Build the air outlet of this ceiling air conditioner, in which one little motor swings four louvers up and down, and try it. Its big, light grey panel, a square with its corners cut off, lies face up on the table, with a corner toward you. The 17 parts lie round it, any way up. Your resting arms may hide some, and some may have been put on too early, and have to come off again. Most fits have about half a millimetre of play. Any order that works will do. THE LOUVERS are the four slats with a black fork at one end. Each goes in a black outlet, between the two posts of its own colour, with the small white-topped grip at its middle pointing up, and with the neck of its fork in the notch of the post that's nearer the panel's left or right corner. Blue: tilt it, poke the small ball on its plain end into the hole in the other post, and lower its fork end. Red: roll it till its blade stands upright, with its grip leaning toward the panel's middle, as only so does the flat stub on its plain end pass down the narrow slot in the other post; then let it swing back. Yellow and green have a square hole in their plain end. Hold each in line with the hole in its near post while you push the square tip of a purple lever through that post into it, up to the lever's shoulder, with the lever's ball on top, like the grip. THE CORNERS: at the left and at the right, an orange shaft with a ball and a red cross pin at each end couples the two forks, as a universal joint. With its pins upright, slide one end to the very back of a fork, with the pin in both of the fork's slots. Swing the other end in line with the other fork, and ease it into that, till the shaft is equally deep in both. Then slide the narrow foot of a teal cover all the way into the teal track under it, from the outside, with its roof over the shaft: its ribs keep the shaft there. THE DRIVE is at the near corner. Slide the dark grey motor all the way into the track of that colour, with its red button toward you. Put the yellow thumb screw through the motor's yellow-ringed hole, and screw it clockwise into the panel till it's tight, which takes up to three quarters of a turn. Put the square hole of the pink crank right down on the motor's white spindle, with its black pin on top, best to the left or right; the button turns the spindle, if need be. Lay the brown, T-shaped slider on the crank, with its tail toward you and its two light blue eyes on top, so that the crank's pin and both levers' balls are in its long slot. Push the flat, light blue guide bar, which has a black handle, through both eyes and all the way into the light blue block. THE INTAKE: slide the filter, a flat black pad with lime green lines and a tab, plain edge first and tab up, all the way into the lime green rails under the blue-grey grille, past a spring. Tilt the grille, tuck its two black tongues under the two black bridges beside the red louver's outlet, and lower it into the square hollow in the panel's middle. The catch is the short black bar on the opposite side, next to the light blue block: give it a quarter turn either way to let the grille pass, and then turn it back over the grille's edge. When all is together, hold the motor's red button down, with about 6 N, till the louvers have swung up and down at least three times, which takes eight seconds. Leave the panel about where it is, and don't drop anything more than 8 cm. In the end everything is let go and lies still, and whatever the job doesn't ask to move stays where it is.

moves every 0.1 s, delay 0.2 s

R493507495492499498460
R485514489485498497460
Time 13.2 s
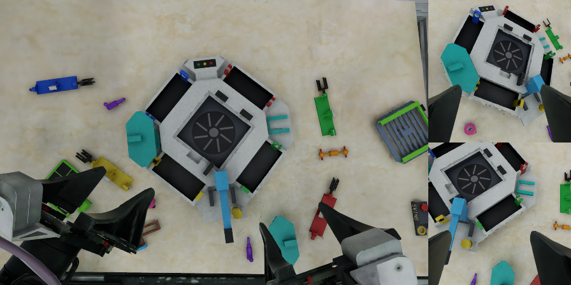C584 R532592232472541587595503530089 L472594244544534583587463468088

R479518485478498496462
R477517482475499497488
R478520477473500496493
R480517474473502497500
R481517474473504496500
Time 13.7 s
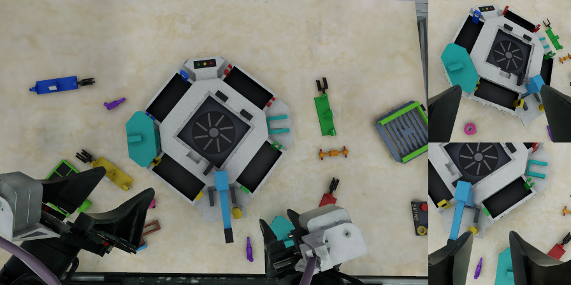C584 R526599230474560576595501531040 L472594244544534583587463468088

R482519474472505495500
R484519474473507494500
R485518474473508494500
R491511479481507496500
R492509480483507496500
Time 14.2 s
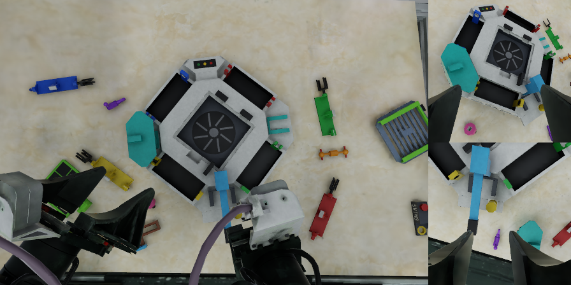C584 R518607224482582554596503526040 L472594244544534583587463468088

R494508482485507496500
R491506484486507496500
R494506488490505497500
R497505489492504497500
R498503492494504498500
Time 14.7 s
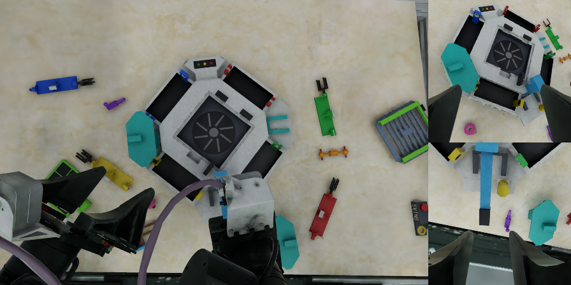C584 R514612220491592538598502519040 L472594244544534583587463468088

R496503493495504498500
R496506495495504498500
R496506495495503498500
R496505495495503499500
R497502496497503499500
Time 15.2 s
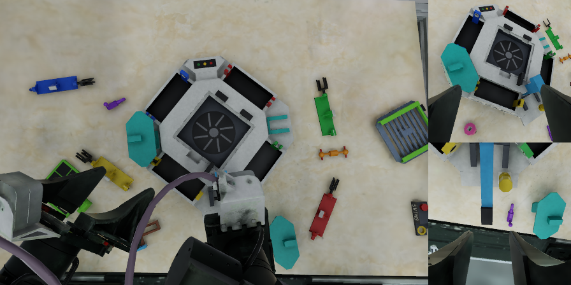C584 R513616218495595532599500516040 L472594244544534583587463468088

R498499497498503500500
R499497498
R499496498
R499496498
R499496498
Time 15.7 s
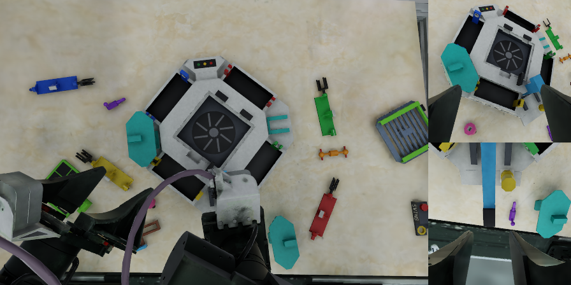C584 R512618217496596529599500515040 L472594244544534583587463468088

R500497499
R500498499
hold
hold
R499504500
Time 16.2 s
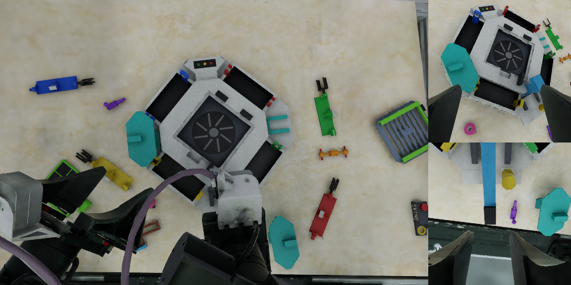C584 R512617217496596529599500513040 L472594244544534583587463468088

R499507500501499500500
R498512501502498501500
R497517502502498501500
R498516502
R497512504503498501500
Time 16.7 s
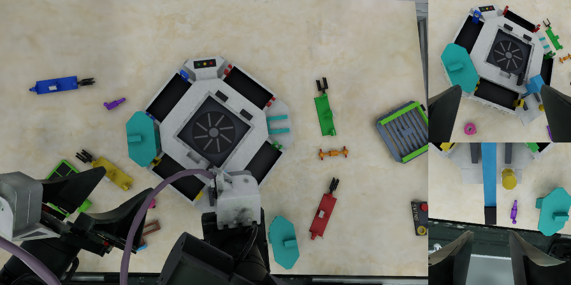C584 R512618217497596528599500513040 L472594244544534583587463468088

R497511505503498502500
R498511505
R500512505
R499511506
R500511506
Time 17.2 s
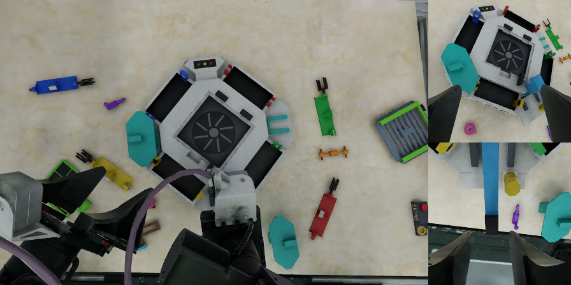C584 R511622217496596529599500513040 L472594244544534583587463468088

R501510506
R501509506
R502509505
R502507505
R503507504
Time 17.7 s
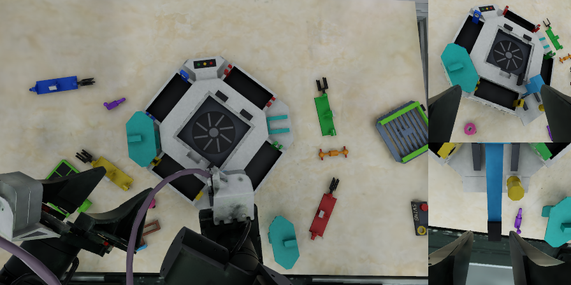C584 R510624218495595529599501513040 L472594244544534583587463468088

R503506504
R503506504
R503505504
R502502503
R501500503
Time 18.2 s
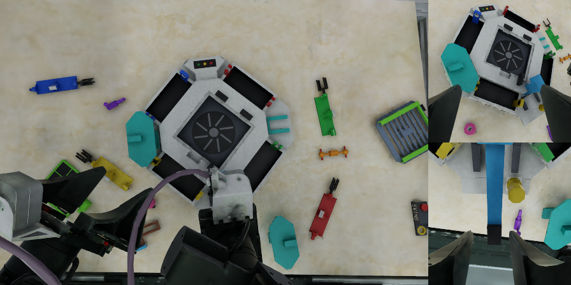C584 R511625218495595529599501514040 L472594244544534583587463468088

R501499502
R501498502
R501498502
R501498501
hold
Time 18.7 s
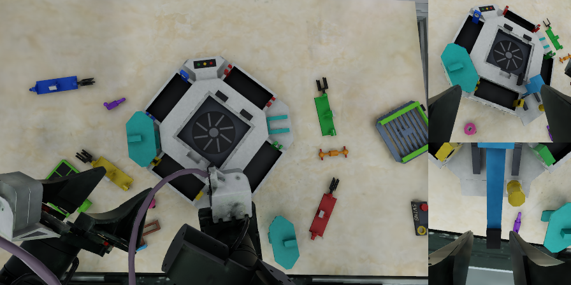C584 R511626218495595530599501515040 L472594244544534583587463468088

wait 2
R501499500500501500460
R500499500500501500460
R500499500500501500475
R499499499500500500487
R499499500500500500487
R499499500500500500487
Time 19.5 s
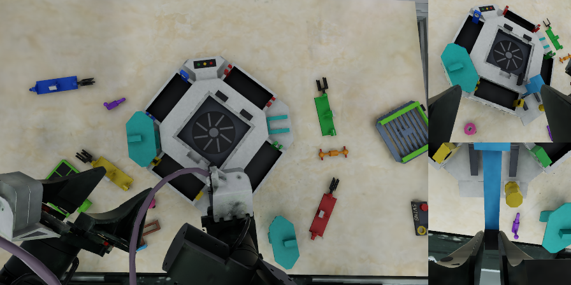C584 R511626219495595530599500515014 L472594244544534583587463468088

R500499498497500500490
R501500496495500499490
R501500494495500499490
R500500492495499499490
R500500491496499499490
R501501490496499499490
R501501490496500499490
R502501489496500499490
R502501488496500499490
R503501486496500499490
R503501485496500499490
R503501484496499499490
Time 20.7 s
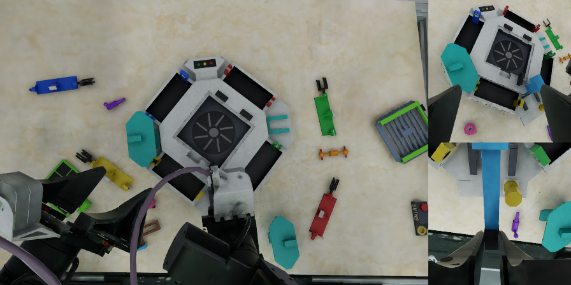C584 R511626218496595530599500514014 L472594244544534583587463468088

R504501483496499499490
R504501482496499499490
R505501482496499499490
R505501481496499499490
R505501482496499499490
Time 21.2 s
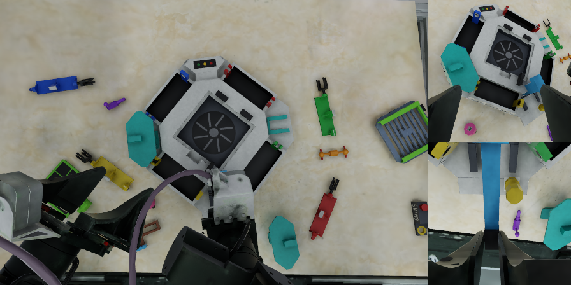C584 R511626217496595530599500514015 L472594244544534583587463468088

R505501482496499499490
R505501483496499499490
R505501483496498499490
R505502484496498499490
R504502485496499499490
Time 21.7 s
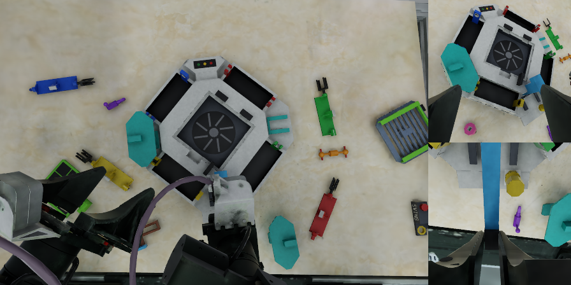C584 R511626215496595529599500513015 L472594244544534583587463468088

R504502487497499499490
R504502488497499499490
R504502488497499499490
R503502489497499499490
R503502491497499499490
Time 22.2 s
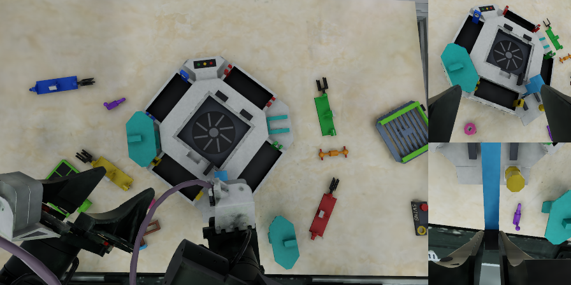C584 R512626214496596529599500514015 L472594244544534583587463468088

R502502493497499499490
R502502495
R502502496
R502502496
R502502497
R501502497
R501502498
R500502498
R500502498
R500502498
R500502498
R500502498
R500502498
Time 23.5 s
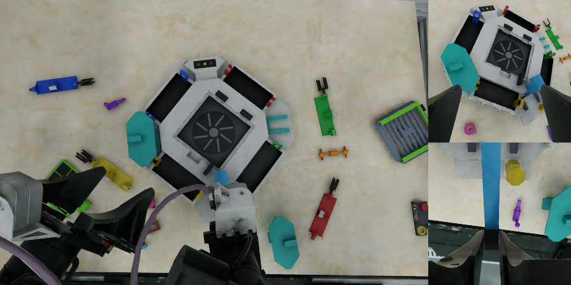C584 R512625212496596528599500515015 L472594244544534583587463468088

R500501499
hold
R500501502
R500501503
R500501503
R501501500498501499490
R501500496495501498490
R502500495495501498490
R501500495496501498490
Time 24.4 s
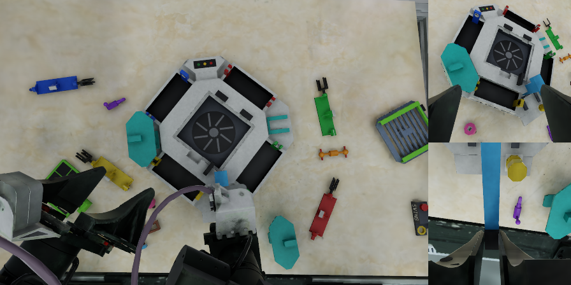C584 R512626211496597526599500515015 L472594244544534583587463468088

R497496500
R495492503503502503490
R494492504504502504490
R493492503505502504490
R494492505505503504490
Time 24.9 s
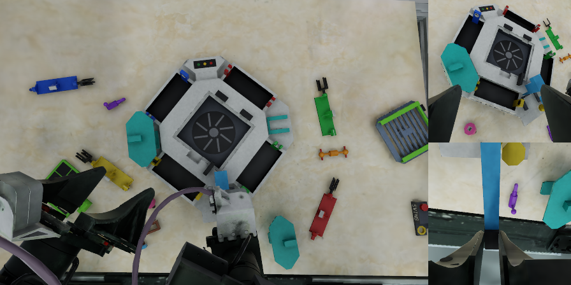C584 R515628207501599517599496516015 L472594244544534583587463468088

R494492506505503504490
R495492507505503504490
R495492508505503504490
R495492508505503504490
R495492508505502504490
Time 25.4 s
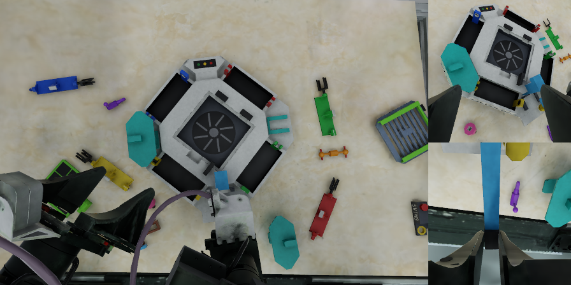C584 R514628206501599517599497516015 L472594244544534583587463468088

R496493508505502503490
R496493507505501503490
R496495507504501503490
R496496505503500502490
R497498503
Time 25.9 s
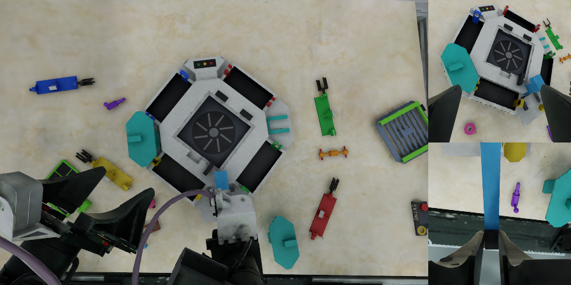C584 R514627206499598519599498514015 L472594244544534583587463468088

R498499502
R498499501
hold
hold
hold
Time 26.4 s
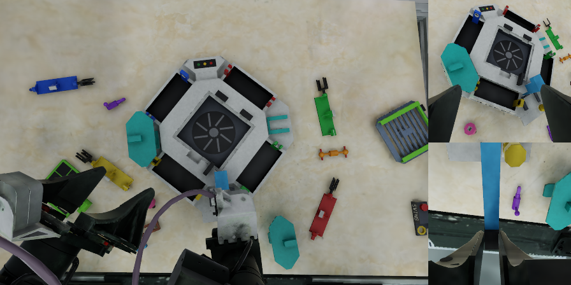C584 R513626208498598522599499513015 L472594244544534583587463468088

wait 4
R500499499
R500497499
R501492499
R502489498
R505475499
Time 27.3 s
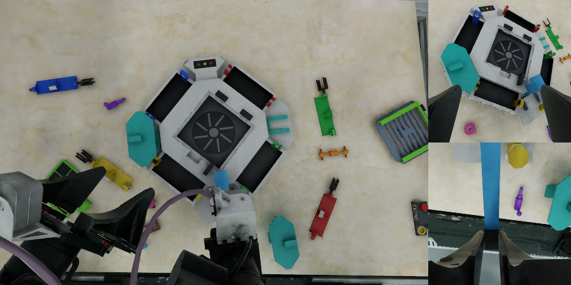C584 R512625208497597522599500514015 L472594244544534583587463468088

R507462500498500497490
R514454507498501496490
R523455513497501494490
R535473520496502491490
R542486525495502490490
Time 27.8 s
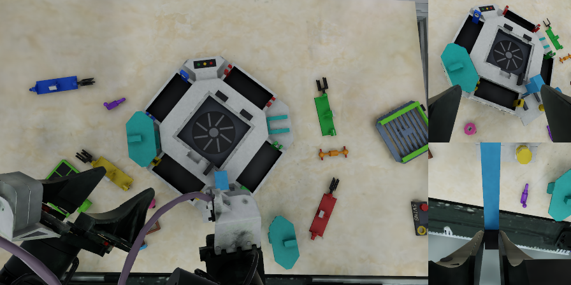C584 R510609210490596526599507513015 L472594244544534583587463468088

R540497522494501490490
R538501522495500492490
R536502523495499495490
R537504524496499496490
R540504523496500497490
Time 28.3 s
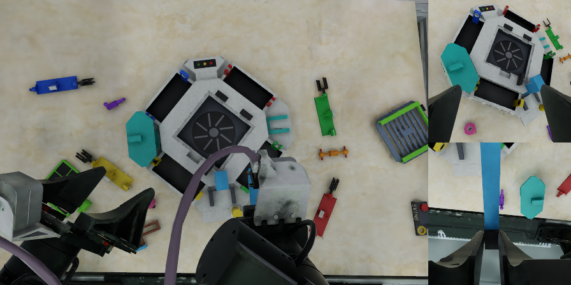C584 R522601221497597526600502507015 L472594244544534583587463468088

R541505519496499498490
R541506516496499499490
R541511514497499500490
R539517513
R532520510498498502490
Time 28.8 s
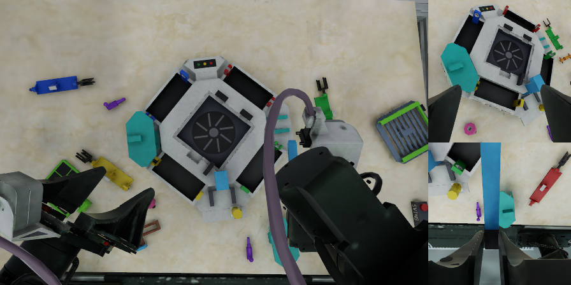C584 R538602232502597524600498502015 L472594244544534583587463469088

R526527509499498502490
R520534509500498503490
R517538508500498503490
R514541508501498503490
R510543509502498504490
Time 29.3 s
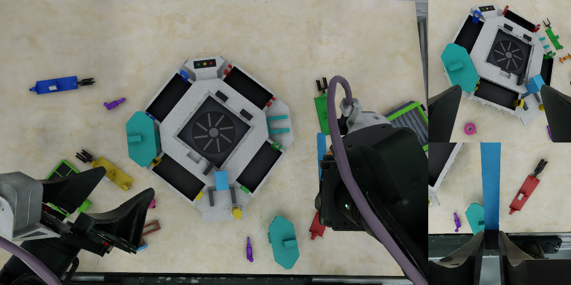C584 R552610236504597523600496499015 L472594244544534583587463469088

R507545508502498504490
R504547507502498504490
R501547508502498504490
R499547506502498505490
R497533506502499505490
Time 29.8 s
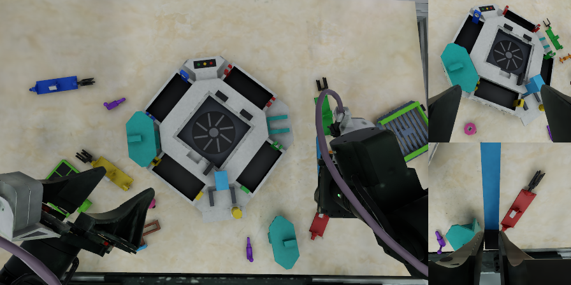C584 R557627237505597522600495499015 L472594244544534583587463468088

R497531505502499504490
R496530504501499504490
R498533500499499503490
R499533498498499502490
R499529498498499502490
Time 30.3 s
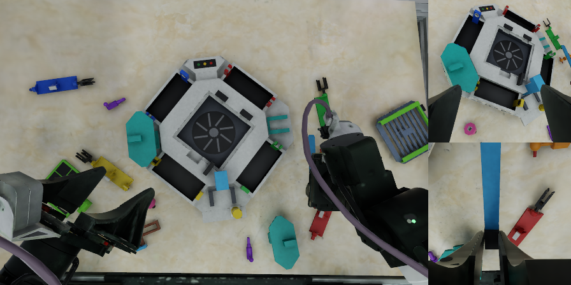C584 R557638238503597526600497500015 L472594244544534583587463468088

R499525498498500502490
R500522497497500502490
R500521497497500502490
R501520495496500502490
R501520493496499502490
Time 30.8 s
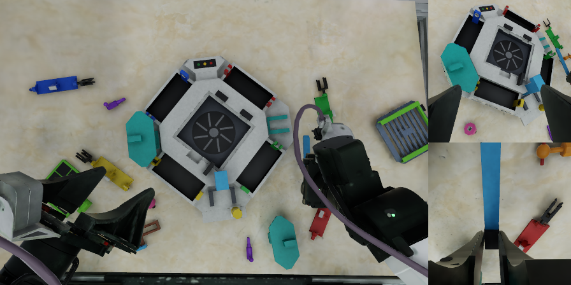C584 R557644239502596527600498500015 L472594244544534583587463468088

R501520493496499501490
R501519493496499501490
R501519493495499501490
R501517493496499501490
R501515492496499501490
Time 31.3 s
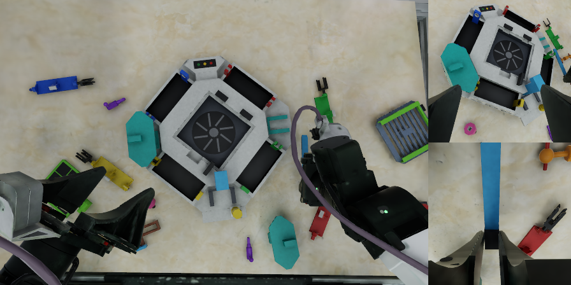C584 R557646240502596528600498500015 L472594244544534583587463469088

R501514491495499501490
R501512492495499501490
R501512492495499501490
R501512492495499501490
R502511492496500501490
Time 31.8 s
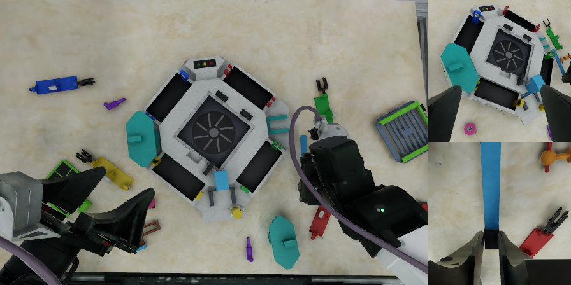C584 R557647240502596527600498500015 L472594244544534583587463468088

R502507494
R500503498
hold
hold
R500502500499500500490
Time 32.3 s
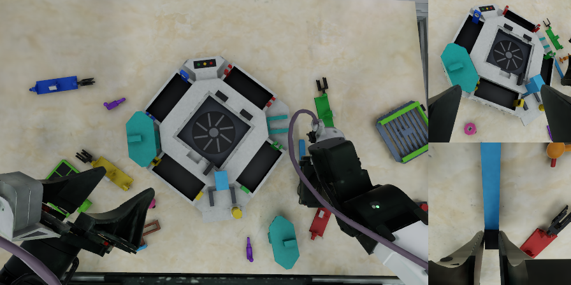C584 R557650238501597524600499500015 L472594244544534583587463468088

R499503500
R499505500497500500490
R499506501497500501490
R499505501
R499502503
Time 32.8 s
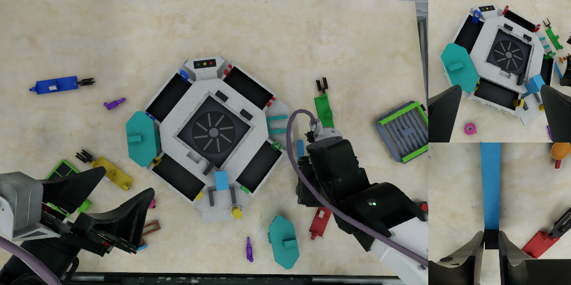C584 R557652237501598521600499500015 L472594244544534583587463469088

R498501503
R499501503
R499501502
hold
hold
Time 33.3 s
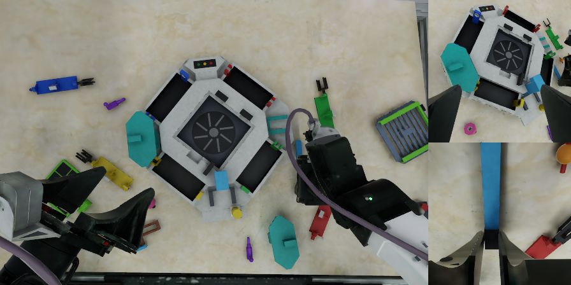C584 R557653238500598521600500500015 L472594244544534583587463469088

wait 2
R500500500500500499525
R500500500500500499525
R500500500500500499523
hold
R501496500
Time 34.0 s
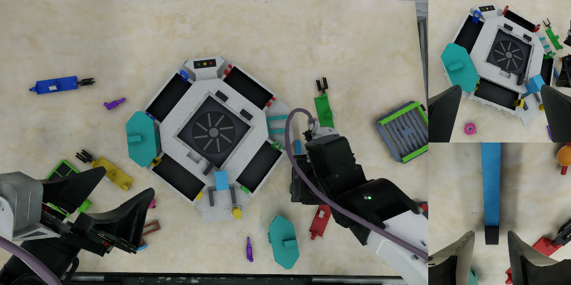C584 R557654238500598520600500500037 L472594244544534583587463468088

R501493499
R501485498
R501478496
R500463497
R498450499
R495439498503502501500
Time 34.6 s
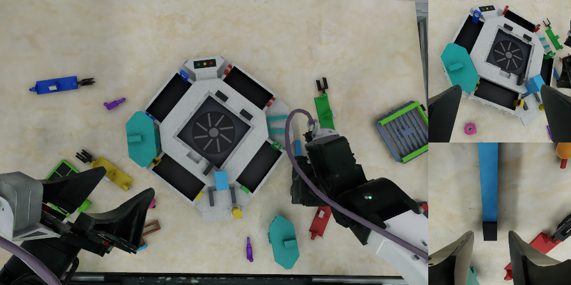C584 R557653237501598518600499500038 L472594244544534583587463469088

R493435493501504500500
R485441485499508499500
R478447479498511498500
R470463475498514497500
R467474475499516497500
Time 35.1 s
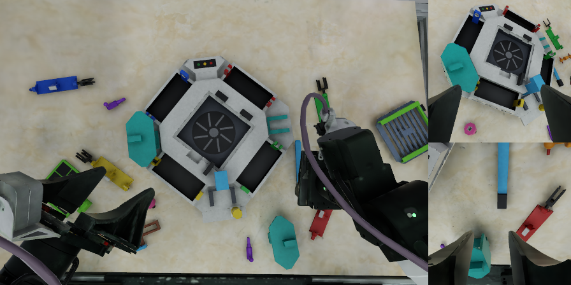C584 R552633238499598522600502499038 L472594244544534583587463469088

R472484479499516496500
R471490483500517496500
R469494486501518496500
R467495487503518497500
R467495488504517498500
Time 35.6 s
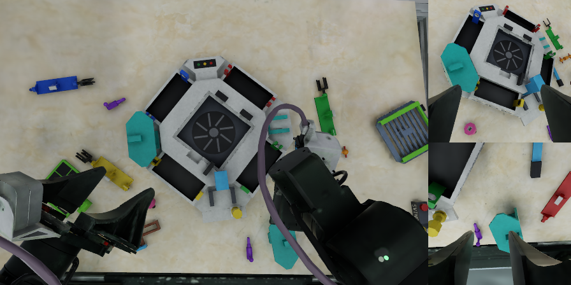C584 R538625231502598521599500488038 L472594244544534583587463469088

R472495490505517498500
R477495493505515498500
R481496495505514498500
R489496498504511498500
R492498499504509498500
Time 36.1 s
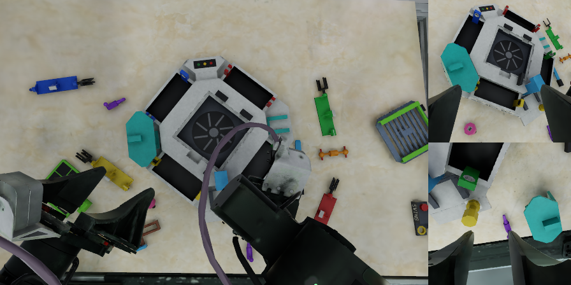C584 R524626225506597522597500475038 L472594244544534583587463469088

R495499500504508498500
R494499500504506498500
R493499500504506498500
R493499501504505499500
R493499502504505499500
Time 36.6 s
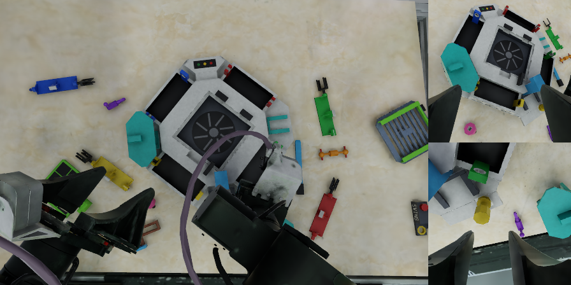C584 R520627224508597523595500468038 L472594244544534583587463468088

R493499502504505499500
R494498503504504499500
R496497504504503500500
R498495505504502500500
R499494505504502500500
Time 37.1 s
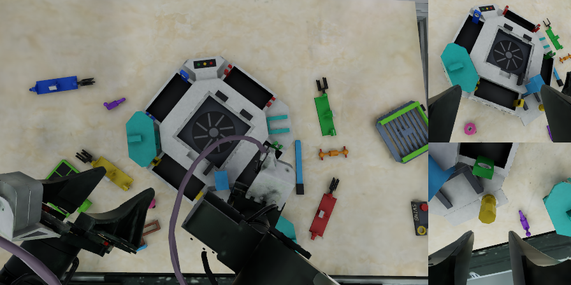C584 R518629223510597523594499465038 L472594244544534583587463468088

R499494505504502500500
R500494505504502499500
R500495504503502500500
R500496502
R501498500
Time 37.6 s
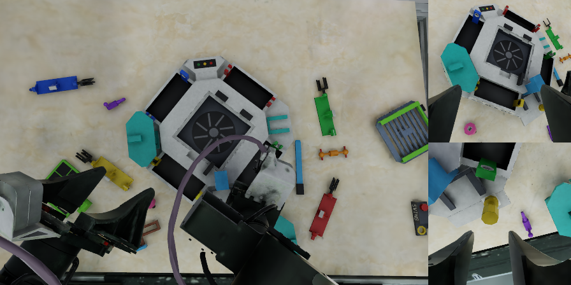C584 R517628224510596525593500463038 L472594244544534583587463469088

R501499499
R501499498
R502499498
R502499498
R502499499
R501499499
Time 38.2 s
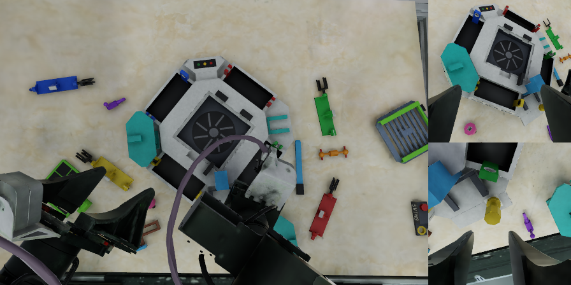C584 R517627224510596527593500462038 L472594244544534583587463469088

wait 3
R500503501500504500500
R500506502499509500500
R501510503498515499500
R502514505497520499500
R502514504497517498500
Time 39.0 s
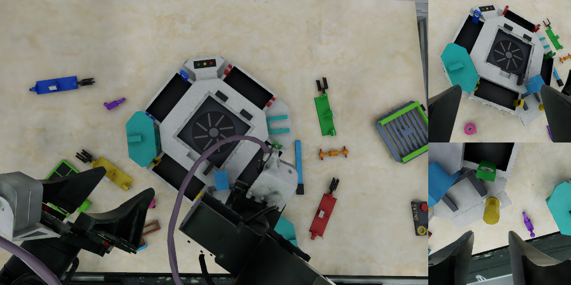C584 R517627224511596526591500459038 L472594244544534583587463469088

R502515504497512498500
R502514504498507499500
R502513503498504499500
R502515503498503499500
R503518502498502499500
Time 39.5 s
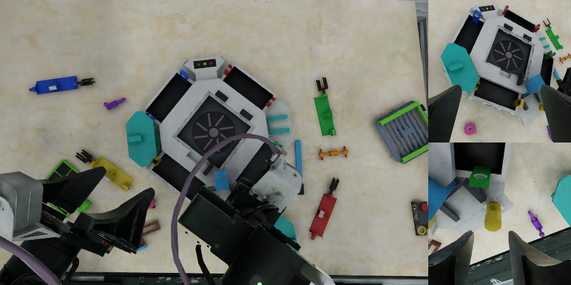C584 R517630225515596523585500447038 L472594244544534583587463469088

R503519502
R504520501498501498500
R503517501498501498500
R502516501
R503516500498501498500
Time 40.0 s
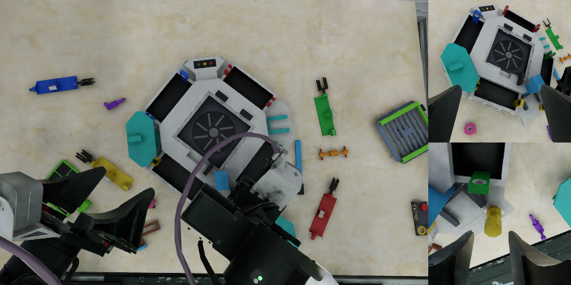C584 R518632225515596523584500446038 L472594244544534583587463468088

R504515500497501498500
R504515500497501498500
R504514500497501498500
R504514499497501498500
R503512499
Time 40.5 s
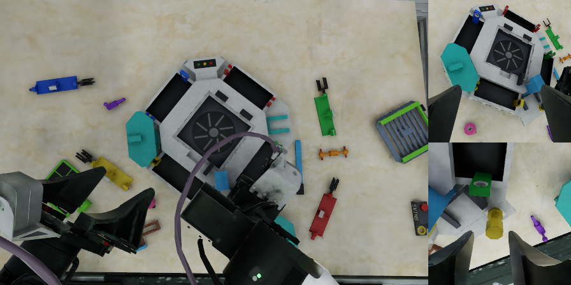C584 R517632226515596524584500446038 L472594244544534583587463468088

R501507498
R499502499
hold
hold
hold
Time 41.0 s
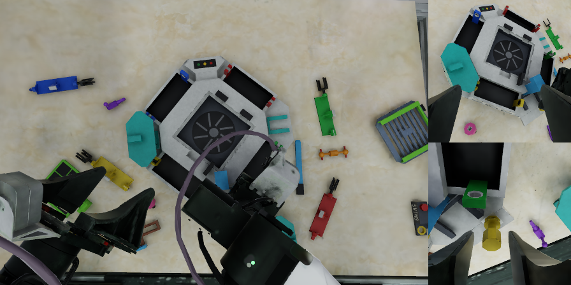C584 R518636226517596522584498445038 L472594244544534583587463468088

R500499499500500500462
R500499499500500500462
R501499499500500500475
R501499499500500500482
R501499499500500500482
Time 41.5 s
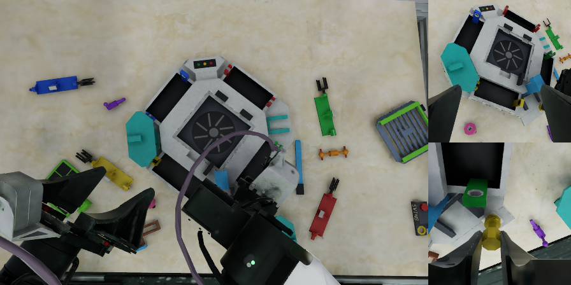C584 R518636226517596521584498445018 L472594244544534583587463468088

R501499499500500500482
R501498499501496500490
R500497499501493500490
R500495499502490501490
R501493500502488501490
R501492500502483501490
R501492501502479501490
R500492501502476500490
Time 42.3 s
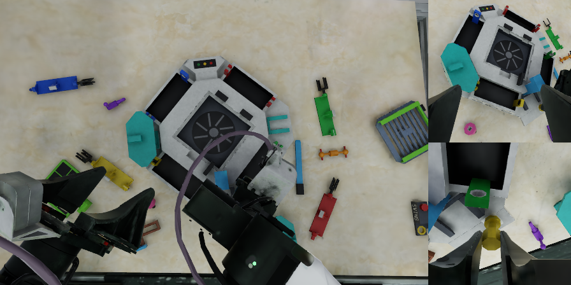C584 R518636226515596522587498451019 L472594244544534583587463468088

R500492501502474500490
R500492501502473500490
R501492501502473500490
R500492501502473500490
R500492500502472500490
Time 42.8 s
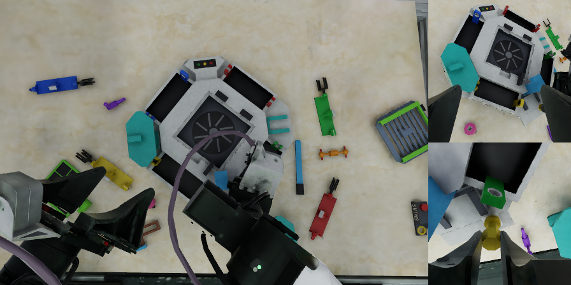C584 R517636226508596525597499475019 L472594244544534583587463469088

R500492500502472500490
R500493500502472500490
R500493501502471500490
R500493501502469500490
R500493501502469500490
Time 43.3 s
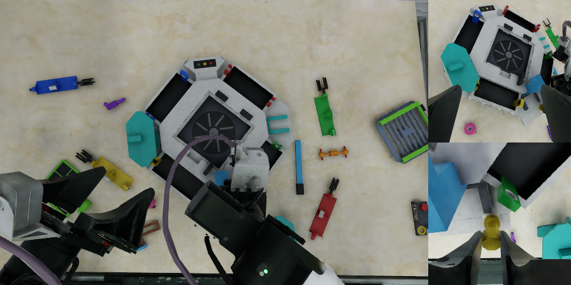C584 R517636227501596527600499501019 L472594244544534583587463469088

R499494500502470500490
R499494499501471500490
R499494499501471500490
R500495499501472500490
R499495499501472501490
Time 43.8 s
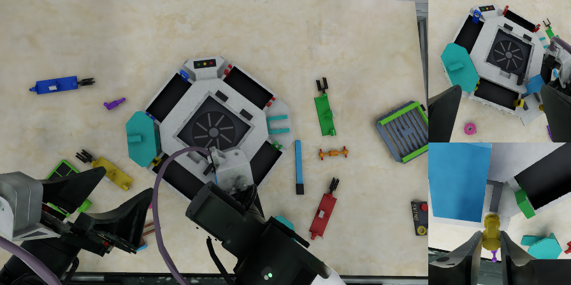C584 R516636227492596525594499533019 L472594244544534583587463469088

R499495499501472501490
R499495498501472501490
R500495499501479501490
R500495499501486501490
R501496499501492501490
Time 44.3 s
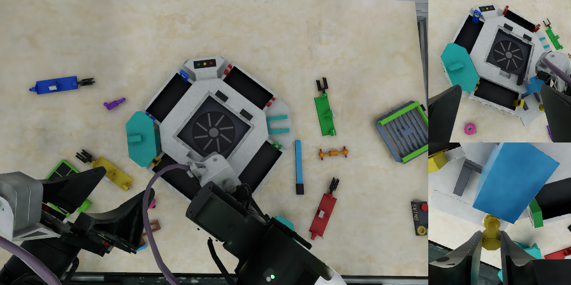C584 R515635227485596522580498559019 L472594244544534583587463469088

R501496500501495501490
R501495500501497501490
R501495500
R501496500
R501496500
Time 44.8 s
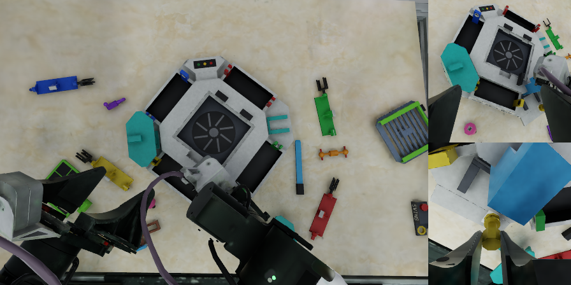C584 R515635227483596521575498566019 L472594244544534583587463468088

R501496500
R501496500
R500496500
hold
hold
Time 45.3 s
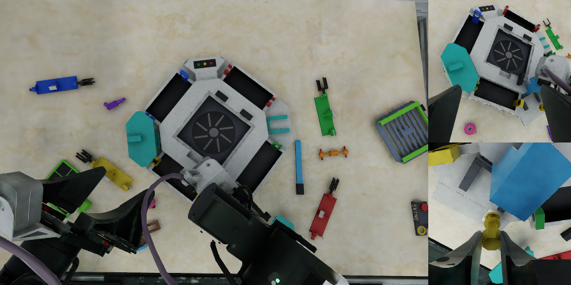C584 R515634226482596521574499567019 L472594244544534583587463468088

R500499500500497499490
R500497500500494499490
R500496500500491499490
R500494500500489499490
R499494500500485499490
R499494500500481500490
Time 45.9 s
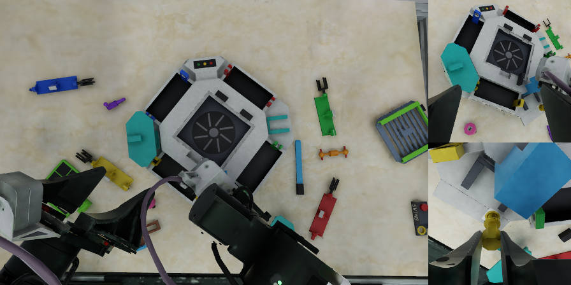C584 R515634226481596521571499570019 L472594244544534583587463468088

R498495500500478500490
R499496500500477500490
R499497500500476499490
R498497500501476500490
R498497500501476500490
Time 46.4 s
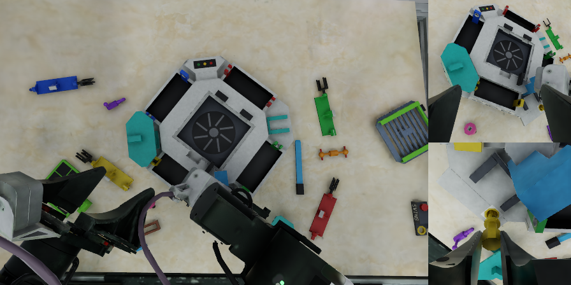C584 R514633226478596516554499584019 L472594244544534583587463468088

R499497501501476500490
R499497501501476499490
R499497501501476499490
R499497501501476499490
R499497501500476499490
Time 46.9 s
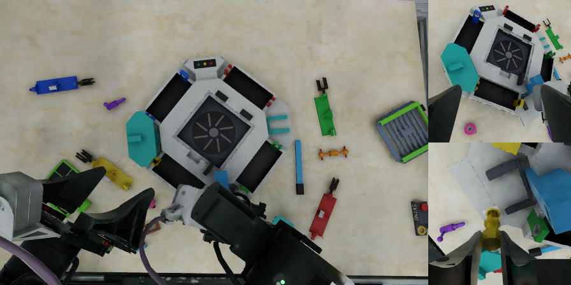C584 R514633225474596509529499596019 L472594244544534583587463468088

R499498501500482500490
R499499501500488500490
R499500501499494499490
R499500501499497499490
hold
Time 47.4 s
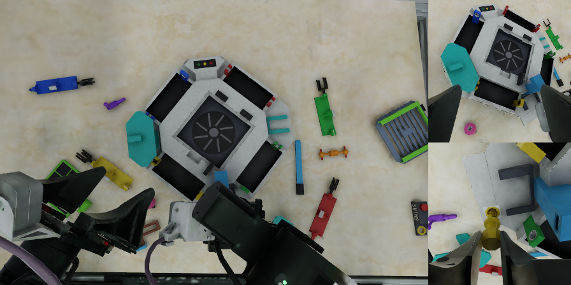C584 R514633225472596504507498600019 L472594244544534583587463468088

R498500502
R498501502
R499503501
R499504501
R499504501
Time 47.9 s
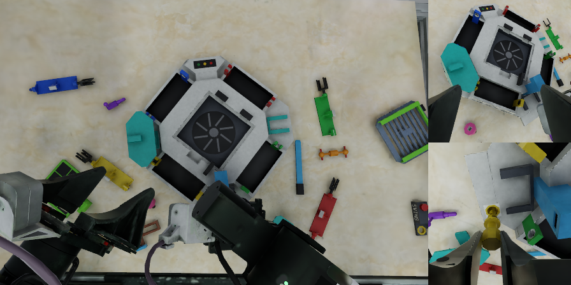C584 R514632225473596503505498600019 L472594244544534583587463468088

R499503501
R499502501
hold
R499499501
R499498501
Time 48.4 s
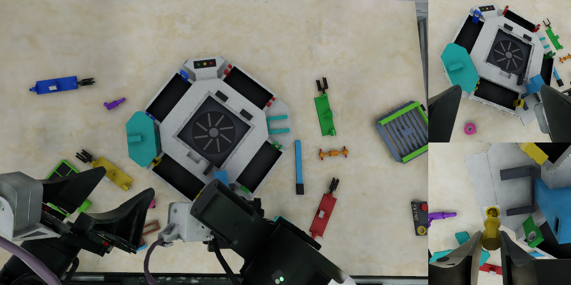C584 R513632225473596502505499600019 L472594244544534583587463468088

R499496501
R499495501
R499494501
R499493501
R499494501
R499495500
R499496500
R499497501
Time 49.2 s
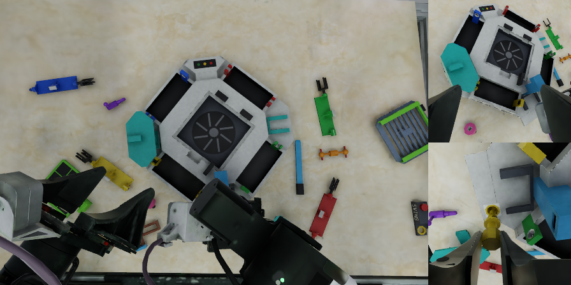C584 R513631225474596502505499600019 L472594244544534583587463468088

R499497500
R499497500
R499497501
R499497501
R499497501
R499498501
R498498501
R498498501
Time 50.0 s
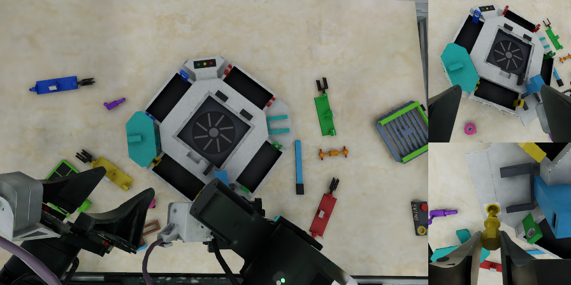C584 R514631225474597502505499600019 L472594244544534583587463468088

R499498501
R498498501
R499498501
R499498501
R499498501
R499498501
R499499501
R499499500
R499498500
R499499500
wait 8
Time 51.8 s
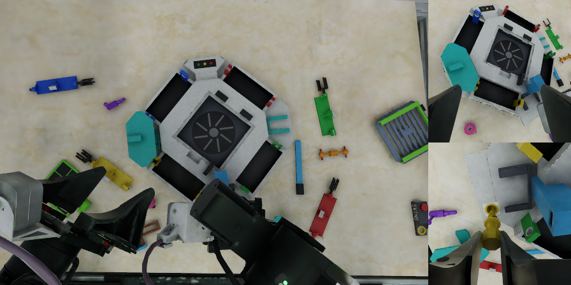C584 R513630225473596503505499600018 L472594244544534583587463468088

R501499500
R501496500
R501494499
R500492499
R501490499
R502489499
R503490498
R503490497
R504489497
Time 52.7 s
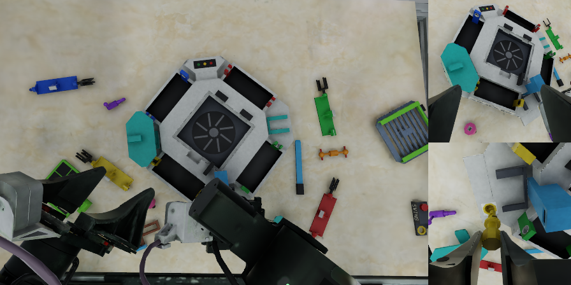C584 R513628226472596503505498600018 L472594244544534583587463468088

R504487497
R510487492495501501490
R516488486490501503490
R523493479484502507490
R527500472479502510490
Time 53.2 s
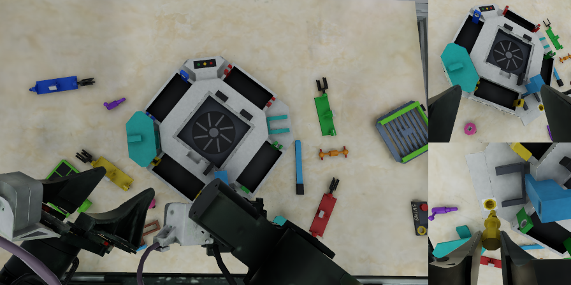C584 R513625226471596503506498600018 L472594244544534583587463468088

R529509467475501512490
R527513465474500515490
R522513470476501519490
R519511474478502522490
R513508483482502526490
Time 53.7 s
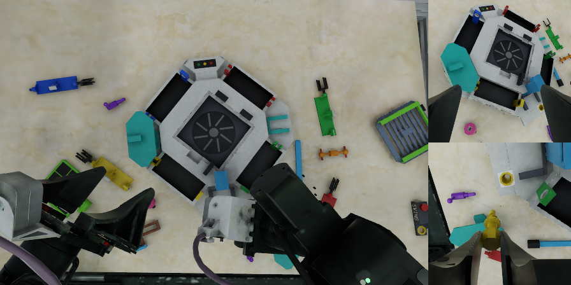C584 R525625221459591489513518598018 L472594244544534583587463468088

R509506490485503528490
R507505498488504530490
R507504503490505531490
R506502510493506532490
R505502514495506532490
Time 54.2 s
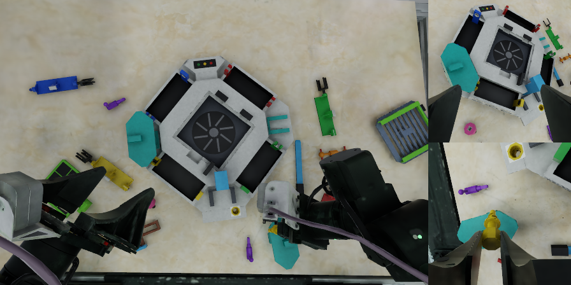C584 R536629219437575481518537591018 L472594244544534583587463468088

R504505519496507531490
R505508522497508531490
R504513525498508529490
R503516526500508527490
R498513518500506522490
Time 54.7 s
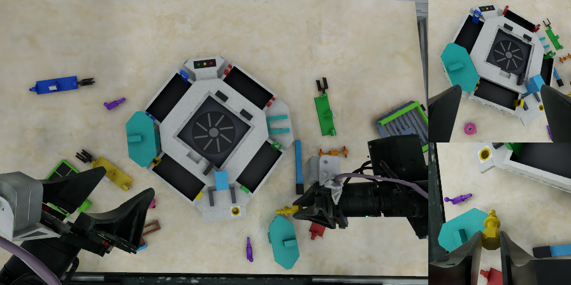C584 R543632229416553492519543588018 L472594244544534583587463468088

R496515512500504518490
R495514509500503515490
R495517508498503514490
R496517505497503512490
R495512502497503511490
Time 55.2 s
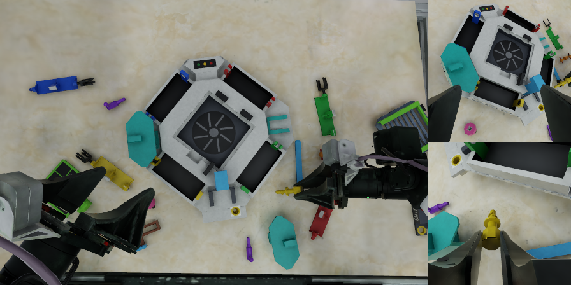C584 R546639238408539500518543589018 L472594244544534583587463468088

R494510498497502510490
R494508496496501509490
R494508494495501509490
R494508493494501508490
R494508493494501508490
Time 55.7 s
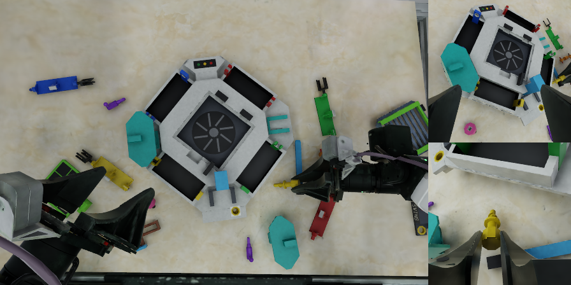C584 R547644240407536502518541589019 L472594244544534583587463468088

R494507492494501508490
R494507492494501508490
R494506491494501508490
R494504491494501508490
R494502491493501508490
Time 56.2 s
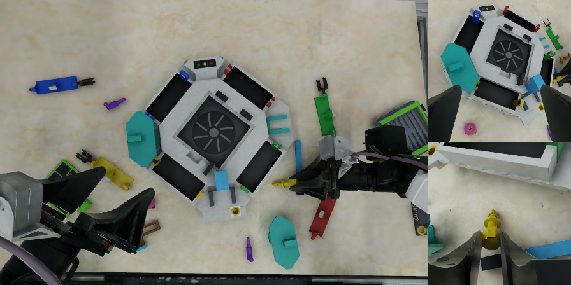C584 R547647241407536502518541590019 L472594244544534583587463468088

R494502491493501507490
R495502491493501507490
R495501491494501506490
R497501493496501504490
R498500496
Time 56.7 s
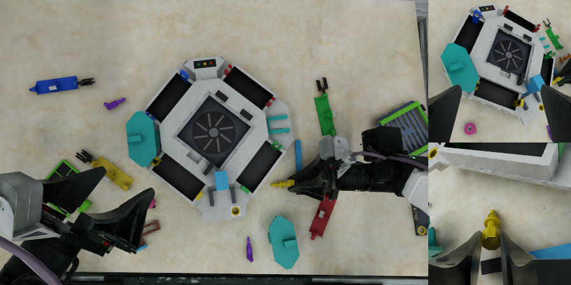C584 R546648240405532502517544588019 L472594244544534583587463468088

hold
hold
R500500501500500500521
R500500501500500500521
R500500501500500500519
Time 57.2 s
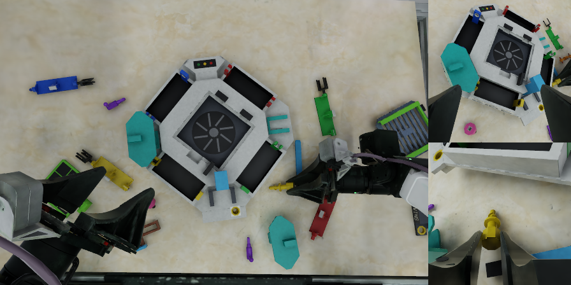C584 R545648239404530502516546587019 L472594244544534583587463468088

hold
R505496501
R509494501
R513491501
R515490502
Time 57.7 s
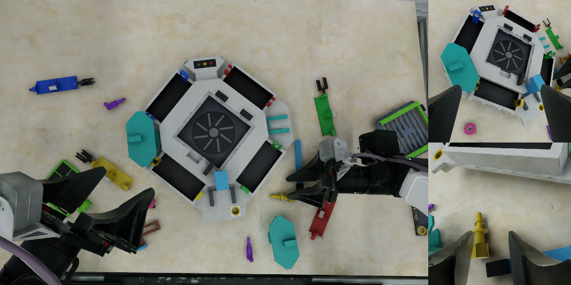C584 R546648238404529502516547587038 L472594244544534583587463468088

R511492500
R510492498
R511492497
R514491498
R516491498
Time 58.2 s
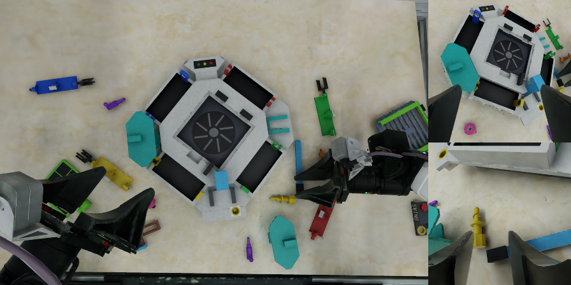C584 R550645239404528503516546587038 L472594244544534583587463468088

R512494496499498497500
R507497495499497497500
R504500494498497497500
R504501496499497496500
R504501497499497496500
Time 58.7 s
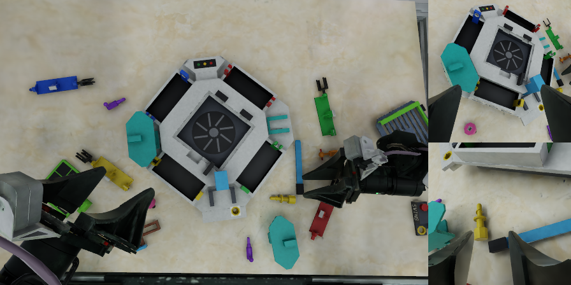C584 R553643240404526505517546587038 L472594244544534583587463468088

R504501497499497496500
R504501498499498497500
R502501497
R502501498
hold
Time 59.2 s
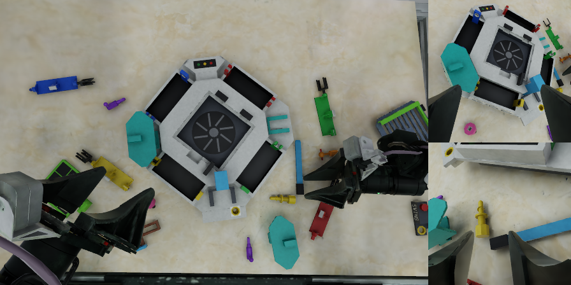C584 R554643239404529502516546587038 L472594244544534583587463468088

hold
hold
hold
hold
R503490501500500495500 L499506505493498503462
R507479501500500491500 L497512510486496506462
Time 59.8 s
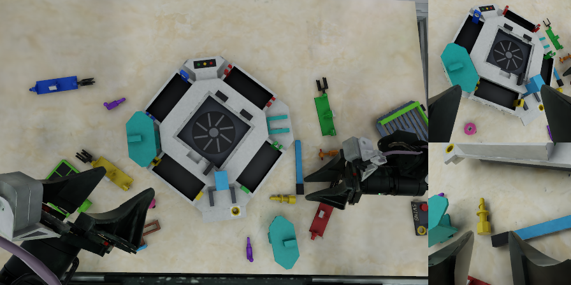C584 R554643239405530501516546587038 L472594244544534583587463468088

R512470501500502484500 L496515514480494509472
R515462501500503480500 L493519515476493510500
R517462500500507477500 L490522511475492511500
R518467498498510476500 L487522508475491511500
R518472496497514477500 L487520507475491512500
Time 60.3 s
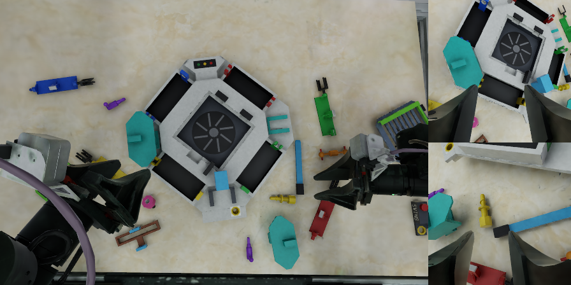C584 R558635240410543503522541588038 L473598249539552576591466477050

R519473499498516477500 L486521507474491512500
R518473502501519479500 L485523506474490513500
R517473505503520480500 L484523505474490514500
R516474505505522483500 L484522503475490514500
R516474507507523484500 L483520503475491514500
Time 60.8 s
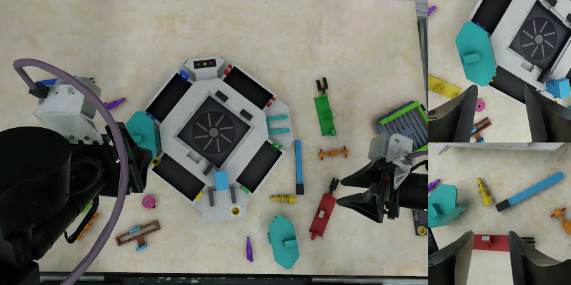C584 R565624238425565515545533583038 L472605256525576560596474493050

R517474510509524486500 L482519500477491513500
R516474510510525488500 L483518499478492512500
R516475511511526490500 L484517496481493511500
R515475511512526492500 L485515495484493510500
R515476511513527494500 L485513494487494509500
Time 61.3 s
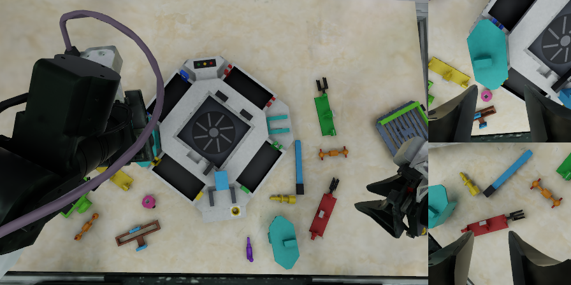C584 R570614237445575535569518570038 L470613262510591540599487505050

R515478511514527496500 L486511494489495507500
R511485511511520497500 L487507495492496506500
R510486512511519499500 L488505496494496505500
R509486513511517500500 L490504496495497505500
R509486513512517500500 L490503497496497504500
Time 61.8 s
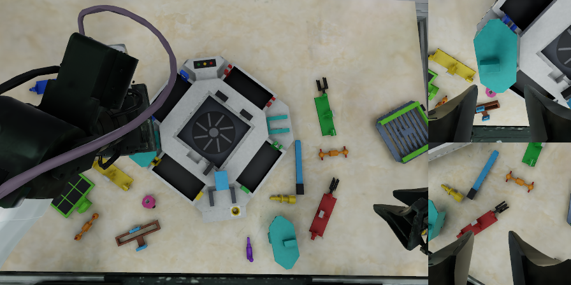C584 R575606237463574556586505550038 L469618262503596529599494509050

R506486512512513500500 L491502497496497504500
R505486513512512500500 L491501496496497504500
R505488513511511501500 L491500496497497504500
R506487513512511501500 L491501496497497504500
R506485513513512501500 L491501496497497504500
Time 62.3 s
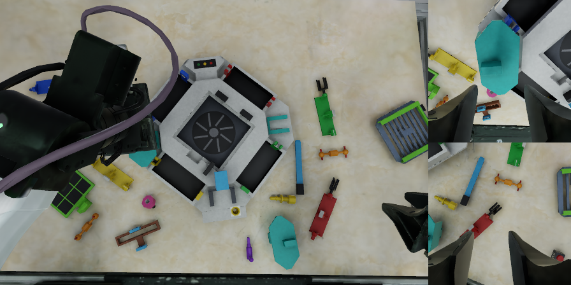C584 R578603237472571565593502537038 L468619262502596527599495510050

R506484513513511501500 L492501496497497503500
R505486513511509501500 L494501498498498502500
R503489513510506501500 L496500498
R502492513508504500500 L497500498
R501493512508503500500 L497500499
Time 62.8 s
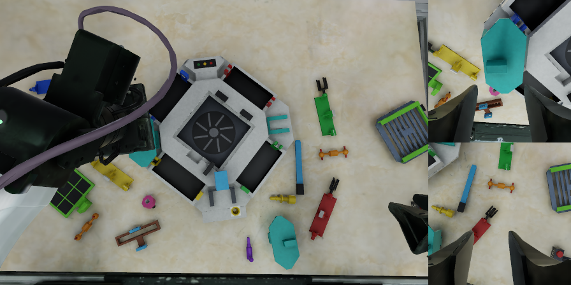C584 R580600237479567571596501528038 L467620262499597526599498512050

R501493512508503500500
R500492512508503500500
R500492511508502500500
R501491510507501500500
R502493508505501500500
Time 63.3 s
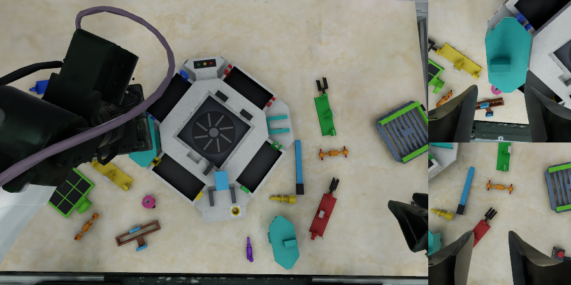C584 R580601238480566572597500526038 L466620261498597525599499513050

R501495506503501500500
R501498503
hold
hold
hold
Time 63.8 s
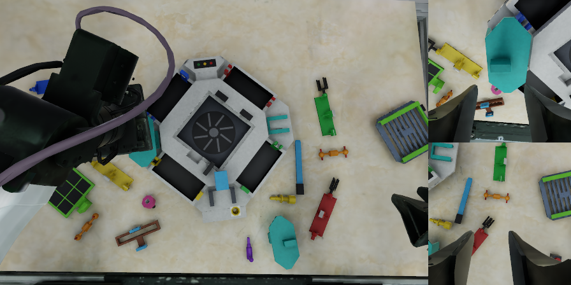C584 R580598240481562576597499525038 L466620261498597525599499513050

R500502499
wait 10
L501503501
L500507502
L500511504
L500516505501500501500
L499516504
L498518502
L498517502
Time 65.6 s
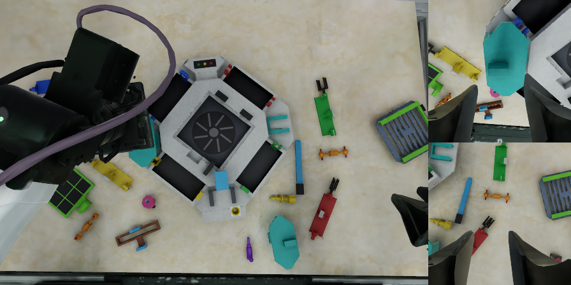C584 R580599240481562576597499525038 L466621263498597526599498513050

L498516501
L497516501
L497517501
L496516500
L497516500
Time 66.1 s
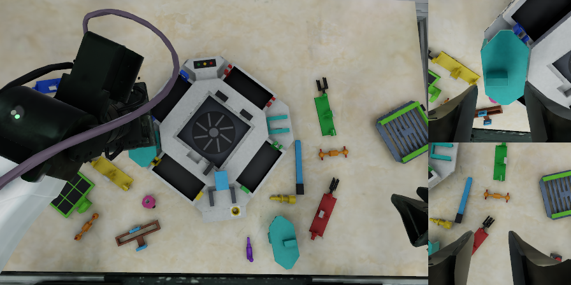C584 R580599240481562576597499525038 L467624264498596527599498513050

L497514499
L497512499
L497511498
L496510498
L496510497
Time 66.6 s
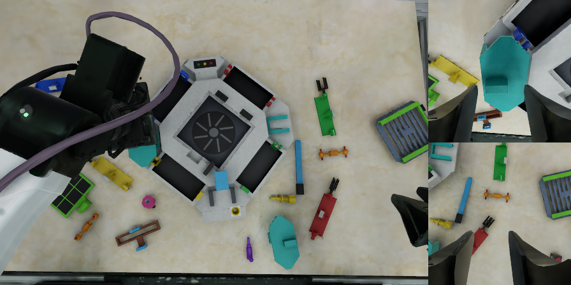C584 R580599240481562576597499525038 L467626265498596527599498513050

L497508498
L498504499
hold
hold
L500500499500501500460
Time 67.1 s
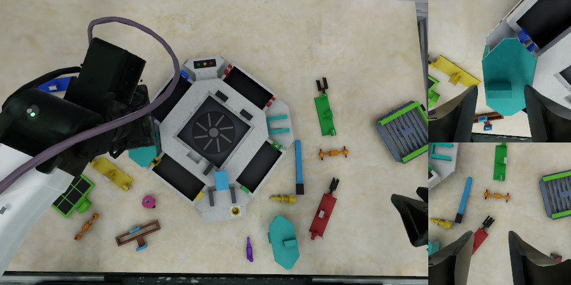C584 R580599240481562576597499525038 L466628264497597526599499514050

L500500499500500500460
L500500499500500500461
L500499499500500500475
L500499499500500500475
L500499499500500500475
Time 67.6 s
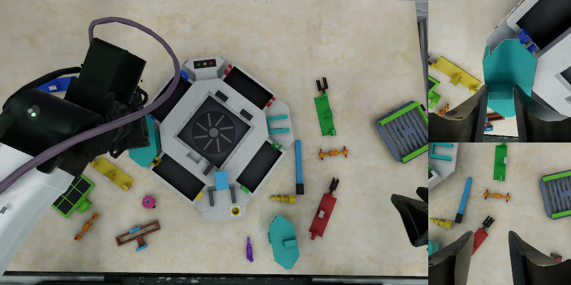C584 R580599240481562576597499525038 L466629264497597526599499513026

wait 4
L500499500500500503490
L501499500499500506490
L498499499499500506490
L494499499499500506490
L491500499499500505490
L489500499499500504490
L487500498499500504490
L485500497499500504490
L483500496499500504490
L481500496499500504490
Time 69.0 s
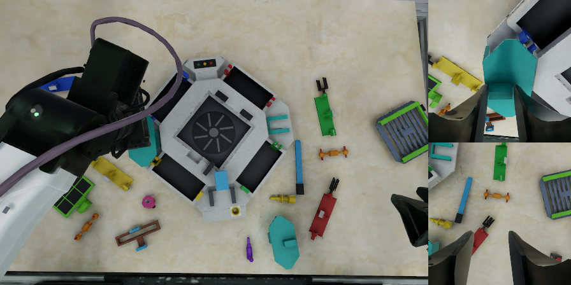C584 R580599240481562576597499525038 L466629264496596526599501513026

L481500496499500504490
L482499496499500504490
L484500497499500504490
L487500497499500504490
L489500497499500504490
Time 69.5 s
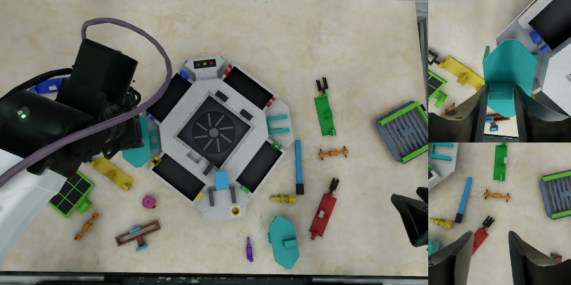C584 R580599240481562576597499525038 L462629264495596526599502513026

L490500497499500504490
L490500497499500504490
L490500497499500504490
L490500497499500504490
L491500498499500503490
L493500498
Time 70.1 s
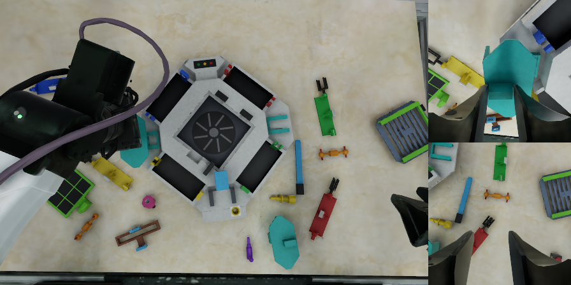C584 R580599240481562576597499525038 L461628264495596526599502513026

L495500499
L497500499
hold
hold
hold
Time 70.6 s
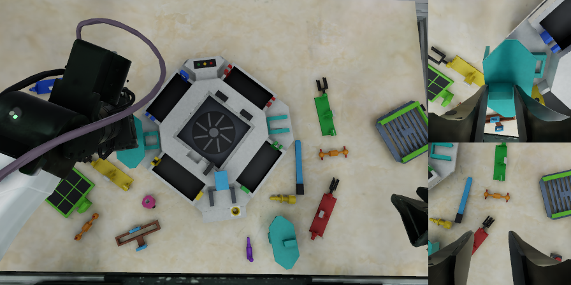C584 R580599240481562576597499525038 L460628263493596526599504512026

hold
L496500500
L492500499499501501490
L490500499
L491499499
L494500498
L497500497499501497490
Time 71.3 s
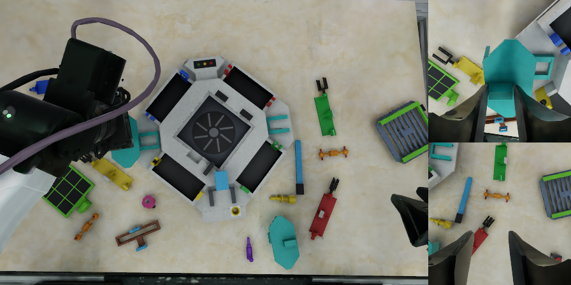C584 R580599240481562576597499525038 L457628264491596525599506513026

L497500497500501496490
L498500497500501496490
L502498499501502494490
L508492504503502492490
L512490505504502491490
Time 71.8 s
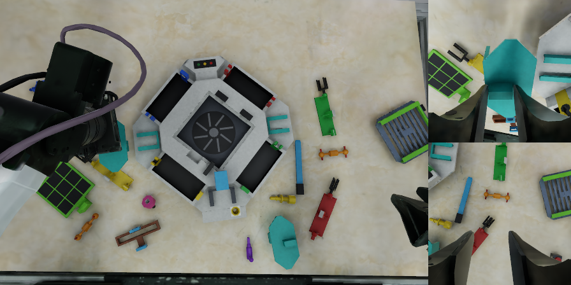C584 R580599240481562576597499525038 L450631261486597521598511514026

L514489506505502491490
L516489506505502491490
L517489506505502491490
L518490506505502491490
L518490506505502491490
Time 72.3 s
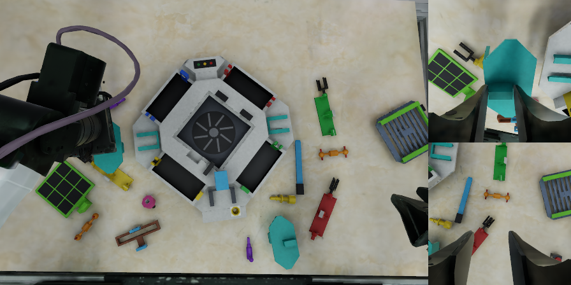C584 R580599240481562576597499525038 L448631261485597521598512513026

L517491506504502491490
L516493506503501492490
L513497505502501493490
L509498505502501496490
L506498505502500497490
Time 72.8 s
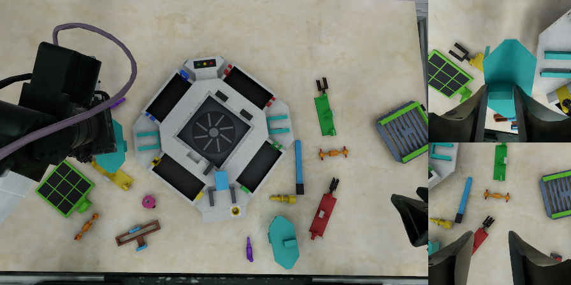C584 R580599240481562576597499525038 L450629261490597523599507513026

L503497504
L502498502
L500498502
hold
hold
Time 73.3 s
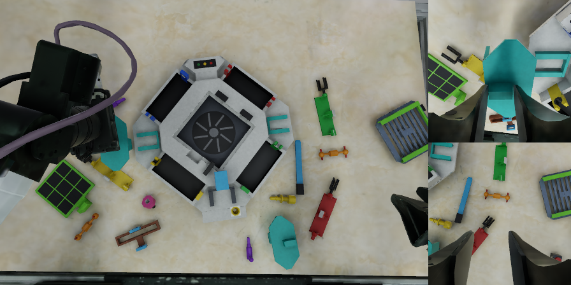C584 R580599240481562576597499525038 L452629262494597524599503512026

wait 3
L499498500
L499496500
L499491499
L499489498
L490489499497501501490
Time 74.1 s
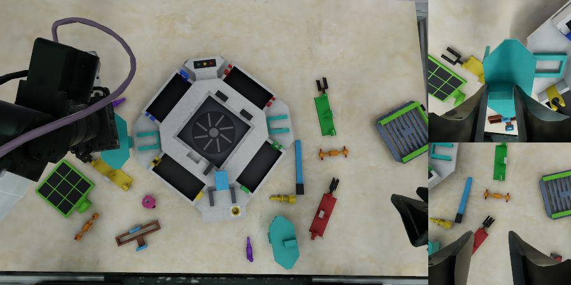C584 R580599240481562576597499525038 L452627263494596526599502513026

L482491501496502501490
L469501505495504501490
L459511508494506501490
L465516505494506501490
L466521508494508500490
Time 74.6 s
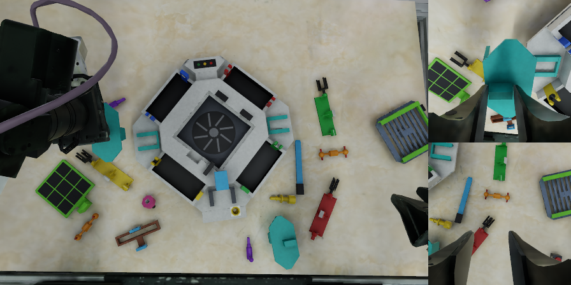C584 R580599240481562576597499525038 L448621267495596529599501513026

L468523512495509499490
L469524513496509499490
L463526516497509499490
L465524517499509499490
L469523516499509498490
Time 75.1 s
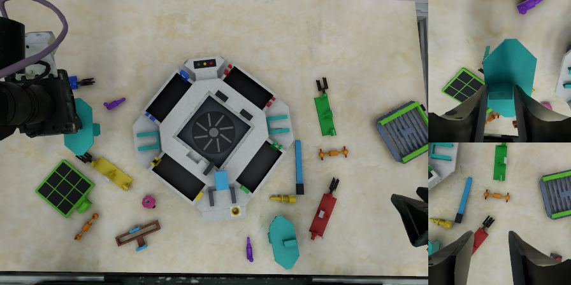C584 R580599240481562576597499525038 L434625270496596526600502509026

L473524515499508499490
L478523513499508499490
L482522511499507499490
L485520509499506498490
L487518507499505498490
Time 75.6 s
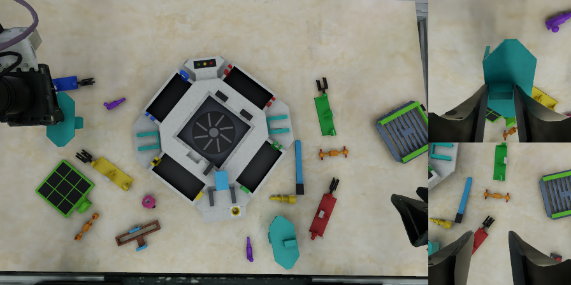C584 R580599240481562576597499525038 L424631275497596527600502503026

L491518505499505498490
L495519503499504499490
L497519501498503499490
L498522499497502499490
L499525496495502498490
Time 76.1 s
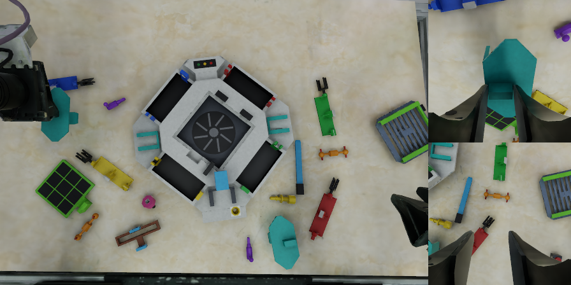C584 R580599240481562576597499525038 L420632278499596529600501500026

L499527494495502498490
L499528493494502498490
L499526492494502498490
L499523493494502498490
L499522492495502499490
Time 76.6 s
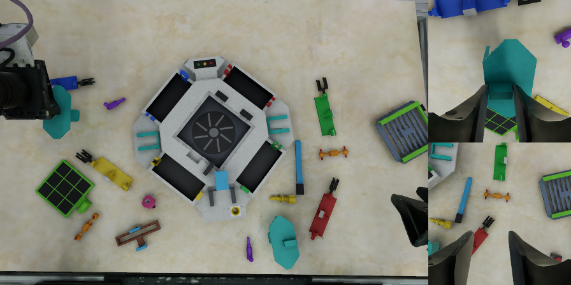C584 R580599240481562576597499525038 L420634279499595531600501500026

L499522492494502499490
L498521492494502499490
L498517493495501499490
L498511495497501499490
L499504497
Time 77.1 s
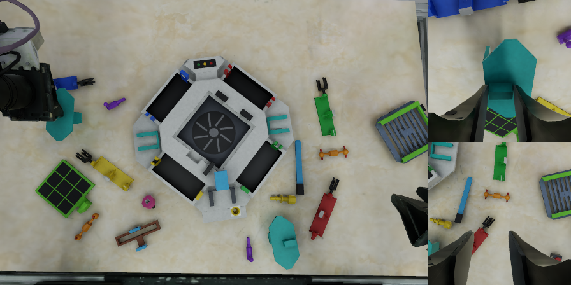C584 R580599240481562576597499525038 L420637278499596528600501498026

hold
hold
hold
hold
L500502500
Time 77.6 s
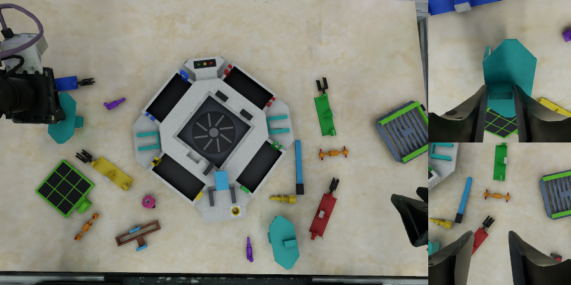C584 R580599240481562576597499525038 L420640277500597526600500498026

L500505500500499499490
L500505500
L500505500
L500505500
L500506500
L500506500
L500504500
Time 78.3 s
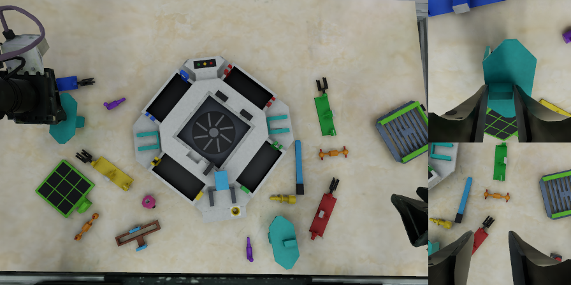C584 R580599240481562576597499525038 L420641277501596527600500498026

L500504500
L500503499
L500503499
L500503499
L500503499
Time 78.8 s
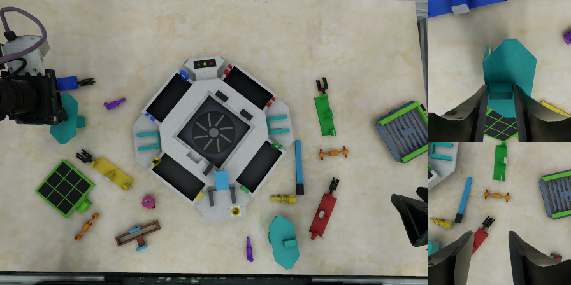C584 R580599240481562576597499525038 L420642277501596527600500498026

L500502500
hold
hold
hold
hold
hold
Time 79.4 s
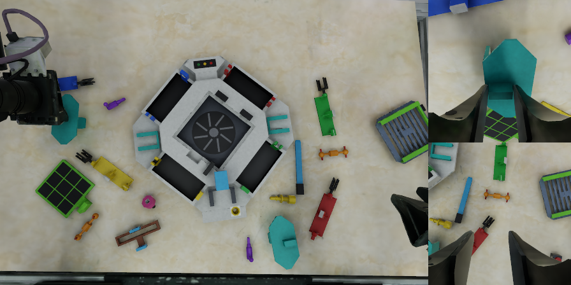C584 R580599240481562576597499525038 L420642277501597526600500498026

L499496498
L499493495
L499493492
L499494489
L500494487
L500494487
L500495489
L500497491
L500498491
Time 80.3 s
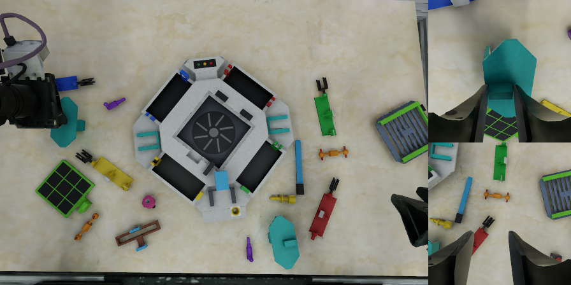C584 R580599240481562576597499525038 L419643275501596526600499499026

L500499491
L500499491
L500500491
L500499491
L500500491
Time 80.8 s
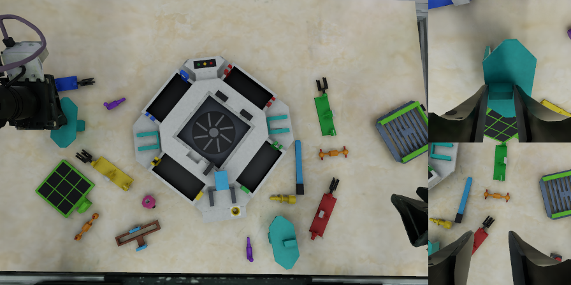C584 R580599240481562576597499525038 L419642275501596528600499499026

L500500492
L500499492
L500500492
L500500492
L500500493
L500500495
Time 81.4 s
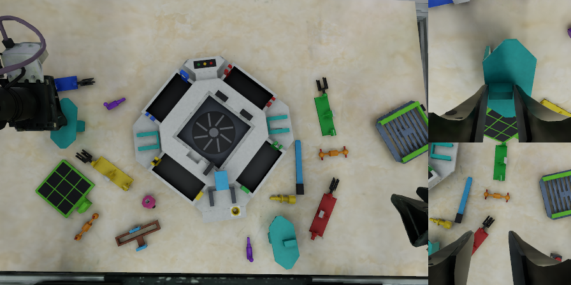C584 R580599240481562576597499525038 L419642274501596528600499499026

L500499497
L500499497
L500499497
hold
hold
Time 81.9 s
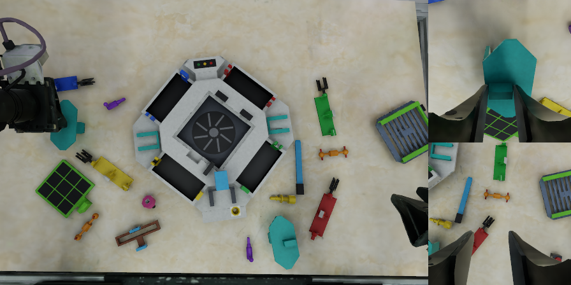C584 R580599240481562576597499525038 L419643273501596527600499499026

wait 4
L499499502
L499499502
L500499502
hold
L500499502
L500499502
L500499502500500500525
L500499502500500500525
L500499502500500500523
L499499506
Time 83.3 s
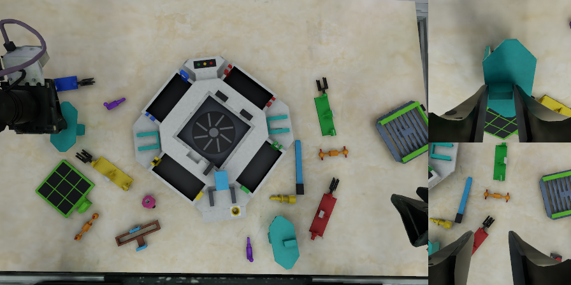C584 R580599240481562576597499525038 L420643272501597525600499498037

L499495506
L499492505
L499485503
L499478501
L499471501503497501500
L499466500503494501500
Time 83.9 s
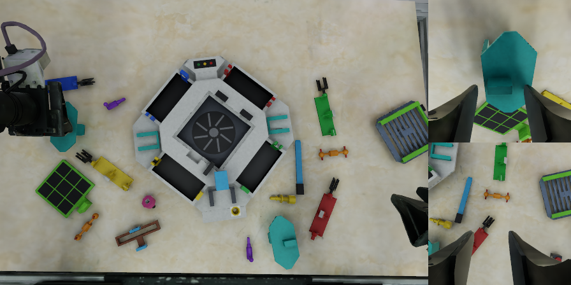C584 R580599240481562576597499525038 L420642270502597523600499498049

L499469503502488502474
L499475504500483503474
L499485506499478504481
L499493507498475504500
L501501508497473504500
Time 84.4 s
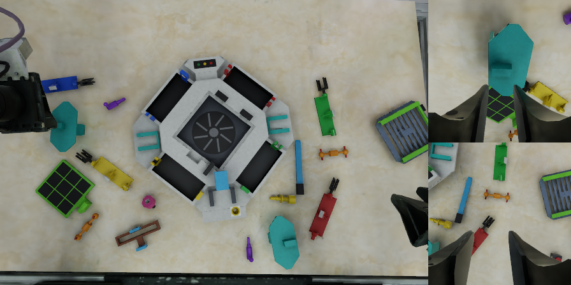C584 R580599240481562576597499525038 L419633272498597525600500508024

L502507510496472504500
L502507510497471505500
L501506511498470506500
L500504511500470507500
L500504511501470508500
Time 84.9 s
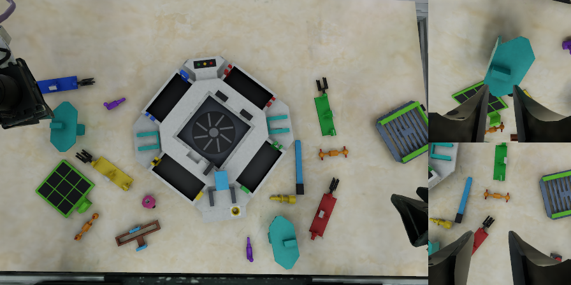C584 R580599240481562576597499525038 L418631275487597520592504538024

L500504511502471508500
L499504511502471509500
L499504512503471509500
L498505511504471510500
L498505510505471510500
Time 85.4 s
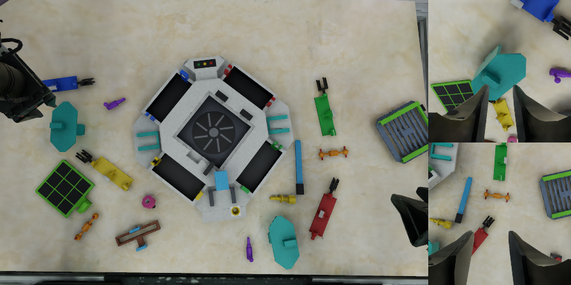C584 R580599240481562576597499525038 L417631280474595516574509566024

L498505510506471511500
L498504511507472511500
L498504512508472512500
L497504512509473513500
L496504511509473513500
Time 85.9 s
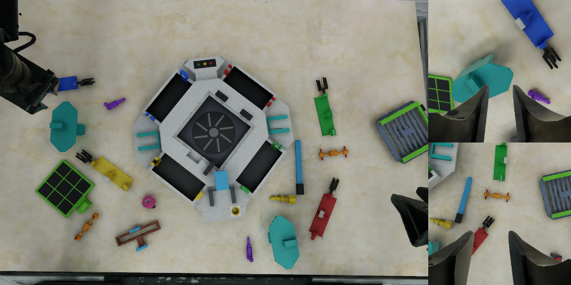C584 R580599240481562576597499525038 L417632284462592512548508587024

L496504511510474513500
L496503511511474514500
L495503511513475514500
L496503511513476515500
L495505510514477515500
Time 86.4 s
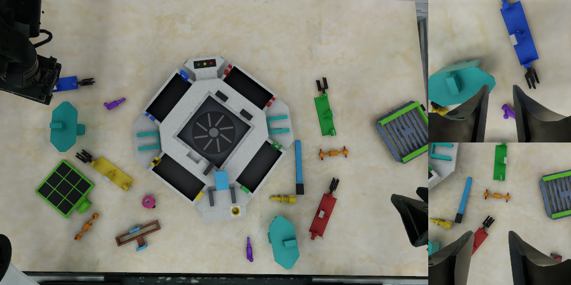C584 R580599240481562576597499525038 L416632289449586510519500598024

L495506512515477515500
L494515510515479515500
L493520509514482514500
L493519507510487512500
L493521505507491510500
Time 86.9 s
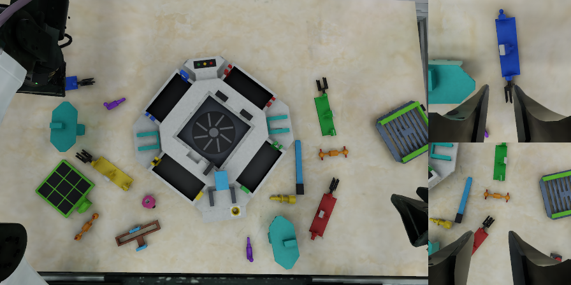C584 R580599240481562576597499525038 L415634293438578509494484599024

L493521505504494508500
L493521503502496507500
L494520502501498507500
L493520501501498507500
L493520500500498506500
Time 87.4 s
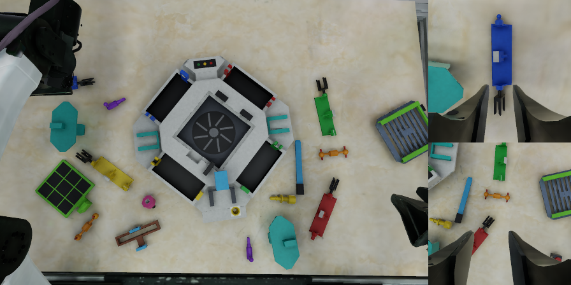C584 R580599240481562576597499525038 L413638294433574508485475596024

L493518501500498506500
L493517501500499506500
L494516499499499506500
L495514498498500506500
L495510498499500506500
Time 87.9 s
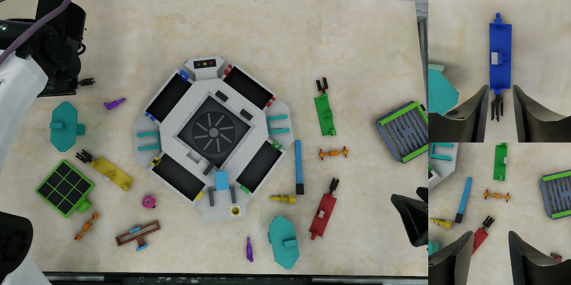C584 R580599240481562576597499525038 L413641295432573509483473595024

L495510498498500506500
L495510497498500505500
L495508498498500505500
L496508497498500505500
L498507498498500503500
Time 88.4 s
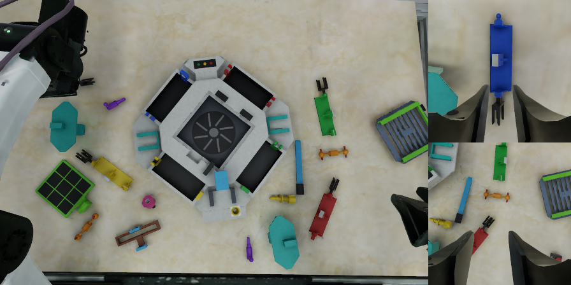C584 R580599240481562576597499525038 L412642295431572509484472595024

L499504498
hold
hold
hold
hold
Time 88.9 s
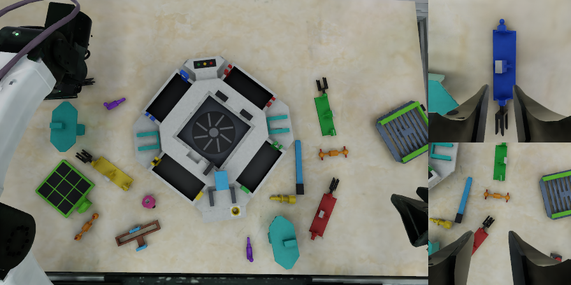C584 R580599240481562576597499525038 L411644294429570508484474595024

L498501500
L496503500
L492506499500500500500
L491507500
L491504500
L489502502
L489501503
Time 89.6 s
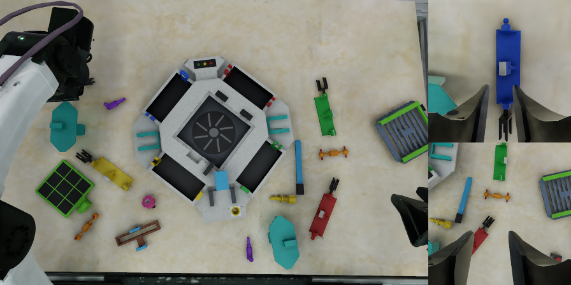C584 R580599240481562576597499525038 L410647294429570507484474595024

L491501502
L491501502
L490501502
L491501502
L491501502
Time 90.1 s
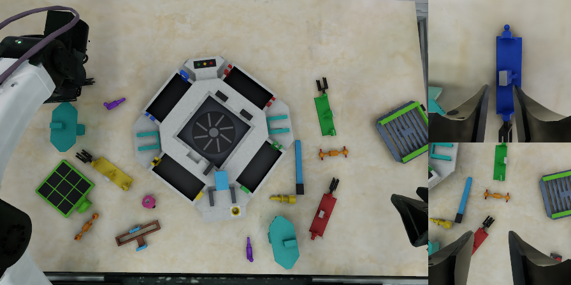C584 R580599240481562576597499525038 L408650294429570507484473595024

L492500501
L494499501
L495499501
L495497501
L495497501
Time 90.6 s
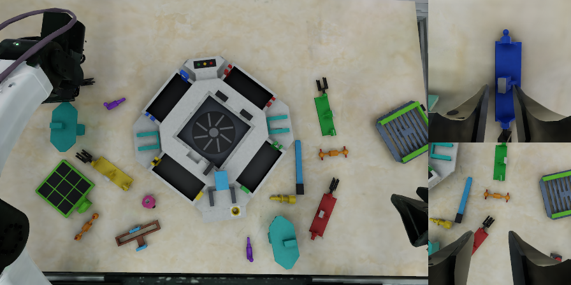C584 R580599240481562576597499525038 L406651294429570508484473595024

L496497501
L498497501
L500497501
L501497501
L501497501
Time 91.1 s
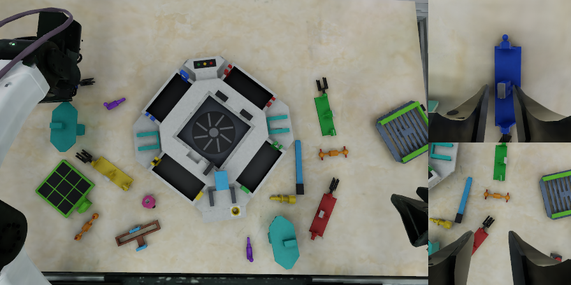C584 R580599240481562576597499525038 L405651294428569507484474595024

L501497501
L501497501
L501497501
L501497501
L501497501
L501498501
L501498501
L501498501
L501498501
L501498501
L501498501
L501498501
L501498501
L500498501
L500498501
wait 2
L500499500500500500476
L500500501500500500476
L500500500500500500485
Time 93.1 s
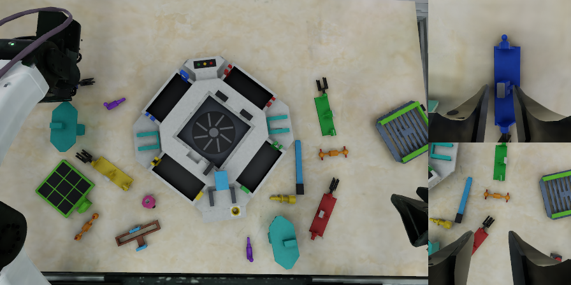C584 R580599240481562576597499525038 L405650294428569508485474595019

L501509496496501500493
L501510496496501500493
L501510496496501500493
L501510496496500500493
L501509496496500500493
L501508497497500500493
L500507497
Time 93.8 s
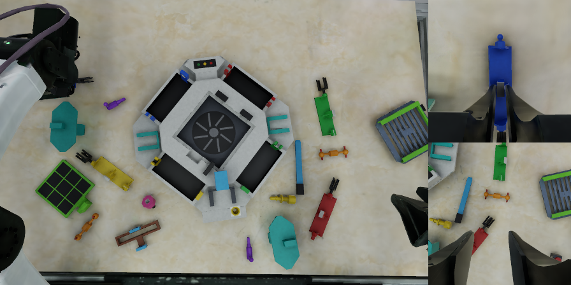C584 R580599240481562576597499525038 L405648295428569509485471595008

L500507497
L500507498
L500507498
L500504498
L500502498
L500496497
L500491497
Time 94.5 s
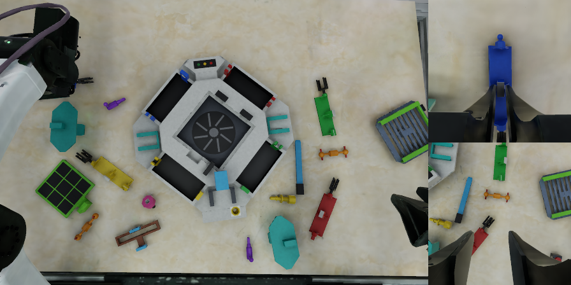C584 R580599240481562576597499525038 L405648295428569509485472595008

L502474497498501499493
L504457498498502499493
L508442500498506497493
L510433500497509496493
L515440496494514494493
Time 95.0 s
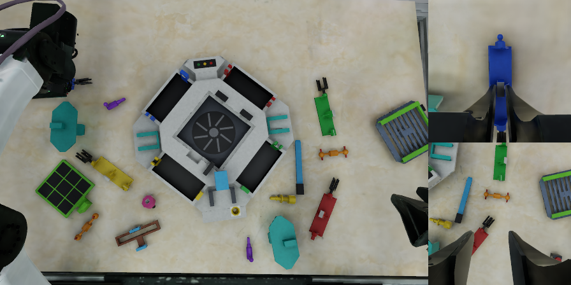C584 R580599240481562576597499525038 L405644295428569506485476596008

L520443494493518493493
L526456493492522492493
L530461494492524491493
L533463497494526491493
L533464500496526491493
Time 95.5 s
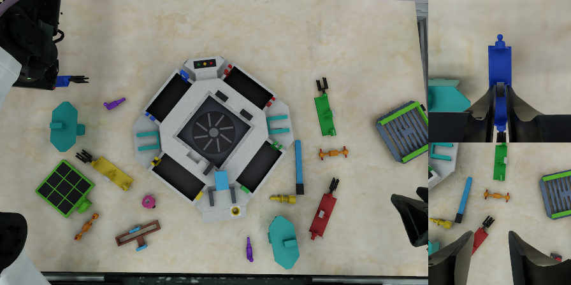C584 R580599240481562576597499525038 L410633294434575508500490600008

L533466500498527491493
L533466501499527491493
L533467502500528491493
L532470502500528491493
L533474503500528492493
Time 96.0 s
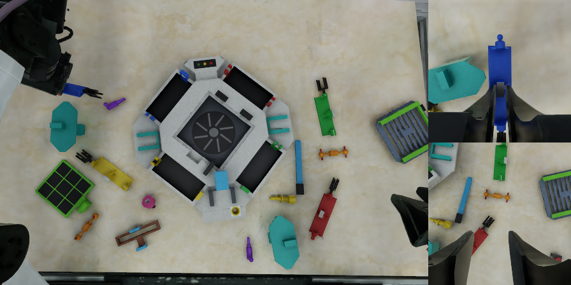C584 R580599240481562576597499525038 L421631291446583513529504596008

L533476503500528492493
L533476503501529492493
L533474503502529492493
L533472504504529492493
L533471505505529492493
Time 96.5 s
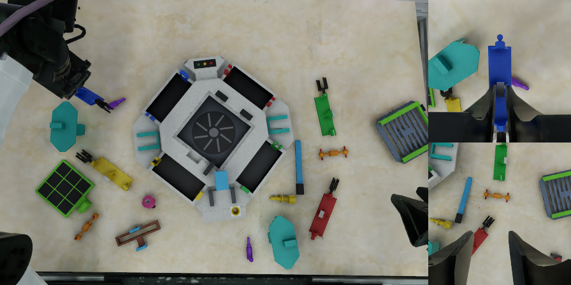C584 R580599240481562576597499525038 L432630290458589518558511581008

L533472505505529492493
L533473505506530492493
L533473505506530493493
L534472505507530493493
L534471506508530493493
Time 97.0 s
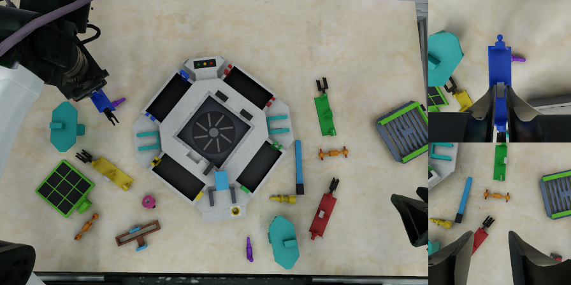C584 R580599240481562576597499525038 L442629288472593523582510557008

L534471506509530492493
L533471505509530492493
L533470506510530492493
L534470506511530492493
L535471506511531493493
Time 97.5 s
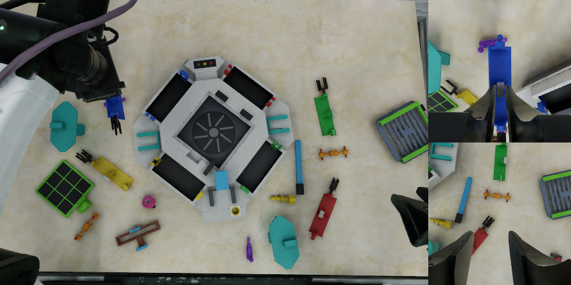C584 R580599240481562576597499525038 L452629286486595526596507526008

L535471506512531493493
L535470507513531492493
L535470506513530492493
L534469507514530492493
L535468507515530492493
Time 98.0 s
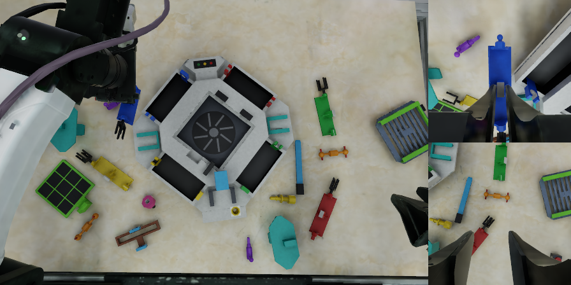C584 R580599240481562576597499525038 L462628285500596528600503492008

L536469506515531491493
L535469506515530491493
L536470506515529490493
L538476504514528490493
L540480502513525489493
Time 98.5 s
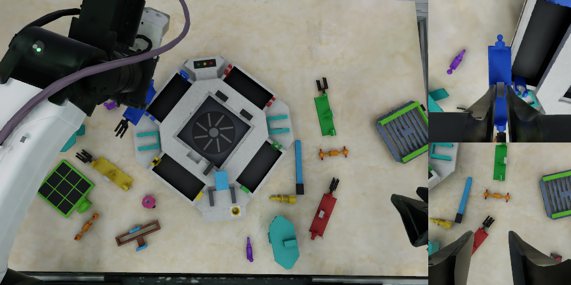C584 R580599240481562576597499525038 L469627284510595531592503461008

L540481501511521487493
L539484500509516486493
L538486498507512486493
L537486496506510485493
L536487494504509486493
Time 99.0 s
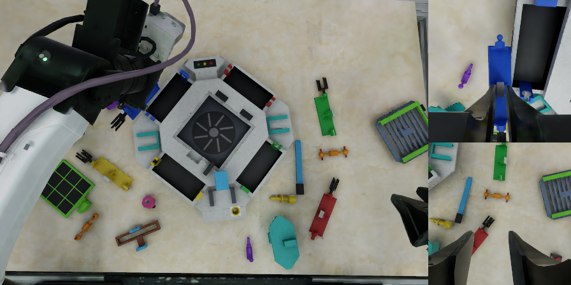C584 R580599240481562576597499525038 L470628286514593535583508445008

L536489493504508486493
L535488492503507486493
L535489492503507486493
L535488490502507486493
L534487490502507486493
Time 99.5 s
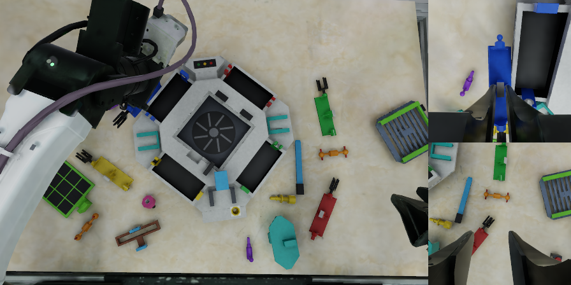C584 R580599240481562576597499525038 L471630287515592537582510443008

L534486489501506486493
L534485488501506486493
L534484488501506486493
L534484488501506486493
L534484488501506486493
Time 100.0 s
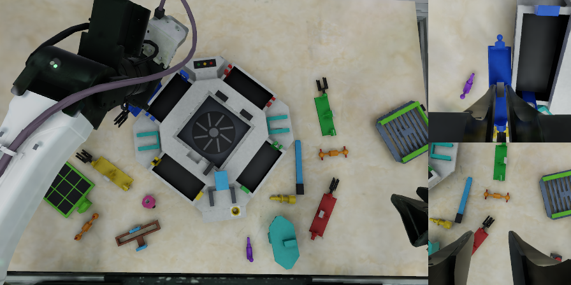C584 R580599240481562576597499525038 L471631288515591538581510443008

L534484488501506486493
L534484488501506486493
L531484489500505487493
L527485490500505489493
L524485492500504490493
L521486493500504492493
L518486494500503493493
L515487495501503494493
L512487497501502495493
L509488499501501497493
L506489500501501498493
L503490501501500499493
L508487501502501497493
L512483501503502495493
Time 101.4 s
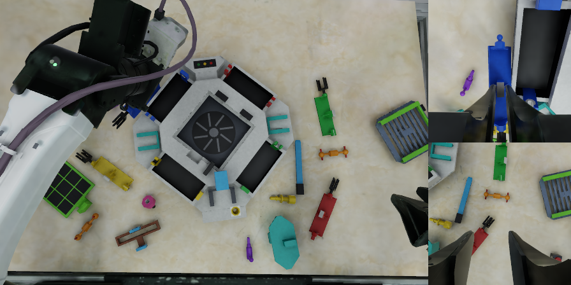C584 R580599240481562576597499525038 L470631287514592536581510443008

L517480502504502493493
L520478501505503491493
L523476501505503490493
L527475500505504489493
L530473499505504487493
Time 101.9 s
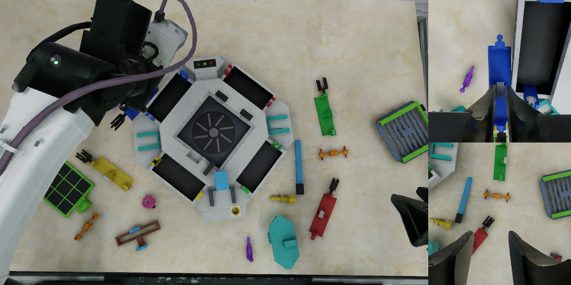C584 R580599240481562576597499525038 L469631286512593534581510442008

L533471498505504486493
L535469497505505485493
L538467496505505484493
L541465495505506483493
L544464493505506482493
L543466493505506482493
L542467493505506482493
L542467493505506482493
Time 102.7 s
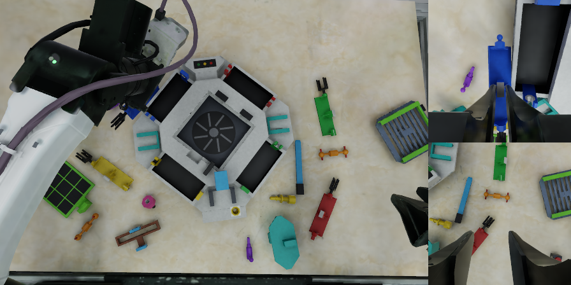C584 R580599240481562576597499525038 L470630286513593534581510442008

L542467493505506482493
L542467493505506482493
L542467493505506482493
L541469493504506482493
L540471492503506483493
L539473492503506483493
L539473492503506483493
L540476492503506483493
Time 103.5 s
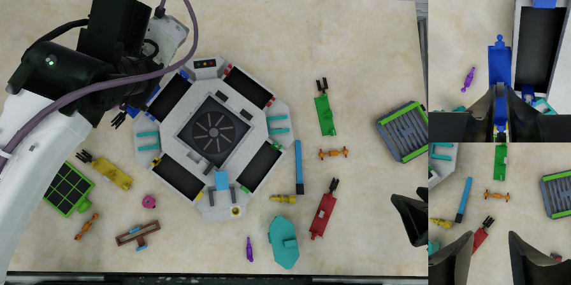C584 R580599240481562576597499525038 L470629286513592536581511442008

L540480492503506483493
L540480492503506483493
L540482492503506483493
L539485491502506483493
L539488491502507484493
L539490491501507484493
L539492491501507484493
L539494491501507484493
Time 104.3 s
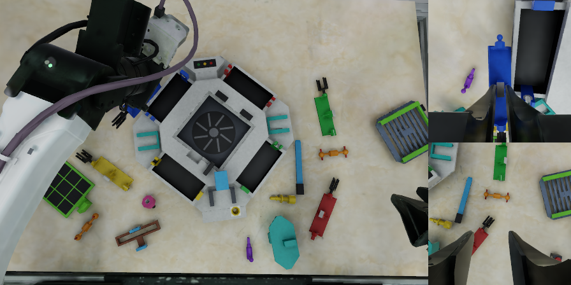C584 R580599240481562576597499525038 L471628287514592537581511443008

L539493491501507484493
L538492490500507484493
L538492489499507485493
L538492489499507485493
L537492489499507485493
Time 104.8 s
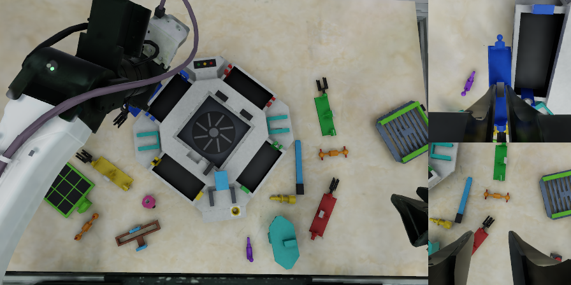C584 R580599240481562576597499525038 L471629287515591539581511443007

L538492489499507485493
L538492489499507485493
L537492489499507485493
L534491490499506486493
L531491491499506487493
L529491491499505489493
L526491492499505490493
L523491493499504491493
L520491494500504492493
L517490495500503493493
L514490496500503495493
L511490497500502496493
L508490497500502497493
L505491499500501498493
L502492500500501499493
L506491499500501498493
L510491499501502496493
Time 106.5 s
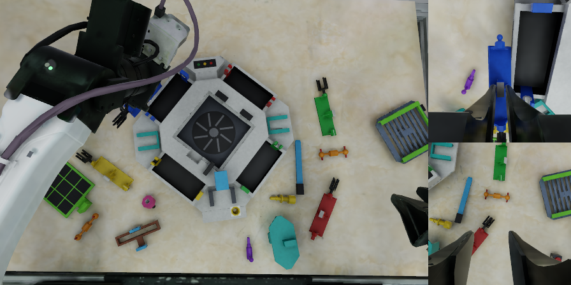C584 R580599240481562576597499525038 L471628287514591539581512443008

L514491499501503494493
L518490498501503492493
L521488497501504491493
L525487497501504489493
L528485496501505488493
L530484495501505487493
L532483494501506486493
L534482494500506485493
L537481493500506484493
L538480492500507483493
L537483492500507484493
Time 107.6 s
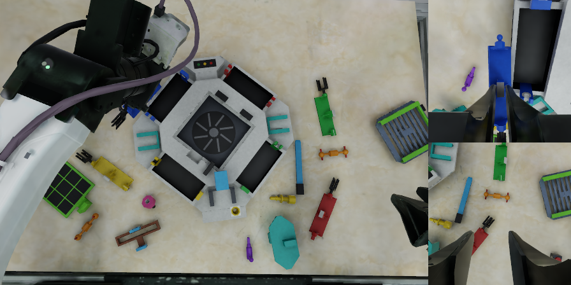C584 R580599240481562576597499525038 L471626286514591538581511443008

L524485495501505489493
L508485503503501493493
L501485507505499495493
L500485508505499496493
L499485509505499496493
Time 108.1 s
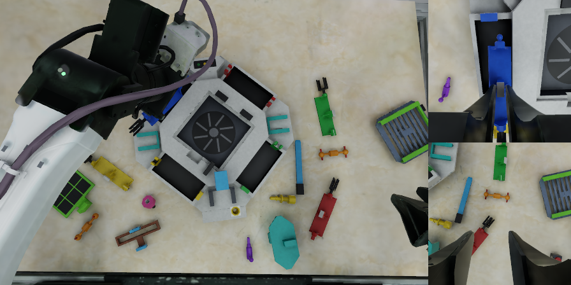C584 R580599240481562576597499525038 L482626282527591532578500437008

L500485508505499496493
L500485508505499496493
L500485508505499497493
L500487507505499498493
L500491505504500499493
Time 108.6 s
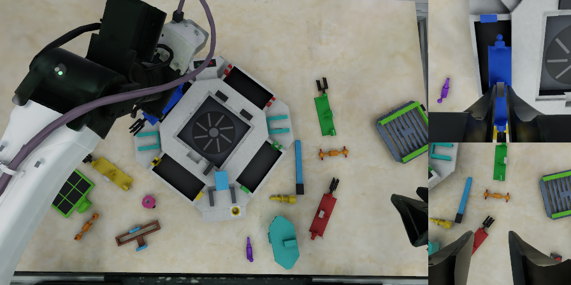C584 R580599240481562576597499525038 L482625282528590533578498437008

L500497503
L499502501
L499504500
L499504499
L499505499
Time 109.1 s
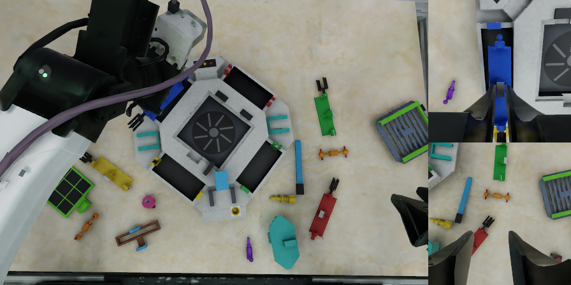C584 R580599240481562576597499525038 L482621284530588537578500438008

L499504499
L499504499
L499504499
L499504499
L499504499
L499504499
L499504499
L499504499
L499504499
L497507500498499501493
L495510500
L494512501496499500493
L493515501496499500493
L495513501496499500493
L499515499496500500493
L502517498496501500493
L502518498496501500493
L502519498497501500493
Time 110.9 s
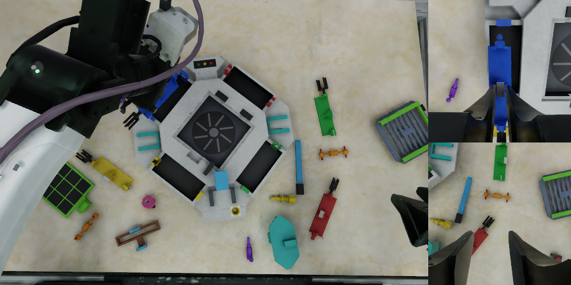C584 R580599240481562576597499525038 L479622285529588537580499439008

L503519499
L503518499
L503513500
L503511501
L503509500
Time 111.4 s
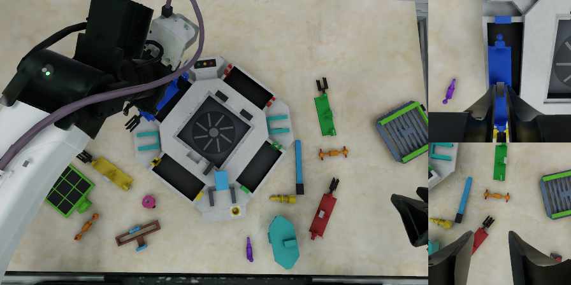C584 R580599240481562576597499525038 L479625284529589536580499439008

L503509500
L502509499
L502509499
L502509499
L502508498
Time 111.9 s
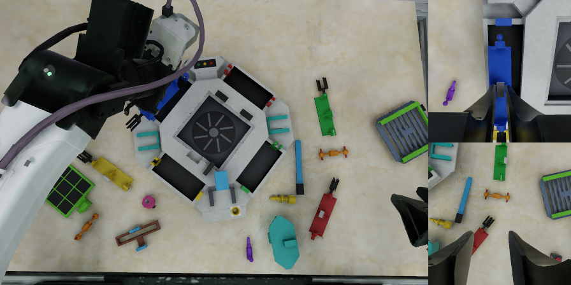C584 R580599240481562576597499525038 L479625285529588537579499439008

L501505499
hold
hold
hold
L501499501
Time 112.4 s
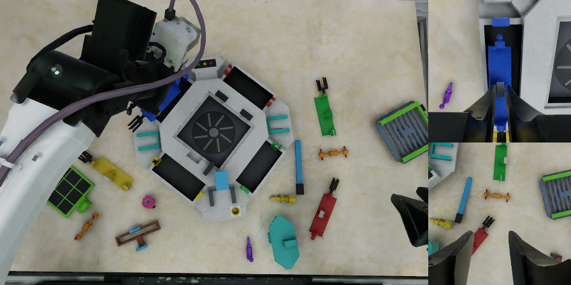C584 R580599240481562576597499525038 L480628284529589535579498439008

L502499502
L503499502501500501493
L503498503
L504498504
L503498505502499502493
L503497506503499502493
L502497505503499502493
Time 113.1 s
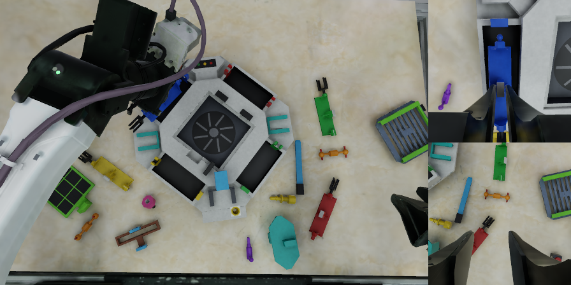C584 R580599240481562576597499525038 L480628284530589534579497438008

L502497505
L502497504
L502496504
L501497504
L500496504
L500496503
L500496503
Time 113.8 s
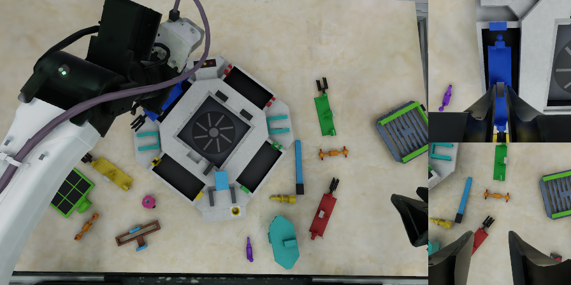C584 R580599240481562576597499525038 L481628285529589535579499438008

L500497502
L500497501
L501498500
hold
hold
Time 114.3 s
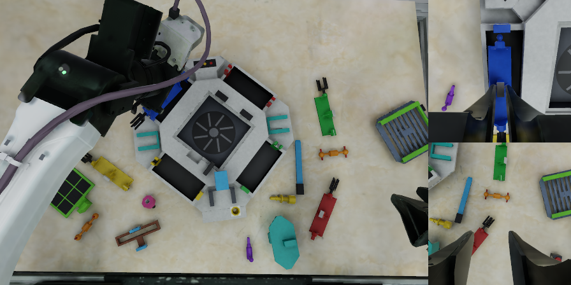C584 R580599240481562576597499525038 L481628286528589537579500439008

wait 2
L501499499499500499493
L502499499498501499493
L502499499
L502501497
L501502497
L502502497
L502502497
L502502497
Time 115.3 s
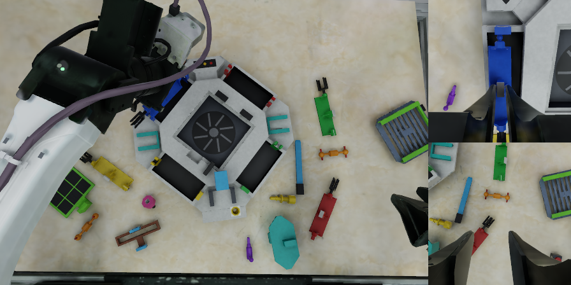C584 R580599240481562576597499525038 L481627286528589537579500439008

L501502497
L501502497
L501502498
L500502498
hold
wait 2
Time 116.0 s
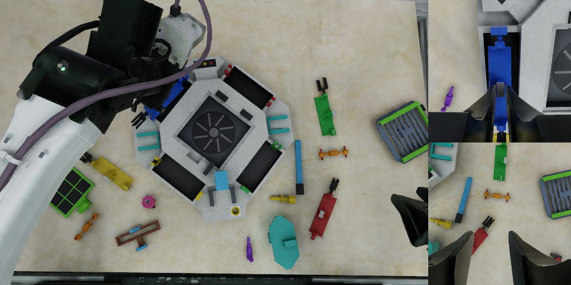C584 R580599240481562576597499525038 L482627286529589536579499438008

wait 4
L499501500
L499501500
L500502501
L501501501
L500501502
L500499502
L500497502
L501497502
L501497503
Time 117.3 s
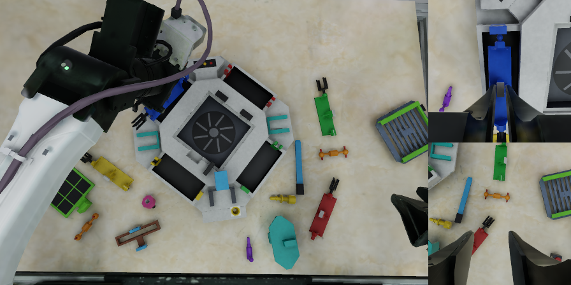C584 R580599240481562576597499525038 L482628285529589534579498438008

L500497503
L500497503
L500497502
L500498501
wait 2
L500500501
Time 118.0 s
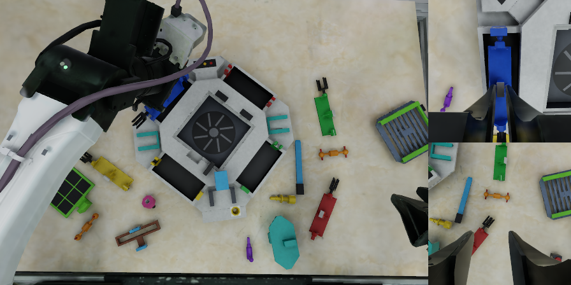C584 R580599240481562576597499525038 L482628286529589535579498438008

L501500502
L502500502501500500493
L502501502502499500493
L502500503
L503500504503500499493
L503500503
L503500503
L503500503
L503500503
L503500503
L503500503
L502499502
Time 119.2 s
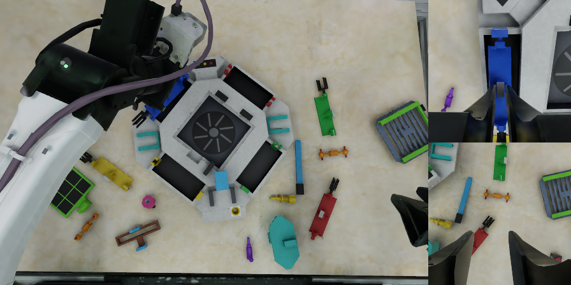C584 R580599240481562576597499525038 L482628287529589535579499438008

hold
hold
hold
hold
hold
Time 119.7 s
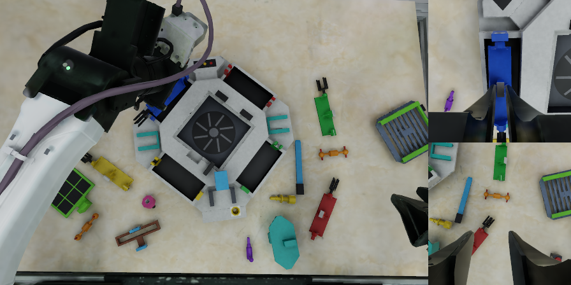C584 R580599240481562576597499525038 L482628287530588537578499438008

L501499500502499499493
L501500501503499498493
L502500501504500498493
L502500502504500497493
L502500502504500497493
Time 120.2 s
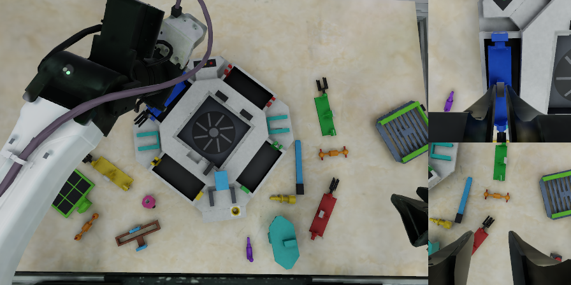C584 R580599240481562576597499525038 L482628287530587538579500438008

L502500503504500496493
L502501503504500496493
L502501503504500496493
L502501503505500495493
L502501503505500495493
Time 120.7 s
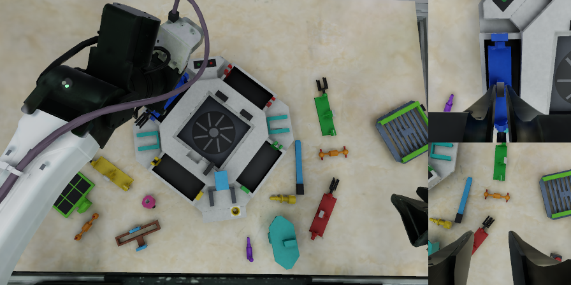C584 R580599240481562576597499525038 L482629287532585543579501439008

L502501503505500494493
L502501503504501494493
L502501503504501494493
L502501503504501494493
L503501503505501493493
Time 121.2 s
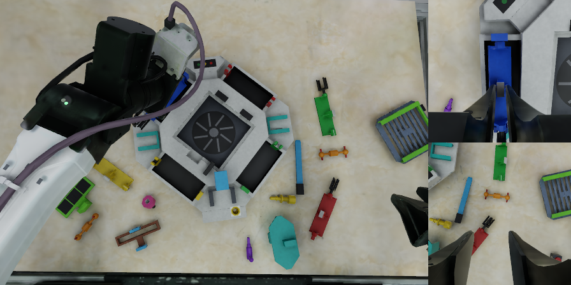C584 R580599240481562576597499525038 L482630287535581548579502439008

L503501503504501493493
L503500503503502493493
L503500503501502494493
L504499503500502495493
L504499503500502496493
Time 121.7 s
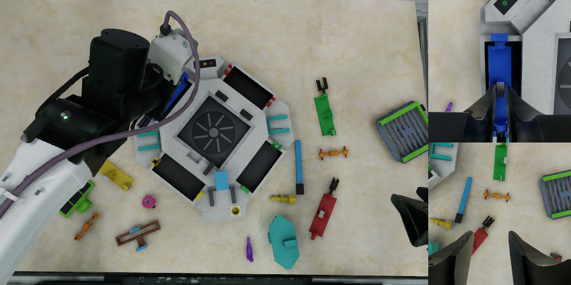C584 R580599240481562576597499525038 L482630286537577552579503439008

L504499503500502496493
L504499503500502496493
L504499502500501497493
L504499502
L504499503
L503499503
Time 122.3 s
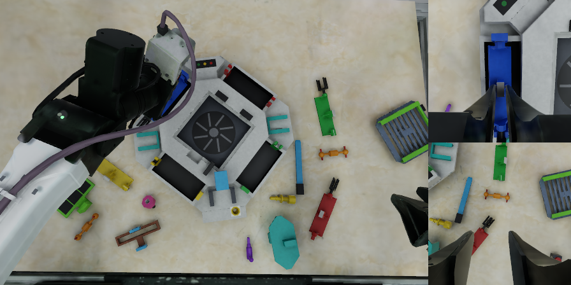C584 R580599240481562576597499525038 L482630286539576552579501439008

L503499503
L502499503
L502499503
L502499503
L502499503
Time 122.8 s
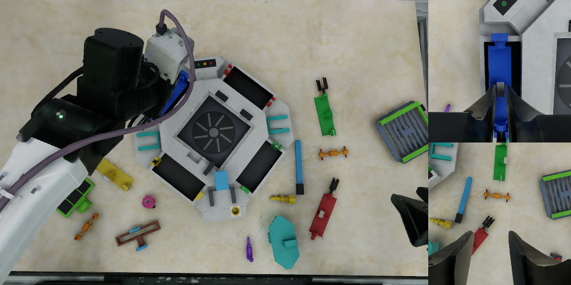C584 R580599240481562576597499525038 L482630286540576551579500439008

L502499503
L502499503
L502499503
L501500503502500498493
L501501502504500497493
L501501502505500496493
L501502502507501496493
L500501501505500497493
L499501499504500498493
hold
L499501499
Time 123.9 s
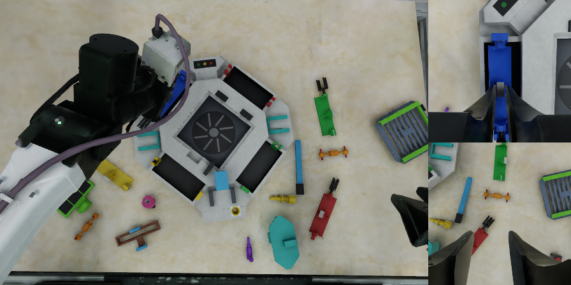C584 R580599240481562576597499525038 L482631286542573553579499439008

hold
hold
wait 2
R497510496496495496500 L500501499502500500514
R494521491492489493500 L499501500502500500514
R491532487488484489500 L499501499502500500513
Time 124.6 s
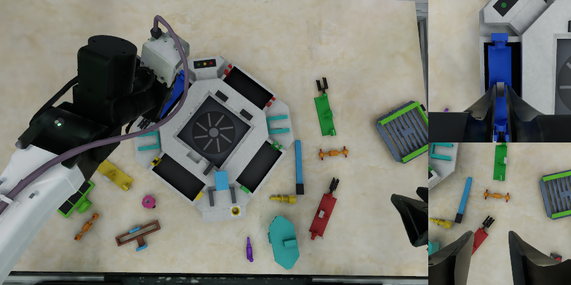C584 R580599240481562576597499525038 L482631286543572554579499439008

R490540483484482488500 L494508491497499503500
R491543480483481487500 L490511484494499505500
R493542478483481486500 L488507483494499505500
R494541478484480486500 L486498481495499505500
R494541478484480486500 L484489479496499504500
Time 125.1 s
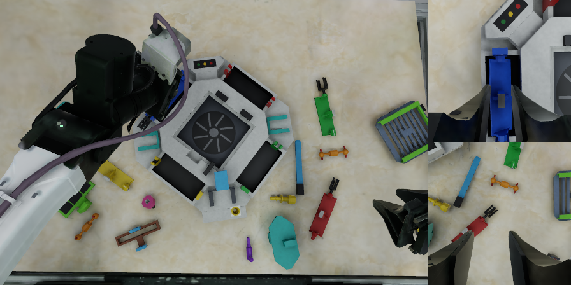C584 R576608238475573564590493543038 L484629289546568557578499438020

R494540478484479486500 L477479472497498504500
R495540477484479486500 L470472468498497503500
R496536478486480486500 L464473463498495503500
R497534478487481487500 L459477462497492503500
R499528481489485489500 L461486465496492503500
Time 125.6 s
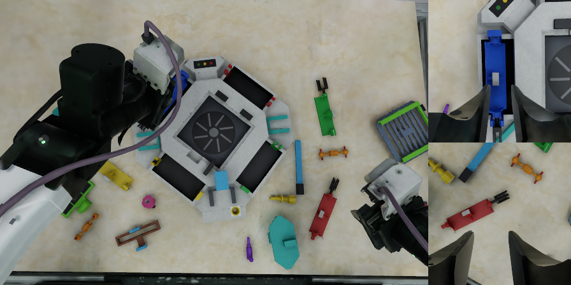C584 R571620233472585544575490565038 L481624283546568557578499438020

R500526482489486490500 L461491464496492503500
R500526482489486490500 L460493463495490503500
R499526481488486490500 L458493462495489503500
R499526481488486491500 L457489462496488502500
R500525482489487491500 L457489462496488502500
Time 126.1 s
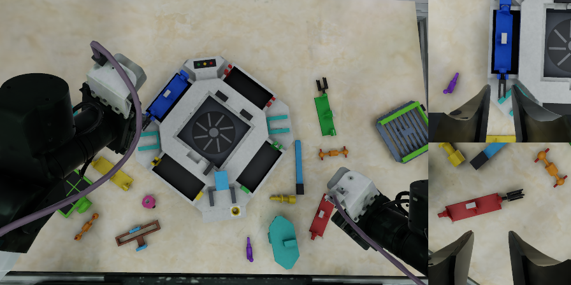C584 R569629229475592530560490579038 L470616272543566562582500443020

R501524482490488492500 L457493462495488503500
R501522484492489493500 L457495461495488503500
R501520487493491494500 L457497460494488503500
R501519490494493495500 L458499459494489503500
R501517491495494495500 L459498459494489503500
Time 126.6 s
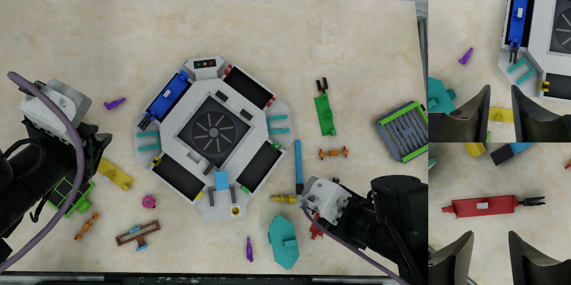C584 R567637225478596518548495588038 L457607262537563569588500453020

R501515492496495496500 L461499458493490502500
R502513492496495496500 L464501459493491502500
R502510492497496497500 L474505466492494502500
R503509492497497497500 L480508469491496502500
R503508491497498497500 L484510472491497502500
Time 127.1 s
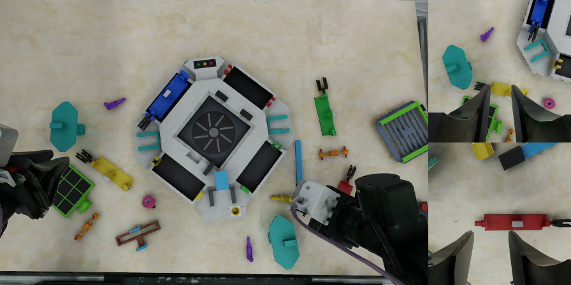C584 R566641224480597514543496590038 L443600252527560575594500466020

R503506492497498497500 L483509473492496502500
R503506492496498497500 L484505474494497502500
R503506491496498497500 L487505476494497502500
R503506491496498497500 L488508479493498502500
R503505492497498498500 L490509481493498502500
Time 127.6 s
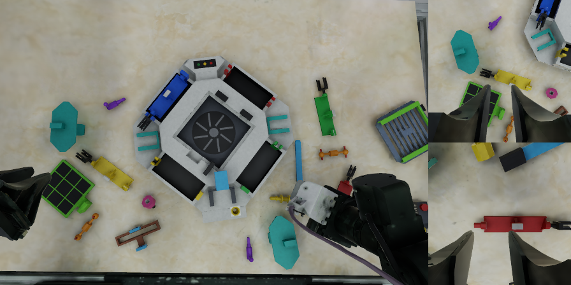C584 R566642224480597514542495591038 L438599246523561576596500471020

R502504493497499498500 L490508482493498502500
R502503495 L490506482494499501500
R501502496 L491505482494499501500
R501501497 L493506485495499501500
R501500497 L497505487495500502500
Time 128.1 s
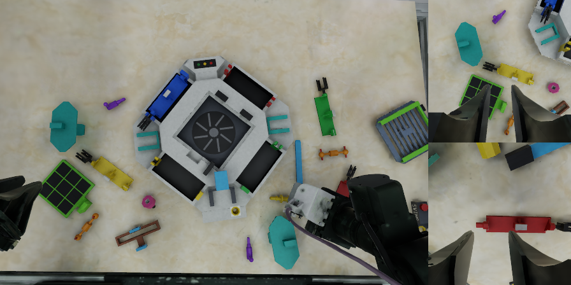C584 R566643223482598512540497592038 L435599243521561576596500473020

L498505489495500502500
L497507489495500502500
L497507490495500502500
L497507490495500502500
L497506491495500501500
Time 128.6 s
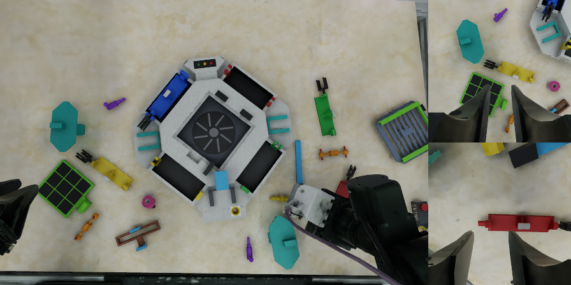C584 R566644222482598510540498592038 L434599242521562576596500473020

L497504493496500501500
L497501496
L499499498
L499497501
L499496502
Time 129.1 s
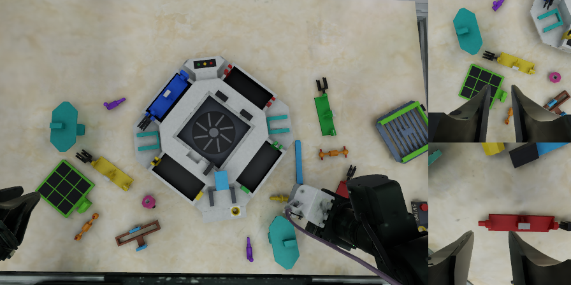C584 R566644222482598510540498592038 L434601239521566572596499473020

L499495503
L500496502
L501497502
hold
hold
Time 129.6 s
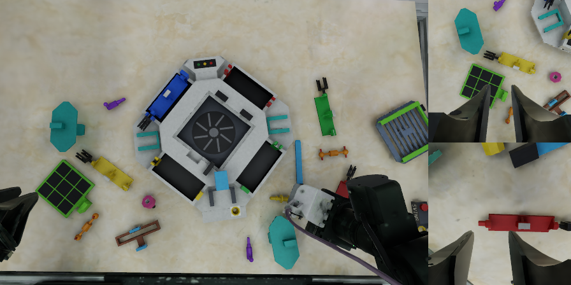C584 R566644222482598510540498592038 L434600239521566573596500473020

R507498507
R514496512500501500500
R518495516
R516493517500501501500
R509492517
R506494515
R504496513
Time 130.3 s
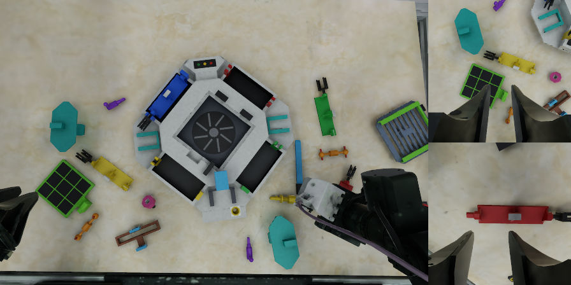C584 R572644225484598510542498591038 L434600239521566573596500473020

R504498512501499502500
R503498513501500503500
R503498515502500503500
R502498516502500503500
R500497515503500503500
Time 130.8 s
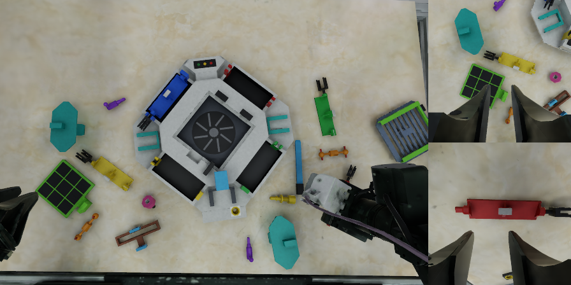C584 R575644226485598509542499591038 L434600239521566573596500473020

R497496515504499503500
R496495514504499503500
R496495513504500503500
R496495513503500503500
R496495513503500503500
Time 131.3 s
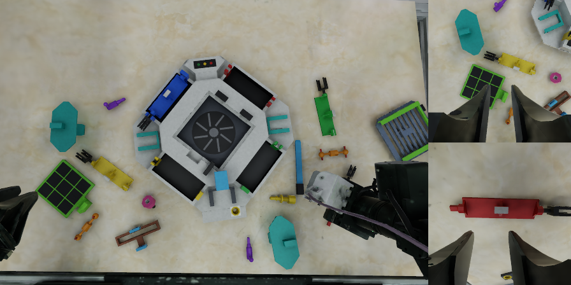C584 R577645227485599508542499591038 L434600239520565573596500473020

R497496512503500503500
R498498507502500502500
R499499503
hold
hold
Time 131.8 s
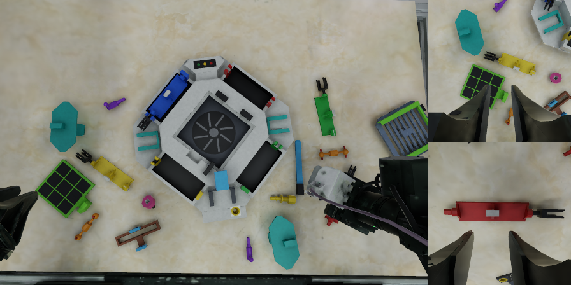C584 R576644230483598511542498591038 L434600239520565573596500473020

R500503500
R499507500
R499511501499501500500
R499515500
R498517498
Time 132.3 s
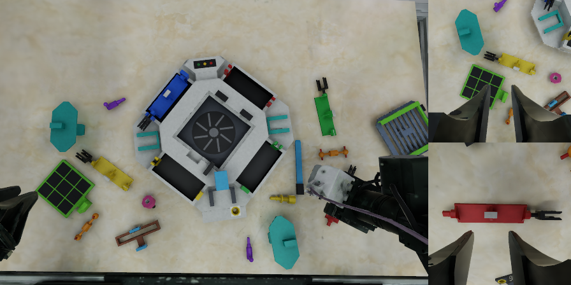C584 R576644231482598511542497591038 L434600239520565573596500473020

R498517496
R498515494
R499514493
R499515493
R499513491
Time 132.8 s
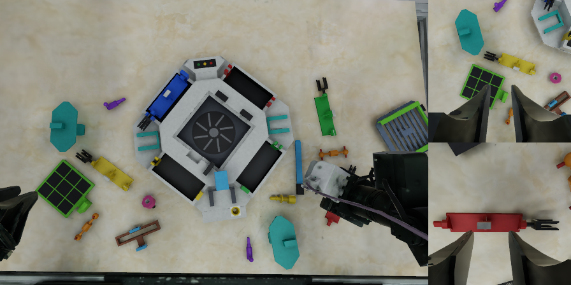C584 R575647233482598512542497591038 L434600239520565573596500473020

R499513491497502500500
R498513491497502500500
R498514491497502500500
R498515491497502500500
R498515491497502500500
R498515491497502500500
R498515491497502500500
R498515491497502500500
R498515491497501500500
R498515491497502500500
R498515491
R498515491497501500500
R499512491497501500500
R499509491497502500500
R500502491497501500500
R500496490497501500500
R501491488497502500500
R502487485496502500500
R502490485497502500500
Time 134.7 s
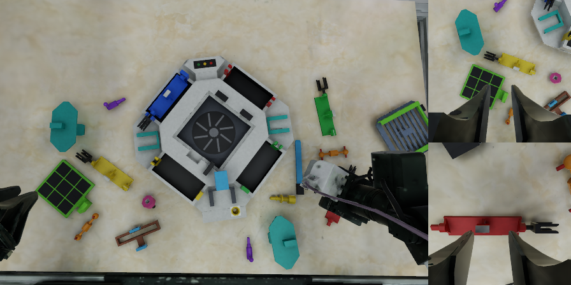C584 R575648233482598512542497591038 L434600239520565573596500473021

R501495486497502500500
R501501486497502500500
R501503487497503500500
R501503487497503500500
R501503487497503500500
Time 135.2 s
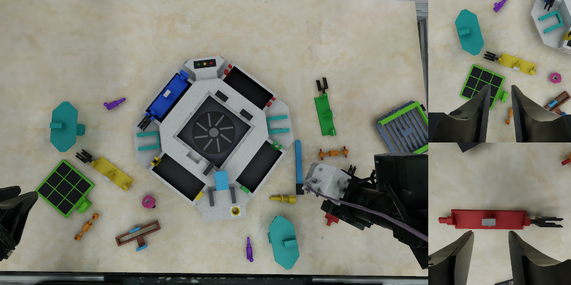C584 R575646231481598511542498591038 L434600239520565573596500473021

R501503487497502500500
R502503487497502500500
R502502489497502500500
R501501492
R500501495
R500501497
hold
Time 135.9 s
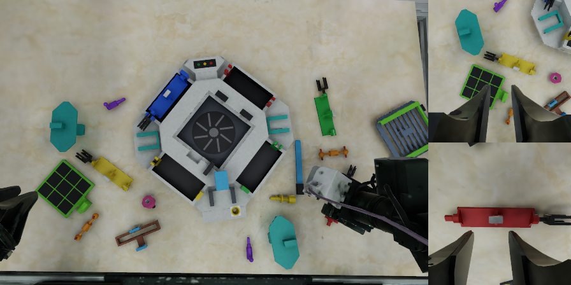C584 R576647229481598509544500590038 L434600239520565573596500473021

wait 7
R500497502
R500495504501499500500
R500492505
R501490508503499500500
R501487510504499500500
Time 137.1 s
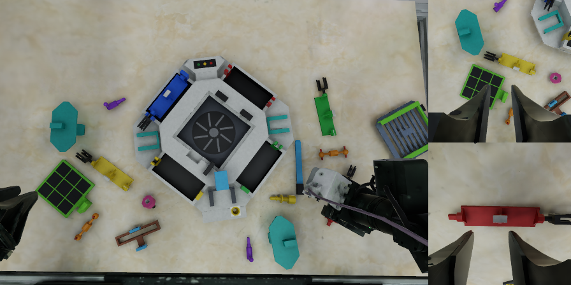C584 R576647227482598507544502590038 L434600239520565573596500473021

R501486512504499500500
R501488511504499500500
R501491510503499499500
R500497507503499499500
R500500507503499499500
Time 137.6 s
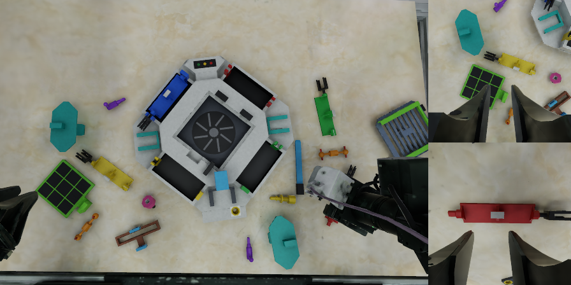C584 R576645228482598508545501589038 L434600239520565573596500473021

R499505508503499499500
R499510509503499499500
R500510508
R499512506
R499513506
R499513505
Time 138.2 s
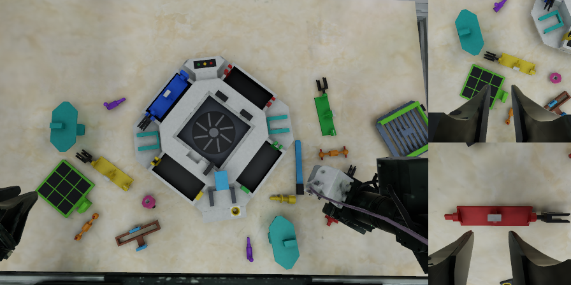C584 R576646229481598510545499589038 L434600239520565573596500473021

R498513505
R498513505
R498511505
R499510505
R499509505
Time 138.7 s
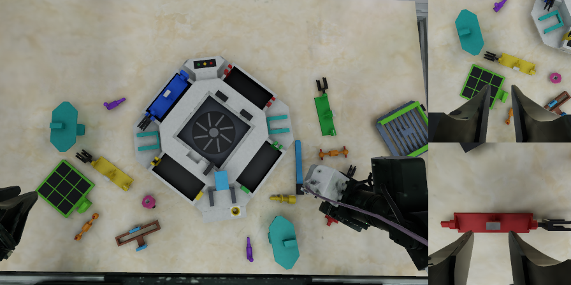C584 R575649230481598510544499590038 L434600239520565573596500473021

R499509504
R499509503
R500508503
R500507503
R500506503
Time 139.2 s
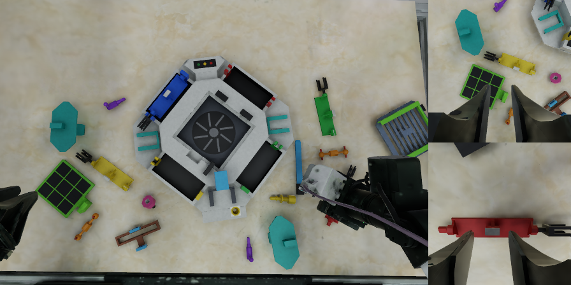C584 R575651230481598511544499590038 L434600239520565573596500473021

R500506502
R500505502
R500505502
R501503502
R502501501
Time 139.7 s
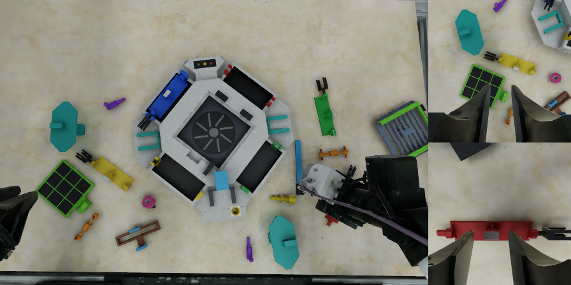C584 R575652231481598511544499590038 L434600239520565573596500473021

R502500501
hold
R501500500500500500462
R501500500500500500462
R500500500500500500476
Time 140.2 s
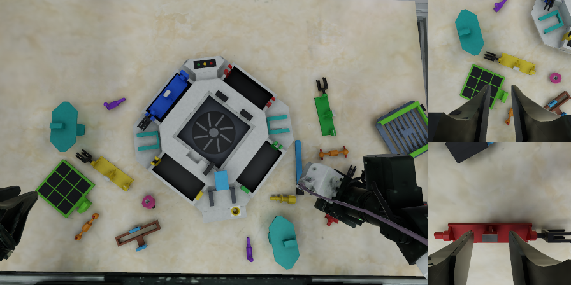C584 R575652231482598511544498590031 L434600239520565573596500473021

R500500500500500500485
R500500500500500500485
R500500500500500500485
R500497500
R500495500
R500489500
R500483500
R500477498499503500490
R500470499500507500490
R499472497501514500490
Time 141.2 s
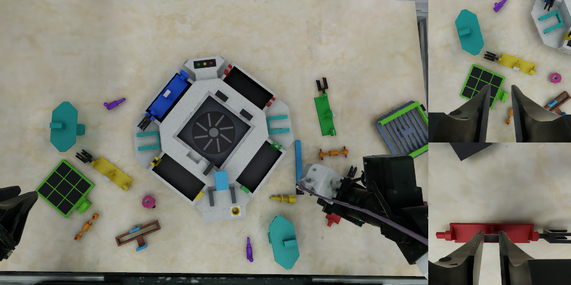C584 R575652230482598509544500590016 L434600239520565573596500473021

R498477493500519499490
R498484489499524499490
R498487488499527499490
R498489489500529499490
R498490488500530499490
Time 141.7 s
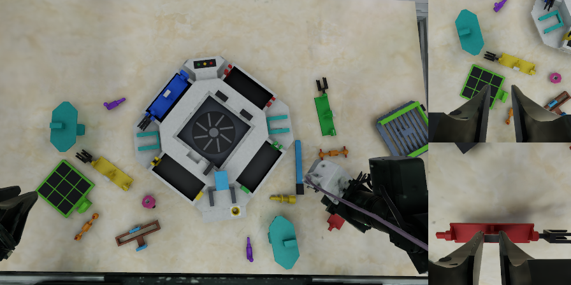C584 R575646228485598511559500581016 L434600239520565573596500473021

R498493485500530499490
R499495483499531499490
R499496483499531499490
R499495484500531499490
R499496484501531500490
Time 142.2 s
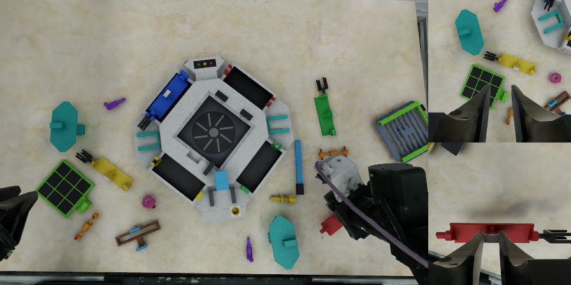C584 R574644225490598515582499557016 L434600239520565573596500473021

R500496484501531500490
R500496485501531500490
R500497486501530500490
R500502487501528500490
R500505488502525500490
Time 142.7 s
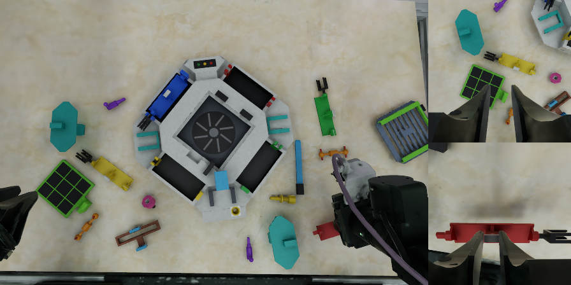C584 R574644220496598518597499526016 L434600239520565573596500473021

R501504492502518499490
R500504498502512499490
R501503503503507499490
R501503504503504499490
R501505504503502499490
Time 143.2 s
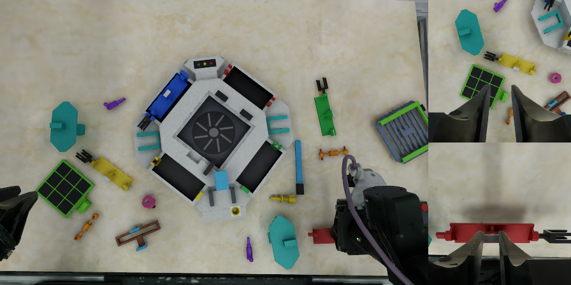C584 R574646215501598518600499503016 L434600239520565573596500473021

R501505504503501499490
R501506504
R501505504
R501503504
R501501504
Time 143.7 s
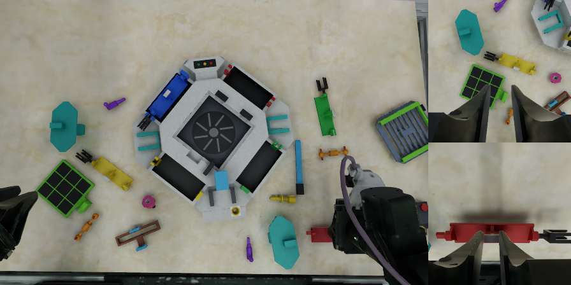C584 R574648215501598519600499501016 L434600239520565573596500473021

R501500504
R501500503
R501500503
R501500502
R501500502
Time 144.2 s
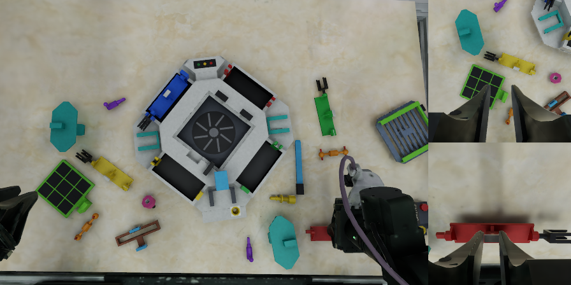C584 R574649216501598520600499501016 L434600239520565573596500473021

hold
hold
R500503500
R500505500500501501490
R499507500
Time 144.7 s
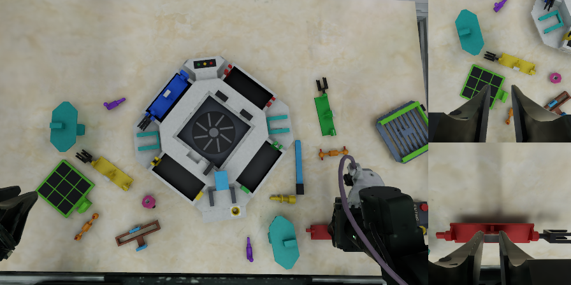C584 R574649216502598521600498500016 L434600239520565573596500473021

R499506500
R499505501
R499504501
R500504500
R500503500
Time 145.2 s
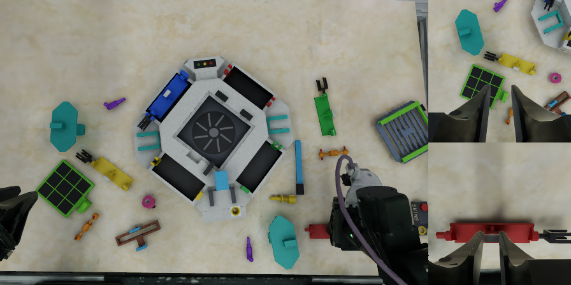C584 R574651216502598520600498500016 L434600239520565573596500473021

hold
hold
hold
hold
hold
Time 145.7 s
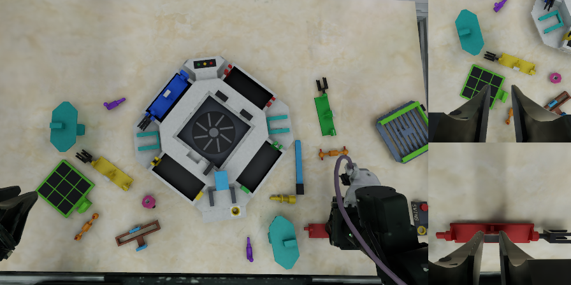C584 R574652216502598521600498500016 L434600239520565573596500473021

R499501499499500501524
R499500499499500501524
R499500499499500501522
hold
R499496499
R499493499
R499485497
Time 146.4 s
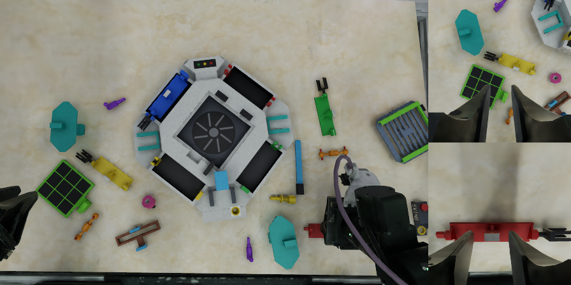C584 R574652216502598520600498500038 L434600239520565573596500473021

R499478496
R499470497500497500500
R499465499500494501500
R500471497497488501494
R502478495494483501494
R502486495492477501495
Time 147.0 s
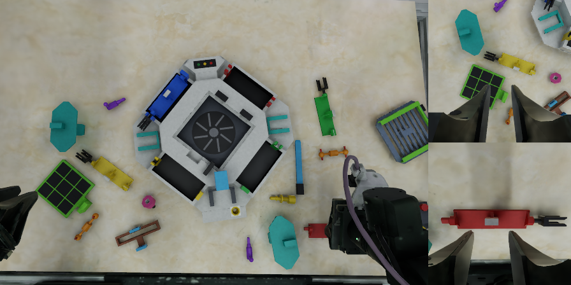C584 R574646216502598520600498501038 L434600239520565573596500473021

R503490496491474502500
R502493498491471503500
R502493500492470504500
R501492501493469506500
R501492501494469507500
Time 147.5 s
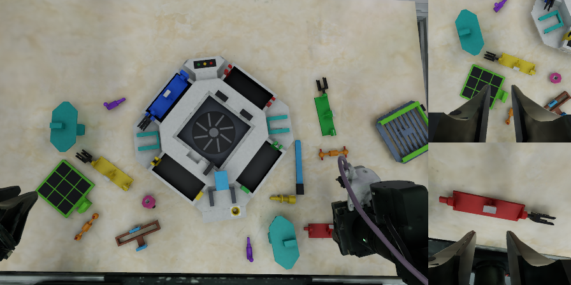C584 R575643215496599510597501525033 L434600239520565573596500473021

R500492501494469509500
R500493501495468510500
R499493501495468511500
R499493500496468512500
R499492500497469513500
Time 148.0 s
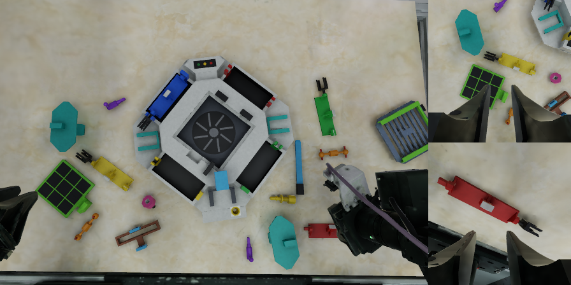C584 R576643216487599500583511554033 L434600239520565573596500473021

R499492500498469514500
R498492500499470516500
R497492500499470517500
R496492500500470518500
R496492500501470518500
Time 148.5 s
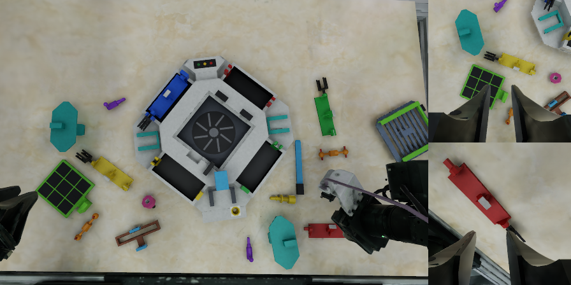C584 R577643217476597491560522577033 L434600239520565573596500473021

R495492499503471519500
R495492499504472520500
R494492499505473520500
R493493499505474520500
R490496498504479517500
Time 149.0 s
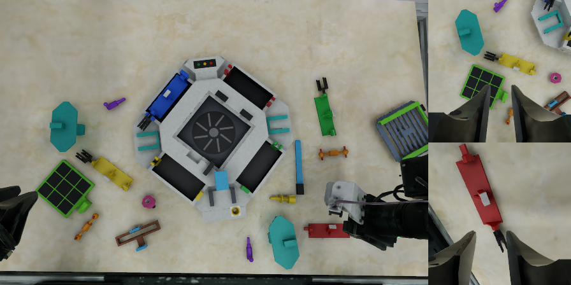C584 R578643218463592485530527591033 L434600239520565573596500473021

R488497497503483515500
R487499496502487512500
R487500494501490511500
R489499493500494509500
R490499492499496507500
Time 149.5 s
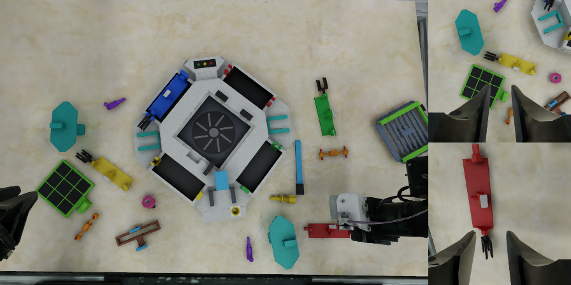C584 R577644219455587482506523597033 L434600239520565573596500473021

R491497493498498506500
R492497494498499505500
R492497493498499505500
R492497493498499505500
R493497493497499504500
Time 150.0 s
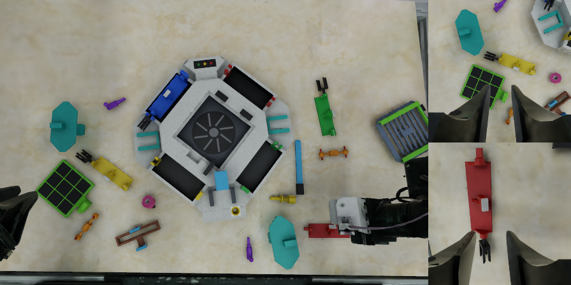C584 R576644218453586481502522597033 L434600239520565573596500473021

R495497494497499503500
R497497495497500502500
R499498496
R500499498
hold
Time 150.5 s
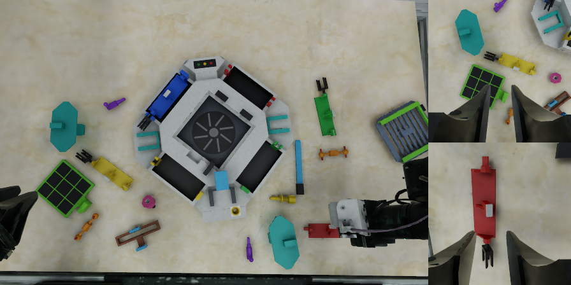C584 R574643217449584480501524597033 L434600239520565573596500473021

hold
hold
R501500502
R501500502
R501500502
R501500502
R501499502
R501499502
R501499502
R501499502
R501499502
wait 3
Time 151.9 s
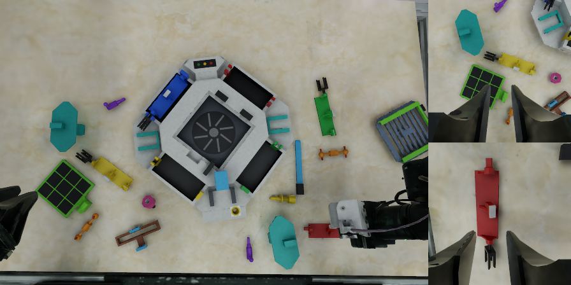C584 R574643217449583479500525597033 L434600239520565573596500473021

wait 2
R498503499
R496506498
R493510497
R491513495
R491512494
R491512494
R492512496
R492511495
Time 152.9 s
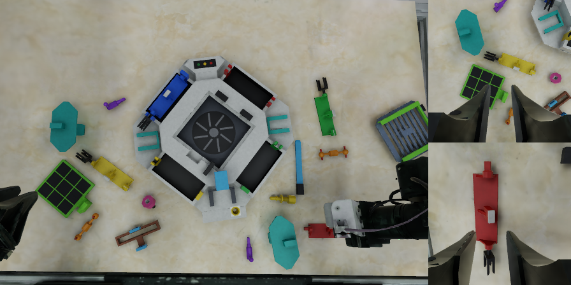C584 R573645216450584479501525597033 L434600239520565573596500473021

R492511495
R491511496
R491511495
R491510495
R492508496
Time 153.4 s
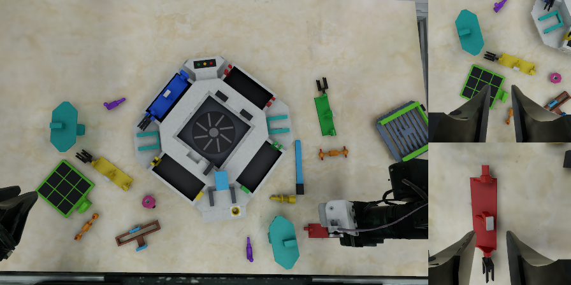C584 R572648216450584479501524597033 L434600239520565573596500473021

R493507496
R493506496
R494506495
R494505495
R494505495
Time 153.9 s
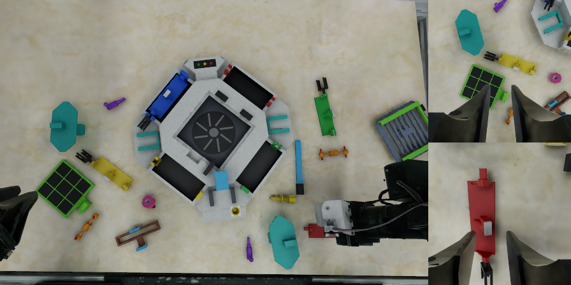C584 R571650216451585480501524597033 L434600239520565573596500473021

R495503495
R496502498
R498501499
hold
hold
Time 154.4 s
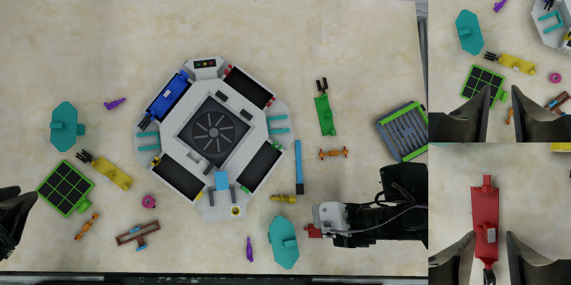C584 R570651215449584479501525597033 L434600239520565573596500473021

R500499500501500500467
R500499500501500500467
R501500500501500500480
R502502503502499499490
R502502504502499499490
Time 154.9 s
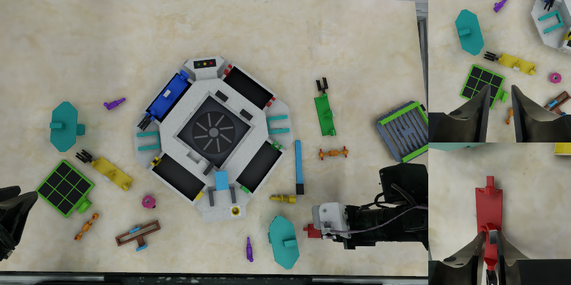C584 R569650214448583478502527596011 L434600239520565573596500473021

R502502504503499499490
R502502505503499499490
R502502505503499499490
R502502504503499499490
R502502505503499499490
R502500504503499499490
R502497504503499499490
R502492504503499499490
R502486504503499499490
R502470506503499499491
R503454510503498499492
R504438514504498496493
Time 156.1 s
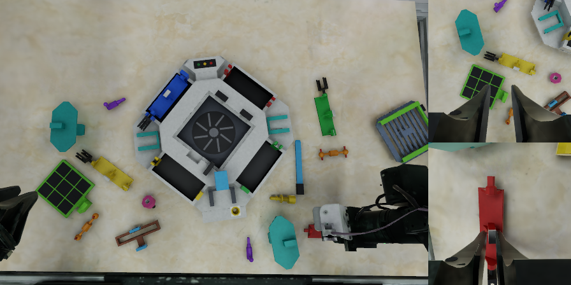C584 R569649213448583478502527596009 L434600239520565573596500473021

R505430511502497494493
R506434511502496489493
R510440514501496484493
R512457521503497480493
R514471529504498478493
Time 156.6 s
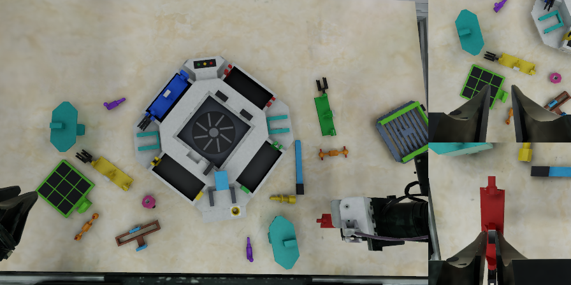C584 R568627223451586485500517599008 L434600239520565573596500473021

R515486525502500480493
R513492532505501480493
R511493538509501480493
R509493541511501481493
R505494547515501481493
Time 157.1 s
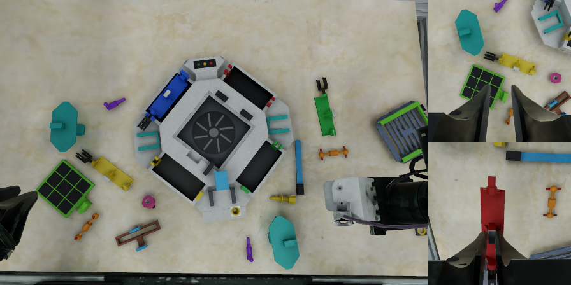C584 R569619233468594488498512599008 L434600239520565573596500473021

R503494552517502481493
R501494552518503482493
R497492556520504484493
R495492557522505485493
R494490556522505486493
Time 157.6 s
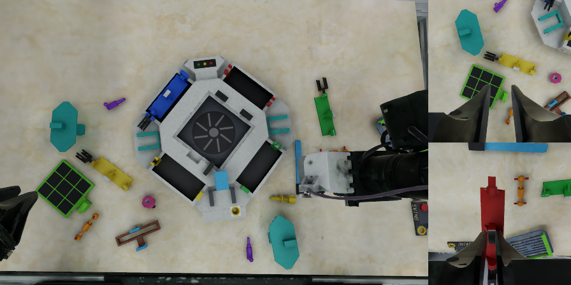C584 R566619246485599498497502600008 L434600239520565573596500473021

R489489556524505487493
R486488557525506487493
R485487555525507489493
R481486556526508490493
R480484555527508492493
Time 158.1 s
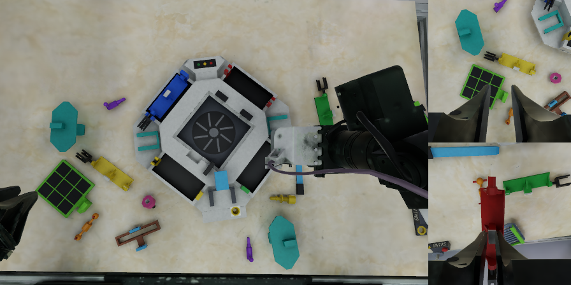C584 R559620260498599516498484599008 L434600239520565573596500473021

R480483553527508492493
R475482551528509494493
R472480550529510495493
R473480547529510497493
R470479545530510498493
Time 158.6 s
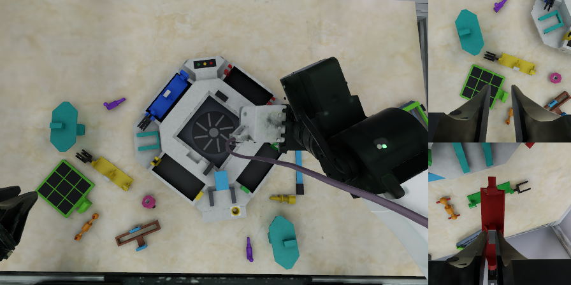C584 R548621273506594535499465594008 L434600239520565573596500473021

R469477543531511500493
R470476541530511500493
R462476540531511504493
R457477540532510507493
R452477539532508510493
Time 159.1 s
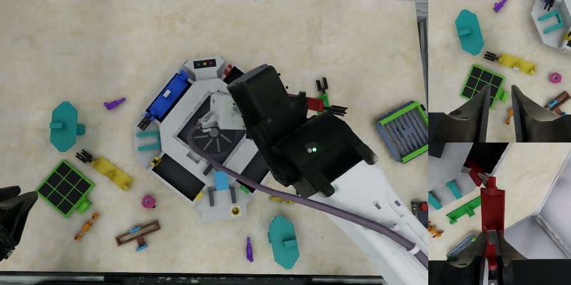C584 R538621280515584552501447585008 L434600239520565573596500473021

R445481541532506515493
R441483543532504520493
R443483544530502523493
R444483544528500525493
R441485544528500527493
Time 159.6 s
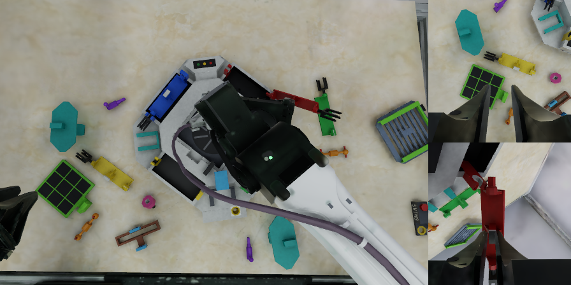C584 R536621280530574560498438578008 L434600239520565573596500473021

R447485536524500522493
R471482524518502513493
R487479520514504508493
R495479518512505506493
R497482516511505505493
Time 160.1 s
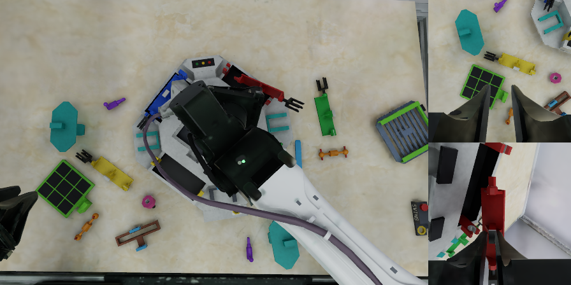C584 R521623288514568572509427568008 L434600239520565573596500473021

R498485515510504504493
R498488515510504504493
R499491514510504503493
R500495513509504502493
R501497512508504502493
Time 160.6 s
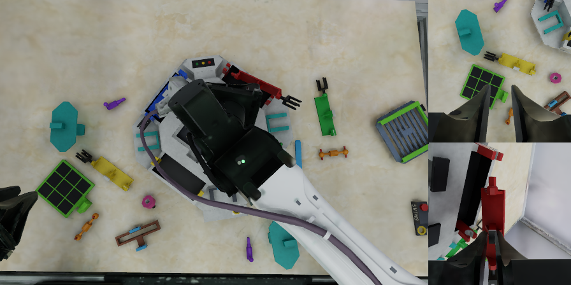C584 R520622289512566574511425565008 L434600239520565573596500473021

R501498511507504501493
R502497511507504501493
R502495511507504501493
R502494511507504501493
R502493511507504501493
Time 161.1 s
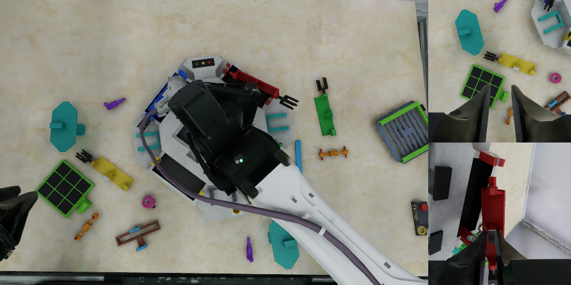C584 R519624289512566574512425565008 L434600239520565573596500473021

R502492510508504501493
R503492510508504501493
R503491510507504501493
R503490509507504501493
R504491508506504500493
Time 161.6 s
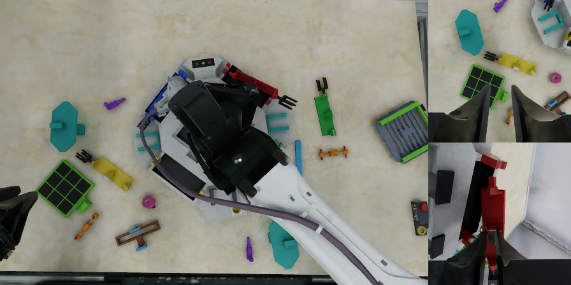C584 R519625290511565575512424564008 L434600239520565573596500473021

R504492506505503500493
R503495504503502499493
R502497502
hold
hold
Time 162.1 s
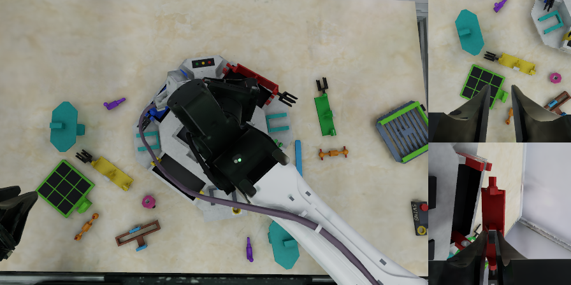C584 R519623292513561578515421559008 L434600239520565573596500473021

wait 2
R497501500500498502493
R496502500500496503493
R496503500500496503493
R497503499499496502493
R497501498499497502493
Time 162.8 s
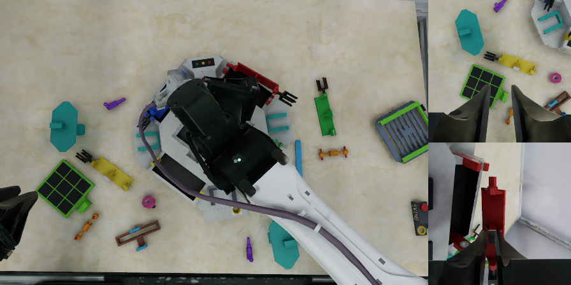C584 R519623292513560579515420558008 L434600239520565573596500473021

R497499499499497502493
R497499498499497502493
R498499498499497502493
R499498498
R500494499
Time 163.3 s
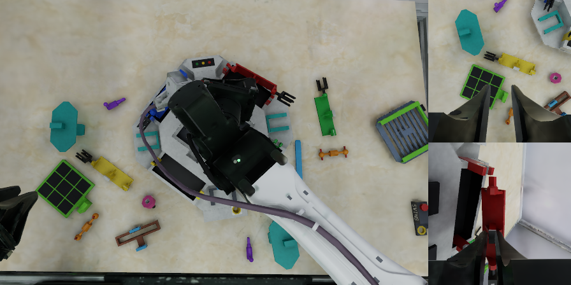C584 R518624292512561579514421559008 L434600239520565573596500473021

R500491500
R500490501
R500491500
R500495500
hold
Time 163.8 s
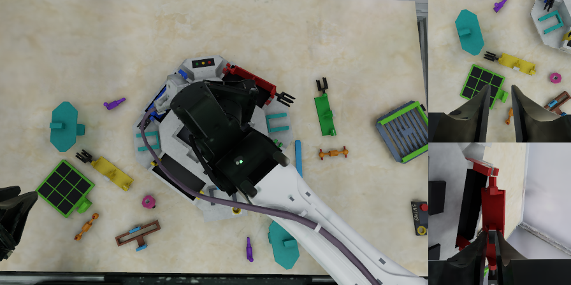C584 R518624292509561578514421560008 L434600239520565573596500473021

R500502500
R500502500
R500502500
R500502500
R500502500
R500502500
R500502500
R501502500
R501502500
R501502500
R500502500
R500502500
R499502501499502499493
R498501502498503499493
R498501502498503499493
R499504502498503499493
R502508499498502498493
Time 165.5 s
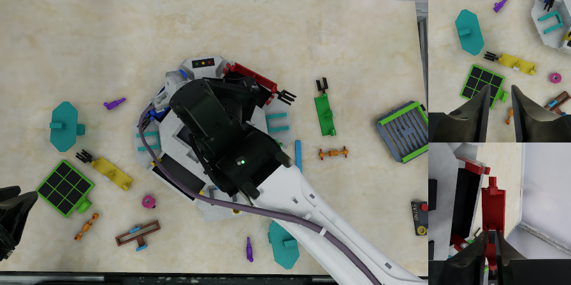C584 R518622292509561579515421559008 L434600239520565573596500473021

R502509499498502498493
R502507500
R502507500
R501506500
R501503500
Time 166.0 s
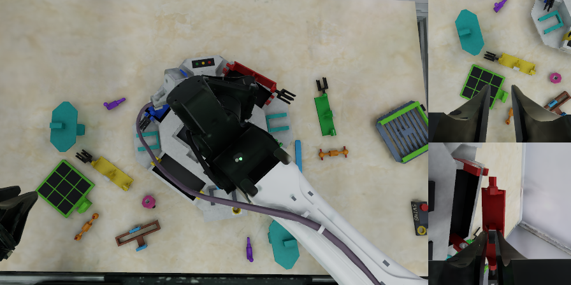C584 R518622292510562578515422560008 L434600239520565573596500473021

hold
R500497501
R499497501
hold
hold
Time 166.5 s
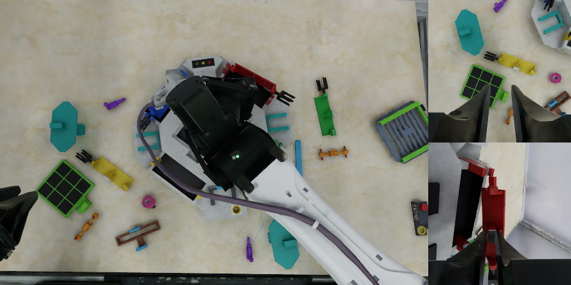C584 R518623292512562577515422561008 L434600239520565573596500473021

hold
hold
R499500499
R498500499
hold
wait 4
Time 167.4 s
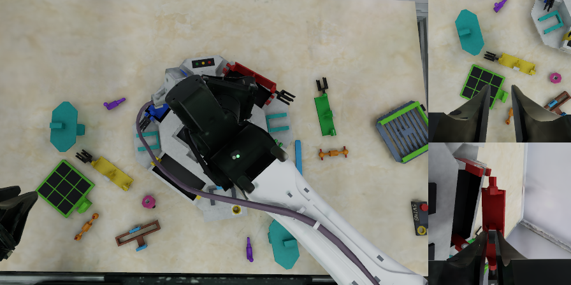C584 R518623293512562577516422560008 L434600239520565573596500473021

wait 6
R499502499
R498504500500499500493
R498506500499499499493
R498508500
R498509500
R497508500499499499493
R498507500
R498507500499499498493
R498505500
R498503500
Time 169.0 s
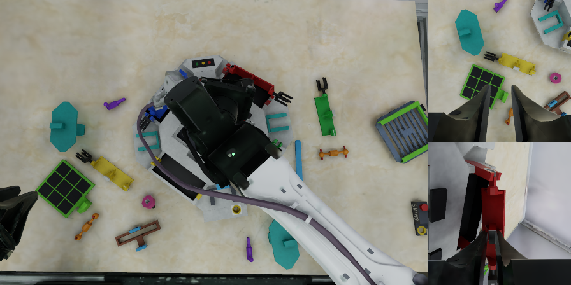C584 R518626292513563576514423562008 L434600239520565573596500473021

R498500500
R498500500
R498500500
hold
hold
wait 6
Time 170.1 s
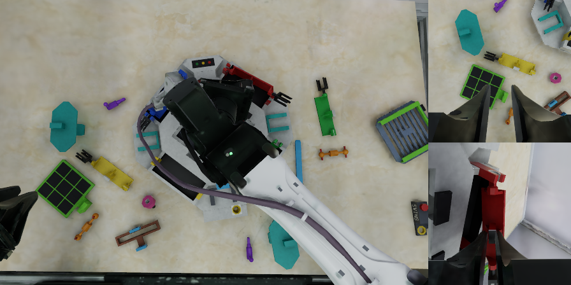C584 R517627292514563576513423562008 L434600239520565573596500473021

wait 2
R497501501501499502493
R496502502
R495502502502499503493
R495504502502499503493
R496505501503499504493
R497507500503499505493
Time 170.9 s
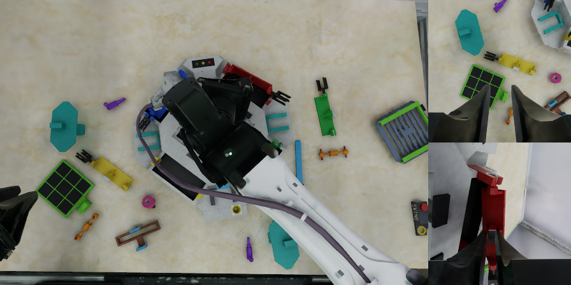C584 R517626293513562577513422561008 L434600239520565573596500473021

R497507501504499507493
R497505501504499509493
R497505501504498510493
R497505502504498511493
R497504502502498510493
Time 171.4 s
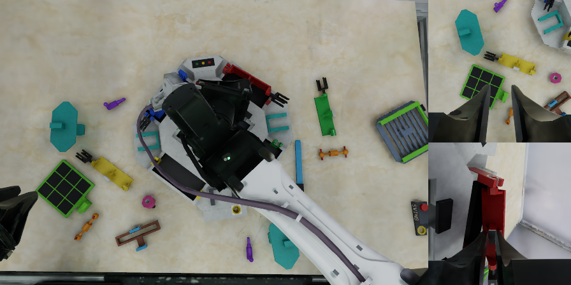C584 R517628293513559580515419557008 L434600239520565573596500473021

R497503502501498509493
R496503502500498508493
R497503502500498508493
R497503502500498508493
R497503502500498508493
R497503502500498508493
R497503502500498508493
R496504502501498509493
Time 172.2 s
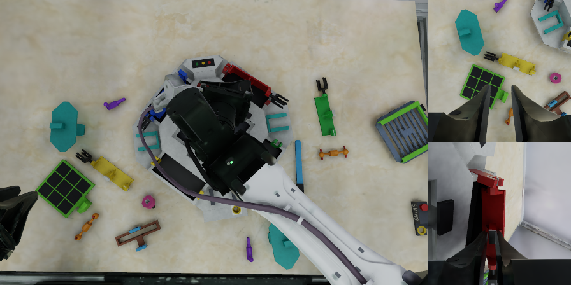C584 R517628293512557582517418555008 L434600239520565573596500473021

R497505502502498511493
R497506502504498513493
R496506502504498514493
R496506502504497515493
R496506502504497515493
R497506502504497515493
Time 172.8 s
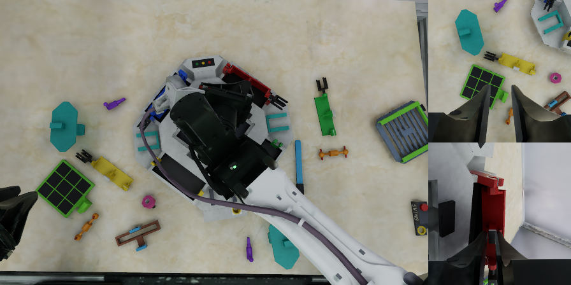C584 R517629293510553584520416551008 L434600239520565573596500473021

R497505501503497515493
R498505500502496514493
R498505500502496514493
R497504499501496513493
R498505499500496511493
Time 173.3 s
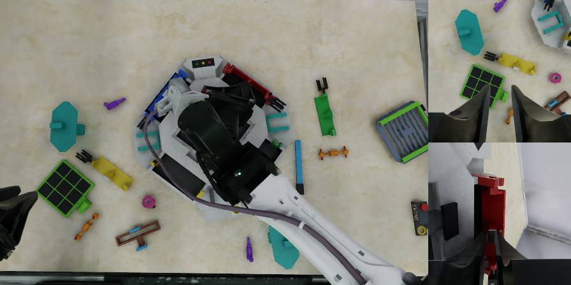C584 R517630292506548587526415545008 L434600239520565573596500473021

R498504500499497510493
R499503500498497509493
R498503499498497508493
R498503499498497508493
R497503499498496507493
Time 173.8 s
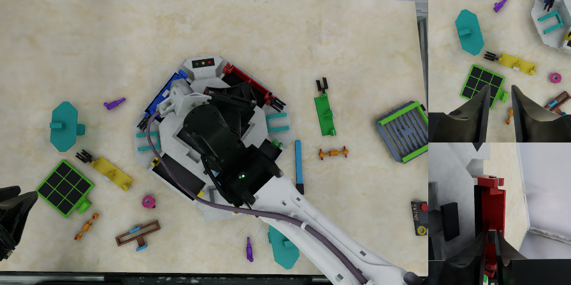C584 R517630292504546588529415543008 L434600239520565573596500473021

R497502499498497505493
R497501499498497502493
R497501499
R497501499
R498501499
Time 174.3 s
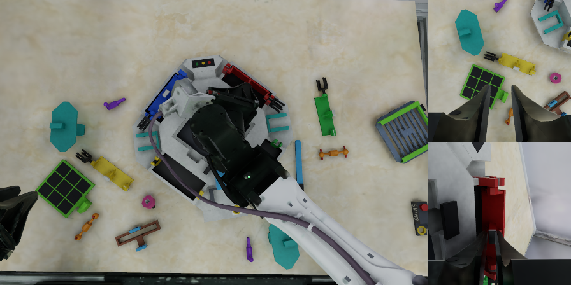C584 R517631292500547588533417545008 L434600239520565573596500473021

R498501500
hold
hold
hold
R500501500496500503493
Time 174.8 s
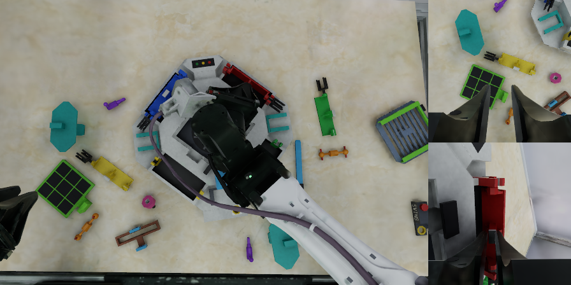C584 R517631292499548588534418545008 L434600239520565573596500473021

R500500500491499506493
R500499500488499509493
R499499499485499510493
R499499499483500511493
R499499499482500512493
R499499499481500512493
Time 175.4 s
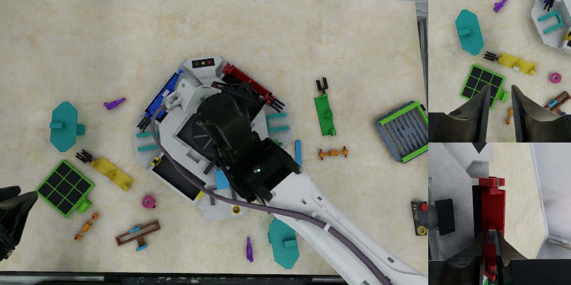C584 R518630293493556582540426554008 L434600239520565573596500473021

R499500499481500512493
R499500500481500512493
R501501501481500510493
R502501501487501505493
R501502500492501501493
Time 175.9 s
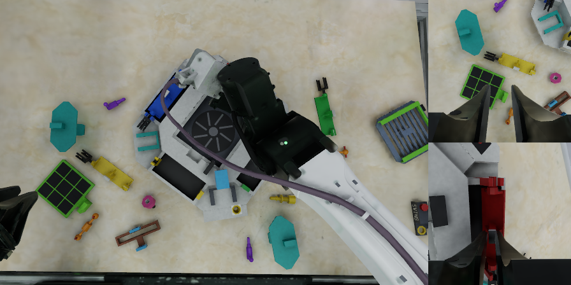C584 R518630293480572567552450569008 L434600239520565573596500473021

R501502500497501499493
R501502501498502498493
R502502501498502497493
R502502501498502497493
R501502501499502498493
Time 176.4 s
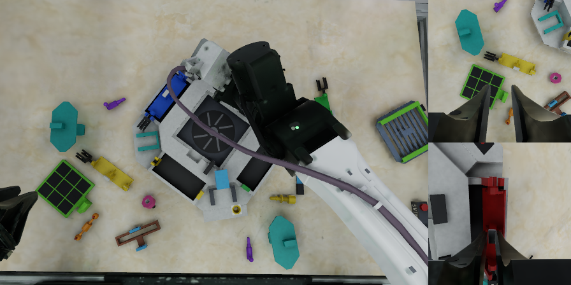C584 R518629293476575561554458573008 L434600239520565573596500473021

R502502501
R502502501
R501502501
R502502501
R502502501
R501502501
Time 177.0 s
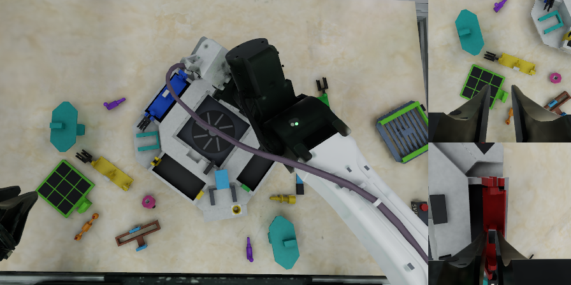C584 R518630294477577560554459574008 L434600239520565573596500473021

R501502501
hold
hold
hold
hold
hold
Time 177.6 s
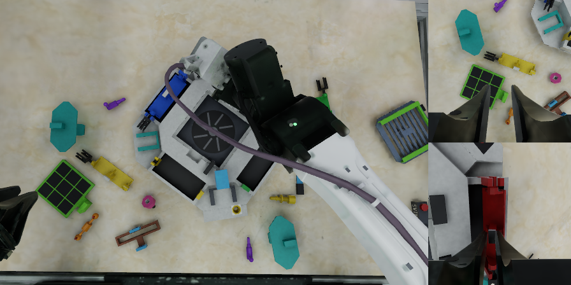C584 R518630294478577560554458573008 L434600239520565573596500473021

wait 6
R501501500500500500515 L500509500495496495511
R501502500500500500515 L500518500490493490511
R500502500500499499513 L501526500486490485508
R501497501 L502532499483489481500
R502492498 L504534497482488480500
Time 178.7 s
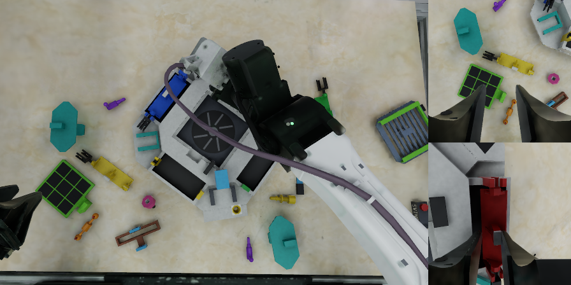C584 R518631294479577560555459573021 L433601240521566572597496476031

R503489496 L505533495482488479500
R504484491 L507529494483488479500
R506478487 L507529494482487479500
R512469478501500501500 L507530494482487479500
R519461470500501502500 L507530494482486479500
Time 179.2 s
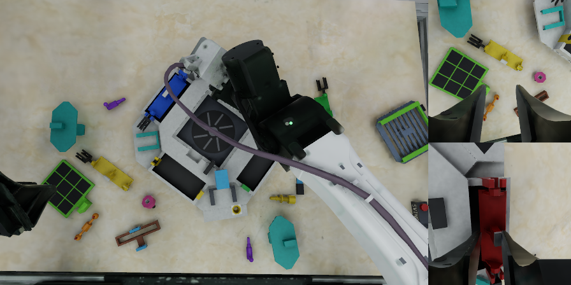C584 R518631294479577560555459572021 L433612241525576560596473494031

R527457465500504505500 L507527494483486480500
R532455466501507508500 L507524495485487481500
R532463471501508509500 L507519496488489484500
R534470471500509509500 L506517497489490485500
R537475472500510510500 L506516498490490485500
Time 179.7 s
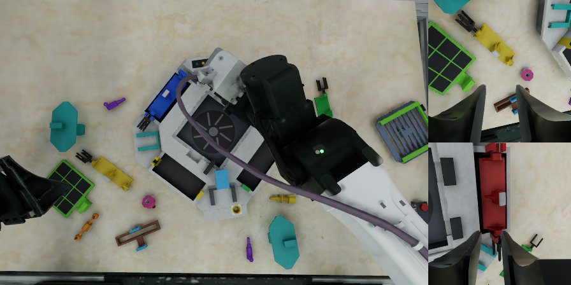C584 R524623284478577560559461571021 L433623240532581548588455516031

R539477470499511510500 L505517498489490485500
R539474470501511512500 L505518497489489485500
R538471471502511513500 L506517497489489486500
R537474469502511512500 L506517497489489486500
R536475470502510512500 L506516498489489486500
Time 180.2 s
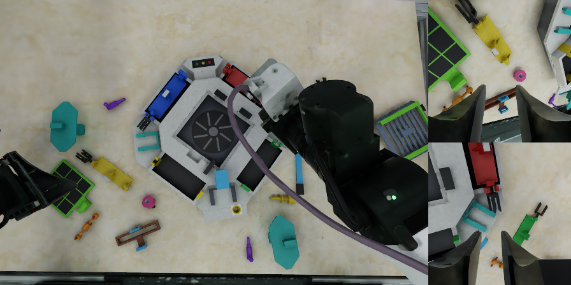C584 R538617274479575562572469562021 L434629240538583542578447533031

R536478469501510512500 L505517498489489485500
R537481468500510511500 L505517497489489485500
R537482466500510511500 L506517497489489486500
R536483465500509511500 L507516497489490486500
R535485464500508511500 L507515498490490487500
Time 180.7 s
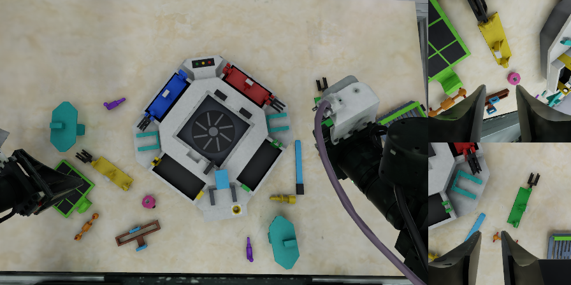C584 R553609264479570568584478549021 L434636240544582536566443550031

R535486464500508510500 L508515499491491488500
R533487464500508510500 L509514499493492490500
R530489466500507509500 L509512499494494491500
R521493472499504507500 L509508499496495492500
R515496475499502506500 L508505498497497493500
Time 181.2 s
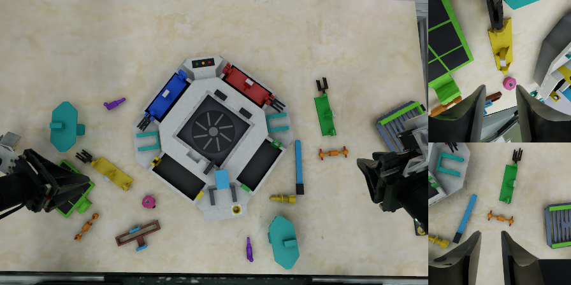C584 R568602253481565573593487535021 L435642241548582532555443561031

R511499477498501506500 L508503497497498494500
R511499477499501505500 L507502496497498495500
R511497479500501504500 L507503495497499495500
R507497482500500504500 L507502495497499495500
R505498484500499503500 L507503494497499495500
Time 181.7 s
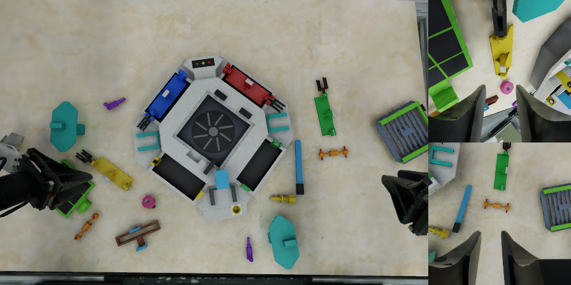C584 R576600247482563575596494528021 L435644242549581533551443564031

R504500486499499502500 L507502494497499495500
R504500486499499502500 L507502494497499495500
R504499486 L507502494497499495500
R505499486500499502500 L507502494497499495500
R502499488 L506502494497499496500
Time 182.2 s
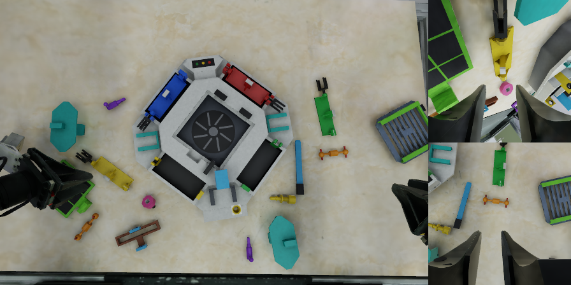C584 R579599243483562576597497524021 L435644242549580533550443565031

R499499490501497500500 L504500496498500497500
R497501492500496499500 L503499498
R498502493500496499500 L502499499
R498502493500497499500 L501500499
R499502493500497499500
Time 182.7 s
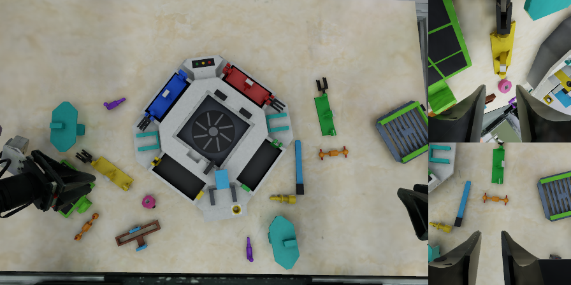C584 R580598242483562577597499523021 L437645241552579532548442566031

R499501494
R499500496
hold
hold
hold
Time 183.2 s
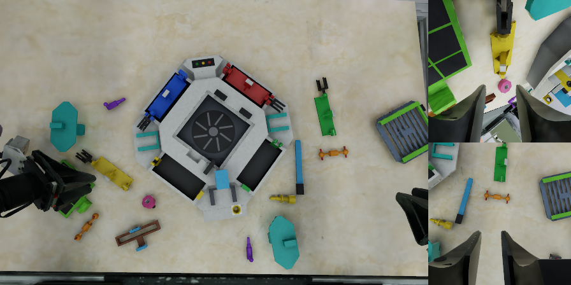C584 R580598240481562576597498525021 L437645241553579531548442566031

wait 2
L501496498503497505500
L503493495505494510500
L505493494508491514500
L503493497511489516500
L498500504510489514500
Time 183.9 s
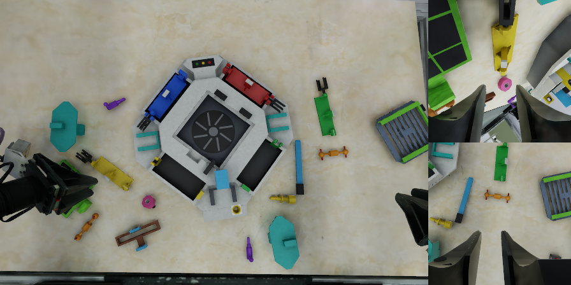C584 R580598240481562576597498526021 L439644239550580532548443567031

L496506508507490510500
L495510511505491508500
L495508511505493507500
L494504510505495506500
L493500510505496505500
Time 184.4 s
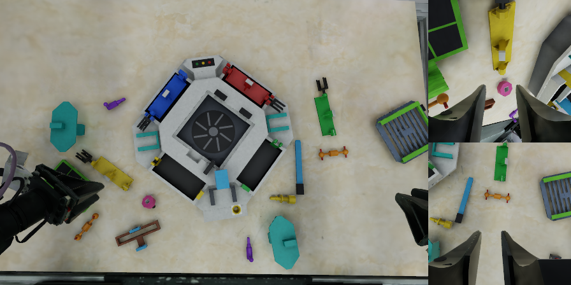C584 R580598240481562576597498526021 L441644237539582541548443567031

L493499509505497505500
L494500507504498505500
L494500507504498504500
L495500505504499504500
L497500503503499502500
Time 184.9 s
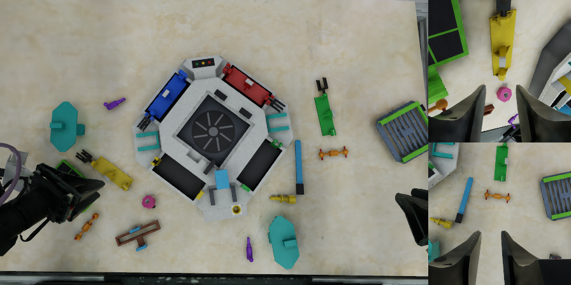C584 R580598240481562576597498526021 L441645238536582544548444567031

L498500501
hold
hold
hold
hold
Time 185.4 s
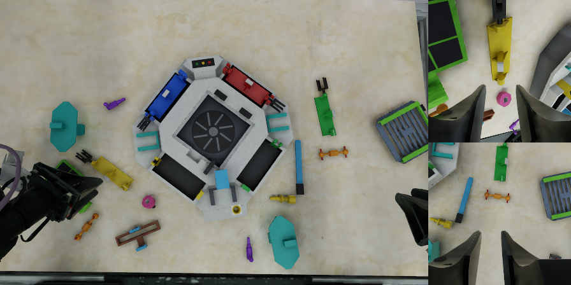C584 R580598240481562576597498526021 L440644240533582547549442566031

L501504501
L502507503
L504511506
L505514508
L504511507
L503510507
L503508507
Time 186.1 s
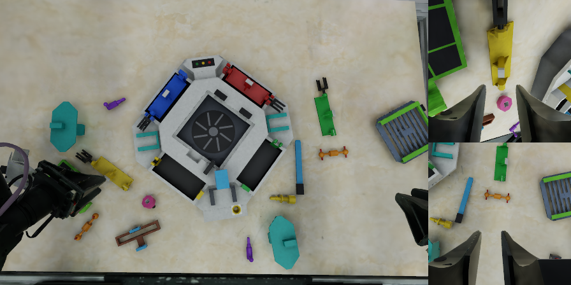C584 R580598240481562576597498526021 L440647241534582546549443566031

L503508505
L504509504
L503509505
L503508504
L502507503
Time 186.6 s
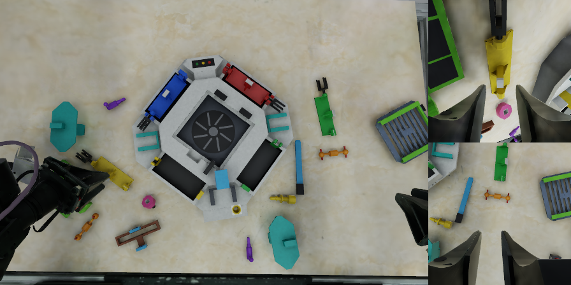C584 R580598240481562576597498526021 L441649243534582547549442565031

L502506503
L502506502
L502506501
L502505500
L502504500
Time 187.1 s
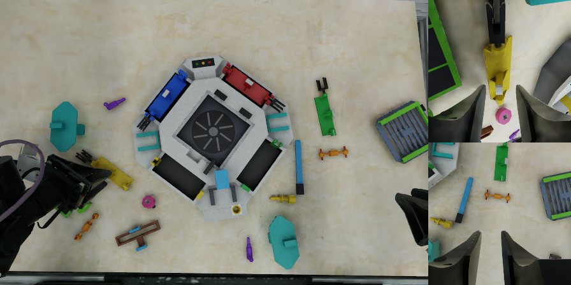C584 R580598240481562576597498526021 L442651244533581548549442565031

L502504500
L502504499
L501503499
hold
hold
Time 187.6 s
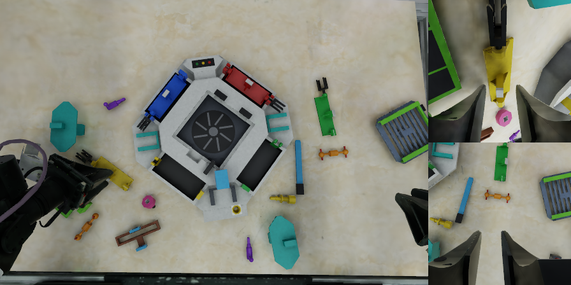C584 R580598240481562576597498526021 L442652244534582547549442566031

L500500500500500501468
L500500500500500501468
L500500500500500500480
L500500500500500500493
L499500500500500500493
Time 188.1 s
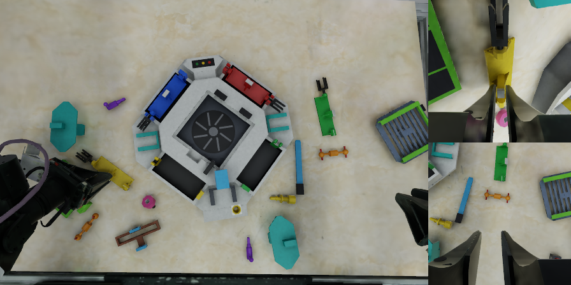C584 R580598240481562576597498526021 L442652244533582547549443566008

L499500499500500500493
L500500499
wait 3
L500498500
L500495500
L500489500
L500484500
L505472495498499501493
L510461493497499501493
L520454485493499503493
L528456475488499503493
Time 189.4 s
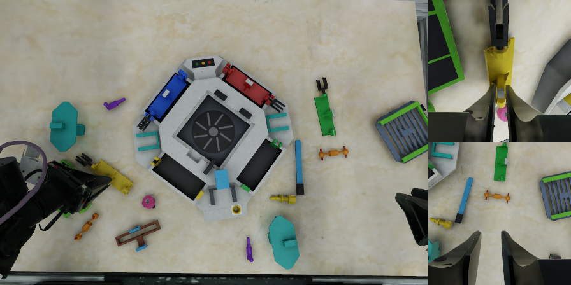C584 R580598240481562576597498526021 L443650242533583545549445567008

L532465467482497506493
L531473464479495508493
L524479469480493509493
L524477478482492512493
L527474485483491516493
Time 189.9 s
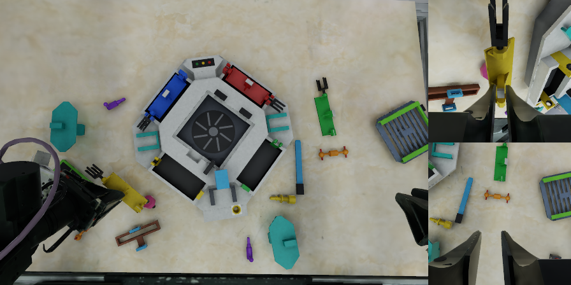C584 R580598240481562576597498526021 L456636234530590533555456571008

L531473497485492518493
L529474505487492520493
L515482506491491517493
L511483512493492517493
L511482516495494518493
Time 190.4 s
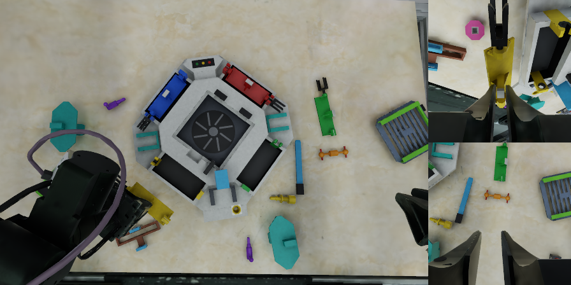C584 R580598240481562576597498526021 L472628232514597517560478577008

L510483515497495515493
L512485518499497515493
L506488514498497515493
L505487515499498514493
L504493514500498512493
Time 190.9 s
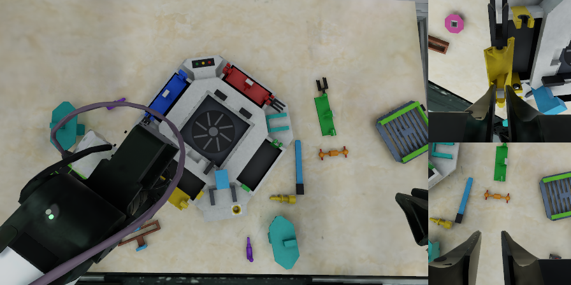C584 R580598240481562576597498526021 L480624239498599514560490580008

L500497509499499512493
L500497508500499510493
L499496506500499508493
L496495501500499506493
L494494498500499505493
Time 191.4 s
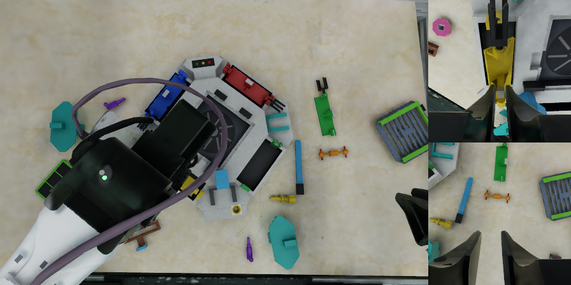C584 R580598240481562576597498526021 L484623245489598514560496580008

L494494499501500504493
L495496499501500504493
L495498499501500504493
L496501499500500503493
L496504499500500503493
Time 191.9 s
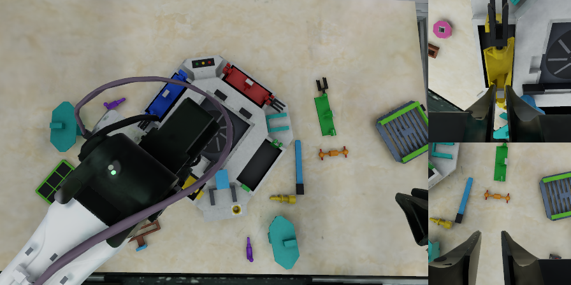C584 R580598240481562576597498526021 L484624246486598513560497580008

L496507499500500503493
L496507498500500503493
L496506499500500503493
L496505500
L496503499
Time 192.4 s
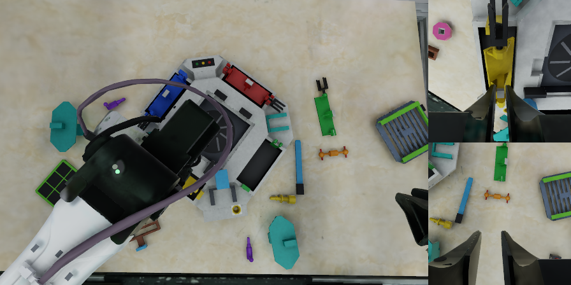C584 R580598240481562576597498526021 L484626246486598513560498580008

L496503499
L496501499
L496500499
L496500498500500503493
L495500498500500503493
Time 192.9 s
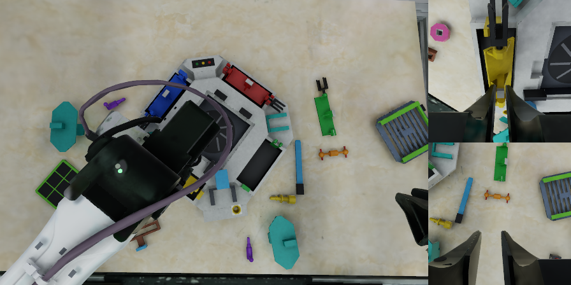C584 R580598240481562576597498526021 L484627246486598513560497580008

L496500498
L496500498
L497500498
L497500497
L498500497
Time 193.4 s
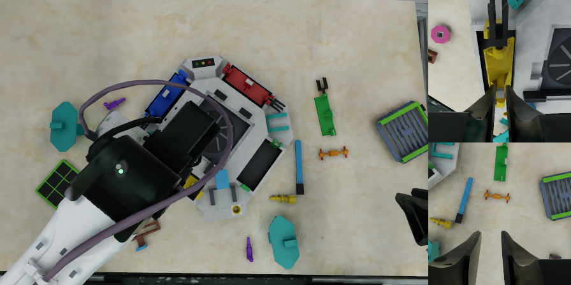C584 R580598240481562576597498526021 L484627246485598514560497580008

L499500498
hold
hold
hold
hold
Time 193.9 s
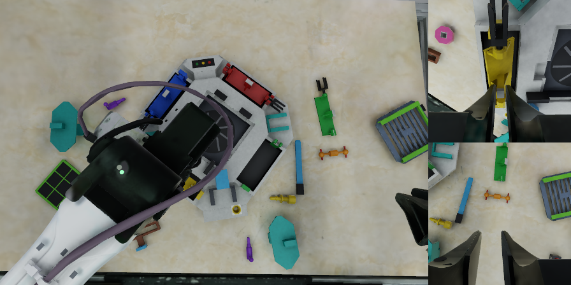C584 R580598240481562576597498526021 L483627245484598514560499580008

L500502500501500501493
L501504499502500501493
L501506497502500502493
L501507498503500502493
L504504501504499500493
L505502502503499499493
L506502501502499497493
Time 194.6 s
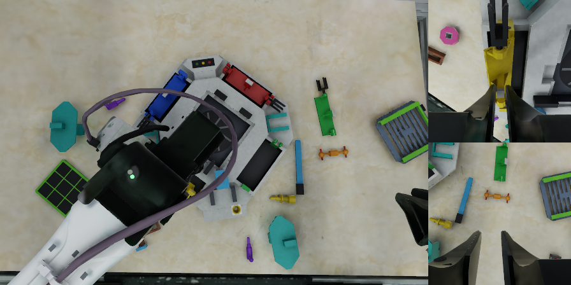C584 R580598240481562576597498526021 L482629243480597513560501580008

L507502500501499496493
L508503500500500495493
L508504500498500493493
L508505500497500491493
L508506499496500490493
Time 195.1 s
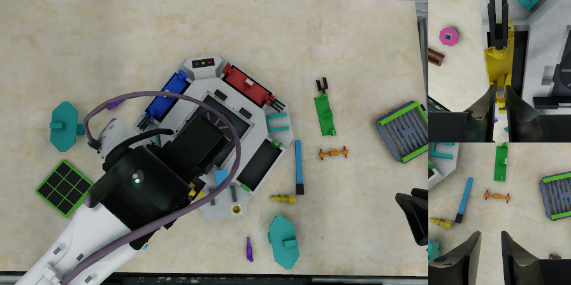C584 R580598240481562576597498526021 L483629243479597515560501580008

L509506499496500490493
L509506499496500491493
L508506499496501493493
L508506499496501493493
L507506499496501494493
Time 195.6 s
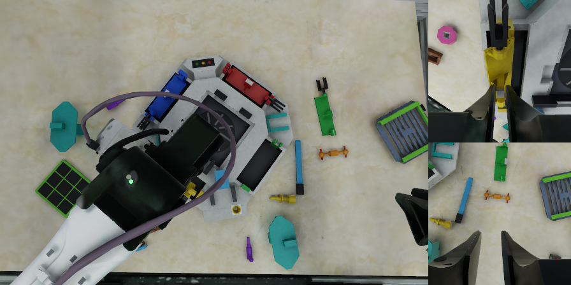C584 R580598240481562576597498526021 L483629243481597515559499581008

L507506500497501494493
L506503501498501496493
L506500501500501497493
L505499501
L504499501
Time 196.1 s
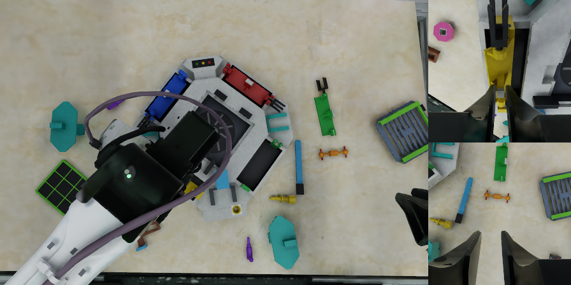C584 R580598240481562576597498526021 L484631243485598511559500580008

L503499500
L503499500
L503499500
L502499500
L502499500
L502499500
L502499500
L502499500
L502499500
L502499500
L502499500
L502499500
L502499500
L502499500
hold
L502500500499500497493
L501501500497500496493
L502502500496500494493
L501503499496501494493
L500504498496502494493
L500505497495502495493
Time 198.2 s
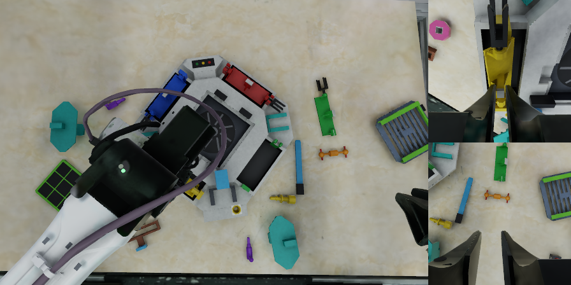C584 R580598240481562576597498526021 L484631244489599510558498581008

L499506497494502494493
L498506497494502493493
L497506496494503494493
L496506496495503496493
L495505497496503497493
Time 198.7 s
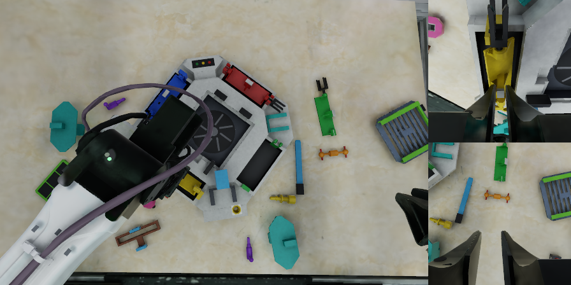C584 R580598240481562576597498526021 L485632245498600505557497582008

L495506498497504498493
L495505498498503499493
L496505498499504500493
L496504498499503501493
L496504498500503501493
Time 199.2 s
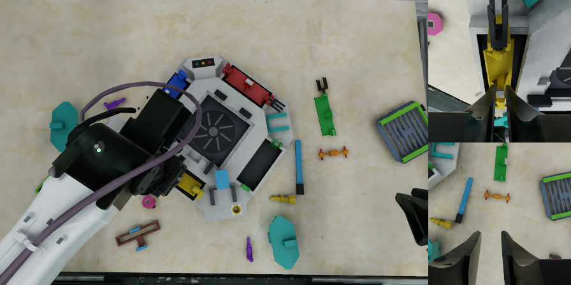C584 R580598240481562576597498526021 L484633244503600500557498582008

L496504498500503501493
L496503499500503502493
L496501499
L496500499
L496500499
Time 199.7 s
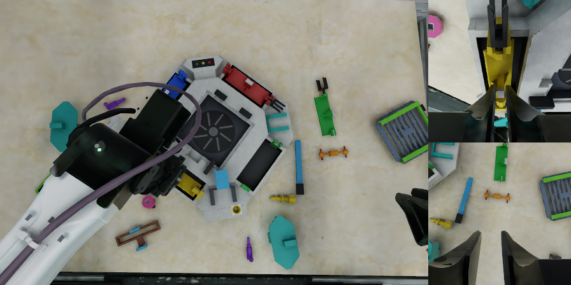C584 R580598240481562576597498526021 L484634244504600500559498581008

L496500500
L497500500
L497500500
L497500501
L497500501
L498500501
L498500501
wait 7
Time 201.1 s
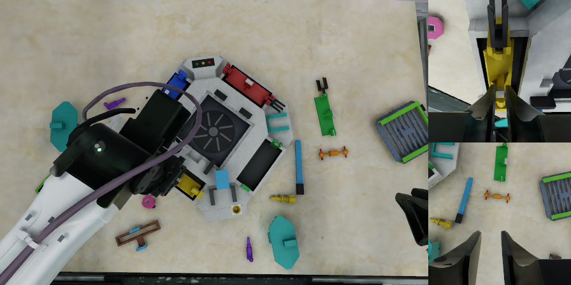C584 R580598240481562576597498526021 L484634244503600500560498580008

hold
R487507498494501503516
R473513496488502506516
R471515496487502507511
R467516490484505506500
R470515487483508505500
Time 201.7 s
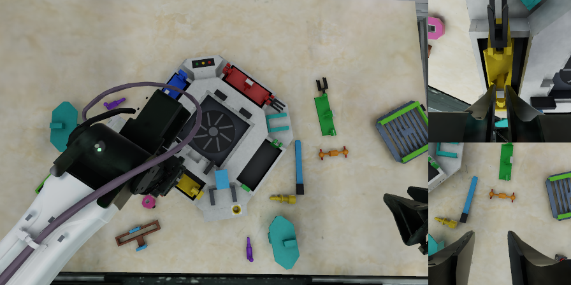C584 R575600240478565573596502527036 L484634244503600500560498580008

R471511486485509504500
R469512483485509503500
R471514481485511501500
R470514479485511499500
R471515476486512497500
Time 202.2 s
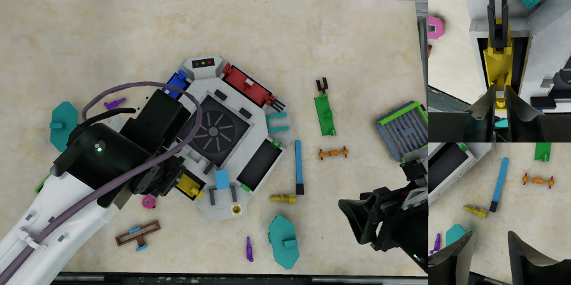C584 R561609236475577559596512524037 L484634244503600500560498580008

R474515475488513496500
R476515474490513494500
R479515472492513493500
R481517471494514491500
R484517471496513491500
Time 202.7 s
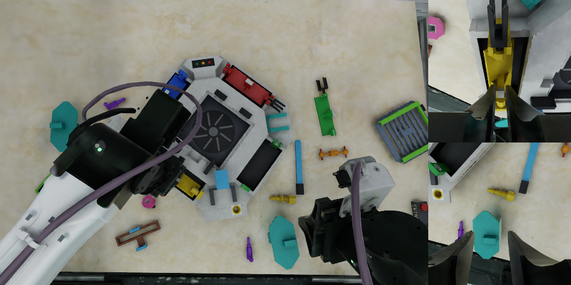C584 R546616227480586547598513517037 L484634244503600500560498580008

R487519470499513490500
R491521469501513489500
R495522471503512488500
R498524470506512488500
R500525471509511489500
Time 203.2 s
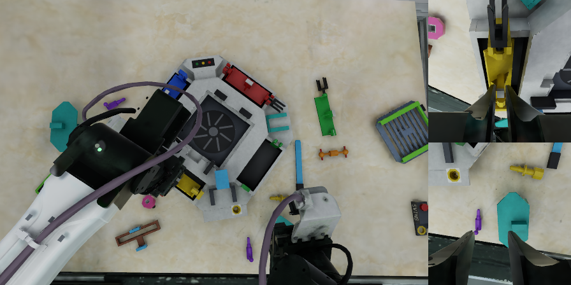C584 R534622215489589544599507511037 L484634244503600500560498580008

R503522474510510490500
R504522475514508492500
R504521477517508494500
R506518481517506495500
R505518486517505498500
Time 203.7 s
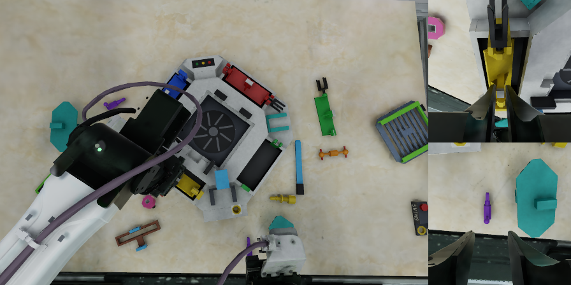C584 R528631201497586551600499507037 L484634244503600500560498580008

R506516494517505500500
R505515496517503501500
R503511497515502501500
R503509503513502501500
R505508507511502500500
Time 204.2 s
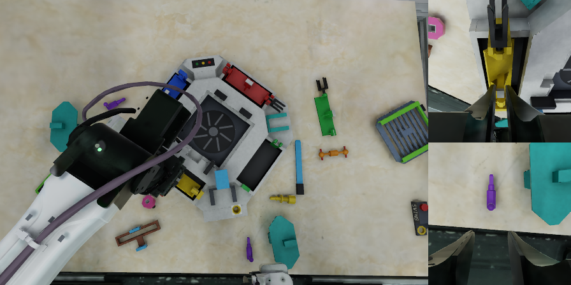C584 R526639192498579562600497507037 L484634244503600500560498580008

R507508509510501499500
R507507508510500498500
R506506507509499498500
R506506507509499498500
R507506507509499498500
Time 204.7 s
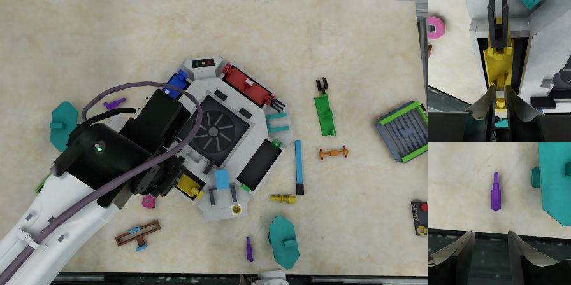C584 R525644191496575566600500505037 L484634244503600500560498580008

R508504507508499497500
R508501507508499497500
R508498508507500497500
R510497507507500496500
R511498507507500495500
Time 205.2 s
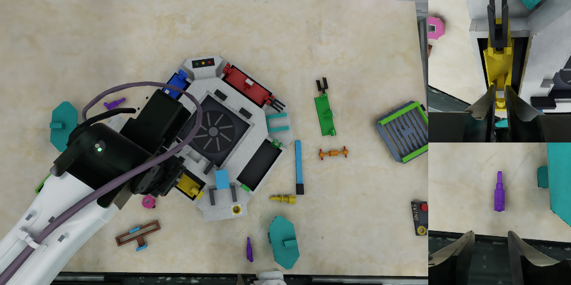C584 R524646191494573568600503506037 L484634244503600500560498580008

R511498507507499495500
R511498507506499495500
R510498505504500496500
R507498504502500497500
R504499501
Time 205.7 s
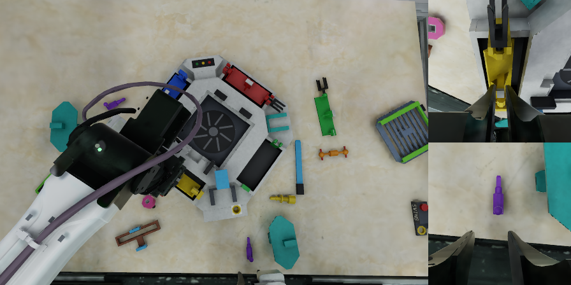C584 R525646192495570571600501506037 L484634244503600500560498580008

hold
hold
hold
hold
hold
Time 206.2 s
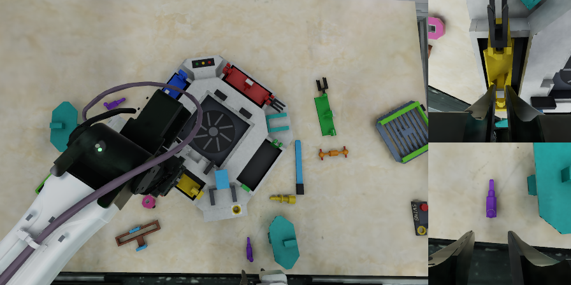C584 R527646193496569573600499506037 L484634244503600500560498580008

R499502502
R498504505
R497507509
R495508511
R494506509
R492506508
R491505507
R493505507
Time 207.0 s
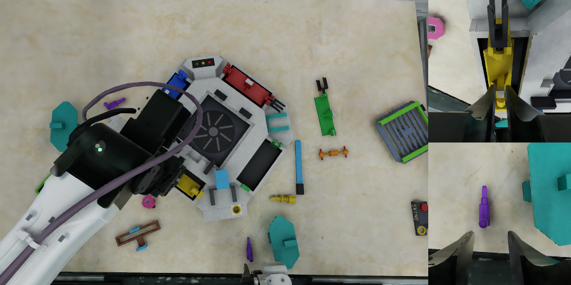C584 R528648196498569573600497506037 L484634244503600500560498580008

R493506507
R493506506
R493505505
R494505505
R494506504
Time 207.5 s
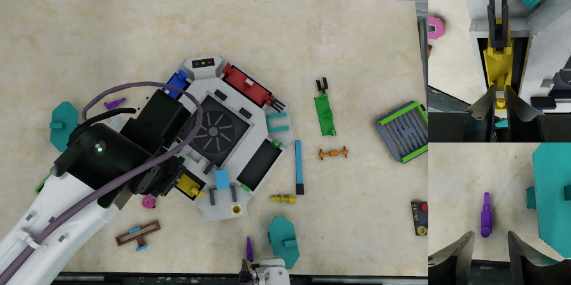C584 R528650198497569573600498506037 L484634244503600500560498580008

R495506504
R495505503
R495504503
R495503502
R496503502
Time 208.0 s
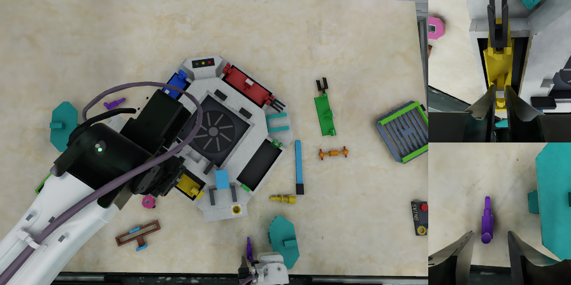C584 R527651199497569573600498507037 L484634244503600500560498580008

R496503501
R496503501
R497503501
R498502500
R498501499
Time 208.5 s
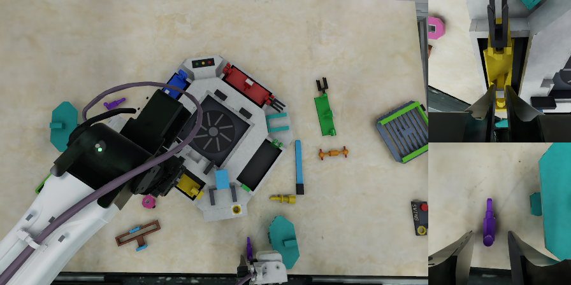C584 R527651200496569573600498507037 L484634244503600500560498580008

hold
hold
hold
R500500499500500500463
R500500499500500500463
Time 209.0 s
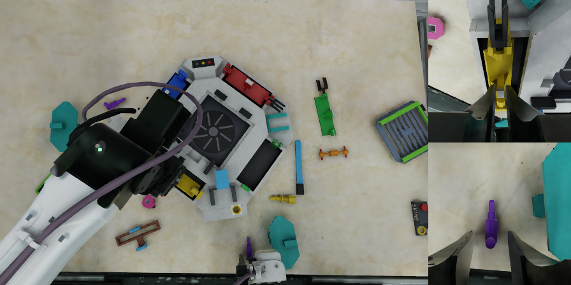C584 R526651200496569573600499507037 L484634244503600500560498580008

R500500499500500500477
R500500499500500500489
R500500500500500500489
R500500500500500500489
R501498500
R500495500
R501489500
R501484500
R498468501499499500490
R493452502497499501490
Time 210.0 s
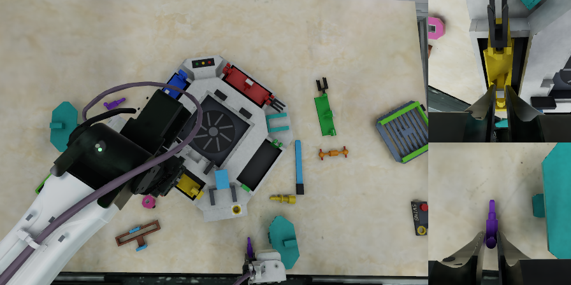C584 R527651200497569573600498507012 L484634244503600500560498580008

R491444506494496501490
R494445509492492498490
R499460513489487495490
R497471514488481493490
R492481515488476495490
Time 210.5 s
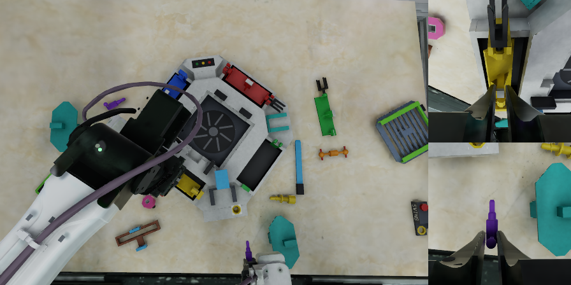C584 R523636202494572569600500509012 L484634244503600500560498580008

R485484516489472498490
R477484518492469503490
R471481520495467508490
R467478521499466511490
R465477522503465514490
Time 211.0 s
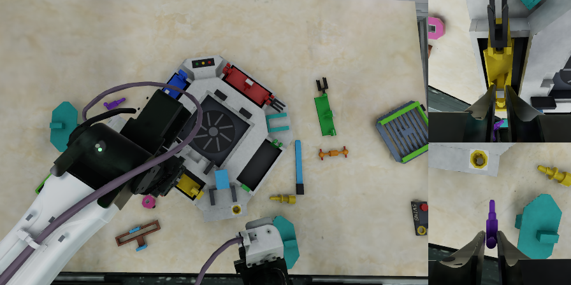C584 R525634210488583554595494530012 L484634244503600500560498580008

R465477521507466515490
R466477522510466515490
R469480521512468514490
R471482521514470514490
R470484520515474513490
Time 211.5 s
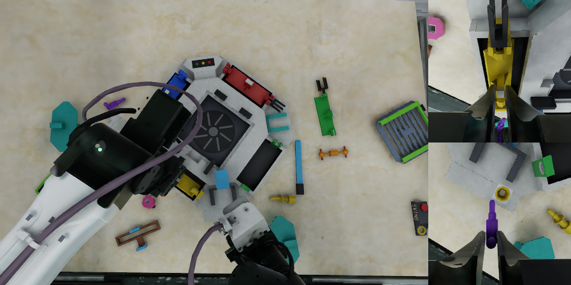C584 R518631218465582545580501560012 L484634244503600500560498580008

R469485519514478513490
R470484517513483512490
R475485513510488510490
R481489508507492508490
R485491506505495507490
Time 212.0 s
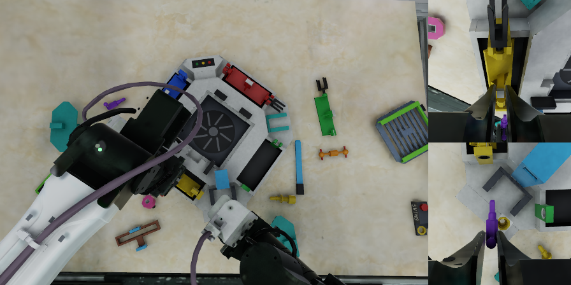C584 R512630224449574543563499577012 L484634244503600500560498580008

R486492506503497507490
R485494507503497506490
R484496508503498506490
R483496508503498506490
R482494509503498507490
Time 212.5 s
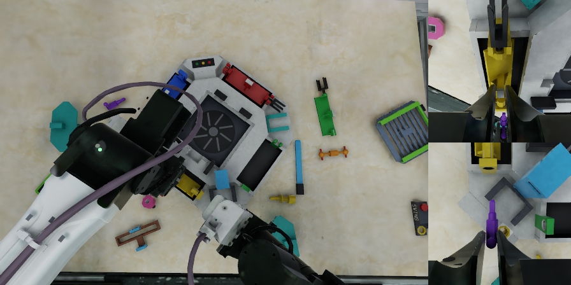C584 R510631225446573543560498580012 L484634244503600500560498580008

R483492509503498507490
R483491509504498507490
R482490509504498507490
R483488508504498507490
R484487508504498507490
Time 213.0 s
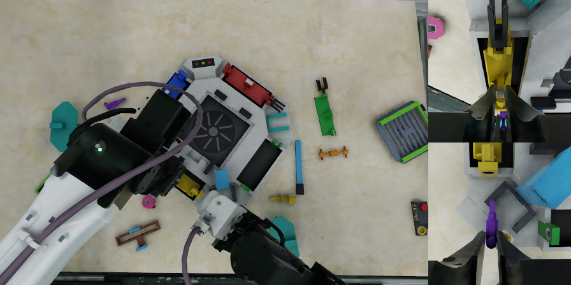C584 R509634226447574542560498580012 L484634244503600500560498580008

R485485507504498508490
R485484507504498508490
R485484507504498508490
R486485506504498507490
R488486506503498507490
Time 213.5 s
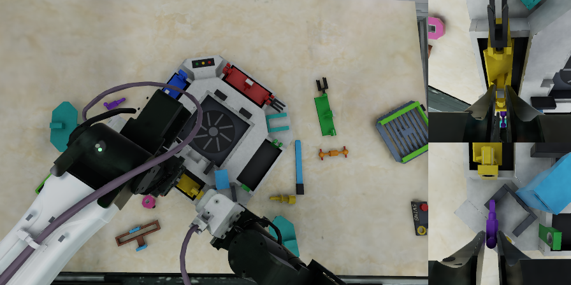C584 R508635227447573542560498580012 L484634244503600500560498580008

R490488505503499505490
R493490504502499504490
R496492503
R498494501
R500497500
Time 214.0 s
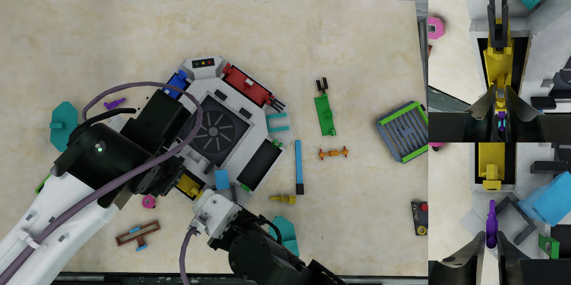C584 R505632228442569543559499581012 L484634244503600500560498580008

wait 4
R500498500 L500500500499500499493
R499497501500501499490 L501500500498500497493
R499497501 L501500499498500497493
R499499501 L501500499498500498493
R501503500499501496490 L501500499498500498493
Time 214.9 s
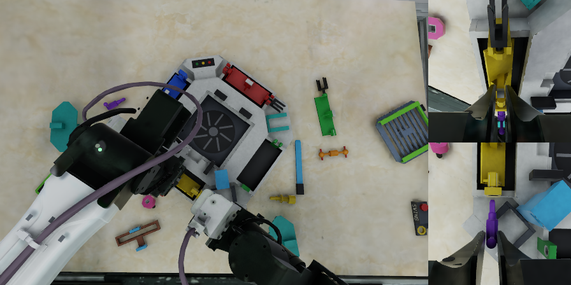C584 R504630229441568544559499581012 L484634244503600500560498580008

R502505500498501496490 L501500499498500498493
R502506500498501496490 L501500499498500498493
R503509499498501496490 L501500499498500498493
R505512497498501495490
R505513497498501495490
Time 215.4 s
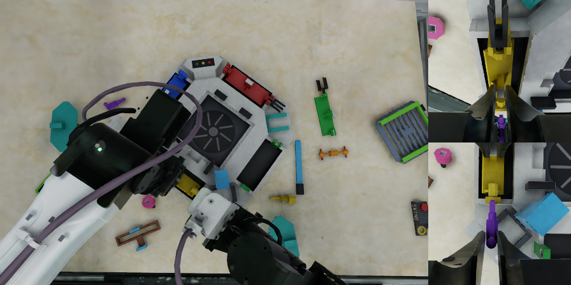C584 R503627230440566544559499581012 L484634244503600500559498580008

R505513498498501495490
R504512499498501496490
R504510499498501496490
R503507499
R503506499
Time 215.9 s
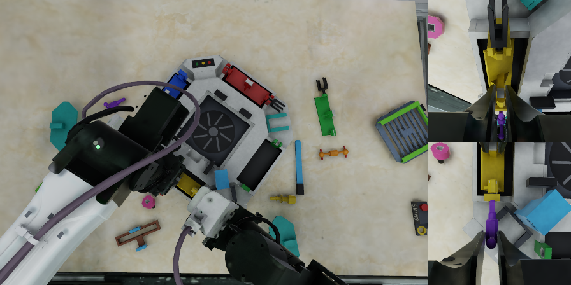C584 R503628230441568544559499581012 L484634244504600499559498581008

R503506499
R503506499
R504503498
R505500497500500499490
R506497496
R508494495500500500490
R510495493499500499490
R512495491
R510494491499500499490
R509492492499500500490
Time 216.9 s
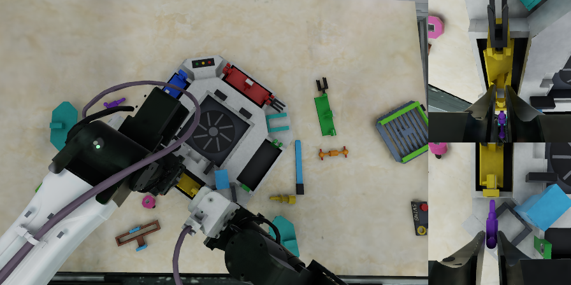C584 R505629229443570543559498581012 L484634244504600499559498580008

R506492493
R503492495
R501490496501500503490
R499488497502500504490
R498488498502500504490
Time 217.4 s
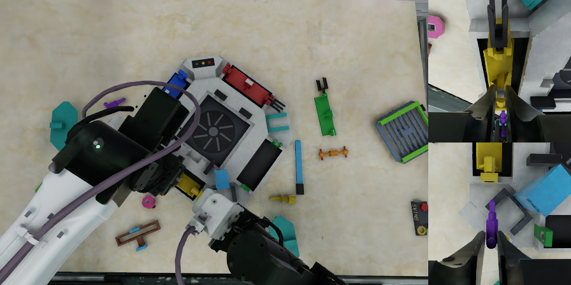C584 R508630227447574541559498580012 L484634244504600499559498580008

R498488498502499505490
R498489498501499504490
R499494498500500503490
R499500498
R499503498
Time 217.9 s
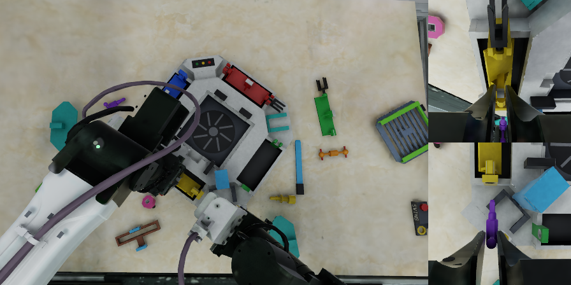C584 R508627227445571543559497580012 L484634244504600499559499580008

R499503498
R499503499
R500503499
R500503499
R499503499
hold
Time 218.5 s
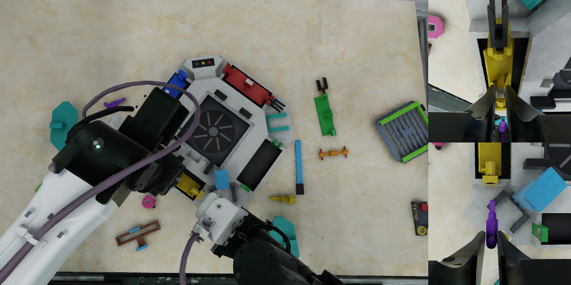C584 R508627227445571543560498580012 L484634244504600499559499580008

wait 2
R495503502
R493505503
R492506504
R492504504
R493502505
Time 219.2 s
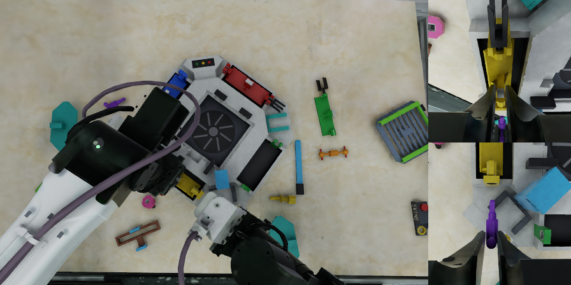C584 R507628227445572542560498580012 L484634244504600499559499580008

R492500505
R492500506
R491500506
R491500506
R492497506
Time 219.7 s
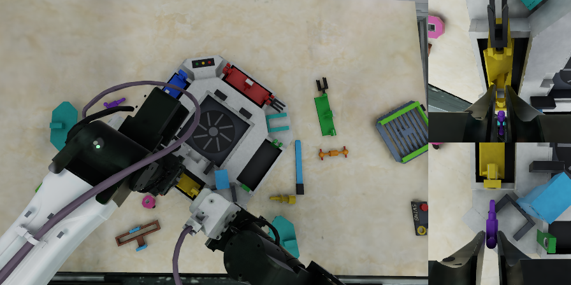C584 R506631228445573542560498580012 L484634244504600499559499580008

R493495505
R494493504501500503490
R494493504
R495493504
R496494504
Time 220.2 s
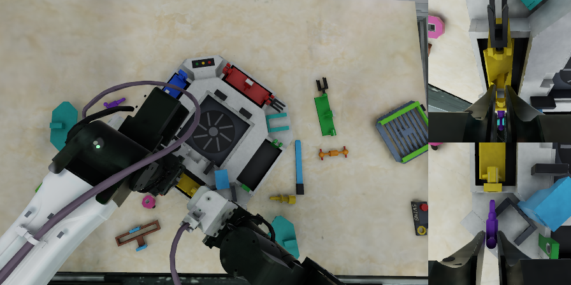C584 R505632228445573542559499580012 L484634244504600499559499580008

R496494504
R497495504
R497495504
R498496503
R499498502
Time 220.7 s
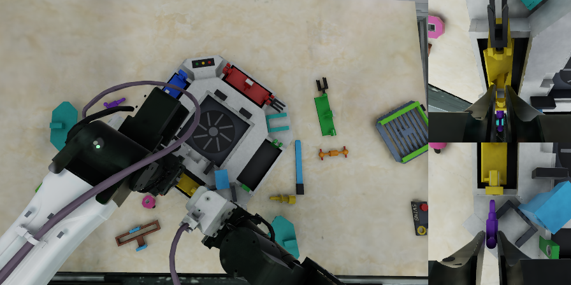C584 R504631228444572542559499581012 L484634244504600499559499580008

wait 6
R500500501
R499500502
R499500502
R499500502
R500500502
hold
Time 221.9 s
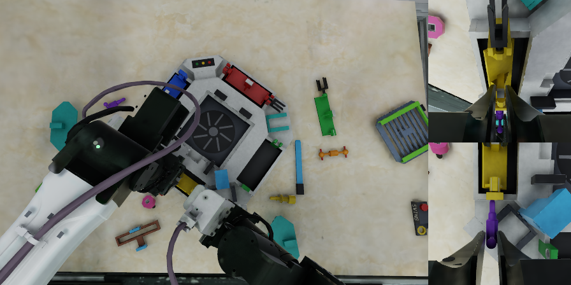C584 R503631229444571542559499581012 L484634244504600499559499580008

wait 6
R500500501
R499500502
R499500502
R499500502
R499501501
R499500501
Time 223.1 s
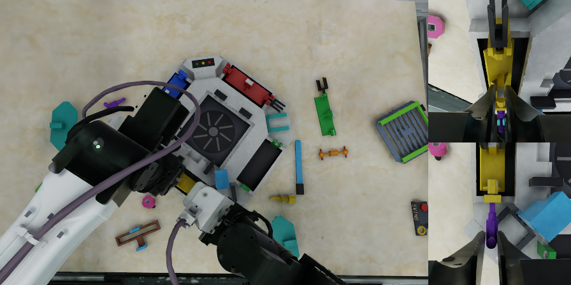C584 R503631230444571542559500580012 L484634244504600499559499580008

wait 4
L501501499
R500501500 L502501499
L501501499
hold
hold
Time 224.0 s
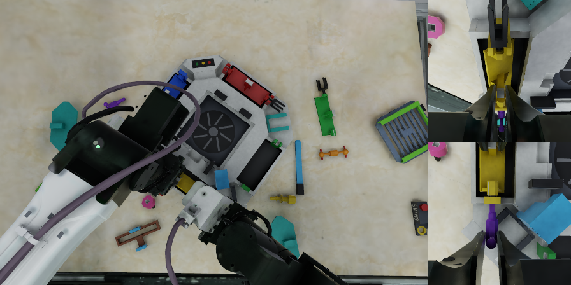C584 R502631230444571542559499581012 L484634244504600499559499580008

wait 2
R500501500
R499501500
R498501501
R498500501
R497498502
R497498502
R497498502500500499490
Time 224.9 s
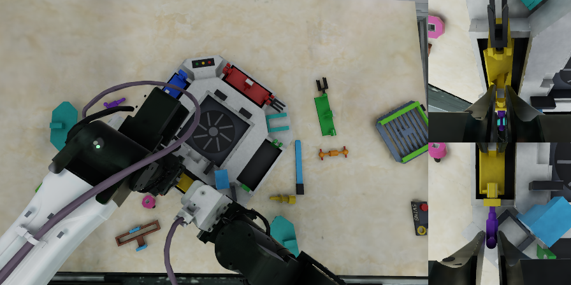C584 R502631230444571542559499581012 L484634244504600499559499580008

R497498502
R497498502
R496498503
R495498503
R494497504501500499490
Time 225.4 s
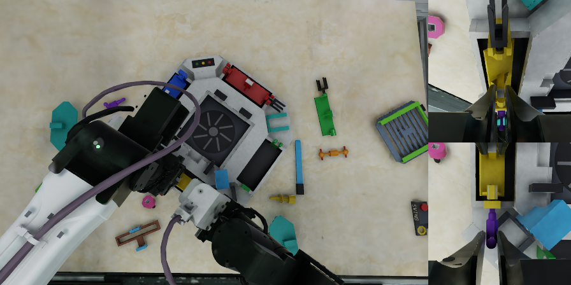C584 R501631231444572541559499581012 L484634244504600499559499580008

R495498504
R495498504
R495498504
R495498504
R495498505
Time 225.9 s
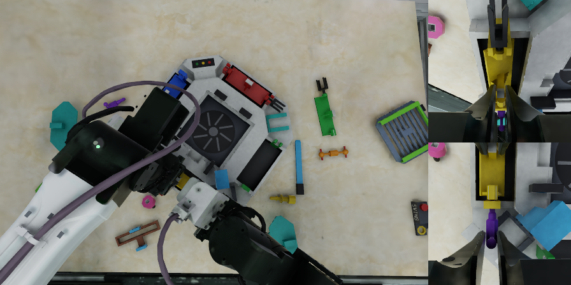C584 R501631231445573541559499581012 L484634244504600499559498580008

R496498505
R496498505
R495498505
R497499502 L501501499
R500500500500500500490 L501502499501500500493
R501501499 L501502499502500501493
L501502499
L501502499
R501501499
R502502499
R502502499
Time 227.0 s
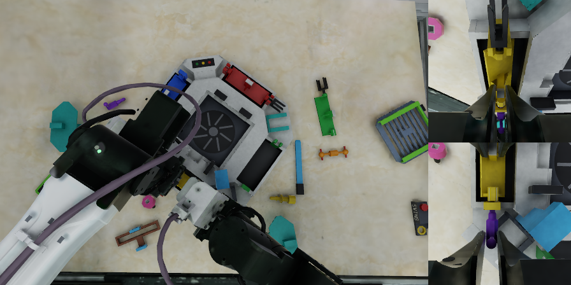C584 R501631231445573541559499581012 L484634244503600501559497581008

R502502499
R502502498
R502502499
R502502499
R502502499
R502502499
R502502499
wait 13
R500500499
R500500500
R499499501501500500490
R498499502
R497499502501500501490
R497498503
R496498503502500502490
R495497504502500503490
R495497503502500503490
R495497503
R495497503
R495497504
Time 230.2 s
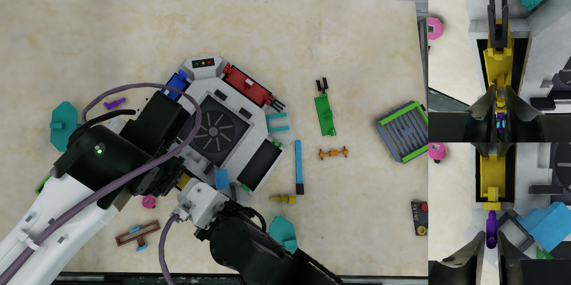C584 R501631231445572541559499581012 L484634244503600501559497581008

R495497504
R495497503
R495497503
R496497503
R496497503
R496497503
R496498502
R497498503
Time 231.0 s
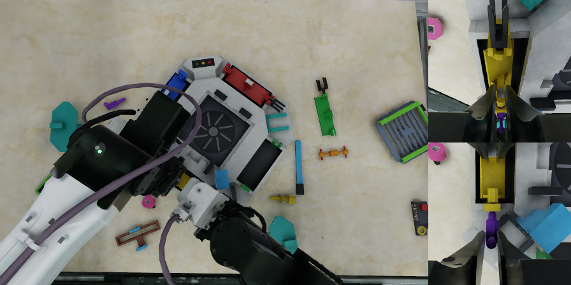C584 R501631231444572542559499581012 L484634244503600501559497581008

R497498503
R497497502
R497498502
R497498502
R497498502
R497498502
R497498502
R497498502
R497498502
R496497503 L501500499
R496497503 L501500499499501499493
R496497503 L502500498
R494496504 L502500498498501498493
R493496505 L502500498
R491496506 L503499498498501498493
R490495507 L503499498498501498493
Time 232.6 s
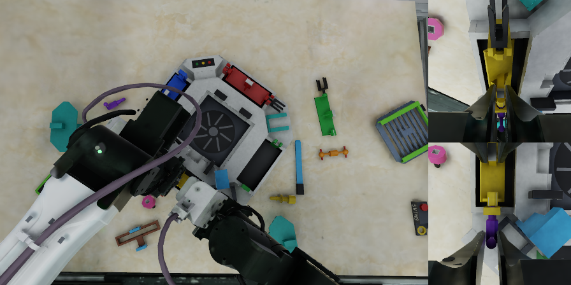C584 R500631232444571542559499581012 L484634244503600501559497581008

R489495508 L503499498498501498493
R489495508 L503499498498501498493
R489495508 L503499498498500498493
R489496507502500502490 L503499498
R489496507502500503490 L503499498
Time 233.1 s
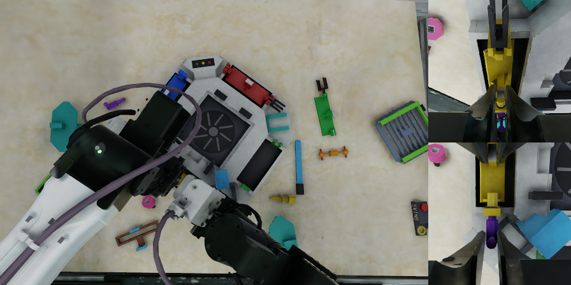C584 R500631232445573541559499581012 L484634244503600501559497581008

R491496506502500502490 L502499498
R493496505 L503499498
R493496505 L502499498
R493496505 L502499498
R493496505 L502499498
R493496505 L502499498
R494496505 L502499498
R494496505 L502499498
R494496504 L502499498
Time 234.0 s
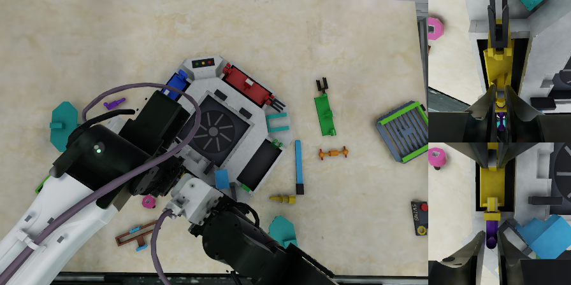C584 R499631233445572541559499581012 L484634244504600501559497581008

R493495504 L502499498
R494496505 L502499498
R494496505 L502500498
R497498502 L501500499
R500500500500500500490 L500500500
R500501500500500500516 L500500500500500500515
R500500500500500500516 L500500499500500500515
R500500500500500500514 L500500500500500501513
R505504496498500497500 L494501505504500504500
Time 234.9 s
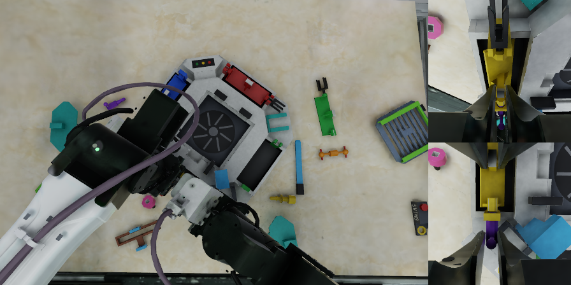C584 R498630233444571542559499581019 L485634243507600498559498581014

R509507494497500495500 L490501509506500506500
R511509492496500494500 L490501510507500507500
R511509492496500494500 L491501509506500506500
R511509493496500494500 L491501509506500506500
R509507493497500495500 L493500508505499504500
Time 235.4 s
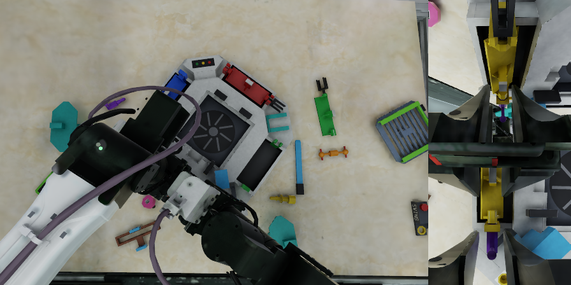C584 R496629235441568544559499581027 L486634241509599495559499581021

R509503494498500496500 L495496507504499503500
R508498494 L497492505503500501500
R510490493 L499484504
R513483491 L500476503
R519470493501501501505 L497467503503502498500
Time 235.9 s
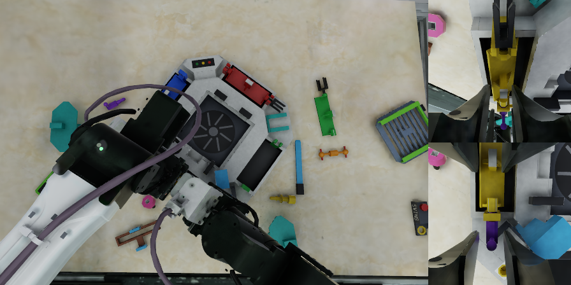C584 R499632232445573541559499581027 L484635243504600498559499580021

R523461495500501502505 L492464501503504497500
R530462504498503500500 L483467499505508496500
R534465512496503498500 L477468499508512494500
R529474513496503498500 L478474500507511494500
R532484512493502497500 L477481499508513494500
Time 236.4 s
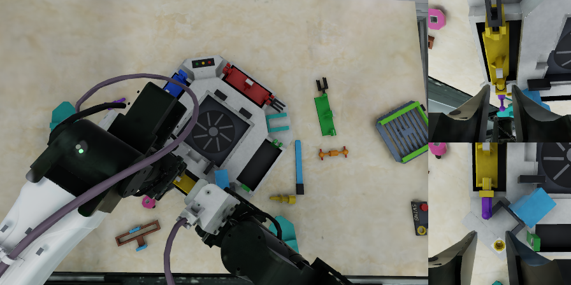C584 R506622232447574542561499580031 L484626244507600502563494578021

R533490511491502497500 L479489498507515494500
R535490515490503497500 L479493498508516494500
R536492520490504498500 L480490501511516493500
R535497519488503498500 L481488503513516493500
R535502517487503498500 L482488503514517493500
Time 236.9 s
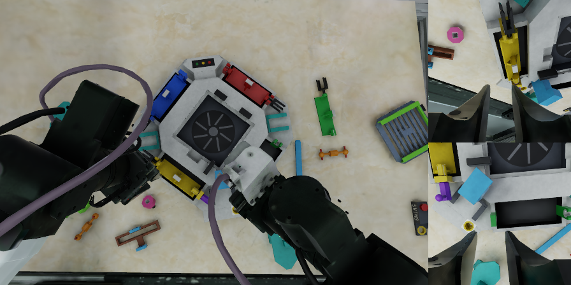C584 R520617241454579541568502573031 L474620244511599510572485568021

R524503509489501499500 L488491504511514494500
R523501509489501501500 L489492503511514495500
R524499511489501502500 L488492503511514496500
R529498517488503503500 L484491503513515496500
R524499513491503503500 L488491503511512496500
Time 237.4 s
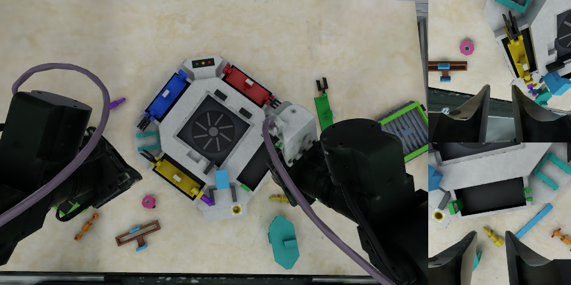C584 R534617249460585534574508566031 L467616244517597520580475554021

R523500510490502504500 L489490504513513496500
R523499510489502505500 L489491503513514497500
R527497517488504506500 L485492503514515498500
R522499513490503505500 L489491504512512498500
R522500510490503506500 L490491504514512498500
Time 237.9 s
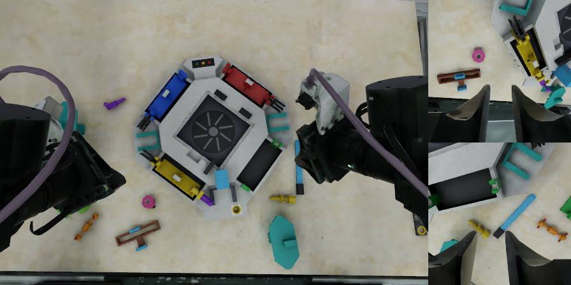C584 R546617258461587529579516559031 L461614243521594528586469540021

R522499508489503507500 L489491504514513499500
R526497515488505509500 L485492503515514500500
R521498511490504508500 L490491505513511499500
R522499509490505509500 L491491505514512500500
R520498507490505510500 L490491505515513501500
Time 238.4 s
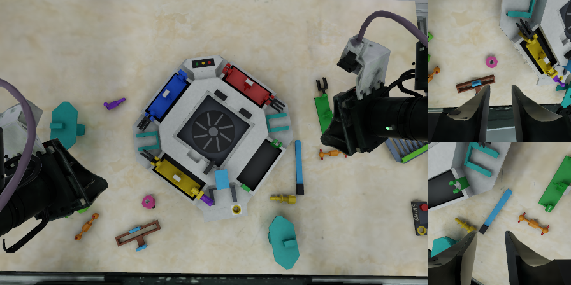C584 R559618267460588524584525548031 L454611242522590537591467526021

R524496515490506512500 L486491505516514502500
R518498510492505510500 L490491506514511501500
R520502508491506511500 L491490506515512502500
R518503506490506512500 L490491505516513504500
R517501511491506513500 L487491505516513504500
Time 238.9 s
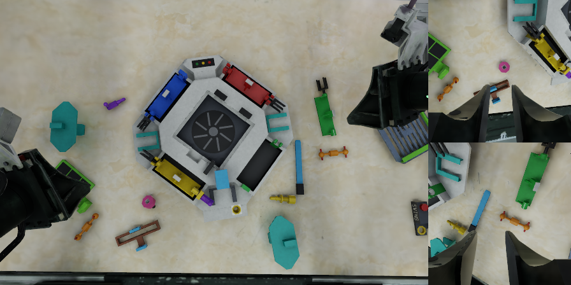C584 R572619275456587522587535536031 L449608241523586546594468512021

R519513512491508514500 L485488505518514506500
R518524507491508514500 L485486506519515507500
R510523504493506513500 L488489506517514507500
R503527504495505512500 L488489506517514508500
R498529505498504510500 L489489507517513508500
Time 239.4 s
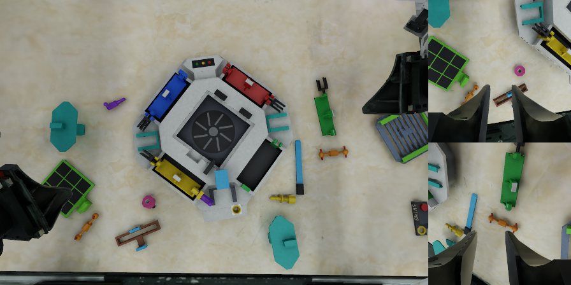C584 R582625281450585519586545523031 L442606239522580556597476497021

R496531505499503509500 L489490507516512508500
R496528505499503508500 L492491507514511506500
R495524505499503507500 L494491508513510506500
R494520504499502507500 L496492508512509505500
R492517502499502506500 L496492508511508505500
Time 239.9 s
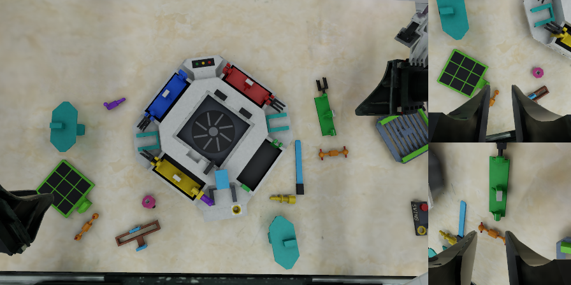C584 R584636282446582519584550519031 L437603238520574565598487484021

R492516501498502506500 L497492509510507504500
R492515499498502506500 L497492509510507503500
R491513499498502506500 L498494509509506502500
R491513498497502506500 L498494508509506502500
R490512498497502506500 L499493508509506502500
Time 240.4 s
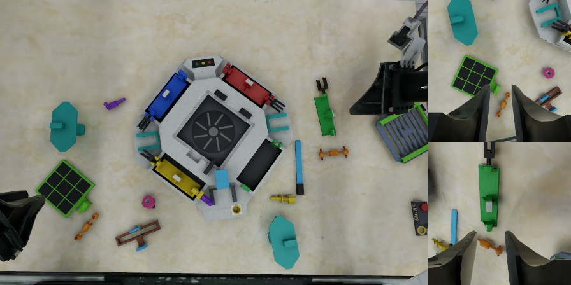C584 R584641284446582520584550519031 L435602238519571568597495478021

R491511497497502506500 L500493509509506501500
R491509496497501506500 L501494509507505500500
R491506496497501506500 L502494510506504500500
R491504496497501506500 L502495510506504499500
R492503496497501506500 L502495510506503499500
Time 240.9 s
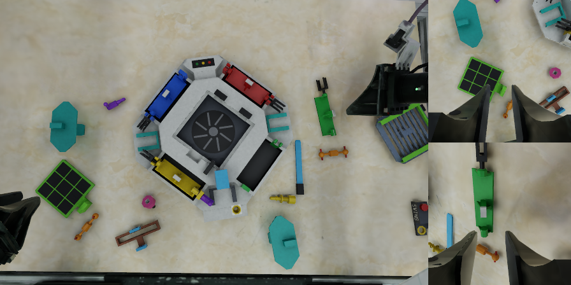C584 R584644284446582521584551519031 L433602237518569570597499476021

R492503495497501506500 L503495510505503499500
R492503495497501506500 L503495508505503499500
R492503496497501506500 L502496506504502499500
R494502497498501504500 L501498504
R497501498
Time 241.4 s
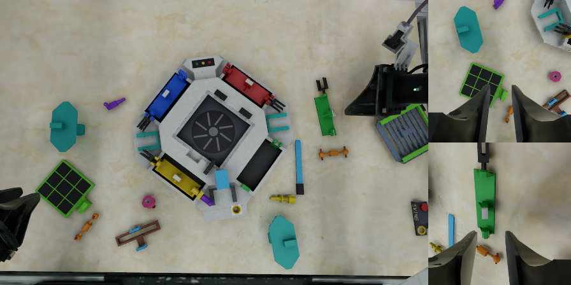C584 R583645284444581520583553518031 L434601239520566573596500473021

R499499498
hold
R500498501
hold
R501498500
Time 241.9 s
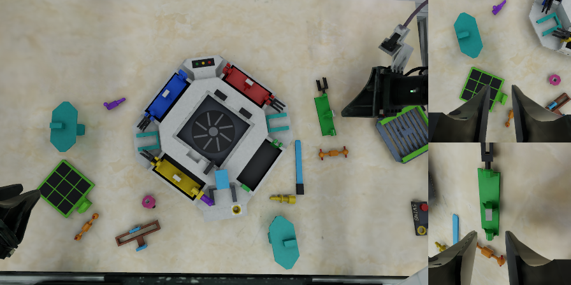C584 R582646283442579519581556516031 L434600240521564574596500472021

R501498500
R501498500
R501498501
R501497501
R501498501
R501498501
R501498501
R501498501
R501498501
R501498501
R501498501
R498500501
R496502501
R493505501500499500500
R490507501
R488509501
R487511500
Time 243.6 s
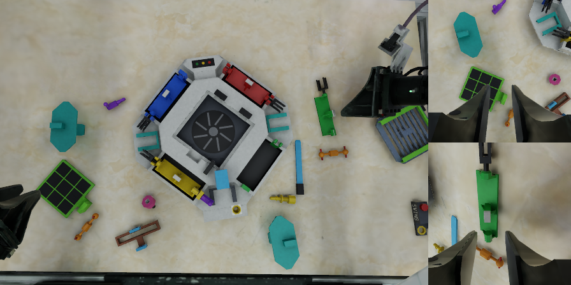C584 R582646283442579520581556517031 L434600240521564573596500472021

R490511499
R492511500
R493511501
R494510500
R494510499
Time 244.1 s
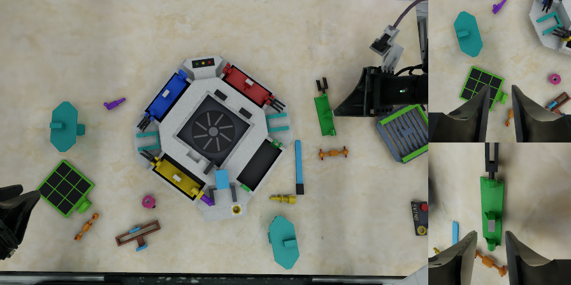C584 R579648284442579520581556518031 L434600240521565573596500472021

R494510498
R495510498
R494510498
R495509498
R496509498
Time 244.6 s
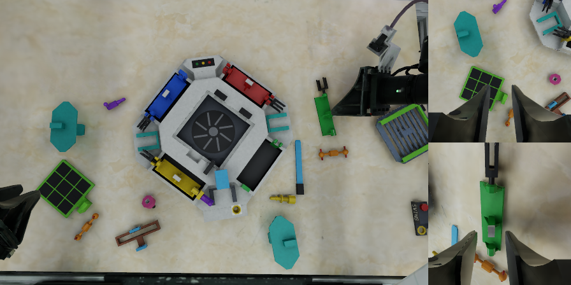C584 R578649285442579520581556518031 L434600240521565573596500472021

R497509497
R497509497497499501500
R497509497497499500500
R497508497497500500500
R497508497497500500500
R498508497
R500506497
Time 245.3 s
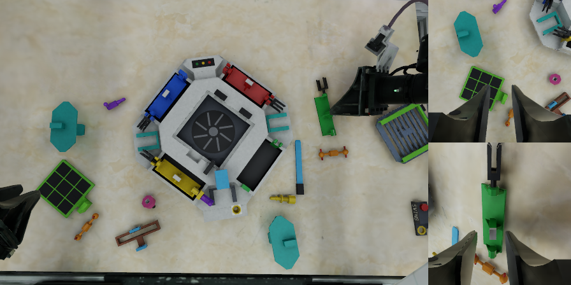C584 R577650285442579520581556518031 L434600240521565573596500472021

R501504498
R501501499
hold
R501500500500500500469
R501500500500500500469
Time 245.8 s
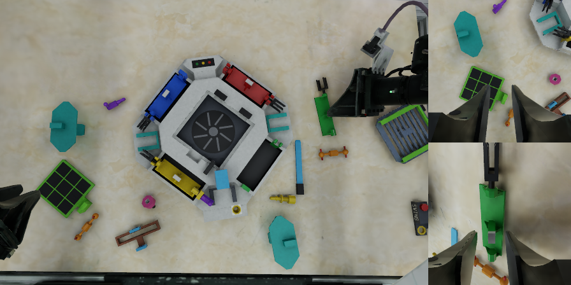C584 R576651284441579518581556517031 L434600240521565573596500472021

R501500500500500500481
R502500500500499500493
R502500500500499500493
R502500500500500500493
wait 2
R500498500
R500495500
R500490500
R500484500
R500467501
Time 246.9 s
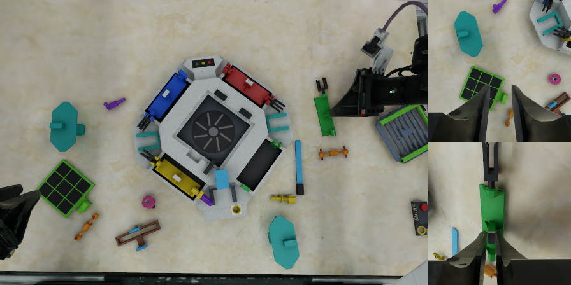C584 R576651284441579518581557516008 L434600240521565573596500472021

R499451502
R498437501500500498493
R496429497498501496493
R493430491494503493493
R487437483489505491493
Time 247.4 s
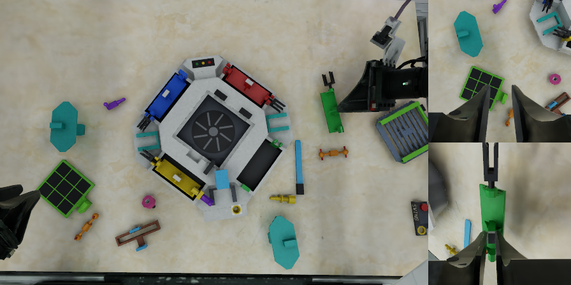C584 R577641285442580518581556516008 L434600240521565573596500472021

R481453475484509487493
R477467470481511485493
R474483465480515482493
R473489466483517480493
R473492469488519478493
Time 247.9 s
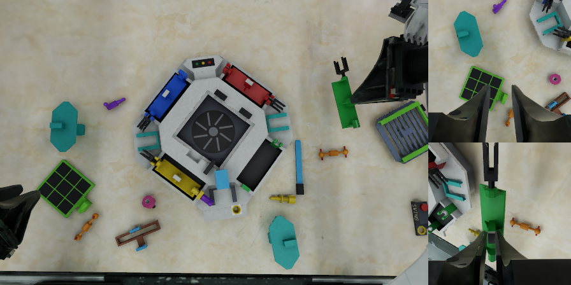C584 R571621283454588513589545509008 L434600240521565573596500472021

R473485470494521476493
R474478474502522476493
R474476479508523476493
R475480482512524477493
R475484485514525478493
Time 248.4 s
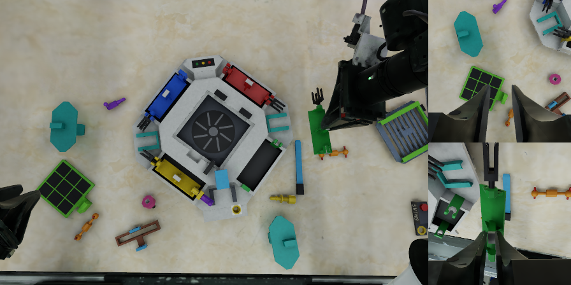C584 R558623269480598499597520488008 L434600240521565573596500472021

R475487486517526480493
R475487488520526482493
R475485488524526484493
R475483490527526486493
R477484491529525489493
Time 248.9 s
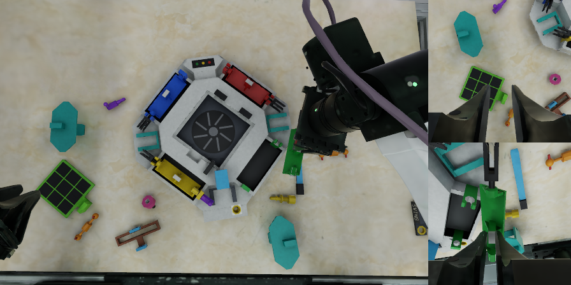C584 R545622259507599507596495471008 L434600240521565573596500472021

R480485494529523491493
R489486500525520495493
R492488504523517497493
R495491506522515499493
R496492504521513499493
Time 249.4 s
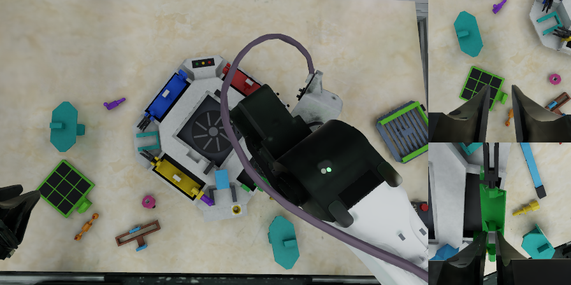C584 R533621251524594525588489454008 L434600240521565573596500472021

R497488505518510500493
R499484507515508501493
R503483510513506502493
R505484509511505502493
R505486508510504502493
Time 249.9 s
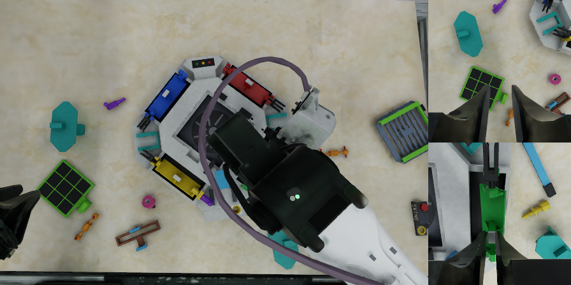C584 R531624249530590532583492445008 L434600240521565573596500472021

R505488507509504501493
R505491507509503501493
R505493507509503501493
R505494507509503501493
R505493507509503501493
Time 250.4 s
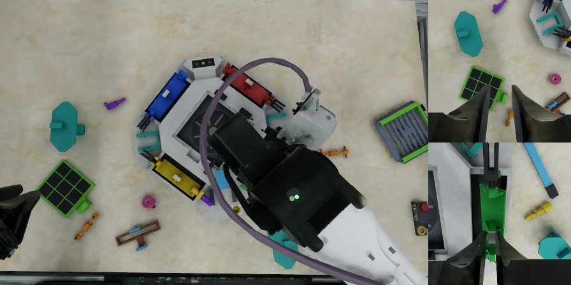C584 R531624250530590533582493444008 L434600240521565573596500472021

R505495507508503500493
R504497507508503500493
R504497507507503500493
R504497508507503500493
R504497508507503499493
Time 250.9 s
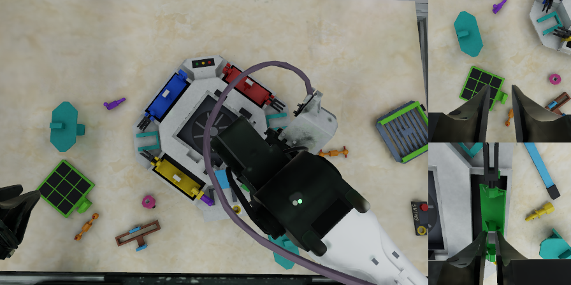C584 R531625250529589534582495444008 L434600240521565573596500472021

R504497508507503499493
R504497507507503499493
R504497507507503499493
R504497507507503499493
R504497507506503499493
R504497508505502499493
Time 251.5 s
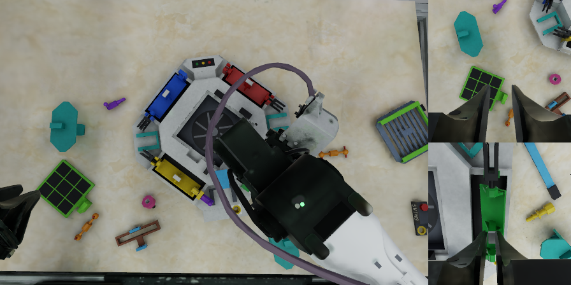C584 R531625249528589535582496443008 L434600240521565573596500472021

R504497508505502499493
R503497508505502499493
R503497506504502499493
R501495502
R500496499
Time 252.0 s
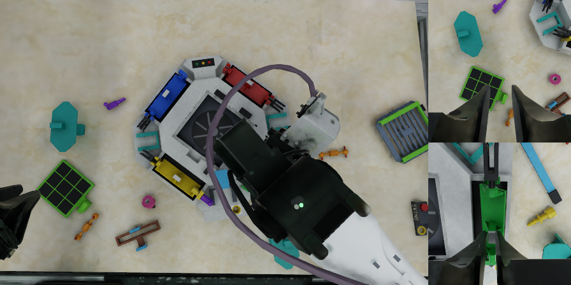C584 R532625251530587538581498442008 L434600240521565573596500472021

R499497498
R498495496498499501493
R498493494496498501493
R497491492495498501493
R496490491494497502493
R497490493496498502493
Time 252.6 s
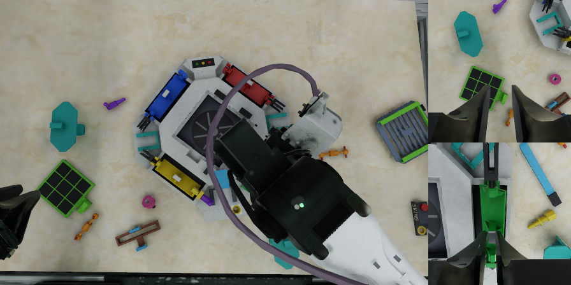C584 R532624252531586539581498441008 L434600240521565573596500472021

R499491495498499502493
R500489498500499502493
R500486501502500502493
R500486501502500502493
R499486501502500502493
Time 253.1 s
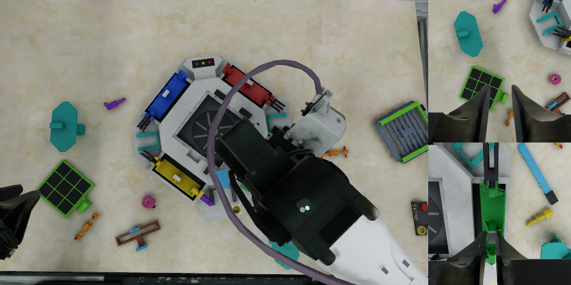C584 R532622251531587539581497441008 L434600240521565573596500472021

R500488500
R501489499
R501490499
R501490499
R500490499
R500493500
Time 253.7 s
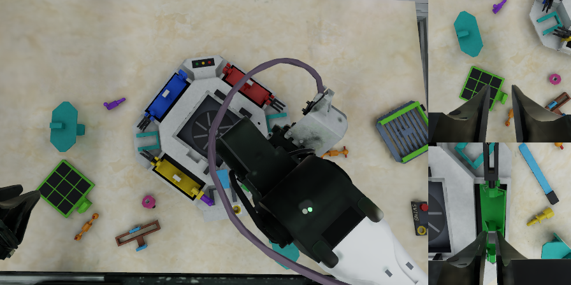C584 R532621252531586540581498441008 L434600240521565573596500472021

R500497499
hold
R500502499
hold
R500502500
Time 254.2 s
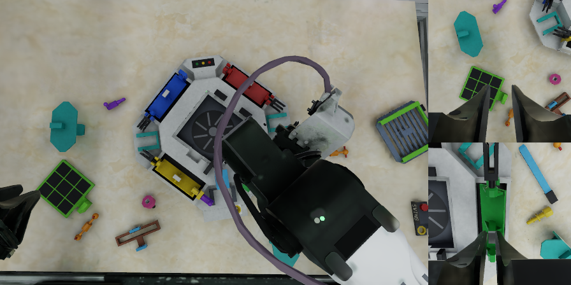C584 R532618252530586541581500441008 L434600240521565573596500472021

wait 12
R499506500
R499509500
R499510500500500499493
R499511500
R499511501
R499511501
R500512501
R499512501
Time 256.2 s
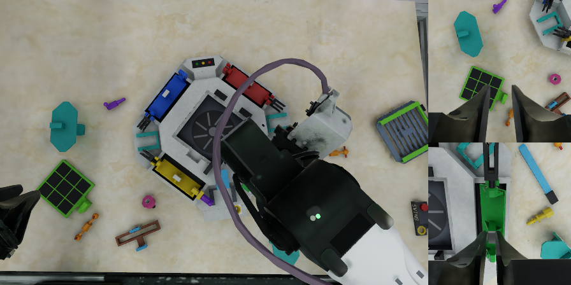C584 R532620251530586541581500441008 L434600240521565573596500472021

R499512502
R499509502
R499507502
R500506501
R500506501
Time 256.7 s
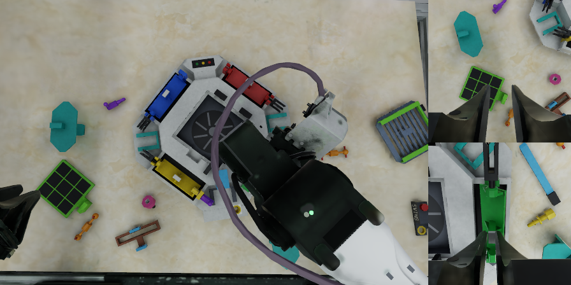C584 R532622252530586541581500441008 L434600240521565573596500472021

R501506500
R501505500
R500504501
R500502501
hold
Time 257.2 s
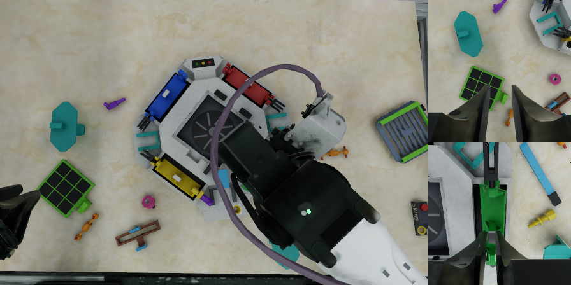C584 R532623251530586541581500441008 L434600240521565573596500472021

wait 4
R499504499500500499493
R498506498502500498493
R498508497503500497493
R496508496504499497493
R495505497503499498493
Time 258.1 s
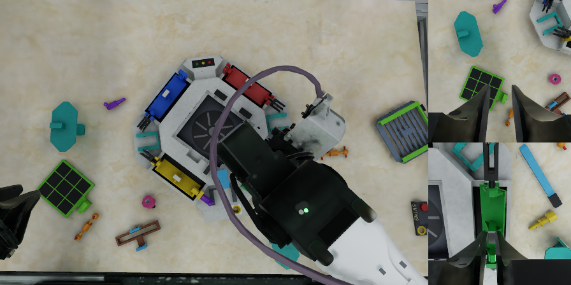C584 R533624252532585541580499440008 L434600240521565573596500472021

R495502497
R496500497501500501493
R496500496
R496501496498500502493
R496501496496500503493
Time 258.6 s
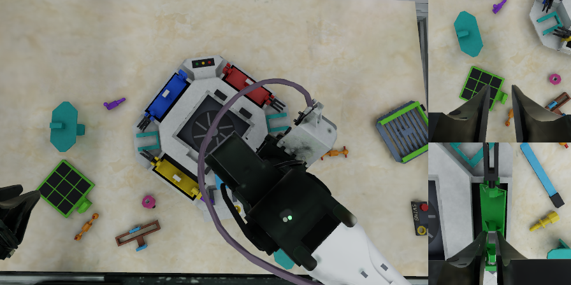C584 R532626250533584544580499441008 L434600240521565573596500472021

R497502497495499504493
R497503496493499505493
R496503496493499505493
R496502496494499504493
R495501496495498503493
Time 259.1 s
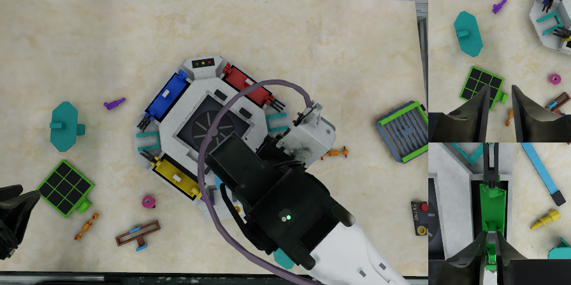C584 R531627250532585542580499440008 L434600240521565573596500472021

R495500496496498503493
R495498496496498503493
R495498497497498503493
R496498497497498503493
R496498497498498502493
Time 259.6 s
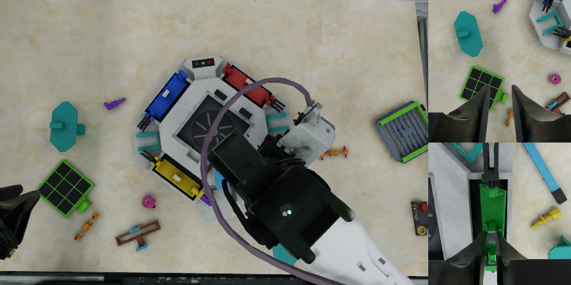C584 R531628250532586540580499440008 L434600240521565573596500472021

R496498497498498502493
R497498498
R498498498
R499499498
R499499498
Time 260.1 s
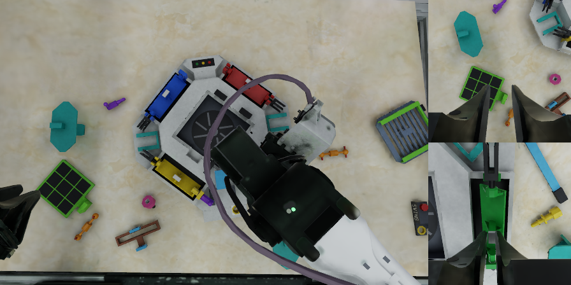C584 R531628250530587539580499441008 L434600240521565573596500472021

R499499498
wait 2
R499500500498500502493
R499501500497500503493
R499502500495500504493
R498503500495500504493
R498503500495499504493
R498503500494499504493
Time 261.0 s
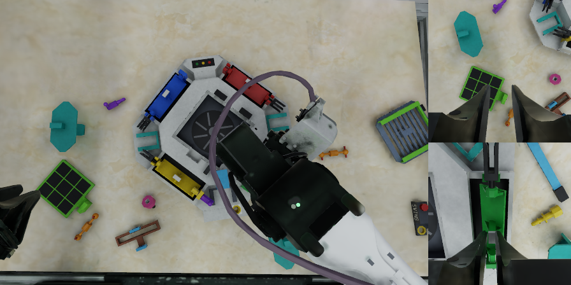C584 R531628250528589536580500440008 L434600240521565573596500472021

R499504501493499505493
R499505501492499506493
R500505501493499505493
R500504501495499504493
R500504502496498502493
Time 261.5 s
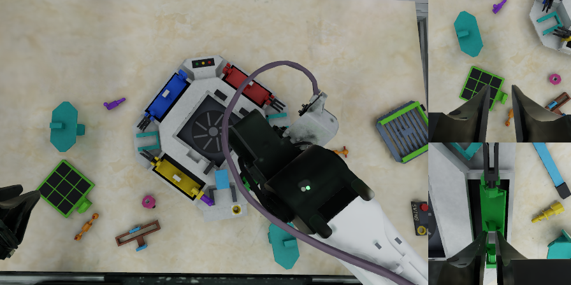C584 R532630250523593529580500440008 L434600240521565573596500472021

R501505502496499501493
R501505501497499500493
R502505501
R502506501
R502506501
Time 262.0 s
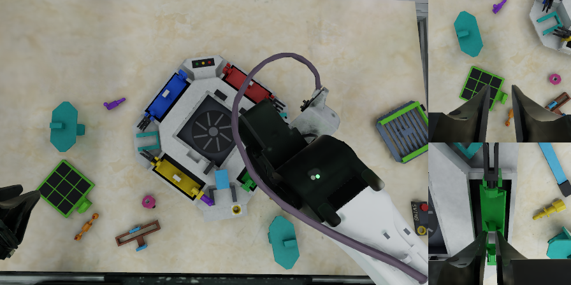C584 R531630251519595526580500440008 L434600240521565573596500472021

R502506501
R502505501
R502505501
R501504501
hold
hold
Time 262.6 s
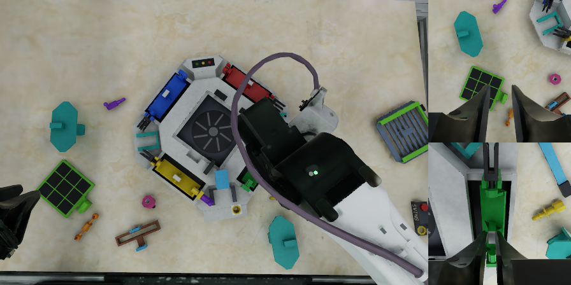C584 R531631251519595524581499441008 L434600240521565573596500472021

hold
L502510511496504503515
L504520522492509507515
L504521525492510507511
L505524531491512509500
L505517534494513511500
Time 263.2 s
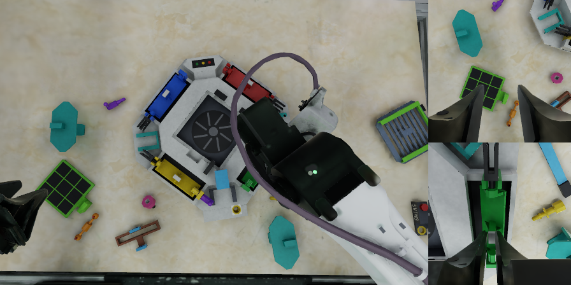C584 R531631251519595524581499441008 L435604242522569569595500469035

L505506531499513510500
L505509534498514510500
L504514534496515510500
L505511530497514509500
L507515532496516509500
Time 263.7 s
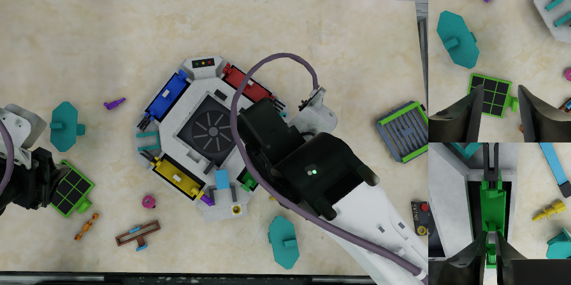C584 R531631251519595524581499441008 L436616251524580554590502456036

L507517532495517510500
L506512529497515508500
L507517529495516508500
L506520527493517508500
L507514525494515507500
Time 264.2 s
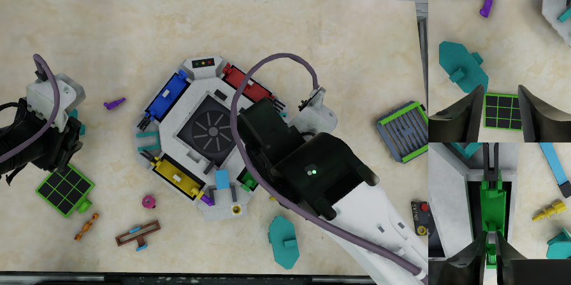C584 R531631251519595524581499441008 L438625262525587542580505441036

L508519525492517508500
L508523521490518508500
L507516518492516507500
L507520515491516506500
L506519509490514506500
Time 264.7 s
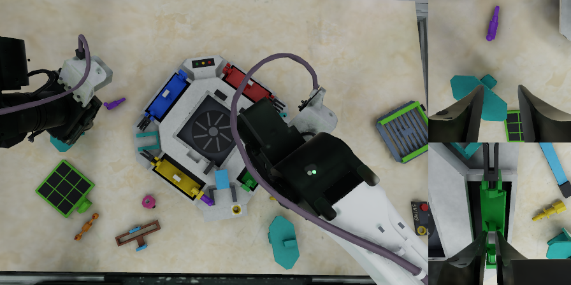C584 R531631251519595524581499441008 L440633274525592531568506427036

L507516511491514505500
L506513507492512504500
L506512500493510504500
L506510497494508503500
L506508498495507503500
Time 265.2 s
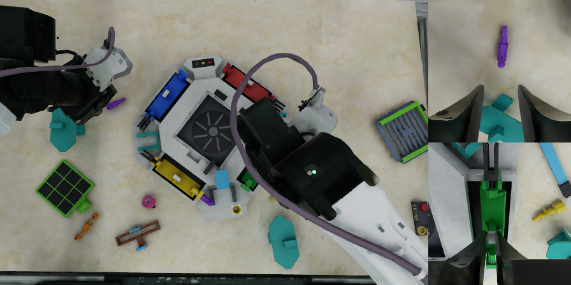C584 R531631251519595524581499441008 L441641281524595521558503418036

L507509499495506502500
L506509499495505502500
L506508499495505502500
L506507499495505502500
L506506498496505502500
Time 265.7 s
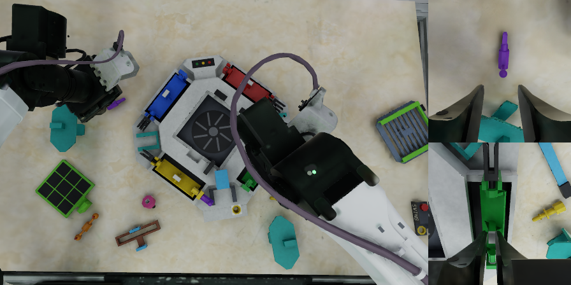C584 R532631251519595524581499441008 L442645283524596517553502415036

L505504496496504502500
L505502494496503501500
L504500494496503501500
L504500494496503501500
L505500495497503501500
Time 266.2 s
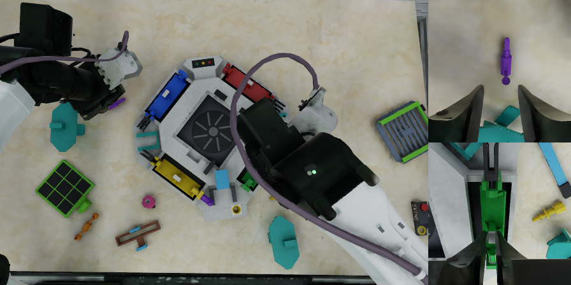C584 R532631251519595524581499441008 L442647284523596516551501414036

L505500494497502501500
L504501495497502501500
L502500496
L500500498
hold
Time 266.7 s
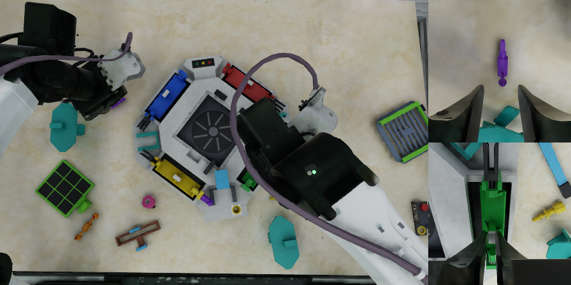C584 R532631251519595524581499441008 L443647283523596514549500413036

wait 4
L500503501
L501506501
L501510501
L501515500
L502518500
L503520499
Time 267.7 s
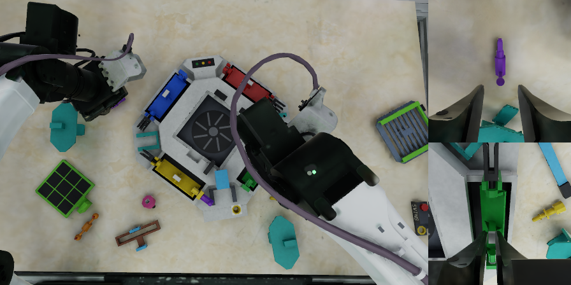C584 R532631251519595524581499441008 L443647283523597512549500413036

L503518498
L503517499
L503516499
L503516499
L503516497
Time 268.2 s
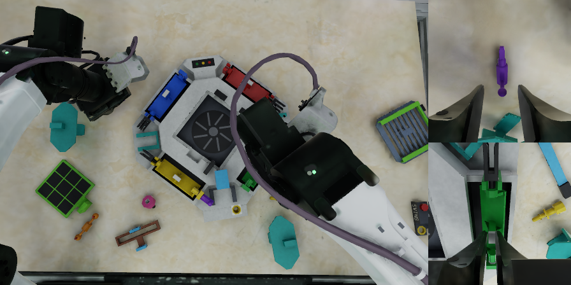C584 R532631251519595524581499441008 L444651284523597513549500413036

L502515497
L502513496
L501511497
L501510496
L501510496
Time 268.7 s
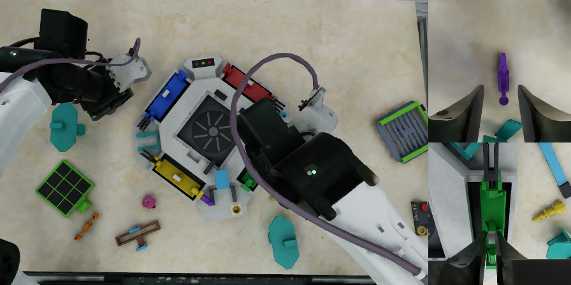C584 R532631251519595524581499441008 L444653284523597513548500412036

L501510496
L501509495
L501508496
L501505498
L501502500
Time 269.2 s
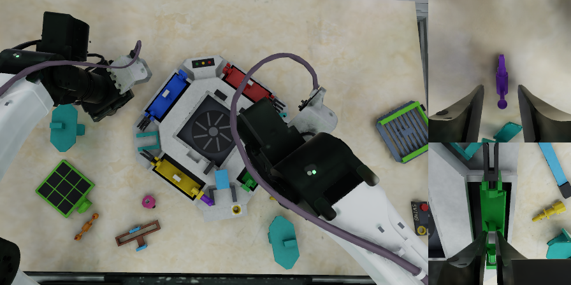C584 R532631251519595524581499441008 L444654284523597512548500412036

hold
hold
L500499499500500500464
L500499499500500500464
L500499500500500500477
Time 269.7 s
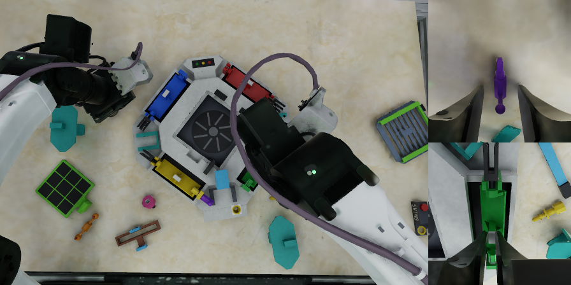C584 R532631251519595524581499441008 L445655283523597512549499413029

L500499500501500500488
L500499500501500500488
L500499500501500500488
L500497500
L500494500
L500489500
L500483500
L500476495500497500490
L500470490500493500490
L500468481501487500490
L501467474502482500490
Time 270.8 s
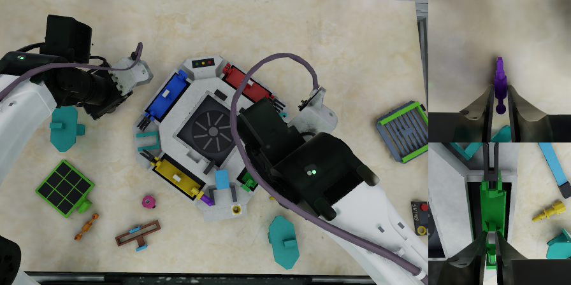C584 R532631251519595524581499441008 L445655283522597511550499413012

L501471467502478500490
L502477469503475500490
L501483472504474500490
L501487476505474500490
L500487487505480500490
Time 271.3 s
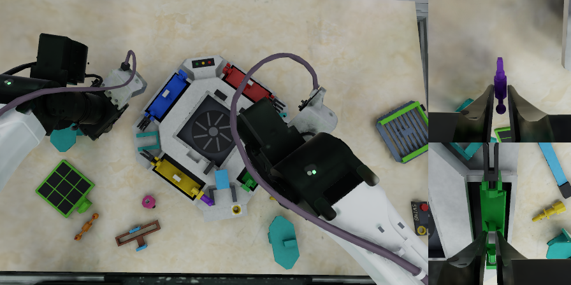C584 R532631251519595524581499441008 L445650269519598512567496426012

L501489493506482500490
L501492497506485499490
L500495493506487499490
L500493496506490499490
L500492503506493500490
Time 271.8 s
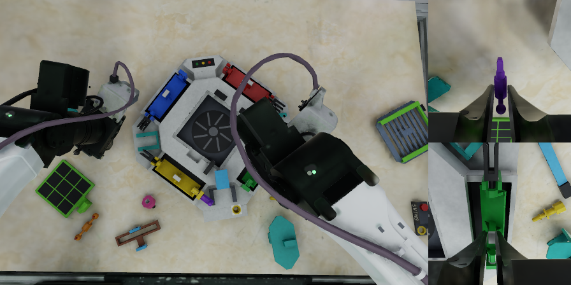C584 R532631251519595524581499441008 L445651261515598515582497443012

L501493509506496500490
L501494509506498500490
L500497507505499500490
L500499505504499500490
L500498506504499500490
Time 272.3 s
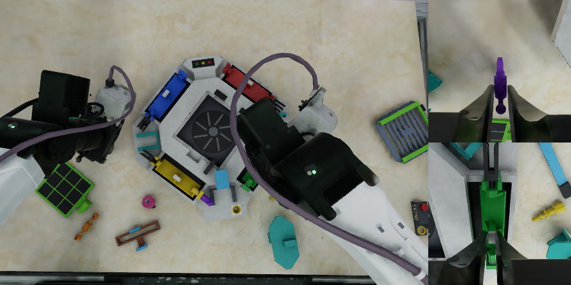C584 R532631251519595524581499441008 L445652259514597518586498448012

L500498507504499500490
L500497506503500500490
L500496505
L500496505
L500496504
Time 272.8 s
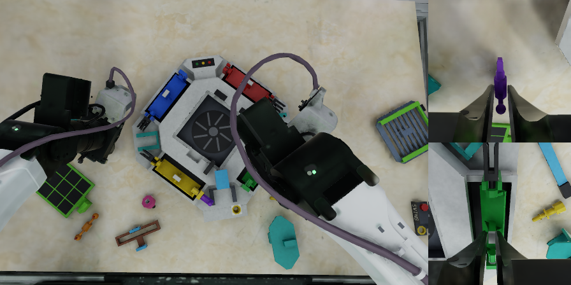C584 R532631251519595524581499441008 L445653260514597519586498449012

L500496504
L500496504
L500496504
L500496504
L500496503
L500496503
L500497503
L501497503
L501497503
L500497503
L500497502
L500497502
L500497502
L500497502
L500497502
L500498502
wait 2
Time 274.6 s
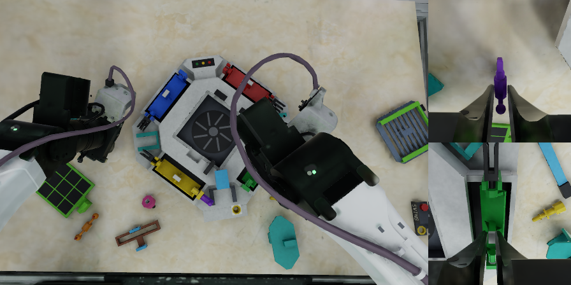C584 R532631251519595524581499441008 L445652261513597521586499449012

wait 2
L500504499
L500507499
L500508499
L500509498
L500511496
L500512495
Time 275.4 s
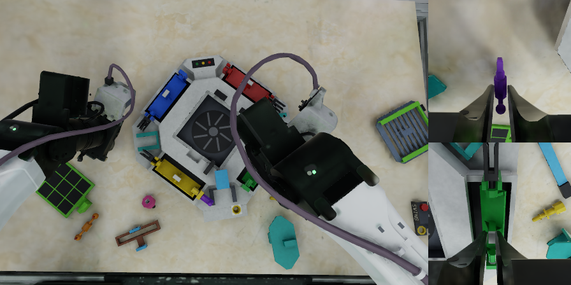C584 R532631251519595524581499441008 L446652262514596522586500449012

L499514493
L499514492497500500490
L499514491497500500490
L499514490496500500490
L498514489495500500490
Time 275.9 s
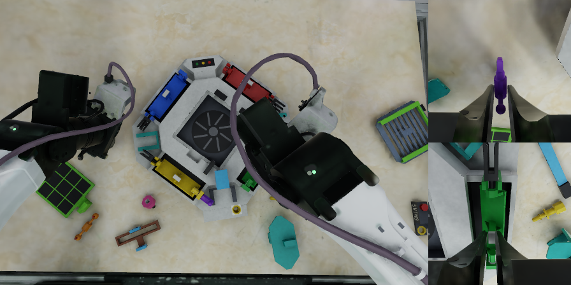C584 R532631251519595524581499441008 L446652264514596525586501449012

L499514489495500500490
L499513489495500500490
L499513489496500500490
L499510492496500500490
L500507495
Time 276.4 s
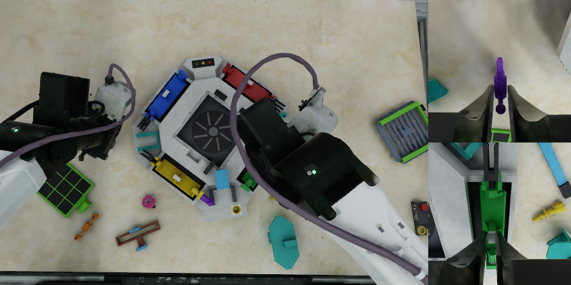C584 R532631251519595524581499441008 L446653262514596524586500449012

L500504499
hold
hold
hold
hold
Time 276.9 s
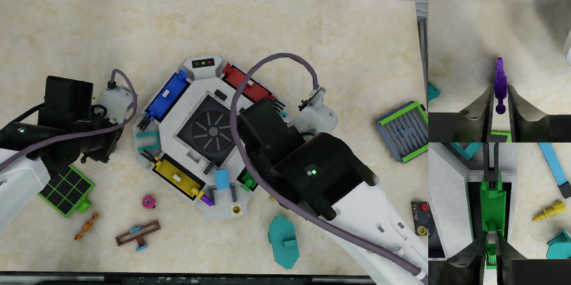C584 R532631251519595524581499441008 L445655261514597521586499449012

L501499501500500499526
L501499500500500500526
L501499500500500500523
hold
hold
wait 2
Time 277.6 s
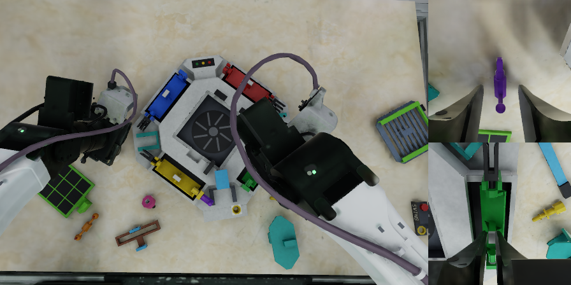C584 R532631251519595524581499441008 L446655261514597521586499449037

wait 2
L499496500
L498493499
L498486497
L497478496
L496470496504500498500
L495464497508499496500
L495466497513498492500
L494475494516497489500
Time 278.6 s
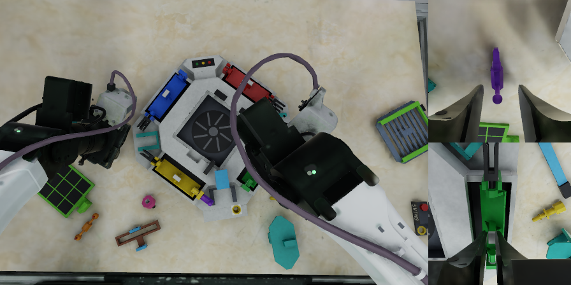C584 R532631251519595524581499441008 L445653259514597519586498449037

L495489490518498486500
L497495494521498485500
L499495501526499484500
L501492507529500484500
L501489510532501485500
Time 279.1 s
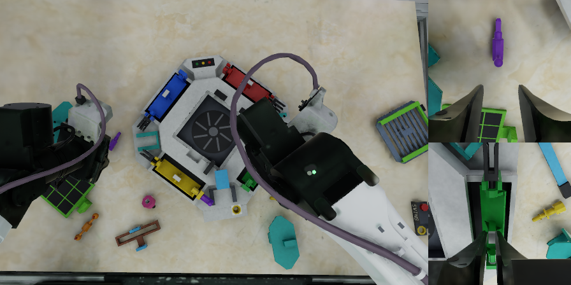C584 R532631251519595524581499441008 L442647253525590535588494453037

L501487512534502486500
L502487513534504488500
L502486513534505490500
L504487517530505493500
L505487519526505495500
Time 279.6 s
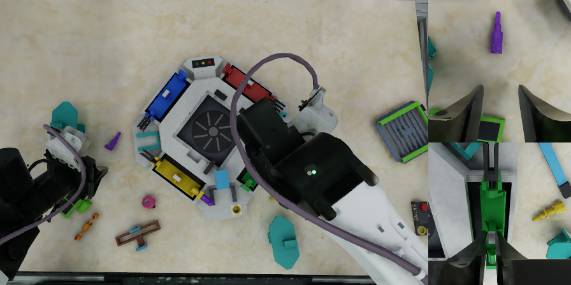C584 R532631251519595524581499441008 L441649250537572559588492454037

L506487520523504497500
L504488517518503498500
L502492511512502498500
L501491508509501499500
L500492506507501499500
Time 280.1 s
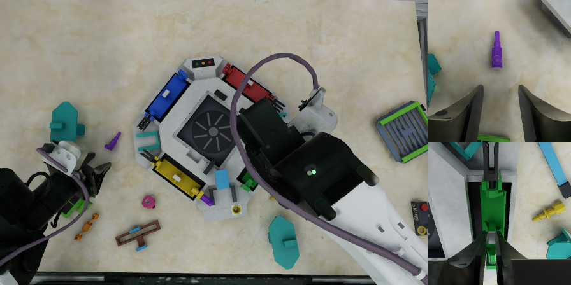C584 R532631251519595524581499441008 L442648253543556571586498449037

L500495503505500499500
L500497501504500499500
L500498501
L500498501
L500497502
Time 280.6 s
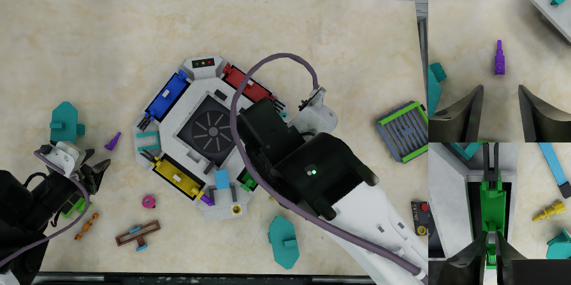C584 R532631251519595524581499441008 L442647255544552573586500448037

hold
hold
hold
hold
L501503501
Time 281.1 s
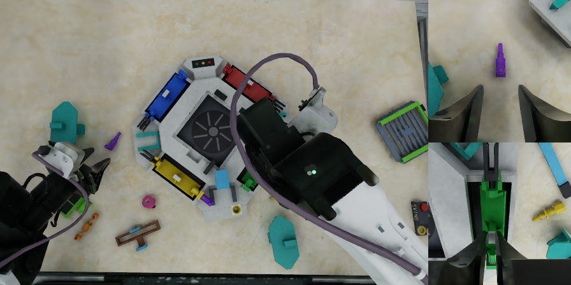C584 R532631251519595524581499441008 L442646255544550574586500449037

L502505503
L503508506
L505511508
L505510510
L506506511
L504502511
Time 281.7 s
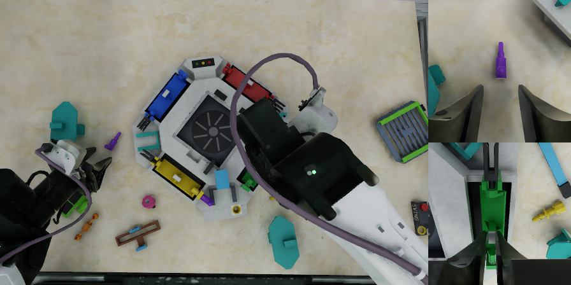C584 R532631251519595524581499441008 L443649256545551574586498449037

L503501512502498502500
L502501513502498502500
L502500512502498502500
L501499512502499502500
L501497513503499502500
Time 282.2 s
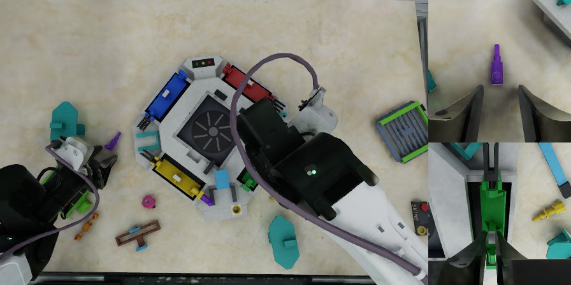C584 R532631251519595524581499441008 L445652257545551573586497449037

L501498512502499502500
L501498512502499502500
L501498510
L500498509
L500498508
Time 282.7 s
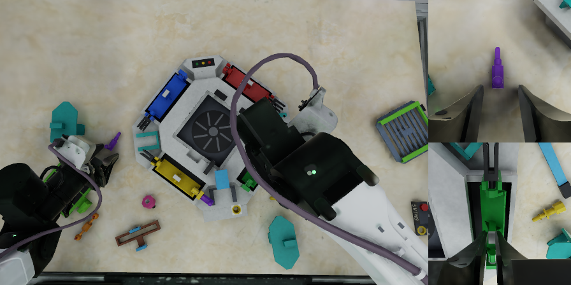C584 R532631251519595524581499441008 L445652258545550574586498449037

L500498508
L500498507
L500498505
L499499502
hold
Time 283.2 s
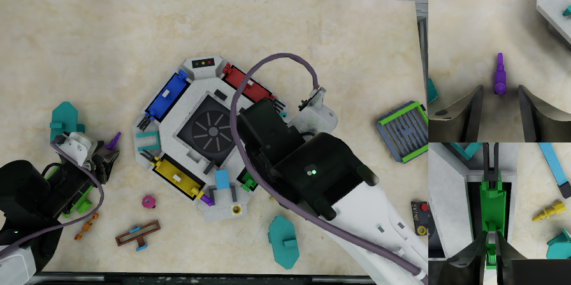C584 R532631251519595524581499441008 L445652260544550575586500449037

hold
L501501499500500500463
L500500500500500500463
L500500500500500500476
L500500500500500500488
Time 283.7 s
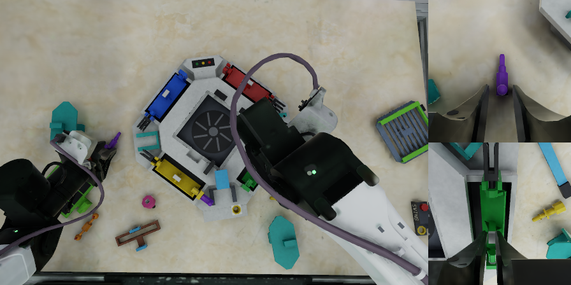C584 R532631251519595524581499441008 L445652261543551575587500450018

L500500500500500500488
L500500500500500500488
L500497500
L500495500
L500489500
L500484500
L501468501
L502456502
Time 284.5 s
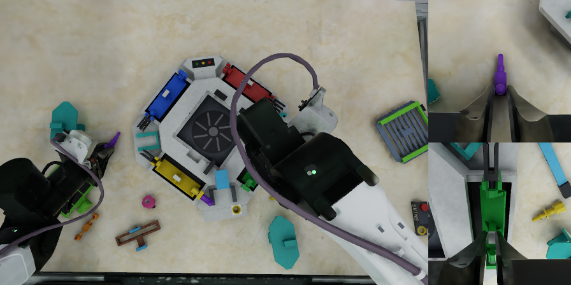C584 R532631251519595524581499441008 L445652261543551574587500450012

L503445500
L504442496
L506445489494501500490
L507447485491501500490
L513454479489501500490
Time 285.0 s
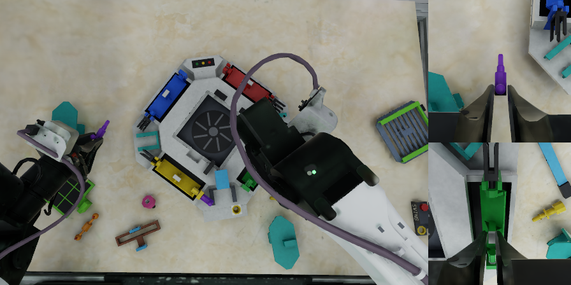C584 R532631251519595524581499441008 L446630264543546577586504450012

L519460474488501501490
L528478468488501501490
L532490466488500502490
L528500469490499502490
L526502472492497502490
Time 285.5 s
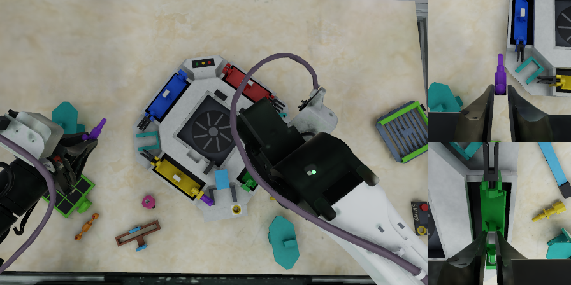C584 R532631251519595524581499441008 L455609259547550573584501445012

L526500476495496502490
L530497477498496502490
L532495478499496501490
L530495480500495501490
L529495481501494500490
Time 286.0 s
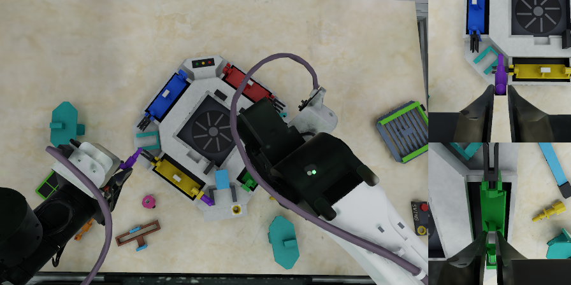C584 R532631251519595524581499441008 L470611247548558565581499441012

L517494490502494500490
L518493491503493499490
L521493490503494499490
L531493485503495499490
L523494491503496499490
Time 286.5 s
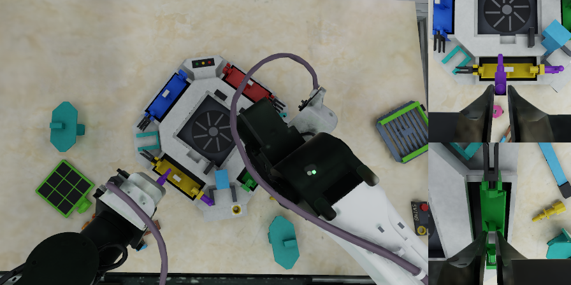C584 R532631251519595524581499441008 L482611238548559565581499441012

L521495493503494499490
L522495493504494498490
L532493488505495497490
L537498485506497496490
L537500488507495494490
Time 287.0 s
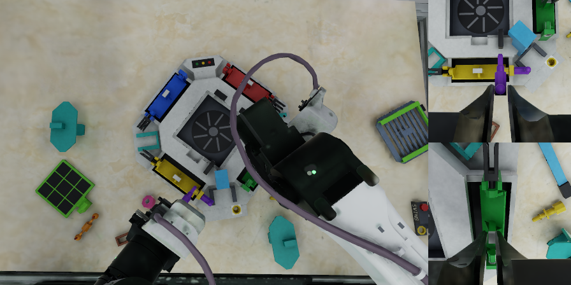C584 R532631251519595524581499441008 L494612230548560564579501439012

L532501493507495493490
L527511497506494493490
L522522500506494493490
L516527501505495494490
L511532503504496496490
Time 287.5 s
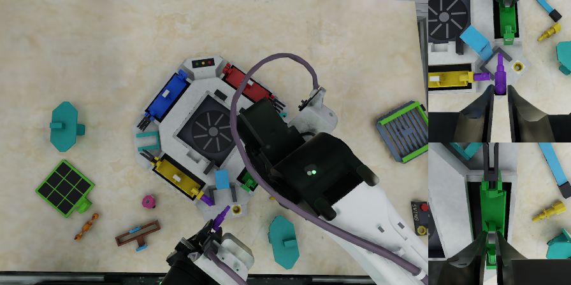C584 R532631251519595524581499441008 L508615223552556565578501438012

L508525506504496496490
L507520508504496495490
L506518507504497496490
L503513506503497497490
L501507505503498497490
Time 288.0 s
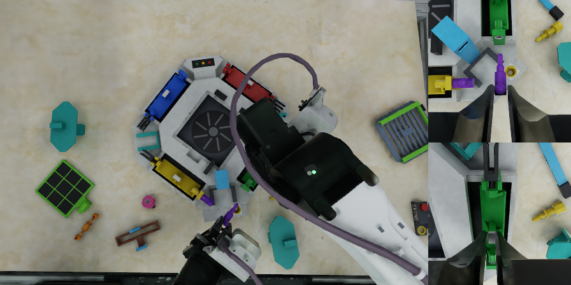C584 R532631251519595524581499441008 L512626222551554567579501439012

L499503504503498498490
L497504504502498498490
L497506505502498500490
L497509506
L498511508
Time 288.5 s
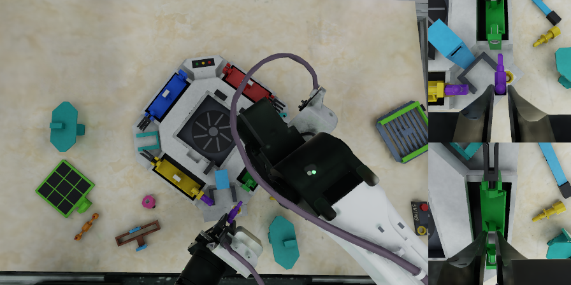C584 R532631251519595524581499441008 L514627223553551568579499439012

L498511509
L499510509
L498507510
L498507510
L499506510
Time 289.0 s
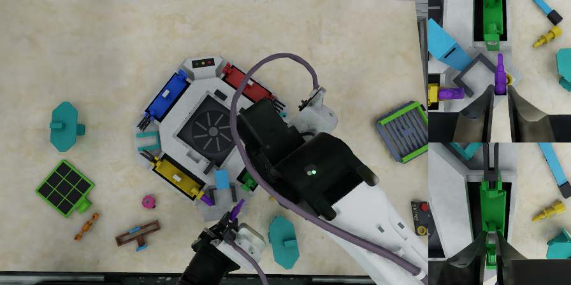C584 R532631251519595524581499441008 L516630224552552568579499439012

L499505508
L498504506
L498502505
L497501505
L497501505
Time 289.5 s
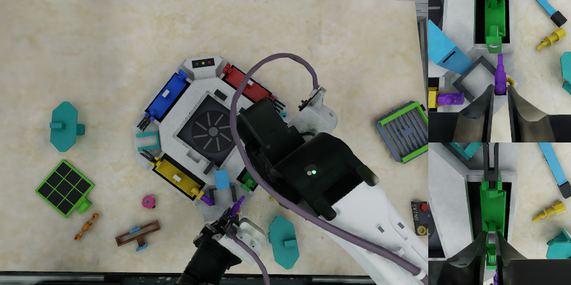C584 R532631251519595524581499441008 L516631225552552568580499440012

L497502505
L497502504
L497503502
L497504500
L497504499
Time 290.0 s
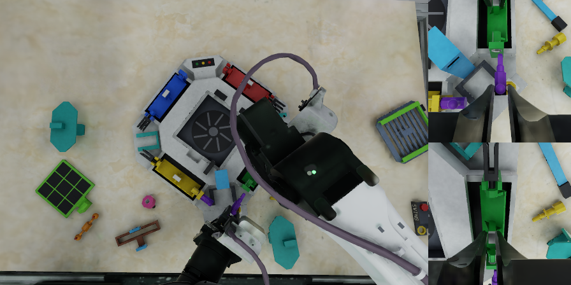C584 R532631251519595524581499441008 L516631227552550569580499440012

L499502499
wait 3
L500500501
L501500502
L501500503
L501500504501500499490
L502499504
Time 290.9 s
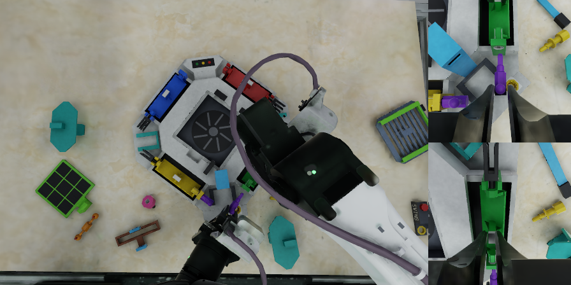C584 R532631251519595524581499441008 L516632227551551569580500440012

L503498504
L502499503
L501500502
hold
hold
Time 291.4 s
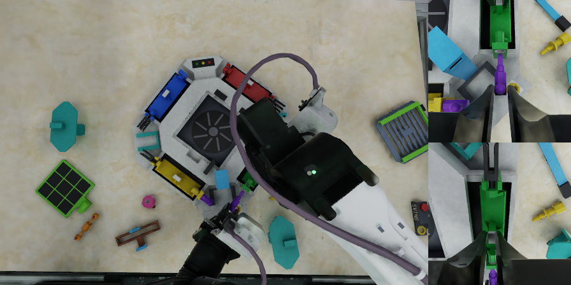C584 R532631251519595524581499441008 L516632228552550569580500440012

hold
L501500501
L501500502
L502500502
L502499502
L503498502
L503497502
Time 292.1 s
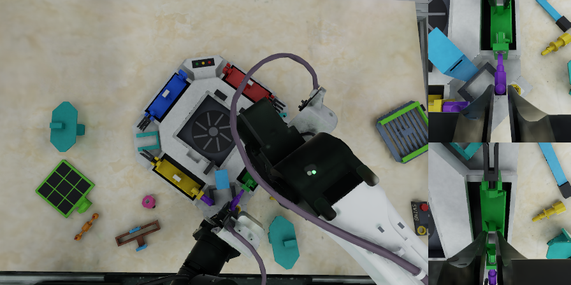C584 R532631251519595524581499441008 L516632228552550569580500440012

L504496503
L504495503
L505495504
L505494504
L506493503
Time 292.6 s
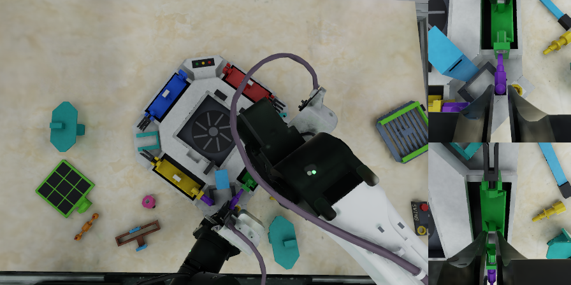C584 R532631251519595524581499441008 L516633229551551569580501440012

L506492503
L506491502
L506491502
L506491502
L506491502
L506491502
L506491502
L505492502
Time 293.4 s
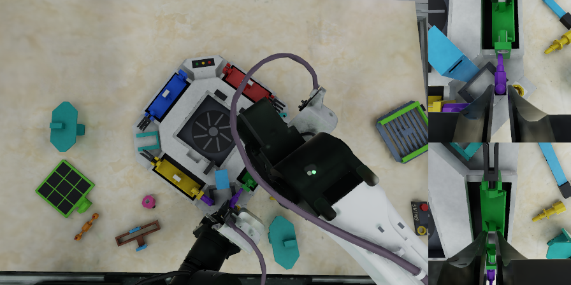C584 R532631251519595524581499441008 L516634229551552569580501440012

L505492502
L505492502502500497490
L505492502502500497490
L505492502502500497490
L505492502501500497490
L503492499501500497490
L501492497502500497490
L500493494502500497490
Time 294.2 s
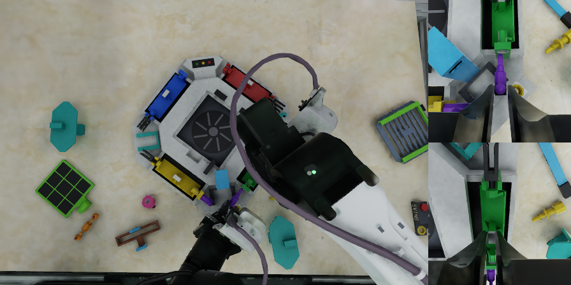C584 R532631251519595524581499441008 L516634229550552569580502440012

L497493493502500497490
L497493493502500497490
L495495496
L493500498
L495500499
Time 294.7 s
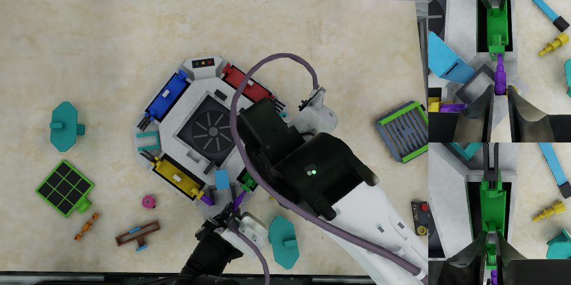C584 R532631251519595524581499441008 L517632228552550569579501439012

L495500499
L496500500
L497499501
L497499501
L497499500
L497499500
L497499500
L497499500
L497499500
L497499500
L497499500
L498499500
L498500500
L498500500
L498500500
hold
L499503499
L500505499
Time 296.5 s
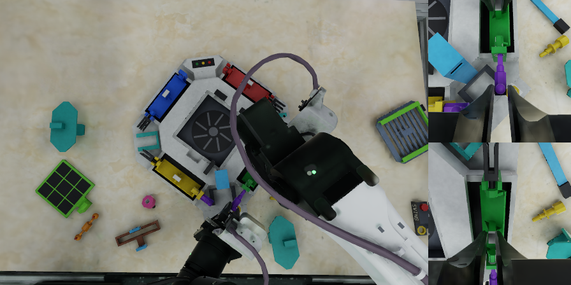C584 R532631251519595524581499441008 L517630228552549570580500440012

L499505499
L498502498
L497499496
L496497495500500500490
L495495494
L492501492
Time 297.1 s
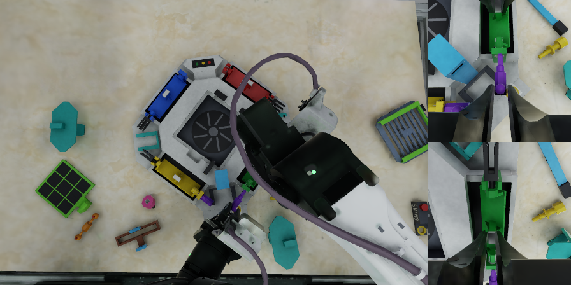C584 R532631251519595524581499441008 L517629228553548570580500440012

L488513488496500507490
L485521486495500510490
L483524485494500512490
L483527486494500512490
L483530488494500513490
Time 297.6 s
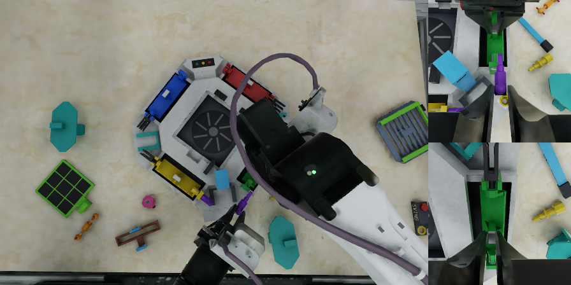C584 R532631251519595524581499441008 L518621228557540572580495440012

L483531490493500513490
L484532490493500513490
L484532490493501513490
L485531490494501513490
L485529491494501512490
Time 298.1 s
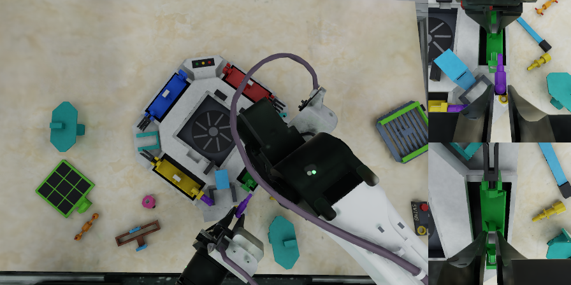C584 R532631251519595524581499441008 L518620227557540572580495440012

L488524492495501511490
L491518494496501509490
L494514496497501507490
L496510497498501504490
L499506499
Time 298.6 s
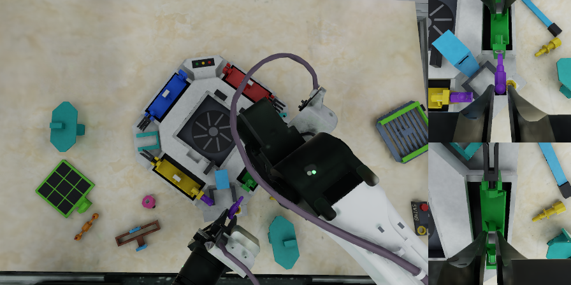C584 R532631251519595524581499441008 L514626225553547571580499440012

L501503499
hold
hold
hold
L501498501
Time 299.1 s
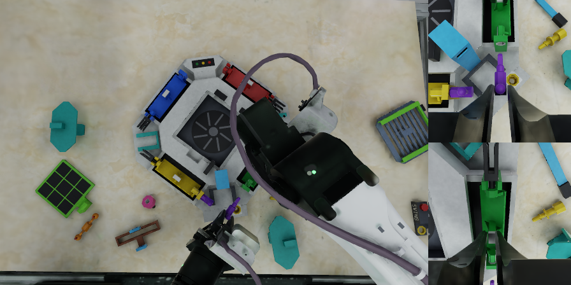C584 R532631251519595524581499441008 L513628225552550570580501440012

L501498501
L501498501
L500498501
L500498501
hold
L501498501
L501498501
L501498501
L503500503
L504503505502499500490
L504503504
L504505504
L503503506
L503502508
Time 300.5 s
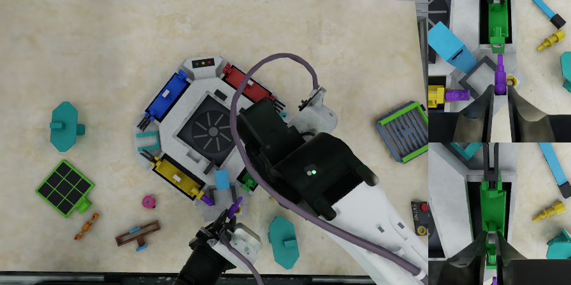C584 R532631251519595524581499441008 L515629225553549569580500440012

L504503508
L504502508
L504502509
L503499508
L503497507
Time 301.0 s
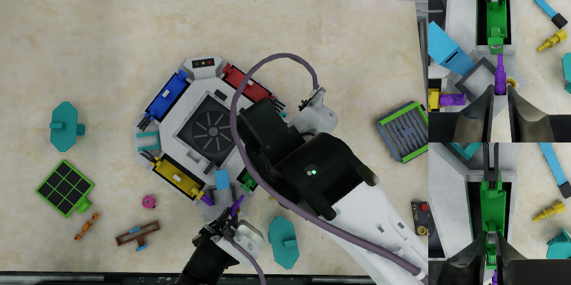C584 R532631251519595524581499441008 L516631226552549570580501440012

L502496506
L502496505
L502496505
L502497505
L502497504
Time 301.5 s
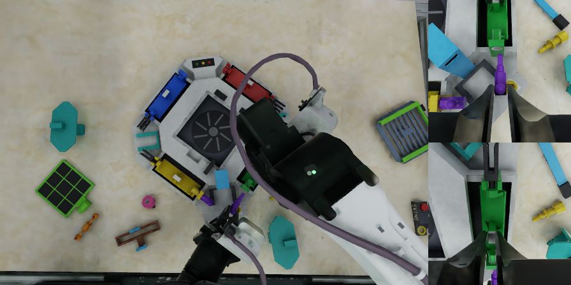C584 R532631251519595524581499441008 L516632227552549570580501440012

L502496503
L503495502
L503494502
L503495501
L502496501
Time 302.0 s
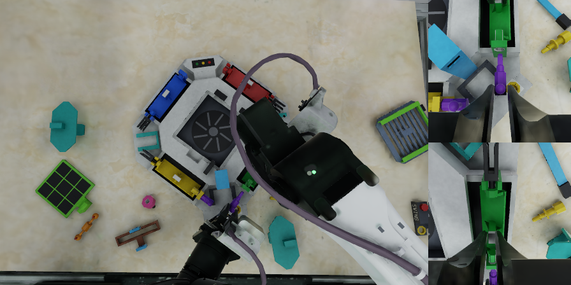C584 R532631251519595524581499441008 L516632227552549570580502440012

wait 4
L500500500
L500500501
L500501502
L500501502499500500490
L500501502
L501501502
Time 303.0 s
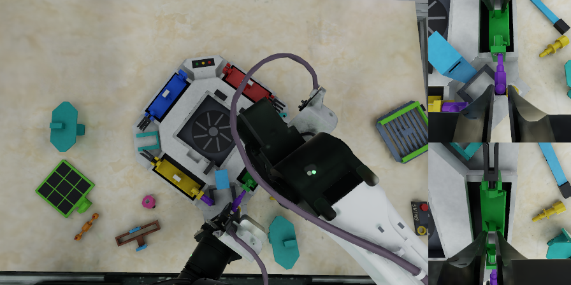C584 R532631251519595524581499441008 L517631228552548570580501440012

L501501502
L501501502
hold
hold
hold
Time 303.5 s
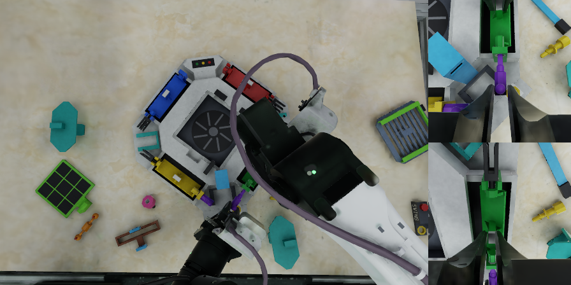C584 R532631251519595524581499441008 L517631229552549570580501440012

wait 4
L501500501
hold
L502500502
L502500502
L502500502499500500490
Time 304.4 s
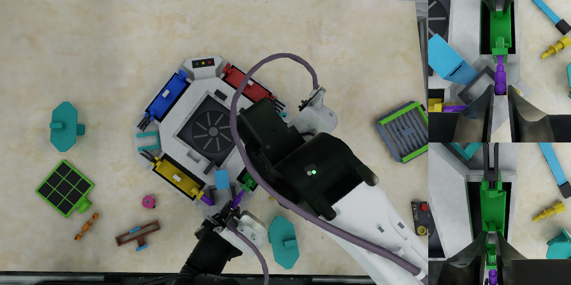C584 R532631251519595524581499441008 L517631229552549570580501440012

hold
hold
hold
hold
hold
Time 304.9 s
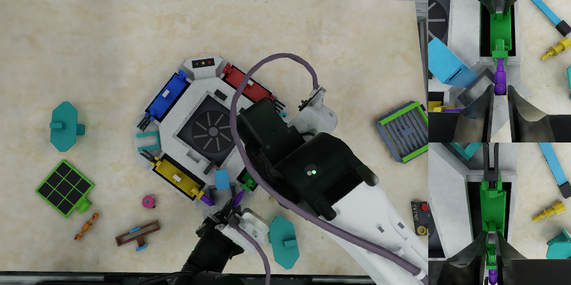C584 R532631251519595524581499441008 L517632230552550570580501440012

R500500500499500501493
R500500499498500502493 L500500500
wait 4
L501500501
L501500502
L502500502
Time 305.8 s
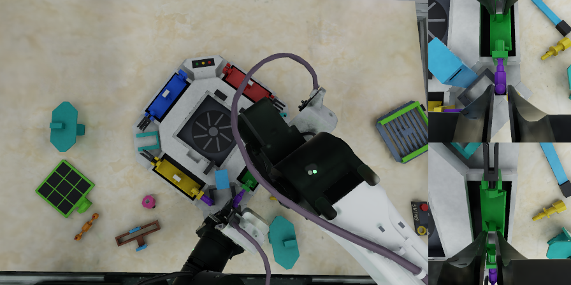C584 R531631251518595524581499441008 L517632230552550570580501440012

L502500503
L502500503
L502500503
L503500503
L503499504
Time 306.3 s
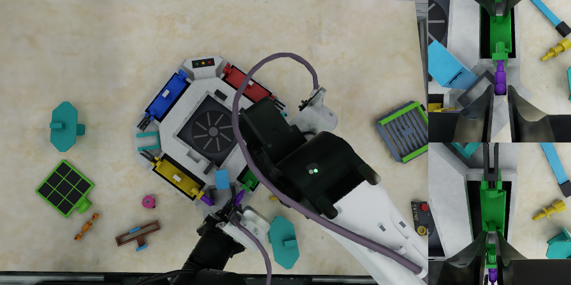C584 R531631251518596523581499441008 L518632230552550569580500440012

L503499504
L502499504
L502499503
L501499502
L501499502
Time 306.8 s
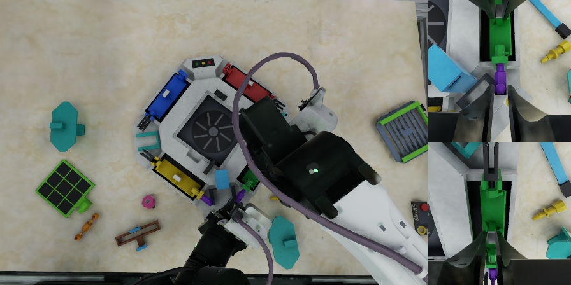C584 R531631251518596523581499441008 L518632231552550569580500440012

L501499502
L501499502
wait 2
L501499503
L503499504
R500500500501500500493 L503498505
R499500499 L504498506
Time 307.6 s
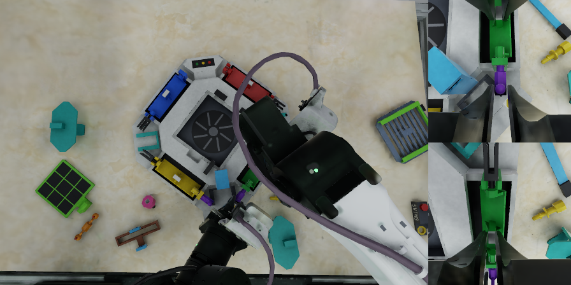C584 R532631251518596523581499441008 L519632231552550569580501440012

L504498506
R499500498501500499493 L504497506
R499500498 L504497506
R499500498 L505497506
R499500498 L505497506
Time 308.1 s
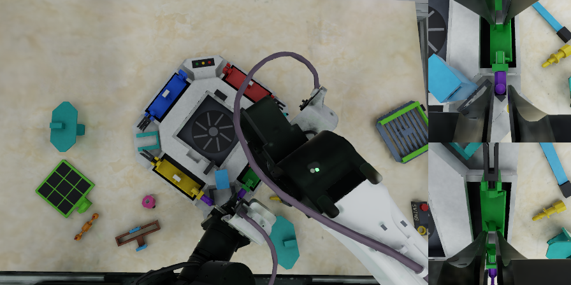C584 R532631251518596523581499441008 L520632233551551569580501440012

R499500498 L505497506
R499500498 L505497506
L505497506501500497490
L504496506501500497490
L504496506501500497490
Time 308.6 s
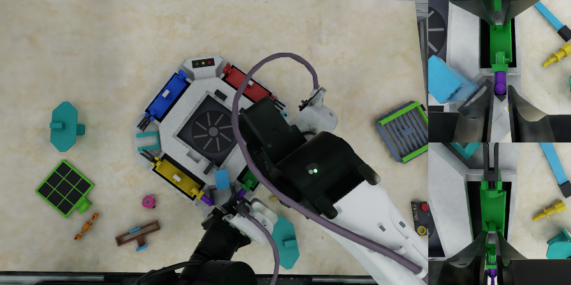C584 R532631251518596523581499441008 L520632233551552569580502439012

L504496506501500497490
L504496506501500497490
L504496506501500497490
L504496506501499496490
R500500499500500500515 L502498503500500498490
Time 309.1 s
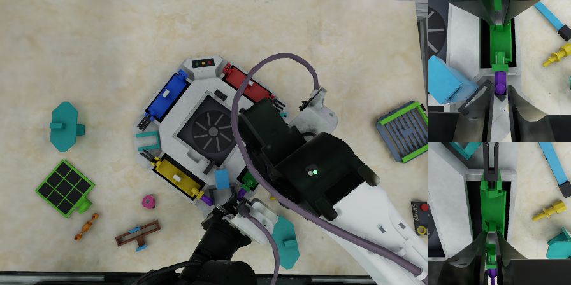C584 R532631251519595524580499441008 L520632233551552569579503439012

R500500499500500500515 L501500500500500500490
R500500499500500500513 L501500500500500500515
R502499503 L501499500500500500515
R505499505 L501500500500500500514
R505499505 L499502499
R504499504 L497505498
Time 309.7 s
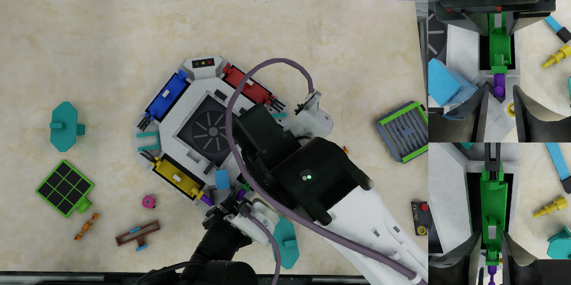C584 R530632249518596523581499442021 L520631233552551569579502439025

R503499504 L496506498
R502499503 L496506498
R501496502 L496506498
R500493501 L497505498
R499486499 L496505498
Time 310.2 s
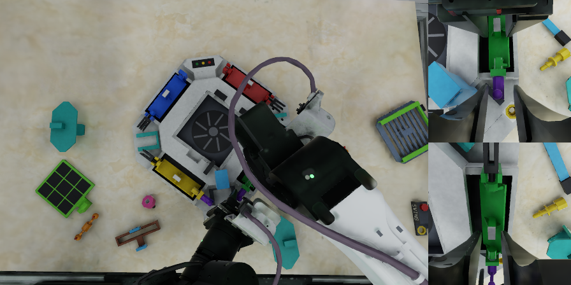C584 R531631249518596523581499441021 L521630233552550569579502439026

R497479498 L497505498
R499469497502498502500 L497505498
R503464496502496503500 L497505498
R515465493503491505500 L495503496
R522467492503487507500 L493501494
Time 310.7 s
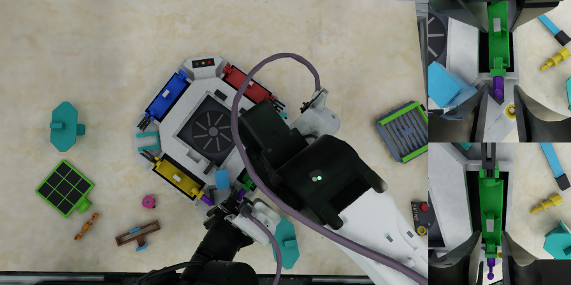C584 R531627249518596523581499441021 L521630233552550569579502439026

R531473492505482509500 L490497489
R535480493506478509500 L487492484
R532486495509474508500 L485478481
R528486499512472508500 L484466479
R524487502514472506500 L482457483500498500500
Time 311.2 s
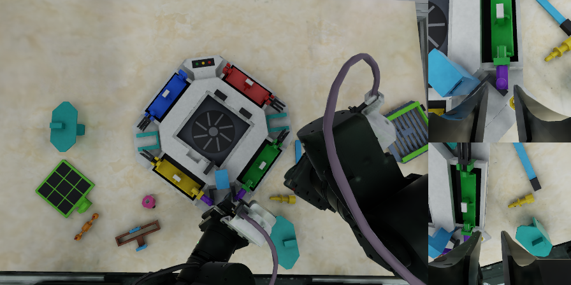C584 R544615244507595531586510451021 L518632231550553568579504438026

R523486504516472504500 L480454487499496503500
R512490507513477503500 L485463493499496504500
R512491507514477501500 L481464495498496507500
R514490508516477500500 L473469494497496511500
R520490506518477498500 L461474492495495515500
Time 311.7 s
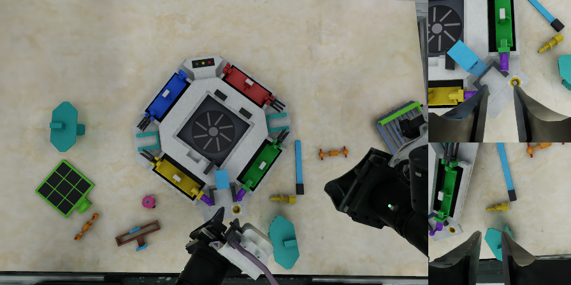C584 R558609241493590544594520473021 L513618226550554568579505438026

R522485507521478497500 L452477493494495517500
R512486510518481497500 L456486493495495515500
R509488511516481496500 L452493494493495516500
R508490512515482495500 L450496494492495516500
R509493511514484495500 L452494495492495514500
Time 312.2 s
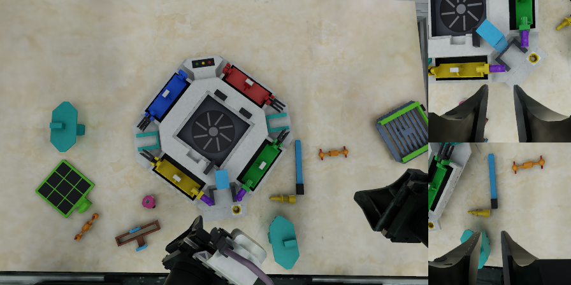C584 R568605239488581557598519494021 L502612224538566565578515439026

R510491511514485495500 L452491493491497513500
R508489511515485495500 L452491490489498513500
R506490512514486495500 L453493490489499512500
R505491512513487495500 L451494489487499512500
R504490513512487495500 L450495487486500511500
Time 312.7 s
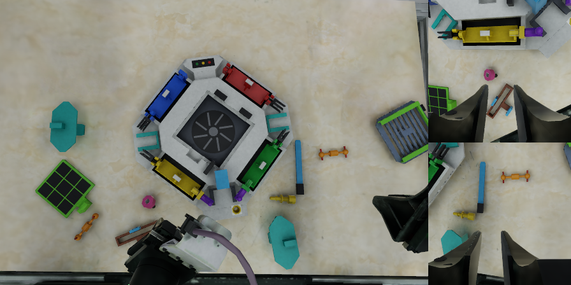C584 R574603238486574565599513507021 L485613223520578559578523442026

R504490514512488495500 L452494488485500510500
R503491513511489496500 L452493486484501509500
R502492513511490496500 L452494485483501508500
R501491513510490496500 L454494485483501507500
R501492513509491497500 L453495483482502506500
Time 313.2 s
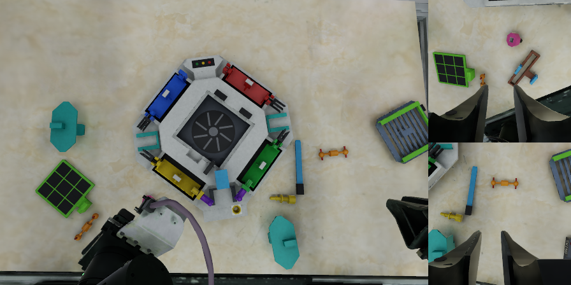C584 R578601237485569571599506515021 L467614221506589545577524442026

R500492513509491497500 L454496483482502504500
R500493513508492498500 L457496483482503503500
R498494513508492498500 L460503483482503500500
R497493514507493499500 L463510483480503499500
R496494514506494499500 L473510485484504498500
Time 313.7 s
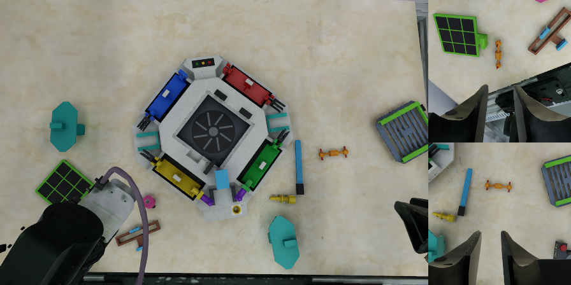C584 R580599236485566574598501519021 L448615219497597525579518441026

R496494514505494500500 L481523485485505498500
R496494514505495500500 L489535485485505497500
R496494514505495500500 L491540487486503497500
R496495513504496500500 L494542494490502496500
R497497510503497500500 L498540499495502496500
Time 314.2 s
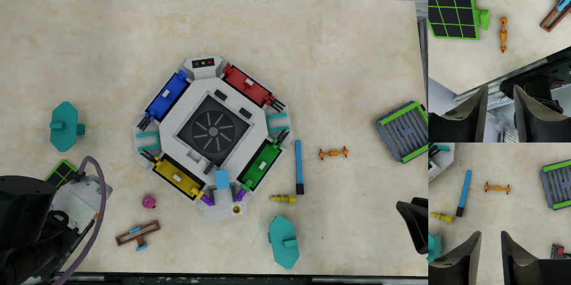C584 R580599237484564575598499522021 L437622215497600508579507439026

R498498507 L501539500497502496500
R499498503 L502531501499501497500
L502526502500501497500
L502521502501500497500
L501519500
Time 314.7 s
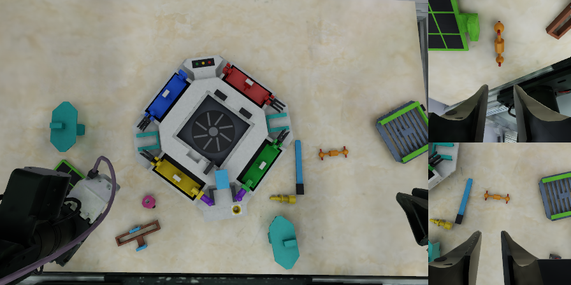C584 R580598240481561577597498525021 L435636213498600500579501439026

L502517499
L502514498
L502513498
L501512497
L501512496
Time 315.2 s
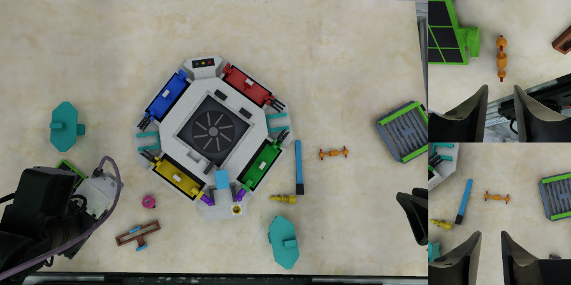C584 R580598240481561577597498525021 L435642214499600501579501439026

L501512495
L501508495498500498500
L502505495498500498500
L502503495
L502503495497500498500
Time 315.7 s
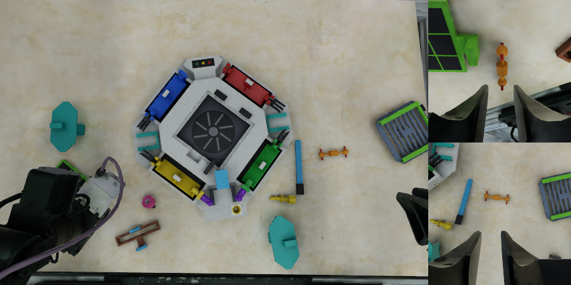C584 R580598240481561577597498525021 L435646215499600502579502439026

L502503494497500499500
L501503494497500499500
L501502494
L501501495
L501500497
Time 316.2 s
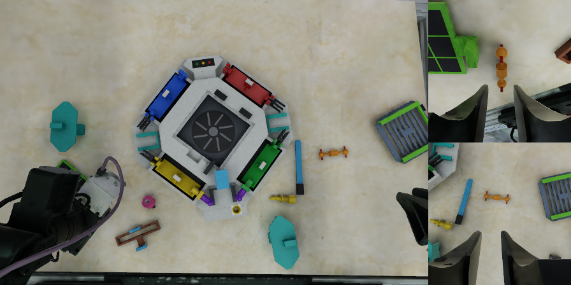C584 R580598240481561577597498525021 L435646214500600501579501438026

hold
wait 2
L499503498
L498507498
L497511498499500501500
L497514500
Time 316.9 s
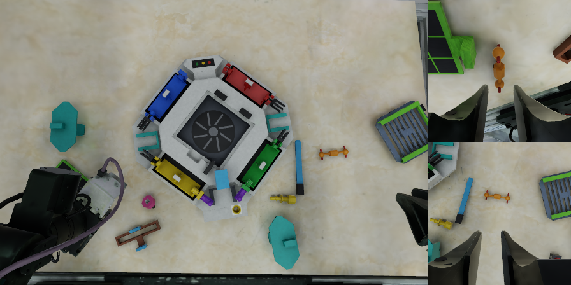C584 R580598240481562576597498525021 L435647213501600500579499438026

L497511503
L498511505
L499509506
L499508506
L499508505
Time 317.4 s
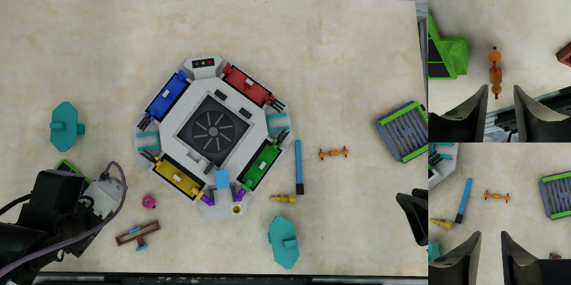C584 R580598240482562576597498525021 L435651212500600497579498439026

L499509506
L499509504
L499508504
L499505505
L499504505
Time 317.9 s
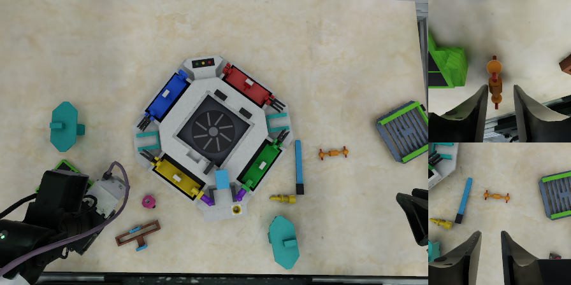C584 R580598240482562576597498525021 L435654212500600497579498439026

L499503505
L498502504
L498501504
L498501503
L498501503
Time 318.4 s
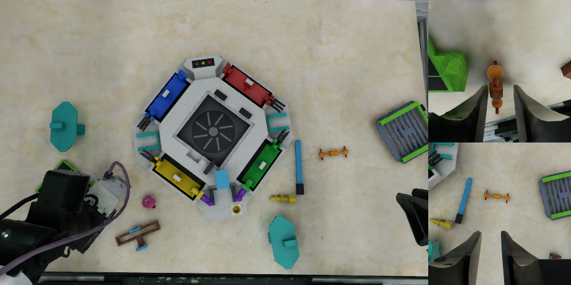C584 R580598240482562576597498525021 L435655212500600498579499439026

L499501503
L499501502
hold
hold
L499500500499500501474
L499500500499500501474
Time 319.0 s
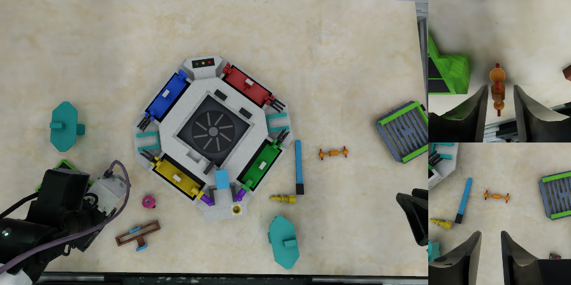C584 R580598240482562576597498525021 L435656213501600499579499439026

L499500500499500501484
L500500500500500500487
L500500500500500500487
L500500500500500500487
L500497500
L500495500
L500489500
L500483501
L501476506500497500490
L504470514501493500490
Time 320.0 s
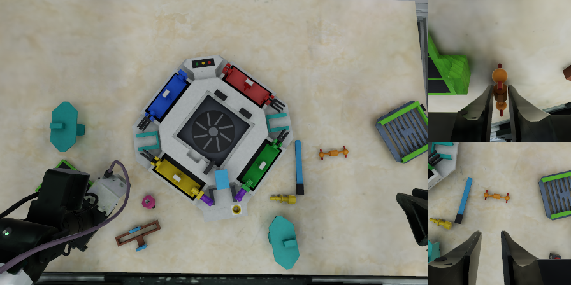C584 R580598240482562576597498525021 L435655212500600498579499439013

L507471523502487500490
L509475526501481500490
L510482527499476500490
L511485529499473500490
L513486533500472500490
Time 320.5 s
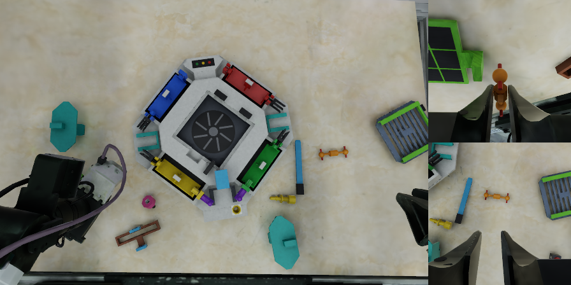C584 R580598240482562576597498525021 L437648220501600500584499446013

L514486534501471500490
L514486535501470500490
L514486534501469499490
L513486535500469499490
L513486534500469499490
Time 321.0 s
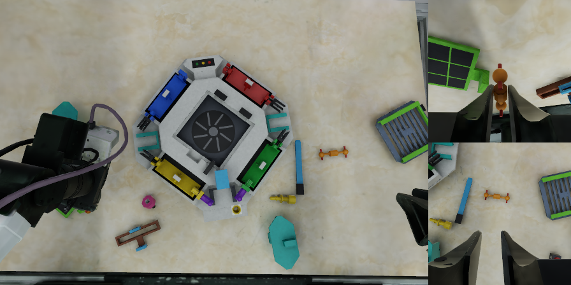C584 R580598240482562576597498525021 L441645233501600499596499473013

L514485534500470499490
L515485533500470499490
L515485533500470499490
L515485533500469499490
L515486532499469499490
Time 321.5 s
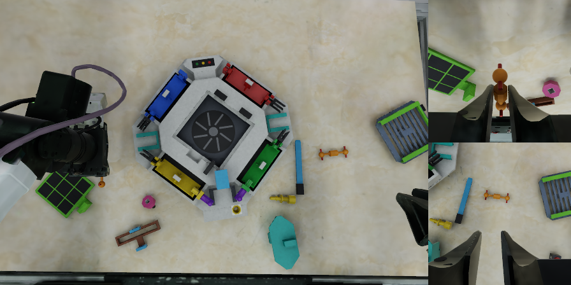C584 R580598240482562576597498525021 L446643248501600500600499505013

L514485532499469499490
L515485530499470499490
L514486526499472499490
L511488517499478499490
L513488511498481499490
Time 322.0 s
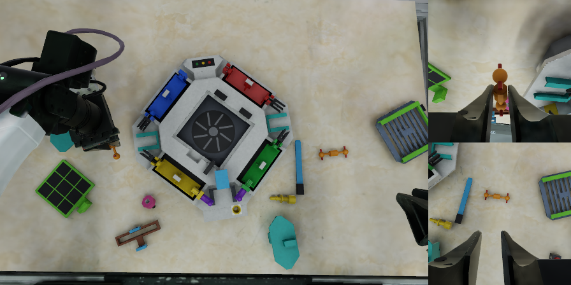C584 R580598240482562576597498525021 L451640263501600502593498537013

L515489506498483499490
L516489506499486499490
L512491502499490499490
L511491500500494499490
L510492498500497499490
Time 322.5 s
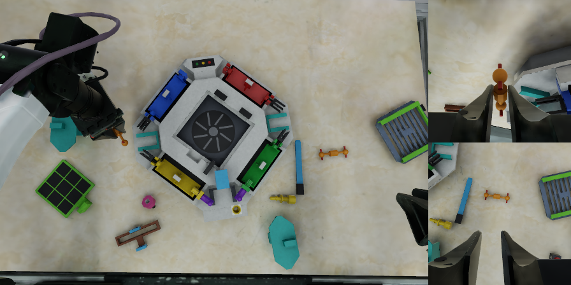C584 R580598240482562576597498525021 L453639268501600501583499555013

L511492498
L513492496
L514492495
L514492494
L514492492
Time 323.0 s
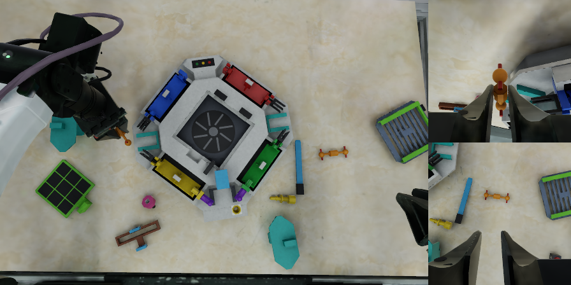C584 R580598240482562576597498525021 L455639268501600500582499557013

L512492493
L512492492
L512491492
L510491493
L509490494
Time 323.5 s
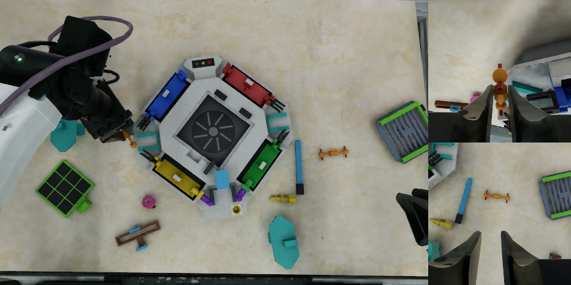C584 R580598240482562576597498525021 L457639267501600500582500557013

L507488497
L507488497502498498490
L507488497502498498490
L507488497502498498490
L506488497
L506489498
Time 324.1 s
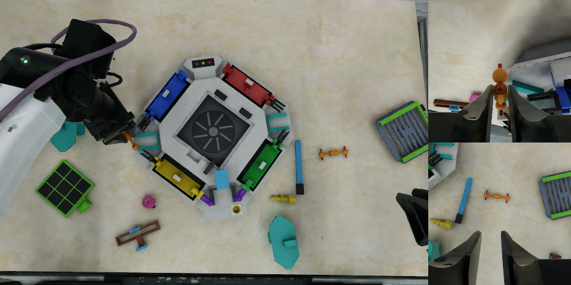C584 R580598240482562576597498525021 L458640266500600499582500558013

L504493497
L500499498
L497502498
L497503499
L497503499
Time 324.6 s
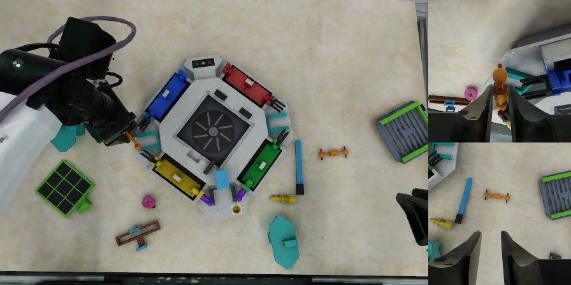C584 R580598240482562576597498525021 L460636266503600502581497559013

L497503500
L498503500
L499503500
L499503500
L499503500
L499503500
L500503500
L500502500
L500502500
L500502500
L500502500
L500502500
L501502499
L502502498500500502490
L503501498
L503501498
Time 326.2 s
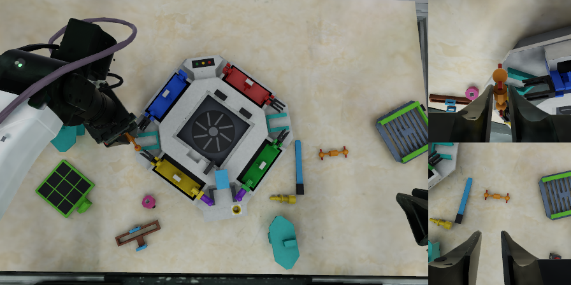C584 R580598240482562576597498525021 L460637265502600500581498559013

L503500499
L502500499
hold
hold
L501499501
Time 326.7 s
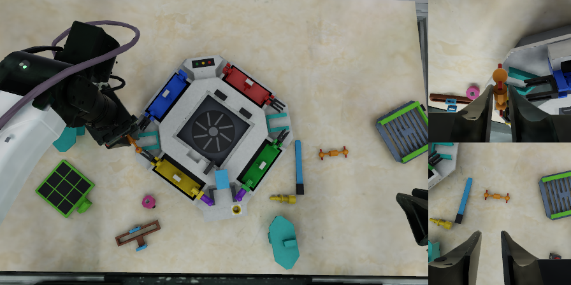C584 R580598240482562576597498525021 L460638264502600499581499558013

L501499501
L501498502
L501498503
L500497503
L500497503
L500497503
L500497503
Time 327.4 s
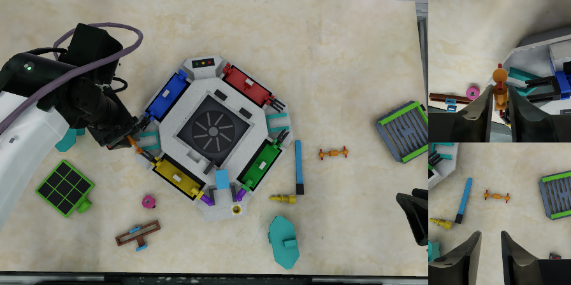C584 R580598240482562576597498525021 L461638263500600499581500559013

L501497502
L501497502
L501497502
L500497501
L500497501
L500497501
L500497501
L500497501
L500497501
L500498501
L500498501
L500498501
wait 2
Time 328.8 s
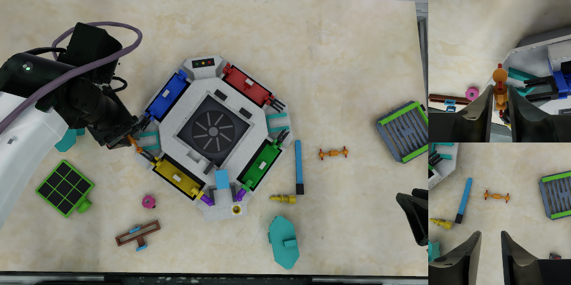C584 R580598240482562576597498525021 L461638264500600500581500559013

hold
L501500500
L502499500
L502499500
L503499500
L503499499
L504499499
L504499499
L504499499
L504499499
L503499499
L503499499
hold
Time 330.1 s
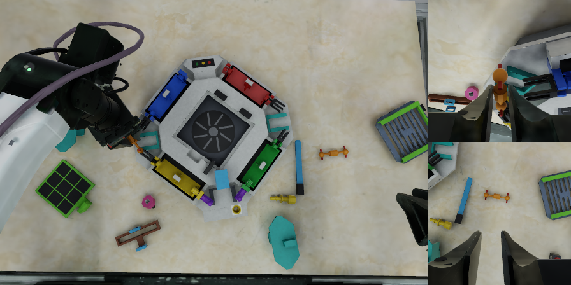C584 R580598240482562576597498525021 L461637264501600500581499558013

hold
hold
hold
hold
L501500499
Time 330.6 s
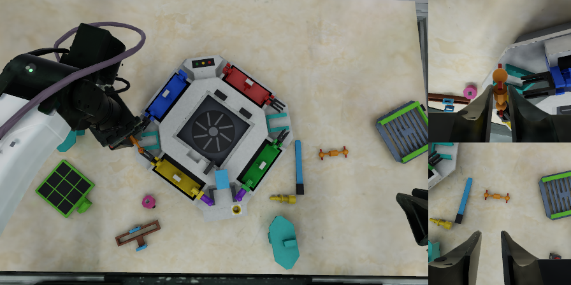C584 R580598240482562576597498525021 L462637264501600501581499559013

L502500498
L503500498
L503500497
L502500497
L501501498
L500501498
L500502498
L500502498
L500502498
L500502498
L500502498
L500502498
L500502498
L500502498
L500502498
L500501499
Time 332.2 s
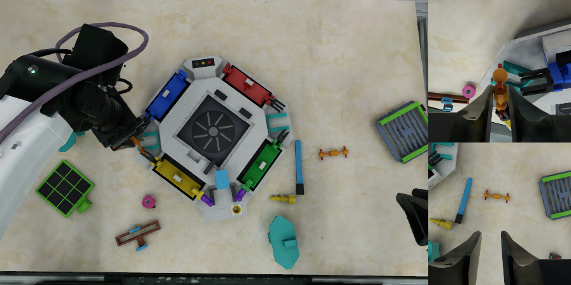C584 R580598240482562576597498525021 L463637263501600501581499559013

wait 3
L501501499
L503501498
L505501496
L506501496500501501490
L506500496
L505500497
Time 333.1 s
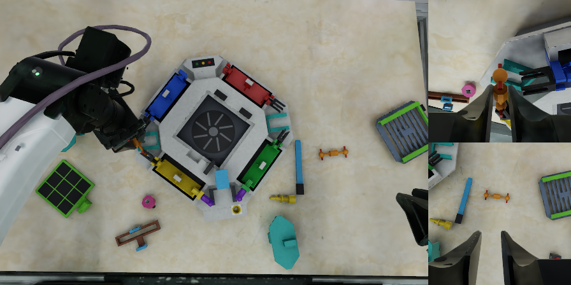C584 R580598240482562576597498525021 L464637262500600500581499559013

L505500497
L504500497
L503500498501503501490
L502500500501505501490
L502500501500508500490
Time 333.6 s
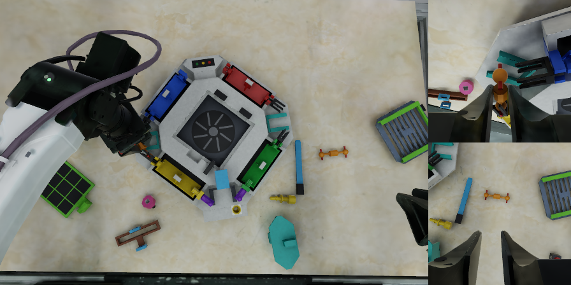C584 R580598240482562576597498525021 L466637261500600500582500558013

L503500501500510500490
L504500502500511500490
L504500503500512500490
L504500503499511500490
L504500503499511500490
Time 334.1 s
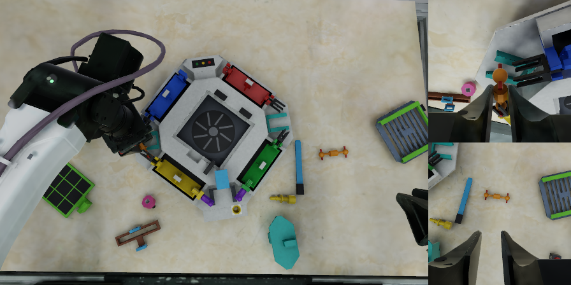C584 R580598240482562576597498525021 L467637261500600502585499552013

L503501503498510500490
L502503502498510501490
L502504502497509501490
L501506503497509501490
L501506503497509501490
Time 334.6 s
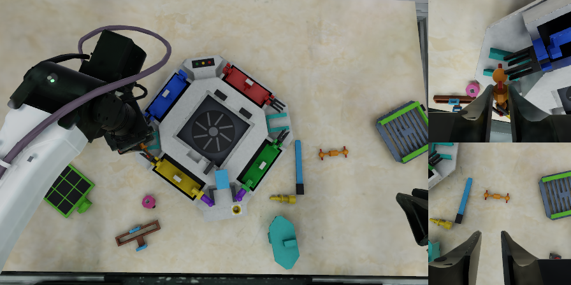C584 R580598240482562576597498525021 L468636261501600504590498544013

L501507504497509501490
L501506505498510501490
L501506505498513501490
L502506506498515501490
L502506507498517500490
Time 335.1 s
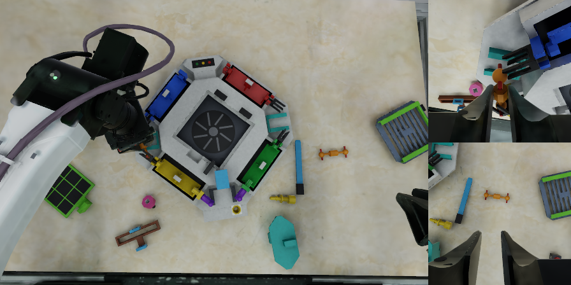C584 R580598240482562576597498525021 L468635261500600502592499540013

L502506507499518500490
L501506507499518500490
L501506508499518500490
L501506508499518501490
L501506508500518501490
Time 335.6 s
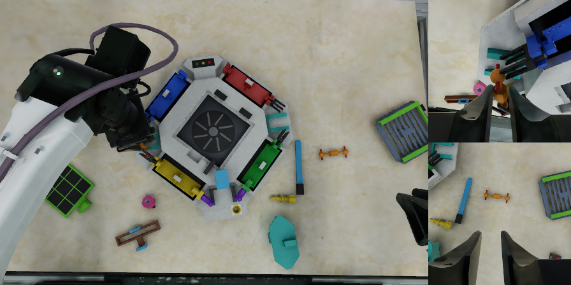C584 R580598240482562576597498525021 L468636261500600500594500533014

L501506509500518501490
L501506509501516501490
L501506509501514501490
L501506509501512500490
L501506509501512500490
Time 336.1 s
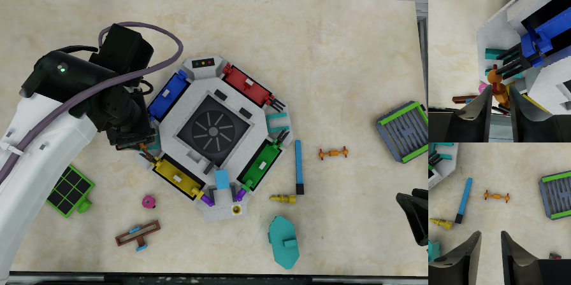C584 R580598240482562576597498525021 L468636261500600499597500525015

L501506509501512500490
L501506509501510500490
L501506509502508500490
L501506508502505500490
L501506508503503500490
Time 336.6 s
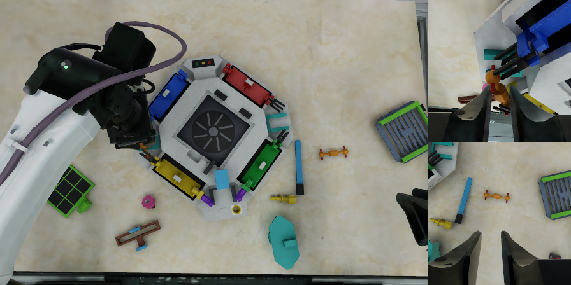C584 R580598240482562576597498525021 L468636261500600498598501519016

L501506508503502500490
L500506508
L500506508
L500506506502497500490
L500507503501495499490
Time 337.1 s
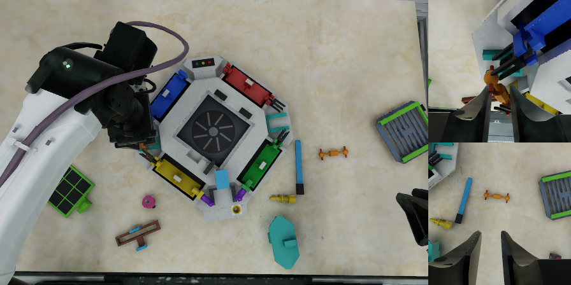C584 R580598240482562576597498525021 L468636261500600498599500515017

L500508501500492499490
L500508499500490499490
L499508498500486499490
L498508498500482499490
L496504496499479499490
L495503492498477499486
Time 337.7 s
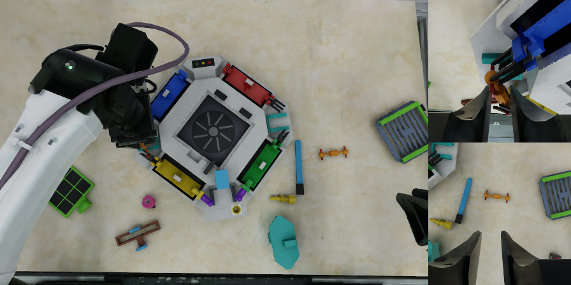C584 R580598240482562576597498525021 L468637261500600499599500516016

L493502493498479499486
L492502495498482499487
L490502496497484499490
L488502497497486500490
L486502498497486500490
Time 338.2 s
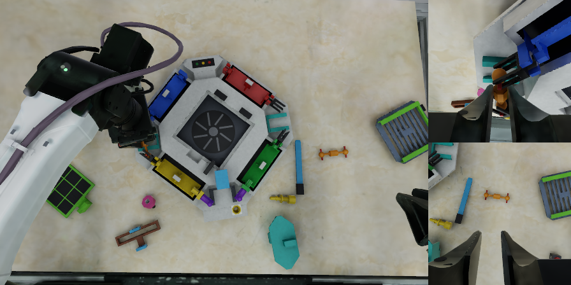C584 R580598240482562576597498525021 L468637262502600500597498525013

L484502499497486501490
L482502500497486501490
L481502501498487502490
L479502503498487503490
L478502504498487503490
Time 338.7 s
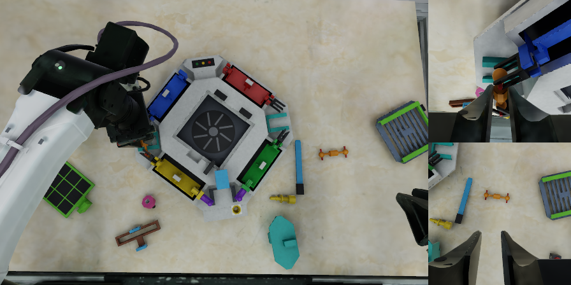C584 R580598240482562576597498525021 L468637262504600499596496527013

L476502505498487504490
L473502507498487504490
L473502507499487505490
L475502506499487506490
L476502505500487507490
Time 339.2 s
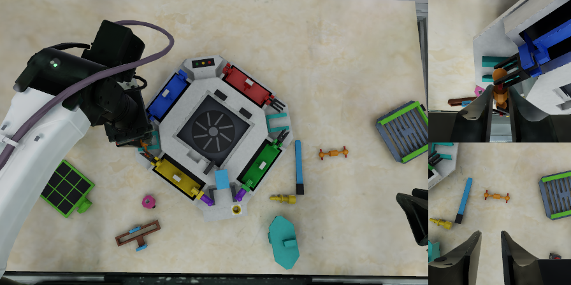C584 R580598240482562576597498525021 L468637262507600497596494527013

L477502505500487507490
L478503504500487507490
L478503504500487507490
L478502504500487507490
L478503504500487507490
L478503504500488507490
L478502504500488507490
L478503504500488507490
L478502504500488507490
L478503504500488507490
L482502504500491505490
L485502505500494504490
L488501506500497502490
L492501506500499500490
L489501507500495501490
L486501508500490502490
L483501509500485502490
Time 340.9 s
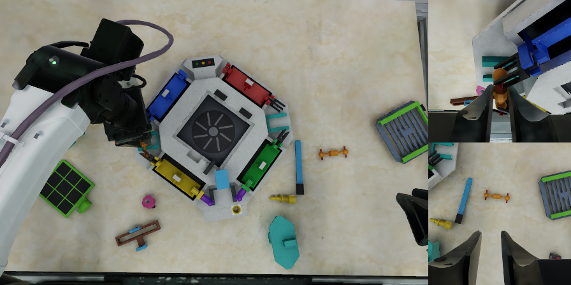C584 R580598240482562576597498525021 L468637262508600496597493524013

L480501509500482503490
L478501510500479504490
L474501511501478506490
L471502511501476507490
L468502513501474508490
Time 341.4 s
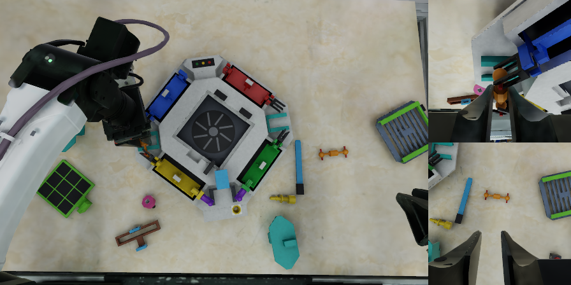C584 R580598240482562576597498525021 L468637262511599495596491528013

L469502513502477508490
L469503515504478508490
L471503514504479509490
L473503513504481509490
L482501503500482506490
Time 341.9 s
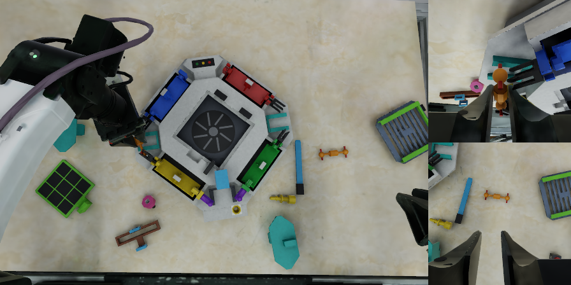C584 R580598240482562576597498525021 L464637264509599496591493542013

L491500493497483503490
L496499488495486501490
L498499486494488500490
L499498485494490500490
L499498485494491500490
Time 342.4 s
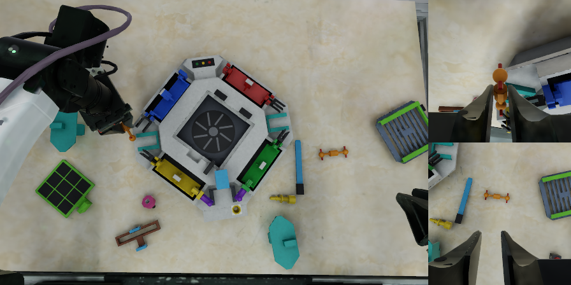C584 R580598240482562576597498525021 L457638271503600504585496552013

L499498484494491500490
L499498484494491499490
L499498486495492499490
L500496488496494499490
L501493492498496499490
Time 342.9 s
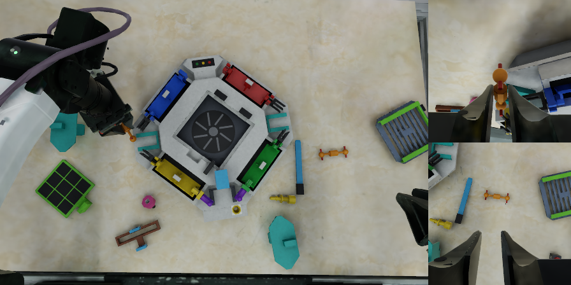C584 R580598240482562576597498525021 L457639270502600502583498556013

L502492495
L502493497
L502495499
L501498499
hold
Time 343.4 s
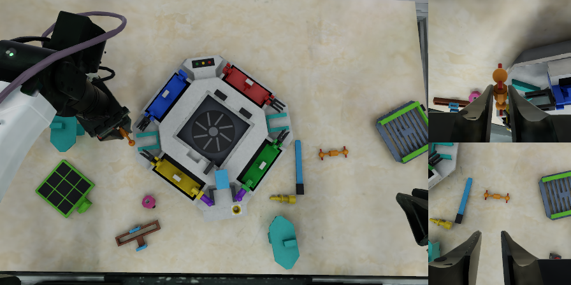C584 R580598240482562576597498525021 L456638268501600499580499560013

hold
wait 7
L504500498
L507500496501501502490
L508500496
L509498497
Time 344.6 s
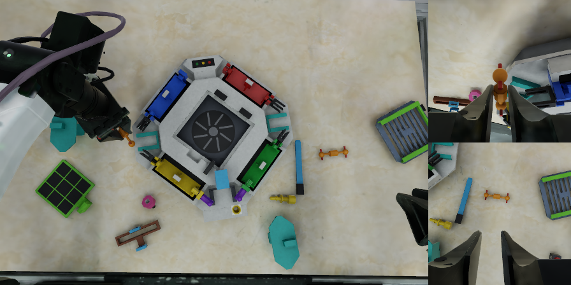C584 R580598240482562576597498525021 L456637267502600499580499560013

L509497499
L507497499503499501490
L507497500503499501490
L508498500503499501490
L508498501503499501490
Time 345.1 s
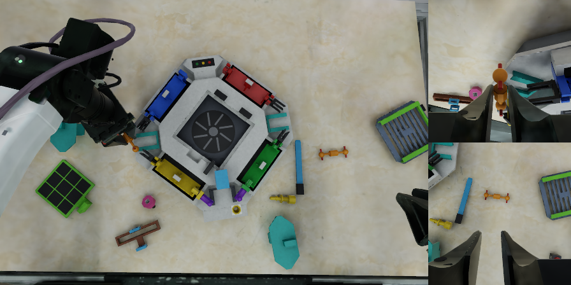C584 R580598240482562576597498525021 L459638264502600498581500558013

L506499501503499501490
L504498503503498501490
L503498504503498501490
L502498505503498501490
L502498505503499501490
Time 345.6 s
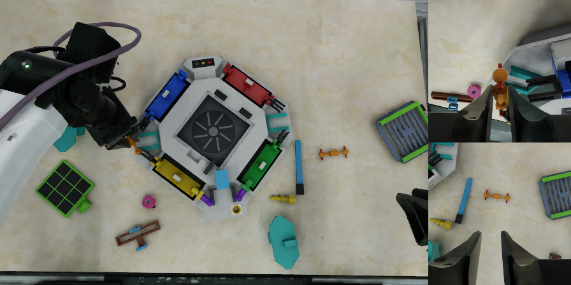C584 R580598240482562576597498525021 L460638263502600498581500558013

L502498504503499501490
L501498503
L500498502
hold
hold
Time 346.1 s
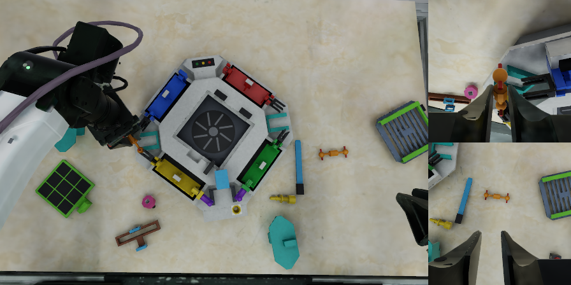C584 R580598240482562576597498525021 L461637264501600500581499559013

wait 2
L500501499
L501501499
L502501499
L502501498
L502501498
L502501498
L502501498
L502501498
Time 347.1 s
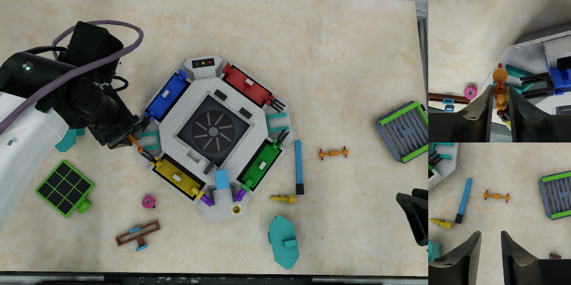C584 R580598240482562576597498525021 L461637264501600501581499559013

L501501499
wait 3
L501500499
L502500499
L503500498
L504499498
L503499498
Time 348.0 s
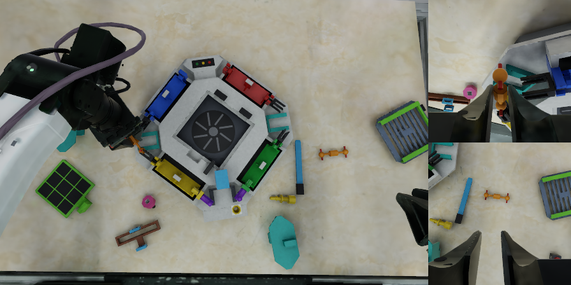C584 R580598240482562576597498525021 L462637264501600500580499559013

L502499499
L502499499
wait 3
L503500498
L504500497500501500490
L505500497
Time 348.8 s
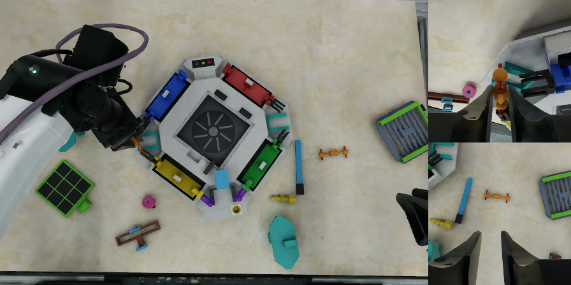C584 R580598240482562576597498525021 L463637263500600500581499559013

L506500497
L505500497
L505501497
L505500497500501500490
L505500497
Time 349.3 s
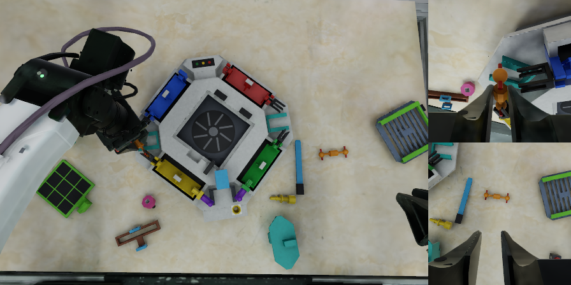C584 R580598240482562576597498525021 L465637262500600500581500558013

L504500498500503500490
L503500500500505500490
L502500501500508500490
L503500502500510500490
L504500502500512500490
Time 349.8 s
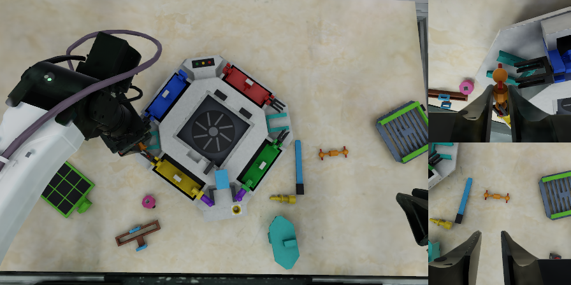C584 R580598240482562576597498525021 L466637261500600500582500557013

L504500503500512500490
L504500503499512500490
L504501503499511500490
L504502503498511500490
L503504502498510500490
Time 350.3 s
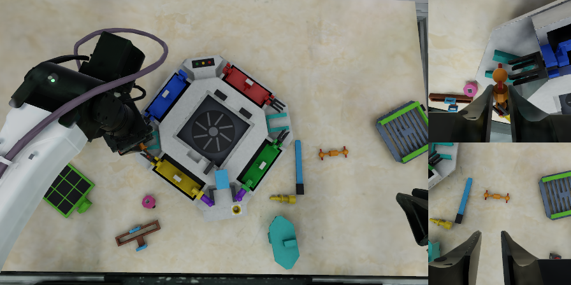C584 R580598240482562576597498525021 L467637261500600502587499549013

L502504503497510500490
L502505503497509500490
L502505503497509500490
L501506503497509500490
L502506505497510500490
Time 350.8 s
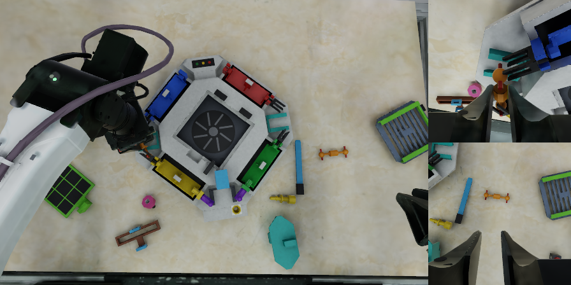C584 R580598240482562576597498525021 L468636261500600503591499541013

L502506505497513500490
L502506506497515500490
L502505506498517500490
L502505507499518500490
L501505507499518500490
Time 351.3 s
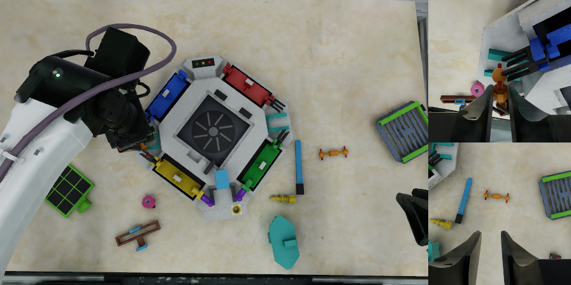C584 R580598240482562576597498525021 L468636261500600501593500538013

L501505508499518500490
L502505508499518500490
L501505508500519500490
L501505509500519500490
L501505509500517500490
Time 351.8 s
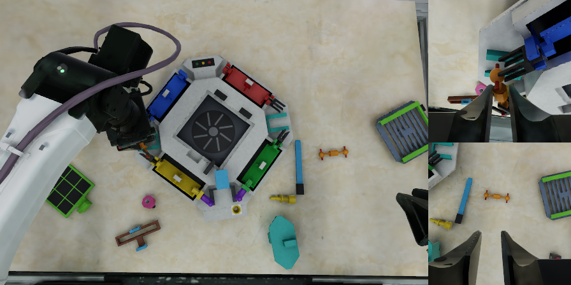C584 R580598240482562576597498525021 L468636261500600500595501530014

L501505509500515500490
L501505508501513500490
L500505506500509500487
L500505504499506500488
L500505504498504500488
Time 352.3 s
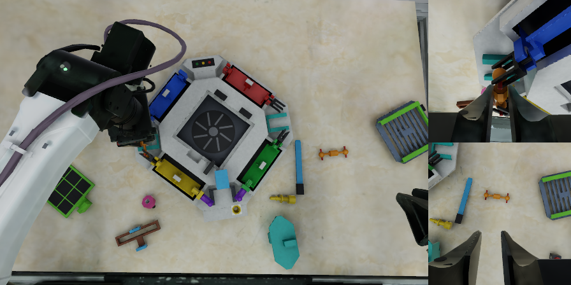C584 R580598240482562576597498525021 L468636262500600502598499519013

L500504502
L500502501
hold
hold
hold
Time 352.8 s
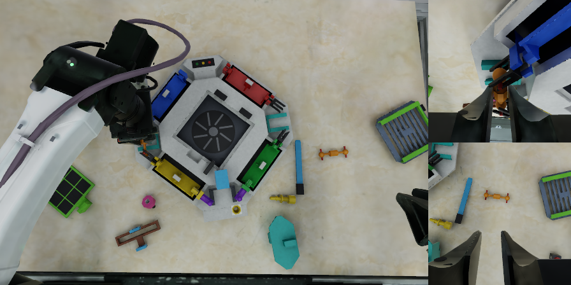C584 R580598240482562576597498525021 L468637263500600500599500513013

L501501501500498500515
L500501501500498500515
L500501501500499500514
hold
L501496500
L501493500
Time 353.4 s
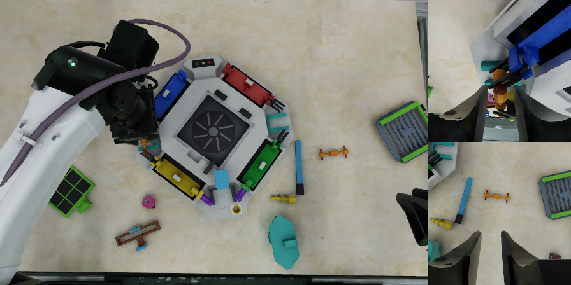C584 R580598240482562576597498525021 L468637263500600500599500513027

L500485500
L499480498
L491476496499500500500
L483476494499501500500
L468483494500502500523
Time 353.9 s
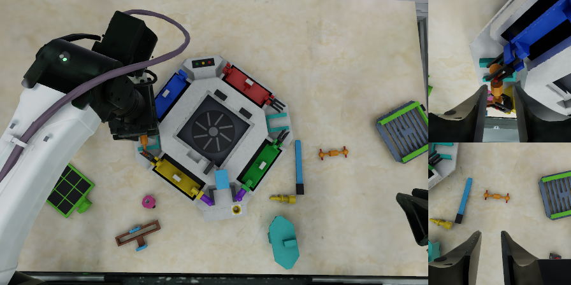C584 R580598240482562576597498525021 L469633266501600503599499514027

L456485496503504499523
L459485497505504499516
L458487497507506499500
L460490501509508499500
L458496502509509499500
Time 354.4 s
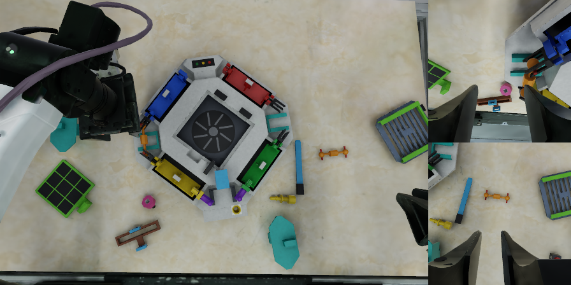C584 R580598240482562576597498525021 L458630266501600503599499515049

L453498504510508499500
L452498505511508500500
L454497505511509500500
L457497506512510501500
L461498506511509501500
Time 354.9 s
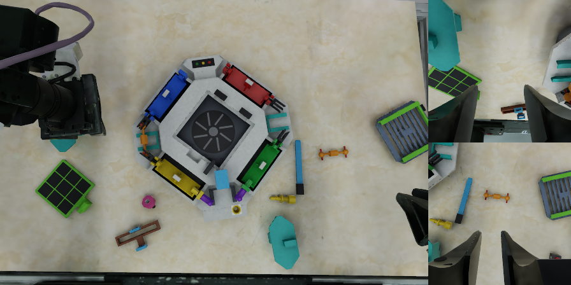C584 R580598240482562576597498525021 L441631266502599510599497511049

L467499505510509502500
L473498505509508502500
L483496503507507501500
L487497502506506501500
L489498501506505501500
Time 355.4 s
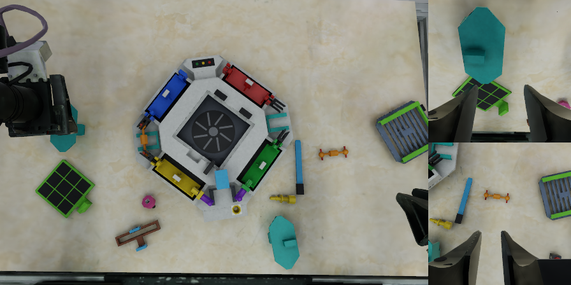C584 R580598240482562576597498525021 L427632268501598518600498505049

L489500500506504501500
L489499500505503501500
L489498501506503501500
L490497501505503500500
L490499500505503500500
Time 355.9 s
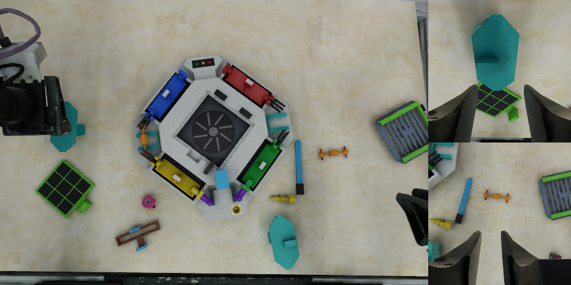C584 R580598240482562576597498525021 L423634269500598520600499502049

L491498500505503500500
L494497499504503500500
L497495498504503500500
L499494498504502500500
L499494498503502500500
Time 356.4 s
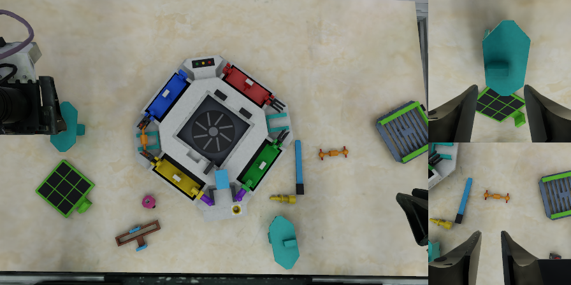C584 R580598240482562576597498525021 L420636270500598522600500501049

L499494498503502500500
L499493498503501500500
L499496499
hold
hold
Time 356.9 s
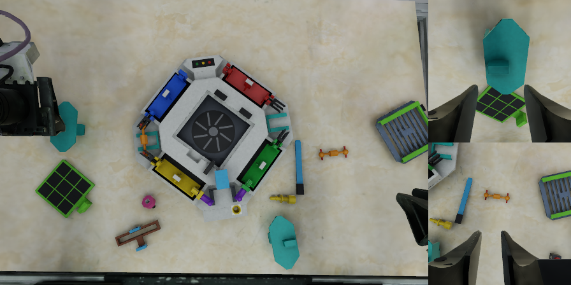C584 R580598240482562576597498525021 L420634270500597525600500499049

L500503500
L500503499
L500502499
L500502499
hold
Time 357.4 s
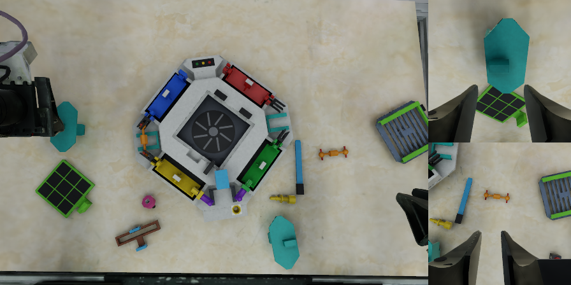C584 R580598240482562576597498525021 L420633270501597526600500499049

hold
L499505501
L499508502
L499513504499501500500
L499517505
L499516504
L499518503
L500516503
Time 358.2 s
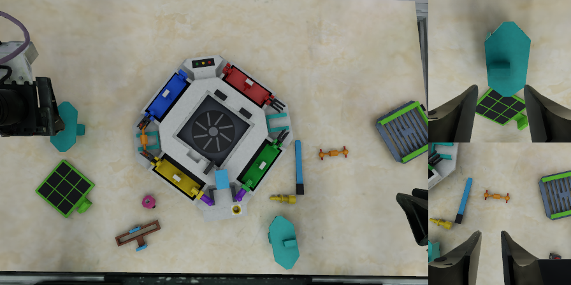C584 R580598240482562576597498525021 L420635271500596526600500499049

L500514504
L500515504
L500516504
L501514502
L501513502
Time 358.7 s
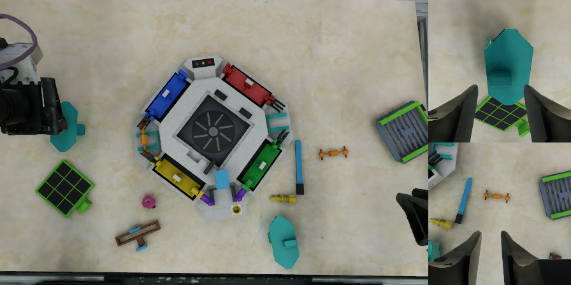C584 R580598240482562576597498525021 L419638272500596526600500499049

L501512502
L500511502
L501511501
L501510500
L501509500
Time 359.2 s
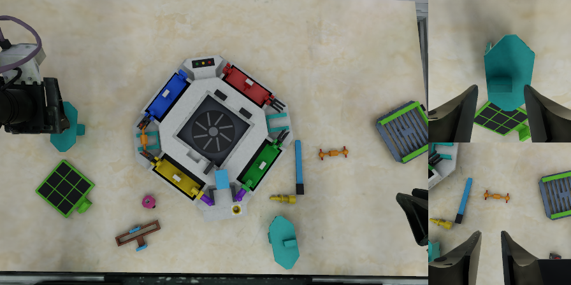C584 R580598240482562576597498525021 L419640272500596527600500499049

L501509500
L501509500
L501508499
L501504499
hold
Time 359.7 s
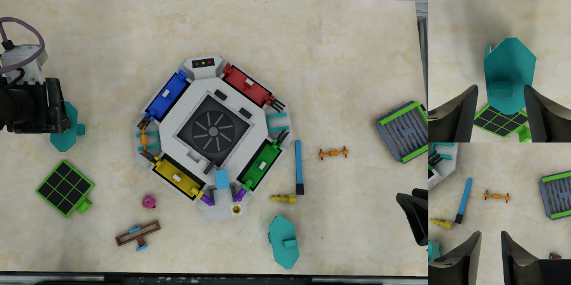C584 R580598240482562576597498525021 L419642272501597526600500499049

hold
L500499501501500500460
L501499501501500500460
L500499500500500501461
L500499500500500501475
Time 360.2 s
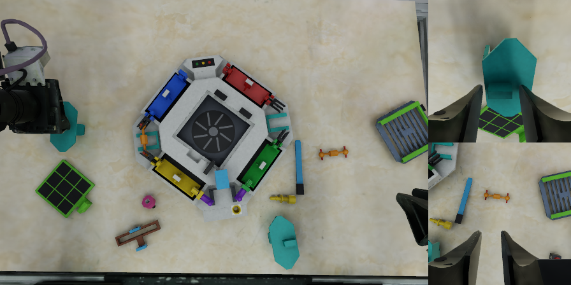C584 R580598240482562576597498525021 L420643272501597525600499498032

L500499500500500501475
L499499500500500501475
L499497500
L499494500
L499489500
L499483500
L506474498500499500490
L513464497500498501490
L526459493500496501490
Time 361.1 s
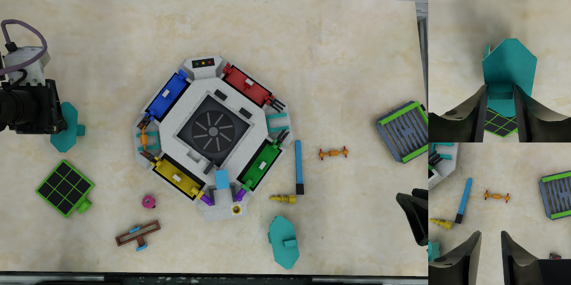C584 R580598240482562576597498525021 L420642272501597524600499498026

L538455489500494502490
L543455484501491502490
L541456483502489502490
L532462485502489502490
L530465485502488502490
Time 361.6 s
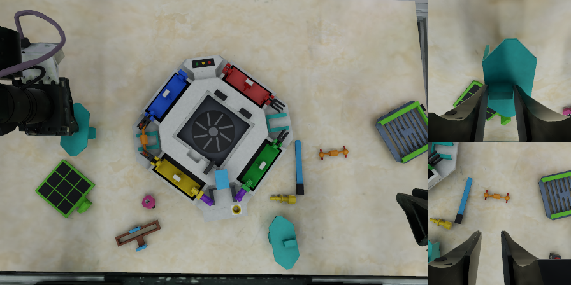C584 R580598240482562576597498525021 L432634269500598522600500499026

L530467487502488502490
L527470487502489502490
L525473489503491502490
L520477491504491502490
L517479492504492502490
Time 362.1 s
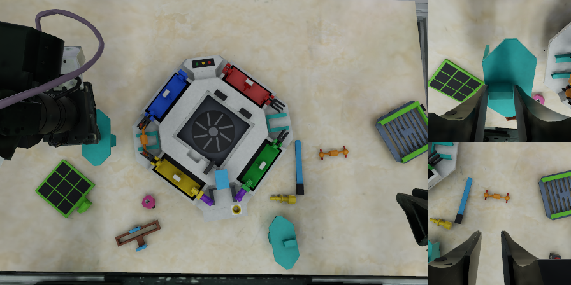C584 R580598240482562576597498525021 L445627264497598520600502507026

L513480495504493502490
L506481497505494502490
L501481500505495501490
L499483501505496501490
L500485501504497501490
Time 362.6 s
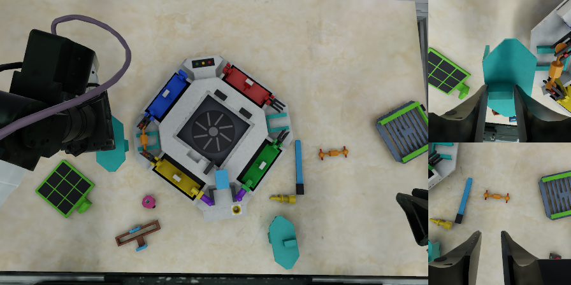C584 R580598240482562576597498525021 L451627261494598519599504511026

L501487501504497501490
L502489501504498501490
L503492501504498501490
L504494502504498501490
L503495502504498501490
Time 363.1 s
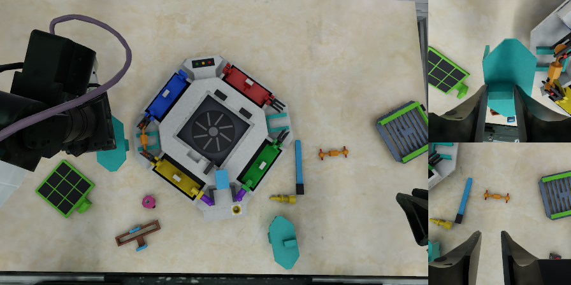C584 R580598240482562576597498525021 L451626261494598520599504513026

L503497501504498501490
L502499501503498501490
L501497501503498501490
L501495501503498501490
L500494501503498501490
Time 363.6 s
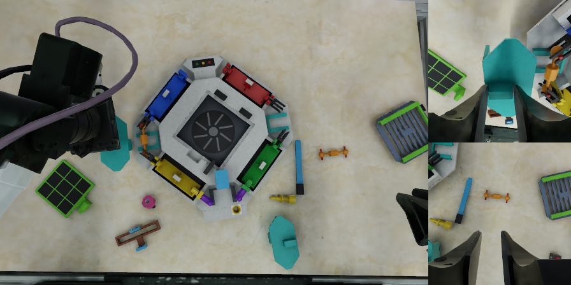C584 R580598240482562576597498525021 L453628262494598521599503513026

L500494500503498501490
L500494500502498501490
L500494500502498501490
L500494500
L499494500
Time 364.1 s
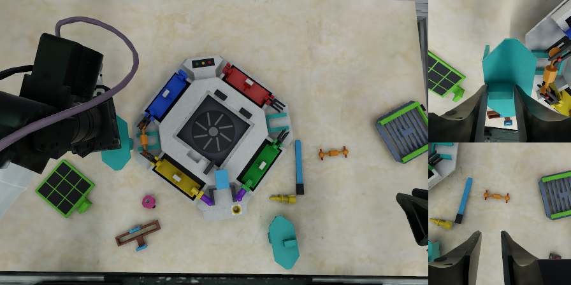C584 R580598240482562576597498525021 L453628262494597521599503514026

L499494500
L499495500
L499496500
hold
hold
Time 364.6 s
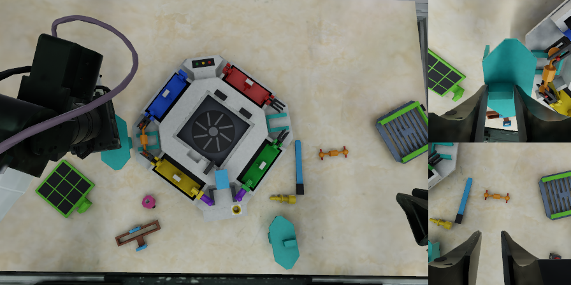C584 R580598240482562576597498525021 L453626262493597523599504515026

hold
L501501500
L502502500500501500490
L502503501
L503504501
L504505501501501500490
L504507501
L503507501
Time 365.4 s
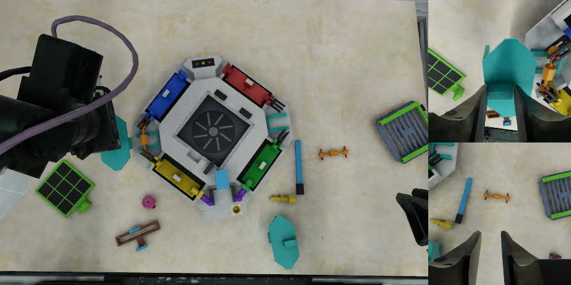C584 R580598240482562576597498525021 L453626262493597523599504515026

L502506501
L501505501
L501505501
L501504501
L501502501
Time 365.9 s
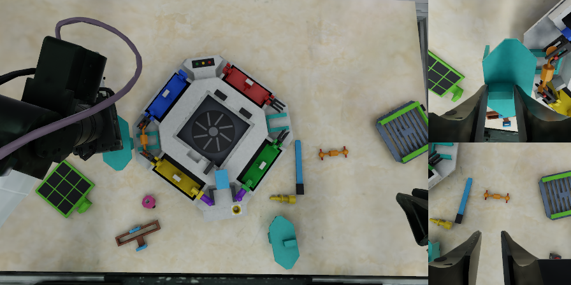C584 R580598240482562576597498525021 L454627262493597523599504514026

hold
hold
hold
hold
hold
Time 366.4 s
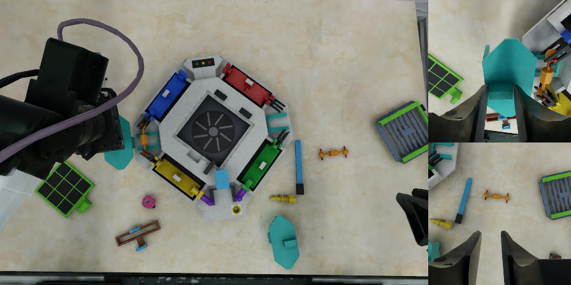C584 R580598240482562576597498525021 L454628262493597524599504514026

L500501499
L501501499
L501502500
L502502500
L502502501
L502503501
L502502501501500499490
L503502501
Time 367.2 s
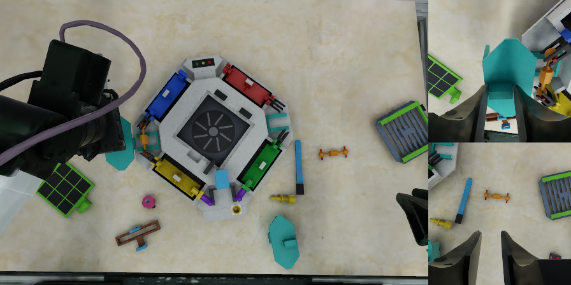C584 R580598240482562576597498525021 L454628262493597524599504514026

L503502501
L504501502
L505501502500500498490
L505501502
L505501502
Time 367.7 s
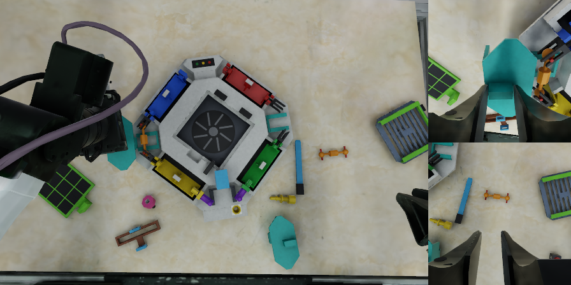C584 R580598240482562576597498525021 L455629262493597525599503514026

L506501502
L507501502500501497490
L507501503500501497490
L506501503
L506501502
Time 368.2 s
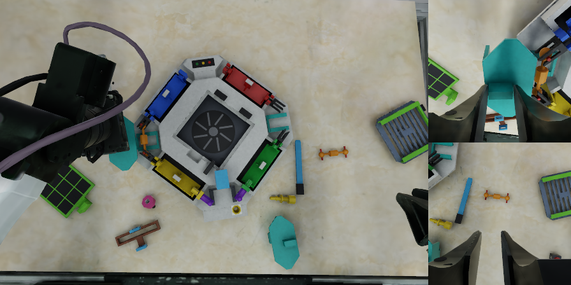C584 R580598240482562576597498525021 L456629262494597525599503514026

L506501502
L505501502
L505501502
L503501502
L502501502
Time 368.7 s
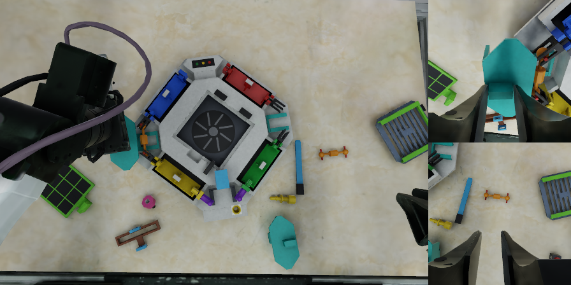C584 R580598240482562576597498525021 L457629262495597525599502514026

L501501502
L501501502
L501501503
L501501502
L500500502
hold
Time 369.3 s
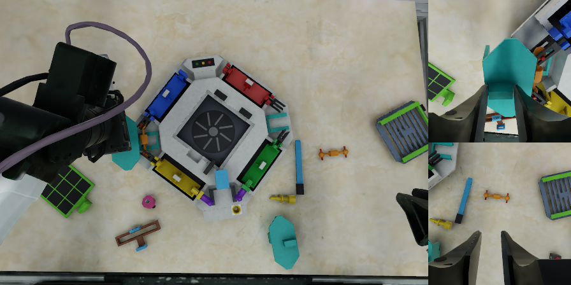C584 R580598240482562576597498525021 L457629262496597525599500514026

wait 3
L501501500500499499490
L502501500500499498490
L504501500500499497490
L505501500501500495490
L507501501501500496490
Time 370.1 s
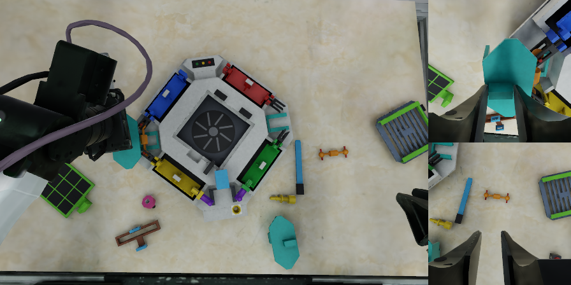C584 R580598240482562576597498525021 L458629263497597525599500514026

L510501502501500496490
L512501502501500496490
L514501503501500496490
L514500503501500497490
L513500502
L512500502
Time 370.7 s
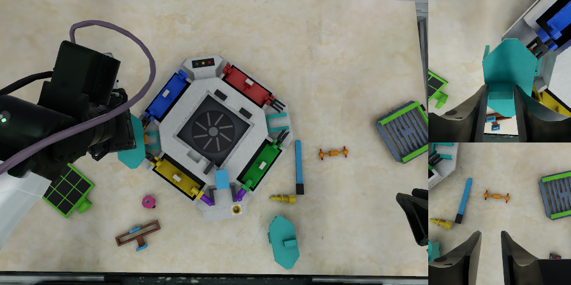C584 R580598240482562576597498525021 L461629263500597525599497513026

L512500502
L512500503
L512500503
L512499503
L512499503
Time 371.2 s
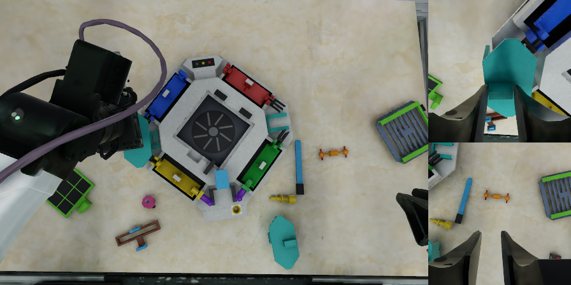C584 R580598240482562576597498525021 L463629264500597525599497513026

L510499503
L508499502
L506499502
L506499502
L506499502
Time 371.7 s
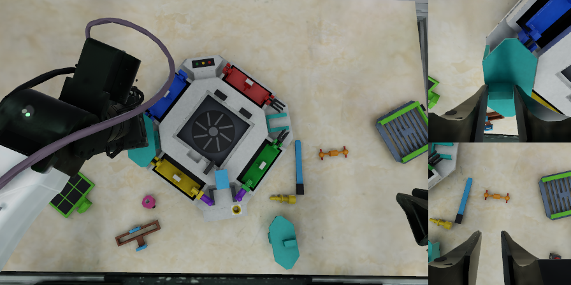C584 R580598240482562576597498525021 L465629264499597525599498513026

L506499502
L506499502
L506499502
L505499502
L505499502
L505499502
L505499502
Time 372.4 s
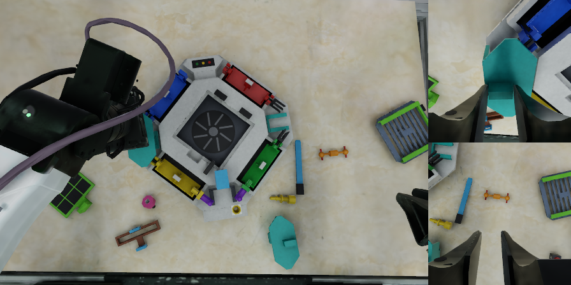C584 R580598240482562576597498525021 L465629264499597525599498514026

L505500502
L505499502
L505500502
L505500502
R500510506492501500540 L504496501501500498515
R499520512485502501540 L504493500501500498515
R499529517478503500540 L504486498501500498514
R498535518474504500528 L497481494
R499535514473505498523 L492472490501501499500
R499530511475506497511 L488466486503502498500
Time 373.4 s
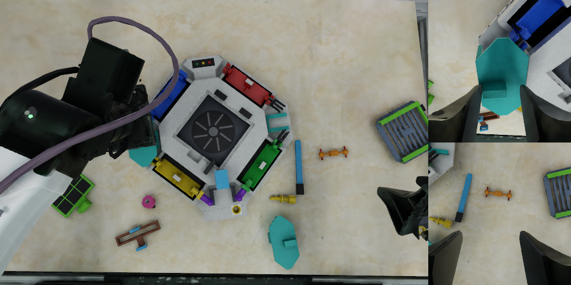C584 R579604245481572567597502524070 L467628264501597526599495514040

R500526512476506496500 L479463478506506496500
R500529511474506496500 L469459472510509494500
R500531509473505495500 L455465466513511497500
R500531507473505494500 L443478464513511501500
R500521500480503495500 L452494474509509504500
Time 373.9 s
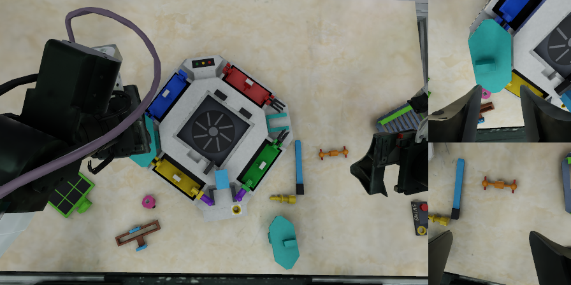C584 R579618254485590542598507519086 L468615261513593535598483508040

R500520499479503494500 L454498476510510506500
R501521500477503493500 L455499476512511507500
R500526506474503492500 L449499471515512509500
R500533503471502491500 L448492470518511510500
R501523493477502492500 L460495478514509510500
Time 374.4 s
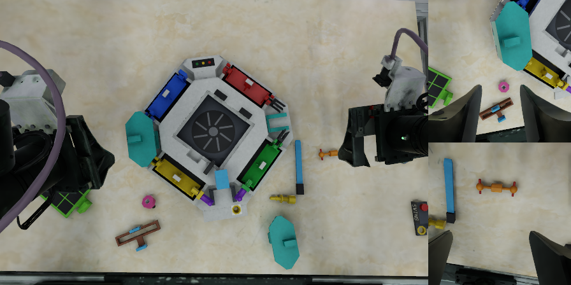C584 R578628260490598519599507515086 L455607252522584550597478495040

R502516490479502492500 L465500481511509511500
R502510489482501492500 L468507483508508512500
R502510493483501492500 L466512481506506512500
R501511489484501493500 L471510483504504511500
R502510485485501494500 L475508485504504510500
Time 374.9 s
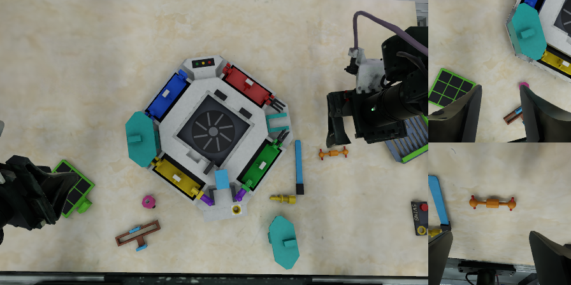C584 R578639266497600498599504513086 L445600246525571566597484481040

R502506484488500495500 L477511486503503510500
R502505487490500495500 L476515486501502510500
R502505487490500496500 L477514485501501510500
R501506488490500496500 L478513487501501509500
R502506488490500496500 L479515487500501509500
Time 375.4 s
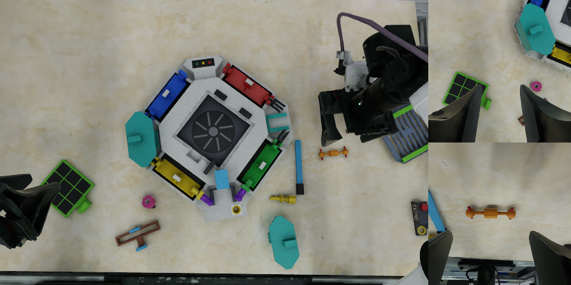C584 R578644266500599489599501512086 L440598243525565572596491475040

R502505488490500496500 L479515487500500509500
R502503488491500496500 L481516488499500508500
R501500488492500496500 L483517490498499507500
R501497487493500496500 L485518491496499507500
R501496488493500497500 L486519492495498506500
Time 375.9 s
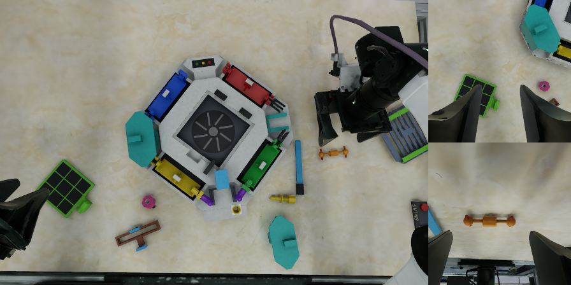C584 R578648266501599485599501512086 L438596241525560576596496472040

R501496488493500497500 L486519492495498506500
R501496488493500497500 L486519492495497506500
R501497488494500497500 L488517493495498505500
R501498489495500498500 L491511494496498504500
R501498493497500499500 L494506495497498503500
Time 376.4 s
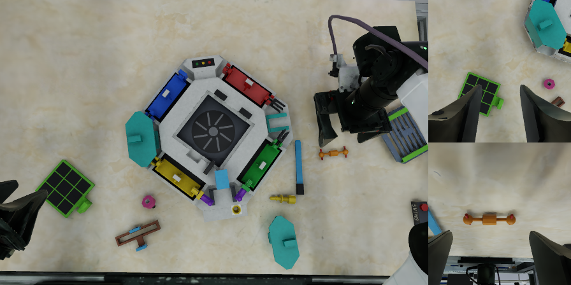C584 R578648265503598482599500512086 L436598241524562575596498471040

R501499496 L496505496497498502500
R501500498 L498504496
L500503498
L501501499
hold
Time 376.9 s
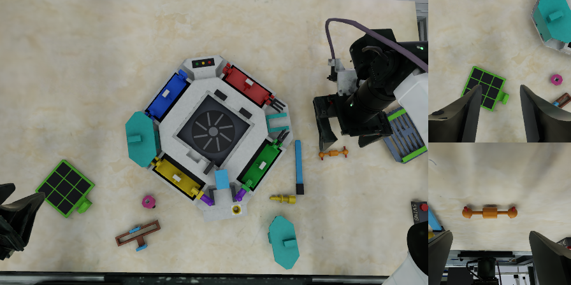C584 R578647263504598479599499513086 L434600239520564574596501473040

hold
hold
hold
hold
hold
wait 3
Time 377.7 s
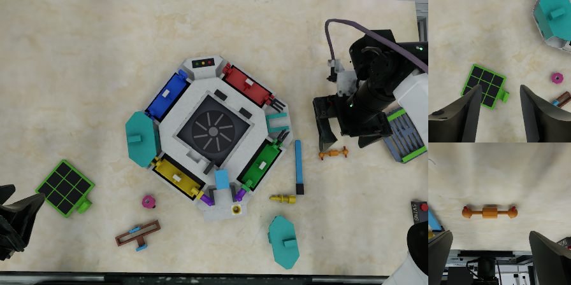C584 R578647262504597478599499513086 L433601239520565573596501474040

hold
hold
hold
hold
R499502499
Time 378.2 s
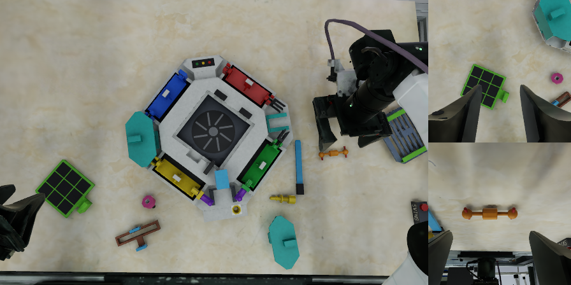C584 R578647263504598479599499513086 L433601239520565573596501474040

R500506498
R499510496
R499511497
R499506500
R499504502503500501500
R499503503503500501500
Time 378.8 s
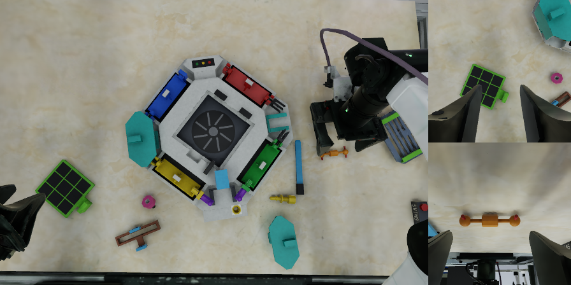C584 R578652260504597476599499513086 L433601239520565573596500474040

R499503502
R499502502
R499503502
R499502501
R499501501
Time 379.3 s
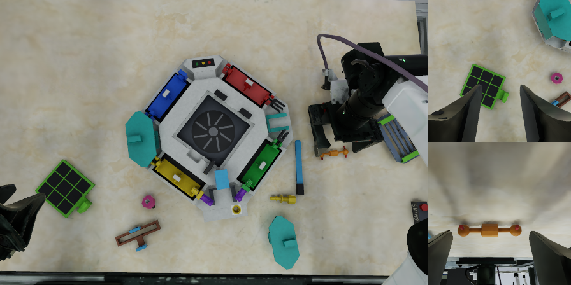C584 R578654260504597477599499513086 L433601239520565573596500474040

R499500503
R499499502
R499499502
R499499502
R499499502
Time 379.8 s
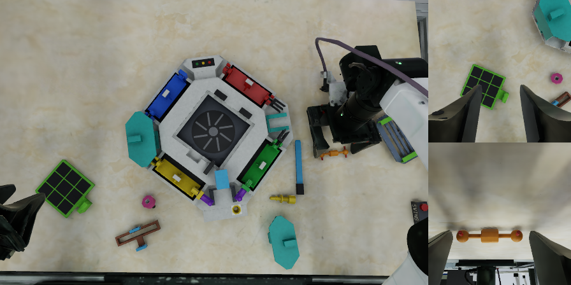C584 R578656259504597477599499513086 L433601239520565573596500474040

R499499502
R499498502
R499498502
R499499502
R499498502
R499499502
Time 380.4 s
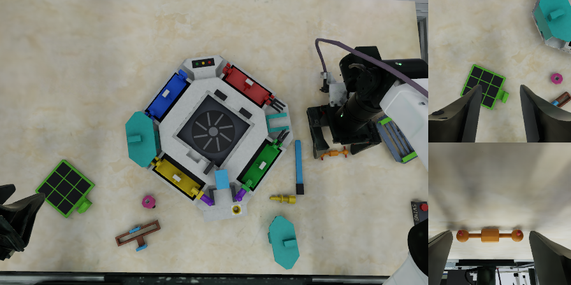C584 R578656259504597477599499513086 L433601239520565573596501474040

R500498502
R500499502
R500499502
R500499502
R500499502
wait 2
R500499501500500500460
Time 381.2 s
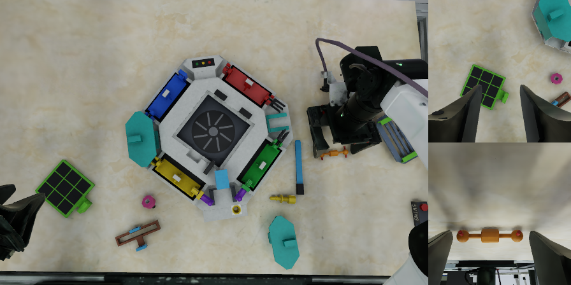C584 R578656259504597477599499513086 L434601239520565573596500474040

R500499501500500500460
R500499500500500500460
R500499500500500500460
R500499500500500500460
R500499500500500500460
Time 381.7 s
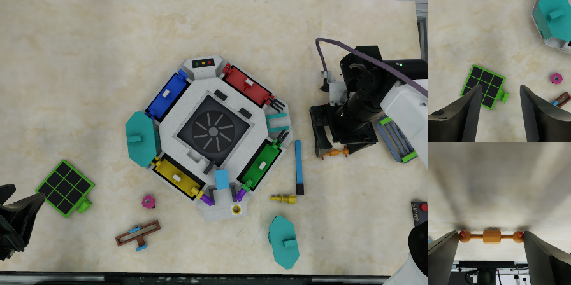C584 R578656260503597478599499512072 L434601239520565573596500474040

R500497500
R500494501
R500489501
R500483501
R499477505503500503490
R497473507504500506490
R495476513508499511490
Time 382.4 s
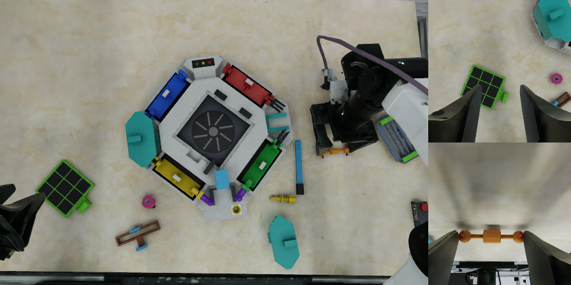C584 R578655261503598480599499512072 L434601239520565574596500474040

R492481518511498515490
R491487523513497518490
R489492529516496520490
R486495533519495520490
R485496535521494521490
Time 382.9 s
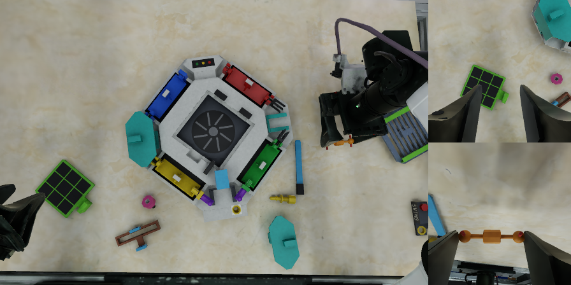C584 R577648267492599491599509514072 L434601239520565574596500474040

R484497535522493521490
R484497535522492521490
R484497537523491520490
R484497537524490519490
R484495538525489519490
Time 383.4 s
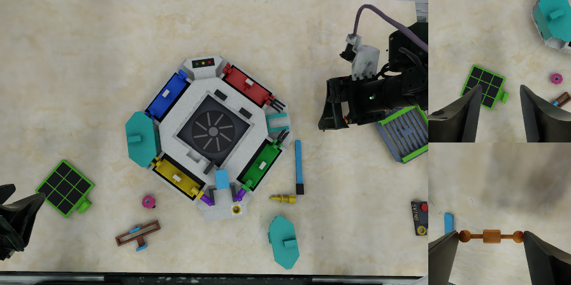C584 R574646278471595513594525523072 L434601239520565574596500474040

R484493538526488518490
R484491540527488518490
R484491539527487517490
R483490539528487516490
R484490538528486516490
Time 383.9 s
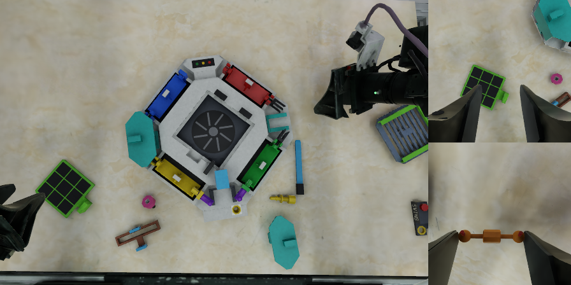C584 R570646289453582532585533540072 L434601239520565574596500474040

R484492537528486515490
R485493536528485514490
R485497535528485513490
R485503533527484513490
R485508531526484512490
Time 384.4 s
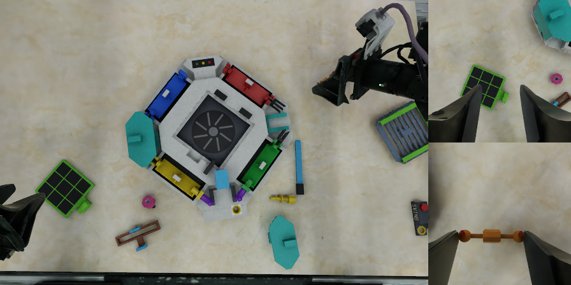C584 R567640302438562548575528560072 L434601239520565574596500474040

R486511530525484511490
R486510528525484510490
R487508527525484508490
R490505520520487507490
R492504519519488505490
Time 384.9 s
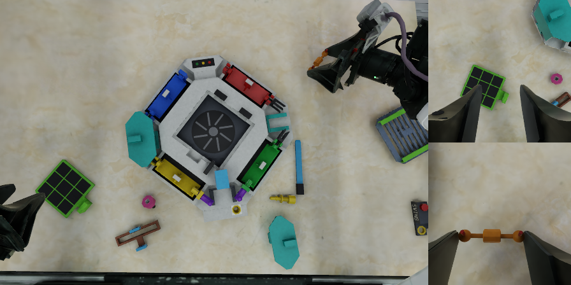C584 R563640313425540553563515577072 L434601239520565574596500474040

R493503518518489505490
R494504517517490504490
R496510511512492504490
R497514506507494503490
R498512504505495502490
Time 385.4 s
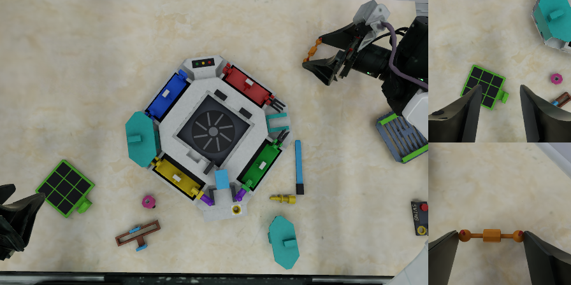C584 R560641318419527552554502584072 L434601239520565574596500474040

R499513503504496502490
R499514502503496502490
R499516502502497502490
R499517501502497502490
R499516501501497502490
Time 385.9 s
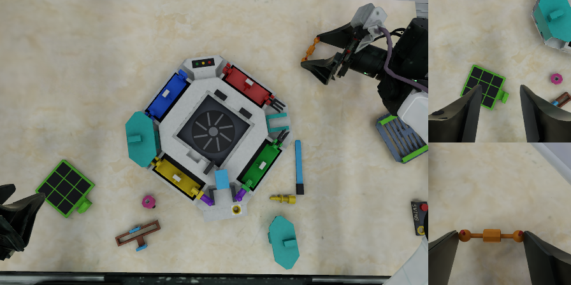C584 R560642319418525551553499585072 L434601239520565574596500474040

R499514500501497502490
R499514500501497502490
R499513500501497502490
R499513500501497502490
R500512499500497502490
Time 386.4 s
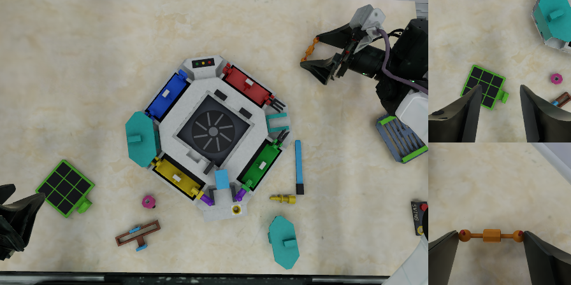C584 R560643320418524551552498585072 L434601239520565574596500474040

R500506500
R500498501
R500494502
R499495501
R499498500
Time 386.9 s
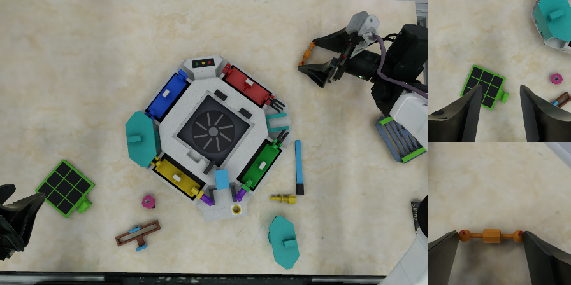C584 R560647319416523549550500587072 L434601239520565574596500474040

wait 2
R500500500
R500502500
R500503501
R500505501
R500506501
R500507501
R500508501
R500508501
R500509500
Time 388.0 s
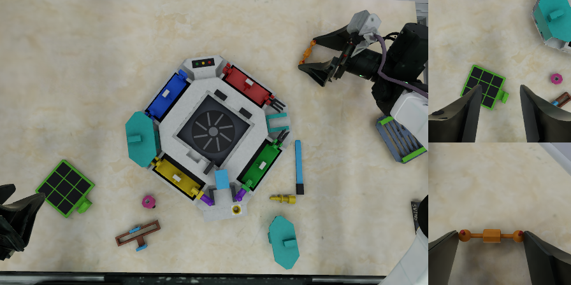C584 R560647320416522549550498587072 L434601239520565574596500474040

R500509500
R500508500
R500508500
R500509500
R500508500
R500505500
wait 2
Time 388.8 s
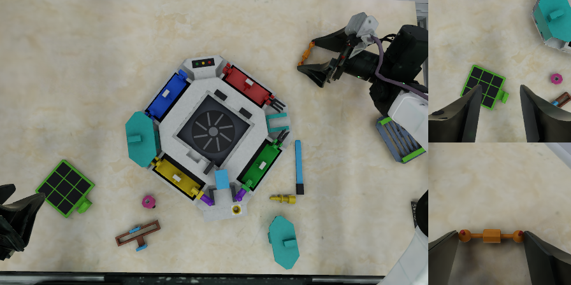C584 R560649320416522549550499587072 L434601239520565574596500474040

hold
R500500500500501500517
R500500500500501500517
R500500500500501500516
hold
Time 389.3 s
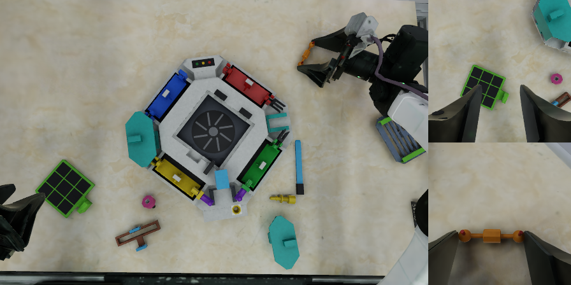C584 R560649320416522549550498587079 L434600239520565574596500474040

hold
R501502499
R503499497
R505496496
R510490493
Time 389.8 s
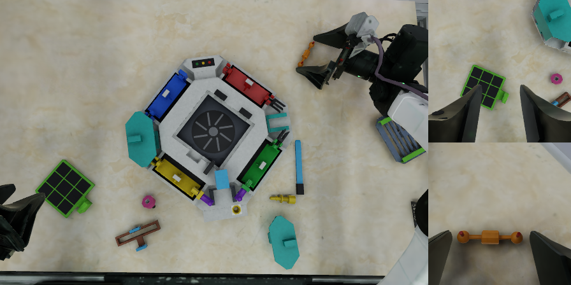C584 R560648320416522549550497587088 L434600239520565574596500474040

R515483491
R519473488497502500460
R519461487497502499460
R512455489494505498462
R506457491491507497488
R500470492486512496493
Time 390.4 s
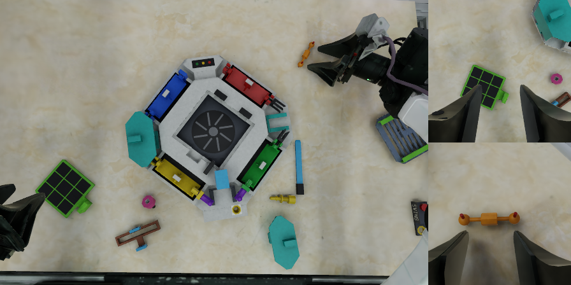C584 R566647318417524551553502585048 L434600239520565574596500474040

R499483493481516495500
R496491494478519495500
R493493493478520495500
R494491494479522495500
R497487496480523494500
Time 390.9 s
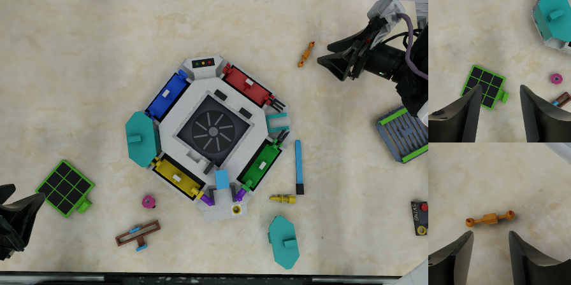C584 R567641317427537557565512575039 L434600239520565574596500474040

R499485497482525494500
R500483498483526493500
R500481500486527493500
R500478501488527493500
R500476501490528493500
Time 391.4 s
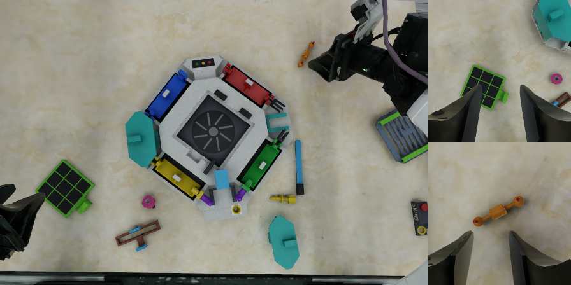C584 R565645315446558561582523551039 L434600239520565574596500474040

R501475501491529493500
R502475501493530492500
R502474501494530492500
R502474501496531491500
R502473501498531491500
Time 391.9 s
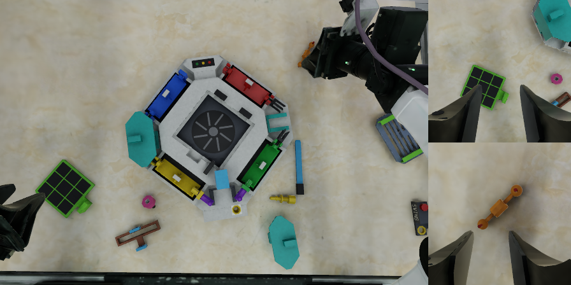C584 R563646314470572563595521521039 L434600239520565574596500474040

R503475501500532491500
R504478499501532490500
R505480499502532490500
R506483500504532489500
R507490501505531489500
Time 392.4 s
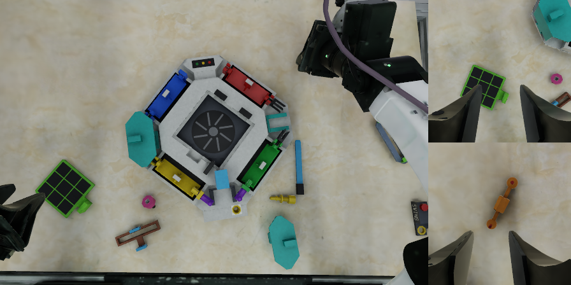C584 R560643313498577564599511489039 L434600239520565574596500474040

R508499500506531489500
R510508501504525491500
R512511501503519492500
R513509503502514494500
R512504504503511494500
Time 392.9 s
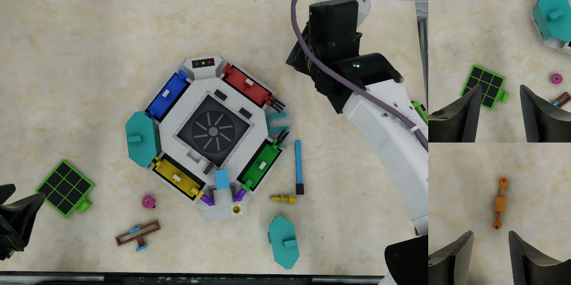C584 R559642313524573564592503461039 L434600239520565574596500474040

R509501505503509495500
R507502506503508495500
R505500506503506496500
R504498504503505496500
R503496503503504497500
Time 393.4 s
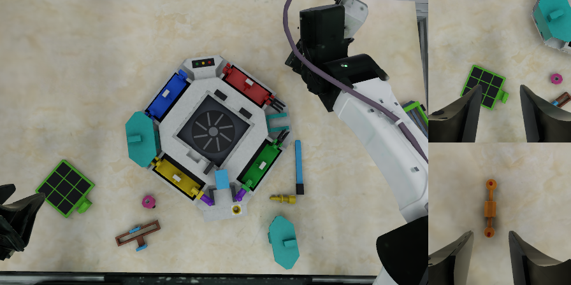C584 R561646314533571562588501453039 L434600239520565574596500474040

R502494503503503497500
R502494503503503497500
R502495503503503497500
R501495503502502497500
R501496503
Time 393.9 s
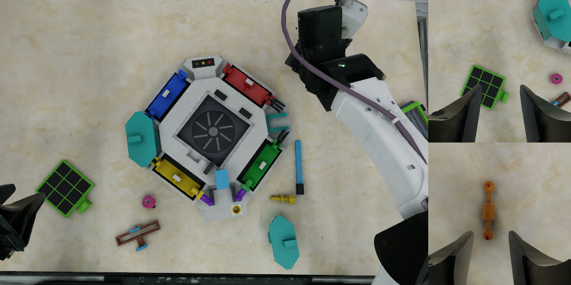C584 R562646314535570562587500451039 L434600239520565574596500474040

R501497502
hold
R501502499
R501502499
R500502499
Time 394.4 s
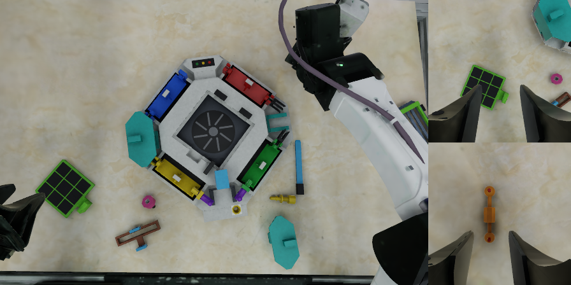C584 R562644315538568563586499450039 L434600239520565574596500474040

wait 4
R500501498
R501504501
R501506504
R501509507
R502511509
R502509506
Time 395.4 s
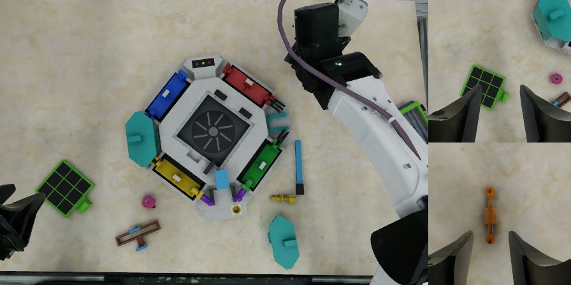C584 R562645316538568563586499450039 L434600239520565574596500474040

R503508506
R504506505
R504504506
R505505507
R505505508
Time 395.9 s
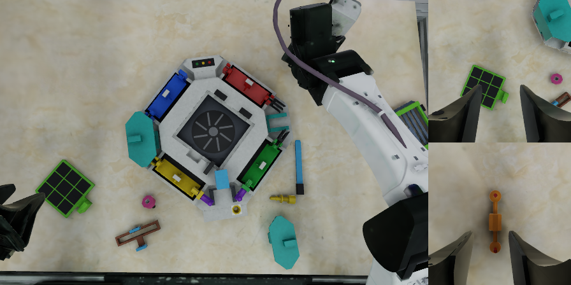C584 R561649318538568562586498450039 L434600239520565574596500474040

R505504507
R504504506
R503503505
R503502506
R502502506501497501500
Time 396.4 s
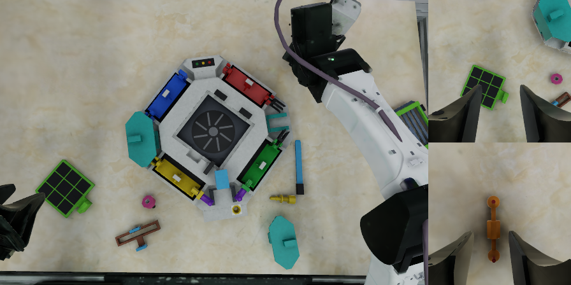C584 R563651319539569562586498449039 L434600239520565574596500474040

R502501506501497502500
R502500505501498502500
R501501504
R500501504
R500500504
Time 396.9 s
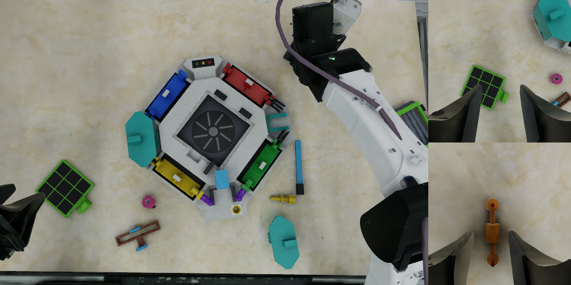C584 R563651319538569562586498449039 L434600239520565574596500474040

R500500504
R501501503
hold
hold
hold
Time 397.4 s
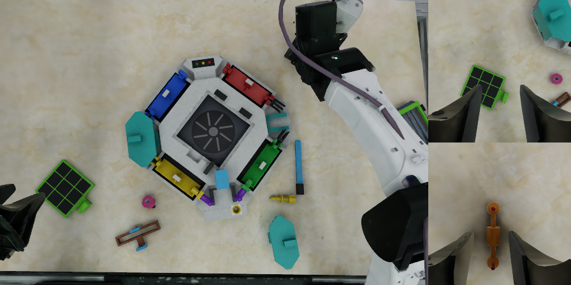C584 R563651320537569563587499450039 L434600239520565574596500474040

hold
hold
R499500499500500499461
R499500499500500499461
R499500499500500499476
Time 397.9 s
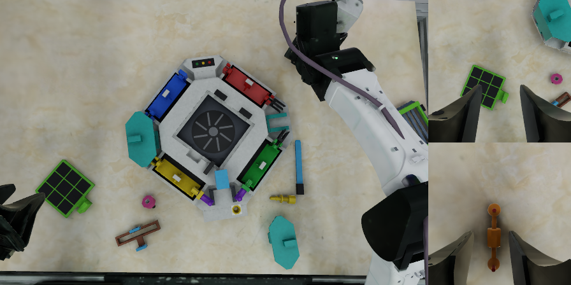C584 R563651321536569563587500450032 L434600239520565574596500474040

R501500499500500500488
R502500499500500500488
R501501499500500500488
hold
R500501498
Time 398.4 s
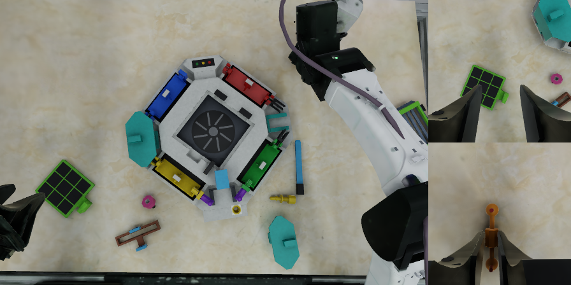C584 R563651321536569563587500451013 L434600239520565574596500474040

R501501498
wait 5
R500501498
R500498498
R500496498
R500490498
R501484498
R500477493498497500490
R499469488497493500490
R496466478495487500490
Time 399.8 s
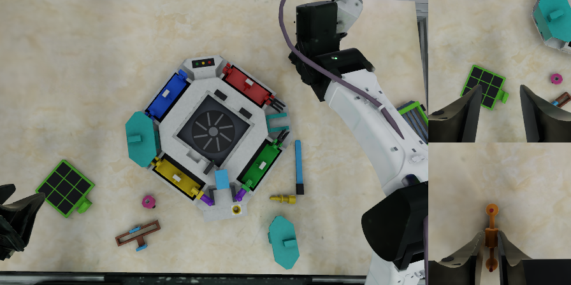C584 R563651321536568563587500451013 L434600239520565574596500474040

R494463472496482502490
R491463469497478503490
R490464470499475504490
R488466474502473504490
R488469475503472504490
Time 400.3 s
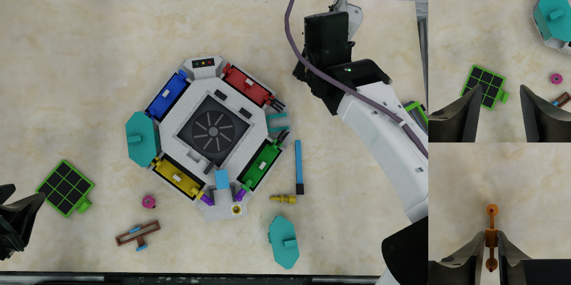C584 R562648309526575560594495466013 L434600239520565574596500474040

R486470476505471505490
R486469477506471505490
R485469478507471505490
R485468479508471505490
R485469478509470505490
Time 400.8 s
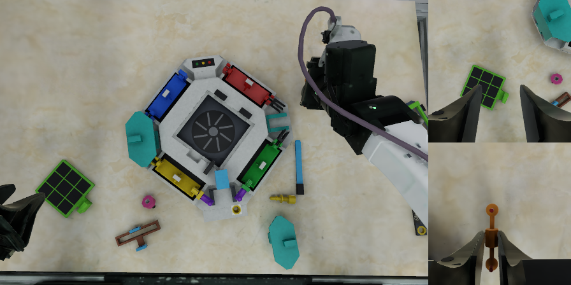C584 R560645294504579561600497497013 L434600239520565574596500474040

R485471476510470505490
R485472475511470505490
R484472476511470505490
R483472478512471505490
R482473481512473505490
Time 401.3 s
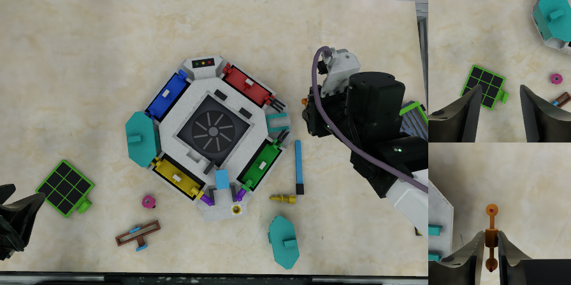C584 R557641281482578560596500528013 L434600239520565574596500474040

R485476488511479504490
R482478493511481504490
R481480497510483504490
R482482499509486504490
R485482502507490504490
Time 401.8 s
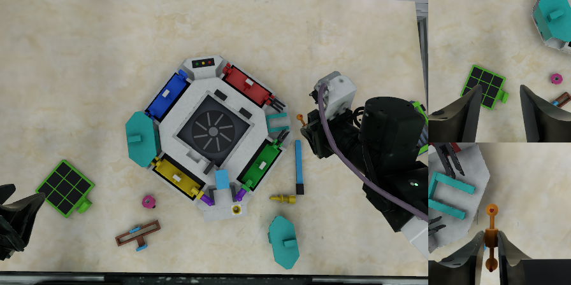C584 R554637272465573559586499551013 L434600239520565574596500474040

R489482505507494504490
R489482506506495504490
R488483507505496504490
R486483508505496504490
R485484509505497504490
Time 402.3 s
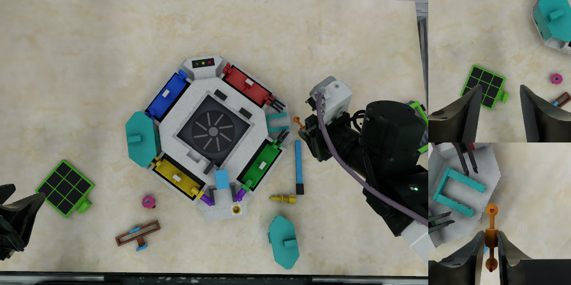C584 R552637271461571558582499557013 L434600239520565574596500474040

R484484511505497504490
R484484513505498503490
R486485513504498503490
R486485514504499503490
R488487515503500503490
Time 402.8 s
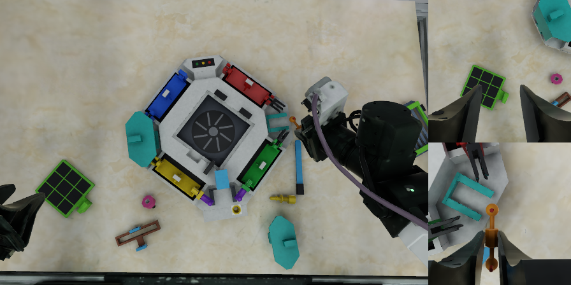C584 R549636271459570558580498559013 L434600239520565574596500474040

R490490513502500503490
R491492512502501503490
R493493510501501503490
R493493510502501503490
R493493510
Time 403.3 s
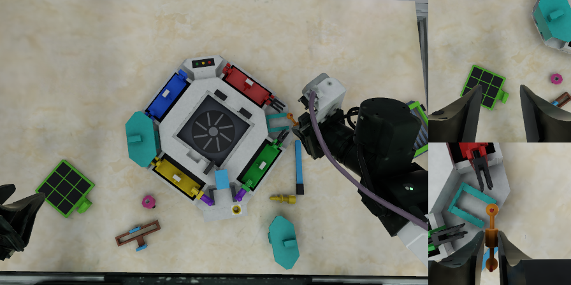C584 R548634273458569559580498560013 L434600239520565574596500474040

R493493510
R494494509
R495495506
R497497503
hold
hold
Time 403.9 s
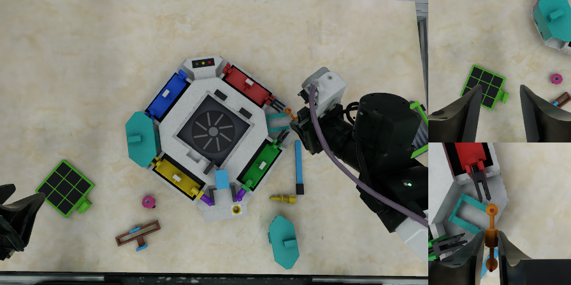C584 R546633275457567560580498559013 L434600239520565574596500474040

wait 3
R498500500
R497500499
R496500499
R496500499
R497500500499500500490
hold
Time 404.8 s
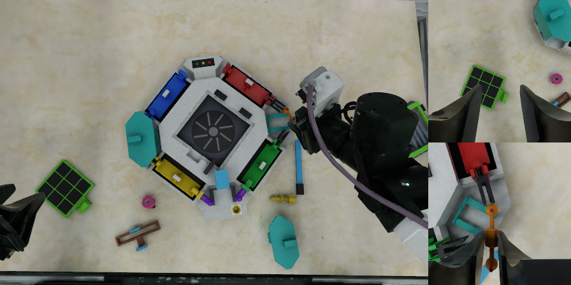C584 R545632275456567560580499560013 L434600239520565574596500474040

hold
R501502499
R502502498
R502502498
R502502498
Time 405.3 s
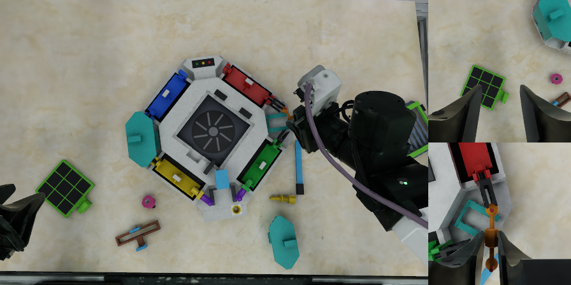C584 R544632275456567560580499560013 L434600239520565574596500474040

R502502498
R501502498
R501502498
R502501499
R501501499
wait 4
R500500501
R499500502
R498500503
R497500503
R496500504
R496500503
R497500503
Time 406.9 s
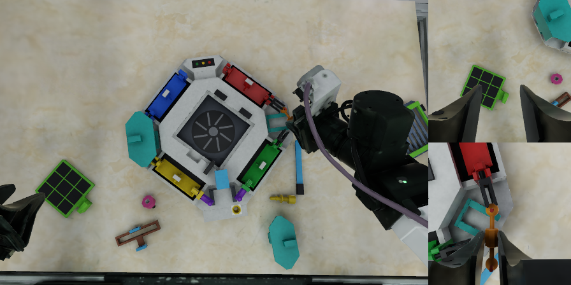C584 R544633275456567559580500560013 L434600239520565574596500474040

R498500503
R499499503
R499499503
R499499502
R499499502
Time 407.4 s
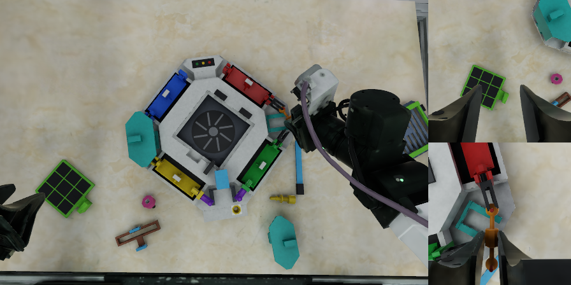C584 R543633276456567559580500560013 L434600239520565574596500474040

hold
hold
hold
hold
hold
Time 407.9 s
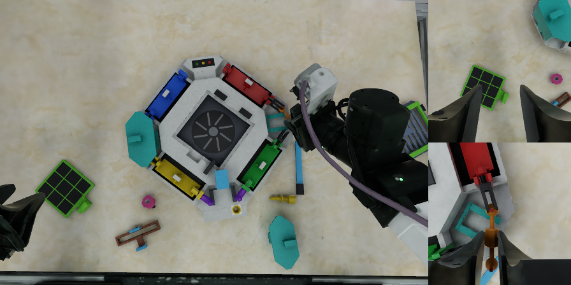C584 R543633276456567559580499560013 L434600239520565574596500474040

R498499502
R496499503
R494499504500501500490
R494500503
R495500504
R496500503
R495500503500501501490
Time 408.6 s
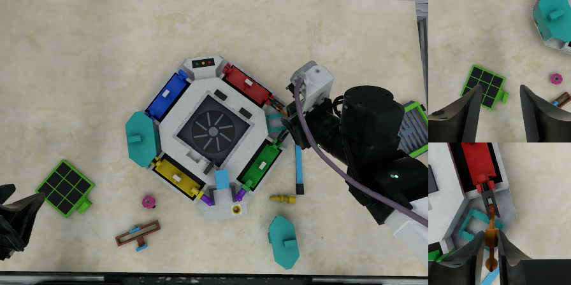C584 R541633277456567560580499560013 L434600239520565574596500474040

R495500503
R496500502500504501490
R496499502500506501490
R497499501500508500490
R498499500500509501490
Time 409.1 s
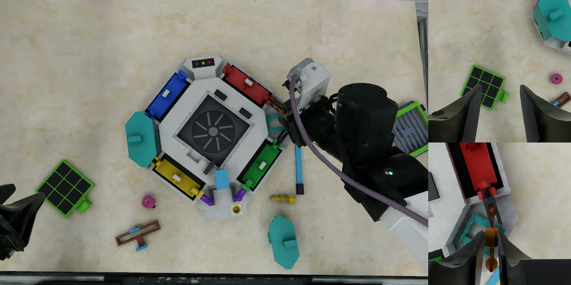C584 R540633278458568560582500558013 L434600239520565574596500474040

R498499500500510501490
R498499499501510501490
R498499499501509501490
R499500499501508501490
R499500499501508501490
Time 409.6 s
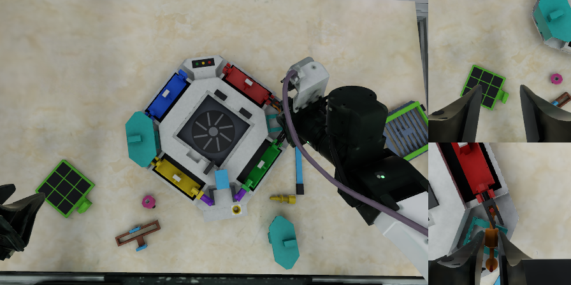C584 R539633278465568564587500549013 L434600239520565574596500474040

R499500499502508501490
R499500498502507501490
R500500498502507501490
R501500498502507501490
R501500497502506502490
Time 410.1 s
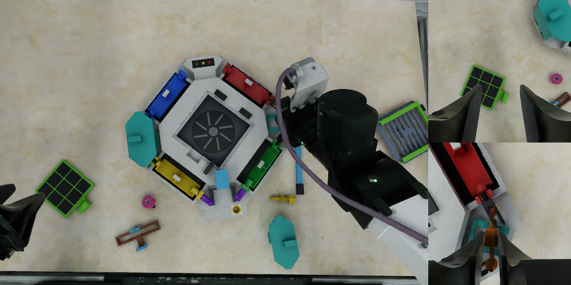C584 R539633278471569566591499541013 L434600239520565574596500474040

R501500497502508502490
R502500496502509502490
R503500496502510501490
R503500495501511502490
R503500494501512502490
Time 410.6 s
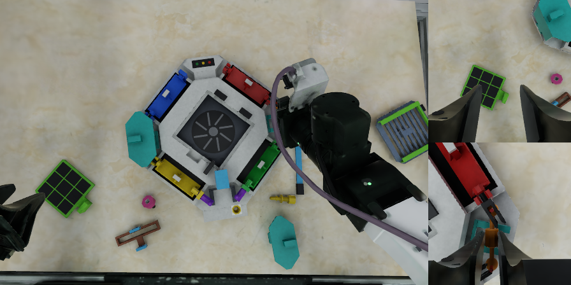C584 R539633278476569569594499534013 L434600239520565574596500474040

R503500494500512503490
R503500493500513504490
R503500493499513505490
R503500493499514505490
R503500492499514505490
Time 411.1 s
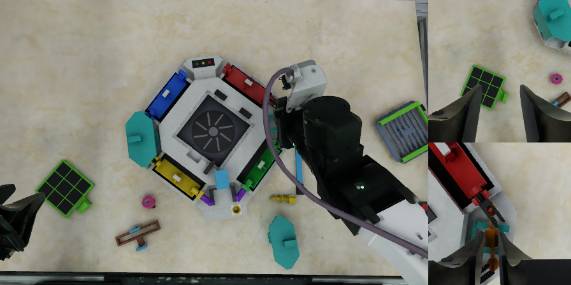C584 R539633278482568571596496528014 L434600239520565574596500474040

R503501492499512504490
R503501492499510504490
R503501493499509504490
R503501493499508504490
R503501493499507504490
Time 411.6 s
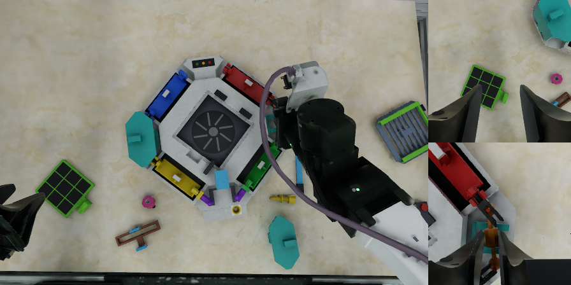C584 R540633278486567573597496522015 L434600239520565574596500474040

R503501493499506504490
R502501493498505503490
R502501493498503502490
R502501493
R502501493
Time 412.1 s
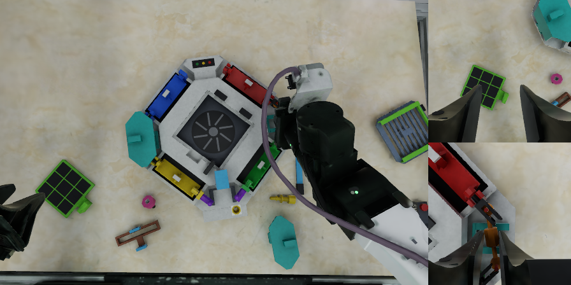C584 R540633278489566574599499516016 L434600239520565574596500474040

R502501494
R501501495
R501501495
R501501495498496499490
R500501496498494499490
R499501497498492499490
R499500497498490498490
R499500498498489498490
R498500498499487498490
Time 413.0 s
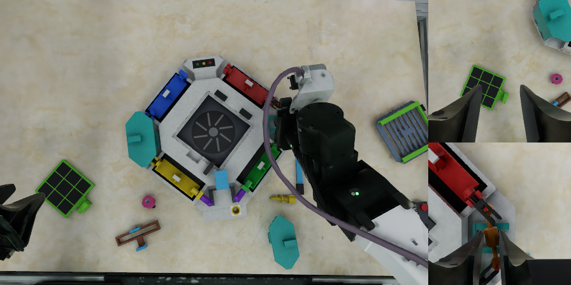C584 R540633277489566574599501514016 L434600239520565574596500474040

R498500499499485497490
R498500499499483497490
R498500500500482496490
R499500500500482496490
R499500500501482496490
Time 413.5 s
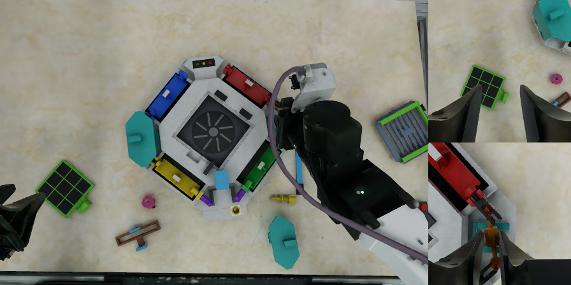C584 R540633277484567573598502519016 L434600239520565574596500474040

R499500501501482496490
R499500501501484497490
R498500501501487497490
R498500501501488497490
R499500501502490496490
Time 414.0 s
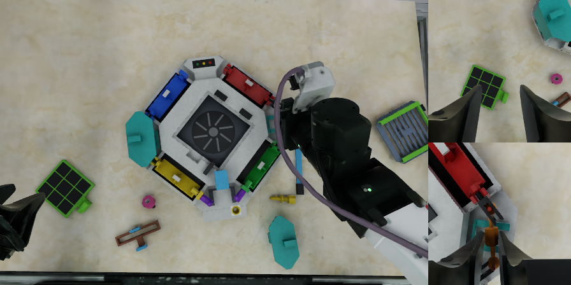C584 R540633277478568570596502528014 L434600239520565574596500474040

R500498503503490496490
R499499503503491497490
R499499503502492497490
R498499503502494498490
R499499503502496498490
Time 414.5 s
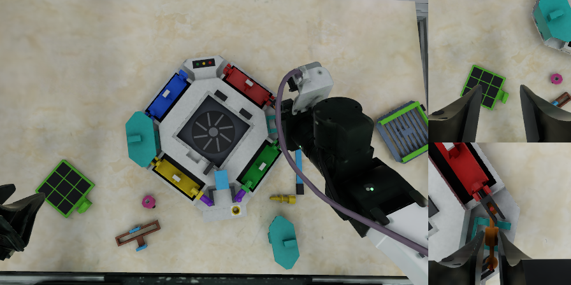C584 R540633276475568569595502533013 L434600239520565574596500474040

R499499503502498499490
R499499503
R499499503
R499499503
R499499502
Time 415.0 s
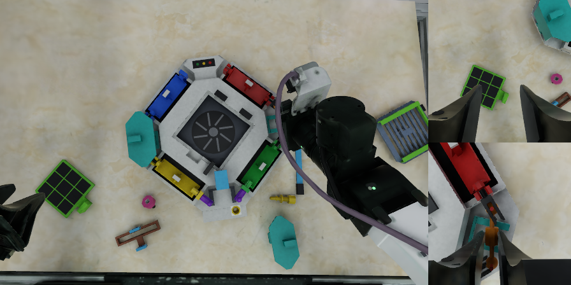C584 R540633277473568568593500537013 L434600239520565574596500474040

R500500502
hold
hold
hold
hold
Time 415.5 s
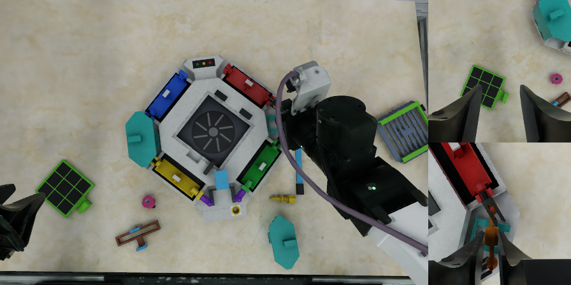C584 R539632277472567568593500538013 L434600239520565574596500474040

R501500501500503500490
R501501500501505500490
R500500500501507500490
R500500499501507500490
R500499498501508499490
R501499498501508500490
R501500497500509500490
R501500497500509500490
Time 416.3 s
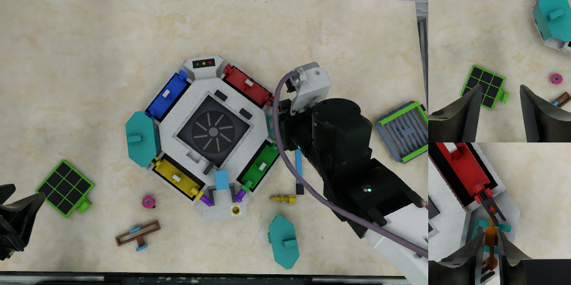C584 R539633277476567570595500532013 L434600239520565574596500474040

R501500496500510501490
R502500496499511501490
R502500495499511502490
R502500495499512502490
R502500494499512503490
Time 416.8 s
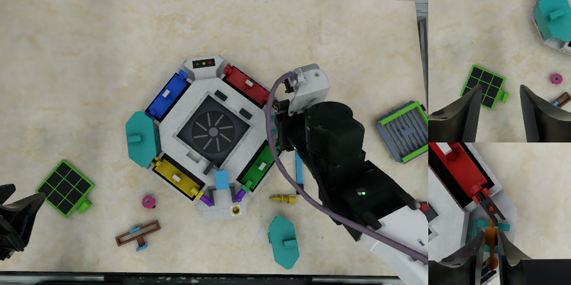C584 R539633277481566572596497527013 L434600239520565574596500474040

R503500494499513503490
R502500494498511503490
R502500495498509503490
R501500495498508503490
R501500496499507503490
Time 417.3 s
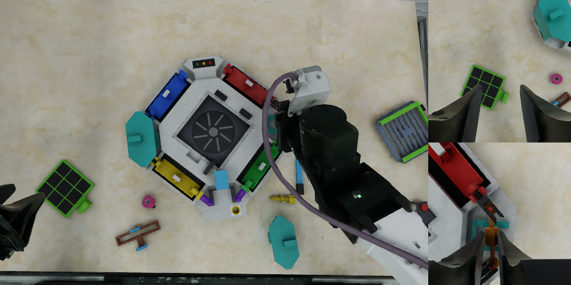C584 R540633276486566574598497521014 L434600239520565574596500474040

R501499496499506502490
R501500496499504501490
R500500497
R500500498
R500499498
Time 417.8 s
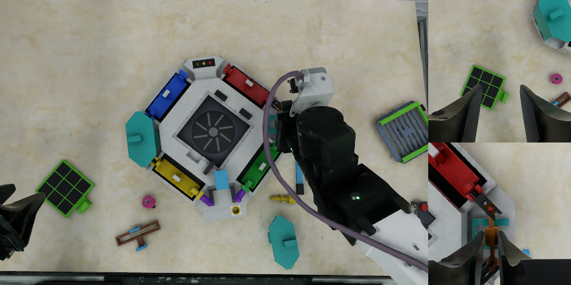C584 R540633276490566574599500514014 L434600239520565574596500474040

hold
hold
hold
hold
hold
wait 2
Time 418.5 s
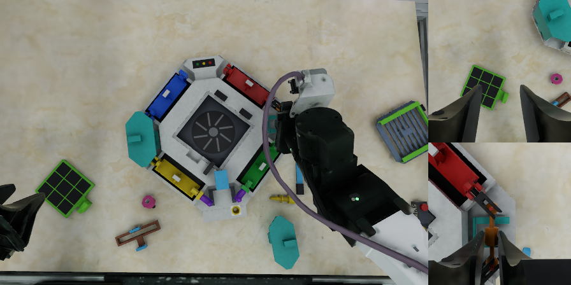C584 R540633275490567574599500513013 L434600239520565574596500474040

hold
hold
R500499501500499500516
R500499501500499500516
R500499501500499500514
R501499502
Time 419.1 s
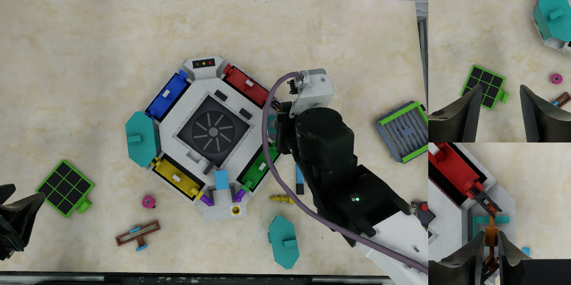C584 R540633275490567574599500514020 L434600239520565574596500474040

R501496500
R502494497
R503489492
R504485488
R505485475499501500509
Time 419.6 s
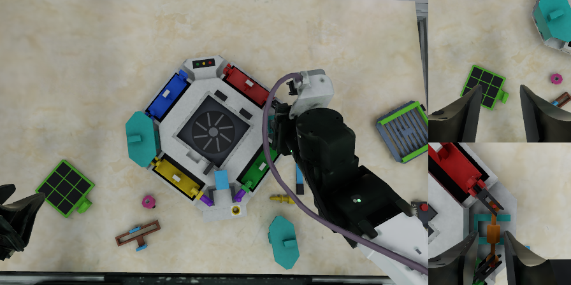C584 R540632274489567573599500515027 L434600239520565574596500474040

R505487464496501500509
R507497453493501500506
R509505449490501499500
R510513452489502499500
R510516451488503498500
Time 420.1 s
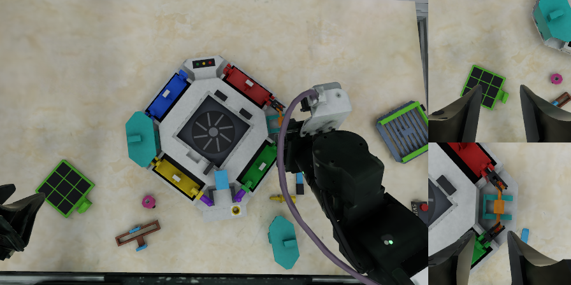C584 R540622265485565574598502518036 L434600239520565574596500474040

R509518450487503498500
R509518447487503498500
R509516462490504498500
R510516462490504497500
R511517460490505497500
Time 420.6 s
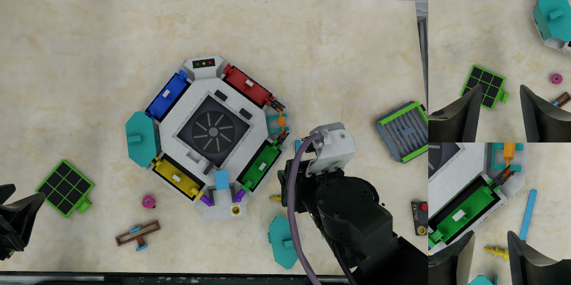C584 R541622247482572567598504521036 L434600239520565574596500474040

R512518452490504496500
R512516462492505496500
R513515463492505495500
R514516462492506494500
R514518453491505493500
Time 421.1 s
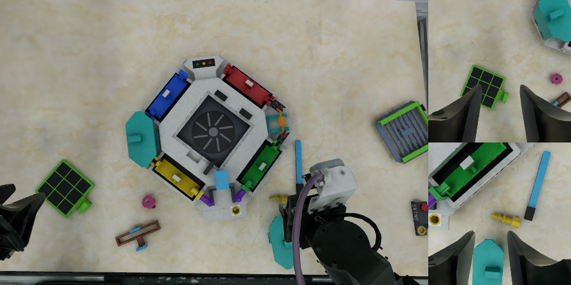C584 R541623233481577561597507522036 L434600239520565574596500474040

R514516463493506493500
R516515468494507493500
R517517473494508492500
R517517472495507491500
R516515475496506492500
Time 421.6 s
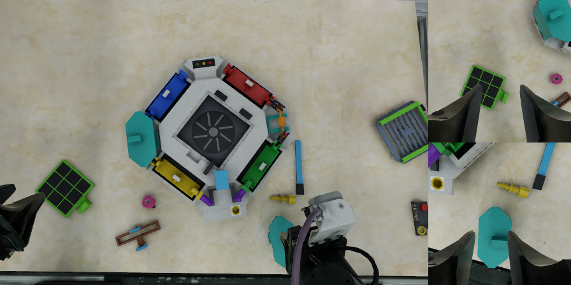C584 R542625219481581556597507523036 L434600239520565574596500474040

R516514481497507492500
R516515486498507492500
R515516490498507492500
R514517492499506493500
R513516493499506493500
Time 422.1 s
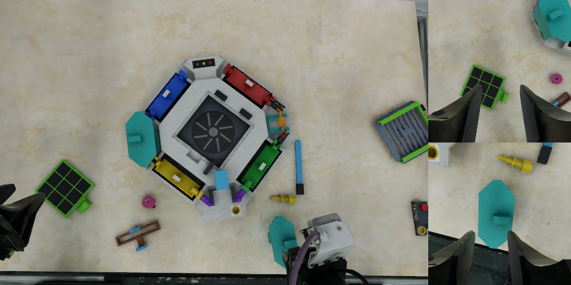C584 R543627210483584552597505523036 L434600239520565574596500474040

R512515494500505493500
R512514494500505493500
R512513497500505493500
R512512499501505494500
R511510501501505494500
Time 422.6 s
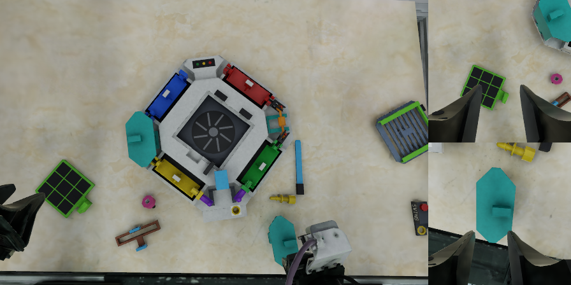C584 R544629206485585551597504522036 L434600239520565574596500474040

R511509502501505494500
R510508502501504494500
R510508502501504494500
R509508502501503494500
R507507501500502495500
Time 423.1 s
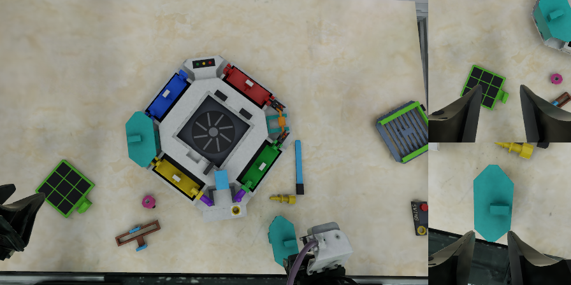C584 R545630206486585551598504520036 L434600239520565574596500474040

R504504501500501497500
hold
hold
hold
hold
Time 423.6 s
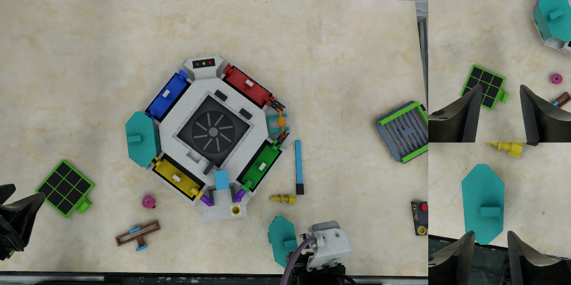C584 R547632206492585552598499518036 L434600239520565574596500473040

R499503501
R498506503
R497510506
R493511509
R492507509501499503500
R490505509501498503500
R490504508501497504500
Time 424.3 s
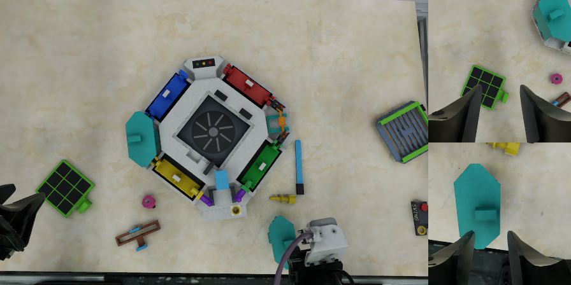C584 R548635207495586551599496516036 L434600239520565574596500473040

R491504507501497503500
R492506506500497503500
R491506506500497503500
R491505506500497503500
R491507504499497503500
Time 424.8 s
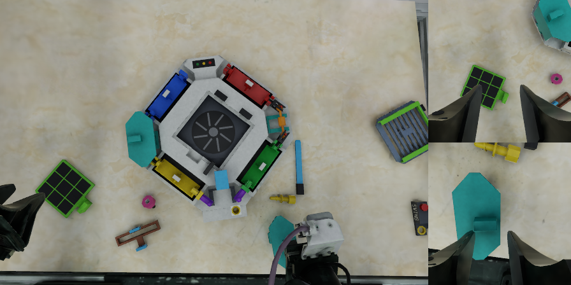C584 R547637209494585553599496516036 L434600239520565574596500473040

R493508502499497502500
R494508501498497502500
R495506499498497501500
R492500501499497503500
R492500500499497503500
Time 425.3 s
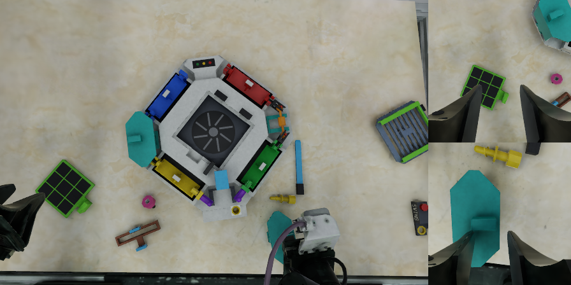C584 R547639211495585553599496516036 L434600239520565574596500473040

R493500500499497503500
R493500500499498503500
R495500500
R497500500
hold
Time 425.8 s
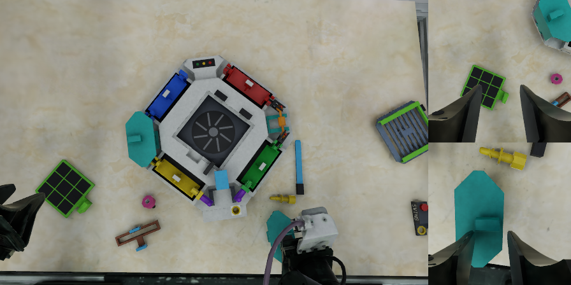C584 R545639211492585553598498518036 L434600239520565574596500473040

hold
R501500500500500499464
R501500500500500499464
R501500500500500499476
R501500500500500499475
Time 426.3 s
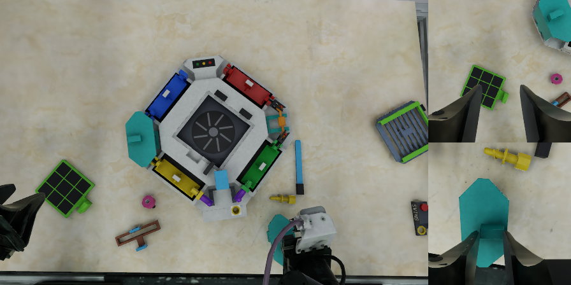C584 R545639211491585552598499519026 L434600239520565574596500473040

R501500500500500499475
hold
R501497500
R501495500
R501489500
R501484500
R501466502
R499451505
R500437508
R504434509
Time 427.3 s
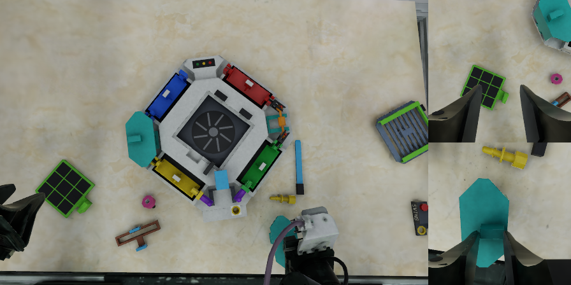C584 R545635211491585551598498519026 L434600239520565574596500473040

R511443516498500497490
R514452522496500496490
R515470530495499495490
R512481534496497496490
R509488534497495498490
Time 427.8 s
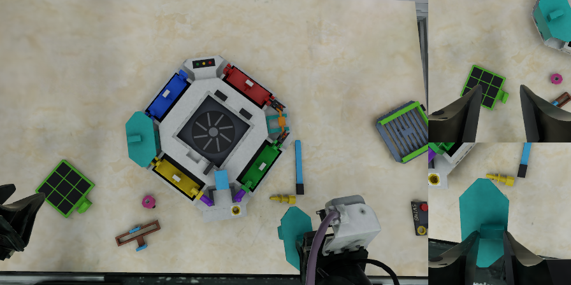C584 R545613220493584553599500515026 L434600239520565574596500473040

R506490537499494500490
R503488541501494502490
R500487547503495503490
R496487537504495504490
R496487539505495504490
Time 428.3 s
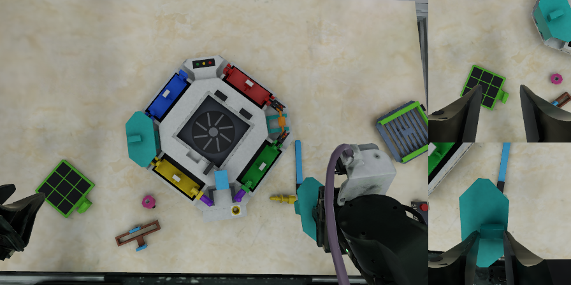C584 R552612234498588547599494514026 L434600239520565574596500473040

R497486541505495504490
R499485550506496504490
R498486542506497504490
R498488541506497504490
R498486542507497504490
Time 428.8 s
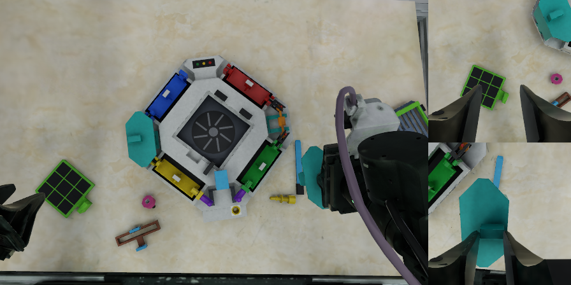C584 R554612248498589546599494515026 L434600239520565574596500473040

R500486550507497504490
R500487541507498503490
R500491540507498503490
R499494541507497503490
R498494544507497503490
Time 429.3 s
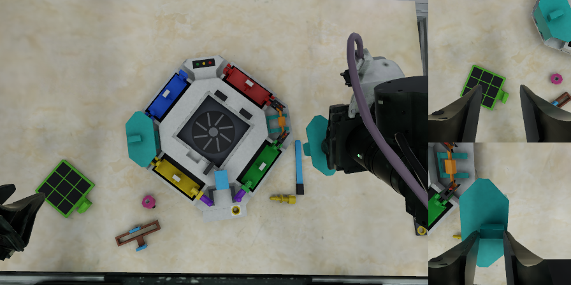C584 R558613262498588547599494515026 L434600239520565574596500473040

R498501542507498503490
R496504533507498503490
R494503526507498503490
R493501523508498503490
R494499518506499503490
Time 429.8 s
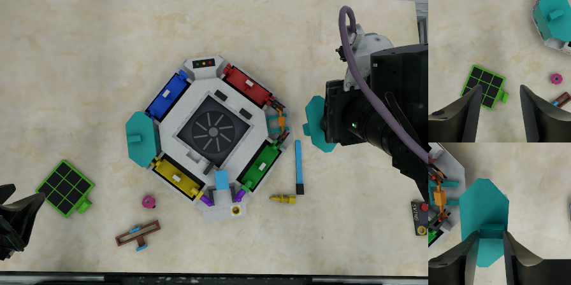C584 R559618273498588548598493517026 L434600239520565574596500473040

R495498513505499503490
R496497509504499503490
R496497507504499503490
R495498506504500503490
R494500505503500503490
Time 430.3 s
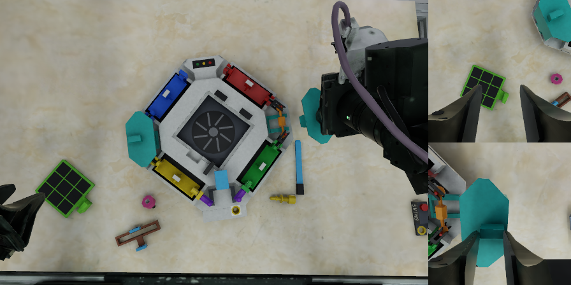C584 R558619277497586550598493517026 L434600239520565574596500473040

R493501504503500503490
R492502505503500503490
R491504504503500503490
R492502504503500503490
R491501505503500503490
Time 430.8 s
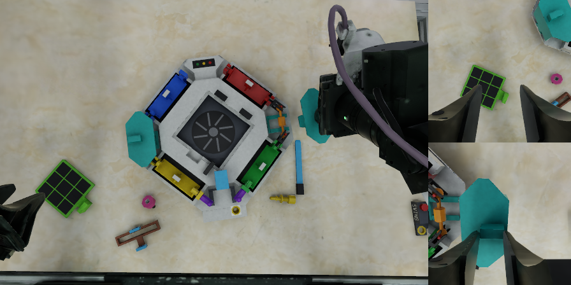C584 R558621277497586551598493517026 L434600239520565574596500473040

R490501505503500503490
R490499505503500503490
R491499504503500503490
R492498503503500503490
R492497503503500503490
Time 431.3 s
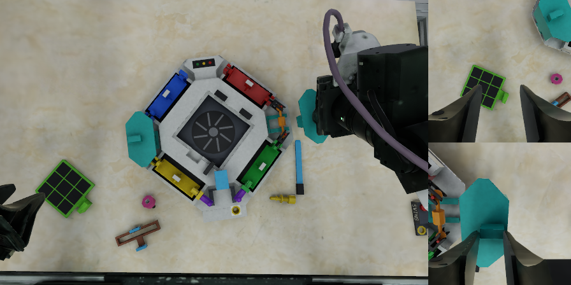C584 R557623277497586551598493518026 L434600239520565574596500473040

R492496503503500503490
R492495504503500503490
R493495503503500503490
R495496502502501502490
R497497501
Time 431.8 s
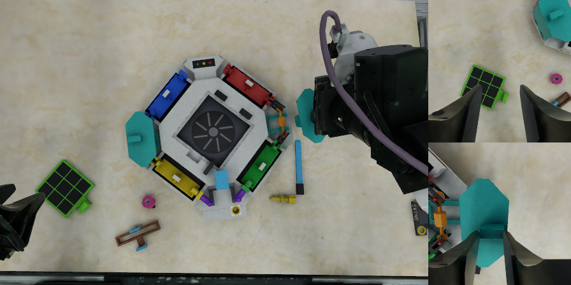C584 R556623277496586552598494518026 L434600239520565574596500473040

R499497500
R500497500
R501497500
R501497500
R501497500
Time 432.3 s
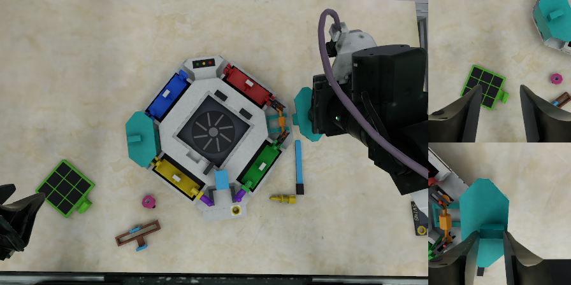C584 R555623278496585553598495517026 L434600239520565574596500473040

R501497500
R501497500
R501497500
R500497500
R500498500
R501498500
R500497500
R500497500
R500497500
R500498500
R500498500
R500499499
R499500499
R498502498500500501490
R498504498
R497506497
R497507497500501501490
R497507496
R497507497
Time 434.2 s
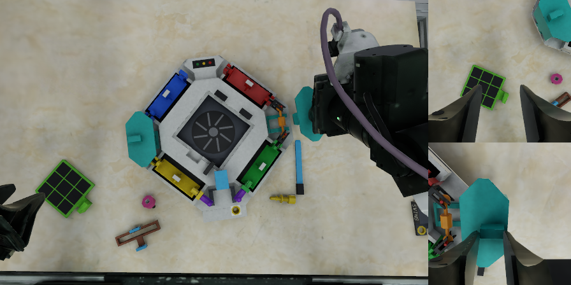C584 R555622278495585553598495517026 L434600239520565574596500473040

R497507499
R497507500
R498507499
R498506499
R498503500
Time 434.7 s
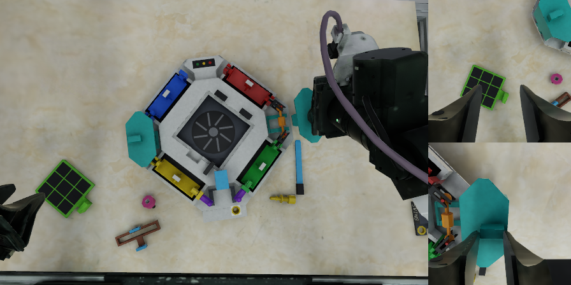C584 R555623277495585553599496516026 L434600239520565574596500473040

hold
hold
hold
hold
hold
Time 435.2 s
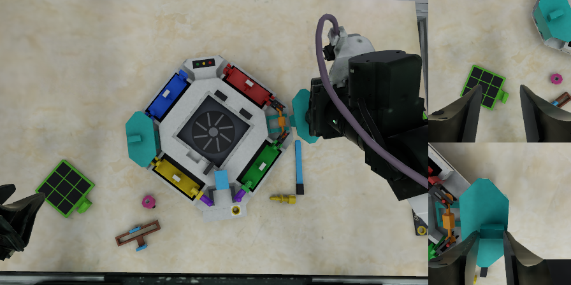C584 R554624277495584553599496516026 L434600239520565574596500473040

R500502500
R500502500
R499503500
R499504500
R499504499
R499505499
R498505499
R497503499499500501490
R496503499
R496503499
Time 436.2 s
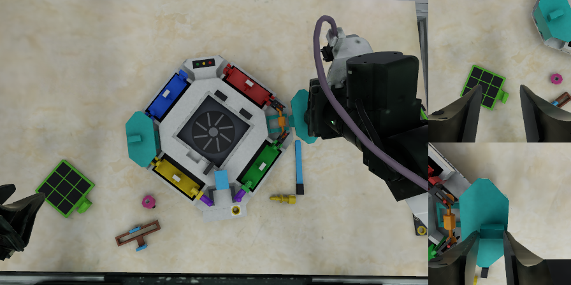C584 R554624277495584553599496516026 L434600239520565574596500473040

R496503499
R496503499499500501490
R496503499
R495503499
R494503499498501502490
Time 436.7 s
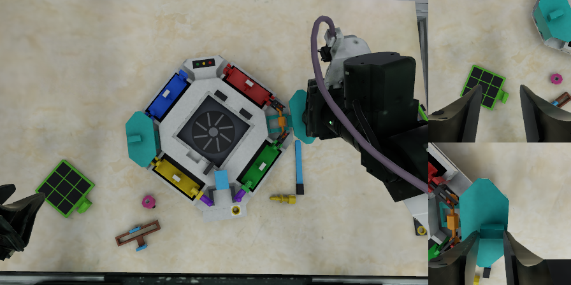C584 R553624277494584554599497516026 L434600239520565574596500473040

R493503499
R493503499
R493503499
R493503499
R493503499
R493503499
R493503499
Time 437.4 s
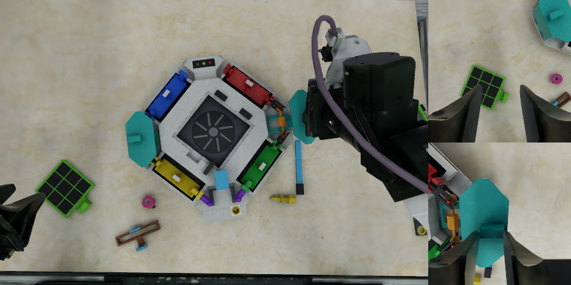C584 R553624276495584553599497514026 L434600239520565574596500473040

R494502500
hold
R504500501
R506500501
R506500501
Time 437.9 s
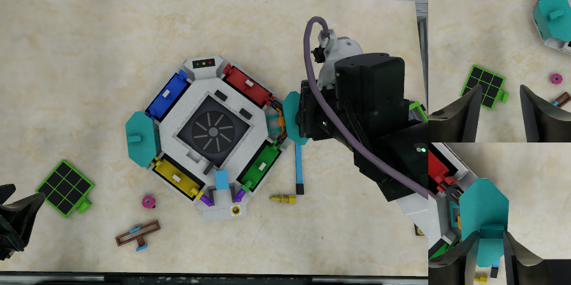C584 R550625276492585552599500516026 L434600239520565574596500473040

R506500501
R506500501
R505500501
R503500500
R503500500
R503500500
R503500500
R503500500
R503500500
R502500500
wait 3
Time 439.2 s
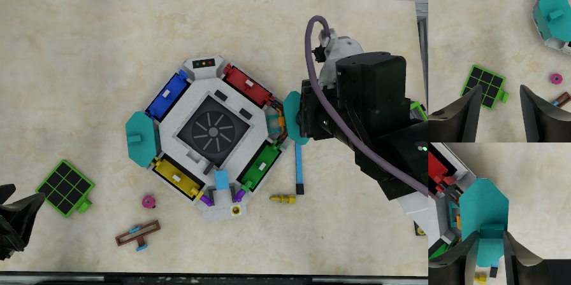C584 R550625276492585552599500516026 L434600239520565574596500473040

R499500500500500501490
R497500499500500502490
R495500499499500504490
R494500499499500505490
R491501498499500505490
R489500498499500505490
R486500498499500505490
R485500498499500505490
R484500498499501505490
R481500497499500505490
R479500497499500505490
R478500497499500505490
R479500497499500505490
R481500497500501505490
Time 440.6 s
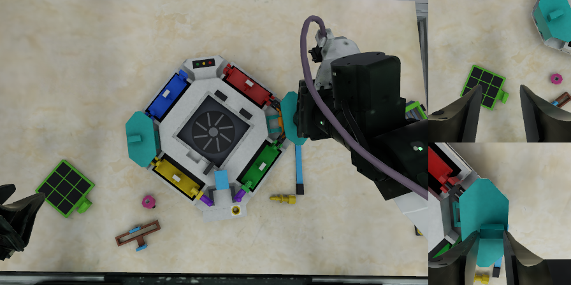C584 R548625276492585552599500516026 L434600239520565574596500473040

R482500497500501505490
R481499497500501505490
R483499498499500505490
R484500498499500505490
R486500498499500505490
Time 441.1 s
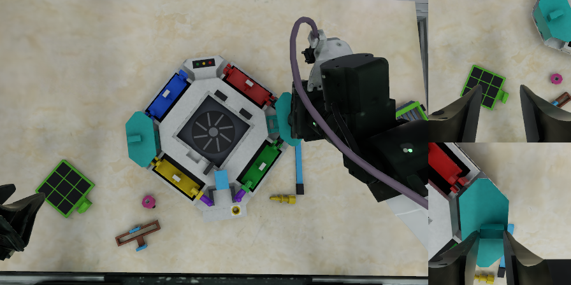C584 R546625275492585552599500515026 L434600239520565574596500473040

R487500498500500505490
R487500498500500505490
R487500498500500505490
R488500498500500504490
R489499499500500504490
R492499499500500503490
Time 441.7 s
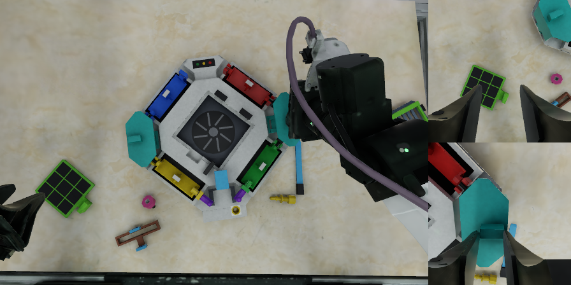C584 R544625275491585552599501515026 L434600239520565574596500473040

R495499500
R495499500
R495499500
R495499500
R498500500
R500500500500500500490
R500500500500500500515
R500500500500500500515
R500500500500500500514
R507500502501500497500
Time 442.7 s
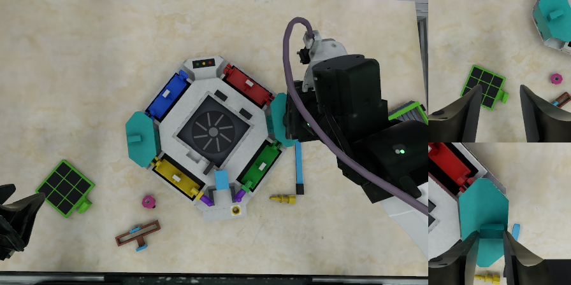C584 R543625275490585551599503514032 L434600239520565574596500473040

R508500502501500497500
R508500502501500497500
R507500502501500497500
R507500502501500497500
R507500502501500497500
R506497500
R506494497
R506488493
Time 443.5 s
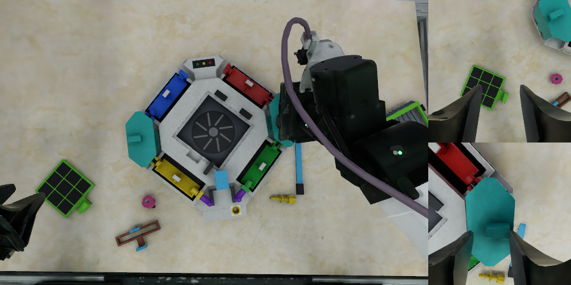C584 R542625275488585551599505515039 L434600239520565574596500473040

R507481490
R513476483500503498534
R519471478501507498534
R529477475501513497525
R537486473500519497500
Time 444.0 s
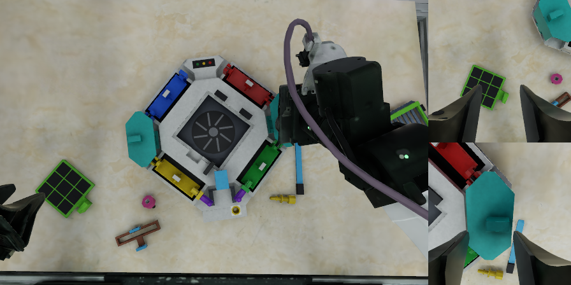C584 R543623273489585551599504515060 L434600239520565574596500473040

R545503469498525496500
R550515468496529495500
R540514475497524496500
R539512477498524496500
R540511477500525496500
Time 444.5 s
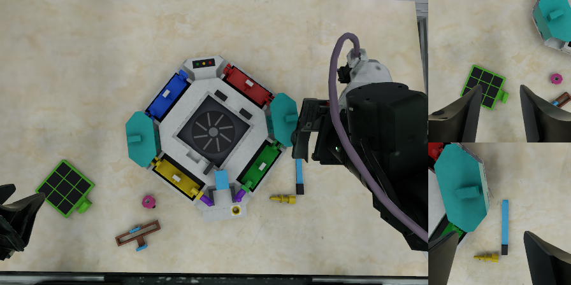C584 R553619264500585553600502496073 L434600239520565574596500473040

R535510479500522496500
R539509479501524496500
R540509479502526496500
R536510481501522496500
R539510479501524496500
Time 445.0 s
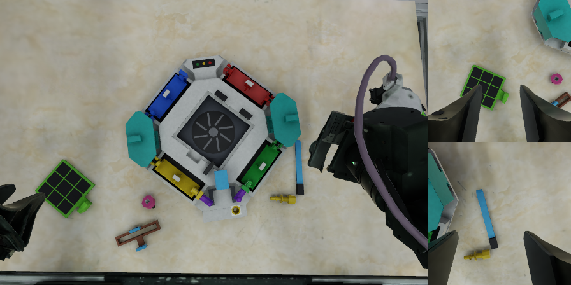C584 R564623257514585551596500473073 L434600239520565574596500473040

R540510479502525496500
R535510480501522496500
R539510479502523495500
R540510478503525494500
R536511479502521495500
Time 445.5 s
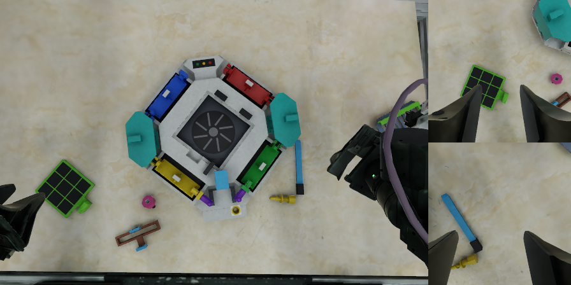C584 R576626250528584547587499451073 L434600239520565574596500473040

R539511478502523494500
R541510478503525494500
R535510480502521494500
R539511477502523493500
R540511476503524493500
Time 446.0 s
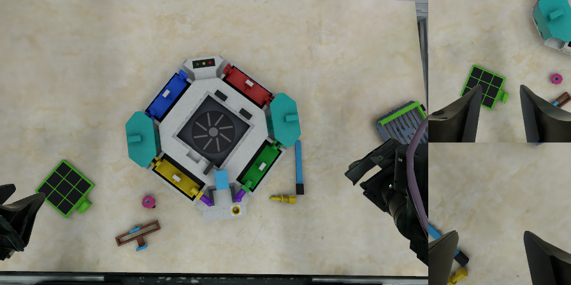C584 R587630243540582540573498431073 L434600239520565574596500473040

R536510478502521493500
R539510476502523493500
R540510476503523492500
R535510477502520493500
R539510474502522492500
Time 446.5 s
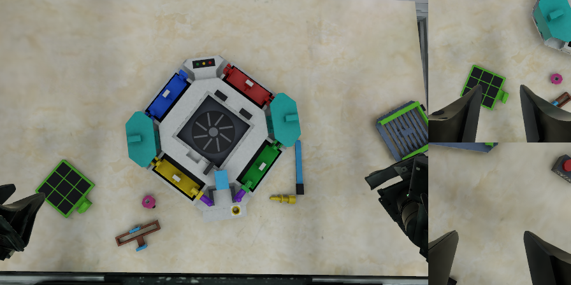C584 R599634236552580532555498416074 L434600239520565574596500473040

R539509475503523491500
R534509478502520492500
R535510477501520491500
R532509479502518492500
R532510478501517492500
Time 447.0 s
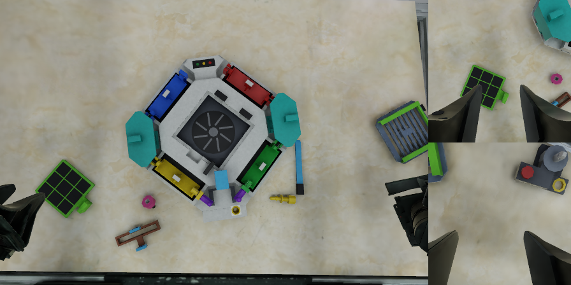C584 R610638229561576521533499406074 L434600239520565574596500473040

R526508480500514493500
R521506485500511493500
R518506487500509494500
R518507486499509494500
R517508485498508495500
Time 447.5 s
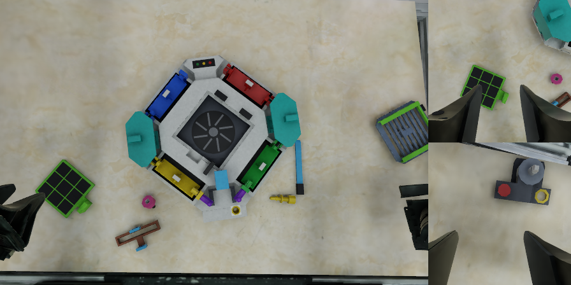C584 R618640225567573514520501402074 L434600239520565574596500473040

R515508486497507495500
R514509485496506495500
R513509485495506495500
R512510484495506495500
R510508485494505496500
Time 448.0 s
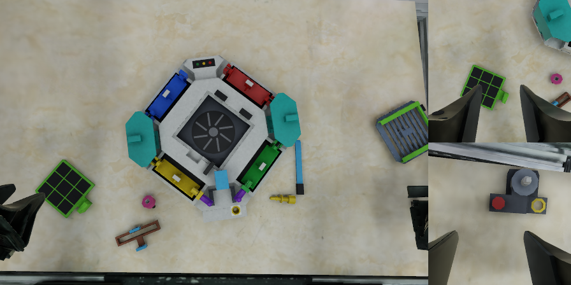C584 R622641224569571512513504401074 L434600239520565574596500473040

R508507485494504496500
R506506486494503497500
R505505486494503497500
R505506486494503497500
R505506486494503497500
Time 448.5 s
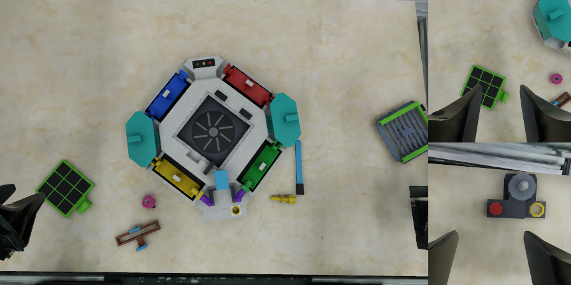C584 R624642224570571511511505401074 L434600239520565574596500473040

R504506487494502497500
R503504490496501498500
R501501494497501499500
R501499498
R500499499
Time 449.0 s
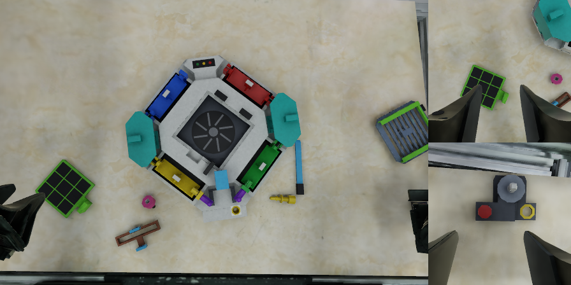C584 R625644221572569506509500400074 L434600239520565574596500473040

hold
hold
hold
R499498502
R500498502
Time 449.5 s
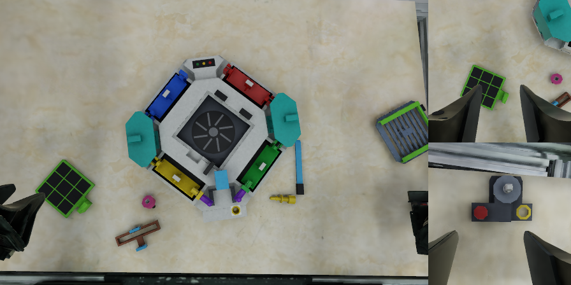C584 R625644220572569505509498400074 L434600239520565574596500473040

R500498503
R500498504
R500498504
R500498503
R500499502
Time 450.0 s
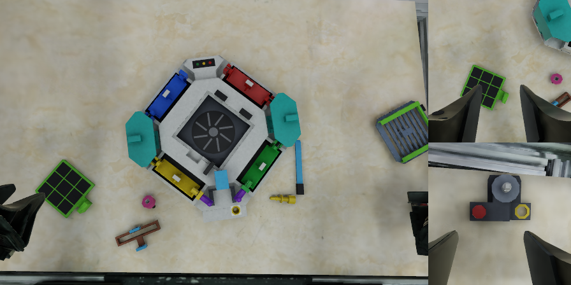C584 R625644219572569505509498400074 L434600239520565574596500473040

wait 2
R502503501
R504505501
R507509501501500500500
R510511502
R507510502
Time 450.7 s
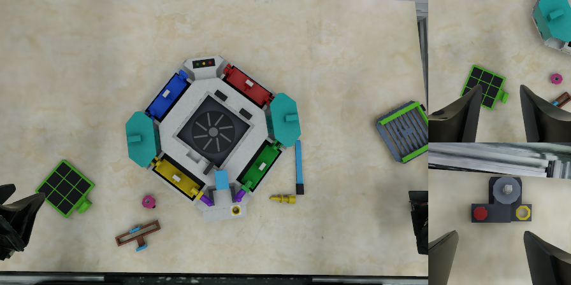C584 R625644220572569504508498400074 L434600239520565574596500473040

R505513501
R503513500
R502514499
R502514499
R502514500
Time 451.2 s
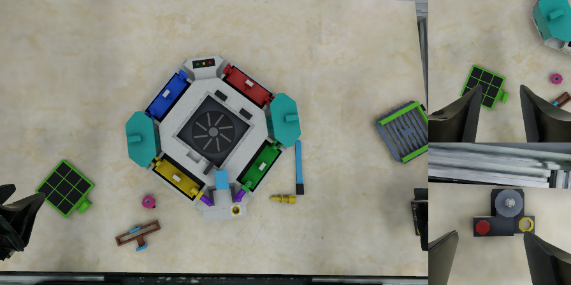C584 R629645221574568504506499400074 L434600239520565574596500473040

R502514500
R501513499
R499512499500497501500
R498511499500497501500
R497510499
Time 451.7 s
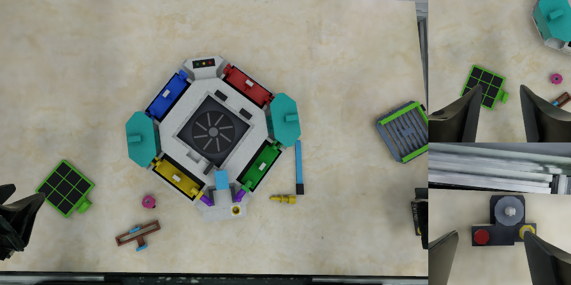C584 R631647221574568504506499400074 L434600239520565574596500473040

R497509498
R497508498
R496508497
R496509497
R496507497
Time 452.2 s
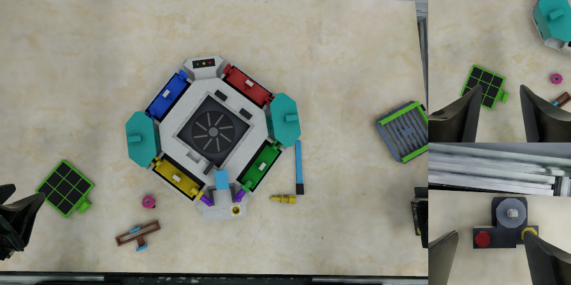C584 R632648221574567505507499400074 L434600239520565574596500473040

R498504500
hold
hold
hold
hold
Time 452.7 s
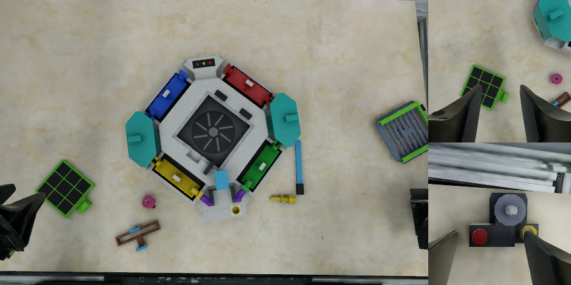C584 R631650221573568506509499400074 L434600239520565574596500473040

R500501499500501501460
R500501499500501500460
R500500499500501500460
R500500499500500500460
R500500499500500500460
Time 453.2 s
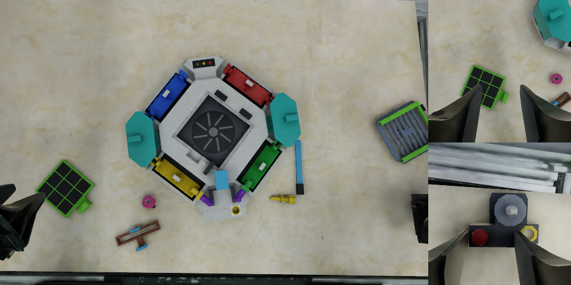C584 R631650221573568506509499400050 L434600239520565574596500473040

R500500499500500500460
R500498499
R500495499
R500489499
R500484499
R489476499500496500490
R480468502501492500490
R468467504502487500490
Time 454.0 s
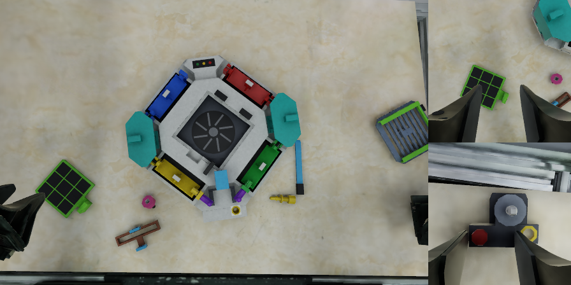C584 R630650219572569505509498400050 L434600239520565574596500473040

R460471505502484500490
R462480501501486500490
R461486497500487501490
R460490493499487501490
R460492491499487500490
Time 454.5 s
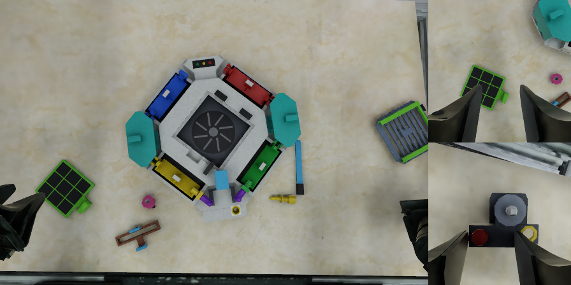C584 R618641221570569520527500404050 L434600239520565574596500473040

R459493489499486499490
R461493486499487499490
R466493486499489498490
R468492486499490497490
R468490488500490496490
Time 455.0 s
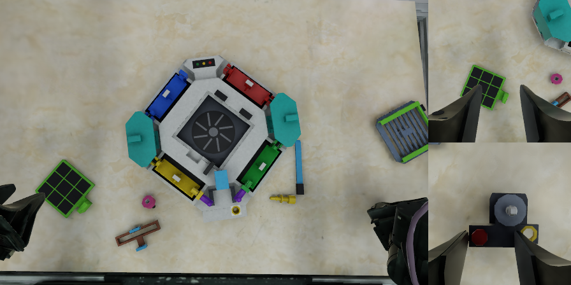C584 R600639222560572536550502414050 L434600239520565574596500473040

R471488491501491496490
R470484494502490497490
R469481497503490497490
R469481498504490497490
R467482499504489497490
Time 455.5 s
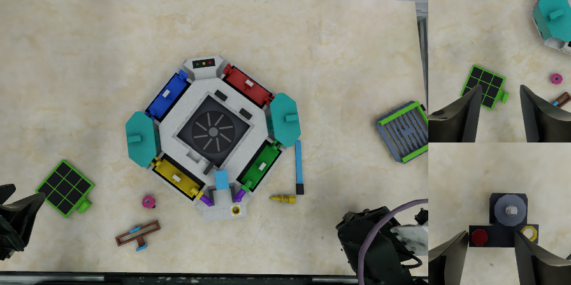C584 R584639218551574545567499426050 L434600239520565574596500473040

R467482499504489497490
R467482499505489497490
R464481500505488498490
R463481500505487498490
R464481501505487498490
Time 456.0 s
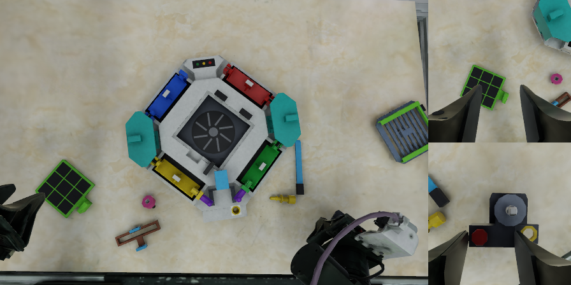C584 R567637216540574554582499442050 L434600239520565574596500473040

R462482501505486498490
R461482501505486498490
R461482502505486498490
R459481502505485499490
R457481503505484500490
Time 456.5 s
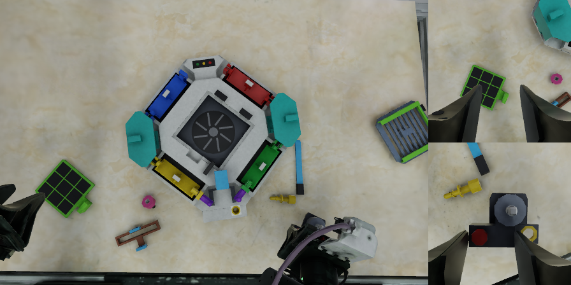C584 R551634215528574561592498460050 L434600239520565574596500473040

R456482503505483500490
R454482502505481500490
R452483501505481500490
R452482501505481500490
R450483501504481500490
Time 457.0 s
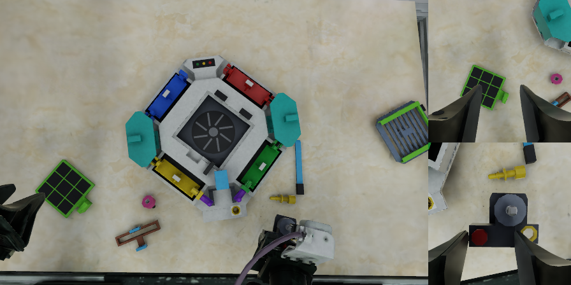C584 R535632214515574566598499479050 L434600239520565574596500473040

R450483501504480500490
R453484501504482501490
R457488501503483501490
R462491501502485501490
R466493502502487501490
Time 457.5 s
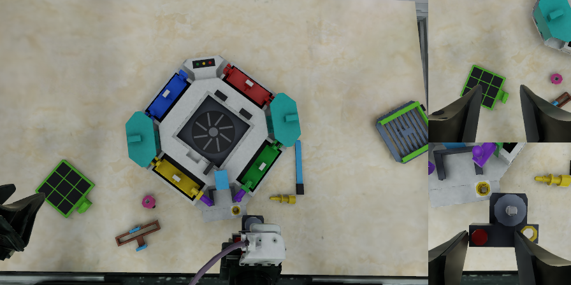C584 R519630214501573569600498501050 L434600239520565574596500473040

R469492501502489502490
R476491500502492503490
R482489500502494504490
R486490500501496504490
R488491501501497503490
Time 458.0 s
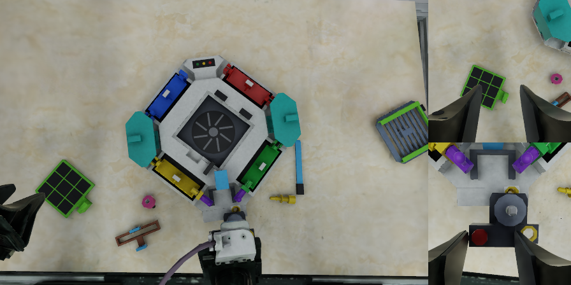C584 R511631215494572569599496513050 L434600239520565574596500473040

R490494502501498503490
R490496503501498503490
R491499505501499503490
R492502505
R494502504
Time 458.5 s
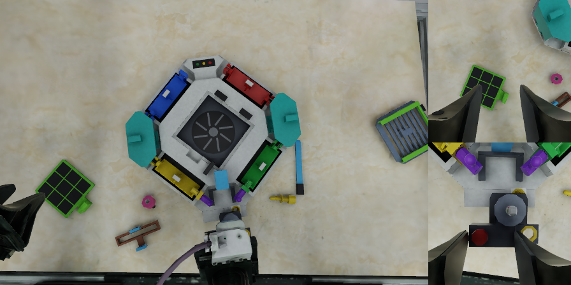C584 R509631215491572569599498515050 L434600239520565574596500473040

R496504504
R497503504
R497502503
R498500502
R498499501
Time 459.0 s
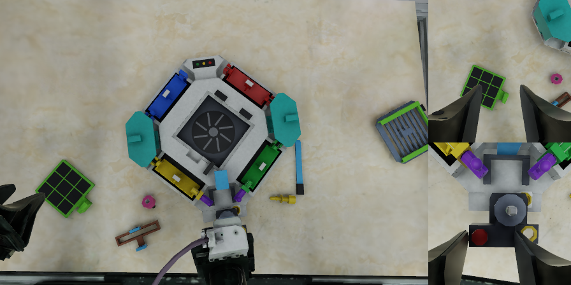C584 R508633216490572569599499515050 L434600239520565574596500473040

R498499501
R499499501
hold
hold
hold
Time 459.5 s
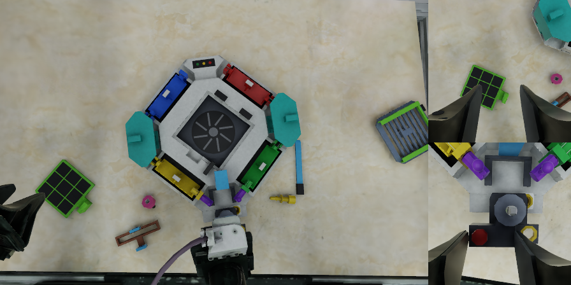C584 R507633216490572569599499516050 L434600239520565574596500473040

R499500501
R499501502
R499502502
R499503502
R499504502
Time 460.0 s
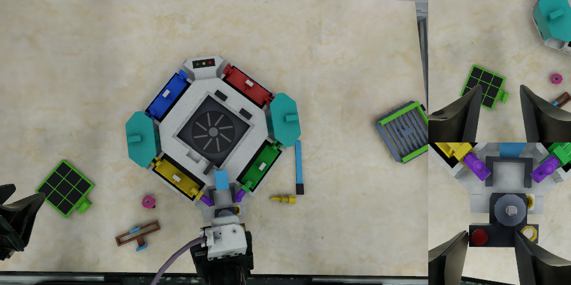C584 R507633217489572569599500516050 L434600239520565574596500473040

R499504502
R499505502500501499490
R499504502
R499503501
R499501501
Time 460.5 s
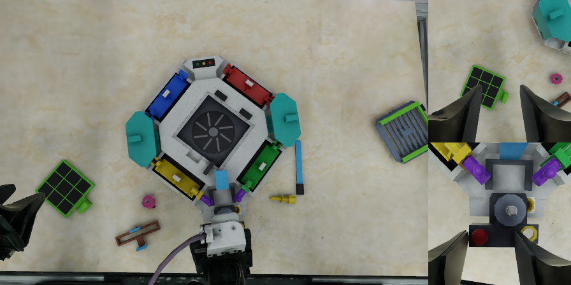C584 R507634217490572569599499516050 L434600239520565574596500473040

R498499501
R498499501
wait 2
R498499501
R499498501
R499498501
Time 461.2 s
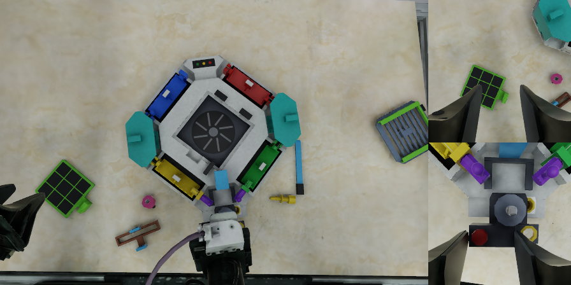C584 R507635218491572569599498515050 L434600239520565574596500473040

R498498501
R499498501
R499498501
R499498501
R498498500
R498498500
R498498500
R499498500
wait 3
R500500501
R500501502
R499502502
R499503502501500501490
R499503503
R500503504
R502504505
R503504505
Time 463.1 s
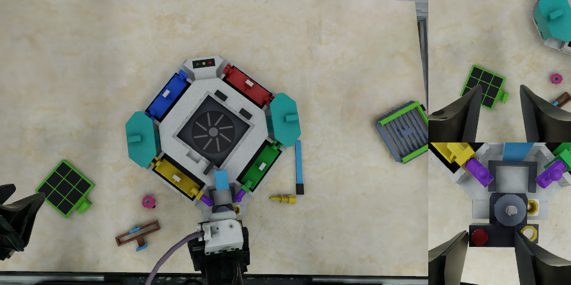C584 R506635218489571569599500515050 L434600239520565574596500473040

R503504505501499498490
R502504505
R502503505
R502503505502499499490
R502503505
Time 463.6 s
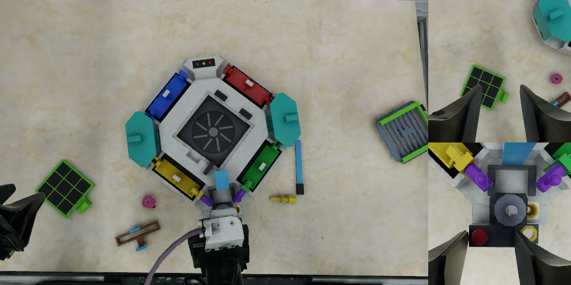C584 R506635219490571570599501514050 L434600239520565574596500473040

R501503506
R501503507
R501502507503499499490
R501502506503499499490
R501502505503499499490
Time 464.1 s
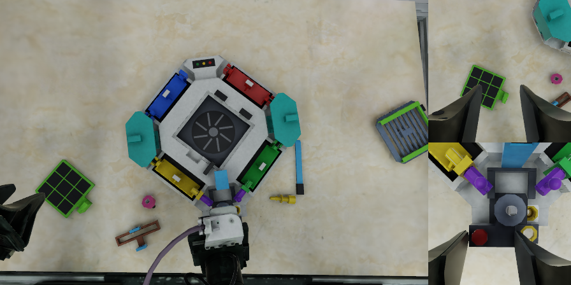C584 R506635220490571570599501514050 L434600239520565574596500473040

R501502504
R501502504
R501502504
R501502504
R501502503
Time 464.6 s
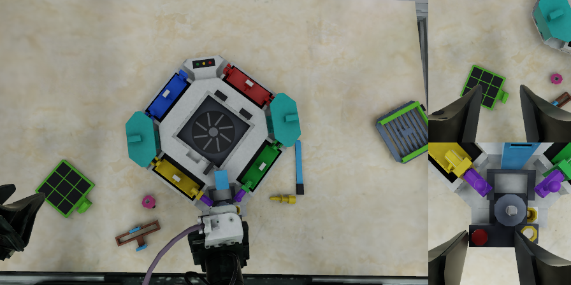C584 R506635220490571570599500515050 L434600239520565574596500473040

R500501502
hold
hold
hold
hold
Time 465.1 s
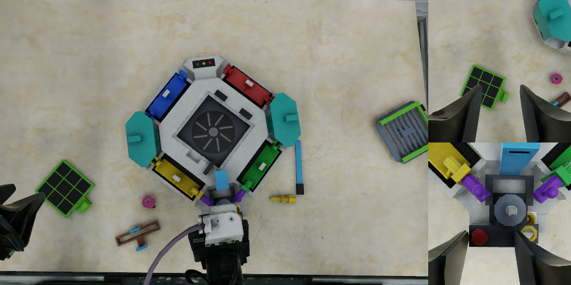C584 R506635222490569572599499515050 L434600239520565574596500473040

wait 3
R500501501
R500501503
R499501505
R499501506500499500490
R499501506
R499500506
R499500506500499500490
R499500507
R499500506
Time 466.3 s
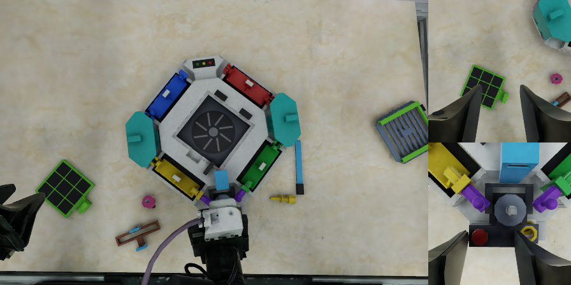C584 R506635225490568573599500514050 L434600239520565574596500473040

R498499506
R498498506
R498498508
R498498508
R498498508
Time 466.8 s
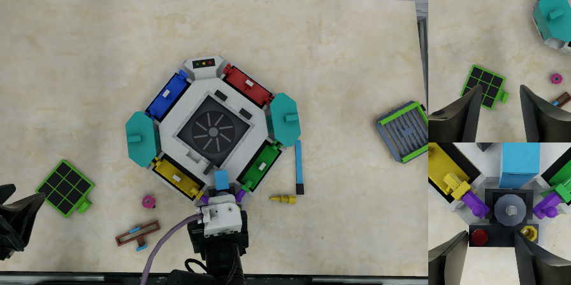C584 R505635226489568573599499515050 L434600239520565574596500473040

R498497508
R498497507
R498498507
R498497508
R498497508
R498498508
R499499504
R499500500
R500500500500500500515
R500500501500500500515
R500500501500500500514
R502501500
R504502499
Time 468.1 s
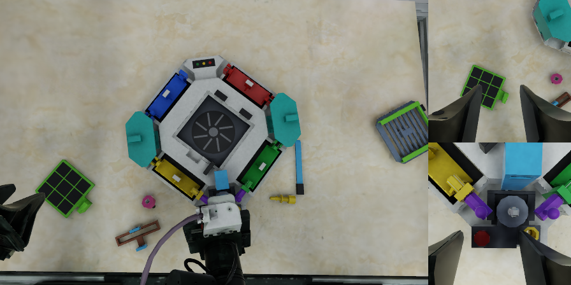C584 R505635226488567573599501515063 L434600239520565574596500473040

R505502499
R505502499
R505502499
R505502499
R504499496
R503496494
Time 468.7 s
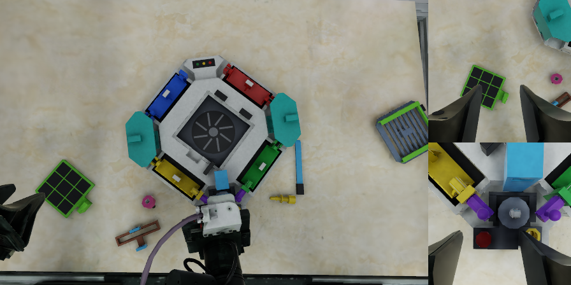C584 R505635226488567573599501515063 L434600239520565574596500473040

R503491489
R502484486
R502478483500499501500
R503471482499498500500
R507471488496495498469
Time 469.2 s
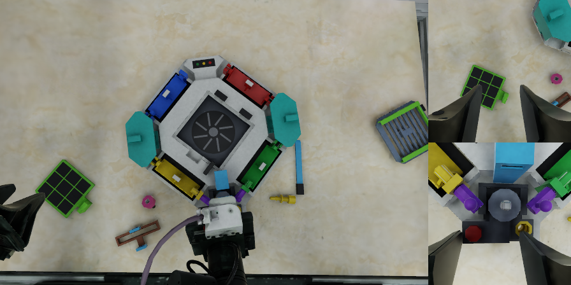C584 R507636224492569572599495516063 L434600239520565574596500473040

R511475493494493495469
R515484497490488491477
R517491498486484488500
R518494499484480488500
R516494498483477490500
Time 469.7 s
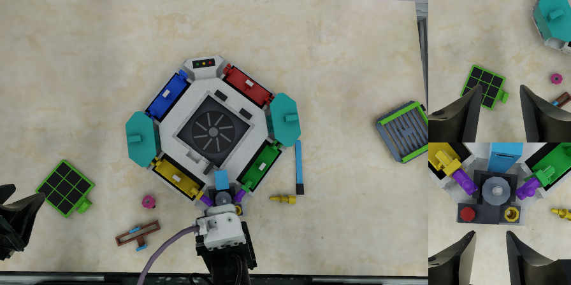C584 R511630222494573568596487523033 L434600239520565574596500473040

R514494496483474492500
R513492497483473494500
R511492497484471497500
R511491498484470499500
R510491498485469501500
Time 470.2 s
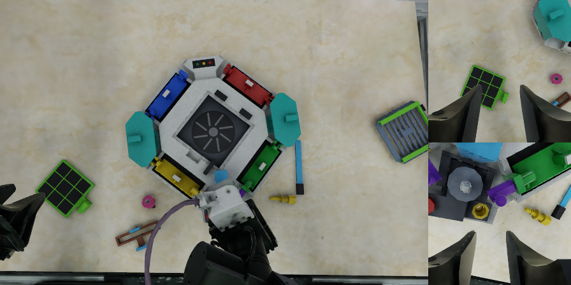C584 R520632225495586551586477546033 L434600239520565574596500473040

R511492497486468503500
R511493496487467505500
R511494496488467507500
R512497495489466509500
R513499494490466510500
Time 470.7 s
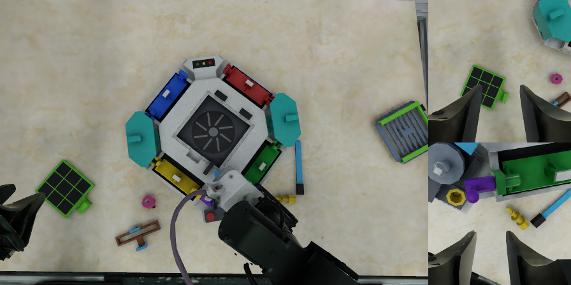C584 R527631228486593534568484572033 L434600239520565574596500473040

R512500493492466512500
R510498494494465515500
R508499494497466517500
R506499495499466519500
R502507495501469520500
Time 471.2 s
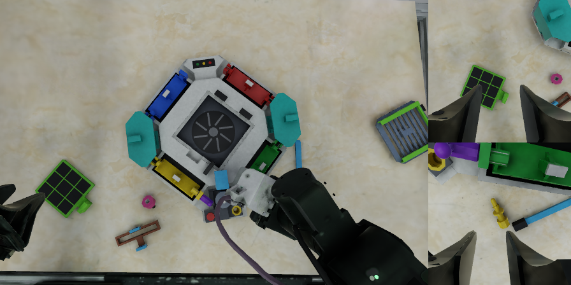C584 R537633231472594518543495590033 L434600239520565574596500473040

R496511496503472520500
R489510496504477518500
R483507498504482516500
R480503501505487515500
R481504500503491513500
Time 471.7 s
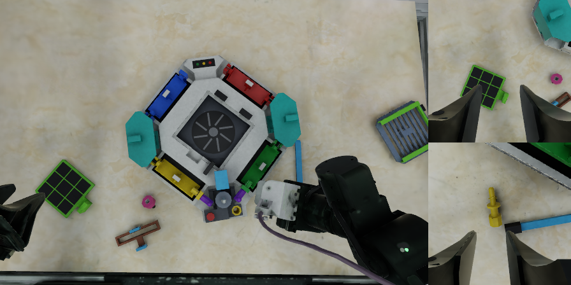C584 R544639230458590507518501598033 L434600239520565574596500473040

R483505499502493512500
R484504499501494511500
R484505498500495510500
R485506497500496510500
R485507496499496509500
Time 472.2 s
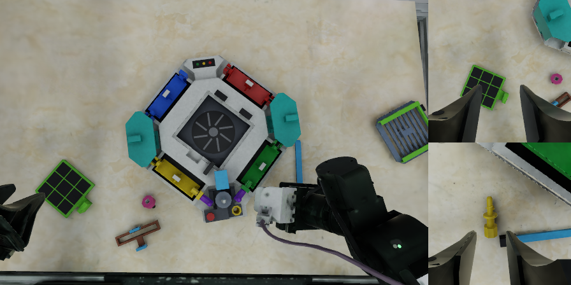C584 R542642231453588508510497599033 L434600239520565574596500473040

R486505496498496509500
R486501497498496509500
R486499496498497509500
R487498496498497508500
R487497495498497508500
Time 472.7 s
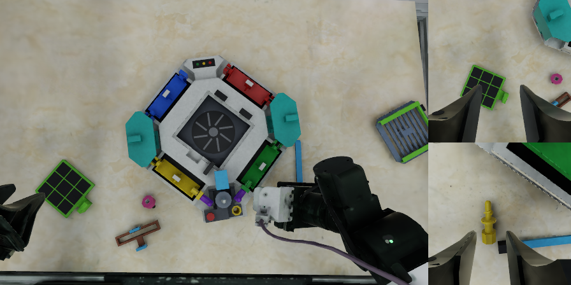C584 R542644231451587507508496600033 L434600239520565574596500473040

R487498494498497508500
R488498495498498507500
R491498495498498506500
R493498497499499504500
R496498498
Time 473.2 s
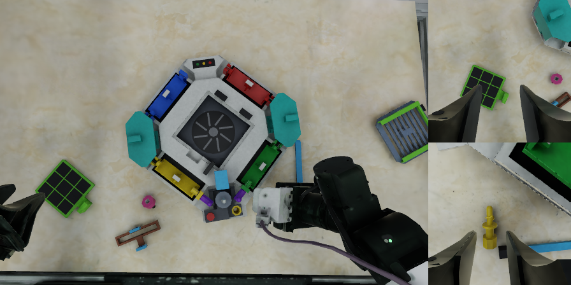C584 R540644231448585506507497600033 L434600239520565574596500473040

R498499498
hold
hold
hold
hold
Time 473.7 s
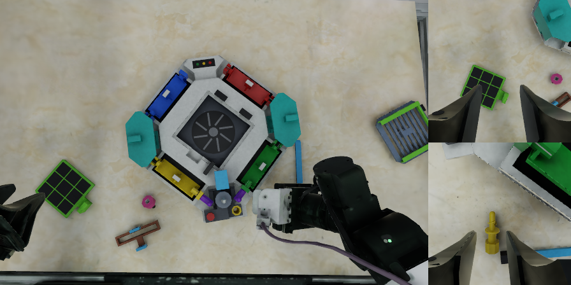C584 R538644230445583505506498600033 L434600239520565574596500473040

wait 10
R501504501
R500506501
R499510501
R497513503
R495514503
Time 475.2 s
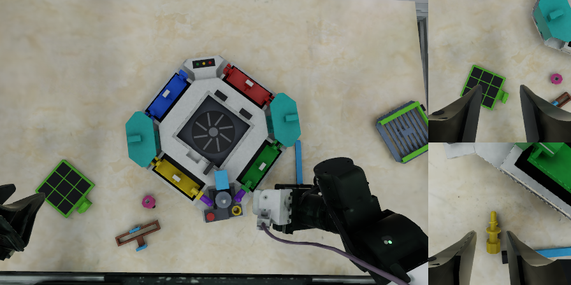C584 R538644230445583505507498600033 L434600239520565574596500473040

R494514504
R494513503
R494512503
R494512502
R495511502
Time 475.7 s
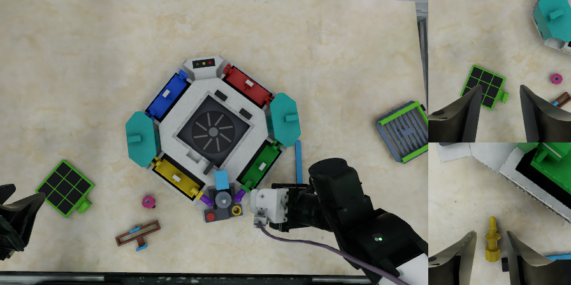C584 R537647230445583506507498600033 L434600239520565574596500473040

R496511501
R496510502499500500500
R496510501
R496509501
R497508500
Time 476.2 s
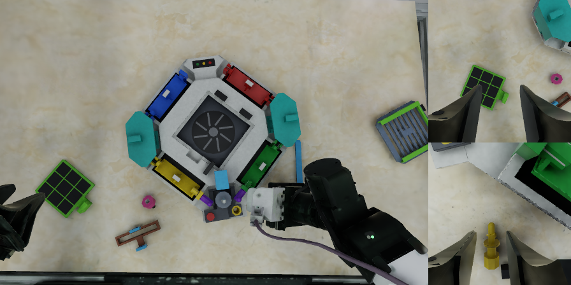C584 R536649231444583506508497600033 L434600239520565574596500473040

R497506500
R497506499
R497506499
R497506499
R498505499
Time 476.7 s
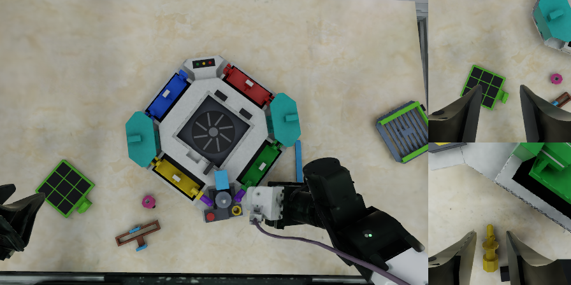C584 R536650231444583507508497600033 L434600239520565574596500473040

R499503500
hold
R500500501500500500468
R500500500500500500468
R500500500500500500480
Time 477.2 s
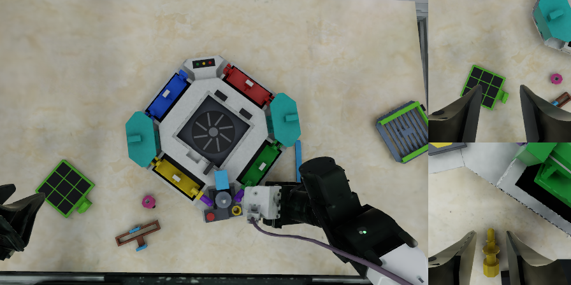C584 R535651231444583506507498600026 L434600239520565574596500473040

R500500500500500500492
R500500500500500500493
R500500500500500500493
R500498500 L515502497499500501504
R500495500 L529503495497500502500
R500495500 L527503495497499502500
R500490500 L525504494497494503500
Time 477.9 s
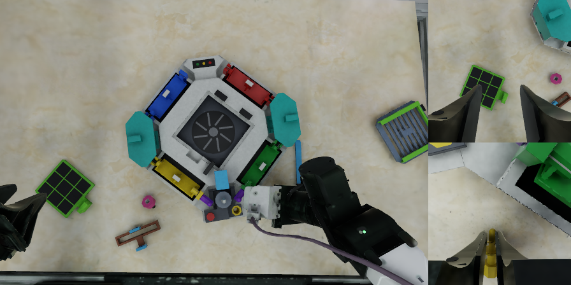C584 R535651231444583505508498600008 L436601239521565573596501471042

R500484500 L522504493497490504500
R500484500 L518503494498492504500
R500477502499503501492 L520503494498491504500
R500470504498506502492 L519501496500488505500
R500471504499506502493 L519500497500490504500
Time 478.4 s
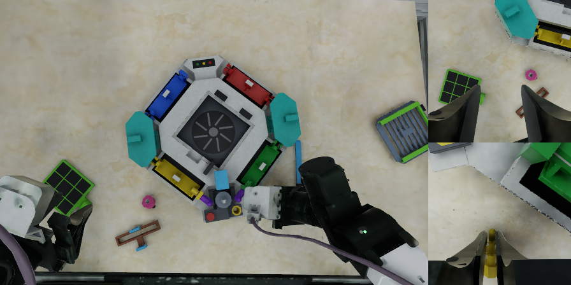C584 R536651230445584504508500600008 L452602235524568570594503466043

R501473504496510502493 L523498497501490504500
R502477502493512503493 L521496499503488504500
R503479502492513503493 L523493498504490504500
R503480503492515503493 L528493497506491504500
R502481502491516504492 L526494498507489504500
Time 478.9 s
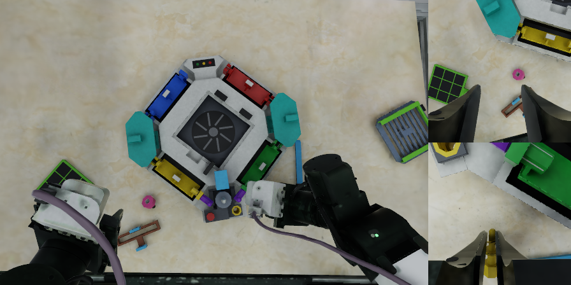C584 R536645231445584505516505599008 L464605232518571568594508467043

R501481502490516505492 L529493498507489504500
R501480503490516505493 L532493498508490504500
R500480504490516506493 L531493499510490503500
R500481502489516506493 L532493498511491503500
R500482501489517506493 L533493497512491502500
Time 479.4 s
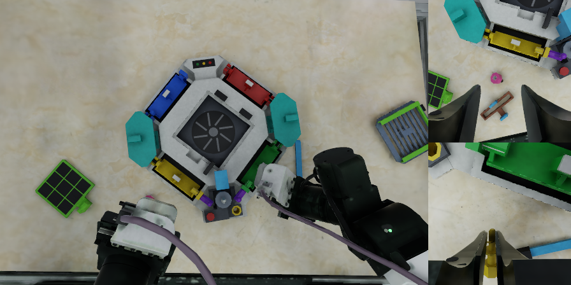C584 R538642232445583506534515593008 L481606229513569571594513469043

R500483501488517506493 L534491499513492502500
R500483501488517506493 L534491499514492501500
R499484502491512505493 L519491501512493501500
R499485502491512505493 L520490501512493500500
R499485501491512505493 L523489501513494500500
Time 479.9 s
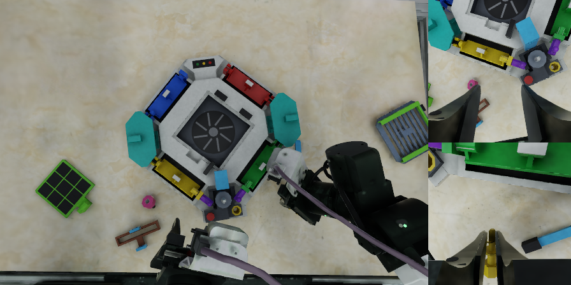C584 R539639233444582508550527582008 L498607225511563577594518472043

R499485502489514505493 L534489499515496500500
R499486502491511505493 L524492500512496501500
R499486502491512505493 L523493500513496500500
R500486501490513505493 L527489501515496498500
R500484502489514506493 L536487499517497497500
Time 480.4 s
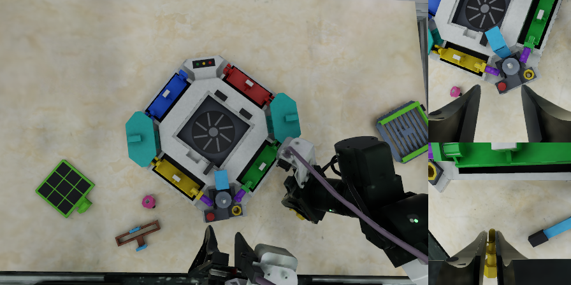C584 R540637233443582508561535571008 L510608223510556582595520475043

R499485502492511505493 L528490499514498497500
R499485502491512505493 L528490500515498496500
R499485501490513505493 L530487501516498494500
R500484502489514506493 L536486500517498493500
R501482504488517507493 L540489498517499493500
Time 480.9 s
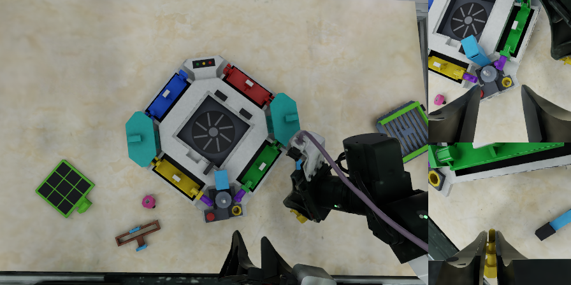C584 R541636233442581509569543558008 L522609220512547587595521476043

R501481503485520507493 L539490498517499493500
R501480503484522508493 L534488500517499493500
R501479502483523508493 L531487501516499493500
R501480502482523508493 L523486504514499494500
R501479502482523508493 L518487505512498495500
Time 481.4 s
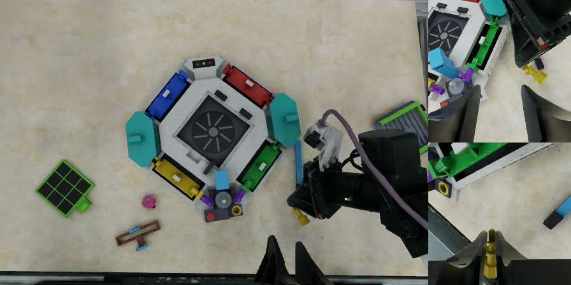C584 R543633234441580510577553535008 L537610218518534592595516475043

R500478502482523509493 L512489505510498497500
R500478502482523509493 L508494504509497499500
R500478502481523509493 L503497503507497501500
R501477502482523509493 L500499503506497502500
R501476503482523509493 L497499502505497502500
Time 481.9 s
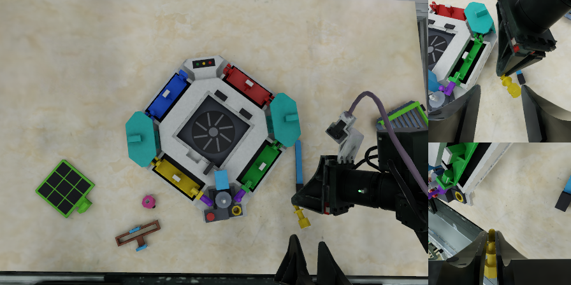C584 R545630235439578512579562500008 L545607219522525594596510475043

R501477502482523509493 L496498502505497502500
R501476502483522510493 L495499501505497503500
R500476502484521510493 L494500501505497503500
R500477502487517508493 L494501501504497504500
R500477501488516508493 L495503500502498503500
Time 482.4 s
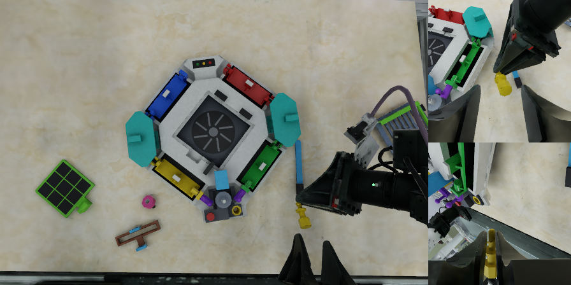C584 R546627235437576512570563466008 L546606219522523595596510475043

R500476501488516508493 L497503500
R501477501490515508493 L498501500
R500479500494510506493
R499481499497506505493
R499483499499503504493
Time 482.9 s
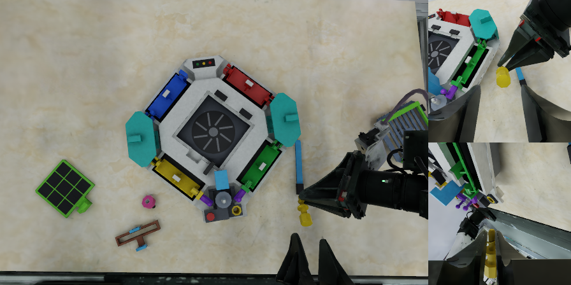C584 R547625235435575513558559444008 L545607219519520596597513478043

R499484499500502504493
R499485499501501504493
R499485499502501504493 L501499500
R500486500502501503493 L502498500
R500489501 L502498500
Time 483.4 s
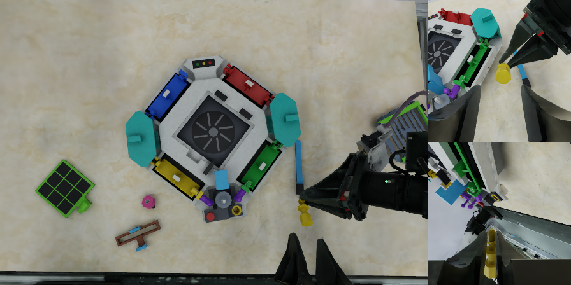C584 R547623235434574513554559440008 L545607219519521596596515478043

R500494501 L502498500
L502498500
R500502499 L502498500
R500502500 L501498500
R500502500 L501498500
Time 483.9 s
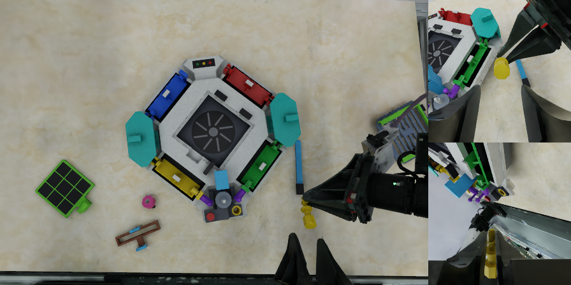C584 R547620235432572515552561441008 L545607219519521596596514478043

R500502500 L501498500
R500502500 L501498500
R500502500 L501499500
L501499500
R500502500 L501499500
R500502500 L501499500
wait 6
L500499501
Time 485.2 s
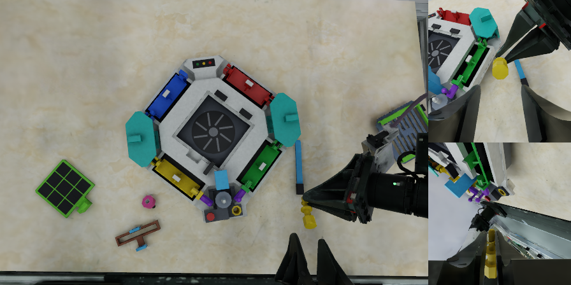C584 R547620235432572515552561441008 L545607219519521596597513478043

L500499503
L501499505501499501500
L501500506
R501502499 L501500507
L501501508501499503500
L501502510501498503500
L500504512501498503500
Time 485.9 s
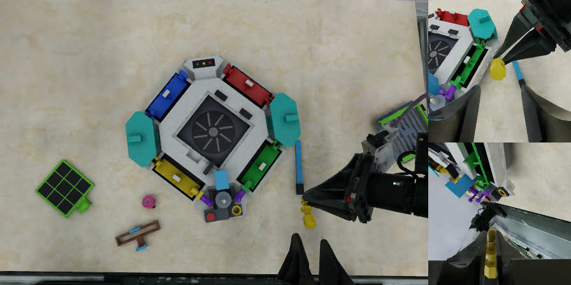C584 R547620235432572515552561441008 L546607219520521596597512477043

L501506513501499503500
L501509513501499504500
L501510513500499504500
L500513512500499505500
L500514512500500505500
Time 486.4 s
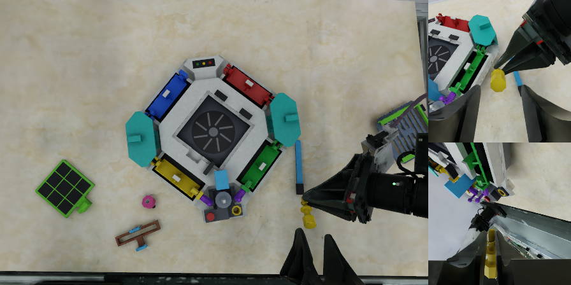C584 R547620235432572515552561441008 L547605222519519596597511478043

L501515512500500505500
L500515510500500505500
L498517507500500506500
L498518505500500506500
L497519504499500507500
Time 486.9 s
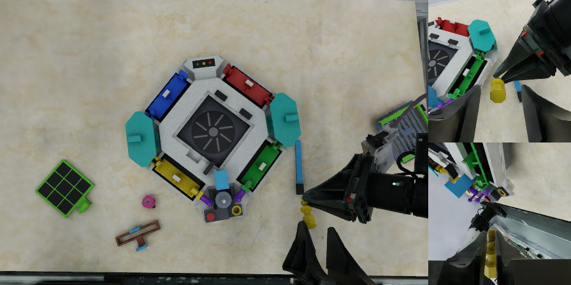C584 R547620235432572515552561441008 L547604225519519596597510479043

L497519504499500507500
L496519504499499507500
L496518503500499507500
L496514502500500506500
L496507501500500504500
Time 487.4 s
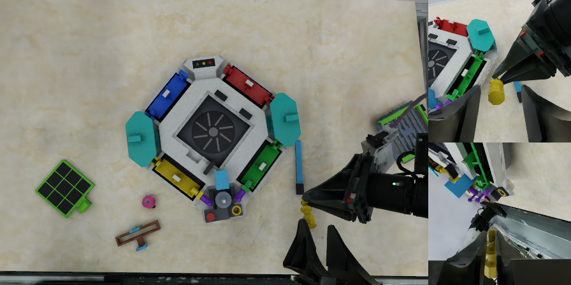C584 R547620235432572515552561441008 L548605226519519596597511478043

L498500500
L500496500
L500496500
L500496500
L500496500
L500496500
L500496500
L500496500
L501496500
L501496500
L501496500
L501496500
L501496500
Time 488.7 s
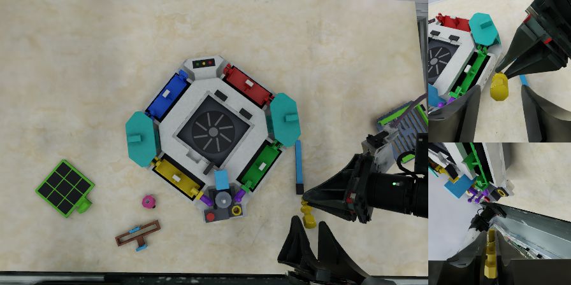C584 R547620235432572515552561441008 L547609226518521596596516478043

L501496500
L501496500
L500497500
L500498500500500499460
L500499500500500499460
L500498500500500499469
L501499500500500499482
L501499500500500499482
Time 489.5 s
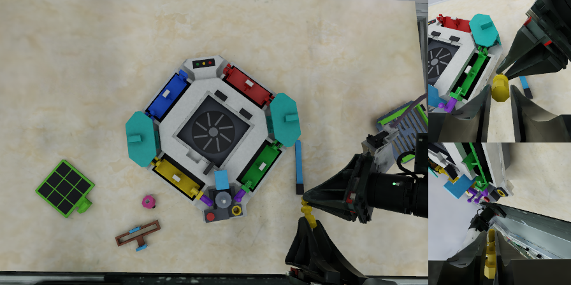C584 R547620235433572515552561441008 L547609226518520596596516479018

L501499500500500499482
R499500500500500500514
R499500500500500500510
R499500500500500500508
hold
R506493499 L494501501494499497490
R512487498 L487504501488499495490
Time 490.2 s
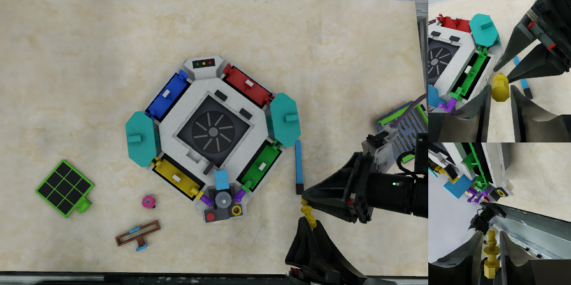C584 R547620235433572515553561441017 L547609226518520596596516479018

R517481497 L479507502482497494490
R519475499 L471510502478495494490
R514478499503498500500 L469511500476492494490
R508483498503497501500 L468514497475490495490
R505486497502497501500 L468516494475489496490
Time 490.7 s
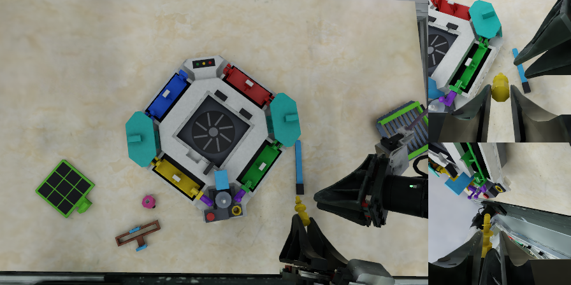C584 R552617235434573515551559438017 L543609228517533593598505480018

R506485499502497501500 L467517493475487497490
R511481502507496499500 L466517493476485498490
R515480503512494496500 L467516493477484499490
R516482503517492493500 L468518493478482500490
R516484502521490490500 L469522492478482502490
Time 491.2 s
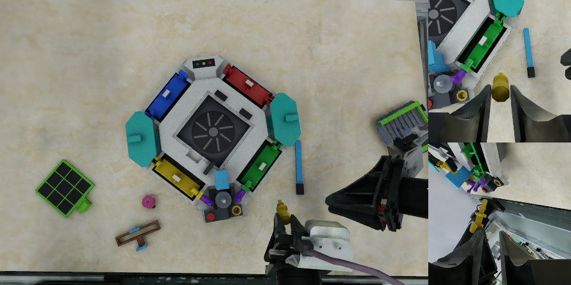C584 R556614234434574514553559440017 L534610229509556583600491495018

R516485503524489487500 L470524492478480504490
R516484504527488485500 L470528492479480506490
R517484506528488484500 L470528492479479506490
R518485508529489483500 L469526491480478506490
R519486510529489482500 L472524491482479506490
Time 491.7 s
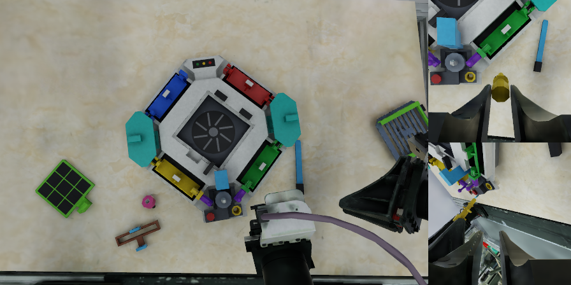C584 R560611234440577521565563457017 L527611230497573569597485520018

R519485513530489482500 L475523491483479506490
R520486513530489481500 L475527490485482508490
R520486514530490481500 L475530489487485509490
R520487514529490480500 L478526489490490510490
R520488513529490480500 L482521490492494510490
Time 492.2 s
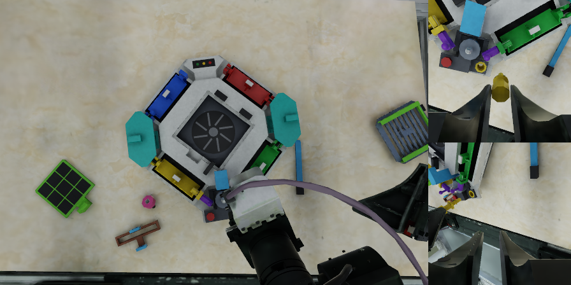C584 R565607234450579535580558483017 L521615230485583553589488544018

R520490513527491479500 L484522491493497510490
R520490513527491479500 L486523492494498510490
R520488514527492478500 L486524494495498510490
R520487515528492478500 L486526494495499510490
R519486516527493478500 L487527495496499510490
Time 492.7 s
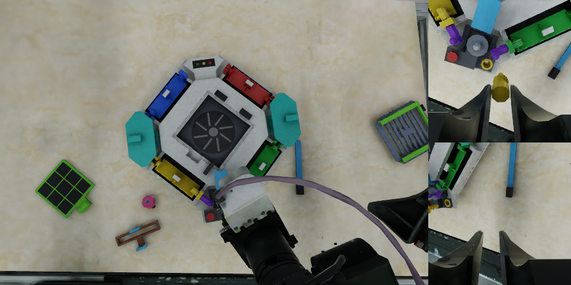C584 R571605235462577551591542505017 L520617229482585549586490550018

R517486516525493480500 L489527495496499509490
R515485516522494482500 L491524496496499507490
R515485516521496483500 L491523496497499507490
R514485515520496484500 L491522496497499507490
R513484514520496484500 L490521497497499507490
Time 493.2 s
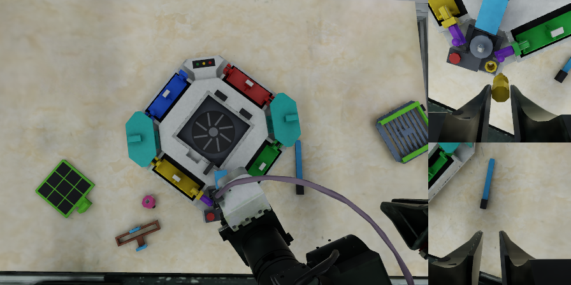C584 R576603236473571565596520519017 L519620228479585548586493550018

R511483514518497487500 L490519496497499507490
R508484514515498490500 L489517496497500507490
R506485513511499493500 L489516496497500507490
R504487512509499495500 L489515496497500507490
R503487511509499496500 L489513496497500507490
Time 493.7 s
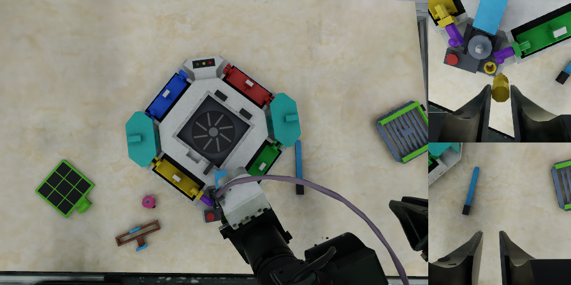C584 R579602237479566572597505524017 L519622228479585548586493550018

R502487511508499497500 L489513496497500507490
R502488510508500497500 L490512496497500507490
R501491507506500498500 L492509497497500506490
R501493504504500499500 L493507498498500505490
R501497501 L494506498498500504490
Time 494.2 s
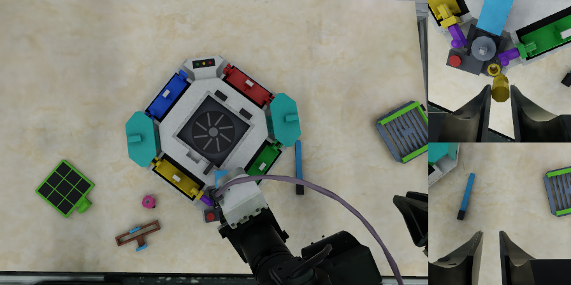C584 R580600239480563575597500525017 L518624228477585547586495550018

L496503499
L498501499
hold
hold
hold
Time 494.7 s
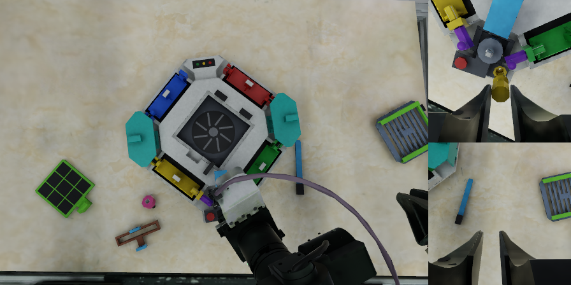C584 R580598240481561577597499525017 L516626227474585546586499551018

hold
R499501499
R499501499
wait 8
L501500500
L501501500
L500502500
L500503500
L500505500
L500506500500501499490
L499505500
L500503500
hold
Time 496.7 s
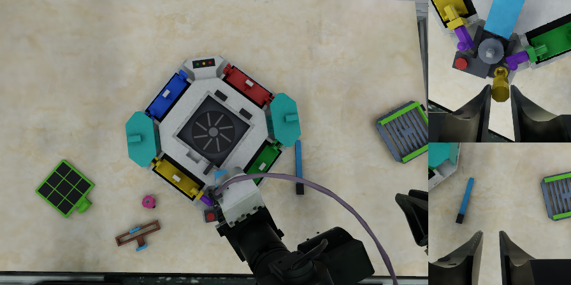C584 R579599240480561577597499526017 L516627227473585545586500551018

hold
hold
hold
L499497500
L500497501
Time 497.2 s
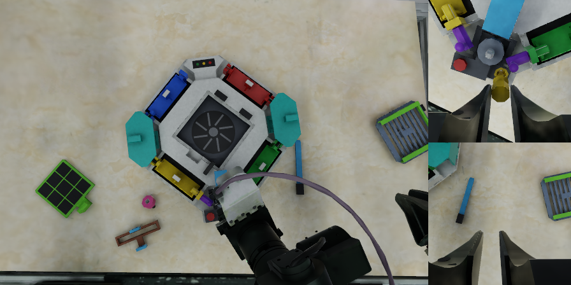C584 R579599240480561577597499526017 L516629227473585545587501550018

L500497501
L500498501
L500499500
L500500500
L500500500
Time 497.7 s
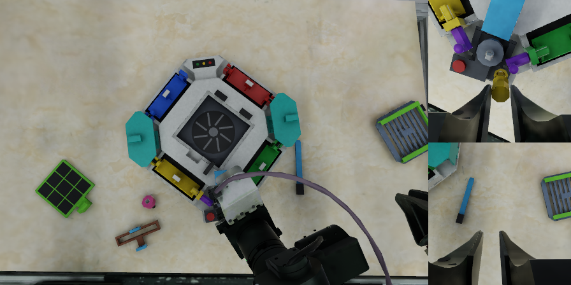C584 R579599240480561577597499526017 L516629228474585545587500550018

L500501500
L500501500500500498490
hold
L501497500
L501496501
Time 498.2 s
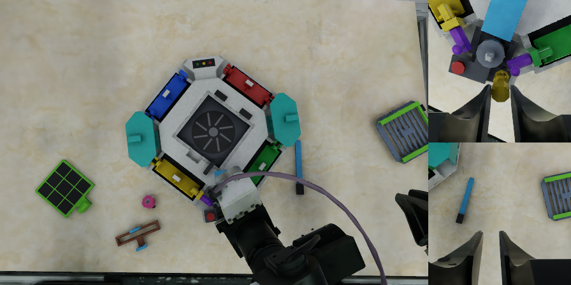C584 R579599240480561577597499526017 L516631227474585545587500550018

L501496500
L500497500
L500498500
hold
hold
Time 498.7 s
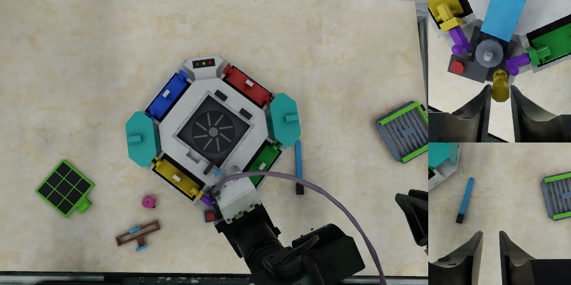C584 R579599240480561577597499526017 L516630228475586545587498550018

hold
L500502500
L500503500
L500505500
L499506500
L500506500
L500506501
L501504501
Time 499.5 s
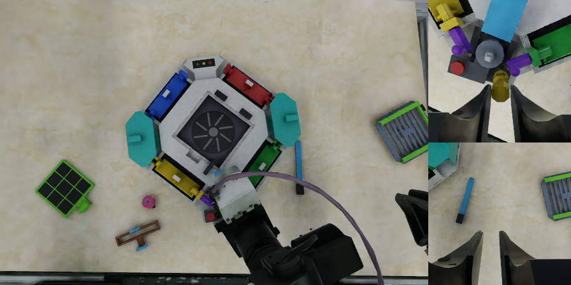C584 R579599240480561577597499526017 L516631227475586545587499550018

L500503501
hold
hold
hold
hold
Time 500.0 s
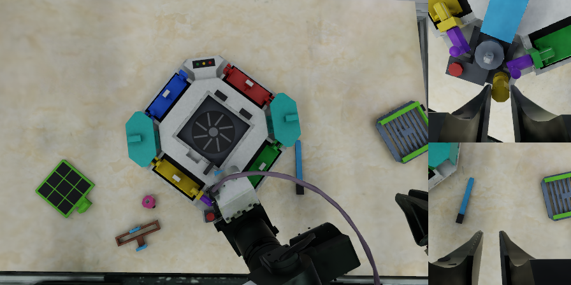C584 R579599240480561577597499526017 L516632228475586545587499550018

L500502501500507501490
L501503501500513501490
L502502501501518500490
L503500502501521500490
L503499502501523501490
L504500502501524502490
L504500502501525502490
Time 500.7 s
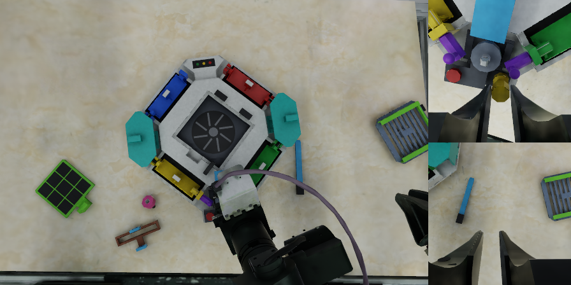C584 R579599240480561577597499526017 L516633227484586548593497536018

L504500502501525502490
L504500502501525502490
L505500502500525502490
L505501502500525502490
L505501501500525502490
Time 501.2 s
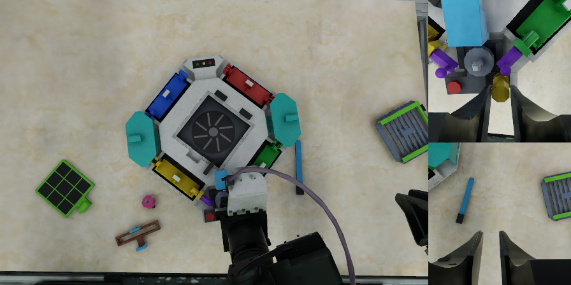C584 R579599240480561577597499526017 L517633227497586552600497509018

L504501501501525502490
L504501501501525502490
L503501501501518502490
L503501501500512502490
L502502501500507502490
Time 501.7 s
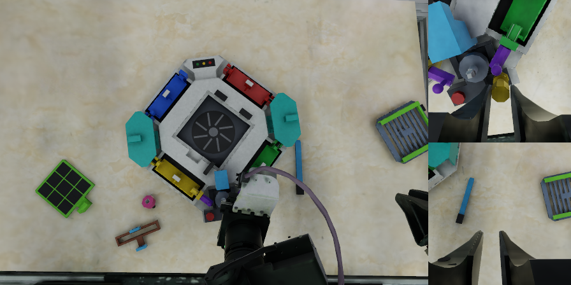C584 R579599240480561577597499526017 L518633227511586550598498482018

L502502501500504501490
L502502501
L501502501
L501502501
L501502501
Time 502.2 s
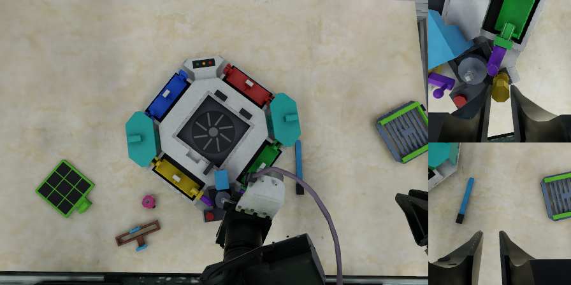C584 R579599240480561577597499526017 L518633226514586549596499474018

L501502501
L501502501
hold
hold
hold
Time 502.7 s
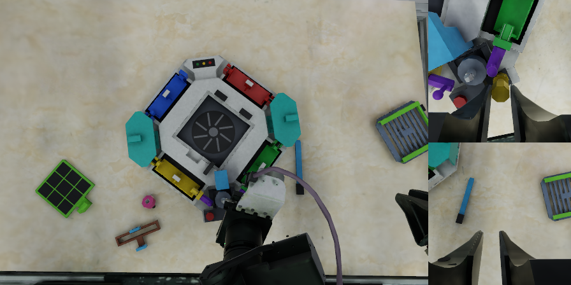C584 R579599240480561577597499526017 L518633227514586549596499473018

L502502500500507500490
L503504500500515500490
L503503500500522501490
L503499499501525500490
L504499499501527501490
L504498499501528501490
L504498499501529501490
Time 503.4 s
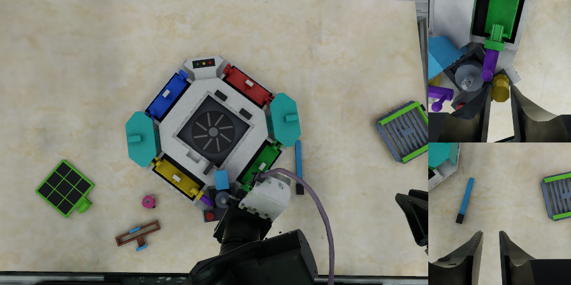C584 R579599240480561577597499526017 L519634226523586546590499456018

L504498498501529500490
L503498498501529500490
L503498498501529500490
L503498498501529501490
L503498497501529500490
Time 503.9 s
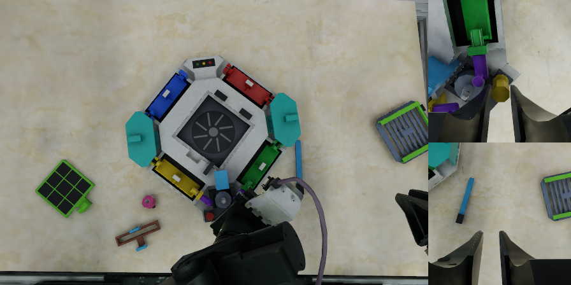C584 R579599240480561577597499526017 L520634225536586536572499430018

L503498497502529500490
L503497497502529500490
L503497497502529500490
L503497497501530500490
L503497496501530500490
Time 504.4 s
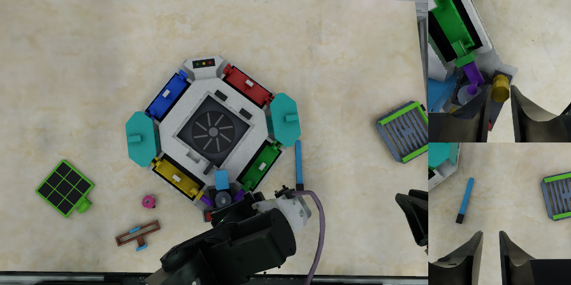C584 R579599240480561577597499526017 L520634224545586523546499411018

L503497496501530500490
L503497496501529500490
L503497496500529501490
L503497497500529501490
L502498497500529501490
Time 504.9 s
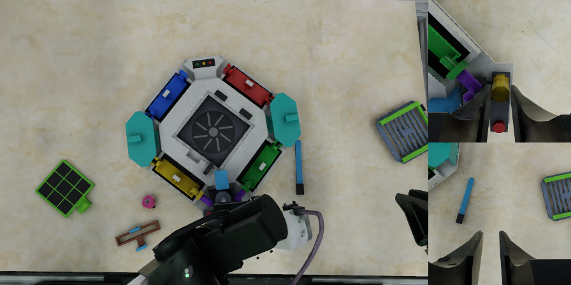C584 R579599240480561577597499526017 L520634223551586508515500401018

L502498498500522501490
L502497498500515501490
L502497499500508501490
L502497500500505500490
L502497500
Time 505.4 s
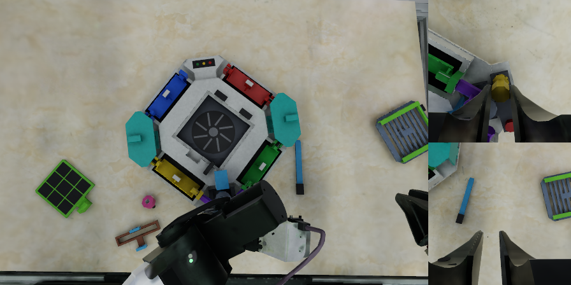C584 R579599240480561577597499526017 L519634222551586496490501401018

L502497500
L502497500
L502497500
L502497500
L501497500
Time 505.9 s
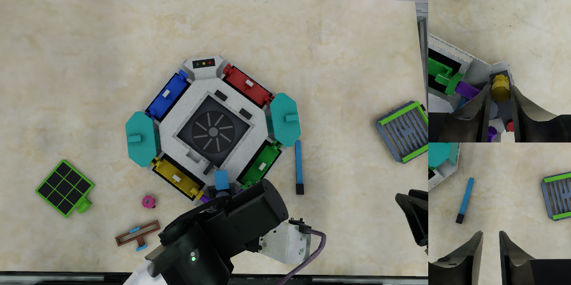C584 R579599240480561577597499526017 L519634221550586494486501401018

L502497500
L501497500
L501497500500499499514
L501497500500499499510
L501498500500499499509
L502499499
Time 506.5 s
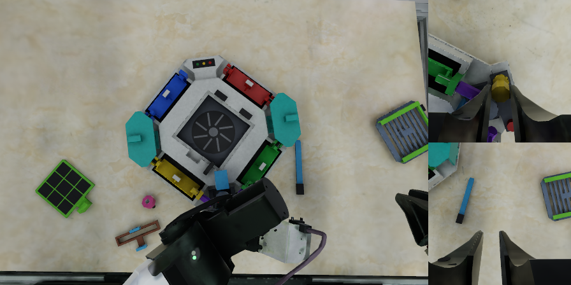C584 R579599240480561577597499526017 L519634222550586494486501401023

L502497498
L502494498
L501489498
L501484498
L501470497499499500514
L500458497499498501514
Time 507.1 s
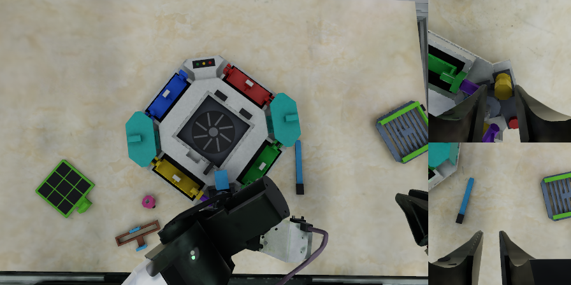C584 R579599240480561577597499526017 L520633222550586494487501401028

L499451496498493503511
L496453494497489505500
L490467491495483509500
L488480489493479512500
L489494488492476514500
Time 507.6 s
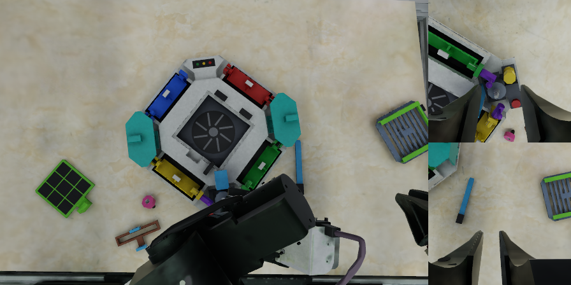C584 R579599240480561577597499526017 L522615225553585498493502400041

L490504490492474514500
L491512492493472514500
L492514493494470513500
L495511495496470511500
L496509496498469510500
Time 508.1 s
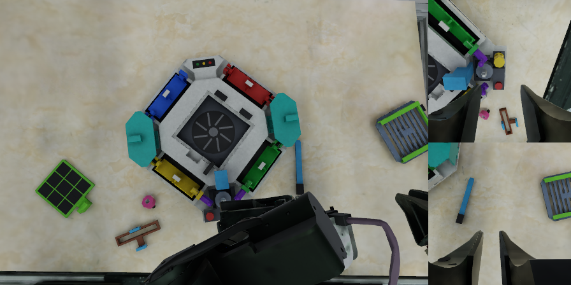C584 R579599240480561577597499526017 L520608222544590505520496402041

L497509497499469509500
L497509497500469508500
L497509497501469507500
L496509498502469506500
L497509498504469505500
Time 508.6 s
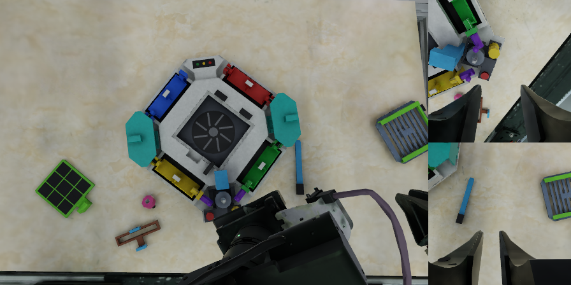C584 R579599240480561577597499526017 L519608221533593515552495415041

L497508499505469504500
L498508500506469504500
L497508500506469503500
L496509500507469502500
L496509501508469501500
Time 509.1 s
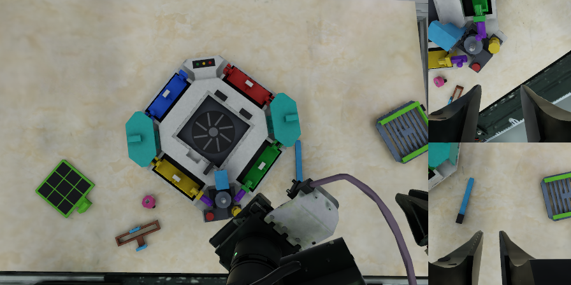C584 R579599240480561577597499526017 L519609220524593527577498437041

L496513501509469500500
L495518501509469500500
L494529502509472500500
L496531504510476499500
L498527506510482498500
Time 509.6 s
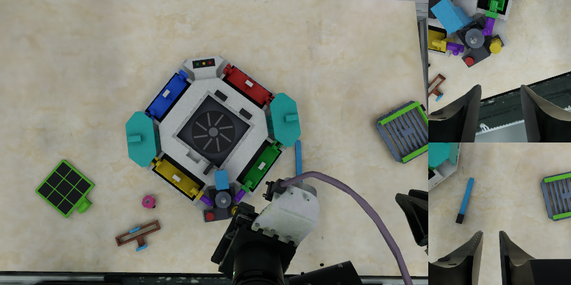C584 R579599240480561577597499526017 L518611220514591538594500466041

L501520508510487497500
L502514509509491496500
L501512508508494497500
L500510507507496498500
L499509506507496499500
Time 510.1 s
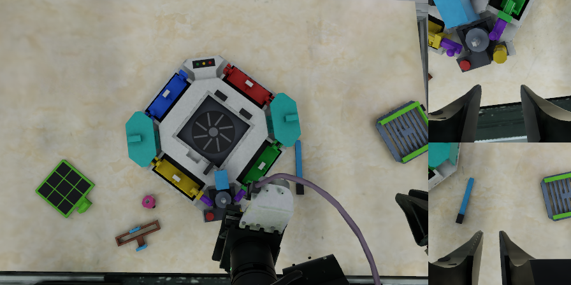C584 R579599240480561577597499526017 L518621221507590544599501483041

L498509506507497499500
L497510506506497500500
L496510506506497500500
L497506506506497500500
L496505505506497501500
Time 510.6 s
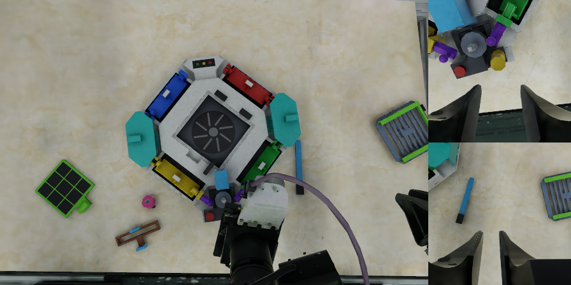C584 R579599240480561577597499526017 L518625222508589545599499485042

L496502505506498501500
L495502504505498501500
L494502504505498502500
L494502504505498502500
L495502503504499502500
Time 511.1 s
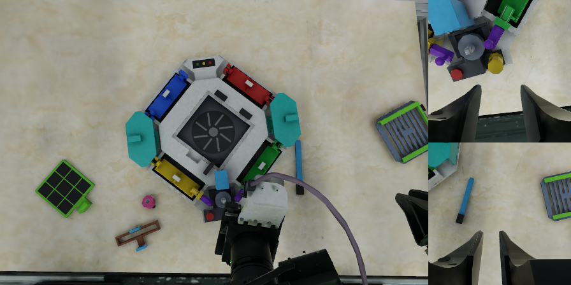C584 R579599240480561577597499526017 L519626222508588546599498486041

L497500502503499501500
hold
L501498499
L501499498
hold
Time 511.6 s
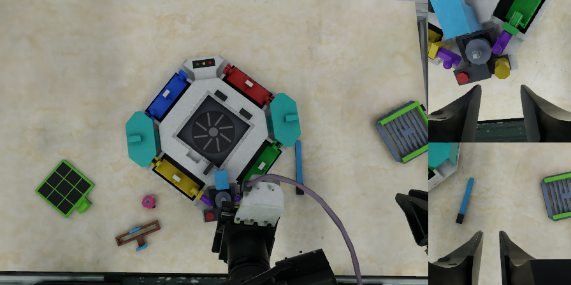C584 R579599240480561577597499526017 L517626224506586550599500488041

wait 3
L500504501500501500500
L501508502
L501513504500503500500
L502514506500504499500
L502511506500503499500
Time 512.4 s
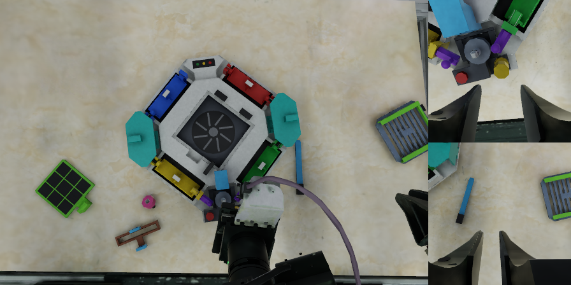C584 R579599240480561577597499526017 L517627223506586550599500488041

L503509506500503499500
L504507508
L502507508
L501509508
L500510508
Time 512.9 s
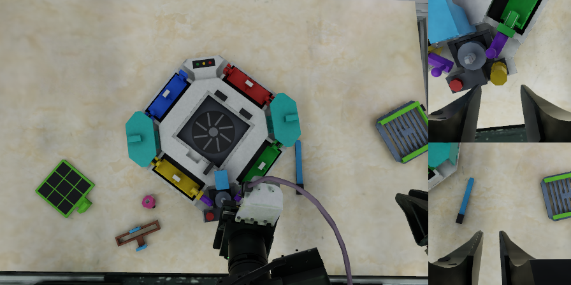C584 R579599240480561577597499526017 L518631224508586551599499486042

L500510506
L499511506
L499511506
L499512505497501502500
L499512505497501502500
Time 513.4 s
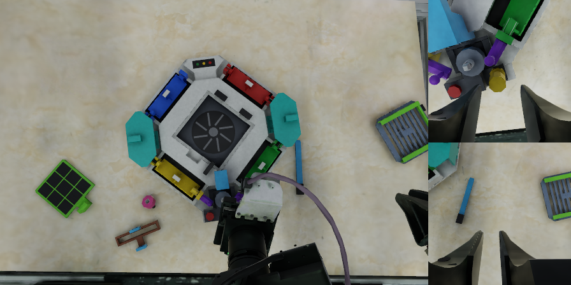C584 R579599240480561577597499526017 L519632225509585552599498485042

L499511504497501502500
L500511503497501502500
L500511502497501502500
L500511502497501502500
L500511502497501502500
L500509500498501502500
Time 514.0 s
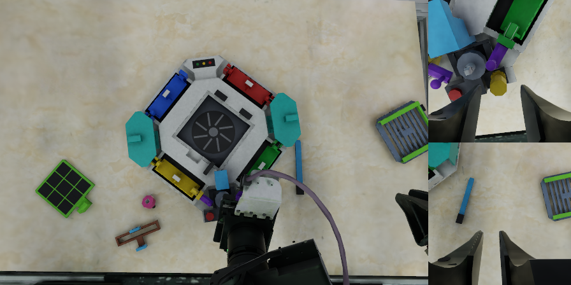C584 R579599240480561577597499526017 L519632226509585552599498486042

L500505499
hold
hold
L500499499500500499460
L500499500500500500460
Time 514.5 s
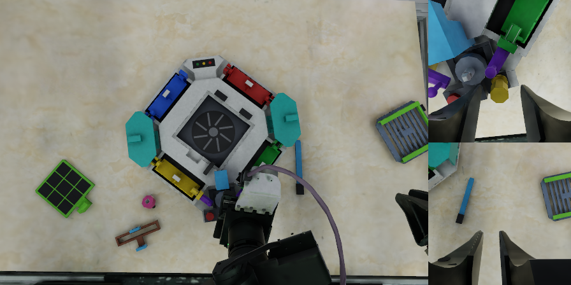C584 R579599240480561577597499526017 L519635227508586550599500485042

L500499500500500500471
L500499500500500499482
L500499500500500499482
L500499500500500499482
L501499499499507500490
L502498499498515500490
L502498499498521500490
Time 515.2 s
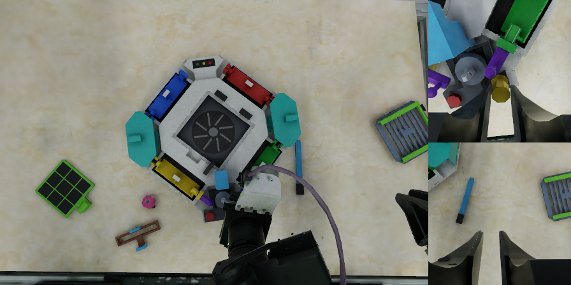C584 R579599240480561577597499526017 L519635227508586550599500484019

L503498499499525500490
L504498498500527500490
L504498498500528501490
L504498498500529501490
L504498498500529500490
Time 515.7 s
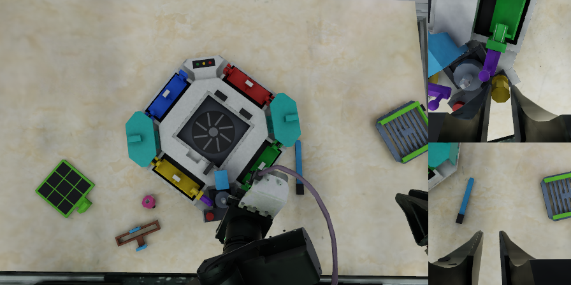C584 R579599240480561577597499526017 L519635226519587546593500462018

L504498497500529500490
L505498497500529500490
L505498497501530500490
L505498496501531500490
L500500500500500500490
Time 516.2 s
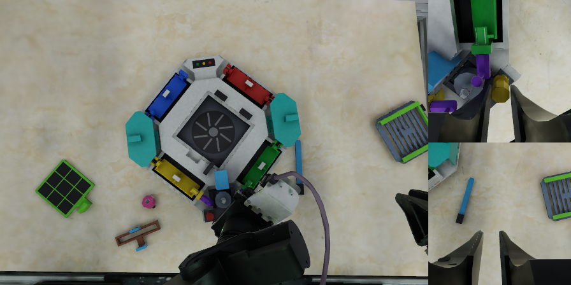C584 R579599240480561577597499526017 L519635225531587537578499437018

L500500500500500500490
hold
hold
L501500500501502501490
L502499499501505501490
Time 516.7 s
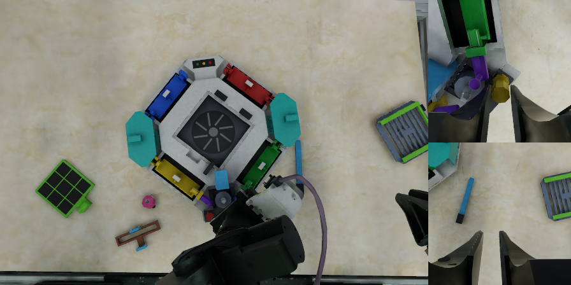C584 R579599240480561577597499526017 L519635225535587534572498430019

L502499499501508501490
L503498499502510501490
L503498499502513501490
L504498498503515501490
L504498499502514501490
L504498499502512501490
L504498499502510500490
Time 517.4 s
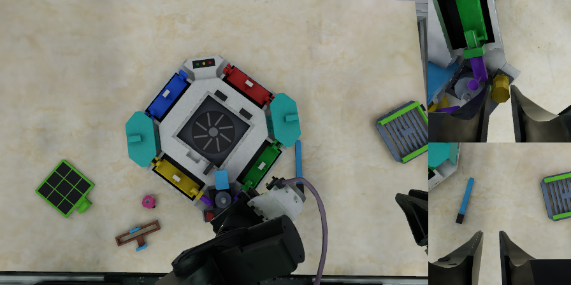C584 R579599240480561577597499526017 L520635225536588533568499427019

L504498499502509500490
L504498499502508500490
L504498499502508500490
L503498499502507500490
L503498500501505500490
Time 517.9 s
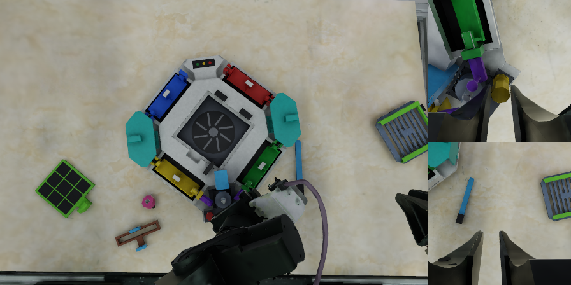C584 R579599240480561577597499526017 L520635225537588531565500424019

L502498501501503499490
L502498501
L502498501
L502498501
L502498501
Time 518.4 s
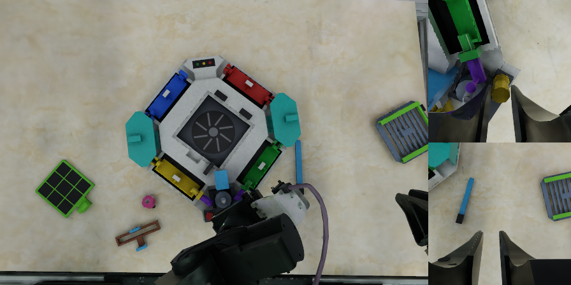C584 R579599240480561577597499526017 L520635225538588530561501421019

L502498501
L502498501
L502498501
L502498501
L502498501
L502498501
L502498501
L502498501
L502498501
L502498501
L502498501
L502498501
L502498500500506499490
L503498499500514499490
L503498499501521500490
L500500500500500500490
L500500500500500500490
L499500502500497500490
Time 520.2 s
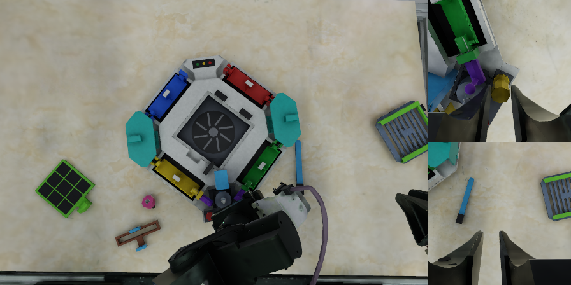C584 R579599240480561577597499526017 L520635224540588527555500417020

hold
L500500501500501500490
L501500500500504500490
L502499500501507500490
L502499500501510500490
L503499500501512499490
L503498499501514499490
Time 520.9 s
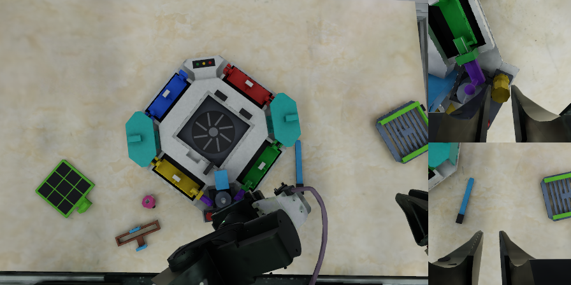C584 R579599240480561577597499526017 L520635224540588526554500416020

L503498499501512499490
L503498499501510499490
L503498500501507499490
L502498500501505499490
L502498500501504499490
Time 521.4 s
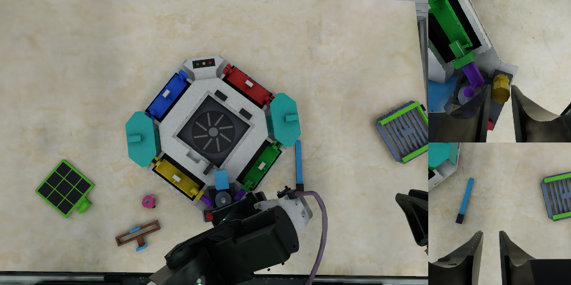C584 R579599240480561577597499526017 L520635224543588522546500411020

L502499500501503499490
L502498500
L502498501
L502498501
L502499501
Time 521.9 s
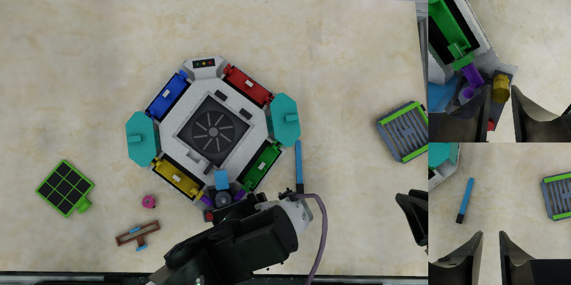C584 R579599240480561577597499526017 L520635224543587521543501410020

L502499500
L501499501
L501499501
L501499501
L501499501
L501499501
L501499501
L501499500
L501499501
L501499501
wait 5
L501499500500500500514
L501499500500500500509
L501499500500500500508
L493503497498499504500
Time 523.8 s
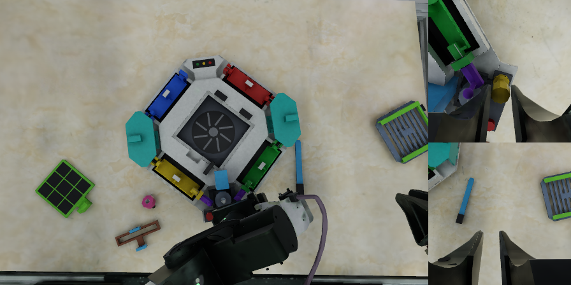C584 R579599240480561577597499526017 L521634224545586522542501409025

L488503495497499506500
L487501494497499507500
L487496494497499507500
L487490494497499507500
R485503498498498500535 L483482494497498506500
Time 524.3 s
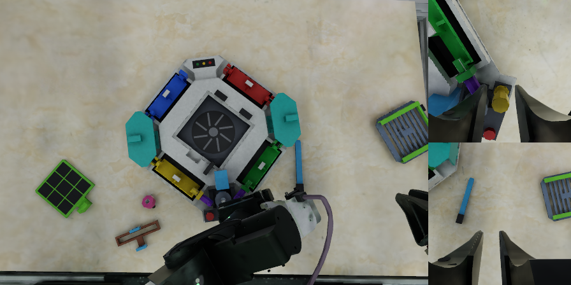C584 R579599240480561577597499526017 L524633225549584523542501409029

R470505496497497500535 L478476494497497506500
R460508495496496501525 L474474494497496506500
R458509494496498501500 L466476495496494505500
R463511495495501501500 L458481497496492505500
R464512496495502500500 L452486498495489505500
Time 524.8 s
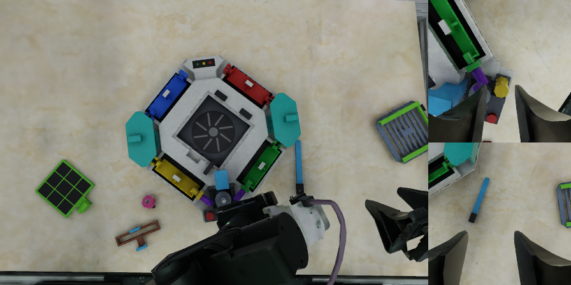C584 R569599239473563573594500534051 L523623225551582525542501409029

R463513496495502500500 L446492498495487505500
R463512496496503500500 L442502495494486505500
R462510497498503500500 L437511495493485506500
R476506500499505500500 L451516494493488507500
R475505501500505500500 L453515495493487506500
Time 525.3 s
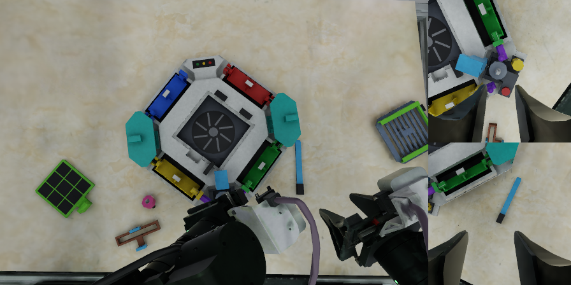C584 R551603235468567567591502542051 L511610229554577533552500414029

R472504501500504500500 L452515495494486506500
R462503500500502500500 L443516497494484505500
R468500500 L452514496494487505500
R470497502502503502500 L454512496495487504500
R468496502503503502500 L454515495494487505500
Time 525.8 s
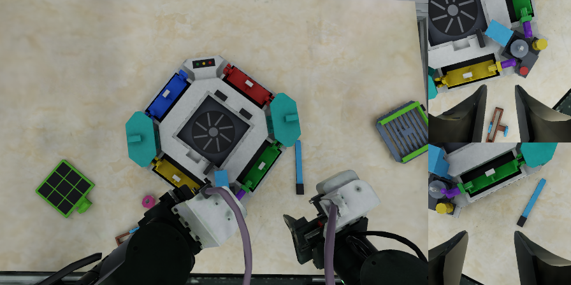C584 R537608233467571562589501546051 L496608231552575542563499423029

R459497500502501501500 L446518496493485505500
R466498501 L455517495493487505500
R468499501502502501500 L456516494493487504500
R467498501503502502500 L456518492493488504500
R458497499503500502500 L448519494493486504500
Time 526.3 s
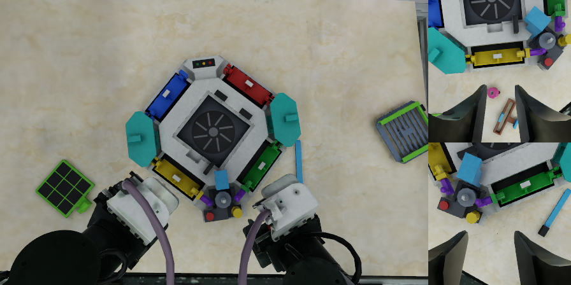C584 R524610231465572559587501550051 L482603234548570553574499433029

R465498500503500502500 L458519492492489504500
R466499501503501501500 L463517491492491504500
R465498500503501501500 L464520490491492504500
R457498499503500501500 L457521491491490504500
R465499499503500501500 L465522489491492504500
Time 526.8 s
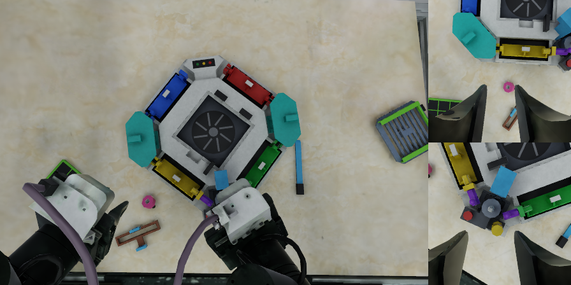C584 R510612229463573558584501554051 L467600237541565564584499446029

R467500499503500501500 L470520489491494503500
R466500499503500501500 L472521489491494502500
R457499498504499502500 L466521491491492502500
R465500498503500502500 L474522490490494502500
R467505498503500501500 L478521489490496502500
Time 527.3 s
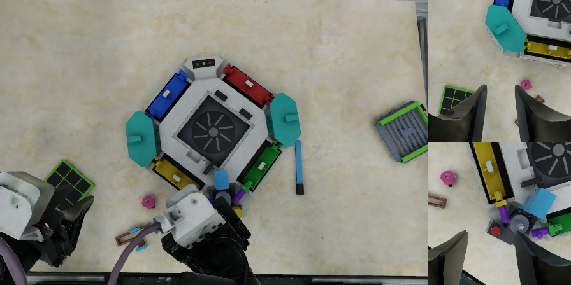C584 R496614228460573556581500558051 L454598239533562571591501458029

R467506499503500501500 L480522490490496501500
R461508499504499502500 L475521490490495501500
R463519497504498502500 L476520490491495501500
R468527497504498502500 L480520490490496500500
R473528500504499502500 L484521490490497500500
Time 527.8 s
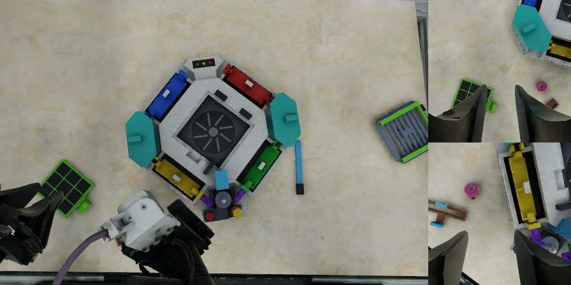C584 R481619226457572554578500563051 L443596240525559577595502468029

R479535501504500501500 L487522490489497499500
R486540501504500500500 L490522489490498499500
R491541501504500499500 L492522489490499498500
R494533501503500499500 L495522489489499498500
R493525503504500500500 L497523490489500498500
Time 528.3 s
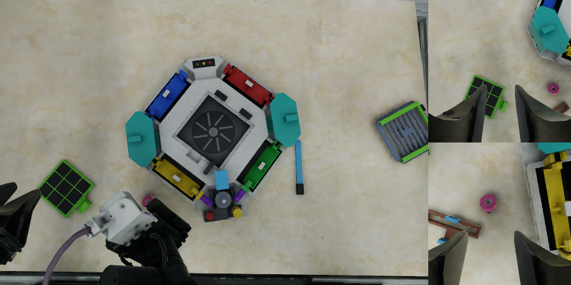C584 R472631225454571553576501565051 L436595240519557580597504474029

R494520503504500500500 L500524491488500498500
R496519503503501500500 L500524491488500498500
R499520502503501499500 L500524491488500498500
R501518502502501498500 L500524491488500498500
R502517502502501498500 L500524491488500498500
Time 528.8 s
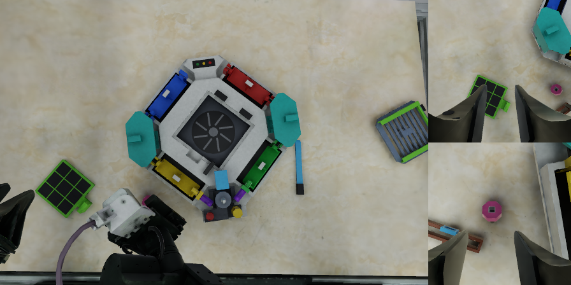C584 R469639226452570554576501565051 L434595240518556580597504475029

R502516502502501498500 L500524491488500498500
R503516502502501497500 L500522491490500498500
R504516502502501497500 L500518492491500499500
R505514502502501497500 L500511494494500499500
R506511501502501497500 L500504497
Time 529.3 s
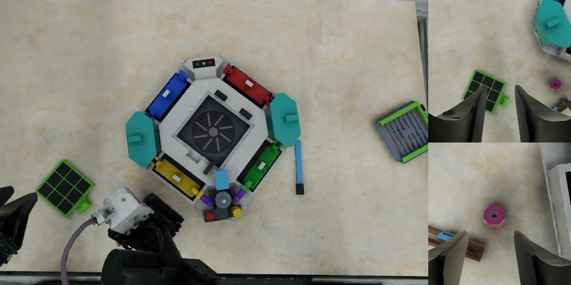C584 R468642226452569554576502565051 L434598239519561577597502475029

R506509501502501497500
R507509501502501497500 L500497501
R507509501502501496500 L500497502
R507509501502501496500 L500498502
R507508501502501496500 L500497502
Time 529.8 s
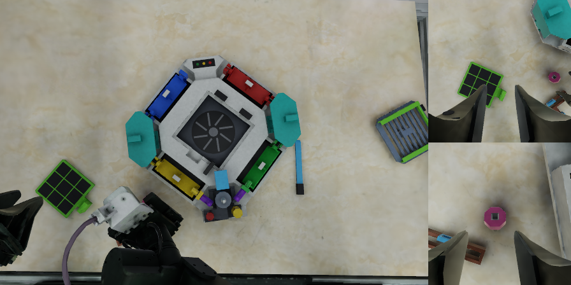C584 R467643227452569554576502565051 L434601237519565574597499475029

R505506500501500497500 L500497501
R503503500 L500497501
L500497502
L500498502
L500498502
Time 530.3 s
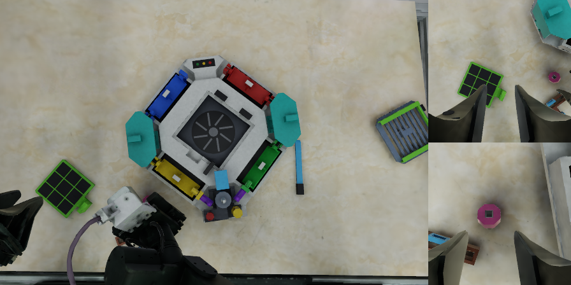C584 R469645227454570555576498565051 L434601237519565574597499475029

L500497501
L500497501
L499498501
L499498502
L499498502
L500498501
L500497501
L500498501
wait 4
R498502500
R496504501
R494507502500499500500
R491508504
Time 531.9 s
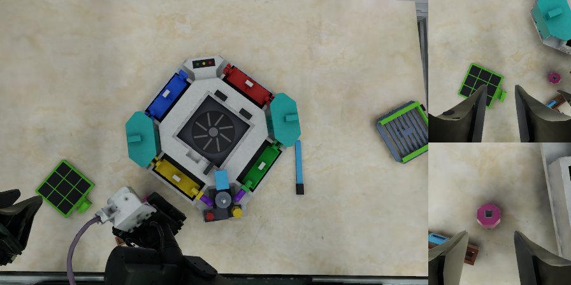C584 R469646227454570555576498565051 L434601238519564574597500475029

R488506506
R486501508501499504500
R485496509501499505500
R485494509501499506500
R485496510501499505500
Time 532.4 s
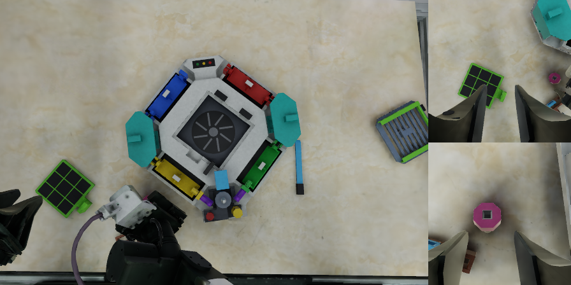C584 R469652227457572554575495566051 L434601238519564574597500475029

R487496508500499505500
R488497508500499504500
R490499507500499504500
R491499507500500503500
R492499507499500503500
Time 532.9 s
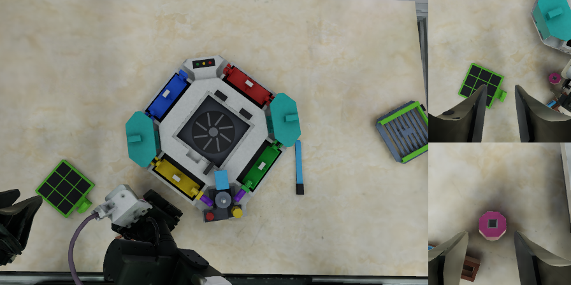C584 R466652228455570555574496567051 L434600238519564574597500475029

R493500506
R495500506
R495500505
R496500505
R496500505
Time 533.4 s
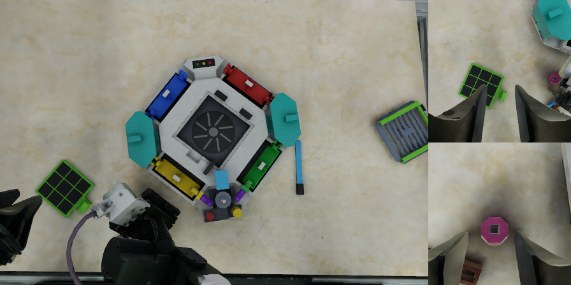C584 R465652229454570555574497567051 L434600238519564574597500475029

R497499504
R498499502
hold
hold
hold
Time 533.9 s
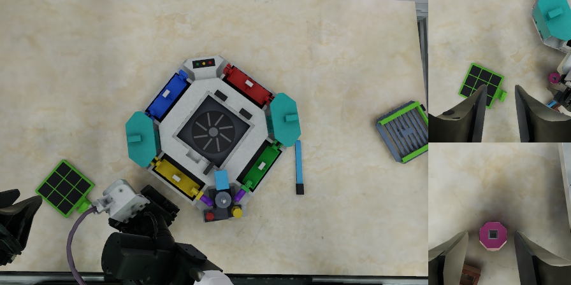C584 R465652230453570554575499567051 L434600238519564574597500475029

hold
R499499500501500500460
R499499500501500500460
R499500500501500500460
R500499501501500500474
R500499501501500500474
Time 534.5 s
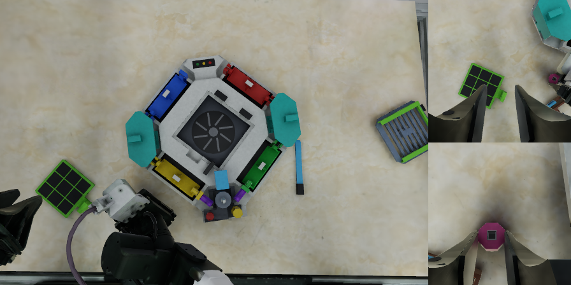C584 R464652230453570554575499567027 L434600238519564574597500475029

R500499501501500500474
R500497501
R500495501
R500489501
R500483501
R504478499499500497490
R508474497497499494490
R515476492495497489490
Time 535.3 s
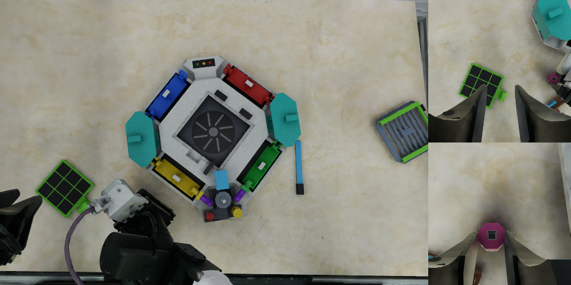C584 R464651230453570554574498567027 L434600238519564574597500475029

R521479488492495485490
R527484483489493482490
R532489480487492479490
R535494477486492477490
R538499476484492475490
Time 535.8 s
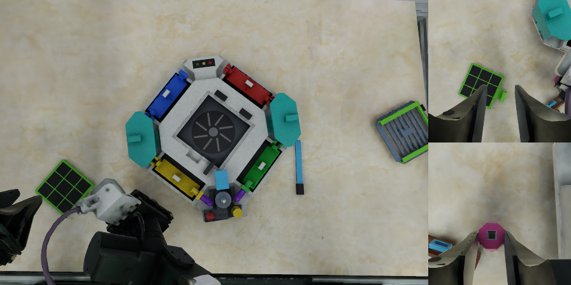C584 R466645228460578548571493570027 L434600238519564574597500475029

R540505475483492474490
R543510474482492472490
R546509473481492472490
R545506473480493473490
R545502473480494474490
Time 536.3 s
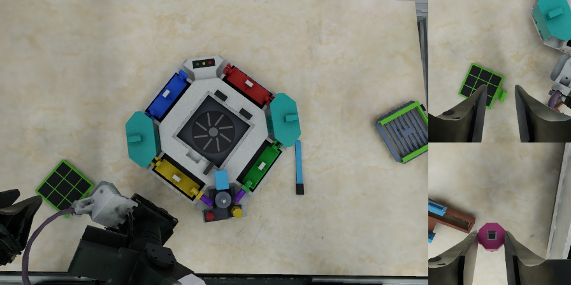C584 R473644223476592532562489577027 L434600238519564574597500475029

R545500473479494474490
R546499471479495474490
R546498470478495474490
R547498470478496474490
R546497471478496474490
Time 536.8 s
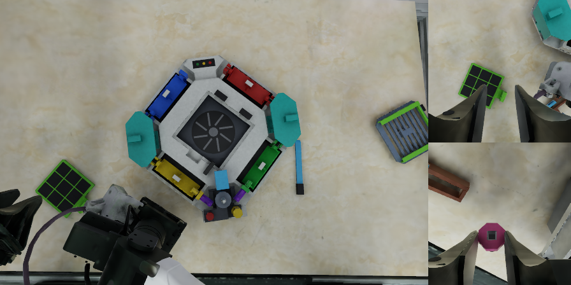C584 R482646217498599513554490584027 L434600238519564574597500475029

R539495476482498479490
R536495478483498481490
R533494479485499483490
R530494481486499485490
R526494483488500487490
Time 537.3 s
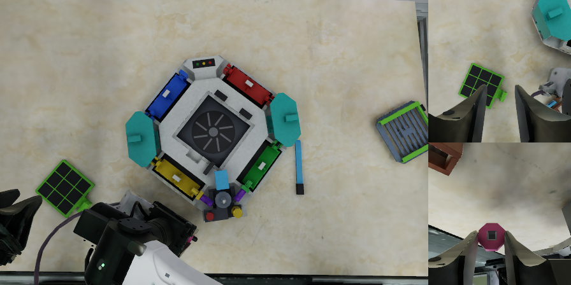C584 R490649212518598496549495587027 L434600238519564574597500475029

R522495486490500489490
R518496488492501492490
R515496490494501493490
R515497490494501493490
R515499490495501493490
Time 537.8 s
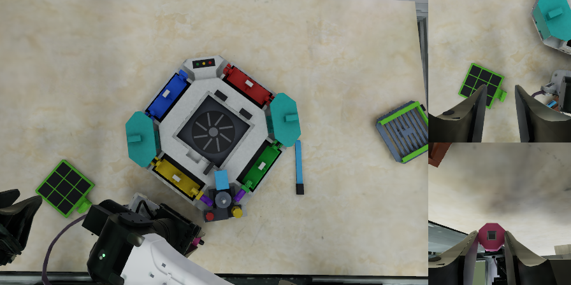C584 R493651209525596489548498588027 L434600238519564574597500475029

R515501491495501493490
R514502491495501494490
R515501491495501493490
R515500490495501493490
R515498490495501493490
R515498491495501493490
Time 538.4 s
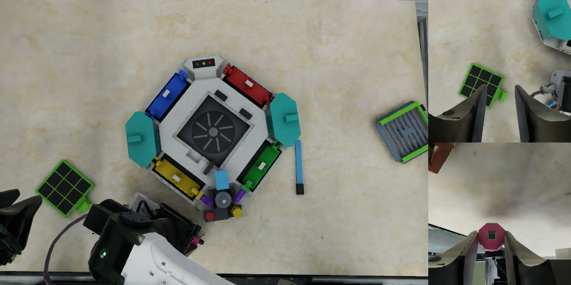C584 R493652209525596489548498588027 L434600238519564574597500475028

R515497491495501493490
R515497490495501493490
R515497491495501494490
R513496492496501494490
R508496496497501497490
R503495499
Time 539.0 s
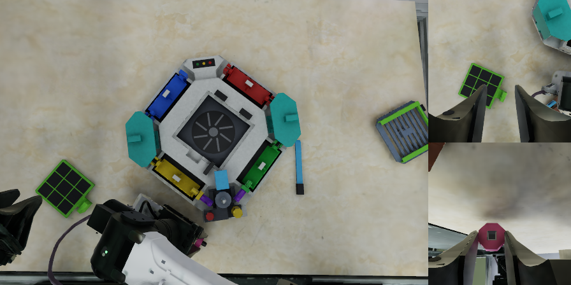C584 R496653208528595486548499588027 L434600238519564574597500475028

R500497500
R499498500
R498498500
R498498500
R498498501
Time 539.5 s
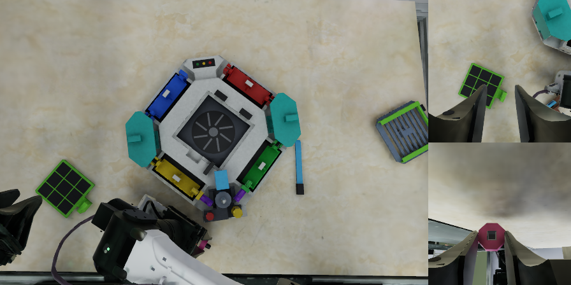C584 R497652207531594483549500587028 L434600238519564574597500475028

R499498501
R499498501
R499498500
R499498500
R499499501
R499499501
R499498501
R498498501
R498498501
R498498501
R497501502505500507490
R496504502508500513490
R496504503508500512490
R489504507507500511490
R486507508505500507490
R492512505503500502490
R497511503
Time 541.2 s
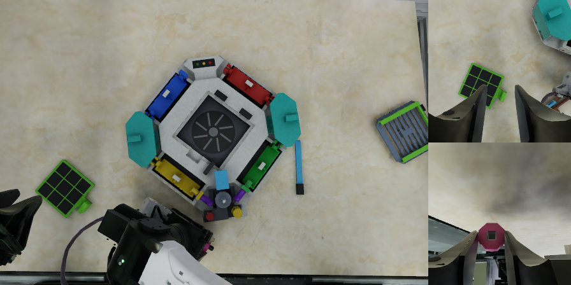C584 R498651206521597487549501587028 L434600238519564574597500475028

R499510502
R500509502
R501509501
R501509501
R501509501
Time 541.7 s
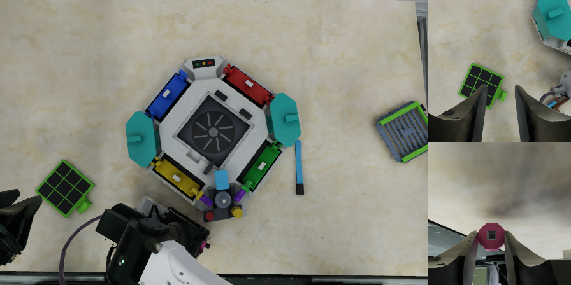C584 R496652207518598488549501587028 L434600238519564574597500475028

R501509501
R501508501
R502508500
R502507499
R501505499
R500502499
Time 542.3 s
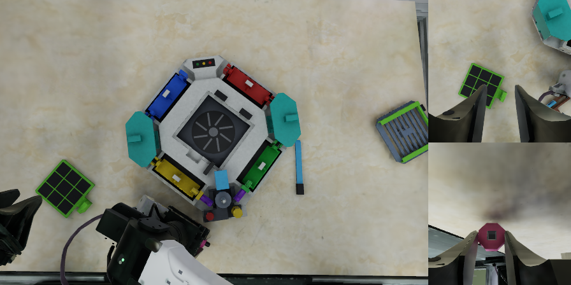C584 R497653208519598489549500587028 L434600238519564574597500475028

hold
hold
hold
R500499500500500500517
R500499500500500500517
R500499500500500500516
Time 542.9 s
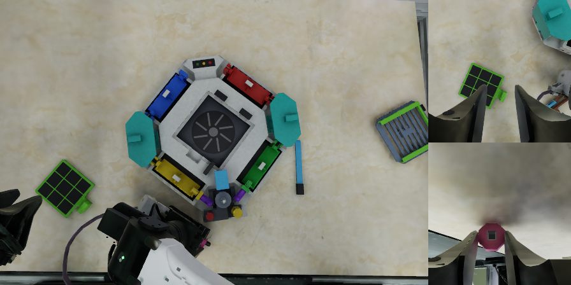C584 R497654208521597489549499587028 L434600238519564574597500475028

hold
R499496500
R498493501
R496485502
R495478503
R491467505501500502500
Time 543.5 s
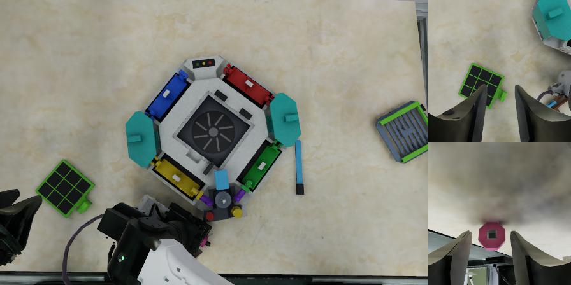C584 R497654208521597489549499587043 L434600238519564574597500475028

R490459506501500503500
R494467504
R495466505501501504500
R495465506502501506500
R493465508502501507500
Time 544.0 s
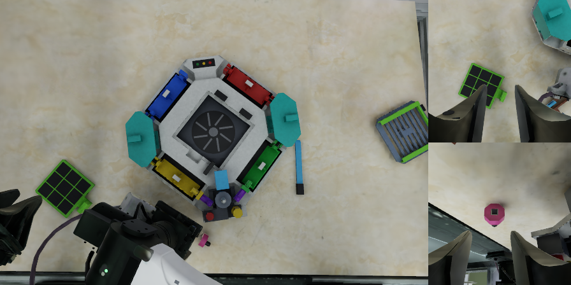C584 R491643210514599492549500587043 L434600238519564574597500475028

R492457511504503512500 L510506496497505502523
R495452512504505513500 L520511492493511504523
R499455510503505512500 L521513491492512505517
R509448509502507513500 L522516487490513507500
R521445508501509512500 L520517486490513508500
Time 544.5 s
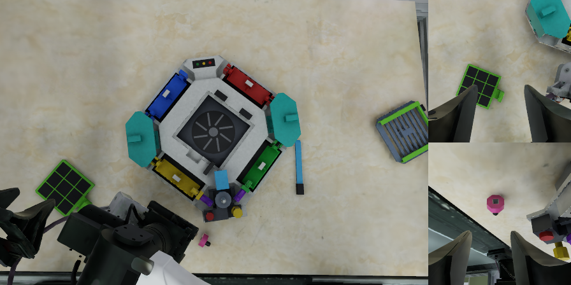C584 R488635212508600495550501587043 L438601237523566572595501469050

R523451505501508510500 L518513487492512507500
R530460503499508508500 L516513487492512508500
R535470499498508506500 L515512487492511509500
R538477498497508505500 L517512487492512509500
R537477502500509510500 L518513486492513509500
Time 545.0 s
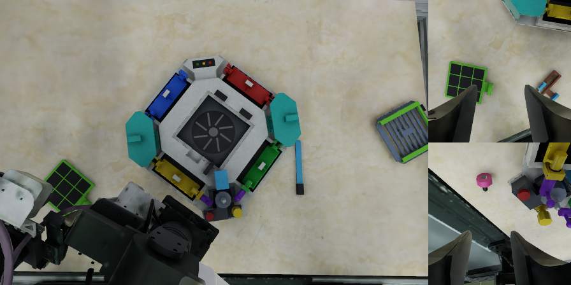C584 R496621215501600497557502582043 L446608233529575559588503453051

R536476508502511514500 L517514486492514510500
R531479509503510515500 L515512487493513509500
R528479513506511518500 L517513487493514510500
R527483515508511519500 L517513486493514511500
R522486513508509517500 L515511487494512510500
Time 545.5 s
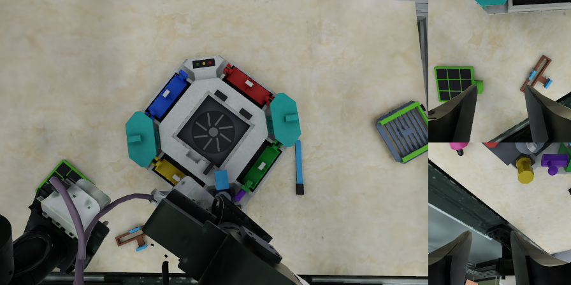C584 R515616215498600496567505574043 L456613228532583546577505436051

R523484516510509519500 L515512487494513511500
R523484519512509520500 L514512487494514512500
R520488517511507517500 L513511489495513510500
R523485520514507517500 L513512488495514511500
R523484522516507517500 L513512488495514512500
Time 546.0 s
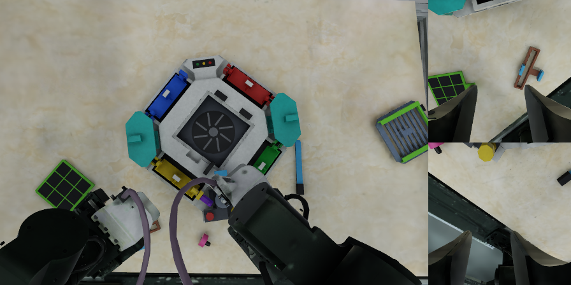C584 R529613219484599506577508563043 L464618223530589533563507422051

R520487518514505515500 L513510488496513511500
R524484521516506515500 L514511488496514511500
R525484523518506515500 L513511487496515512500
R521487520516505513500 L511509489497513511500
R524485522518505512500 L512510489496514512500
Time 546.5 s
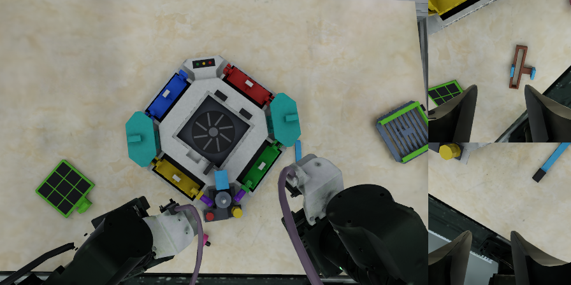C584 R542609224475594523584510553043 L472623219525594523547509412051

R524483524520505511500 L512511488496515513500
R520486521518503509500 L510509489497514512500
R525484523520505508500 L512511487497516513500
R526482525522504508500 L511512487497517514500
R520485522520502507500 L508509490498514512500
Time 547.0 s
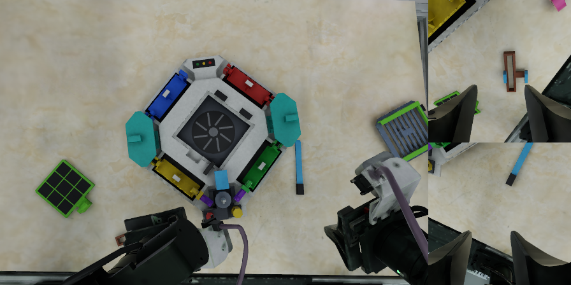C584 R556607228472587541591510541043 L480627215518597515528509404051

R522482523521503505500 L510511489498516513500
R521481524522502504500 L510511488498517514500
R523481525522503503500 L516512486498521516500
R527481525522504502500 L517514484498522518500
R521480523521501501500 L515514485499523518500
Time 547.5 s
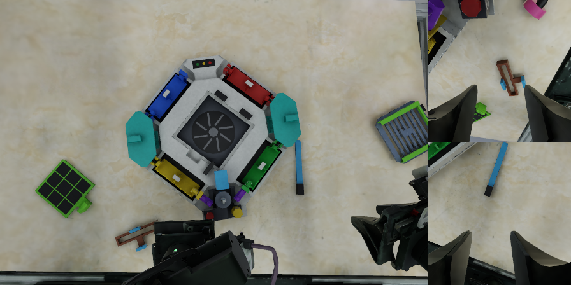C584 R568604232475578557594507532043 L487632211509599510507509401051

R517481522520500500500 L513513486499523519500
R513482520519499500500 L512512487500523519500
R510482518517498499500 L511512488500523519500
R505483516515497499500 L502507491500517515500
R503483514513497499500 L499506492500515514500
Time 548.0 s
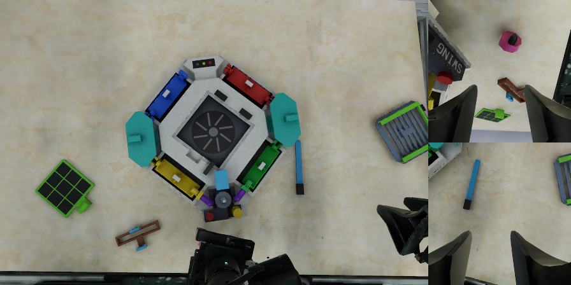C584 R577603236481570569597503523043 L499639205496600508478507403051

R500485513512496500500 L496504494501513513500
R501486511511497500500 L499505494501513513500
R500486511510497500500 L496505494501511512500
R499486510510497500500 L492505496501509512500
R499486510510496500500 L490504498501507510500
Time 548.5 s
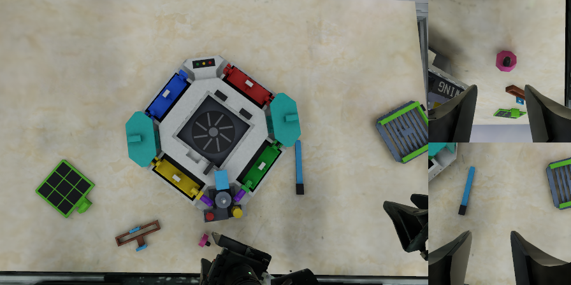C584 R579602237482567572597502523043 L504643202488599511460505408051

R499486510510496500500 L490504499501506510500
R499487510510496500500 L490505498500506509500
R498488509509497499500 L491506498500506509500
R498491507506498499500 L492506498501506509500
R499495505503499500500 L492503498501505508500
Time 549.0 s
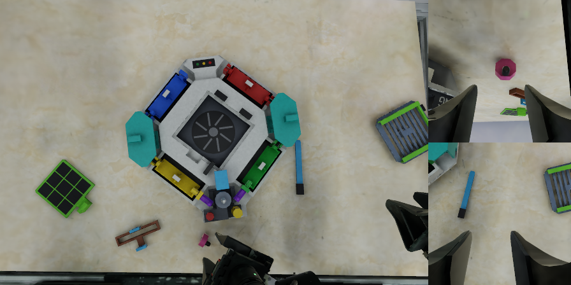C584 R579600238481564575597501524043 L505646202484598512454503411051

R500498503 L492501498501504506500
L492498499501503505500
L491497500501502505500
L491497500501502505500
L491497500501502505500
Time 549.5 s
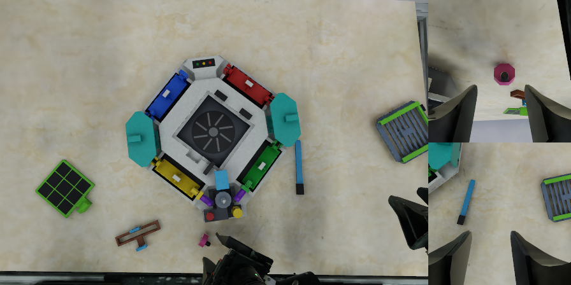C584 R579598240480560577597500526043 L505648201481597512452502412051

L491497499500502505500
L492498499500501504500
L493498499500500503500
L495499499
L497500499
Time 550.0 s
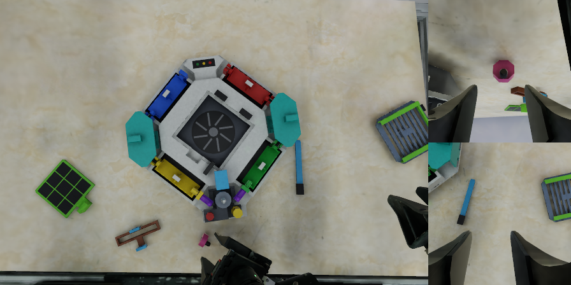C584 R579598240480561577597500526043 L503647201479597514450501413051

hold
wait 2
L497504501
L495508502
L492513504
L492516505
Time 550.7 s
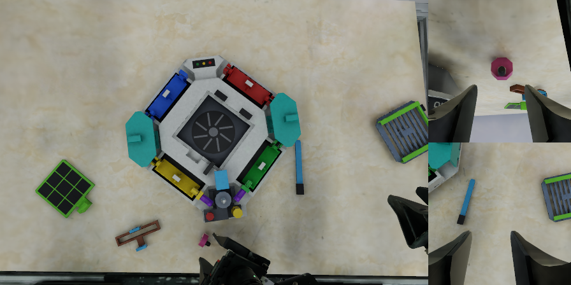C584 R579598240480561577597500526043 L502647201477596514450501413051

L496513506
L499512507500499497500
L502510508500499496500
L502509507500499496500
L500510507500499497500
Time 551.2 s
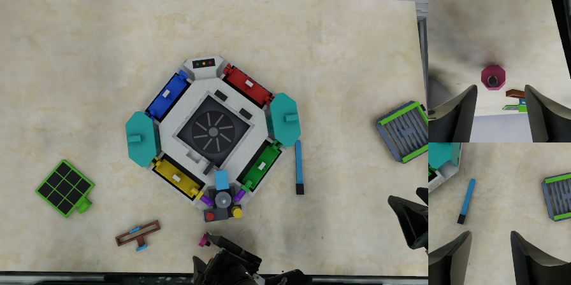C584 R579598240480561577597500526043 L499651201475596513450499414051

L500511506
L500509506
L501508506
L500508506
L500508505
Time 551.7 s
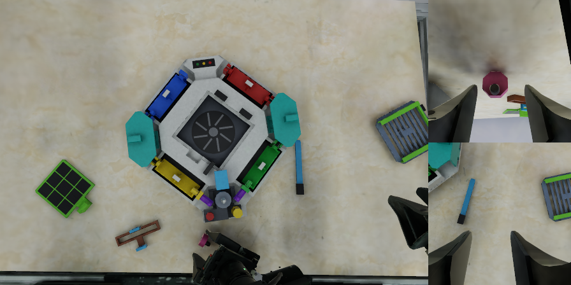C584 R579598240480561577597500526043 L499653202476596513450499414051

L499509505
L500507505
L500507505
L499506505
L499506505
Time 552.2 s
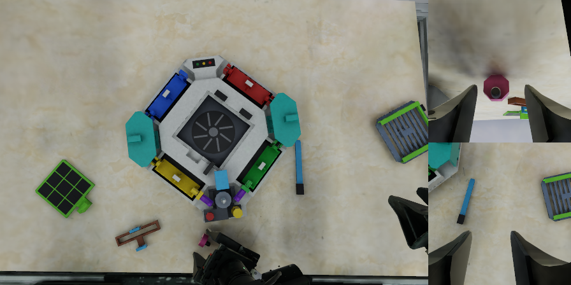C584 R579598240480561577597500525043 L499654202477596513450500414051

L499506505
L499506505
L499505504
L500504502
L500502500
hold
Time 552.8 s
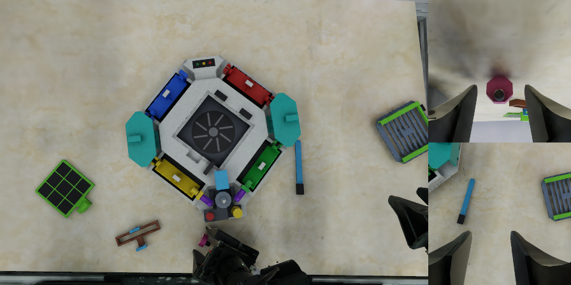C584 R579598240480561577597500525043 L499655203478597513451500413051

hold
L499501499500500500460
L500500499500500500460
L500500499500500500460
L500500499500500500473
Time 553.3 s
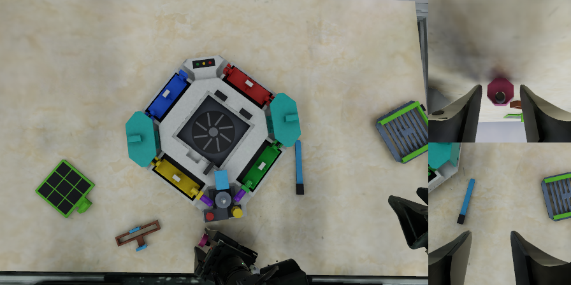C584 R579598240480561577597500525043 L499656203478597513450501413034

L500500499500500500473
L500500499500500500473
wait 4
L500497500
L500495500
L500489500
L500483500
L500466500
L503449501
L506433502499497495490
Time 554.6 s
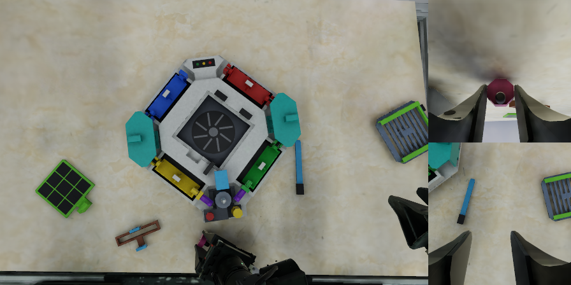C584 R579598240480561577597500525043 L498655203476596513450500413027

L504423502499496491490
L499424500498492487490
L495430500496489485490
L495442500495485482490
L497451500494484480490
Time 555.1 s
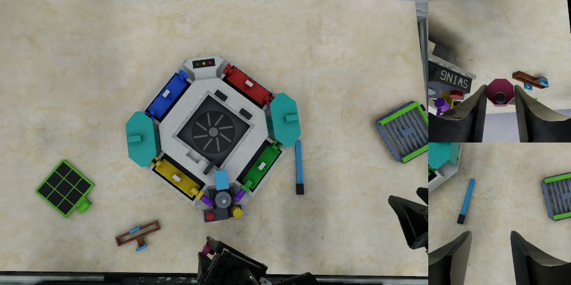C584 R579598240480561577597500525043 L501636204483598513453503412027

L501462501494483478490
L505468502494483475490
L509476505494484473490
L512484507494484472490
L515489509494485471490
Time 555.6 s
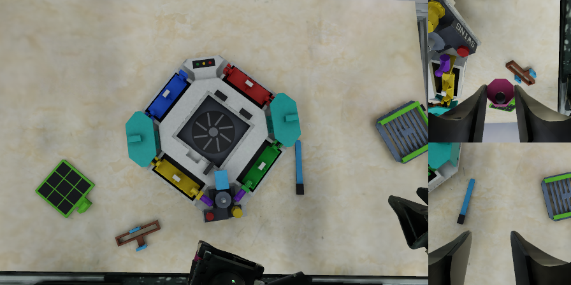C584 R579598240480561577597500525043 L499623206502600506471506405027

L519490511495486470490
L522489512496487468490
L524487514497488466490
L526485515498488465490
L528483516499489464490
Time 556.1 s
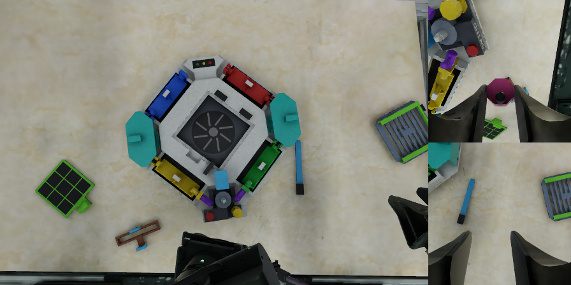C584 R579598240480561577597500525043 L499623210527596502491505401027

L529481517500490463490
L530479519500491463490
L530477521502493462490
L531474522503494461490
L530473522504495461490
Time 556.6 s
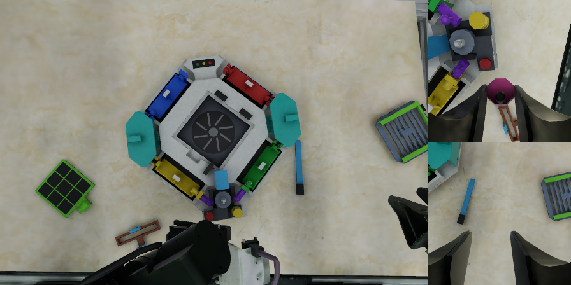C584 R579598240480561577597500525043 L502624215554584505508501400027

L530470523505496461490
L530467524507498461490
L529465524509499461490
L527466523511501463490
L526465522512502465490
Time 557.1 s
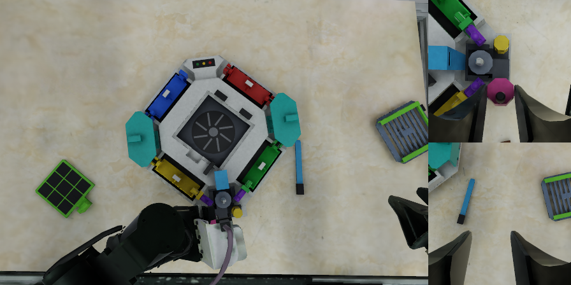C584 R579598240480561577597500525043 L506626221577563512518496402027

L524469520512503469490
L521475518512503474490
L517479515510503479490
L513477512509502484490
L510473512509501487490
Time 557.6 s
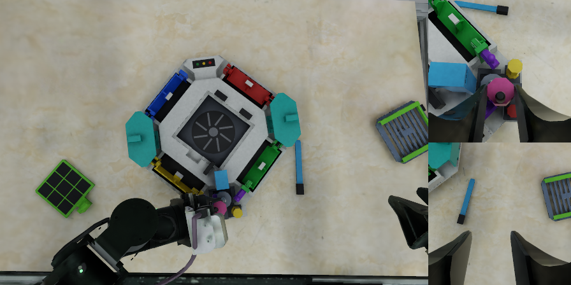C584 R579598240480561577597500525043 L510627226591540515518495402027

L508474511509500490490
L507478511509500491490
L505484510507499492490
L504490509506499494490
L503494507505500495490
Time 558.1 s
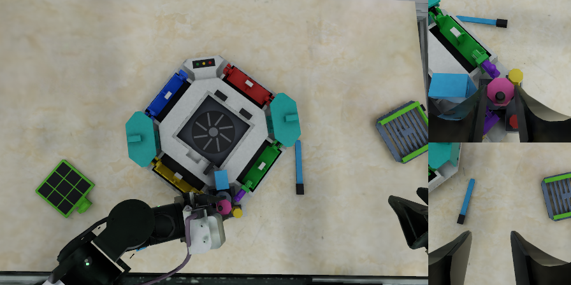C584 R579598240480561577597500525043 L512625227594532515516497401027

L504494507505500495490
L504491507505500494490
L504490507505500494490
L504490507505500494490
L503490506505500495490
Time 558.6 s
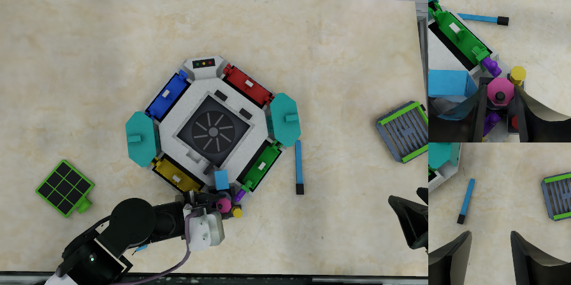C584 R579598240480561577597500525043 L512628227594532515517497401027

L503490505504500495490
L502490505503500496490
L502490505503500496490
L502490505503500496490
L502490505503500496490
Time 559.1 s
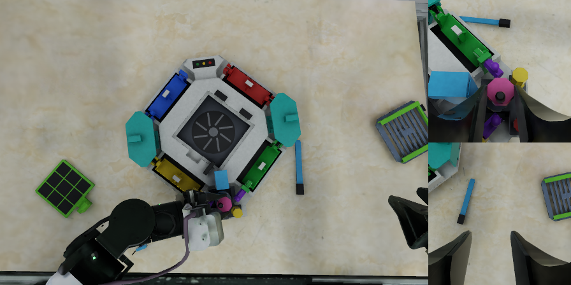C584 R579598240480561577597500525043 L513628228594530516517499401027

L503490504503500496490
L503491502502501497490
L503493500
L502496499
L501497500
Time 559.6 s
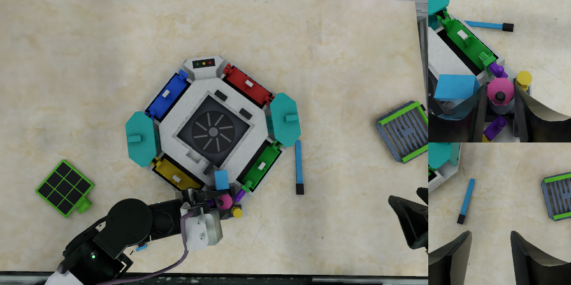C584 R579598240480561577597500525043 L513626229595528517517500402027

L501497500
L501498500
hold
L501498501
hold
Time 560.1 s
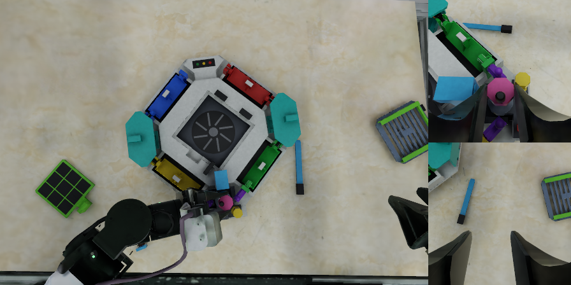C584 R579598240480561577597500525043 L513626229595527516516500401027

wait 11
L499502499
L498503499500501501490
L498504499
L498504499
L497505500500502501490
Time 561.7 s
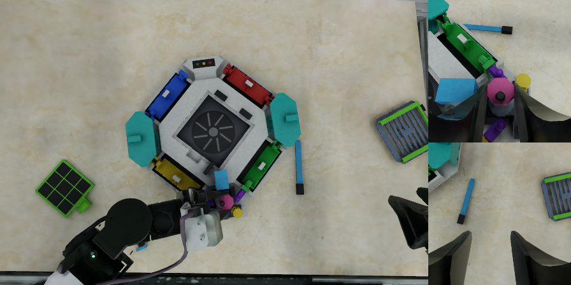C584 R579598240480561577597500525043 L513626229595527516516500401027

L497506500500502502490
L497506500
L498505499
L499504500
L499503500
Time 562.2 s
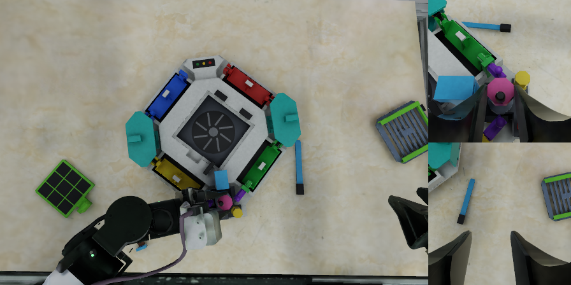C584 R579598240480561577597500525043 L513626229595528515515499401027

L499503501
L499502501
hold
hold
hold
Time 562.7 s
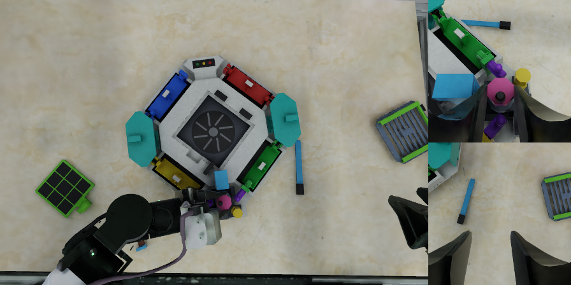C584 R579598240480561577597500525043 L512627229595529514514500401027

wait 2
L500501500
L500502500
L500503500
L500503500
hold
L500501500
L500501500
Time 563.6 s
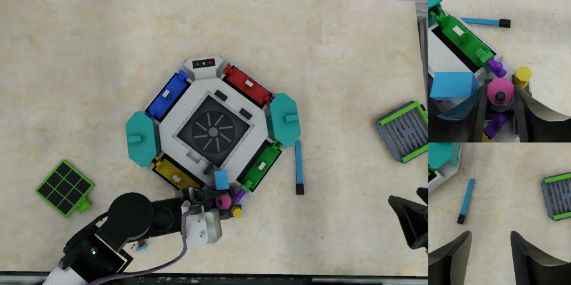C584 R579598240480561577597500525043 L512628229595529513514500401027

hold
hold
hold
hold
L499502499
L499503498
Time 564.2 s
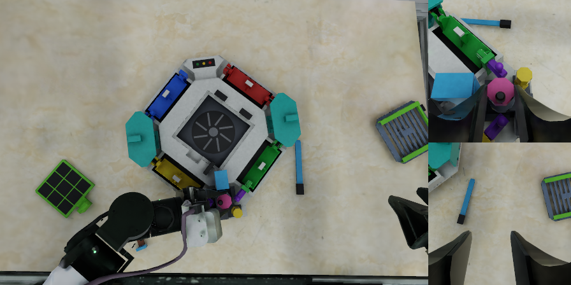C584 R579598240480561577597500525043 L513628229595529514514500401027

L499504498
L498505497
L498504498
L499503498
hold
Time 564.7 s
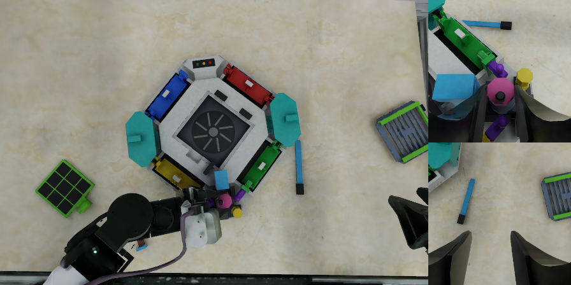C584 R579598240480561577597500525043 L513628229595528514514501401027

hold
L500502500
L500502500
L500503500
L500503500500501499490
L500504500
L500505500
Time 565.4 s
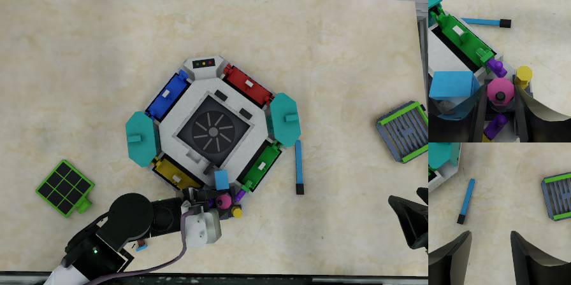C584 R579598240480561577597500525043 L512629229595528514514501401027

L500502500
L499501500
hold
hold
R493514498495502501496 L499501500500500500514
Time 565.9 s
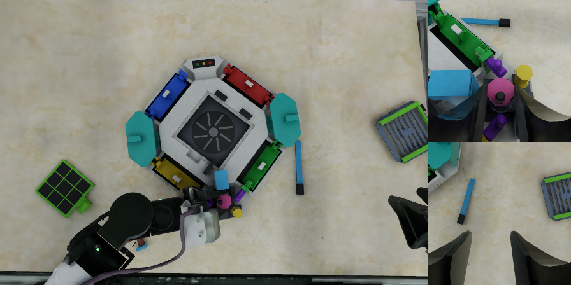C584 R579598240480561577597500525043 L512630229595528513513501401027

R486527496490503503500 L499501500500500501507
R481537495486505504500 L500501500500500501506
R481547494483508503500
R483548494483510502500
R483547493484511501500
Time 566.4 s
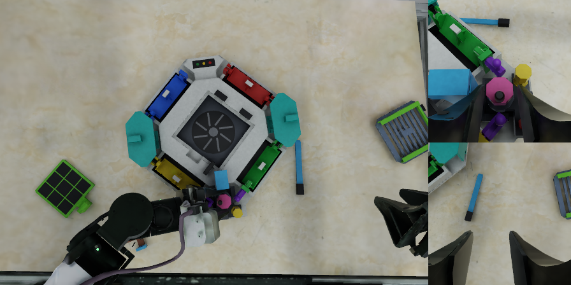C584 R574603239478566572597504526040 L512630228595527513513500401034

R484546494486512499500 L498499501
R484546494487513497500 L496498501
R486544495489513496500 L494496501
R487544495491513495500 L489492500
R487544496492514494500 L484489497
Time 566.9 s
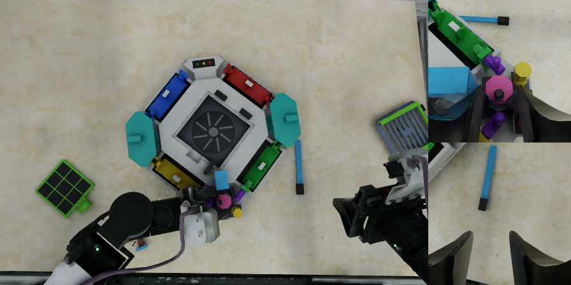C584 R565620236482579558598509518040 L512631228595528512513500401034

R492533498495512495500 L486490496
R494531499496511495500 L479486495501498500500
R497529500498510495500 L472485496500496501500
R497530500498509495500 L462483496498491503500
R496531498497507495500 L459481497497488504500
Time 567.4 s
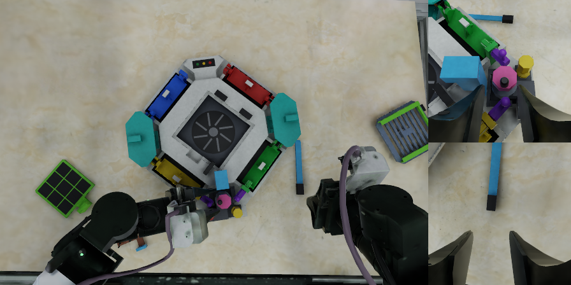C584 R559633235491585551600506508040 L506627229595528516516501401034

R499524499499506495500 L457486497494484506500
R501520500500505496500 L454493499491481508500
R503514499500504496500 L465503499491484507500
R505512498500504496500 L464502500490482507500
R505511497499503496500 L463498502490481507500
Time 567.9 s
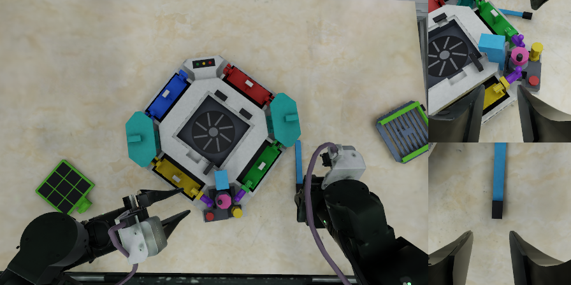C584 R556641235496587549600503503040 L491617231590530532533502406034

R505510496499502496500 L468496502492483506500
R506510495499502496500 L465487505494481505500
R507509494499502496500 L463484506494480505500
R507509494499502496500 L468485506495483504500
R507509494499501496500 L466483505495482504500
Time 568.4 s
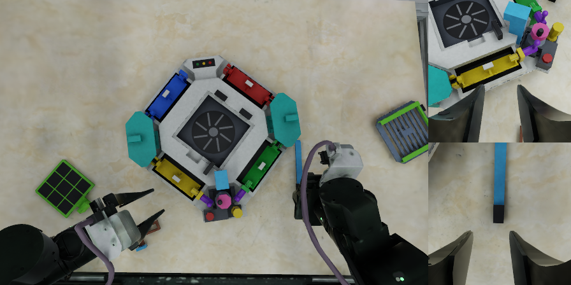C584 R555642236497587550600503501040 L479617232579540546551498414034

R507508494499501496500 L464483504494481505500
R506507494498501497500 L469486503494483504500
R504504497 L465482504495481504500
R503502498 L462483503494480504500
R502502498 L467484503495483504500
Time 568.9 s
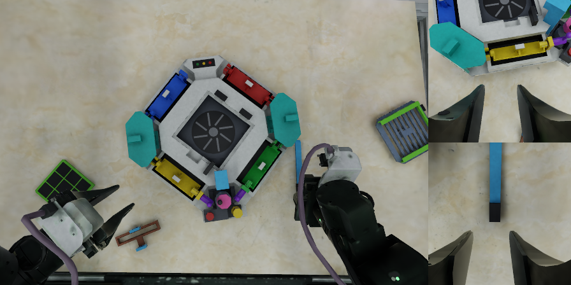C584 R556643235499587549600501501040 L467613235565547559568497427034

R501502498 L465481503495482504500
R501501498 L463481501495481504500
L468484501496483503500
L467484502496483504500
L470486501495484503500
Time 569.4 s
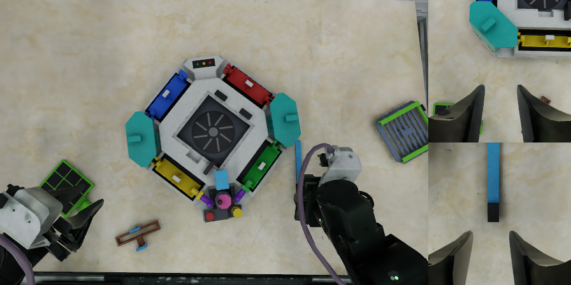C584 R557644235500587549600500500040 L453608237548554569583498444034

L468483502495484503500
L477486502497488502500
L481489500497490502500
L484491499497491502500
L483487501498491502500
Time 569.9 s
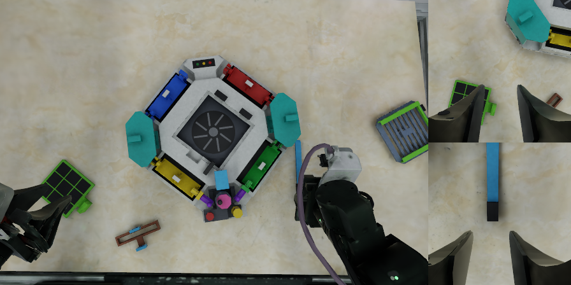C584 R557644234500587549600500500040 L443604238534559573591499459034

L484486502500491502500
L486488502500492502500
L488489501500493501500
L488488502500493501500
L488486502501493501500
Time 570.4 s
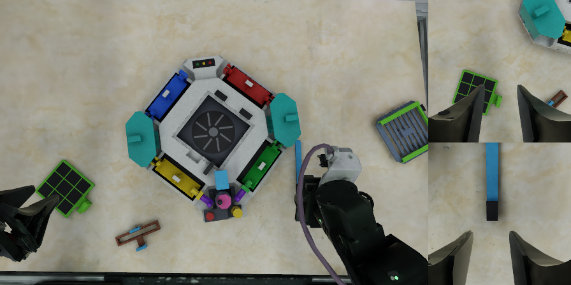C584 R557644234500587549600500500040 L438603238526563573594499467034

L490487502501494501500
L493489501501495501500
L495490501501496500500
L497490502501497500500
L497490502502497500500
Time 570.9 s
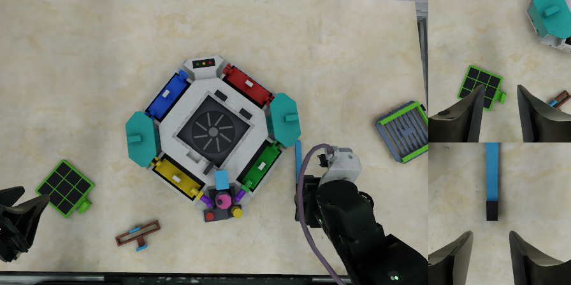C584 R557644234500587549600500500040 L435602238522565573596500471034

L498489502502498500500
L498491502502498500500
L499494501
L499498500
hold
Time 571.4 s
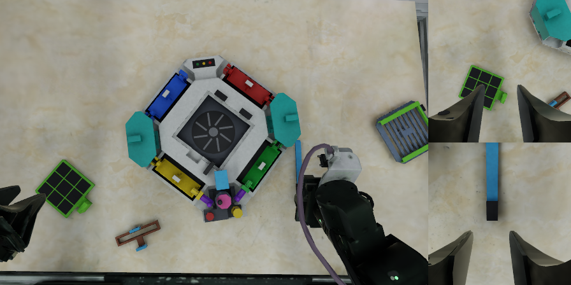C584 R557644234500587548600500500040 L434600239521564574596500473034

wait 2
R499503503
R499507505
R499512507501499500500
R498515509
R499513508
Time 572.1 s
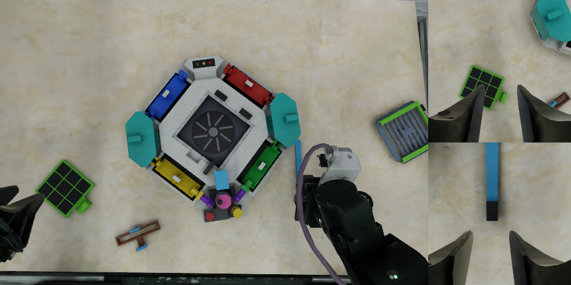C584 R557645234500588548600500500040 L434600239520564574596500474034

R498511509
R498510509
R498509508
R500510506
R500510506
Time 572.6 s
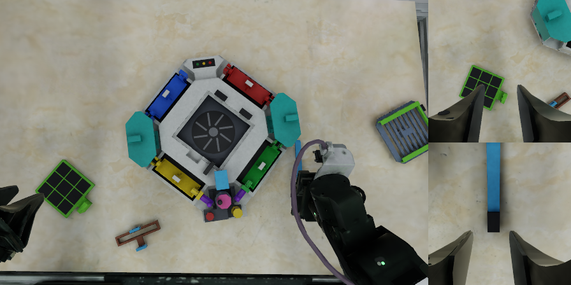C584 R556648236500588548600500499040 L434600239520564574596500474034

R500508505
R500508505
R499507505
R499507504
R500507503
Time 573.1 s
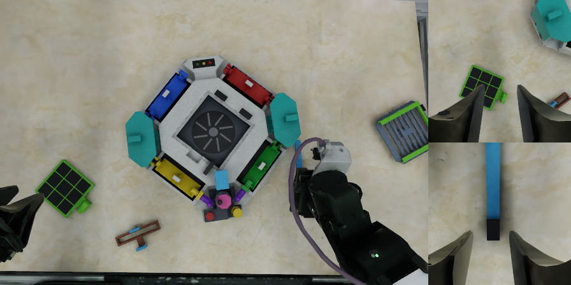C584 R556651238500587549600500499040 L434600239520564574596500474034

R500505502
R500504502
R500504502
R501504501
R501503501
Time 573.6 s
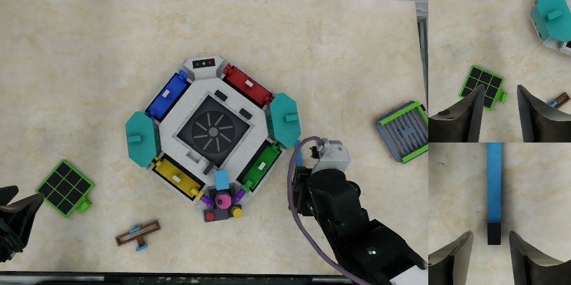C584 R556651238500587549600500500040 L434600239520564574596500474034

hold
hold
R499500501500500500460
R500501500500500500460
R500501500500500500475
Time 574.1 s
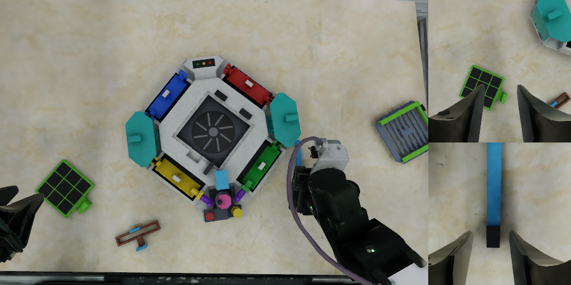C584 R556652239500587549600500501033 L434600239520564574596500474034

R500500499500500500487
R500500499500500500487
R500500499500500500487
R500497499
R500495499
R500489499
R501484499
R495477490499500500490
R490471482498501501490
R482472473
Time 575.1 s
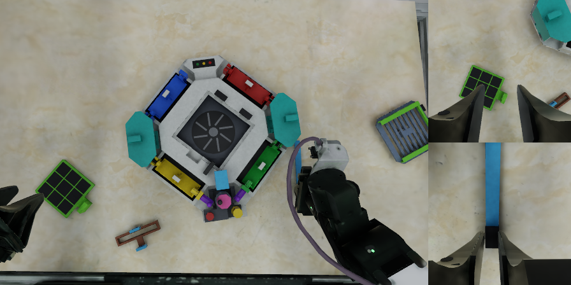C584 R557652238500587548600499501014 L434600239520564574596500474034

R479477465498502501490
R483484465497504500490
R487488464497506499490
R489490464499507499490
R487489463500507499490
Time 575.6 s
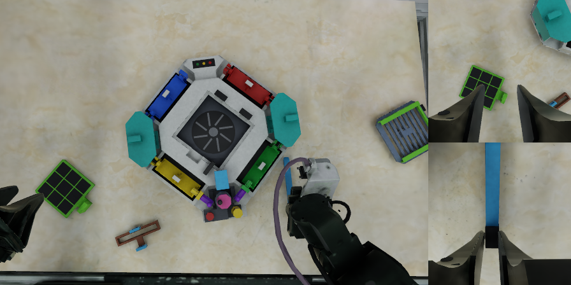C584 R549647227496589545600501506014 L434600239520564574596500474034

R487490461501507499490
R490494461501508498490
R493495465502508497490
R496496472503509498490
R499497480504509498490
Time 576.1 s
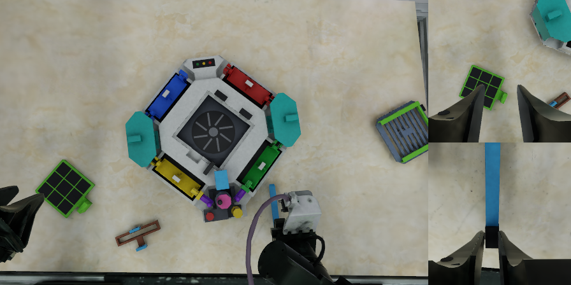C584 R540645211495591542600502508014 L434600239520564574596500474034

R501498486505508498490
R502499489505507498490
R504500492505506497490
R507503497504506496490
R509506501503505496490
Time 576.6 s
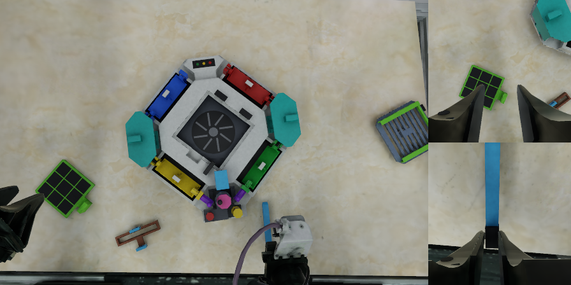C584 R536645202495590543600503506014 L434600239520564574596500474034

R510506503503505496490
R509506504503504496490
R506505505504503498490
R505505506504503498490
R505505506504503498490
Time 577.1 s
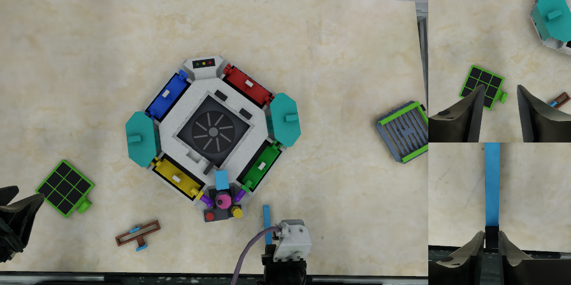C584 R537648200497590543600501504014 L434600239520564574596500474034

R504502506504503498490
R504501506504503498490
R505499505504503498490
R505499505504503498490
R506499505504503498490
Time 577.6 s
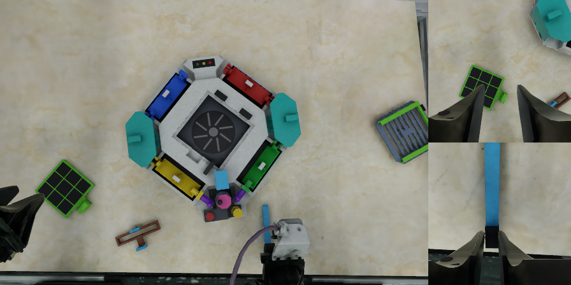C584 R536649200497590543600501503014 L434600239520564574596500474034

R506499505504503498490
R506499504503502498490
R504499503502501498490
R503500501
R503500500
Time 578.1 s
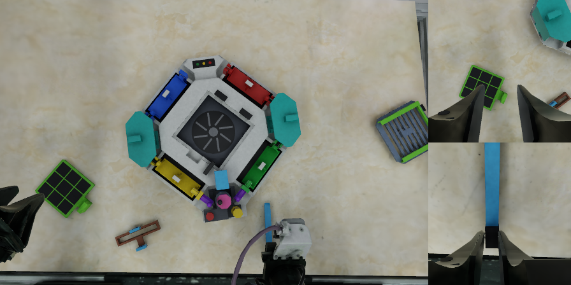C584 R537649201499589545600501501014 L434600239520564574596500474034

R503500499
R502500499
hold
hold
hold
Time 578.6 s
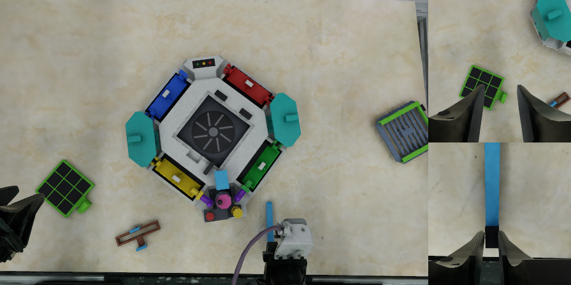C584 R538649202500589546600499501014 L434600239520564574596500474034

R499503499
R499506499500501500490
R499506499
R499506500
R496505501
R495505501
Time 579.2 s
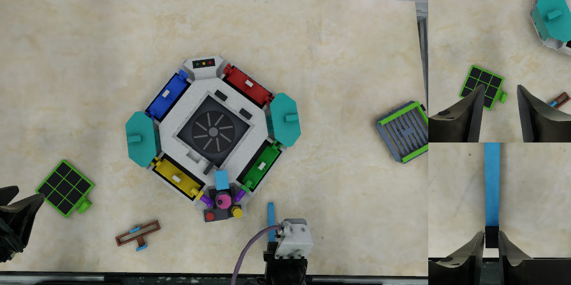C584 R539650201502589546600497500014 L434600239520564574596500474034

R495505501
R495504502
R495502501
R495502501
R495502501
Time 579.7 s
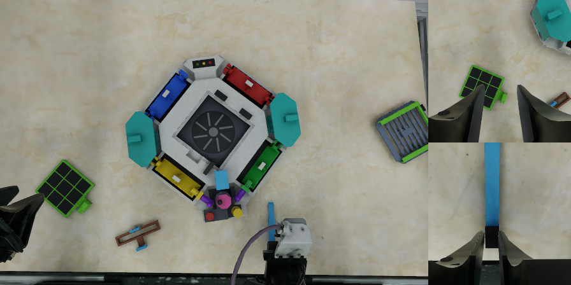C584 R539651201502589546600497500014 L434600239520564574596500474034

R495502501
R496501500
R497501499
R498501499
hold
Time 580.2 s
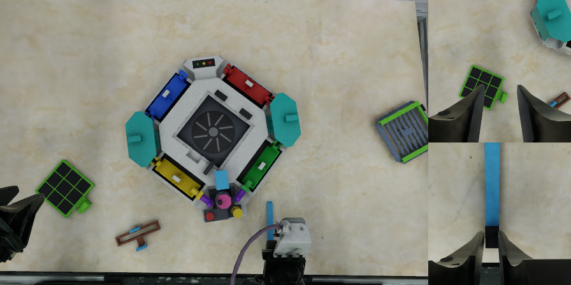C584 R538652202501588547600499500014 L434600239520564574596500474034

hold
hold
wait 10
R500499499 L512504496499507503505
R500499500500500500490 L524509492497514507505
R499499500500500500526 L534514488496521510500
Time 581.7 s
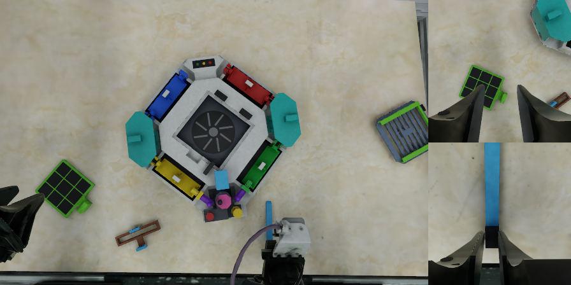C584 R538652202501588547600499500014 L434600239520564574596500474034

R500499500500500500526 L535516485495523513500
R500499500501500500523 L530518484495522515500
R500498502 L528518484495521516500
R500494501 L528520484495521516500
R500491500 L527520484495521516500
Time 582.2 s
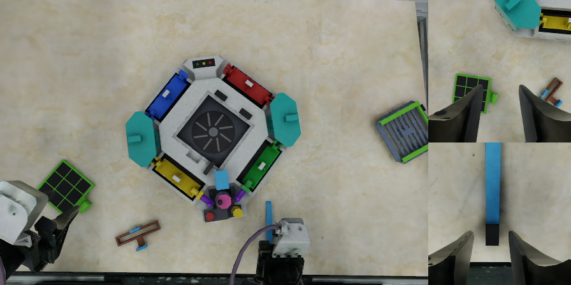C584 R538652201501589546600499500039 L449604234534568565585508447038

R501484497 L526521485495521516500
R500477495 L525520485497521516500
R498466500501502503500 L525519486498522516500
R496457505500502504500 L525518486499522516500
R500454516498501505500 L525515487500522515500
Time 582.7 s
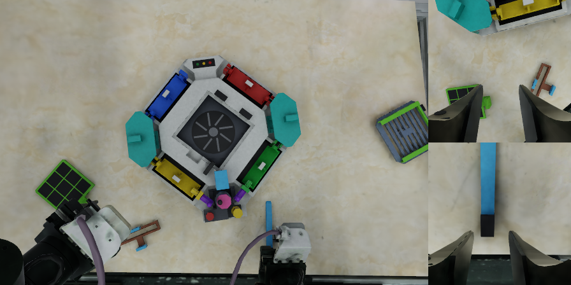C584 R539650199502589545600497502039 L463610227541577549562516423038

R505455523495500505500 L524515488500521515500
R509465522495498504500 L516510492501516512500
R510468523497494504500 L514507494502514510500
R510468524498491505500 L514504495502514509500
R509465529500490507500 L518504494502516509500
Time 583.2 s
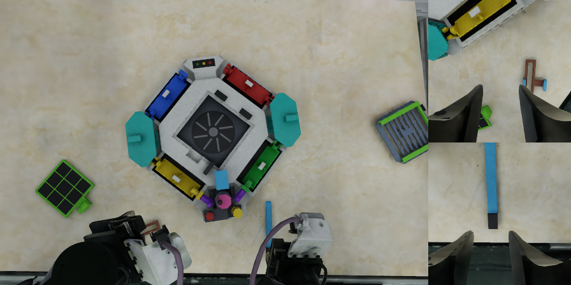C584 R539637205498591542600504496039 L473617221541584535536520409038

R511462534503490509500 L520504495502517509500
R512462533506488509500 L521500496503517508500
R514462533507488509500 L522497497504517506500
R508469525507489507500 L517494499505512504500
R509468525510489506500 L517496499504512504500
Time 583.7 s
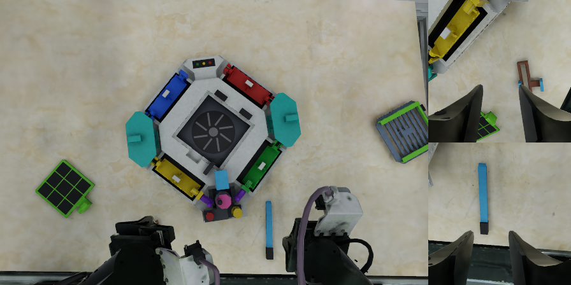C584 R546629216490591540599511500039 L479622217539589525515521403038

R512467526512488505500 L519496499505513505500
R518462532515489506500 L523497498504516505500
R514464530515492506500 L519496499504513504500
R514464528517490505500 L519496499504513504500
R516464528518489503500 L522496498504515504500
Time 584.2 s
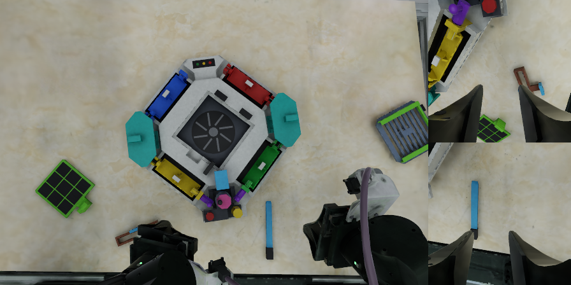C584 R554622224484588545599515505039 L485625214536591519497522402038

R520460531521490503500 L526498496504517504500
R527456533524491501500 L529501495504520506500
R527455532526489499500 L530502493504522506500
R519460526523490499500 L526498495504519504500
R519461525522490497500 L527499494504520505500
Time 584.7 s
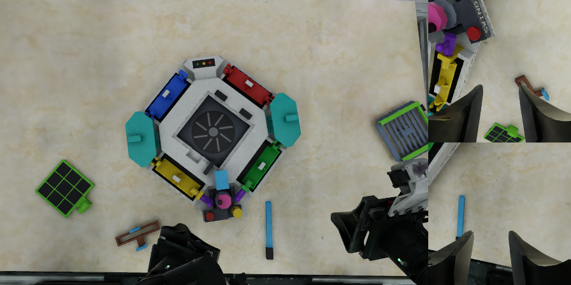C584 R564615230481582554598515512039 L491628211533593513477522405038

R519461523522490496500 L530500493503522505500
R521460523523492495500 L536503490503526507500
R523459521523493494500 L535506487502528508500
R517461519522493494500 L532507485502529509500
R514464518520493495500 L531506485502529509500
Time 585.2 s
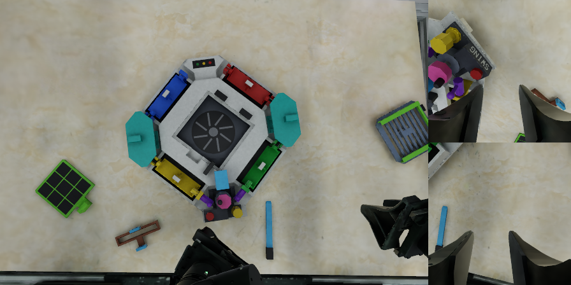C584 R575609235481574564598509518039 L502631209529595508452522415038

R509467517518494496500 L530506484502530509500
R506470515516494497500 L530506484501530509500
R502472513514495498500 L528507483501530510500
R501473512513496498500 L528507483501530510500
R500474512512497498500 L527508482501530510500
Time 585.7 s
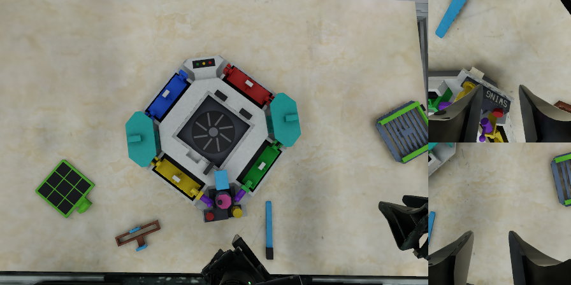C584 R579605236481569570597504522039 L514636204522598501425518436038

R500475512512497499500 L526508482501530511500
R501475512512498499500 L525508482501530511500
R501475512511498499500 L523508482501530511500
R501477511510498499500 L512505485500523510500
R500483508507498499500 L509505486500521509500
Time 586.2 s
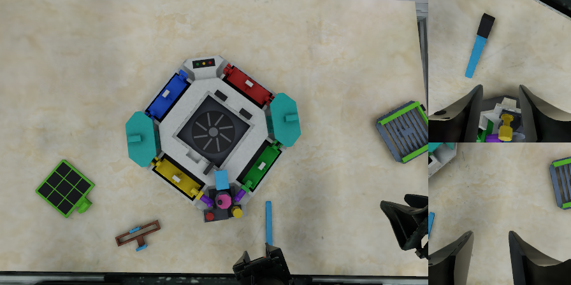C584 R579603237481567572597502524039 L528640200514599498407512465038

R500493504504499500500 L506504487500518509500
L508505487500518508500
R500502499 L505504488500514508500
R500504498 L500506489500512507500
R500505498 L498504491500509507500
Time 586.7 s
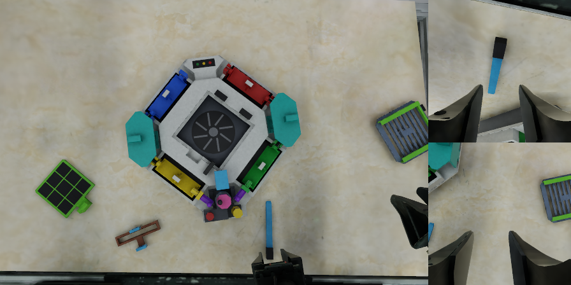C584 R579597240480560577597499526039 L534643198508600496401507486038

R500505498 L498505491500508506500
R500505498 L499506491500508506500
R500505498 L499507491500508506500
R500505498 L500506491500507505500
R500505498 L500503492500506505500
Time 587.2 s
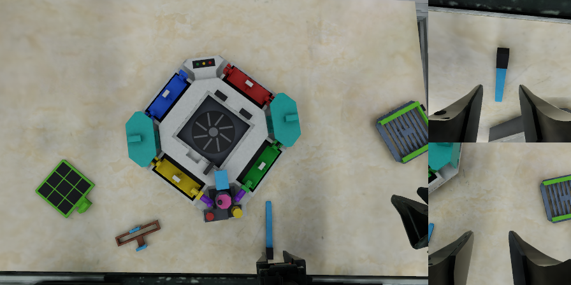C584 R579597240480560578597499526039 L536646197504600496400504494038

R500504499 L498501492500505504500
R500502499 L498499493500504504500
L496498493500503504500
L496498493500503504500
L496498493500503504500
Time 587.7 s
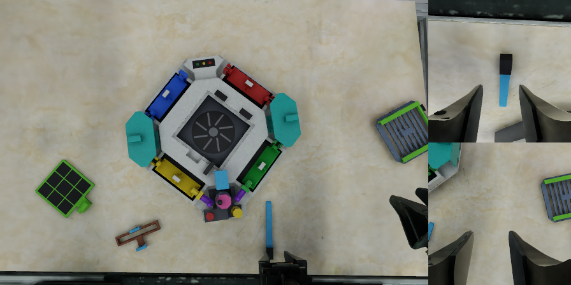C584 R579598240480560577597499526039 L537648196503600496400503498038

L496499494500503504500
L495500497500502504500
L495500500
L496500501
L498500502
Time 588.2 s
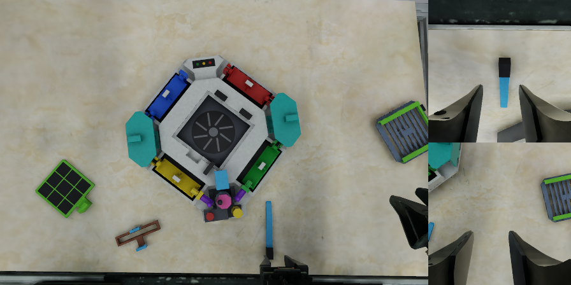C584 R579598240480560577597499526039 L536647194500600495400500501038

L500499502
L501499502
L501499502
L501499502
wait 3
L501503501
L501506501
L501511501
L501515502
L500519501
L498522500
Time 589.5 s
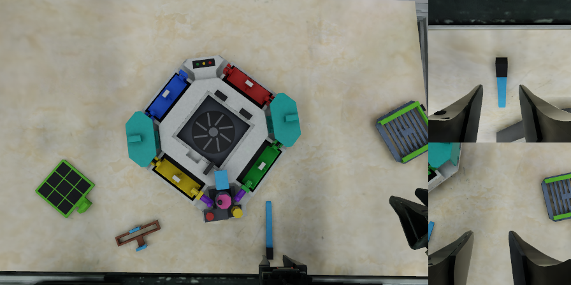C584 R579598239480561577597500526039 L536647194500600496400500501038

L497520499
L498519499
L498518499
L497517500
L496517500
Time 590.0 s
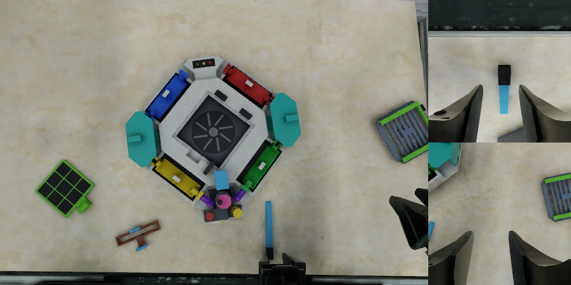C584 R579598239480561577597500526039 L536651194500600496400500501038

L497515500
L497514499
L497513499
L496512499
L495511499
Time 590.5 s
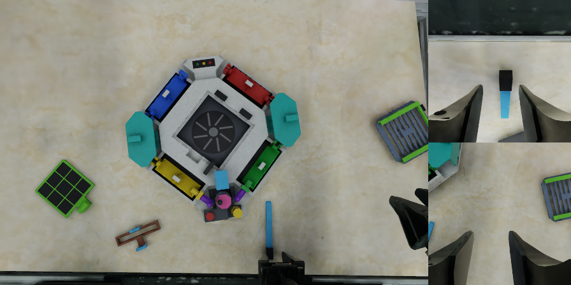C584 R579598239480561577597500526039 L537653194501600496400501501038

L495511499
L495511499
L496508499
L498505500
hold
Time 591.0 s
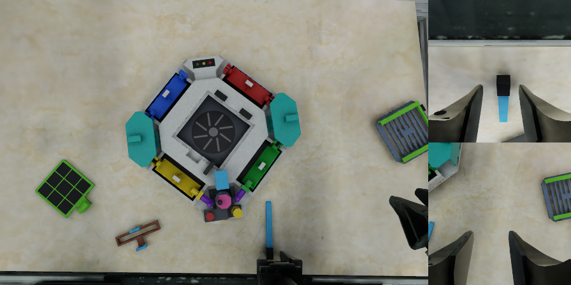C584 R579598239480561577597500526039 L536655194500600496400500501038

hold
hold
L500499500501500500462
L500499500500500500461
L500499500500500500475
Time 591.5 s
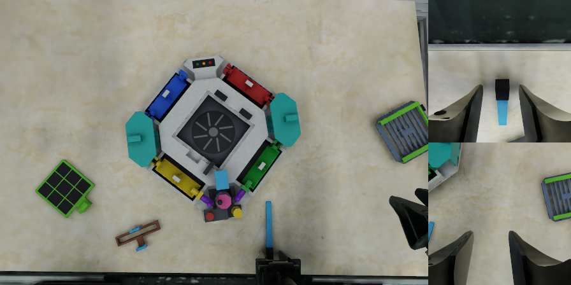C584 R579598239480561577597500526039 L536656194500600496400500501032

L499499500500500500486
L500499499500500500486
L500500499500500500486
L500499500
hold
L500496500
R500500501 L500494500
L500488500
L500483500
L499468501
L500453502
L501451502
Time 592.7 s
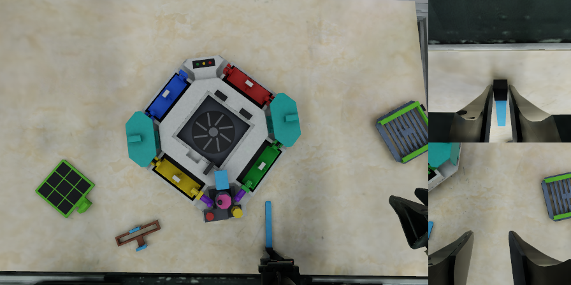C584 R579599240480561577597500526039 L535656194498600496400498501014

L498445501500498497490
L493441501500496497490
L492439501500495496490
L491434503500491495490
L488434503500486494490
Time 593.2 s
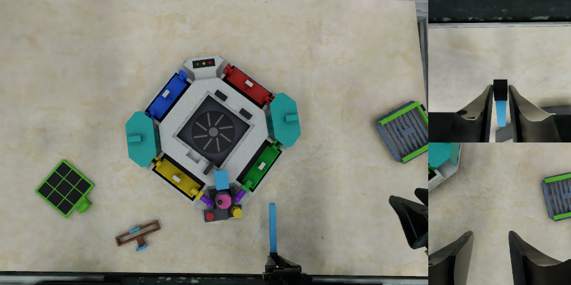C584 R579599240480561577597500526039 L535644195498600496400498500014

L488443503499486495490
L483448505499481494490
L479451507499478493490
L474457509498474492490
L470462510498471490490
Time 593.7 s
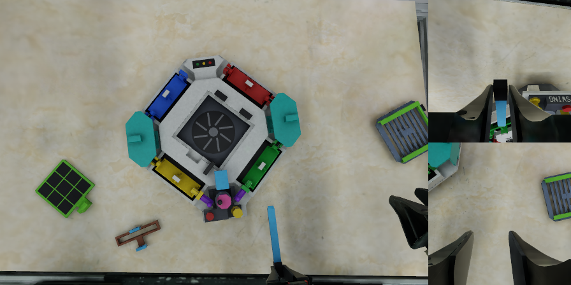C584 R579599240480561577597500526039 L533629195503600496401502488014

L466472511498470490490
L469480511498470489490
L474483512498470487490
L477484513499471487490
L478484514499471486490
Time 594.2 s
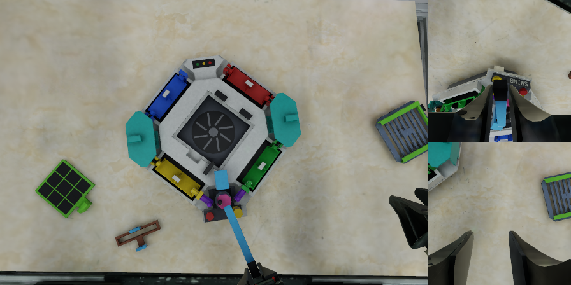C584 R579599240480561577597500526039 L520620199509600498410507457014

L479483514500471485490
L477484515500470485490
L477484515500470485490
L478484517501470486490
L478485517501471486490
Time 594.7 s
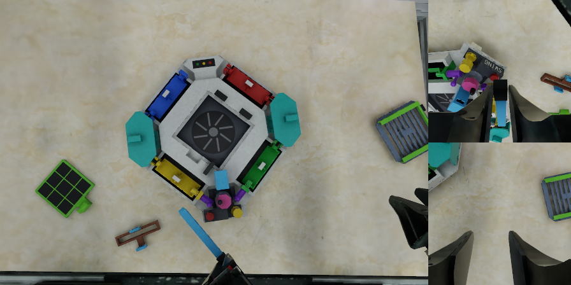C584 R579599240480561577597500526039 L508618203519598501430514430014

R486503497499494498507 L479486516501472486490
R471507495497488497507 L479487515501474487490
R467508493497486497506 L485487513502478488490
R463511491496484497500 L486487513502479488490
R465513490495485496500 L485489514502479488490
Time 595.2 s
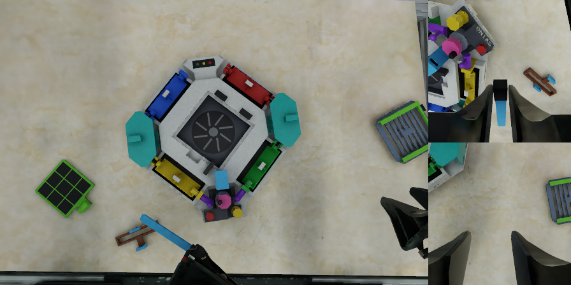C584 R574599239475561575594498533045 L497615208528596508457520412014

R469514490495486496500 L486490513502481489490
R465516489495484496500 L485488514502480489490
R466516488495485496500 L485487514502479488490
R469514489496486496500 L487489513502481489490
R465514489496484495500 L485489514502480489490
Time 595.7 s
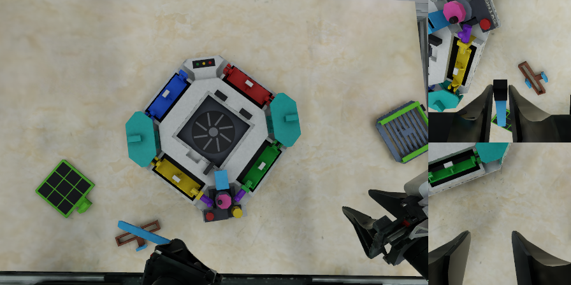C584 R559602237462565566585497553046 L490614211532593515479523405014

R465513491497484495500 L484488514503480488490
R468511492497486496500 L486489514503482489490
R466510492498484496500 L484489514503481489490
R465507493500484496500 L484488515503480488490
R466504494501484497500 L486490514503482489490
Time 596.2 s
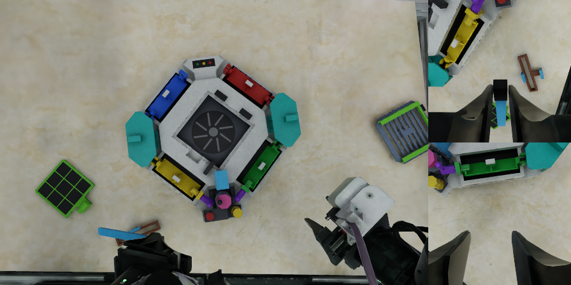C584 R545607232452571552571497570046 L482612215535591523503523403014

R463503494501482497500 L484489515503481489490
R462500496502482497500 L484488515504481488490
R464497497503483498500 L486489515504482489490
R461497495503481498500 L484489515504481488490
R460498495503480498500 L483488516504481488490
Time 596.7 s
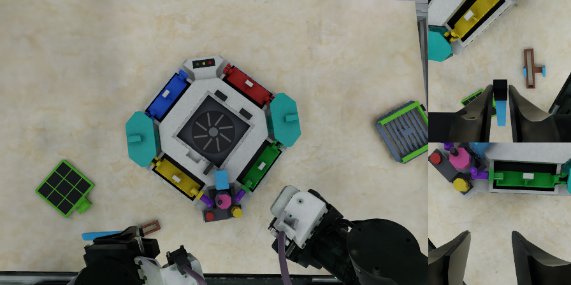C584 R531613229447576538555497583046 L473610219536588531526523406014

R463497496503482499500 L485489515504483489490
R459499494502480499500 L485489515505483488490
R458500491501479499500 L485488514505483487490
R461497492501480500500 L487489514505484488490
R458499489501479500500 L486487515505483487490
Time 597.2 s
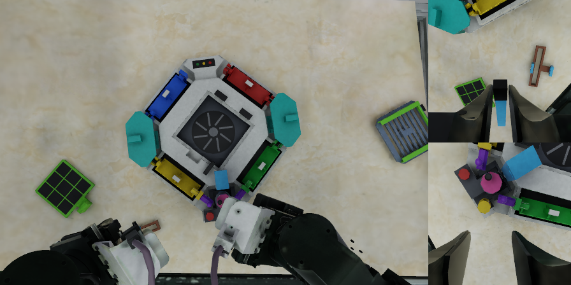C584 R518616227445579526538495593046 L464609223534584541548522415014

R458500488501478500500 L486488516505483486490
R461498489501479500500 L488489515505485487490
R458500487500478499500 L486488516506485487490
R458501487499477499500 L486486516507485487490
R463500487499479499500 L487487516507486488490
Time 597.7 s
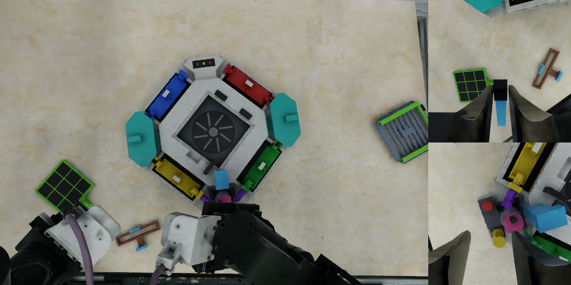C584 R503619224443581514516495599046 L455607227531580550568518429014

R464505483498477498500 L486486517507485487490
R465507481498476496500 L485486517508485487490
R469505482498478497500 L487487517508486488490
R469512481497478497500 L485486518508486488490
R473518480497478496500 L484484519509485487490
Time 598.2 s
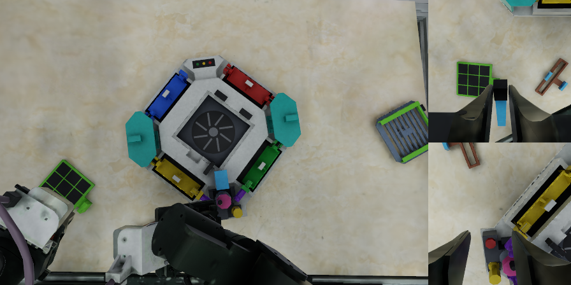C584 R486621222443582502494494600046 L446606231527576559583512446014

R477516483497480497500 L485485518509487488490
R479524483497482497500 L487485517510488489490
R485526483497484498500 L491485515510491491490
R486526486497486499500 L490485516510492492490
R487518488498488500500 L493486515509494493490
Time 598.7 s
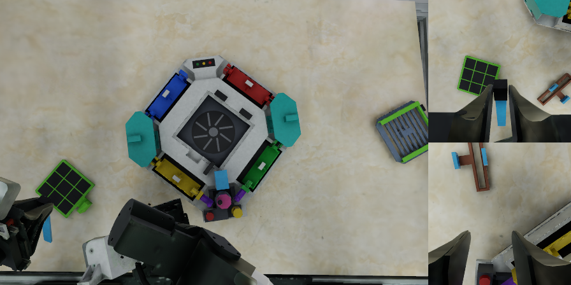C584 R476630219448585491475496597046 L438605234522572566593505464014

R487514490498491502500 L497487513508496494490
R488510490499492503500 L501488511507498495490
R488509490498493503500 L501488511507499496490
R490511489498494502500 L501488510507499497490
R493513488497494501500 L500488510507499497490
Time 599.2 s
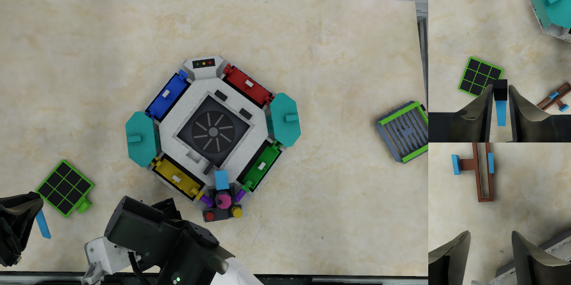C584 R473638218450586487468496595046 L435603236520569569596502471014

R495513488497494500500 L501489510507499497490
R497513488497495500500 L500489510507499497490
R498514488497495499500 L500489510507499497490
R499514487496495499500 L500489510507499497490
R500511487496495499500 L501489510507499497490
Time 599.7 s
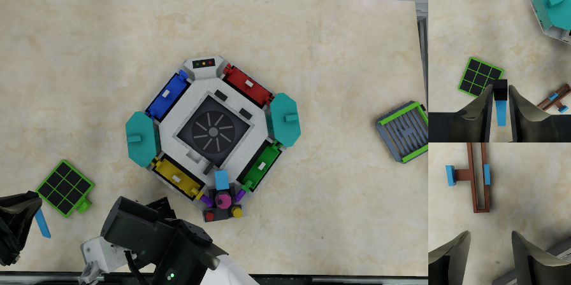C584 R470641218449585487467495594046 L434603236519569570596501473014

R501509488496495499500 L502489510507500498490
R502507488496495499500 L502489509507500498490
R502506488496495499500 L502489509506500498490
R502506488496495499500 L502490508506500498490
R502506488496495499500 L501492506504500499490
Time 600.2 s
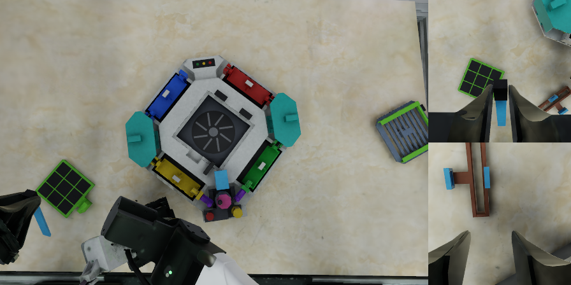C584 R469643218449585487467495594046 L434603237519567571596500473014

R502506489497496499500 L500494504
R503504491498497499500 L500497501
R503502494
R501500498
hold
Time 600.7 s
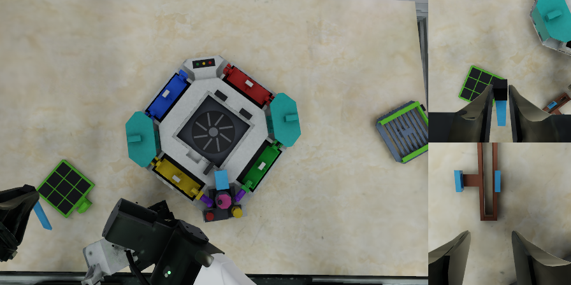C584 R469645215450585482463497593046 L434601239520564574596500473014

R501498501
R501498501
R501499501
R501499501
hold
R501499501
hold
R501499501
hold
R500498501
R500498501
R500498501
R500498501
R500498502
R500498501
R500498501
R500498501
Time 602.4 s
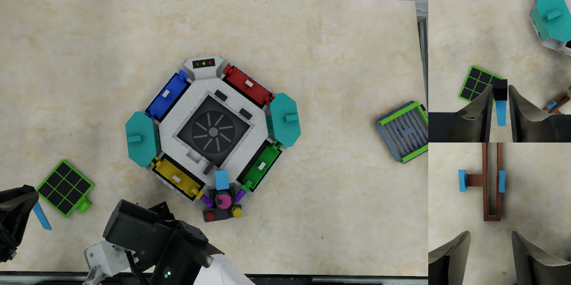C584 R470645214450585482462498593046 L434600239520564574596500473014

R498501501
R496504500
R493507499
R491511498502500501500
R491511498
R490514498
R491517498
R493519498
R493520498
R493520498
R494517498
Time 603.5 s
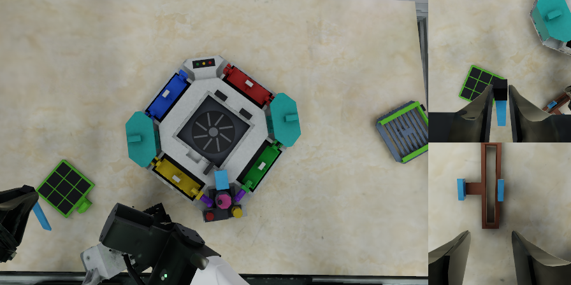C584 R467646214449584482461496592046 L434600239520564574596500474014

R494516499
R495516499
R495515499
R495515498
R496514498
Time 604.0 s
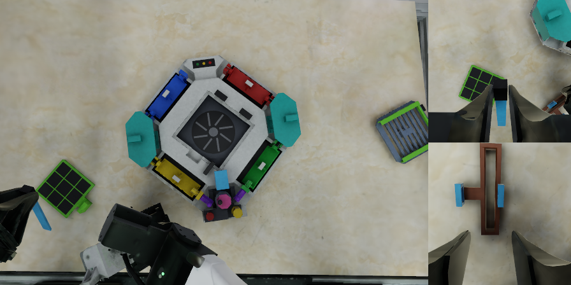C584 R466648213449584482461496592046 L434600239520564574596500474014

R496513498
R497513499
R497513499
R498512499
R499507499
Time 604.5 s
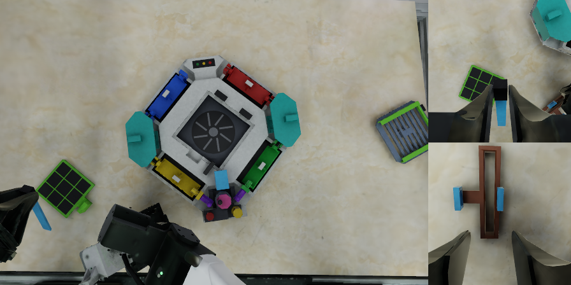C584 R466650213449584483462496592046 L434600239520564574596500474014

hold
R499498501
R499498501
hold
hold
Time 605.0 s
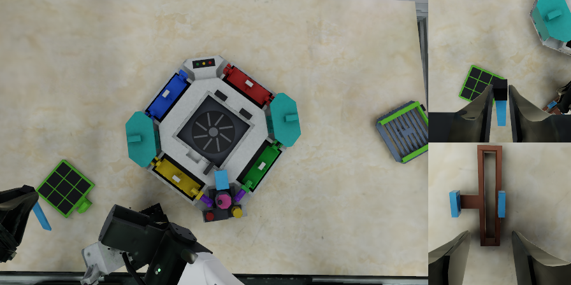C584 R465652213450585483462496593046 L434600239520564574596500474014

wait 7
R500499500500500500460
R500499500500500500460
R500499500500500500467
R500499500500500500479
R500499500500500500479
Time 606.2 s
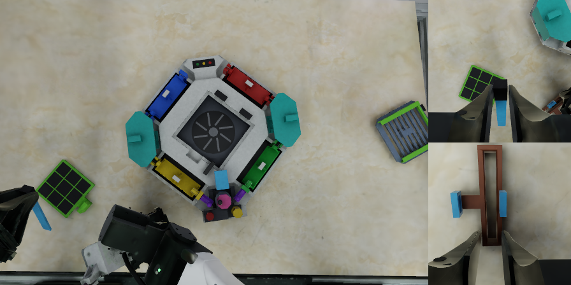C584 R465652213450585483462496593022 L434600239520564574596500474014

R500499500500500500479
R500496500
R500494501
R500488500
R500483500
R500468501
R500454502
R503439503
R507428504501502502490
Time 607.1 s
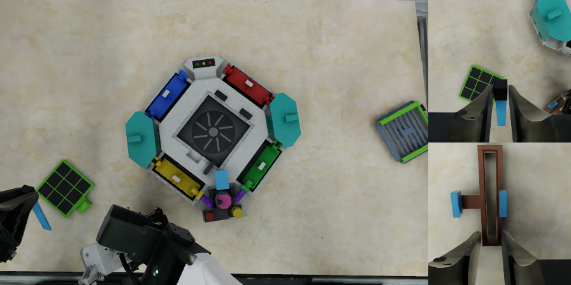C584 R466650213452586482462498593022 L434600239520564574596500474014

R519427507501503502490
R530432510501505501490
R542449513500506499490
R547462518499507499490
R544474518500506499490
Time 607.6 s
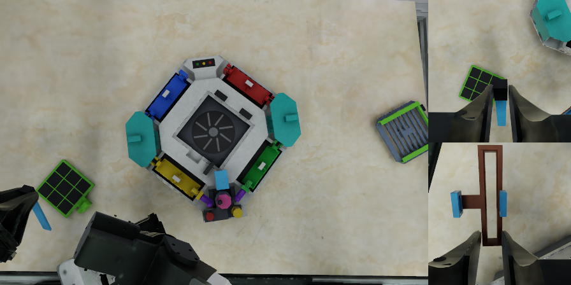C584 R468629214449585484464496593022 L434600239520564574596500474014

R546483515499505499490
R546488512499504499490
R545489512499503499490
R545487512499502501490
R545486513499502502490
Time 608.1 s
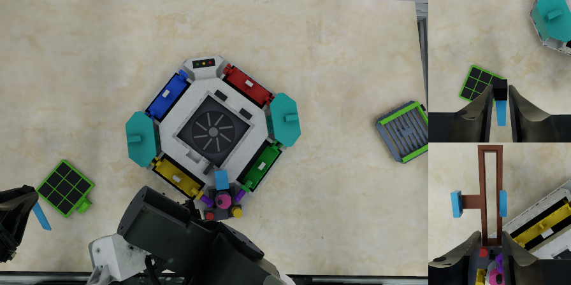C584 R484621222450586489474497597022 L434600239520564574596500474014

R544487511499502502490
R543488509499502502490
R541489507498501502490
R538492505498500502490
R534496504498500502490
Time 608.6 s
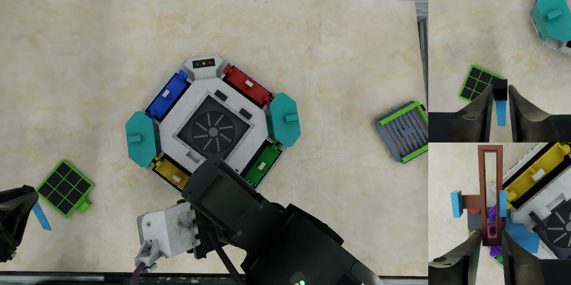C584 R501617230449586494482496598022 L434600239520564574596500474014

R528500500497499502490
R523501498497498502490
R517501496498498502490
R510499494498497503490
R505498492498497503490
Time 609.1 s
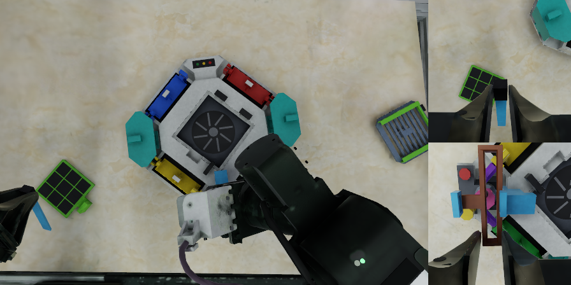C584 R513617235450586496487497599022 L434600239520564574596500474014

R502498493499497503490
R502500493499498503490
R502502493499498503490
R501503494499498503490
R499504497500498504490
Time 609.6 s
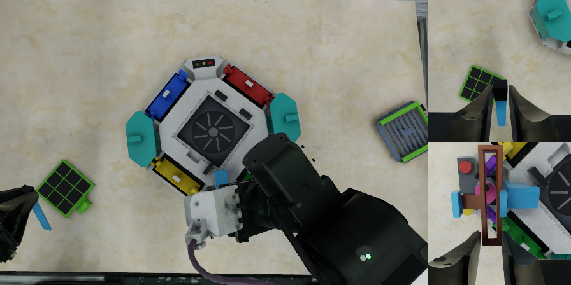C584 R514618234450587495486498599022 L434600239520564574596500474014

R498504498500498504490
R498503498500498504490
R497502498500498505490
R497503499500498505490
R498502498500498504490
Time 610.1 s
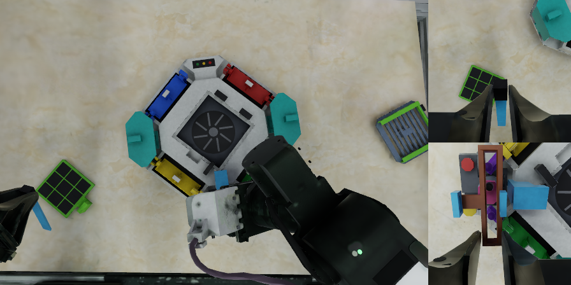C584 R515621233451587494486499599022 L434600239520564574596500474014

R498499498500498504490
R498498498501498504490
R498498498500498504490
R498498498500498504490
R498497498500498504490
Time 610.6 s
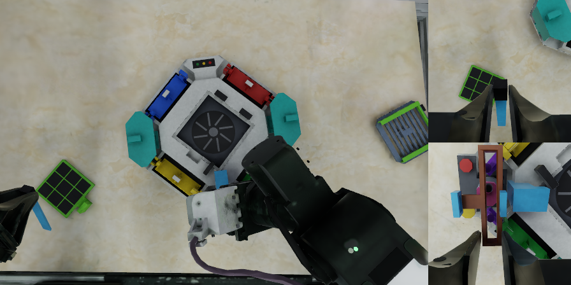C584 R515622233450587494486499599022 L434600239520564574596500474014

R499497498500498504490
R499497498500499503490
R499497499
hold
hold
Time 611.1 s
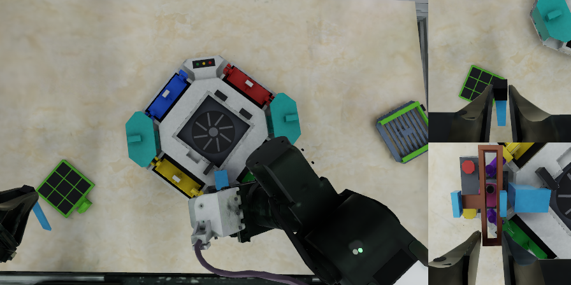C584 R515622233448585493485498599022 L434600239520564574596500474014

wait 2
R501502499500501499490
R502502498501503499490
R502502498501503499490
R502500500501503499490
R501498503501503499490
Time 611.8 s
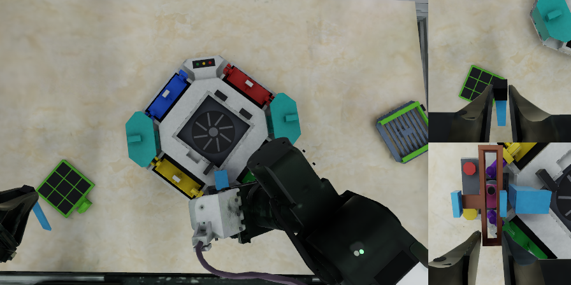C584 R515622232447585493485499599022 L434600239520564574596500474014

R501500503501503499490
R501500502
R501500502
R502500502
hold
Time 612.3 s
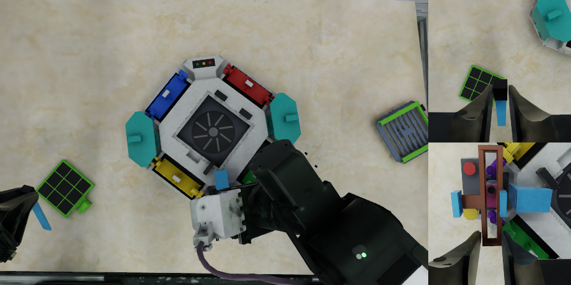C584 R515622232447584494487498599022 L434600239520564574596500474014

hold
hold
hold
hold
hold
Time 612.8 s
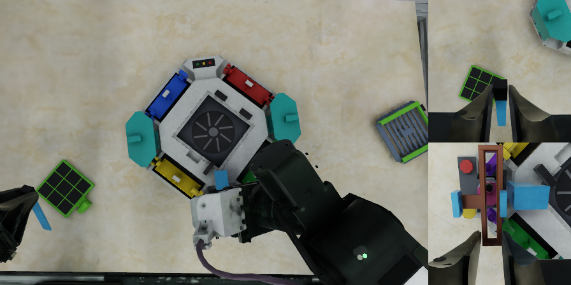C584 R515622233447585496488497599022 L434600239520564574596500474014

R499501498
R499500497
R499501498
R499501498
R499501498
R499502498
R499501498
R499501498
R499501498
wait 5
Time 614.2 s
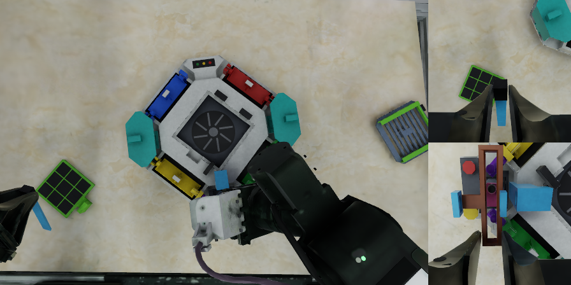C584 R515622232447585496488498599022 L434600239520564574596500474014

R499500500
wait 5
R500501500
R500502500500499500490
R500503500
R500503500
R500504500
R500504500
R500504500
R500503501
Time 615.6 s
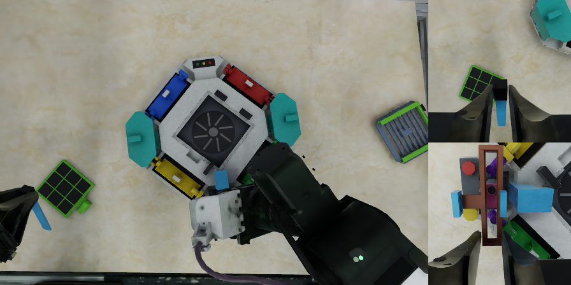C584 R515623232448585496488498599022 L434600239520564574596500474014

R500503501
R499503501
R500504501
R500504501
R500504501
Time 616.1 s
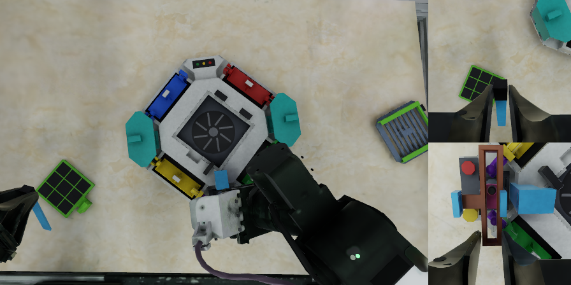C584 R515624232447585496488498599022 L434600239520564574596500474014

R500504500
R500503500
R500503500
hold
hold
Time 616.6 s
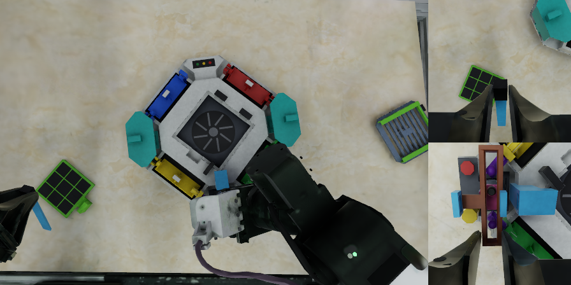C584 R515625232447585496488497599022 L434600239520564574596500474014

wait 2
R500503500
R500504500
R500505500
R500505500
R500504501
R500503501
R499502501
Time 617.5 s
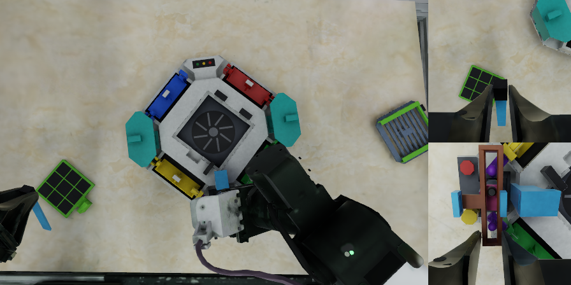C584 R515626232447585496487497599022 L434600239520564574596500474014

R500502501
R500502501
R500502500
R500502500
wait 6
L510501494498507503490
L520501488496514506490
L529502482495521509490
L530502477494523511490
L527504475493523512490
L525506474492522513490
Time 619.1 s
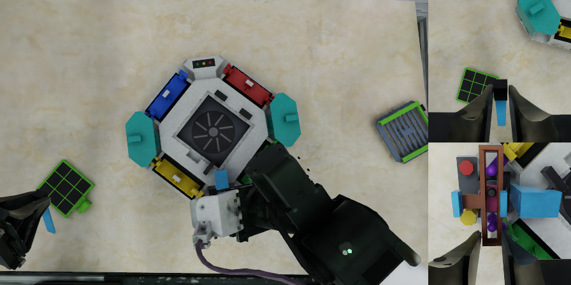C584 R515626232447585496487497599022 L441600236528566570592504460014

L524506475493522514490
L524506475493523514490
L522507475494522514490
L521507476494522515490
L520506476495522515490
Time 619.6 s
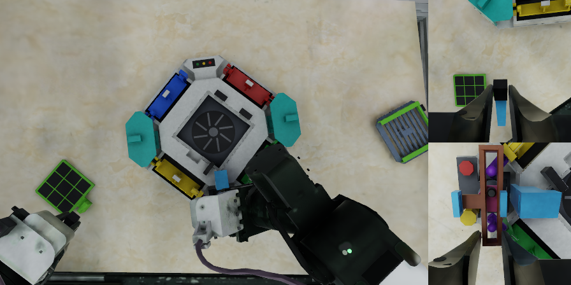C584 R515626232447585496487497599022 L454600227540573556573512433014

L520505476496522515490
L519505477497522514490
L519505478497522514490
L518505479497522514490
L518504479498522514490
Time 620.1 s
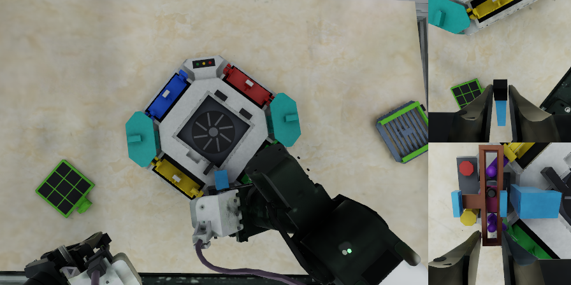C584 R514626232447585496487497599022 L466601218544581539545518413014

L518503479499523514490
L518504479499523514490
L517503480500523514490
L517504480500524514490
L517503480501524514490
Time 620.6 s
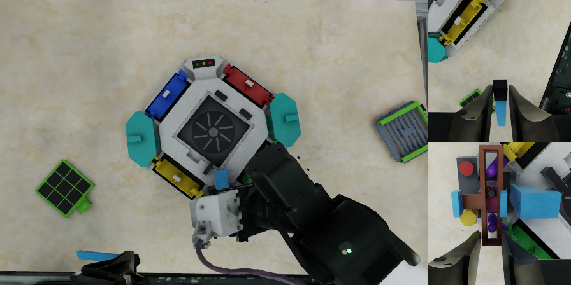C584 R514626232447585495487497599022 L476602210543587524513520403014

L517503480501524514490
L516503480501525514490
L515503481501525514490
L515503481502525514490
L515503481502525514490
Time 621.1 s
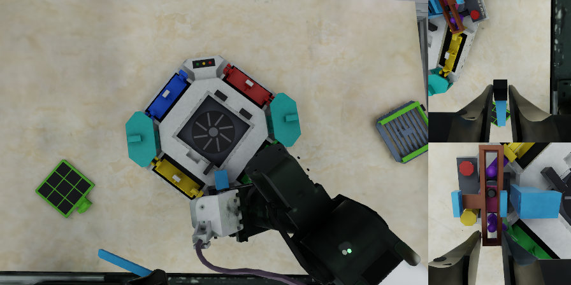C584 R514626232447585495487497599022 L486603202538592512480521404014

L515503481502526514490
L514503482502526514490
L513503482503526514490
L513503481503527514490
L512503481503527514490
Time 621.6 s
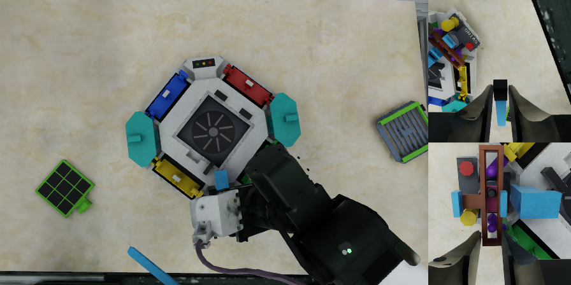C584 R514626232447585495487497599022 L496603195530595504449520416014

L512503482503527514490
L512503483503527514490
L512504483503527514490
L512506483504528514490
L511508483504528514490
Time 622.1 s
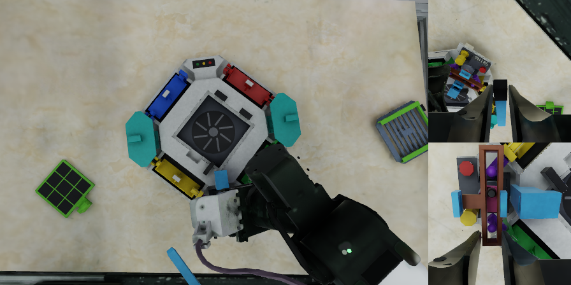C584 R514626232447585495487497599022 L506603188521598499423516438014

L507516485504528514490
L505522487504527515490
L500534491504524514490
L499540494504521513490
L496537497503516511490
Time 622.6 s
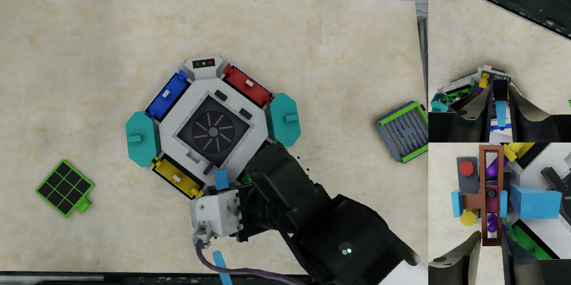C584 R514626232447585495487497599022 L515608182512599498406510466014

L495537501502512509490
L495535504502508507490
L494533505502506506490
L493529506502505506490
L494520505501503505490
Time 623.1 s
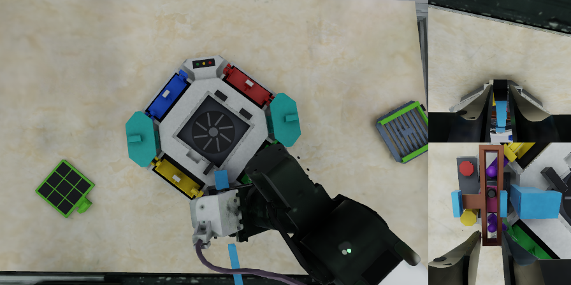C584 R514626232447585495487497599022 L516619181504600499402504482014

L492514504501502505490
L490511504501501506490
L487511505501501507490
L485512507501501507490
L484513509501500508490
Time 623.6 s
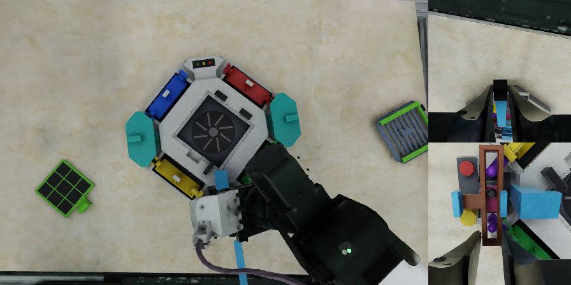C584 R514626232447585495487497599022 L518623181506600499401506485014

L486511511501500507490
L489507511501500505490
L489508511501500505490
L489508510501500505490
L489508509501500504490
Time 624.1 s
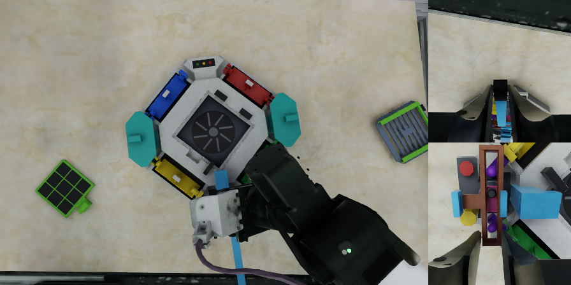C584 R514626232447585495487497599022 L516625183504600499401504485014

L490507509501501504490
L490506507500501504490
L491503505500501504490
L491503503500500504490
L491503501500500504490
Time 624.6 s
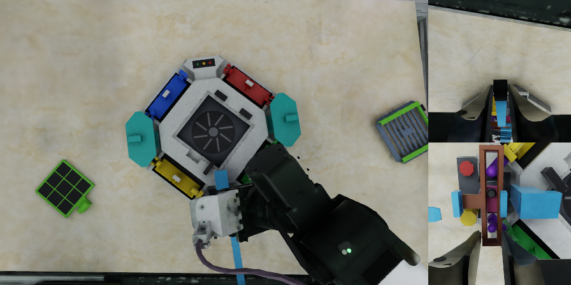C584 R514626232447585495487497599022 L516627186504600500401504486014

L491503501500500504490
L491503501500500504490
L491503501500500504490
L491502501500500504490
L492501501500500503490
L494501501
L496500500
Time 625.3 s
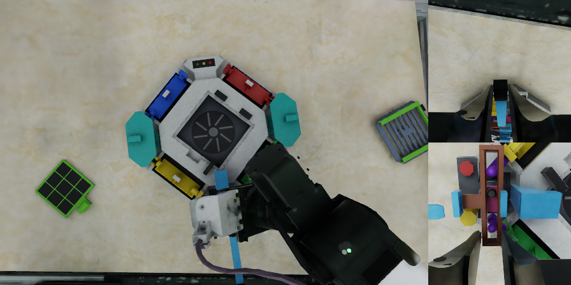C584 R514626232447585495487497599022 L515627187502600500401502486014

hold
hold
hold
L501498500
L501498500
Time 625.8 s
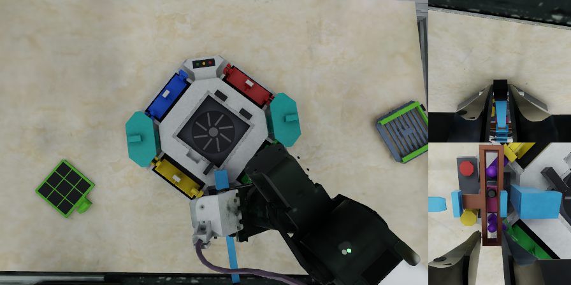C584 R514626232447585495487497599022 L514628187500600500401500486014

L501498500
L501498500
hold
L501498500
L501498500
L501498500
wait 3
L501499501
L500500501501500500490
L499501502
L499501503502501500490
L498502503
L498503503
L499504502
L500503502
L501503502
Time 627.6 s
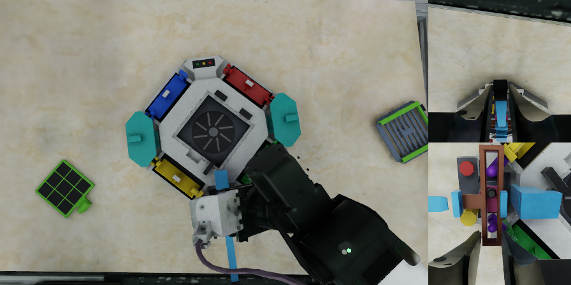C584 R514626232447585495487497599022 L513627187500600501401500487014

L501503501
L501503501
L501503501
L501501501
hold
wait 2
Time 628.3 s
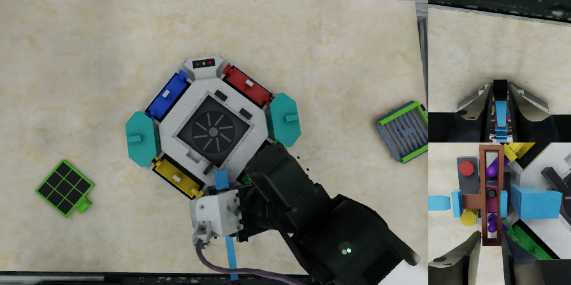C584 R514626232447585495487497599022 L513628188500600501401500487014

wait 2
L500500501500500501490
L500500502
L499501503
L499501504
L499501504
L499501504
L499501503501500501490
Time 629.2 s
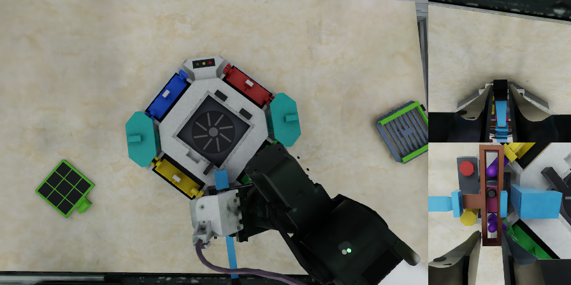C584 R514626232447585495487497599022 L513628189500600502401500487014

L499501503
L499501503
L499501504
L499502503
L499502502
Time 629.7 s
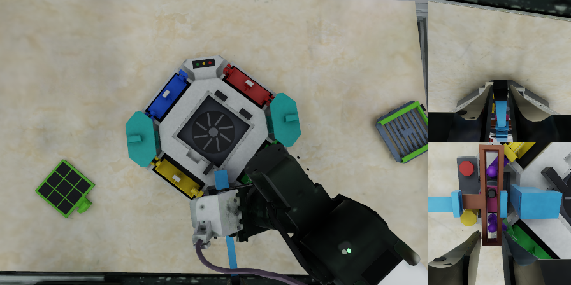C584 R514626232447585495487497599022 L513628190500600502401500487014

L499501501
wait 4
L499501503
L499501505
L499501506
L499501507
L499501506
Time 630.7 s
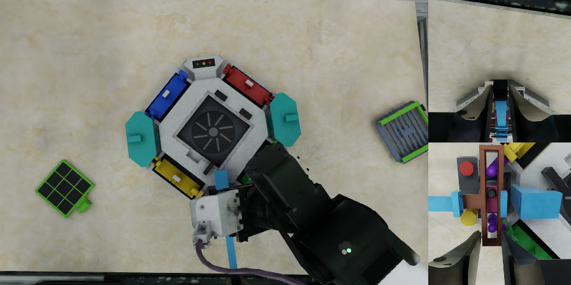C584 R514626232447585495487497599022 L513628191500600502401500486014

L499501506
L499501506
L499500506
L499500506
L499500505
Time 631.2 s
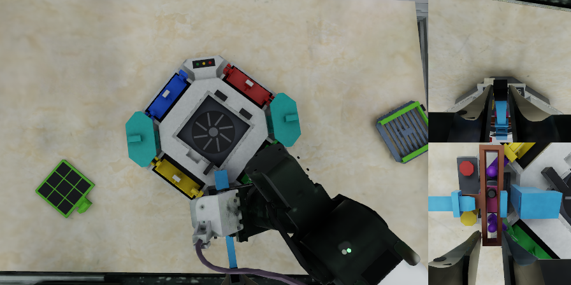C584 R514626232447585495487497599022 L512628194500600502401500486014

L499500505
L499500505
L499500505
L499500505
L499500505
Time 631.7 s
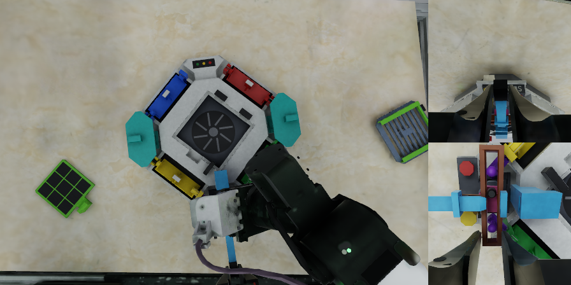C584 R514626232447585495487497599022 L512628196500600503401500486014

L499500505
L499500504
L499499504
L500499503
L500499503
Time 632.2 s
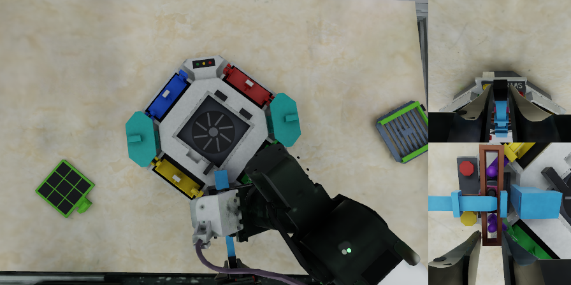C584 R514626232447585495487497599022 L511628199499600503401500486014

L500499503
L500499504
L500499504
L500499505
L500499506
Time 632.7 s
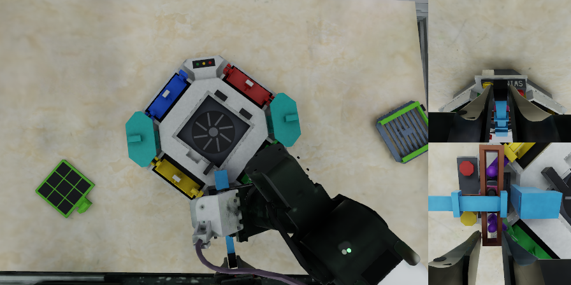C584 R514626232447585495487497599022 L511628200499600503401500487014

L500499507
L500499506
L500499505
L500499505
L500500505
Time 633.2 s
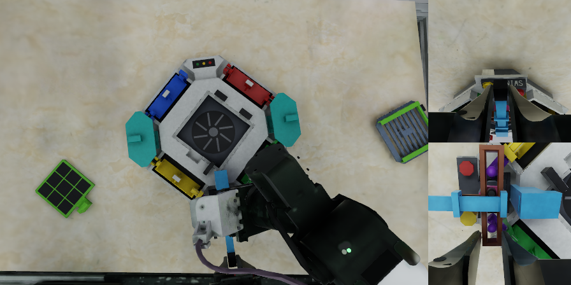C584 R514626232447585495487497599022 L511628200499600502401500487014

L500500505
L500500505
L501500504
L501500504
R500500500500500500514 L501500504
R500500500500500500511 L500500504
R500500500500500500510 L501500504
R499499501 L502500499
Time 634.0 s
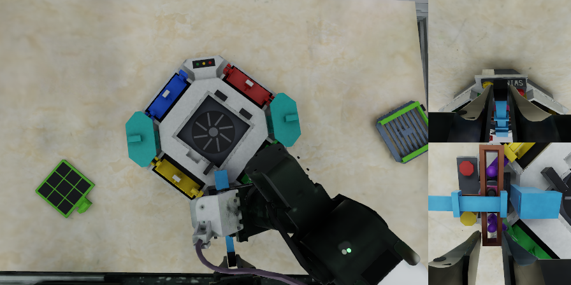C584 R515627232448585495487498599027 L511628201500600502401500487014

R499497502 L503500495
R498497502 L503500495
R498497502 L503500496
R498497502 L502501496
R499497502 L501501496
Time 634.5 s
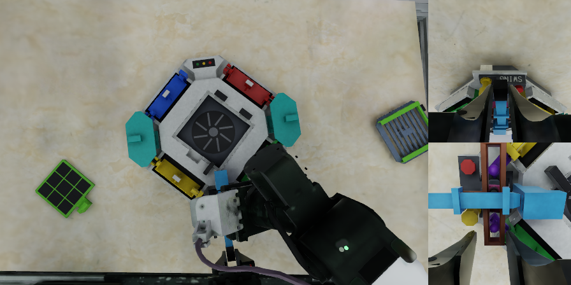C584 R515627232448585494487499599032 L511628203500600502401500485014

R499497502 L499501497
R498497502
R498497502
R498498502
R499498502
R499498502
R499498501
R499498501
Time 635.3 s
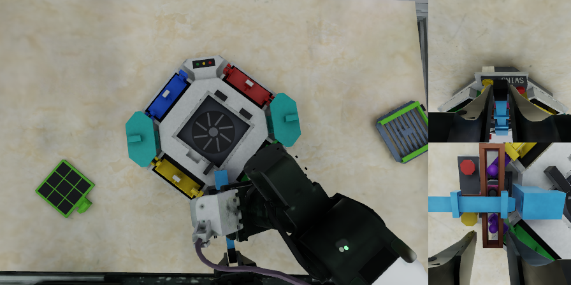C584 R515627232448585494487498599032 L511628202500600502401500486014

R499498500
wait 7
R502496501
R504493501
R507487501
R510482500
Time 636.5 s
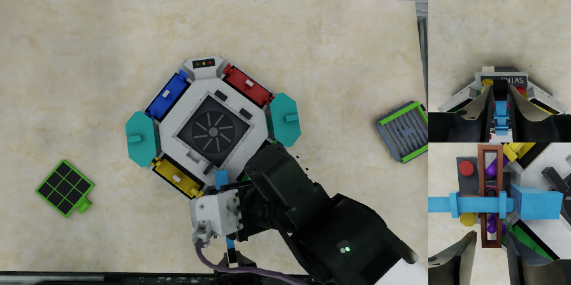C584 R514627232447585495487497599032 L511628202500600502401500486014

R516475502500502500500
R521472502500504500500
R526474501499509501500 L499500501498500501490
R530478500499513501500 L499499502497500500490
R532484499499518502500 L500498503496500500490
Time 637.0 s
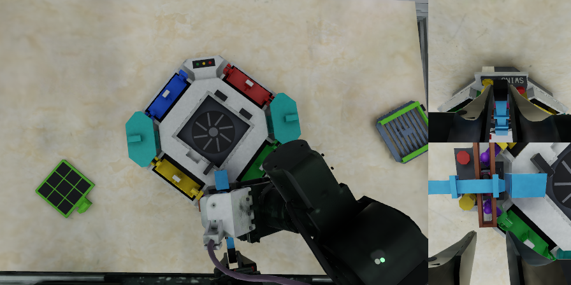C584 R519620234446584499491495599032 L511628202499600502401500486014

R533490498498522502500 L502497503495500499490
R535496497497524501500 L503497504494500498490
R534498501498526502500 L504496505493499498490
R533498505499527502500 L505497503494499498490
R533498506499528503500 L505497502495499498490
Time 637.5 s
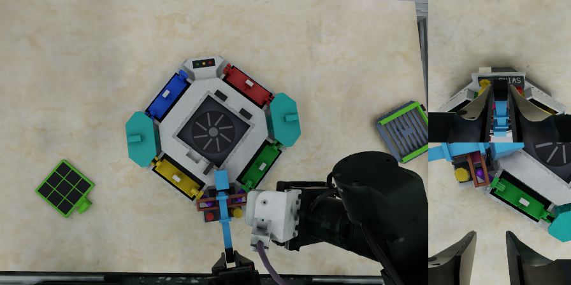C584 R531611234443581514513492599032 L510628203498600500401498487014

R532497507500528504500 L505498500496500498490
R532497508500528504500 L505498500496500498490
R533497508500528504500 L505498500496500498490
R532496509501527505500 L505498500496499498490
R532497509501527505500 L505499500497499498490
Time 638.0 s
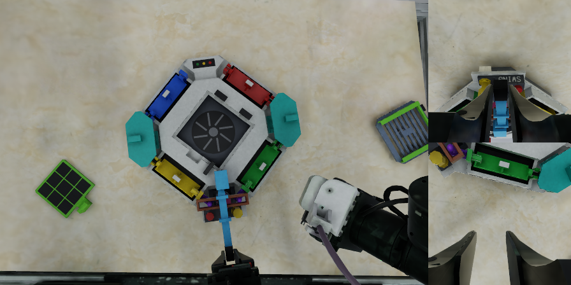C584 R545607235447577534544491589032 L510627203498600498401498487014

R533497508501527505500 L504500500
R532496509501527506500 L503501499
R533496509501527506500 L503501499
R533496509502527507500 L503501499
R533496509502526507500 L503501499
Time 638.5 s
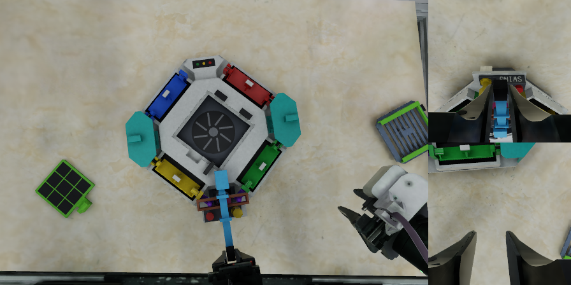C584 R558603237456572553571491570032 L510627203499600496401499486014

R531497509503525507500 L503501499
R527497510503522506500 L503501499
R522499509502519505500 L502501499
R514501509501513504500 L502501499
R513502509500511503500 L502501499
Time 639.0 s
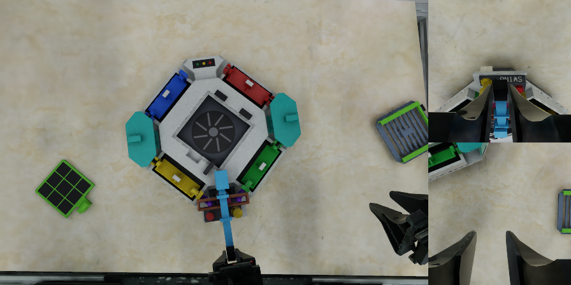C584 R571600238468566568588495546032 L511627203499600496401499486014

R512502508500510503500 L502501499
R513502508501510503500
R513501507501510503500
R512501507501509502500
R512501507501509502500
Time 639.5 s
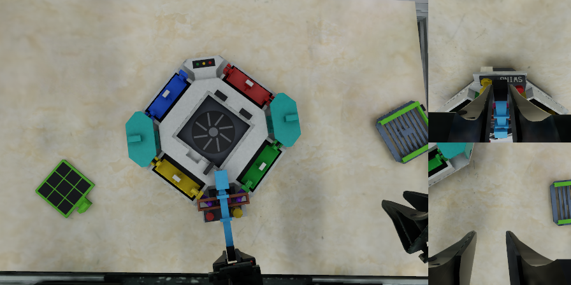C584 R575598238474563573593497535032 L511627203499600496401499486014

R510502508501508502500
R508503507500507502500
R506504507500505501500
R505504507499504501500
R505505507499503500500
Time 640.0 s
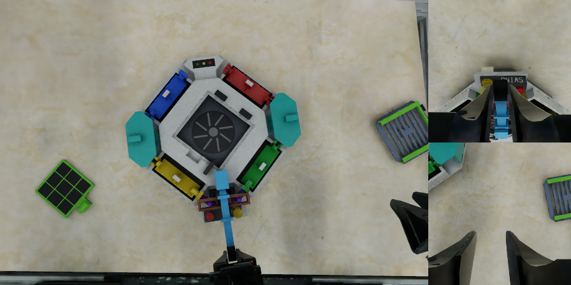C584 R578597238478561576596499529032 L511627203500600496401499486014

R504505507499503500500
R503505506
R502505505
R501503503
hold
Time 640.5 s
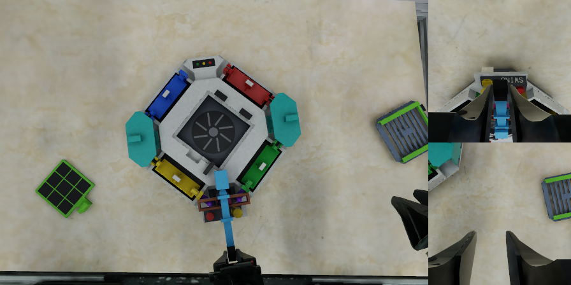C584 R579598239480561576596499527032 L511627203500600496401499486014

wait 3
L499500501
L500501501
L500501502
L500501502
L500501503
L500501504
L500501504
L500501504
L500500504
L500500504
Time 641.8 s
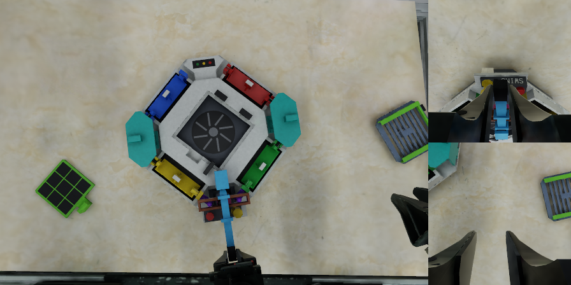C584 R579598240480562576597499526032 L511627203500600495401499486014

L500500504
L500499504
L500499503
L500499503
L500499503
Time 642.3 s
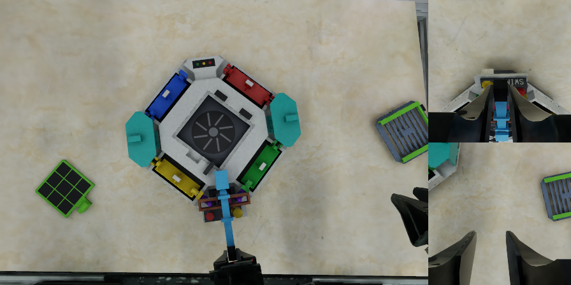C584 R579598240480562576597499526032 L511627203500600494401499486014

L500499503
L500499503
L500499502
L500499502
L500499502
L500499502
L500499502
L500499501
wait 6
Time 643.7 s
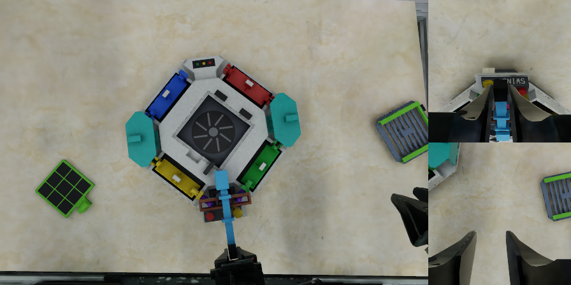C584 R579598240480562576597499526032 L511628204500600495401499486014

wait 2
L499498502
L499498502
L499498503
L498498504
L498498505
L498498505
L498498503
L499498502
L499498502
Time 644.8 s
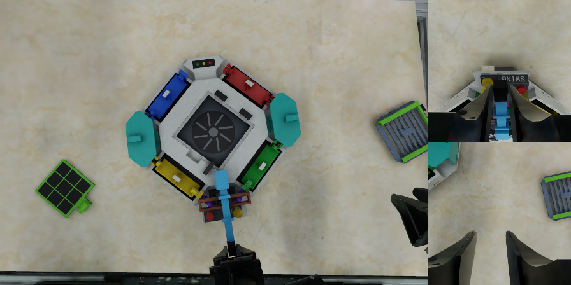C584 R579599240480562576597499526032 L511628205500600495401499486014

L499498502
L499498502
L499498502
L499498500
L500498499
L500498499
L500498499
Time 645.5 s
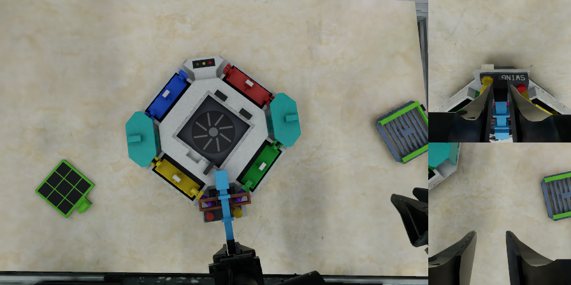C584 R579599240480562576597499526032 L511628206500600495401499486014

L500498499
L500498499
L500498499
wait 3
L500499502
L499499504
L499499506
L499500507
L499500509
L499501511
L499501512502500500490
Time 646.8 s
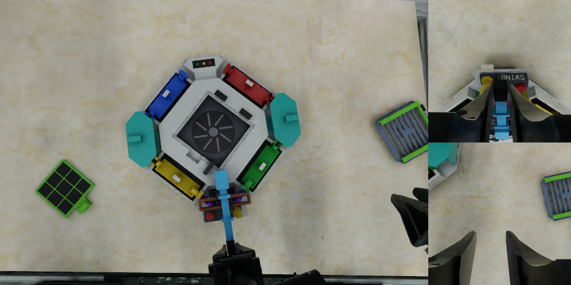C584 R579599240480562576597499526032 L511627206500600494401499487014

L499501513
L499502514503499501490
L499502515504499501490
L499502516504499501490
L498502517504499501490
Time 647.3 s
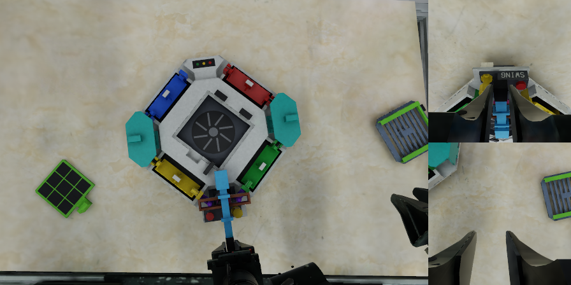C584 R579599240480562576597499526032 L510627207500600493401499487014

L498502517504499501490
L498502517504499501490
L498503515504500501490
L498503515504500501490
L498503515504500501490
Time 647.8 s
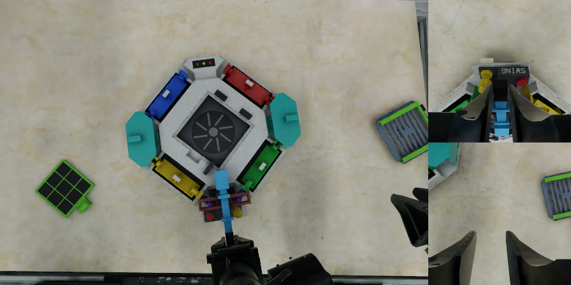C584 R579599240480562576597499526032 L510627210501600493401500487014

L498503515504499501490
L499503514504499501490
L499503512504499501490
L500503511504499501490
L500503511504499501490
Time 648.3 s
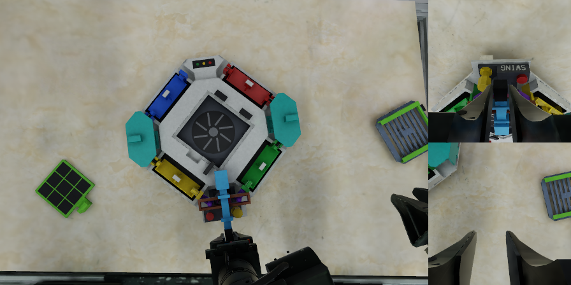C584 R579599240480562576597499526032 L510627211501600493401500487014

L499503511504499501490
L500503510504499501490
L500502509503499501490
L499502508503499501490
L499501504502500501490
L500500500500500500490
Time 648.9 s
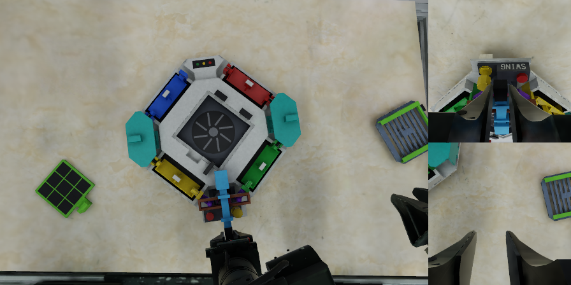C584 R579599240480562576597499526032 L510627212500600493401499487014

L500500500500500500514
L500500500500500500510
L500500500500500500509
L500502493497500500500
L500503488495501500500
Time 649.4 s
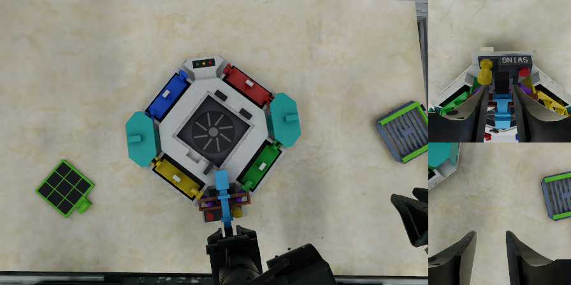C584 R579599240480562576597499526032 L510626215500600498401500487024

L501503488495501500500
L500503488495500500500
L499503490495500500500
L499499492496500500500
L498496494
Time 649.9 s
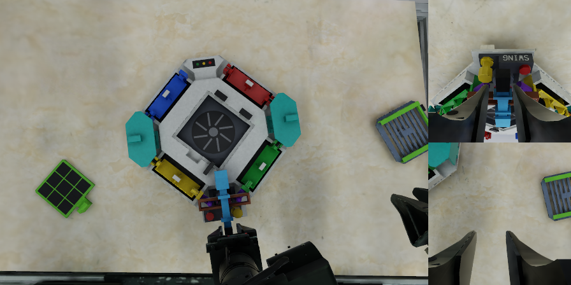C584 R579599240480562576597499526032 L510626215501600497401501486024

L497488495
L497480497
L498473499500498500500
L496472501499496500500
L493480503498490499475
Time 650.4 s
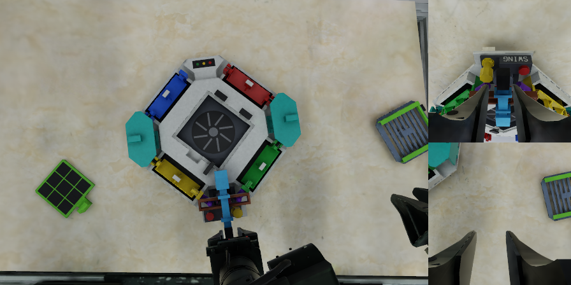C584 R579599240480562576597499526032 L510623214502600495401502486024

L490487506496485498475
L488495510495479496486
L488496515496476494500
L489496517496474492500
L491496516496473490500
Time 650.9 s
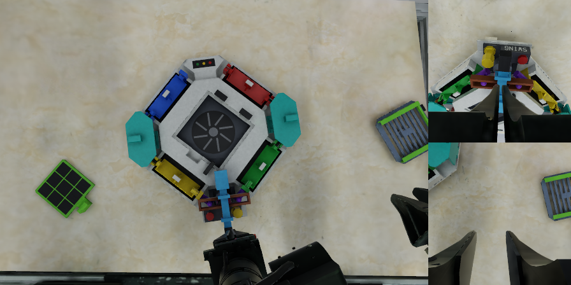C584 R579599240480562576597499526032 L510617215506600492403504475000

L493495516496473488500
L495494516497472487500
L496495516497473487500
L497495516496473487500
L497495518496473486500
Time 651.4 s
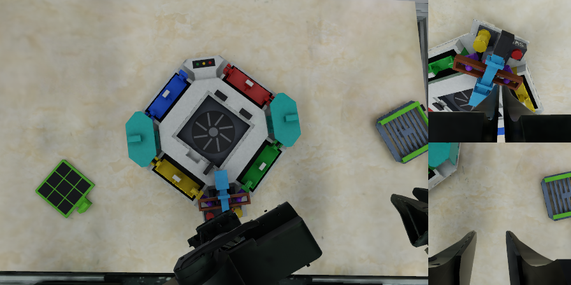C584 R579599240480562576597499526032 L506619221516598490416508447000

L497495518496472486500
L497494518496473486500
L498493518496473485500
L498493519495473485500
L498494520495473485500
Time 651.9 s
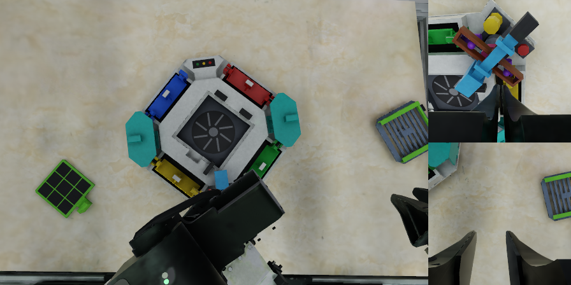C584 R579599240480562576597499526032 L504620226530595491437512423000

L499493520495474485500
L499493520495474484500
L499493520495475484500
L499492521495475483500
L500491522495475483500
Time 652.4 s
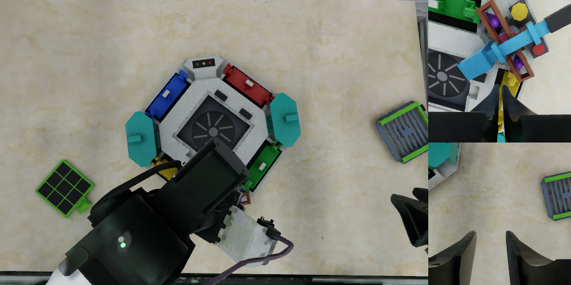C584 R579599240480562576597499526032 L502621233543590495465511407000

L500491522495475482500
L500491522495476482500
L500492522495477482500
L501495521497480484500
L502497519498483485500
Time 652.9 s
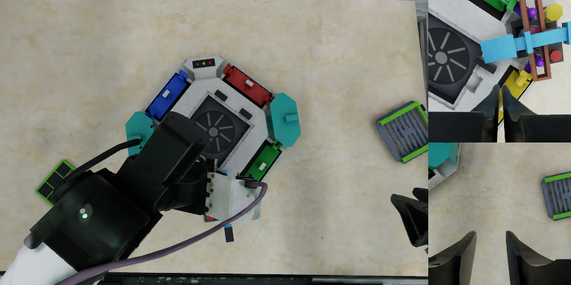C584 R579599240480562576597499526032 L499622240555583501495504400000

L504496514500487488500
L505496511501492490500
L506495509503495492500
L504495507504497493500
L503497506504497494500
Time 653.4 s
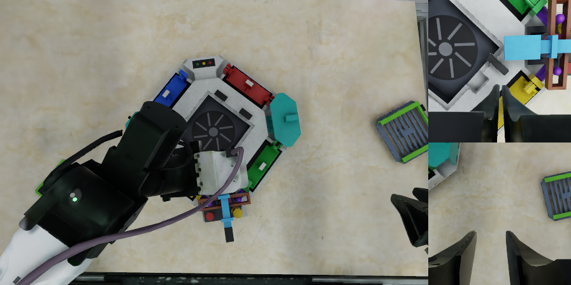C584 R579599240480562576597499526032 L499625244562578506512498401000

L502498506504498495500
L502495507504498495500
L502494507504498495500
L502496507504498495500
L501496506504498496500
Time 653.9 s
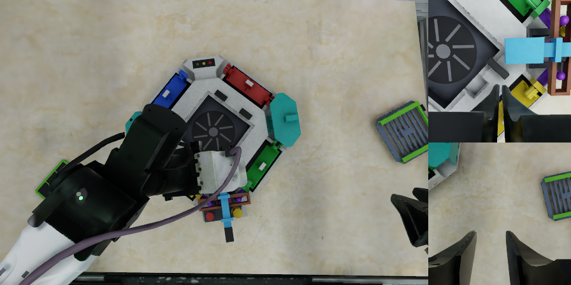C584 R579599240480562576597499526032 L499627244563577506512498401000

L501494506503498496500
L501492506504498496500
L501492506503498496500
L501492506503498496500
L501492506503498496500
L501493505503498496500
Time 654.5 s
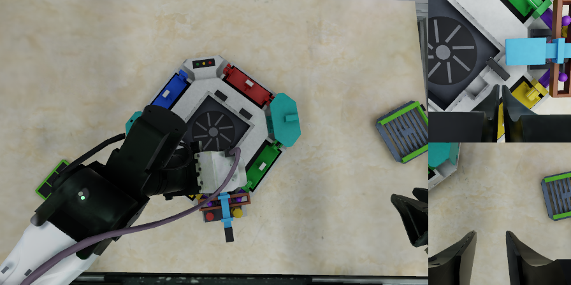C584 R579599240480562576597499526032 L499628244563577506513498401000

L501493503503499497500
L501495502
L501498501
hold
L500502500
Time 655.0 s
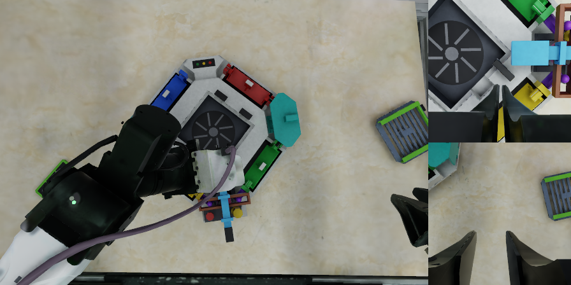C584 R579599240480562576597499526032 L500626245566574510514501401000

L499502499
L499502499
L499502499
L499502499
L499502500
L499502499
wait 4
L500502500
L499504500
L499505500
L499506500499500500500
L500506502
L501506503
L502507502
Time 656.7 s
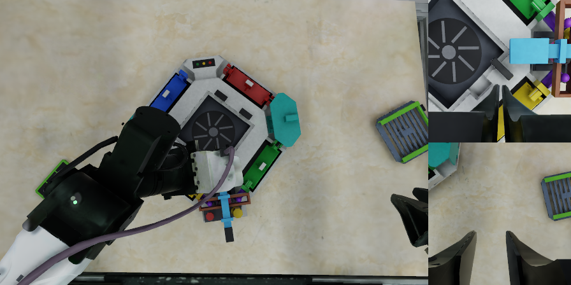C584 R579599240480562576597499526032 L499627245566575509514500401000

L503508502
L503508503
L503507503
L503506504
L503506503
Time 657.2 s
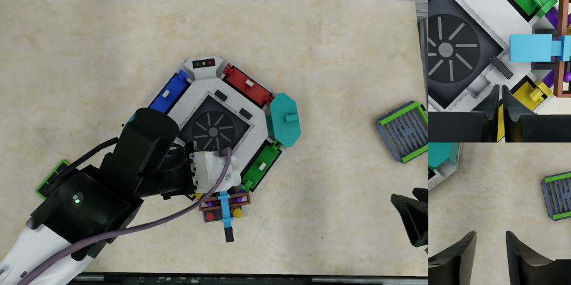C584 R579599240480562576597499526032 L499629245566575509515500401000

L503505503
L503505503
L504504501
L505504500
L505504498
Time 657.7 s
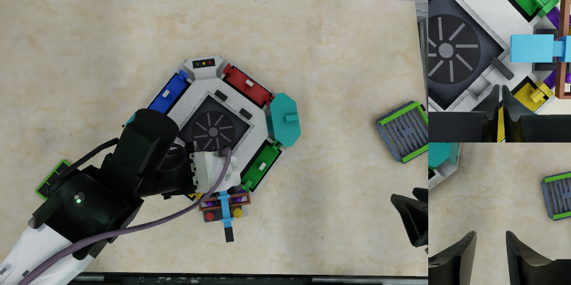C584 R579599240480562576597499526032 L499629245566575510515500401000

L506503496
L507503495
L507502495
L508500494
L508499494
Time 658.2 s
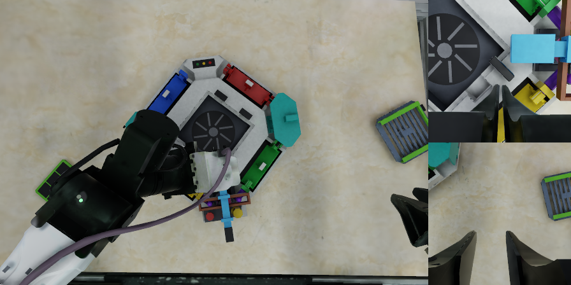C584 R579599240480562576597499526032 L499630245566574510515500401000

L508499494
L508498494
L508497494
L508496494
L507495497
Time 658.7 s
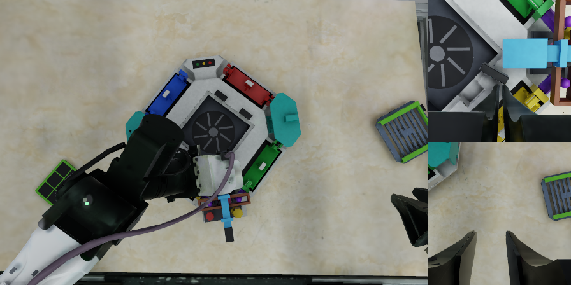C584 R579599240480562576597499526032 L500631243566575508515498401000

L506495498
L505494500
L504494500
L504494500503500500500
L504494500503500500500
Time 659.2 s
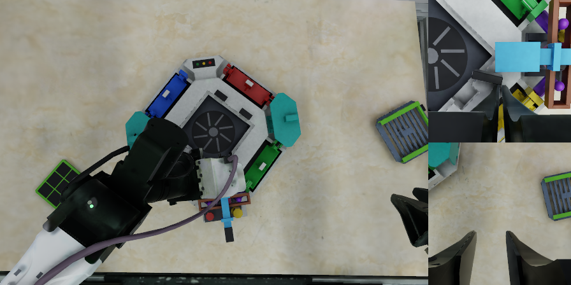C584 R579599240480562576597499526032 L501632241566575507514497401000

L504494500
L503494501
L502495502
L501496502
L501498502
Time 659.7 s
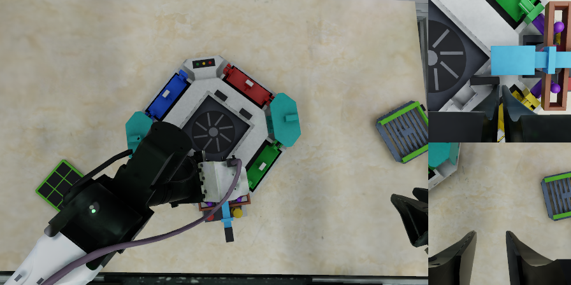C584 R579599240480562576597499526032 L502631241565575508514499401000

L501499502
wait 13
L502499501
L504499501
L505499500
L506500500
L507500499
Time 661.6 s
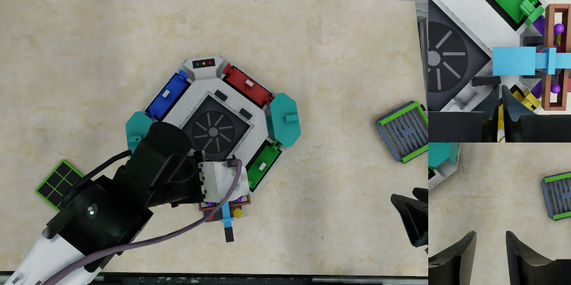C584 R579599240480562576597499526032 L502630241566575509514500401000

L507501499
L506502499
L505503499
L503504499
L501505499
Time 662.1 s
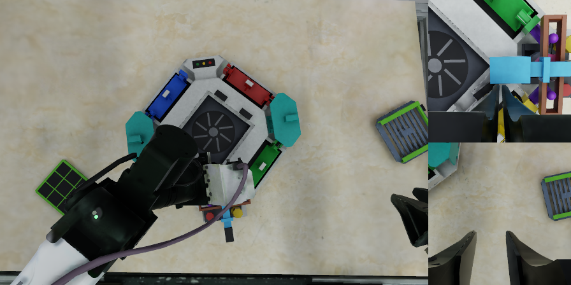C584 R579599240480562576597499526032 L504629241567574510513501401000

L500506499
L499507499498499502500
L499507499497499502500
L499507499498499502500
L498506499498499502500
L498506499
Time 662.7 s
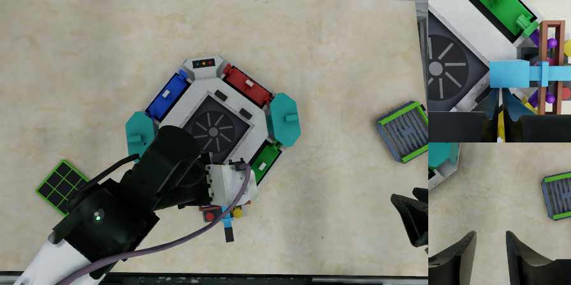C584 R579599240480562576597499526032 L505629241567573510514501401000

L497503500
L497501500
L497501500
L497501500
L498501500
L498501499
L498501499
L498501499
L498501499
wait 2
R506507507497507501500 L497501499
R512514515494514503500 L496500498
R518520522492521503500 L494500497
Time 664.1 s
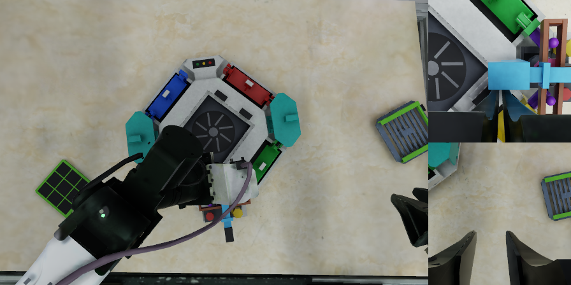C584 R579599240480562576597499526032 L505630241566575510514500401000

R522521526492525503500 L493501496
R524521527493528503500 L493498496
R523518527495529502500 L493496496
R523515528497530501500 L494491496
R524515529497530501500 L494486496
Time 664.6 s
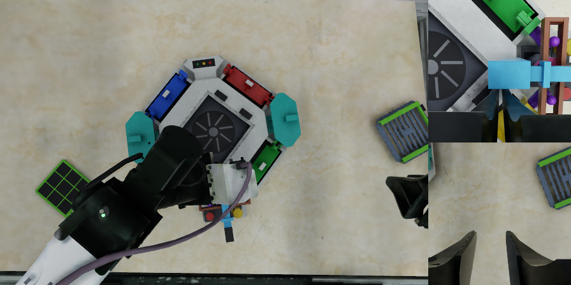C584 R585608246493571570600505504032 L505631241565575510515500401000

R525515529498530500500 L495482495
R526515529499531499500 L496477496
R526516529500531498500 L498476499501501497500
R526516529501531498500 L500477500501501497500
R526516529502531497500 L499479499501501497500
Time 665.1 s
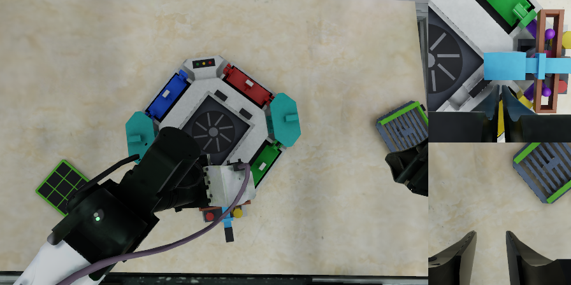C584 R592617255513578562596505473032 L503629239564576509515499401000

R527516529503532496500 L499479498501501497500
R527516529504532495500 L489473498501496497500
R527516529504532494500 L479467499502491496500
R527515527505531493500 L467465499502485496500
R526514525506530492500 L459469497502481496500
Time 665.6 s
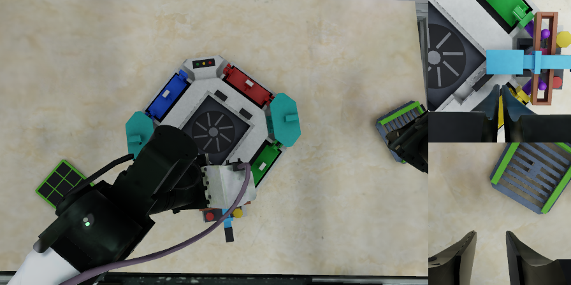C584 R600626265533579552582502443032 L502625240564576510516500401000

R521508517506523493500 L466484493499484498500
R520507514505520492500 L464495490497483499500
R519506514505519492500 L462498491496481499500
R517504513505516493500 L466501492496483499500
R516507511504515493500 L462494493497482498500
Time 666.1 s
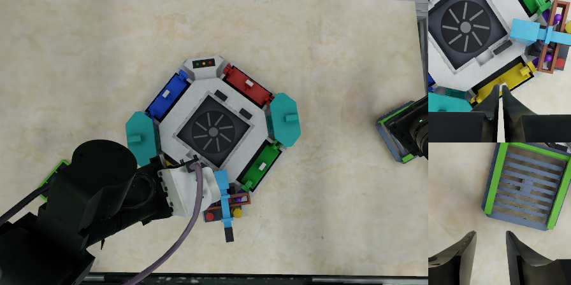C584 R606633272549576543565501424032 L490614241563572528536505407000

R516507508503513493500 L462493493498481497500
R515504508503512493500 L466498493497483497500
R515505507503510494500 L464497491498482497500
R515505505502510494500 L463496492498481497500
R514503504502508494500 L468499492497484498500
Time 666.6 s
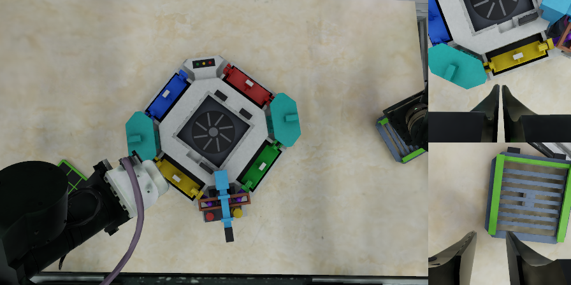C584 R610637276556573538556501417032 L476610241557571543556505418000

R514502504502508494500 L464498492498482497500
R513502502501507494500 L463498492498481497500
R512501501501507495500 L467501492497484497500
R511500500501506495500 L466498492498483497500
R511500499501506495500 L465498492498482497500
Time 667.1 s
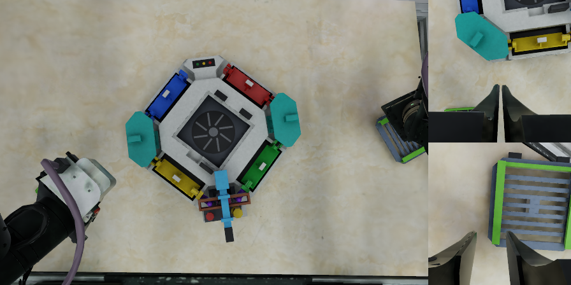C584 R611639278559572537552501415032 L462606241547568556574505433000

R511499498501506495500 L470501493497485497500
R511499498500506495500 L469500492498484497500
R511500497500505495500 L471501492498485496500
R510499497500505495500 L471500493498485496500
R510499496499505495500 L481502493499490497500
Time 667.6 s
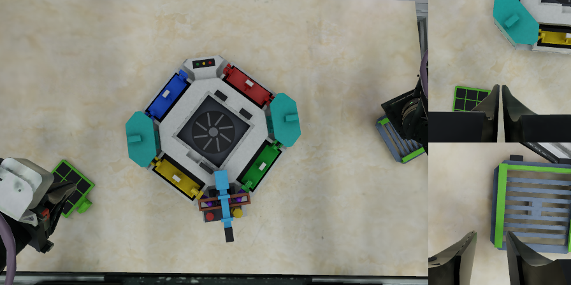C584 R611640279559571537551502414032 L449603241535566567587504450000

R510499495499505495500 L486503494498492497500
R509500495499504496500 L489503494498493497500
R506500496499503497500 L487503495498492497500
R504500497 L488501495499493497500
R502501497 L491500496500495497500
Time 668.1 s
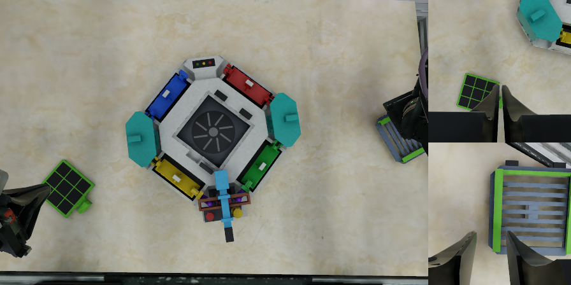C584 R613639279563569536549501413032 L440601240526565571593503464000

R500502498 L492500496500495497500
R500502498 L493500497500496497500
R499502498 L494500497500496497500
R499502498 L495500497500497497500
R499502498 L499500497500499497500
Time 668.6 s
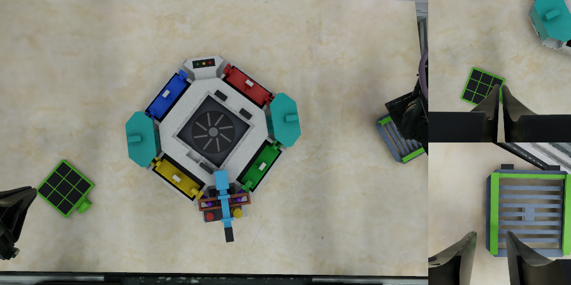C584 R614639279565568535547500412032 L435600240520565574596503471000

R499502498 L502501498
R499501499 L504501498500501497500
R499501499 L504501498500501497500
L504501498500501497500
L504501499
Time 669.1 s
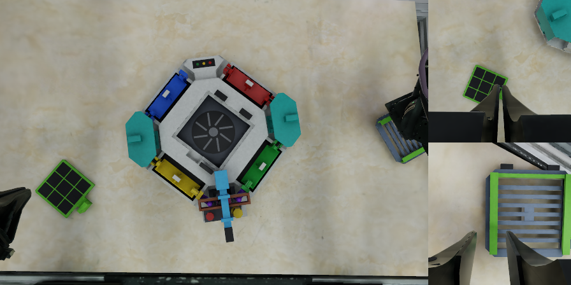C584 R614639279565568534547500412032 L433600239518565574597503474000

L503502499
L503503499
L501503499
L501503500
hold
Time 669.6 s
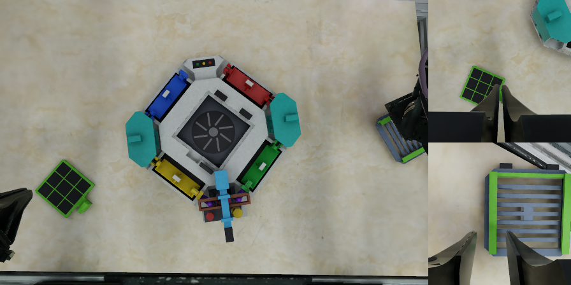C584 R614639278565568534547499412032 L434600239520564574596501473000

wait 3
R501504501
R503506503
R507510504
R508512506
R506509507
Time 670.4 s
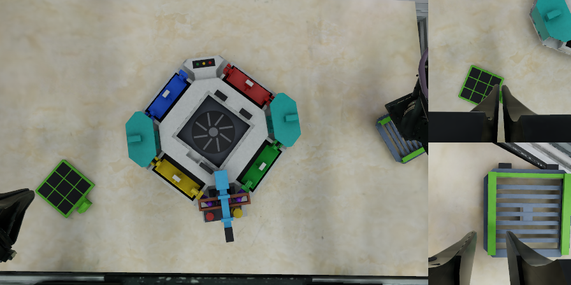C584 R615640278565569533547499412032 L434601239521564574596500473000

R505507508
R504506508
R504505507
R504506507
R504506507
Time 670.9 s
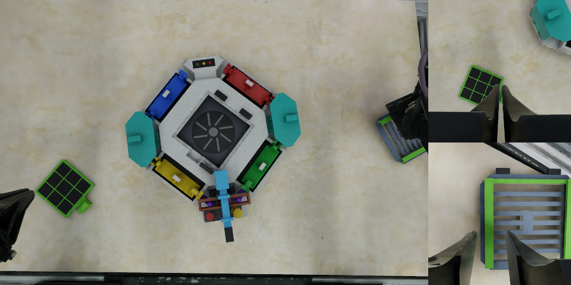C584 R617643279565569532546498411032 L434601239521564574596500473000

R504506507
R504505507
R503503507
R501502506
R500501506
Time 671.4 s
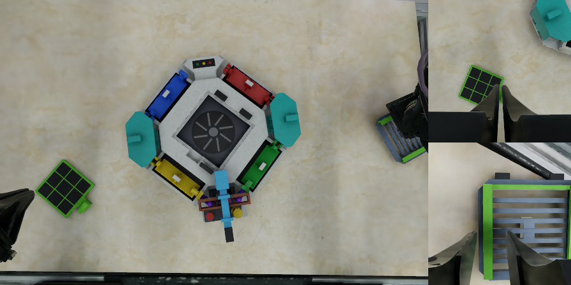C584 R619646280565569532546498411032 L434601239520564574596500473000

R500500506
R500500505
R500500505
R500500505
R500500504
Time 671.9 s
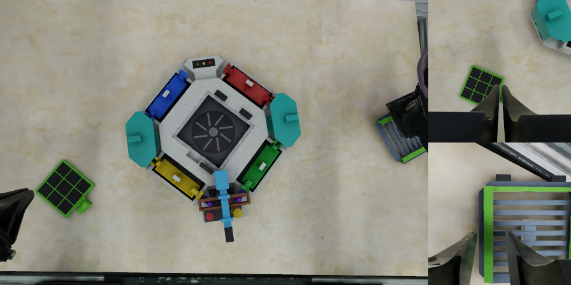C584 R620646280564569532546498411032 L434601239520564574596500474000

R500500502
hold
hold
hold
R499501498
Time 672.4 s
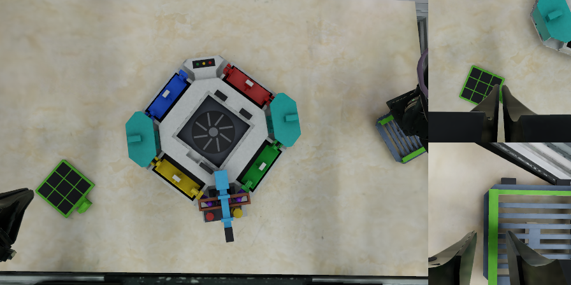C584 R620646282564569535548500412032 L434600239520564574596500474000

R499501498
R499501498
R499501498
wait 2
R500500500500501500468
R500500500500501500468
R500500500500501500480
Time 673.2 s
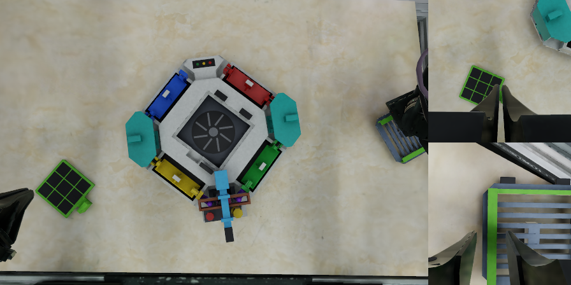C584 R620646281564569534548499412026 L434600239520564574596500474000

R500500500500501500491
R500500500500501500491
R500500500500500500491
R500497500
R500495500
R499489500
R499484500
R498477500
R496470501
R497470504503501500491
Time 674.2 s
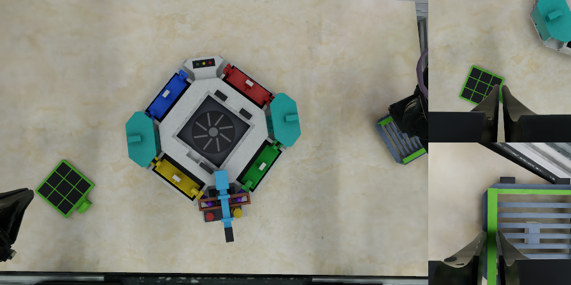C584 R619646280564570533548498412010 L434600239520564574596500474000

R499472505505501499491
R499474506505500499491
R499475506506500499491
R499475507506500499491
R499474508507500498491
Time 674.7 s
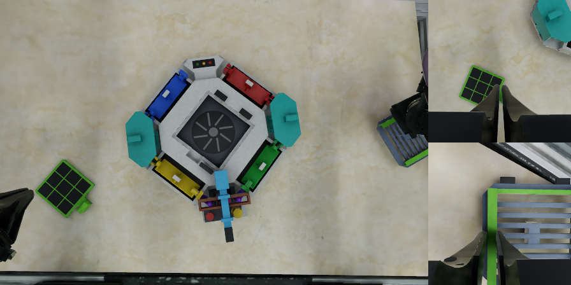C584 R619645279563571530547495412010 L434600239520564574596500474000

R499476508506500498491
R500483507505500499491
R501493503
R502502499
R502505498
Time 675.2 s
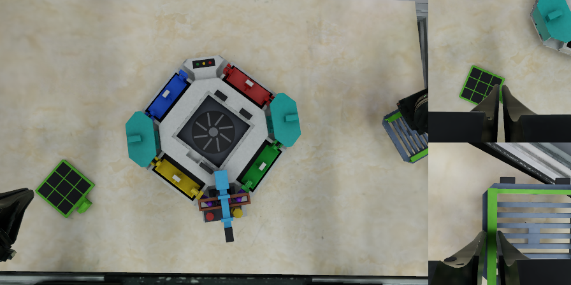C584 R618638282564569535547501412010 L434600239520564574596500474000

R502505498
R502504498
R502504498
R502504498
R502504498
R501504498
R500504498
R500504499
R500504499
R500504499
R500504499
R500504499
R500504499
R500504499
R499502499
hold
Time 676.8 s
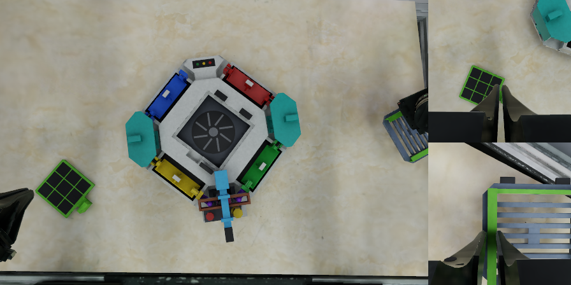C584 R619638282564569534547500412010 L434600239520564574596500474000

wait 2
R496497497498498502490 L515501501500502497540
R491493496496496505490 L530502502501505495540
R487489495495494507490 L542503503501506493540
R483485496495492510490 L545502504502505491518
R480482497495490513490 L543499505502503491514
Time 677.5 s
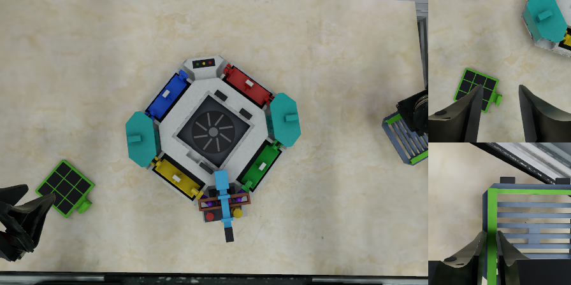C584 R618639280563571532547497412010 L440601239525564572595498468039

R478481496494488514490 L542498506503502490506
R476481494494487516490 L542498507502502490500
R476481492494487517490 L543499507502503489500
R476481491494487518490 L543498507501503489500
R476480491495487518490 L545497507502503489500
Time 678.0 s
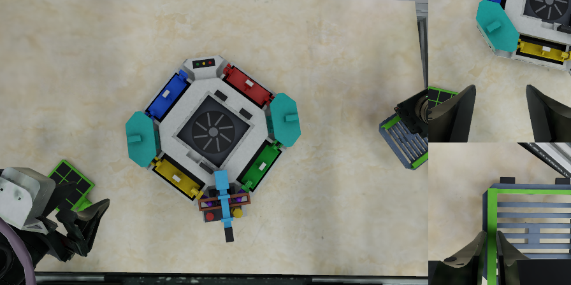C584 R613638278552580529554495416010 L458603238540561568590489457054

R475479491496487519490 L546496507501504489500
R474479490496487519491 L546496507501504489500
R474479490496487520490 L546496508501504489500
R474478490497487520490 L547496507501504488500
R473479490497487521490 L548495506501505488500
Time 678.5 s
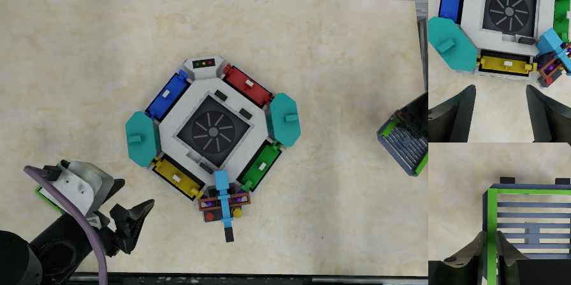C584 R607636274533591525563498423010 L476605238553558562583478449054

R473481489496487521490 L548495506500505488500
R472481489497488522491 L549494506499506488500
R472483489497488522490 L550493505499506488500
R471486488496489523491 L552489505499507487500
R471486487496489523490 L555484505500508486500
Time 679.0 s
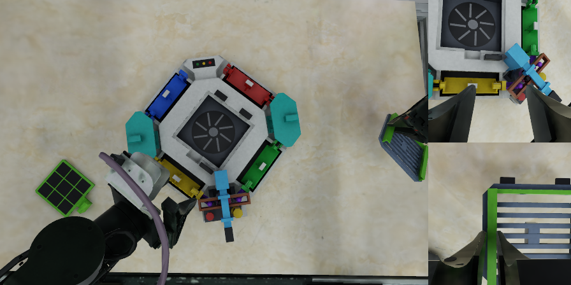C584 R601631271513597523570507429010 L493608239563555555577469444054

R470486488497489524490 L556478506500509485500
R470486487497489524490 L557475506501509485500
R470485488498490525490 L557474505500510484500
R470484489499491525490 L557476504499510485500
R469483489500491526490 L557477503498511485500
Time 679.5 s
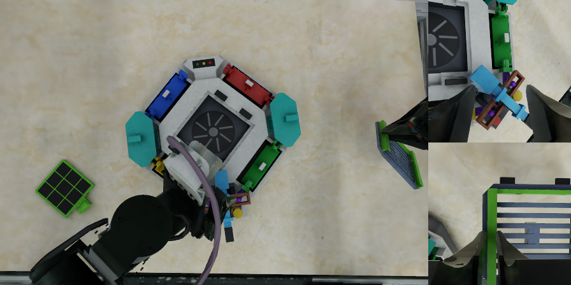C584 R595629266491598517573518434010 L511612239572552546568459439054

R469482489500492526490 L558478502498511486500
R469482489500492526490 L557478501498512486500
R469481489501493527490 L557479501497512486500
R468480489501494528490 L557480500497512487500
R469480488502495528490 L555481500496511487500
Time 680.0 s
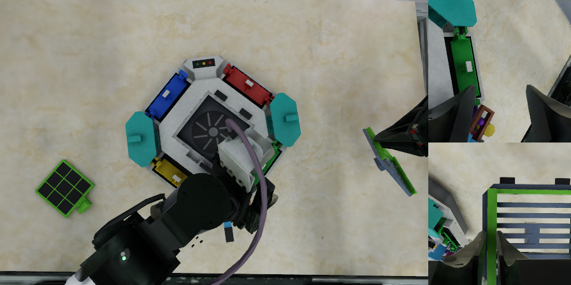C584 R588627263469594513572532438011 L530612240582547534556449435054

R467480486501496529490 L554486498496511488500
R466481484501496530490 L551490498496511489500
R467479486502497529490 L547493498497510490500
R468477486503498529490 L540495498498508491500
R470475488504499528490 L532495498499506492500
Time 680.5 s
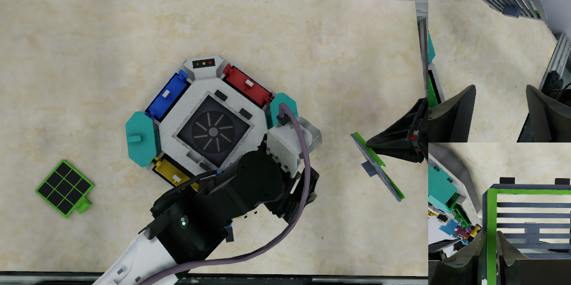C584 R581625259449585512565548441011 L548615241588542521544439434054

R472474489504500527490 L527493498500505492500
R475472491505501524490 L523489499501504492500
R477471492506501523490 L519486500502504493500
R479470493506502521490 L516483499502503493500
R480469494507502520490 L514482500502503494500
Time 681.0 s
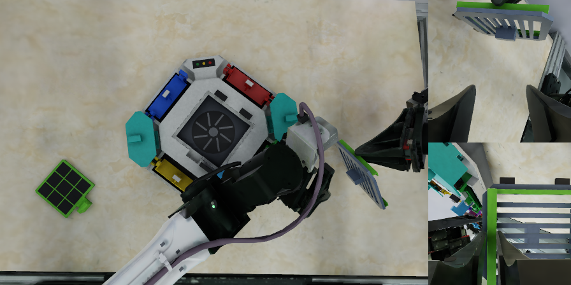C584 R574625255432573510555559440011 L556621240590540515539436434054

R481468495508502519490 L514483499502503494500
R482468496508502519490 L514485499502503495500
R482469496508503519490 L513486499502503495500
R485471498508503517490 L512486498502502495500
R488472499508503514490 L511484499502502495500
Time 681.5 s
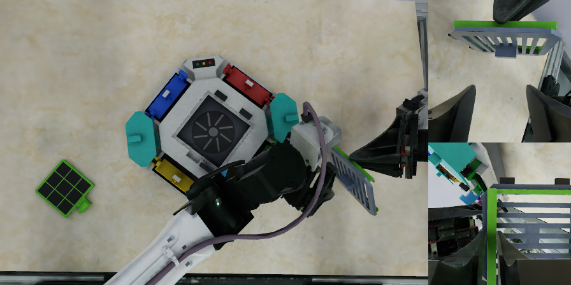C584 R570623253424564511546565440011 L558622240591539514538435434054

R491473502508502512490 L510483499502502495500
R492474502508502511490 L509484499502502496500
R492475502507502510490 L509484499502502496500
R492475501507502510490 L508486499502502496500
R493477501506502509490 L505491499501502497500
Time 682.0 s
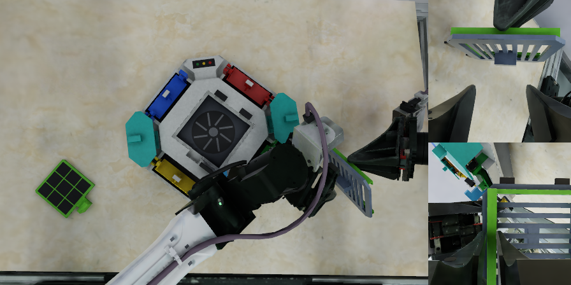C584 R569622252421560513542568441011 L559621240592537514536435433054

R493482501504502508490 L502497499
R495488501501501507490
R496494500499501505490
R497497500499500504490
hold
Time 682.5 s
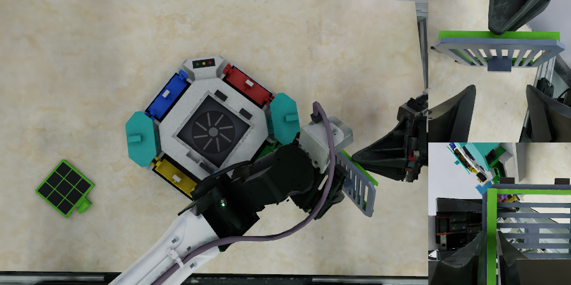C584 R567617253418554517537575445011 L561618240593534512533435432054

hold
R500503501
R501504501
R501504501
R501504501
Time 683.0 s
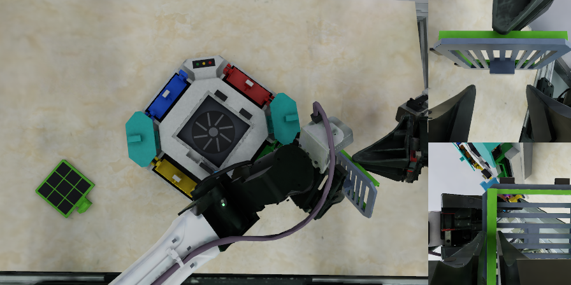C584 R567615253416551518535576445011 L561618240593534512533435432054

R501504501
R501503501
R501502501
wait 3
L501500501
L502501501
L503502501
L504503502500499500500
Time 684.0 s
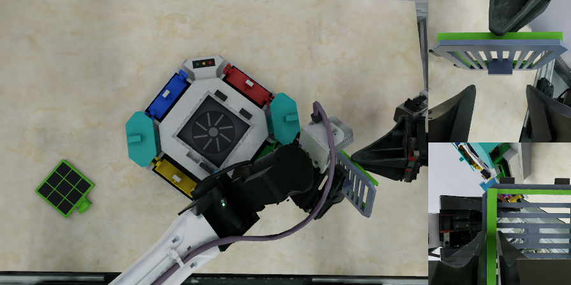C584 R567616253416551517535575444011 L561618240593534512533435432054

L505503501
L505503501501499499500
L507502501
L508502501
L509502500
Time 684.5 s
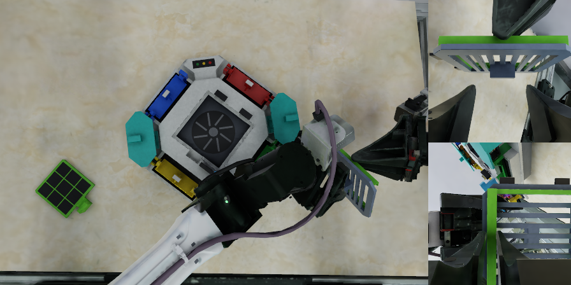C584 R567616253416551517535575444011 L562619241593534512533434432054

L510502500
L510502500
L510501500
L510502500
L509502500
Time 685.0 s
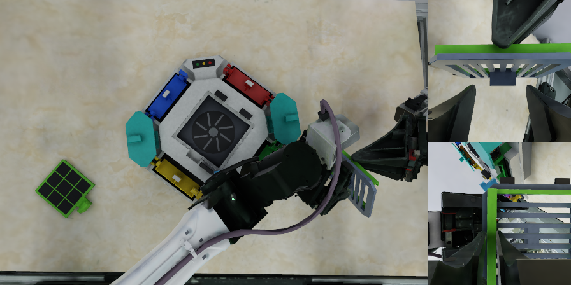C584 R567616253416551517535576444011 L565620241594533512532434432054

L507502499
L504502499
L502502499
L502501499
L502501499
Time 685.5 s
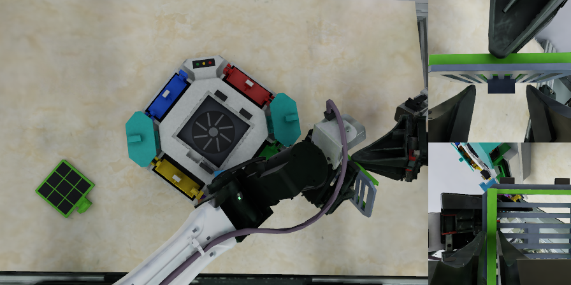C584 R567616253416552517535575444011 L567620241594533512531434431054

hold
hold
hold
L500501501500500500460
L500501500500500500460
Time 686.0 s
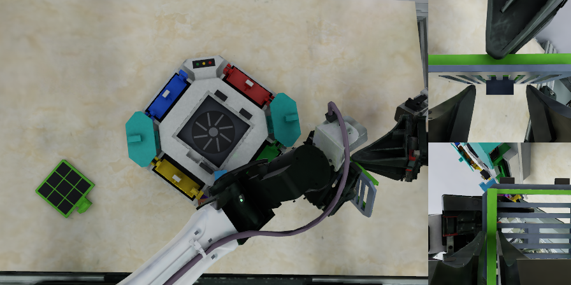C584 R567616253416552517535575444011 L568620241594533513532435431054

L500500500500500500460
L500500500500500500471
L500500500500500500471
L500500500500500500471
R499500500500500500514
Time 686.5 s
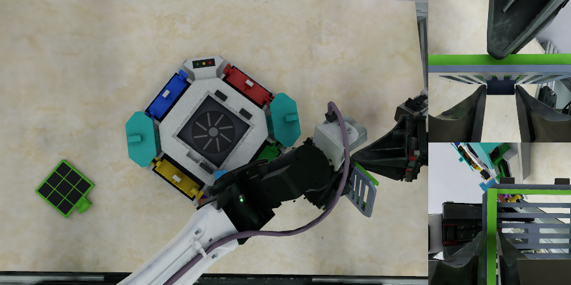C584 R567616253416552517535575444011 L568620241594533513532435431030

R499500500500500500509
R499500500500500500508
hold
R507496498
R514491497
R521488496
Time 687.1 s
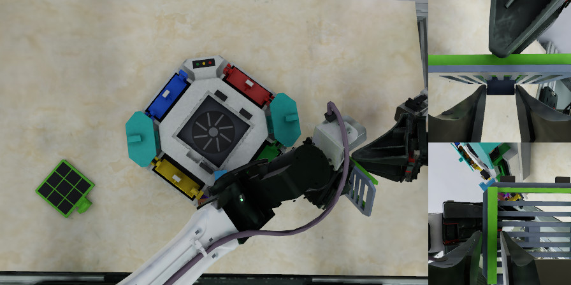C584 R567616253416552517535575444020 L568621241593533513533435432030

R524487495
R517492493 L500496500
R510495492 L500494500
R506496491498498499500 L500488500
R507496493 L500483500
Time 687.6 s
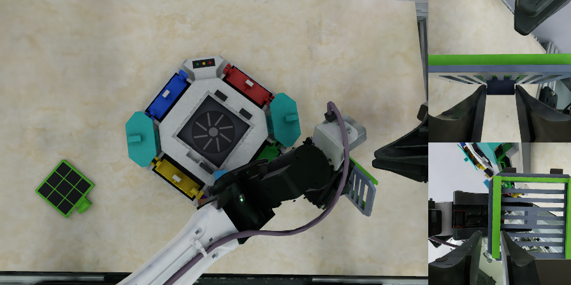C584 R575612253417551520534576445020 L568621241593533513533435432030

R511495498503498496500 L496470499
R514493502508497493500 L492458497500500501490
R513494504510496492500 L490453496501500502490
R510493501511494490500 L482443494503500503490
R507493498511493489500 L476438492505500505490
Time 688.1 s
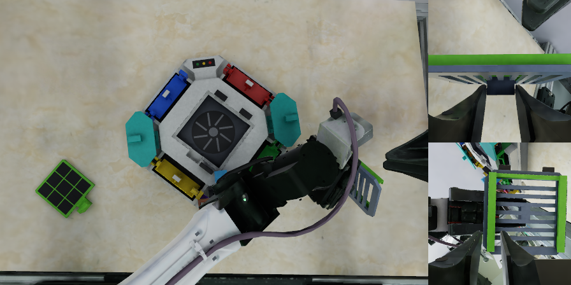C584 R578609253418554520537577448020 L568618242593535513534435432030

R505493496510493489500 L473445492506500506490
R501490490511492486500 L465455490508501511490
R498487486513490484500 L458468488509501515490
R497486485512491485500 L459481488508501516490
R496487484514490483500 L454486487509502518490
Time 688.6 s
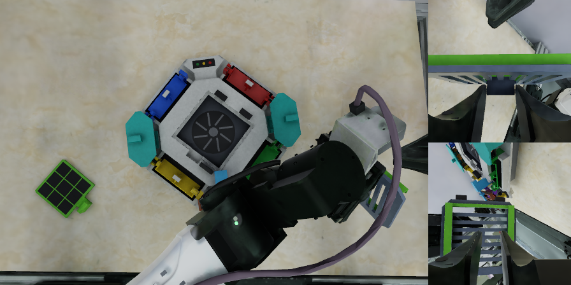C584 R581607254423560521549577458020 L562600240591539515538440430030

R496491485514490483500 L451488486510503520490
R498495487513491484500 L456490487509503518490
R498497488514491484500 L452489486510504519490
R500501490515491483500 L449488484511506520490
R501503493514493485500 L455490485509506517490
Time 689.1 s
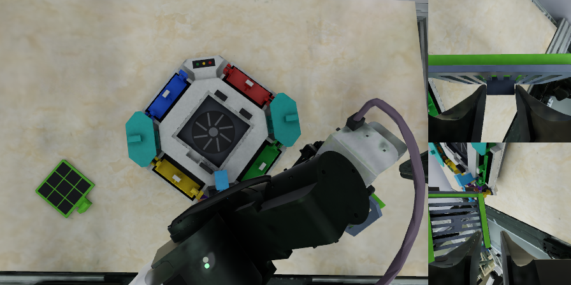C584 R580602249432570523565572474020 L549597236581555517547455424030

R501502495516493484500 L453491484509507518490
R502502497518493483500 L449494483510508520490
R502503499516494485500 L457496485508507517490
R503502499518493484500 L453495483508508519490
R504502500519493483500 L450494483509510520490
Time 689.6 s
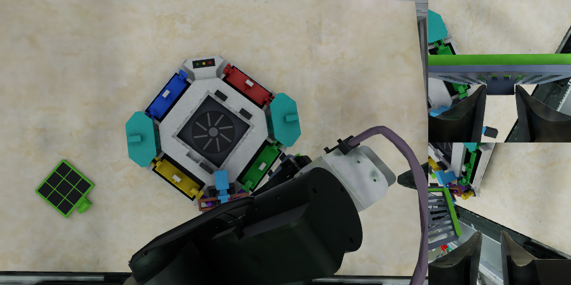C584 R579601245442576528577563488020 L536596233570569519550472418030

R504503501516494485500 L458494485507508517490
R503501502518495484500 L453494484507510518490
R504500503521495483500 L449495483507511520490
R504501501523495481500 L443496481508513524490
R505498502526495479500 L439496480508515525490
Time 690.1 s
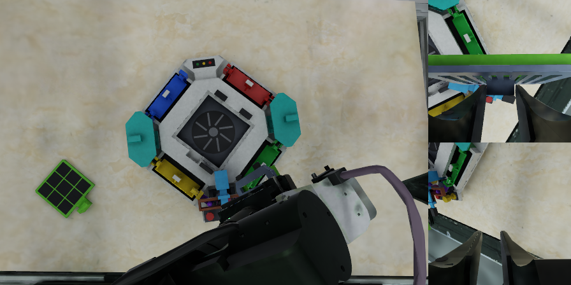C584 R579601243452579537586551503020 L524597229557580519546488412030

R506497505527495479500 L438495479507516526490
R507497507527496480500 L437496480506517526490
R508498509525498481500 L437500480506517527490
R508497511524499482500 L437504480505518527490
R508496512523499484500 L436509480504518527490
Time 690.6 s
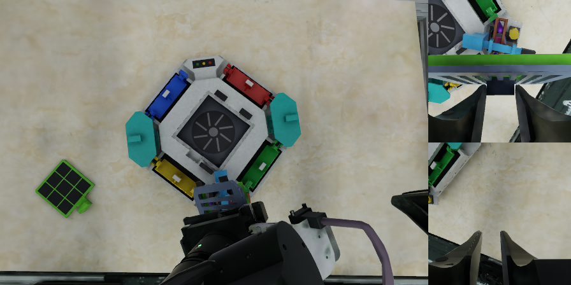C584 R578600239465577553593530518020 L507597224537591519532506406030

R508495513522500486500 L434514480502518529490
R508494513520500488500 L435517481501519530490
R507493513519501489500 L437516481501519529490
R506493513517501490500 L438513482500520529490
R505494512515501491500 L438509483500520528490
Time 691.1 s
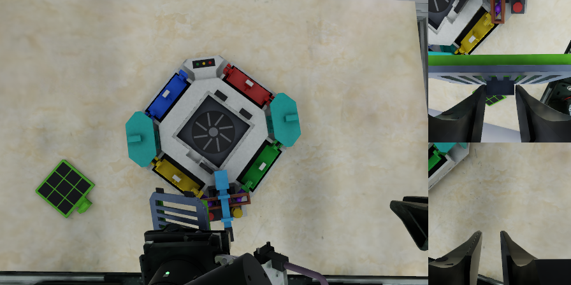C584 R578600237474571566596512524020 L490600219517597520510518402030

R505493513513501493500 L441506485500521527490
R505494513511501494500 L443508486500522527490
R505494513509501496500 L446513487499522528490
R504495512508500496500 L448517488498521528490
R503495511508500497500 L452527488496519529490
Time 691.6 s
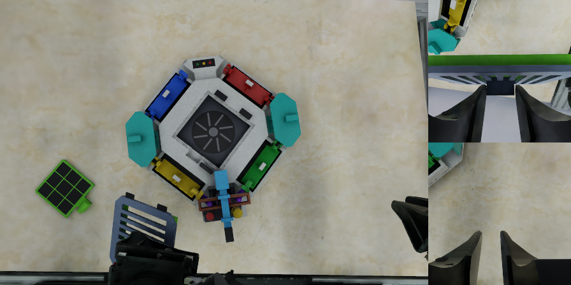C584 R579600237479566572597504525020 L474604215498598521484521404030

R503495511507500497500 L455533488495518528490
R503495510507501498500 L465526490496513523490
R502494509506500498500 L472528493497511518490
R501495506504500499500 L477531496497510515490
R500497503 L476535495497509516490
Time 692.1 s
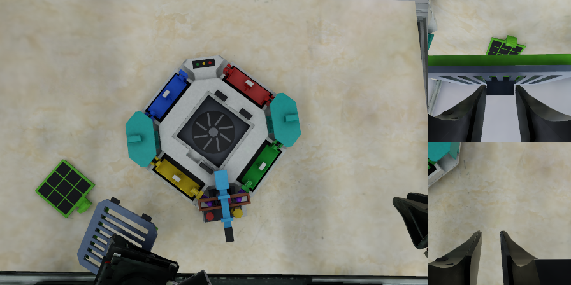C584 R579600239480564574597501525020 L462615211477595520461510408030

L478539496497508514490
L481541497498507512490
L482543498498506511490
L484542499498505510490
L486537500499504508490
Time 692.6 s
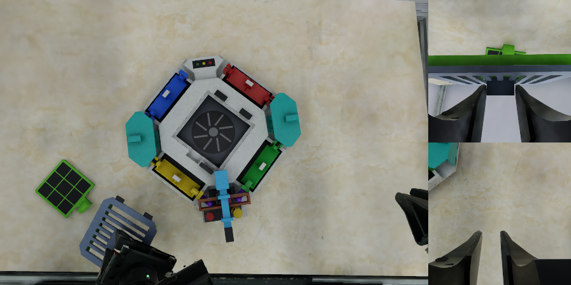C584 R580598240481561577597499525020 L458629210470593520454504411030

L487532500499504507490
L485527500499503507490
L486521501498502507490
L486517501498502508490
L485513500498502509490
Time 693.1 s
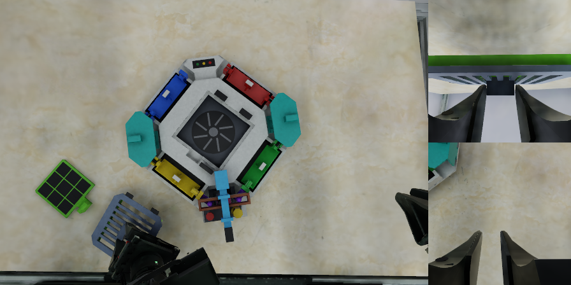C584 R580598240481561577597499525020 L459642211470593521452504413030

L482511499498501509490
L480510498498501510490
L480509498497501510490
L479509498497501510490
L479509498497501510490
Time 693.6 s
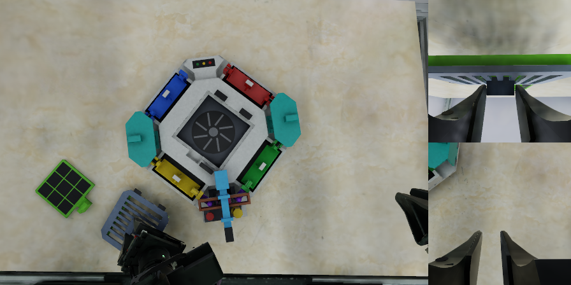C584 R580598240481561577597499525020 L461646212471593523451506413030

L478507497497501510490
L477505496497501510490
L476503495497501511490
L475502494497501511490
L475501494497501511490
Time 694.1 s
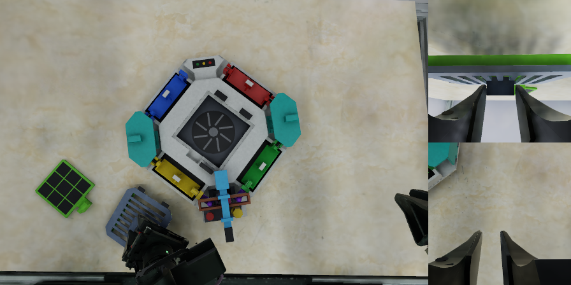C584 R580599240481562576597499525020 L463648213472593523451506413030

L475501494497501511490
L477500494497500510490
L483499495497500508490
L489498497498500505490
L494499498499500503490
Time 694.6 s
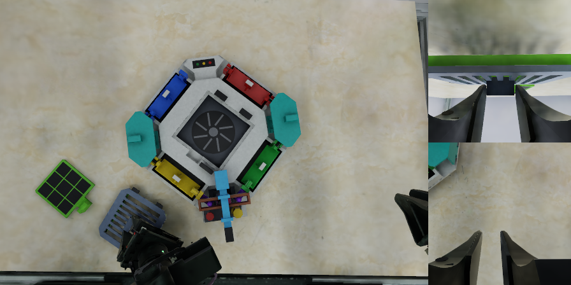C584 R580599240481562576597499525020 L458649213467592522450503413030

L497499499
hold
hold
hold
hold
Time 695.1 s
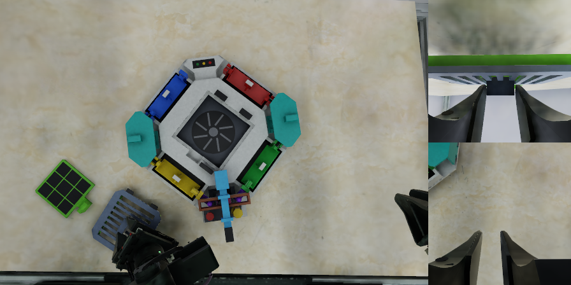C584 R580599240481562576597499525020 L456649212463590521450499413030

L501503500
L501505500
L501507500
L502508501
L504508502
L505508502
L505507503
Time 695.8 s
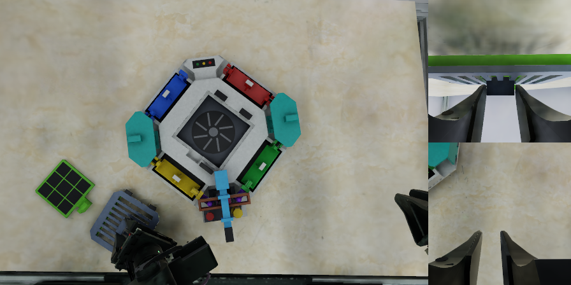C584 R580599240481562576597499525020 L455650211461590520450497414030

L505507503
L506506503
L506505503
L505504502
L506504502
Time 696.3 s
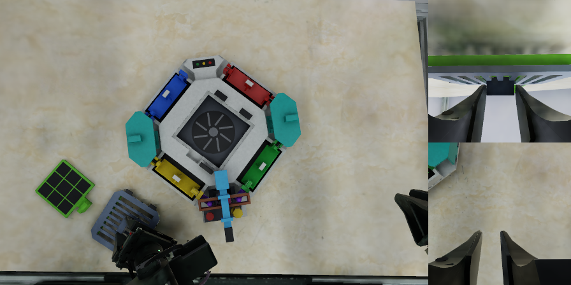C584 R580599240481562576597499525020 L455651212461590520450498413030

L506504502
L506503501
L505503501
L505503500
L504503500
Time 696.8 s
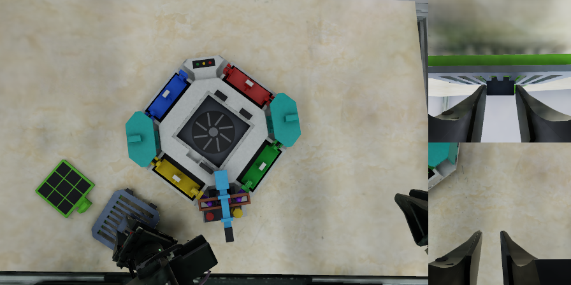C584 R580599240481562576597499525020 L455651212461590521450499413030

L504503500
L503502499
L503502500
L503502500
L503502500
L503502500
L503502500
L503501500
L503501500
L503501500499500499519
L503501500499500499519
L503501500500500499518
L495496499500501503500
L491494499500501505500
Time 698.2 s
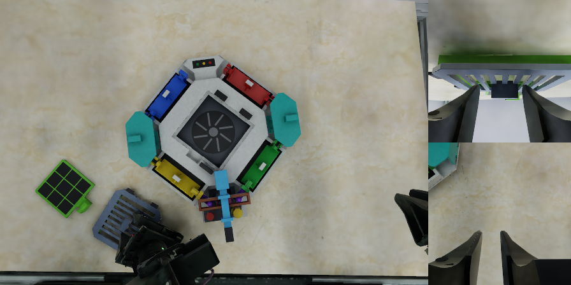C584 R579599240481562576597499525020 L458654212466592521450501413046

L490493498499501505500
L490493498499501505500
L492494499500501505500
L494495500501500503500
L498493501
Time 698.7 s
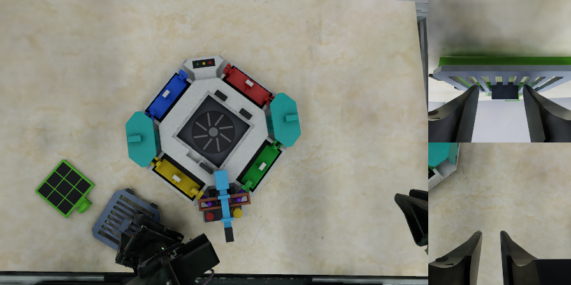C584 R579599240481562576597499525020 L457653212465591520450500413047

L502491500
L506485499
L511480498
L510474500500500496500
L505472500499501495500
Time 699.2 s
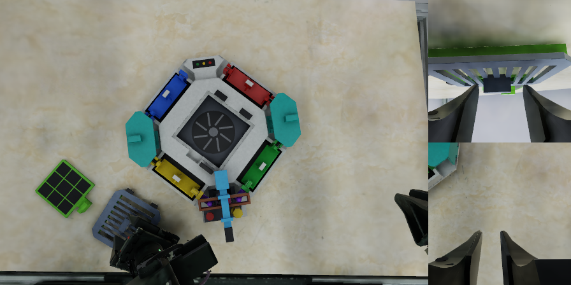C584 R579599240481562576597499525020 L455651211461590519450496414047

L489477503496502494500
L477483506493504492500
L465491509492505491500
L461499508491508492500
L472503504492510495500
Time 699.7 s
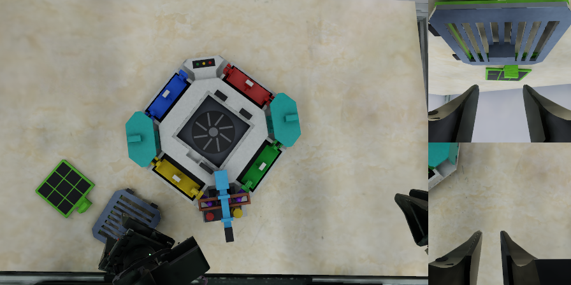C584 R579599240481562576597499525020 L452642214467593519449500414047

L481506505493511495500
L486508505495511495500
L486509505496509495500
L491507507498508494500
L498508508500507494500
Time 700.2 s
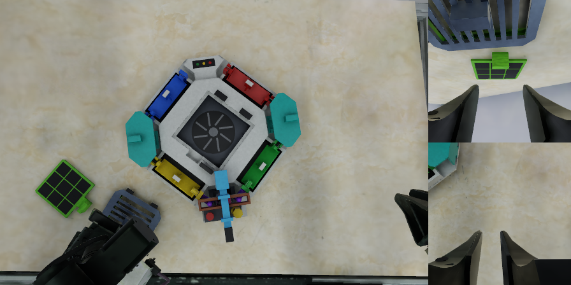C584 R579599240481562576597499525020 L438641215472595514444496417047

L500511508500506494500
L501512507500505494500
L502511508501504494500
L502510508502503494500
L502510508502503494500
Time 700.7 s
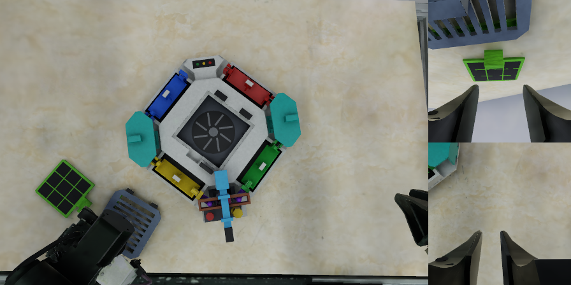C584 R579599240481562576597499525020 L433643217474596514440495420047

L503508507502502495500
L506506507502502495500
L508505506502502495500
L507505505502501495500
L507505505502500495500
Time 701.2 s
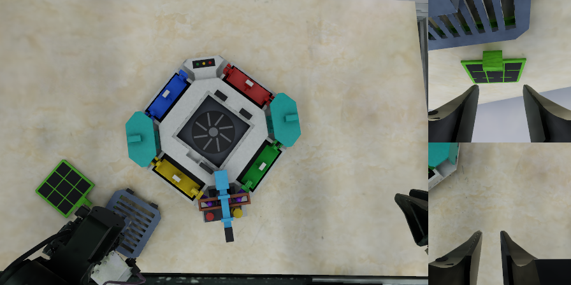C584 R579599240481562576597499525020 L431644218476596515438496422047

L507505505502500496500
L506504504501500496500
L504503503
L503502501
hold
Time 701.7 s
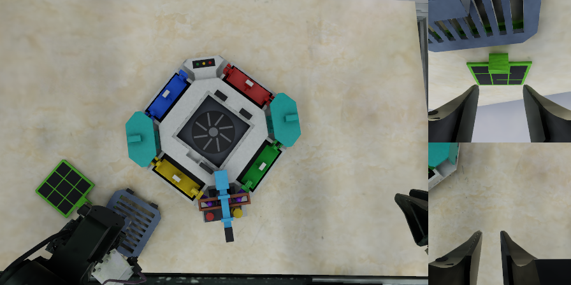C584 R579599240481562576597499525020 L433645219479596516437499422047

hold
hold
hold
L497503500
L496506501
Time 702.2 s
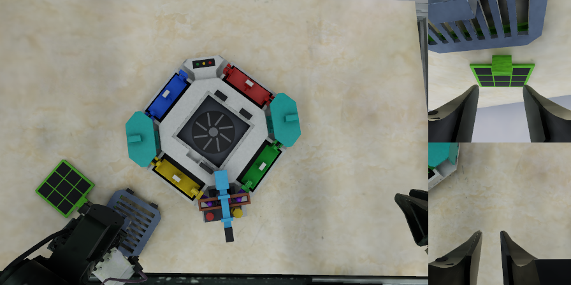C584 R579599240481562576597499525020 L433645219481597516437500422047

L494511504500499501500
L494513506
L496510506
L497508506
L499506506
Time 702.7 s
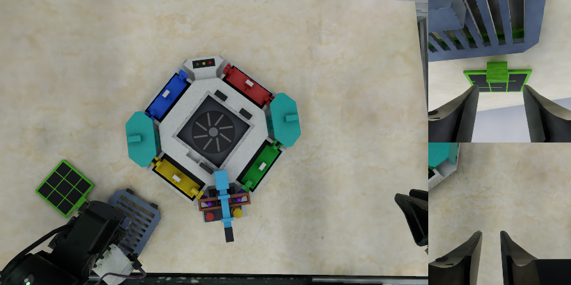C584 R579599240481562576597499525020 L432649219479597514438498422047

L498506505
L499506505
L498507505
L498506504
L498506504
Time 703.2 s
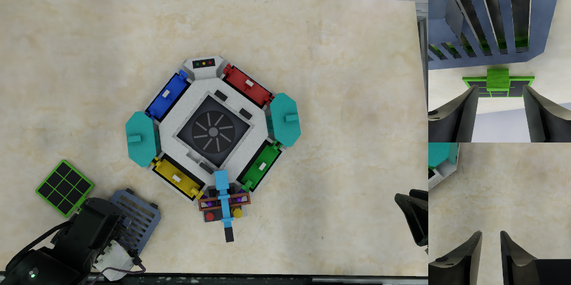C584 R579599240481562576597499525020 L431652220479597515438499422047

L499504504
L499503504
L499501503
L499500502
hold
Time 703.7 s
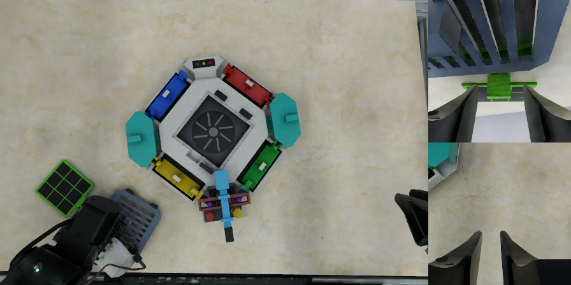C584 R579599240481562576597499525020 L431654221479597515438499422047

hold
L499499501500500501460
L499499501500500501460
L500500500500500501464
L500500500500500500475
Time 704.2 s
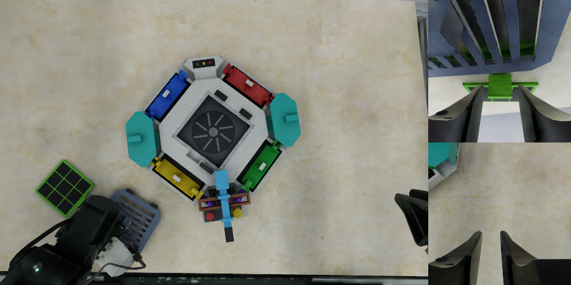C584 R579599240481562576597499525020 L431654221480597516438500422031

L500500500500500500475
L500500500500500500475
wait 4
L500497500
L500494500
L500489500
L500483500
R485502497500498500534 L500477501501498499490
R471504494499495500534 L501472504502495497490
R461507492498493500525 L501471504503493496490
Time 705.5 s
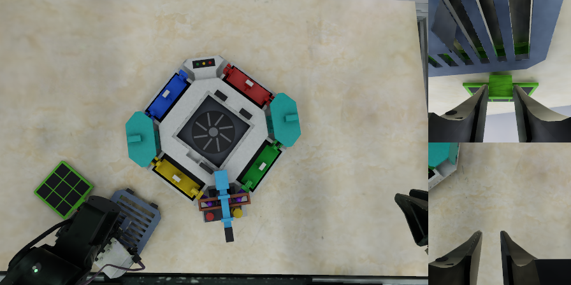C584 R579599240480562576597499526024 L430653220479597515438498422026

R461509490498495500500 L499473503503490494490
R465512490497498500500 L498476501503487493490
R468514490497500499500 L497477501503485492490
R468515490497501499500 L498478501504484491490
R468515492497501499500 L499478502504483490490
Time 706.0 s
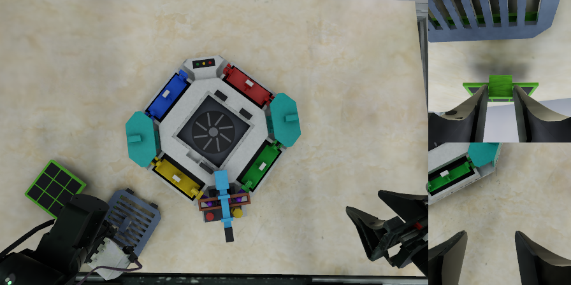C584 R561599237466563570590501543053 L430646222482597516444503417026

R468516493497501498500 L500479503505483489490
R467517494497501498500 L500478503505483489490
R467516494498501498500 L500478504505483489490
R465515494498500498500 L500478503506483489490
R465514495499500498500 L501478504506482488490
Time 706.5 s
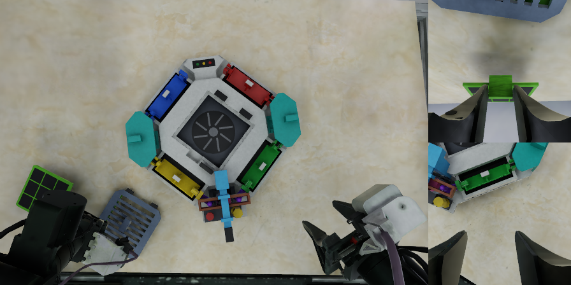C584 R543602231459565564585501553053 L429640222489598516461511408026

R464512496499500498500 L501478504506482488490
R463508496501500499500 L501477505506482488490
R476502501502502501500 L502481504505487491490
R474499502503502502500 L502481504505487490490
R471497502503501502500 L502480504505487490490
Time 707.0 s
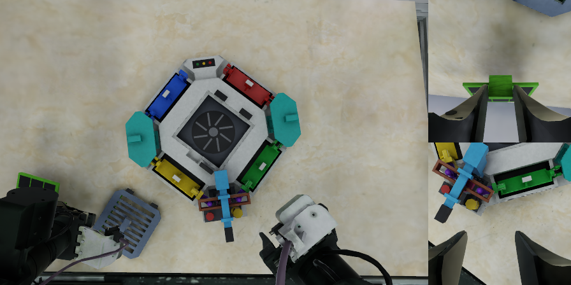C584 R527608226455569556579501562053 L428635223496598519482518403026

R461499499503499501500 L501477505506484489490
R470500499 L503480505506488491490
R471501499502500501500 L503480505506488490490
R471499500503500501500 L502480504506487490490
R461499497503498501500 L501476506507484488490
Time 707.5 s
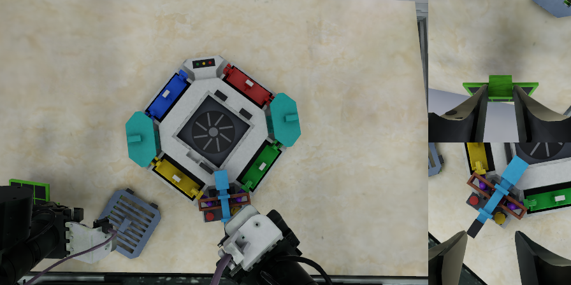C584 R514610224451570553574501567053 L427632223501598522498522402026

R470500498 L503479506507488491490
R471501499502499501500 L503479506507488490490
R470500500503499501500 L503479505507487490490
R460500497503497501500 L501476506507484488490
R469501498503499501500 L503478506507488490490
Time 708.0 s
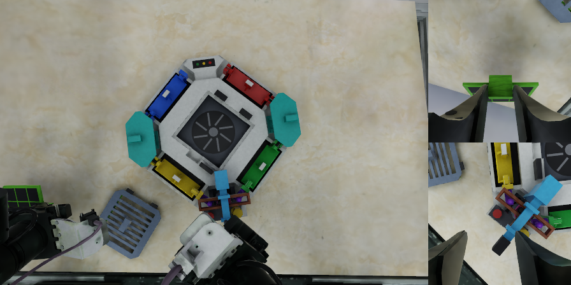C584 R501611221448570549569501572053 L427628224506597525514524404026

R470502498502499500500 L503478506507488490490
R469501498503499500500 L503478506507488489490
R460500497503497501500 L502475507508485488490
R471503497503498500500 L503477507508488490490
R472506497502498500500 L504476506508488490490
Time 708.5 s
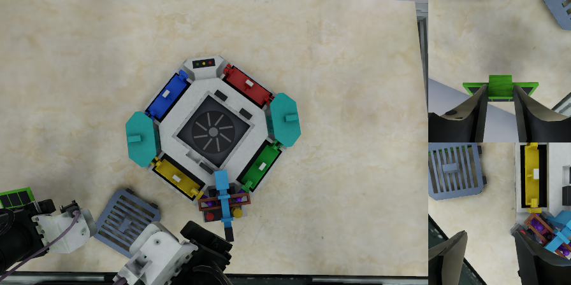C584 R486612218444570544563501578053 L426624225510595530531526408026

R470507497503497500500 L503476506508487489490
R462506496503495501500 L501473507508485488490
R463517494503494500500 L501471508510484486490
R467526494503494500500 L502469508510483485490
R475524496502495500500 L503472507510485486490
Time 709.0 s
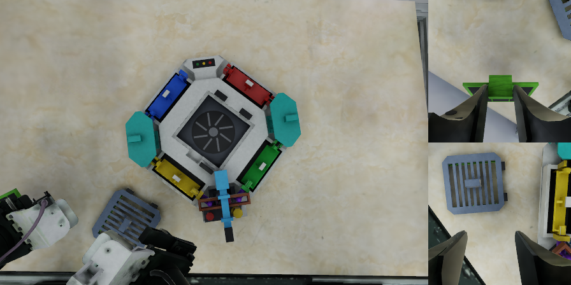C584 R473616215441570541557501582053 L424619226514592536548526416026

R479528498502495501500 L503469508510484485490
R481531499502496502500 L503467508511483484490
R483533500503497502500 L502463509512480482490
R487540500502497500500 L502461510513479481490
R492538499 L502461509514479480490
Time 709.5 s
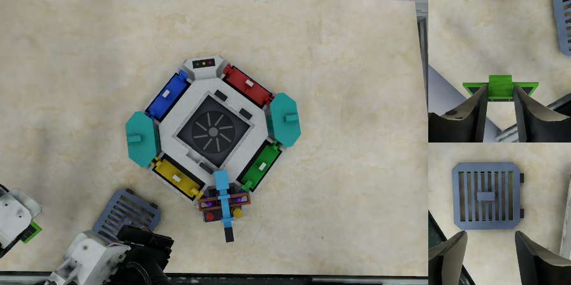C584 R463626214438569538552501585053 L423612228517587546568523431026

R493533500 L502460509514480480490
R496524501 L503461510514481481490
R498519501 L504462510514484483490
R501517500 L505465510513487485490
R503515500 L504471509511492489490
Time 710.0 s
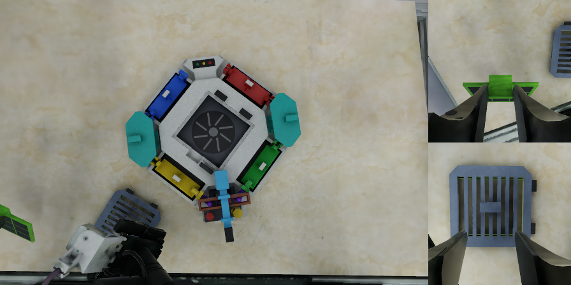C584 R459636214437568536550501586053 L420603230519579559588513454026

R505514500 L504472510511494491490
R506514499 L503473510511495492490
R506513499501500497500 L503472510511494493490
R507514499501500497500 L502471510512494493490
R506513499501500497500 L502470510512494494490
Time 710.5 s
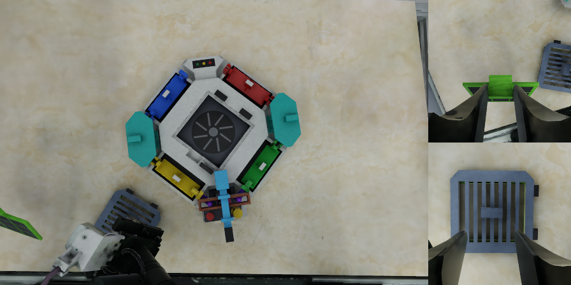C584 R457637215436567537550501586053 L420599231520574565594504466026

R504509500 L501470510512494494490
R501503501 L501472510512497496490
L502475510511499498490
R500498501 L502477509510500500490
L503478509510501500490
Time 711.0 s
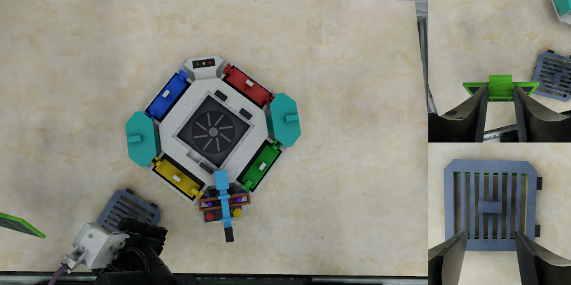C584 R459641214437569536550500587053 L420596231520570568596498474026

L502478509510501501490
R501498502 L502478509510501501490
R501498502 L502481508509501501490
R500498501 L501487506506501501490
R500498501 L501495503
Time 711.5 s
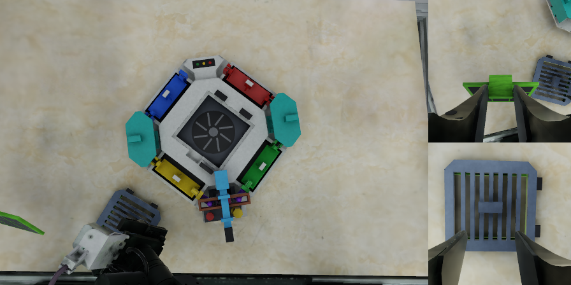C584 R459641214437569537550499587053 L420593232520567572597499474026

hold
L500502501
L500502500
L500502500
L499503500
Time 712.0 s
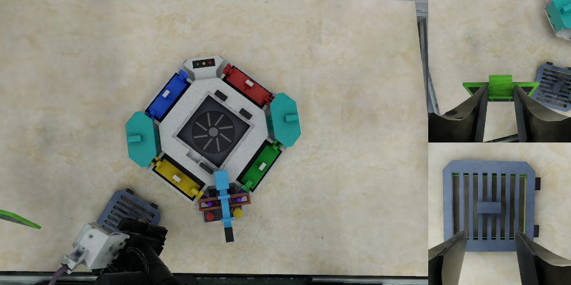C584 R459641214438569537550499586053 L420590234520563575596501473026

L499502500
L499502499
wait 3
R496501501
R493502502
R488504504
R483506505
R484506505
R487507505
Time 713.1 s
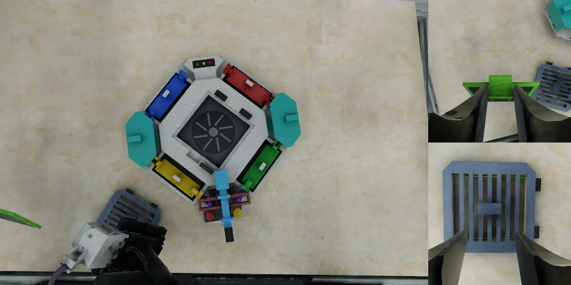C584 R458642215438569537550499586053 L420590234520564574596501473026

R490506505
R489504505
R489505506
R488505507
R489503506
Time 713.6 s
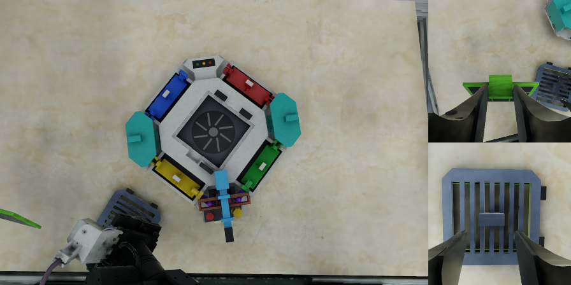C584 R455645215438569537550498586053 L420590234520564574596501473026

R489502507
R490501507
R490501507
R491501507
R492501506
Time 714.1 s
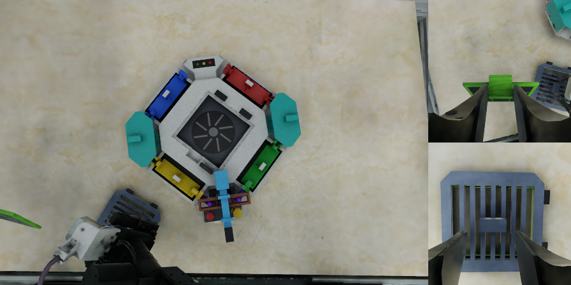C584 R454646216438570537550498586053 L420590234520564574596500473026

R492500506
R492499505
R493499505
R493499506
R494500504
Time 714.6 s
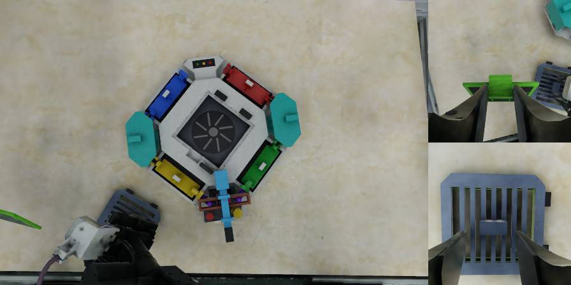C584 R453647216438569537550498587053 L420590233520564574596501473026

R496500502
hold
hold
hold
R499500499500499500460
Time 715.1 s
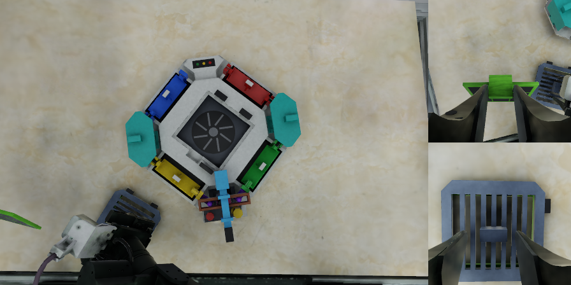C584 R452647217438569537550498587053 L420590233520564574596501473026

R500500499500499500460
R500500500500500500460
R500500500500500500471
R500500500500500500471
R500500500500500500471
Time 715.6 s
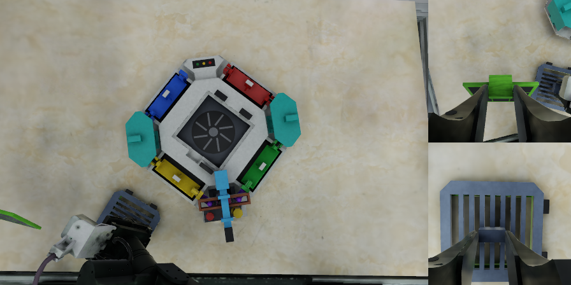C584 R451647217437568537549499587030 L420590233520564574596501473026

R500498500
R500495500
R500490500
R500484500
R502471500
R504459499
R506457499
R509448499501498498490
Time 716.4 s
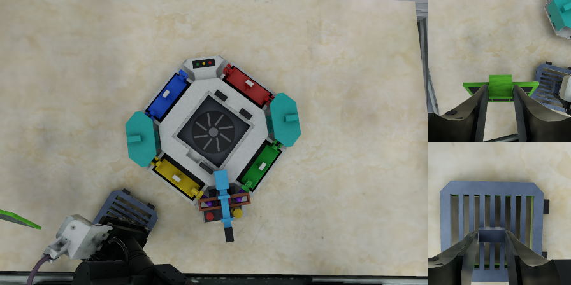C584 R450644217437568537549499587030 L420590233520564574596501473026

R512441499501497498490
R514438499502496497490
R524437500503492494490 L511488489498504501490
R535440501504489491490 L521476478496508503490
R549453502504486488490 L529473469494513505490
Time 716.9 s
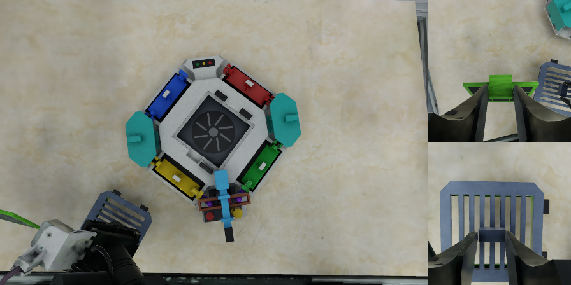C584 R450630218438569536547497588030 L420590233520564574596500473026

R556464503504484486490 L532475466495516506490
R553475502504484487490 L527489467493514505490
R554484500503483487490 L526498465491514506490
R556492498502482487490 L525497466492515507490
R555497496501483488490 L523496469494514507490
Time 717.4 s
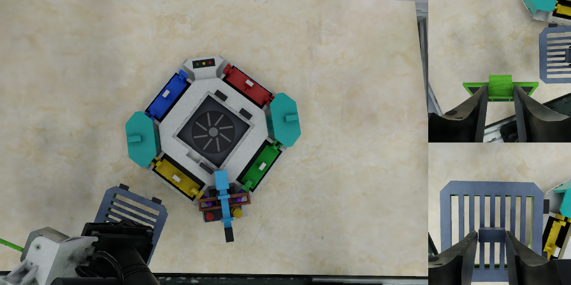C584 R462615222440574531533487593030 L430584224528569566591503458026

R556495497501482489490 L521496469495513508490
R555493498502481490490 L520496468495513509490
R545494495501484492490 L515496475496510508490
R545495494500484492490 L512494478497507507490
R545496493500483493490 L510495481498505507490
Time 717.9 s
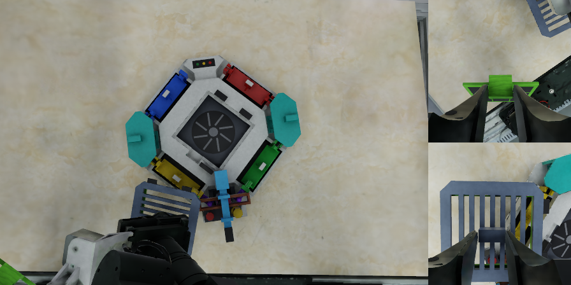C584 R478613224444580523515482597030 L442584211536577553576508436026

R547498492499483493490 L514493482499507507490
R546497492499484493490 L515491484501506506490
R539496491499486495490 L514489488502502504490
R533498489498487495490 L515489492502500503490
R527501486497490495490 L520489493502500502490
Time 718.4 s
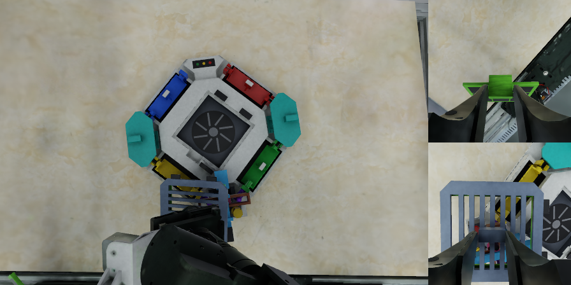C584 R490611227446582517498479598030 L450584201540582542559512420026

R522502487497492496490 L524489494502500501490
R518502486497494497490 L530490491502502500490
R516502486497496498490 L533489489502503499490
R514501487497497498490 L525490494
R513500487496498498490 L526490492501501499490
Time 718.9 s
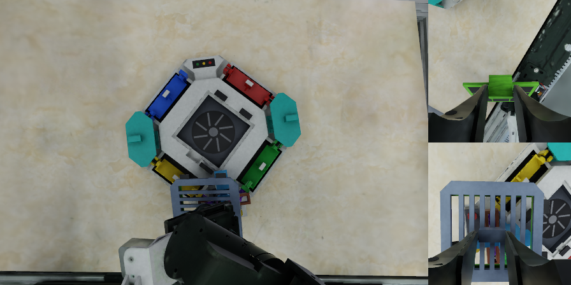C584 R495611227447584512489479597030 L460583194543583534543514411026

R512500488496498498490 L528490488501504499490
R512500488496499498490 L531489485502507499490
R511500490497499499490 L534492480502510501490
R508500493 L534493480502510502490
R504501496 L531492482502510501490
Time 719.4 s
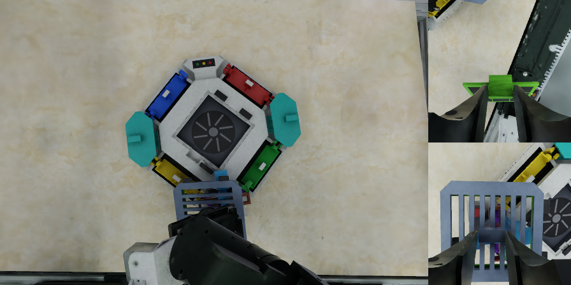C584 R497611225447584510487481597030 L471582187545585527530514406026

L532493481503511501490
R499503500 L533494479504513502490
R499502501 L528491482504512500490
R499502501 L532492482505514501490
R499502501 L534494482507516502490
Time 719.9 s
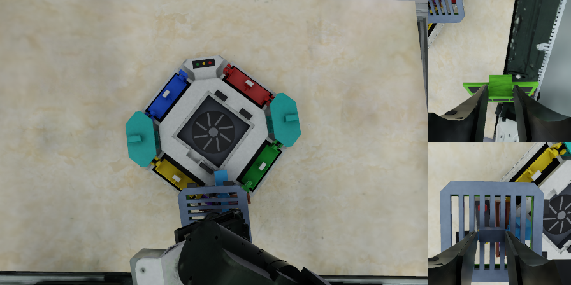C584 R499610223447585509487482597030 L483583177542589520510517402026

R499502501 L529493485506514501490
R499502501 L532494483507516502490
R499501501 L534494483508518501490
R499501501 L529492486507515499490
R499501501 L532494485508517500490
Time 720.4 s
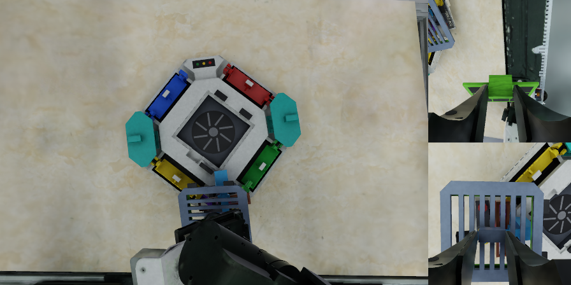C584 R499610223447585508487482597030 L493584169540590516490522403026

R499501501 L535494485510518500490
R499501501 L531491487508515498490
L533494486510517499490
L535494487512518499490
L531491490510515497490
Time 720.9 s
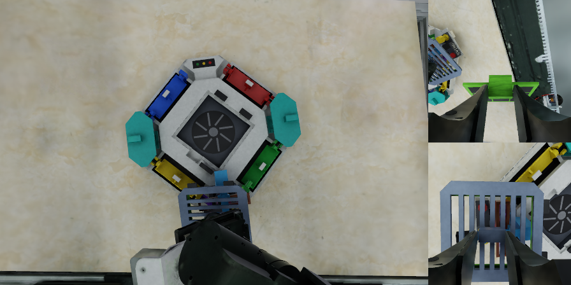C584 R499610223447585508487482597030 L504585161540591514468528409026

L533494488512517498490
L534495488514519498490
L529492491511515497490
L530497490513516498490
L530500492515516499490
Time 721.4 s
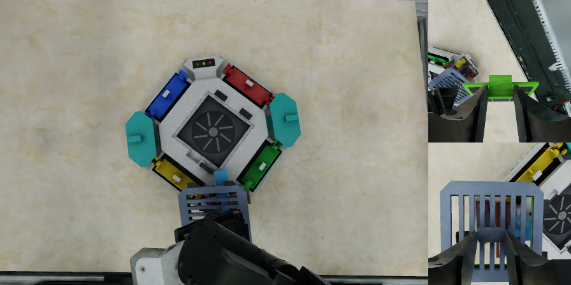C584 R499611223448585508487482598030 L516585155543589514450536422026

L531503492518518501490
L529508493519519503490
L515510501521519506490
L503507508521518508490
L490505515521517509490
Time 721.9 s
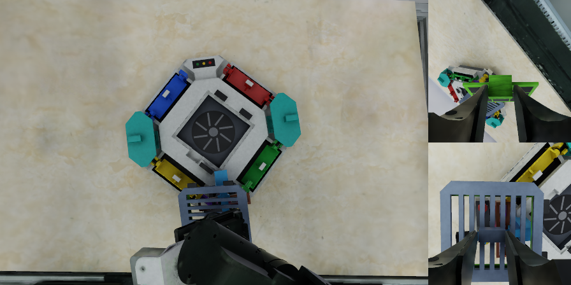C584 R499611223448585508487482598030 L525590150542589519433544441026

L481507519521516511490
L472511524520514514490
L469508526518513513490
L479499519513509506490
L481504519513509506490
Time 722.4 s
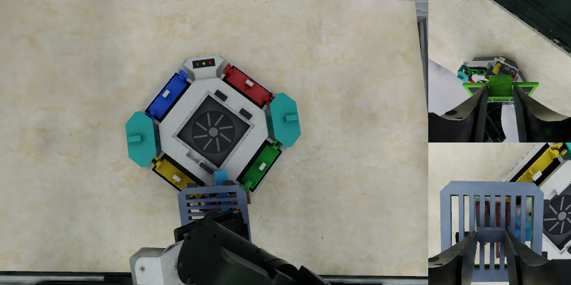C584 R499611223448585508487482598030 L519599155528591532414539466026

L482510518513510507490
L485509516511509506490
L490513515510508505490
L496518514509508502490
L496519513508507501490
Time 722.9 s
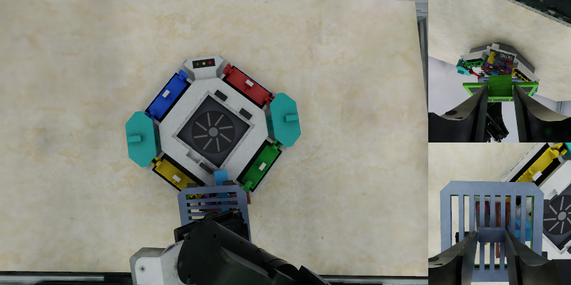C584 R499611223448585508487482598030 L510606162518590541406528480026

L500523514507506500490
L506524513505504497490
L507527514504503496490
L507524516503502495490
L509518517503501494490
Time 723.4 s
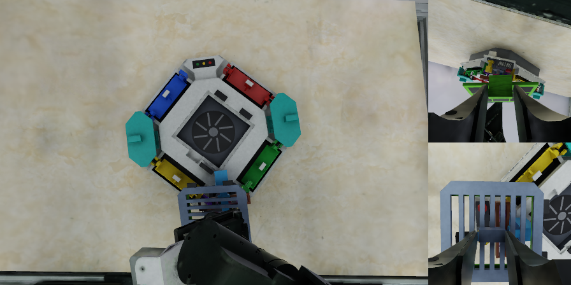C584 R499611223448585508487482598030 L507619165516588544403522490026

L509511517502501493490
L509506515502501494490
L507501513503501494490
L506495510503500495490
L504492508503500496490
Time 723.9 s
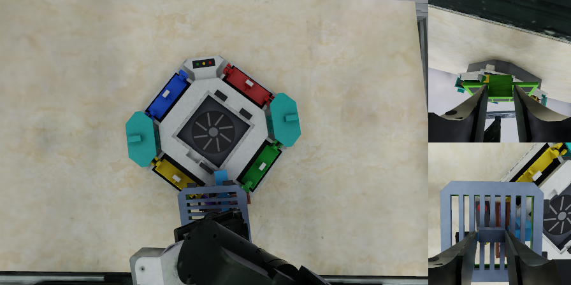C584 R499611223448585508487482598030 L508630169517588544403523491026

L503489509503500496490
L501489511503499497490
L500488514503499497490
L499488516504499498490
L498489517504499498490
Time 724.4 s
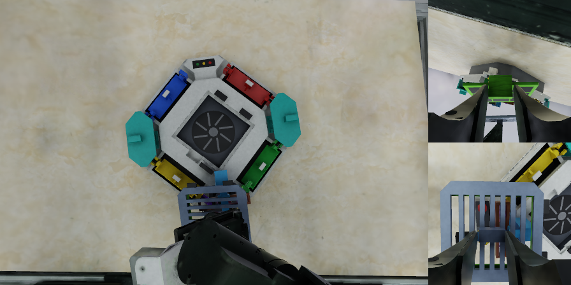C584 R499611223448585508487482598030 L509631169519588544404525492026

L498489517504499498490
L499489515504500498490
L499489514504500498490
L499489514504500498490
L499490513504499498490
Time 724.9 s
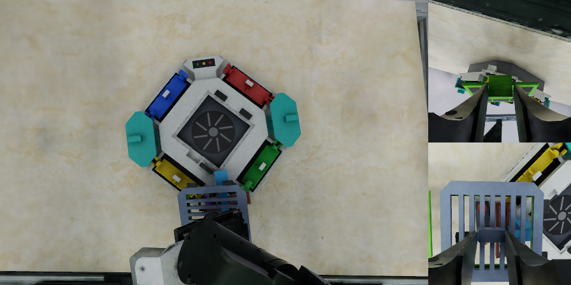C584 R499611223448585508487482598030 L509631172519588544403525491026

L499490511504499498490
L500490509504499498490
L499490509504499498490
L499490509504499498490
L500490509504499498490
L500491507503499498490
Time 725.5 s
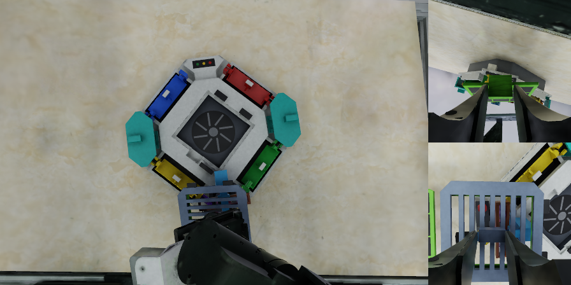C584 R499611223448585508487482598030 L509630174519588544403525491026

L500494505
L499496503
L499498501
hold
hold
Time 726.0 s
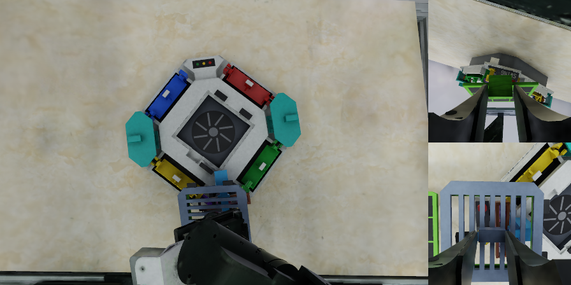C584 R499611223448585508487482598030 L509628175521586546404528491026

hold
L499499501
L499499502
L499498503
L499497504
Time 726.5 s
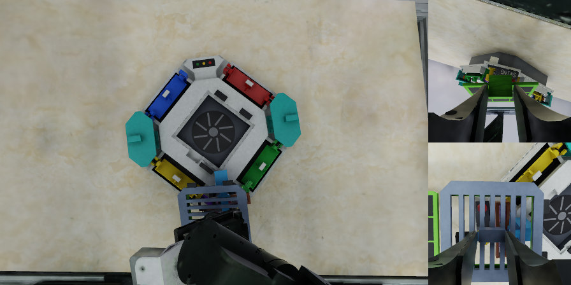C584 R499611223448585508487482598030 L509628176520586547404527491026

L499497503
L499497503
L499498503500501502490
L498499503
L499498504
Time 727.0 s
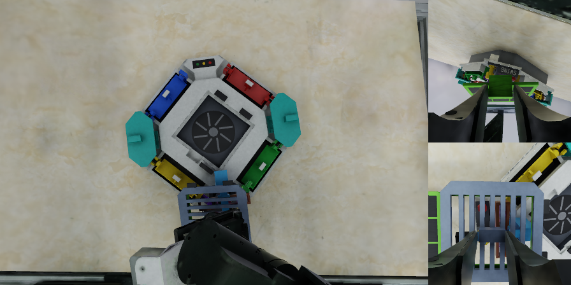C584 R499611223448585508487482598030 L509627177520586547404528491026

L499498503
L500498502
hold
hold
hold
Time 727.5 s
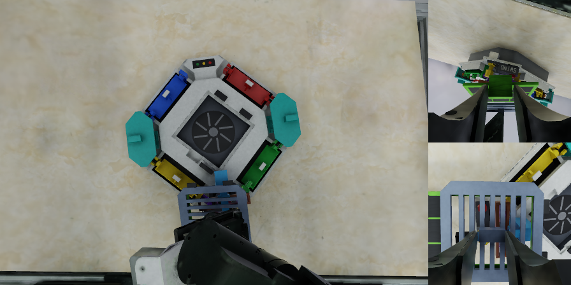C584 R499611223448585508487482598030 L508626179519586547404526492026

hold
L500499499
L500499500
L499498500
L500497500
L500497500
L500497500
L500497501
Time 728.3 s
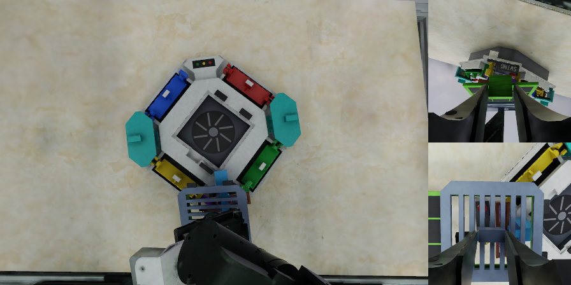C584 R499611223448585508487482598030 L508626179519586547404526492026

L500497502
L500497503
L500498504
L500498504
L500498505
L499499505
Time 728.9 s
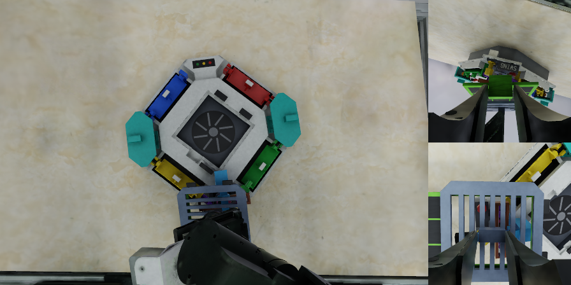C584 R498611223447584509487482597030 L508625180519586547404526492026

L499499505
L499500504
L500500503
L500501502
hold
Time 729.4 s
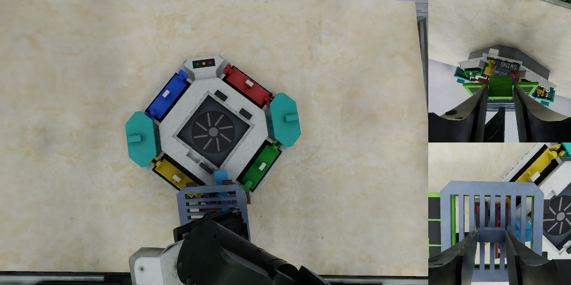C584 R498611224447584509487482597030 L508624181519587546404525492026

hold
hold
hold
hold
hold
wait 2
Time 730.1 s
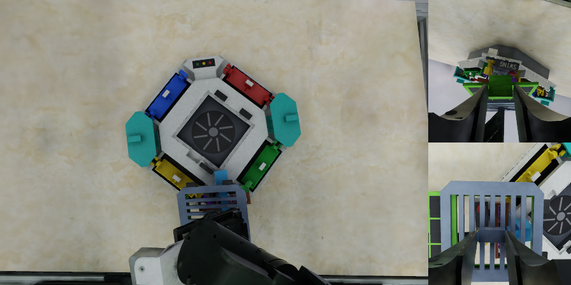C584 R498611223447584509487482597030 L507625182519587546404525492026

hold
L500499503
L499500505501499500490
L498500507502499501490
L498500507
L498500508
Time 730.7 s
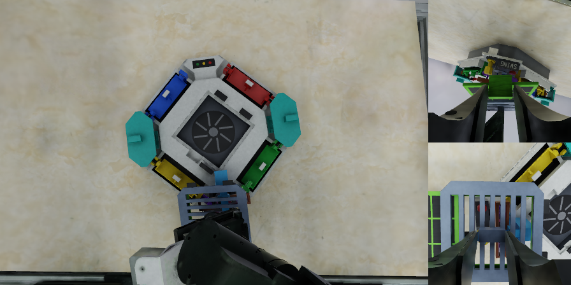C584 R499611223447585509487482597030 L508625183519586547404526491026

L498499508
L498499508
L498499507
L497499507
L498499506
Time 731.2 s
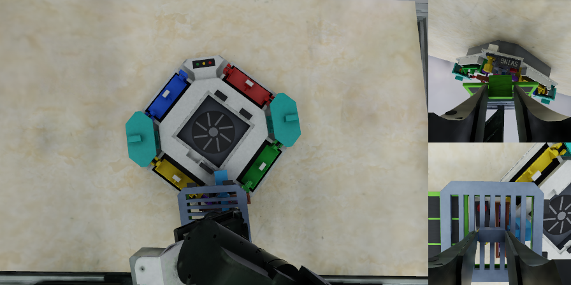C584 R499611223447585509487482597030 L507625186519586548404526491026

L498499506
L498499507
L498499507
L497499507
R499501498 L497500507
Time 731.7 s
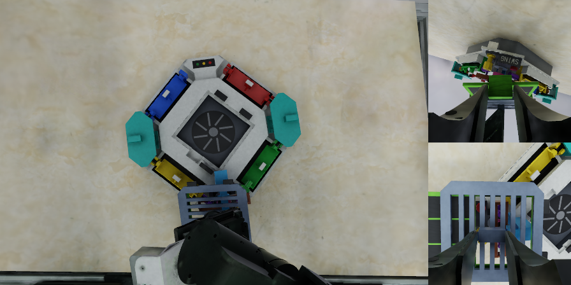C584 R499611224448585509487481597030 L507624188519585548404526491026

R499501498 L498500507
R500501498 L498499508
R500501498 L498500508
R500501498 L498500507
R500501497 L497500507
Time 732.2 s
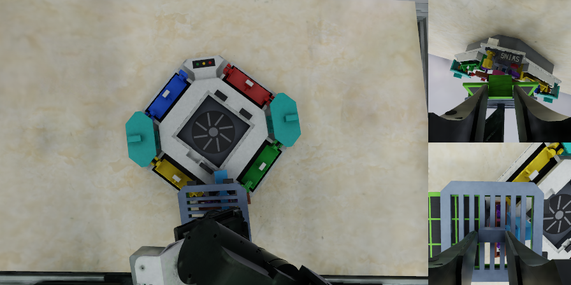C584 R499611224448585510487481597030 L507624191519585548404526491026

R500501498 L497500507
R500501497 L497500508500500501490
R500501497 L497499508
R500501497 L497499507
R500501497 L497499508499500501490
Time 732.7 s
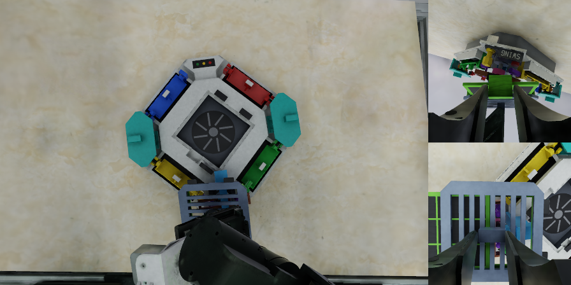C584 R499611225447584510488481597030 L506623193519585548404526492026

R500501497 L497498508498500501490
R500501498 L497498508
L497498506497501501490
L497498505497501501490
L497498505497501500490
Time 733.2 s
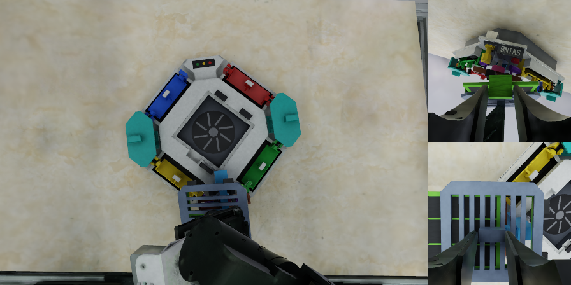C584 R499611224447584509487482597030 L506622196519586548404526492026

L498499503497501500490
hold
hold
L499501498
L499501498
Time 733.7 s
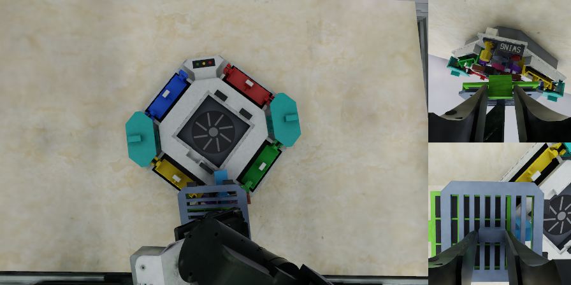C584 R499611224447584508487482598030 L505621198519587546404526492026

L499501498
L500501498
L500501499
R501500502 L500502499
R501500502 L500501499
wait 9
R500499502 L500500498
R499499503 L500500497
R499499503 L500500497
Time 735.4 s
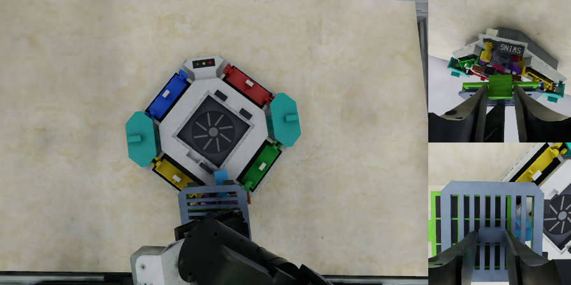C584 R499611223448585508487483598030 L505621198520587545404526493026

R499499502 L500500497
R498499502 L500500498500500500514
R498499502 L500500498500500500508
R498499502 L500500498500500500507
R497498501
R496496501
R496495501
R496496501
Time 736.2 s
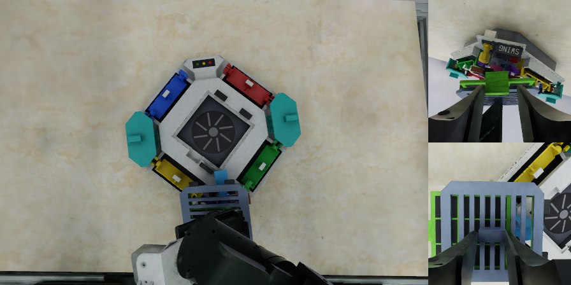C584 R499612224449586508487483598030 L505622198519587545404525492034

R497496501
R497498500
R498498500
R497498500
R498498501
R498498501
R498498500
R498499500
hold
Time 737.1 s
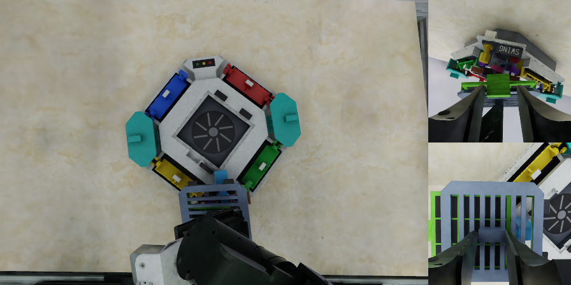C584 R499611224448585509487482598030 L505622198519587545404526492034

hold
L499495499
L498492497
L498488496
L497485496
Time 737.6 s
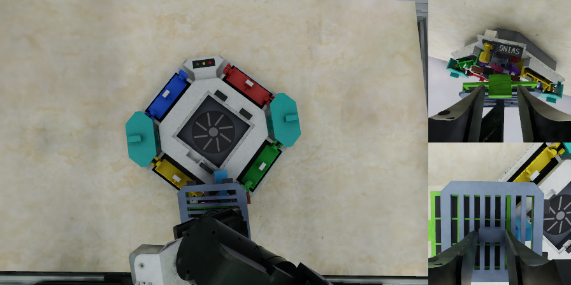C584 R498611224448585509487482597030 L505621198519587545404525492034

L496484496
L495484496
L495488497500499500466
L496491499500498499466
L496495501500498499479
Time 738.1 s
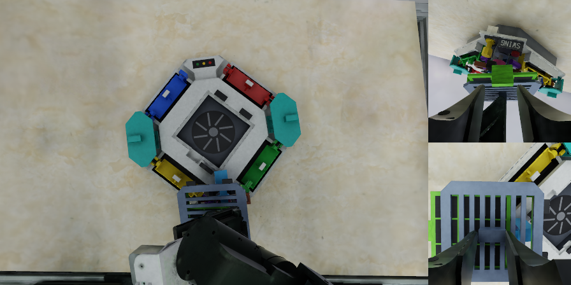C584 R498611224448585509487482598030 L505617196519587545403525493027

L497496501
L498496501
L499496501
L499496501
L500497500
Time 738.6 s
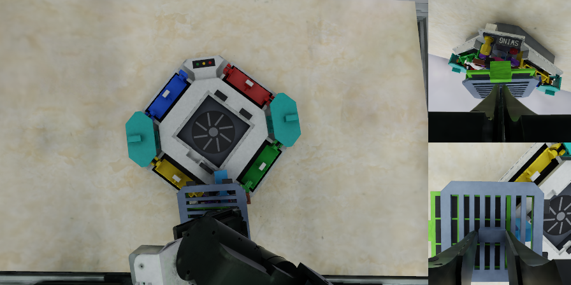C584 R498611224448585509487482598030 L504616195519587545403525492000

hold
hold
hold
hold
hold
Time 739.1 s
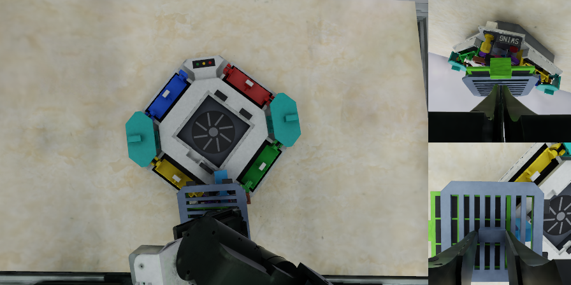C584 R498611224448585509487482598030 L504615196519587545404526491000

R500500499 L501503500
L501506500
R501500498 L502508499
L502511499
L503513499
R501500498 L503516499
R501501498 L503519499
R502501498 L502521498
R502501498 L502522498500501503500
R502501497 L503523498500501503500
R502501497 L503524498500501503500
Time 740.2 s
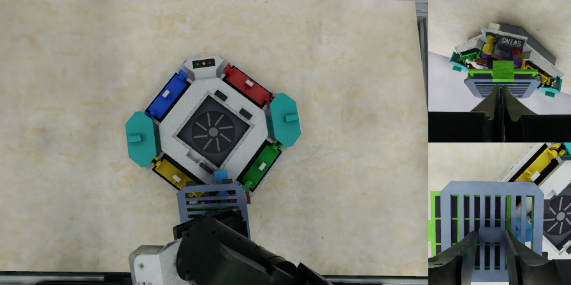C584 R498611224448585509487482598030 L505616195521587545404528491000

R502501496 L503525498500501503500
R502501496 L502521500500501503500
R502501497 L501518502500500503500
R502501497 L500515503500501503500
R502501496 L498515505500501504500
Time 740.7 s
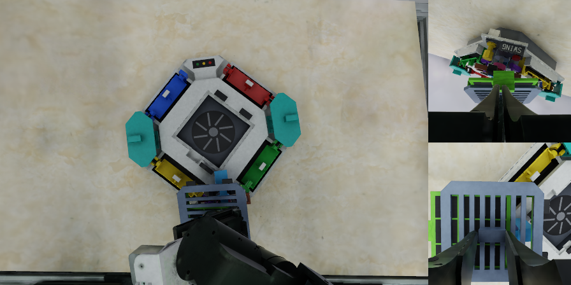C584 R498611224448585509487482598030 L506619195521587545404528491000

R502501496 L498515505500501504500
R502501497 L497514507500501504500
R502501498 L497514508500501504500
R502501499 L496514509500501504500
R502501498 L496514509500501504500
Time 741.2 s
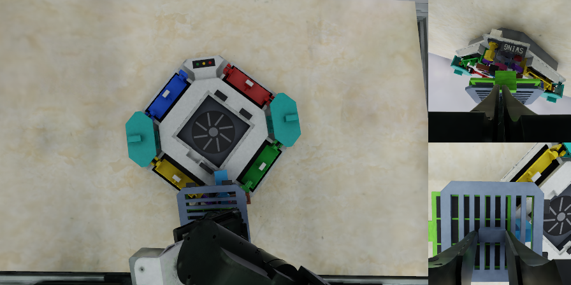C584 R498611223447584509487481597030 L506619196522586545405529492000

R502500498 L496513509500501504500
R501500498 L496512509500500504500
R501500497 L495512509499500504500
R500500497 L495512510499500503500
R501500496 L495511511499500503500
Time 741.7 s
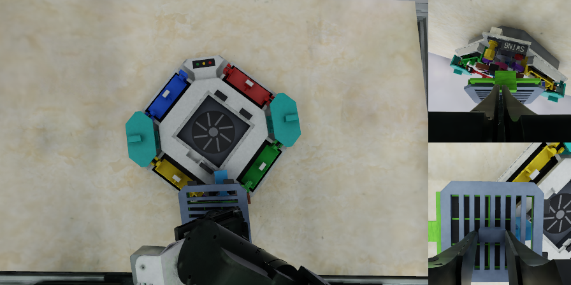C584 R499611224448585510488481597030 L506620197521586546404528492000

R500500496497499500490 L495511511500500503500
R500500495497499500490 L494511511500500503500
R500500495497499500490 L494511512500500503500
R500500495497499500490 L494511513500500503500
R500500495497499500490 L494510515501500504500
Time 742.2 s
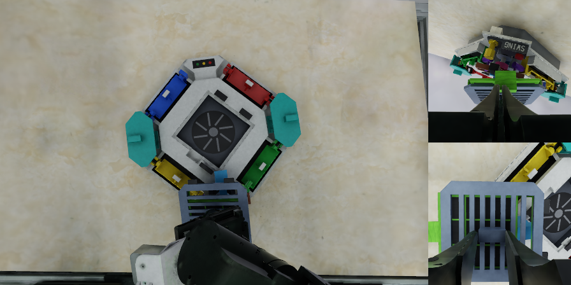C584 R499611224448585511488480597030 L506619198522587545404528492000

R500500495497499500490 L493510516501499504500
R500500494497498500490 L493510517502499504500
R499500494497498500490 L492509518502498504500
R499500493497498500490 L492509518502498504500
R499501492496499500490 L492509519503498503500
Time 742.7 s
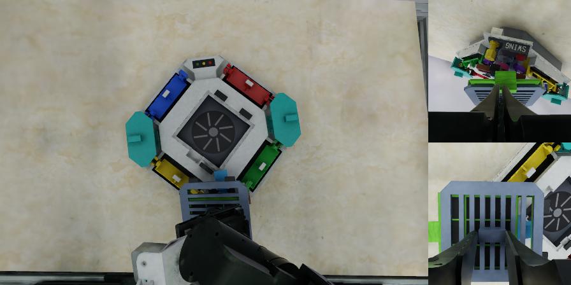C584 R499611225448585512489479597030 L506619199522588543404528493000

R500501491496499500490 L492509520503498503500
R500501490496499500490 L492508520503498503500
R500501491496499500490 L492509518503498504500
R500501491496499500490 L493511514503499504500
R500501492496499500490 L493511512503499504500
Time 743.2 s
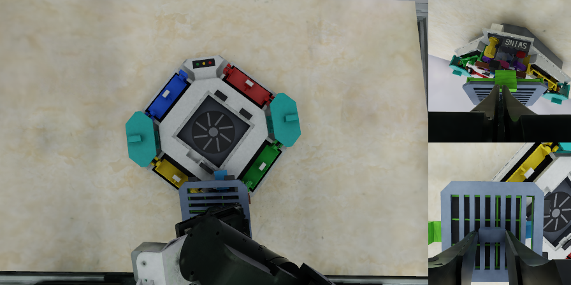C584 R499611226448584512488479597030 L506619202523588543404528492000

R499501492496499500490 L493511512503499504500
R497499495 L493513511502499505500
R496499497 L492513509501498505500
R496498497 L493514508501498505500
R496497506503500502490 L495514503500500505500
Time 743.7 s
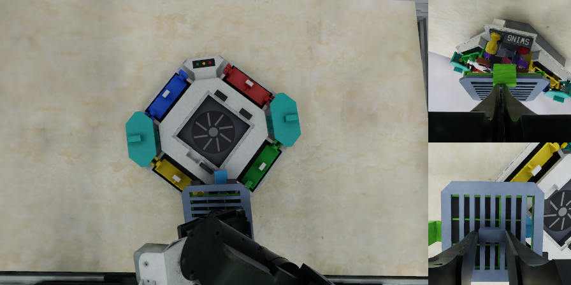C584 R500612223449586508488484598030 L506618204523586545405529493000

R499497516507502500490 L499510499500501503500
R500497519508503500490 L502507497
R500497518508502500490 L502506496
R499497517507502500490 L502506495497501501500
R498496515507501501490 L501505495497501501500
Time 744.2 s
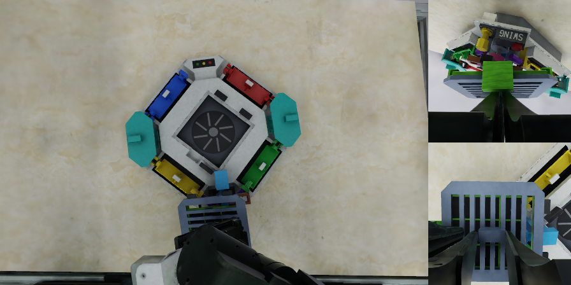C584 R499612219448585502485489598030 L504620207519586548404526492000

R497496513506501501490 L501505494496502501500
R497496512505501502490 L500504494496502501500
R496496510504501502490 L500504494497501501500
R496496509503501502490 L500504495497501501500
R495496507503501502490 L500504495497501500500
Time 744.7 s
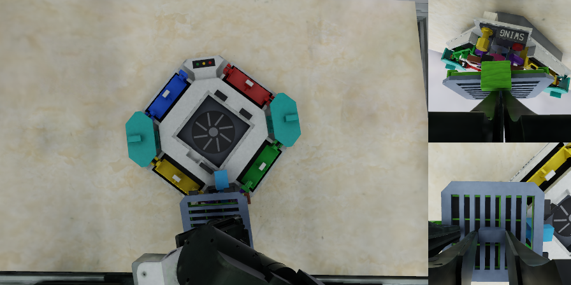C584 R499612220449586504485486598030 L504620207519585549404526491000

R495496507502501502490 L500504495497501501500
R494496505502501503490 L500504494497501500500
R494496504502500503490 L500504494497501500500
R494496504502500503490 L500504494497501501500
R494496504502500503490 L500504494497501501500
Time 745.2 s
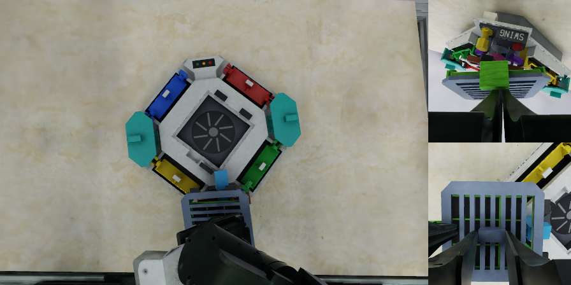C584 R500612221450586506486485598030 L504620207519585549404526491000

R494496504 L500504494497501501500
R495497503 L500504494497502500500
R495497503 L501504494496502500500
R496497502 L502504493496502500500
R496498501 L502504492496502500500
R497498501 L502504492496502500500
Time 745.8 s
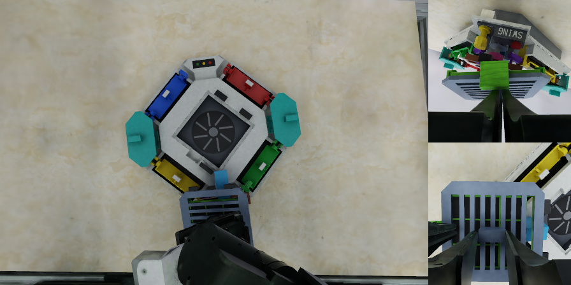C584 R499612222449586507486484598030 L503620208518585549404525491000

R497498501 L502504491496502500500
R497498500 L503504491496502499500
R498498500 L503504492496502499500
R498499499 L503504493496502499500
R498499499 L503504494496502499500
R498499498 L502504495496502499500
R498499497 L503504494496502499500
R498500496 L503504493496503499500
R499500495 L503503493496503499500
R499500494 L503503493496503499500
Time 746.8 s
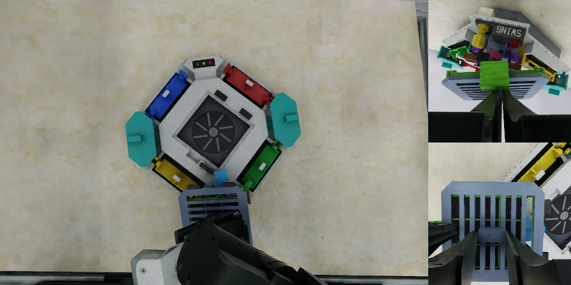C584 R499612223448585508486482597030 L503620209517585550404525490000

R499500494 L503503492496502499500
R499500493 L503503492495502499500
R499500493 L504503492495502499500
R499500493 L504503492495502499500
R499500493 L504503492495502499500
R500501494 L504503492495502499500
R500501494 L504503492495502498500
R501501495 L504503492495502498500
R502500495 L505503492495502498500
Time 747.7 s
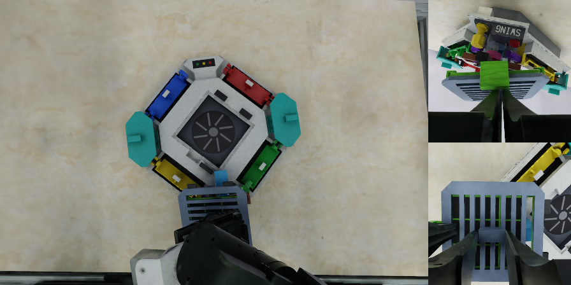C584 R499612223448585509487482597030 L503620209516585550403524490000

R503500495 L506503492496503498500
R503500495 L506503492496502497500
R503500495 L506503492496502497500
R503501496 L506503492495502497500
R503501496 L506503492495502497500
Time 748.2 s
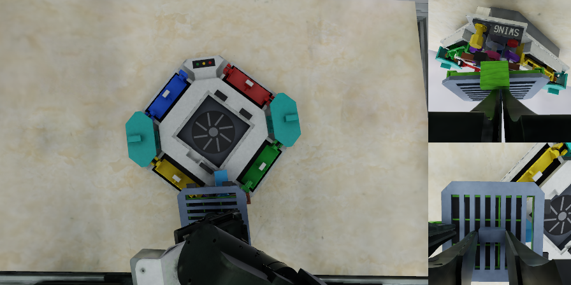C584 R499612223447584510487481597030 L502620209516585550403524491000

R503501495 L506503493496502497500
R502501495 L505502494496502498500
R502501495 L505502495496502498500
R502501495 L505502496496502498500
R502501494 L505502496496502498500
R502501494 L504502496496502498500
R502501494 L505501496496502497500
R501501494 L504501496496502497500
R501501493 L504501496497501498500
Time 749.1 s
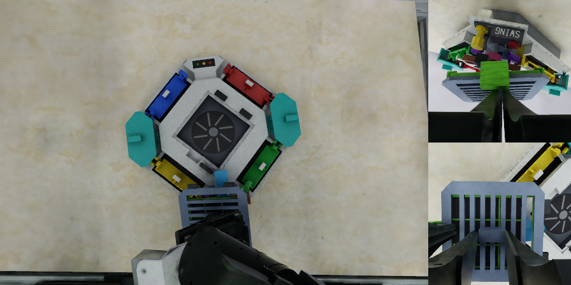C584 R499612223448585510488481597030 L503620209516586549403523491000

R501501493 L504501496497501498500
R501501494 L504501496497501498500
R501501494 L503501497497501498500
R501501494 L503501498497501498500
R501501494 L503501498497501498500
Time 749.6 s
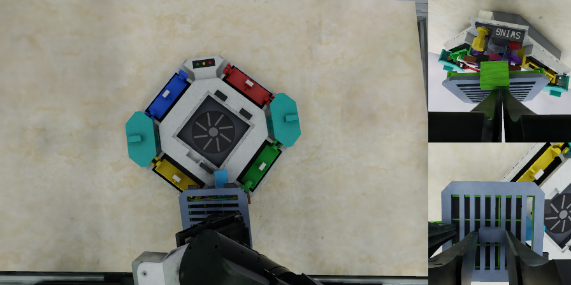C584 R499612222448585510488481597030 L503621208517586548403524492000

R501501495 L503501497497501498500
R501501495 L503501497498501498500
R501501495 L503501497498501498500
R501501496 L503501497498500498500
R501501496 L503501498498500498500
R501501497 L503501498498500498500
R501501497 L503501498498500498500
R501501497 L502498498498500498500
R500501498 L501495498498500498500
R500501498 L500492498498500498500
L499489498
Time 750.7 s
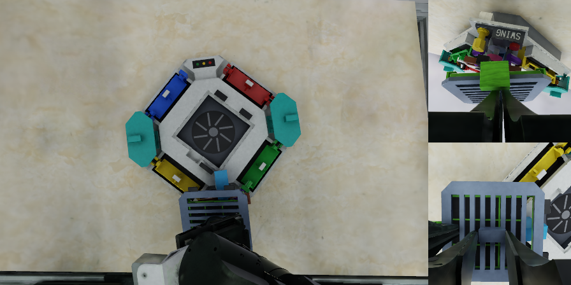C584 R499612221448585509488482598030 L503621208517586548403524492000

L498483496
L497478495
R501501502 L497473494
R502503503 L496469494500499497500
R502504507501501497490 L498472492507498496500
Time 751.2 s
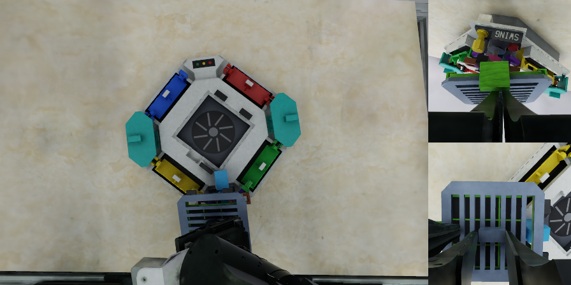C584 R499611220446584507487483598030 L503620207517588545403522492000

R503503510502501496490 L501475490513496495500
R503503512502501496490 L503479489519494495500
R503502513502501496490 L504482490521492495500
R502503515502501496490 L504488493516492496500
R500501517503501496490 L504491492510494496500
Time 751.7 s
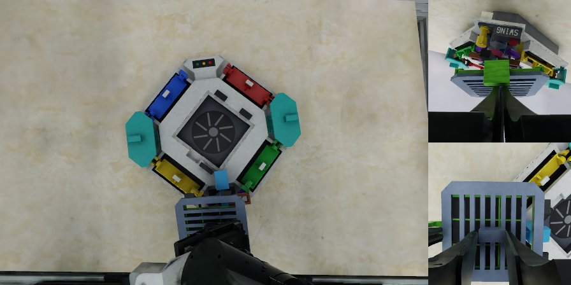C584 R498609219445583506487484598030 L502616201516584551403522495000

R498499521504501497490 L504493491505495495500
R498497522505501498490 L505495487502497495500
R498498522505501499490 L506499488500498495500
R498499521505501499490 L507502491499499496500
R498500517504501499490 L506502496498498496500
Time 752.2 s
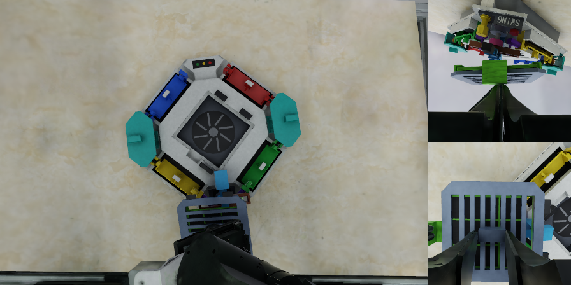C584 R499609219447585504486487598030 L503616199514577563403523494000

R498503513503501498490 L507502499499498496500
R502510509501500496490 L506498503502498495500
R505514506500500494490 L505496507504498494500
R505514505500500494490 L505496509505498494500
R505513504500500494490 L505496510505498495500
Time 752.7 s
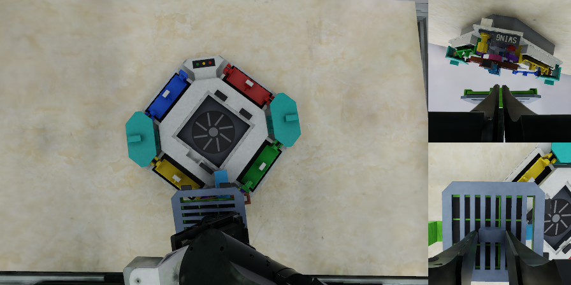C584 R497605223443582508488482598030 L504621196513581558403521493000

R505509503500500495490 L506495511505498495500
R505505502501500496490 L506495512505498495500
R505502501 L505495513505498496500
R504500500 L505495513505498496500
R502500500 L505493512506499496500
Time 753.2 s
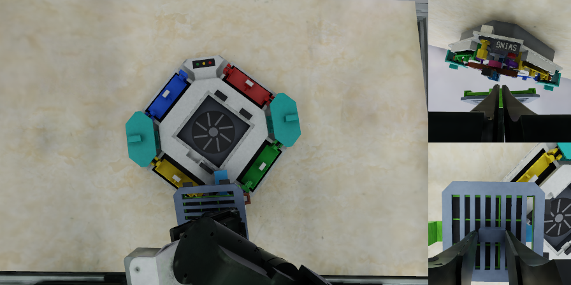C584 R497609224447584508487483598030 L505624196514581557403522492000

L504491511506499496500
L504489510506499496500
L504487510506498496500
L503487510506498496500
L503487510506498496500
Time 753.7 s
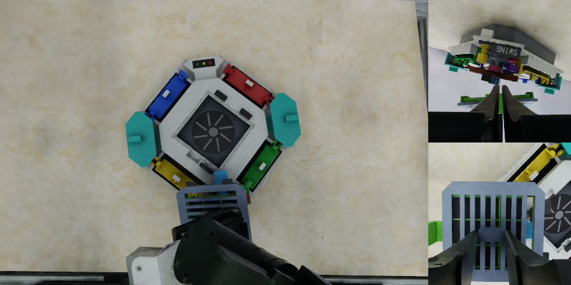C584 R498609224448585508486482598030 L505626197514581557403522492000

L503487509506498496500
L503487508505499497500
L502489505504499497500
L502491503503500498500
L502492501
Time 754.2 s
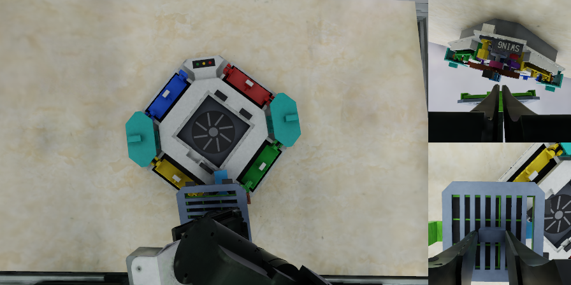C584 R498609224448585508486482597030 L505625199514579560403524492000

L502494500
L502495499
L502496499
L501497499
L501498499
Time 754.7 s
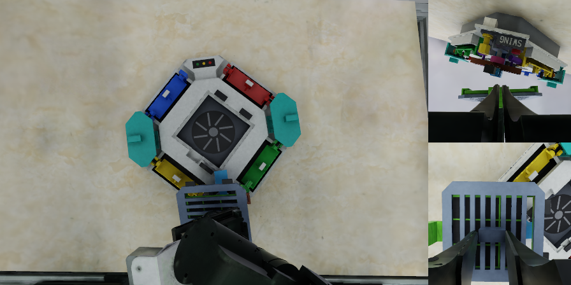C584 R498609224448585508486482597030 L506623200515577562403525492000

hold
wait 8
L499501501
R500500499 L499500502
L499500504
R500500498 L498500505
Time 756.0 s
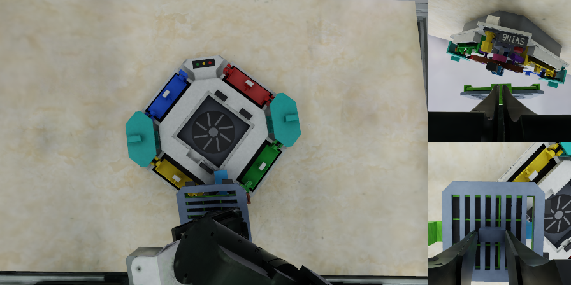C584 R498609224448585508486482597030 L506622200516577562404526493000

L498499507
R501501498 L498499507
R501501498 L498500507
R501501498 L498501506
R501501498 L498502506
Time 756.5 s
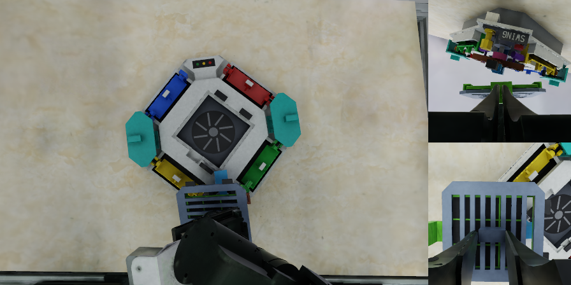C584 R498609224448585508486482597030 L506621201516577562404525493000

R502501497 L498501507
R502501496 L497501508
R502502495 L497501509
R503502494 L497501509
R503502493 L497500510
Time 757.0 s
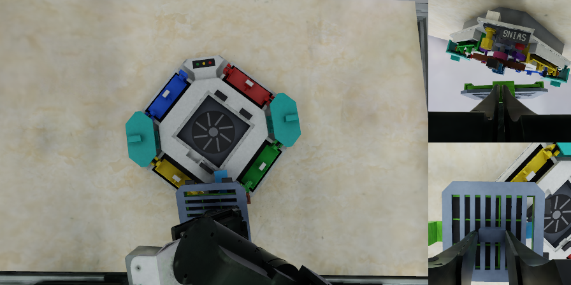C584 R498609225448585510487481597030 L506621202516578561403525493000

R504503491 L496500510
R504503490 L496500511
R503502491 L495500511
R503500491 L494500512
R503500491 L494501510
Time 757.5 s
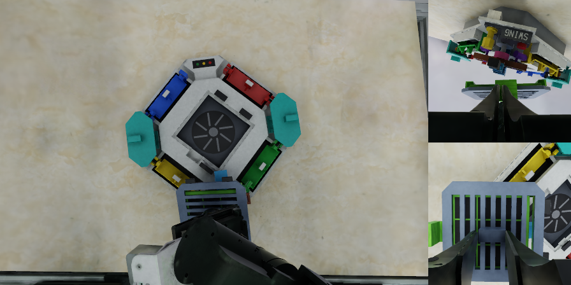C584 R498609225448585510487480597030 L506621204517578560404526493000

R503500491 L494502509
R503500491 L494503507
R502501492497500500490 L494503508
R502501492497500500490 L493503508502498501500
R501502492497500500490 L493503508502497501500
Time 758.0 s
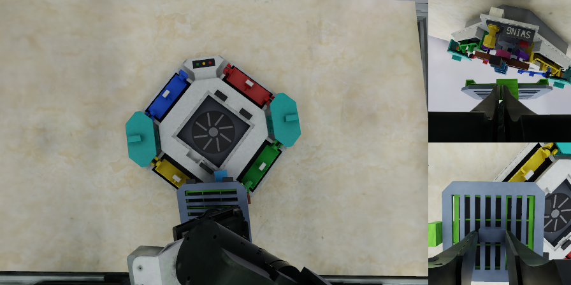C584 R498609225447584511488480597030 L507620204518579559404527494000

R501501493497500499490 L493503508502497501500
R501501493497500499490 L493502508502497501500
R502501493496500499490 L493502507502497501500
R502501493496500499490 L493502508502497502500
R502501493496500499490 L493502508502497502500
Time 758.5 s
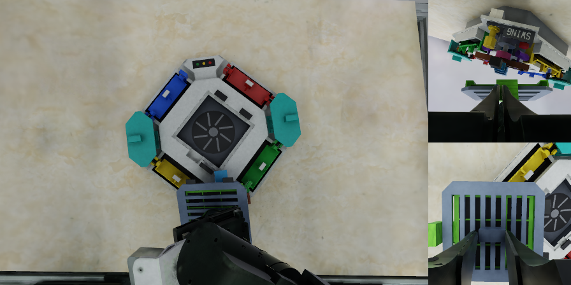C584 R498609225447584512488479597030 L507620204519579559404527494000

R502501493496499499490 L493502507502498502500
R501501495496499499490 L494502504502497502500
R501501497496499499490 L494503500502497502500
R501500498496499499490 L495504497502497502500
R501500500496499499490 L496505493502497502500
R500500500497499499490 L497505490503498502500
R500499502 L497506489503498503500
R499498505 L496504490503498503500
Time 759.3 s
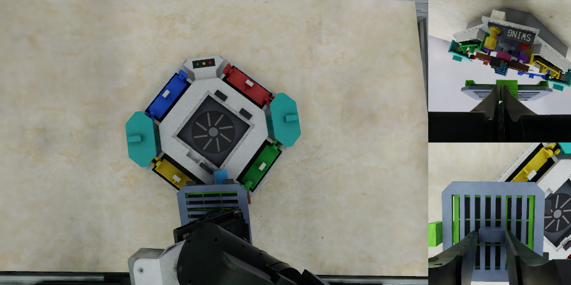C584 R499609224447585510488481597030 L507620203520579559404529493000

R498497508 L496503492503498504500
R497494509 L497499488502498504500
R496491511 L499496485502498504500
R496487512503500501490 L501484478501498503500
R495484513504501501490 L502473473
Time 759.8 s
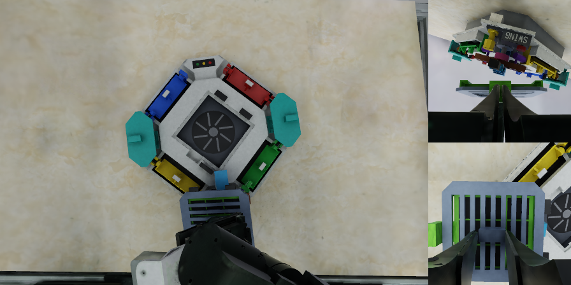C584 R500609221449586506487485598030 L506621200518578560404528493000

R494487514504501501490 L500477478
R494488518503503502490 L495473482500497502500
R494490521501505502490 L491472485500496504500
R494490524500506503490 L492468485500496503500
R494493530497509505490 L495463483498494500500
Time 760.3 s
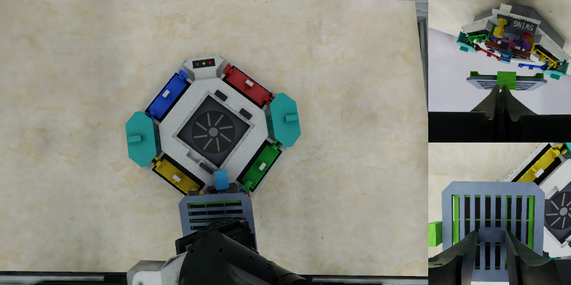C584 R500604220448585505487487598030 L508611194519578560405530491000

R495497536495513506490 L495464484496492499500
R496499534496512506490 L495473487497492500500
R494502537494514507490 L500478486494491496500
R492502539492515509490 L504483484492490493500
R491502546491518512490 L512483481489489488500
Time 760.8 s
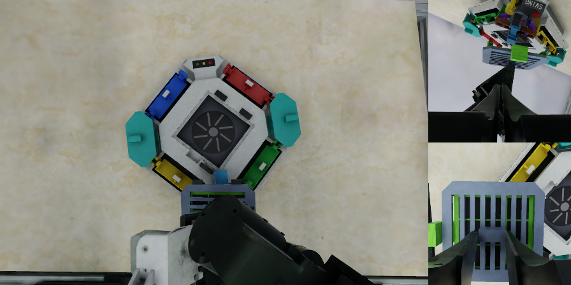C584 R500602226445583503498495600030 L509594190521578559409538484000

R490503551490519513490 L516485479487488485500
R490501552490519514490 L511492480486487485500
R488500551490519515490 L508496482485486485500
R487500552490519515490 L499502485484484487500
R488500552490519516490 L495503487483483487500
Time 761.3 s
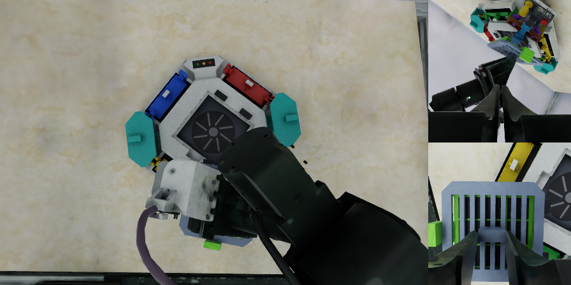C584 R502605236439579500520515597030 L514585187529578555421552467000

R488499554490518516490 L488506490482481488500
R490500554490518516490 L482505494482479487500
R491499555491518516490 L476502497482477486500
R492500555491518517490 L471501499482477486500
R492500555491517517490 L468503500483477487500
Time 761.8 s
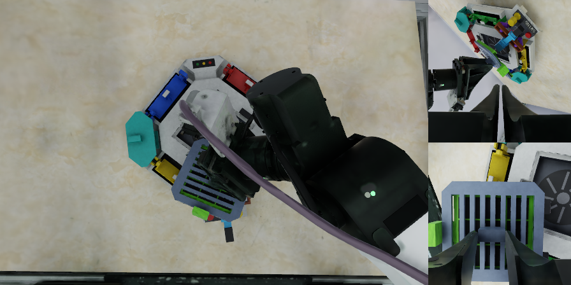C584 R501608248429571501539538584030 L512584186531581549439557445000

R493501555491516517490 L468506501483476489500
R495505553493514515490 L468507501484476489500
R496508550495512514490 L468507502484476489500
R497504540500508510490 L465508504486476489500
R497501532503505508490 L464506505486475489500
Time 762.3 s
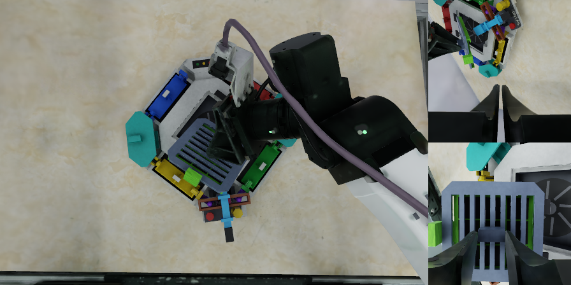C584 R501612260421561504548559565030 L500582190532583546468555423000

R498500525506502506490 L463506507487475489500
R500501524507502505490 L463506508488475489500
R501505523507501503490 L461508509489476490500
R502509523507501503490 L461508509489476491500
R502510521507501502490 L473508504491483493500
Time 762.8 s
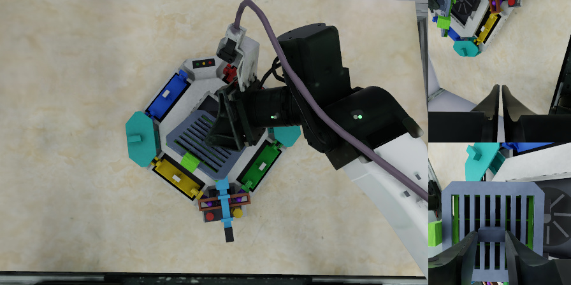C584 R501612264417556505548564560030 L485581197531583547502548412000

R502512522507501502490 L474509504491484494500
R504516522506501502490 L473511505492484495500
R504517521505501501490 L477511505492485496500
R505518521505501501490 L474509506492484493500
R505518521506501501490 L473509506492483492500
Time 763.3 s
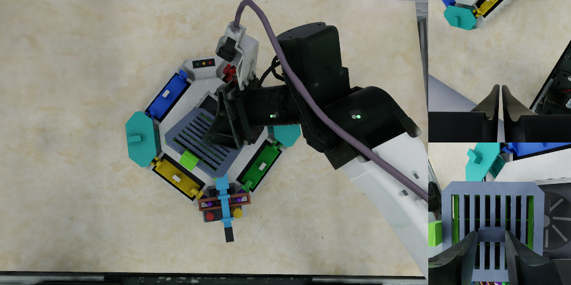C584 R500613265417555506547564561030 L471581203527583550530542414000

R505515521506501501490 L480510504493487494500
R505513520506501501490 L484508506494487490500
R505511521506501501490 L487508509495487488500
R505510521507501501490 L485508517496483485500
R505510521507501501490 L487504521498484483500
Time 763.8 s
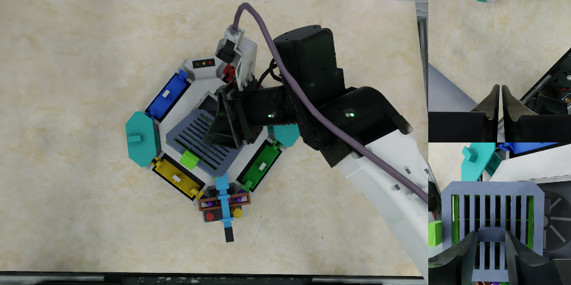C584 R500615265417555505547565560030 L457582208521582552553535423000

R505509520507501502490 L492502525500487481500
R504509518506501501490 L496501529501488481500
R502506512505500501490 L497501533503490480500
R499502506504499501490 L498500537505491480500
R499499502 L497502540507492479500
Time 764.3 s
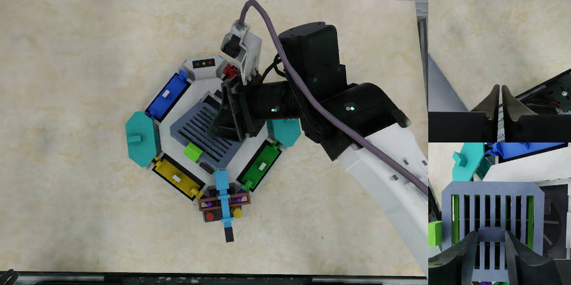C584 R502617270417555508548563561030 L443583216516579560581524446000

L497502542509492479500
R499499498 L500511542510494481500
R500500497 L503516541510496483500
R500499497 L507515535510500486500
R501499498 L508512531509501489500
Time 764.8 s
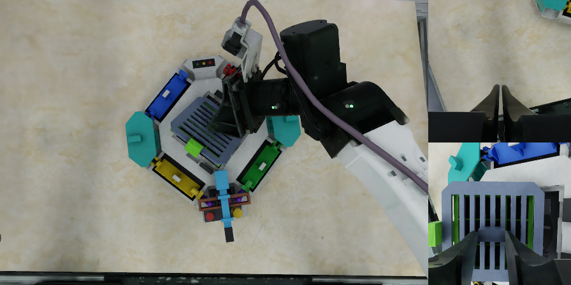C584 R502618271416554510547561564030 L434588227513573567595511470000

R500498499 L510508527510502490500
R500498499 L510509523508503492500
R500498499 L509510520506503492500
R500498499 L509507519505503493500
R500498499 L509505517505503493500
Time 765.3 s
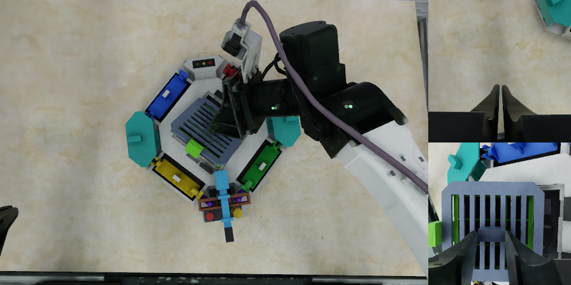C584 R502618271416554509547562563030 L432596234515569571596506474000

R500498499 L510504516505503494500
R501498500 L510504514504503494500
R501498500 L510505514504503494500
R500498500 L509504513504503494500
R500498499 L509503512504503494500
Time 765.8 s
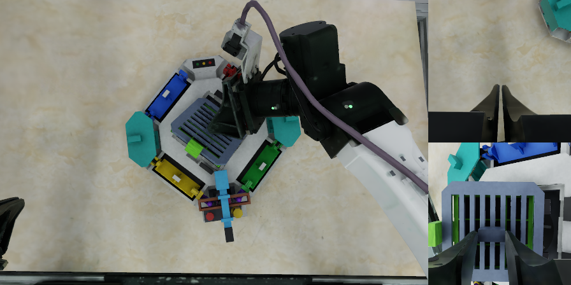C584 R502618271416554509547562563030 L432600236515568572597505475000

R500498499 L510499511503503494500
R500498500 L511497510503504494500
R500498500 L511497509503504494500
R500498500 L511497509503504494500
L511497509503504494500
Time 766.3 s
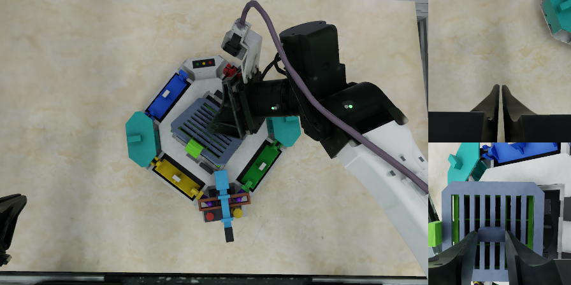C584 R502618271416554509547562563030 L431601237515567573597505476000

R500498500 L510499508502503495500
L507500505501502497500
L504501502
R500498500 L503501501
R500498500 L501502500
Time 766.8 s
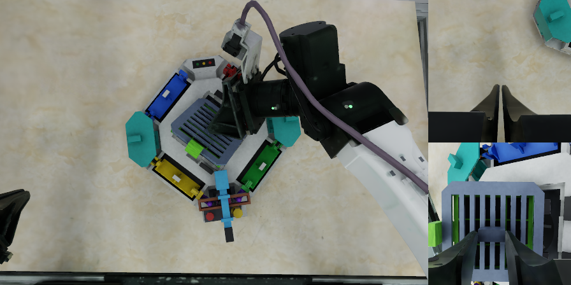C584 R502618271416554509547562563030 L433599239519563575597501474000

R500498500 L501502499
R500498500
R500498500
R500498500
R500498501
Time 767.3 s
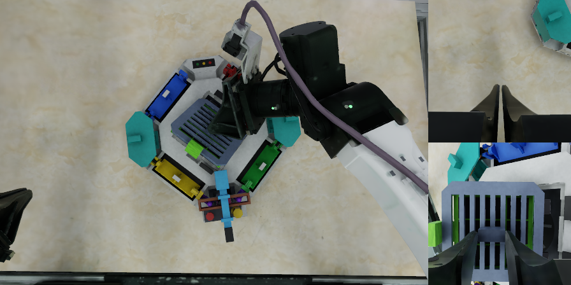C584 R502618271416554509547562563030 L434600239520563575596501474000

R500498501
R500498500
hold
hold
hold
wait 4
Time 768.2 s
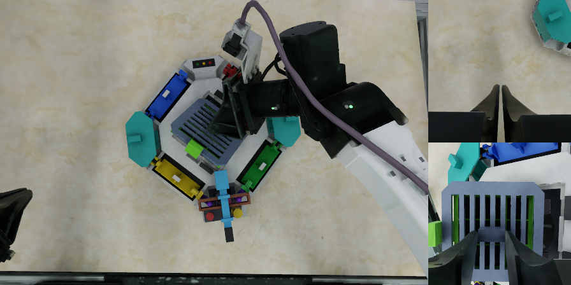C584 R502618271416554509547562563030 L434600239520563575597501474000

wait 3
R501502501
R501503502
R501504502
R501505502
R501506502
R501508502
R502509502
R502510503
R502510503
R502510503
R501510502
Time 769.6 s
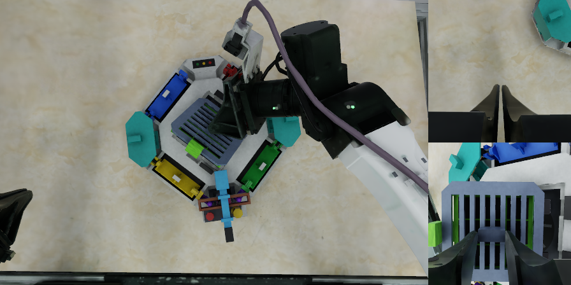C584 R502617271416554510547562563030 L434600239519564574597501474000

R501510502
R500510502
R500510502
R500510501
R501510501
R501509500
R500507501
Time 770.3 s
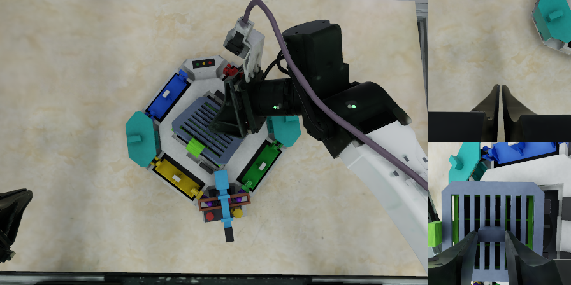C584 R502618271416553510546562564030 L434600239519564574597501474000

R500506501
R499506500
R499505500
R500503500
hold
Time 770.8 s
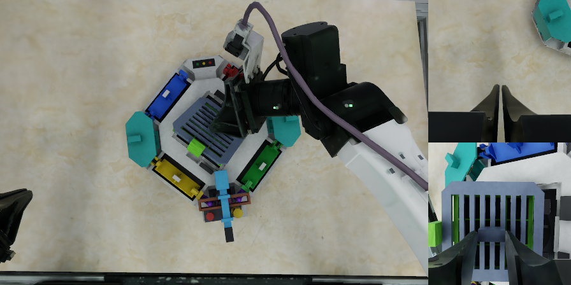C584 R503619271416554509546562564030 L434600239519564574597501474000

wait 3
R501500501
R501500502
R502501503
R502501503
R503500503
R502498503
R502498503
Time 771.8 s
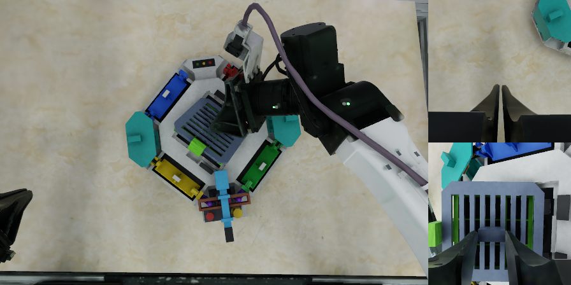C584 R503621272416554509547562563030 L434600239519564574597501474000

R502498503
R502497503
R502496503
R502496504
R501496504
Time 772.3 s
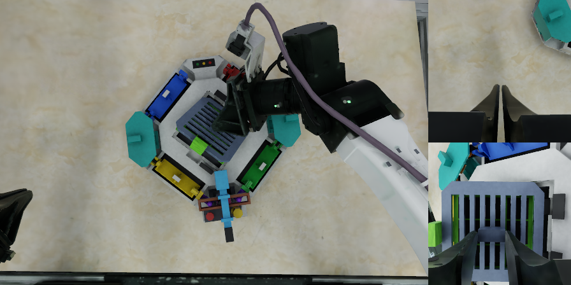C584 R504621272416554509547562563030 L434600239519564574597501474000

R501496504
R502496504
R502496504
R502497505
R503498504500501498490
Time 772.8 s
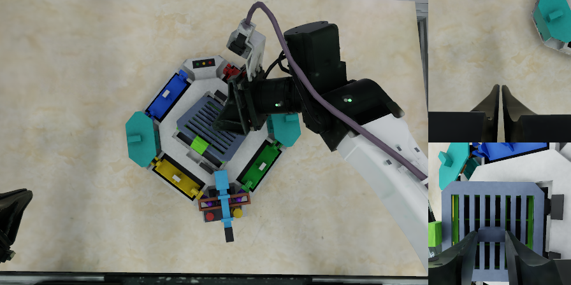C584 R504621273416553509546562563030 L434600239519564574597501474000

R502498503
R502499503501501498490
R502499503
R502499503
R502499503
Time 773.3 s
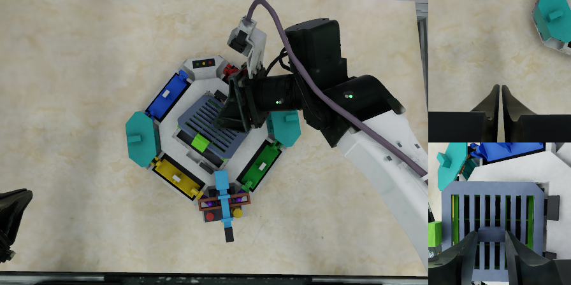C584 R504621274416554509546562563030 L434600239519564574597501474000

R502499503
R502499503
R502499503
R502499502
hold
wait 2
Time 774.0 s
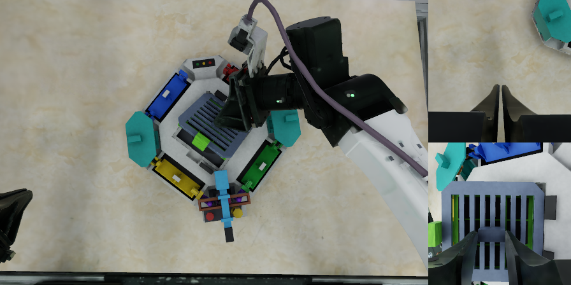C584 R505621274417554510547561564030 L434600239519564574597501474000

hold
R499501499503500498490
R499502499505500497490
R498503498507500495490
R500505499510501493490
R500505498511501492490
R500506497512501492490
R501506498512502492490
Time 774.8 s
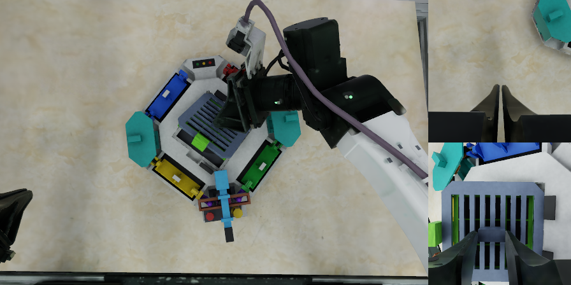C584 R504622274418556511549558566030 L434600239519564574597501474000

R501506498512502492490
R501506499512502492490
R501506499512502492490
R501506499512502492490
R501506499512502492490
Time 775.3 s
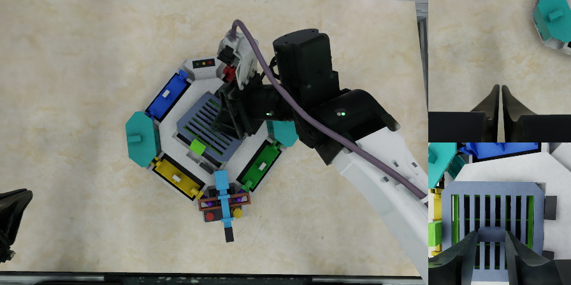C584 R504623273423561517552547571030 L434600239519564574597501474000

R501507499513502492490
R501507499513502492490
R502508500513502492490
R501507500513502491490
R501508500513502491490
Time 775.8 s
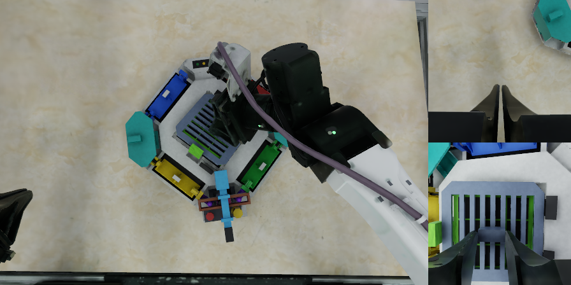C584 R503624272427565524555534576030 L434600239519564574597501474000

R501508500513502491490
R502508501512502492490
R502508501511502493490
R502508501511502494490
R501509501511502494490
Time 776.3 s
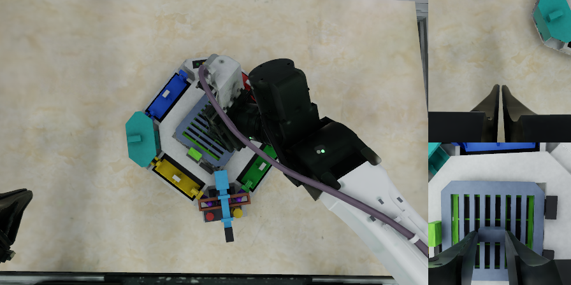C584 R502626271433568531557521579030 L434600239519564574597501474000

R501510501511502493490
R501511501511502492490
R501510501510502493490
R502510501508501494490
R502510501507501495490
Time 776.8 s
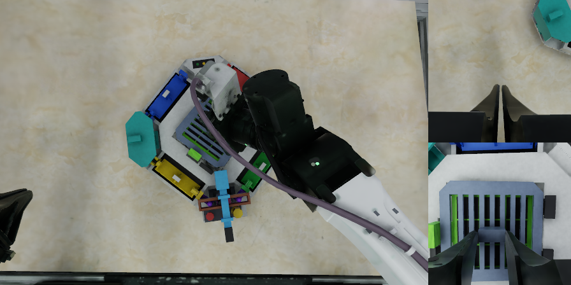C584 R502626270436568536559513580030 L434600239519564574597501474000

R502510501506501495490
R502510501506501495490
R502510501506500495490
R502510501506501495490
R502510501506500495490
R502508501504501496490
R502507502503501497490
R503505502501501498490
R503504502500501498490
R503502502498501499490
R503501502497501500490
R502499501496500501490
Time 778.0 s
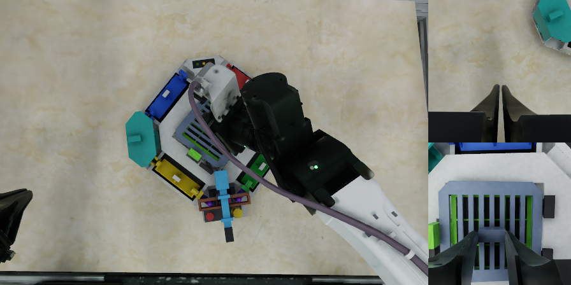C584 R502626270436568537559512580030 L434600239519564574597501474000

R502498501495501502490
R502496502495501503490
R502495502494501504490
R501497501497501502490
R500499501499501500490
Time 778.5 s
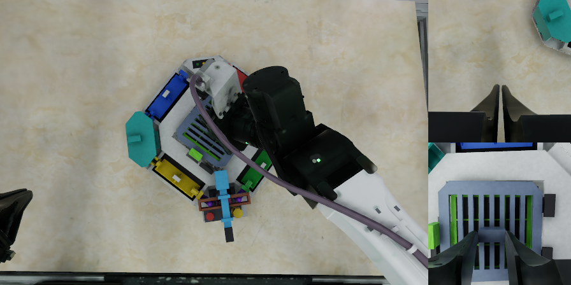C584 R502626270436569534559516579030 L434600239519564574597501474000

R500501501502501499490
R500502501504502498490
R500503500505502497490
R500504501506502496490
R501505501507502495490
R501505501508502495490
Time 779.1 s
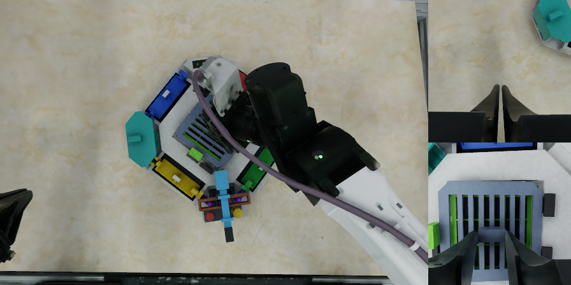C584 R502626270436569533559517579030 L434600239519564574597501474000

R501505500509501495490
R501505500509501496490
R502504500508501496490
R502503500507501497490
R502503500507502497490
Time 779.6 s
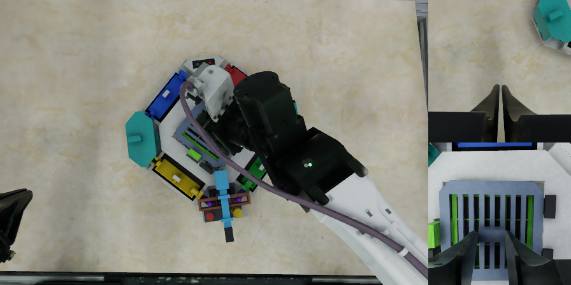C584 R502627270440571537560509580030 L434600239519564574597501474000

R502503500507501497490
R502503500507502497490
R502503500506501498490
R502504500506502498490
R502504500506501498490
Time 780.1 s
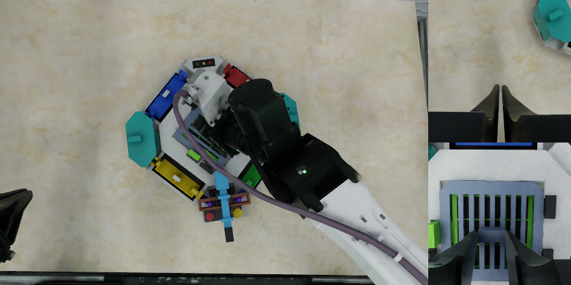C584 R501628270442571540560504580030 L434600239519564574597501474000

R502503500505502498490
R502502500505502498490
R502502500504502499490
R502502501504502499490
R502502500503501500490
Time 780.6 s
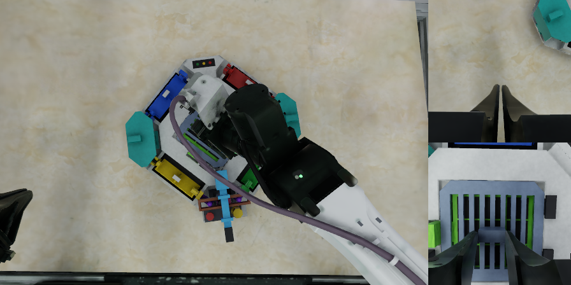C584 R501629270443571542560501580030 L434600239519564574597501474000

R502501501
R502501501
R502501501
R502501501
R502501501
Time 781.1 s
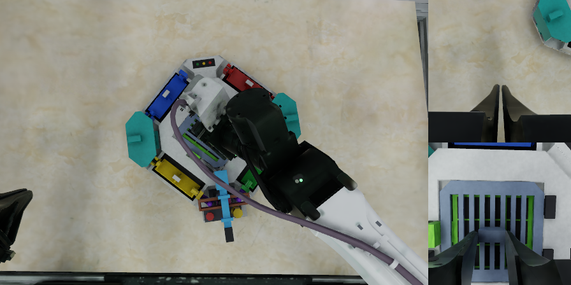C584 R501629270443569544560499580030 L434600239519564574597501474000

R502501501
R502501501
R502501501
R502501501
R502501501
R502501501
R502501501
R502501501
R502501500
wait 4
R500499500
R499497499
R500497500
R500497500
R500497500
R500497500
R500497500500500500514
R500497500500500500508
R500497500500500500507
R496497497498498502500
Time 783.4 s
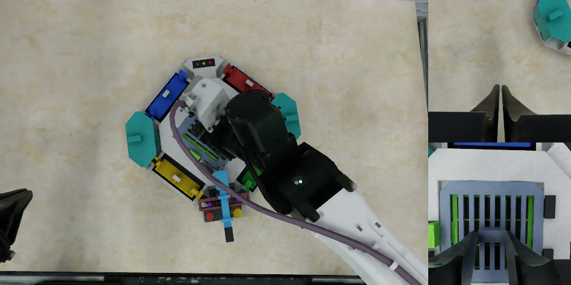C584 R502629270444569545561497579035 L434600239519564574597501474000

R496496497498498502500
R495496497498498503500
R494495498499497503500
R493492499500498504500
R493490500500498504500
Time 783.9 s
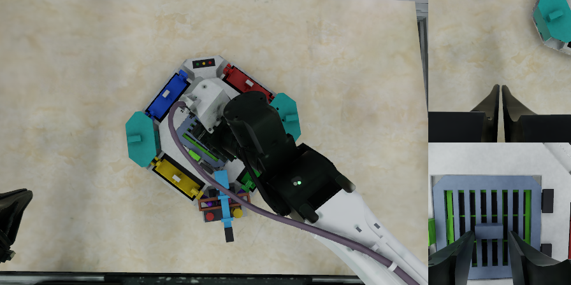C584 R503630269446571545561496579038 L434600239519564574597501474000

R493489499500498504500
R494488499500498503500
R494490498500498503506
R495492498500498503506
R496493499500498503505
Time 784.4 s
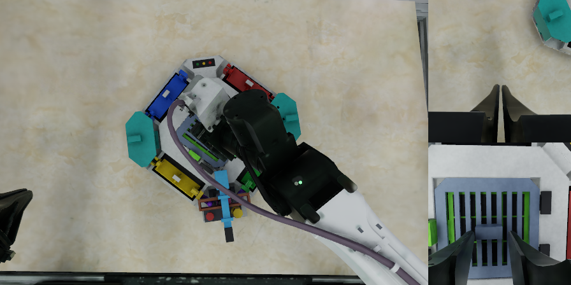C584 R502628270446571546561496579038 L434600239519564574597501474000

R496493499500498503500
R495493498500498503500
R495493498500498503500
R497491498
R500489499
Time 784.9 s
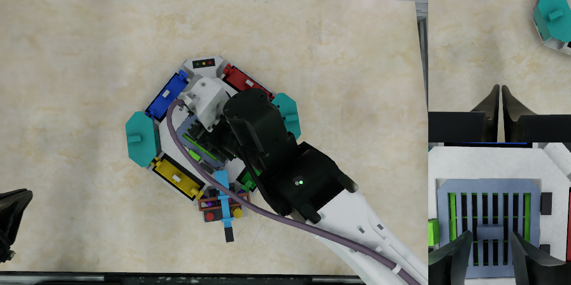C584 R502628270445571545561497579043 L434600239519564574597501474000

R503483497
R505479496
R505476491500498499500
R504476488499496496500
R499483481498492492460
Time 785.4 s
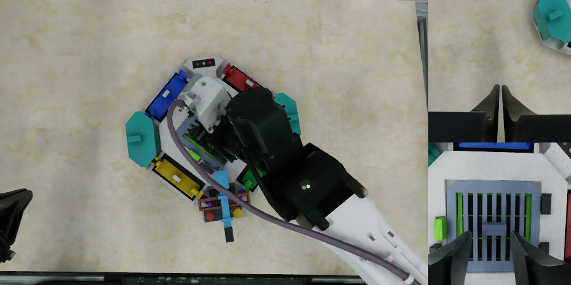C584 R502623269443570544560498580043 L434600239519564574597501474000

R495491476497488488460
R490501469496484484471
R486509465495482480500
R487519465495481478500
R490529466494481475500
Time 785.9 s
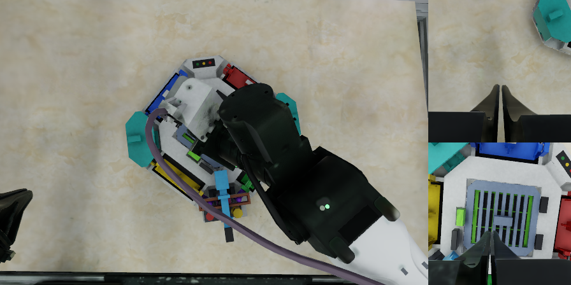C584 R499612263442572539550494586000 L434600239519564574597501474000

R495534467493481474500
R496531471494482474500
R501527479496487480500
R503530482497489482500
R506532484497491483500
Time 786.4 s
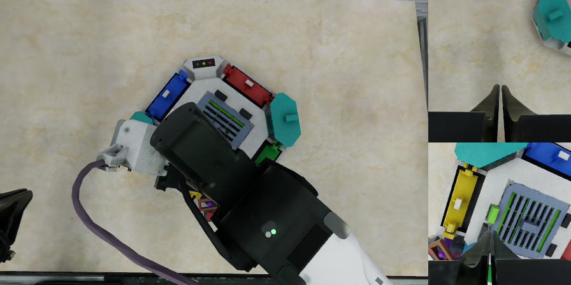C584 R489612252449583523526489596000 L434600239519564574597501474000

R503530488497492485500
R502531492498495487500
R504530495498497490500
R505527498499499492500
R505529499499499492500
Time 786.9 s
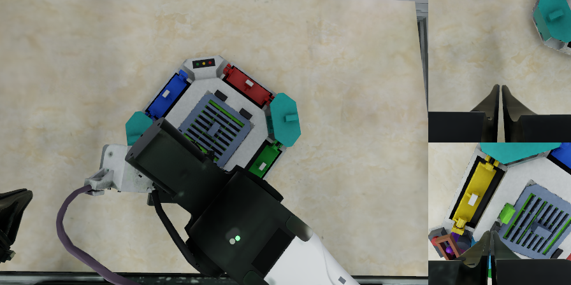C584 R488616247456588516515489598000 L434600239519564574597501474000

R505532499498500493500
R504530500499500493500
R503530500499500494500
R503528501499500494500
R503527500499500494500
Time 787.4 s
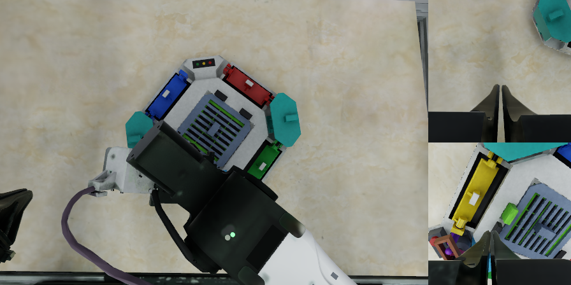C584 R489619247458589516514489598000 L434600239519564574597501474000

R503525500499500494500
R503524500499500494500
R504524500499500494500
R504524500499500494500
R504524499499500494500
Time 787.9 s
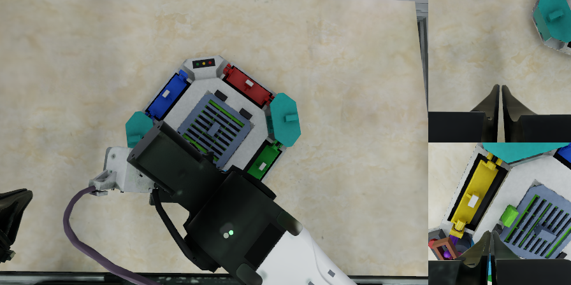C584 R489620247457589516514489598000 L434600239519564574597501474000

R504521499499500494500
R502515500499500496500
R500508500
hold
hold
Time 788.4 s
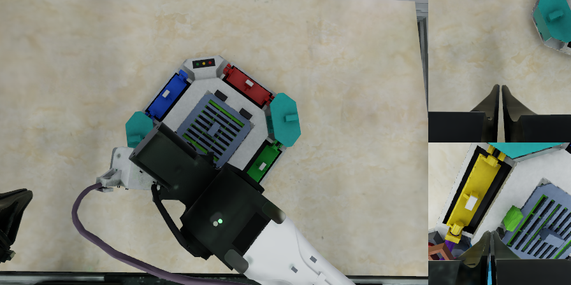C584 R490626247462591515513490599000 L434600239519564574597501474000

R499498499
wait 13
R500499499
R499500498
R499502498
R499505498
R500507498
R500509499
R499509499
R498506501
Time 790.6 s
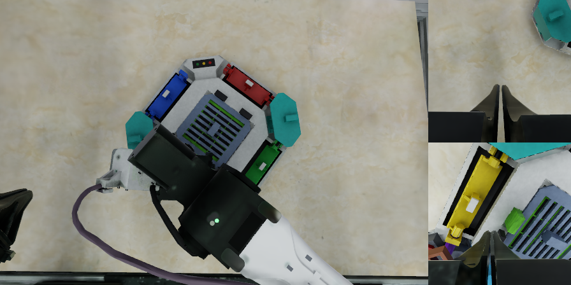C584 R490627247463592514513490599000 L434600239519564574597501474000

R497505501
R498505501
R498505501
R498504500
R499502502
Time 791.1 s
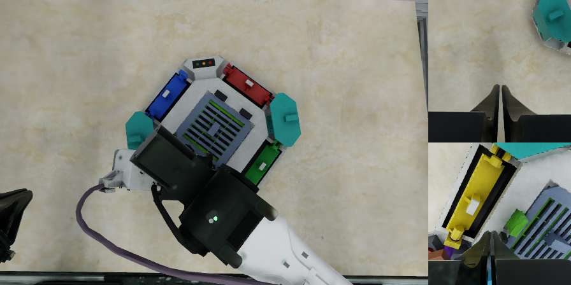C584 R490629247463592514513490599000 L434600239519564574597501474000

R501502503
R502503504
R503503505
R504502506
R504502507
R504502507
R505502507
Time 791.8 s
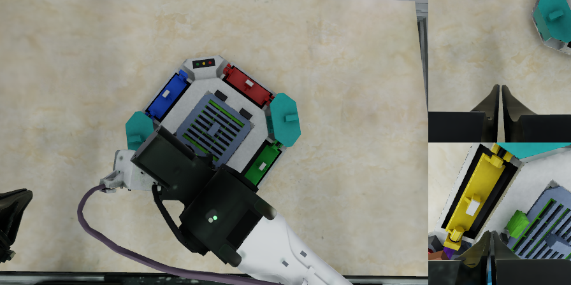C584 R490629247463592514512490599000 L434600239519564574597501474000

R506502507
R505502507
R504500506
R503500505
R503500505
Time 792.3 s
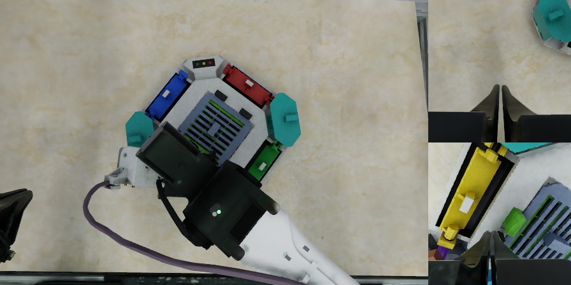C584 R491630248464592514512490599000 L434600239519564574597501474000

R503500505
R503499505
R503499505
R502498505
R502497504
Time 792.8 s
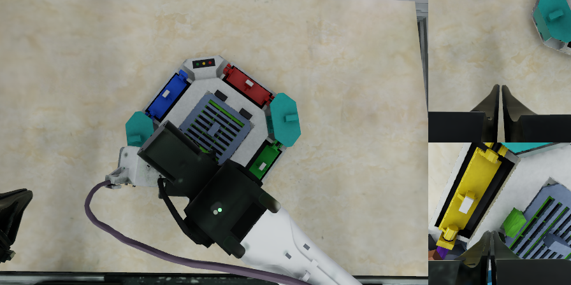C584 R491630248463592513512490599000 L434600239519564574597501474000

R501496501
R500496500
R500496499
R500496499
R500497499
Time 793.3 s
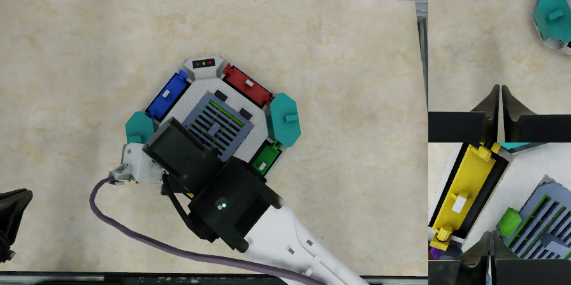C584 R492631249462592514512490599000 L434600239519564574597501474000

R500498499
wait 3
R501500501
R502500502
R503500503
R504500504
R505500504
R505500504
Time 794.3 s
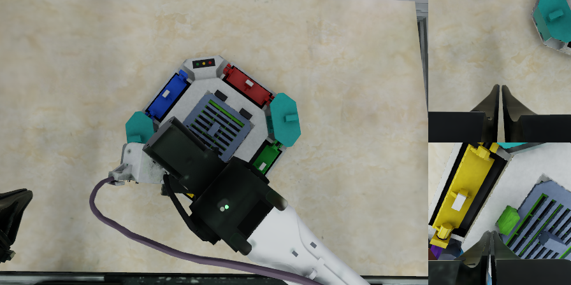C584 R492630250462591515512489599000 L434600239519564574597501474000

R505500504
R505500504
R505500504
R506500505
R508500506
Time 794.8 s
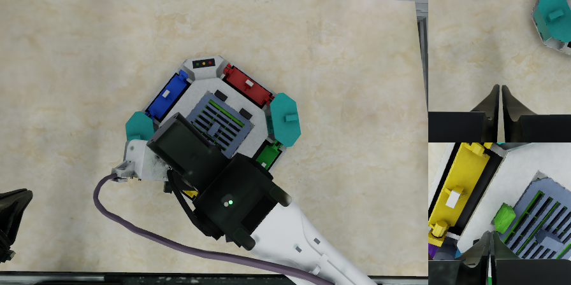C584 R493630251461591514512490599000 L434600239519564574597501474000

R509500507
R508500507
R508500507
R507501506
R505500504
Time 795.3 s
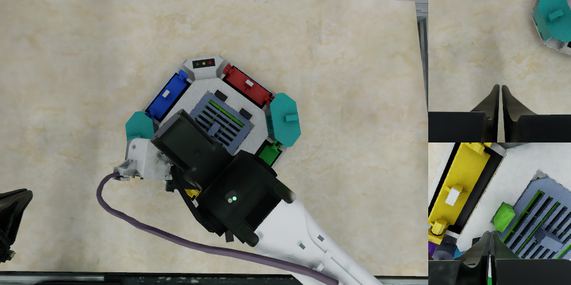C584 R494630251460591513512491599000 L434600239519564574597501474000

R504500503
R504500502
R503500502
R503500501
R502500501
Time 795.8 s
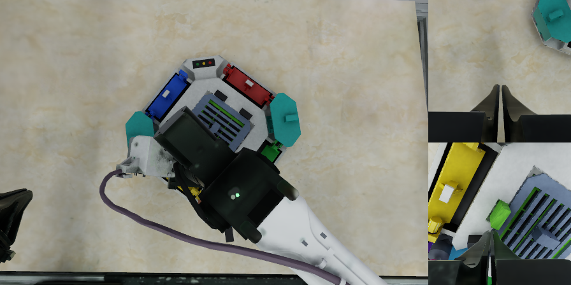C584 R494630252461591514512490599000 L434600239519564574597501474000

hold
hold
hold
hold
hold
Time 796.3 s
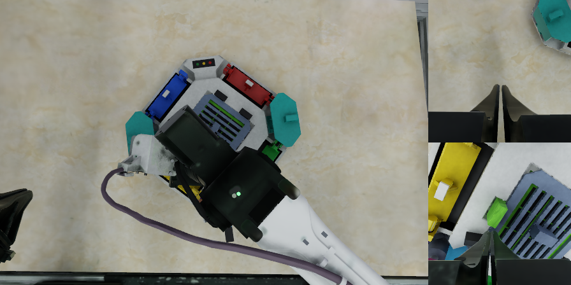C584 R495630253462591515512489599000 L434600239519564574597501474000

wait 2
R500500499
R501501499
R502501499
R503501499
R503501499
R503501499
R502502498
R501503498
R500503498
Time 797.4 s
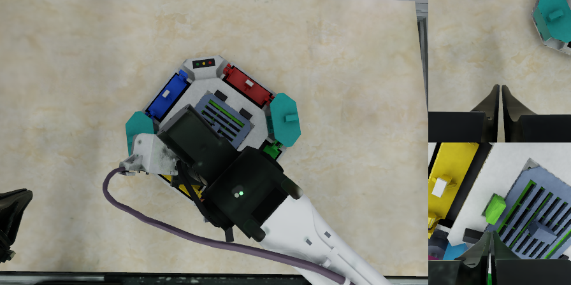C584 R496629253462591515513489599000 L434600239519564574597501474000

R499503499
R499502500
R498502500
hold
hold
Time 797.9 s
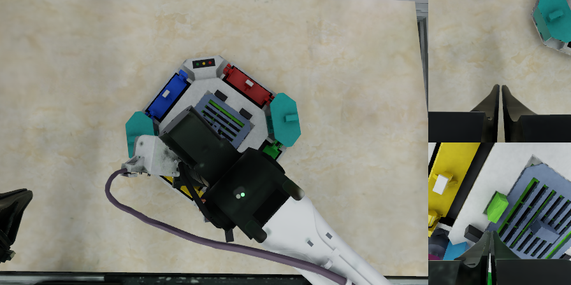C584 R497630252463592514512489599000 L434600239519564574597501474000

hold
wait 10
R499500501 L500500500500500500540
R498500502 L500500500500500500540
R497500502 L500500500500500500540
R496500503 L500500500500500500512
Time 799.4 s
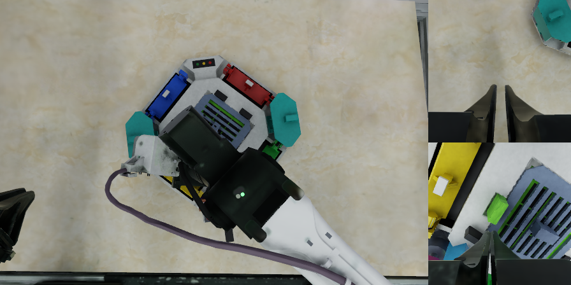C584 R496630252462591514512490599000 L434600239519564574597501474022

R496498503 L500500500500500500508
R496496503
R497492503
R498490502
R499489501
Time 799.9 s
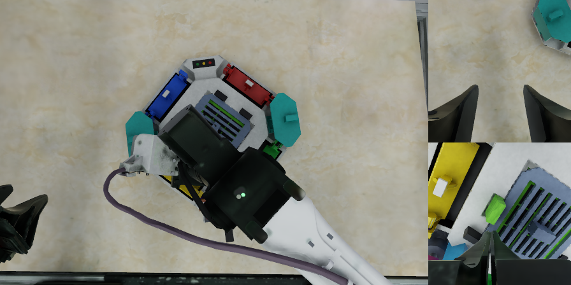C584 R496628253461591515512489599000 L434600239519564574597501474048

R500490500498500497500
R501495499498500497500
R503500498497501496500
R504501498497501496500
R503498498497501496500
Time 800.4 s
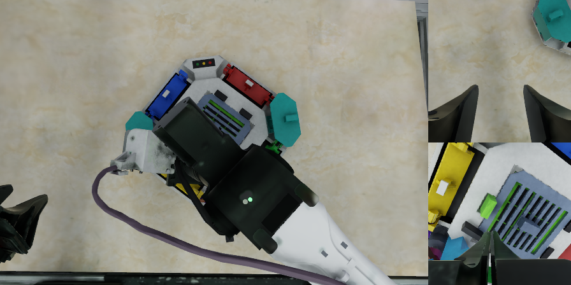C584 R495622254459590517513487598000 L434600239519564574597501474048

R501491492501500493500
R501488483503499488500
R502491472508497482500
R503494465511497479500
R508501464515498476500
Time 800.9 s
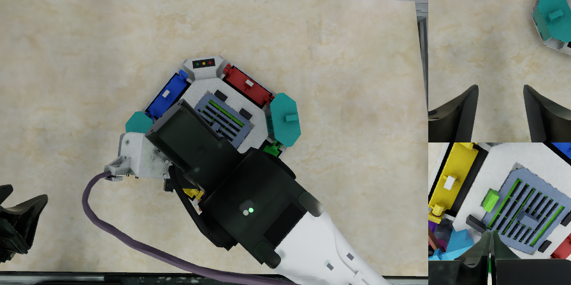C584 R494618252462591518510485598000 L434600239519564574597501474048

R514500468518499476500
R520499472521499477500
R522493475524499480500
R521489478527499483500
R519487480529498485500
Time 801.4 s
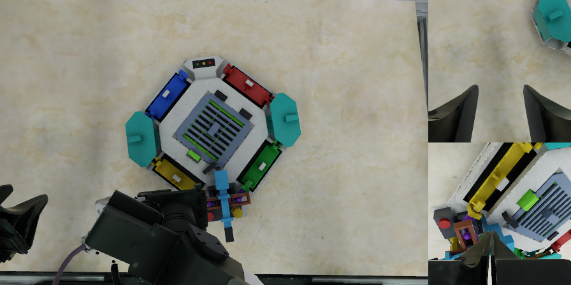C584 R491620235482594528493470595000 L434600239519564574597501474048

R514491484530498488500
R512496487530497490500
R510503493527498494500
R508505499523500497500
R504504503520501500500
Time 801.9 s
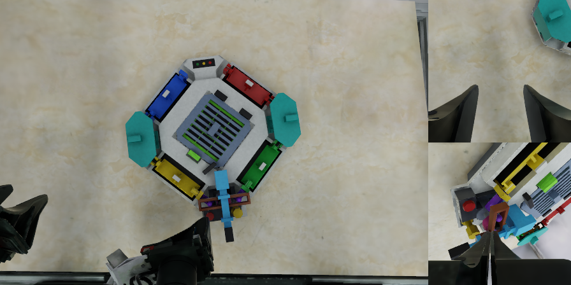C584 R496623222495586550475450583000 L434600239519564574597501474048

R501498506516502502500
R500497506513502503500
R500496506510503503500
R501496506509503502500
R502497506508503501500
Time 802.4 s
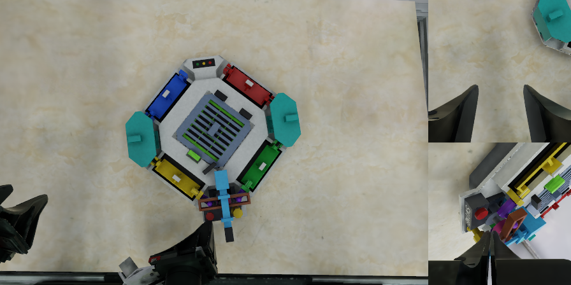C584 R497629221496579561471441575000 L434600239519564574597501474048

R502499505508503501500
R503500504507502500500
R504501504507502500500
R503501504507502499500
R503499504507502499500
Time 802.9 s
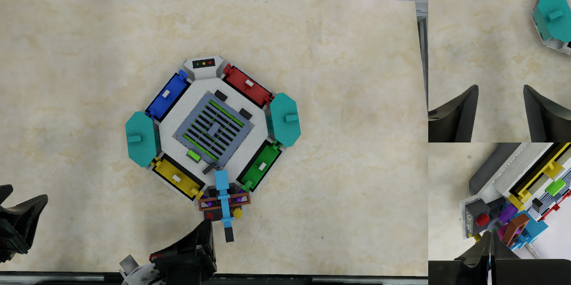C584 R497630221495578562473439575000 L434600239519564574597501474048

R502496505507502499500
R503496504506502499500
R504496504506502498500
R505496504506502498500
R505496504506502498500
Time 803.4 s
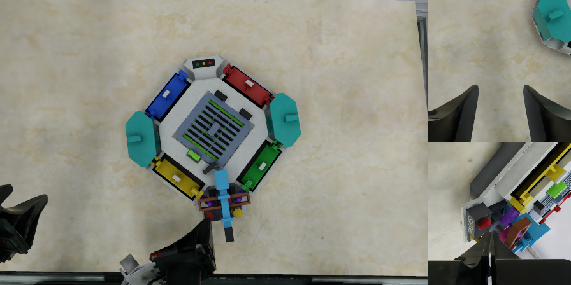C584 R496631221494578562473439574000 L434600239519564574597501474048

R505497503505502498500
R503497502504502498500
R503499501503501499500
R502500501
R502501500
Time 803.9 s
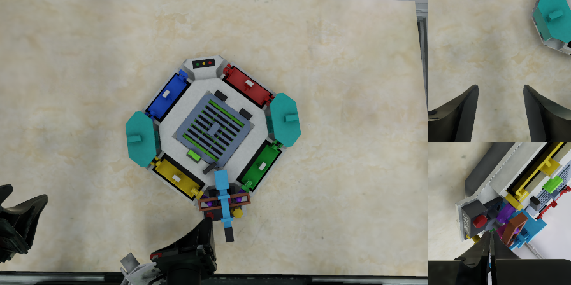C584 R497630222495575566474435572000 L434600239519564574597501474048

hold
R501502500
hold
R501502500
R501502499
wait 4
R499503500
R499504499
R499506499
R499507499
R498508499
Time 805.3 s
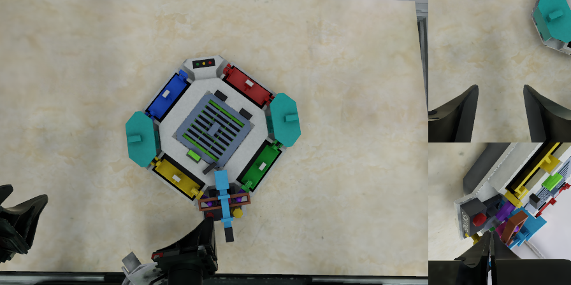C584 R498630222496574567474435571000 L434600239519564574597501474048

R496507499
R495507499
R494506499
R494506499
R494505499
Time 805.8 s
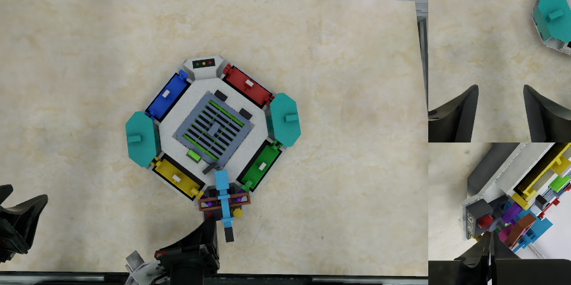C584 R499632222498574567472436571000 L434600239519564574597501474048

R494505500
R494505500
R494506500
R494506500
R495506500
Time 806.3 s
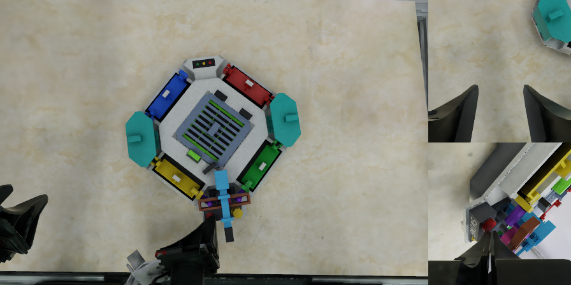C584 R499634222498574567472435571000 L434600239519564574597501474048

R495507500
R495507500
R495506499
R495507499
R495506499
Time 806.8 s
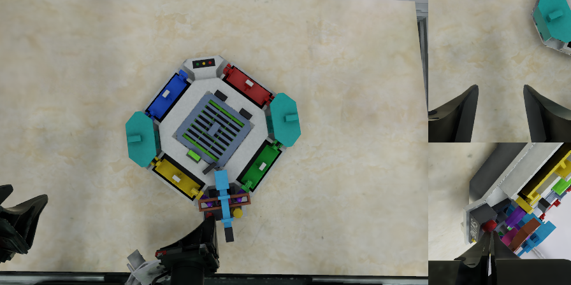C584 R499634222498574568472434570000 L434600239519564574597501474048

R495506499
R495506499
R495506498
R496506498
R496506498
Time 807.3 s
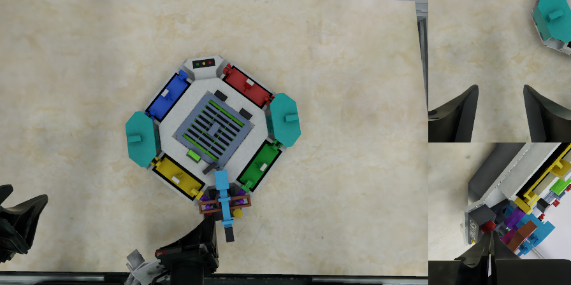C584 R498634222497573568473434570000 L434600239519564574597501474048

R497506498
R497506498
R497505498
R497505498
R497505498
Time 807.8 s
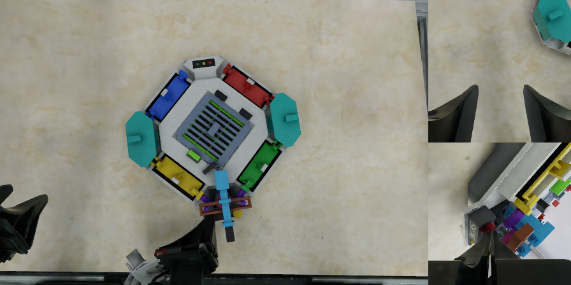C584 R498634222497573569473433569000 L434600239519564574597501474048

R497505498
R497505498
R497505498
R497505498
R497505498
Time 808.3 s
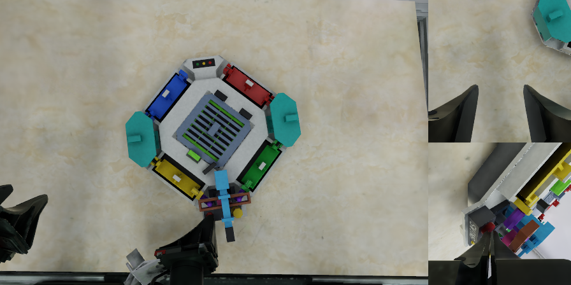C584 R498634222497573569473433569000 L434600239519564574597501474048

R497505498
R497504498
R497504498
R497504498
R497504498
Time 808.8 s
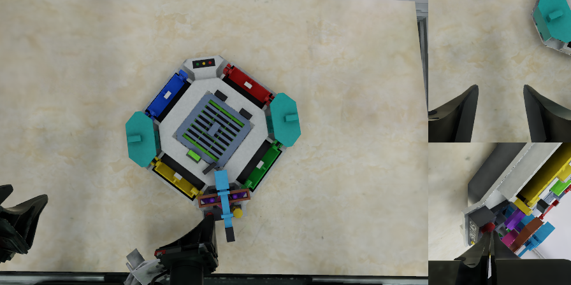C584 R498634222497573569473433569000 L434600239519564574597501474048

R497505498
R497505498
R497504498
R497504498
R497504498
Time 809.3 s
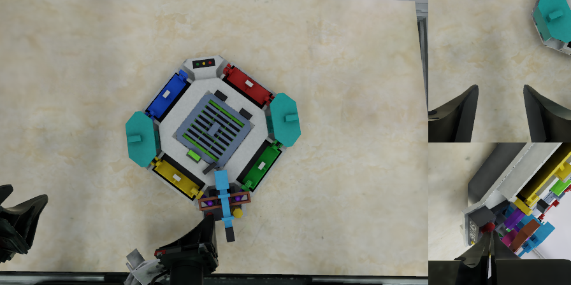C584 R498634222497573569473433569000 L434600239519564574597501474048

R497505498
R497504498
R497504498
R497504498
R497504498
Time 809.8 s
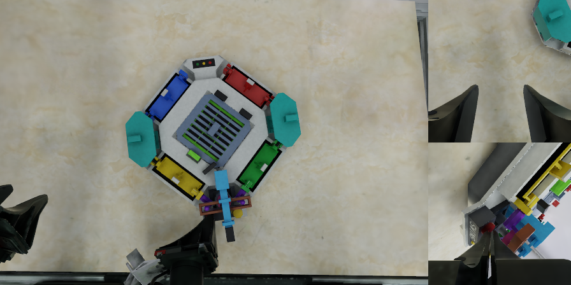C584 R498634222497573569473433569000 L434600239519564574597501474048

R497505498
R497505498
R497505498
R497504498
R497504498
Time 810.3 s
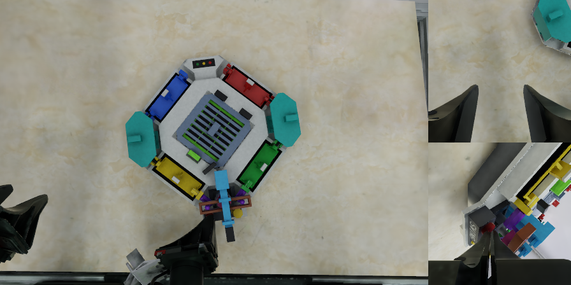C584 R498634222497573569473433569000 L434600239519564574597501474048

R497504498
R497505498
R497504498
R497504498
R497504498
R497504498
R497504498
R497504498
R497504498
R497504498
R497504498
R497504498
R497505498
R497504498
R497504498
R497504498
R497504498
R497504498
R497504498
R497505498
R497504498
R497504498
R497504498
R497504498
R497504498
R497504498
R497504498
R497504498
R497504498
R497504498
R497504498
R497504498
R497504498
R497504498
R497504498
R497504498
R497504498
R497504498
R497504498
R497504498
R497504498
R497504498
R497504498
R497504498
R497504498
R497504498
R497504498
R497504498
R497504498
R497504498
R497504498
R497504498
R497504498
R497504498
R497504498
R497504498
R497504498
R497504498
R497504498
R497504498
R497504498
R497505498
R497504498
R497504498
R497504498
R497504498
R497504498
R497504498
R497504498
R497504498
R497504498
R497504498
R497504498
R497504498
R497504498
R497504498
R497504498
R497504498
R497504498
R497502498
R497500498
R497498498
R497495498
R497493498
R497491498
R497488498
R498486498
R498479498
R498473498
R497458501498501501540
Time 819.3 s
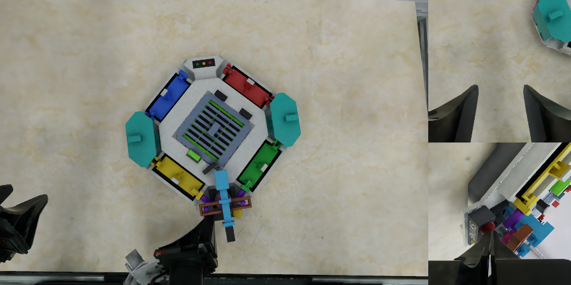C584 R498634222497573568473434570000 L434600239519564574597501474048

R496445504499502501540
R497437510498506503540
R501432520500509504514
R512444527497514506508
R523459529493516505500
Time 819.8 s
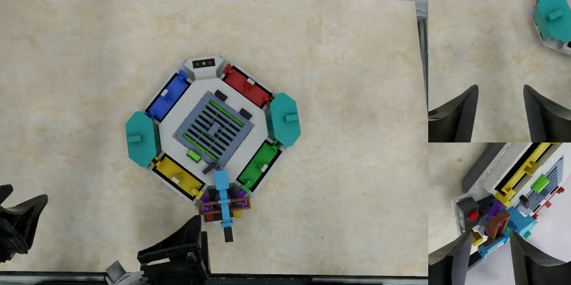C584 R492622221493576564477436574044 L434600239519564574597501474048

R529473528491518507500
R529479527490519509500
R528483524490519512500
R527482521491519515500
R529481518493520517500
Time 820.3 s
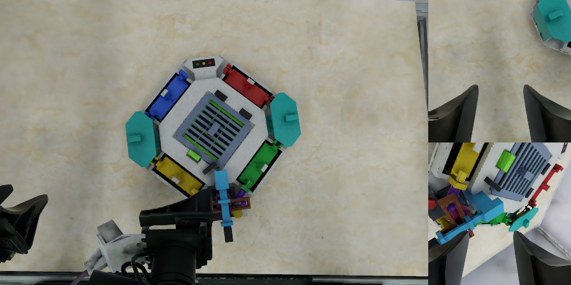C584 R497611234497581559502441581049 L434600239519564574597501474048

R530477516494520519500
R534472513496520521500
R537470511498520523500
R540471509499520524500
R540472508500520524500
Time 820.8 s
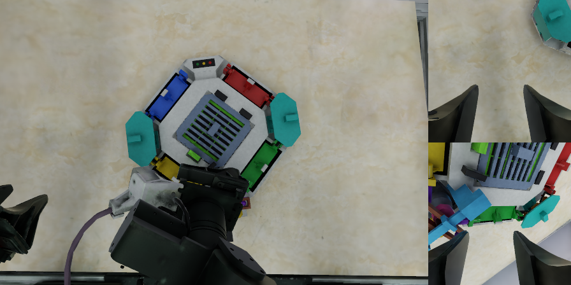C584 R508612243497586550532453582049 L434600239519564574597501474048

R542474506502519524500
R543475505503519524500
R530477502504513519500
R529475502505512518500
R531477501506512518500
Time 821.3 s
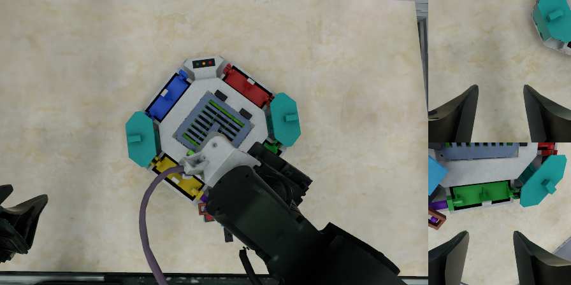C584 R526608246490586549561466571049 L434600239519564574597501474048

R532482499505511516500
R539478500507513516500
R538476500508512517500
R537479499508511516500
R540479497508512516500
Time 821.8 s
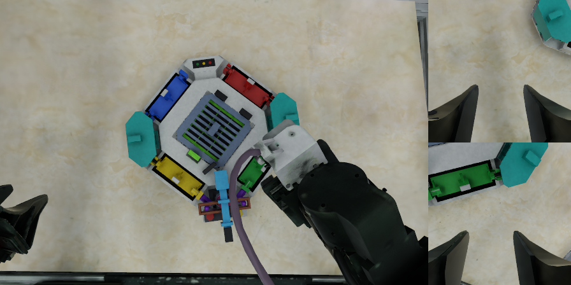C584 R540606246485583554577476559049 L434600239519564574597501474048

R539479497509511516500
R539480495510510515500
R541481494511510515500
R539481494511508513500
R535481494511506512500
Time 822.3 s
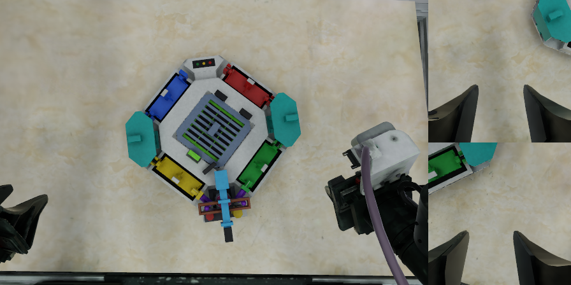C584 R558604244483577561590487542049 L434600239519564574597501474048

R523482496510503508500
R517484496510500506500
R513485496509499505500
R514485496509499504500
R514484496509500503500
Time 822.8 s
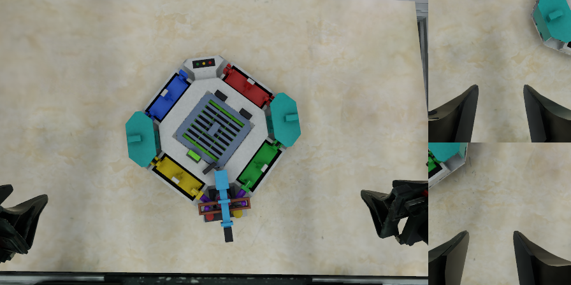C584 R571602242482571569596496529049 L434600239519564574597501474048

R509485496509499502500
R507486497508498501500
R507486497508498501500
R508486498508499501500
R508486497508499501500
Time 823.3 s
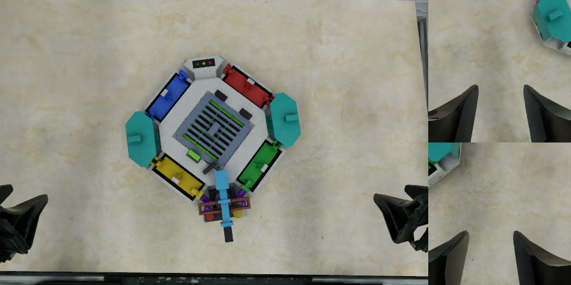C584 R577602240481567572597500525049 L434600239519564574597501474048

R505486497507499500500
R502486498507498499500
R500487499506497498500
R500488499506497498500
R500488499506497498500
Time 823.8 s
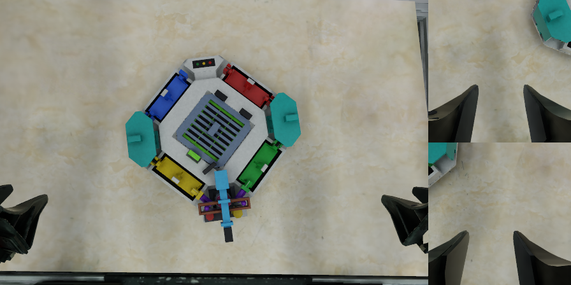C584 R579601240481565573597502523049 L434600239519564574597501474048

R500488499506498498500
R501489500505498499500
R501492500504499499500
R501496501
R500497501
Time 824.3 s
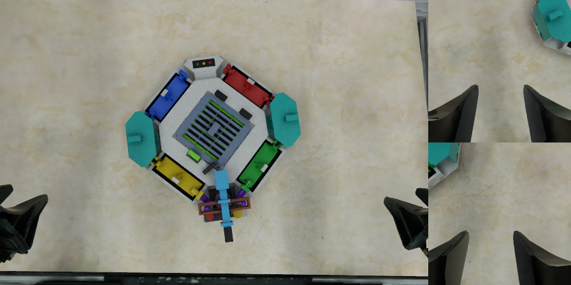C584 R579599239481563576597500525049 L434600239519564574597501474048

R499498501
hold
hold
hold
hold
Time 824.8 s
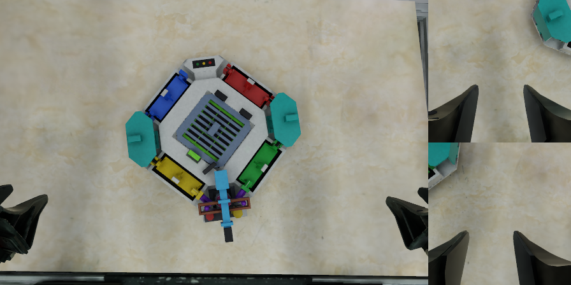C584 R579599240481562576597499525049 L434600239519564574597501474048

hold
hold
hold
hold
hold
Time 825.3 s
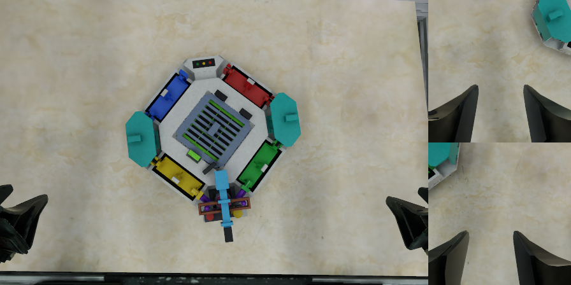C584 R579599240481562576597499525049 L434600239519564574597501474048

hold
hold
hold
hold
hold
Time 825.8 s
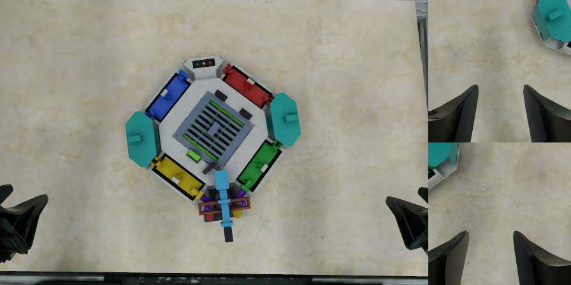C584 R579599240481562576597499525049 L434600239519564574597501474048

done
